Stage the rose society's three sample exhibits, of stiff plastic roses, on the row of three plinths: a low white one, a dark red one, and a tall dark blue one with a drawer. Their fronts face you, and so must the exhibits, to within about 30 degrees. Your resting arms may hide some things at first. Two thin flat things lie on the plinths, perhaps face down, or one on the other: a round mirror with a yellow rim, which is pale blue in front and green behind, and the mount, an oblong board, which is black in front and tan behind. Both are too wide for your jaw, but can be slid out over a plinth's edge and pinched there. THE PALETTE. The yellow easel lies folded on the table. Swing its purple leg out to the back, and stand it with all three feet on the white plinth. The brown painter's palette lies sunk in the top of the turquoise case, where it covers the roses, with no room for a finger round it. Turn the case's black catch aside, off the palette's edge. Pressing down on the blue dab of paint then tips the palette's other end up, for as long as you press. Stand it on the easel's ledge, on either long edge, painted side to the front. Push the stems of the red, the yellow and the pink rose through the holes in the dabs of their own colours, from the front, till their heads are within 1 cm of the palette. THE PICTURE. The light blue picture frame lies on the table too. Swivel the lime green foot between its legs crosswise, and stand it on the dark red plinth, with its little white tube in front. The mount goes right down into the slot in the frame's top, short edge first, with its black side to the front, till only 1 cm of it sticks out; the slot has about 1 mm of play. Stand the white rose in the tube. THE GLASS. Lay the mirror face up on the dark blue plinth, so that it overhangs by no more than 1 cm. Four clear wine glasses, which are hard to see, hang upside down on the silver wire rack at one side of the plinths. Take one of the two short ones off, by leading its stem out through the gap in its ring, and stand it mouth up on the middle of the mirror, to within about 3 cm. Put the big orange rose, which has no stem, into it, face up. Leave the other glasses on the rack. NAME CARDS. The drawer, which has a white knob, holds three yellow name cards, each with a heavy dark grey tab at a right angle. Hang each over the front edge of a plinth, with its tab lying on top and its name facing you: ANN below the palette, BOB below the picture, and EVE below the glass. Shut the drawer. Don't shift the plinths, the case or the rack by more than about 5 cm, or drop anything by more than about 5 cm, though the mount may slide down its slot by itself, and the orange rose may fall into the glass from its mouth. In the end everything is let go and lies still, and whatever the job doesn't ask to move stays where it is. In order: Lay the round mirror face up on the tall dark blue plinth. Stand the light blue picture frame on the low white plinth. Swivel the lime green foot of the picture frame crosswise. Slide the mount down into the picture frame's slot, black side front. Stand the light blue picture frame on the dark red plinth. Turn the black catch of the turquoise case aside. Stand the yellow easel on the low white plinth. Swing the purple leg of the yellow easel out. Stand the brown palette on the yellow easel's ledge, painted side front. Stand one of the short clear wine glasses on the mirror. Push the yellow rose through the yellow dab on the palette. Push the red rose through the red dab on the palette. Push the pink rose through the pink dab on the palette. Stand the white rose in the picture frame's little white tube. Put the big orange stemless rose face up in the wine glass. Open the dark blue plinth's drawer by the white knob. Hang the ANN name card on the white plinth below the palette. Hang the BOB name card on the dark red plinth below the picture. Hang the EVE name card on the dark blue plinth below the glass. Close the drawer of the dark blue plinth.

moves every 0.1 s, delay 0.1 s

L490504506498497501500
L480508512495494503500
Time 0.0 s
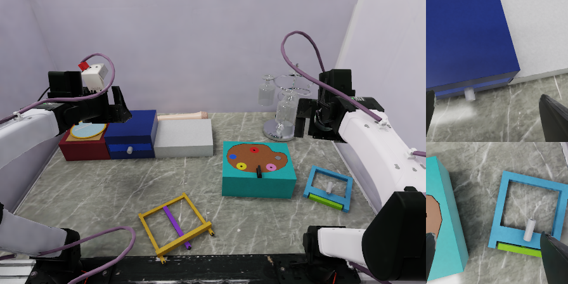C539 R576609392527561575596492472084 L427605415523539589597485481084

L470513520492492504500
L463512525491491505500
L463502526493492506500
L463498526494493506500
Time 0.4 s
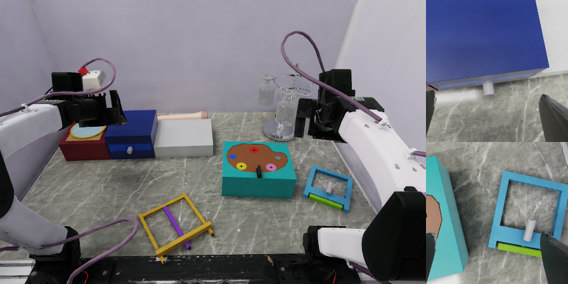C539 R576609392527561575596492472084 L418614421514551585599486493084

L464499525493494506500
L462502526492495505500
L462505526491496505500
L462507526491496505500
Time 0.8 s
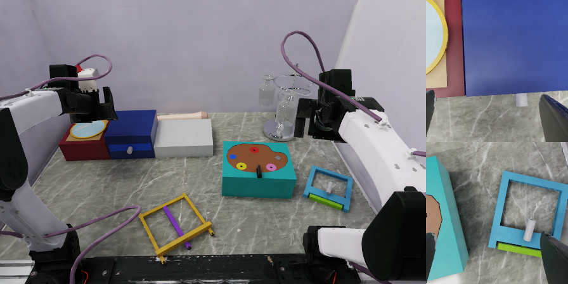C539 R576609392527561575596492472084 L407617429506559580599489501084

L463506525491497504500
L464507526491498504500
L463507526491499504500
L466507524492500504500
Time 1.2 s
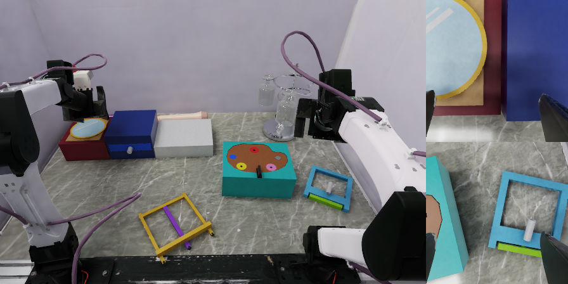C539 R576609392527561575596492472084 L395623437501568573599492507084

L476503517494501504500
L481501513496501504500
L484498512497502504500
L483497514499501504500
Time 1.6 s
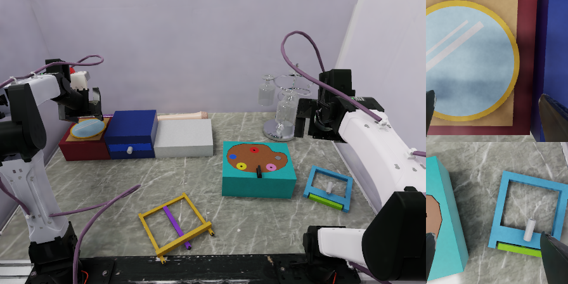C539 R576609392527561575596492472084 L390627441499573568600494507084

L482497514499501504500
L484498511499500503500
L487496510499501503500
L488494509500501503500
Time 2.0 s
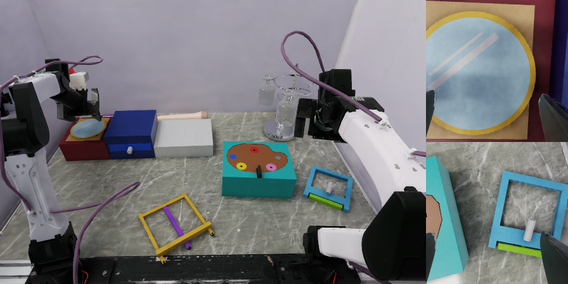C539 R576609392527561575596492472084 L386629444498575566600496508084

L489493509500501503500
L488494509500501503500
L488494509
L491493507
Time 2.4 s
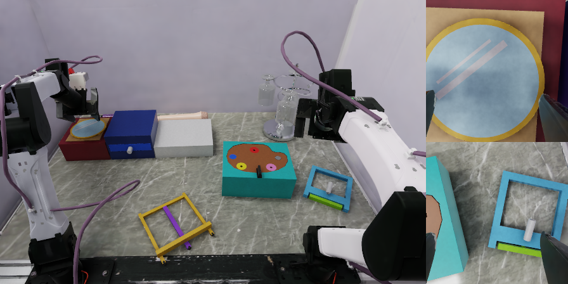C539 R576609392527561575596492472084 L384630446497576565600498508084

L493492505
L495490504
L495489505502501502500
L495489505502500502500
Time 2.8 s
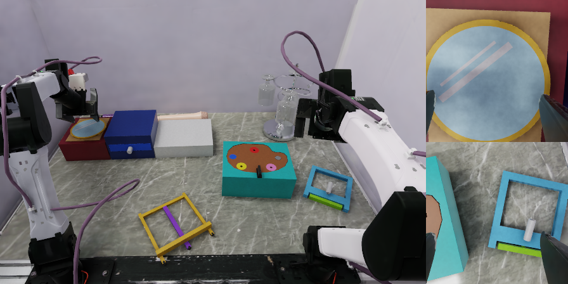C539 R576609392527561575596492472084 L383631446497577564600498507084

L495491505
L497495502
hold
L500502499
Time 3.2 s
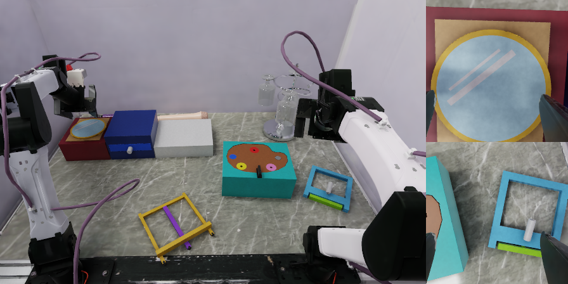C539 R576609392527561575596492472084 L382628448496575566600499507084

hold
hold
hold
hold
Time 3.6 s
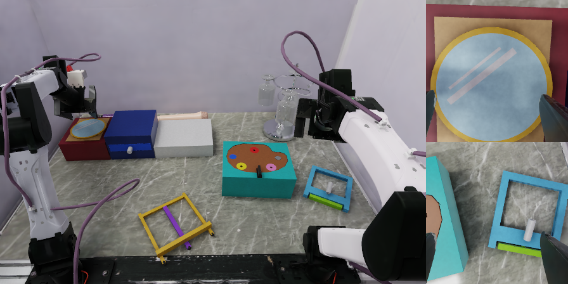C539 R576609392527561575596492472084 L382628447496576565600499507084

hold
L501505513
L502511526501501500500
L503518538
L503524541
L506518532
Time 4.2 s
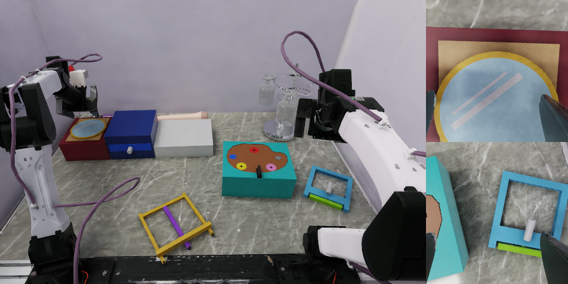C539 R576609392527561575596492472084 L379633456495575566600500507084

L508514522
L508512512
L506511507
L505514507
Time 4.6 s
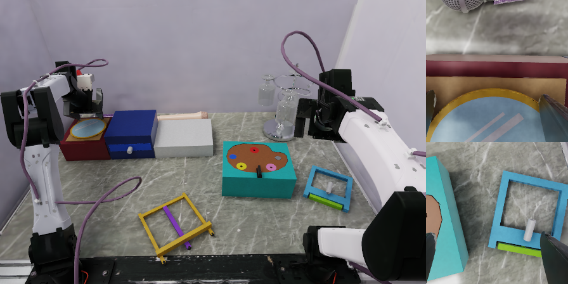C539 R576609392527561575596492472084 L380638461496576565600500506084

L505511506
L506511505
L506512495498500499500
L505513486496499498500
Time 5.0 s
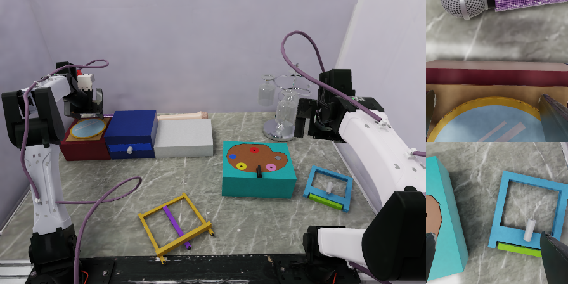C539 R576609392527561575596492472084 L380639462495575566600501507084

L506513479493499498500
L506512473492499498500
L507512467490500498500
L508513462488500498500
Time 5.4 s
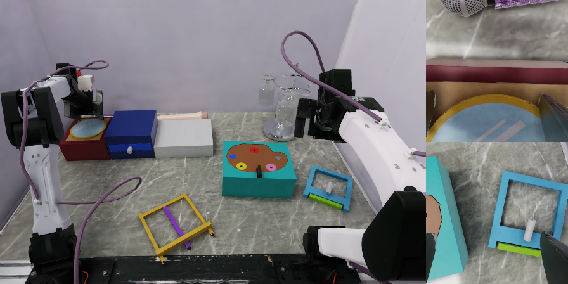C539 R576609392527561575596492472084 L380639460495575566600500507084

L508512460487500498500
L507513458486500498500
L507513456486500498500
L506513454485500498500
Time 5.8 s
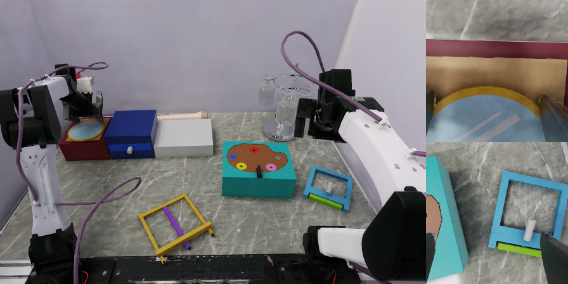C539 R576609392527561575596492472084 L381639456495578563600500507084

L505513461487500498500
L505512468488500498500
L505512475490500498500
L505512476491500498500
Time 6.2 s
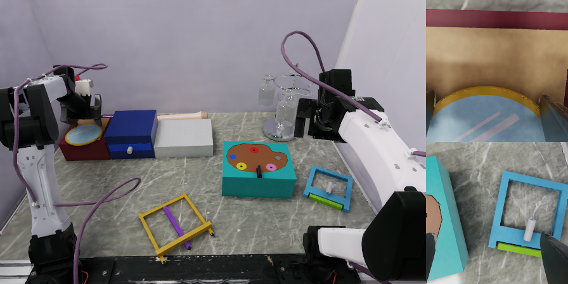C539 R576609392527561575596492472084 L381640451495580559600500507084

L505502476491500498500
L505493476491500498500
L504484478492500499500
L503474484494500499500
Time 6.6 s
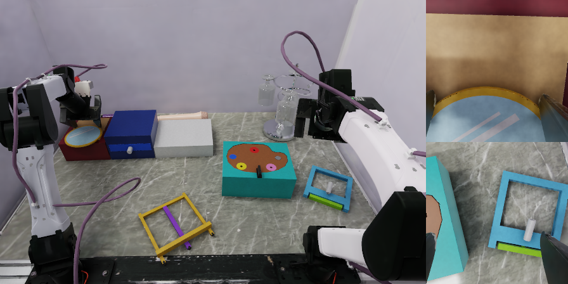C539 R576609392527561575596492472084 L382640447496584554600500507084

L502474491
L501476497
L501485500
L501489500
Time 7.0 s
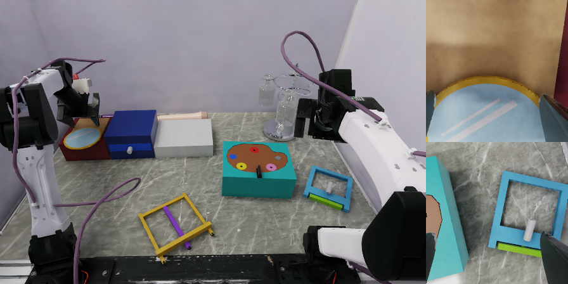C539 R576609392527561575596492472084 L383636444497587550600499507084

L500488503503500501500
L499487504504500501500
L499487505505500501500
L500488505504501501500
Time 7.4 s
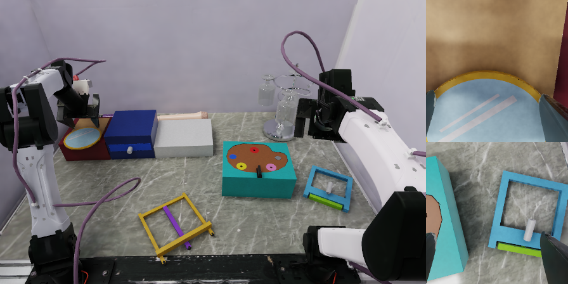C539 R576609392527561575596492472084 L383636444497587549600499507084

L499488504504501501500
L500489504504500501500
L500491503503500500500
L500495503
L500499502
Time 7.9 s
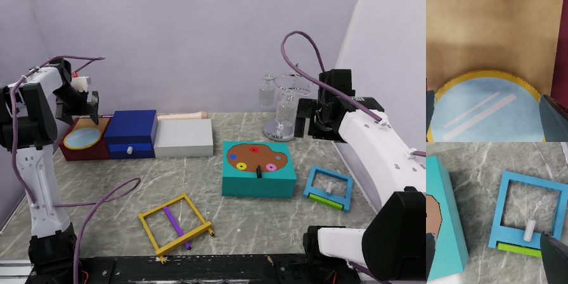C539 R576609392527561575596492472084 L382633444496585552600500507084

L500502502
L501503501
L501503501
L501503501
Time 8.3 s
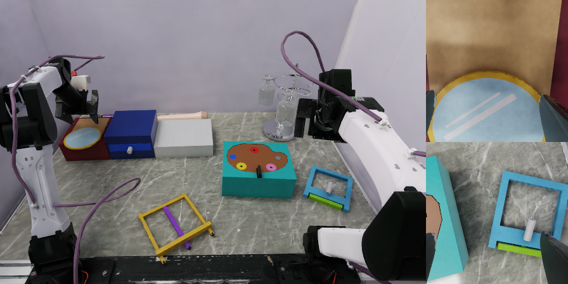C539 R576609392527561575596492472084 L382632445496585553600500507084

L501503500
L501503500
L501503500
L501503500
L500503500
L500500491502504500500
L500497483505507501500
L503492469509512504500
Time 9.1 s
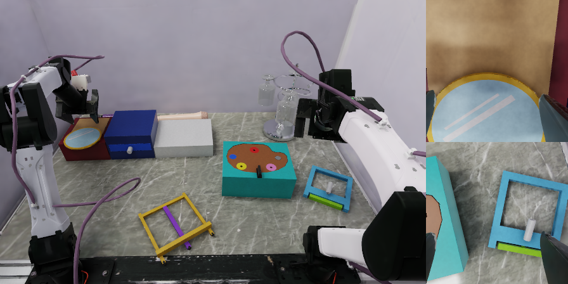C539 R576609392527561575596492472084 L383633444498584554600499506084

L505483460512516507500
L505480473512515508500
L506479477514517511495
L507486477514518514495
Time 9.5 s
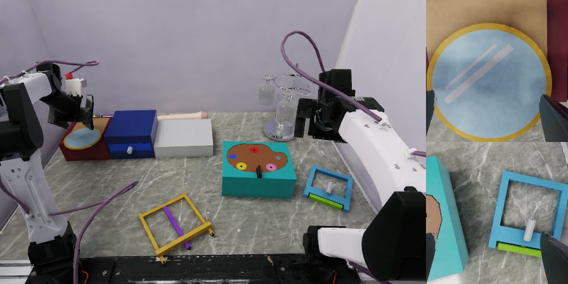C539 R576609392527561575596492472084 L384626433500577563600505494083

L511499467512519516500
L512498466512520519500
L509494474515520521500
L508496478515519523500
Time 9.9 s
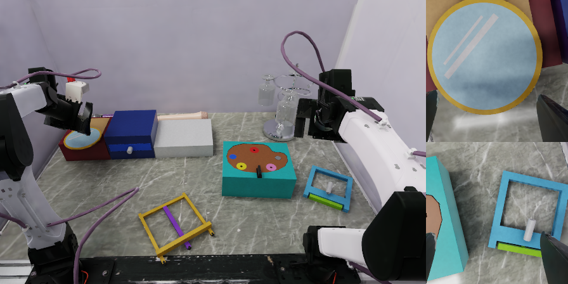C539 R576609392527561575596492472084 L387625422501572570597517481080

L507502481514518523500
L506506483513518524500
L505508487512517524500
L505509490513517525500
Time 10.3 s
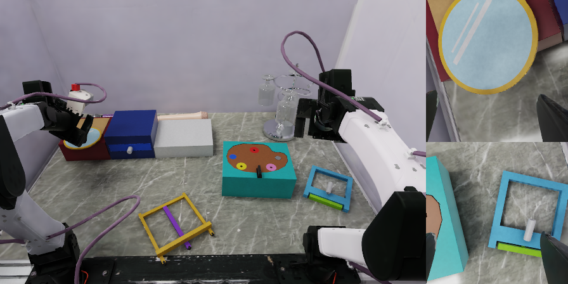C539 R576609392527561575596492472084 L388625414499560580585542469080

L505509493513517525500
L506510494513516526500
L506509497513516526500
L505509499514515526500
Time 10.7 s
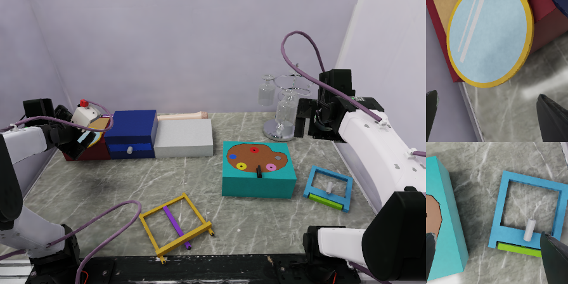C539 R576609392527561575596492472084 L389628410498551586572561465080

L504509501514515527495
L503509502515514527495
L503507502515514527500
L502506503516514527500
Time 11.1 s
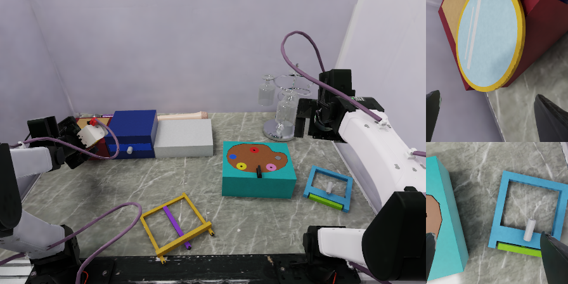C539 R576609392527561575596492472084 L390631409500539592548581466075

L503508503515513526500
L502509502514512525500
L502506501511510520500
L503502501512510520500
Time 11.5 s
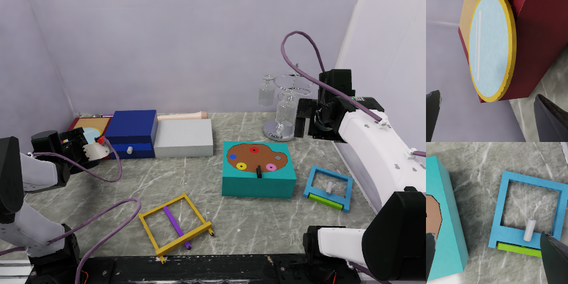C539 R576609392527561575596492472084 L390635410504529596526592471075

L504502499512509519500
L505508497510509518500
L505508495506506513500
L504502496505504509500
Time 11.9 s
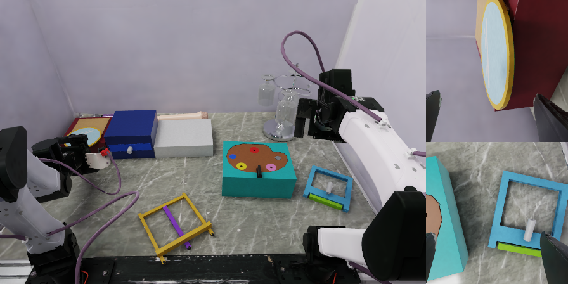C539 R576609392527561575596492472084 L390636411507522597512597478075

L503499496504502505500
L503504495501502503500
L503511494
L502514493497500500500
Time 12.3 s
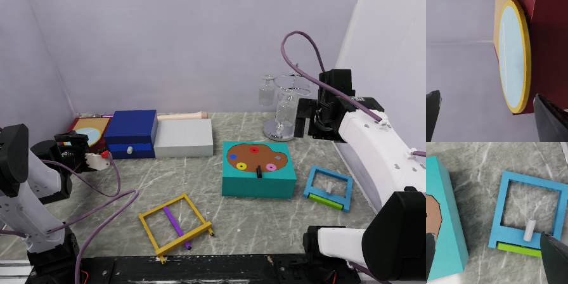C539 R576609392527561575596492472084 L390633412509515598505599484075

L502514494497500500500
L501509496
L500503499
hold
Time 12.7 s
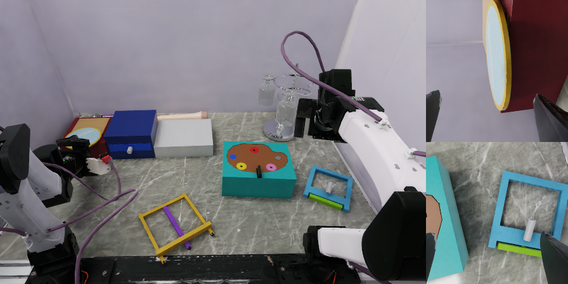C539 R576609392527561575596492472084 L391636410509518598505598481075

hold
hold
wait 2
L497502508
L495502515
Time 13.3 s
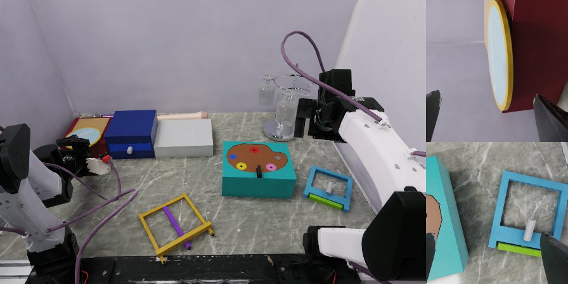C539 R576609392527561574596492472084 L391636410509518598505598482075

L493501520
L492492523
L492485523505500502500
L493485520505500502500
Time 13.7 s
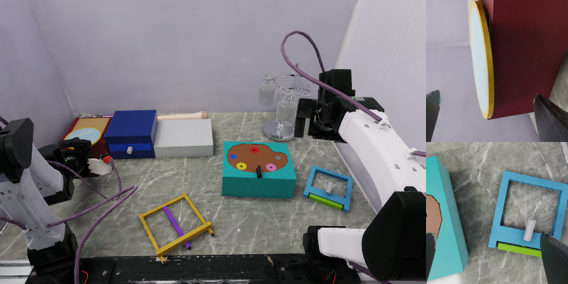C539 R576609392527561574596492472084 L390640413510522597506597478075

L494487518504500501500
L494487517504500501500
L495487518504500501500
L495488517503500501500
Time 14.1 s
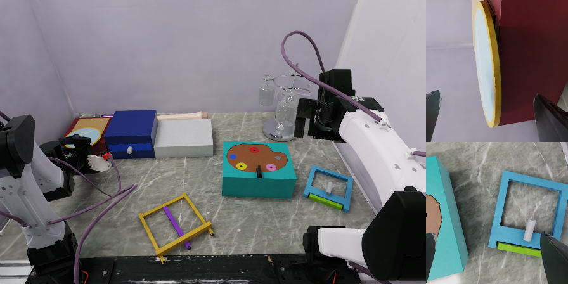C539 R576609392527561574596492472084 L389640417509521597506598479075

L496488515503500501500
L496488511503500501500
L497490509
L497492508
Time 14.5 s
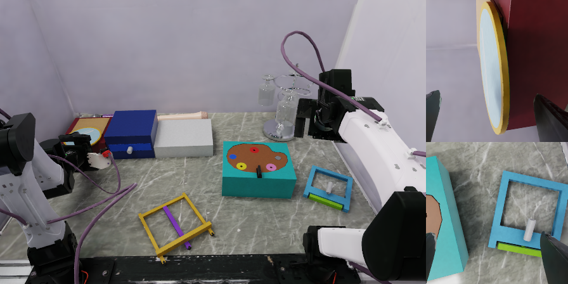C539 R576609392527561574596492472084 L388639419509520598505598480075

L498492508
L498492508
L499492507
L499496504
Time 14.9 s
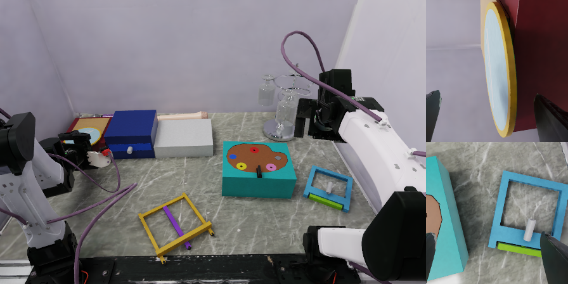C539 R576609392527561574596492472084 L387638420509518598505598481075

hold
L500502500
L500502500
hold
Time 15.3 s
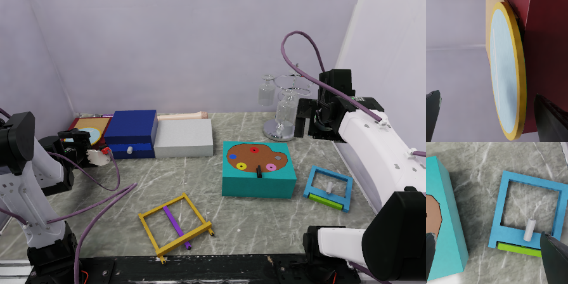C539 R576609392527561574596492472084 L387637421509518598505598481075

hold
hold
hold
hold
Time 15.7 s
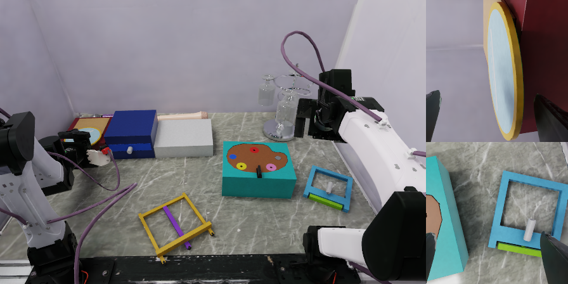C539 R576609392527561574596492472084 L387637421509519598505598481075

L500499500501500500460
L500499500501500500460
L500499500501500500460
L500499500501500500463
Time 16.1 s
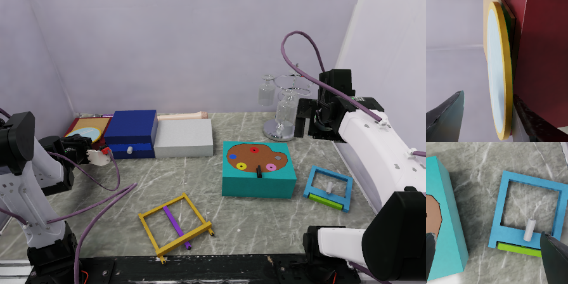C539 R576609392527561574596492472084 L387637421509519598505598481033

L500499500501500500467
L500499500501500500484
hold
hold
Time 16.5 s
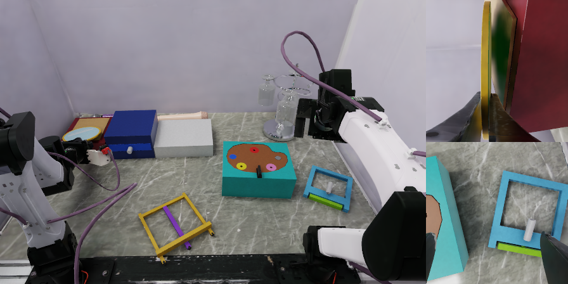C539 R576609392527561574596492472084 L387637421509518598505598482005

hold
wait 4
L501490499
L501480499
L504470503499501499496
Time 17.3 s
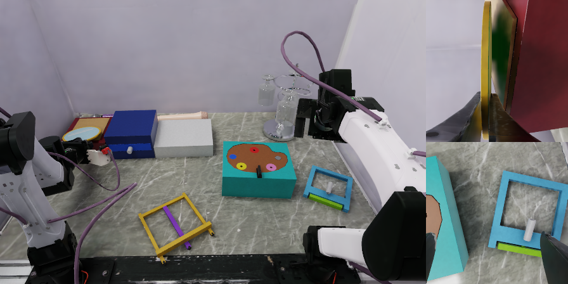C539 R576609392527561574596492472084 L387637421509518598505598481005

L506461508499502499496
L518451520498506499496
L530450526494509497496
L539461526491510497496
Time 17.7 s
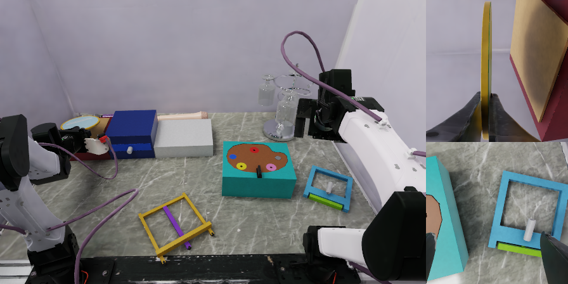C539 R576609392527561574596492472084 L391622426514516598505598483005

L541474521488509497496
L539488516486507498496
L526499509487504498496
L527499509488503500496
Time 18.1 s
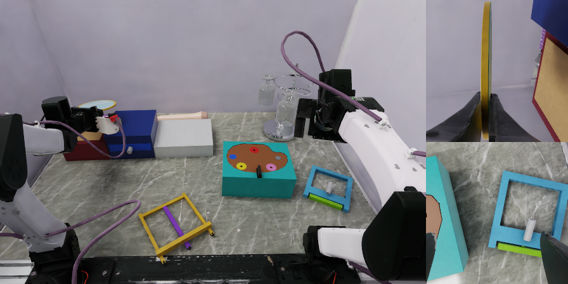C539 R576609392527561574596492472084 L404613433526523594504597475005

L529500511488502500496
L535500515487503501496
L531500513489503501496
L523505510489500501496
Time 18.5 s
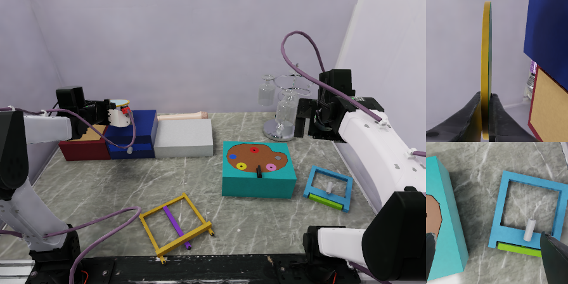C539 R576609392527561574596492472084 L415612438531531590503594466005

L517509507489498501496
L516508507490498501496
L516505506492499501496
L512502505493499502496
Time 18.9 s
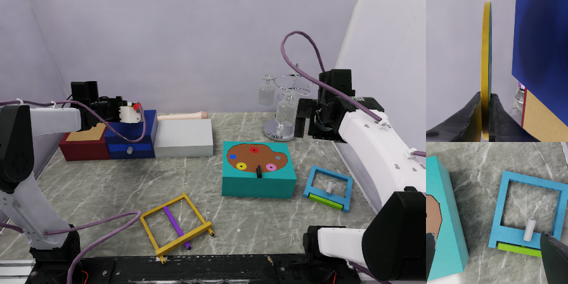C539 R576609392527561574596492472084 L421615440532540586502590457005

L508500504495498502496
L508498504496498502496
L508498503496499501496
L508498503496499501496
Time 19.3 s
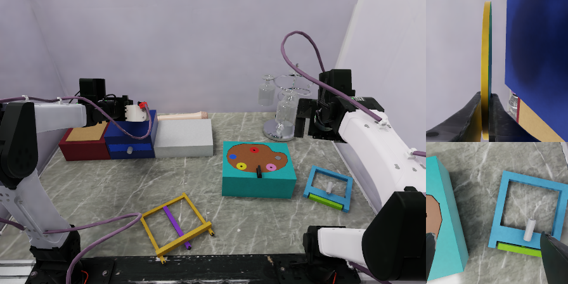C539 R576609392527561574596492472084 L424617441531544584502588453005

L507497504497499501496
L505497503
L503496502
L501495501
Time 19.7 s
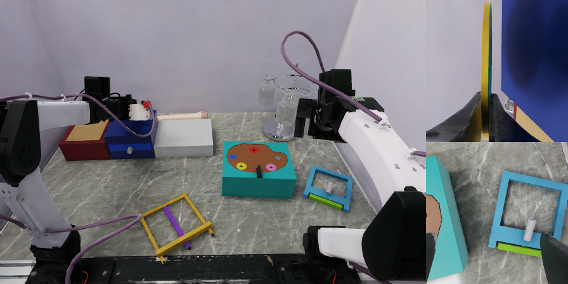C539 R576609392527561574596492472084 L426618442531547583502587450005

L500493501
L500492501
L501492501
L501492501
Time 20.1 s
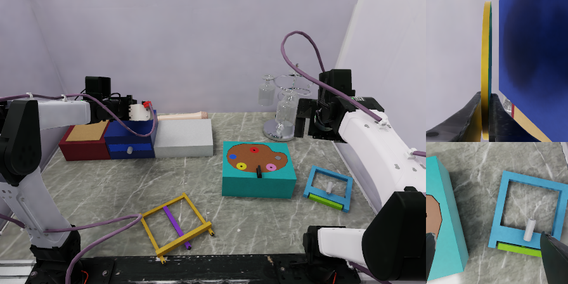C539 R576609392527561574596492472084 L426617442530547583502587450005

L501495500
L500498499
hold
hold
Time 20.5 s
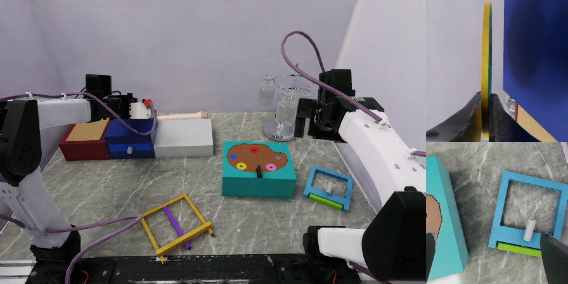C539 R576609392527561574596492472084 L426617442530547583501587450005

hold
L500498500
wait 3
L500498500
hold
L500503500
L500507500
L499510500
L499511500
L499514500
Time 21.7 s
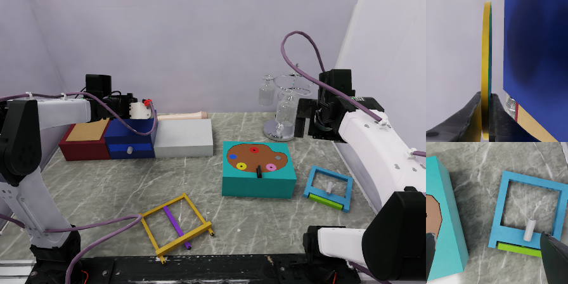C539 R576609392527561574596492472084 L426616442530546583501587451005

L499519499
L499523499
L499526499
L499525499
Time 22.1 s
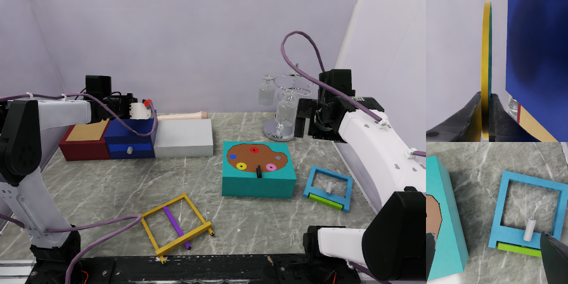C539 R576609392527561574596492472084 L426616442530545584502588452005

L499523499
L499521499
L499519499
L499519499
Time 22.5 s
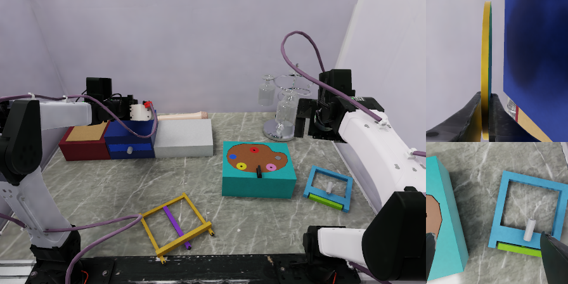C539 R576609392527561574596492472084 L426617443530545584502588453005

L499520498497500500496
L499519498497500500496
L499512499
L499503500
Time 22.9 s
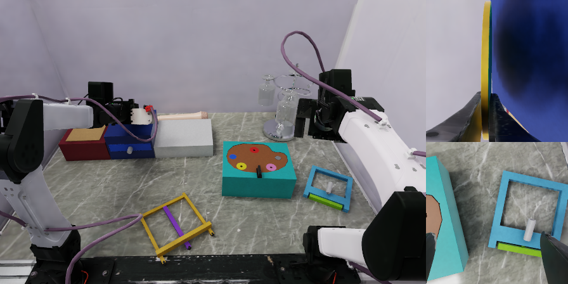C539 R576609392527561574596492472084 L426622442530547583501587450005

hold
hold
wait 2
L501500500500500500514
L501500500500500500514
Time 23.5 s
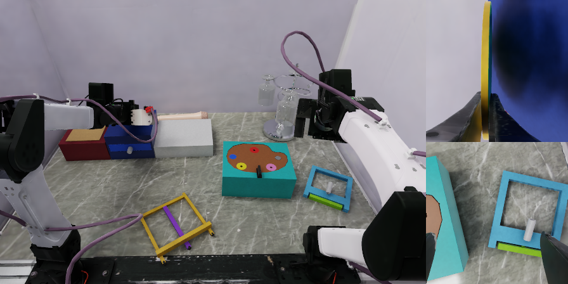C539 R576609392527561574596492472084 L426622442530547583501587451005

L501500500500500500513
hold
hold
hold
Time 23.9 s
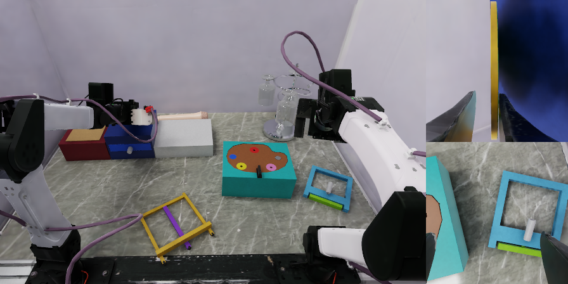C539 R576609392527561574596492472084 L426622442530546584501587451018

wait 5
L500507495
L500514491
L500519488
L500517489
L500511494
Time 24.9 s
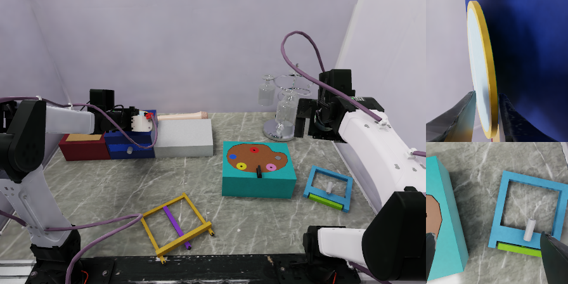C539 R576609392527561574596492472084 L426630439530550581501585447018

L501507498504500499500
L501500493504500499500
L502496487504500500500
L502494482503500500500
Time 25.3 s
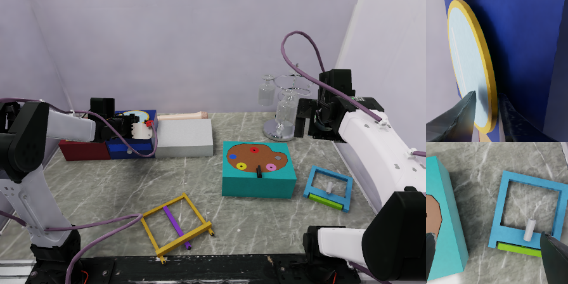C539 R576609392527561574596492472084 L426633437530549582501586449018

L502494479
L503494482
L503493488
L502493490
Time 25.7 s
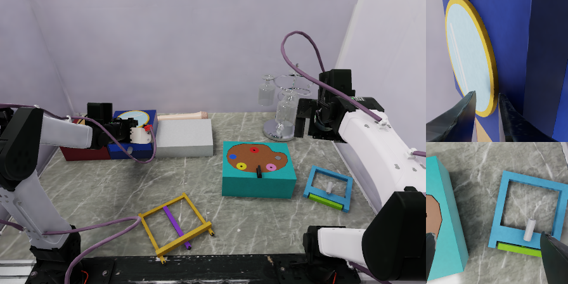C539 R576609392527561574596492472084 L426633432530548583500587450018

L501495490
L501496488
L501496487
L501496487
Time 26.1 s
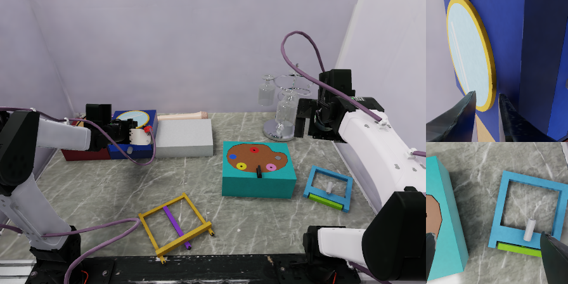C539 R576609392527561574596492472084 L426632430530547583500587450018

L501496490
L501498493
L501499495
L500500495
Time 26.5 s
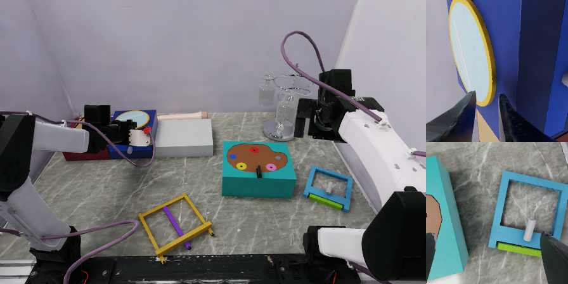C539 R576609392527561574596492472084 L427631428530547583500587451018

L500499495
L500499496
L500499496
L500500497
L500502498
L500503499
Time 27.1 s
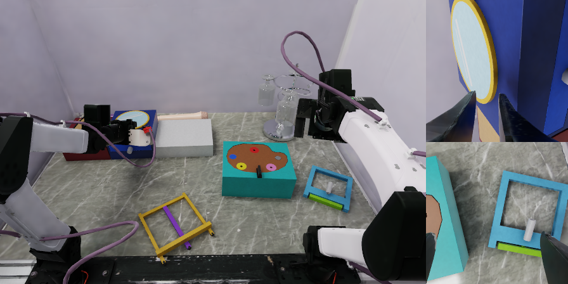C539 R576609392527561574596492472084 L427630427530547583501587451018

L500502499
hold
hold
hold
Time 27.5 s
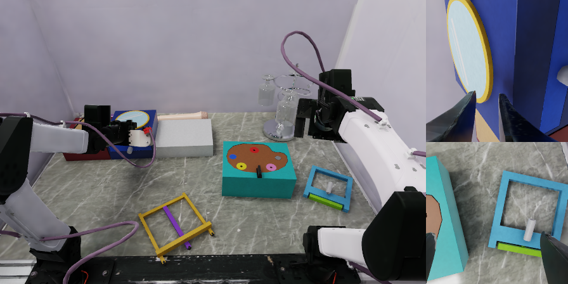C539 R576609392527561574596492472084 L427631427530547583501587450018

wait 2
R503506502497501501500
R505513504493503502500
R509523507488505505488
R512530509484507507489
R514531510483508510479
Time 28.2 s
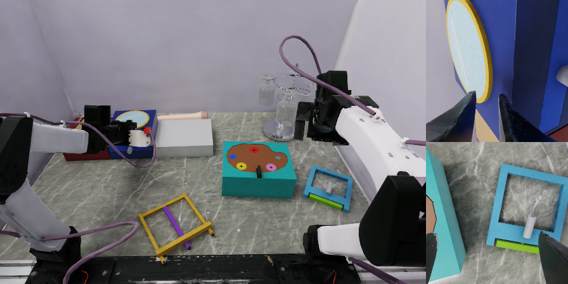C539 R578615393528568568595491470077 L427631427530547583501587450018

R513531512483508511487
R512532512483508512477
R512534512483509513486
R511534511484509514478
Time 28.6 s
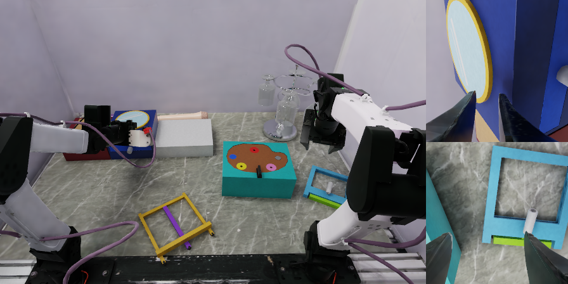C539 R583626398526582551593492464053 L427631427530547583501587450018

R510530509486508513488
R507524506488507511491
R504518505491505510500
R502514504493504508500
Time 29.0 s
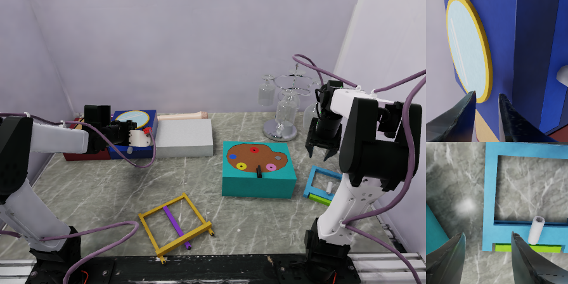C539 R587637401520591535591496459037 L427631426530547583501587450018

R502511502494504507500
R502509501495504506500
R502507501495504505500
R503506501496504505500
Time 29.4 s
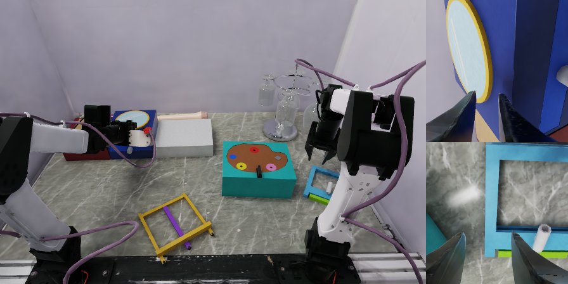C539 R587643402516594529590498457037 L427631426530547583501587450018

R502506501496503504500
R502506500496503504500
R502504500496503504500
R502501499497503504500
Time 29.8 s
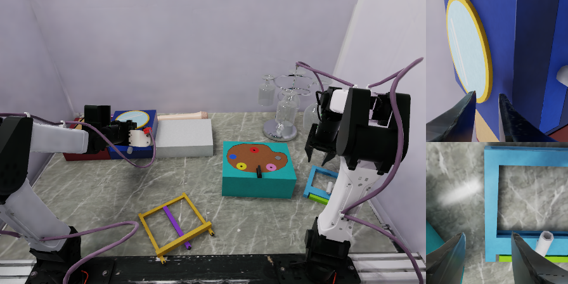C539 R588645403514596526590499456037 L427631426530547583501587450018

R501499498498503503500
R500498497498503502500
R500497497498502502500
R500497497498502502500
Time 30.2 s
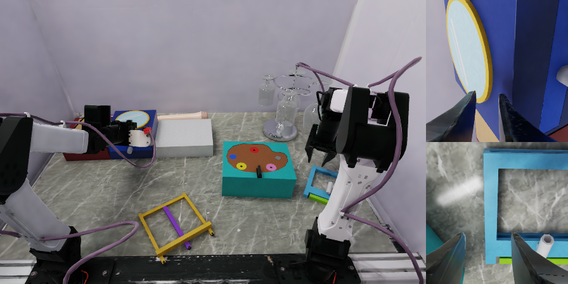C539 R588646403513596525589499455037 L427631426530547583501587450018

R500498498
R500500498
R500501498
hold
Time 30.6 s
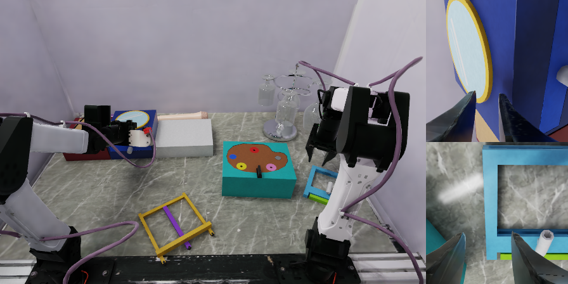C539 R588645403512597523589500454037 L427631426530547583501587450018

hold
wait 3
R500511501
R500523501
R500523501
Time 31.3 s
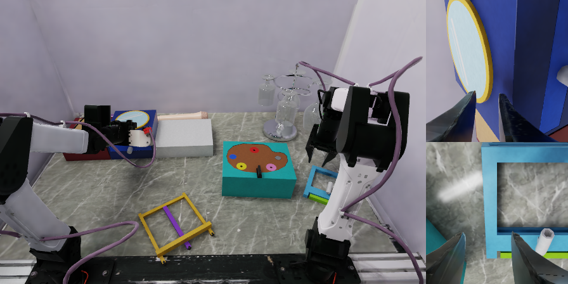C539 R588646403512596523588500453037 L427631427530547583501587450018

R500529498
R500528499
R500527500
R500526500
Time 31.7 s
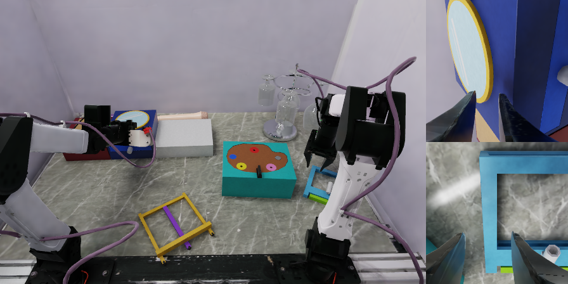C539 R588653403512597522588500453037 L427631427530547583501587450018

R500520500
R500517500
R500515499
R499516498
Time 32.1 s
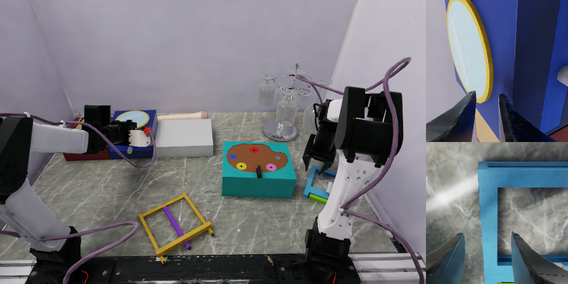C539 R588657404512597523588500453037 L427631427530547583501587450018

R499517497
R499518497
R499516497
R499513496
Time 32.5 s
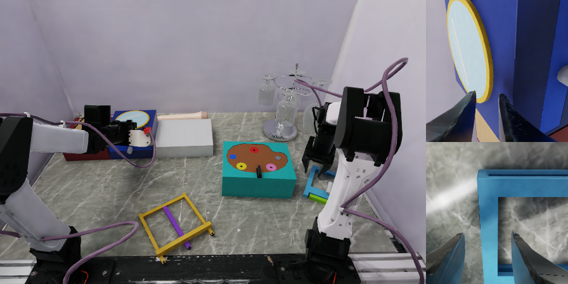C539 R589659404512597523588500453036 L427631427530547583501587450018

R499510496
R499508496
R499508496
R498508495
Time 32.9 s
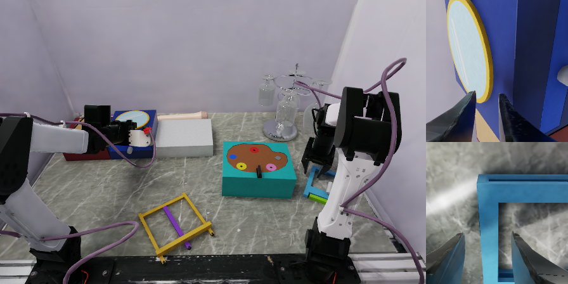C539 R589660404512596524588500453036 L427631427530547583501587450018

R498507495
R499504498
hold
hold
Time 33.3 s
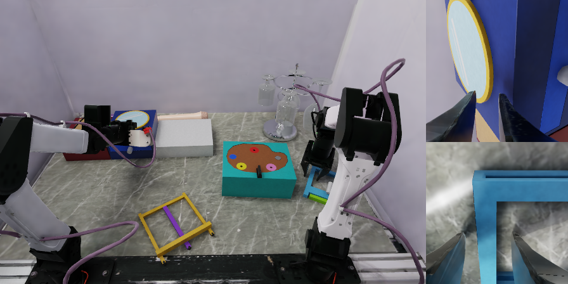C539 R588662403512597523588500453036 L427631427530547583501587450018

hold
hold
hold
R500500499500500500463
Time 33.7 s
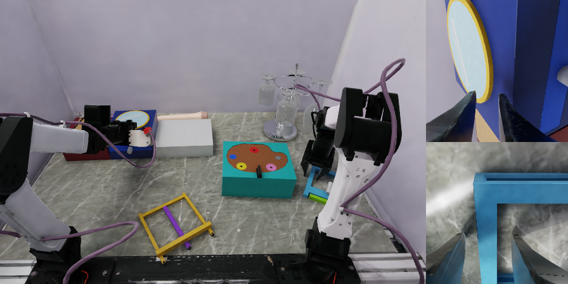C539 R588662403512597523588500453036 L427631427530547583501587450018

R500500499500500500463
R500500499500500500476
R500500499500500500487
R500500499500500500487
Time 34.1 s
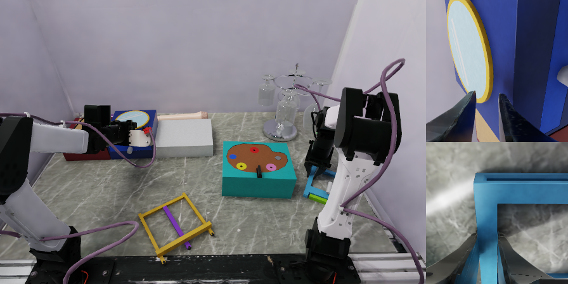C539 R588662403512597523588500453014 L427631427530547583501587450018

R500500499500500500487
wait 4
R500489499 L510498495503502500500
R500479499 L520495490505505501500
R500472500 L533493483508508502506
R501464501500500498490 L538489480510510502506
R502459504501499497490 L535487481512509503500
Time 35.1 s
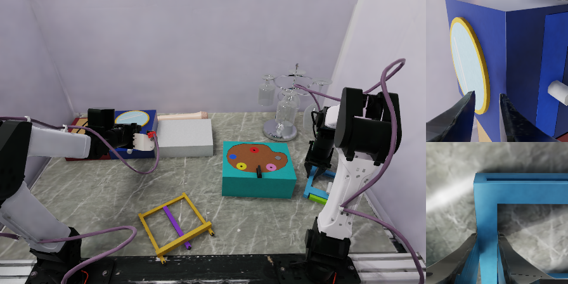C539 R588661401511597521588500453014 L436630422537544582497589454023

R504449507501500493490 L533487482512508502500
R505442507500500491490 L533487482512507502500
R506437505499500489490 L534487482512507502500
R498435502498503489490 L534486482513508501505
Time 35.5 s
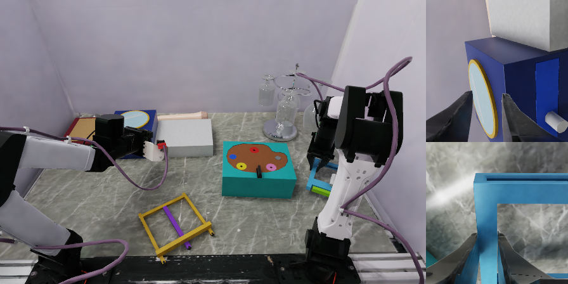C539 R589650405514597521588497453014 L449628415547536580491593464023

R491436497497505490490 L533486482513507501505
R485436494496508491490 L532486482512507500500
R489449492497507493490 L522488488510504500500
R484455491498510495490 L522487488510504500500
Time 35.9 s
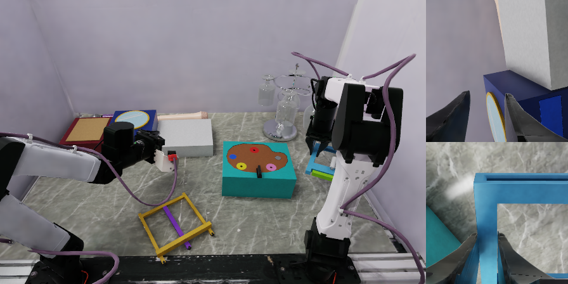C539 R585636408520596520586492450014 L461625409557528577487596475027

R477461491498513497490 L523487487510505500500
R469458494500515498490 L531488482511507500500
R474463497501512497490 L523491486508505500500
R473470497501513499490 L522492487508505500505
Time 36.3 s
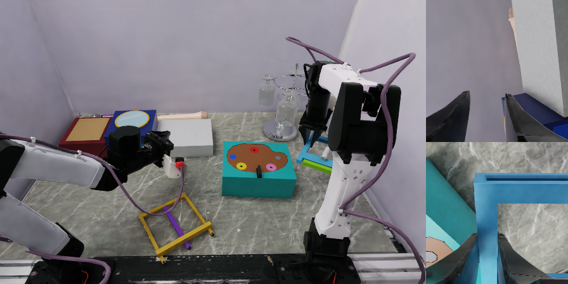C539 R577626409521596520581494442014 L471622403565521573486598485027

R471476496501515500490 L523493487508505500505
R464475499502516502490 L529493482509507500500
R470478500502513501490 L524498485507505501500
R469479500503513502490 L523497487507505501500
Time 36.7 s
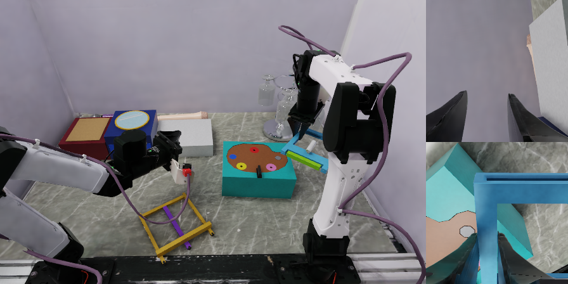C539 R567621410521596520574498433014 L480618397572514568486599494032

R468481499504514503490 L523495487508504500500
R461479501506515504490 L530494483509506500500
R468481501505512503490 L524495487507505500500
R466479502506512504490 L524492488508504500500
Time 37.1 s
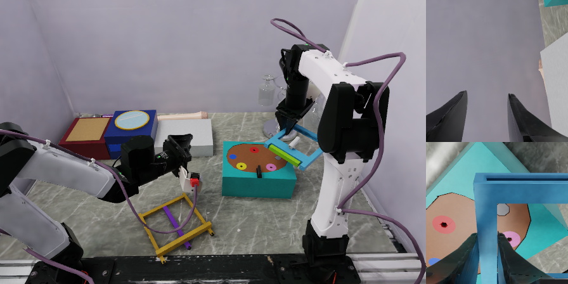C539 R558618410519596522567504426014 L487617392577511562486599501032

R466479502507512505490 L526489489509504499500
R462478502508512506490 L532487486510506499500
R466480501507510505490 L528486489509505499500
R470480500506509505490 L524481494510503498500
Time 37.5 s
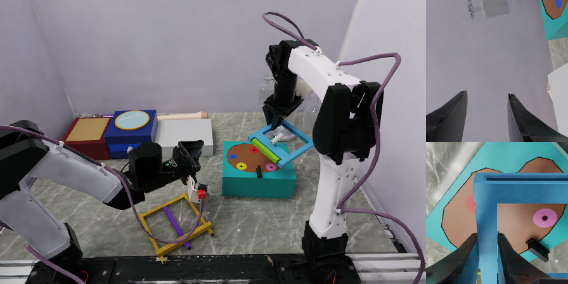C539 R547615412516595527559512420014 L495618386582509556484598507032

R477479500506508505490 L521478497510502497500
R479480500506507505490 L521481497509502497500
R480481499506505504490 L519484497508501497500
R481482499505504504490 L516486499507500497500
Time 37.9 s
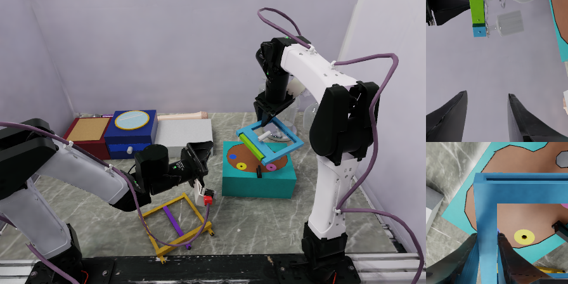C539 R540613413514594530552519417014 L502616383586505551485598516032

R484481499505503504490 L513486500506500497500
R486481500506503503490 L512486501505499498500
R487482499505502503490 L511486502505499498500
R486482499505502503490 L512487502505499498500
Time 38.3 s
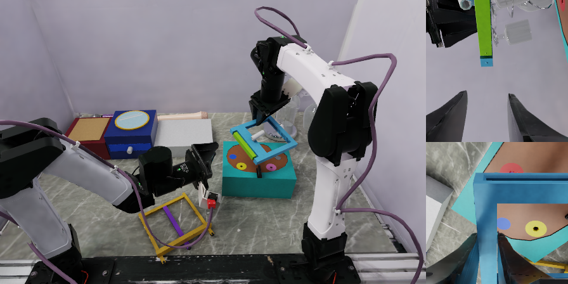C539 R536612413512594532549522416014 L505614381587503549486597520032

R486481499506502503490 L511489502504499498500
R489481500506501503490 L509491503503499498500
R492482500505501502490 L507491504503498498500
R495482501505500502490 L505490505502498497500
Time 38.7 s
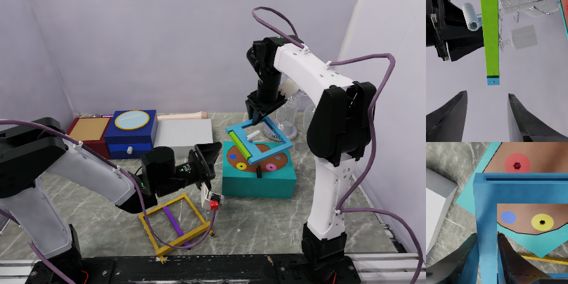C539 R534611412512594532548523415014 L507614380588502547486597522032

R495482501505500502490 L505491505502497498500
R496482500505500501490 L504491505502498498500
R495482500505500501490 L504491505502497498500
R496484500504500501490 L503493505501498498500
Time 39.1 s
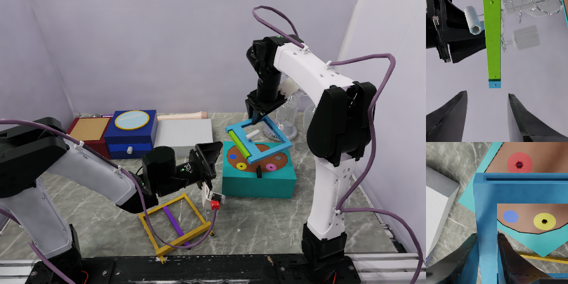C539 R533609413511593534547525416014 L508612380588500548487597523032

R498489498 L501496504
R502495497 L500499502
R503498496
R502498497
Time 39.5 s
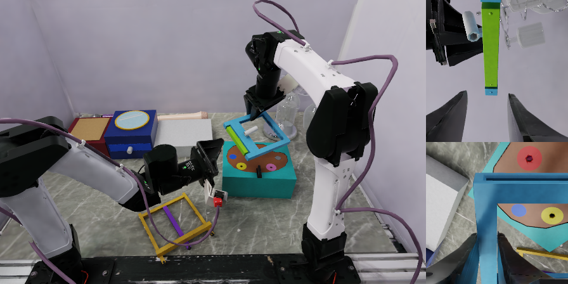C539 R532607413510593536547527416014 L508611381587499549488596523032

R502498499
R501498499
hold
hold
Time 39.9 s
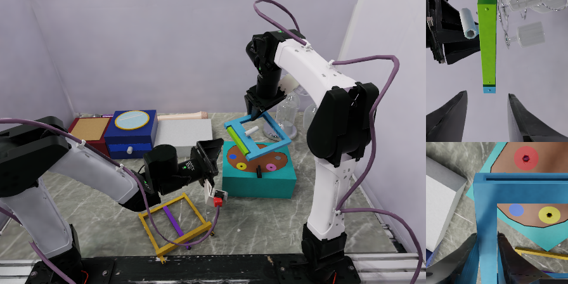C539 R533607413511593536547527416014 L508611381587499549488596523032

hold
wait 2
L507500504
L513499508501500499500
L518499511
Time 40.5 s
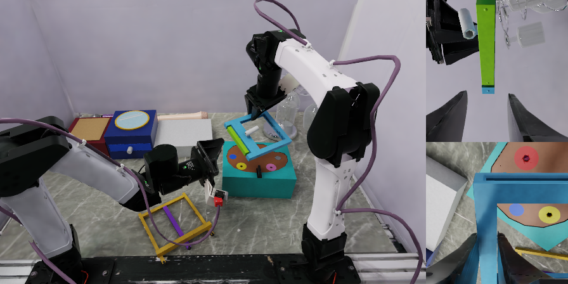C539 R533606412511593536547527416014 L509611382587499549488596523032

L517500511
L514499509
L508497506
L506498505
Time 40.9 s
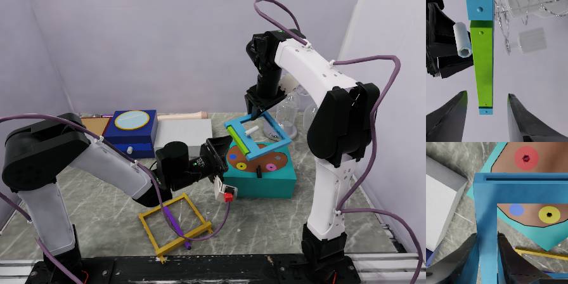C539 R533606412511593536547527416014 L515611385587498549489596524032

L505499504
L507501505
L507501506500500500500
L507502506
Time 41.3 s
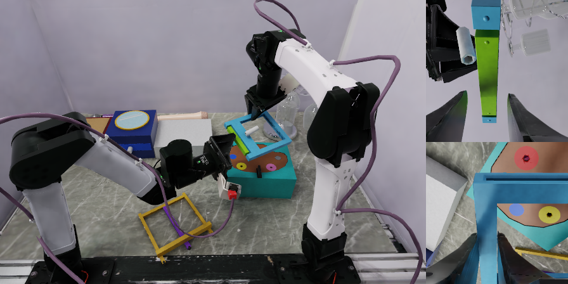C539 R533606412511593536547527416014 L517611386587497549489596524032

L506502505
L504502503
L502501502
hold
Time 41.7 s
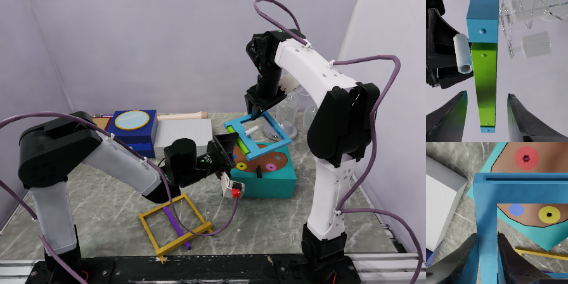C539 R533606412511593536547527416014 L519611388587497549489596524032

hold
hold
L500501501500500500468
L500501500500500500468
L500501500500500500479
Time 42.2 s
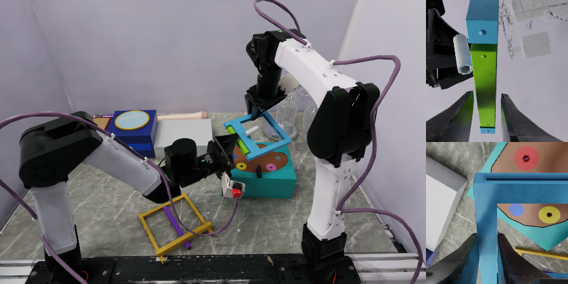C539 R533606412511593536547527416014 L519611388587497549489596524014

L500500500500500500487
L500500500500500500487
L500500500500500500487
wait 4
L500500500492500495490
L500500500484501491490
L500500500472502484490
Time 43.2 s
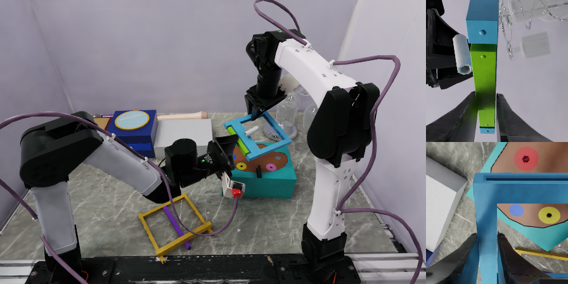C539 R533607413511593536547527416014 L519611388587497549491597521014

L499500501464502480490
L498499500458502477490
L498499499455503476490
R498500499 L498499498453503475490
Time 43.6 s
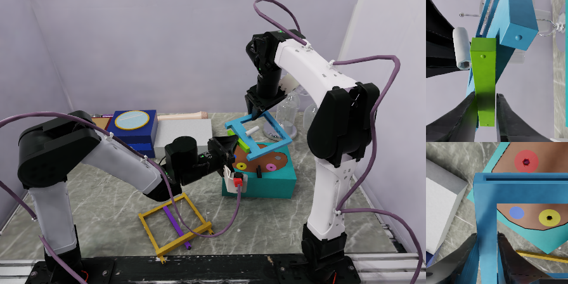C539 R533607413512592537547527416014 L519611388587496549510599489014

L498499497452503475490
L498499497452504474490
L498499497452504474490
L499499497452504474490
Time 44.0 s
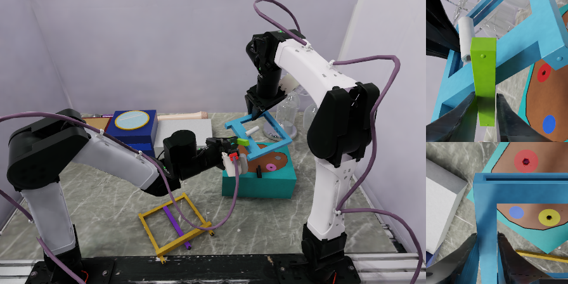C539 R533607413512592537547527416014 L520611388587496550531581451014

L499499497452504474490
L499499497452504475490
L499499497452504475490
L499499496464503481490
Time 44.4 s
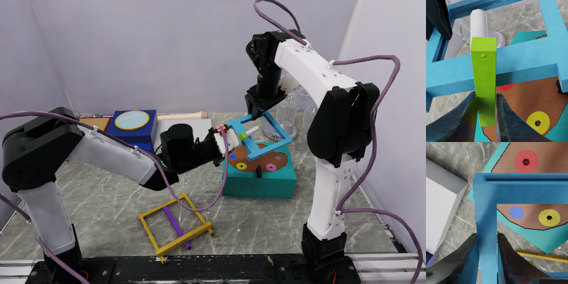C539 R533607413512592537547527416014 L520611388587496550546545423014

L499498496476503488490
L499498496486502494490
L498498496491502497490
L498498496494501499490
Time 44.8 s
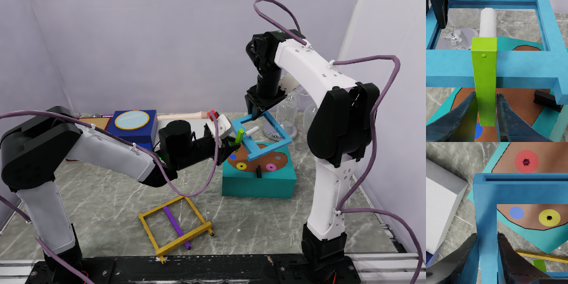C539 R533607413512592537547527416014 L520611388587496550549526417014

L498498497496501500490
L498498498497501500490
L499499498
R501499502
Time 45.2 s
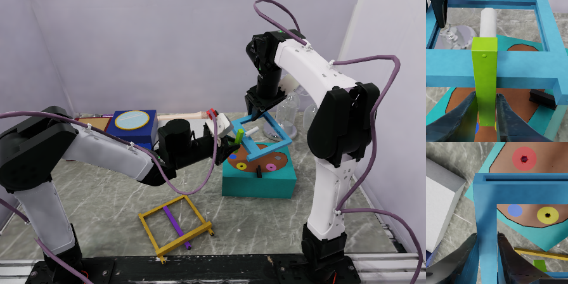C539 R533607412511593535547526416014 L519611387587498549548525416014

R501499503
R501499503
R500499503
R500499503
R500498503 L500499500499500499521
R501498503 L500499500499500499521
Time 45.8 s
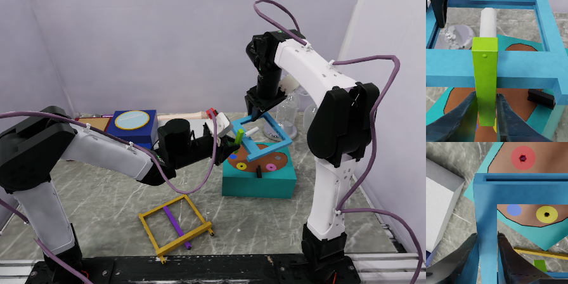C539 R533607412511593535547526416014 L519611387587498549548524415014

R500498503 L500499501500500500519
R502500502
R503501500 L500498501504500501500
R503501500 L500498501504500501500
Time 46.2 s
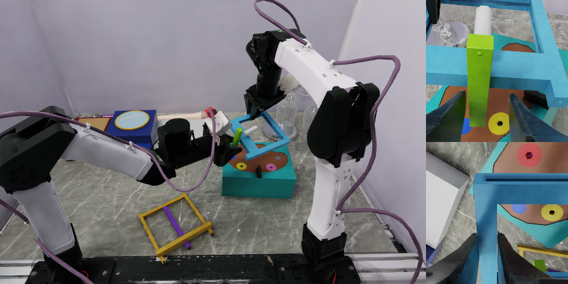C539 R532606413509593536547528416014 L519611386587499548548519414034

R503502500 L500498501504499501500
R503501499 L500498501503499501500
R503501500
R503502499
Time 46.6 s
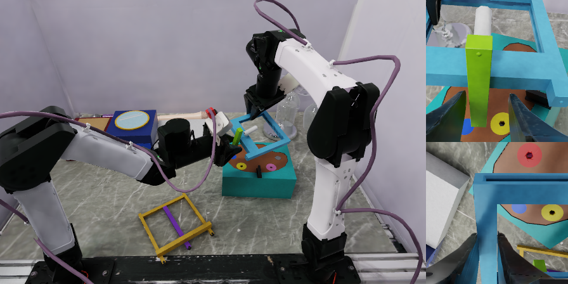C539 R532606413509593536547528416014 L519611387587499548548522415034

R502502499
R502501499
R501501499
R501502499
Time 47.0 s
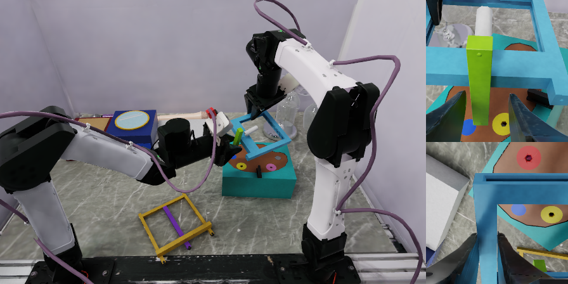C539 R533606413510592537547528416014 L519611387587498548547523415034

R500501499
R500501499
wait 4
L491500495
L483500491
R497500505502497498490 L472500492499499502500
R494498511505495496490 L464507493496498505500
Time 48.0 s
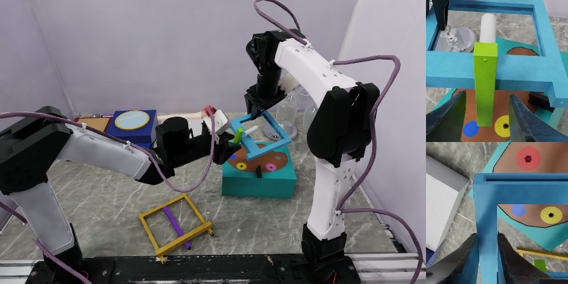C539 R533606413511592537547528416014 L517607386587495549549523416034

R490496518508492494490 L458516504492494509500
R486492525512491492490 L455527510487492513500
R484488529515490492490 L455536513484492516500
R484486531517491492490 L455543515481491517500
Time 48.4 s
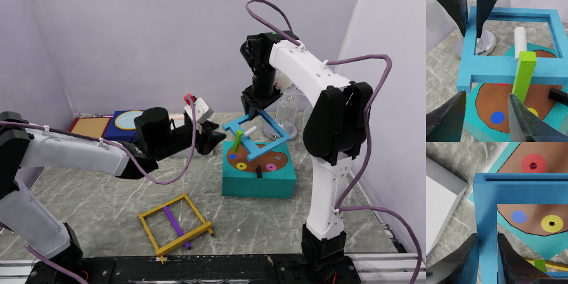C539 R530608416514590541556527422014 L504600390582496557556523420034

R484485532517491492490 L455546516480491517500
R484484533517491491490 L457546516480491517500
R487485529515493494490 L469539509483494513500
R487484528515494493490 L470532509484494511500
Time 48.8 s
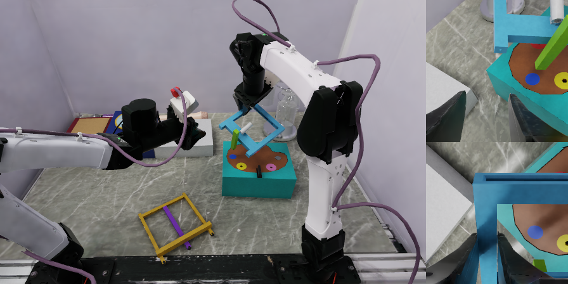C539 R526607422516585550564529429014 L492606396575511566563521425034

R486483528516494493490 L470524511486493510500
R484481530517493491490 L463519517486491510500
R485483527516495493490 L469516514488493508500
R485482528516495493490 L468518513488493508500
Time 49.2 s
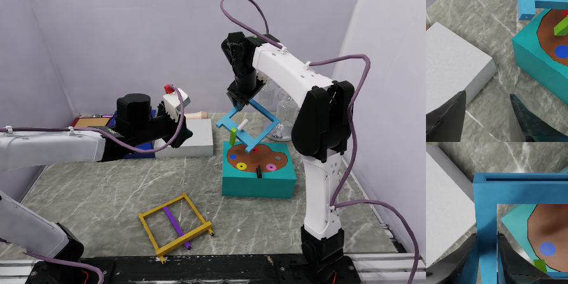C539 R522606428519578560573530438014 L480609404565524572570519431034

R484480528517496493490 L468520511487493508500
R482479531519495492490 L463520515486491508500
R483479527517496493490 L469517512488493507500
R483479527518496493490 L469518512488493506506
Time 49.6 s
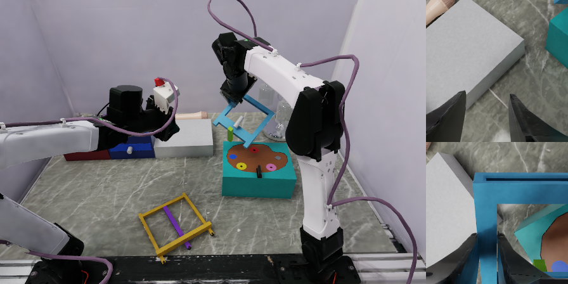C539 R518605432520572567578529445014 L471609409557531576575518437034

R483478527518497492490 L469522512486493507506
R480476529520497492490 L463524516485492507500
R482477526518498493490 L469524513486493507500
R481477526518498493490 L469526511486494506500
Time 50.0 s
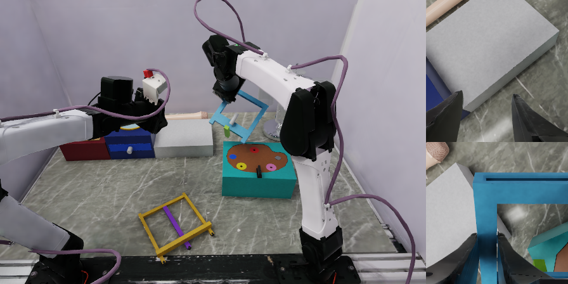C539 R513604437522563574583527452014 L460609415547537580582516445039

R481474526519499493490 L470527510485494506500
R478472527521499492490 L464526514485493506500
R481472523519499494490 L469523512487494505500
R479473522520500494490 L469524511487494504500
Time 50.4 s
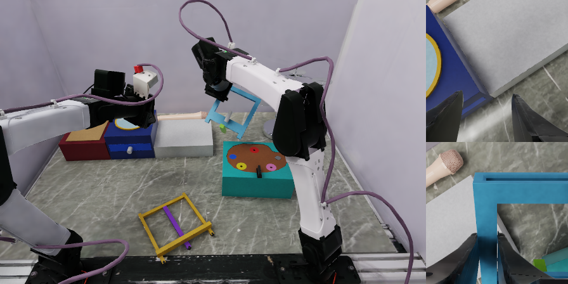C539 R506604442524553582588523459014 L447610422535545582587515454039

R479473522520500493490 L470525510486494504500
R477473523522501492490 L464524514486493504500
R480476519519501494490 L469523510487494503500
R478478517519502494490 L468524509487494502500
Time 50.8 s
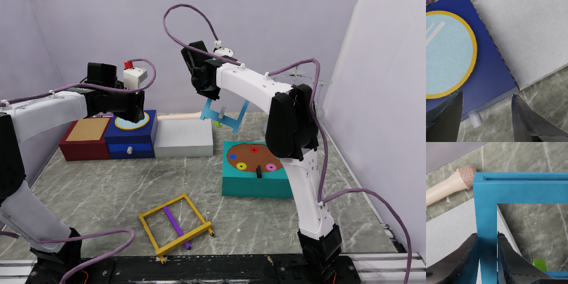C539 R499603447524541588592520465014 L437611428526551582591515462039

R477479515519503493490 L469525508486494501500
R474481515520503492490 L464524512486493501500
R478484512517503494490 L470524509487495501500
R476487510517503494490 L470525508487495500505
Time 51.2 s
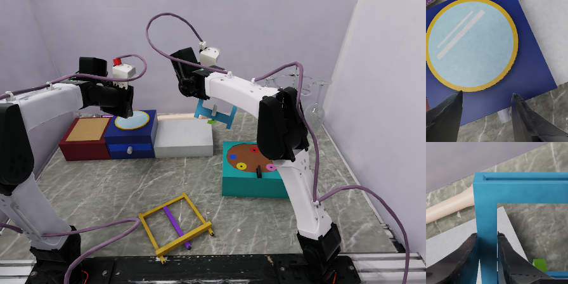C539 R492603449526530592594515469014 L427613432518556581594514469039

R475487509518504494490 L471526508487495499505
R472489508520505493490 L466525511487493499500
R475492505517504494490 L471525508488495499500
R475498502516504495490 L470527507488494498500
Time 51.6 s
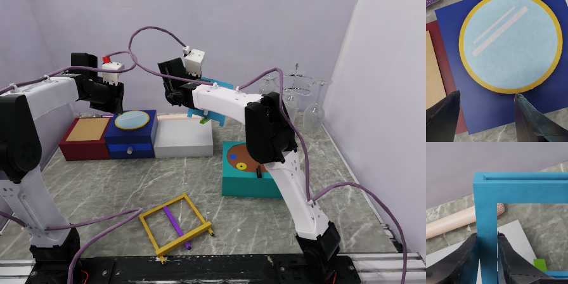C539 R482605452527515595595509471014 L414614438510560579597512479043

R476498500515504495490 L470527507488494497500
R475498500516504496490 L465527510488493496500
R479497499514503498490 L471526507489494496500
R479498497514501498490 L471529506489494495500
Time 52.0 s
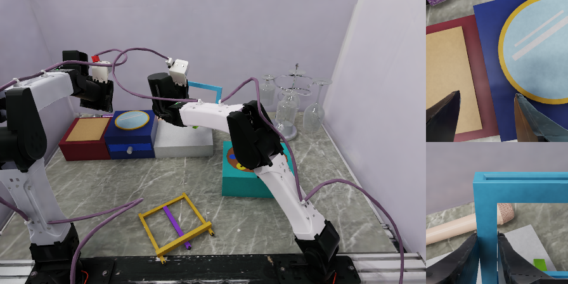C539 R475610453529505596596503471014 L405616442504563577598511486043

R480494496515500499490 L473530507489493494500
R480491496517500500490 L470529511490492493500
R482492496515499500490 L475529508490493493500
R484491494514499500490 L478530505491494493500
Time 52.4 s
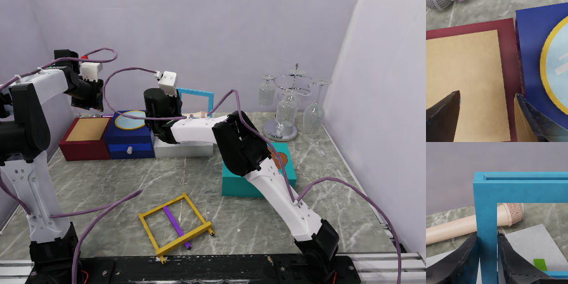C539 R468618452528494596596498472014 L392619448497566575599509495043

R488484494514498501490 L484528504491495493500
R491476494515498503490 L488526505492496493500
R492474494514498504490 L489526504493496493500
R493476495513497504490 L491526501493497493500
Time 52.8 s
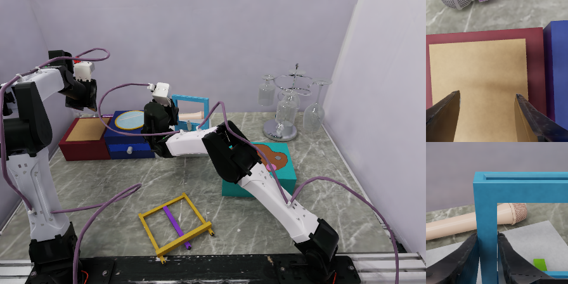C539 R466621451528486595596496471014 L386622451495567574600507501043

R492479495511497504490 L494525499493497493500
R492481495510496503490 L496523500493498493500
R491482496510496503490 L497523500493498493500
R490483496509495502490 L497523499493499493500
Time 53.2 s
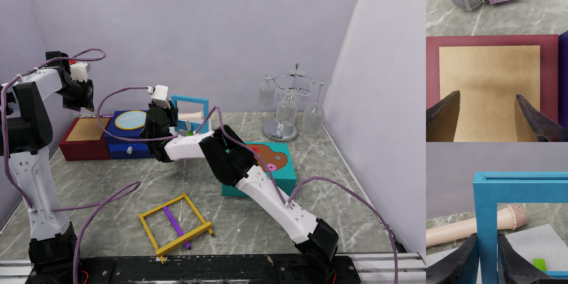C539 R466621450529483594595497470014 L383623453493568573600505504043

R489483496509495502490 L497524498493498494500
R489483496508495502490 L499524497493499494500
R490480497508494502490 L502523496493500494500
R491479497508494502490 L503521496494500495500
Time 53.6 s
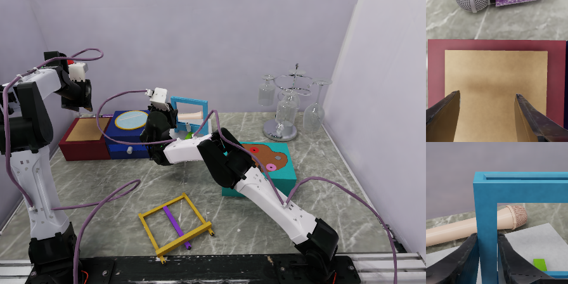C539 R465622450529481594595497470014 L381624454493568573600504506043

R491479498507494502490 L503521495494500495500
R491480498507494502490 L504521495494501495500
R491482498506495502490 L504521495494501495500
R493485498505496502490 L503520495494501496500
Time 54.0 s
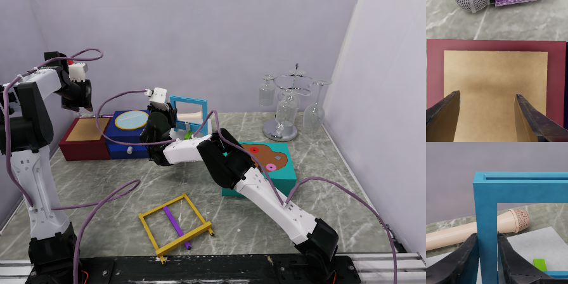C539 R464620450527478594596498472014 L381625454494569572600503506043

R495488499504497502490 L503516495495500497500
R498493500 L503509496497500498500
R500497501 L502502498
R501499501
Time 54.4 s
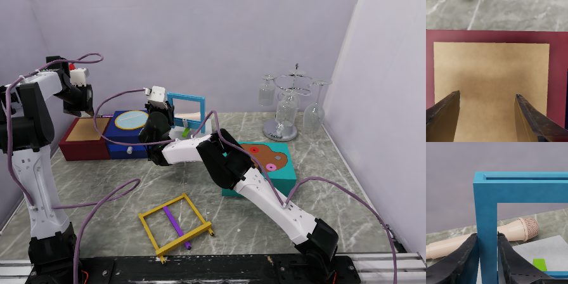C539 R462617449524475594597501475014 L382629453496572569600500506043

R502500501
R502500501
R502500501
R502500501
hold
R502504501499501500490
R502508501
R502510501
R502510501
R502513501498501500490
R502516501
R502519501
R502521501
R502520501
R502520501
R502520501497501499490
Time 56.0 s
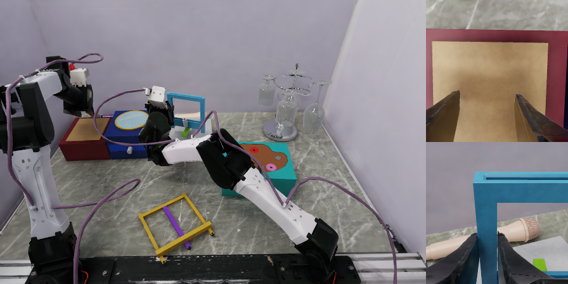C539 R462617449524474594597501475014 L382629453496572569600500506043

R502520501497501499490
R502520501497501499490
R502520501497501499490
R502518501498502499490
R503512500
R503504500
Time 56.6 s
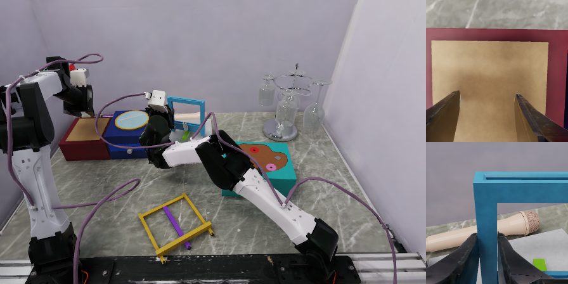C539 R462622449524476594597499475014 L382629452496572569600500506043

R503495500
R502495500
R502496500
R502496500
R502496500
R501496500
R501496500
R501496500
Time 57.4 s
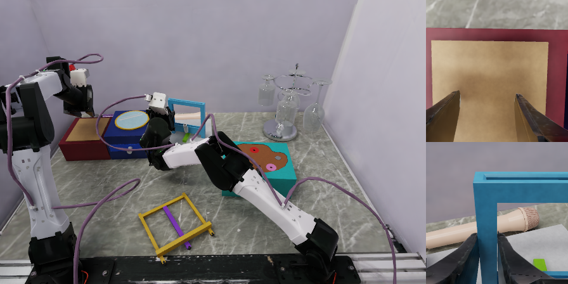C539 R462623449525476594597500475014 L382629452496572569600500506043

R501496500
R500497501
R499497501
R499497501
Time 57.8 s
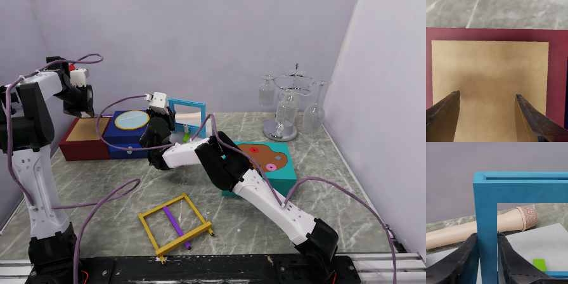C539 R463623449526477594596500473014 L382629452496572569600500506043

R499497501
hold
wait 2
R499500500500499499529
R499500500500499499529
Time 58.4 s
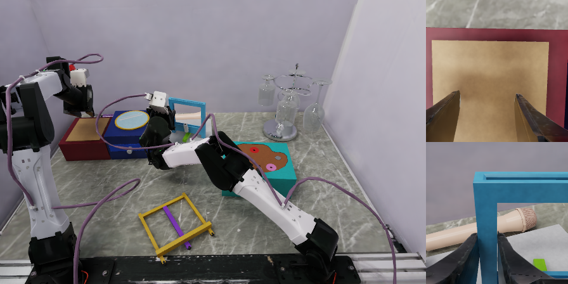C539 R463622449526476594596501473015 L382629452496572569600500506043

R499500500500499499526
hold
hold
hold
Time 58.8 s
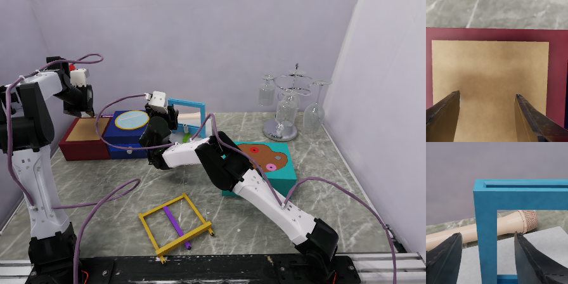C539 R462622449525476594597500474042 L382629452496572569600500506043

hold
hold
hold
hold
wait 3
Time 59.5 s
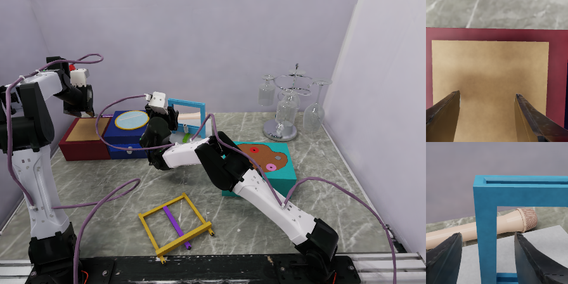C539 R463623449525476594597499474042 L382629452496572569600500506043

R500498500
R500498500
R500497500
R500498500
R500498500
R500498500
R500498500
R498498493
R496498488
R496498485
R495498482
R495497482
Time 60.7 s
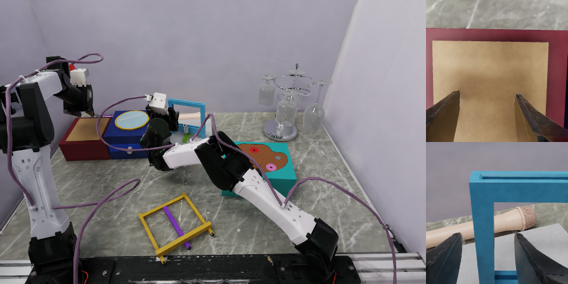C539 R463624449525476594596499474042 L382629452496572569600500506043

R493496480
R493496480
R494497481
R495497482
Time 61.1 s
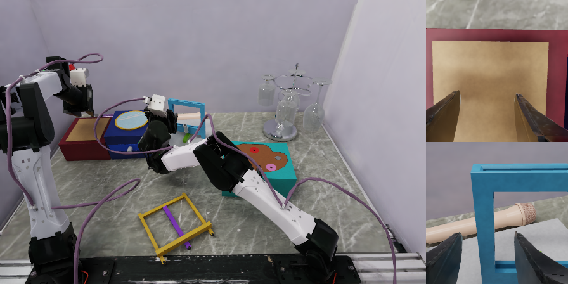C539 R462623445525476594597500474042 L382629452496572569600500506043

R496497485
R496498487
R497498490
R497498491
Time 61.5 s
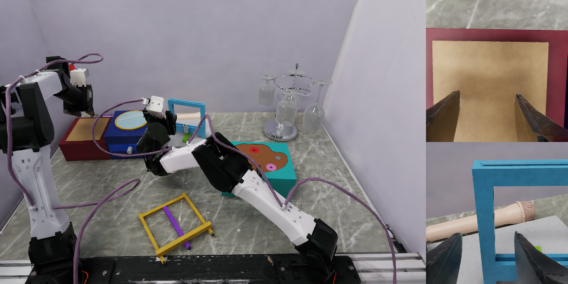C539 R462623443526476594596501474042 L382629452496572569600500506043

R497498492
R497498492
R496498492
R497499494
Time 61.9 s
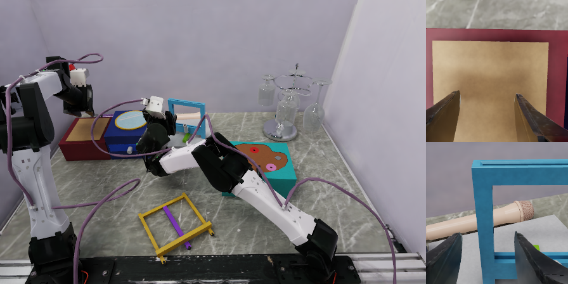C539 R461623442526476594596500474042 L382629452496572569600500506043

R499500497
hold
R502501502
R501500502
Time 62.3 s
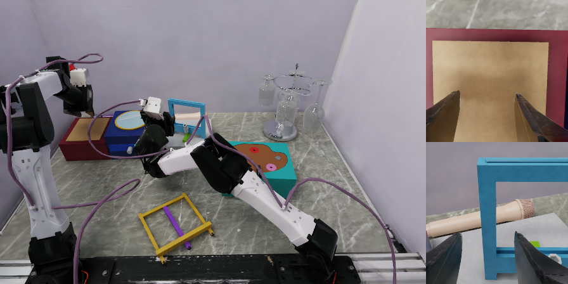C539 R460623441525476594596500474042 L382629452496572569600500506043

R501500502
hold
L501505511
L502510522
L501516536
L499523547
L502526536
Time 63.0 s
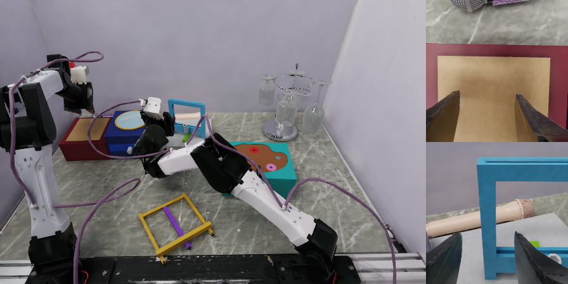C539 R460623441525476594596500474042 L381629460495569572600501506043

L504530524496501498500
L504529516495500498500
L502526513497500499500
L503528511497500499500
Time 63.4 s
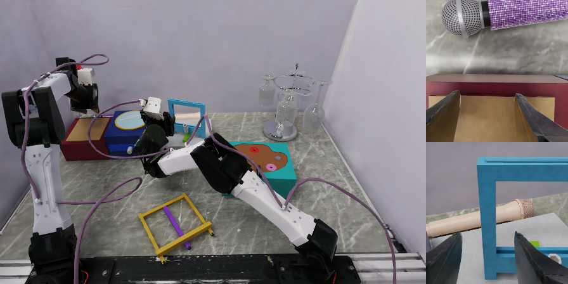C539 R460623441525476594596500474042 L380634467495570571600501506043

L504532505496500499500
L504534505497500499500
L504533504497500499500
L504532502496500498500
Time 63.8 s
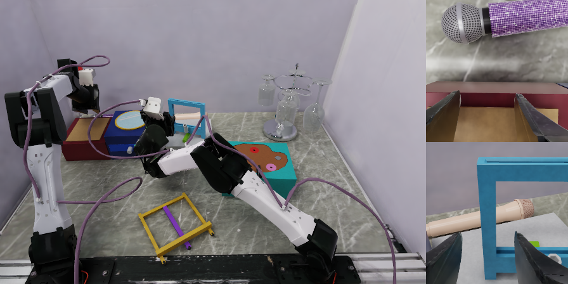C539 R460623441525476594596500474042 L380637468495570571600501506043

L504527496494500498500
L503524490492500498500
L503525484490500498500
L502524478488499498500
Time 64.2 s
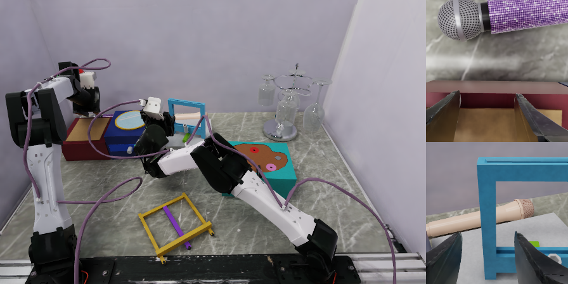C539 R460623441525476594596500474042 L381639467495571571600501506043

L502521474486499498500
L503517471486499498500
L504517466484500498500
L505518463483500498500
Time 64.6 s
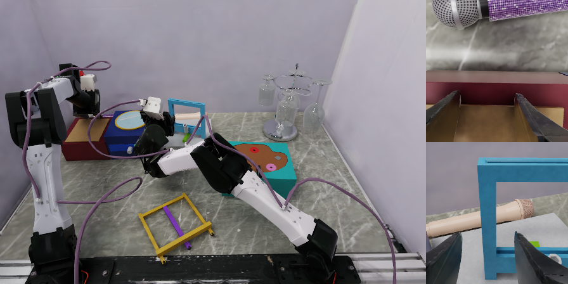C539 R460622441525476594596500474042 L381640464495574567600500506043

L504518462482500498500
L504518462482501498500
L503517468485501499500
L502517473487501499500
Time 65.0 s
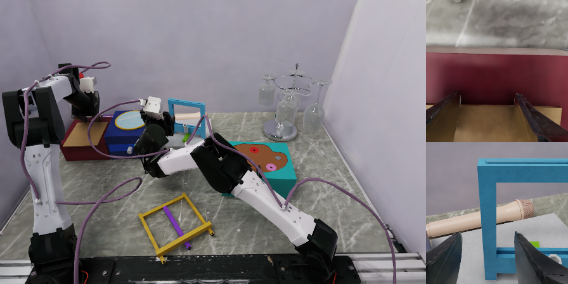C539 R460622441525476594596500474042 L382640459496579562600500507043

L501516478489500499500
L501516481490500499500
L501509482490500499500
L501502482490500499500
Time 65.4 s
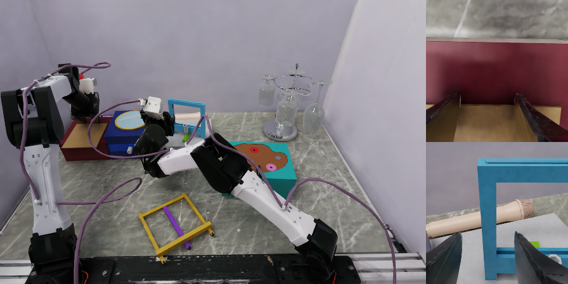C539 R460622441525476594596500474042 L382641457496580560600500506043

L501495483491500499500
L501487486492501499500
L500480491495501499500
L499474496
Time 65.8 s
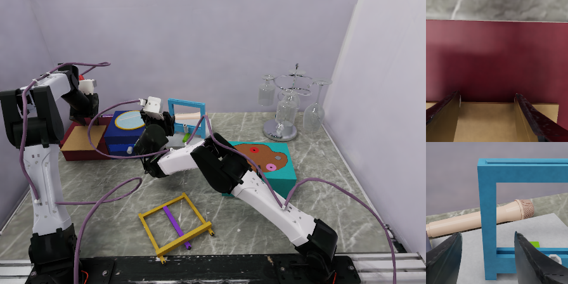C539 R460622441525476594596500474042 L383638453497584554600500506043

L498481498
L498491498
L499499498
hold
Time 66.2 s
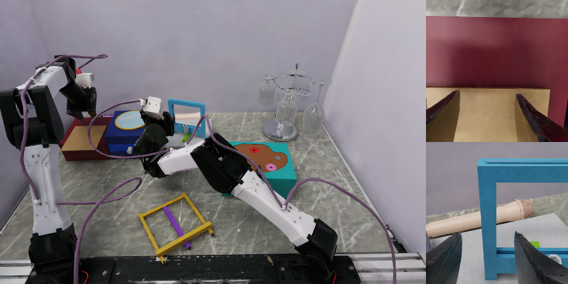C539 R460622441525476594596500474042 L383634452497584554600500506043

L498499501
L498498502
L498499503
L499501503
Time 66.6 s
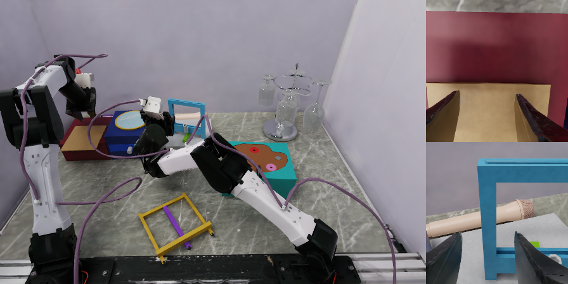C539 R460622441525476594596500474042 L382632452497584554600500506043

L500506501
L502510500
L502509500
L502505500
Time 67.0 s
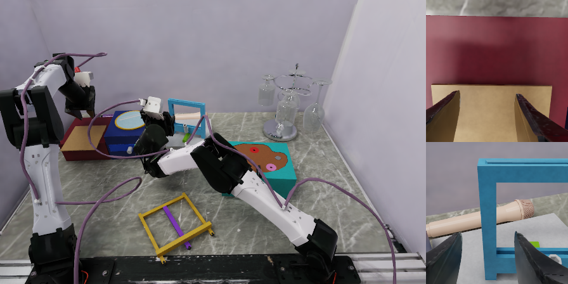C539 R460622441525476594596500474042 L382633452497585553600500506043

hold
L501498500
L501498500
L503493495501499496500
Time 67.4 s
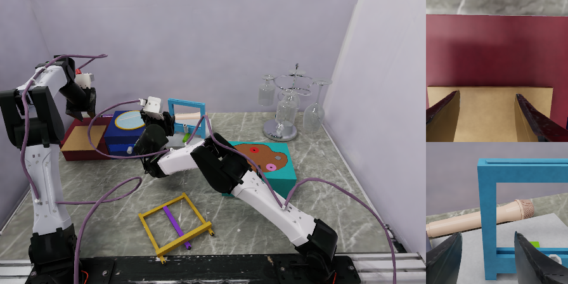C539 R460622441525476594596500474042 L382634452497585553600499506043

L504487490503497492500
L506479481505494487500
L507470473508490482500
L507459472512486480500
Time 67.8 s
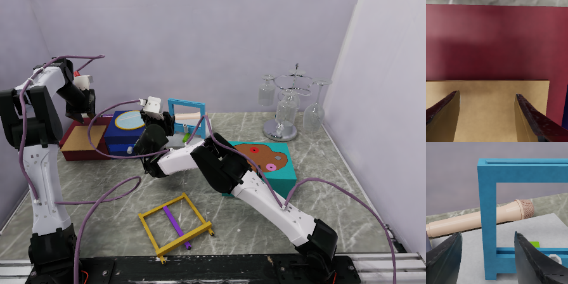C539 R460622441525476594596500474042 L383635449503586551599492508043

L507450477517483480500
L507453482519482480507
L507461484518481480507
L506469486517481480508
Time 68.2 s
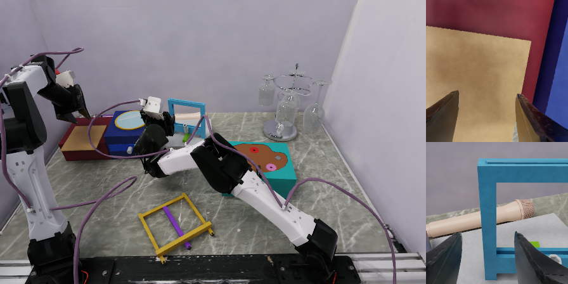C539 R460622441525476594596500474042 L384624438509578562593471523050

L504473487517480480500
L503475487518479481505
L502475487518479482500
L501475488519479483505
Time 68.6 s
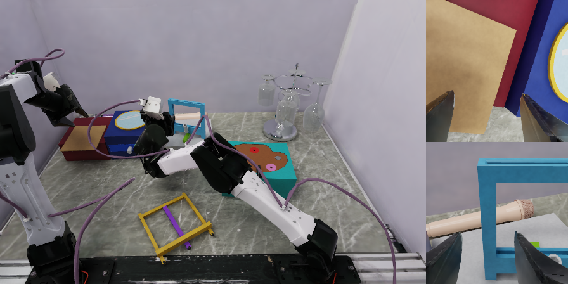C539 R460622441525476594596500474042 L385621432509571570582455535054

L499475490520479483500
L498479490521479483505
L497482489521479483500
L497483489521479483505
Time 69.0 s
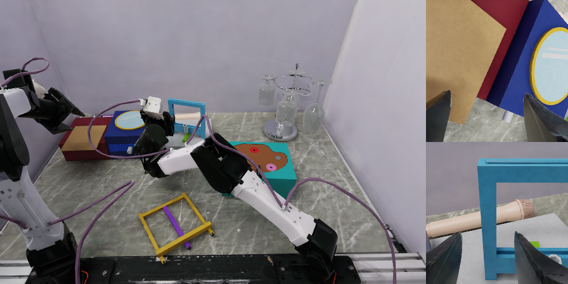C539 R460622441525476594596500474042 L385619425503559581563436544060

L496483489522480484500
L496483489523480484505
L495485488523480484500
L494486487524481484505
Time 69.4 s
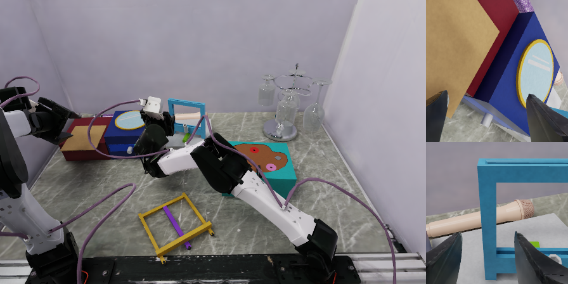C539 R460622441525476594596500474042 L385619420497549587546423545064

L492487487524480485500
L491488485525480485505
L491488484525480485500
L491489482526481485500
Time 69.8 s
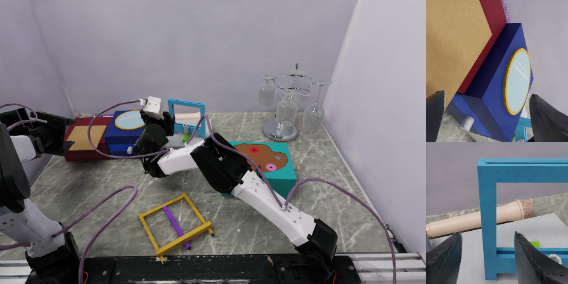C539 R460622441525476594596500474042 L384622414488535593522410537070

L491489480527481486500
L492496479527481486500
L494500479527482487500
L493494486523486491500
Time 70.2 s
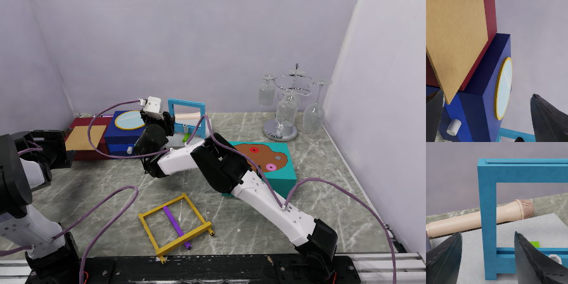C539 R460622441525476594596500474042 L384628407478523595502403524070

L493495496516490496500
L493490503512493502500
L495495504509495504500
L497503503505496503500
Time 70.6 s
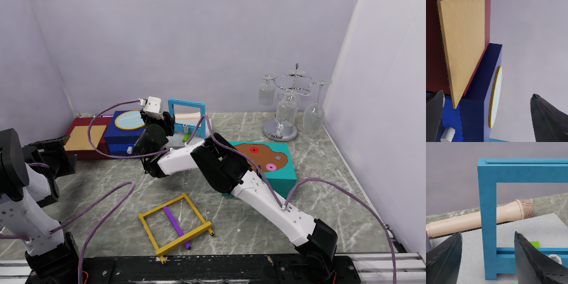C539 R460622441525476594596500474042 L382631407472517595496402517070

L499504502504497503500
L500501500504497503500
L500501500503497503500
L500501499503497503500
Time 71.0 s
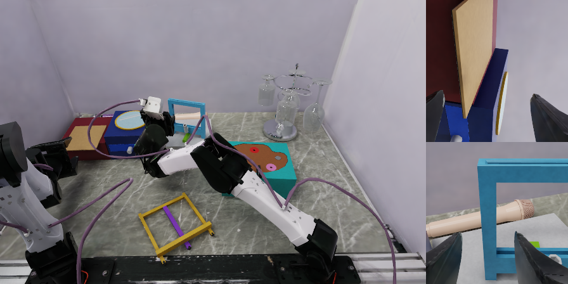C539 R460622441525476594596500474042 L382634408472517594496402517070

L500503499502497503500
L501504499502498503500
L501501499502498503500
L501497498502498504500
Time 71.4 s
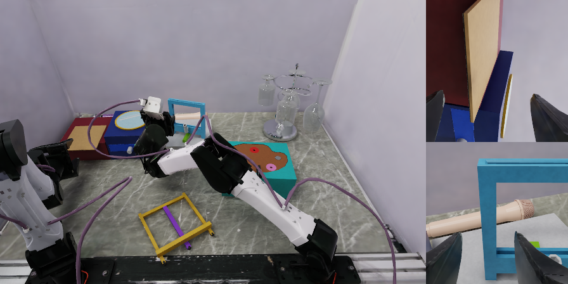C539 R460622441525476594596500474042 L382637409471518594496402518070

L501495498503498504500
L501494497503498504500
L501494497503498503500
L500495497502498503500
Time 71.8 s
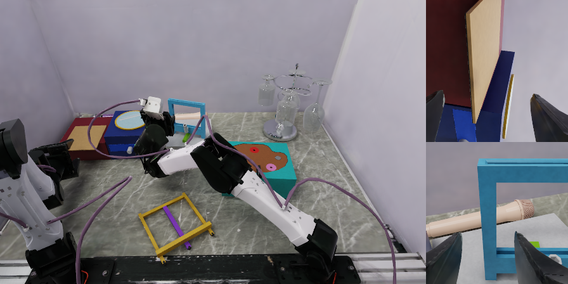C539 R460622441525476594596500474042 L382637409471518594497402517070

L501496497502498502500
L500497498
L500497498
L500497499
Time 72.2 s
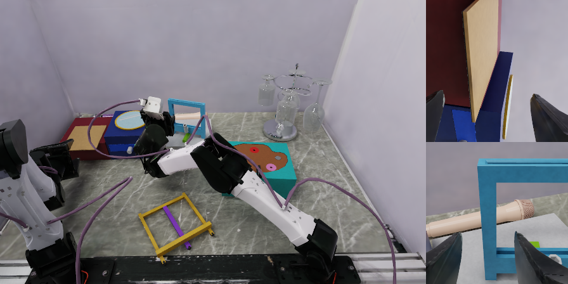C539 R460622441525476594596500474042 L382636408469516594498401516070

hold
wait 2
L500500510
L499500517
L499501522
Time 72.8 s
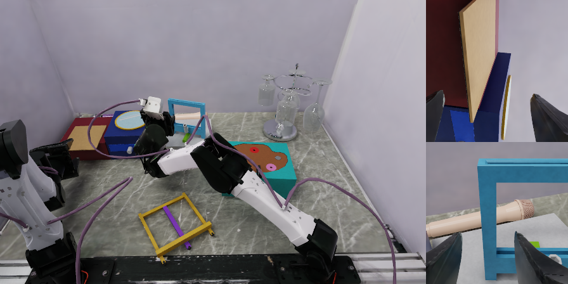C539 R460622441525476594596500474042 L383636408469515594498401516070

L495500525
L494499523
L494499520
L495499518
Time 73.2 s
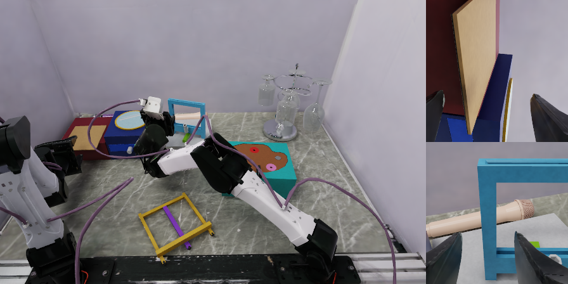C539 R460622441525476594596500474042 L383637413470516594499401516070

L495500517
L495500517
L495502517
L495502515
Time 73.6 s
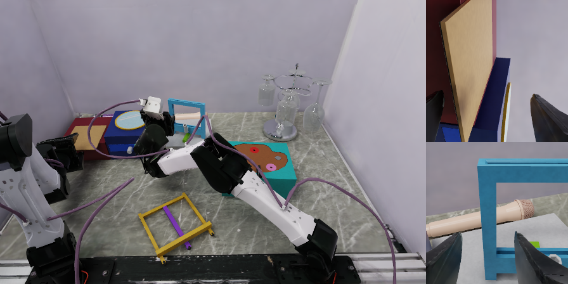C539 R460622441525476594596500474042 L383636417469514594500401515070

L496503512
L496503509
L497502507
L497502507
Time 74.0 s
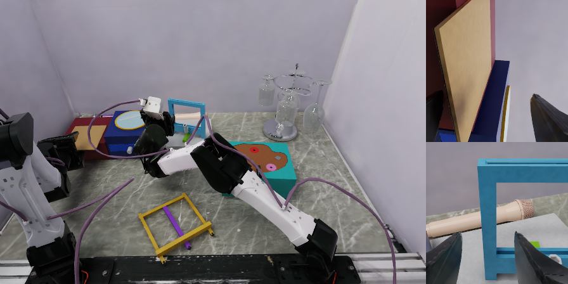C539 R460622441525476594596500474042 L382636418469514594500401515070

L497502507
L497503507
L499504504
L500504501
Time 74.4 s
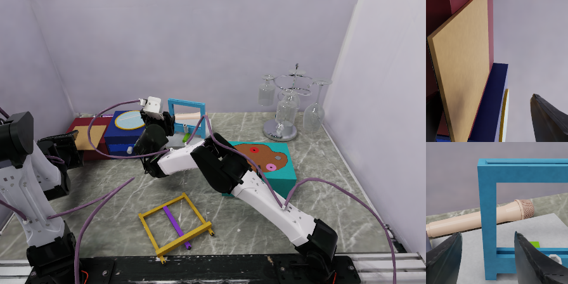C539 R460622441525476594596500474042 L381636420469514594500401515070

hold
hold
hold
hold
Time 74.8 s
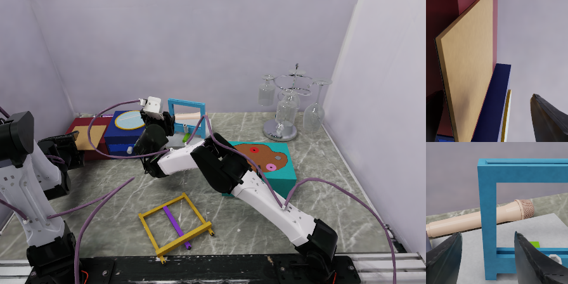C539 R460622441525476594596500474042 L382637420469516594498401516070

hold
L500499500500500500460
L500499500500500500460
L500499500500500500460
L500498500501500501468
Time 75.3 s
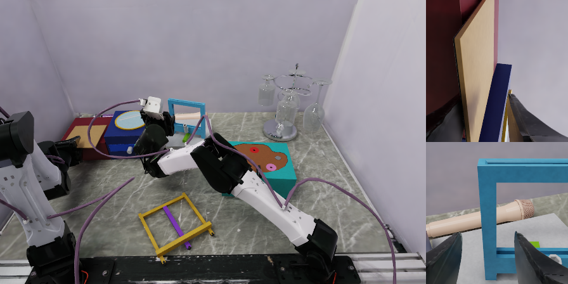C539 R460622441525476594596500474042 L382637420469516594498401517028

L500498500501500501472
L500497500501500501487
hold
hold
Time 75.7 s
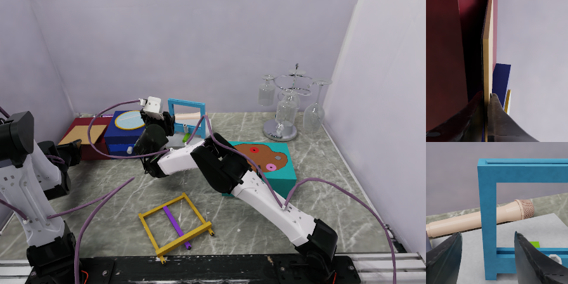C539 R460622441525476594596500474042 L382637420469516594498401516004

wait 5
R494496495501496498500
R488491491503492496500
R483484484506487492500
R480474478509483490500
R481459473513480490500
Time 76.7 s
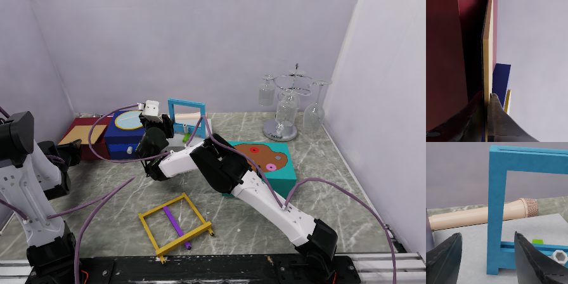C539 R458625440518474595598493480042 L382637420469516594498401516004

R484447472516479490500
R492445476517479489500 L500490500
R499449480517480488500 L500481500
R504456481516480487500 L499472501500501501497
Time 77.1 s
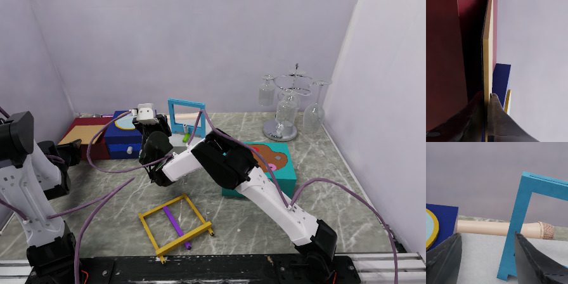C539 R453618433493465593598481500042 L382636420469516594499401516004

R505461481515480486500 L497467503500502502497
R509465485514481487494 L501465510496505502497
R512467487514482488494 L505466514492507502497
R511470490512486491495 L508474513490508501497
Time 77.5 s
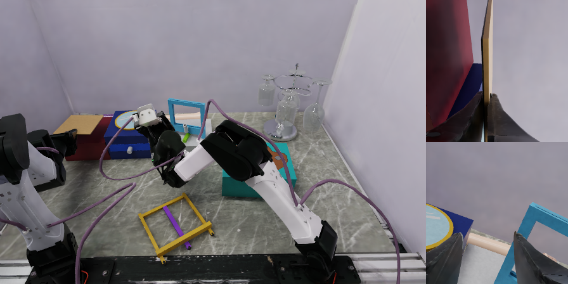C539 R453612427465460585591464520037 L381622421469513594504401514004

R510474489511486492500 L517479513487510499497
R508477488510486492500 L526487513482512497497
R509480488509487492500 L530489513481513496497
R510480489508486492500 L535485509481514497497
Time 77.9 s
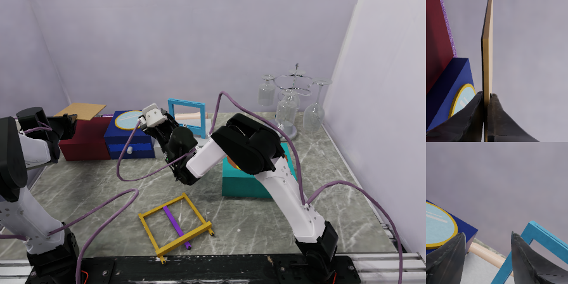C539 R454610425450459577584455531036 L385613426475519595507403521004

R510481489508485492500 L537485505480513497497
R509485489507486492500 L536491501480512497497
R507488490506486492500 L540492498479512497497
R505491489505485491500 L541493493479512498497
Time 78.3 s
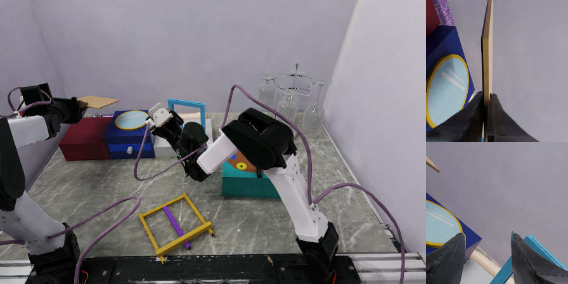C539 R455607422436460566574446540036 L395605430487532594511406533004

R505494490504485492500 L538494491480511498497
R505494490503484492500 L538492488481510500497
R505493490503483492500 L538493486480510501497
R505495490502485493500 L534495486481509502497
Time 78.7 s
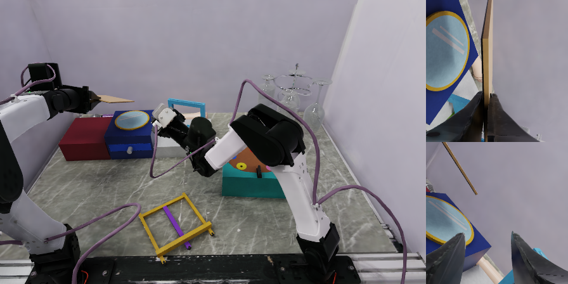C539 R454607419421466551560438551036 L409599428499547588517413547004

R504495490501484493500 L534496485481509503497
R503496490500485493500 L530503485481508504497
R503497491500485494500 L527508485481508505497
R505496493500489496500 L520510488484506504497
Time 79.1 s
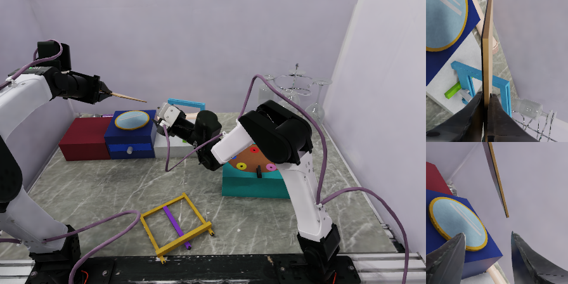C539 R454607417412471538547434558036 L419593426505555583526419553004

R505494496500494498500 L514509489487505504497
R505491498 L511508491489504504497
R506489499 L511506493491504504497
R507486501 L511503495492504503497
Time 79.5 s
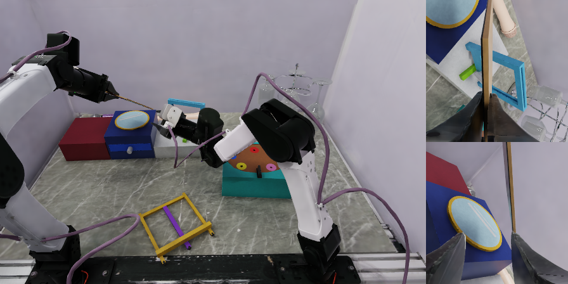C539 R454609416408476531538432563036 L425593423508563577533426558004

R508485502501502503500 L509503496493503502497
R507487502501502503500 L507504497493502502497
R506493503 L507504497494502502497
R504500503 L508504498494503502497
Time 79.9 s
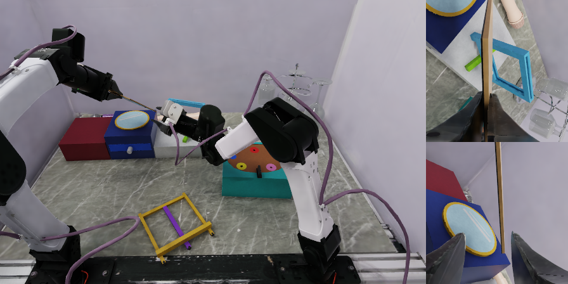C539 R454605415408474530540432562036 L428592421509566574538429559004

R503504502 L506503499495502502497
R502504501 L503504500495501501497
R501502502 L501505500496500500497
R501500502 L500505500496499500497
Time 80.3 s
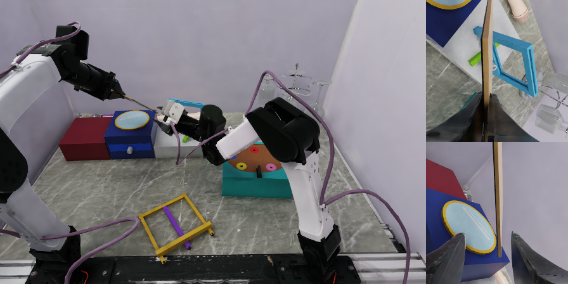C539 R455606415408474531540433563036 L430592420510568573542431559004

R500500502 L499505501497499500497
L499504502497499499497
R500502501 L500503502
R499502501 L500502501
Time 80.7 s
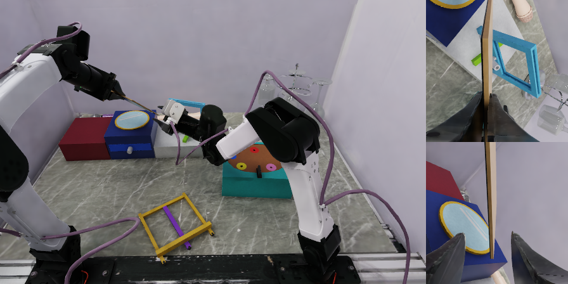C539 R455605416409473531541433562036 L430593420509570571542432561004

R499503501
R499503501
R499503501
R499503501
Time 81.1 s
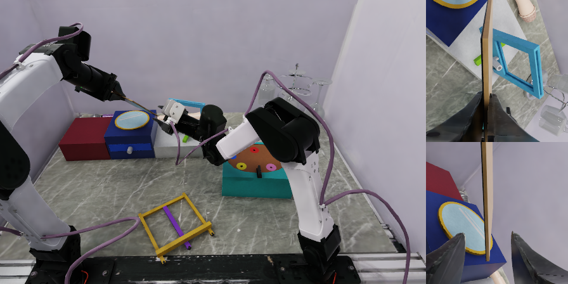C539 R456605416409473531541433562036 L430593420509571570542433562004

R499503501
R499503501
R490500503
R482498505
R476496506
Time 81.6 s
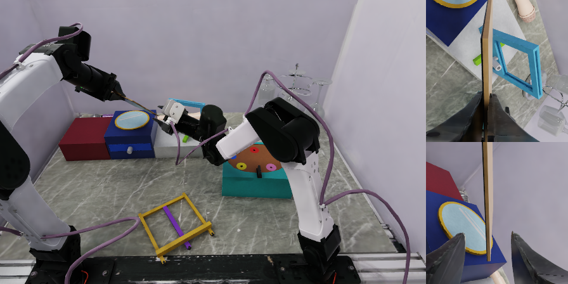C539 R455605417409472532542433561036 L430593420509571570541433562004

R480498503
R481500501498499498500
R481502499498499497500
R480501500498499498500
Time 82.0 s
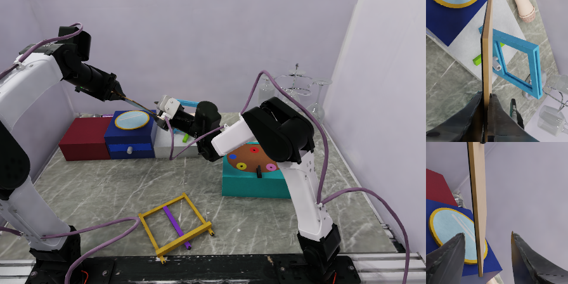C539 R451603419410472533543433561036 L430593421509571570541433562004

R480501499
R481502499499499498500
R482502499499499497500
R483501499
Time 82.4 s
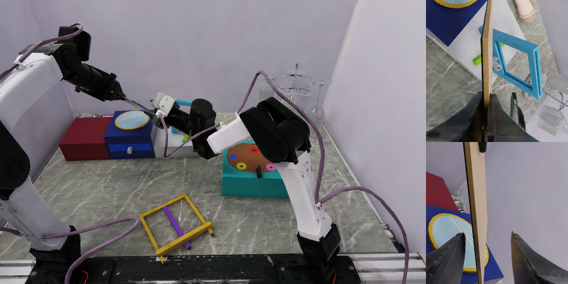C539 R448602421410472533543434561036 L430593421509571570541433562004

R485501498
R487502497
R489504496
R490504496
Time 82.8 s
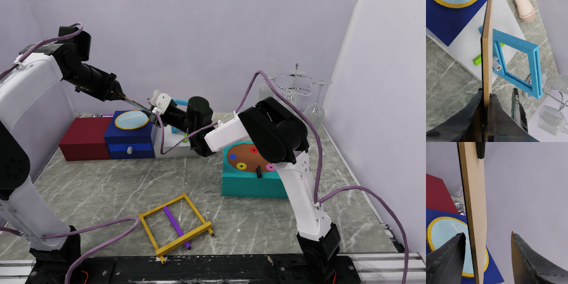C539 R447602421410473533543434562036 L430593421509571570541433562004

R490503495
R491502495
R492501495
R495501497
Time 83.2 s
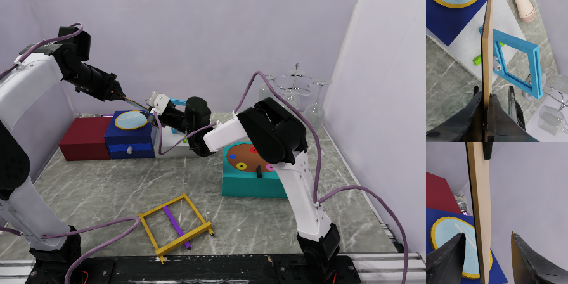C539 R445602420409474532541434563036 L430593421509571570541433562004

hold
hold
hold
hold
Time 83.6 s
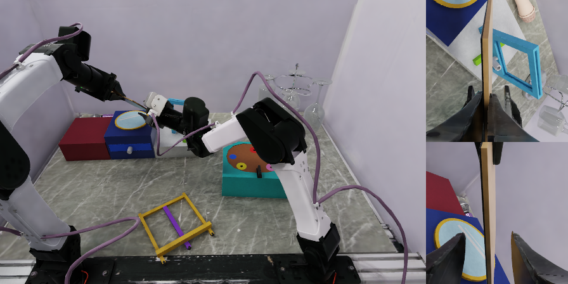C539 R444603420409475532540433562036 L430593421509571570541433562004

hold
R501499501500500501464
R501499501500500501464
R501499501500500501476
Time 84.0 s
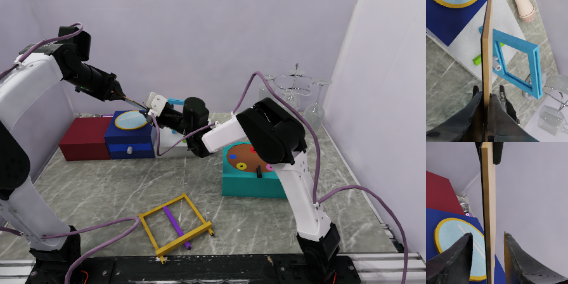C539 R444603420409475532541433562014 L430593420509571570541433562004

hold
hold
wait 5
L500499500500500500527
L500499500500500500527
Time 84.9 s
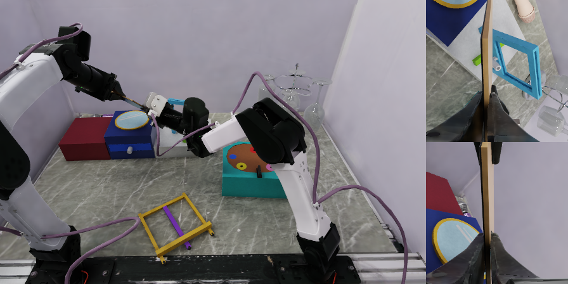C539 R444603420409474532541433562004 L430593421509571570541433562005

L500499500500500500524
R500497498
R500496498 L500503500
R500496498 L500504500
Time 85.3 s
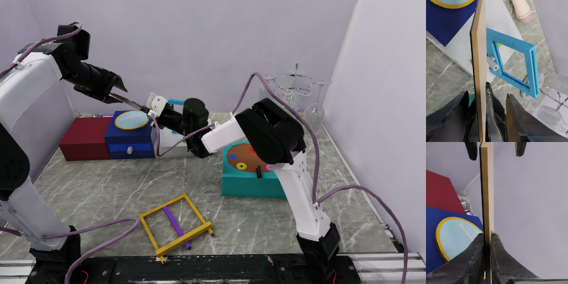C539 R444603420409474532541434563004 L430592421509570571541432561030

R501496499 L500503500
R501496499 L500503500
R501496499 L500503500
R501497499 L500503500
R501496499 L500503500
R501497499 L500503500
R500497499 L499503500
R500497499 L499503500
R500497499 L500503500
R501497499 L500503500
R501498499 L500503500
R501498500 L500503500
R501498499 L500503500
R501498499 L500503500
L499503500
L500503500
L500502499
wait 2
R504499504496499500497 L498494492
R508499508492499501497 L497487485
R513498512485498502497 L500481480501500500500
R518497518478497503497 L503474478503501500500
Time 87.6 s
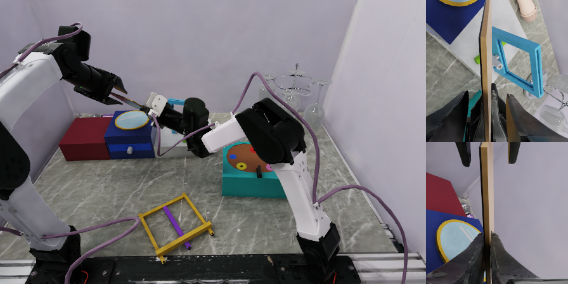C539 R444603420409474531541435564004 L430593419509572569541434563030

R523494521473495504497 L503475482505501500500
R525489523471493505497 L502480486504500500500
R530480526470493507497 L501489489
R532469527471492508497 L501494492
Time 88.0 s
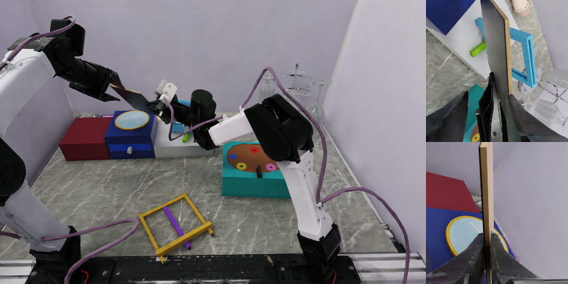C539 R450601424408477531539450577004 L430588416510570571540432561030

R521473515478491507497 L501494495
R517470507481489506497 L501493496
R518472503482487505497 L501492497
R521472506482486504497 L500492497
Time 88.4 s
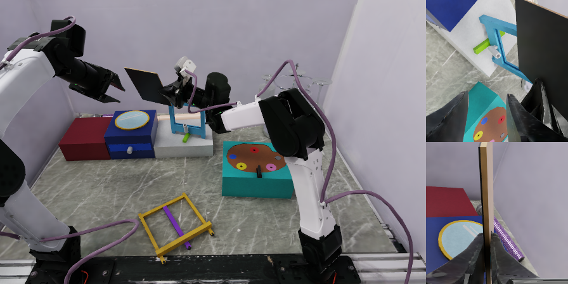C539 R458591429408475529536469588004 L431588415510570570541433562030

R531469511483488504497 L508495501505500499511
R536469512484489503497 L516499504507500499511
R537471510484488501497 L524503508509500498509
R524480505487490500497 L518508509507500498500
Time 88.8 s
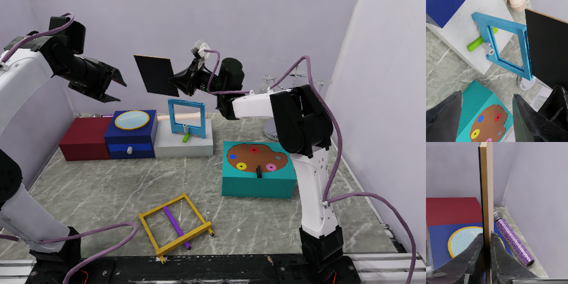C539 R469581434406473523529480593004 L435585413511566574541429557041

R525490509487493499497 L520516517509498499518
R527501513485496498497 L524520524512496500518
R531506518484497497497 L529522526515496501513
R531508522485500498497 L533521529517496501521
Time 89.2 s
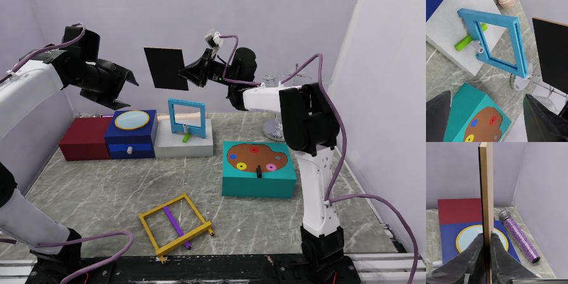C539 R477579436405475520524487596004 L444590416512561578542425552059

R525510521486502498497 L529516532519494500521
R516515517487502499497 L526514533519493499516
R508516513488501499497 L518511528515494499500
R505516511490500499497 L514514526512494499505
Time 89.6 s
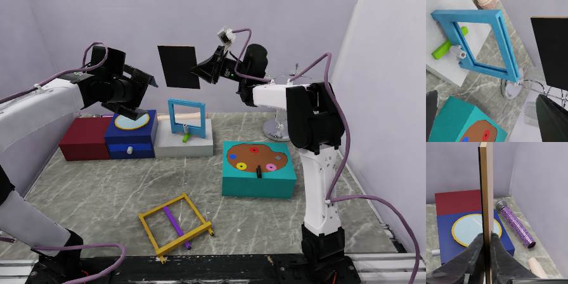C539 R484578440406477523526491596004 L452594420510550586542419541079

R504518511490501499497 L511516523510495499505
R503519511491501499497 L512519520508496499500
R503519511491501499497 L513521517506497499500
R503520511491501499497 L511520515504497499500
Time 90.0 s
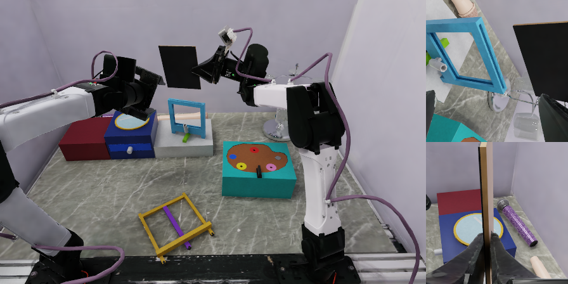C539 R484579440406477523526493596004 L457595426508540591539415534083

R503521512492501499497 L509519512504497499500
R503522512492501499497 L507519511503498500500
R503522512492501499497 L506521510
R503523512492501499497 L507523510501498501500
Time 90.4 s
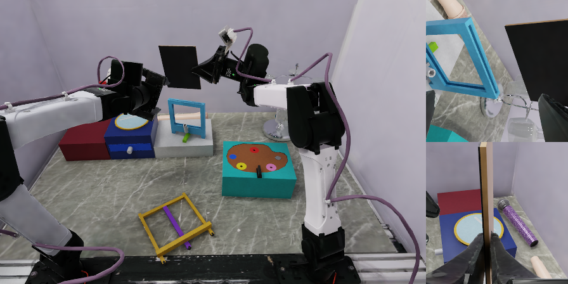C539 R485578440406477523525493596004 L459595428507535593537412530083

R503524512491501499497 L506523509
R502524512491502498497 L505522506
R502525512491502498497 L502521505
R502525512491502498497 L500520504
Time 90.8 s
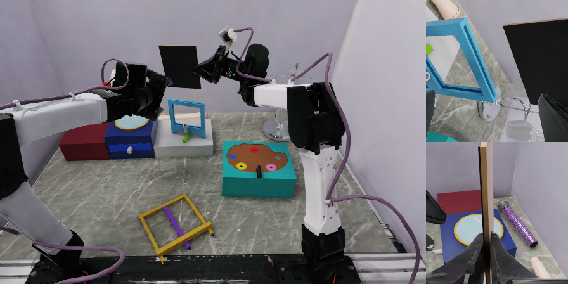C539 R485578440406477523525493596004 L461596429507534594537412529083

R502525512491502498497 L500521503
R502524512491501498497 L501522503
R501521511492501499497 L501520503
R500516508494501499497 L500513502
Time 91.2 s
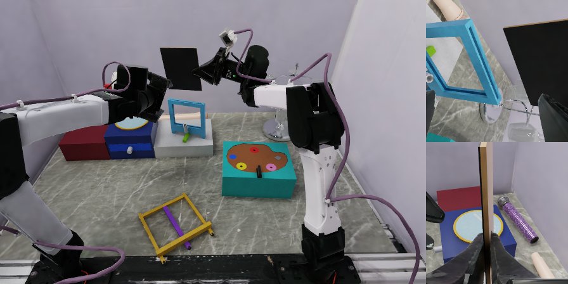C539 R485583442405479525526497596004 L461600430505535593538413531083

R499507503497501500497 L500503501
R500497499 L500497500
R500493499 L500496500
R500493499 L499498499
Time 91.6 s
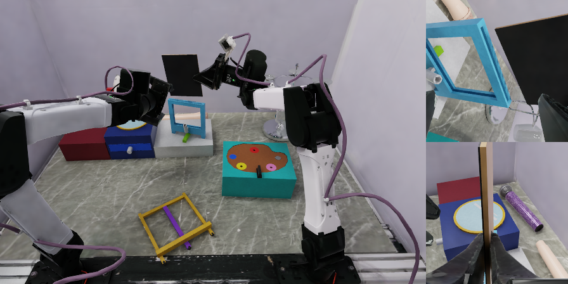C539 R485586443405481526526501596004 L461601430505536593538413531083

R500492499 L499498499
R500493498 L499498499
R500493498 L499498499
R500493498 L499498499
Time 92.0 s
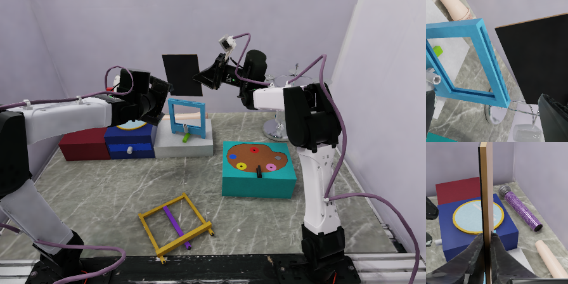C539 R485586443406481527527501596004 L461601430505535593538413531083

R500493497
R500494497 L499498499
R499494497
R499494497
R500495497
R500496498
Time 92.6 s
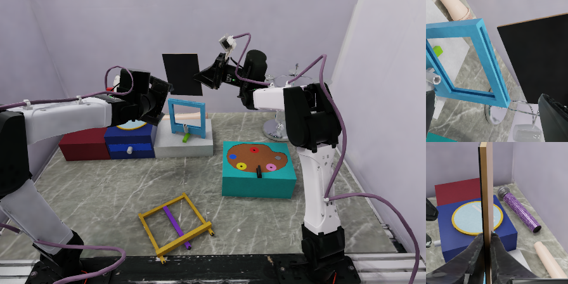C539 R485586443406480527527500596004 L461601430505535593538413531083

R500496498
R500496498
R500498499
hold
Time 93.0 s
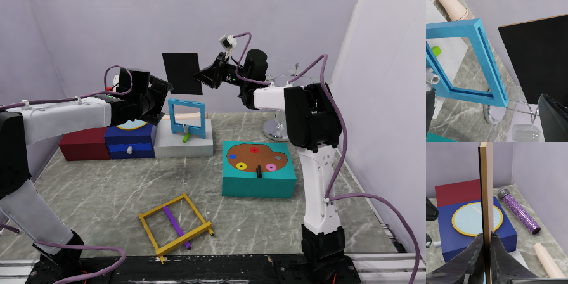C539 R486584443406480527527500596004 L461601430505535594538413530083

hold
R500502501
R500502501
R500502501
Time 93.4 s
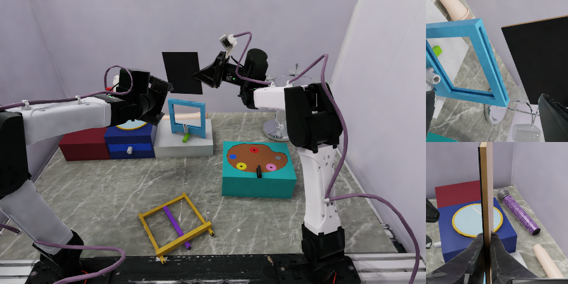C539 R486584443406480527527499596004 L461601430505535593538413531083

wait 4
R498504500
R497506498
R496508498500499499497
R497510498
R496509498
R496509498
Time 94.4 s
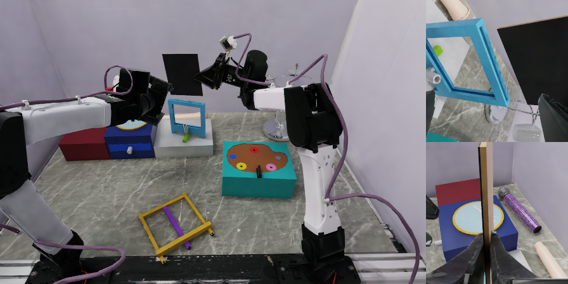C539 R486586443406480527527500596004 L461601430505536593538413531083

R496507498
R496505499
R496504499
R496504499
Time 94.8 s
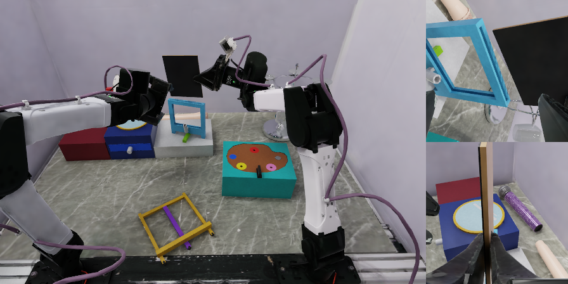C539 R486587442406480527527500596004 L461601430505536593538413531083

R496504499
R496505499
R498505500
R499504501
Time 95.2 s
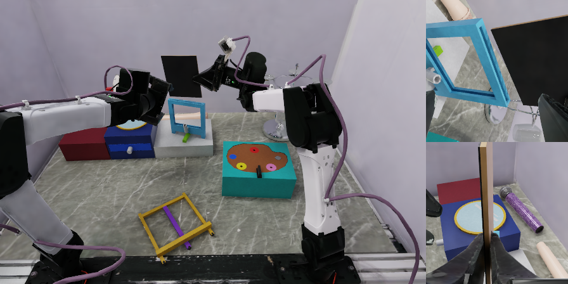C539 R485587441405480526526499596004 L461601430505536593538413531083

R500503502
R500503502
R500503502
R500503502
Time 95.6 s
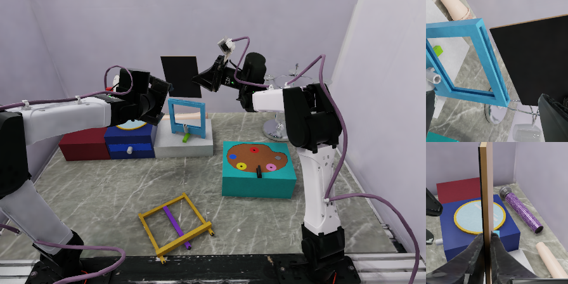C539 R485587441405480526526499596004 L461601430505536593538413531083

R500503502
R500503502
R500502502
R500502502
R500502501
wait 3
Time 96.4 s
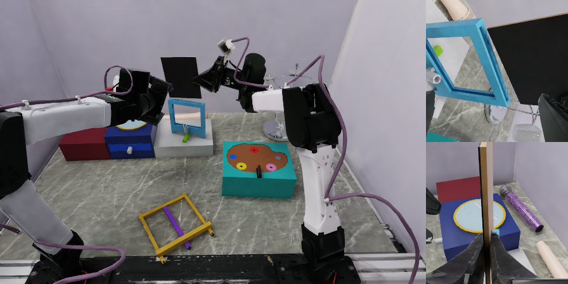C539 R484588442405480526526499596004 L461601430505536593538413531083

hold
R501502501
R501505501
R501508501
R501510501
R501511501
R501512501
R501510500
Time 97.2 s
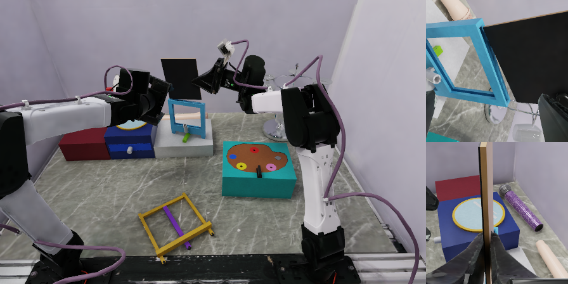C539 R484590442405480526526499596004 L461601430505536593538413531083

R501507500
R501505499
R501505499
R501505499
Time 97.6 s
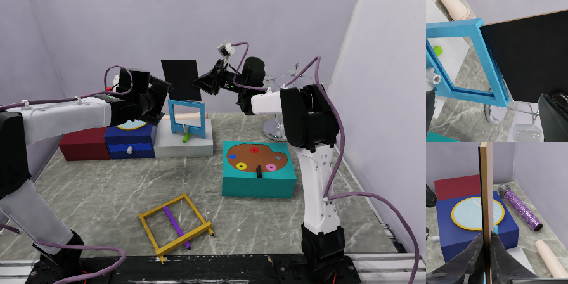C539 R484590442405480526527498596004 L461601430505536593538413531083

R501505499
R500505499
R500505500
R500504500
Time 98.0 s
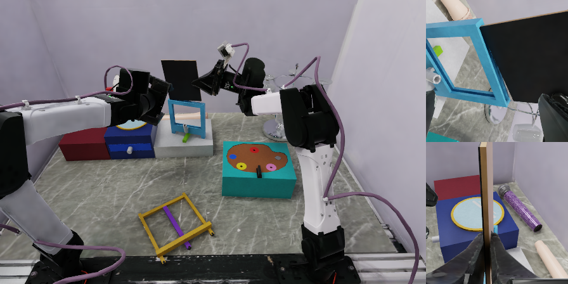C539 R484591442406479525527498596004 L461601430505536593538413531083

R500504500
R499504500
R499504500
R500504500
R500504500
R500504500
R500504500
R500503500
R499503500
R499502500
R500497500
R501493499
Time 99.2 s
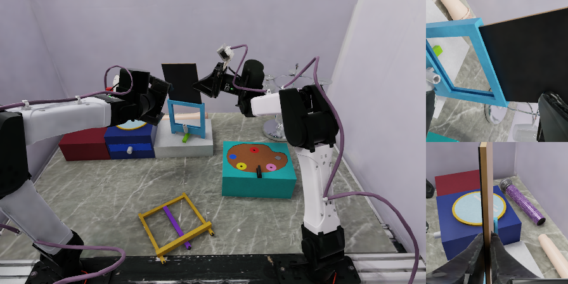C539 R484594442405482526527501596004 L461601430505536593538413531083

R500492498
R500492498
R498495498
R497497499
R496499499
R496501500
R496501500
R496500500
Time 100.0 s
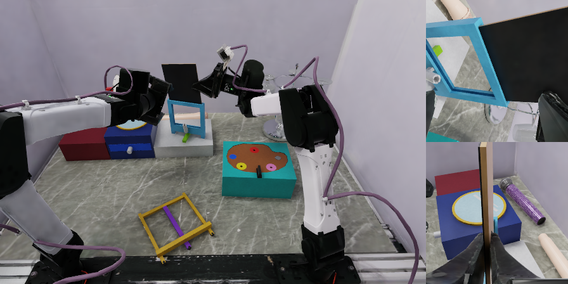C539 R484594442405481526527501596004 L461601430505536593538413531083

R498502500
R501503500503500502497
R501503500503500502497
R501505500503500503497
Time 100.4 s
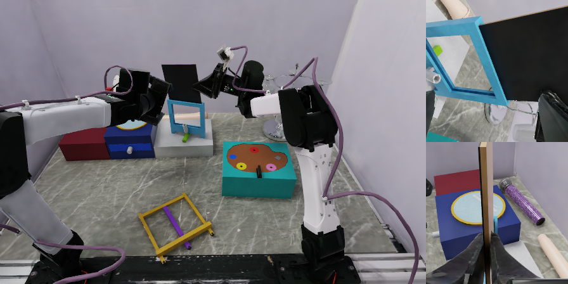C539 R484594443405480526527500596004 L461601430505536593538413531083

R502506500502500504497
R503507499502500504497
R503508499501500505497
R502505499501500504497
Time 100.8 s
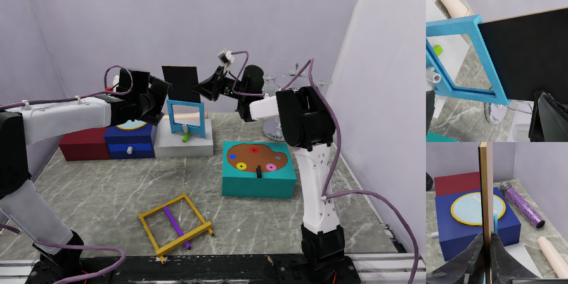C539 R484596442406478525526499597004 L461601430505536593538413531083

R502501500501500503497
R502499500
R502498500
R502498501
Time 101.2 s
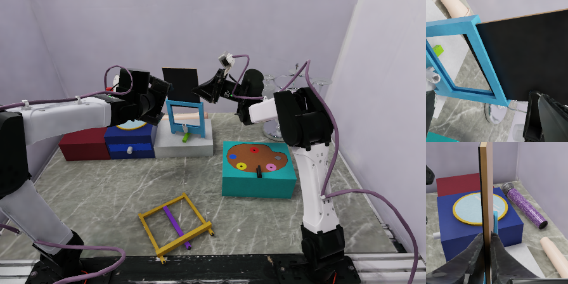C539 R484597442406476525525500597004 L461601430505536593538413531083

R502498501
R502498501
R502498501
R502498501
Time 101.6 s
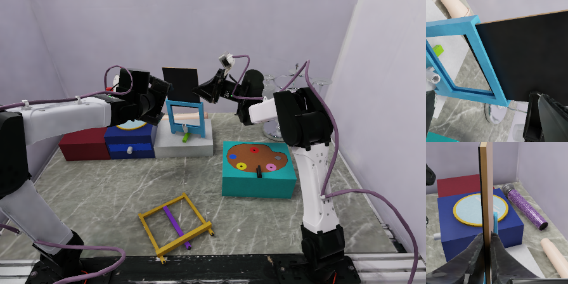C539 R484597442406476524525499597004 L461601430505536593538413531083

R502499501
R501499501
R501500501
hold
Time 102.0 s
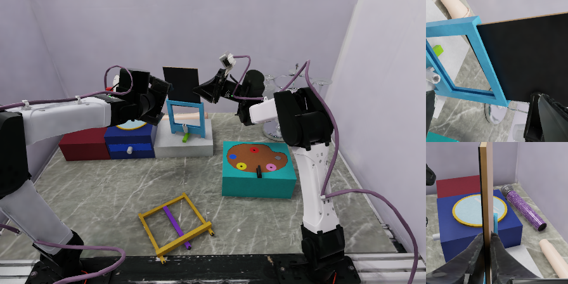C539 R485597442406475524525499597004 L461601430505536593538413531083

hold
R501503501500501501497
R503506501500501502497
R504508501500501503497
R504510502500500504497
R504511502499500504497
R504511501499500504497
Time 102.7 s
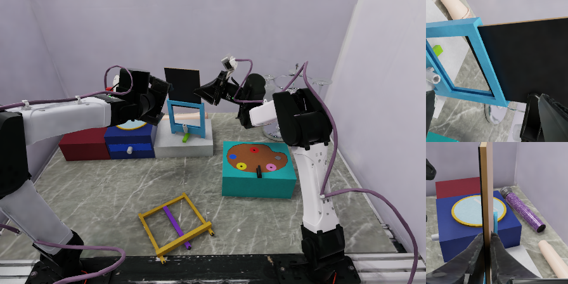C539 R486599442407472524526498597004 L461601430505536593538413531083

R503508501
R502503500500500502522
R500501500500500501522
R500500500499500500520
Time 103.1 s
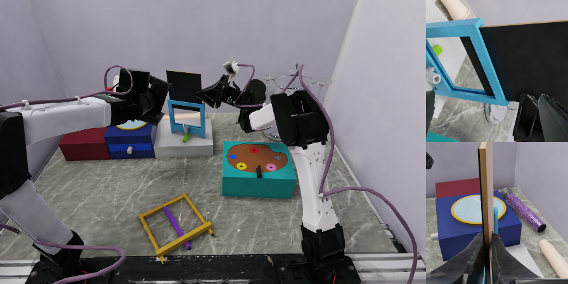C539 R487600442408470524526498597023 L461601430505536593538413531083

R500502501
R500503501
R500503501
R499503501
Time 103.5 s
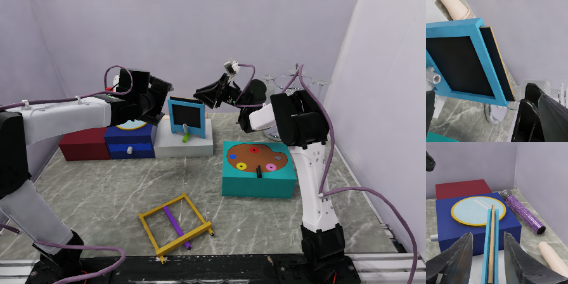C539 R487600441408469524526498597025 L461601430505536593538413531083

R500503501
R500503501
R500502501
hold
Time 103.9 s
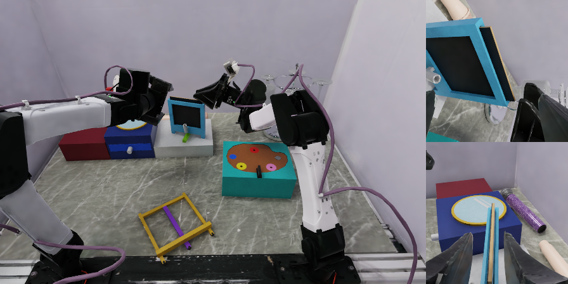C539 R487601442408470524526499597025 L461601430505536593538413531083

hold
hold
hold
hold
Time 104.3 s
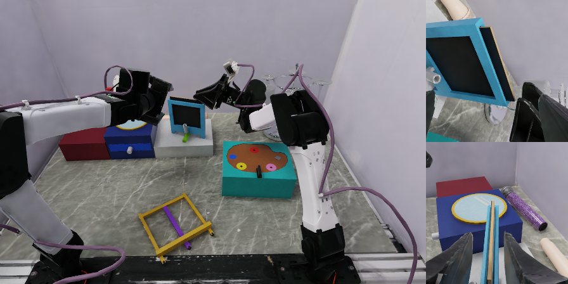C539 R487601442408471525526500597025 L461601430505536593538413531083

R509497498 L502504500501502503500
R518495495 L505508500501505506500
R523494493499501500500 L508516499502509512500
R524488491498500500500 L511524498502511517500
R522479486496500499500 L512533497502513521490
R519474482493500498500 L514543495501515524490
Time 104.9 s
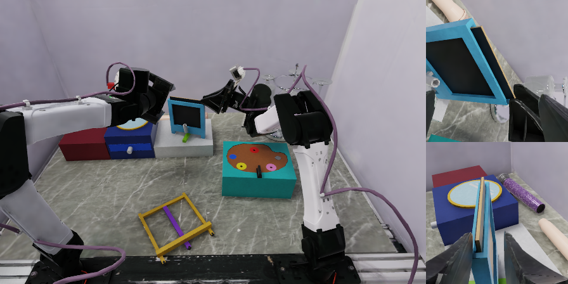C539 R494606443409474531530510595025 L463601430509532595549416524082

R518477480488501496500 L514546493501516525484
R518482482484502495500 L514542493502516526491
R519491484481503494500 L514538493504516526487
R520498486478504493500 L514536494504515526492
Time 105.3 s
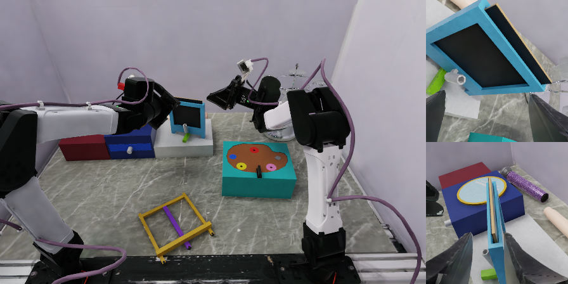C539 R499601438409482537533522592025 L466610430515532594569429513065

R522504486477506492500 L512536495505515526487
R523505485477508491500 L511536496505514527492
R524506483478509489500 L509536497505513527487
R524506481478509488500 L509534497505513527492
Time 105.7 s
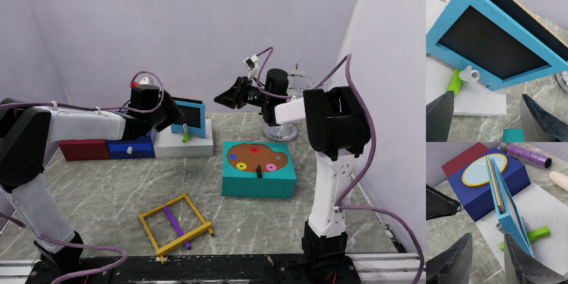C539 R506602434411498547542542581025 L470616430519531593585447500051

R524509480479509487500 L508533498505513527487
R524512478478508485500 L506532499505512527492
R523513477479508484500 L505532500506512527493
R522510475480507483500 L505532500506512528500
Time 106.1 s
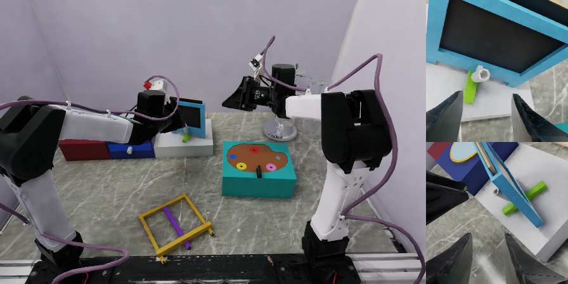C539 R512605429417518553553553566025 L472621431522530593593466489038

R519505473482506483500 L505531501506512528500
R518503471483505483500 L505530501505511528500
R517503469483504483500 L503524499504508520500
R515505467483503483500 L502517498502506513500
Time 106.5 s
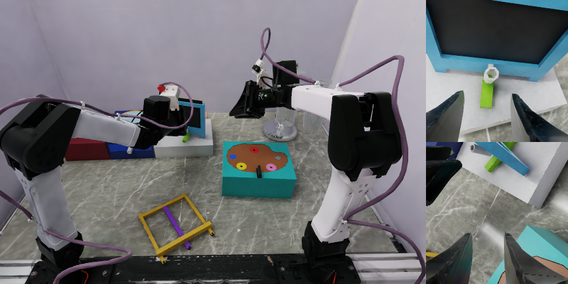C539 R518611423427543553568556547025 L473627433524531592597491478037

R513506465483502483500 L502510497501504506500
R513506464483502483500 L501509496500502503500
R511506463483501483500 L501509496
R510505463483501483500 L501510496
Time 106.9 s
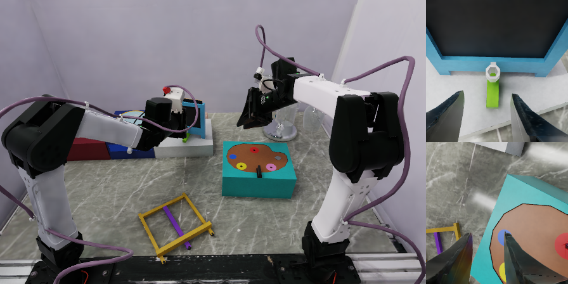C539 R524616415440565546580552529025 L473628433525530592597498475037

R510505463483501483500 L501510496
R510506464482501483500 L501511495
R510509465482502483500 L501511495
R510511466481503483500 L500507497
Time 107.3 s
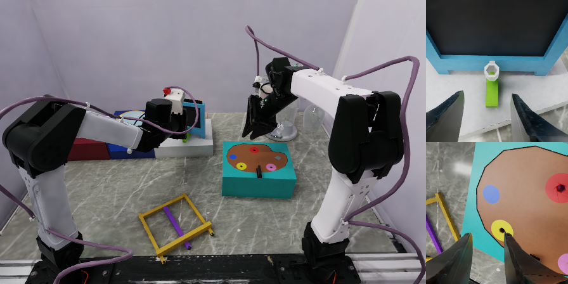C539 R528620404457584533590540516025 L474630432525531592597499474037

R510514466480504482500 L500502499
R510514467480505482500
R506507477486504487500
R506505479488504488500
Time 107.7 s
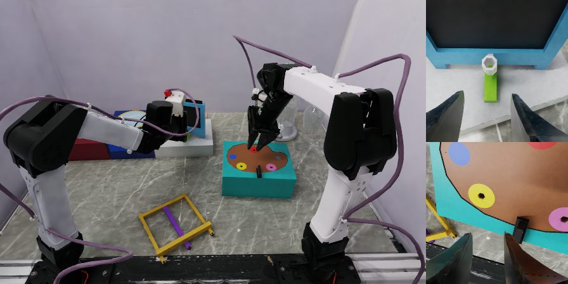C539 R532625395475595518597525505025 L474631432525532592596499474037

R505503482490504489500
R504502483491504489500
R501501487493502492500
R501500489494502493500
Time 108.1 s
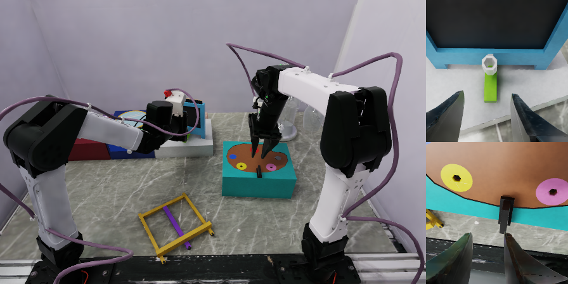C539 R534627390487599510599513499025 L474631432525532592596499474037

R501499491495502494500
R500499492495502494500
R499499491495502494500
R499499492495502494500
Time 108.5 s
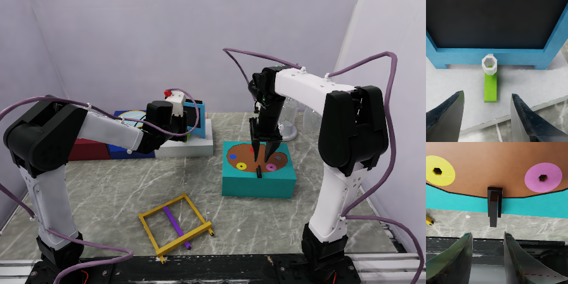C539 R536629387494600505600506496025 L474631432525532592596499474037

R499499491495502494500
R498498494496501496500
R497497496497500498500
R496496498
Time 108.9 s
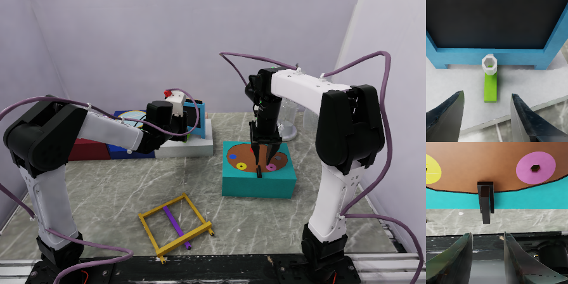C539 R537630385500600502600500494025 L474631432525532592596499474037

R495495499
R494495499
R494495500
R495496499
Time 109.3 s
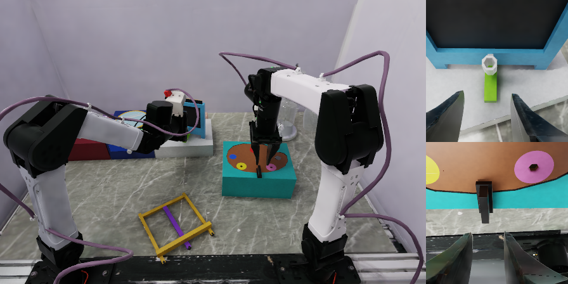C539 R537629386500600502600500494025 L474631432525532592596499474037

R496498499
R498500498
R498500499
R498500499
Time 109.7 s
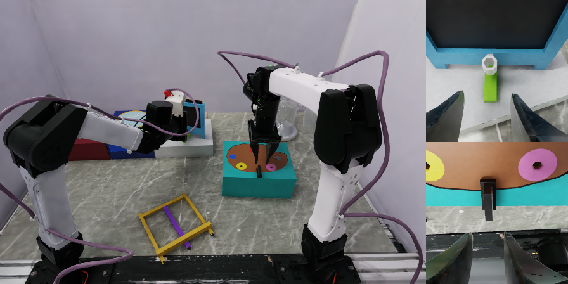C539 R536629386500600501600500495025 L474631432525532592596499474037

R498500499
hold
hold
hold
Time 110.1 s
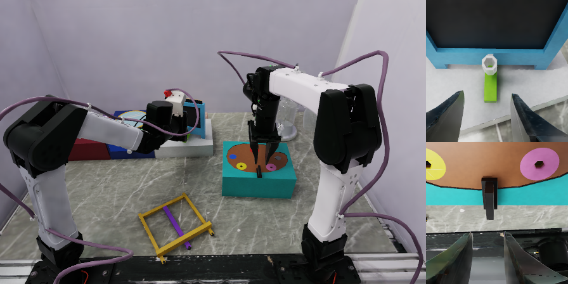C539 R536628386500600501600500495025 L474631432525532592596499474037

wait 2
L501502508
L503504515
L503505516
L506503520
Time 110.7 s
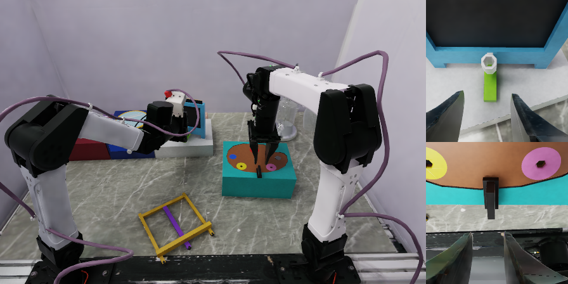C539 R536628385499600501600501495025 L474633432525533591596499474037

L506498521
L507493521503500499500
L506493519503500499500
L505495517503500499500
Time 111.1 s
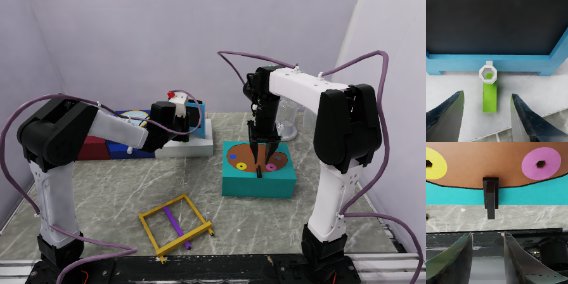C539 R536628385499600501600501495025 L475635436525534591597499474037

L505495517
L505495517503500499500
L505494518503500499500
L505492516503501499500
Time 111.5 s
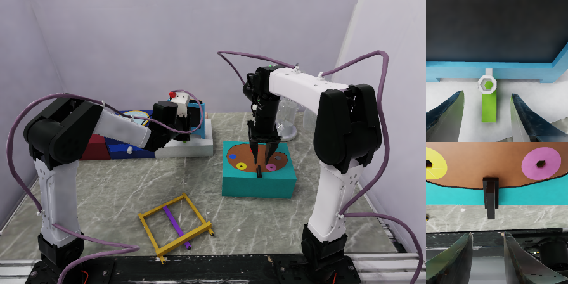C539 R536628385499600501600501495025 L476636438525534591597499474037

L504491513503501499500
L503492511503501499500
L503492509503500499500
L503492509503500500500
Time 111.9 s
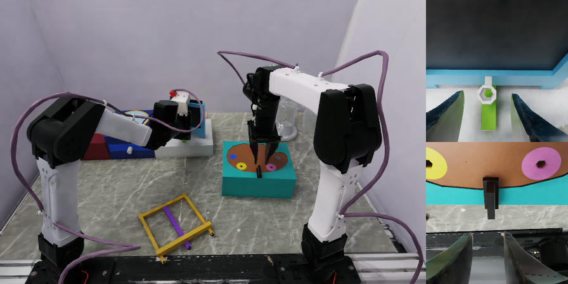C539 R536628385499600501600501495025 L476636440525534591596499474037

L503492509503500500500
L502493508
L501495505
L500498503
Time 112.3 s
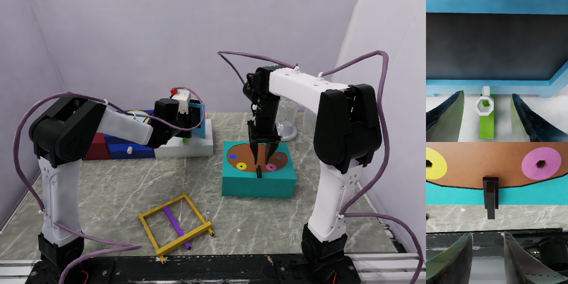C539 R536629385499600501600501495025 L477635441525532591596499474037

hold
hold
hold
hold
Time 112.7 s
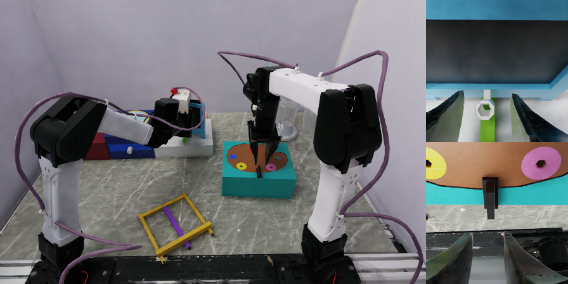C539 R536629385499600501600501495025 L477635442525532591596500473037

L499499500500500499463
L499499500500500499463
L500500500500500500476
L500500499500500500488
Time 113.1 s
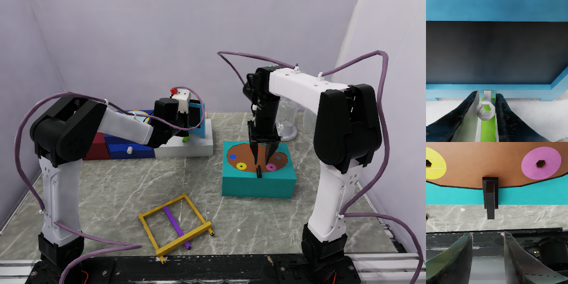C539 R536629385499600501600501495025 L477634442525531592596500474013

L500500499500500500488
L500500499500500500488
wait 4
L500495499
L500490499
L500485499
L500480499
L500481499
L500481499
L500481498
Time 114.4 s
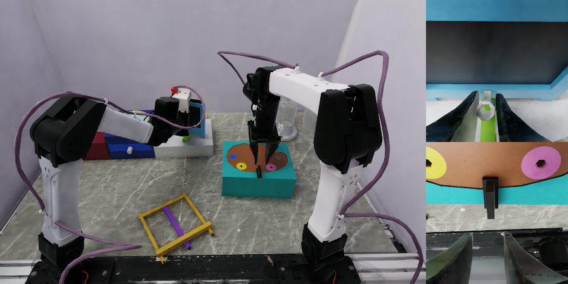C539 R536629385499600501600501495025 L477634442525533591596500473013

L500482498
L500482498
L500481498
L500482499
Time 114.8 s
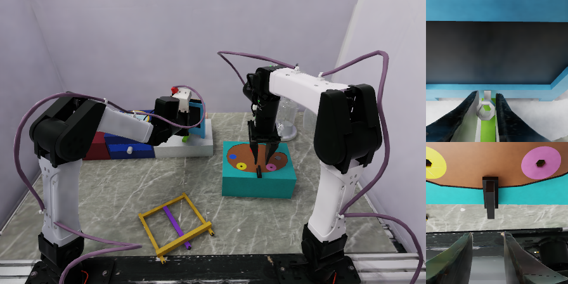C539 R536629385499600501600501495025 L476634442525534591596501473013

L501483501503500498490
L502484503504500497490
L502485504504500497490
L502488504504500497490
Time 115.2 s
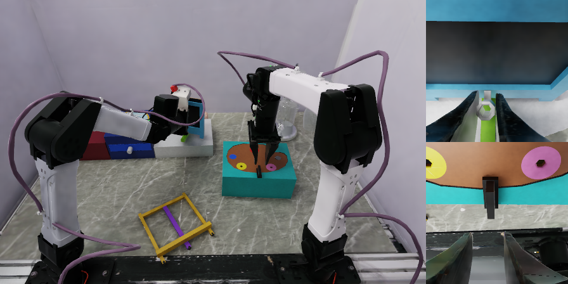C539 R536629385499600501600501495025 L476633441525535590596501473013

L502490504503500497490
L502494503503500498490
L502495502
L502496502
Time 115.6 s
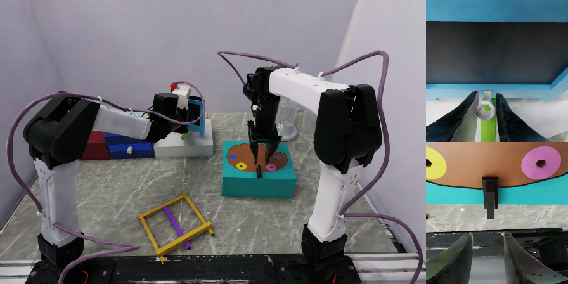C539 R536629385499600501600501495025 L476630442525533591596500473013

L501498501
hold
hold
L499503500
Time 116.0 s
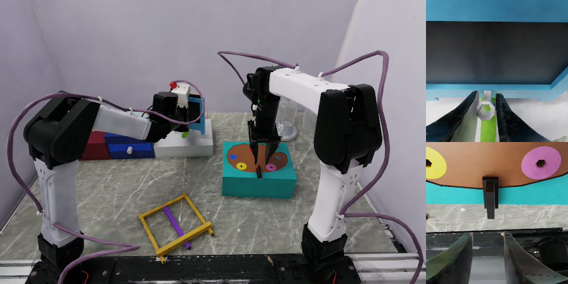C539 R536629385499600501600501495025 L477629442525531592596500473013

L499503499
L499504499
L499504499
L499504499
L499504499
L494492503502500502490
L488481506505500503490
L474465512509499505490
L461449518512498506490
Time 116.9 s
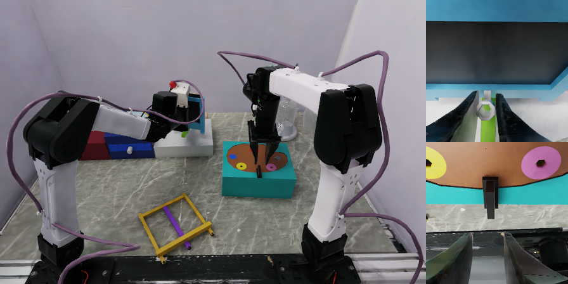C539 R536629385499600501600501495025 L475627443525530592596501473013

L447442520513497507490
L441442521513497508490
L445454516510498508490
L452467511506499508490
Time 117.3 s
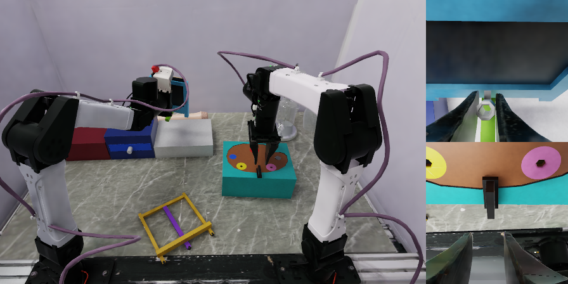C539 R536629385499600501600501495025 L459613449519519596598508479013

L460479507503500507490
L474488504501501506490
L474490502500501505490
L470490501500500505490
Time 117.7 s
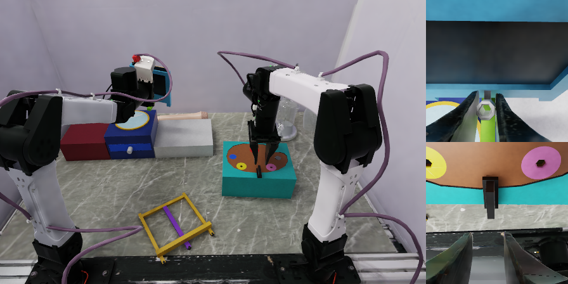C539 R536629385499600501600501495025 L445606452514515598598513484013

L461489501499499505490
L465490501499499504490
L464493499499499504490
L466496497498500503490
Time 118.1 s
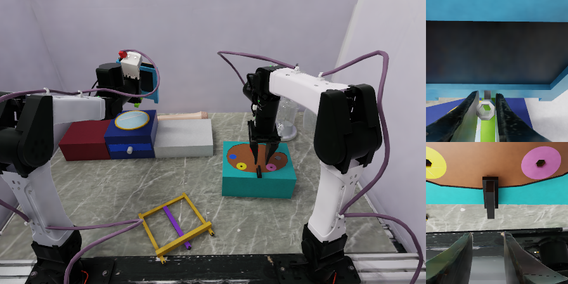C539 R536629385499600501600501495025 L433603453510514598598515488013

L462498496497500503490
L470500496497500503490
L466505494496499502490
L467509493495499502490
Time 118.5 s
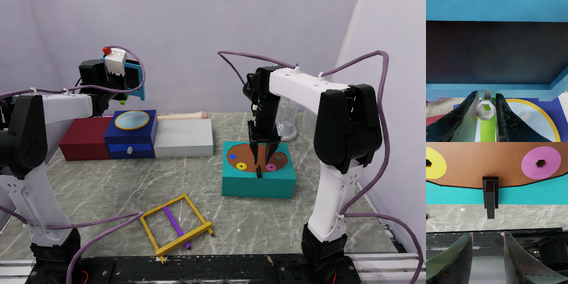C539 R536629385499600501600501495025 L419600453505513599598516493013

L463512491494499501490
L471514491494500501490
L467518489493499500490
L468524487492499499490
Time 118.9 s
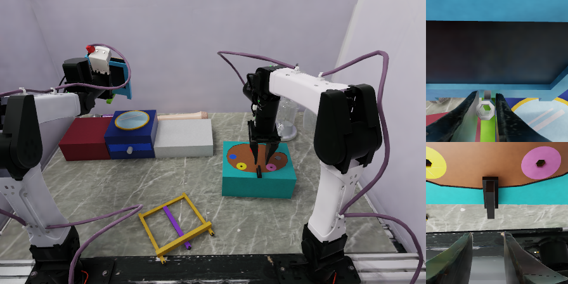C539 R536629385499600501600501495025 L409599452502514599599516496013

L465530485490499498490
L473530486490500498490
L472535485489499496490
L474538484489499494490
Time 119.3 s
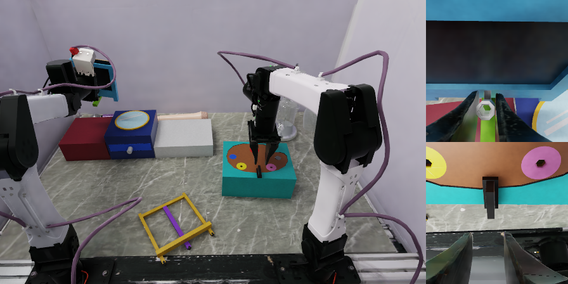C539 R536629385499600501600501495025 L397601450498516599599515500013

L473542482489499493490
L479539484490500493490
L483540485490499492490
L492538488491500492490
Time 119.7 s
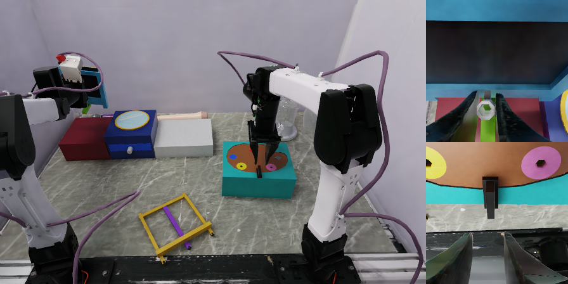C539 R536629385499600501600501495025 L386607446494521597599511504013

L496539489491501491490
L498539490491501492490
L498537492492501492490
L496535493492500493490
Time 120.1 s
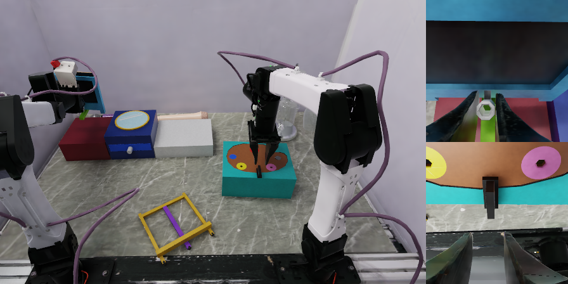C539 R536629385499600501600501495025 L385611444494525597600507504013

L497535494493501493490
L498535494493501494490
L499537494492501494490
L499537495492501494490
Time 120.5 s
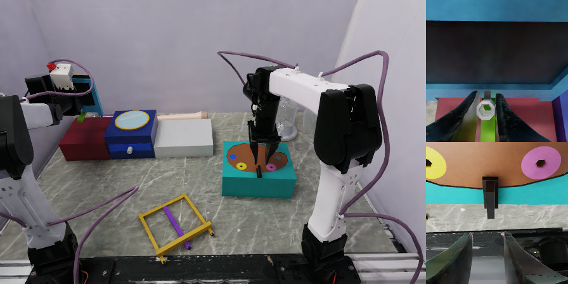C539 R536629385499600501600501495025 L383613442493526596600504506013

L500534496493501494490
L501534497493501495490
L502533497493501495490
L503532498493502496490
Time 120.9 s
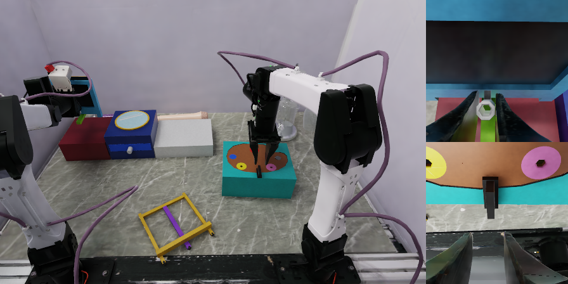C539 R536629385499600501600501495025 L382614442493526596600503506013

L503531498494502496490
L503531498494502496490
L502528498494501496490
L501519498495501497490
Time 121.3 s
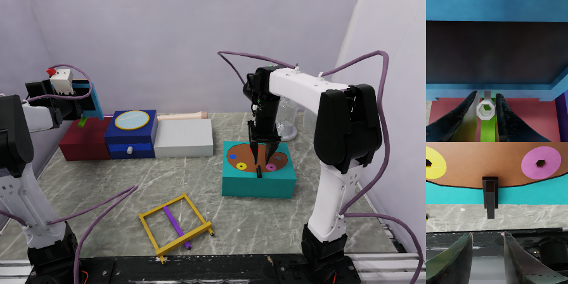C539 R536629385499600501600501495025 L383620442495531595600501505013

L501505499
L501498499
L501497499
L500497499
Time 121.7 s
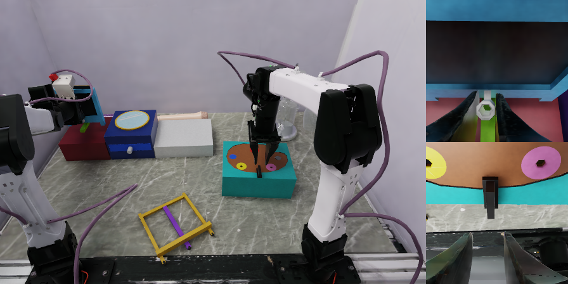C539 R536629385499600501600501495025 L383622442496532595600500504013

L500497499
L500497499
L500497499
L500496500
L500495500
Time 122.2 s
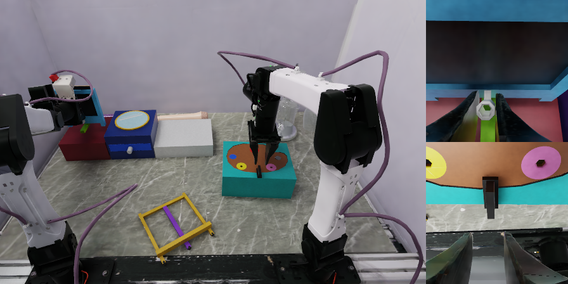C539 R536629385499600501600501495025 L383623441496533594600499504013

L499495500
L499494501
L499494501
L500498501
L500502502
L500505502
L500508502
L500510502
L500513502
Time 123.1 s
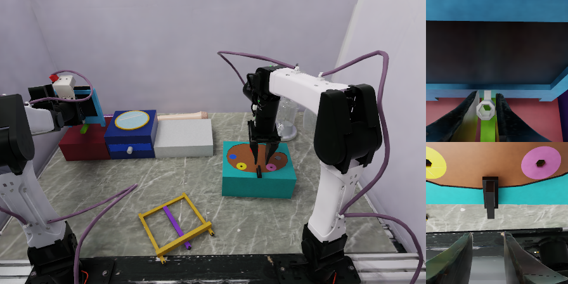C539 R536629385499600501600501495025 L383623441496533594600499504013

L501518502
L501520501
L501520501
L501519502
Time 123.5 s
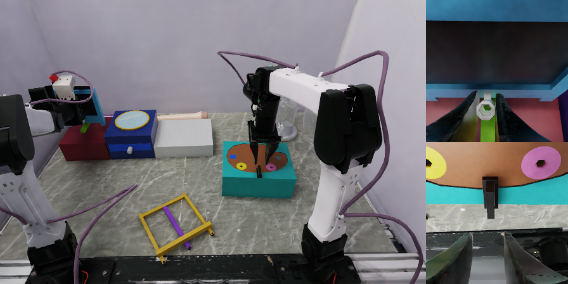C539 R536629385499600501600501495025 L383623441496531595600500504013

L501519502
L501519502
L501519501
L501518501
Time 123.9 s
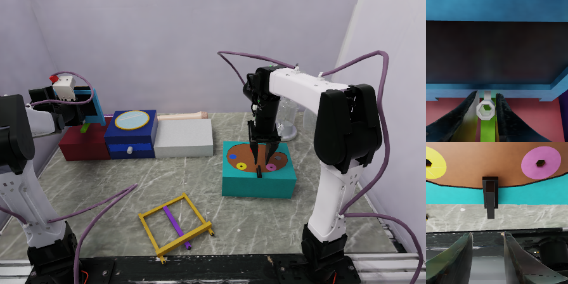C539 R536629385499600501600501495025 L383624442496531595600500504013

L500511500
L499502500
hold
hold
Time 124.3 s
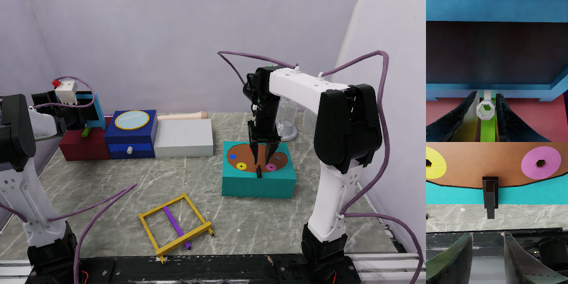C539 R536629385499600501600501495025 L383628442496532595600499504013

hold
L499500500501499500530
L499500500501499500530
L500500500500499500527
L501507497497499499500
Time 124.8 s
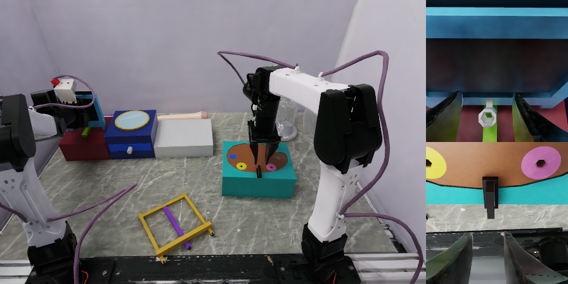C539 R536629385499600501600501495025 L382625443495527596600501505042

L502511495495500498500
L502511495495500498500
L503511495495500498500
L502510496496500498500
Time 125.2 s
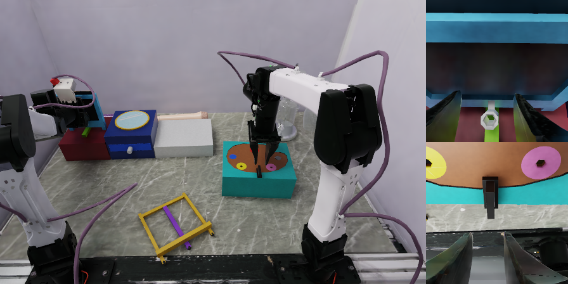C539 R536629385499600501600501495025 L382626443495529596600501505042

L502508497497500499500
L501504498
hold
hold
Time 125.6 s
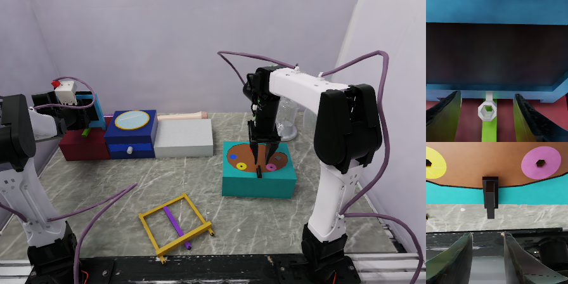C539 R536629385499600501600501495025 L382628441495532595600500506042

hold
L500498501
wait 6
R501507500 L500499490
R501514501 L500499480
R501520500500501500500 L502498474500500501500
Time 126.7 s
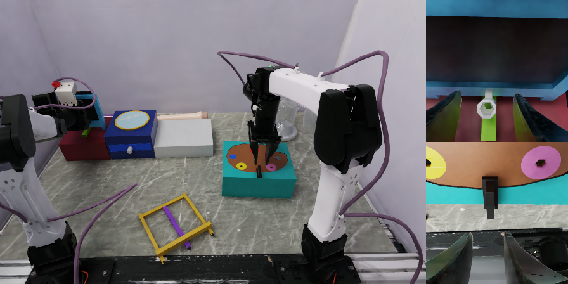C539 R536630384500600499600500495025 L383630439495534594600499506042

R500522504 L503490474501501502500
R499521507503501501500 L509485475498504505500
R498520508504501502500 L516489471493506507500
R498514509504501502500 L526496467488509509500
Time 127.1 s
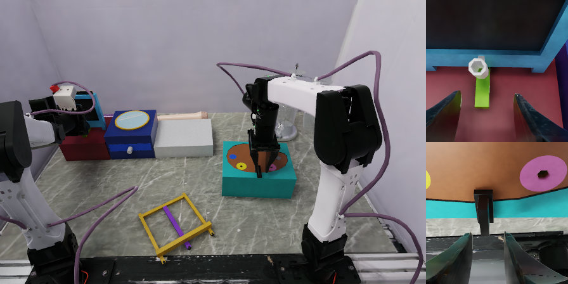C539 R537636383501600497600499495025 L385627433495533594600501505042

R498508508504501502500 L532502463484511509500
R498503508504501502500 L529509470485509507500
R498502507503501501500 L528514469484509507500
R499501505 L528518467483509507500
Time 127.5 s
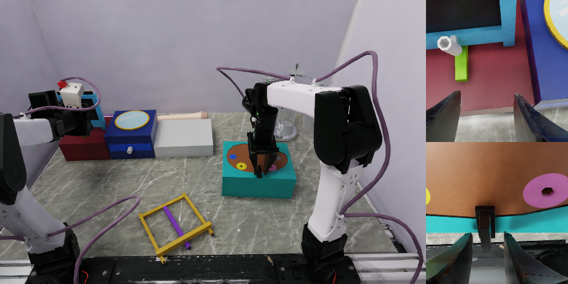C539 R536638384500600499600500495025 L394623424501541591599509495042

R499500504 L530518465482510507500
R499500504 L534514463483512507500
R499500502 L534513463483512506500
L533515463483512506500
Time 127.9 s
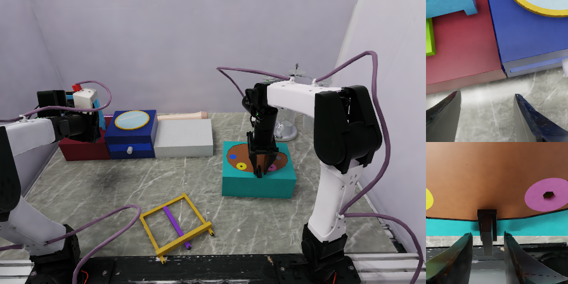C539 R536638385500600500600500495025 L403625416507552585598513484042

L534516463483513506500
L533516463483513506500
L532514464484513505500
L532513464485513505500
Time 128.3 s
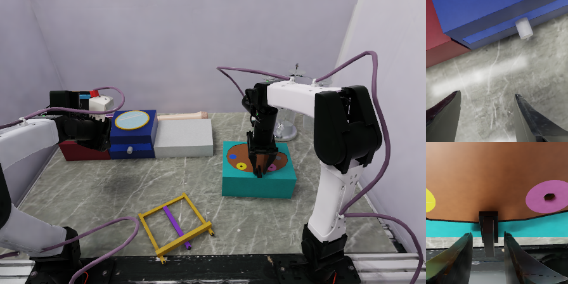C539 R536638385499600501600501494025 L415628406515563576594515469042

L533511464485513505500
L531510466486513504500
L532510466486514504495
L531508467487514504495
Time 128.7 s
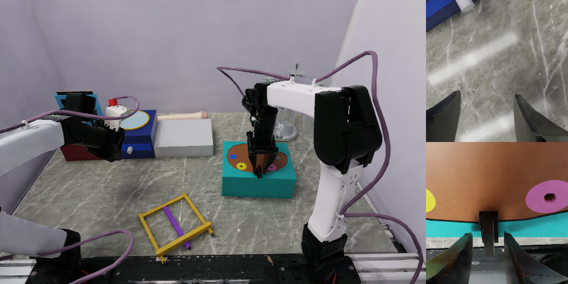C539 R536638385499600501600501494025 L428632395524574563587513452041

L530506469488513504500
L531505470489514504500
L531505471489513504500
L531504473490513503500
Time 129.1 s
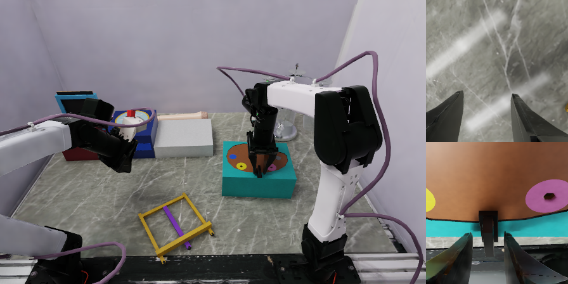C539 R536638385499600501600501494025 L437635387530580552579510439038

L531506473490513503500
L531508474489512503500
L531508475489511503500
L522505482492507503500
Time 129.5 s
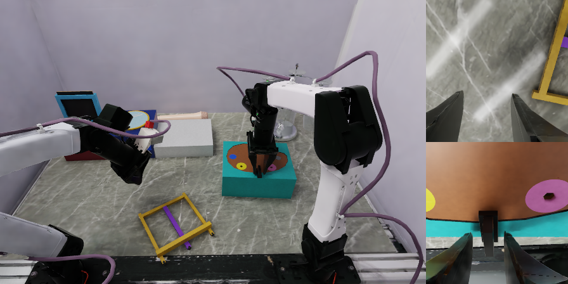C539 R536638385499600501600501494025 L448640376534586537566506425038

L518503486494505502500
L515502490495504502500
L515504490495504501500
L514504490495504502500
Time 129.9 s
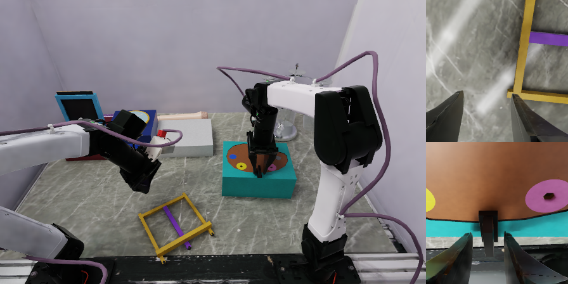C539 R536638385499600501600501494025 L454642372535589530560504420038

L511502493495503501500
L510502494496502501500
L509502495496502501500
L509501495497502500500
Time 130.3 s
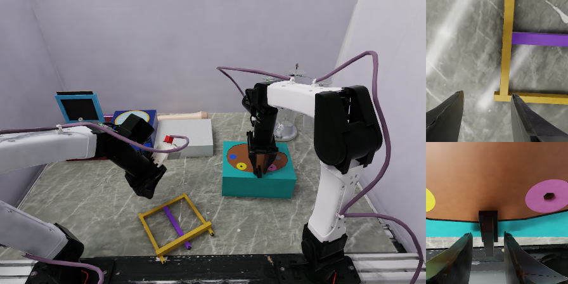C539 R536638385499600501600501494025 L456644369535590526556502417038

L509500495497502500500
L509501496497502500500
L507501497497501500500
L506500499
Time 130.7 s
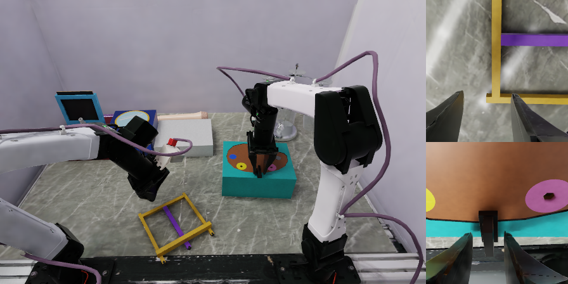C539 R536638385499600501600501494025 L458645368535590524554502416038

L504498500
L504498501
L504498501
L504498501
L504497501
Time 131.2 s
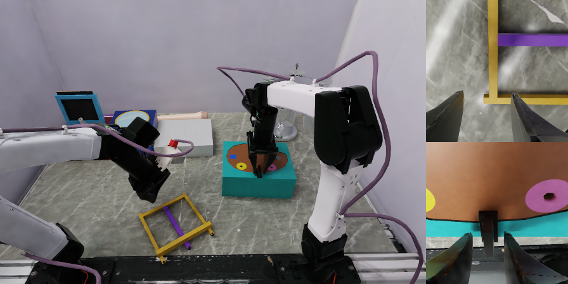C539 R536638385499600501600501494025 L458645367535591523554501416037

L503496501
L503495501
L501498499
L500500498
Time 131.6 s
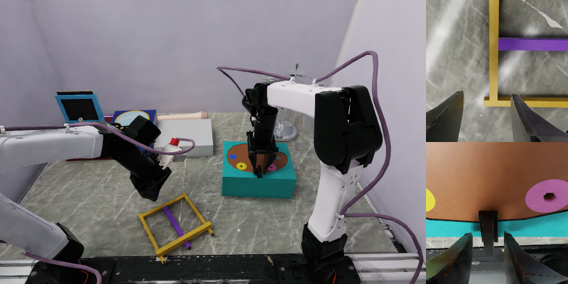C539 R536638385499600501600501494025 L459644368535590524555501416037

L499501497
L499501498
L499501498
hold
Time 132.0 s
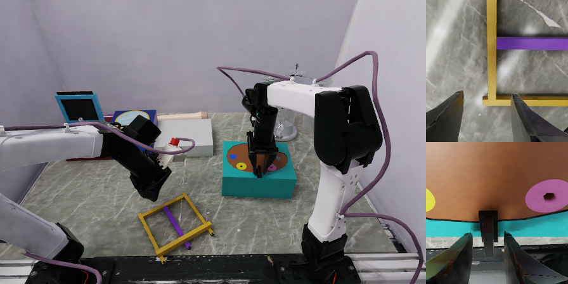C539 R536638385499600501600501494025 L459644368535591523554500416037

hold
hold
R500500501500500500475
R500500501500500500475
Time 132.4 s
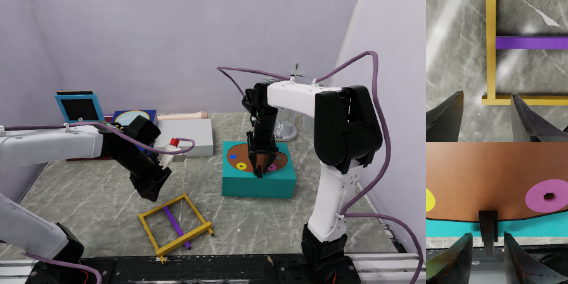C539 R536638385499600501600501494017 L459644368535591523554500416037

R500500500500500500484
R499500500500500501494
R499500500500500501494
R499500500500500501494
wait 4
R498500500500495500494
R497500500500490500494
R497500500500483500494
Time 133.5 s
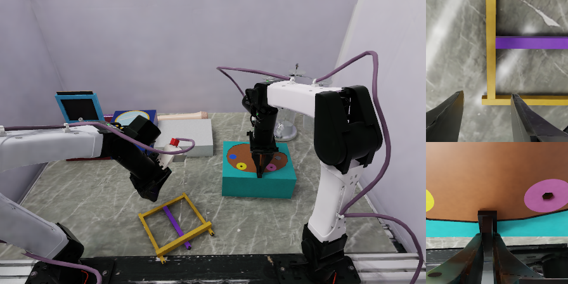C539 R536638385500600501600500495007 L459644368535591523554500416037

R497500500500476500494
R496500500500471500494
R496500500499468500494
R496500500499466499494
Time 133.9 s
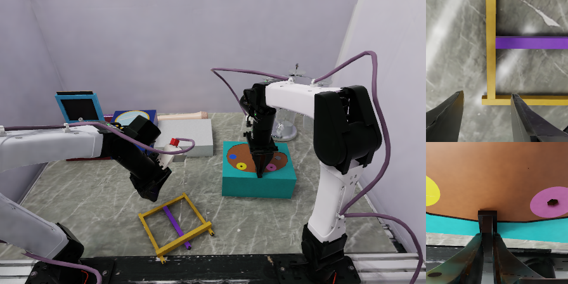C539 R535638385499600502599501515007 L459644368535591523554500416037

R495500500499466499494
R495501500499465499494
R495501500499466499494
R496501500499466499494
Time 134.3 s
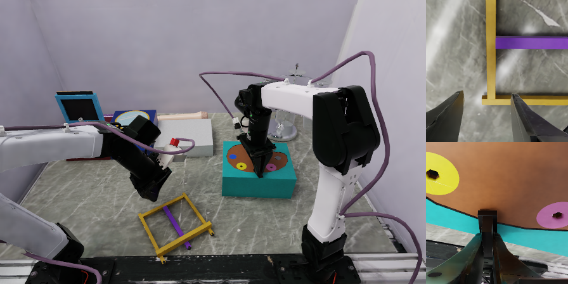C539 R535638385499600503592500539007 L459644368535591523554500416037

R496501499498466499494
R496501499499466499494
R496501499499466499494
R496501498499466499494
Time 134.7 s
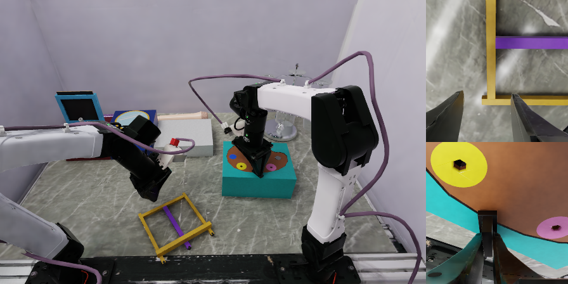C539 R534638384498600502577500564007 L459644368535591523554500416037

R497501497499466499494
R497500497499466499494
R497500496499465499494
R498500496499465499494
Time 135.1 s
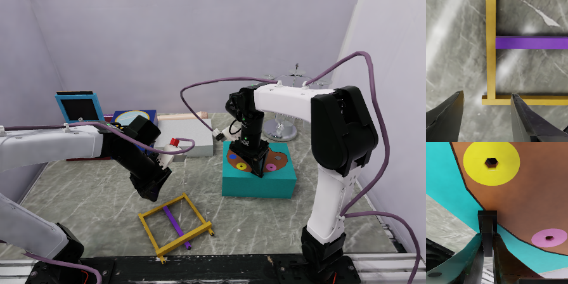C539 R533638384499600501555500583007 L459644368535591523554500416037

R498500496499465499494
R498501496499466499494
R498501496499466499494
R499501497499474499494
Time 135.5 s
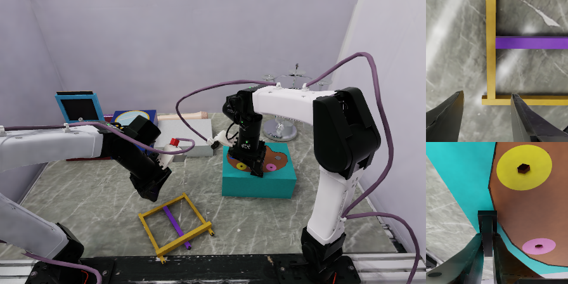C539 R533638383498600500525500597007 L459644368535591523554500416037

R499501498499483500494
R499500499499490500494
R499500499499494500494
R500501499499495499494
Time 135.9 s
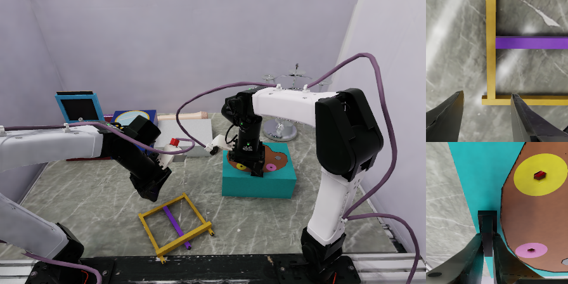C539 R533638382498600500514500599007 L459644368535591523554500416037

R499500499499496499494
R499501499500496499494
R499500500
R499500500500498500516
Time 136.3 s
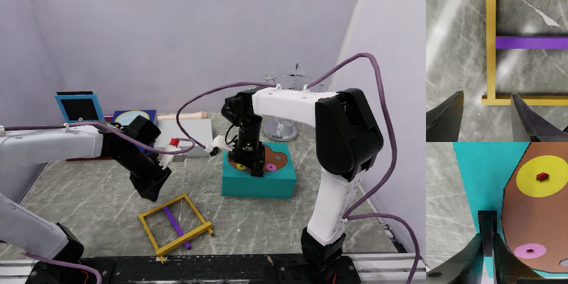C539 R533638382499600499511501599007 L459644368535591523554500416037

R499500500500499500516
R499500500500500500515
hold
hold
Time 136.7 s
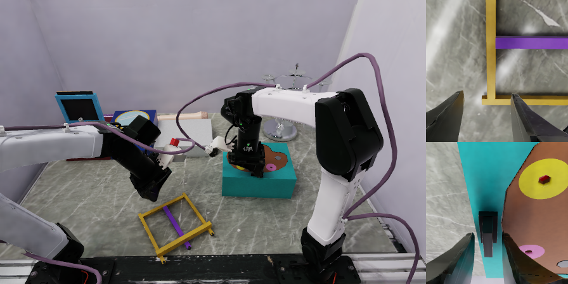C539 R533638382499600499508501600022 L459644368535591523554500416037

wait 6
R500491500 L501511501
R501482500 L502523501
R504476502501505502500 L503534501
R506474504503508503500 L505537503
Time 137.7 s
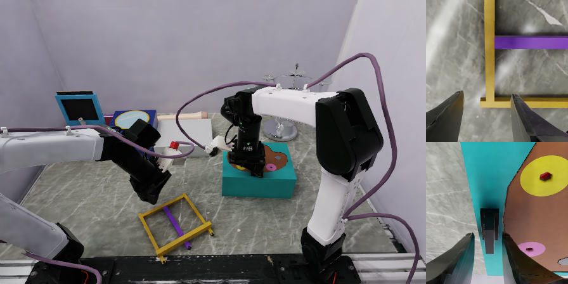C539 R533637382499600499509501600022 L459648367535591522554500416037

R507480503503509503500 L507529505
R512481503504513505500 L508523507
R513481504505515506500 L508517509503499498500
R513481506506515507500 L506517508
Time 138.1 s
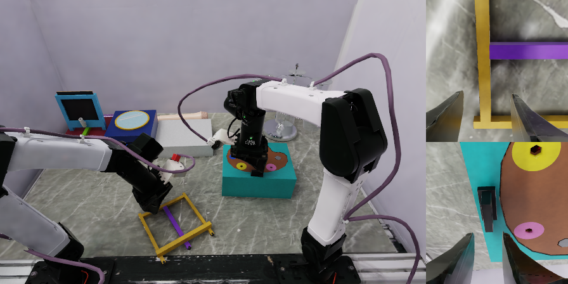C539 R535632383497600502518499598022 L459658366535591521554499416037

R511483505506514507500 L504512506
R508486504505512506500 L503507504
R507489503505510506500 L503502504
R507491504504510505500 L502502503
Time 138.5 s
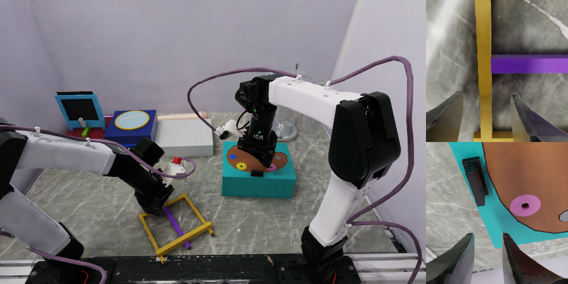C539 R539628383494600507529495596022 L460661367536591522554500416037

R507491504504509505500 L501503502
R507493504504509505500 L501503502
R505494504504507505500 L501503501
R502496503503505504500 L500502500
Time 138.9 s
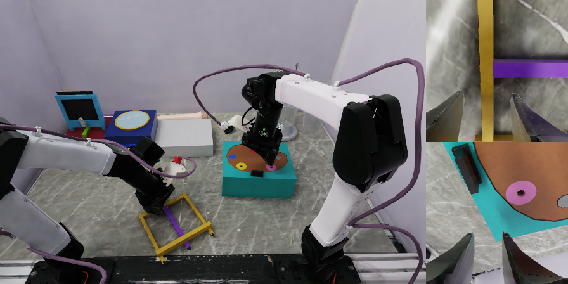C539 R541626383493599510535494593022 L460661368536591523554500416037

R500498503503503503500
R499500503502503503500
R499500503502502503500
R499500503502502503500
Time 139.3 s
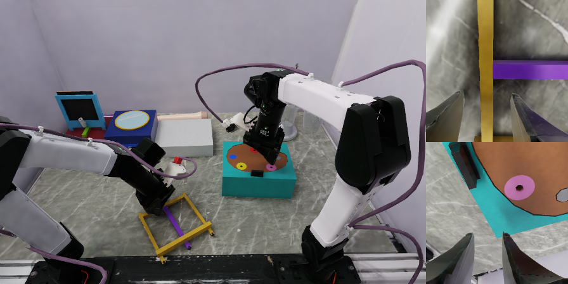C539 R542626383492599511537493592022 L460661368535591523555500416037

R499499503502502502500
R499499503
R499499502
hold
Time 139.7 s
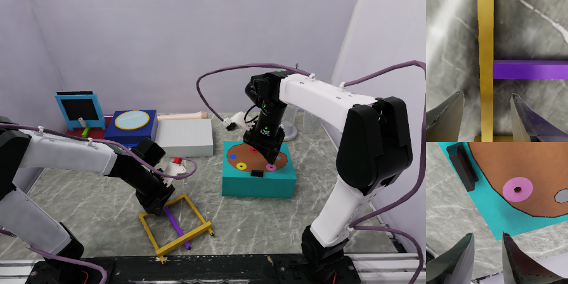C539 R542625384491599512539492592022 L460661368535591523555500416037

hold
hold
hold
L500500501500500500463
L500500501500500500463
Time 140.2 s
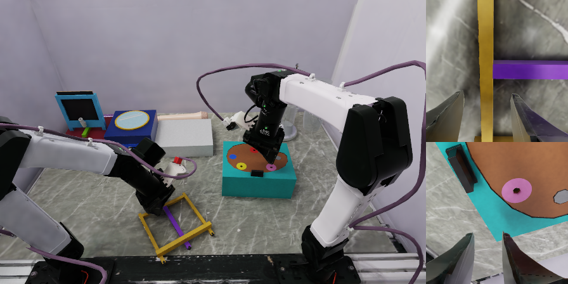C539 R541625384490599513539492592022 L460661368535591523555500416025

L500500500500500500476
L500500500500500500491
L500500500500500500491
L500500500500500500491
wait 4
L500489500
L500478500
L500469502501501498491
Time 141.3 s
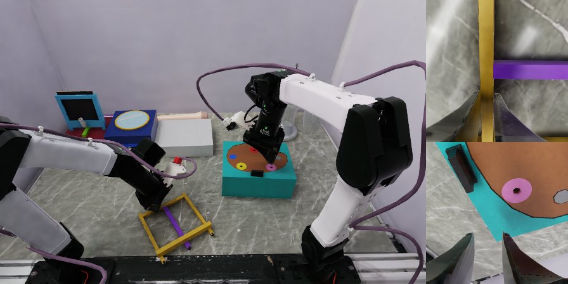C539 R541625384490599513539492592022 L460661367535591523555500417010

L501460504503502496491
L506452510509505491491
L509447513513509487491
L511446514517512483491
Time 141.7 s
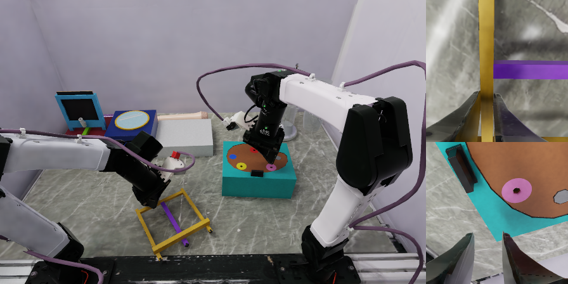C539 R541625384490599513539492592022 L459653368537589526553503416010

L513445514519515481491
L515446513521517481491
L517449512522518481491
L518452510524519482491
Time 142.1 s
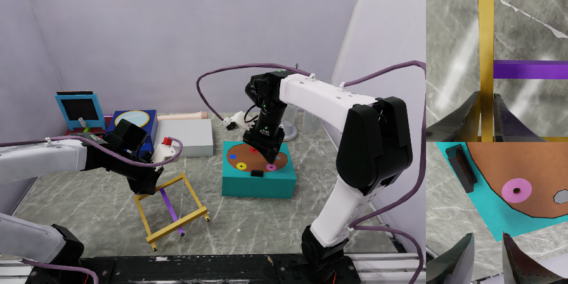C539 R541625384490599513539492592022 L460640371552578536545511411010

L518455509525519483491
L517458507526519484491
L517459506526519485491
L518459506528519485491
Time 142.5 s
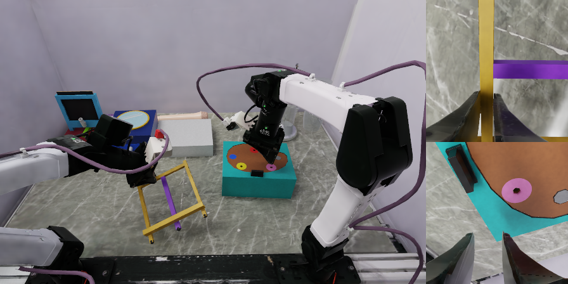C539 R541625384490599513539492592022 L462631373565563541534525409010

L519458506529519485491
L519458505530519486491
L519457505531519486491
L519457504532519487491
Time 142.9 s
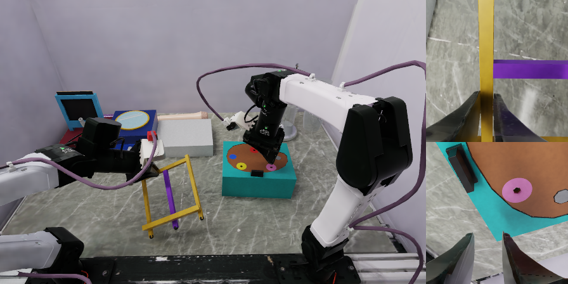C539 R541625384490599513539492592022 L464626373575550543525539411010

L519457503532519487491
R495498500500496503500 L518457501533518488491
R490496499500492506500 L518456500534518489491
R482493498501485510500 L517456498535517489491
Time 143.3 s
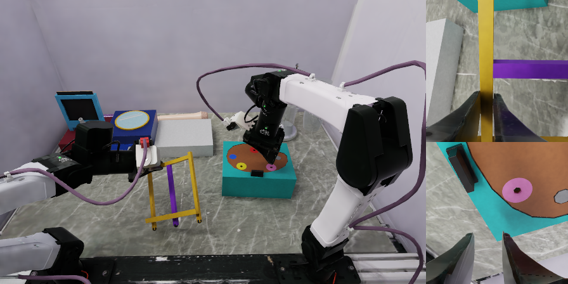C539 R541626384489599512539493592022 L468620373585533540515559421010

R476489498502480513500 L516456497536516490491
R472485497503477517500 L515458496536516490491
R468482497504474519500 L515458494537515490491
R467482496505473520505 L514457492537515491491
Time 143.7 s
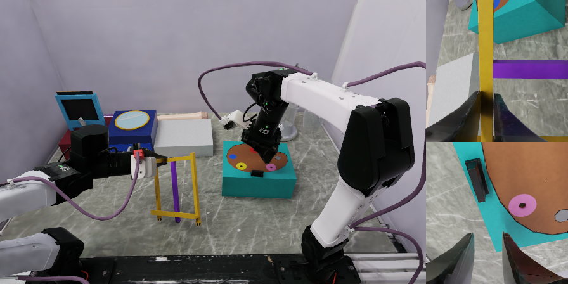C539 R536623383476597510525496597022 L471615373592519535509576436010

R465482496505473520505 L513458491538514491491
R465482495505473521506 L512458490538513491491
R465481496506473522500 L511460490538512492491
R464481496506473523500 L510461488539511492491
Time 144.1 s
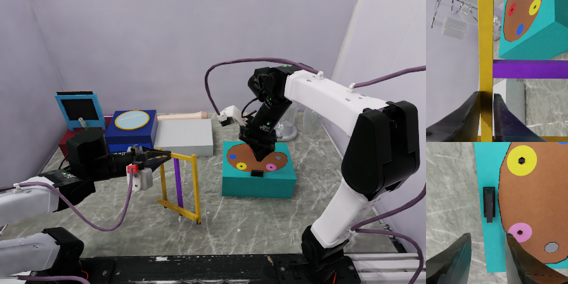C539 R529620382459591505504497600028 L474610371596507529507590457010

R464480495507473523500 L510461486539511492491
R463479496507474524500 L509461484540510492491
R463479496507474525500 L508461484540510492491
R463479496507474525506 L507460483541508492491
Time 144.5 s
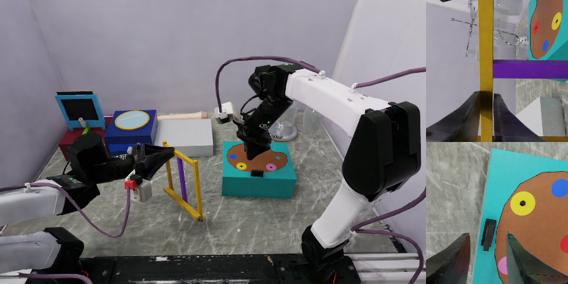C539 R521616380443582497484493598028 L477606369598497520507598482010

R462480496508474526506 L505461483541507492491
R461481496507475526506 L504462481541506491491
R460484495506475526500 L503463481540505491491
R461485496506476524500 L502465482539504491491
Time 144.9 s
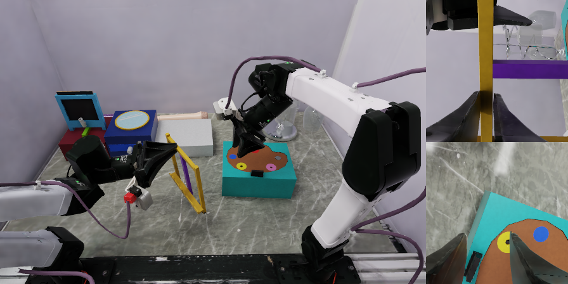C539 R513612378430570488466483593035 L479602367599489512510599509010

R463486496506478523500 L501465483537503491491
R467486496506480521500 L500468484533502491491
R474488496504485516500 L498473487526501492491
R476489496504487514500 L498475487523501493491
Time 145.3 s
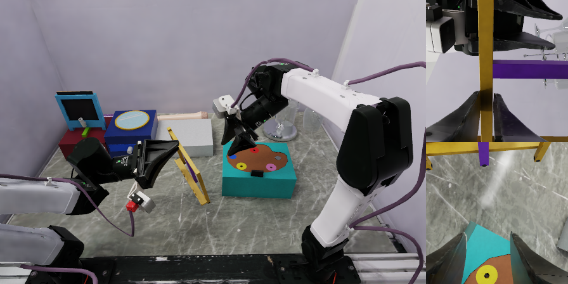C539 R507610378423560479456473586035 L480598364599484504514594531010

R479491496503489513500 L497477489520500493491
R479492494502489513500 L497479490519500494491
R479493495502489512500 L498480491519500494491
R479494495502489512500 L498481491518500494491
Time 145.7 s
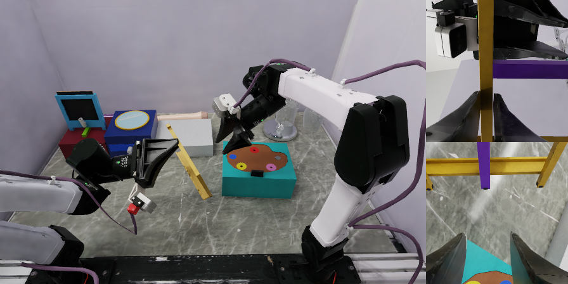C539 R504608378420555476453468582035 L480596363598482502516590540010

R479493495502489512500 L498481491518499494491
R482493496502491511500 L497481491516499494491
R485493497501493509500 L497482492514499494491
R488494497500495507500 L497484493512499495491
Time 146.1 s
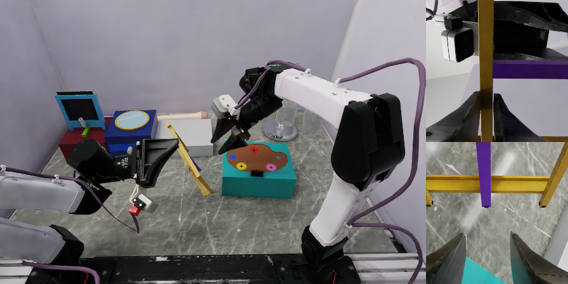C539 R501608377419551472450464579035 L481595362598480500518587547010

R489495498500495506500 L497485494510499495491
R490496497500496506500 L497486494509499496491
R490497497499496505500 L497486495509499496491
R492498497499497504500 L497487496508499496491
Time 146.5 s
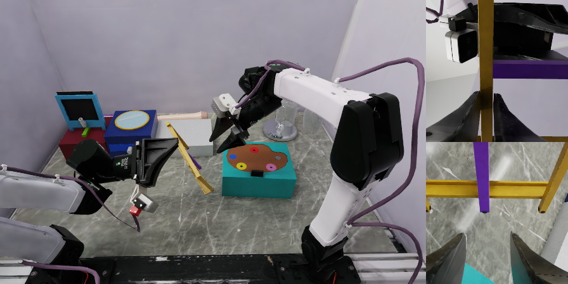C539 R500607377418550471449462577035 L481594362598479499518585549010

R494499498499498503500 L497489496506499496491
R497499500 L498491497504499497491
L499495499
L499498501
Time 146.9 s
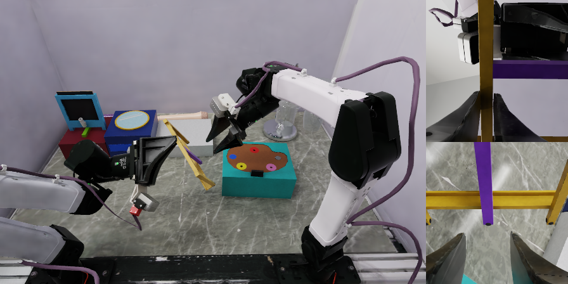C539 R498606376417546468449461577035 L480591360597476498521581555010

L499500503
L500501503
L500501503
L500501503
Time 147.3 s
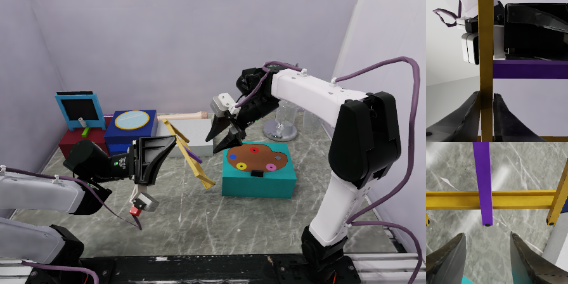C539 R498606376417546468449461577035 L480590360597476497522580556010

L500501503
L500501502
L500501502
L500502501
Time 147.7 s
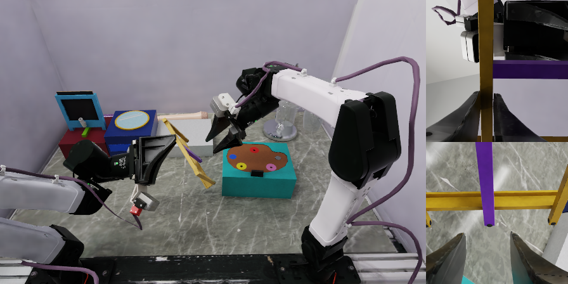C539 R498606376417546468449461577035 L480590360597475498521580556010

L500502501
R492506496
R484510493500499499500
R481512491
R483512491
R487510495
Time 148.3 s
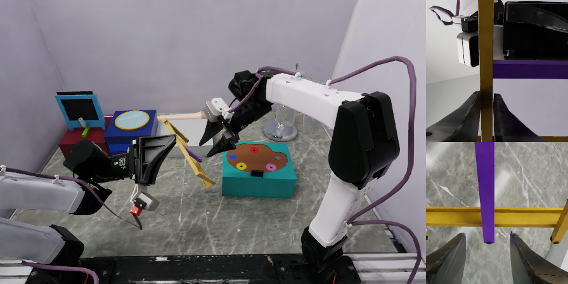C539 R493608374418545465446461575035 L480590360597475498521580556010

R490509497501503498500
R492506498501503498500
R494505498501503498500
R495506498501503498500
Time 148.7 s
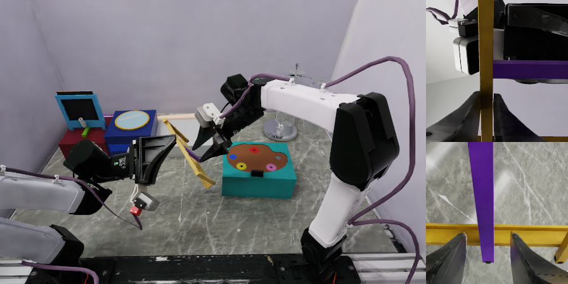C539 R489611373418545465446461575035 L480590360597476498521581555010

R495507497501503498500
R495506497501502498500
R497504499501503498500
R500503500501503498500
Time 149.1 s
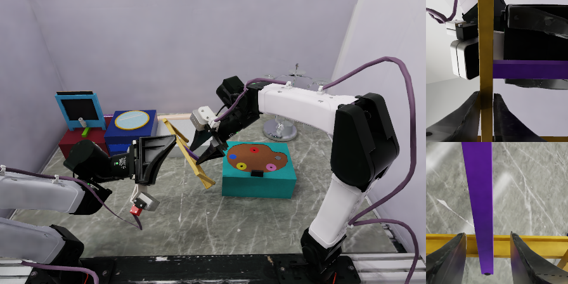C539 R486612371418545464446461574035 L480591360597476498521581555010

R502503501501503498500
R503503500501503498500
R503503500501502498500
R504503499501502498500
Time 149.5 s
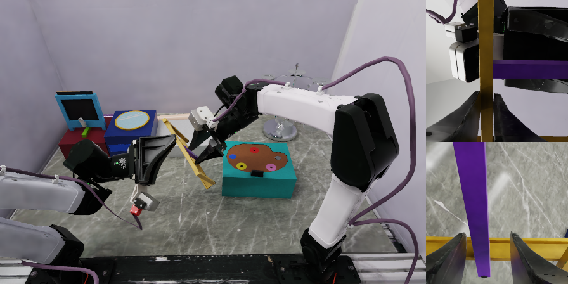C539 R486612372418545465447461575035 L480591360597476498521581555010

R503502499
R502501499
hold
hold
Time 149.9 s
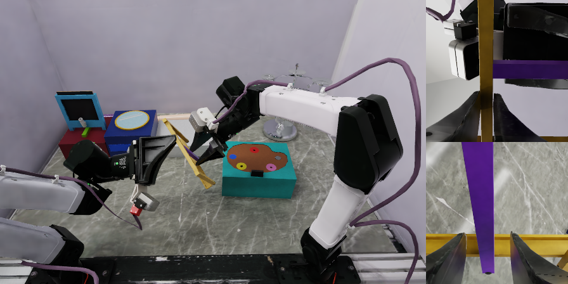C539 R487612371418547467447461575035 L480591360597476499521581555010

hold
hold
R500501500499500500465
R500501500499500500465
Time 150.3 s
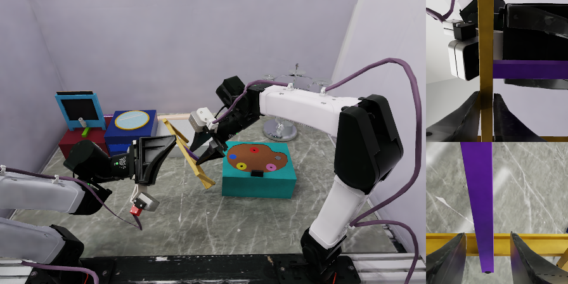C539 R487612372418547467447461575029 L480591360597476499521581555010

R500501500499500500476
R500500501500500500489
R500500501500500500489
R500500500500500500489
hold
R500500500
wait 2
R503499502502502497490
R506497503505503493490
R512494506509507488490
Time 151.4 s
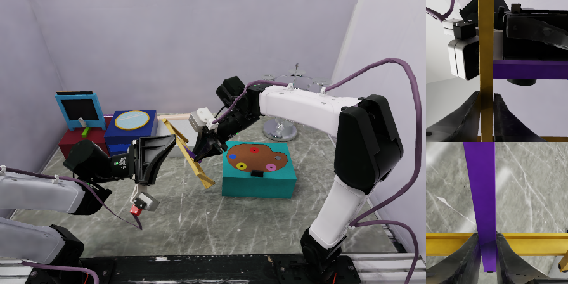C539 R487613371418548467447461576012 L480591360597476499521581555010

R517490507512509482490
R520485508515511479490 L500498499
R522483508517512477490 L500498500
R522481506517513477490
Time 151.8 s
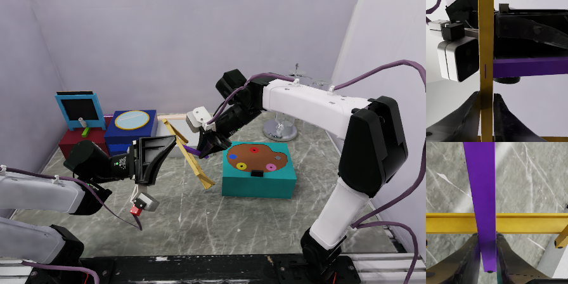C539 R491610373426564480447462575012 L480591361597476499521581555010

R522480505517513476490
R521479504517514476490
R521478503516514477490
R520478502516514477490
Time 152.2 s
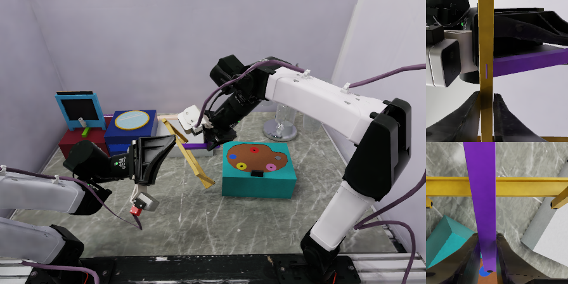C539 R496605374441581500447461575012 L480591360597475499521580556010

R519477501516513478490
R514483501511510484490
R510490502507506490490 L501501502
R506495502503504495490 L501502503
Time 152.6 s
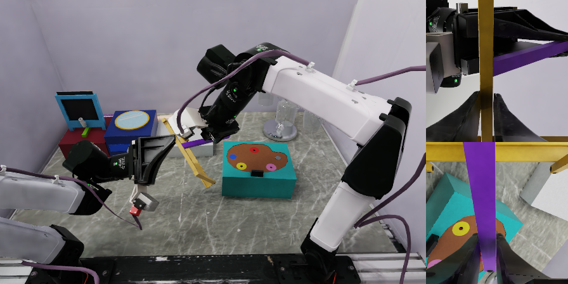C539 R500600374455588514447461575012 L480590360597475498522580556010

R505496502502503496490 L501502503
R504496502502502496490 L501502503
R504496503502502497490 L501501503
R503496503502501498490 L501501503
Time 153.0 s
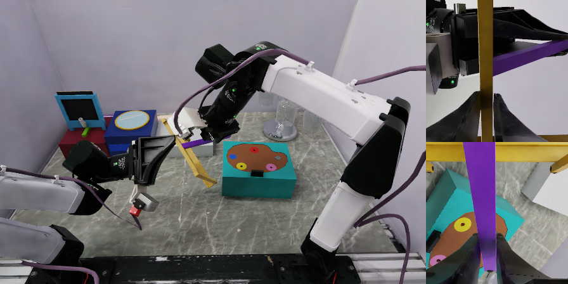C539 R500599373458589515447462576012 L480590360597475497522580556010

R503497502 L501501503
R502498502 L500501503
R501498502 L500501502
R501498502 L500501502
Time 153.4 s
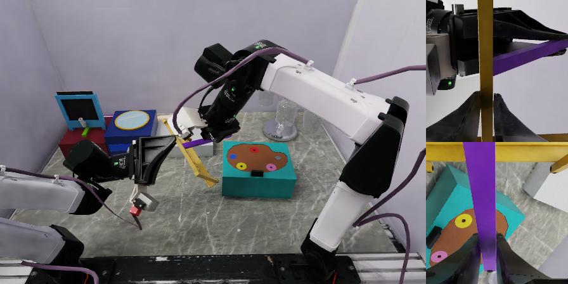C539 R501599374459590515447462576012 L480590360597476497521580556010

R501498502 L500501502
R500498502 L499500502
R500498502 L499500502
R500498501
R500498501
R500498501
R500498501
R500498501
R500498501501500500521
R500498501501500500521
R500498501501500500519
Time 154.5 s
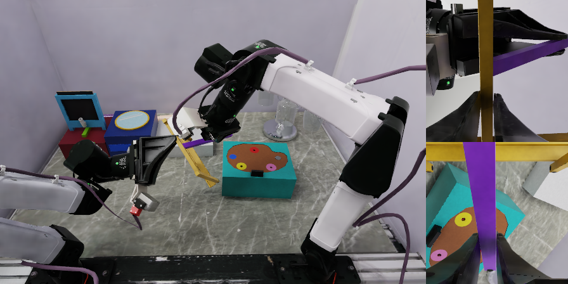C539 R501599374459590517447462576021 L480591361597477499520582554010

R498503497 L499494495504502498491
R498505496497499500500 L498490492507502497491
R498505495497499501500 L498490491507502497491
R498505496497499500500 L497488491508502497491
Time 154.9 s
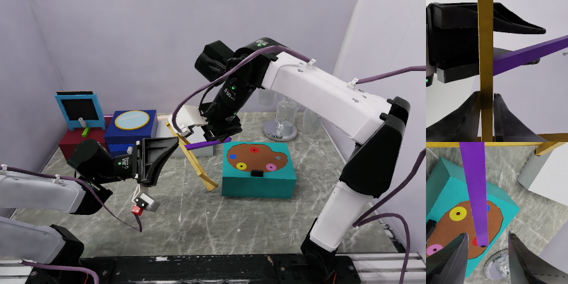C539 R501598375460589520448460575032 L481594362598479501518585550010

R499505496 L497489491507502497491
R499504496 L498491492506502498491
R499504497 L498493494505502498491
R499504497 L499496496503501499491
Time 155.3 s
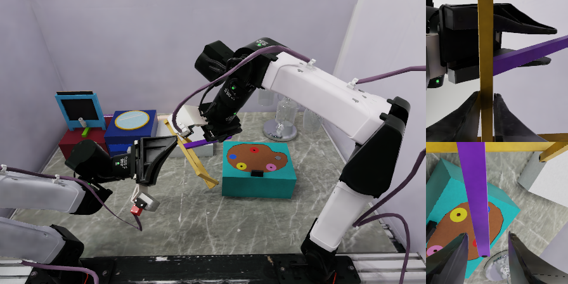C539 R501598375459589519448460575032 L481591361597477499520582553010

R500504498
R500504499 L500502501
R500502499 L500502502
L500502502
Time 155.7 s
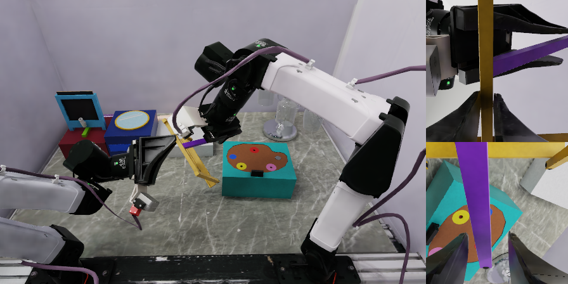C539 R501599374459590517447461576032 L480590360597475497522581555010

L500502502
L501502502
L501502502
L501502502
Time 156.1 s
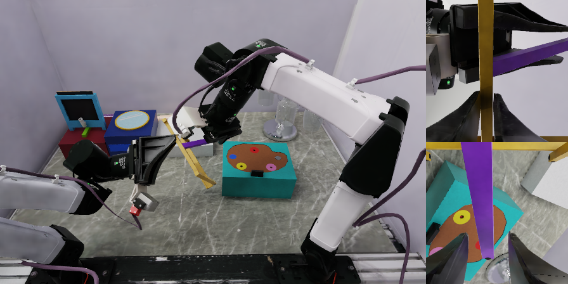C539 R501599374459590517447462576032 L480590360597475497522580555010

L501502502
L501502502
R504491500 L501502501
R509482499 L501502502
R513477499499502501500 L501499511497496500491
R516474499498504503500 L501496520495493499491
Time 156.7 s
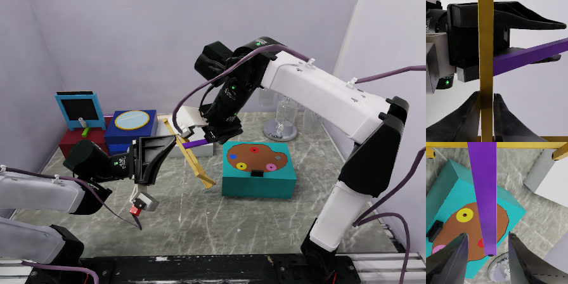C539 R502597373460590516447463576032 L480590360597476497522581555010

R520482501494508505500 L500492534492487497491
R524489503491512506500 L499486546490482495491
R519493503492511505500 L498484541492484494491
R519493502491512507500 L497484544490483494491
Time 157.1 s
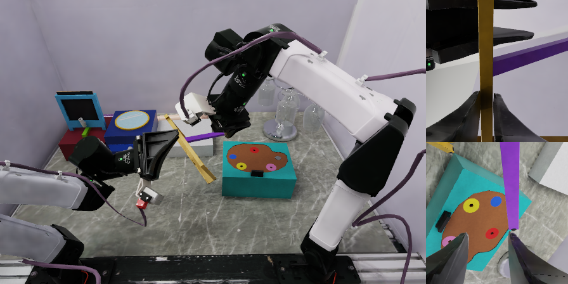C539 R508594375459590514455467583032 L481590369596475511516584552010

R519492501490514509500 L496485546488482494491
R517491502491513509500 L497487540489484494491
R518492502490515510500 L496487543488483494491
R518493500489515511500 L496489546487482494491
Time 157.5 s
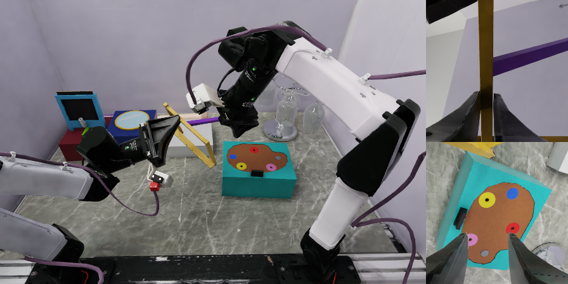C539 R512594376456589511468474591032 L481588380593474528511588546010

R515493500491513509500 L497490538489486495491
R517496500490514510500 L496489541488484494491
R517499498489515510500 L495490542487483494491
R515499498490513509500 L496490535489487494491
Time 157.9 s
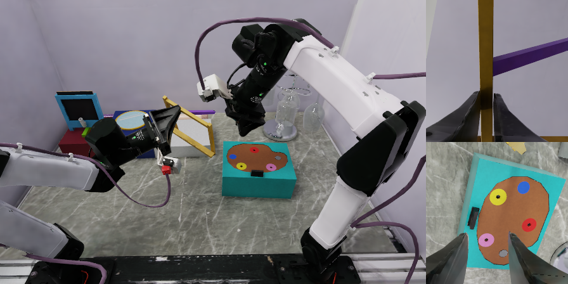C539 R516594378452587509482480596032 L480588391587477543506592538010

R516499500490514509500 L496490538488485494491
R514500500489515510500 L495492540487484493491
R512500499490512509500 L497491532490488494491
R514501500489514509500 L497492534489486494491
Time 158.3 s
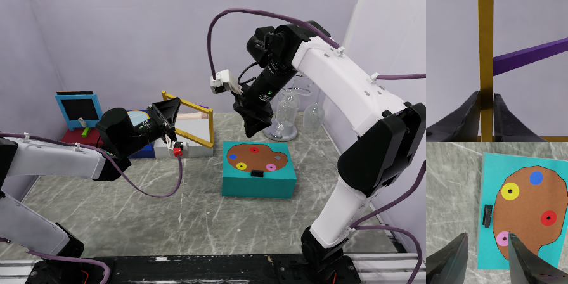C539 R522596379447585507501492600032 L479589405577482561501597526010

R513500500489515511500 L496494535488485494491
R517503502486518512500 L497495541485482493491
R519505503485520513500 L496496544484481493491
R517503504486520514500 L495500542483480493491
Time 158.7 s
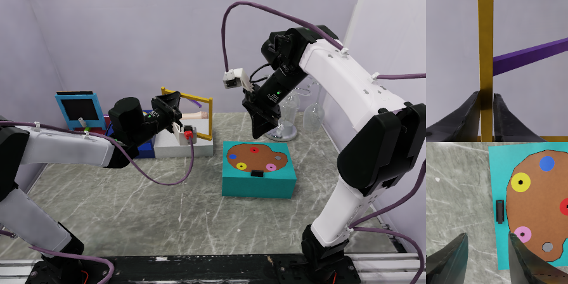C539 R528598381442581507518505598032 L477590417565491575499599513010

R515504504486519515500 L495503541483480494491
R514503506487519515500 L494505539483479494491
R513503508488520516500 L494507538483479494491
R513503509488520516500 L492508537484478494491
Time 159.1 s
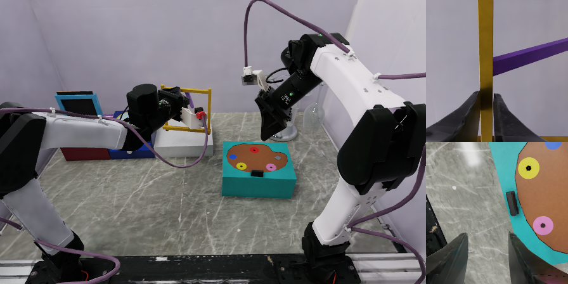C539 R534601382436576508537522590032 L475594430548504588498600496010

R514505510487520516500 L491509536484478494491
R515504512488519516500 L490511536484478493491
R515506513488519517500 L488513535484477493491
R515508514487519517500 L485516536485477492491
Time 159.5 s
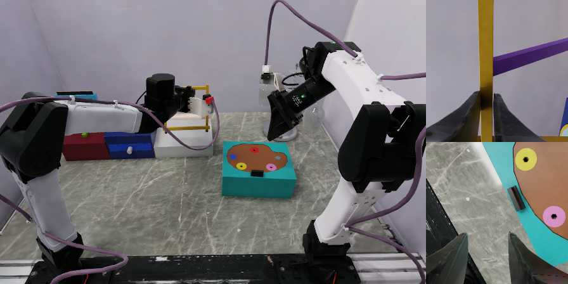C539 R539603385430570512550537578032 L474598440530517594500598482010

R515509514487519517500 L484519536486477492491
R510504511492514514500 L485514525490482492491
R511504511492514514500 L488507513494487493491
R513504512492515515500 L492498502498493494491
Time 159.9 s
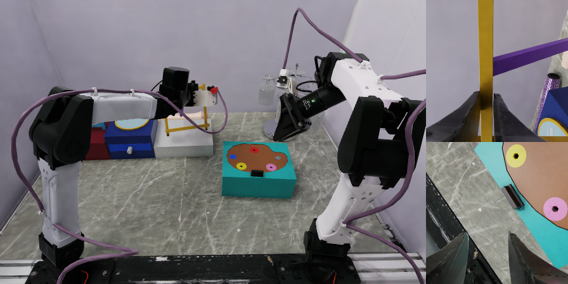C539 R544607388424564516558553562032 L471605450512529595506595470010

R518508514489517517500 L498489499501496494491
R521511516488519518500 L501485501503498493491
R522512516488519518500 L502483501503499493491
R522511516489519519500 L502484502504499494491
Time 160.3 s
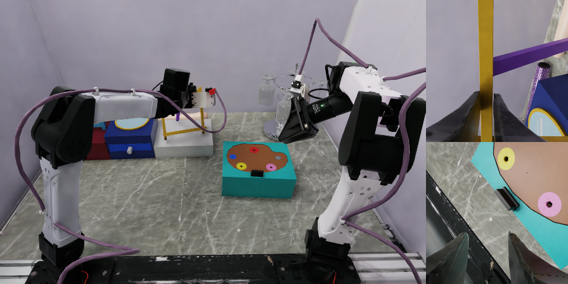C539 R551612391420555523560569542032 L469607451508532594509594467010

R522510517489518519500 L501488501503500496491
R523512518489518520500 L501493500
R523514518489517519500 L500495500
R521514516490516518500 L501495500
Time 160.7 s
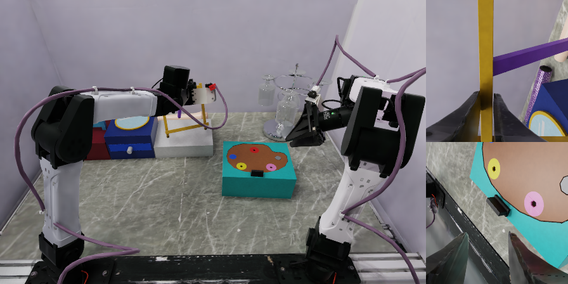C539 R558617396417547531554582520032 L469605451509531595512594468010

R518510514492513515500 L501495499
R514507513494510513500 L501495500
R511505511496508511500 L501495500
R509504510497507510500 L500495500
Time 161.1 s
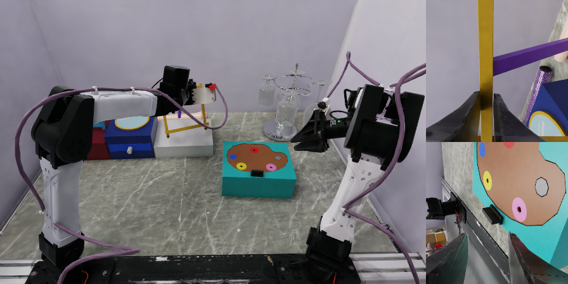C539 R563622399416542535547588507032 L469605451509531595512594468010

R509502509498506509500 L500496499
R508501507499505508500 L500497499
R508502507499505507500 L500497499
R509501507499505507500 L500498499
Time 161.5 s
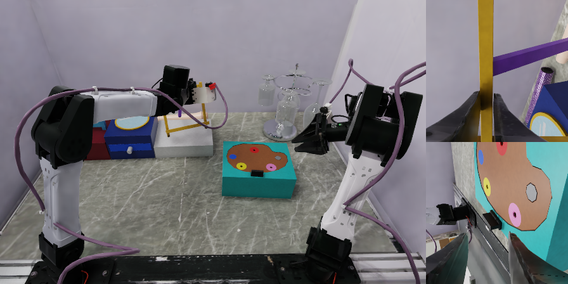C539 R564625401416539537542591500032 L469604451509530595512594470010

R509501507500505507500
R508499506500504506500
R506497505502504505500
R505494504503503503500
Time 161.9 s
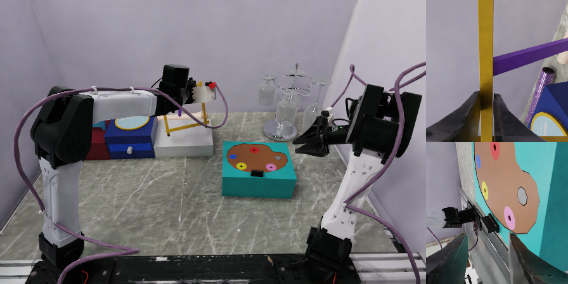C539 R566627402415537538539592497032 L469603451509529595513595470010

R505493504503503503500 L500502499
R504493503503502503500 L500504500
R504493503503502503500 L500504500
R504494502503502502500 L500504500
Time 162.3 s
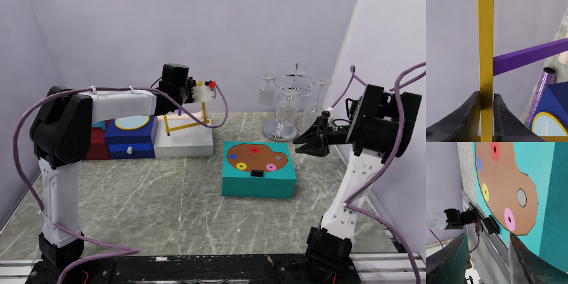C539 R566626402415537539538592497032 L469603451509529595513595470010

R502495502502501502500 L500503500
R501496501 L500503500
R500497501 L500503500
L500503500
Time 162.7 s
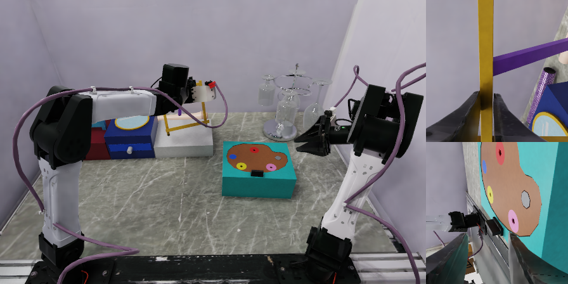C539 R567625403415534541536593497032 L469603451509529595513595470010

L500503500
L500503500
L500503500
L500503500
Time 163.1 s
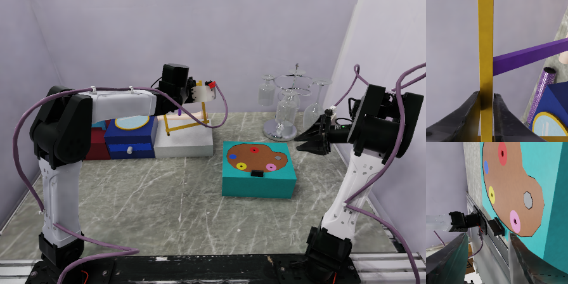C539 R567625403415534541536593498032 L469603451509529595513595470010

L500503500
L500503500
L500503500
L500503500
L500503500
L500507500
L501511500
L501514500499500499491
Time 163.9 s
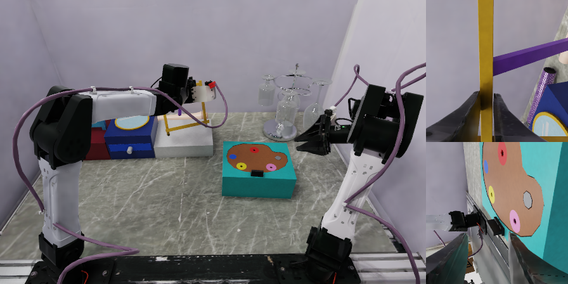C539 R567625403415534541536593498032 L469603451509529595513595470010

L501515500
L501512501
L502511502
L502511502
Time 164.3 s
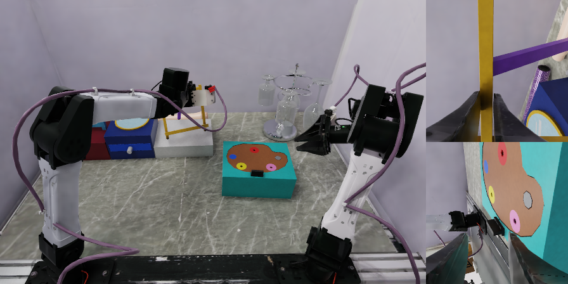C539 R567625403415534541536593498032 L469606450509531595512594469010

L502511503
L502511503
L502509503
L503508503
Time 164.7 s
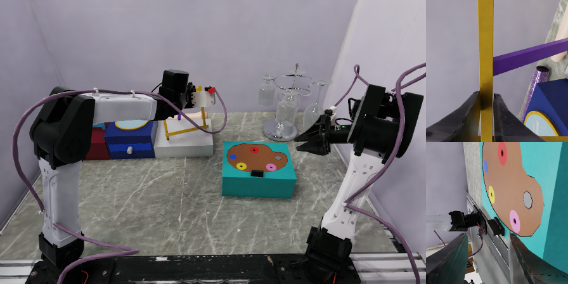C539 R567625403415534541536593498032 L469607450509530595512594470010

L502509502
L502510502
L502510502
L502509502
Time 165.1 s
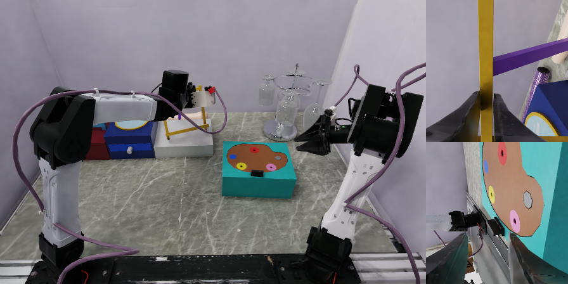C539 R567625403415534541536593498032 L469607450509529595513595470010

L501507502
L500504501
hold
hold
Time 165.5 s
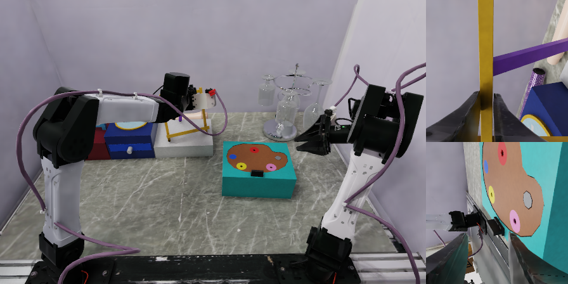C539 R567625403415534541536593498032 L469610451509530595513594469010

hold
L500499500499500500533
L500499500499500500533
L500499500499500500530
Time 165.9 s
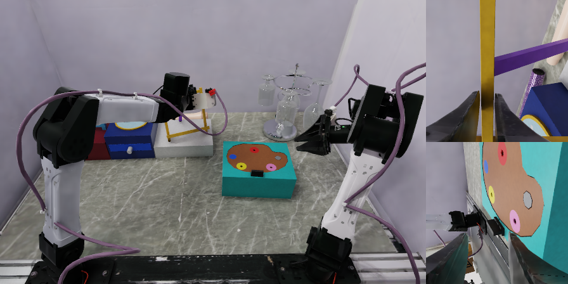C539 R567625403415534541536593498032 L469609451509529595514594470026

hold
L500502499
hold
L500502499
hold
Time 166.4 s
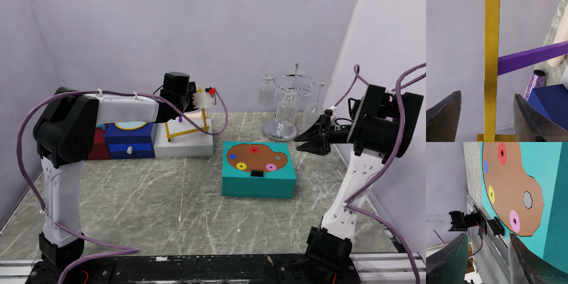C539 R567625403415534541536593498032 L469609451509529595514594470042

hold
hold
hold
hold
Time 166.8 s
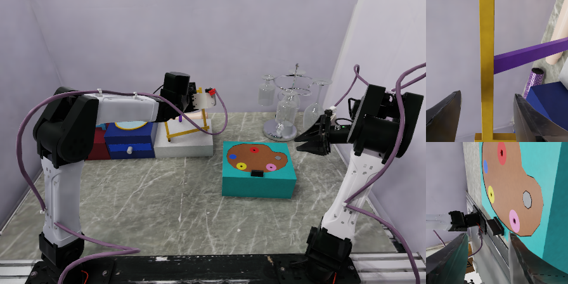C539 R567625403415534541536593498032 L469610451509530595513594469042

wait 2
L505496491
L509493481
L514493474499501498500
L518492467498501497500
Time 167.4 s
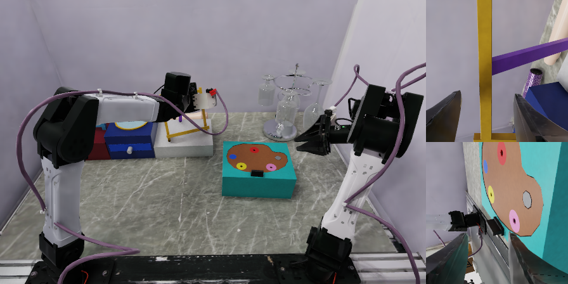C539 R567625403415534541536593498032 L471610450510531595513594468042

L520498463494500494500
L521508461490498492500
L518517465488497492500
L520520465485497491492
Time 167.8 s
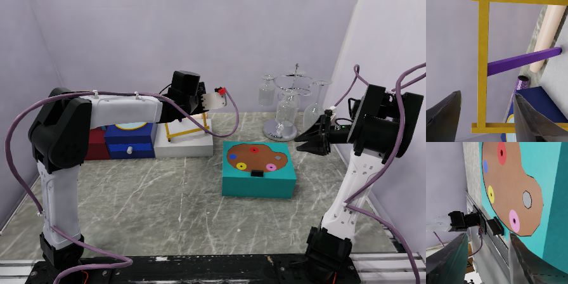C539 R567625403415534541536593498032 L480608440515534593519591464042

L522517466484496488492
L517509472487496489494
L520511472485496487493
L521518471482496486493
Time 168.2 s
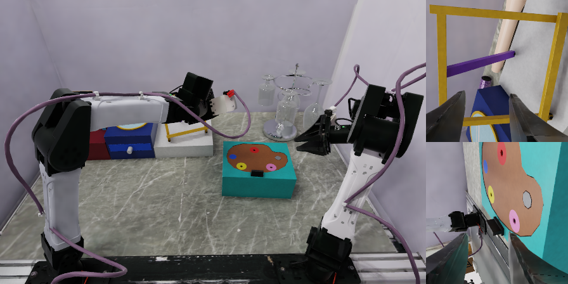C539 R567625403415534541536593498032 L487611431518544588528583452034

L524523471479496485488
L527527471477497484492
L528534471475498485488
L526539471473498486492
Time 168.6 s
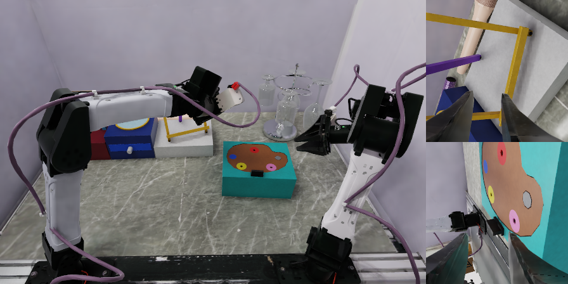C539 R567625403415534541536593498032 L496612424525555580545566440020

L526538472473497487489
L527535473473497487494
L529534472473497487493
L530535471472498487500
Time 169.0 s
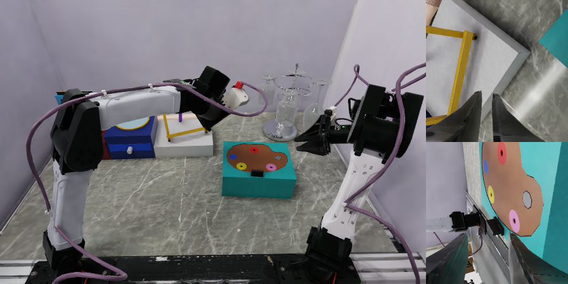C539 R567625403415534541536593498032 L502618419531566569554547430008

L530536471472498488493
L529535472474498490500
L524531475478498492500
L521527477482499495500
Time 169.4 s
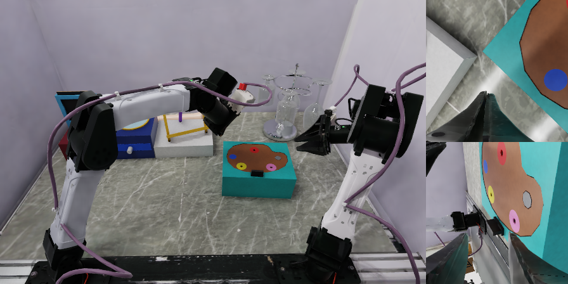C539 R567625403415534541536593498032 L512625413539576552562520424000

L518523479485500496500
L516520483488500497500
L513519485490500498500
L511518487491501499500
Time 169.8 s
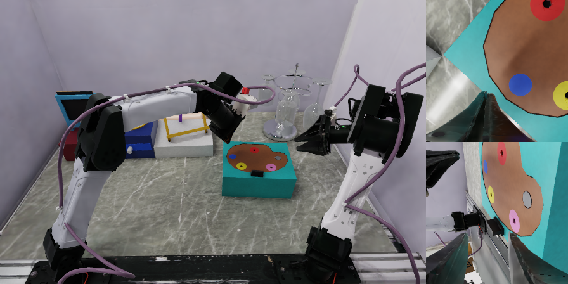C539 R567625403415534541536593498032 L516628409543579545564509424000

L510517488492501500500
L510516489492501500500
L509516489493501500500
L508516489493501500500
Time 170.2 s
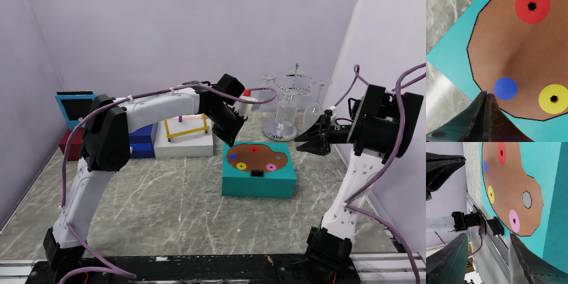C539 R567625403415534541536593498032 L518630408544580541565504424000

L506515490495501501500
L504514492496502502500
L503512493497502502500
L502511494497502502500
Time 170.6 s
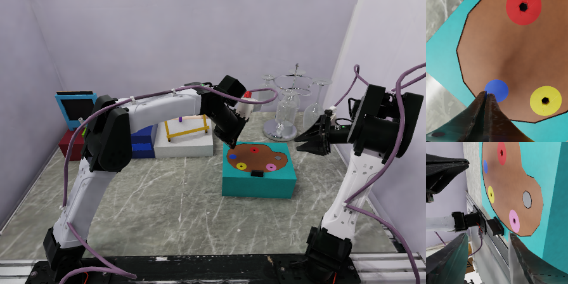C539 R567625403415534541536593498032 L520631407545580539565500424000

L502511494497502502500
L502511494498502502500
L502510495498502502500
L501508496
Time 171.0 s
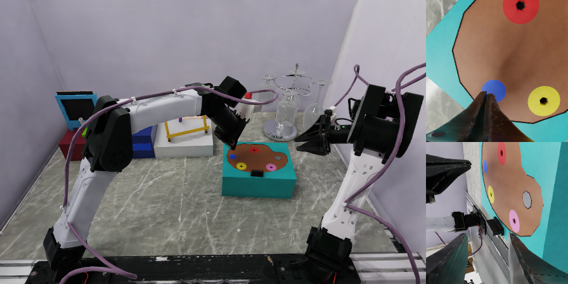C539 R567625403415534541536593498032 L520632406545581538565500424000

L500506497
L498503499
L498502500
L498501500
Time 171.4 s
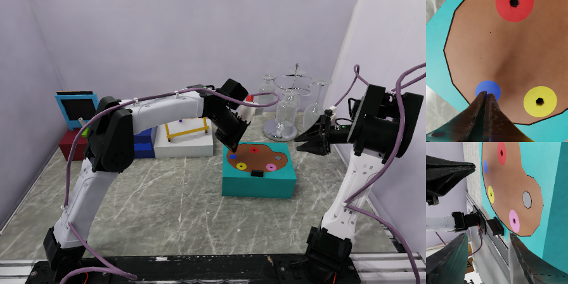C539 R567625403415534541536593498032 L520633405545582536564499423000

L498501500
L498501500
L498501500
L498501500
L498501500
L498501500
L498501500
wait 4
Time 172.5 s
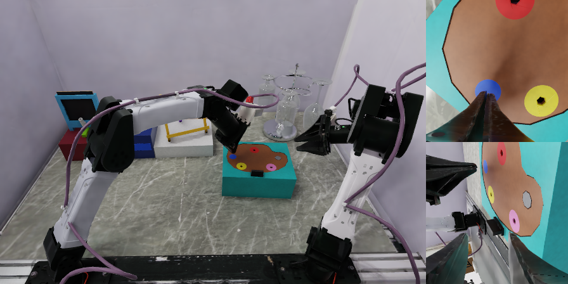C539 R567625403415534541536593498032 L520634405544582536564499423000

hold
L500505502
L499511503500499500500
L499512503
L502509504
L504506506502499497500
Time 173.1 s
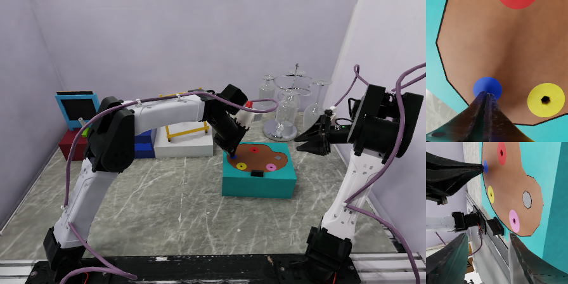C539 R567625403415534541536593498032 L519638404542584534564499423000

L505505507503499497500
L504503506503499497500
L504502506503499497500
L504503506502499497500
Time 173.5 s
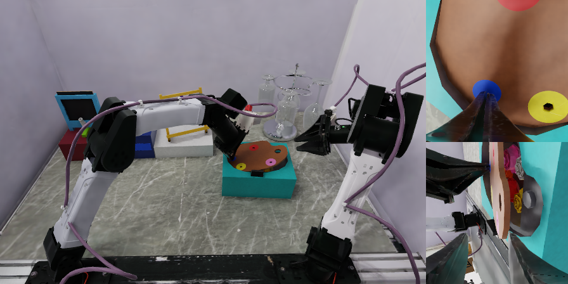C539 R567625403415534541536593498032 L519641404543584534564499423000

L504503506502499498500
L504502506502499498500
L504502506502499498500
L504502506502499498500
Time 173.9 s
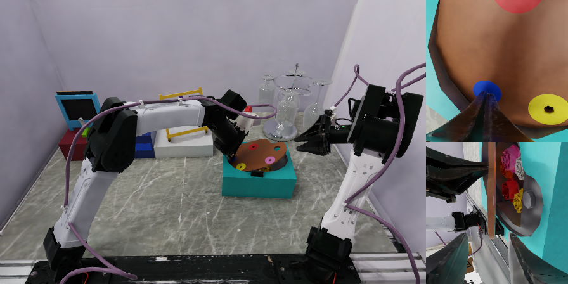C539 R567625403415534541536593498032 L519642404543584535564499423000

L504502506502499498500
L504502506502499498500
L503502505502499498500
L502502504
L500502503
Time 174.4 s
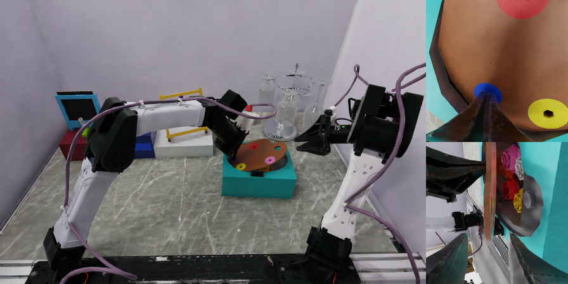C539 R567625403415534541536593498032 L520641405544582536564499423000

L499503502
L498501501
hold
hold
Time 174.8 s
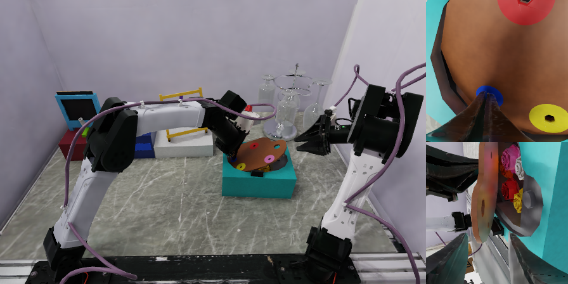C539 R567625403415534541536593498032 L520642405545581537564499423000

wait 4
R493501500500500498500
R486502500501501497500
R479503499501501496500
R475502498501501495500
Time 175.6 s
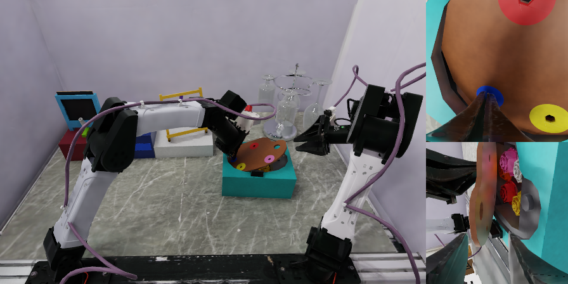C539 R566626403416534541537593497032 L520642406545581537564499423000

R478499500501501494500
R487500502501502495500
R491502502501503496494
R492504500500502497494
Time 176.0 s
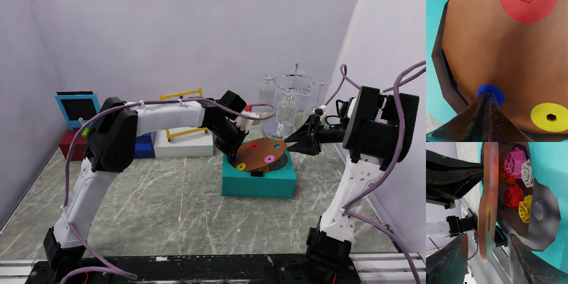C539 R559626404417538542540591498031 L520642405544582536564499423000

R489503498500502496495
R488501499501501496500
R488500498501501496500
R489500499501501496500 L502499500
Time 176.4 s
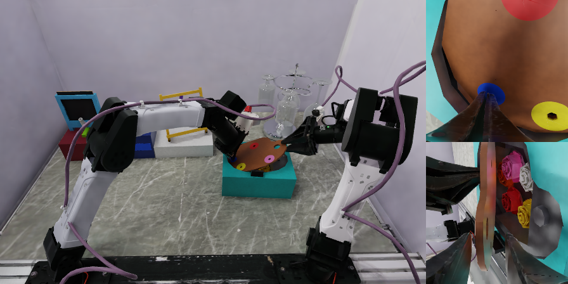C539 R556626404418540542542590497026 L520642405544582536564500423000

R492502499501501497500 L502499500
R495502498 L502499500
R497501498 L502499500
R498501497 L502499501
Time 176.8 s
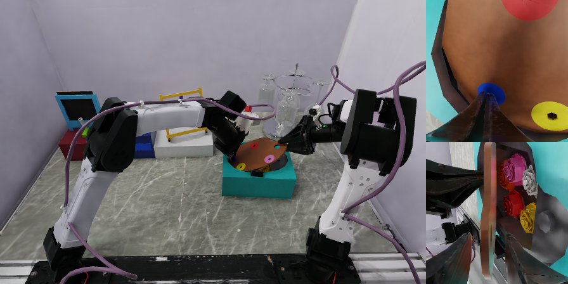C539 R555627404419541542544590497026 L520642405544582536564500423000

R498501496 L501499501
R497501496
R498500497
R498499499
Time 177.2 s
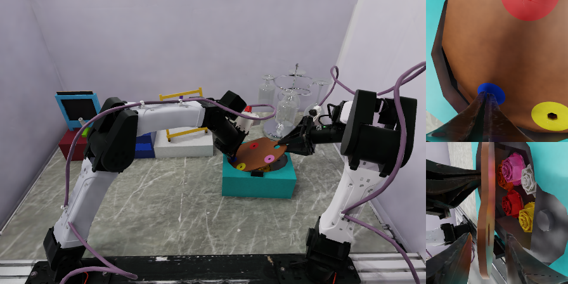C539 R555627403420541543544590497026 L520642405544582536564500423000

hold
hold
hold
hold
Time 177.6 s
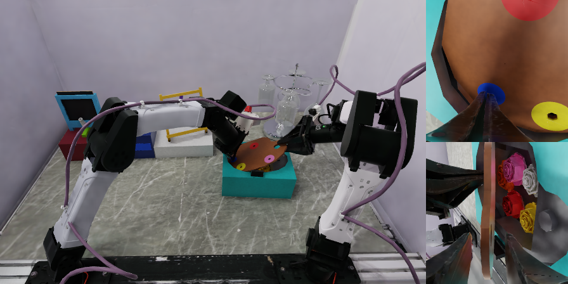C539 R554627403420541543545589498026 L520642405544582536564500423000

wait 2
R500500500499500500474
R500500500499500500474
R500500500499500500483
R500500500499500500495
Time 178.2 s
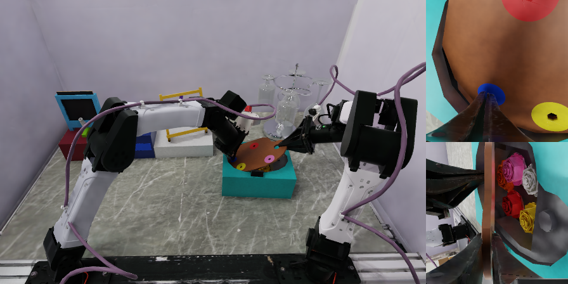C539 R554627403420542543545589498006 L520642405544582536564500423000

R500500500499500500495
R500500500499500500495
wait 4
L500487500
L500475500
L495462500
L488452500
L484462496
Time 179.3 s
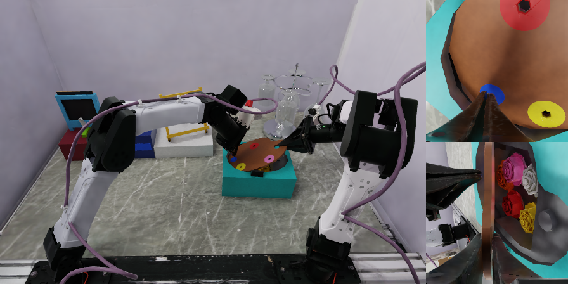C539 R554627403420542543545589498006 L521635407546580538564500423000

L473466494498500503500
L466464493498500503500
L463458491496501498500
L462453489495501493500
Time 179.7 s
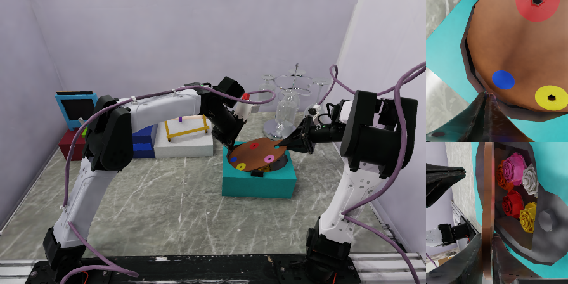C539 R554627403420542543545589498006 L517632408543582537566499425000

L463456484492501486514
L464467477489502482506
L470475474487501479507
L477475475487501475500
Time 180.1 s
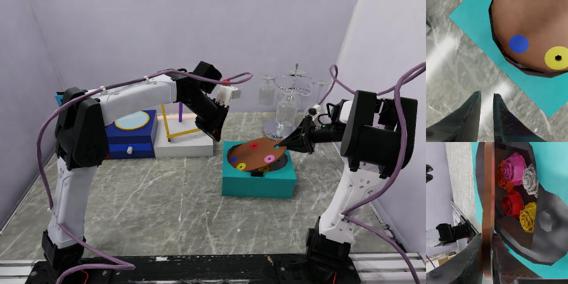C539 R554627403420542543545589498006 L503622405552579532568485428004

R505492500 L482471476488500472507
R509483499500501501495 L483469476488499470506
R511473499 L482467476489498470509
R510466498 L482466476490498469505
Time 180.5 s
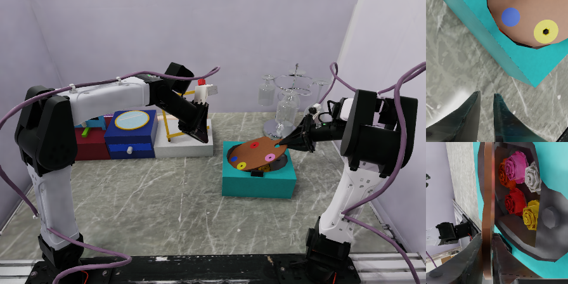C539 R555624403420543542545589495006 L495618401567569527566461436011

R506464497504500501495 L482467475491499469508
R500465496504499502495 L481467474491499469505
R485467489507498505495 L482468475492500471508
R474465485510498508495 L483469475493500472505
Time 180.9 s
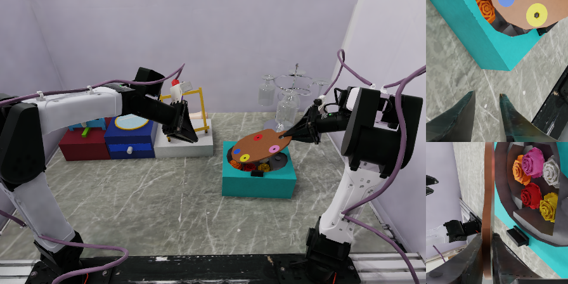C539 R556616403420543542545589493006 L486613396581552527558439446020

R470465484512498510495 L488472478495501477500
R463466482514496514495 L486474477495502477505
R461468484515494517495 L484474477494502477505
R466474487513494516495 L484478478495502480500
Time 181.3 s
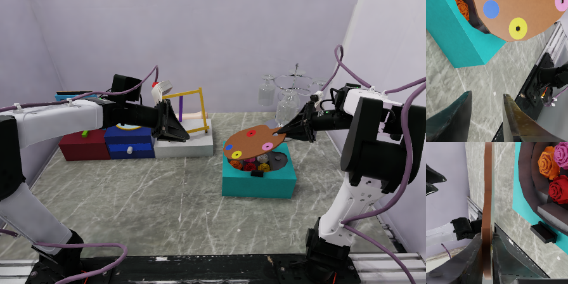C539 R547610398417536544540592500006 L481609392589536528546425452027

R464472486514491517495 L479476475494502478505
R464468486515490517495 L477473472494502476505
R460469482515487518495 L471473467492503474500
R459468480515485517495 L468470465491503473500
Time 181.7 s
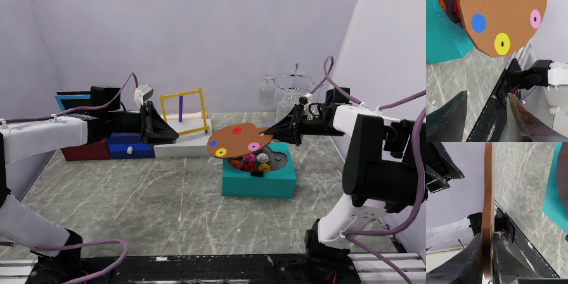C539 R537608394412524541528596505006 L474605388593523530534415460031

R471470486514487513495 L479473471495505480500
R473470486514488511495 L479472469494507481500
R473471485514489510495 L480473470494508483500
R472475482513489509495 L477478469493508485500
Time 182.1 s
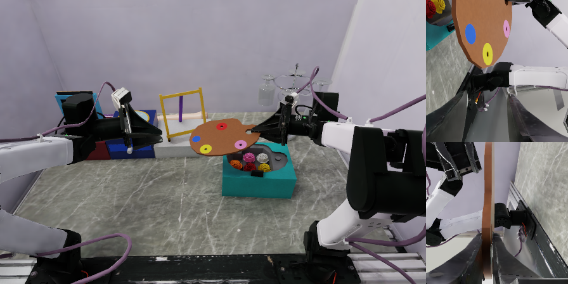C539 R526602391406509532514598513006 L465598381595503530513406468032

R474477481513490508495 L483484476495507490500
R480479485513493508495 L493488481498507494500
R483484487511495507495 L500493485499506498500
R486488489510496506495 L501499489499504499500
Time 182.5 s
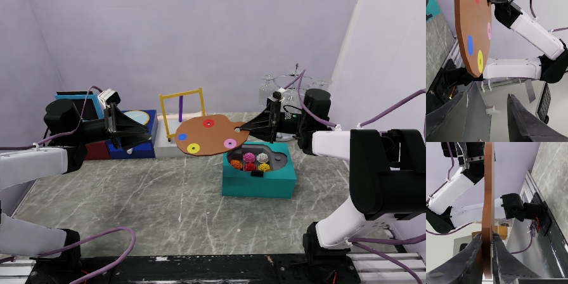C539 R518598386403500523505598520006 L460593378596494527503405470032

R489489491509498505495 L500502492498502500500
R491489493509499504495 L500503494
R492492494508500504495 L500503495
R492494495507501504495 L500503497
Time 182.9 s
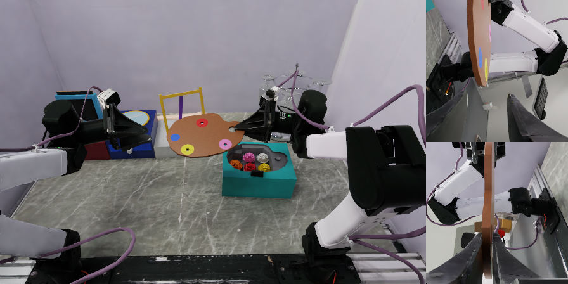C539 R515595384402497518501597523006 L460593376596494526502405470032

R492495496507501504495 L500503499
R494495497506502504495 L500503500
R497495499506503504495 L500502501
R499496501505504503495 L500502501
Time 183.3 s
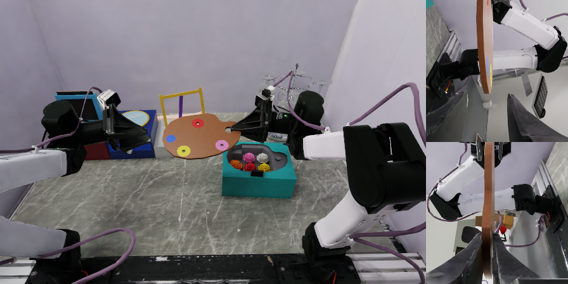C539 R513595382401494515498597525006 L460594375597495525502404471032

R500497501505504503495
R500498501505504502495
R500498501505504502495
R500498501504504502495
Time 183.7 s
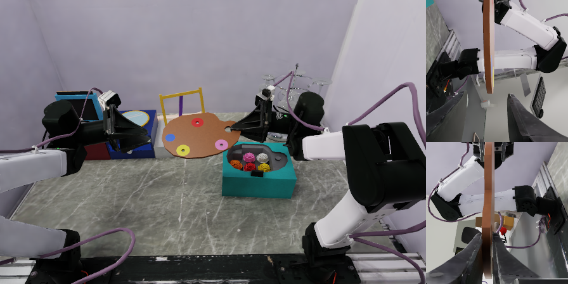C539 R513595383401494516498597526006 L460594375597495526502404472032

R500497501504503502495
R500496500504502501495
R500497499503501500495
R500498499
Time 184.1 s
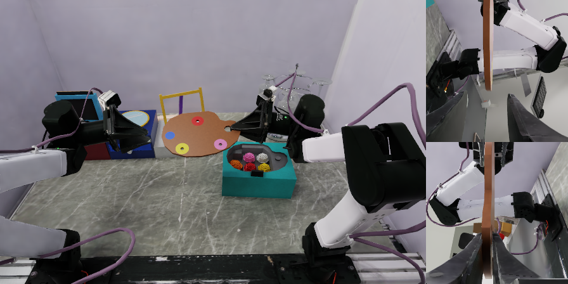C539 R513594383402492519497596528006 L460594375597495526502404472032

R500498498
R500499498
hold
hold
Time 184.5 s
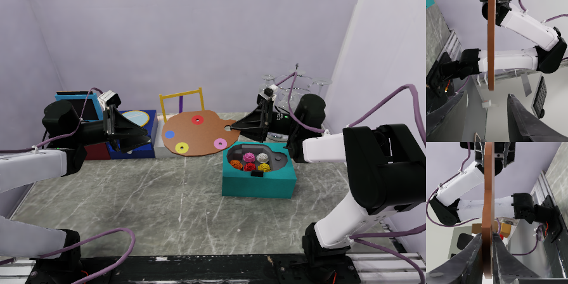C539 R513594383402491519497596529006 L460594375597495526503404472032

R500502501
hold
hold
hold
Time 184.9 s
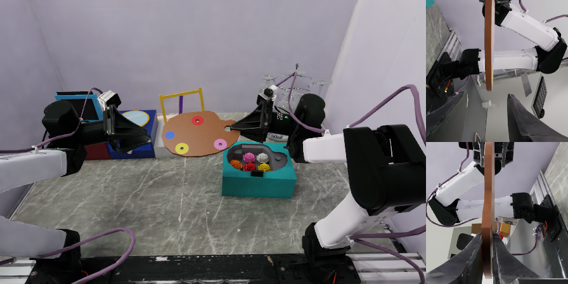C539 R513594383402492519498596529006 L460594375597495526503404472032

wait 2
L508500500500504501500
L516500500500507502500
L523500501500510502500
L524497504500510502500
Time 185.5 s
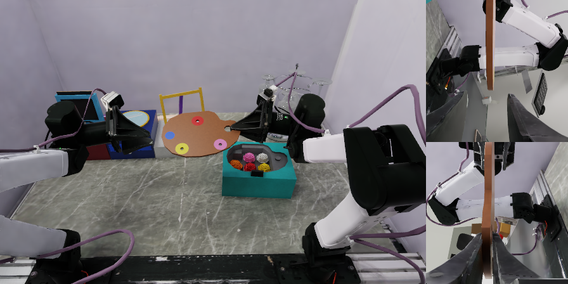C539 R513594383402492519498596529006 L463595374598496522502404472032

L520492506502508502500
L513491506502504501500
L511491506502503501500
L510493506502503501500
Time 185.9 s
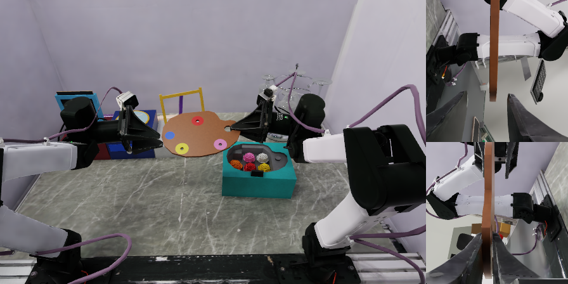C539 R513594383402492519498596529006 L468596374599498513502404473032

L512492507502504501500
L512492506502504501500
L512491506502504501500
L512492505502504501500
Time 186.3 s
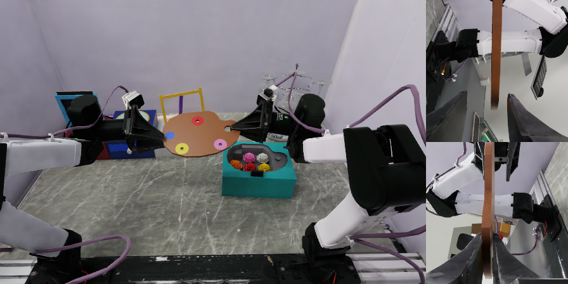C539 R513594383402492519498596529006 L471596374600499509502404473032

L509491506502502501500
L506492505
L503492505
L503491505
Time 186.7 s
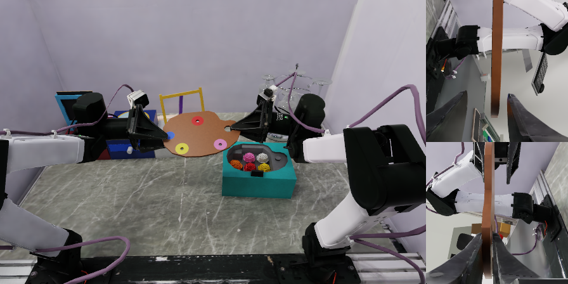C539 R513594383402492519498596529006 L473597374600500506502404473032

L503490505
L503490505
L503491505
L502496503
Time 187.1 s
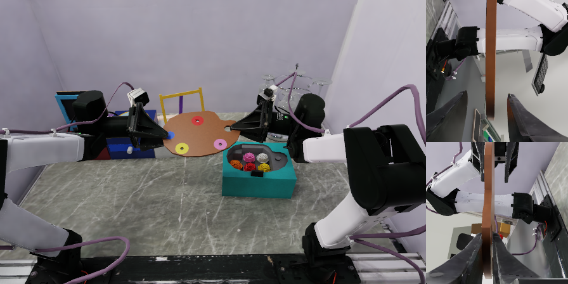C539 R513594383402492519498596529006 L473594375600500506502404471032

L501500502
hold
hold
hold
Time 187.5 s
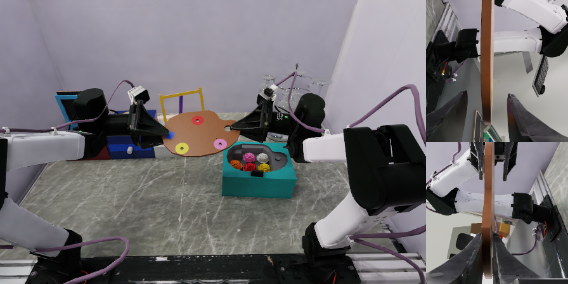C539 R513594383402492519498596529006 L474594376600500507502404472032

hold
hold
L500500500500501500468
L500500500500501500468
L500499500500501500479
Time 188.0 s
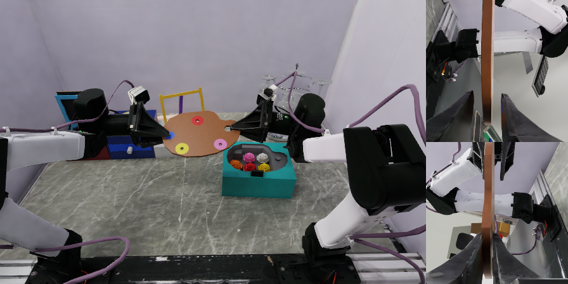C539 R513594383402492519498596529006 L474595376600500507502404472014

L500499500500500500495
L500499500500500500495
L500499500500500500495
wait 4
R500500500500500500525
R500500500500500500525
R500500500500499500522
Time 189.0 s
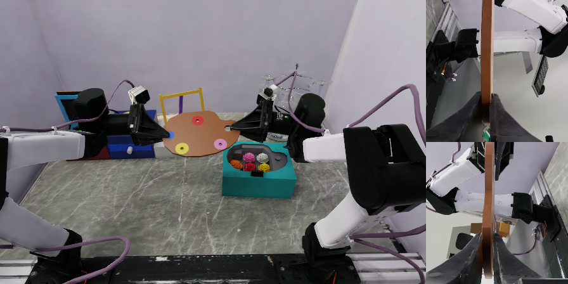C539 R513594383402492519498596529018 L474594376600500507502404472006

hold
hold
hold
hold
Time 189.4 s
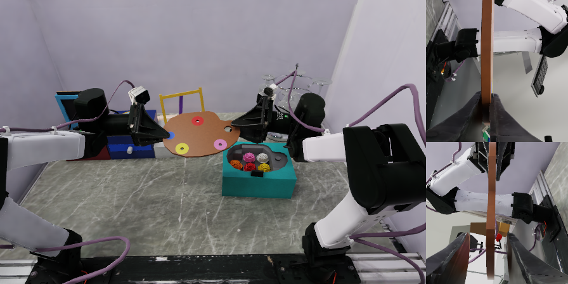C539 R513594383402492518498595530030 L474595376600501507502404473006

hold
hold
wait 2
R511501499500505502500
R521502498499509503500
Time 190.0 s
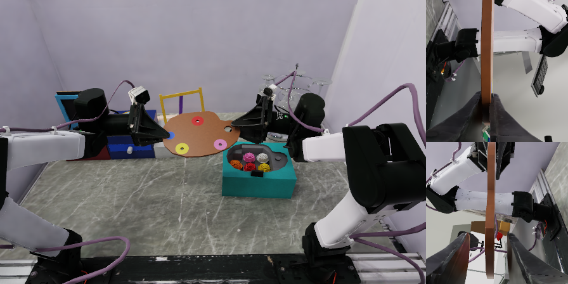C539 R513594383402492518497595530030 L474595376600501507502404473006

R529504497499513504500
R534504497499515504500
R534500505500518503500 L497501507505498500495
R533497514501522502500 L495503513509497500495
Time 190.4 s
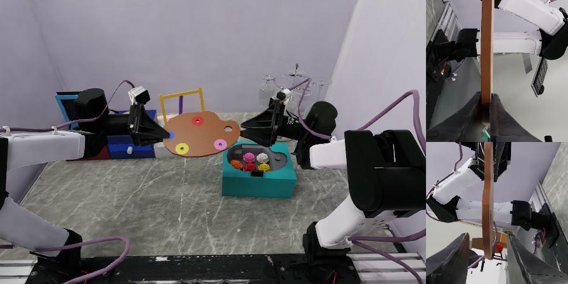C539 R521595383405490529498596529030 L474595376600501507502404472006

R531498523501525499500 L492506525516494501495
R530502530500528498500 L489510533520492502495
R528508535500530495508 L485512541524491503495
R527511539501530493508 L484513544527490504495
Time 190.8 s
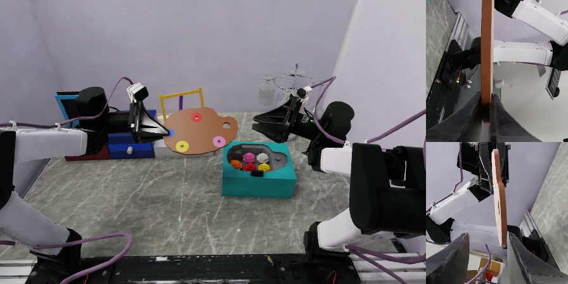C539 R529592387412488546505594532030 L472596382599500510504408461006

R526512539502529490511 L484514547528491505495
R525511537504528487506 L483515547528491506495
R521510529503523489500 L486512536523493505495
R520510525503521487506 L485512536521493505495
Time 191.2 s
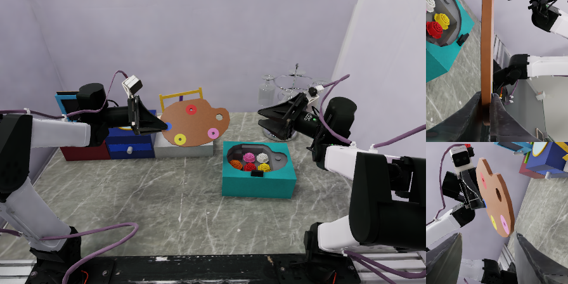C539 R535594397426494567521593532042 L468601397598501520513422439006

R519510523504520486506 L485513537521493505495
R517508521504518486505 L486511536519494505495
R516508519505517485506 L484514539519494506495
R516508519504517484506 L484515540520494506495
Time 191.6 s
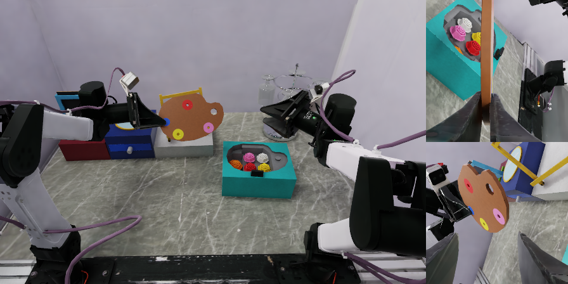C539 R538596402435499576533590530048 L465604405597501524519432429006

R515508517504516484500 L484514540519494506495
R514507516504515482506 L483518542519494506495
R514507515505515481506 L482519542519494506495
R514506514504514481500 L483517541520494506495
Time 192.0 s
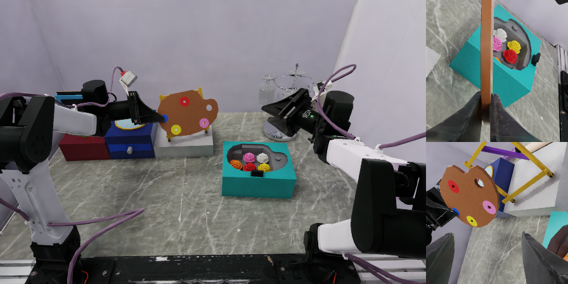C539 R541598407445505583547584526055 L462608417596502529525446420006

R514506514504514481506 L482517542520494506495
R515506514504513480506 L481518542521494506495
R515505513504513481500 L482516539520494506495
R516506514503513478506 L486511526515495504495
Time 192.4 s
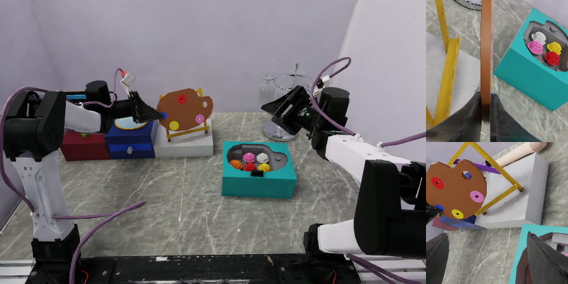C539 R544600411456511589564574522063 L458615431594501534532465412006

R517507516502515476505 L490505513509497503495
R519508518501515473509 L494500505506498501495
R521510519500516472506 L495498503504498501495
R523512518499517471510 L495500503
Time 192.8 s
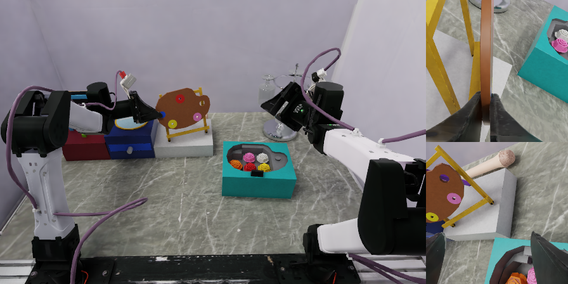C539 R546601416469516594579559516072 L457616434593500536534472410006

R524512517499517470506 L495501502
R525509516498518470510 L495501501
R526507516498518471506 L496501501
R527505517497519471505 L497501500
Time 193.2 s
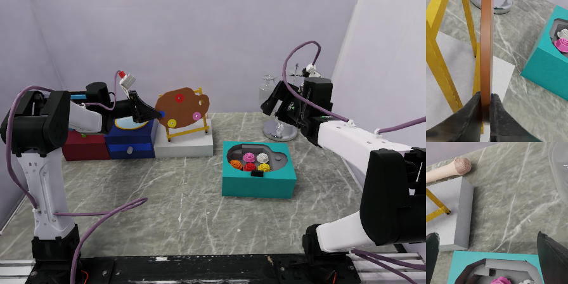C539 R550603421486523596592538504083 L456616434593500537535473410006

R527505516496520472500
R527505515496520474500
R526505512496520477500
R525503509497518480500
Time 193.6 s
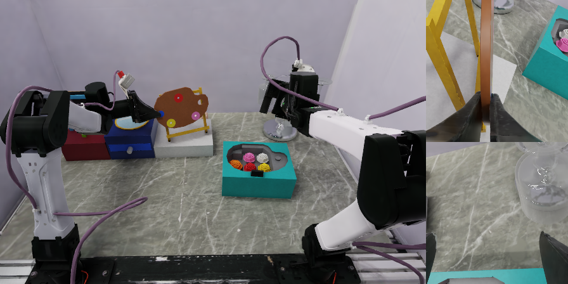C539 R554605426506528596598517489083 L455616434593500537536473410006

R523502506497516484500
R520500505498514486500
R518499504498513488500
R516500504498513489500
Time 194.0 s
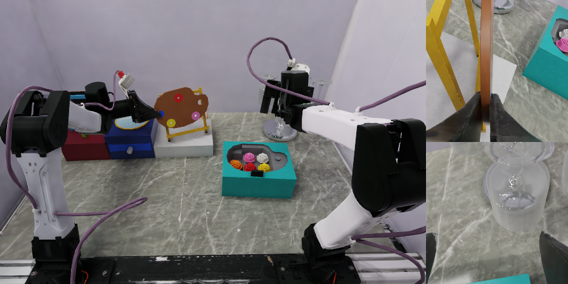C539 R558607429520529594597505477083 L455616434593500537536473410006

R515500504498512490500
R513499502498510492500
R511498500499507493500
R508497498499505495500
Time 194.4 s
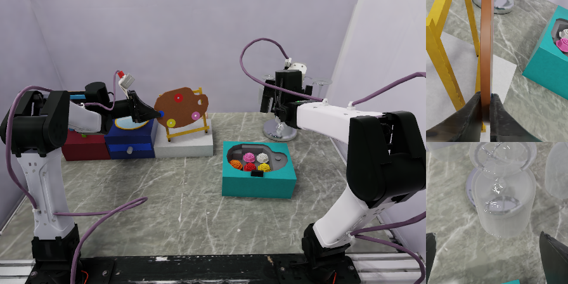C539 R560607431529529591595500470083 L455616434593500537536473410006

R506497497499503496500
R505497497499503496500
R505498498499502496500
R504498498500502497500
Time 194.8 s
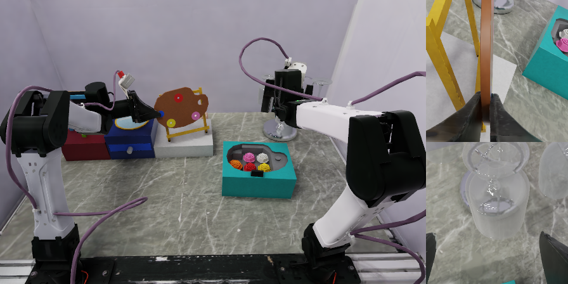C539 R561607431531528591595498468083 L455616434593500537536473410006

R503499498
R502499499
hold
hold
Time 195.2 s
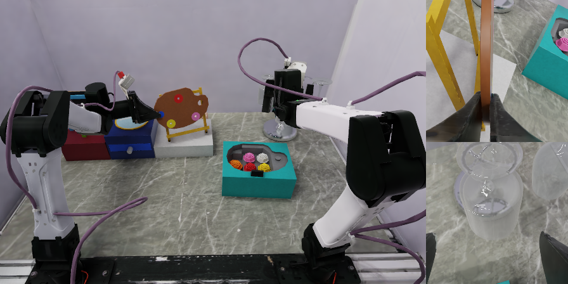C539 R562607430533528590594496467083 L455616434593500537536473411006

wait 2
L499503503
L498508505
L498512507
L497515509
L497516509
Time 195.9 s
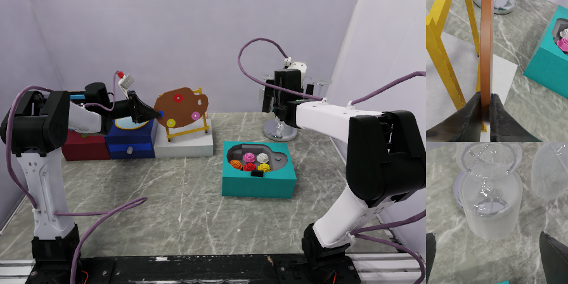C539 R562607430533528590594495467083 L455617435593500537536474410006

L498516507
L499512506
L499510505
L500512504
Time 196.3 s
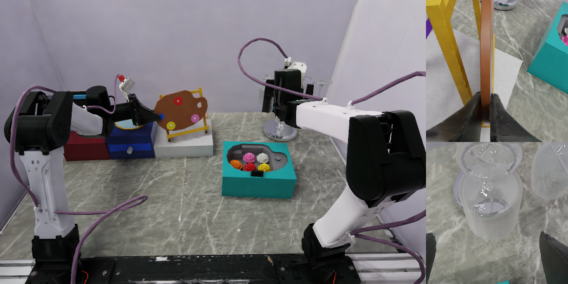C539 R562607430533528590594495467083 L455620436593500537536474411006

L500515503
L500514502
L500514502
L501513501
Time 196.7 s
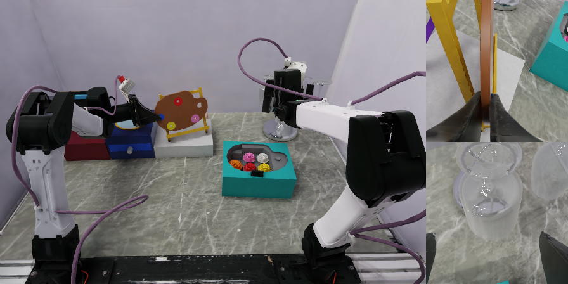C539 R562607430533528590594495467083 L455620436593500537536475410006

L500512501
L500512501497500500495
L500513501497500500495
L500512501497500500495
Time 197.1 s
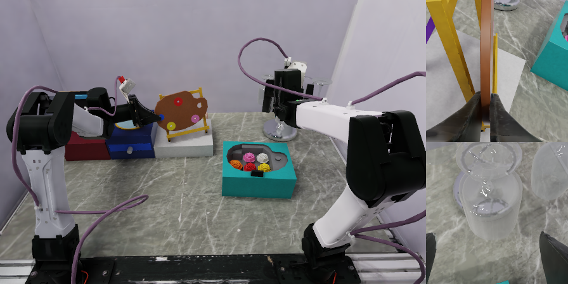C539 R562606430533528590594496467083 L455621436593500537536475410006

L500508500
L500503500
hold
R499502499
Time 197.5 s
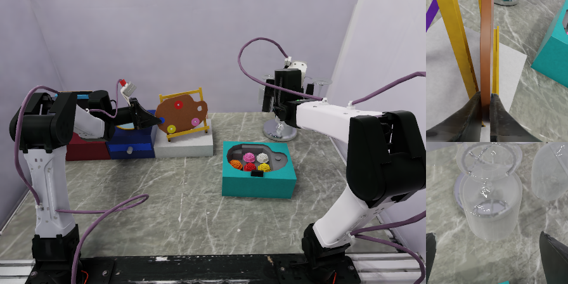C539 R562606430533527590594496467083 L455624436593500537536473411006

R499502499
hold
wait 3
L500499500500500500514
L500499500500500500512
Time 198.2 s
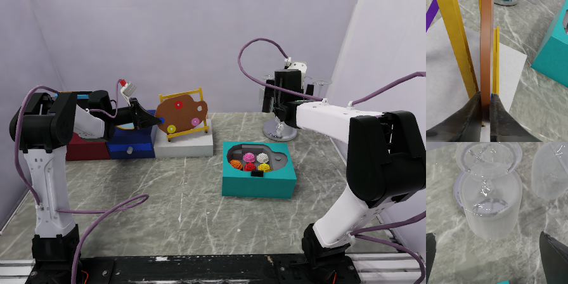C539 R562607430533528590594496467083 L455624436593500537536473411006

L500499500500500500511
hold
hold
hold
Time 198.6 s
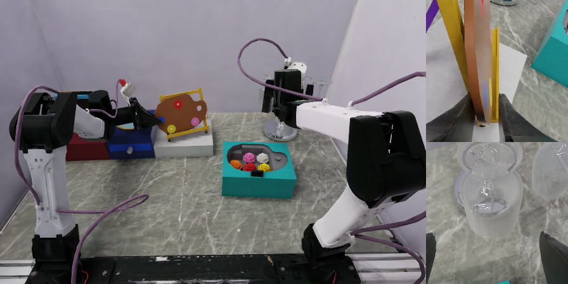C539 R562607430533528590594496467083 L455624436593500537536473411017

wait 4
R502499502496500501500 L496499500500500500505
R503498503493501501500 L492500501500500500505
R503498503493501501500 L486500498500500500506
R502497504495501501500 L483500496
R502503503496500501500 L484501493
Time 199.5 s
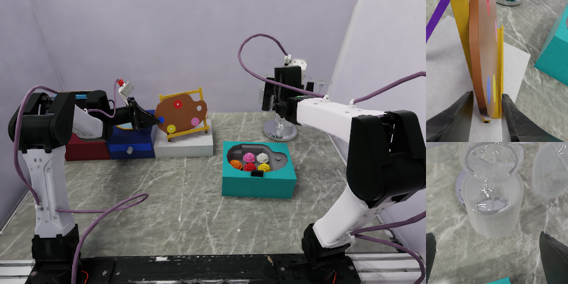C539 R561605430532530590594496468083 L452624437592500539538473412023

R502508503495500500500 L491500492
R502506504496500500500 L494498492501503500500
R503504504497501500500 L496496492501503500500
R503500503 L494495491501503500500
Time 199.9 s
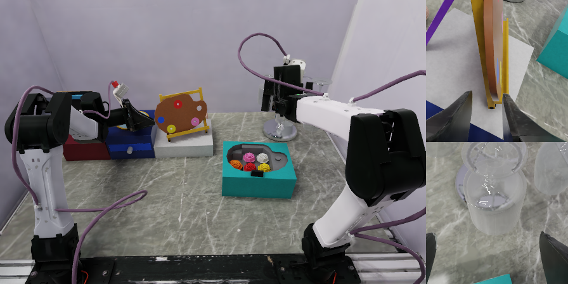C539 R561606430531533589595495468083 L448625436592501540539472412024

R503498501 L492495491
R502497501 L491494491502502500500
R501498500 L494493492502503500500
R501498500 L497491493503503500500
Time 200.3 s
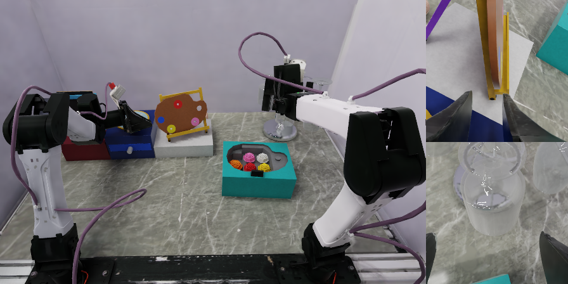C539 R562607431532534588594494468083 L445626435592501540539471413024

L500491494502503500500
L501491495502503500500
L501491495
L501491495
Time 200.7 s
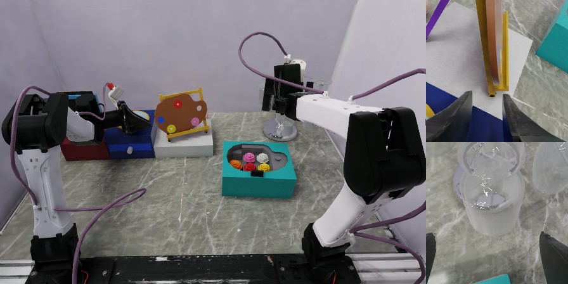C539 R562607431532534588594494468083 L444626435592501539538471412024

L501492496
L501494497
L500498499
hold
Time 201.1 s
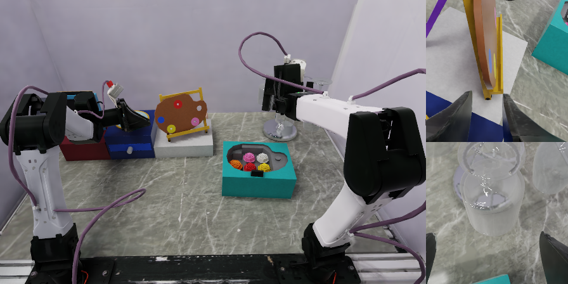C539 R562607431532534588594494468083 L445623434593500537536474410024

hold
L500502501
L500502501
hold
L500502501
L500502501
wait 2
R503501508499500501500
R507503515498500501500
R509510522
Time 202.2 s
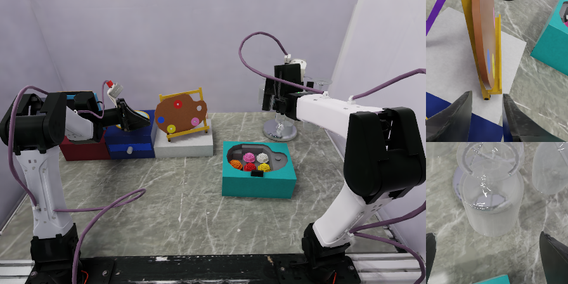C539 R562606431533534588594495467083 L445623434593500537536473411024

R507521525496499501500
R502523518496497501500
R500520518497497500500
R499512517500497500500
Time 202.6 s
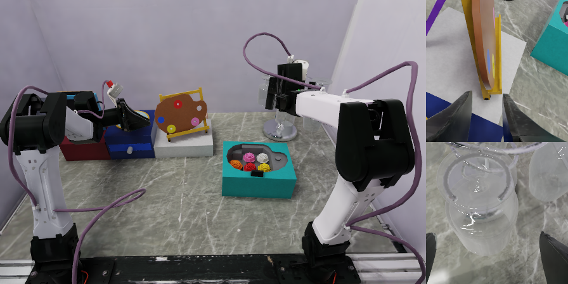C539 R566610437534537586594495465083 L445623434593500537536473411024

R500509519
R500509516
R500507514
R500505513500497499500
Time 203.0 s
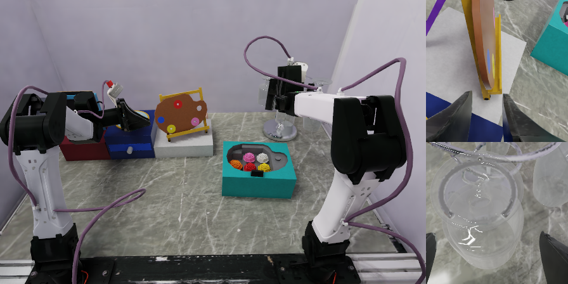C539 R567613441534537587594496465083 L445623434593500537536473411024

R499504513500497499500
R500506513500497499500
R500508513499497499500
R500507512499497499500
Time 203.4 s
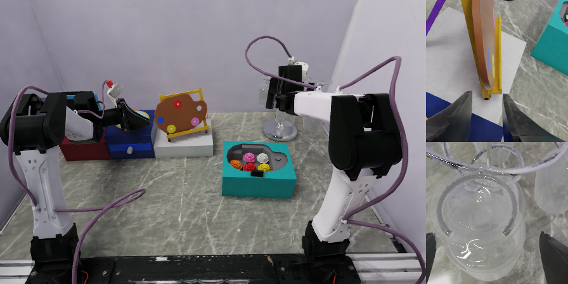C539 R568613443534536587594497465083 L445623434593500537536473411024

R499505510499497499500
R498504507499497498500
R497504505499497498500
R497504504499497498500
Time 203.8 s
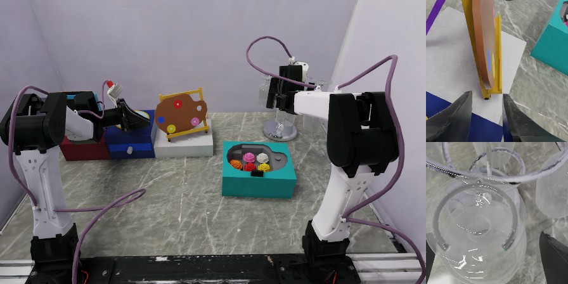C539 R569614445533536587594497465083 L445624434593500537536473411024

R497505504499497499500
R497505504499497499500
R497505504
R498503502
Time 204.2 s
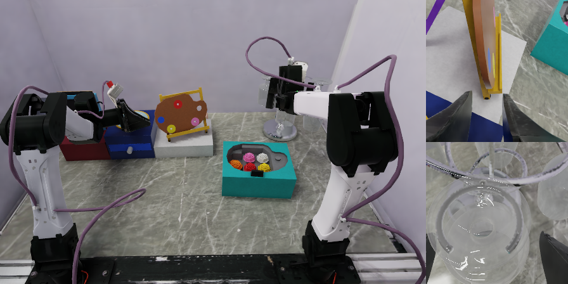C539 R568615446532536588594496467083 L445624434593500537536473411024

R499501501
hold
R500498500
hold
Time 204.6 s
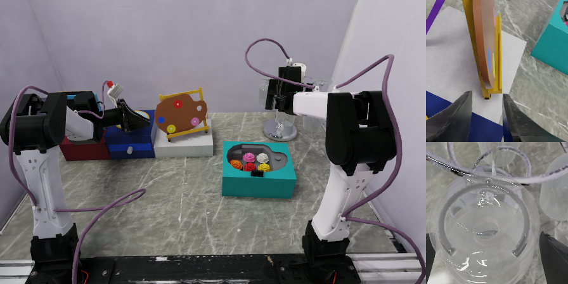C539 R568616446531537588595496468083 L445624434593500537536473411024

R500499500500501500460
R500498500500501500460
R500499500500501500460
R500499500500501500460
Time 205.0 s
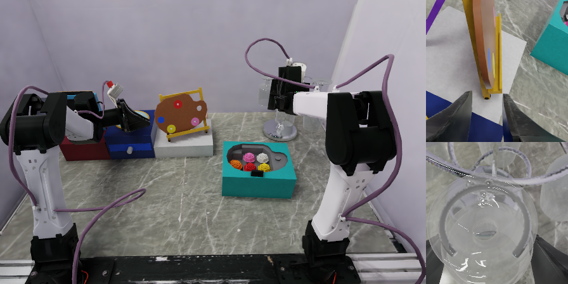C539 R568615446531537588595496468066 L445624434593500537536473411024

R500499500500501500460
R500499500500501500460
hold
hold
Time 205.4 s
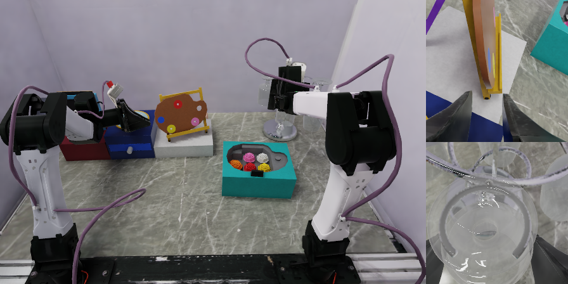C539 R568615446531537588595496468066 L445624434593500537536473411024

hold
hold
R501496500
R501493500
R501491501
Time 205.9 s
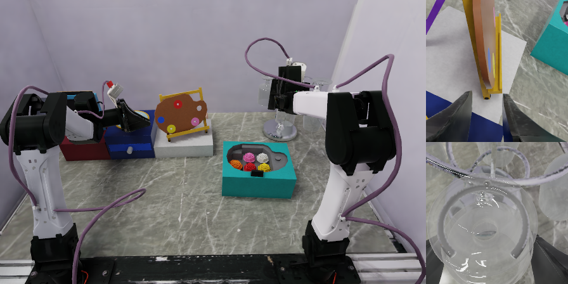C539 R568615446532537587594495468066 L445624434593500537536473411024

R500488501
R500489501
R499492501
R496494495
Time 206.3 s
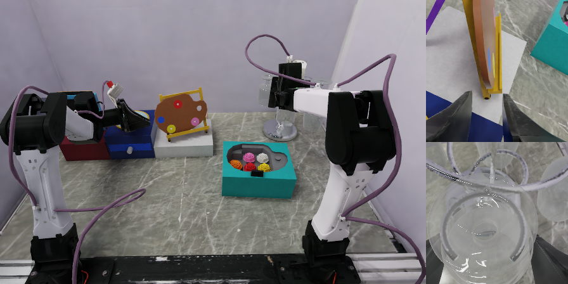C539 R568614446532538587594495468066 L445624434593500537536473411024

R493494490
R491492485
R489491480
R488489474
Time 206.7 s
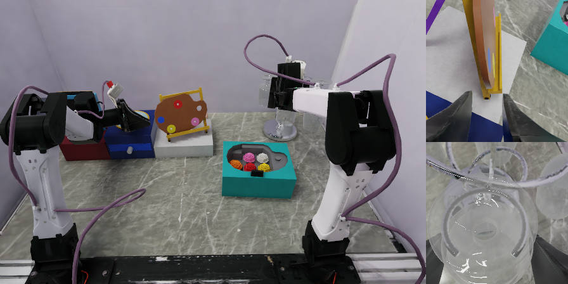C539 R567614445533539586594493467066 L445624434593500537536473411024

R490488470
R491488470503500502490
R490489471502500503490
R489493476502500508490
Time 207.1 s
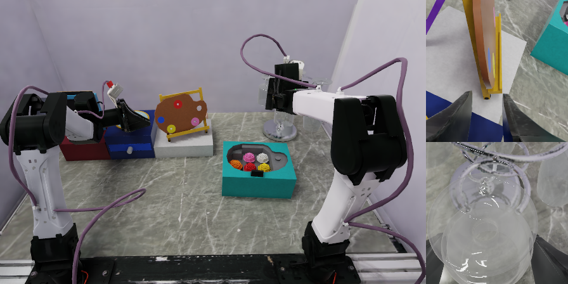C539 R564611438532537587595494468066 L445624434593500537536473411024

R489497480501501512490
R488501483501502519490
R486504485500502525490
R482503487500501530490
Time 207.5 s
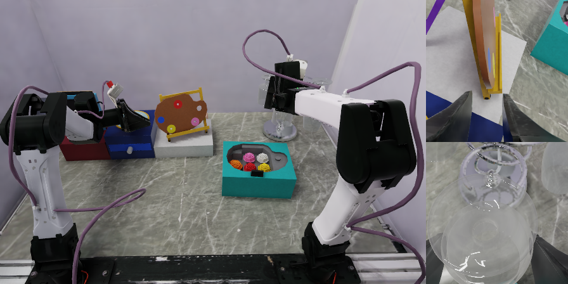C539 R562610435531540587594503465066 L445624434593500537536473411024

R480500489500501532490
R479496491501501534490
R481491492501503534490
R481487494501504535490
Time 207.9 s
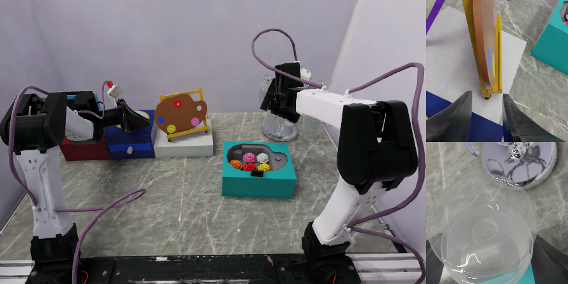C539 R557614433522550584589525462066 L445624434593500537536473411024

R480485495501504535490
R479485496500504535490
R479488496499505535490
R479489496497505535490 L495494494500496499500
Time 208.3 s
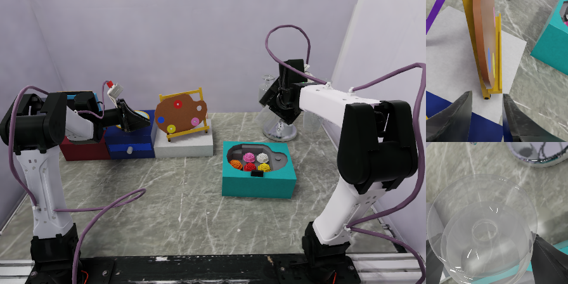C539 R553613432512556582576548457066 L445624434593500537536473411024

R479491497495505534490 L490488489501492498500
R478493498494505534490 L488480478501485496510
R478496500492505534490 L487467471504480495510
R477500500490504534490 L498456469507477493517
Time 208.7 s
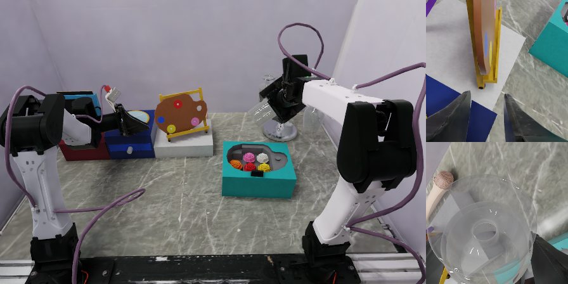C539 R548611432501560580557565450066 L443626429590501544542466415029

R477500500489504534490 L508452470508476490511
R477499500489504533490 L521459476505477486517
R476497499489503532490 L531467479502479483511
R480495498491502526490 L526473488502483485507
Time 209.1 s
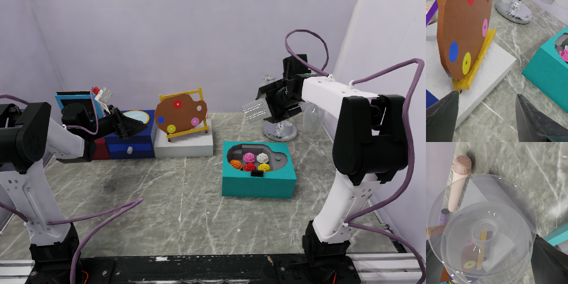C539 R543612433488567573533573439066 L448616418578493562556463426052

R481495499491501524490 L525475493501484485511
R481495499491501524490 L525473496501484484510
R481495499491500523490 L526475495501485483508
R480496499490499523490 L532475493500487483510
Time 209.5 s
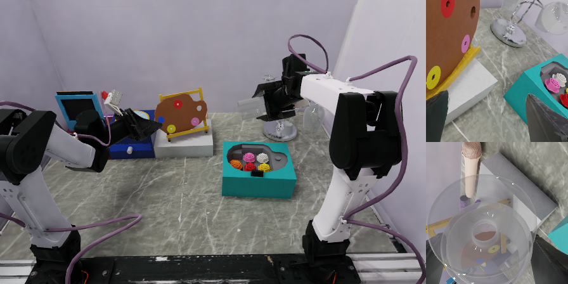C539 R539612434479569569519572434066 L457613416570488570559454434062

R480495498490499523490 L531475496500487482510
R479494498490498523490 L532474498500486482507
R477494497489497523490 L535474499500486482511
R476493496489496524490 L535476502499486482510
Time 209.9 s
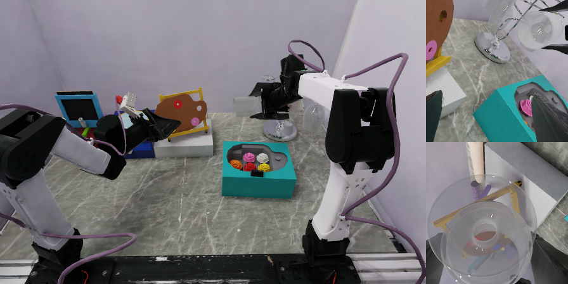C539 R534612436467570563506568427066 L473610413562483577557442442074

R474493495488496524490 L535476506499486482507
R479493493491496519490 L521475509501488485500
R478492492491495519490 L521472510502487485500
R476491492490493520490 L524472510502487485500
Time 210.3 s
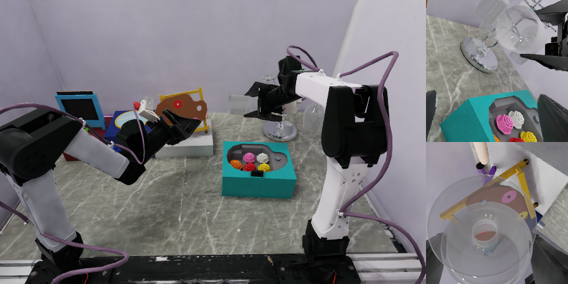C539 R530613436458570558497563422066 L484610412555483582556434449081

R473490492490492521490 L531473510502487484500
R476492492491493518490 L528475505502491486500
R477492489491493517490 L520477507502490487500
R479490488492493516490 L512477510503489488500
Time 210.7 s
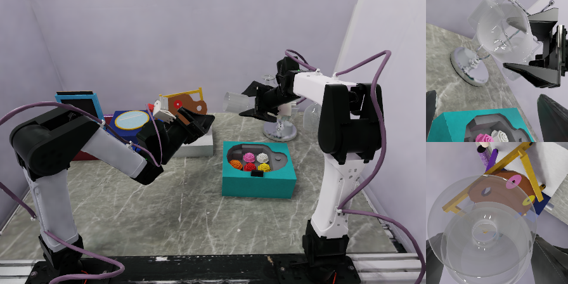C539 R526613437448568552491557418066 L495609414546481587554428456081

R479489489493492515490 L513478511503490488500
R480490489493492514490 L514481506503492490500
R480491488494492513490 L512481503503494490500
R481492487494492512490 L509479503504495491500
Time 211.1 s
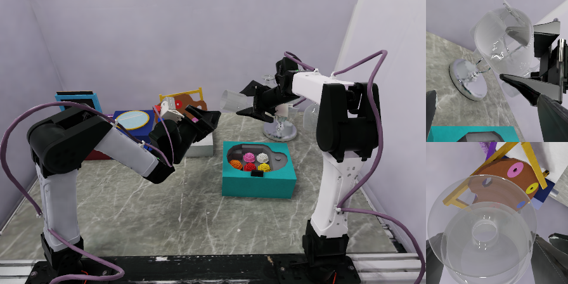C539 R524612437442565549489553416066 L498608417537480591554425462081

R482491487494493511490 L508479504504496491500
R483491488494493511490 L508480503504496492500
R484491488495493511490 L509481502504497492500
R484492488495493511490 L509482501504497492500
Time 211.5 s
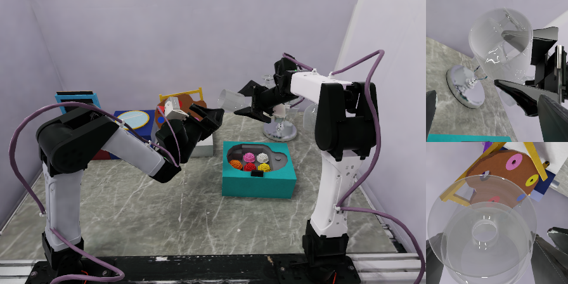C539 R522611437439564547489551415066 L501607419532479592553423464081

R486493488495493510490 L507482500504498493500
R487493488496494509490 L504483499504499493500
R488493489496494508490 L502482498504500494500
R488492489497495508490 L502482498504500494500
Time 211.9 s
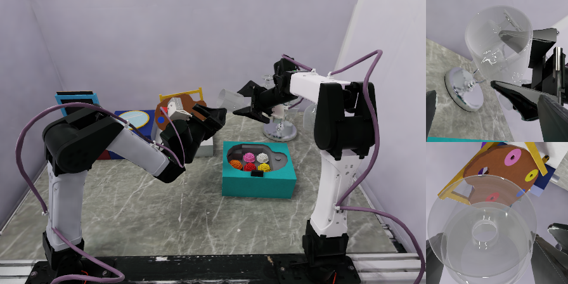C539 R521611437437563545488549414066 L502607419530479593553422466081

R488492489497495507490 L502482498504500494500
R489493489497495507490 L502482498505500495500
R492494491498496505490 L502483498504501495500
R496496493498497504490 L502488498503501497500
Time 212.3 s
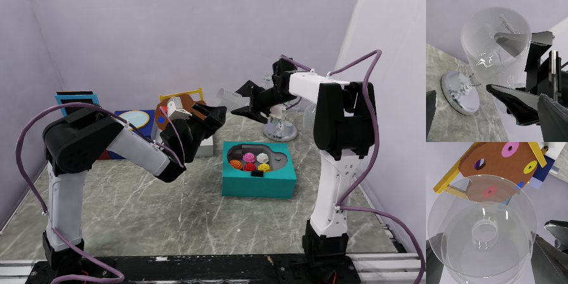C539 R519610435433561542489547413066 L503604419529476593550421464081

R499498496499498502490 L501494499
R500499497 L501497499
hold
hold
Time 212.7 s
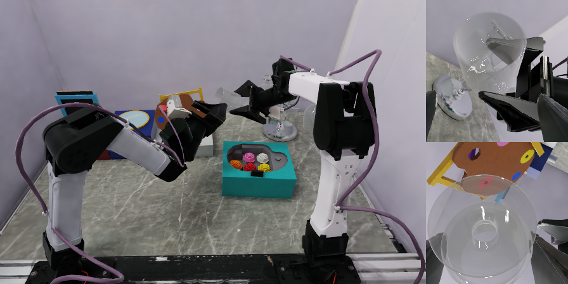C539 R518609434430560540489546412066 L503603419528475592549421463081

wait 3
L501497508
L502494517
L504493525499500501500
L505499528498500502500
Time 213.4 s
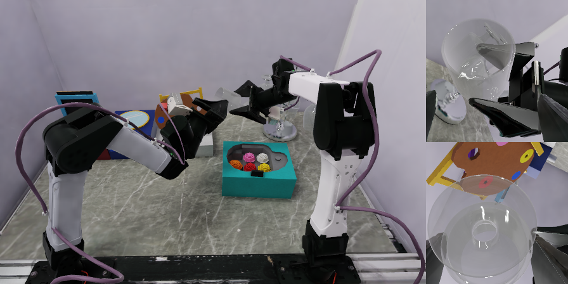C539 R518610434430560540489546412066 L504597421528471591546421460081

L504510528496499504500
L503516521495500505500
R497500496 L501513520496499504500
R496500495 L500510518496500504500
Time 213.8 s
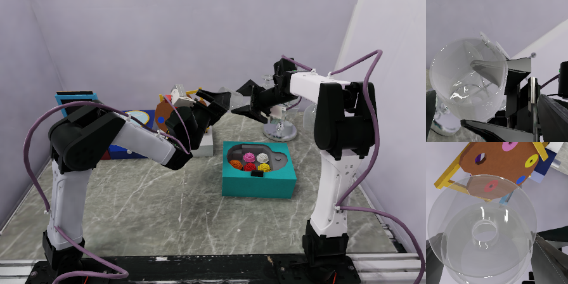C539 R520610435432560542488547412066 L506597426528472592547421461081

R496499496 L502507516497500503500
R496499496 L502506515498501502500
R497499498 L502504514
R498499499 L503504513
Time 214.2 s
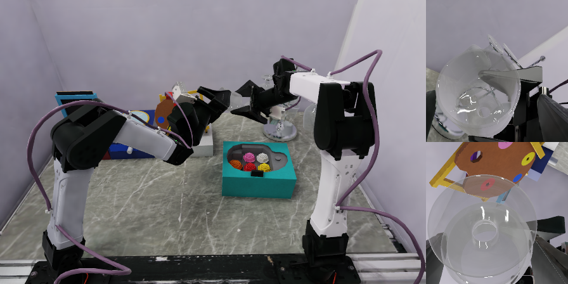C539 R519610434431560540489546412066 L506597430528474593549421463081

L503503512
R502499502 L503504509
R503499502 L502506506
R503499503 L501506504
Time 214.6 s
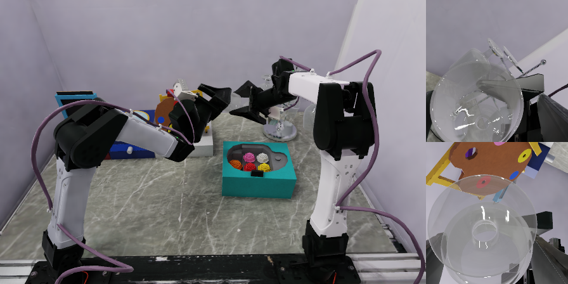C539 R518610434430560539490546412066 L506597432528474593549421463082

R502499503 L501506504
R502499502 L501506504
R502499502 L501506504
R502499502 L501506504
R502499502 L500506503
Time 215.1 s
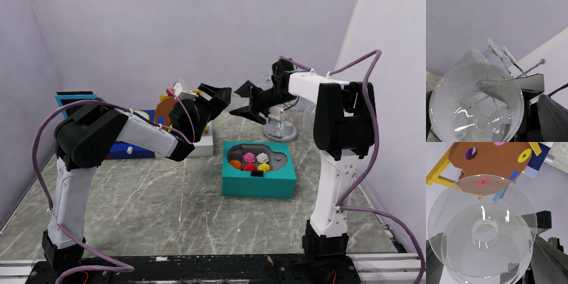C539 R518610434430560539490546412066 L507597432529474592549421462082

R502499502 L499505502
R502499502 L498505502
R502499502 L498504501
R501499502 L498504501
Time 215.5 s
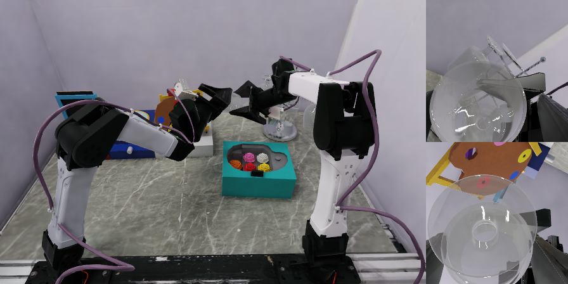C539 R518610434430560539490546412066 L507597433530475592549421463082

L499503501
L499502500
L499502500
L499502500
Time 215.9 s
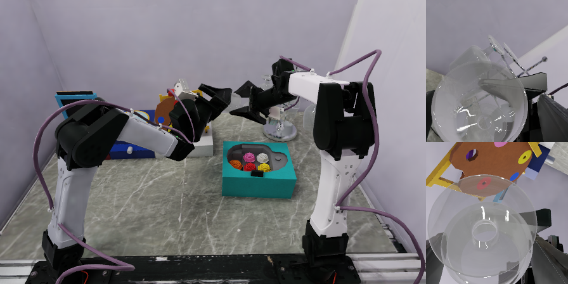C539 R518610434431560539490546412066 L507598433530475592549421463082

hold
L499502500
hold
L499501500
hold
L499501500499499501460
L499501500499499501460
L500501499499500501460
L500499499500500500460
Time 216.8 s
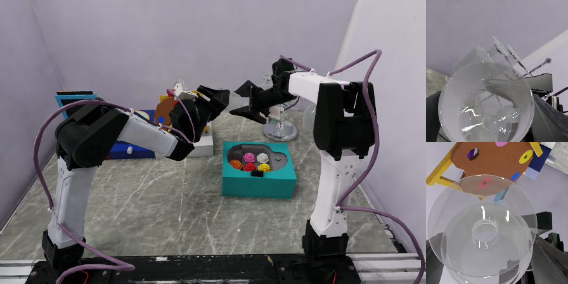C539 R518610434431560540490546412066 L506598433528476593550421464067

L500499499500500500460
L500499499500500500460
hold
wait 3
R500500500500500500519
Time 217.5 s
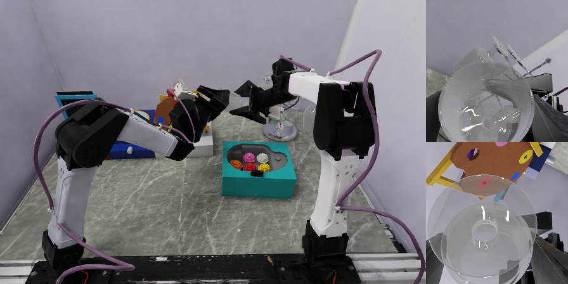C539 R518610434431560540490546412066 L506598433528476593550421464067

R500500500500500500519
R500500500500500500518
R500502499 L499494499
R500505498 L499490498503500497490
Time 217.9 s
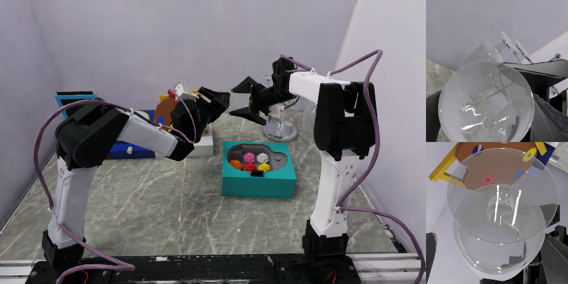C539 R518608434431559541489548413083 L507601434529479594552422467067

R500505498 L499490498503500497490
R500505498 L499490498503500497490
R500505498 L499490498503500497490
R500505498 L498490499503500497490
R501505499 L499492499503500497490
R501505499 L499494499
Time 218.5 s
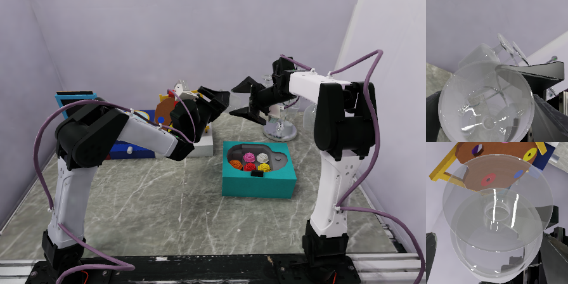C539 R518608434431559541489548413083 L506600434528478593551421466067

R500505499 L499497499
R500504499 L500500500
R500504499
R500504500 L501502500
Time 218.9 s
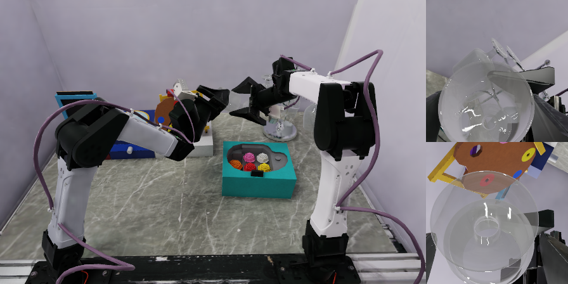C539 R518609434431560540489547412083 L506598433528475593550421464067

R500503500 L500502500
R500503500 L500502500
R500503500 L501502500
R500503500
R500503500
R500503500
R500503500
R500503500
R500503500
R500502500
R509495496
R519488491
R526482486
R531474483501501499500
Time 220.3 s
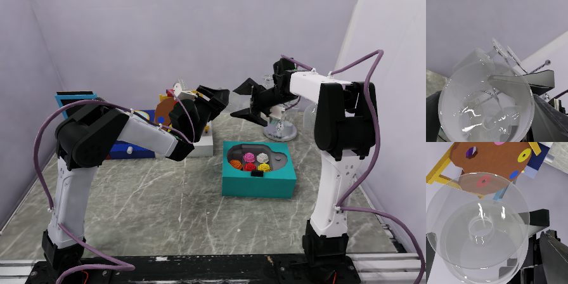C539 R521610433431561538490544411083 L506598433528475593550421464067

R528468478506498494500 L494491505501499502490
R523463473510495490500 L488481510503498504490
R517466472513492487500 L480470515504497506490
R515475473513491485500 L474456517507496506490
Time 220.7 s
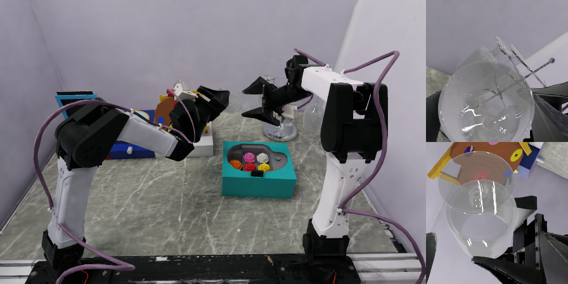C539 R528604427433563539495548412083 L505600435528478593554423466067

R515485475512492484500 L469441518510495505490
R515491478511491484500 L467428517512495505490
R514491479511491484500 L467425514513496505490
R514490480512491484500 L467428512512497507490
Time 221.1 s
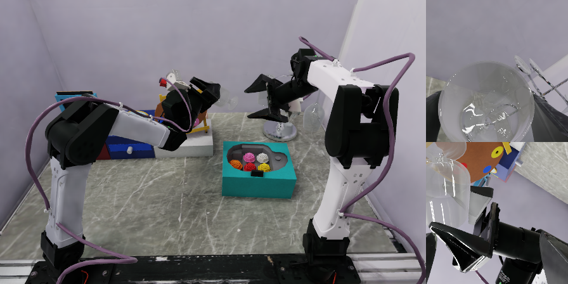C539 R530603422437568538508554416083 L497594441524477595561428468067

R512489484510493487500 L475443508510498506490
R511488484511492487493 L474450509509498508490
R510489484511491487493 L472453509508497509490
R510490482511490486495 L466450511508496511490
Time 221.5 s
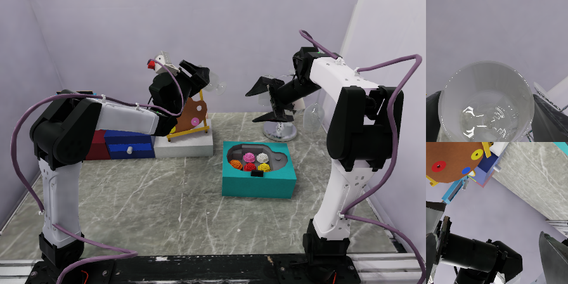C539 R532603417441572536521557421080 L488584445521474594568434467067

R509489485510492489500 L471450507508497508490
R508489484510491489500 L466446506509496509490
R508489484511490488500 L465448505509496511490
R508490483511488487500 L460450507508495514490
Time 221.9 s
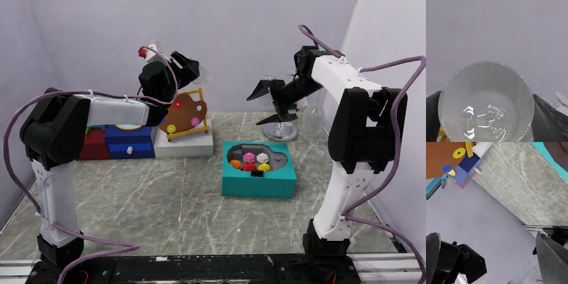C539 R533604413444575535535559427077 L478578450518475595577444470067

R507489486510490489500 L469455504507497510490
R507490486510489489492 L464459505506496512490
R507492484510488488492 L463462504505496513490
R507493483511487488494 L461464504504496515490
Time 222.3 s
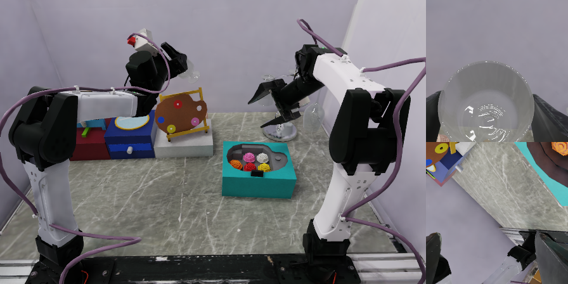C539 R535604410446577534545560434073 L469575454516476596584453474067

R507493482511485487500 L456467504503495516490
R506493481512483487500 L452470504502495517490
R505494482511484488500 L457472502502496517490
R505495483511483488492 L459479501500497517490
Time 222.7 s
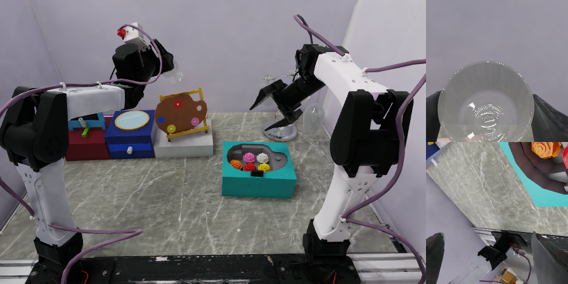C539 R536605406449580532559559445070 L456575458513482598592466481067

R505496484510483488492 L461484499498497517490
R505496484510483488494 L464487498497498516490
R506497485510483488500 L464492496496498515490
R506496486510483488500 L464496495495499514490
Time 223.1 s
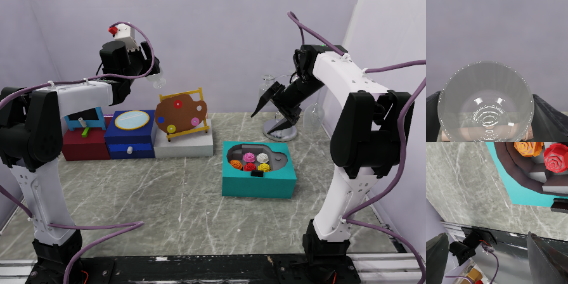C539 R537606402451582529571557459063 L444580460511493599597479488067

R506496486510483489500 L466498493494499514490
R506496487510483489492 L468504490493500512490
R506496488509483489492 L471511488491501511490
R506497488509483489494 L474518486489501510490
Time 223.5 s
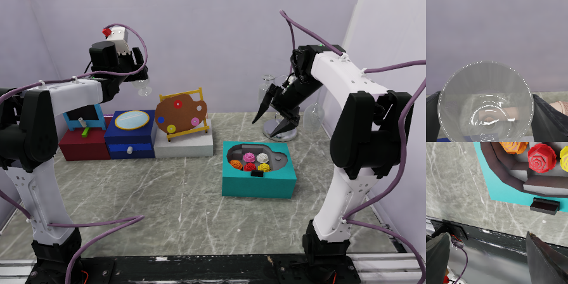C539 R537608399453585526581553474058 L433586460508504600599490492067

R505495490508486491500 L481515487492502508490
R505495492507488492500 L486519485491502506490
R505495493507489493500 L489517485492502505490
R505495494507490493500 L490514485493502504490
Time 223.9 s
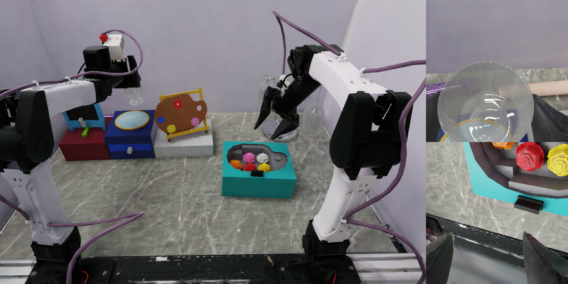C539 R538609397456587523587548488055 L427596457508518598600496493067

R504495494506490494500 L490509486495502503490
R504495494506492494500 L490504488496502503490
R503494495505493495500 L491501489497502502490
R503494495504494495500 L493498490498501502490
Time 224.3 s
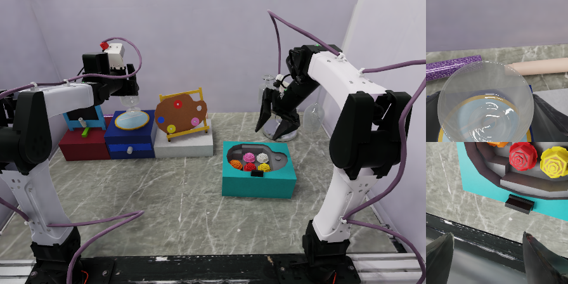C539 R539610396457587522589545496055 L425601455508525597600497493067

R503494495504495496500 L494497490
R504496495505492494492 L495495492
R504499494506488492492 L496492493
R504501493506485491494 L496489495
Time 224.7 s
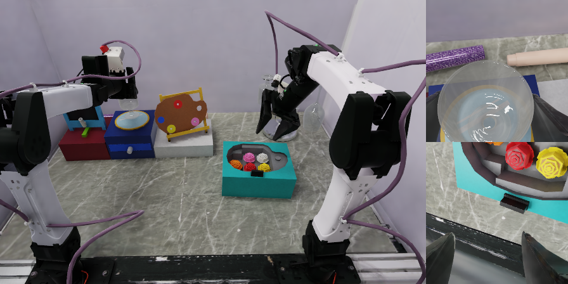C539 R539611395458588521590542504048 L425604453508528596600498492067

R504499494505488492500 L496488495
R505498495504492494500 L496488495
R505497497503496496500 L496488495
R504496497502498497500 L496488496
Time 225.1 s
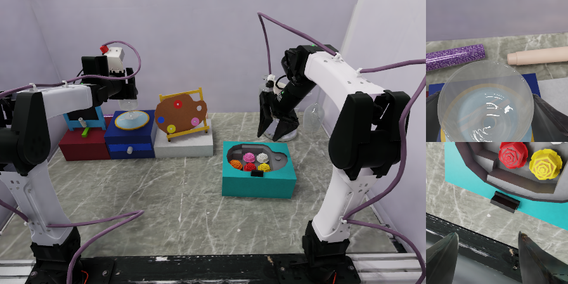C539 R539612395459589519591538514048 L424603453508528596600498492067

R503496497502499497500 L498491498
R503496497 L500497500
R502496498 L501502501
R501495498 L501503501
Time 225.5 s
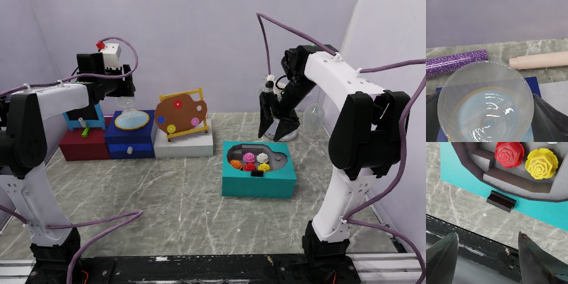C539 R540612394461590519592537514048 L423600452508526596600499492067

R501495499 L501503501
R500495500 L500503501
R500496501 L500503501
R499498501 L500503501
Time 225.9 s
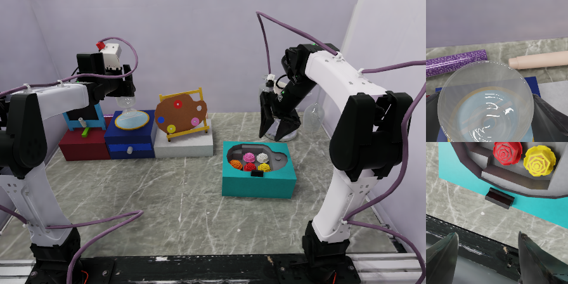C539 R540611394462590520592536515048 L423600452508526596600499492067

L500503501
L500503501
L500503501
R501505499501493497500 L500502501
R502510498502485494500 L500502501
R503514498503479491493 L500502501
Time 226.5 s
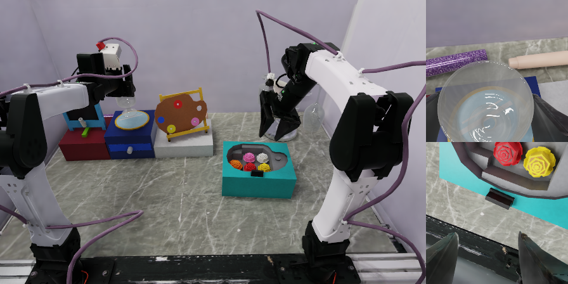C539 R540610394462590520592535518048 L423600452508526596600499492067

R503518498502475489493 L500502501
R505522500501474487491 L500502501
R505526501500474487495 L500502501
R506528504500474486500 L500502501
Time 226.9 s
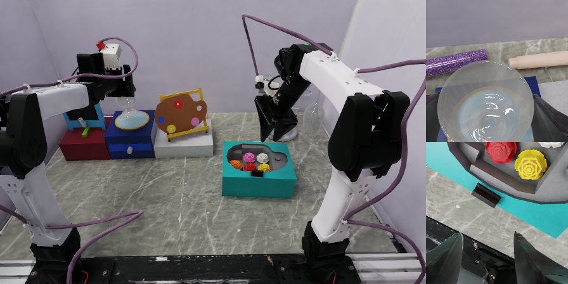C539 R540613393466593517588525540039 L423600452508526596600499492067

R506528505500474486500 L500502501
R506530505499474485500 L500502501
R505533506498474484500
R505535507497474483500
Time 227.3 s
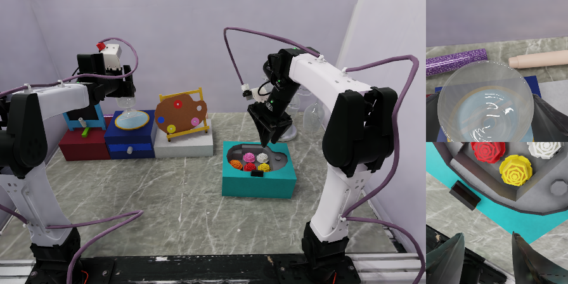C539 R540618394474596512578514562038 L423601452508526596600499492067

R505537508497475483500
R506536508497478484500
R506535508497481485500
R506534506497487488500
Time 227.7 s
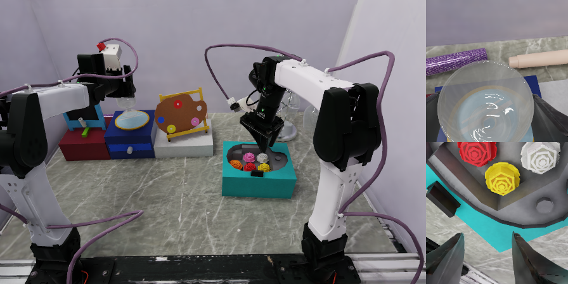C539 R540624396485599506562504578038 L423601452508526596600499492067

R505534505497492491500
R511530501499497494500
R516526498501500497500
R524512494504505500500
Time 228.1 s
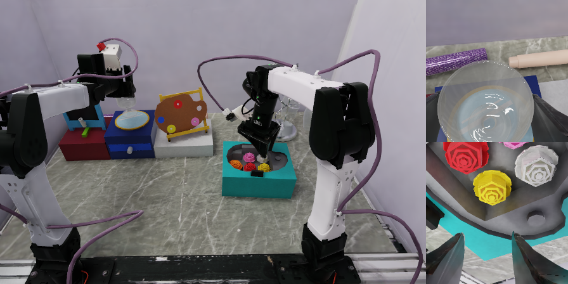C539 R541631396492600505555501584038 L423601452508526596600499492067

R529495492509510503500
R533478495513517506500
R530472496514520507500
R520483497508517506500
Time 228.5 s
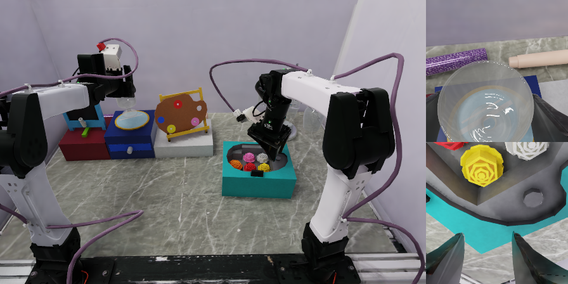C539 R550626394490598517563493577038 L423601452508526596600499492067

R515491496505517506500
R512498496502517506500
R511497496502517507500
R509497497502515506500
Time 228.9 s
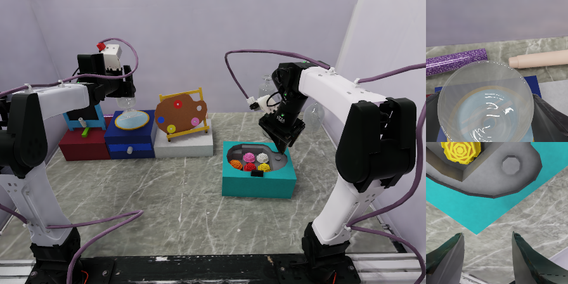C539 R554622393489596525572490569038 L423601452508526596600499492067

R506497498503513506500
R505499499502512506500
R505500499502512506500
R506501500502512506500
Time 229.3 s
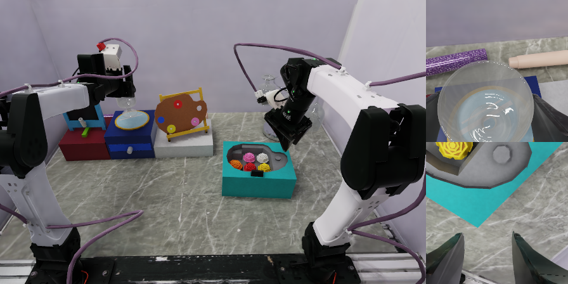C539 R556618392488594531579490561038 L423601452508526596600499492067

R505501500502511506500
R505501500502511506500
R504503501501509505500
R503505501500507505500
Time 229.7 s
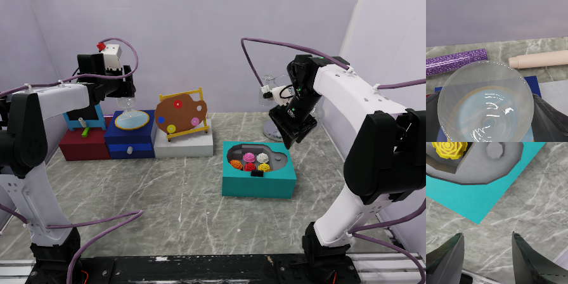C539 R557615392488593535583490556038 L423601452508526596600499492067

R501507502500506504500
R501508502499505503500
R500509502499505503500
R500508502499504503500
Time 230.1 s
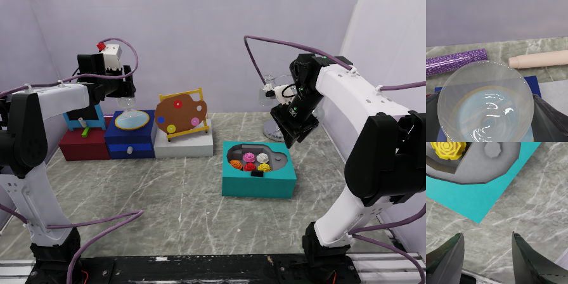C539 R558615392487593536584491553038 L423601452508526596600499492067

R501507502499504502500
R501504502500502502500
R500502502
R500502501
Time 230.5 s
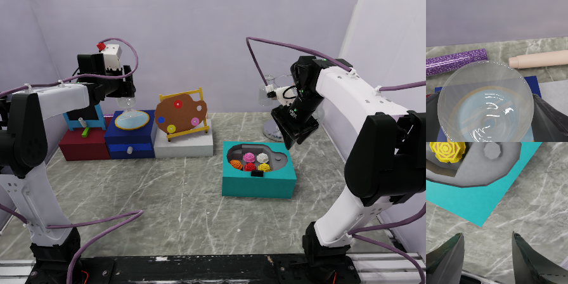C539 R558617392486592536586493551038 L423601452508526596600499492067

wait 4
L500504501499500501490
L501508501
L501511501
L501514501
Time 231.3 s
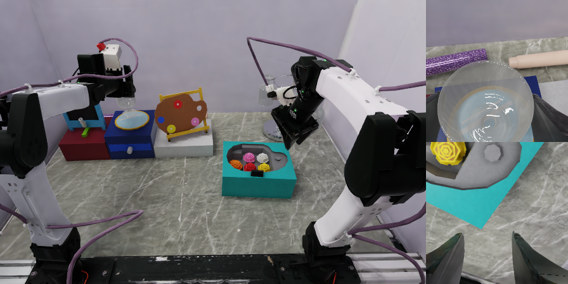C539 R558617392486592536586493551038 L423602452508526596600499492067

L500513502
L501511503
L501509503
L501508502
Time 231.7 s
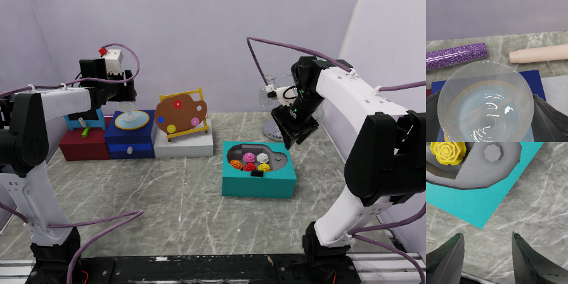C539 R558617392486592536586493551038 L423606452508527596600499492067

L500506502
L500504502
L500501502
hold
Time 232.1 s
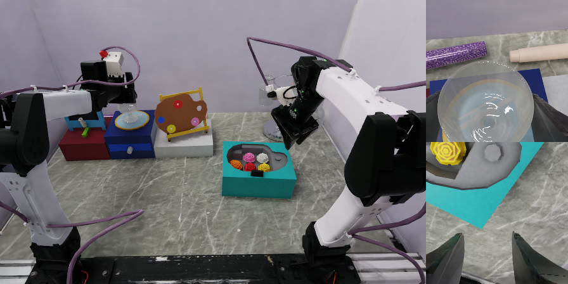C539 R558617392486592536586493551038 L424607452508527596600499492067

hold
L500502501
L500502501
hold
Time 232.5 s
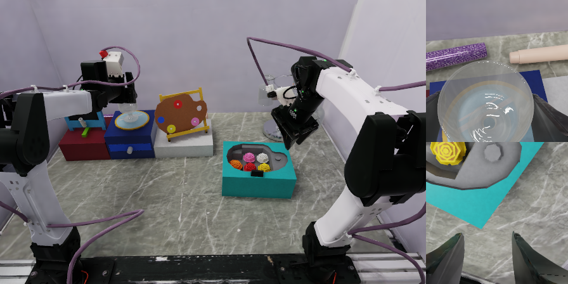C539 R558617392486592536586493551038 L424607453508527596600499492067

hold
hold
hold
L500499500500501500517
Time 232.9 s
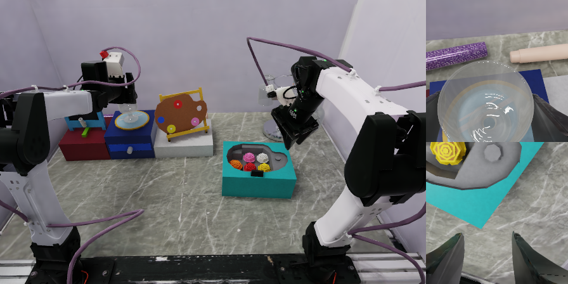C539 R558617392486592536586493551038 L423607453508527596600499491067

L500499500500500500517
L500499500500500500517
L501502499
L500505498
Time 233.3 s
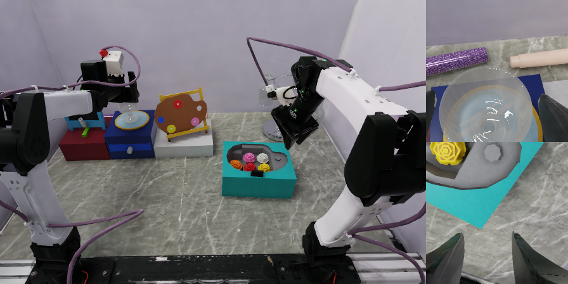C539 R558617392486592536586493551038 L424606453508524597600500491083

L500505498497500500500
L500505498497500500500
L500505498497500500500
L500505498
L500503498
hold
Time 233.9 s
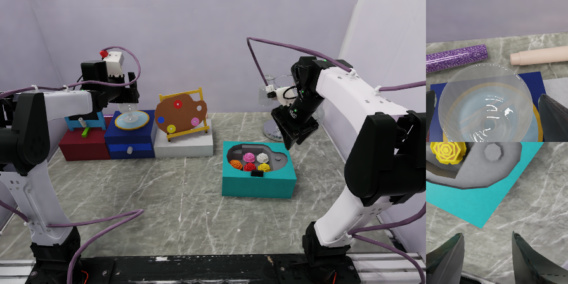C539 R558617392486592536586493551038 L423607453508527596600500491083

hold
hold
L500497501
L500497501
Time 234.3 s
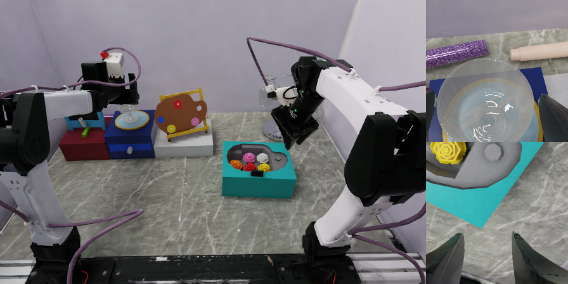C539 R558617392486592536586493551038 L423608452508528596600500491083

L500497501
L500497501
L500497501
L500497501
L500497501
R495503501498497498500 L499492491
R491505502496493497500 L498487481
R484510503492486495500 L497481469
R479511505491481494500 L496478459
R474510508490478492500 L497490466
R473510510491477491500 L499505479496500500500
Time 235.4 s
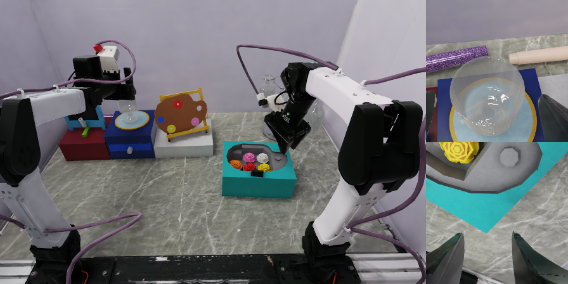C539 R554623392486596523579497561038 L423598446508523597600500491083

R473511510491477491500 L499520490494500500500
R475512509492479491500 L499529494492500500500
R481508506494484493500 L499527494492500500500
R485506505496487494500 L499525495493500500500
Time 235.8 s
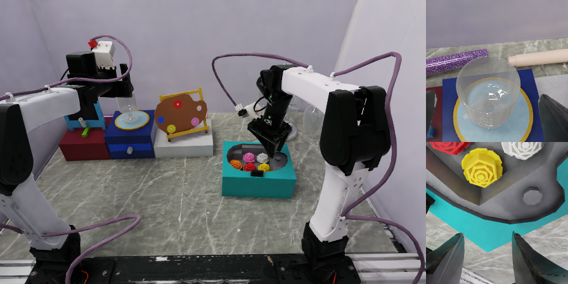C539 R546629395489599509565500576038 L423595443508521597600500491083

R488503505497490496500 L500521496494500500500
R489502505498491496500 L499514498496500500500
R491500505500493497500 L500506500
R494500503501495498500 L500502501
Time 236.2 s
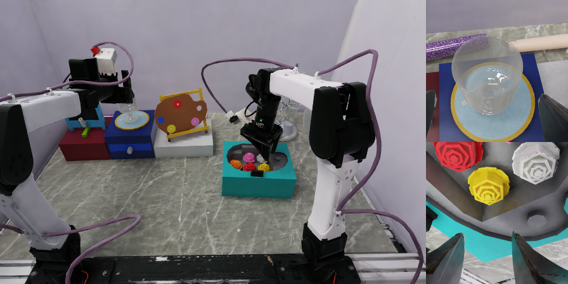C539 R542633396493600502557503582038 L423601442508527596600500491083

R496500502502497499500
R497502502502498499500
R497505502502498499500
R497507502
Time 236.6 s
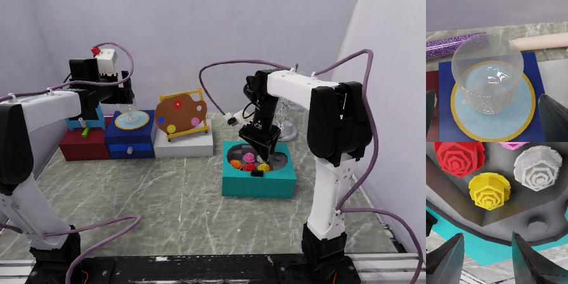C539 R542634396493600502556503583038 L423601442508528596600500491083

R497507502
R496504503502498499500
R496502502502498499500
R497501502
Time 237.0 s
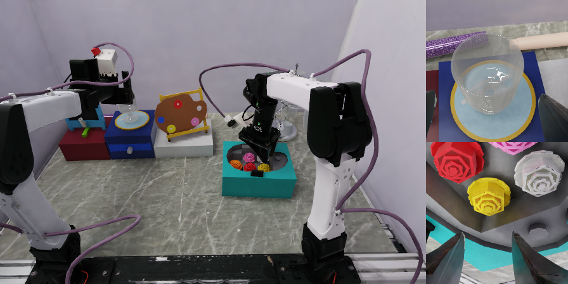C539 R542636397493600502556502583038 L423602442508528596600500491083

R497501501
R497500501
R497500501
R497500501
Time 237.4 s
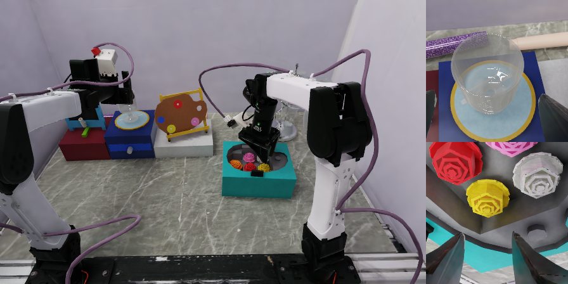C539 R542636397493600502556502583038 L423602442508528596600500491083

R498500500
hold
hold
hold
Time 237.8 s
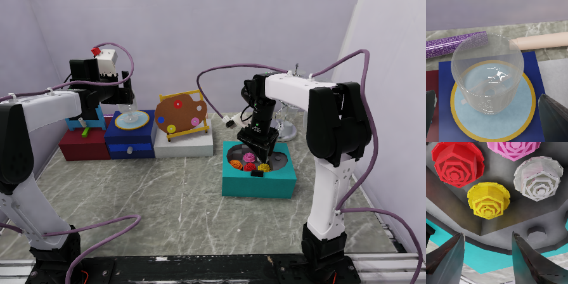C539 R541636397494600503555501584038 L423602442508528596600500491083

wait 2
R500507500
R500513499
R499512500
R499512501
R498510504
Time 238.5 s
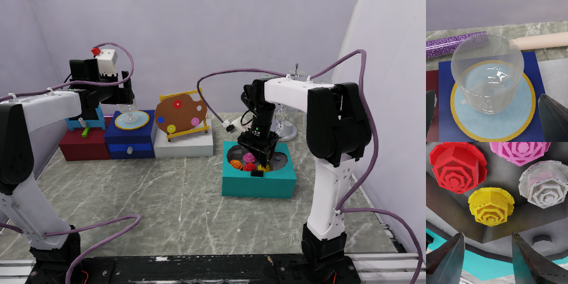C539 R541639396494600502555502584038 L423602442508528596600500491083

R498512503
R499509502
R498508503
R499508502
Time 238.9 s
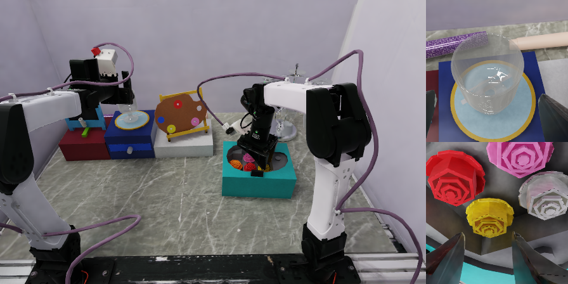C539 R541642396494600503555501584038 L423602442508528596600500491083

R499510502
R499511501
R499508502
R499505502
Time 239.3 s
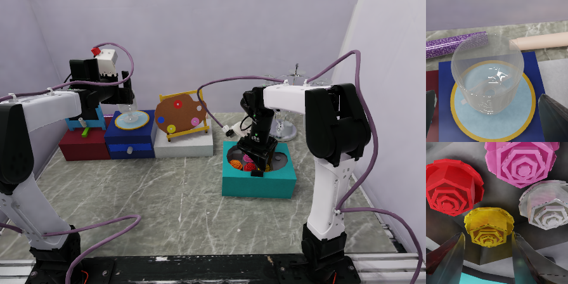C539 R541645396494600503555501584038 L423602442508528596600500491083

R499502502
hold
hold
hold
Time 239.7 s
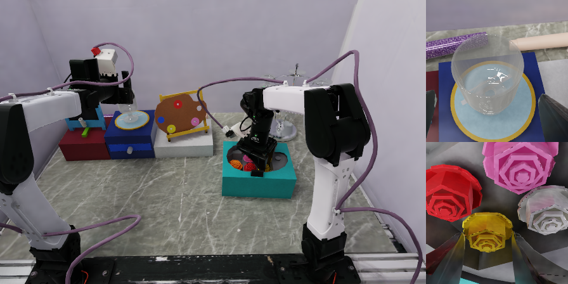C539 R541645397494600503555500584038 L423601442508527596600500491083

hold
R499501500499500500462
R499500500500500500462
R499500500500500500474
R500500500500500500474
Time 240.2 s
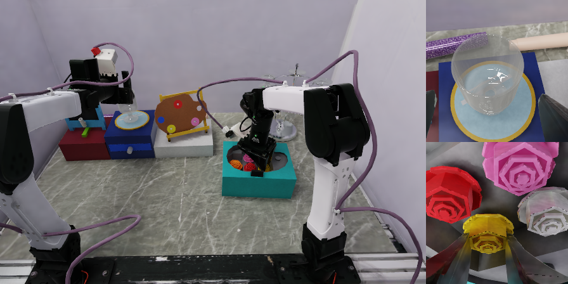C539 R541646397494600503554501584027 L423601442508527596600500491083

R500500500500500501474
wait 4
R500488500
R500475500
R500459500
R500445501
R500440499
R501440497
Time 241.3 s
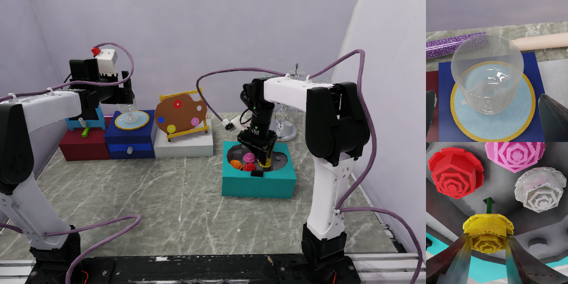C539 R541637397494600502554501584027 L423601442508527596600500491083

R497444498504501501490
R493448496506501502490
R486458493510503503490
R478461493514504504490
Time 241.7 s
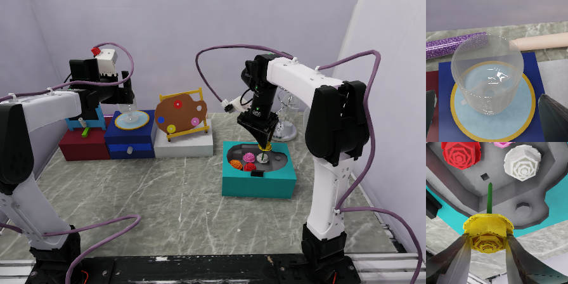C539 R538622399491599508553498585027 L423601442508527596600500491083

R469463498521507507490
R462463504526509510490
R457470510528510513490
R455478513527512514490
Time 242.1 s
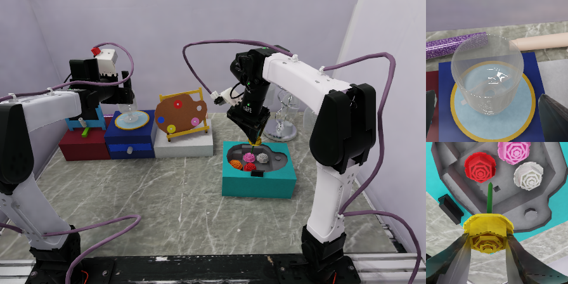C539 R529615397487597522554489583027 L423601442508527596600500491083

R464484515522511512490
R463487518522512513490
R460486520522512514490
R461485519522512514490
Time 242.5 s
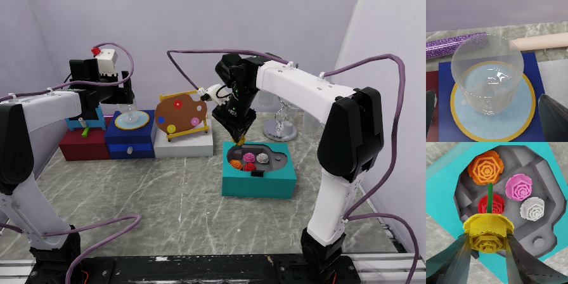C539 R516616399481590539560479577027 L423601442508527596600500491083

R456484520522511516490
R456485522523512518490
R458485521522513518490
R456486521522513520490
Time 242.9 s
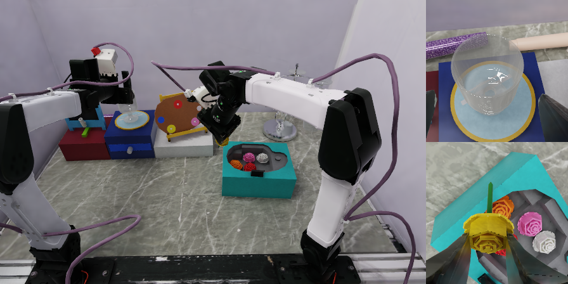C539 R505619401476583551564474572027 L423601442508527596600500491083

R453485523522513522490
R458486523521513521490
R456489523521513523490
R454493524521514524490
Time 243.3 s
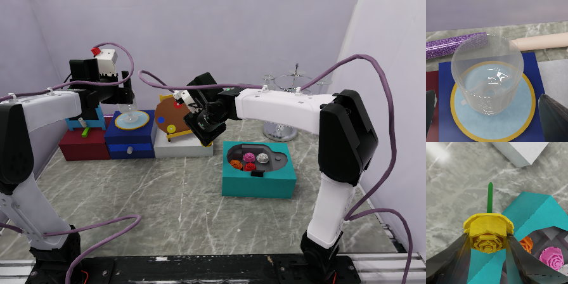C539 R492621403469569565572473563027 L423601442508527596600500491083

R462494521517512521490
R463493521518513524490
R464489522519513526490
R471485519517512524490
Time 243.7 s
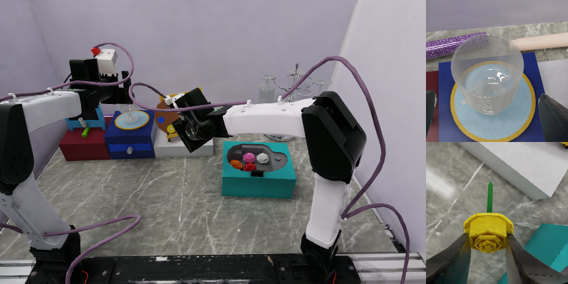C539 R482626406465556575580476555027 L423601442508527596600500491083

R472485519516512524490
R475483519516512525490
R481481517514510522490
R484483517512509520490
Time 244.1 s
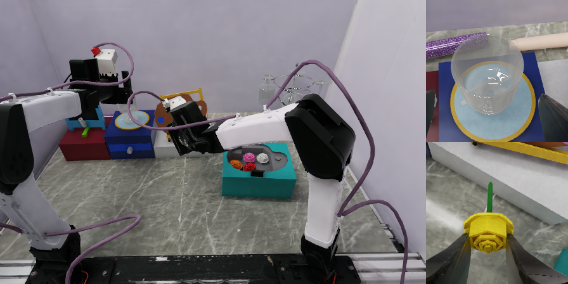C539 R475629409463543582586482548027 L423601442508527596600500491083

R486482518510508518490
R489480516509507516490
R492484516507506512490
R494485515505505510490
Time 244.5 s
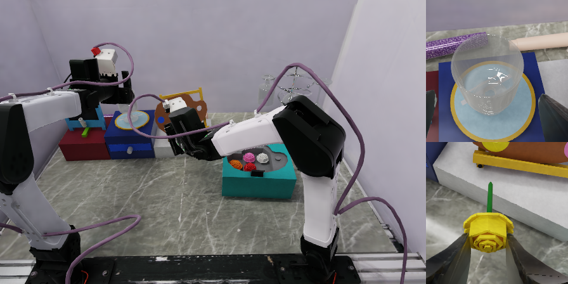C539 R472629412462536585588487545027 L423601442508527596600500491083

R495486516504505509490
R495486516504505508490
R494483518505505509490
R493479520505505509490
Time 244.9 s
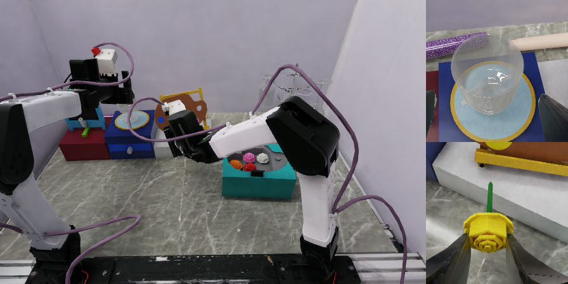C539 R472633412463537585588486545027 L423601442508527596600500491083

R494475520506505510490
R495472518506504510490
R496472515506504510490
R496473514505504510490
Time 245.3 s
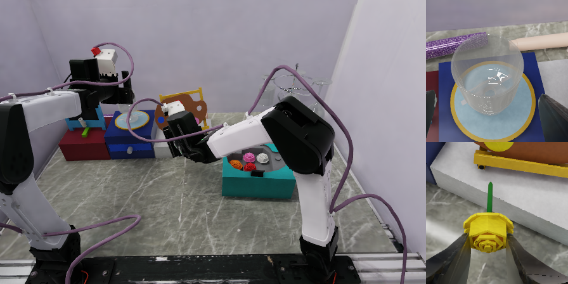C539 R471633414463537585589486544027 L423601442508527596600500491083

R496473514505504509490
R496474514505504509490
R497476512505504509490
R498484508504503506490
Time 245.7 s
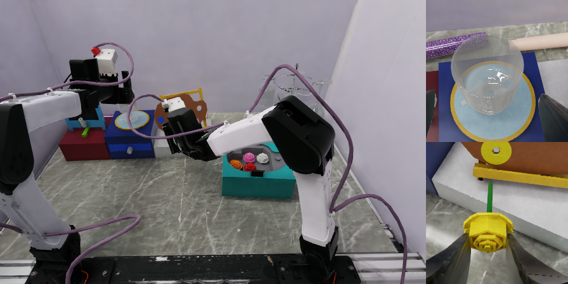C539 R470630416463533587590489543027 L423601442508527596600500491083

R500493503502502503490
R501497501
hold
hold
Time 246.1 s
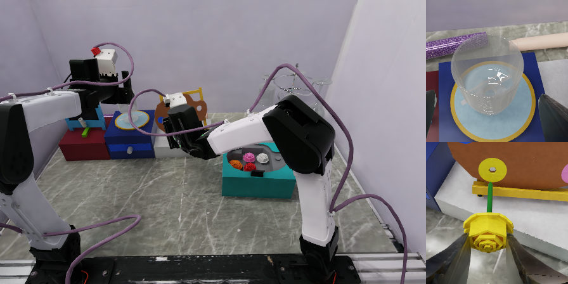C539 R470627418463529588591492541027 L423601442508527596600500491083

hold
R499500502
R498500505
R498500505
R498503506
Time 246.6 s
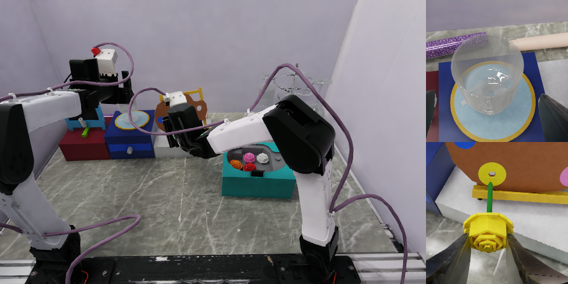C539 R469625419463528589591493540027 L423601442508527596600500491083

R498508506
R498509505498499498490
R499509503498499498490
R499508500498498498490
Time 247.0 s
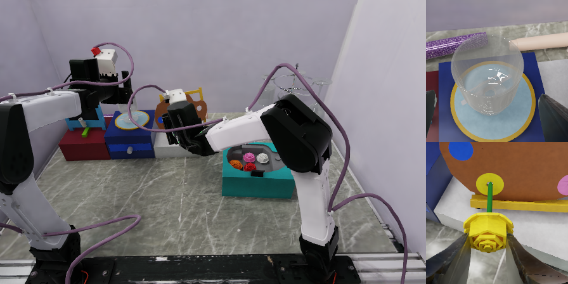C539 R469625421464527589592493539027 L423601442508527596600500491083

R499507499498498498490
R499507498498498498490
R498507498498498498490
R498507498498498498490
R499507498498498498490
R499506498498498498490
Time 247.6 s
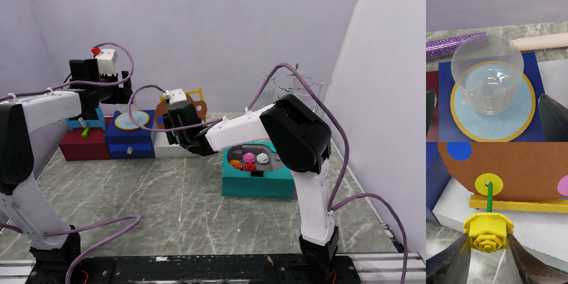C539 R469626421464528589592493540027 L423601442508527596600500491083

R500504499
R500502499
hold
hold
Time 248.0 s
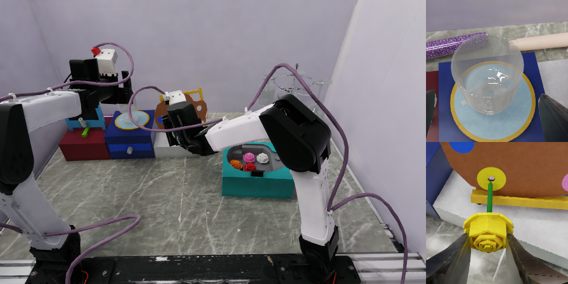C539 R469627420463530588591492541027 L423601442508527596600500491083

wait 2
R499500503
R498501505
R498501507
R498502507
R499501505
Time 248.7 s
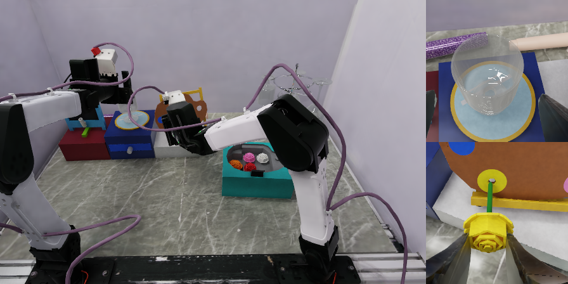C539 R468628422463530588591493541027 L423601442508527596600500491083

R499500503
hold
hold
R500498501
R500498501
R500498501
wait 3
R497501506
R495503511
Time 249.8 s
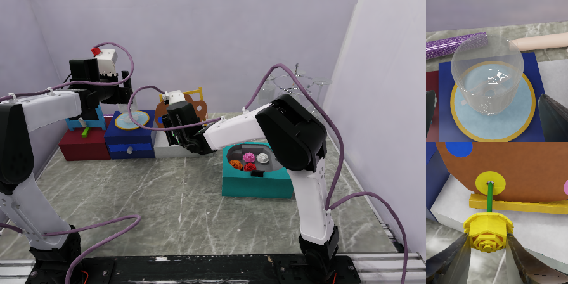C539 R468628423463530588591492541027 L423601442508527596600500491083

R493505515
R494507516
R496503510
R495502508
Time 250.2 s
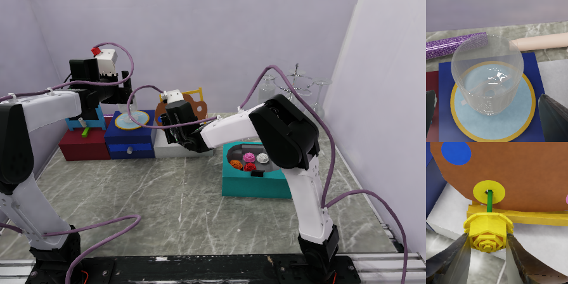C539 R466630428464530588591492540027 L423601442508527596600500491083

R496501508
R495502509
R497503507
R497502506
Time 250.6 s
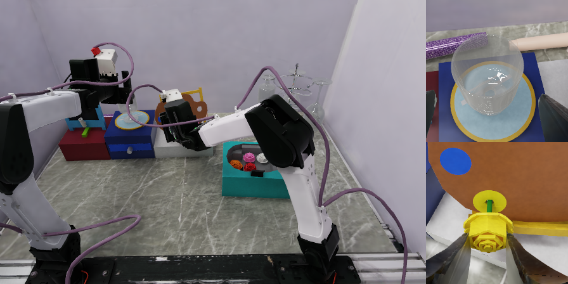C539 R465630430463530588591492541027 L423601442508527596600500491083

R497502506
R496502507
R497503508
R498503505
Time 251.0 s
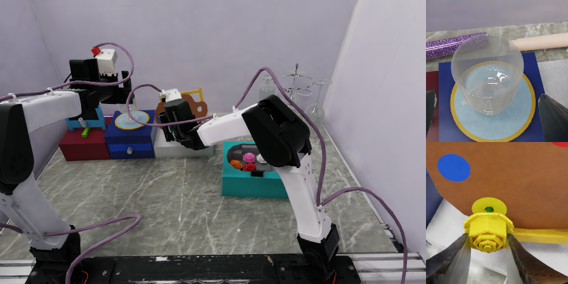C539 R464631432463530588591492541027 L423601442508527596600500491083

R498501502
hold
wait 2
R499500499501500500514
R499500499501500500512
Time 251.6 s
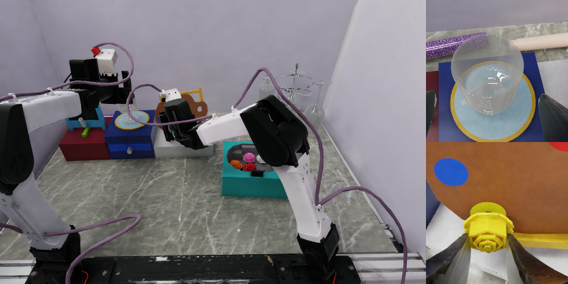C539 R464632433463530588591492541027 L423601442508527596600500491083

R499500500501500500512
hold
hold
hold
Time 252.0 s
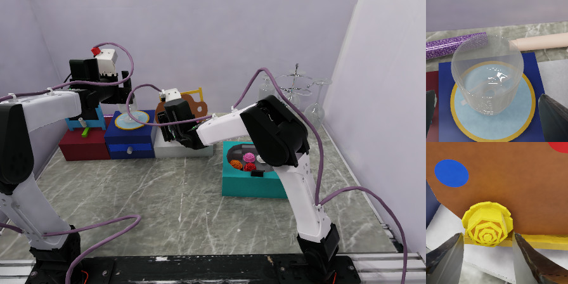C539 R464631433463529588591492541039 L423601442508527596600500491083

hold
hold
hold
R501502499
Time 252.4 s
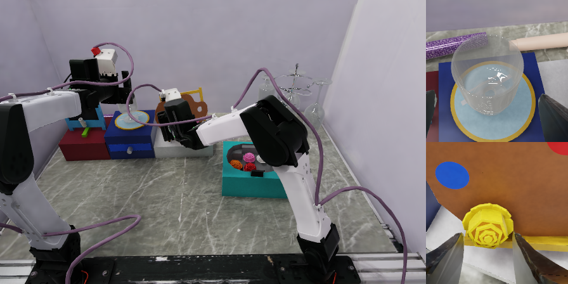C539 R464631433463529588591492541039 L423601442508527596600500491083

R501502499
R501502499
R501502499
R501502499
R502502499
R502502499
R502502499
R502502500
R502502499
R501502499
R503498489
R506493480
R511490476498500500500
R510477474498501503500
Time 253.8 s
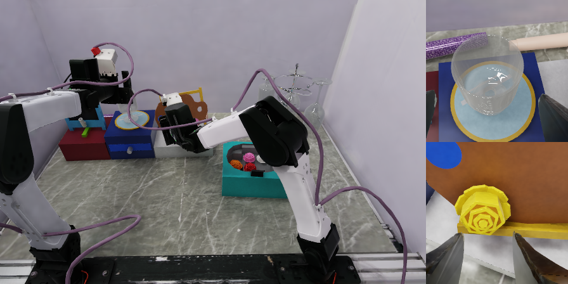C539 R466636431465533588591490540039 L423601442508527596600500491083

R516464478494503505500
R525464480489507506500
R535474478481509504500
R542485475476510501500
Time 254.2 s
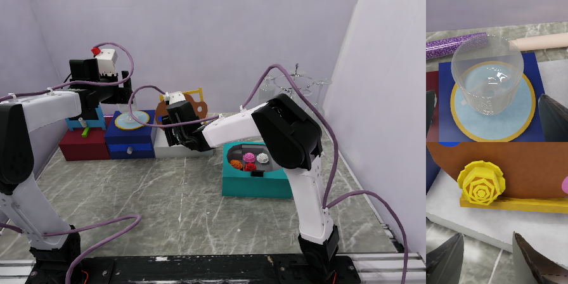C539 R470630424466536587592493539039 L423601442508527596600500491083

R549493476472510498500
R552493478471510497500
R537490482478507500500
R536488479478506500500
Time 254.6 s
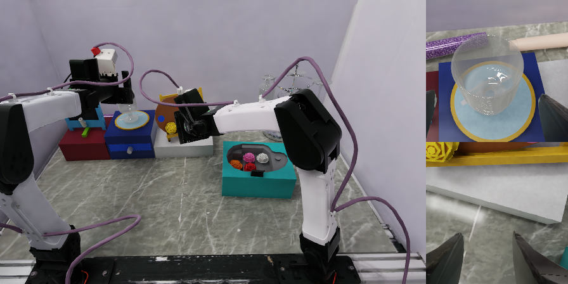C539 R484630419477558578595497530039 L423601442508527596600500491083

R537489475477505499500
R530488479480504500500
R536485479480505500500
R539485476478506500500
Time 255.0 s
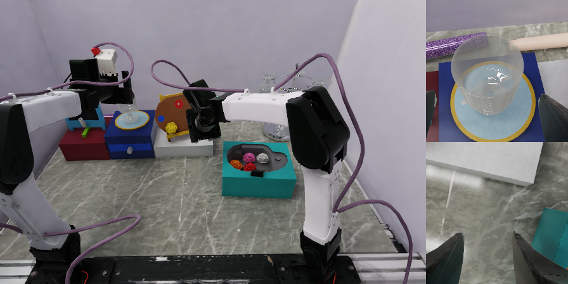C539 R493630415484572568597498526039 L423601442508527596600500491083

R532485478481504500500
R536485477480506500500
R539487474478506500500
R531487476481505501500
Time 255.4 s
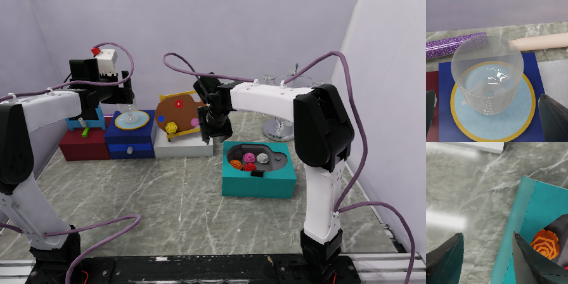C539 R502630412489582556598498522039 L423601442508527596600500491083

R536488475480507501500
R537490473478508501500
R529490475481507501500
R533492475479509501500
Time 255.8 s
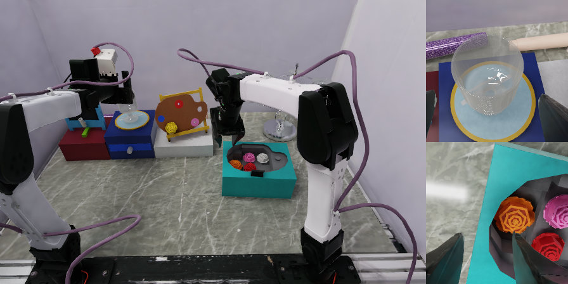C539 R513630409494590542599500516039 L423601442508527596600500491083

R534496474477510501500
R527498476480508501500
R529502477480510500500
R524504476480510500500
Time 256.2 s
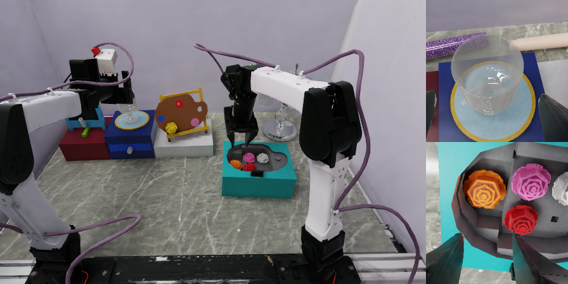C539 R522629406497596529600501508039 L423601442508527596600500491083

R521503478482509500500
R520504481483510501500
R517503483486509501500
R512502484488508501500
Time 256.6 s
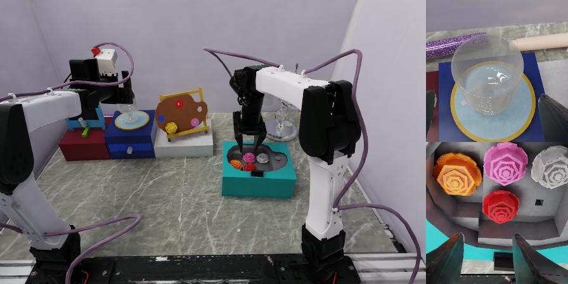C539 R530632402500599516600500501039 L423601442508527596600500491083

R507503485490506501500
R504505486491505501500
R502508486492504501500
R502510486492504501500
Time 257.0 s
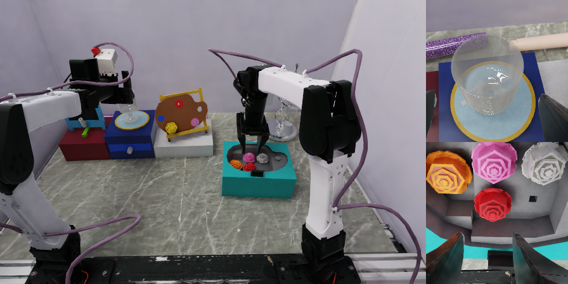C539 R531632402501599514600500499039 L423601442508527596600500491083

R502512487492504501500
R501509490494504502500
R501506492495504502500
R501504492495504502500
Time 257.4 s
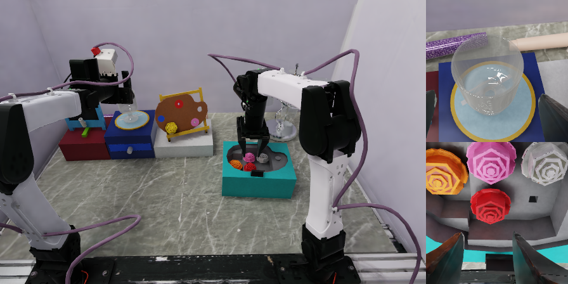C539 R531635401501599512600499499039 L423601442508527596600500491083

R501502492495504502500
R501501492495504502500
R501501491494504502500
R501501491494503501500
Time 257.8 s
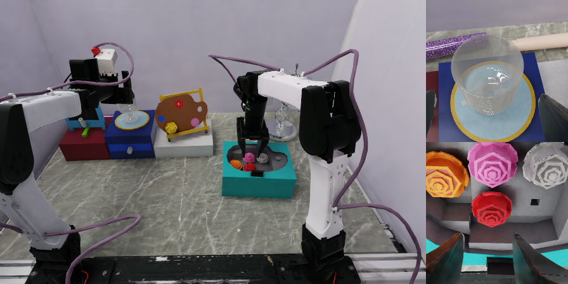C539 R531636401500599512600500497039 L423601442508527596600500491083

R501501491495502500500
R501500493496501500500
R501499495
R501499498
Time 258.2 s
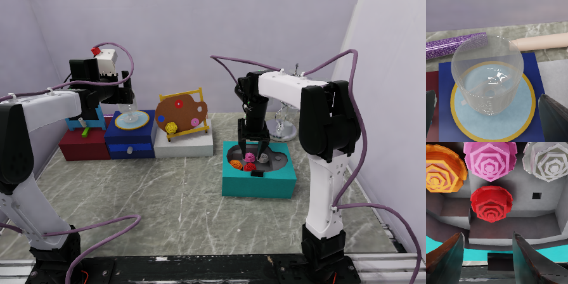C539 R531636399500600508600501495039 L423601442508527596600500491083

hold
hold
hold
hold
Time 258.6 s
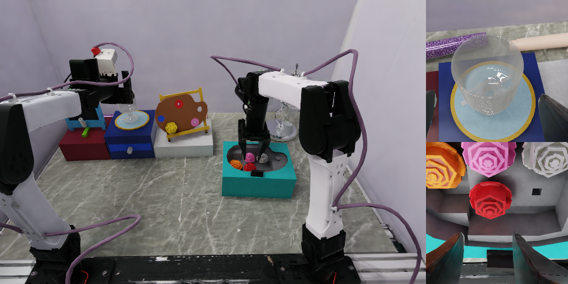C539 R531636398500600507600501495039 L423601442508527596600500491083

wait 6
R500506501
R500513500501501500500
R500513500
R500516500
R499513502
R499514502
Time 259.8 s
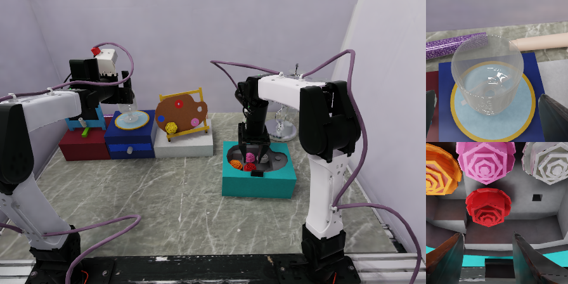C539 R532640398500600507600501495039 L423601442508527596600500491083

R499512501
R499511502
R499511502
R499512501
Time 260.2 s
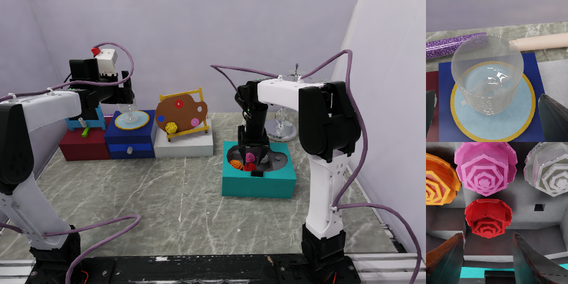C539 R532642398500600507600501495039 L423601442508527596600500491083

R499514500
R499511501
R499508501
R499506501
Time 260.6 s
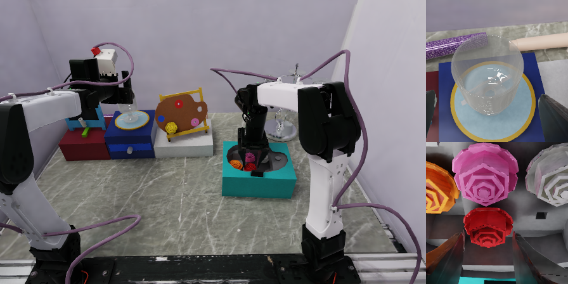C539 R532644398499600508600501495039 L423601442508527596600500491083

R500505500
R500505499
R500505499
R500505499
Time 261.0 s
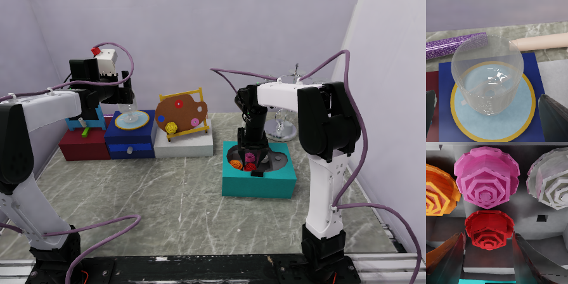C539 R531645398499600508600501495039 L423601442508527596600500491083

R500503500
hold
hold
hold
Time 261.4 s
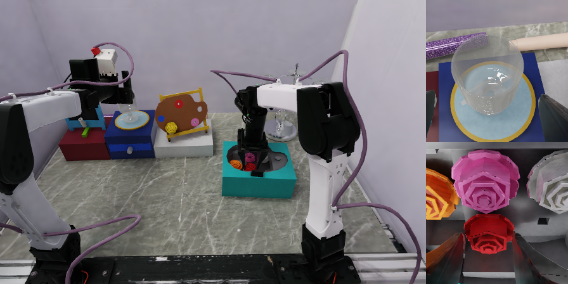C539 R531646398499600508600501494039 L423601442508527596600500491083

hold
R500500499500500499461
R500500499500500499461
R500500499500500500473
R500500499500500500474
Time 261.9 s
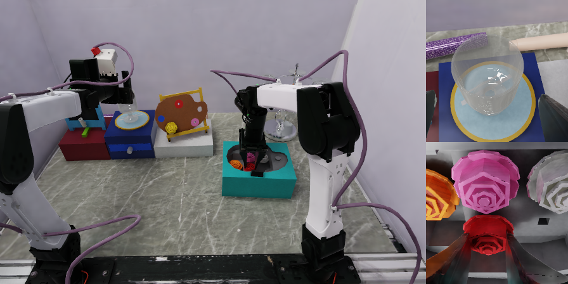C539 R531646398500600508600501493027 L423601442508527596600500491083

R500500499500500500474
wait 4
R500487500
R500474500
R500458499
R500443501
R499438499
R499438496501499500490
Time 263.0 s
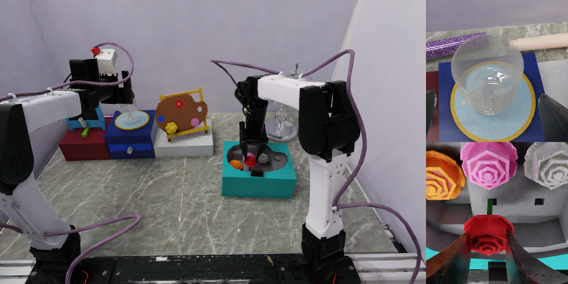C539 R531637399500600508600501493027 L423601442508527596600500491083

R492443498504498502490
R488450498505496504490
R479460499509494505490
R471465502513492507490
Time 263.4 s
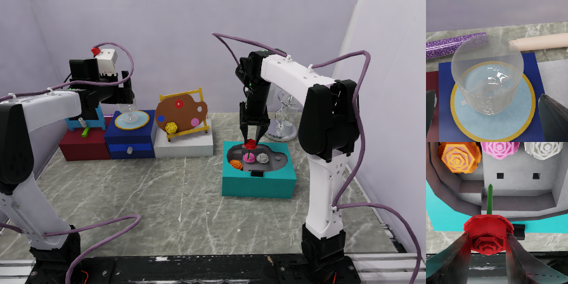C539 R529622401497599514600504494027 L423601442508527596600500491083

R464470507519490509490
R460468514525490511490
R458465521531490512490
R458467523533491511490
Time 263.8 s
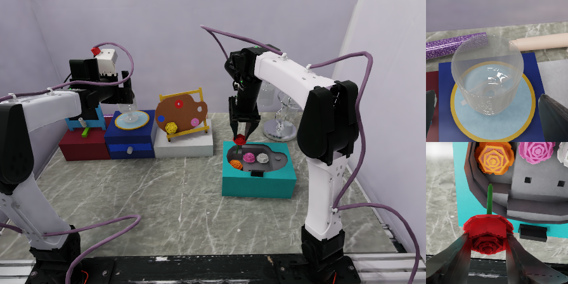C539 R520617402490596525600509504027 L423601442508527596600500491083

R458471526534492510490
R457473528534493509490
R457472530536494509490
R457469532537495510490
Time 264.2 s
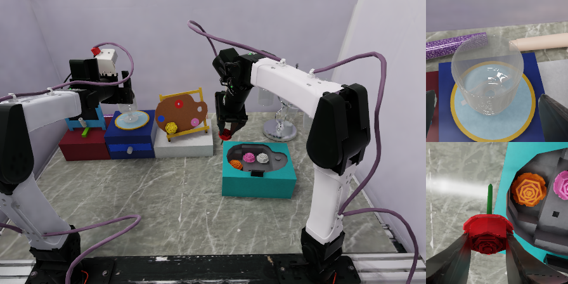C539 R509615405482587546598512516027 L423601442508527596600500491083

R457466532539496510490
R457462533540496511490
R457459533540497511490
R457457533541497511490
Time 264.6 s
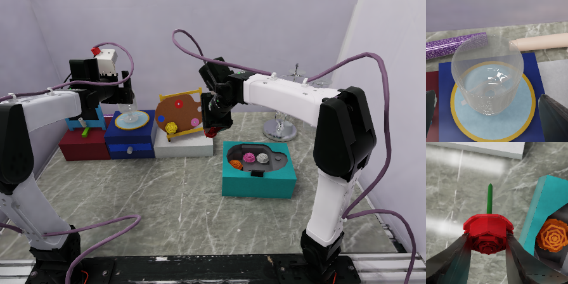C539 R496616411475569568596511525027 L423601442508527596600500491083

R457456534540498512490
R460456533538498511490
R469457529531499510490
R473463529526499508490
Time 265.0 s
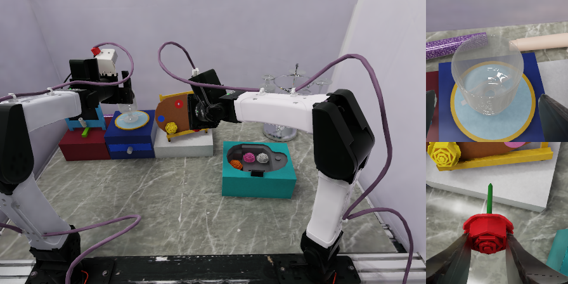C539 R485612417468546583595510531027 L423601442508527596600500491083

R478472526521500506490
R480480522517499504490
R484484519513499503490
R487484516510499503490
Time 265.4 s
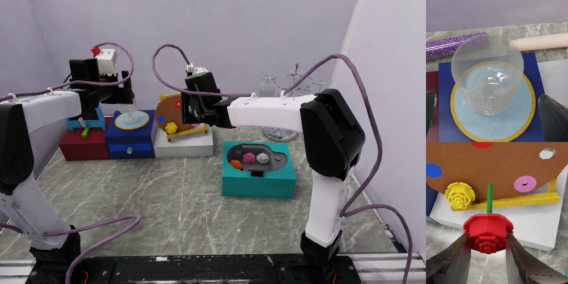C539 R481610422467535588595509531027 L423601442508527596600500491083

R490484515509499503490
R491482515508499503490
R492481516508499503490
R491479516507499503490
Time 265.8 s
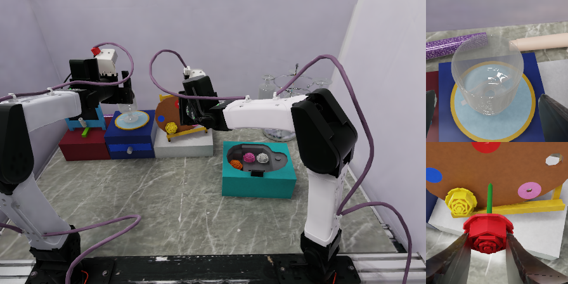C539 R479613425467534588594508532027 L423601442508527596600500491083

R491477516508499504490
R492473514508499504490
R494472512508499504490
R495471512508499504490
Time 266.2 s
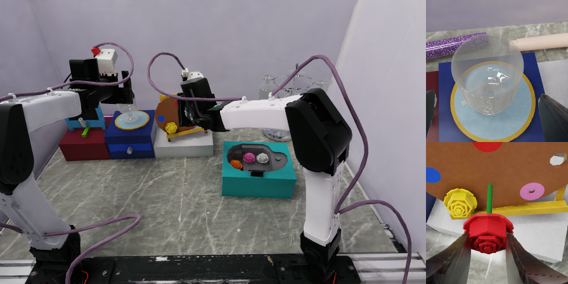C539 R478614426467534588594507532027 L423601442508527596600500491083

R495471512508499504490
R495472511508499504490
R496475510507499504490
R497483506505499503490
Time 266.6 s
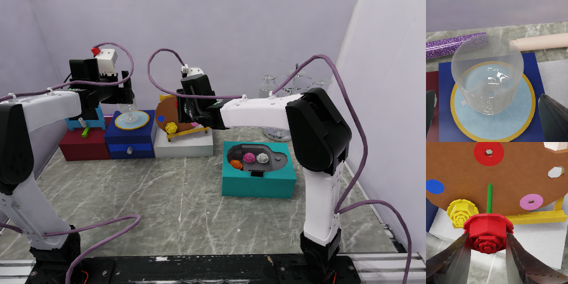C539 R478609428467529590594508533027 L423601442508527596600500491083

R498493502
R498499500
R498501499
R499502499
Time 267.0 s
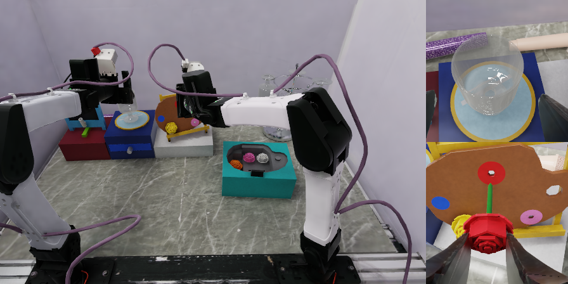C539 R477607429466526590594508533027 L423601442508527596600500491083

R499502499
R500502499
R500502499
R500502499
R500502499
R500502499
R500502499
R500503502
R499503505
R499504506
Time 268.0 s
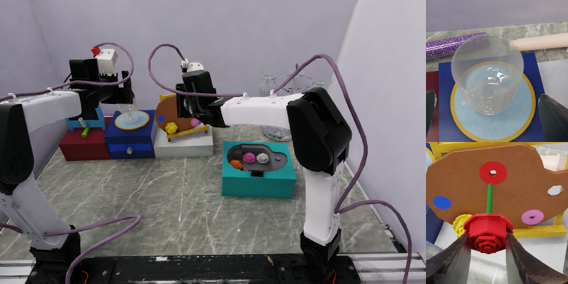C539 R477607429465526590594508534027 L423601442508527596600500491083

R498503509
R499502510
R499500509
R500499506
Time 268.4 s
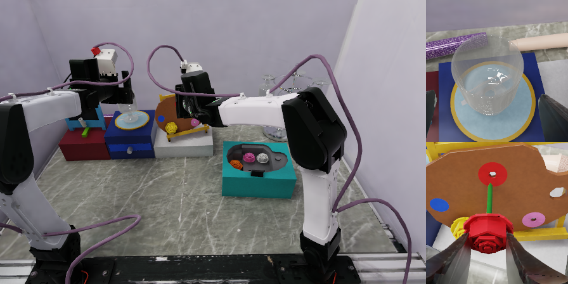C539 R476609431466527590594508534027 L423601442508527596600500491083

R500498503
R500497502
R500497502
R501498502
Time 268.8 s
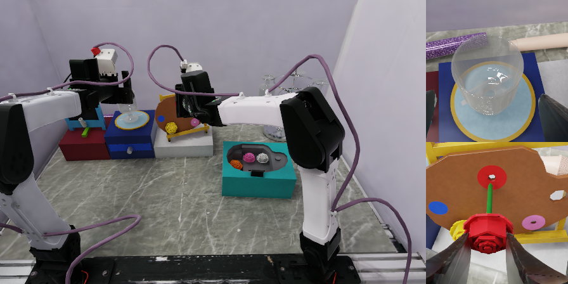C539 R476608432465527590594508534027 L423601442508527596600500491083

hold
hold
hold
hold
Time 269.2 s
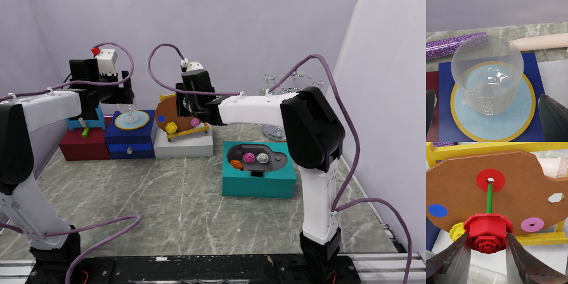C539 R476608432465527590594509533027 L423601442508527596600500491083

hold
R499501502
R498502504
R497502506
R497502507
R499500505
R500499503
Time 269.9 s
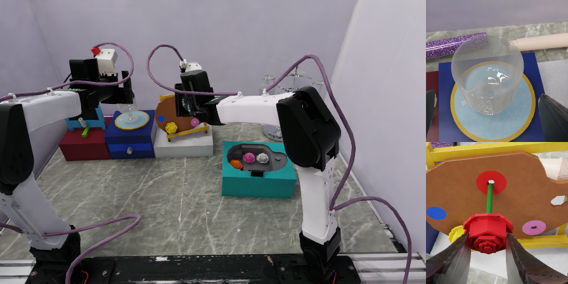C539 R475609434465527590594509533027 L423601442508527596600500491083

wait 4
R498500506
R496502511
R494504515
R494507516
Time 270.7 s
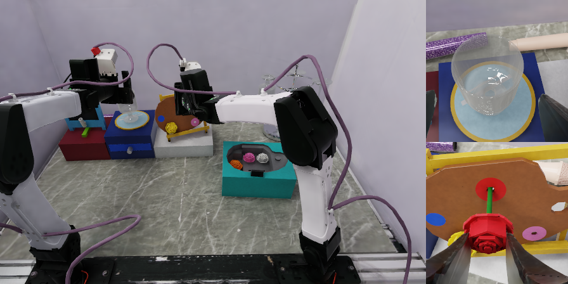C539 R475609436465527590594508534027 L423601442508527596600500491083

R494505515
R494503513
R495502511
R497501506
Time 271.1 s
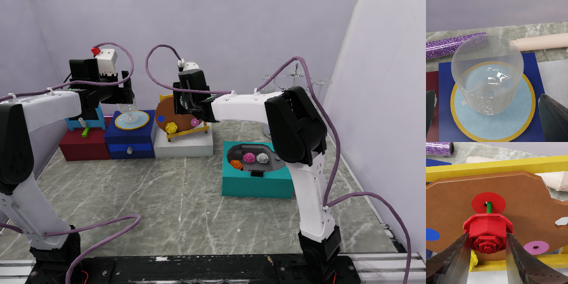C539 R473612442466527590594508533027 L423601442508527596600500491083

R497501505
R497501506
R496502508
R497503508
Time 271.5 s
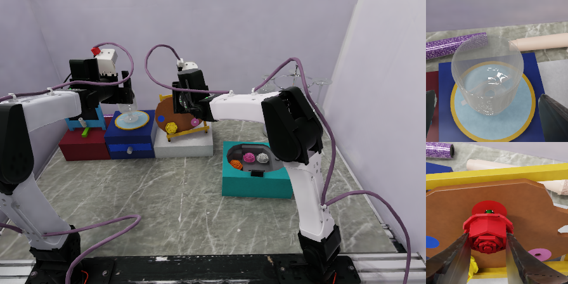C539 R472612444465527590594509534027 L423601442508527596600500491083

R498502505
R499500502
hold
hold
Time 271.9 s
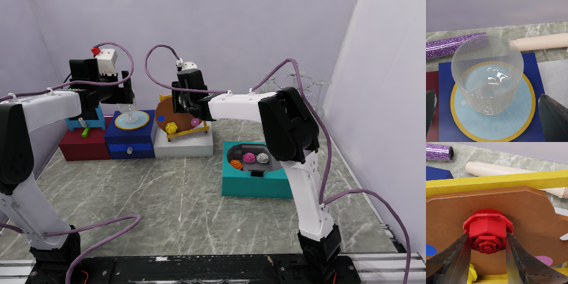C539 R471613445465527590594509534027 L423601442508527596600500491083

hold
R499500500500500500514
R499500500500500500512
R500500500500500500512
hold
R500502499
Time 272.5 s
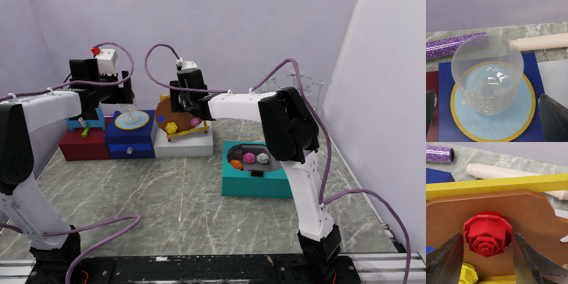C539 R471612445465526590594509534039 L423601442508527596600500491083

R500502499
R500502499
R500502499
R500502499
R500502499
R500502499
R500502499
R500502499
R500502499
R500502499
R500502499
R500502499
R500502499
R501502499
R500502499
R503499489
R505495479
R510493474498500500500
R514479473498501501500
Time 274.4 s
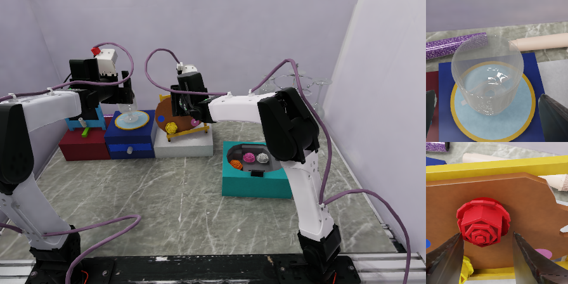C539 R473617443466530589594507533039 L423601442508527596600500491083

R521468475495502503500
R530469476490504503500
R539482475483505500500
R545496474477505498500
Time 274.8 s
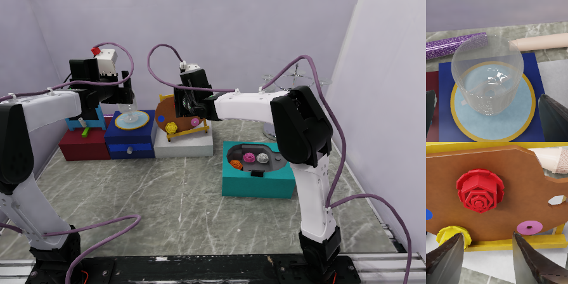C539 R477613436467536587594507533039 L423601442508527596600500491083

R537500482480504498500
R537499482480505498500
R537496479479504498500
R530491480483504500500
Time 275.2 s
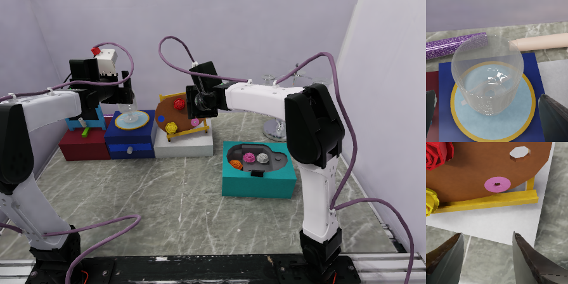C539 R489618431474558578596507527039 L423601442508527596600500491083

R536491479482505499500
R540492477481506499500
R533491479484505499500
R537493478482506499500
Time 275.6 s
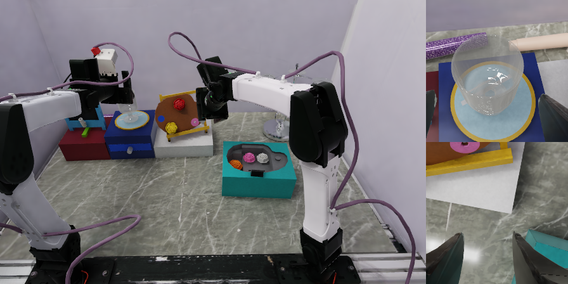C539 R500620427481572566597507521039 L423601442508527596600500491083

R538495476480506498500
R531494479483505499500
R535499478481507498500
R537508476478507497500
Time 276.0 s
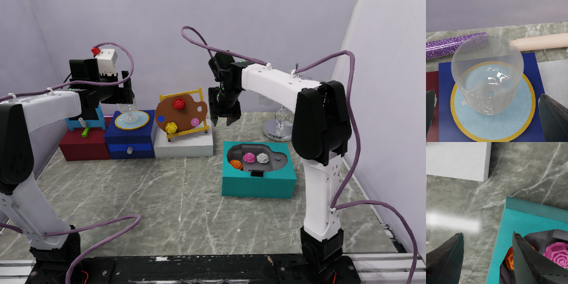C539 R508619423485581557598506517039 L423601442508527596600500491083

R530509478480506498500
R533514479478508497500
R534518477476509496500
R526514480480507497500
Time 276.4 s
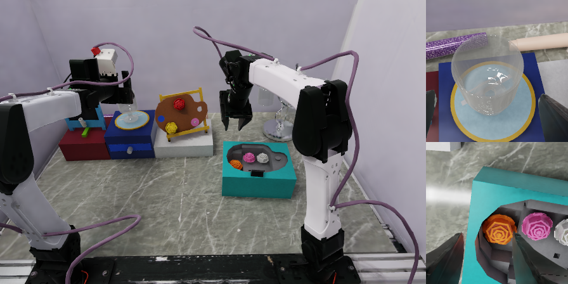C539 R519623418492591540599505510039 L423601442508527596600500491083

R528515480479508497500
R527513480480508498500
R524510483482508498500
R522512484484508498500
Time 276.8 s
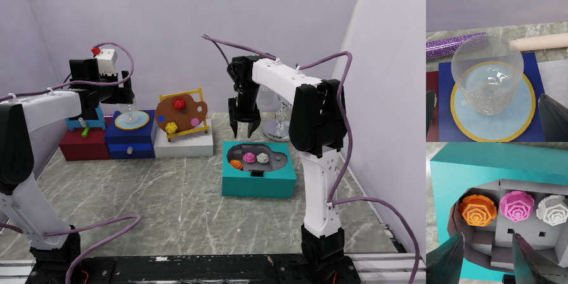C539 R526627415496596526600503504039 L423601442508527596600500491083

R517511485486507499500
R514509486488506499500
R510506489490506500500
R507507491493505500500
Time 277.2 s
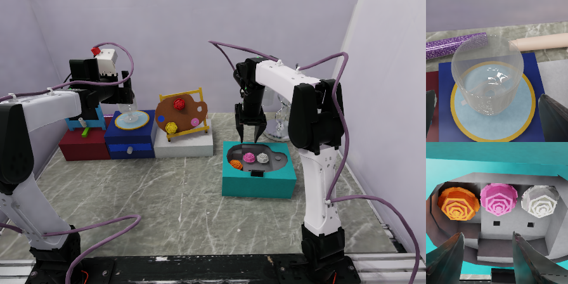C539 R530631413499599516600501499039 L423601442508527596600500491083

R504507492494504500500
R503507493496504500500
R503510493496504500500
R503513493496504500500
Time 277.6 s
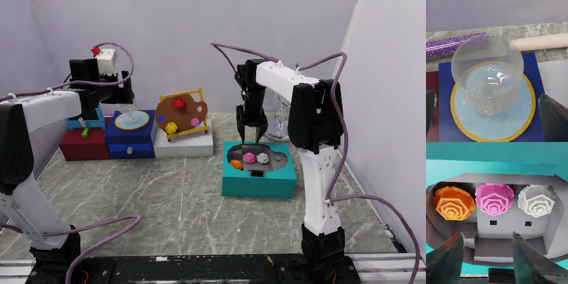C539 R531633412500599513600500499039 L423601442508527596600500491083

R502512495497504500500
R502507496498504501500
R502504497498504501500
R502502496498503501500
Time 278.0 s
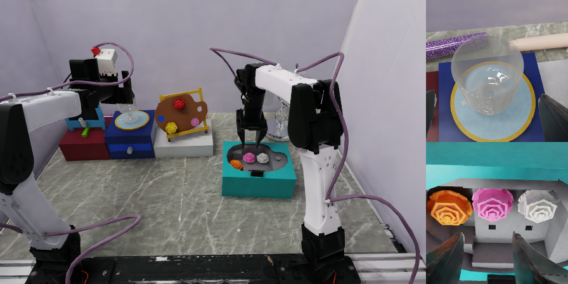C539 R531635412500599512600500498039 L423601442508527596600500491083

R502501496498503501500
R502501496497503500500
R502501495497503500500
R503501495497503500500
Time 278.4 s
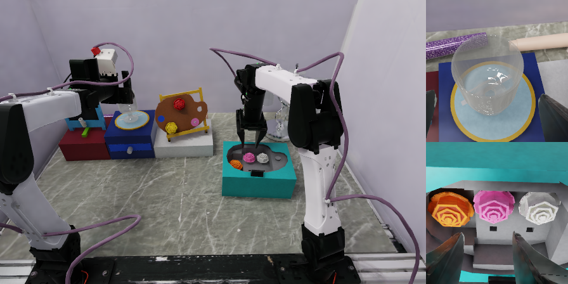C539 R531635412500599512600501498039 L423601442508527596600500491083

R503501495497503500500
R502501495498502500500
R501501496
R500501496
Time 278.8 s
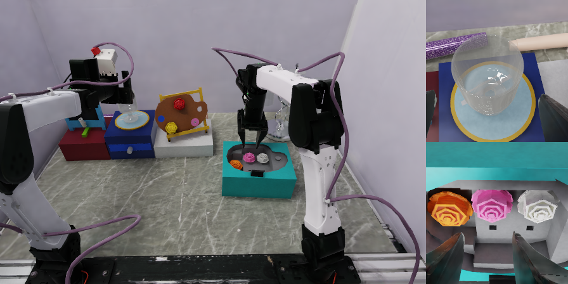C539 R532636412500599511600501495039 L423601442508527596600500491083

hold
hold
hold
hold
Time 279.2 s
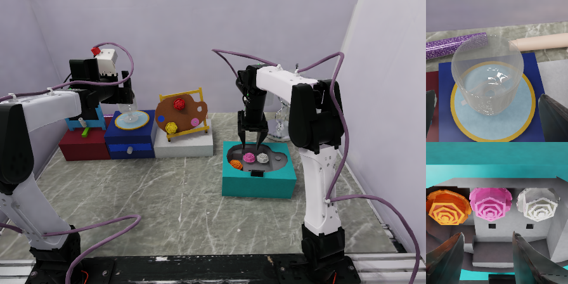C539 R532636411500600510600501495039 L423601442508527596600500491083

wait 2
R499498501
R499498501
R499498501
R499498501
R500505500
R500512500
R500512500
R498511503
R497508507504500501500
R498508507504500501500
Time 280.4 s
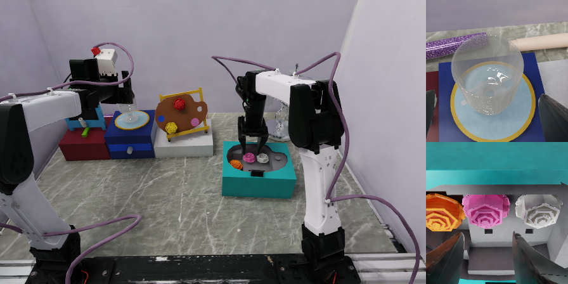C539 R533641409501600507600500495039 L423601442508527596600500491083

R498506507503501501500
R498505507503501501500
R498506506503500501500
R498509505
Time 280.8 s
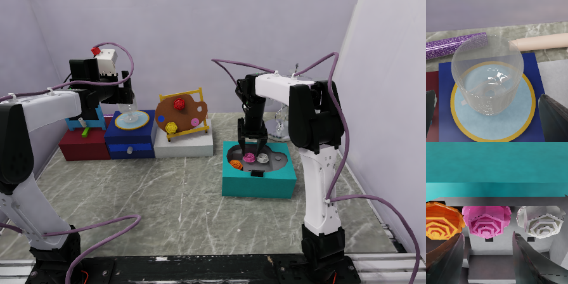C539 R532643410500600508600500495039 L423601442508527596600500491083

R498511504
R498507505
R498504506503500501500
R498502506
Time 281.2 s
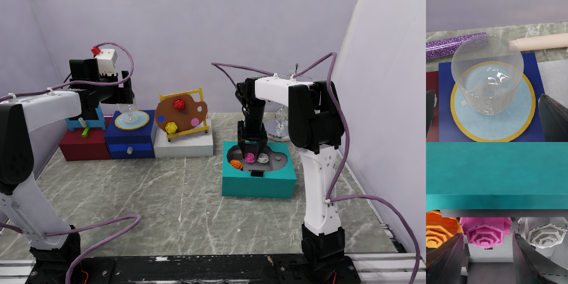C539 R533645410501600508600500495039 L423601442508527596600500491083

R498501505
R498501504
R498501504
R499501503
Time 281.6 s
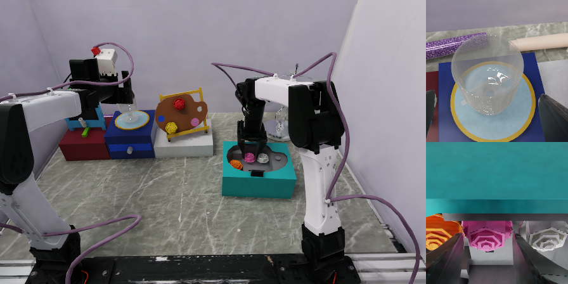C539 R532646410500600509600500495039 L423601442508527596600500491083

R499500502
hold
hold
hold
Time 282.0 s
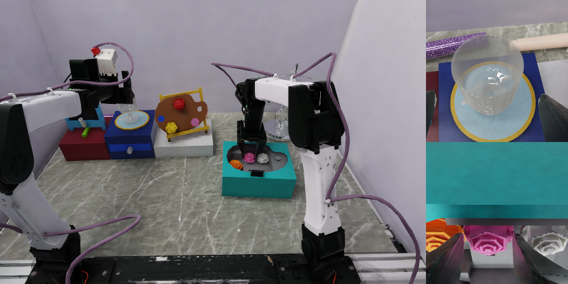C539 R532646411500599510600501495039 L423601442508527596600500491083

hold
R500499500500501500461
R500499500500501500461
R500499500500500500474
R501499500500500500473
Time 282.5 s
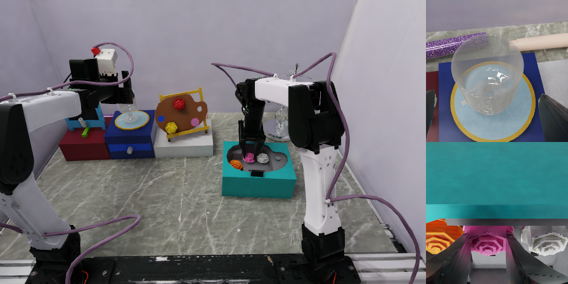C539 R532646411500599510600501494027 L423601442508527596600500491083

R500499500500500500473
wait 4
R500487500
R500475500
R500459501
R500448502
R500446499501500500490
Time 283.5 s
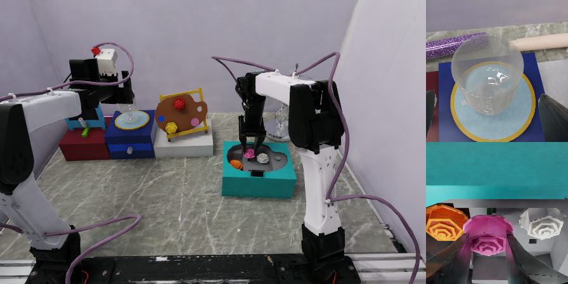C539 R532639411500599510600501494027 L423601442508527596600500491083

R499447499
R496454500504498500490
R496461497504497499490
R492473497506494498490
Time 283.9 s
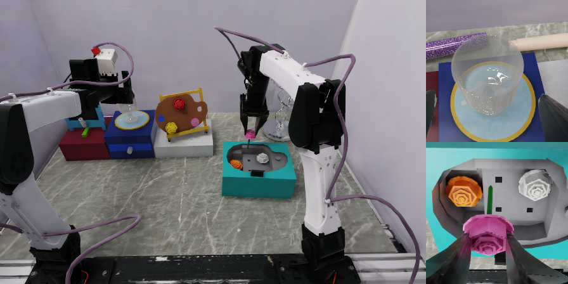C539 R531621414497598518600504495027 L423601442508527596600500491083

R487477499511491497490
R483478502518489497490
R481476505524487498490
R479477507528487499490
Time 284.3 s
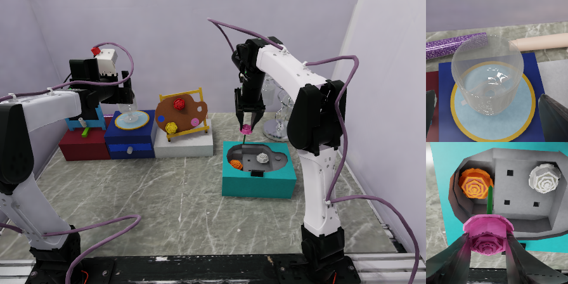C539 R525615411496596527600504503027 L423601442508527596600500491083

R476480512531487500490
R472488517531487500490
R468494519532487500490
R464500524533488502490
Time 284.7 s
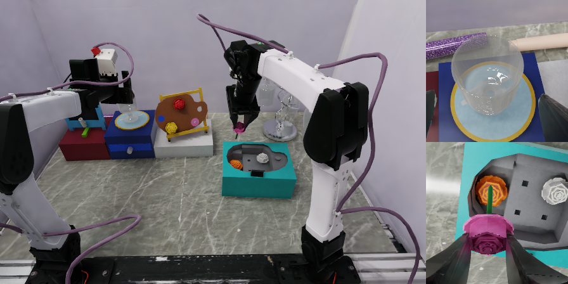C539 R519612409490589545599503515027 L423601442508527596600500491083

R462503526534489503490
R460504530535490506490
R457504533537492508490
R458502535537494511490
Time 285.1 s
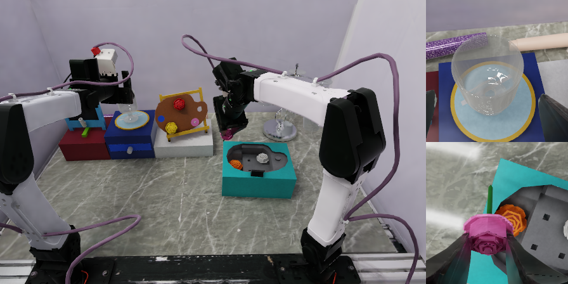C539 R510619409482577561596500528027 L423601442508527596600500491083

R459498536537495513490
R464491535536497514490
R469484534535498515490
R473479531533499515490
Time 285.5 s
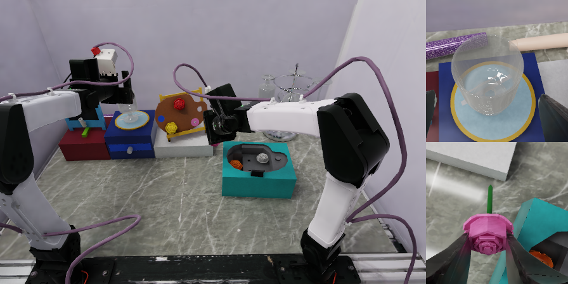C539 R500628414471556577594500535027 L423601442508527596600500491083

R477479527531500515490
R481481527527501513490
R485486526522501510490
R488490525516502507490
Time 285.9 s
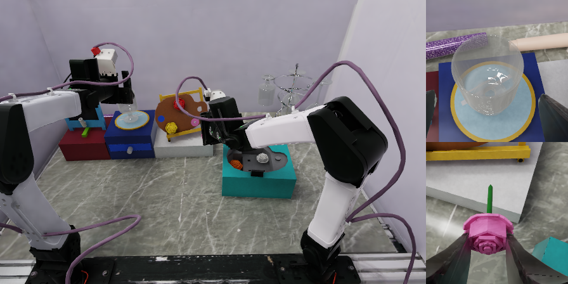C539 R495627419465536587593504536027 L423601442508527596600500491083

R491492522512502504490
R494494519509502502490
R495496518507502501490
R495496518506502501490
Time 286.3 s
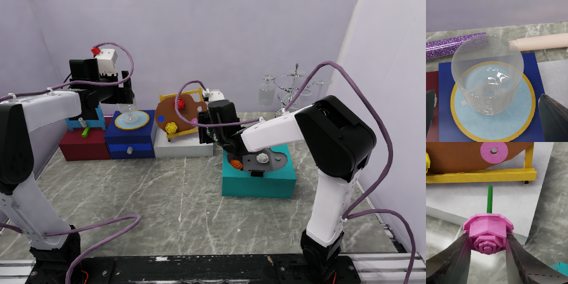C539 R493627422464530588593505536027 L423601442508527596600500491083

R494494519506502501490
R495490519507501501490
R496487517507501502490
R497487515507501502490
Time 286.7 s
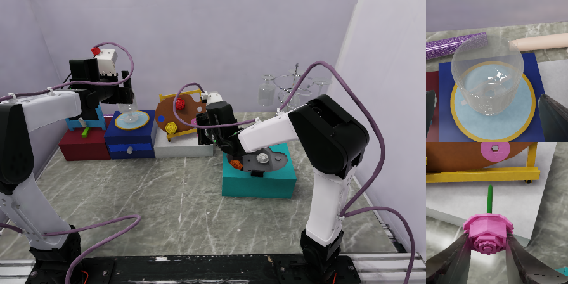C539 R492629423464531588593504537027 L423601442508527596600500491083

R498488515507502502490
R498488514507502501490
R498489514506501501490
R499490512506502501490
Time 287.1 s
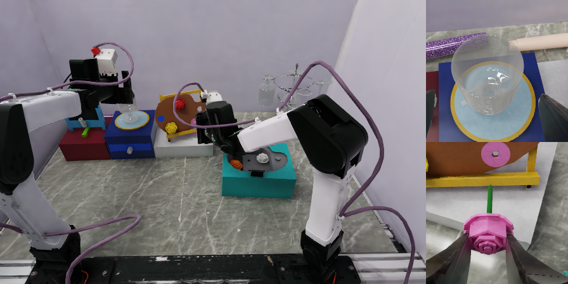C539 R491628425464529589593504537027 L423601442508527596600500491083

R500491509504502501490
R501494505503501501490
R500497502
hold
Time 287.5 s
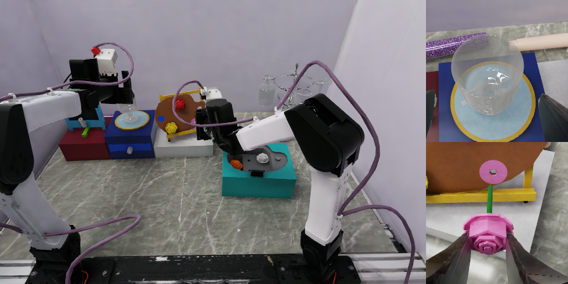C539 R491626427464525590593504536027 L423601442508527596600500491083

R501502499
R501503499
R501503499
R501503499
R501503499
R500503499
R500503498
R500503499
R499504501
R499504504
R498504505
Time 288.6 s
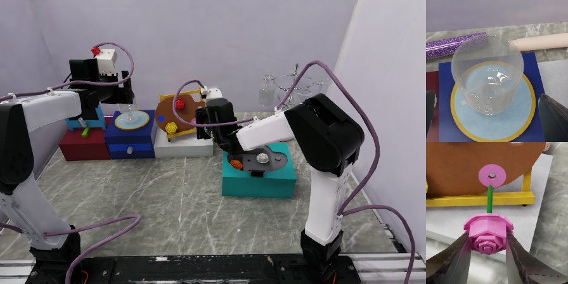C539 R491626427465524590593503536027 L423601442508527596600500491083

R497501507
R496498509
R495496508
R496497505
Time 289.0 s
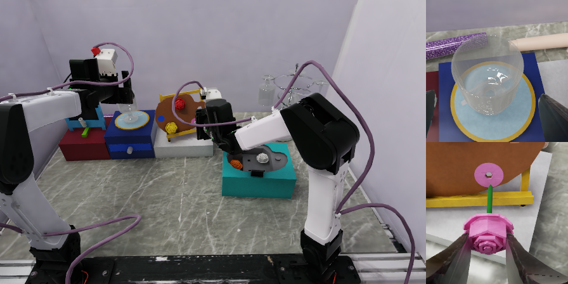C539 R491627429466525590594503535027 L423601442508527596600500491083

R497498502
R497498500
R497498500
R497498500
R497498500
R497498500
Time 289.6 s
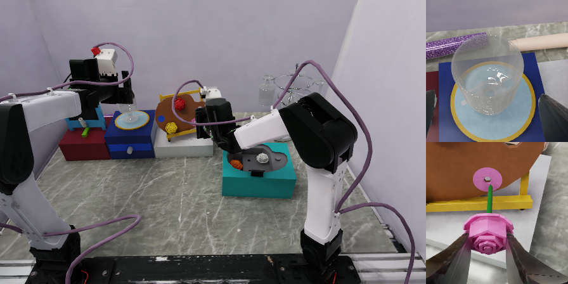C539 R491627430465525591594504535027 L423601442508527596600500491083

R498499500
hold
hold
hold
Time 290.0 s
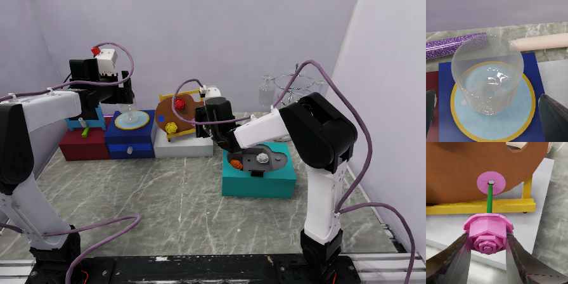C539 R490626430464524590593504536027 L423601442508527596600500491083

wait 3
R499500502
R498501504
R498501506
R498501507
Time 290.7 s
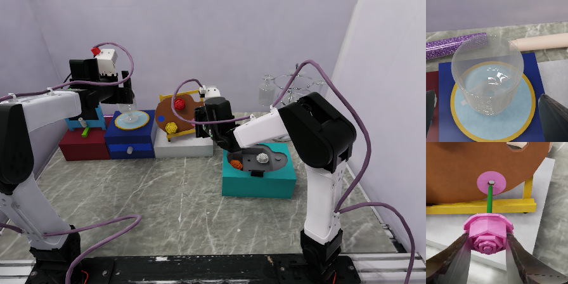C539 R490627431464525590593504536027 L423601442508527596600500491083

R498500505
R498499503
hold
hold
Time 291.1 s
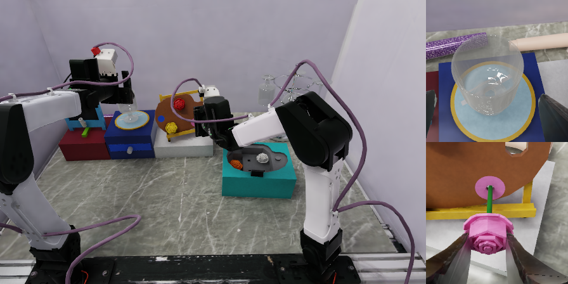C539 R489627433465525590593504536027 L423601442508527596600500491083

hold
R497501505
R495503510
R493504515
R494504517
R494503515
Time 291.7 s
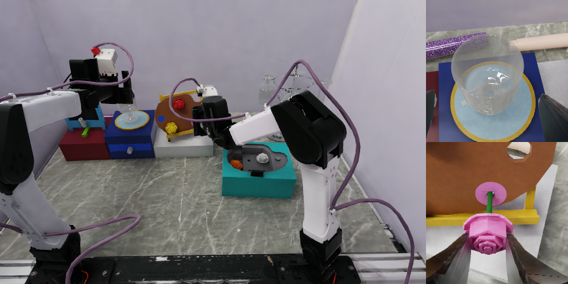C539 R488628436465526590593503536027 L423601442508527596600500491083

R495502513
R496502511
R497500507
R498500507
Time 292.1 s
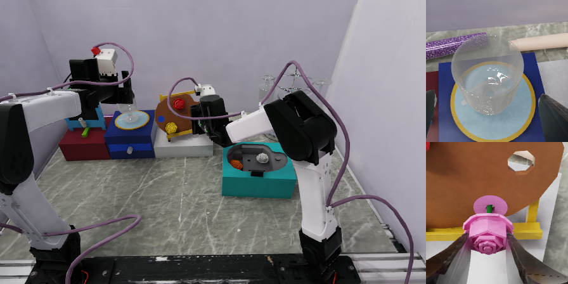C539 R486630440465526590593504536027 L423601442508527596600500491083

R498500507
R497500508
R497501509
R498500506
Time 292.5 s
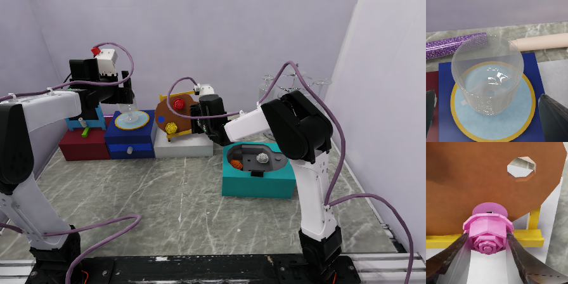C539 R486631442465526590593504536027 L423601442508527596600500491083

R499499504
R500498501
R500498501
R500498501
R500498501
R500498501
R500498501
R500498501
R500498501
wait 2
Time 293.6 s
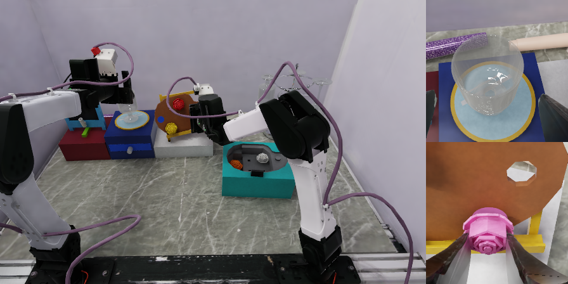C539 R485631443464525590593504536027 L423601442508527596600500491083

hold
hold
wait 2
R500500500500500500514
R500500500500500500512
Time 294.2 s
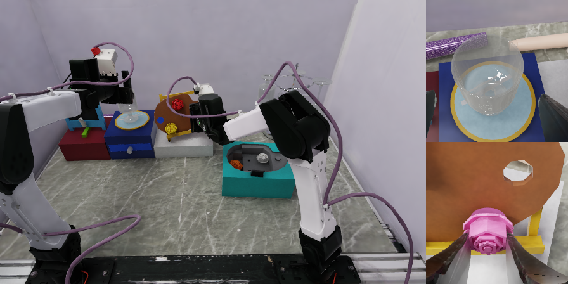C539 R485631443464525590593504536027 L423601442508527596600500491083

R500500500500500500512
hold
hold
hold
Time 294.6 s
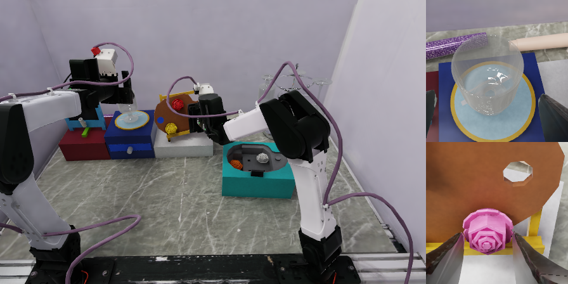C539 R485631443464525590593504536039 L423601442508527596600500491083

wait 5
R502497489 L508493492500503502500
R505493479 L515487485500505505500
R511492474 L527482479499508507500
R516487470500499500500 L537477475499511509500
R517480474 L540478476499511510500
R522477472502496503500 L541481482499511510493
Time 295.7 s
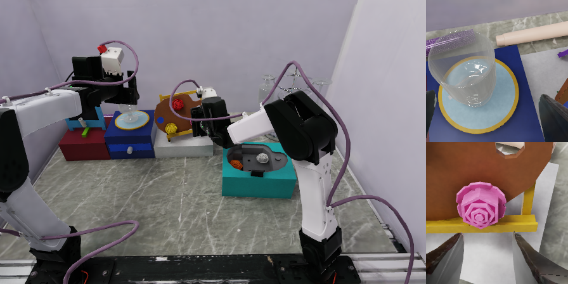C539 R489631438465527590593503536039 L431598437515529595599504483083

R526481467501493503500 L541485486498510509493
R533485463500491503500 L542488488498510508494
R526486473500493502500 L530490491498507507500
R524485473501492503500 L529495494498507506494
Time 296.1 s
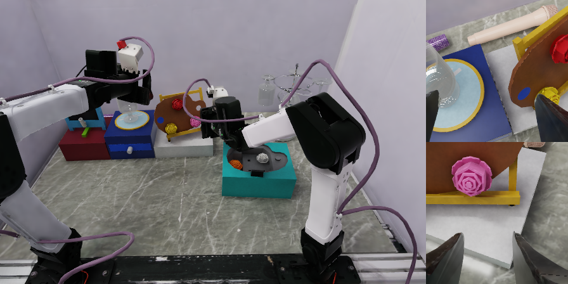C539 R499626429460526588592505540039 L446594432526531591595510469077

R523488471502490504500 L530500496497506506494
R531496464500489503500 L538503497497508505495
R527495470501491503500 L535504497497507505500
R524489471504490504500 L534504497497507504494
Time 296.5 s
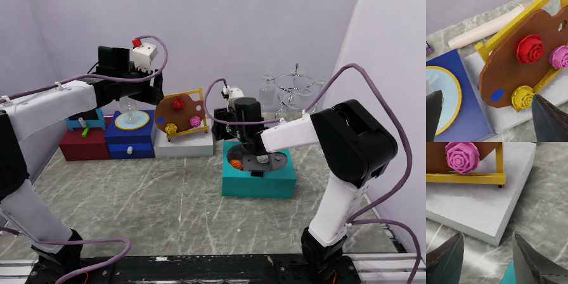C539 R508623422454524586589508545039 L457595430533534588591512461072

R523490468505489505500 L533503498498506504494
R529495463505488504500 L540503498498507504495
R524495469504490504500 L535503498498507504500
R522490470507490504500 L535505497498507503494
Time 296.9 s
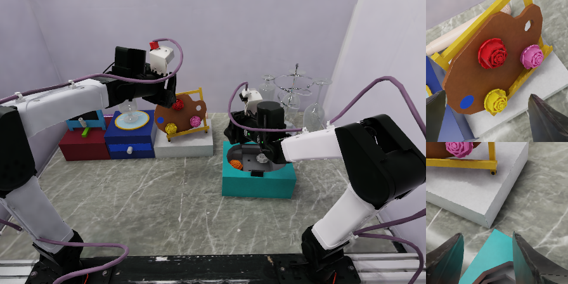C539 R517621416449519584586510550039 L466596429538537585588513455066

R521491469508489504500 L534505497498506503494
R528496464508489503500 L539506496498507503495
R522496469507490503500 L535504496499506503500
R520493468509489502505 L535506495498506502494
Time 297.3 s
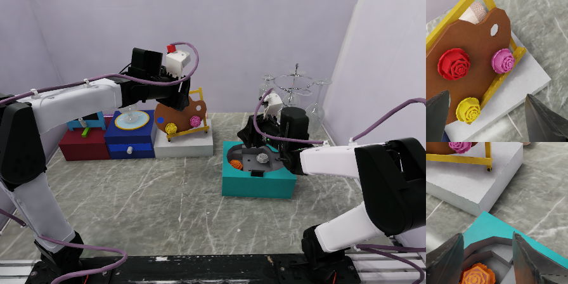C539 R527617409444510582583509555039 L478598427544539581584514448060

R519494467511489501505 L534507495498506502494
R526497463511490500500 L539507495498507502500
R519498468510491500500 L534507495498506502500
R518496468510491497500 L535509493498506502494
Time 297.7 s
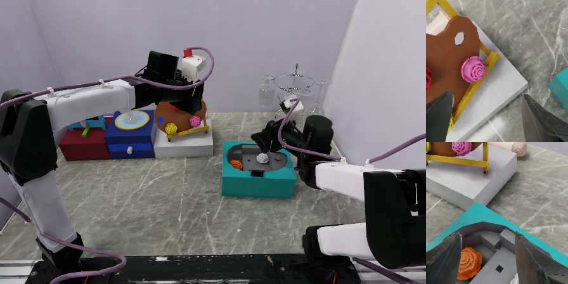C539 R537613402441500581581504559043 L488601425549542577580514442055

R518498467510491495500 L535509492498506501494
R526501464510492494500 L540509492498507501495
R519503469508493495500 L534508493498506500500
R517505469505493494500 L535509492498506500494
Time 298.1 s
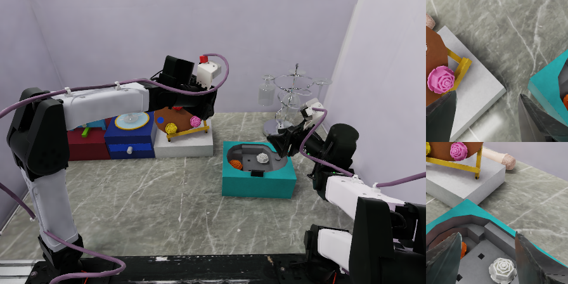C539 R548608394439490579579489560043 L500606422554544571574514435049

R517506469503494493500 L535510491498506500494
R524506466502497491500 L541510490498507499495
R518507471500497493500 L536508491498506499500
R503512479497494497500 L536510489497506499495
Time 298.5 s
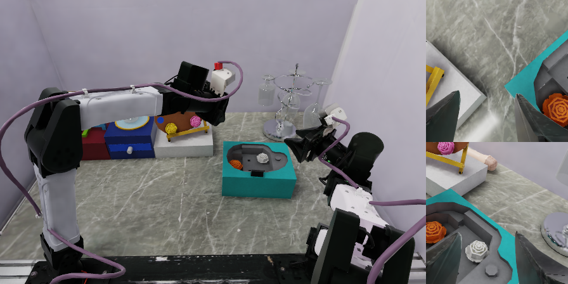C539 R558604386440489580579473555043 L510610419558547567570513430043

R492517487494493502500 L538510489497507498495
R491520493491494505500 L543511487497508497500
R493518495491496506500 L536509487497507498500
R495517497492498506500 L537512486497508498500
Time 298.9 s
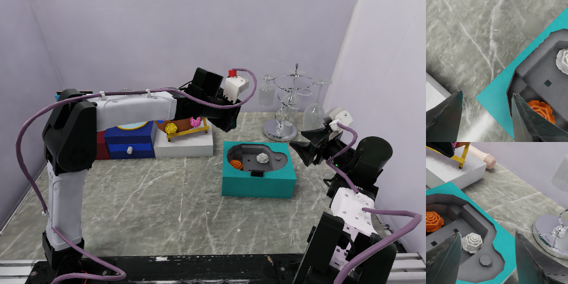C539 R557604384436490576575469559043 L518614417561549563566512426039

R496516498492498506500 L538510486497509497500
R497515498492499506500 L543512486497510496500
R498510499494500505500 L536509487497508496500
R499506500496500504500 L537513486496509496500
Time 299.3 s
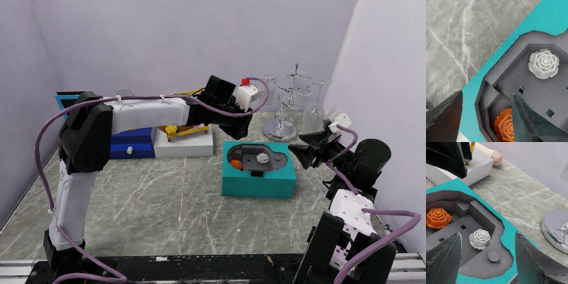C539 R556607383436492576575475561043 L529621412566551555560509420039

R499504500498500502500 L537512487496510495500
L539510489497510494500
L533508490497509495500
L529509491497509495500
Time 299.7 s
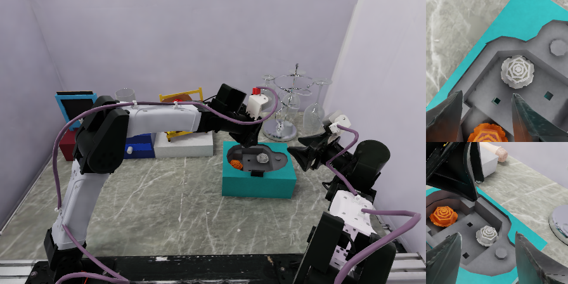C539 R556608383436492576576478562043 L536627409570553548554505416039

L525506493498508495500
L523504496498507494500
L520502496499506495500
L517502497499504495500
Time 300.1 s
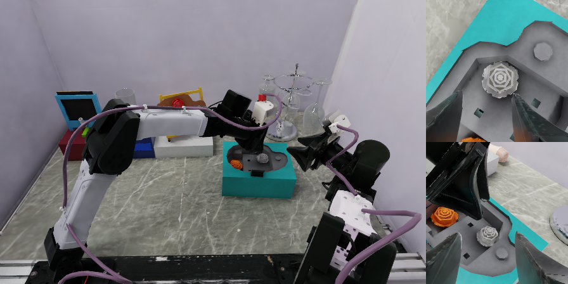C539 R556608383435492576575478562043 L540631408573553542549502413039

L515501498500503496500
L514501499501503496500
L513503499501502496500
L513504499501502496500
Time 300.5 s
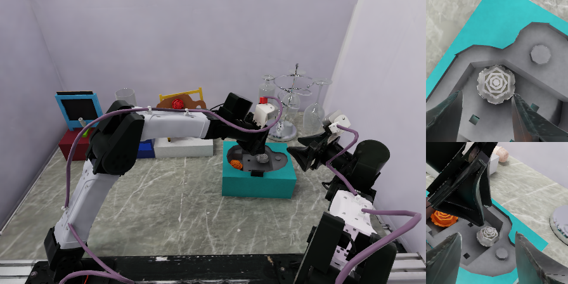C539 R556608383436492576576479562043 L542633408574552542548501412039

L512505499500502497500
L511505498500502497500
L509505497
L508503496
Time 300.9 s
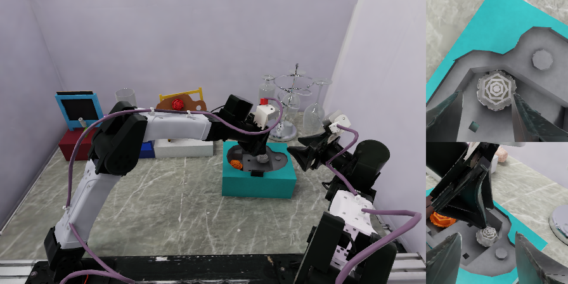C539 R556608383436492576576479562043 L543634409575551542548501412039

L508501496
L507502495
L507503495
L506503495
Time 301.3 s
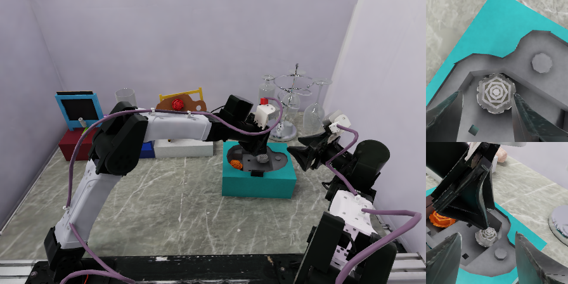C539 R556608383436492576576478561043 L544633409576550542548501412039

L505504496
L502503498
hold
hold
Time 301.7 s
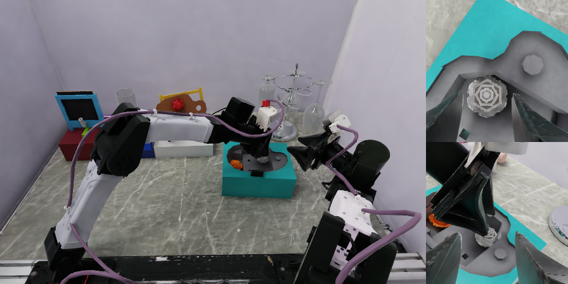C539 R556608383436492576576478561043 L545635408577550540547500412039

L499499501
L499499502
L499499502
L499499501
L499499501
hold
L499499501
hold
L501505502
L503510503
L503511503
L503515503
L503515502
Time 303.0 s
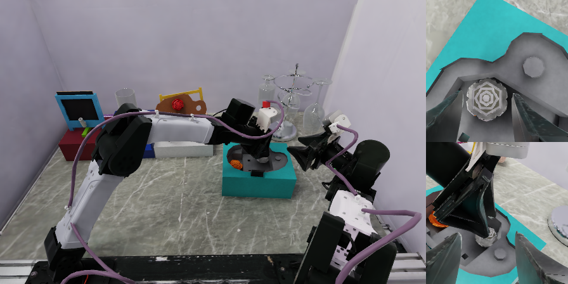C539 R556608383436492576576478561043 L546637408577550540547499412039

L502513503
L502510502
L501511501
L500512501
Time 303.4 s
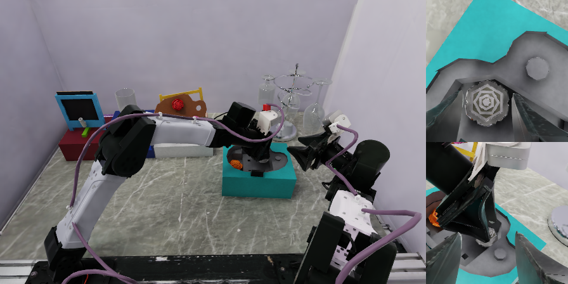C539 R556608383436492576576478561043 L546639409577549540547500412039

L500515500
L499516500
L498516499
L497515498498500503500
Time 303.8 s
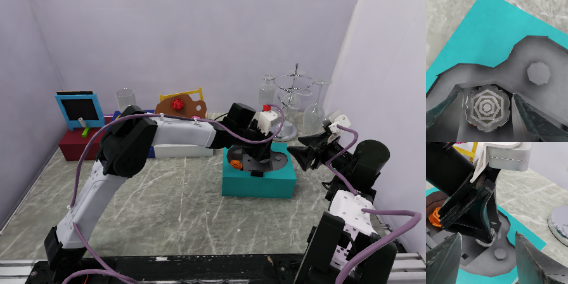C539 R556608383436492576576478561043 L547639409578548541547500412039

L497513498498500503500
L497513498
L497512498
L497511498
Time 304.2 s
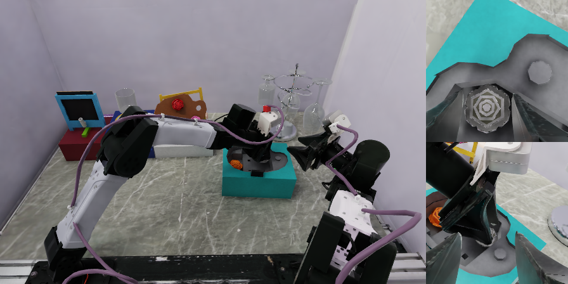C539 R556608383436492576576478561043 L547640409578548541547500412039

L497509498
L497507498
L497505499
L498504499
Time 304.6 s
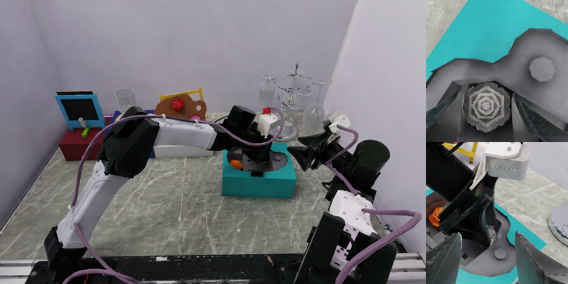C539 R556608383436492576576478561043 L547642409577549540547500412039

L498502500
L499502499
hold
hold
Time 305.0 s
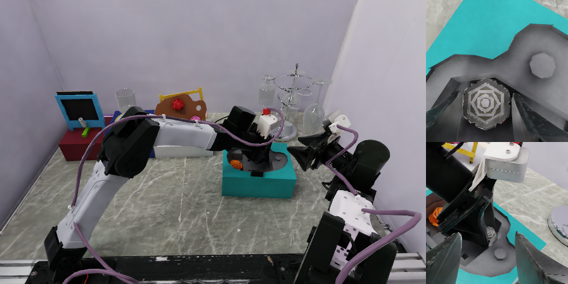C539 R556608383436492576576478561043 L546643409577550540547499412039

hold
L500499500501500500461
L500499500501500500461
L500499500501500499474
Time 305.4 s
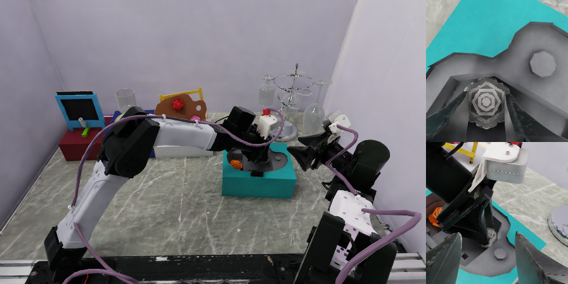C539 R556608383436492576576478561043 L546643409577551540547499412027

L500499501501500499474
L500499501500500499474
hold
hold
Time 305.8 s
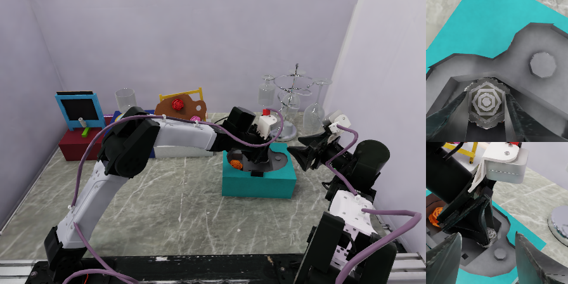C539 R556608383436492576576478561043 L547643409577550540547499412027

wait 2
L500490499
L500480499
L500471499
L499461499
L499449498
L499438499
L495431496502500498490
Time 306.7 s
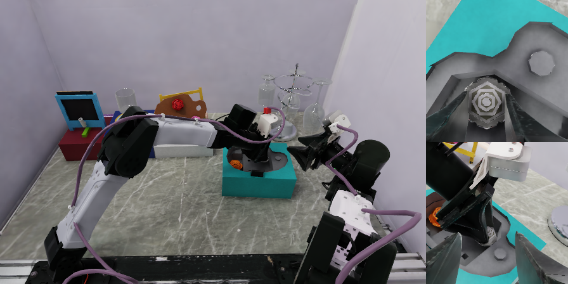C539 R556608383436492576576478561043 L546640408575553539547499411027

L490426494502500497490
L485420490503500496490
L486429491503500496490
L483427488502500496490
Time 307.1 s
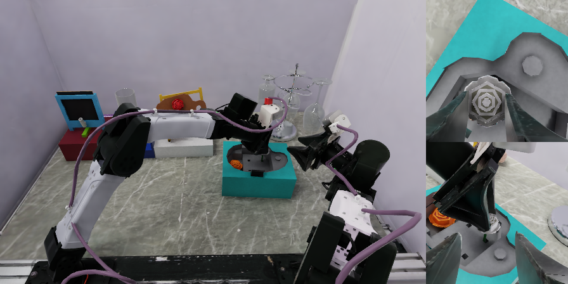C539 R556608383436492576576478561043 L545632408575553539546500411028

L487440490501500497490
L493452494502500496490
L498461497502500495490
L500466499503500495490
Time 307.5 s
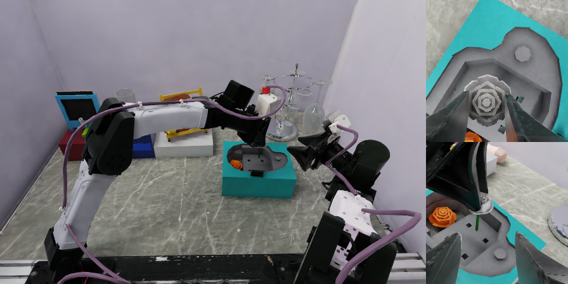C539 R556608383436492576576478561043 L541624405574555539546500411028

L501464500503500494490
L502463500504500494490
L502464501504500494490
L502467501504500494490
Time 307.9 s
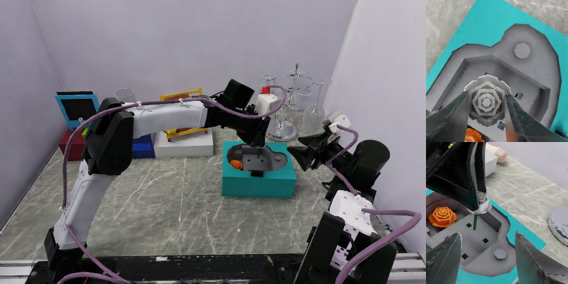C539 R556608383436492576576478561043 L541622405574555538546499411028

L501477501503500495490
L501493500
L502506501
L503512501
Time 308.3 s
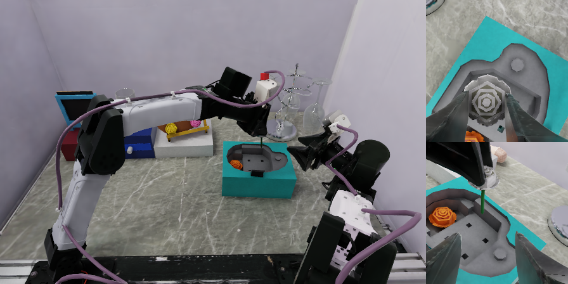C539 R556608383436492576576478561043 L541612405577549540546500411028

L502511502
L502511502
L502511502
L502511501
L502512501
L501513501
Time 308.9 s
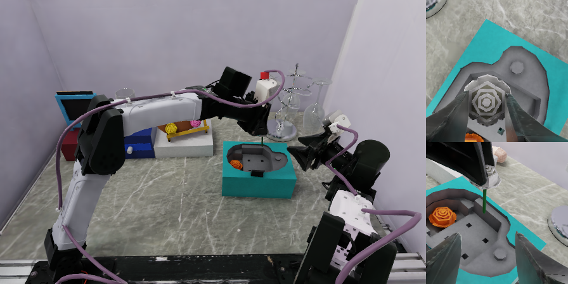C539 R556608383436492576576478561043 L541612405578548541546500411028

L500512500498500502490
L499508500
L499504499
L499502499
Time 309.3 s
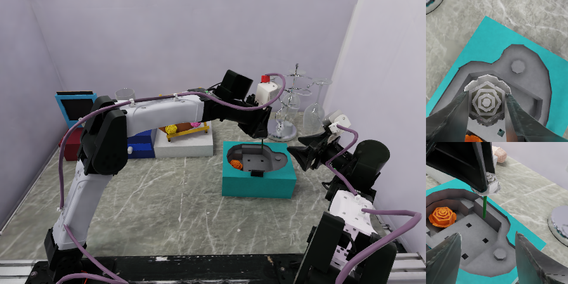C539 R556608383436492576576478561043 L542614405577549540546500411027

L499502498
L499502499
L499502499
L498502499
L499502499
L499502499
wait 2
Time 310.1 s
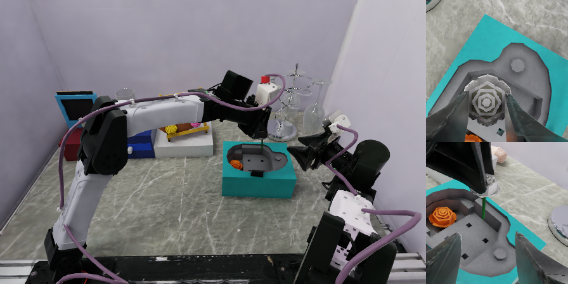C539 R556608383436492576576478561043 L541615405577549540546499411027

L487497503499500502490
L474495506498499502490
R492498504500497501500 L461492508497498503490
R484497509500493501500 L450484510497497502490
R479496513500491502500 L450469509500497500490
R474491518502491501500 L452460506502498498490
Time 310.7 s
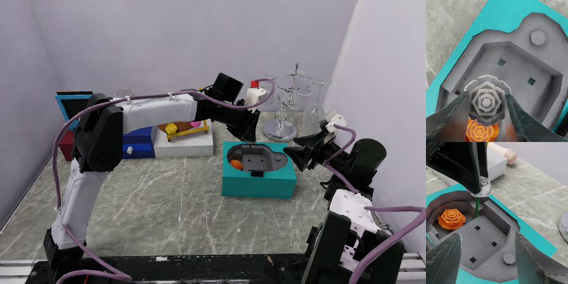C539 R551610384430493571571483569043 L529620409572557539550495414027

R470485521504491501500 L454461504502498498490
R464482522507489500500 L453469503501498499490
R476482518507494500500 L464478501
R476483518508495500500 L464482501501497501490
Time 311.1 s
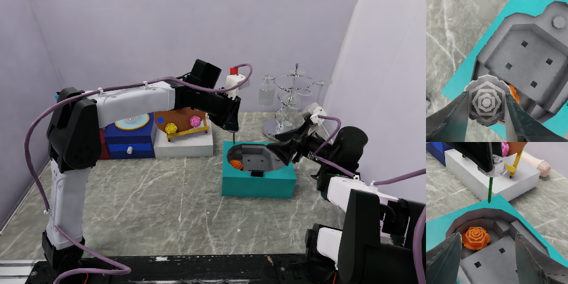C539 R541609388421493561561487578043 L518612411572556542554494416027

R473482516508494500500 L463482501502497500490
R463478516510491499500 L457481501502495500490
R470481515509492499500 L464478500502497500490
R471482514509494500500 L461474504503495499490
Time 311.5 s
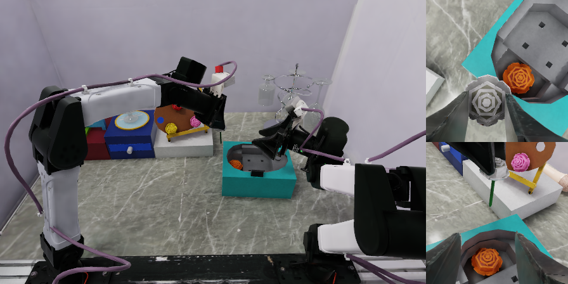C539 R529609393414493550550488585043 L505611413568558545559492420027

R468482513510493500500 L461476504503494499490
R461481514510491501500 L456480502503494500490
R467482511509493501500 L462482501503495500490
R469482511509494501500 L462481502503494500490
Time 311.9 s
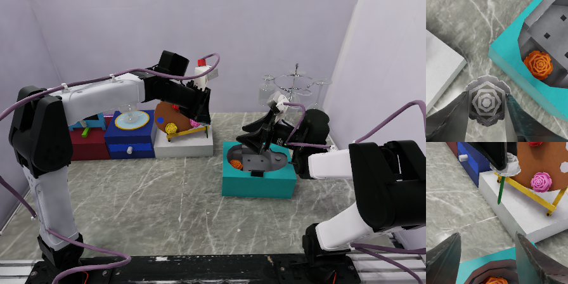C539 R519608396409492541542486590043 L495608415565558549565492424027

R467481510510494501500 L462482501503493500490
R459480511511492502500 L456483501503492500490
R467483510509494502500 L462484500503493500490
R468484509509494502500 L461483501503492500490
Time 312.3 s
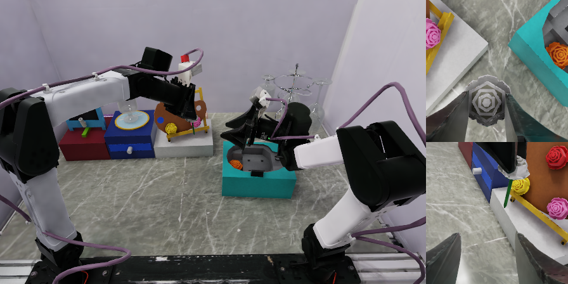C539 R505607398405491530531484594043 L482606417560557556572492431027

R466482508510494502500 L461484501503491500490
R458480508511492503500 L455486501503489500490
R466483507510494503500 L461487501503491500490
R467485507510494503500 L460486502503490500490
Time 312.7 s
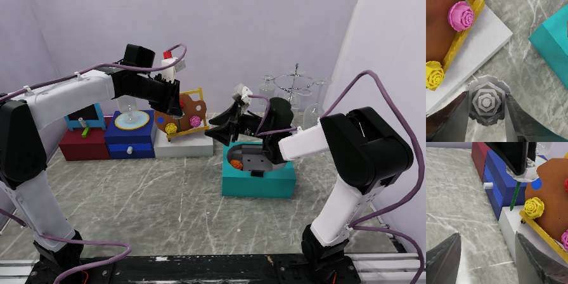C539 R493606400403489521522481596043 L471604418555556561578493437027

R466484508510494503500 L460486502504489500490
R458482508511493504500 L455488501503487500490
R465483506510494503500 L461488501503488500490
R466485506510495504500 L460486502504487500490
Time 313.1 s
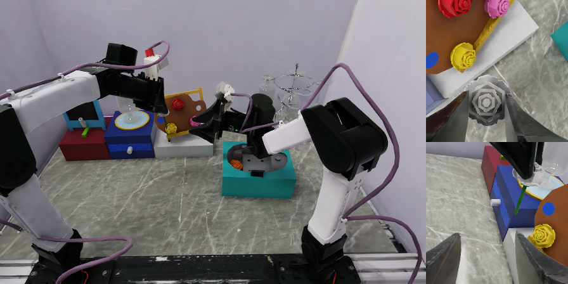C539 R481605401401488511514477596043 L459602420549555568584493446027

R465485507510495504500 L460487501504487500490
R458485508511494505500 L454489501504486500490
R465487506509495504500 L460488502504487500490
R466487506509496504500 L460486503505487500490
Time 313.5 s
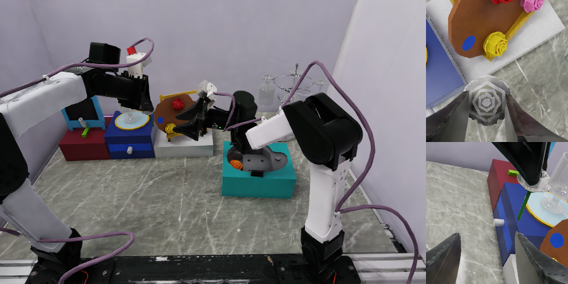C539 R469605402401486503507472596043 L448601421540554574590493456027

R466486508510496505500 L460486503506487500490
R458485510511495506500 L455487503506485500490
R465489508509496505500 L460487503506487501490
R466492508509497505500 L460484505508487501490
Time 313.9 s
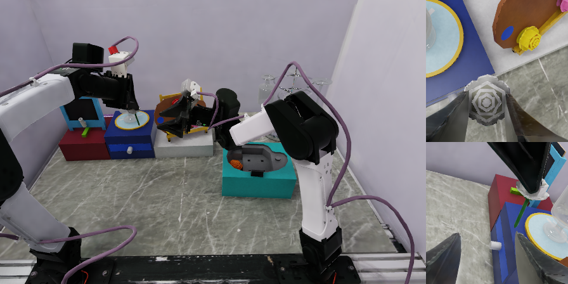C539 R457604405401483496502466594043 L436601421531554578594493468027

R466490509509498505500 L460483505509487501490
R459487512511498506500 L454484506509486501490
R466489509509498505500 L460484505508487501490
R466495511508499505500 L461483506509488501490
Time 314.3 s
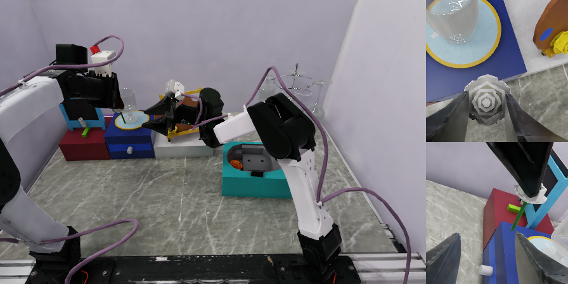C539 R447603407402480491499460592043 L426600422523552582597494477027

R466497514507500505500 L462483506509489501490
R460497518508500507500 L456484507509487502490
R467498514506501505500 L461483506509489502490
R468502515506502505500 L462483507509490502490
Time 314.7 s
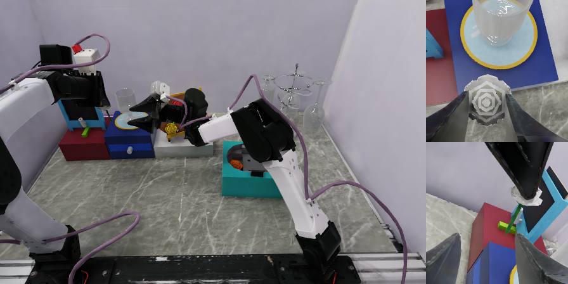C539 R434605411404476486499453588043 L412599424511549587599495490027

R468501518506504506500 L461485508509491502490
R463498523508505509500 L456485510509490503490
R470501519506505507500 L463487509508492503490
R474507518504506506500 L465491512507495503490
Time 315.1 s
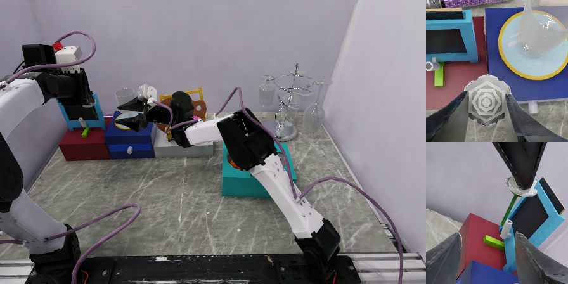C539 R423606416405471485503446584043 L400597425501544590600495501027

R478507518503507506500 L466495514507497503490
R479501521504508508500 L463496516507497504490
R483501518503508507500 L468493514507498504490
R490501512501506504500 L476492513507500505490
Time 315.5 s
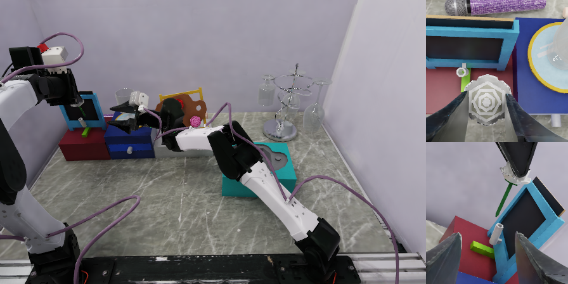C539 R416610420407466488510443582043 L389599428496543590600495507027

R496497507500504502500 L482491513507501505490
R500491505500503502500 L483491513507501505490
R501487504501503503500 L483492511506501505490
R501488504501503503500 L488493510506501505490
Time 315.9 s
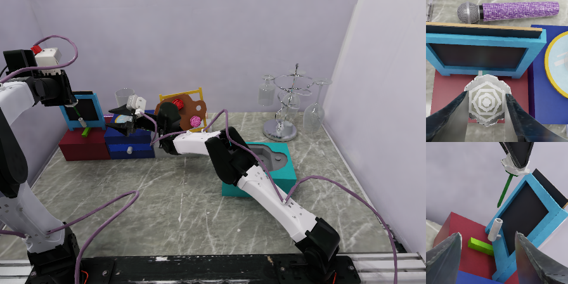C539 R415613421406466490511444582043 L385600430496541591600495507027

R501488504501502503500 L493494509505501505490
R501489502501502502500 L496496509505502505490
R501491501 L497500508504502504490
L497505507503502504490
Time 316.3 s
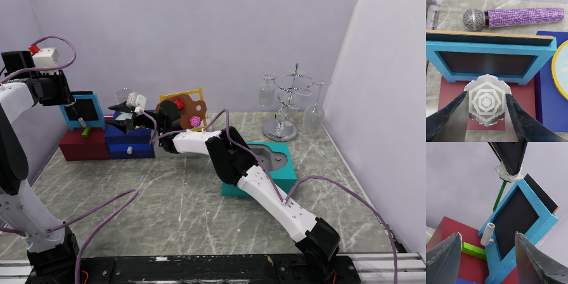C539 R415610422407464492514444581043 L383600432495539592600496507027

L498504506503501503490
L497500505503501504490
L497495505503501504490
L497493505503501504490
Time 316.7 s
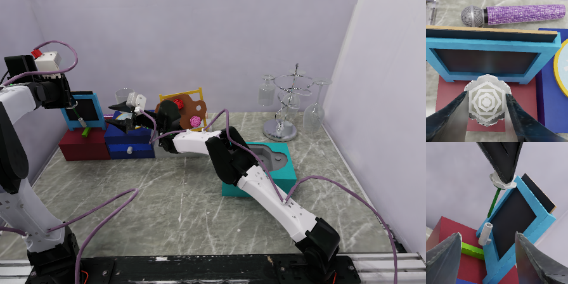C539 R415610422407464492515444581043 L384603432496539592600496506027

L498494505503501503490
R501496499 L498494504503501503490
R501494499 L498494504503501503490
R501493499 L498494503502501503490
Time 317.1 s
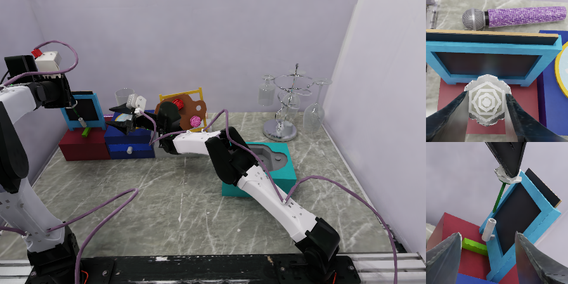C539 R415612422407465493514445582043 L383602433496538592600498506027

R501493499 L499496502
R501493499 L499498501
R501492499 L500497500
R501493499 L500497500
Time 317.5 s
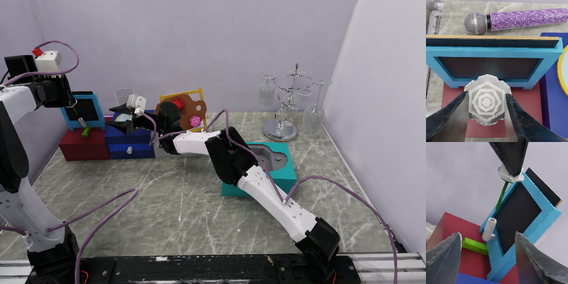C539 R415612422407465493514445582043 L383602433496537593600500505027

R501494499 L500497500
R500496499 L500497500
L500497500
L500497500
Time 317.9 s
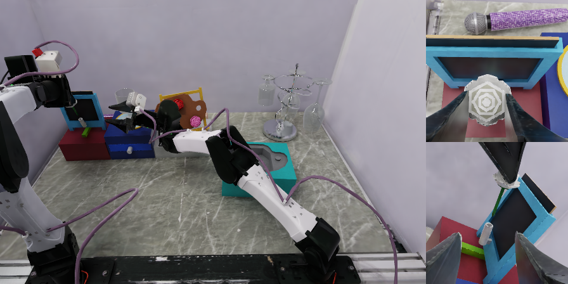C539 R415610422407464492515444582043 L383602433496537593600500505027

R499503500 L500497500
R500503500 L500497500
R500502500 L500497500
R500502500 L500497500
R499502500 L500497500
R500502500 L500497500
R499502500 L500497500
R500502500
R500502500
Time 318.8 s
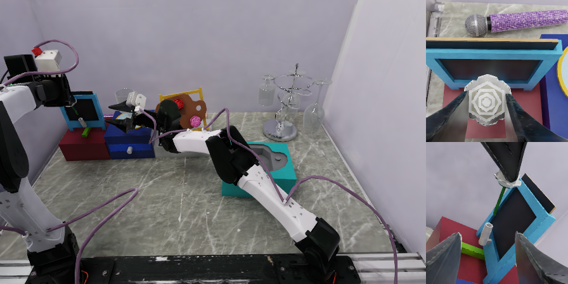C539 R415610422407464492515444582043 L383601433495537593600500505027

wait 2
L500504500
L500507501
L500508501
L500510501
L500513502
L500515502
L501516501
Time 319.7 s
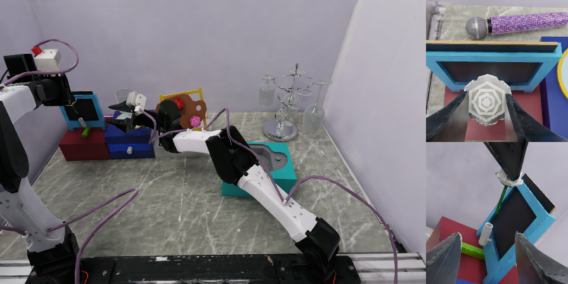C539 R415610422407464492515444582043 L383600434495535593600500505027

L501517500
L501519499497500498490
L500520499497499498490
L500520499497499498490
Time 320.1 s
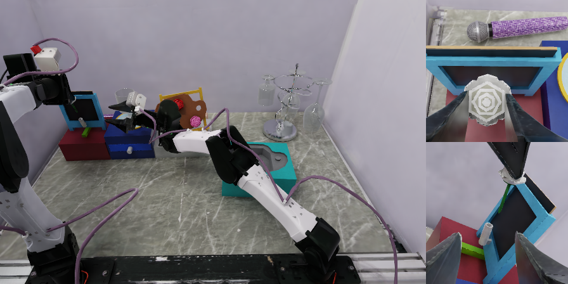C539 R415610422407464492515444582043 L383600434495534594600501505027

L501518499497500498490
L500512500
L500504500
hold
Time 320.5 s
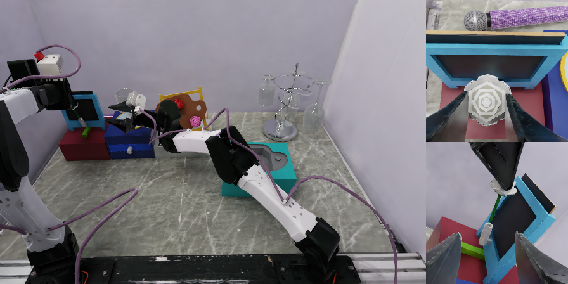C539 R415610422407464492515444582043 L383605434496537593600499505027

hold
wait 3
L501502500
L501504501
L501506502
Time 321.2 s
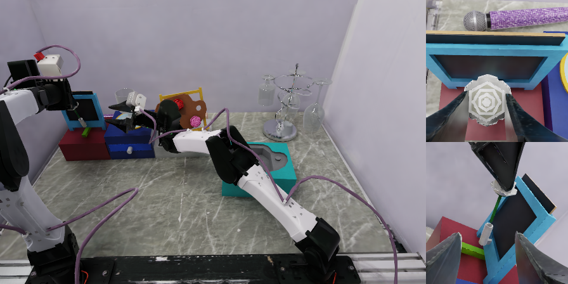C539 R415610422407464492514444582043 L383605434496537593600499505027

L500507502
L499505502
L499504502
L499502502
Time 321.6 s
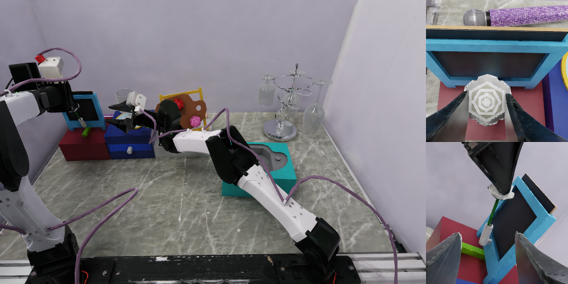C539 R415610422407465492514444582043 L383607434496537593600499505027

L499502502
L499502502
L499503501
L499501501
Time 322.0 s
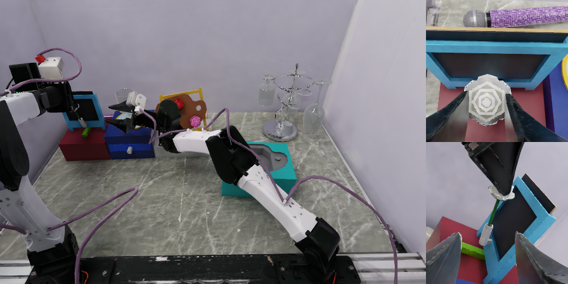C539 R415610422407465492514444582043 L383607434496537593600499505027

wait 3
L500504502
L500509503
L500513504
L500516504
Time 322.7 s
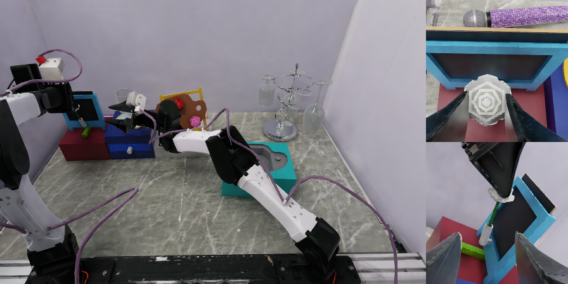C539 R415610422407464492514444582043 L382609435496537593600499505027

L500514504
L500508503
L501507502
L501507502
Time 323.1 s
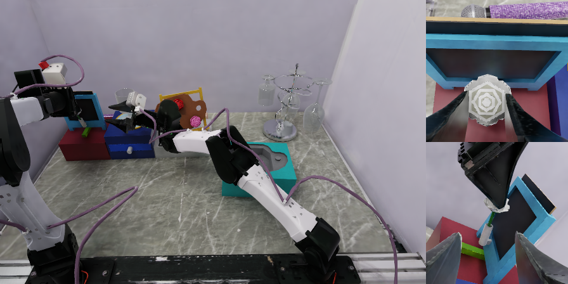C539 R415609422407464492515444582043 L382612436496537593600498505027

L501510502
L501510503
L501508502
L501504501
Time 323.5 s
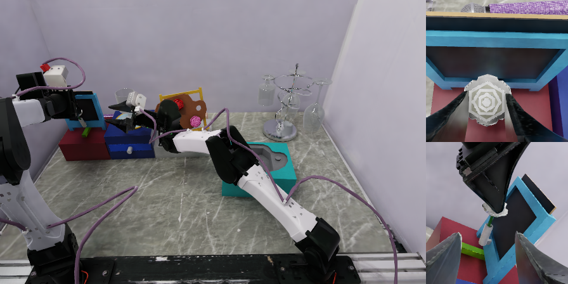C539 R415609422407464492515444582043 L382614436496537593600498505027

L501502500
hold
L501501500
hold
hold
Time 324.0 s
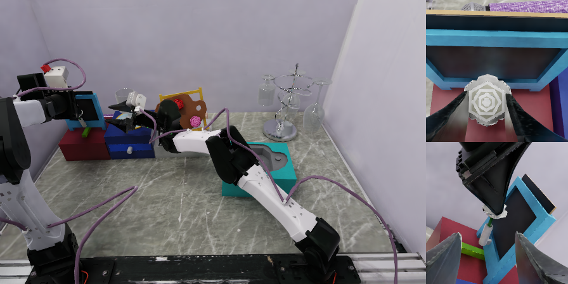C539 R415609422407464492515444582043 L382615436496537593600498505027

hold
hold
hold
hold
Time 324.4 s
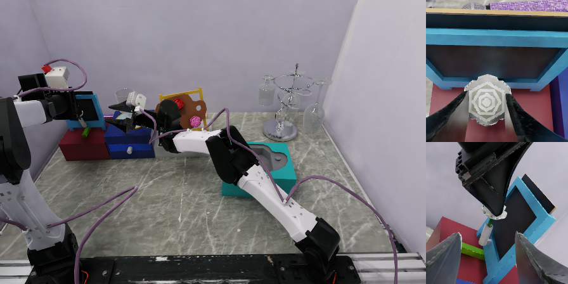C539 R415609422407464492515444582043 L382615437495537593600499506027

L501500500500500501514
L501500500500500501512
L501500500500500501512
hold
hold
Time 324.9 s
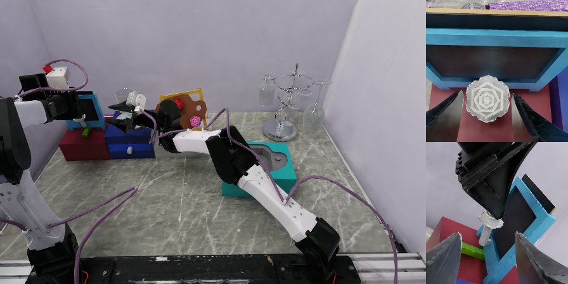C539 R415609422407464492515444582043 L383615437495537593600499506039

hold
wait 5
R501501501499500496500 L499496492
R503501502498500493500 L498494485
R507501500495500487500 L499489476
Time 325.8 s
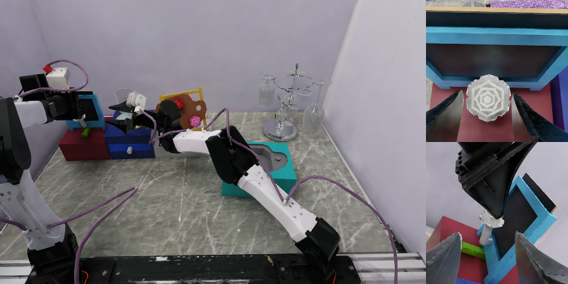C539 R415613422406467492513445582043 L383616436495538592600500506039

R511490497494499483500 L500483471
R519472494494500482500 L500485476
R525455494495500483500 L501492484
R533456495494501482500 L502502492498501498500
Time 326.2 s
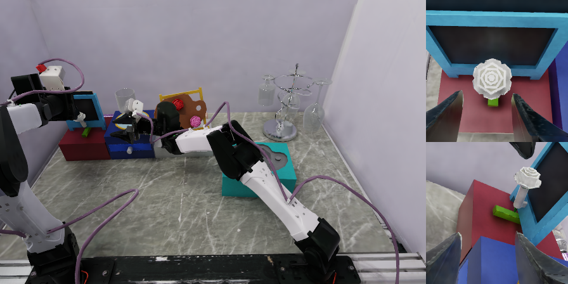C539 R418619419401486494501453588043 L383610430493533594600502507039

R538468496491502480500 L502508495496501497500
R544486495488503478500 L502508495496501497500
R547497494485504476500 L501505496497501497500
R550501492484505476500 L501504496498501498500
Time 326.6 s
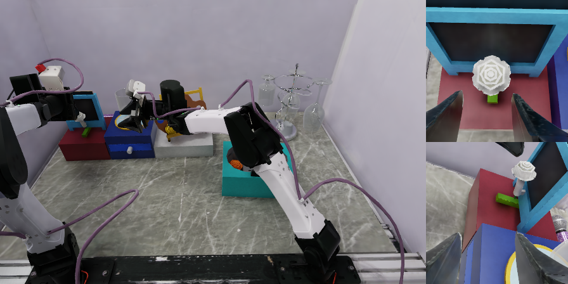C539 R428613418400504497495462593043 L383612429494536593600501506039

R553498491485506477500 L500501498
R542494493490505484500
R543493493491507485500
R545494494491508484500 L500498500
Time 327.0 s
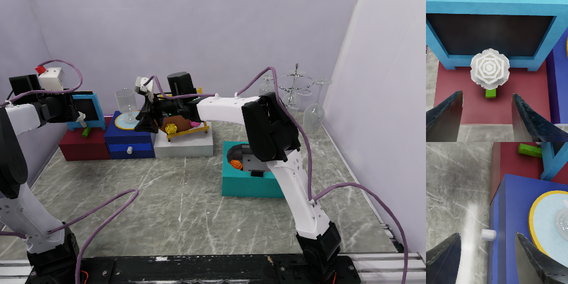C539 R440615416403522499494476597043 L383612428495537593600500506039

R542496494492507485500 L500498500
R547493495493508485500 L499497500
R551492495494508485500 L500497500
R549494493494507486500 L499497500
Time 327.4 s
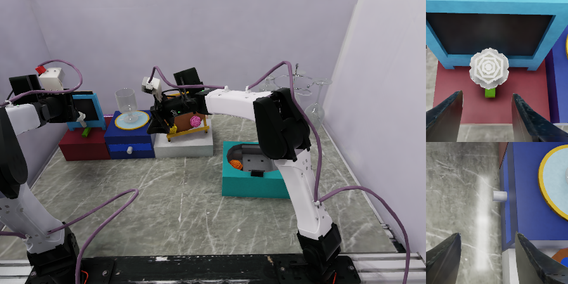C539 R449617415407536503498485599043 L383612428495537593600499505039

R551494493494507486500 L500498501
R552496492495507485500 L500498500
R553498491495507485500 L500498500
R555499491495507484500 L500497500
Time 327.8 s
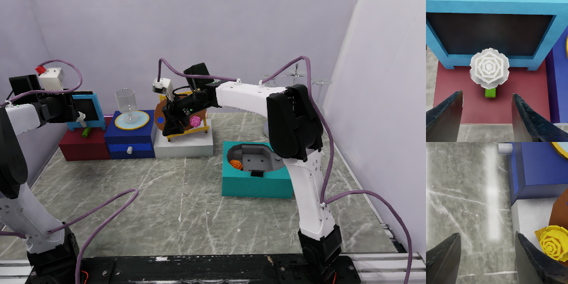C539 R464620414414551507504493600043 L383612428495537593600500505039

R555500490496506484500
R557501490496506484500
R543498490498504488500
R544499489498503488500
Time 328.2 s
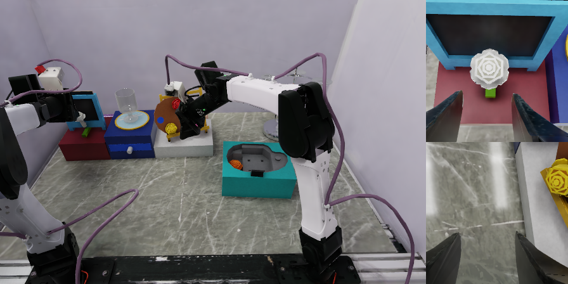C539 R478623413423564509510497599043 L383612428495537593600500505039

R544499489498502487500
R551502487498502485500
R542498490499501489500
R544499488499500489500
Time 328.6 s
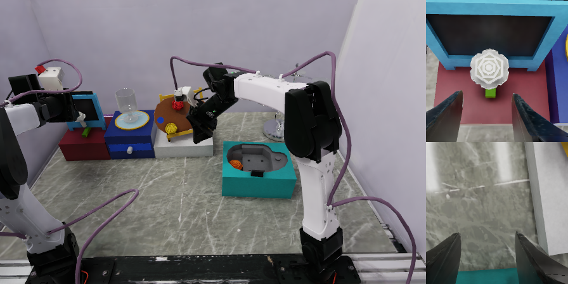C539 R487626411431572509511498599043 L383612428495537593600500505039

R544500487499499488500
R550504486499499486500
R541500488499499489500
R541502487499497489500
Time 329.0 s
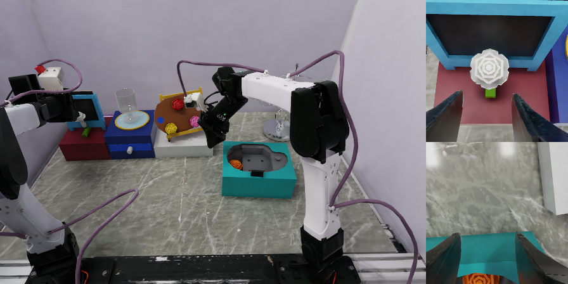C539 R498630409440580508512499599043 L383612428495537593600500505039

R540502486499496490500
R541505485499496490500
R535501486499496492500
R529499488500496493500
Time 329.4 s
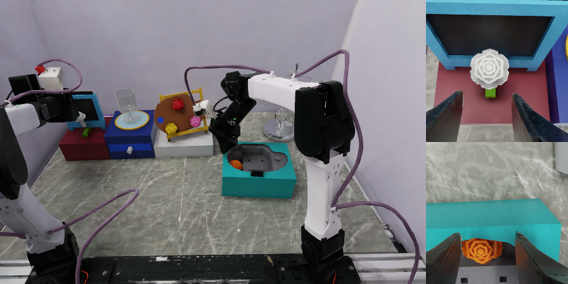C539 R510635407449586504509501600043 L383612428495537593600500505039

R524498489500496495500
R522499489500496495500
R520497490500497496500
R515497492500498498500
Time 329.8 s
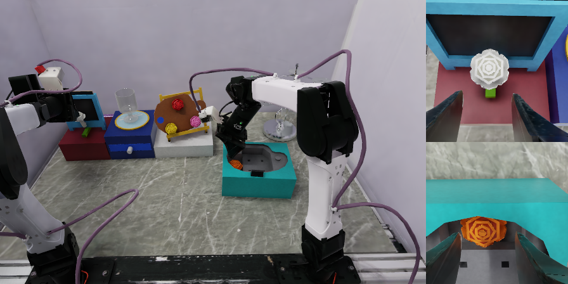C539 R514638405454589502506501600043 L383612428495537593600500505039

R510497492
R508498493
R506497496
R505497498
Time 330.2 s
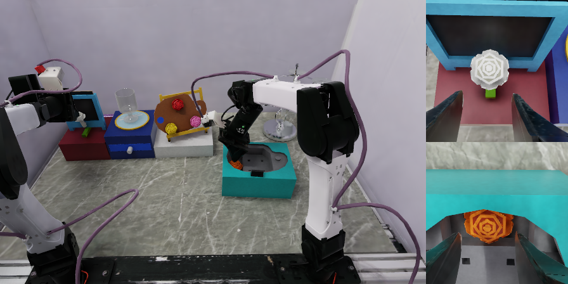C539 R516640404455589499505503600043 L383612428495537593600500505039

R504495500
R504493500
R503490500503500501500
R503489500
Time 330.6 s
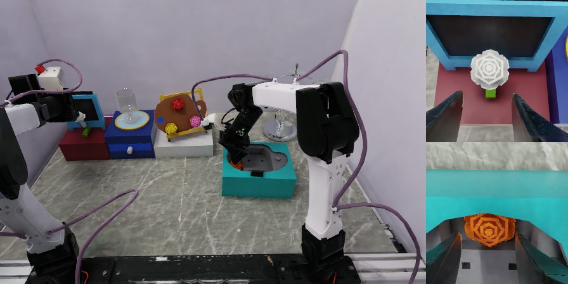C539 R516642404455589500505503600043 L383612428495537593600500506039

R504489499
R504490499
R503493498
R502497497
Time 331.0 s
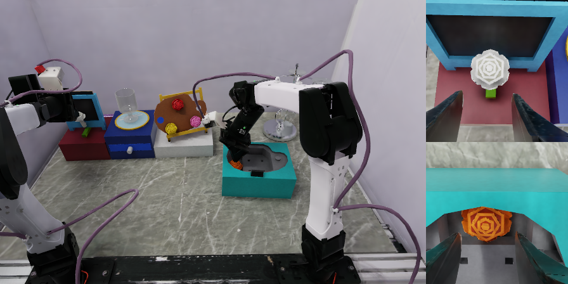C539 R517639404454589503505499600043 L383612428495537593600500506039

R501502497
R500503497
R500503497
R500503498
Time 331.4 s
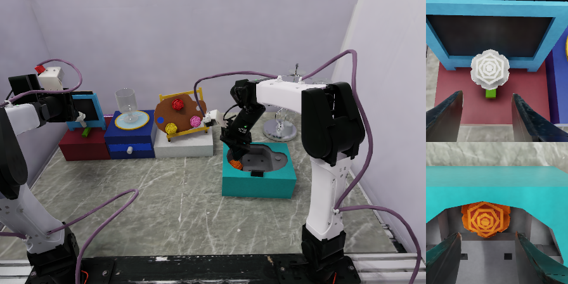C539 R517639404454589503505499600043 L383612428495537593600500506039

R500503499
R500503499
R499502499
R499502500
R499502500
R499502500
R499502500
R499502500
R499502500
R499502500
hold
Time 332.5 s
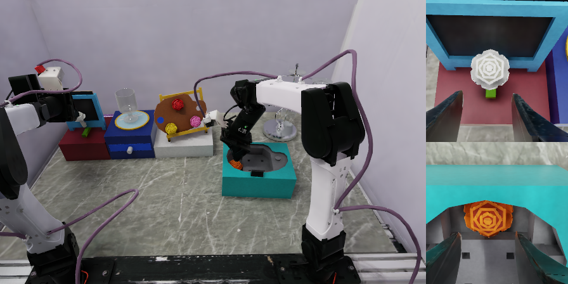C539 R517639404455589502505500600043 L383612428495537593600500506039

hold
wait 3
R500507500
R500513499
R500514500500501500500
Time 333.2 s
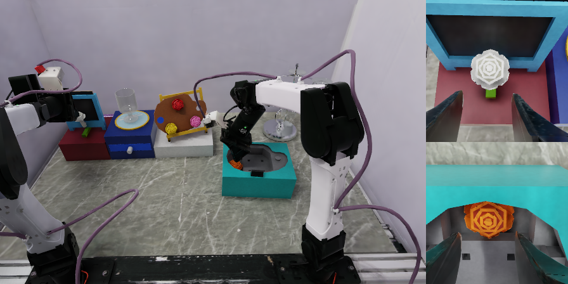C539 R518640403455589501505501600043 L383612428495537593600500506039

R499514502
R498511505502501501500
R498511505503501502500
R498509504
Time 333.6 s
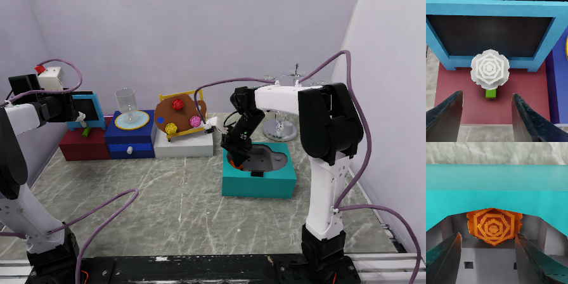C539 R518645402456590500505502600043 L383612428495537593600500506039

R497508505
R497507506
R497508506
R498510504
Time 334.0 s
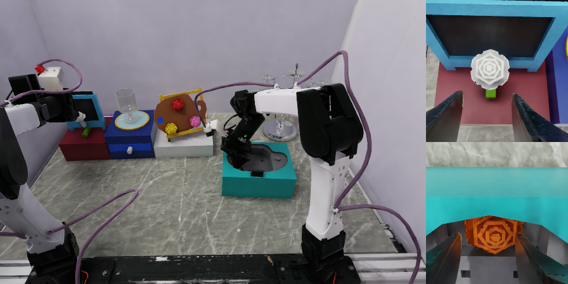C539 R518647403455589502505500600043 L383612428495537593600500506039

R499509502
R499508501
R499507501
R499503501
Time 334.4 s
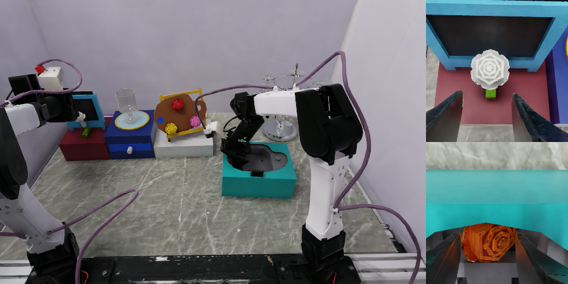C539 R518649403455589502505500600043 L383612428495537593600500506039

R499502502
R499501502
R498500502
R499500502
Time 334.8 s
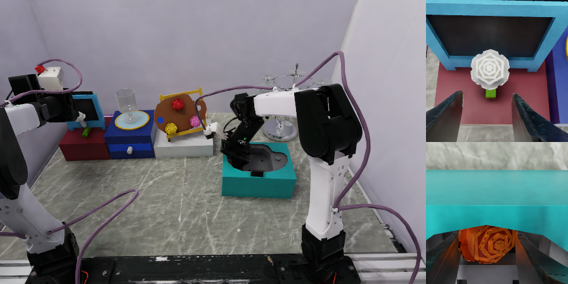C539 R518649403455589502505500600043 L383612428495537593600500506039

hold
hold
hold
hold
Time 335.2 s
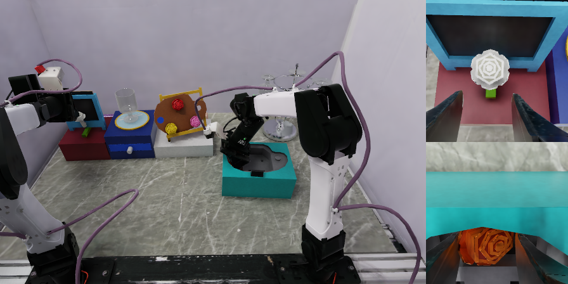C539 R517649403454589503505500600043 L383612428495537593600500506039

hold
R500500499499500500460
R500500499499500500460
R500500500499500500460
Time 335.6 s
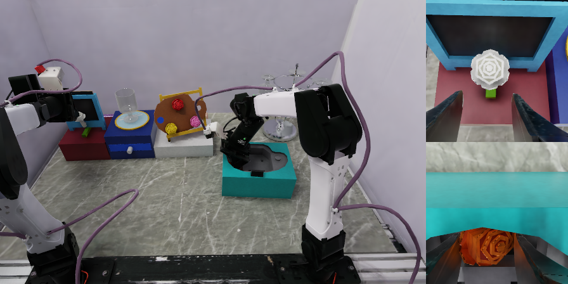C539 R517649403454589503506500600041 L383612428495537593600500506039

R500500500499500500460
R500500500499500500460
hold
hold
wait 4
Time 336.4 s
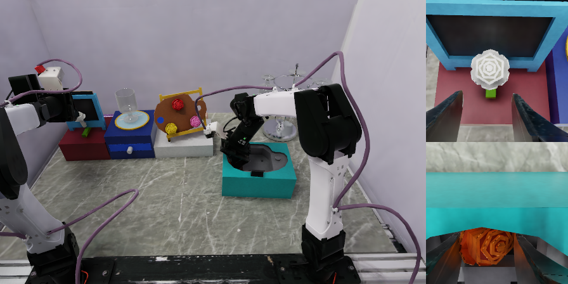C539 R517649403454589502506501600041 L383612428495537593600500506039

hold
R500500499500500500514
hold
hold
R500498500501500499493
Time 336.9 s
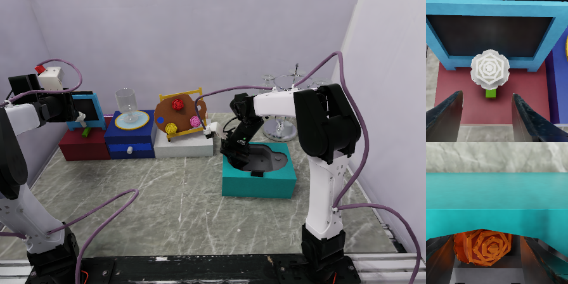C539 R517650403454589501506501600053 L383612428495537593600500506039

R500497500501500500491
R500498500501500500492
R500498500
R500497500
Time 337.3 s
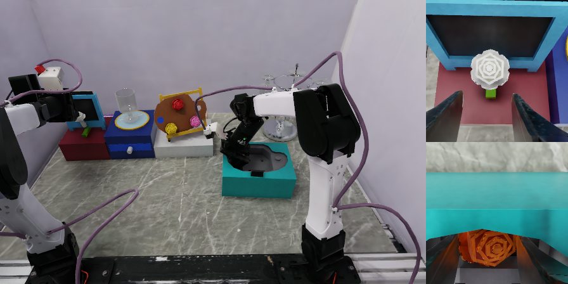C539 R517650403454589501506502600045 L383612428495537593600500506039

R500498500
R500488500
R500478500
R500468500
R499459502
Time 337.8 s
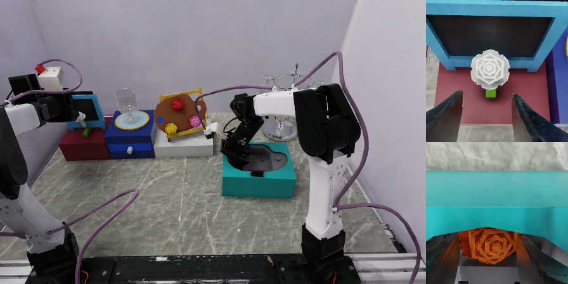C539 R518648403455589500506503600044 L383612428495537593600500506039

R499465502
R500475500
R501486498
R501490498
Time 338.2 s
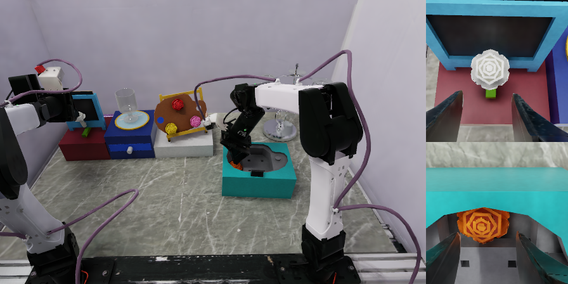C539 R517642403455589500506502600044 L383612428495537593600500506039

R500490501
R500490502
R499491503503500500500
R500494503
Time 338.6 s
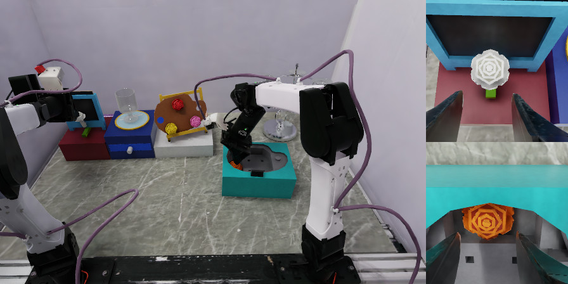C539 R518640403454589501506502600044 L383612428495537593600500506039

R500498502
R501501501
R501503501
R501503500
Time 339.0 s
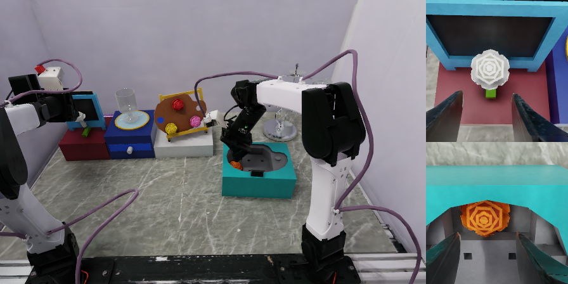C539 R517639403454589502506501600044 L383612428495537593600500506039

R501503501
R501502500
R500502500
R500502500
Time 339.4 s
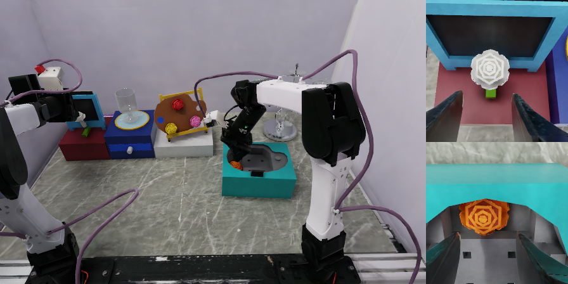C539 R518639403455589503506500600044 L383612428495537593600500506039

R500502500
hold
R498508498500501500500
R496514495500502500500
R496515495
R496516495500502500500
R496512498
R497512500
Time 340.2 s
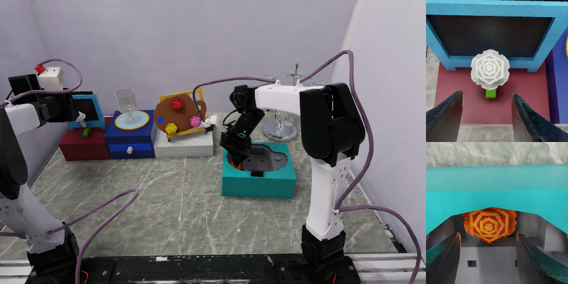C539 R517643402455589502509502600044 L383612428495537593600500506039

R498510499
R497510499
R497510499
R498512498
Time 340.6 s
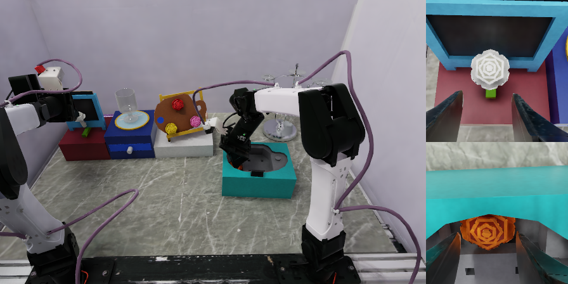C539 R517645402455589503509501600044 L383612428495537593600500506039

R498512498
R498510498
R498508498
R498507498
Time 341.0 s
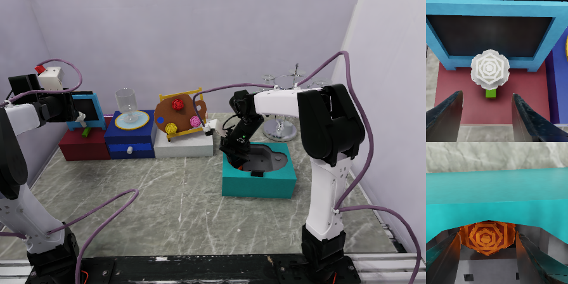C539 R517647403455589504509500600044 L383612428495537593600500506039

R499507497
R499507497
R499507497
R499506497
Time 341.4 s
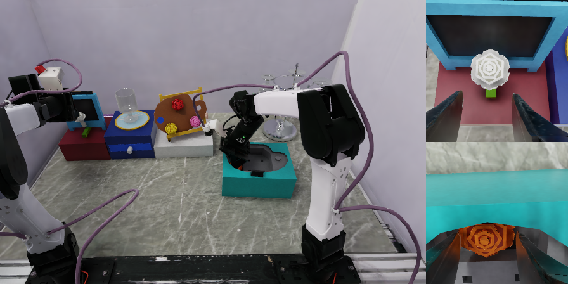C539 R517648402455589504509500600044 L383612428495537593600500506039

R499504498
R499502499
R499501499
R499501498
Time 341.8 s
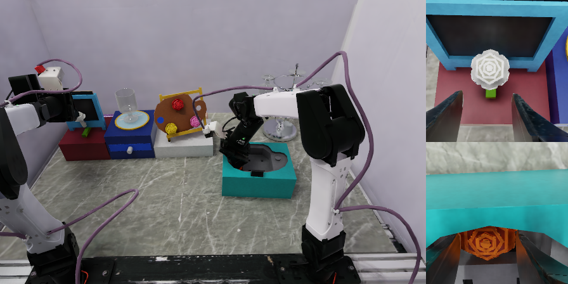C539 R517648402455589505509500600044 L383612428495537593600500506039

hold
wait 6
R499500499499500501460
R499500499499500500460
R500500500499500501467
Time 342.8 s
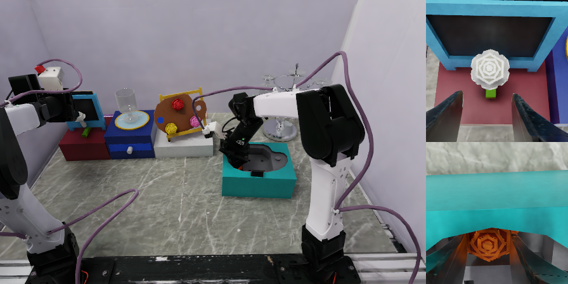C539 R517648402455589504509500600034 L383612428495537593600500506039

R500500500499501501467
R500500500499501501467
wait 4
R500487500
R500475500
R500461500
R499448502
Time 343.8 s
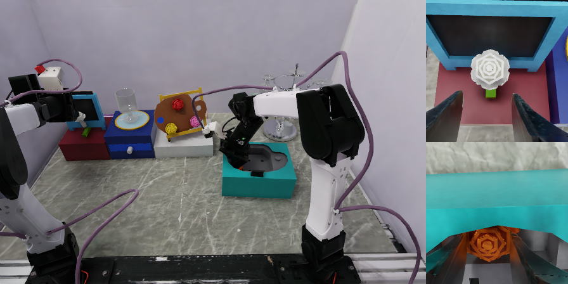C539 R517647401456590502509502600034 L383612428495537593600500506039

R489444503503500501490
R482445501503500501490
R470455498503500501490
R459466495
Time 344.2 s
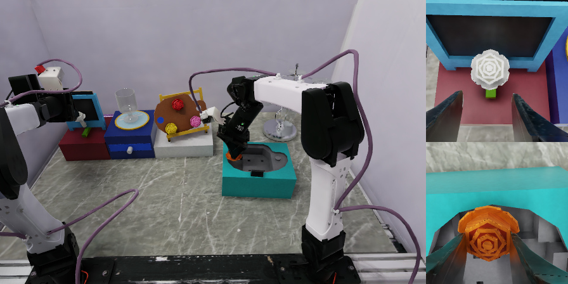C539 R512632403453588504510501600034 L383612428495537593600500506039

R457479494
R472490498500503498490
R473497502500504497490
R472500505501505497490
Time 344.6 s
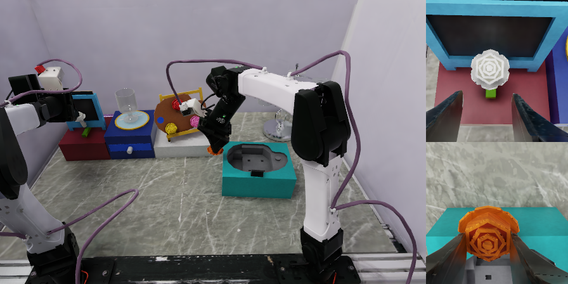C539 R499628399452588501507503600034 L383612428495537593600500506039

R463499508503504498490
R469499508504503498490
R468503507504503498490
R467504511505504498490
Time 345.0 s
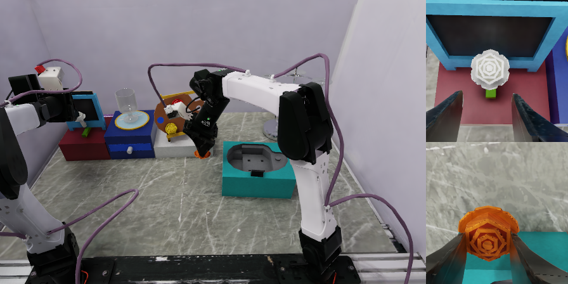C539 R488630397453588497507507599034 L383612428495537593600500506039

R460506514506504499490
R467505514507503499490
R467508512507503499490
R467509514507503499490
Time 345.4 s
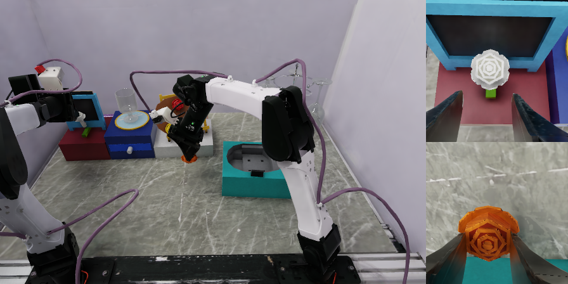C539 R478635397454589496508509599034 L383612428495537593600500506039

R461510516508503500490
R467509515508503500490
R469514513508502500490
R469514514508502500490
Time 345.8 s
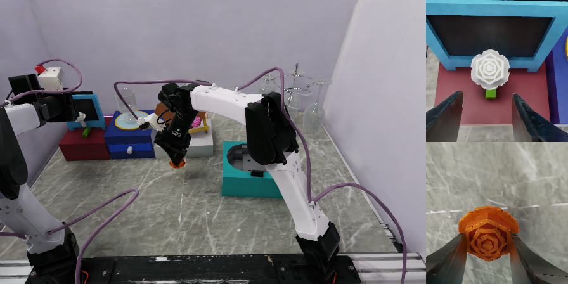C539 R468641396455589495509510599034 L383612428495537593600500506039

R464515518510502501490
R470511517509502501490
R475513515509501500490
R480511515509501500490
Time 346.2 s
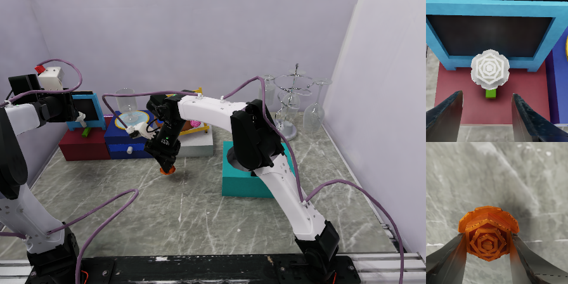C539 R460648397455589495508509599034 L383612428495537593600500506039

R482506518510502501490
R486508516510502501490
R490507515509502501490
R493506515509502501490
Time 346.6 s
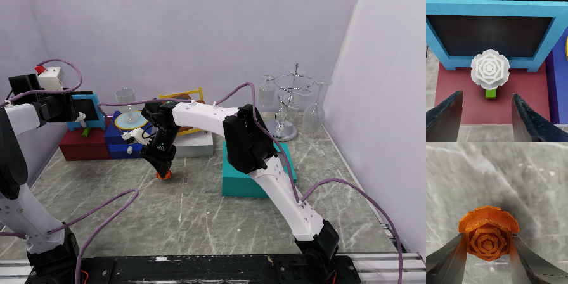C539 R456652398455589497508507599034 L383612428495537593600500506039

R496509514508502500490
R499510512507502499490
R498509512507501499490
R498509512507501499490
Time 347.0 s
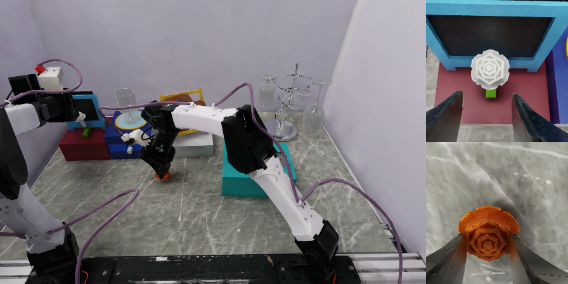C539 R455654398454589498508506599034 L383612428495537593600500506039

R498510512507501499490
R499511511506501499490
R499510511506501499490
R499506511506501499490
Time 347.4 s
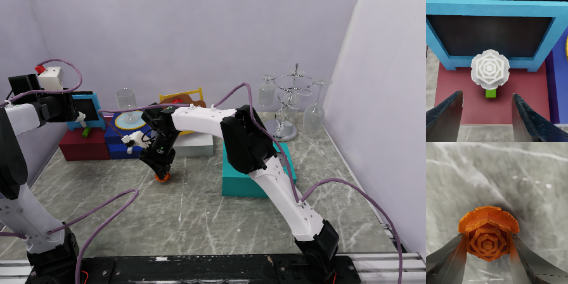C539 R455657398454589498508506599034 L383612428495537593600500506039

R499504511507501499490
R499502511506501499490
R500502510506501499490
R500501511506501499490
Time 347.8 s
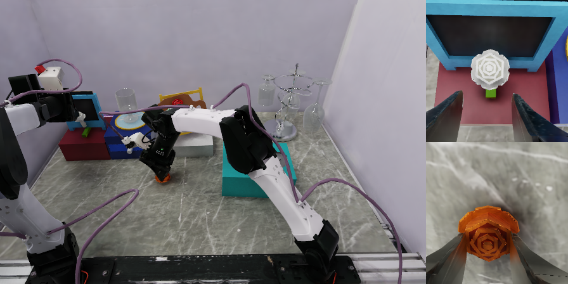C539 R455657399454589499508506599034 L383612428495537593600500506039

R500501510506501499490
R500501507505501499490
R500501504503500499490
hold
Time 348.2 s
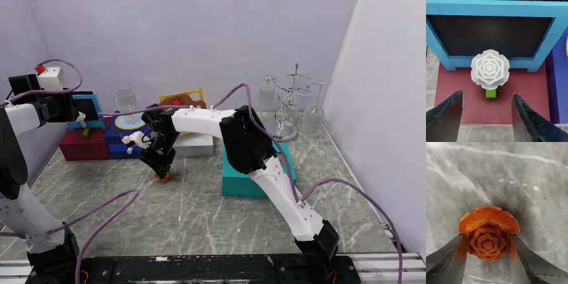C539 R455658401454589504510501599034 L383612428495537593600500506039

hold
hold
hold
hold
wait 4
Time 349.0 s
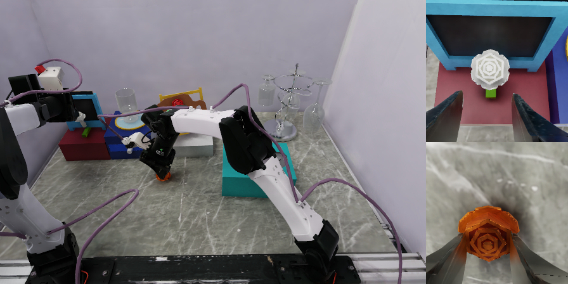C539 R455658401455589504509500600034 L383612428495537593600500506039

R500499500500500500514
R500499500500500500510
R500499500500500500509
hold
hold
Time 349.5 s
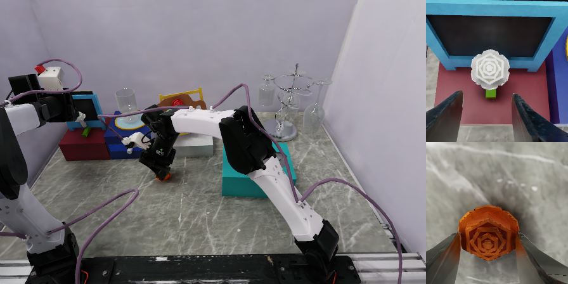C539 R455658401455589504509500600044 L383612428495537593600500506039

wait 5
R500488500 L510500494498501500500
R500477500 L520499487496502500500
R503471500499502501500 L532501480494503500500
R507472500499503500500 L542504475492505499500
R512479498497504499500 L543510473490505499500
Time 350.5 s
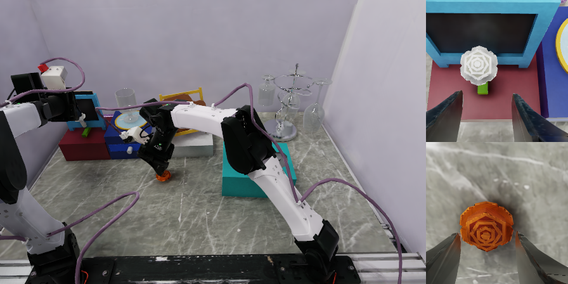C539 R454652402454589505509500600044 L390609426498537593600501502039

R522475496496508500500 L541519475488506499500
R527467496497512502500 L541526476487506499500
R535460495496516504500 L542530476486507499500
R541452498498519505500 L543530477487508500500
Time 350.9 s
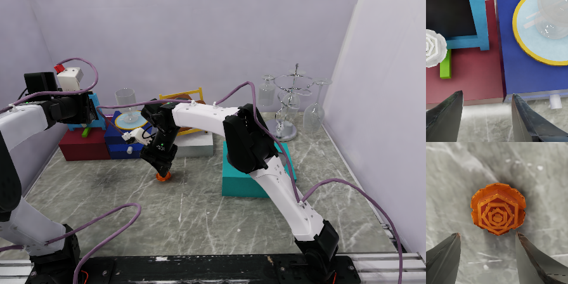C539 R459652398458591502512504599044 L402611421504543590600501495039

R542450501499521507500 L542527479488508500500
R542456501499522507500 L541527480488508501500
R530468501500518506500 L529522484490506501500
R531473501500518505500 L528523484491506501500
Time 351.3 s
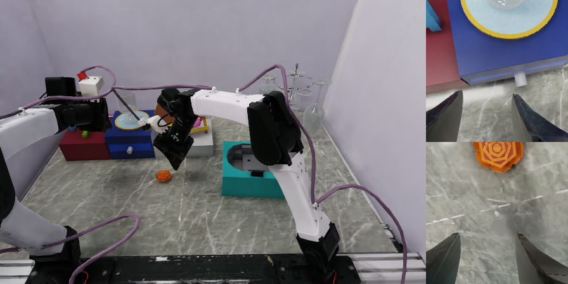C539 R472640396456590506528507596044 L415617417514551585599501484039

R533475500500519505500 L529524483491507501500
R542475498500521504500 L536528482490509501500
R535474502501518504500 L531524484491508501500
R534471503503518505500 L529525485491507501500
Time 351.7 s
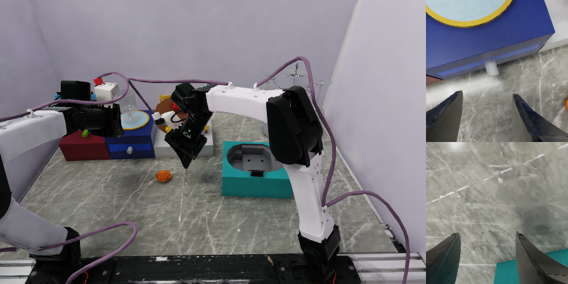C539 R481636394456590509540511591044 L425621414521555581597501475039

R536473502503519505500 L529528485491507502500
R545478497501521503500 L536533483489509503500
R537481500502518503500 L529531485490508502500
R537478501503518504500 L527530486491508502505
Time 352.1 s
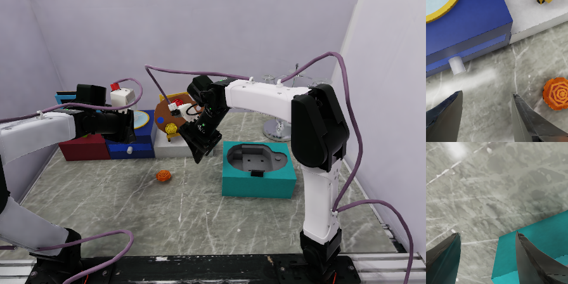C539 R492628393456588517554511583044 L438625411529560575593501463039

R539481499502519503500 L526531485491508503505
R546483496502521503500 L534533484491510503500
R538484499502518502500 L530528486493509503500
R539484497503518503500 L526528487494508503500
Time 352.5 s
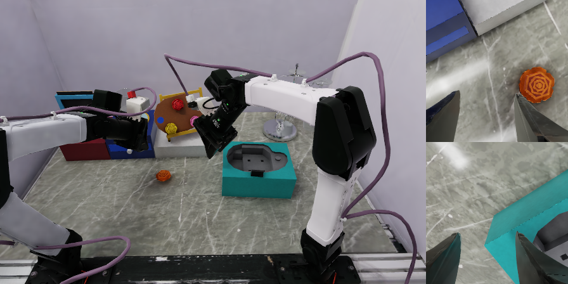C539 R503623392457587525565511575044 L447632407535565567589500454043

R541485497503518502500 L523526490496507502500
R549488494502521502500 L528528490496508502500
R540488497502518501500 L524524491496507502500
R540487495502518502500 L518521493497505502500
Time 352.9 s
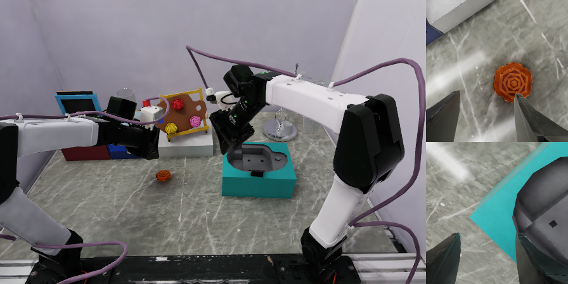C539 R512619391458585532574511567044 L454637405539568563585499448043

R542490493502518501500 L512518495498503502500
R550492491501520501500 L513519495499504501500
R541494492501517501500 L510518494498503501500
R540491492503517501500 L506521495
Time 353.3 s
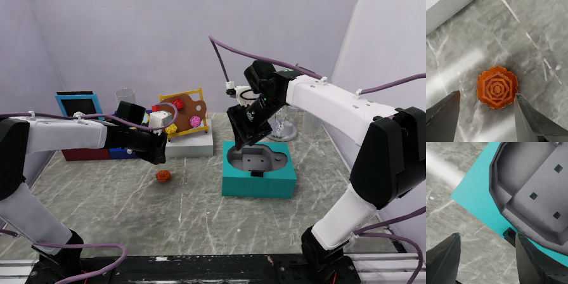C539 R523615390462583540582511556044 L458641404541569560583500444043

R541493491503517501500 L502520497
R549494490502520500500 L502523497
R540495492502517500500 L501520496
R539494491503516500500 L501514497
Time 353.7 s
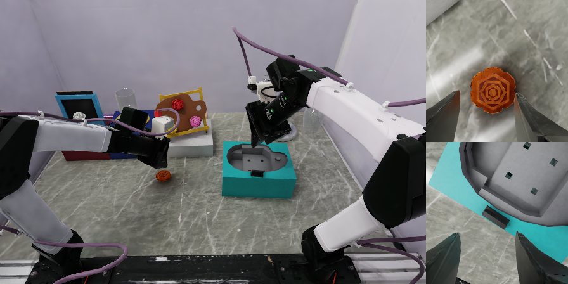C539 R536610388468580550590509543044 L459646403541570559582499443043

R539496489503516500500 L502508497
R548496487503519499500 L502506497
R538496489503515499500 L501507496
R537495488504515499500 L500508495
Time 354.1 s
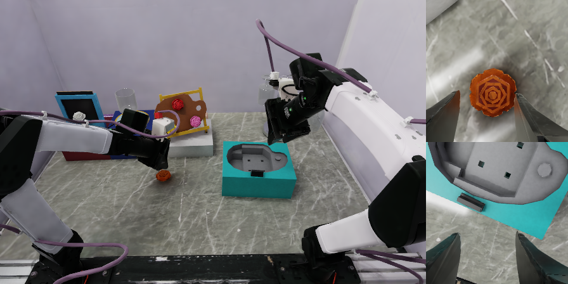C539 R547606385475577558595508530044 L459646404542569560582499443043

R539497487504514498500 L500508496
R544497487504516498500 L500506497
R537497488504513497500 L500503499
R529497488504510497500
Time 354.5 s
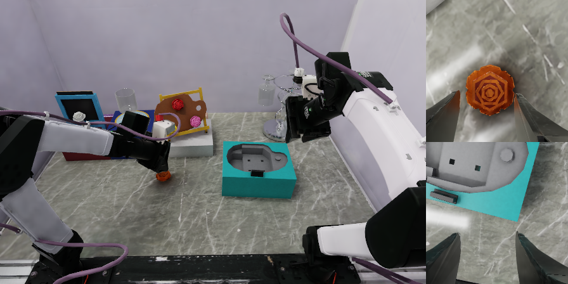C539 R558603382485574565599506515044 L460648403541570558582499443043

R524500489502507497500
R524501490502507497500
R522502491502506497500
R517502493502505498500
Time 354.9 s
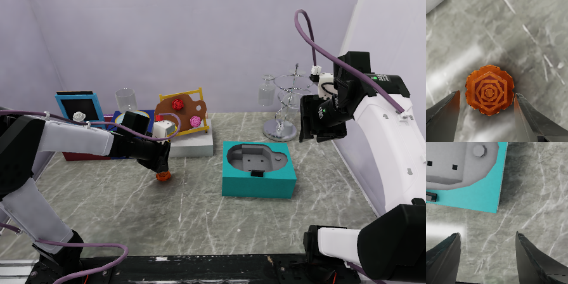C539 R565601379492572569600503508044 L460648403541570558582499443043

R513502494501504499500
R511503495501503499500
R511504495501503499500
R511502495502503499500
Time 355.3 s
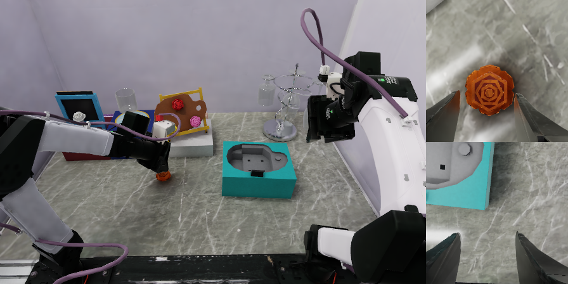C539 R569600378496571570600501505044 L460648403541570558582499443043

R511502495502503499500
R508503496
R505505498
R502505499
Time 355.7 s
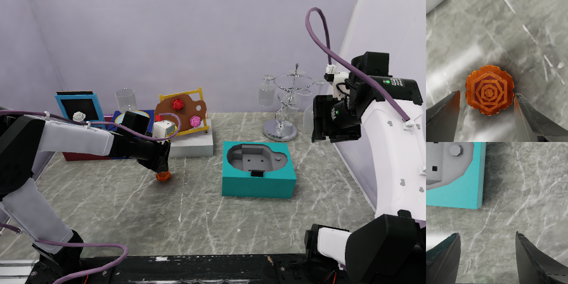C539 R571599377498570571600500503044 L460648403541570558582499443043

R502505499
R502505499
R502505500
R502505500
R501503500
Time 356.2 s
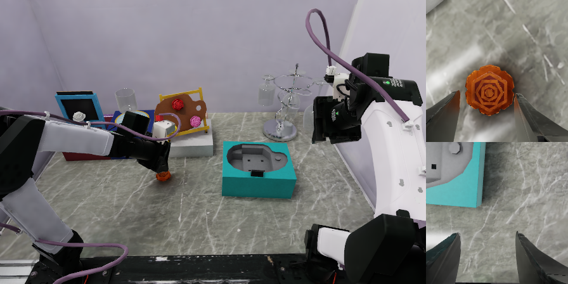C539 R571600376498571570600501503044 L460648403541570558582499443043

hold
R501498502
R501498503
R501498503
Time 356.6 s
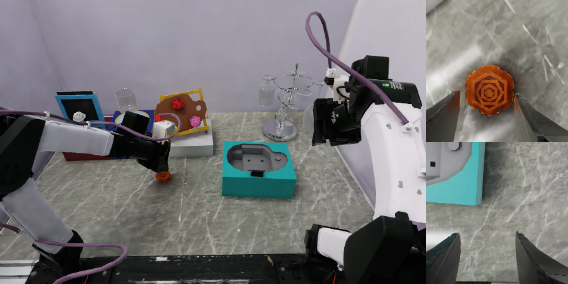C539 R571601376498571570600501502044 L460648403541570558582499443043

R501499503
hold
hold
hold
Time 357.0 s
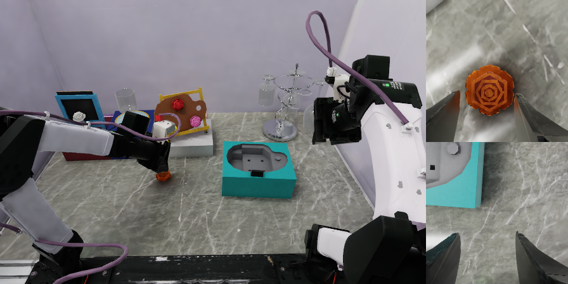C539 R571600377498570571600501502044 L460648403541570558582499443043

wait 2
L500507500
L501513500
L501514500
L502515501
L502513503
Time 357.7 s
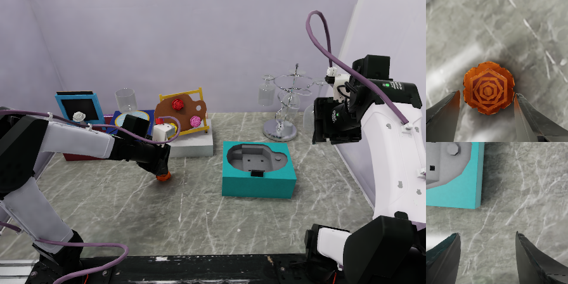C539 R571600377498570572600500502044 L459652402541571558582499443043

L503512504
L503510503
L502510503
L502509503
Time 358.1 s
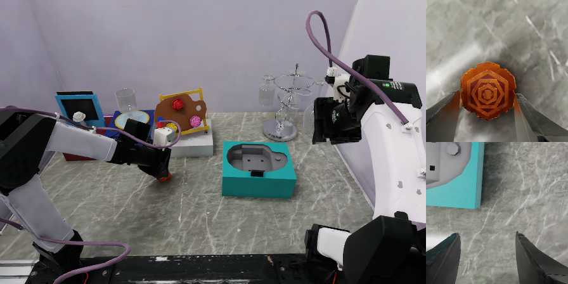C539 R571600377498570571600500502044 L459655402541570558582499443043

L502510503
L502511502
L502508502
L502505502
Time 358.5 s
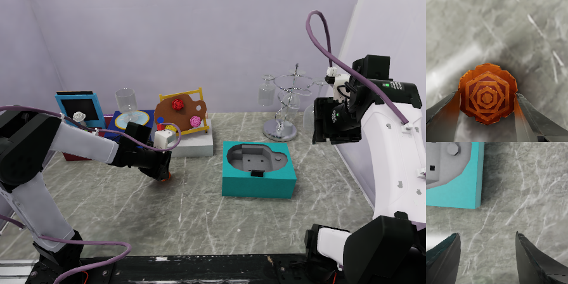C539 R571600377498570571600500502044 L459657402541570558582499443043

L502502502
L502502502
L501503501
L501503501
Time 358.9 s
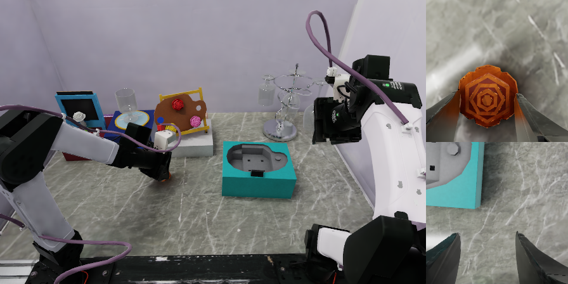C539 R571600377498570571600500502044 L460657403541570559582499443043

L501502500
hold
hold
hold
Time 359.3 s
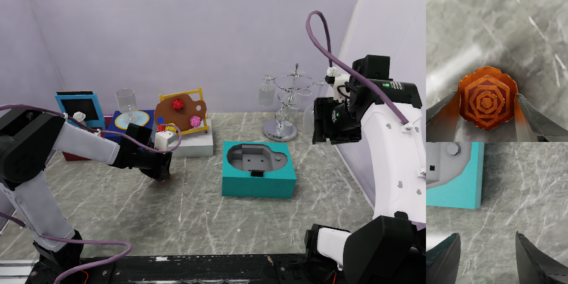C539 R571600377498570571600500502044 L460658403541570559582499443043

hold
L500500500500500501460
L500500500500500501460
L500500500500500500468
L500500500500501500467
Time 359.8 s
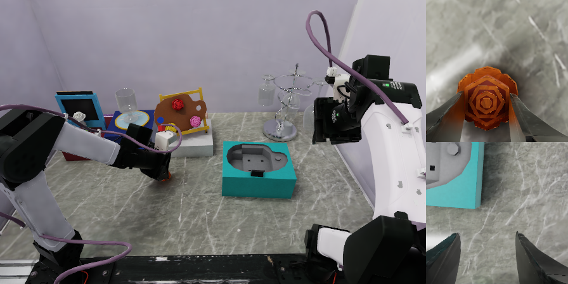C539 R571600377498570571600500502044 L460658403541570559582500443034

L500500500500501500467
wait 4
L500488500
L500477500
L498465501500500500490
L497454504500499500490
L494438514502496499490
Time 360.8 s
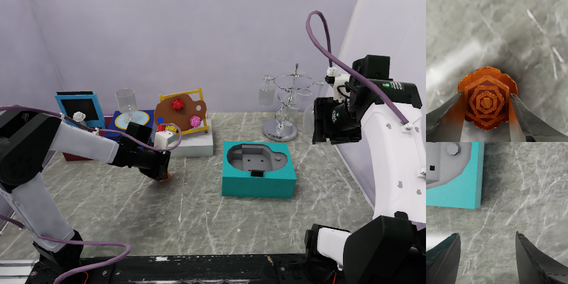C539 R571600377498570571600500502044 L459654402540572557582499443034

L491430519502493499490
L483425524501490499490
L477423525500488500490
L472424524501487501490
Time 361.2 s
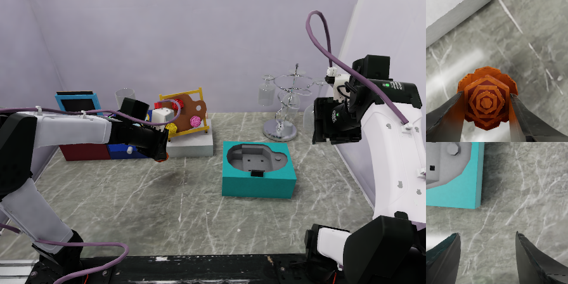C539 R571600377498570571600500502044 L458634410539568562585500447034

L470426521501487503490
L468431519502487504490
L466434520502487504490
L464439524502487504490
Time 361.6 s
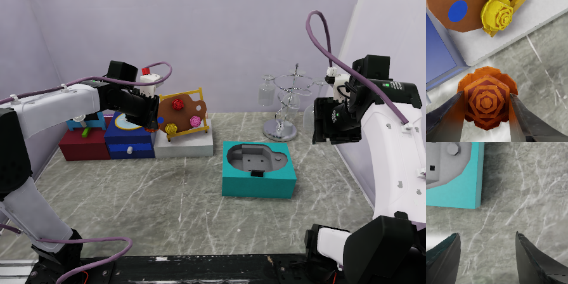C539 R571600377498570571600500502044 L451611419532564570590503457034

L462444526502486504490
L459449532502486504490
L457453535502485503490
L459468536500486502490
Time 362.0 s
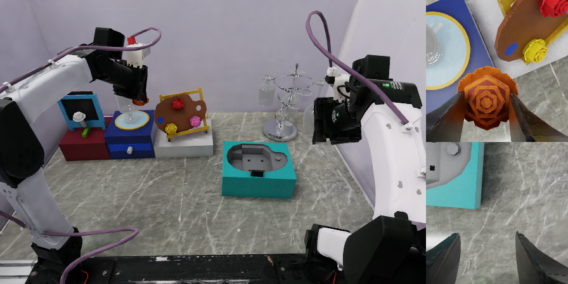C539 R571600377498570571600500502044 L443596430523561575594505467034

L461482534498486501490
L466492529497488500490
L475495519497490499490
L479496515498492498490
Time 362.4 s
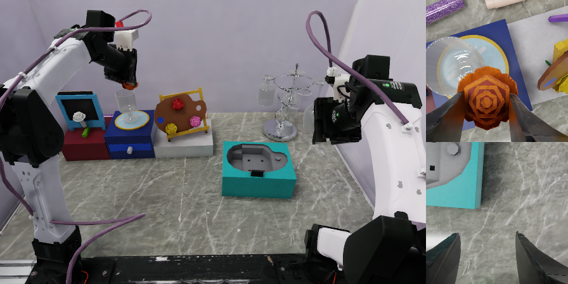C539 R571600377498570571600500502044 L433591443514562577597506477034

L482496511499492497490
L483495511500493497490
L483496511500493497490
L486496509500494497490
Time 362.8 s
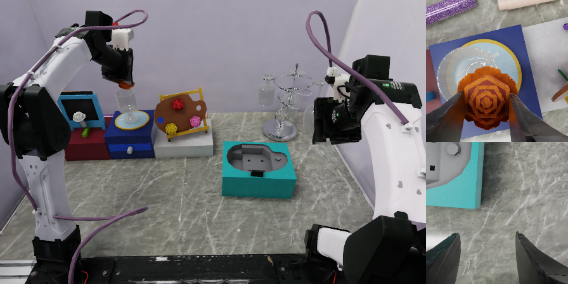C539 R571600377498570571600500502044 L428594447511564576598504483034

L489493508501495497490
L491492506501495497490
L492491506501496497490
L491491506501496498490
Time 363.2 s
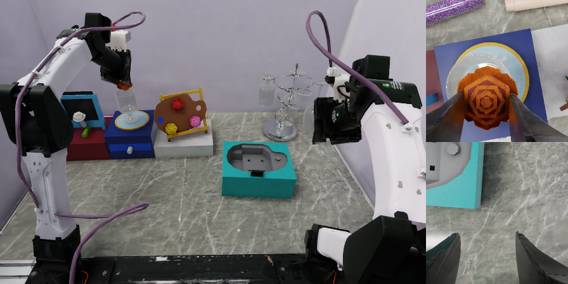C539 R571600377498570571600500502044 L426596450509565575599502487034

L491492505501496498490
L493492502501497498490
L494490500501497498490
L496488499502498498490
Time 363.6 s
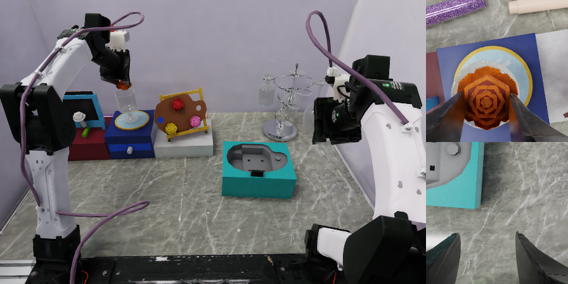C539 R571600377498570571600500502044 L424597452508566575599501489034

L496488499502498498490
L496489499502498499490
L496489499
L497489499
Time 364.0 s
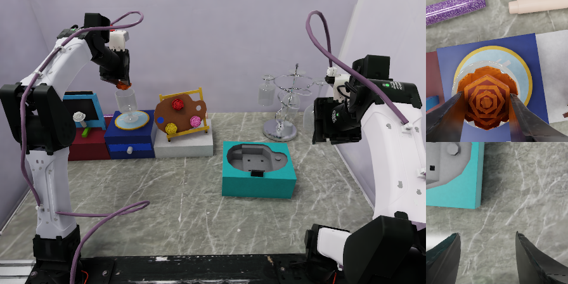C539 R571600377498570571600500502044 L424596452508565575599500489034

L498491500
L499495499
hold
hold
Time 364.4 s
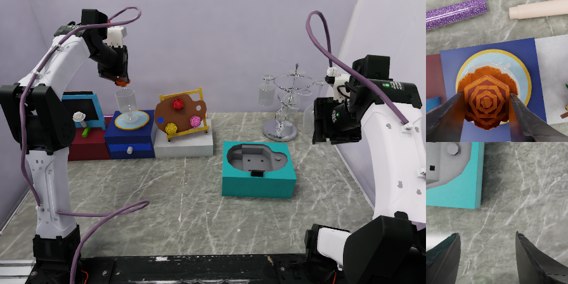C539 R571600377498570571600500502044 L424593452508564576600500490034

hold
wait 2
L499505501
L499509501
L499515501
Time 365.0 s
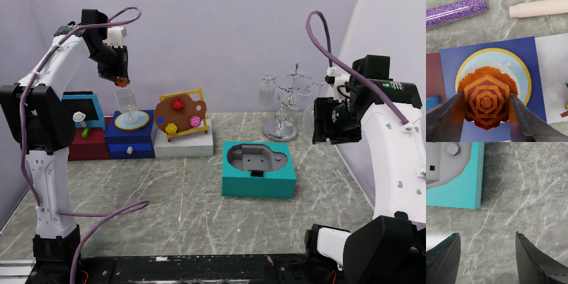C539 R571600377498570571600500502044 L424594452508564576600500490034

L499518501
L499512501
L499498501505500500490
L499490501507500500490
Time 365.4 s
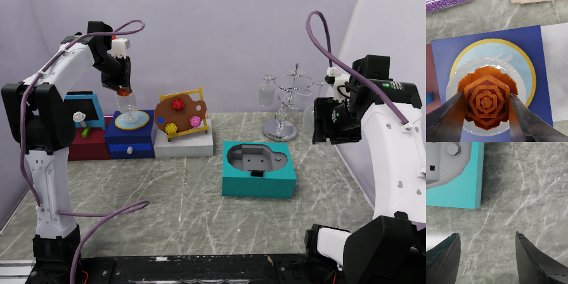C539 R571600377498570571600500502044 L424604452507569572600499490034

L499489500507500500490
L499493500506500500490
L499497500505500500490
L499497500505500500490
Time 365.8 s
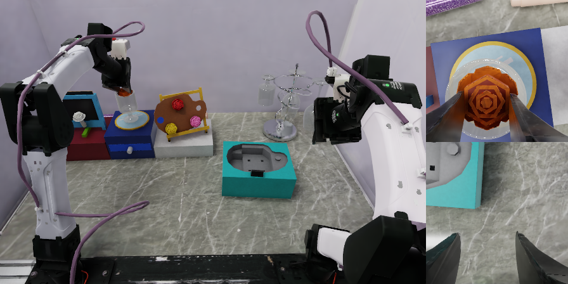C539 R571600377498570571600500502044 L424604452508567574600499490034

L499495500505500500490
L499491499505500500490
L498487499505500500490
L498487499505500500490
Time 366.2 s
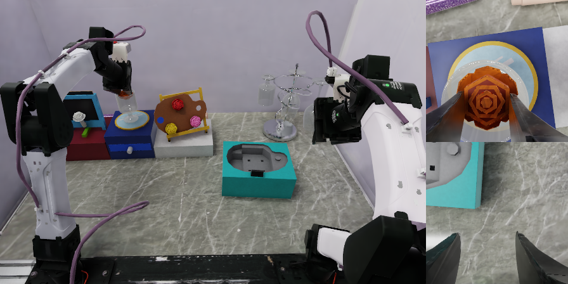C539 R571600377498570571600500502044 L424606453508567574600499490034

L498488498504500500490
L499490498504500500490
L500493499
hold
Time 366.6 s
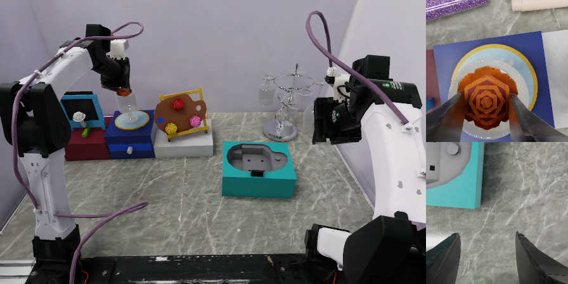C539 R571600377498570571600500502044 L423602452508564576600500491034

L501503501
L500505501
L500506501
L500506501
L500506501
L501505501
L501505501
L500505501
L500505500
L501505500499500500514
L500505501499500500508
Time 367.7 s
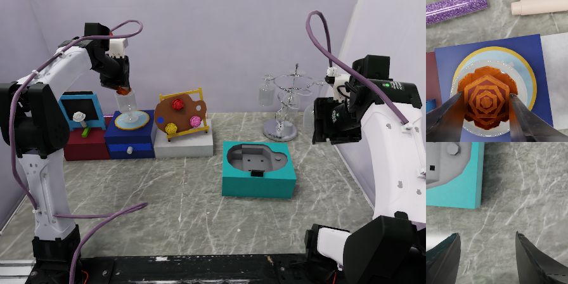C539 R571600377498570571600500502044 L423601452508563577600500491034

L500504501499500500507
L500503501
L500502501
hold
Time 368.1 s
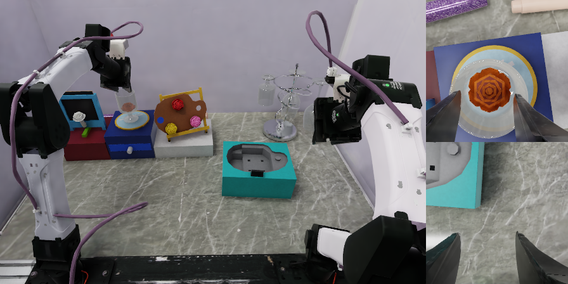C539 R571600377498570571600500502044 L423602452507564576600500491042

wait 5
L500489497
L500478494
L500467491
L499457488
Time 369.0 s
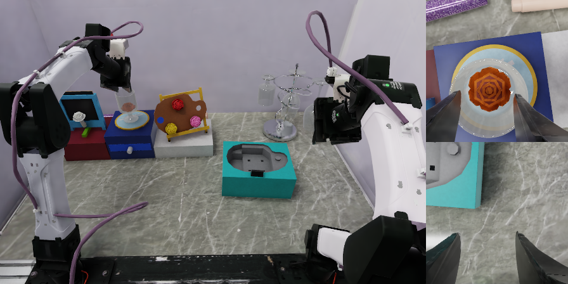C539 R571600377498570571600500502044 L423600452507564576600500491042

L499467488
L500483488
L500496480496501499500
L501497471497501499500
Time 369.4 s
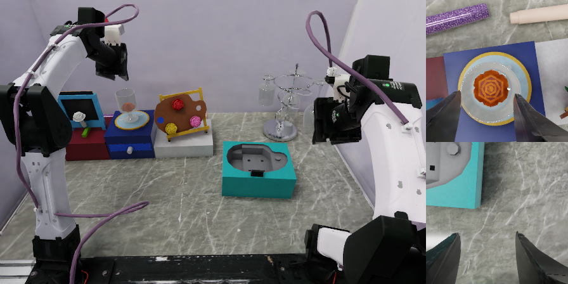C539 R571600377498570571600500502044 L423591451508562578600500491042

L503499460
L505496449502501498500
L506484458507501498500
L506487466509500498500
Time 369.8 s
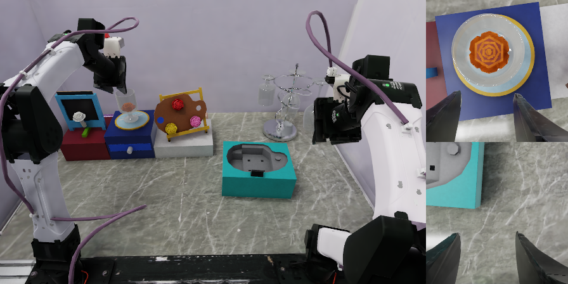C539 R571600377498570571600500502044 L422599440507569572600499491042

L508497473509499499500
L509513473505498499500
L509522475504497500500
L506521479506495501500
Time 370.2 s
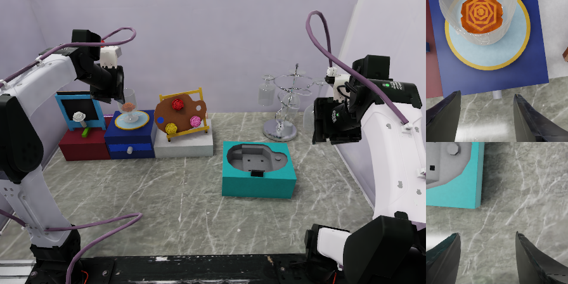C539 R571600377498570571600500502044 L424603429508567574600499491042

L504521482507494501500
L503522484508494501500
L503522488508494501500
L503524489508494501500
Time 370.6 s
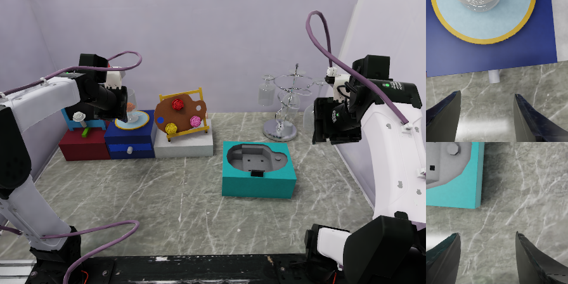C539 R571600377498570571600500502044 L425616422504568573600501494042

L503525491509493500500
L503526492509493499500
L502523494510493499500
L501510499510495499500
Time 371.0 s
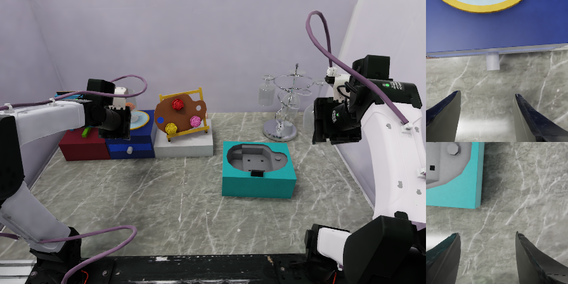C539 R571600377498570571600500502044 L425630416499568573600503499042

L502504501511496498500
L502500503511496498500
L502502501510497497500
L503503500508497498500
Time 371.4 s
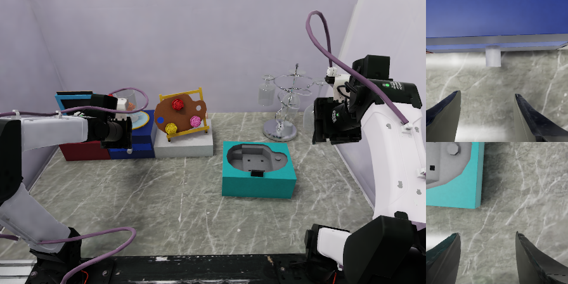C539 R571600377498570571600500502044 L425637415497564577600502502042

L503501500508497498500
L503499500507498498500
L502499500507498498500
L502499500506498498500
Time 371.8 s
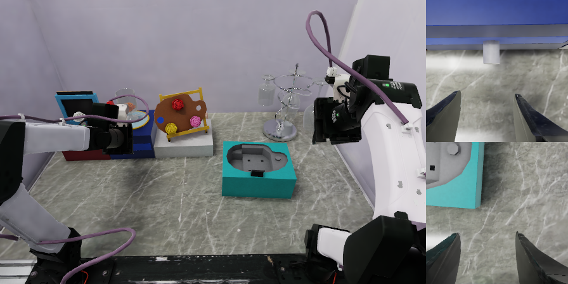C539 R571600377498570571600500502044 L426641414496562578600501504042

L502499500506498498500
L502499500505498499500
L502497500504499499500
L502495500504499499500
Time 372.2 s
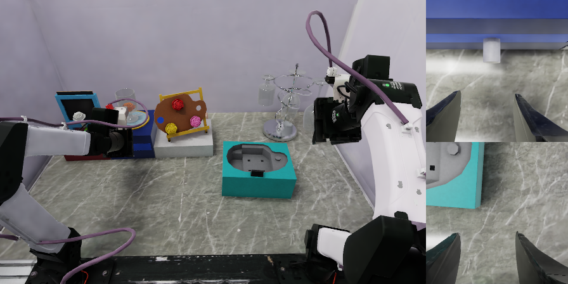C539 R571600377498570571600500502044 L426642414496560580600500505042

L502495500503499499500
L502496499
L502496499
L502496499
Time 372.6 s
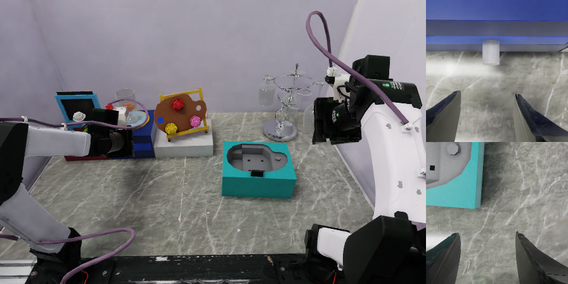C539 R571600377498570571600500502044 L426642414496559580600500505042

L501496499
L501496499
L500496500
L500497500
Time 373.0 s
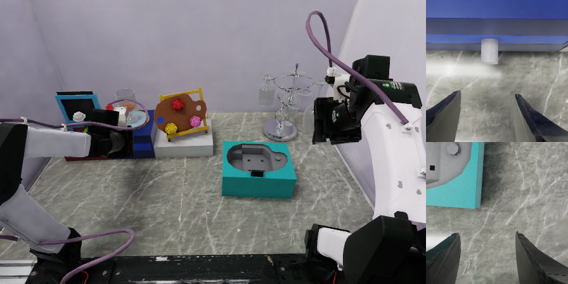C539 R571600377498570571600500502044 L426641414496558581600499506042

hold
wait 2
L499506508
L498510515
L497514519
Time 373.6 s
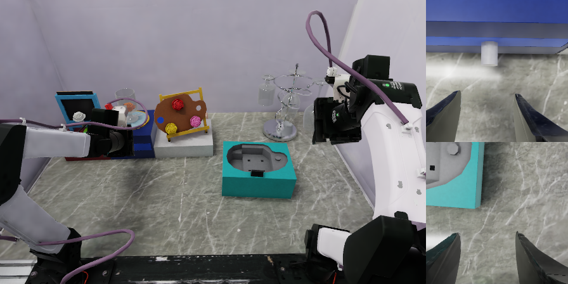C539 R571600377498570571600500502044 L426641415496557582600499506042

L497515520
L498507521
L498500522
L499496523503501500500
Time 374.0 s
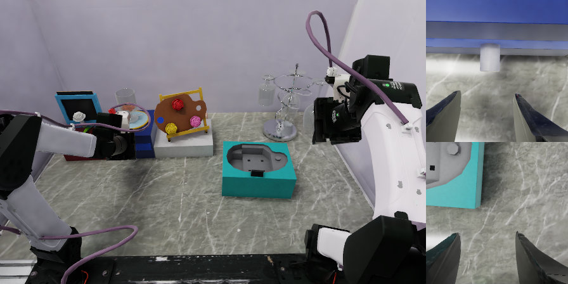C539 R571600377498570571600500502044 L426648417494560579600500507042

L499495523504501500500
L500495522503501500500
L499496521503501500500
L499496520
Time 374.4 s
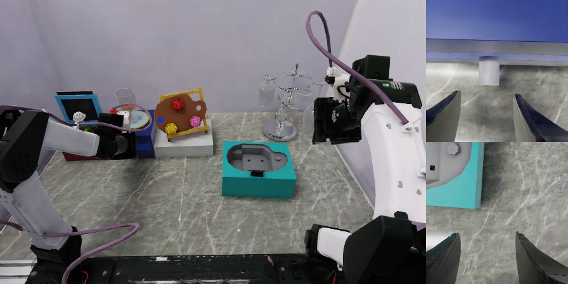C539 R571600377498570571600500502044 L426649420494560580600500507042

L498494518503501500500
L499493515
L499492514
L499493513
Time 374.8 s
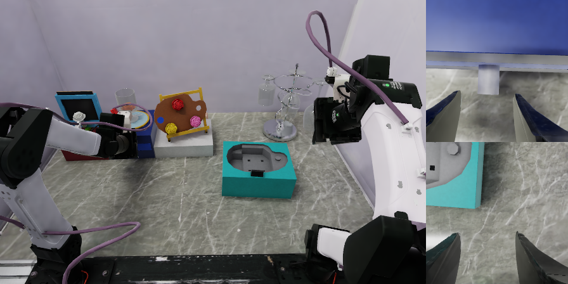C539 R571600377498570571600500502044 L425650421494559580600500508042

L499493513
L499494511
L500497506
hold
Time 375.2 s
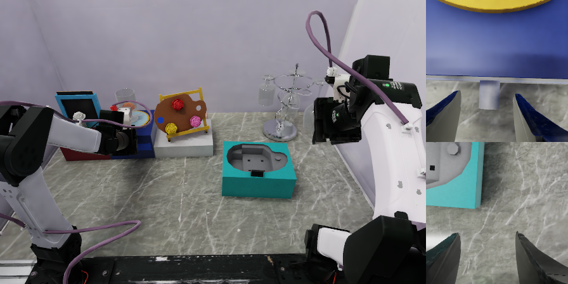C539 R571600377498570571600500502044 L425648424494557582600499507042

hold
hold
hold
hold
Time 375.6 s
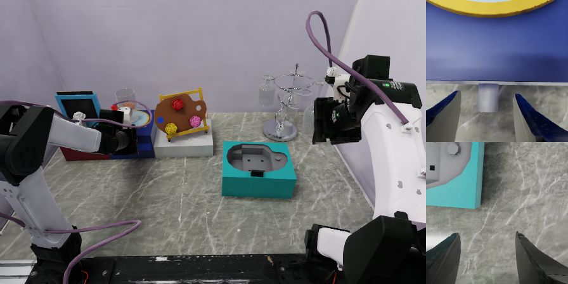C539 R571600377498570571600500502044 L425648424495558582600500506042

L500500499500500500460
L500500499500500500460
L500500499500500500472
L500500499499500500485
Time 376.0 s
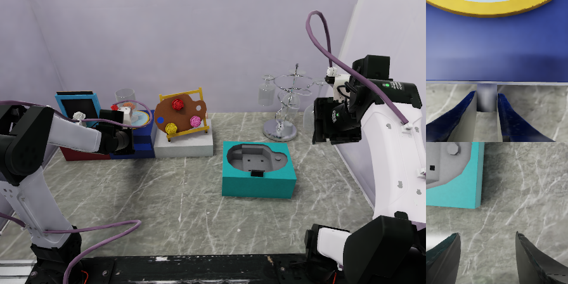C539 R571600377498570571600500502043 L426648424496558582600499506016

L499501499499500500485
L499500499500499500485
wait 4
L501501489
L503501479499500500490
L504501464
L503502451
L502502457
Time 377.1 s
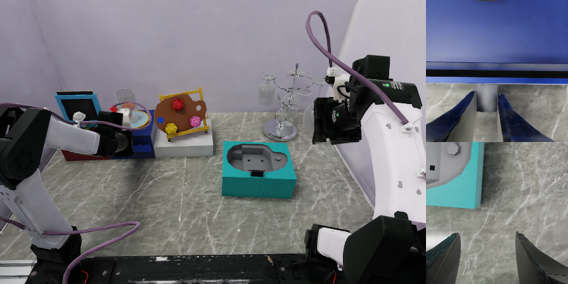C539 R571600377498570571600500502043 L426648420496558582600499506016

L502502459
L502501463
L502502461
L502501469
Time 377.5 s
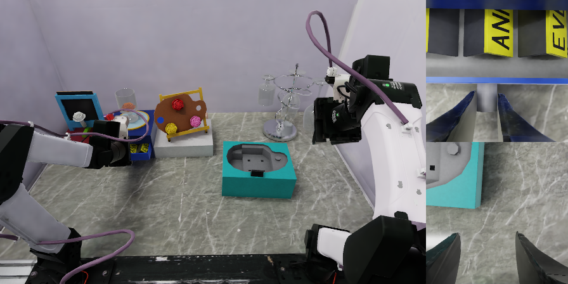C539 R571600377498570571600500502043 L426648408496558581600499506016

L501501474
L501501478
L501501477
L501501478
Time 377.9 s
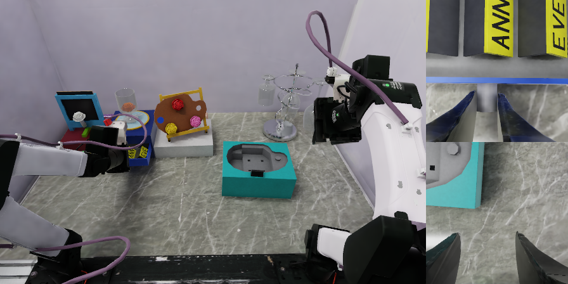C539 R571600377498570571600500502043 L427648403496558581600499506016

L501501481
L501501483
L501501484
L501501483
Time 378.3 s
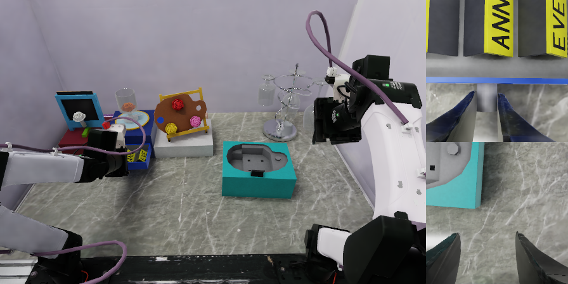C539 R571600377498570571600500502043 L427648399496559581600499506016

L501501485
L500501488
L500501492
L500501493
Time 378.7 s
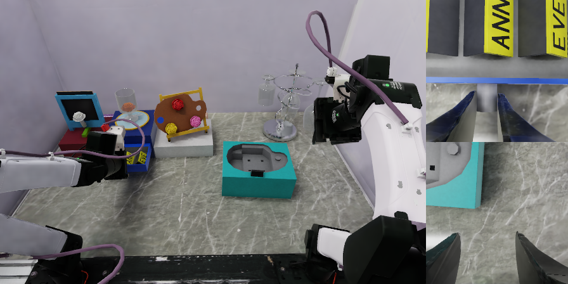C539 R571600377498570571600500502043 L427648397496559581600499506016

L500501493
L500501493
L500501494
L500501497
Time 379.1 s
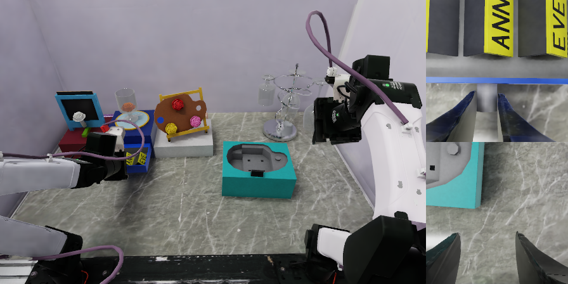C539 R571600377498570571600500502043 L427648395496559581600499506016

hold
hold
hold
L500500501500500500525
L500500501500500500525
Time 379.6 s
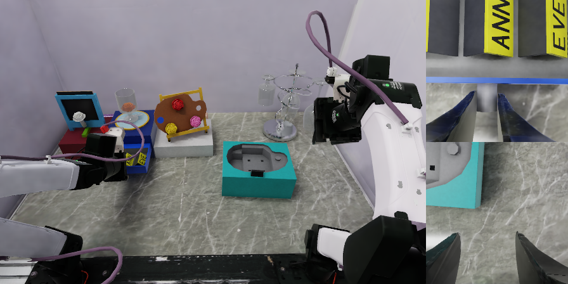C539 R571600377498570571600500502043 L427648395496558581600499506016

L500501500500500500523
L499502499
L499503499
L499503498
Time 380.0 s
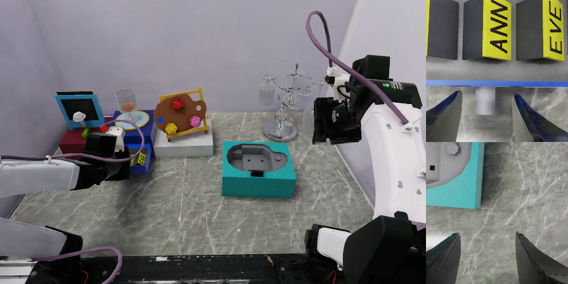C539 R571600377498570571600500502043 L427647396496557582600499506040

L499503498
L499503498
L499503498
L499503498
L499503498
L499503498
L499503498
L499503498
L500503499
L500502499
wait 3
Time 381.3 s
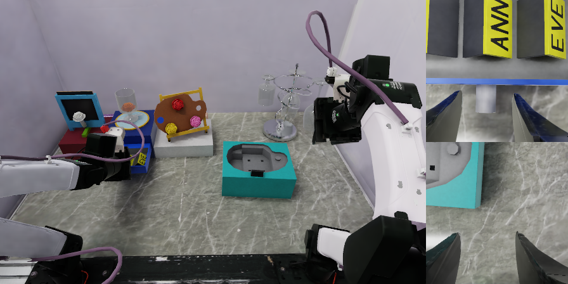C539 R571600377498570571600500502043 L427648395496558581600500506040

hold
L501495499
L501488498
L501481498
L501471500
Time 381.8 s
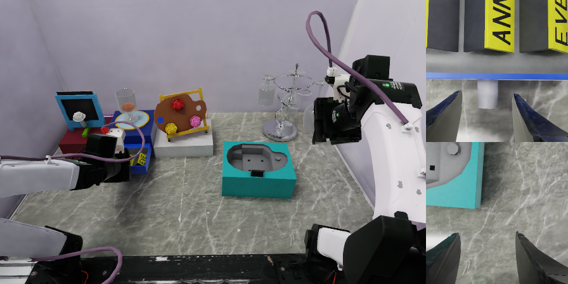C539 R571600377498570571600500502043 L427649394495560580600501506040

L500462505503499499500
L500456509503499498500
L500456515500499499518
L499459517496499499518
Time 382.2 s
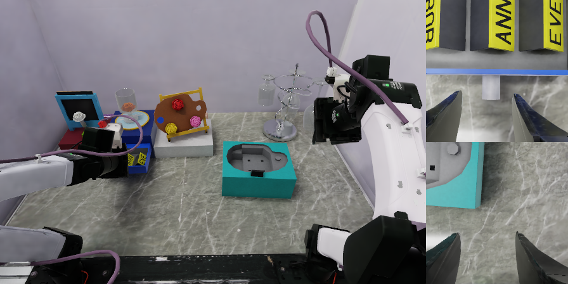C539 R571600377498570571600500502043 L427641394495561579600501506044

L499462525492500499524
L498465530489500498511
L499476522492501498508
L501484510495501499500
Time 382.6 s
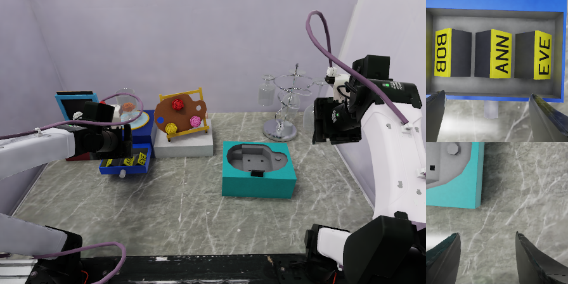C539 R571600377498570571600500502043 L426631403494567574600500508068

L502491499
L502491499
L501487504
L501486506503501499500
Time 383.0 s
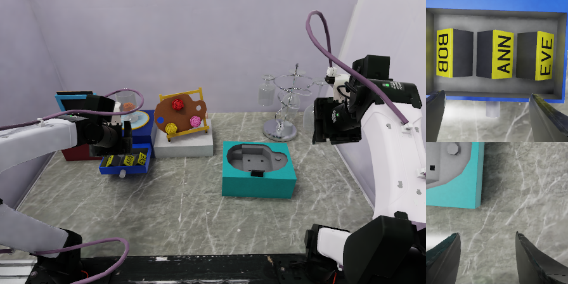C539 R571600377498570571600500502043 L426633401494571570600501508068

L501485507504501499500
L501489506503501500500
L501493503
L500497501
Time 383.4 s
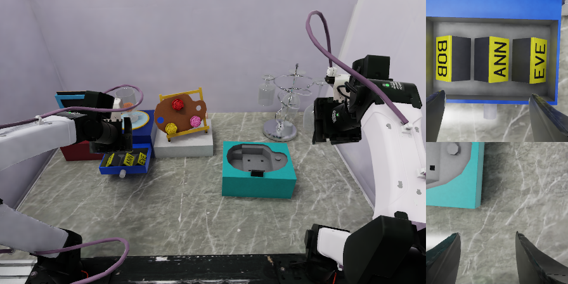C539 R571600377498570571600500502043 L426630403496569572600500507068

hold
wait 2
L500499501499496498500
L499499502497493496500
L499498504494487493500
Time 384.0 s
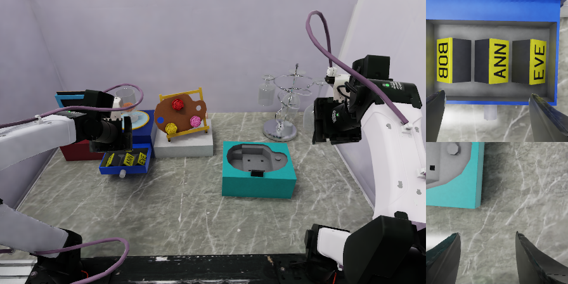C539 R571600377498570571600500502043 L426629403495569572600500507068

L498500506491482490500
L496504504489477489500
L494507501487474489500
L492508499487472489500
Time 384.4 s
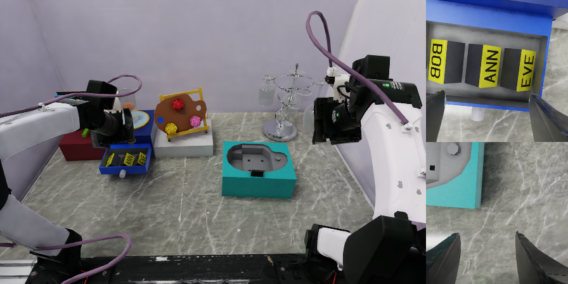C539 R571600377498570571600500502043 L427626406492574566597491521068

L492508498487470490500
L492509497487469491500
L492510496487469492500
L491510495487468493500
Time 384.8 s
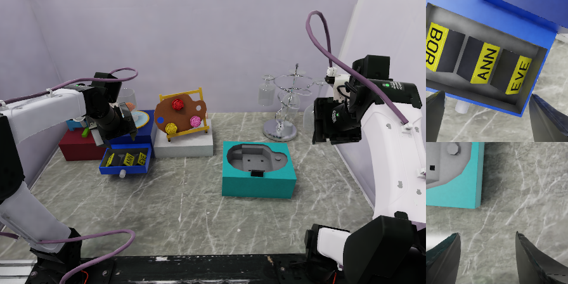C539 R571600377498570571600500502043 L427626408486582556588485545068

L491511494488468494500
L490511494488468495500
L490511493489467496500
L490511493489467497500
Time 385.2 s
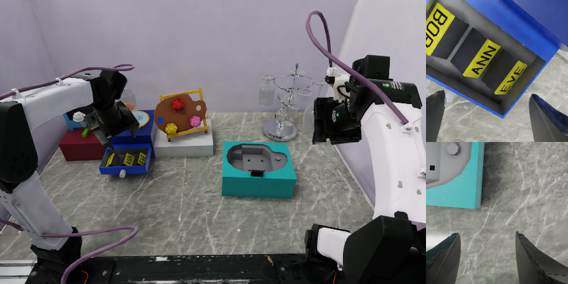C539 R571600377498570571600500502043 L427627409479588543573484567068

L490512493489467497500
L490512493489467499500
L489512492489466499500
L489512491490466501500
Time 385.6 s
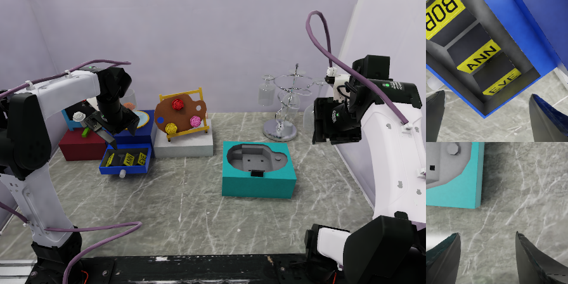C539 R571600377498570571600500502043 L427628411474592530551486585068

L489513490490466502500
L488513490490466503500
L489513490490466503500
L489515490491468504500
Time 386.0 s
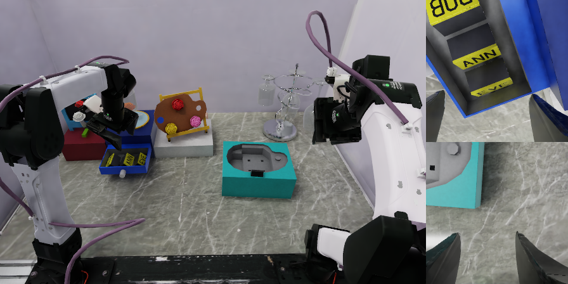C539 R571600377498570571600500502043 L426630412470593519528490595068

L488515488491470505500
L488517487491475506500
L489519488492480506500
L489519489493486506500
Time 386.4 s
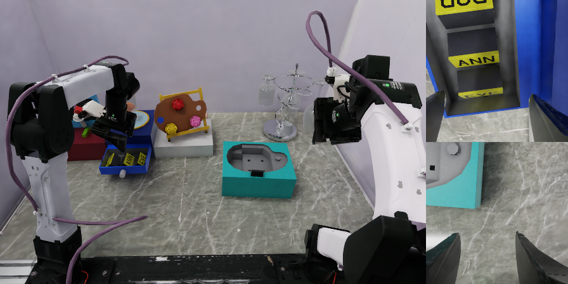C539 R571600377498570571600500502043 L426633412467594507505494600068

L489518489494490505500
L490518489494494505500
L490520488494495505500
L490523488494496505500
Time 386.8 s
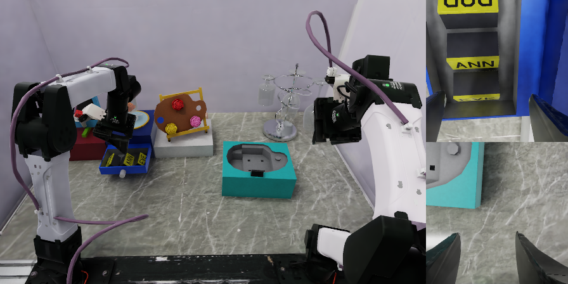C539 R571600377498570571600500502043 L426635412467594505498494600068

L490524488494497505500
L490522489494497505500
L490518490494497505500
L490515489494497505500
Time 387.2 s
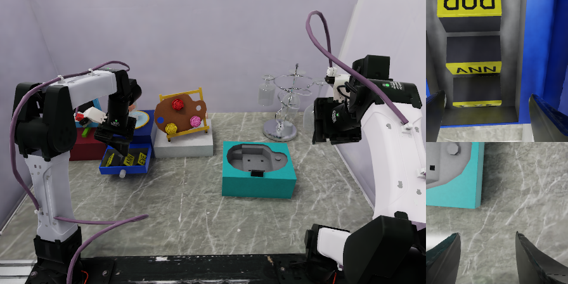C539 R571600377498570571600500502043 L426637412467594504497494600068

L490515488494497505500
L490515488494497505500
L490515488494497505500
L491513489494498505500
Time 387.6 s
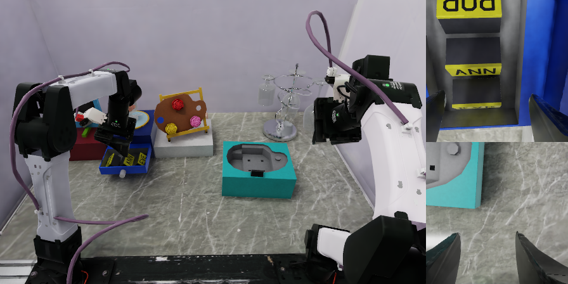C539 R571600377498570571600500502043 L425638411466594504496495600068

L493508492496498504500
L496504495497499503500
L498500496
L499499496
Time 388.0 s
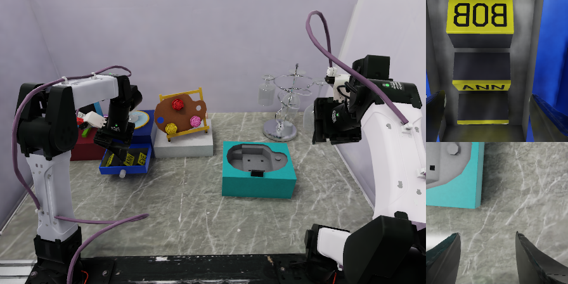C539 R571600377498570571600500502043 L423641410462593500494498600068

L500499497
L501499498
hold
hold
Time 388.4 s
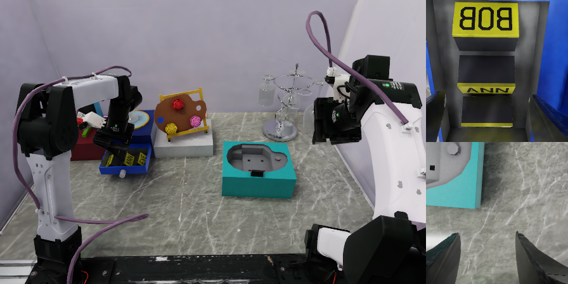C539 R571600377498570571600500502043 L423641409462592498494499600068

L501499501
L501499501
L501499501
L501499501
L501499501
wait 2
L500504501
L500508501
L500511500
L500514500
L501514501
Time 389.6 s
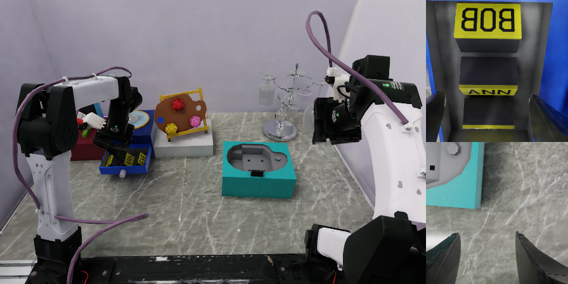C539 R571600377498570571600500502043 L423642408461592498494500600068

L501513503
L501513504
L501513503
L501511502
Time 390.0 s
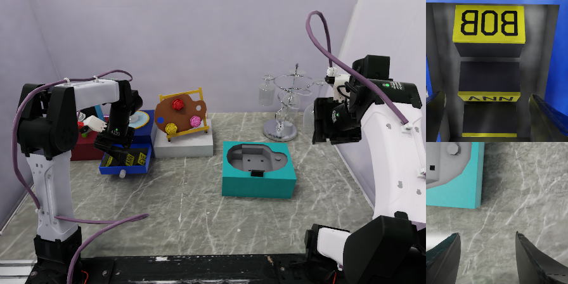C539 R571600377498570571600500502043 L423645408462592498494500600068

L500509502
L500507502
L500506502
L500506501
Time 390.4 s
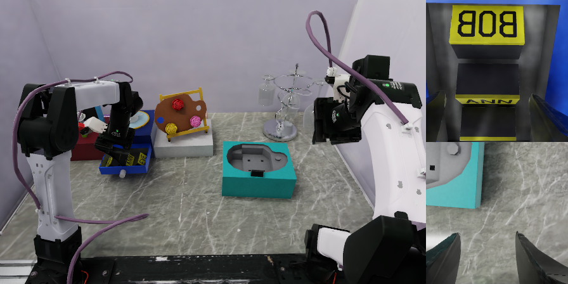C539 R571600377498570571600500502043 L423646409462592498494499600068

L500506501
L500505501
L500504501
hold
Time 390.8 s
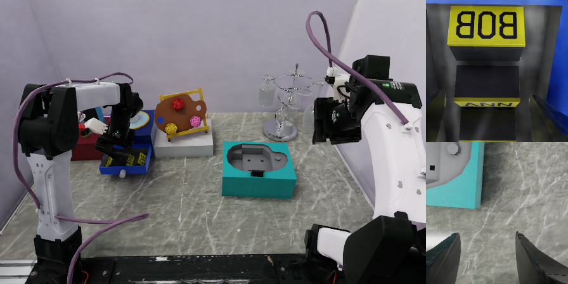C539 R571600377498570571600500502043 L423647409462592498494499600068

hold
hold
hold
hold
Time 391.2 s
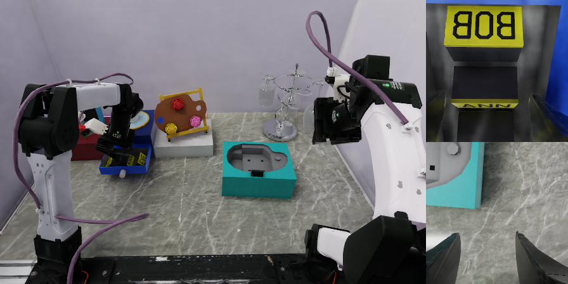C539 R571600377498570571600500502043 L423647409462592499494499600068

L500499499500500499460
L500499499500500499460
L501499499500500499460
L501499499500500499460
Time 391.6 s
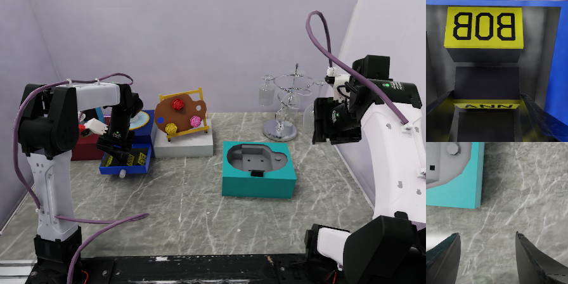C539 R571600377498570571600500502043 L423647409462592499494499600051

L501499499500500499460
L501499499500500500460
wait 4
L501489499
L501478499
L501468499
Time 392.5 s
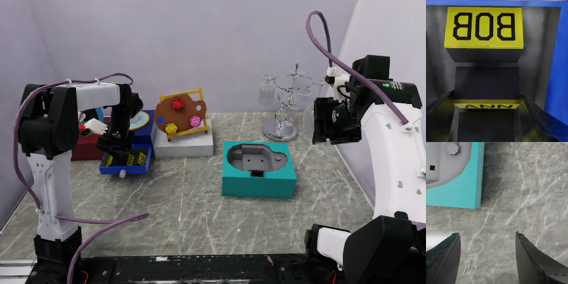C539 R571600377498570571600500502043 L423647409462592498494500600051

L502458501501501499490
L507455503504505499490
L511456500505510499490
L518458498506517500490
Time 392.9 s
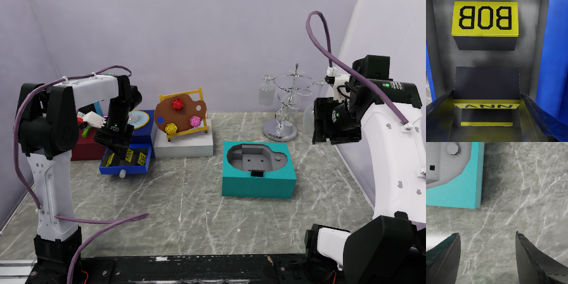C539 R571600377498570571600500502043 L423640409462593498496500600051

L524457499509523500490
L528459501511527502490
L527462503513528503490
L524469505514528505490
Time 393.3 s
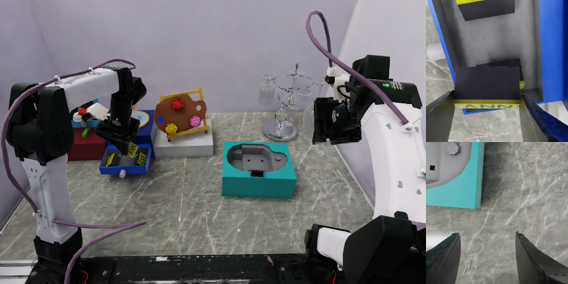C539 R571600377498570571600500502043 L430632407465593509515496599051

L521476506514528507490
L520482506514528509490
L521483509515528510490
L522483512517527510490
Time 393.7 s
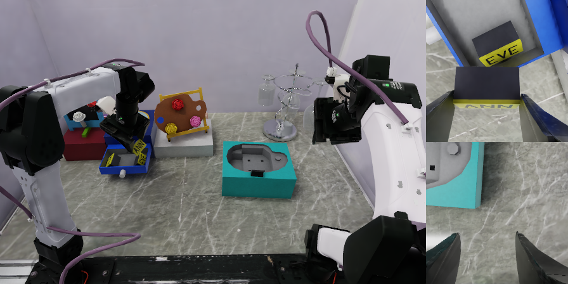C539 R571600377498570571600500502043 L438627404467590528545489589051

L522483515518527510490
L523485517519526511490
L524486519519525511490
L527488521520525512490
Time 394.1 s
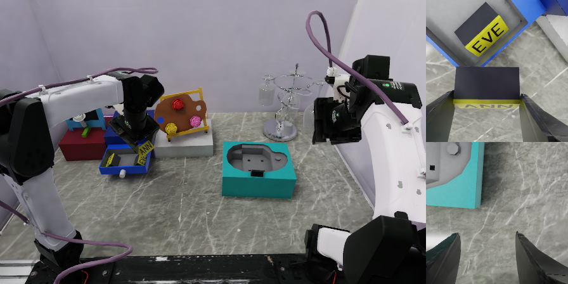C539 R571600377498570571600500502043 L444627404469585543565486575051

L528488523521524512490
L529490525523524512490
L531489527524523511490
L533491530525522511490
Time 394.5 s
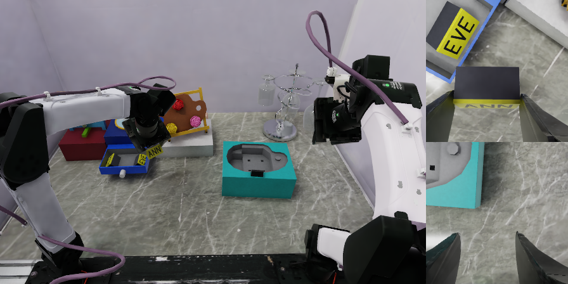C539 R571600377498570571600500502043 L452631405473577558583488554051

L536490533526522510490
L538493537526520510490
L539495539526519510490
L530492534522513506490
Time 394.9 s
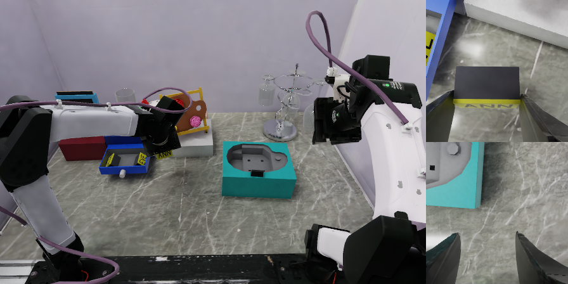C539 R571600377498570571600500502043 L461635409482565574595492531051

L527495532520511505490
L523493530518509504490
L522491528517507502490
L521494525515506502490
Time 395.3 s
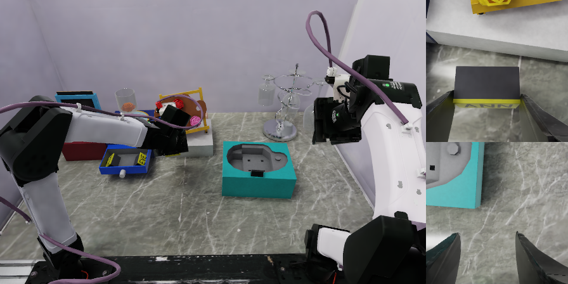C539 R571600377498570571600500502043 L466638415488555583598496517051

L519493522514505501490
L517492521514504501490
L515492518512503500490
L513492517511503500490
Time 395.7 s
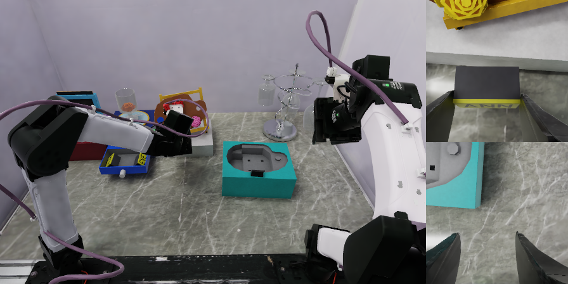C539 R571600377498570571600500502043 L470641420492548587600499510051

L512491516511502499490
L511492516510502499490
L511493516510502499490
L510493515509501499490
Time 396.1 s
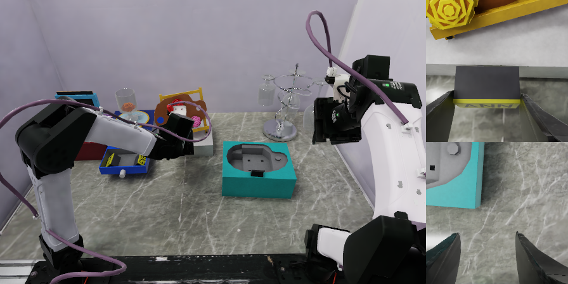C539 R571600377498570571600500502043 L471642422493545589600501507051

L509491513508501498490
L507490511507500497490
L506488509507499497490
L506489508507499497490
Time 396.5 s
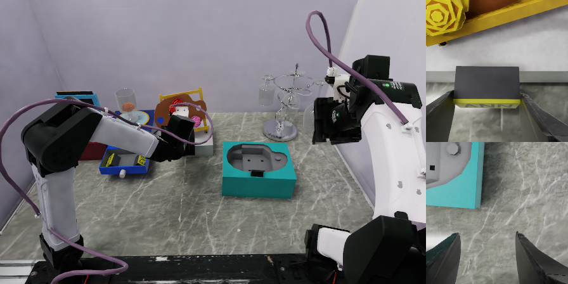C539 R571600377498570571600500502043 L472643423494543590600502505051

L507490508506499497490
L506490508506499497490
L505491507505499497490
L504491506505499497490
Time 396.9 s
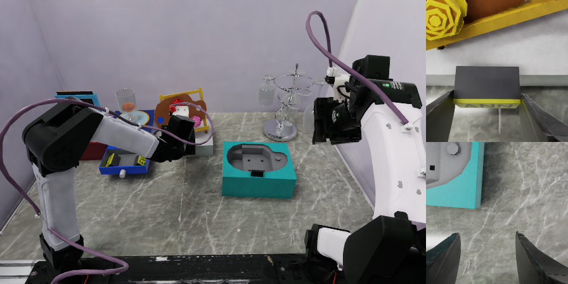C539 R571600377498570571600500502043 L473642424494541591600501506051

L504492504503499498490
L503494503
L502497501
L503497501
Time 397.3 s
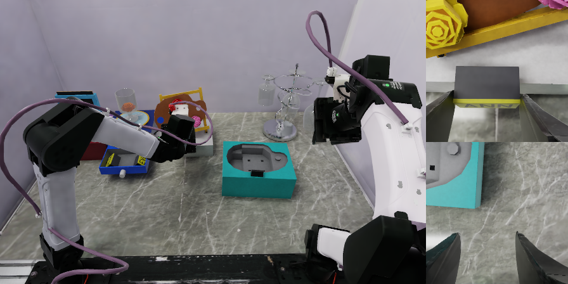C539 R571600377498570571600500502043 L473641425494539592600500507051

L503497501
L503497501
L502497501
L501498501
hold
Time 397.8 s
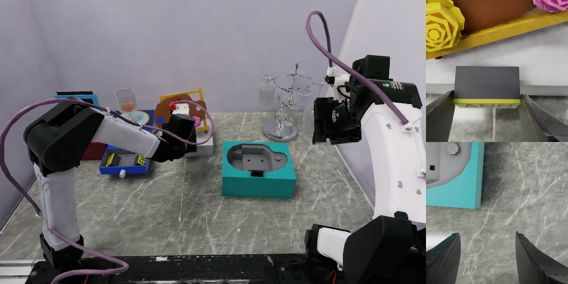C539 R571600377498570571600500502043 L474640425494538592600499506051

hold
L499502499
hold
hold
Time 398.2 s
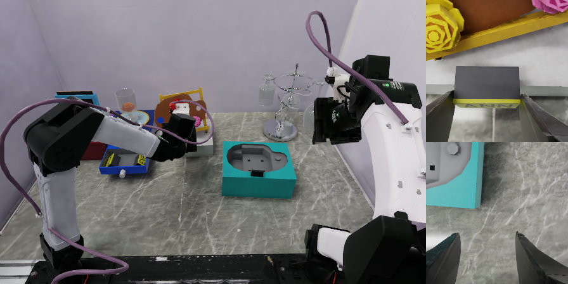C539 R571600377498570571600500502043 L474640425494539592600500506051

hold
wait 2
L501503505
L501506508
L501507509
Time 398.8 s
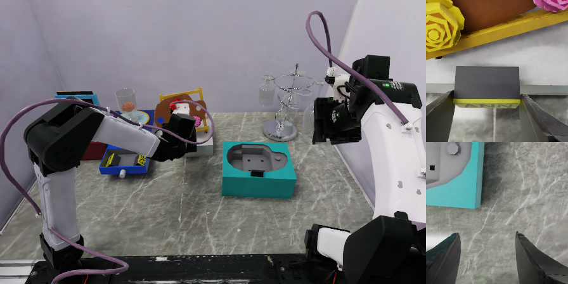C539 R571600377498570571600500502043 L474641425494539592600500506051

L501507509
L501505510
L502502512502501498490
L501501511503501498490
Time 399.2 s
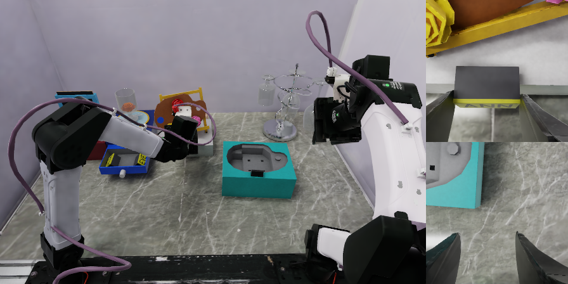C539 R571600377498570571600500502043 L474644426493541591600502507051

L501501510503501498490
L501502509503501498490
L501502508502501498490
L500501507502501498490
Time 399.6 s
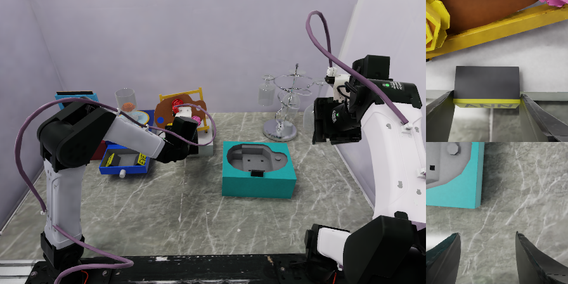C539 R571600377498570571600500502043 L474646428493540591600501507051

L500498506502501498490
L501496505503501498490
L501496505502501498490
L501496505
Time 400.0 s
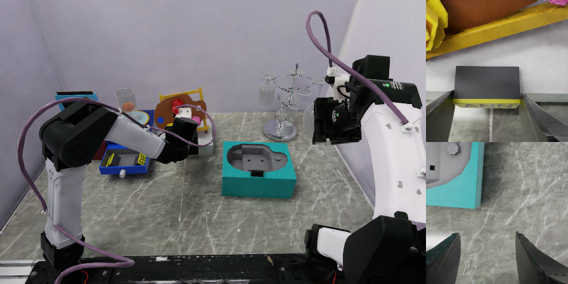C539 R571600377498570571600500502043 L475646429494540592600500507051

L500498504
L500498503
hold
hold
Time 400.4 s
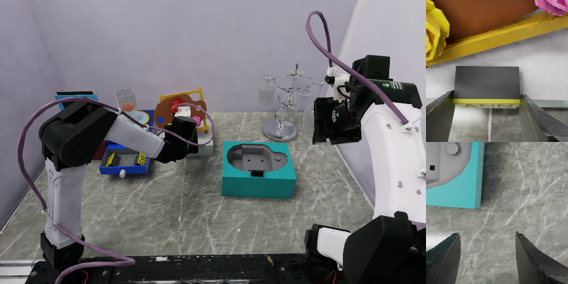C539 R571600377498570571600500502043 L474645430495539592600499506051

hold
hold
hold
L500501499500500501518
L500501499500500501518
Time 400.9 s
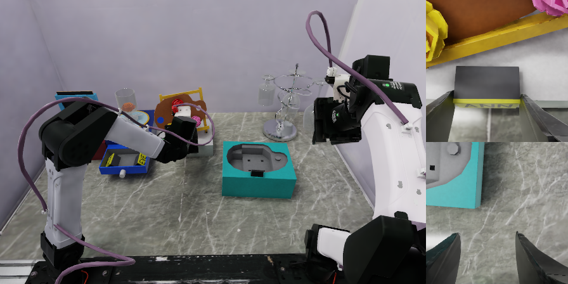C539 R571600377498570571600500502043 L475646430495539592600499506051

L500500499500500500517
hold
hold
hold
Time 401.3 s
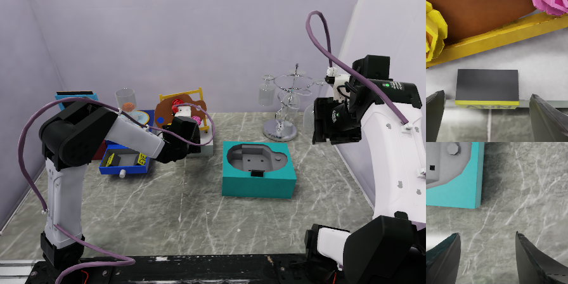C539 R571600377498570571600500502043 L475646430495539592600499506068

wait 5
L500494492
L502487484
L500483480499501501500
L499479477498502502500
L493482476495504506500
L488489477491506511500
L484497477487510516500
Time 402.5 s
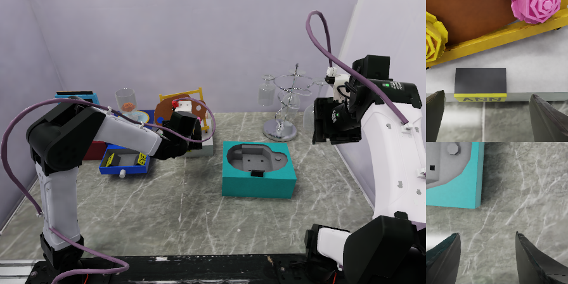C539 R571600377498570571600500502043 L476638426498538593600498503068

L483500477483514520500
L482498478482517521500
L481493480482518521500
L479488483483519520500
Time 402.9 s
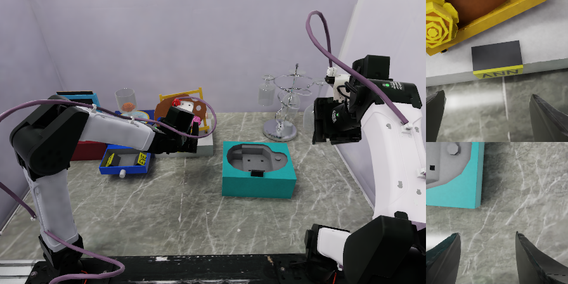C539 R571600377498570571600500502043 L472637420501551586598515489068

L479486483483520519500
L477487482483522519500
L476488481483522519500
L474489481483523518500
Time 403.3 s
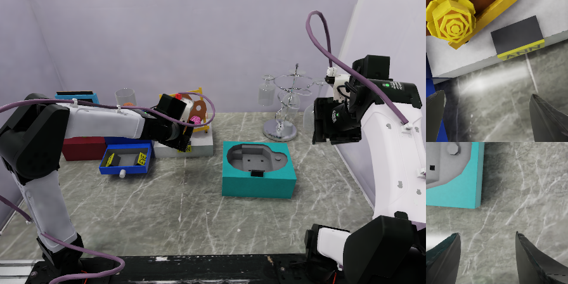C539 R571600377498570571600500502043 L466634418506563578591528471068

L473488481483524517500
L472488481483525516500
L471488481483526515500
L471488480482526513500
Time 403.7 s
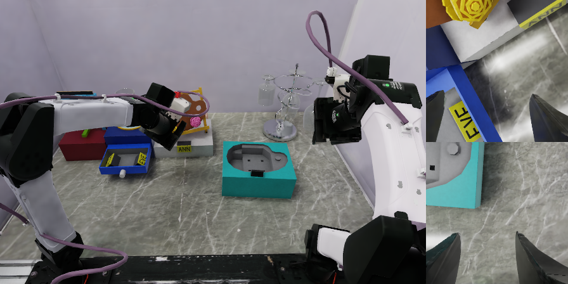C539 R571600377498570571600500502043 L457631416510574567579535450068

L470488479482527512500
L469489479482528511500
L469490478483529509500
L468492478483530507500
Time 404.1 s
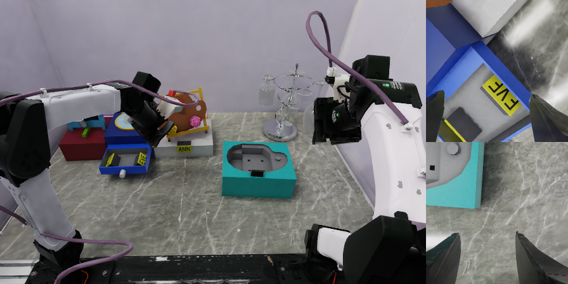C539 R571600377498570571600500502043 L449628414513582555565535433068

L468494478482531506500
L467497479482531504500
L468501479481532502500
L467511479480532500500
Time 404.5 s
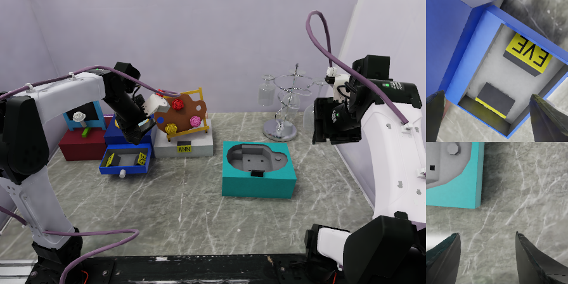C539 R571600377498570571600500502043 L435624413519589540544529415068

L466518479478532498500
L467523479479530495500
L472523480481528493500
L482519479484523492500
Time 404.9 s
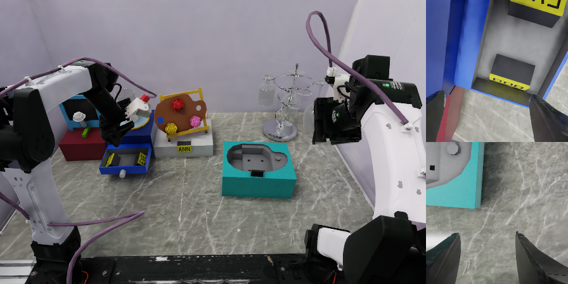C539 R571600377498570571600500502043 L423628412525594523526517405068

L491518480486519491500
L497515482489515491500
L500515483490512492500
L503511484491509492500
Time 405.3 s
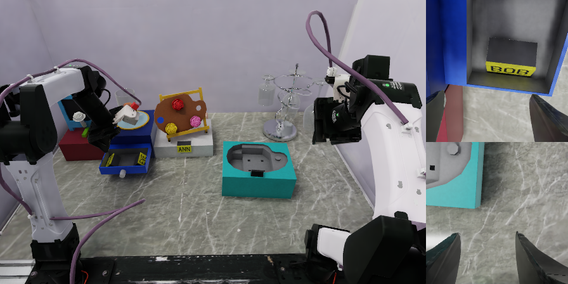C539 R571600377498570571600500502043 L416635411531595511510508401068

L505511484492506493500
L507511485492504494500
L508512485492503494500
L508515484492502494500
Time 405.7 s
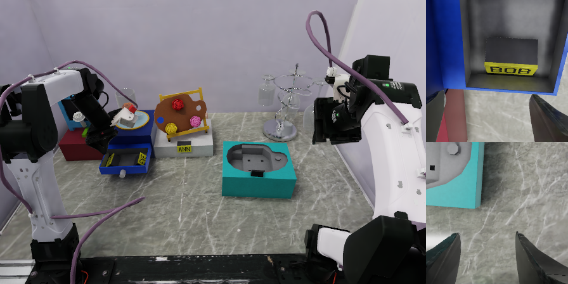C539 R571600377498570571600500502043 L415636412532594509507508401068

L508517484492502494500
L508519482492502495500
L508517483492501495500
L508514484492501495500
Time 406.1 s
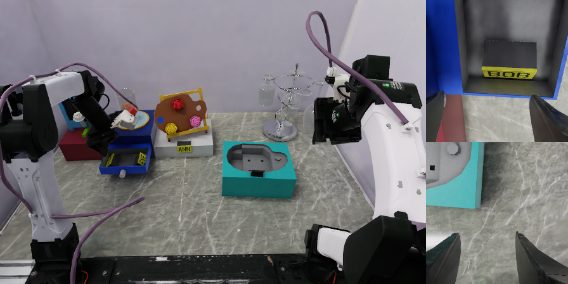C539 R571600377498570571600500502043 L415638411532594508506506400068

L508511485493501495500
L508510484492501495500
L508510484492501495500
L508510483492501495500
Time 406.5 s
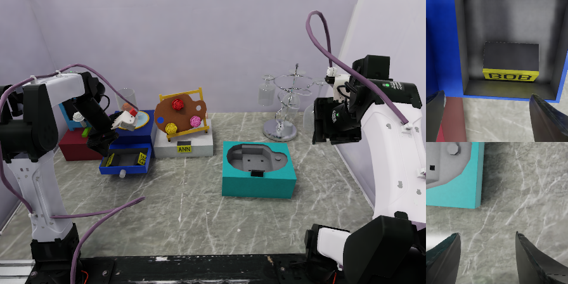C539 R571600377498570571600500502043 L415639411532594509506507400068

L507509484492501495500
L505507487494501496500
L503503491496501498500
L501501494
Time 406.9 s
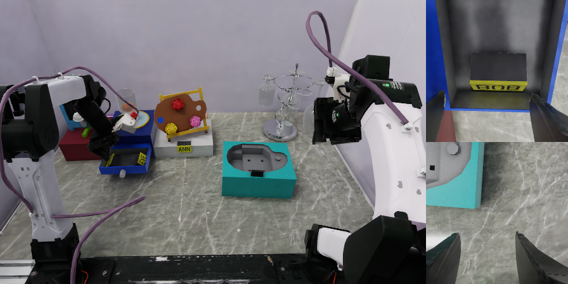C539 R571600377498570571600500502043 L417641408536593504505502400068

L500499497
L499499499
hold
hold
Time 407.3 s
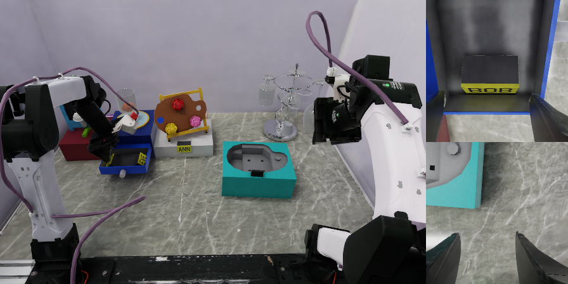C539 R571600377498570571600500502043 L417641407537593502505500400068

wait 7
L499504500
L499508500
L499511500
L499508502
L499507504
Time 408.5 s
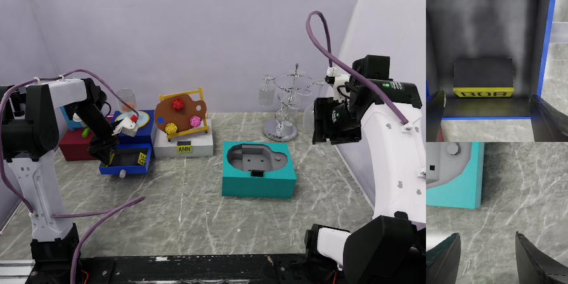C539 R571600377498570571600500502043 L417643406537593500505498400068

L499507505
L499510504
L499510504
L499509505
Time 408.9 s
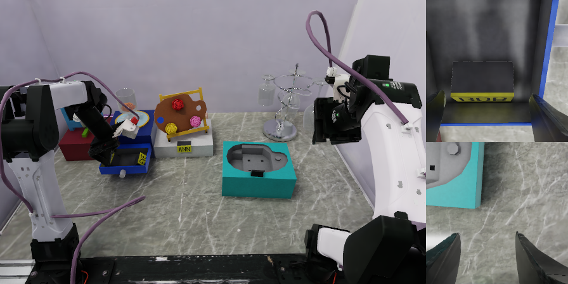C539 R571600377498570571600500502043 L417645406537593501505499400068

L499506505
L499504505
L499504504
L499504503
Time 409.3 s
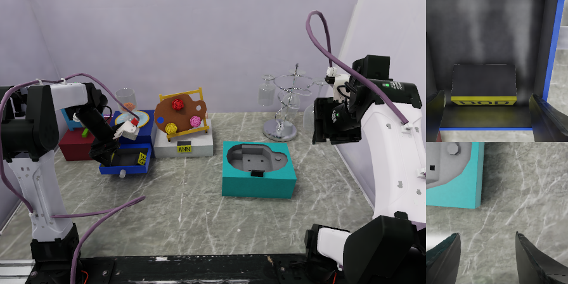C539 R571600377498570571600500502043 L417646406537593502505500400068

L499503503
L499502502
L499502501
hold
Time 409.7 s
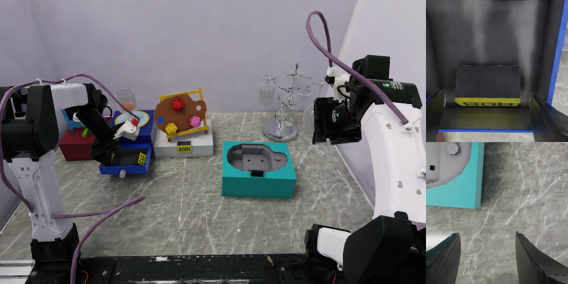C539 R571600377498570571600500502043 L417647407537593503505501400068

hold
hold
hold
hold
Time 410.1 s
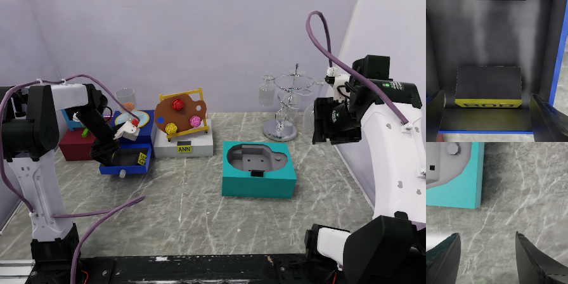C539 R571600377498570571600500502043 L417647407536593503505501400068

hold
L499500499499500500460
L500500499499500500460
L500500499499500500460
L500499500500500500460
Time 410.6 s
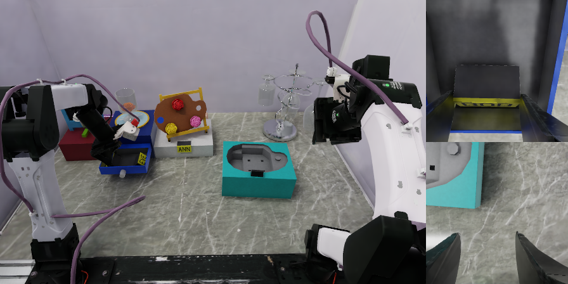C539 R571600377498570571600500502043 L417647407536593503505501400051

L500499500500500500460
L500500500500500500460
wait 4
L502489500
L504479499
L505469499
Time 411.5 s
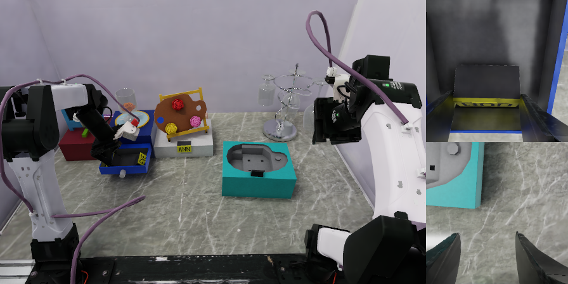C539 R571600377498570571600500502043 L417647407536593502505500400051

L505461502
L501459502502495499490
L497461498502491498490
L492465495502484496490
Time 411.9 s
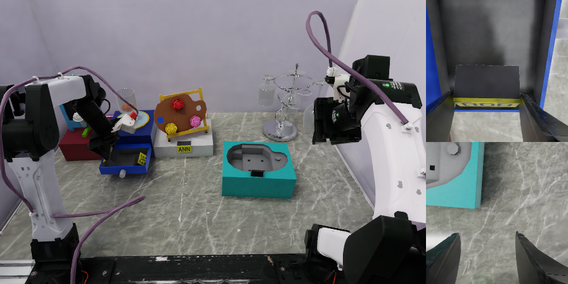C539 R571600377498570571600500502043 L417640408536593502506500400051

L488464494504478495490
L484462496507473494490
L485463497510471493490
L488469498511472492490
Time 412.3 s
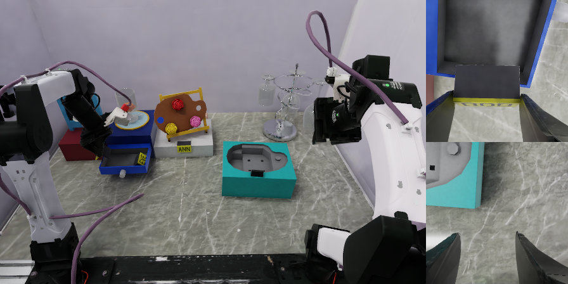C539 R571600377498570571600500502043 L411634406536593509524500403051

L490476499512472492490
L489481505514472493490
L488482508516472493490
L487482512518472494490
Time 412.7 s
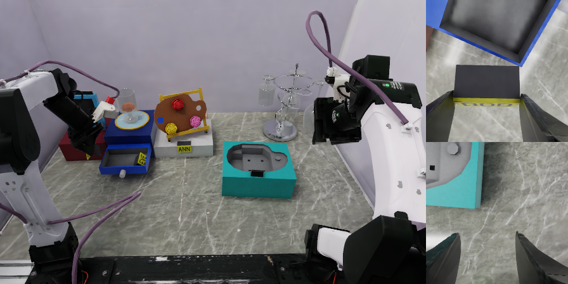C539 R571600377498570571600500502043 L405631402534591525552505415051

L486482516520473494490
L486484519521473495490
L485485521522474495490
L484486524523474495490
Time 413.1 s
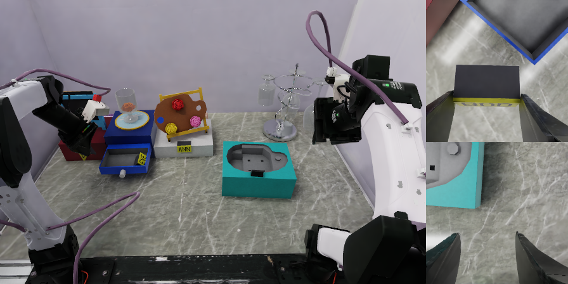C539 R571600377498570571600500502043 L401631402529587541570510429051

L481485526524474496490
L480485528525474496490
L479484530526474496490
L478483531527474495490
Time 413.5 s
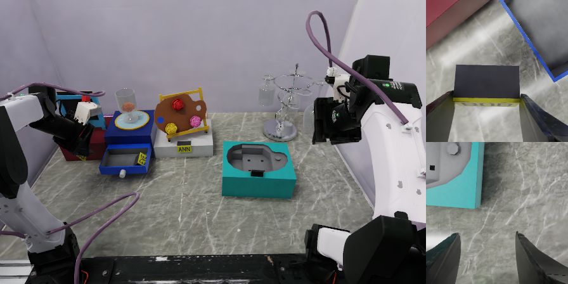C539 R571600377498570571600500502043 L396634405519579559586515452051

L477481532528475494490
L478480533529475493490
L478478533529476492490
L484475529525482495490
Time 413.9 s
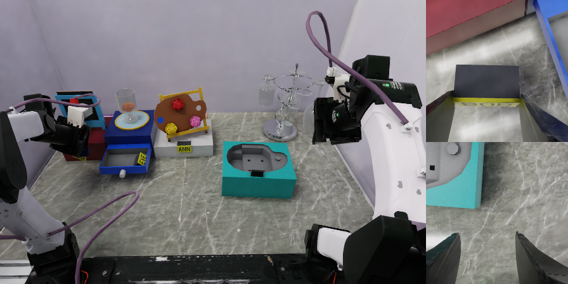C539 R571600377498570571600500502043 L391637409510570571595514472051

L484473528525484494490
L486473527524486494490
L486477524523486494490
L489478520519489496490
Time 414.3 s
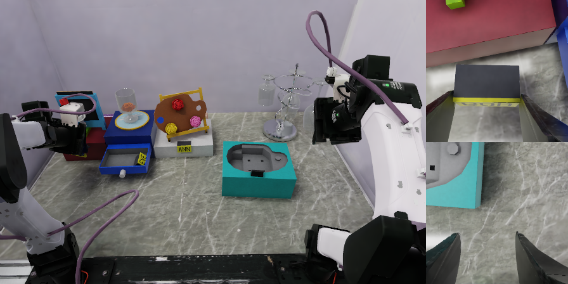C539 R571600377498570571600500502043 L388637413503558581599509490051

L490479520518491496490
L490481519517491495490
L490485518517491494490
L490486517517491493490
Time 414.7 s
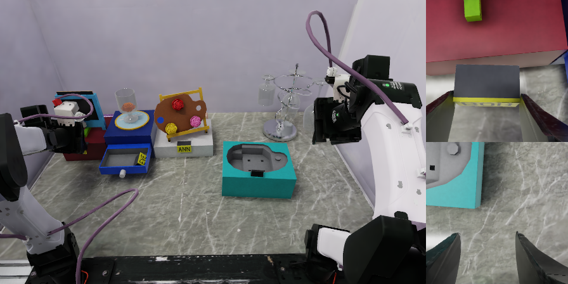C539 R571600377498570571600500502043 L386637416499552585600505498051

L492483516515493495490
L493479514514495498490
L495477513513497500490
L497478511511498501490
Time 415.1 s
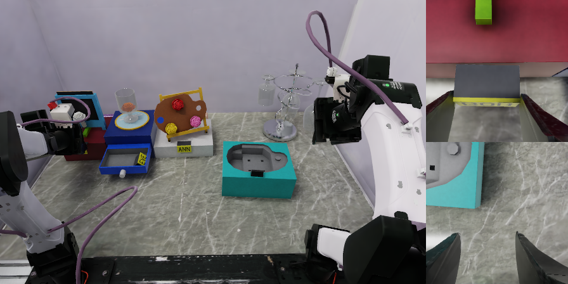C539 R571600377498570571600500502043 L384639417497548587600499504051

L497481509510498501490
L497482509509498501490
L497483508508498501490
L498485506507499502490
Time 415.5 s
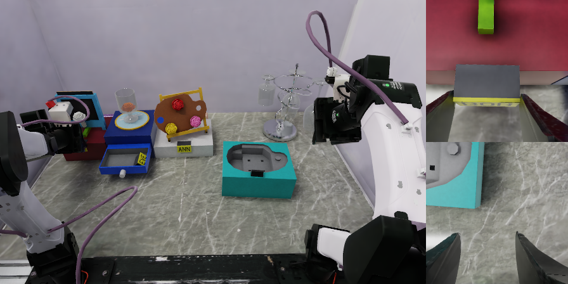C539 R571600377498570571600500502043 L384637419496545589600498505051

L498488505505499502490
L499491503503500502490
L500494501
L500496500
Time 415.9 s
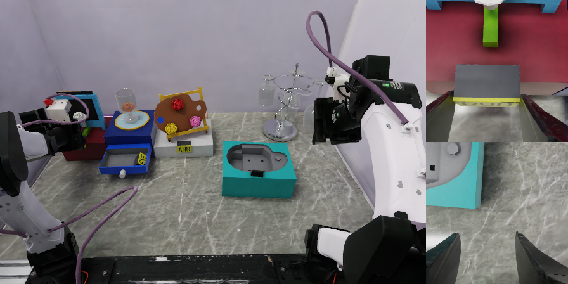C539 R571600377498570571600500502043 L383635420495541591600499506051

L500496500
L500498500
hold
hold
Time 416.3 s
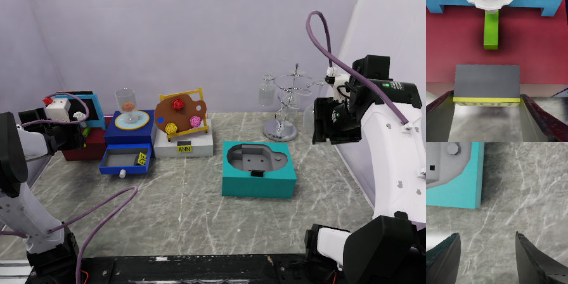C539 R571600377498570571600500502043 L383634420494540591600500506051

hold
L501504505
L503507508
L502508509
L503510511
L502510512
L501508512
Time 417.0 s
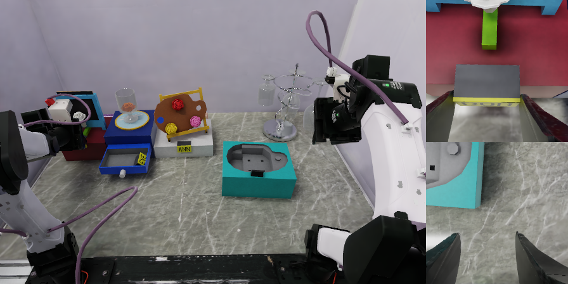C539 R571600377498570571600500502043 L384635421494541591600500506051

L500506511
L500505511
L500505511
L500505510
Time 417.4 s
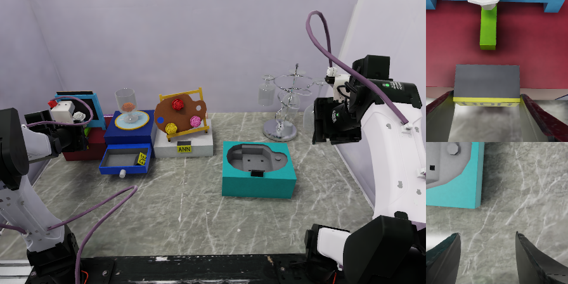C539 R571600377498570571600500502043 L384638422494542591600500506051

L501504509
L501502508
L501501507
L501501506
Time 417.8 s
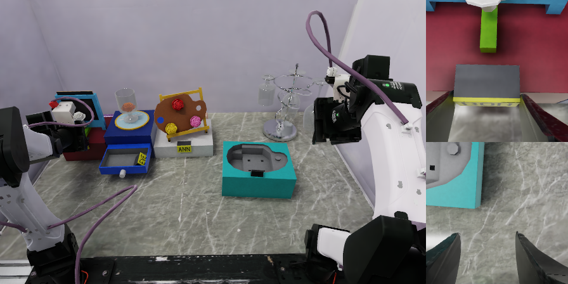C539 R571600377498570571600500502043 L384639423494541591600501506051

L501502506
L501502506
L501501505
L500498505
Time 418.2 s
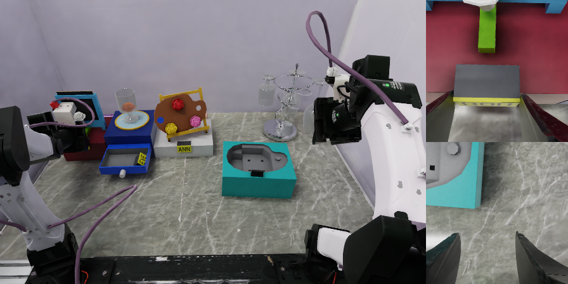C539 R571600377498570571600500502043 L384640424495542591600500506051

L499495504
L499494504
L500497502
hold
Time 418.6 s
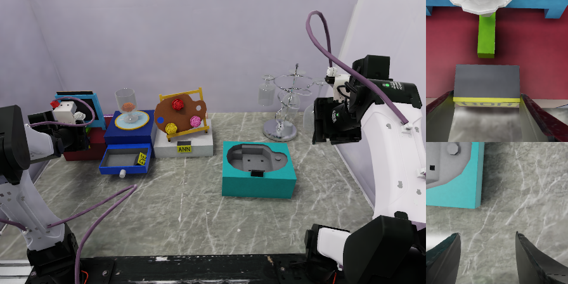C539 R571600377498570571600500502043 L384639425494540591600500506051

hold
hold
L500501499500501499518
L500501499500501499518
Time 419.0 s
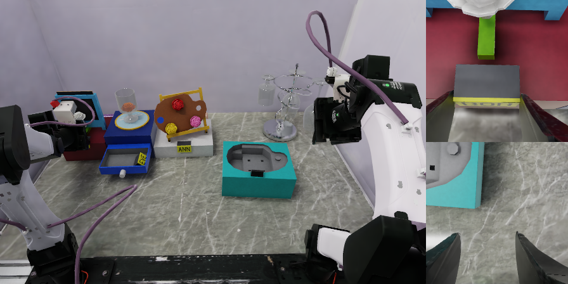C539 R571600377498570571600500502043 L384639425494540591600500506051

L500501499500501499517
hold
hold
hold
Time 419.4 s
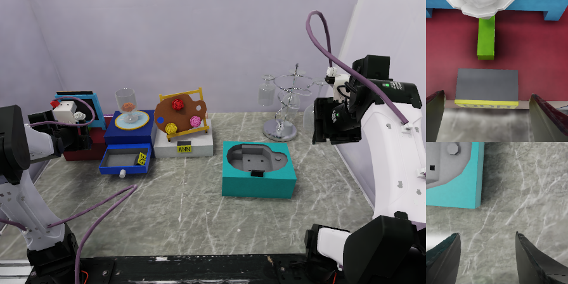C539 R571600377498570571600500502043 L384639425495540591600500506068

hold
hold
hold
hold
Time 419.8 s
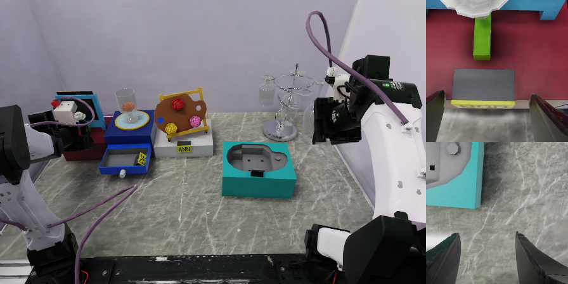C539 R571600377498570571600500502043 L385639425496540592600499505068

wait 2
L498494492
L498487485500499500500
L500483481499498499500
L503480479498498499500
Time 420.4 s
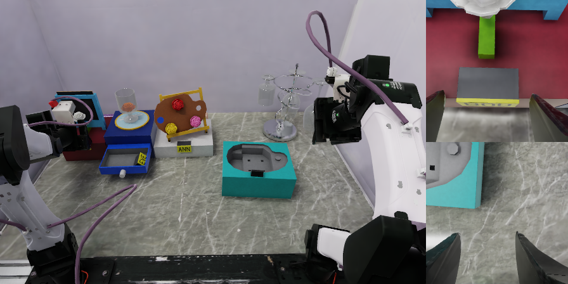C539 R571600377498570571600500502043 L383636423495539592600499506068

L511487480494496494500
L515496480490494490500
L517501482485490485500
L517498485484486483500
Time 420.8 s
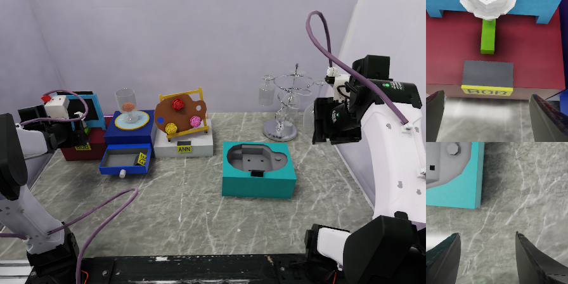C539 R571600377498570571600500502043 L385631420494541591599495509068

L517494487484484482500
L517495485483482482500
L516498482481480482500
L516499481481479482500
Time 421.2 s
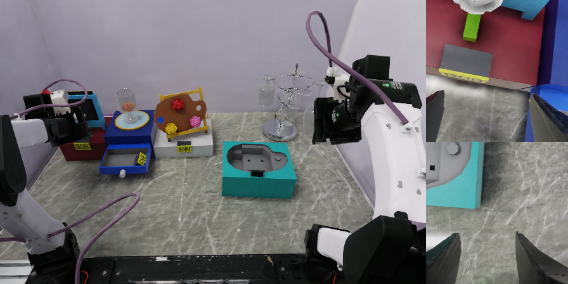C539 R571600377498570571600500502043 L390628419491554583595479524068

L517500480480478483500
L517501479480478484500
L518503479479478485500
L517506479478477485500
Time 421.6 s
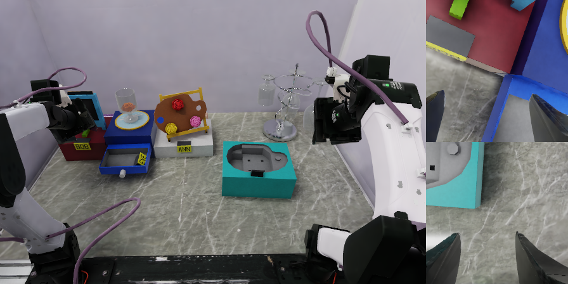C539 R571600377498570571600500502043 L395624418488565575586469540068

L518509478477476486500
L519509477477476487500
L520508477478475489500
L520508477478475490500
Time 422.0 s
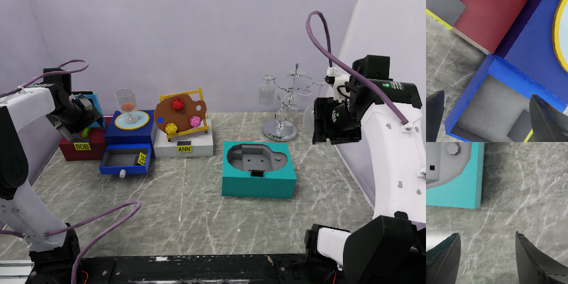C539 R571600377498570571600500502043 L402623416485579560570465562068

L521508477478474492500
L522509477478473493500
L524510477478473494500
L525510478478472496500
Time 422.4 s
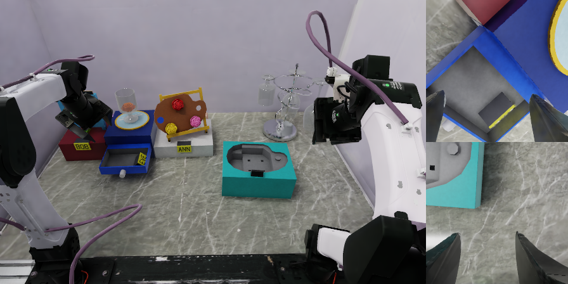C539 R571600377498570571600500502043 L410623416483588545551469580068

L526512478478472498500
L528513478479471499500
L530516476479471501500
L531518475480470503500
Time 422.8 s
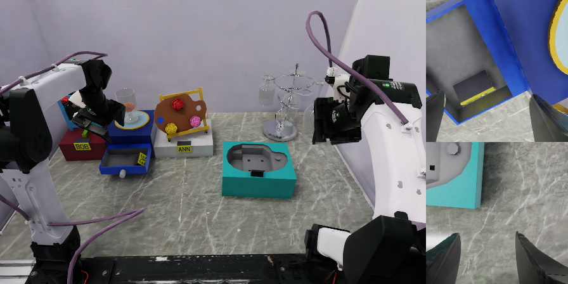C539 R571600377498570571600500502043 L420625416482594529532477592068

L530520475481472505500
L526521475483474507500
L517517475485479508500
L509515476488483508500
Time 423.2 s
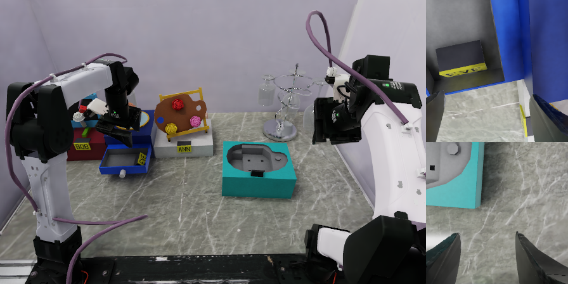C539 R571600377498570571600500502043 L434632415479597512507490599068

L503513478490487508500
L500512479491490508500
L497509480491494508500
L494511480491497508500
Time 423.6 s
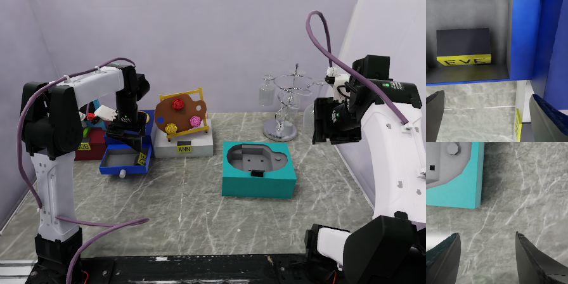C539 R571600377498570571600500502043 L437635415478597507496492600068

L492510481492499508500
L491511481492500508500
L491514481492501508500
L491517480492501508500
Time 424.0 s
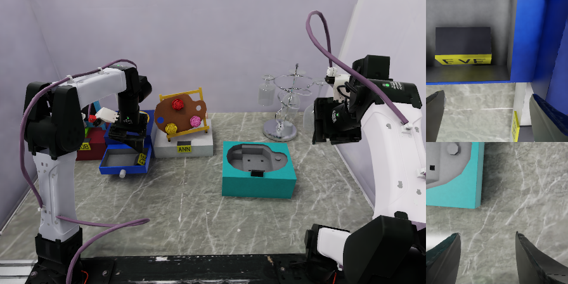C539 R571600377498570571600500502043 L438636415478597506493492599068

L490519480491501508500
L491517480492502508500
L491513481492502508500
L491511480492502508500
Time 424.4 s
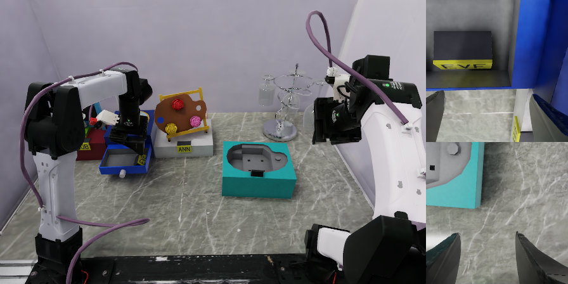C539 R571600377498570571600500502043 L438639415478597505493493599068

L491509480492502508500
L490509480492502508500
L490509480492502508500
L491508481492502507500
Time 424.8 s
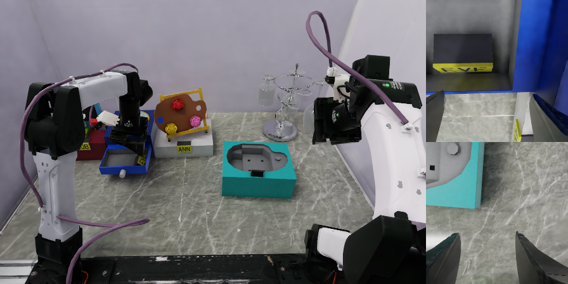C539 R571600377498570571600500502043 L437640414475597504493494600068

L493504485494501505500
L495501489495501504500
L497501493497500502500
L499500496
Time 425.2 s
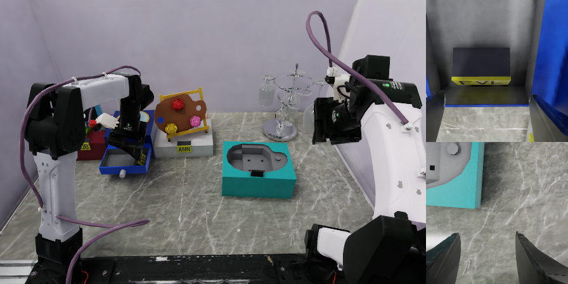C539 R571600377498570571600500502043 L435641410471596500495498600068

hold
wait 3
L500505501
L499509500
L499512501
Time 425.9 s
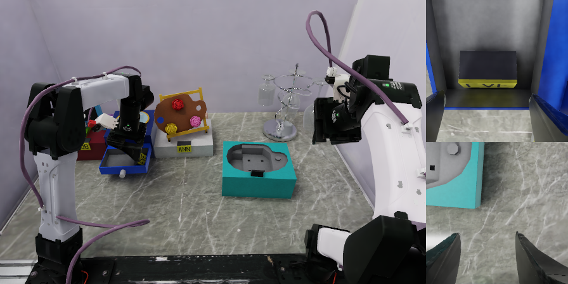C539 R571600377498570571600500502043 L435642408470595498495501600068

L500508505
L501505508503499499500
L501506509504499499500
L501508509504499499500
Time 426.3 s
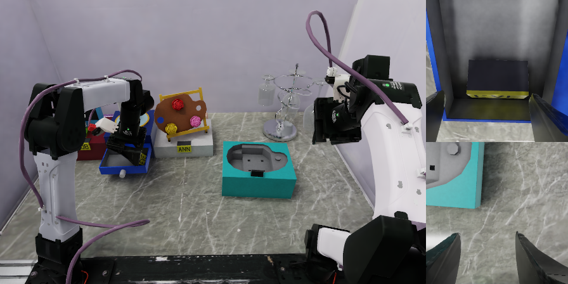C539 R571600377498570571600500502043 L434644407469595496495502600068

L501511509504499499500
L501512508503499499500
L500512508503499499500
L500512508
L500512508
L500512508
L500512508
L500512508
L500512508
L500512508
L500512508
L500512508
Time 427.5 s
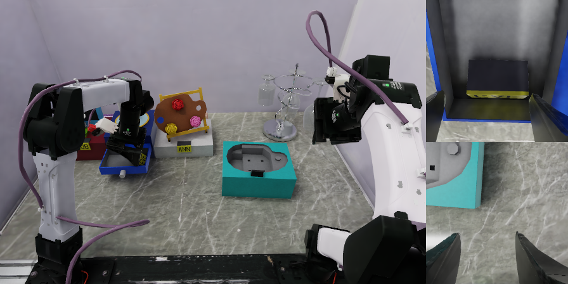C539 R571600377498570571600500502043 L434645407470595497495502600068

L500512508
L500511508
L500511508
L500504508
L500498508
L500491508
L501484509503499499500
L501485508503499499500
L501485509503499499500
L500489508503499499500
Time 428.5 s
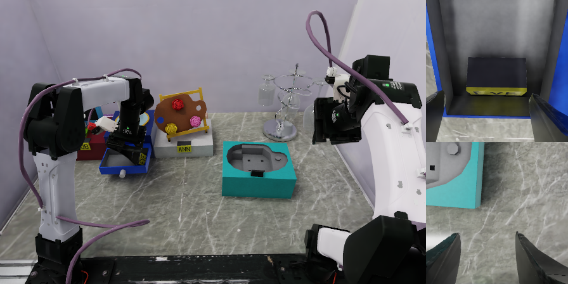C539 R571600377498570571600500502043 L435643408470595497495502600068

L500491507503499499500
L501492508503499499500
L501492508503499499500
L501493508503499499500
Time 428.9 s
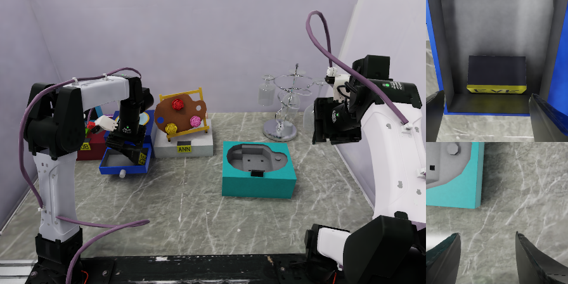C539 R571600377498570571600500502043 L435642408470595497494501600068

L500496505
L499499502
hold
hold
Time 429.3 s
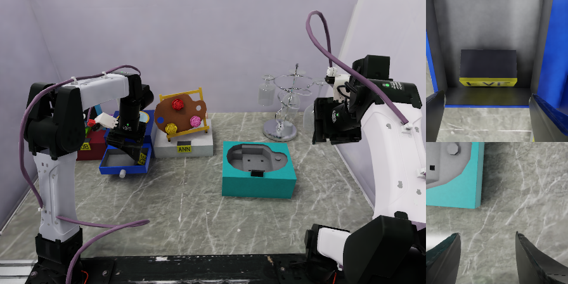C539 R571600377498570571600500502043 L435641409470595499494499600068

L500506501
L500510501
L499513501
L499513501
L499515500
L498517499
L498519499
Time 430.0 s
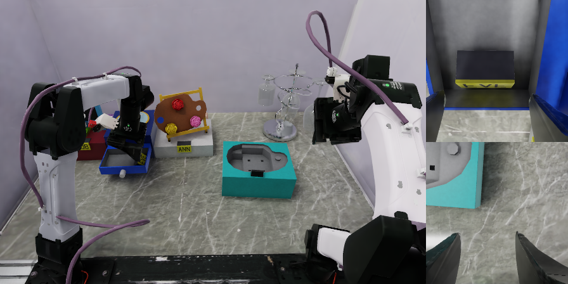C539 R571600377498570571600500502043 L435642410470596500494499600068

L498519499
L498518499
L498515499
L498512499
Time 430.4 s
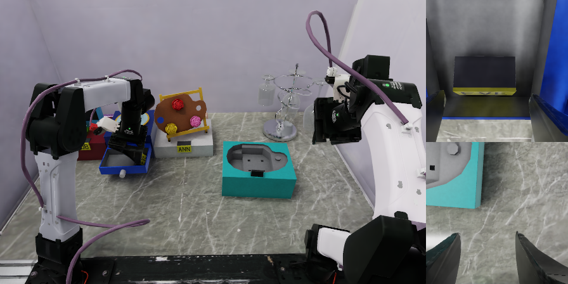C539 R571600377498570571600500502043 L435645410470596499494499600068

L498510498
L498509498
L498509498
L498509497
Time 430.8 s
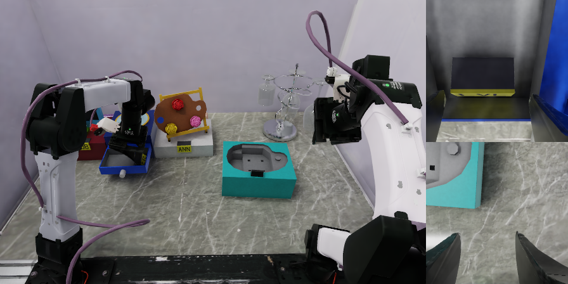C539 R571600377498570571600500502043 L435646410471596500494498600068

L498508498
L498505499
hold
hold
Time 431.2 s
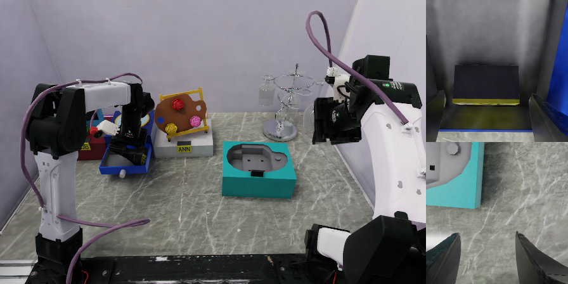C539 R571600377498570571600500502043 L435648410470595499494499600068

hold
hold
hold
L501499499500500500460
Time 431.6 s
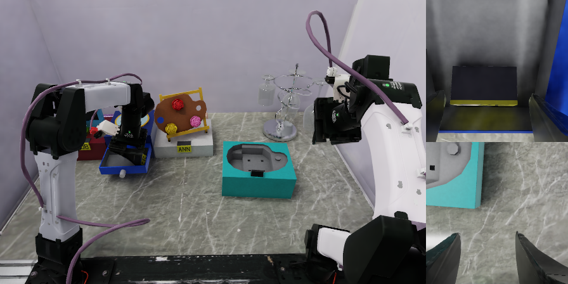C539 R571600377498570571600500502043 L435648410470596499494499600068

L500499499500500500460
L500499499500500500460
L500500499499500500460
L500499499500500500460
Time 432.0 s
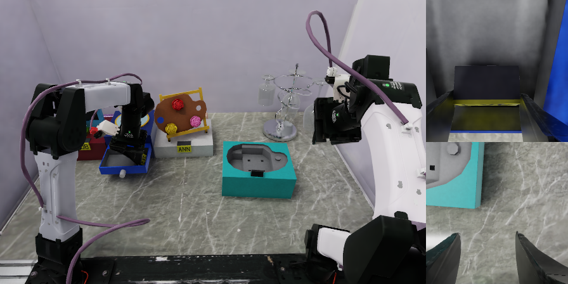C539 R571600377498570571600500502043 L435648410470596499494499600051

L501499499500500500460
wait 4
L499489499
L497479499
L496470499
L497460501
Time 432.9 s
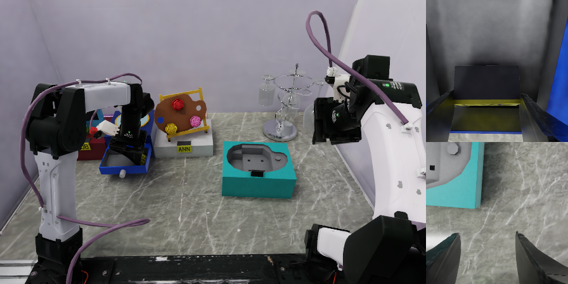C539 R571600377498570571600500502043 L434647409470595497494501600051

L497459503503504499490
L495461501504508498490
L494466500506515499490
L494466501509520498490
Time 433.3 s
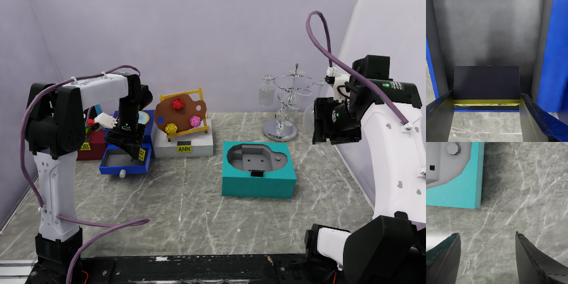C539 R571600377498570571600500502043 L434640409470596499498500600051

L495468503512524499490
L495475504513527501490
L496480506514528503490
L496483509514529505490
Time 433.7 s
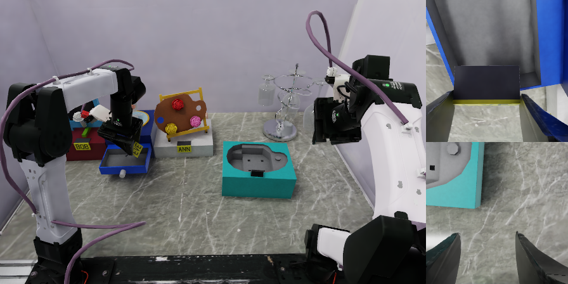C539 R571600377498570571600500502043 L432633407473596512520494598051

L496482512515529506490
L497480514517529507490
L497480515517528509490
L496480516518528510490
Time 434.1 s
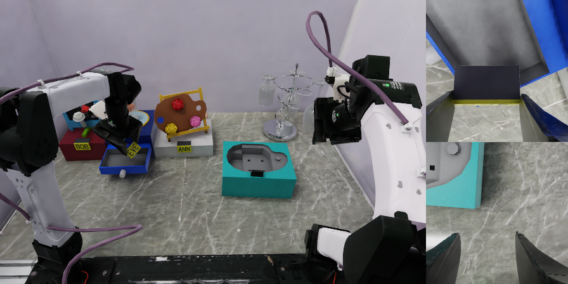C539 R571600377498570571600500502043 L431632406474593524542488590051

L496479518518527511490
L497480519519527511490
L498479520519527512490
L499479521520527513490
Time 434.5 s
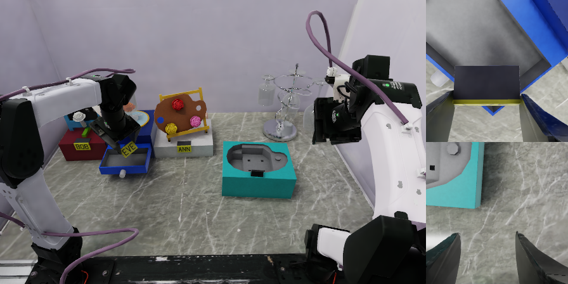C539 R571600377498570571600500502043 L429630406474588540563485576051

L500478523520526514490
L500478525521526514490
L499478527522525514490
L498478529522524514490
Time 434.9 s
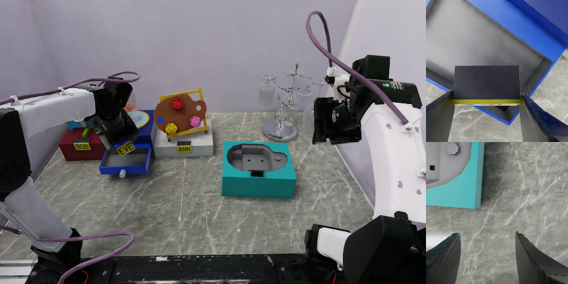C539 R571600377498570571600500502043 L428630408476581554581486557051

L498477531523524514490
L498477534524523514490
L499478535525523513490
L499478534524521510490
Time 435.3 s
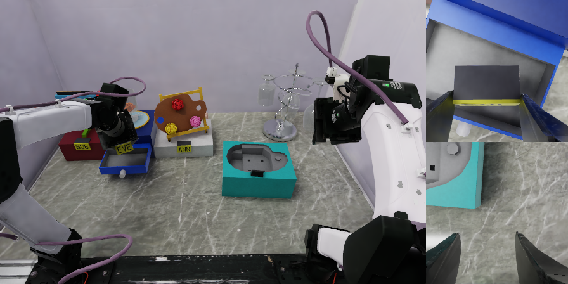C539 R571600377498570571600500502043 L426631410480571567593493536051

L501476533523519508490
L503473532522517505490
L505473530521515504490
L505473528520514503490
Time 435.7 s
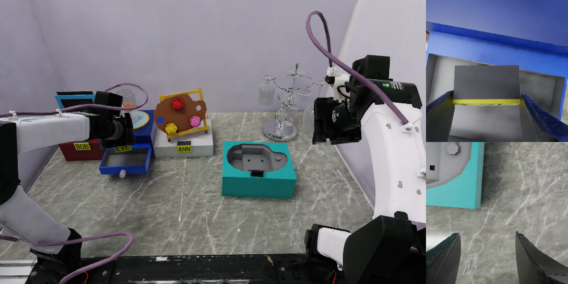C539 R571600377498570571600500502043 L425633415485563577598499520051

L504475526519513503490
L504475524518512502490
L505475520516509500490
L506475518514507499490
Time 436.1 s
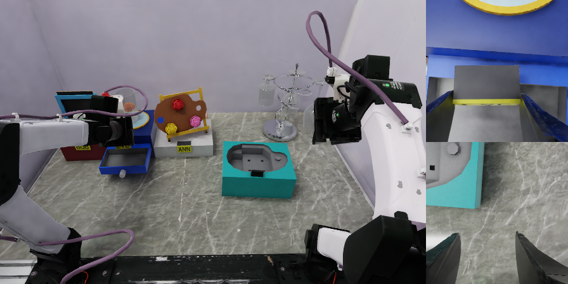C539 R571600377498570571600500502043 L424633418490556582599502511051

L507475516513505499490
L506476514511504498490
L505478513511503498490
L505480511510503498490
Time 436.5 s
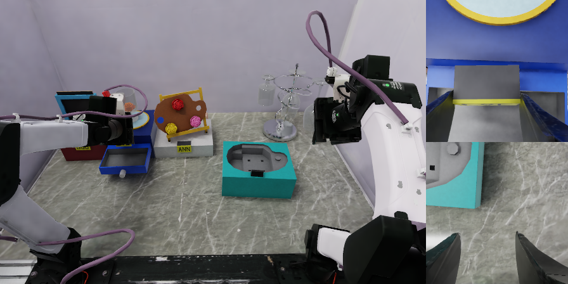C539 R571600377498570571600500502043 L425631420493553585600502508051

L503482510508502498490
L502486507506501499490
L500492504503500499490
L500496502
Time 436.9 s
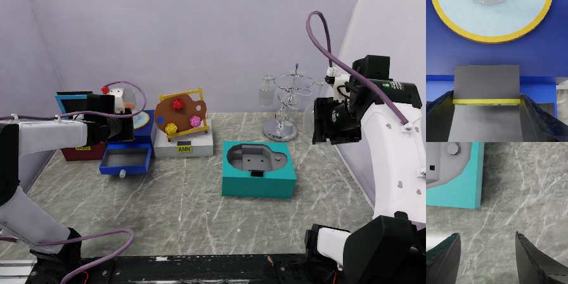C539 R571600377498570571600500502043 L425627422495547588600500506051

L500498501
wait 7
L500502505
L500505509
L500505510
L500507512
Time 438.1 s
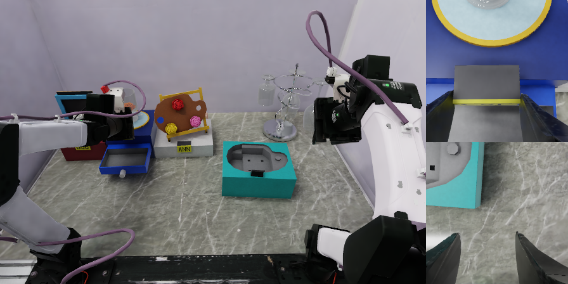C539 R571600377498570571600500502043 L425628423495547588600500506051

L500507513
L501506514
L501504513
L502505512
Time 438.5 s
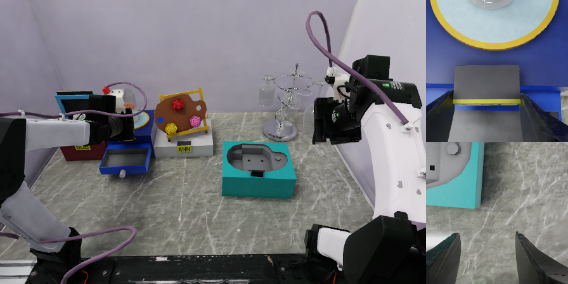C539 R571600377498570571600500502043 L425630424494548587600500507051

L502505510
L502505510
L502504508
L502503507
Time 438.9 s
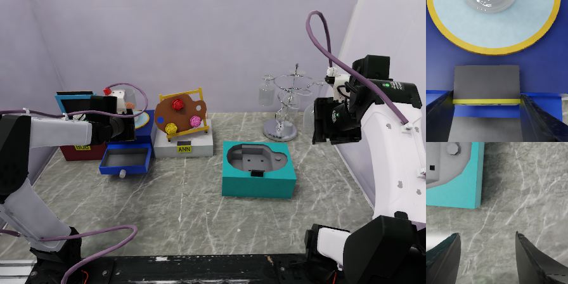C539 R571600377498570571600500502043 L425631426494548588600500507051

L502503506
L501503505
L501503505
L501504505
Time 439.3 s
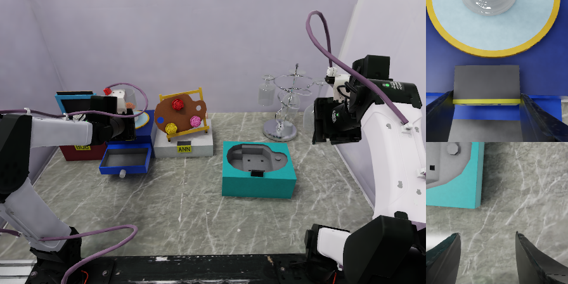C539 R571600377498570571600500502043 L425631426494547588600499507051

L501503504
L501501503
L501498502
L501497501
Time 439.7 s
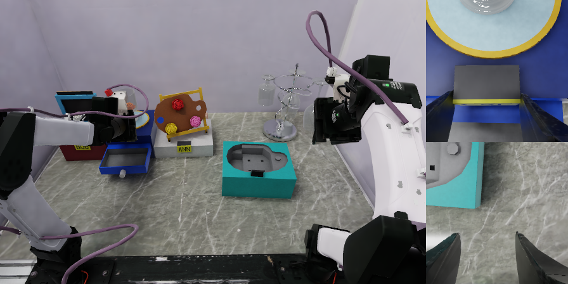C539 R571600377498570571600500502043 L425632427495548588600499506051

hold
hold
hold
L500500500500500501517
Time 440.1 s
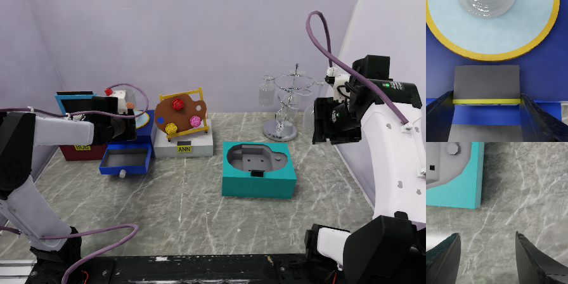C539 R571600377498570571600500502043 L425632427495547588600499506051

L500500500500500501517
L500500500500500501517
hold
hold
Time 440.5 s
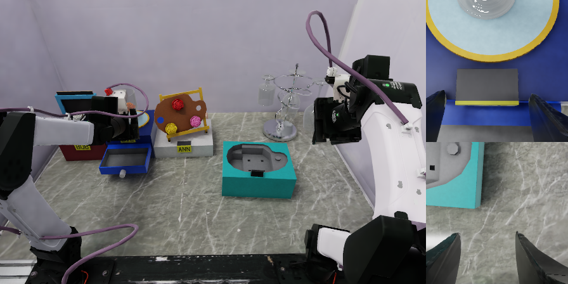C539 R571600377498570571600500502043 L425632427495547588600499506067

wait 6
L501494492
L502486485
L503483476500501500500
L503481468
L504491457500501501500
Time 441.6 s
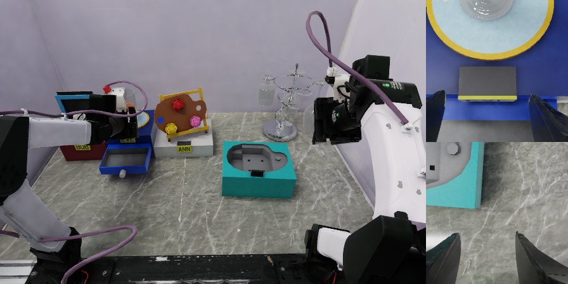C539 R571600377498570571600500502043 L426625425496543590600499505067

L504507447497500502500
L503523442494500503500
L502530443493498502500
L499531445495497501500
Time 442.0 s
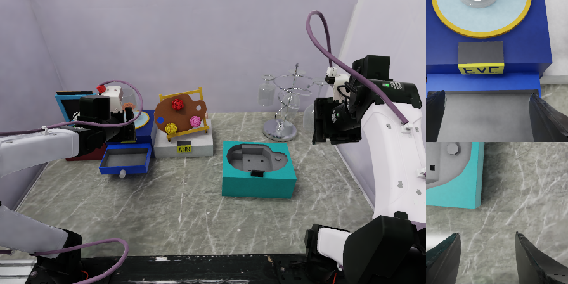C539 R571600377498570571600500502043 L428621412498539592600500502067

L498534445496495500500
L496531455496495500500
L495537461496494499500
L493544465496493498500
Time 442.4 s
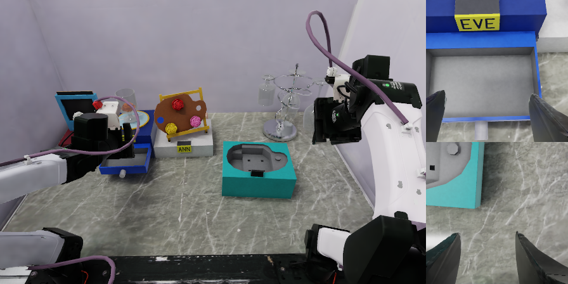C539 R571600377498570571600500502043 L429625399498537593600499503067

L493552465496493498500
L494541473497494497500
L494532486498495498500
L494526496498496498500
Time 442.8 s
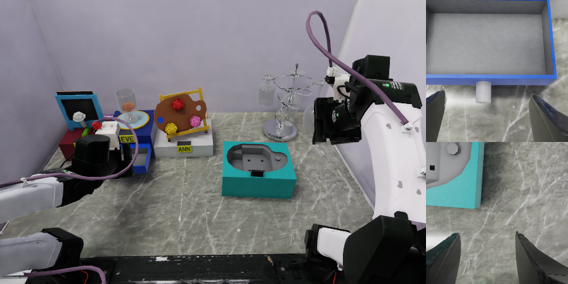C539 R571600377498570571600500502043 L429636391495540592600499506067

L495530498497497499500
L495531497496498499500
L496526495496498499500
L496522496497499499500
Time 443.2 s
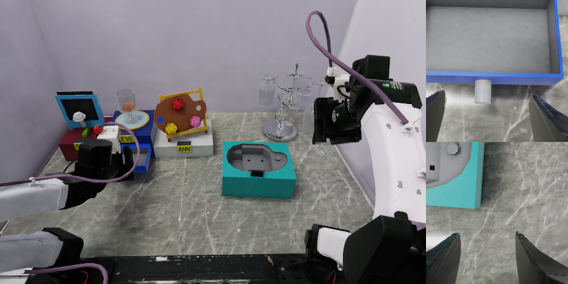C539 R571600377498570571600500502043 L428641392494542591600500507067

L497518497
L497522497496500500500
L496524496495501500500
L497523496495502500500
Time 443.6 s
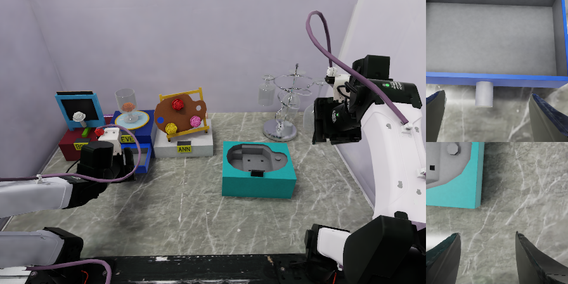C539 R571600377498570571600500502043 L428643394493542591600499508067

L497521496495502500500
L498520494496502501500
L498518492496502501500
L498515491497501501500
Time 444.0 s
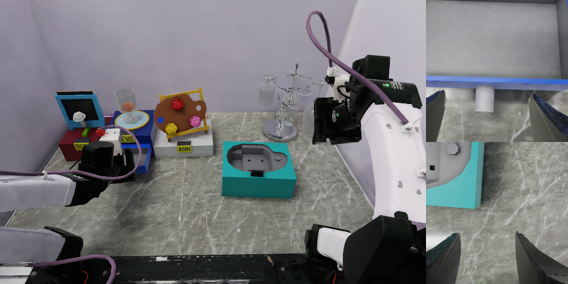C539 R571600377498570571600500502043 L428644395495543590600498507067

L497515491496501501500
L497516491496500501500
L497516490496500501500
L497514491496500501500
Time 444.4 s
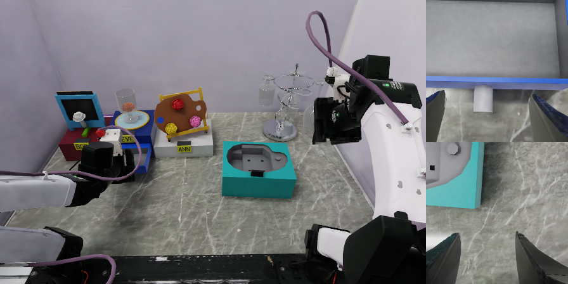C539 R571600377498570571600500502043 L428646394495544590600499506067

L498509494
L499503498
L499502499
L499502499
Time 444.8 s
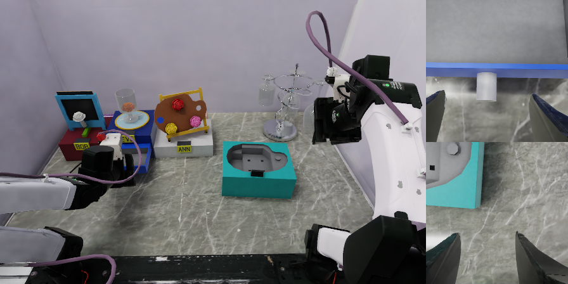C539 R571600377498570571600500502043 L427648393495545589600499506067

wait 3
L499501507
L499500514
L499499522
L501491530503501500500
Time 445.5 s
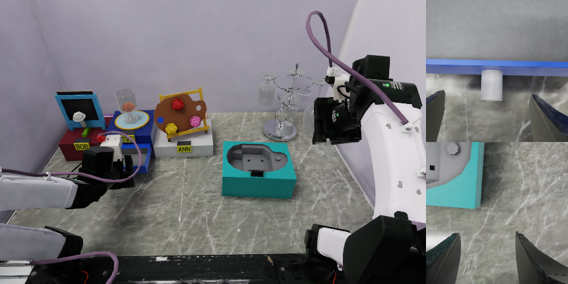C539 R571600377498570571600500502043 L425653393493551586600501507067

L504480540507501499500
L505474547510502498500
L505475550509502498500
L504476551509502498500
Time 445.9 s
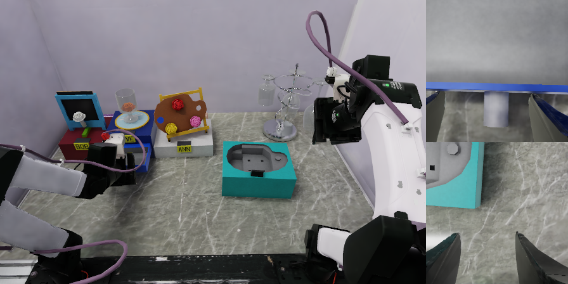C539 R571600377498570571600500502043 L425654399493553585600502507067

L504473556510501498500
L504472556511501498500
L504472548511501498500
L504472544511501498500
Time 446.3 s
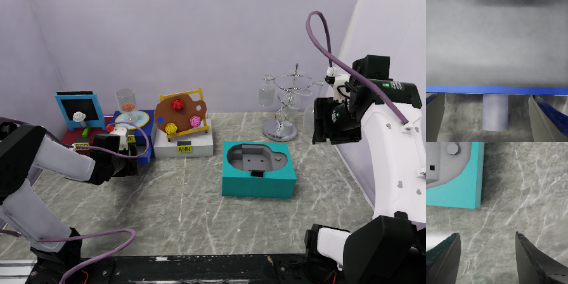C539 R571600377498570571600500502043 L425655409493554584600502507067

L504472540511501498500
L504472540511501498500
L504472535511501498500
L505472532511501498500
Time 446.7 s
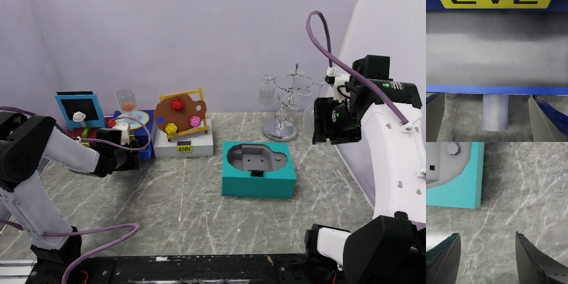C539 R571600377498570571600500502043 L424655416494554584600502507067

L505472531511501498500
L504472532511501498500
L504472533511500498500
L504472532511500498500
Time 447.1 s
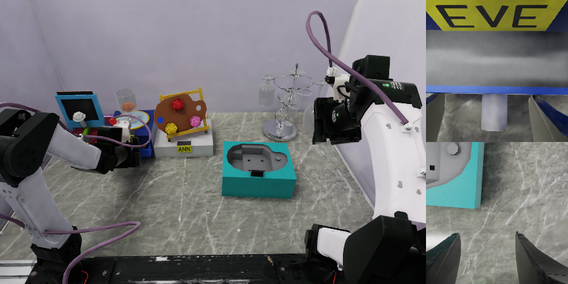C539 R571600377498570571600500502043 L424655418494554584600502506067

L504472532511500499500
L504472529511500499500
L504473526511500499500
L503473524511500498500
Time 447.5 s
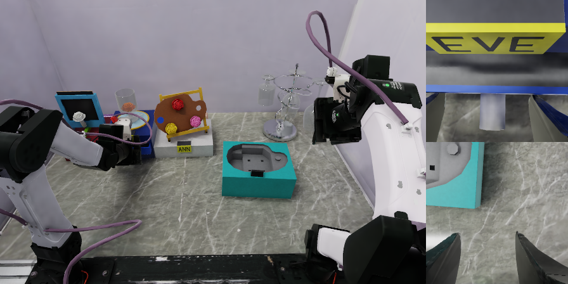C539 R571600377498570571600500502043 L424655421494553584600502506067

L503473523510500498500
L503473523510500498500
L503473523510500499500
L503475520509500499500
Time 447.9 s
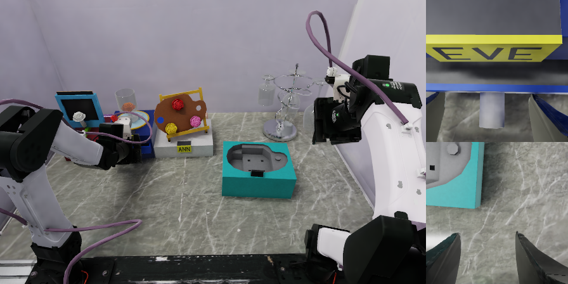C539 R571600377498570571600500502043 L425653423494551586600501506067

L502483513507500499500
L501493505503500500500
L501496503
L500496503
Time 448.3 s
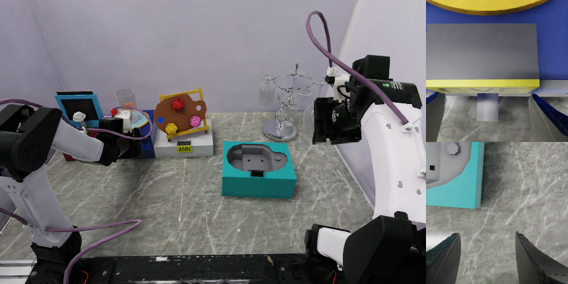C539 R571600377498570571600500502043 L425649426495548588600500506067

L500496503
L501496503
L500496503
L501496503
L501496503
L500496503
L501496503
L501496503
L502492493502500499506
L504489484502501499506
L504485472502501499510
L503484463501500500506
L503495457
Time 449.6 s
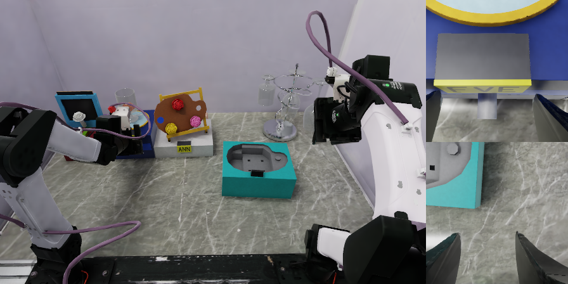C539 R571600377498570571600500502043 L426643425496542591600498505076

L502512463493500501500
L500525462489499502506
L497531463486499502506
L498530461486499502505
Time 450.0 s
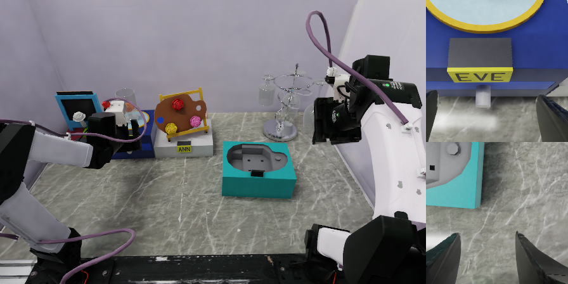C539 R571600377498570571600500502043 L427636419497536593600497504083

L498526464488499502500
L498527466488499502500
L498531467487499502500
L498532468487499502500
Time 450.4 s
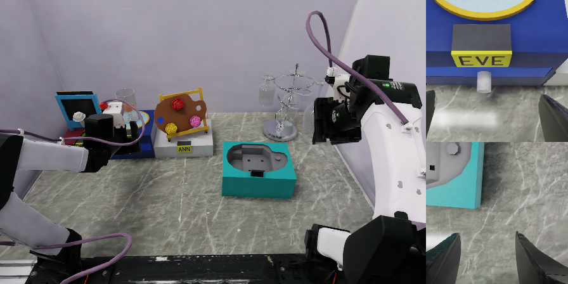C539 R571600377498570571600500502043 L427633416497535594600497504083

L498531468487499502500
L498531470487499502500
L498531473487499502500
L498533475487499502500
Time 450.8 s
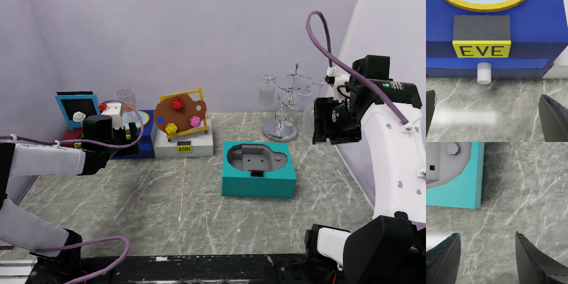C539 R571600377498570571600500502043 L427632413497535594600497504083

L497534476487499503500
L497533477487499503500
L497533477488499502500
L497529480489499502500
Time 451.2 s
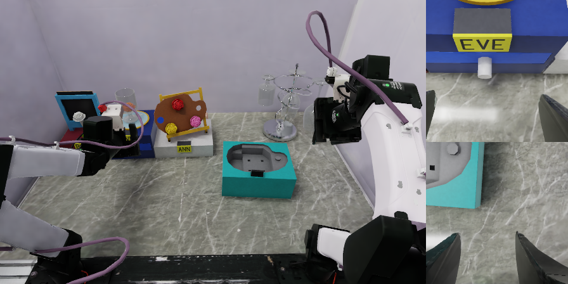C539 R571600377498570571600500502043 L427634412497538593600497505083

L498521486492499502500
L499511493495499501500
L500504497
hold
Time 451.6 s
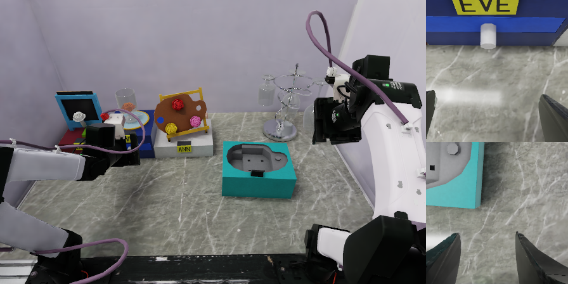C539 R571600377498570571600500502043 L427641407495546589600500506083

hold
L500498501
L500498501
L500498501
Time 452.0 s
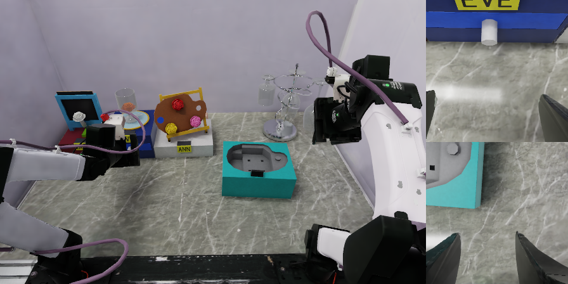C539 R571600377498570571600500502043 L427641407495546589600500506083

L500498501
L500498501
hold
hold
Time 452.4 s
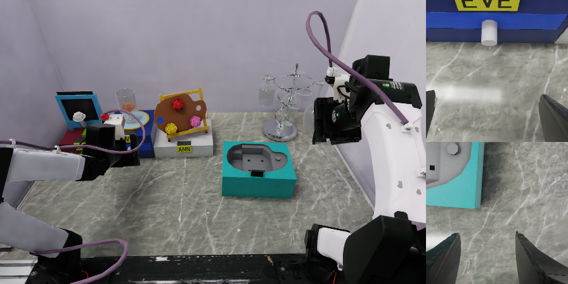C539 R571600377498570571600500502043 L427641407495546589600500506083

hold
hold
hold
hold
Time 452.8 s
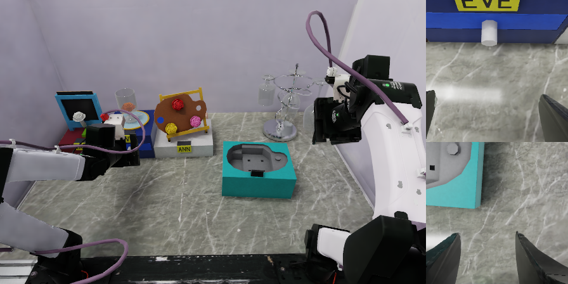C539 R571600377498570571600500502043 L427641407495546589600500506083

hold
hold
hold
hold
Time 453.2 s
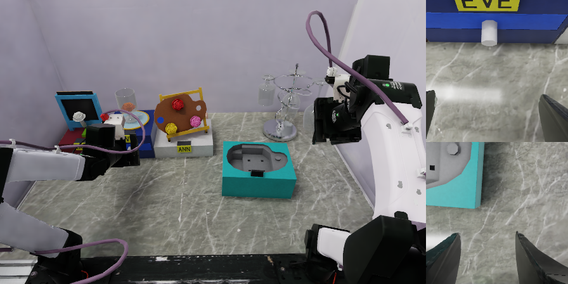C539 R571600377498570571600500502043 L427641407495546589600500506083

done
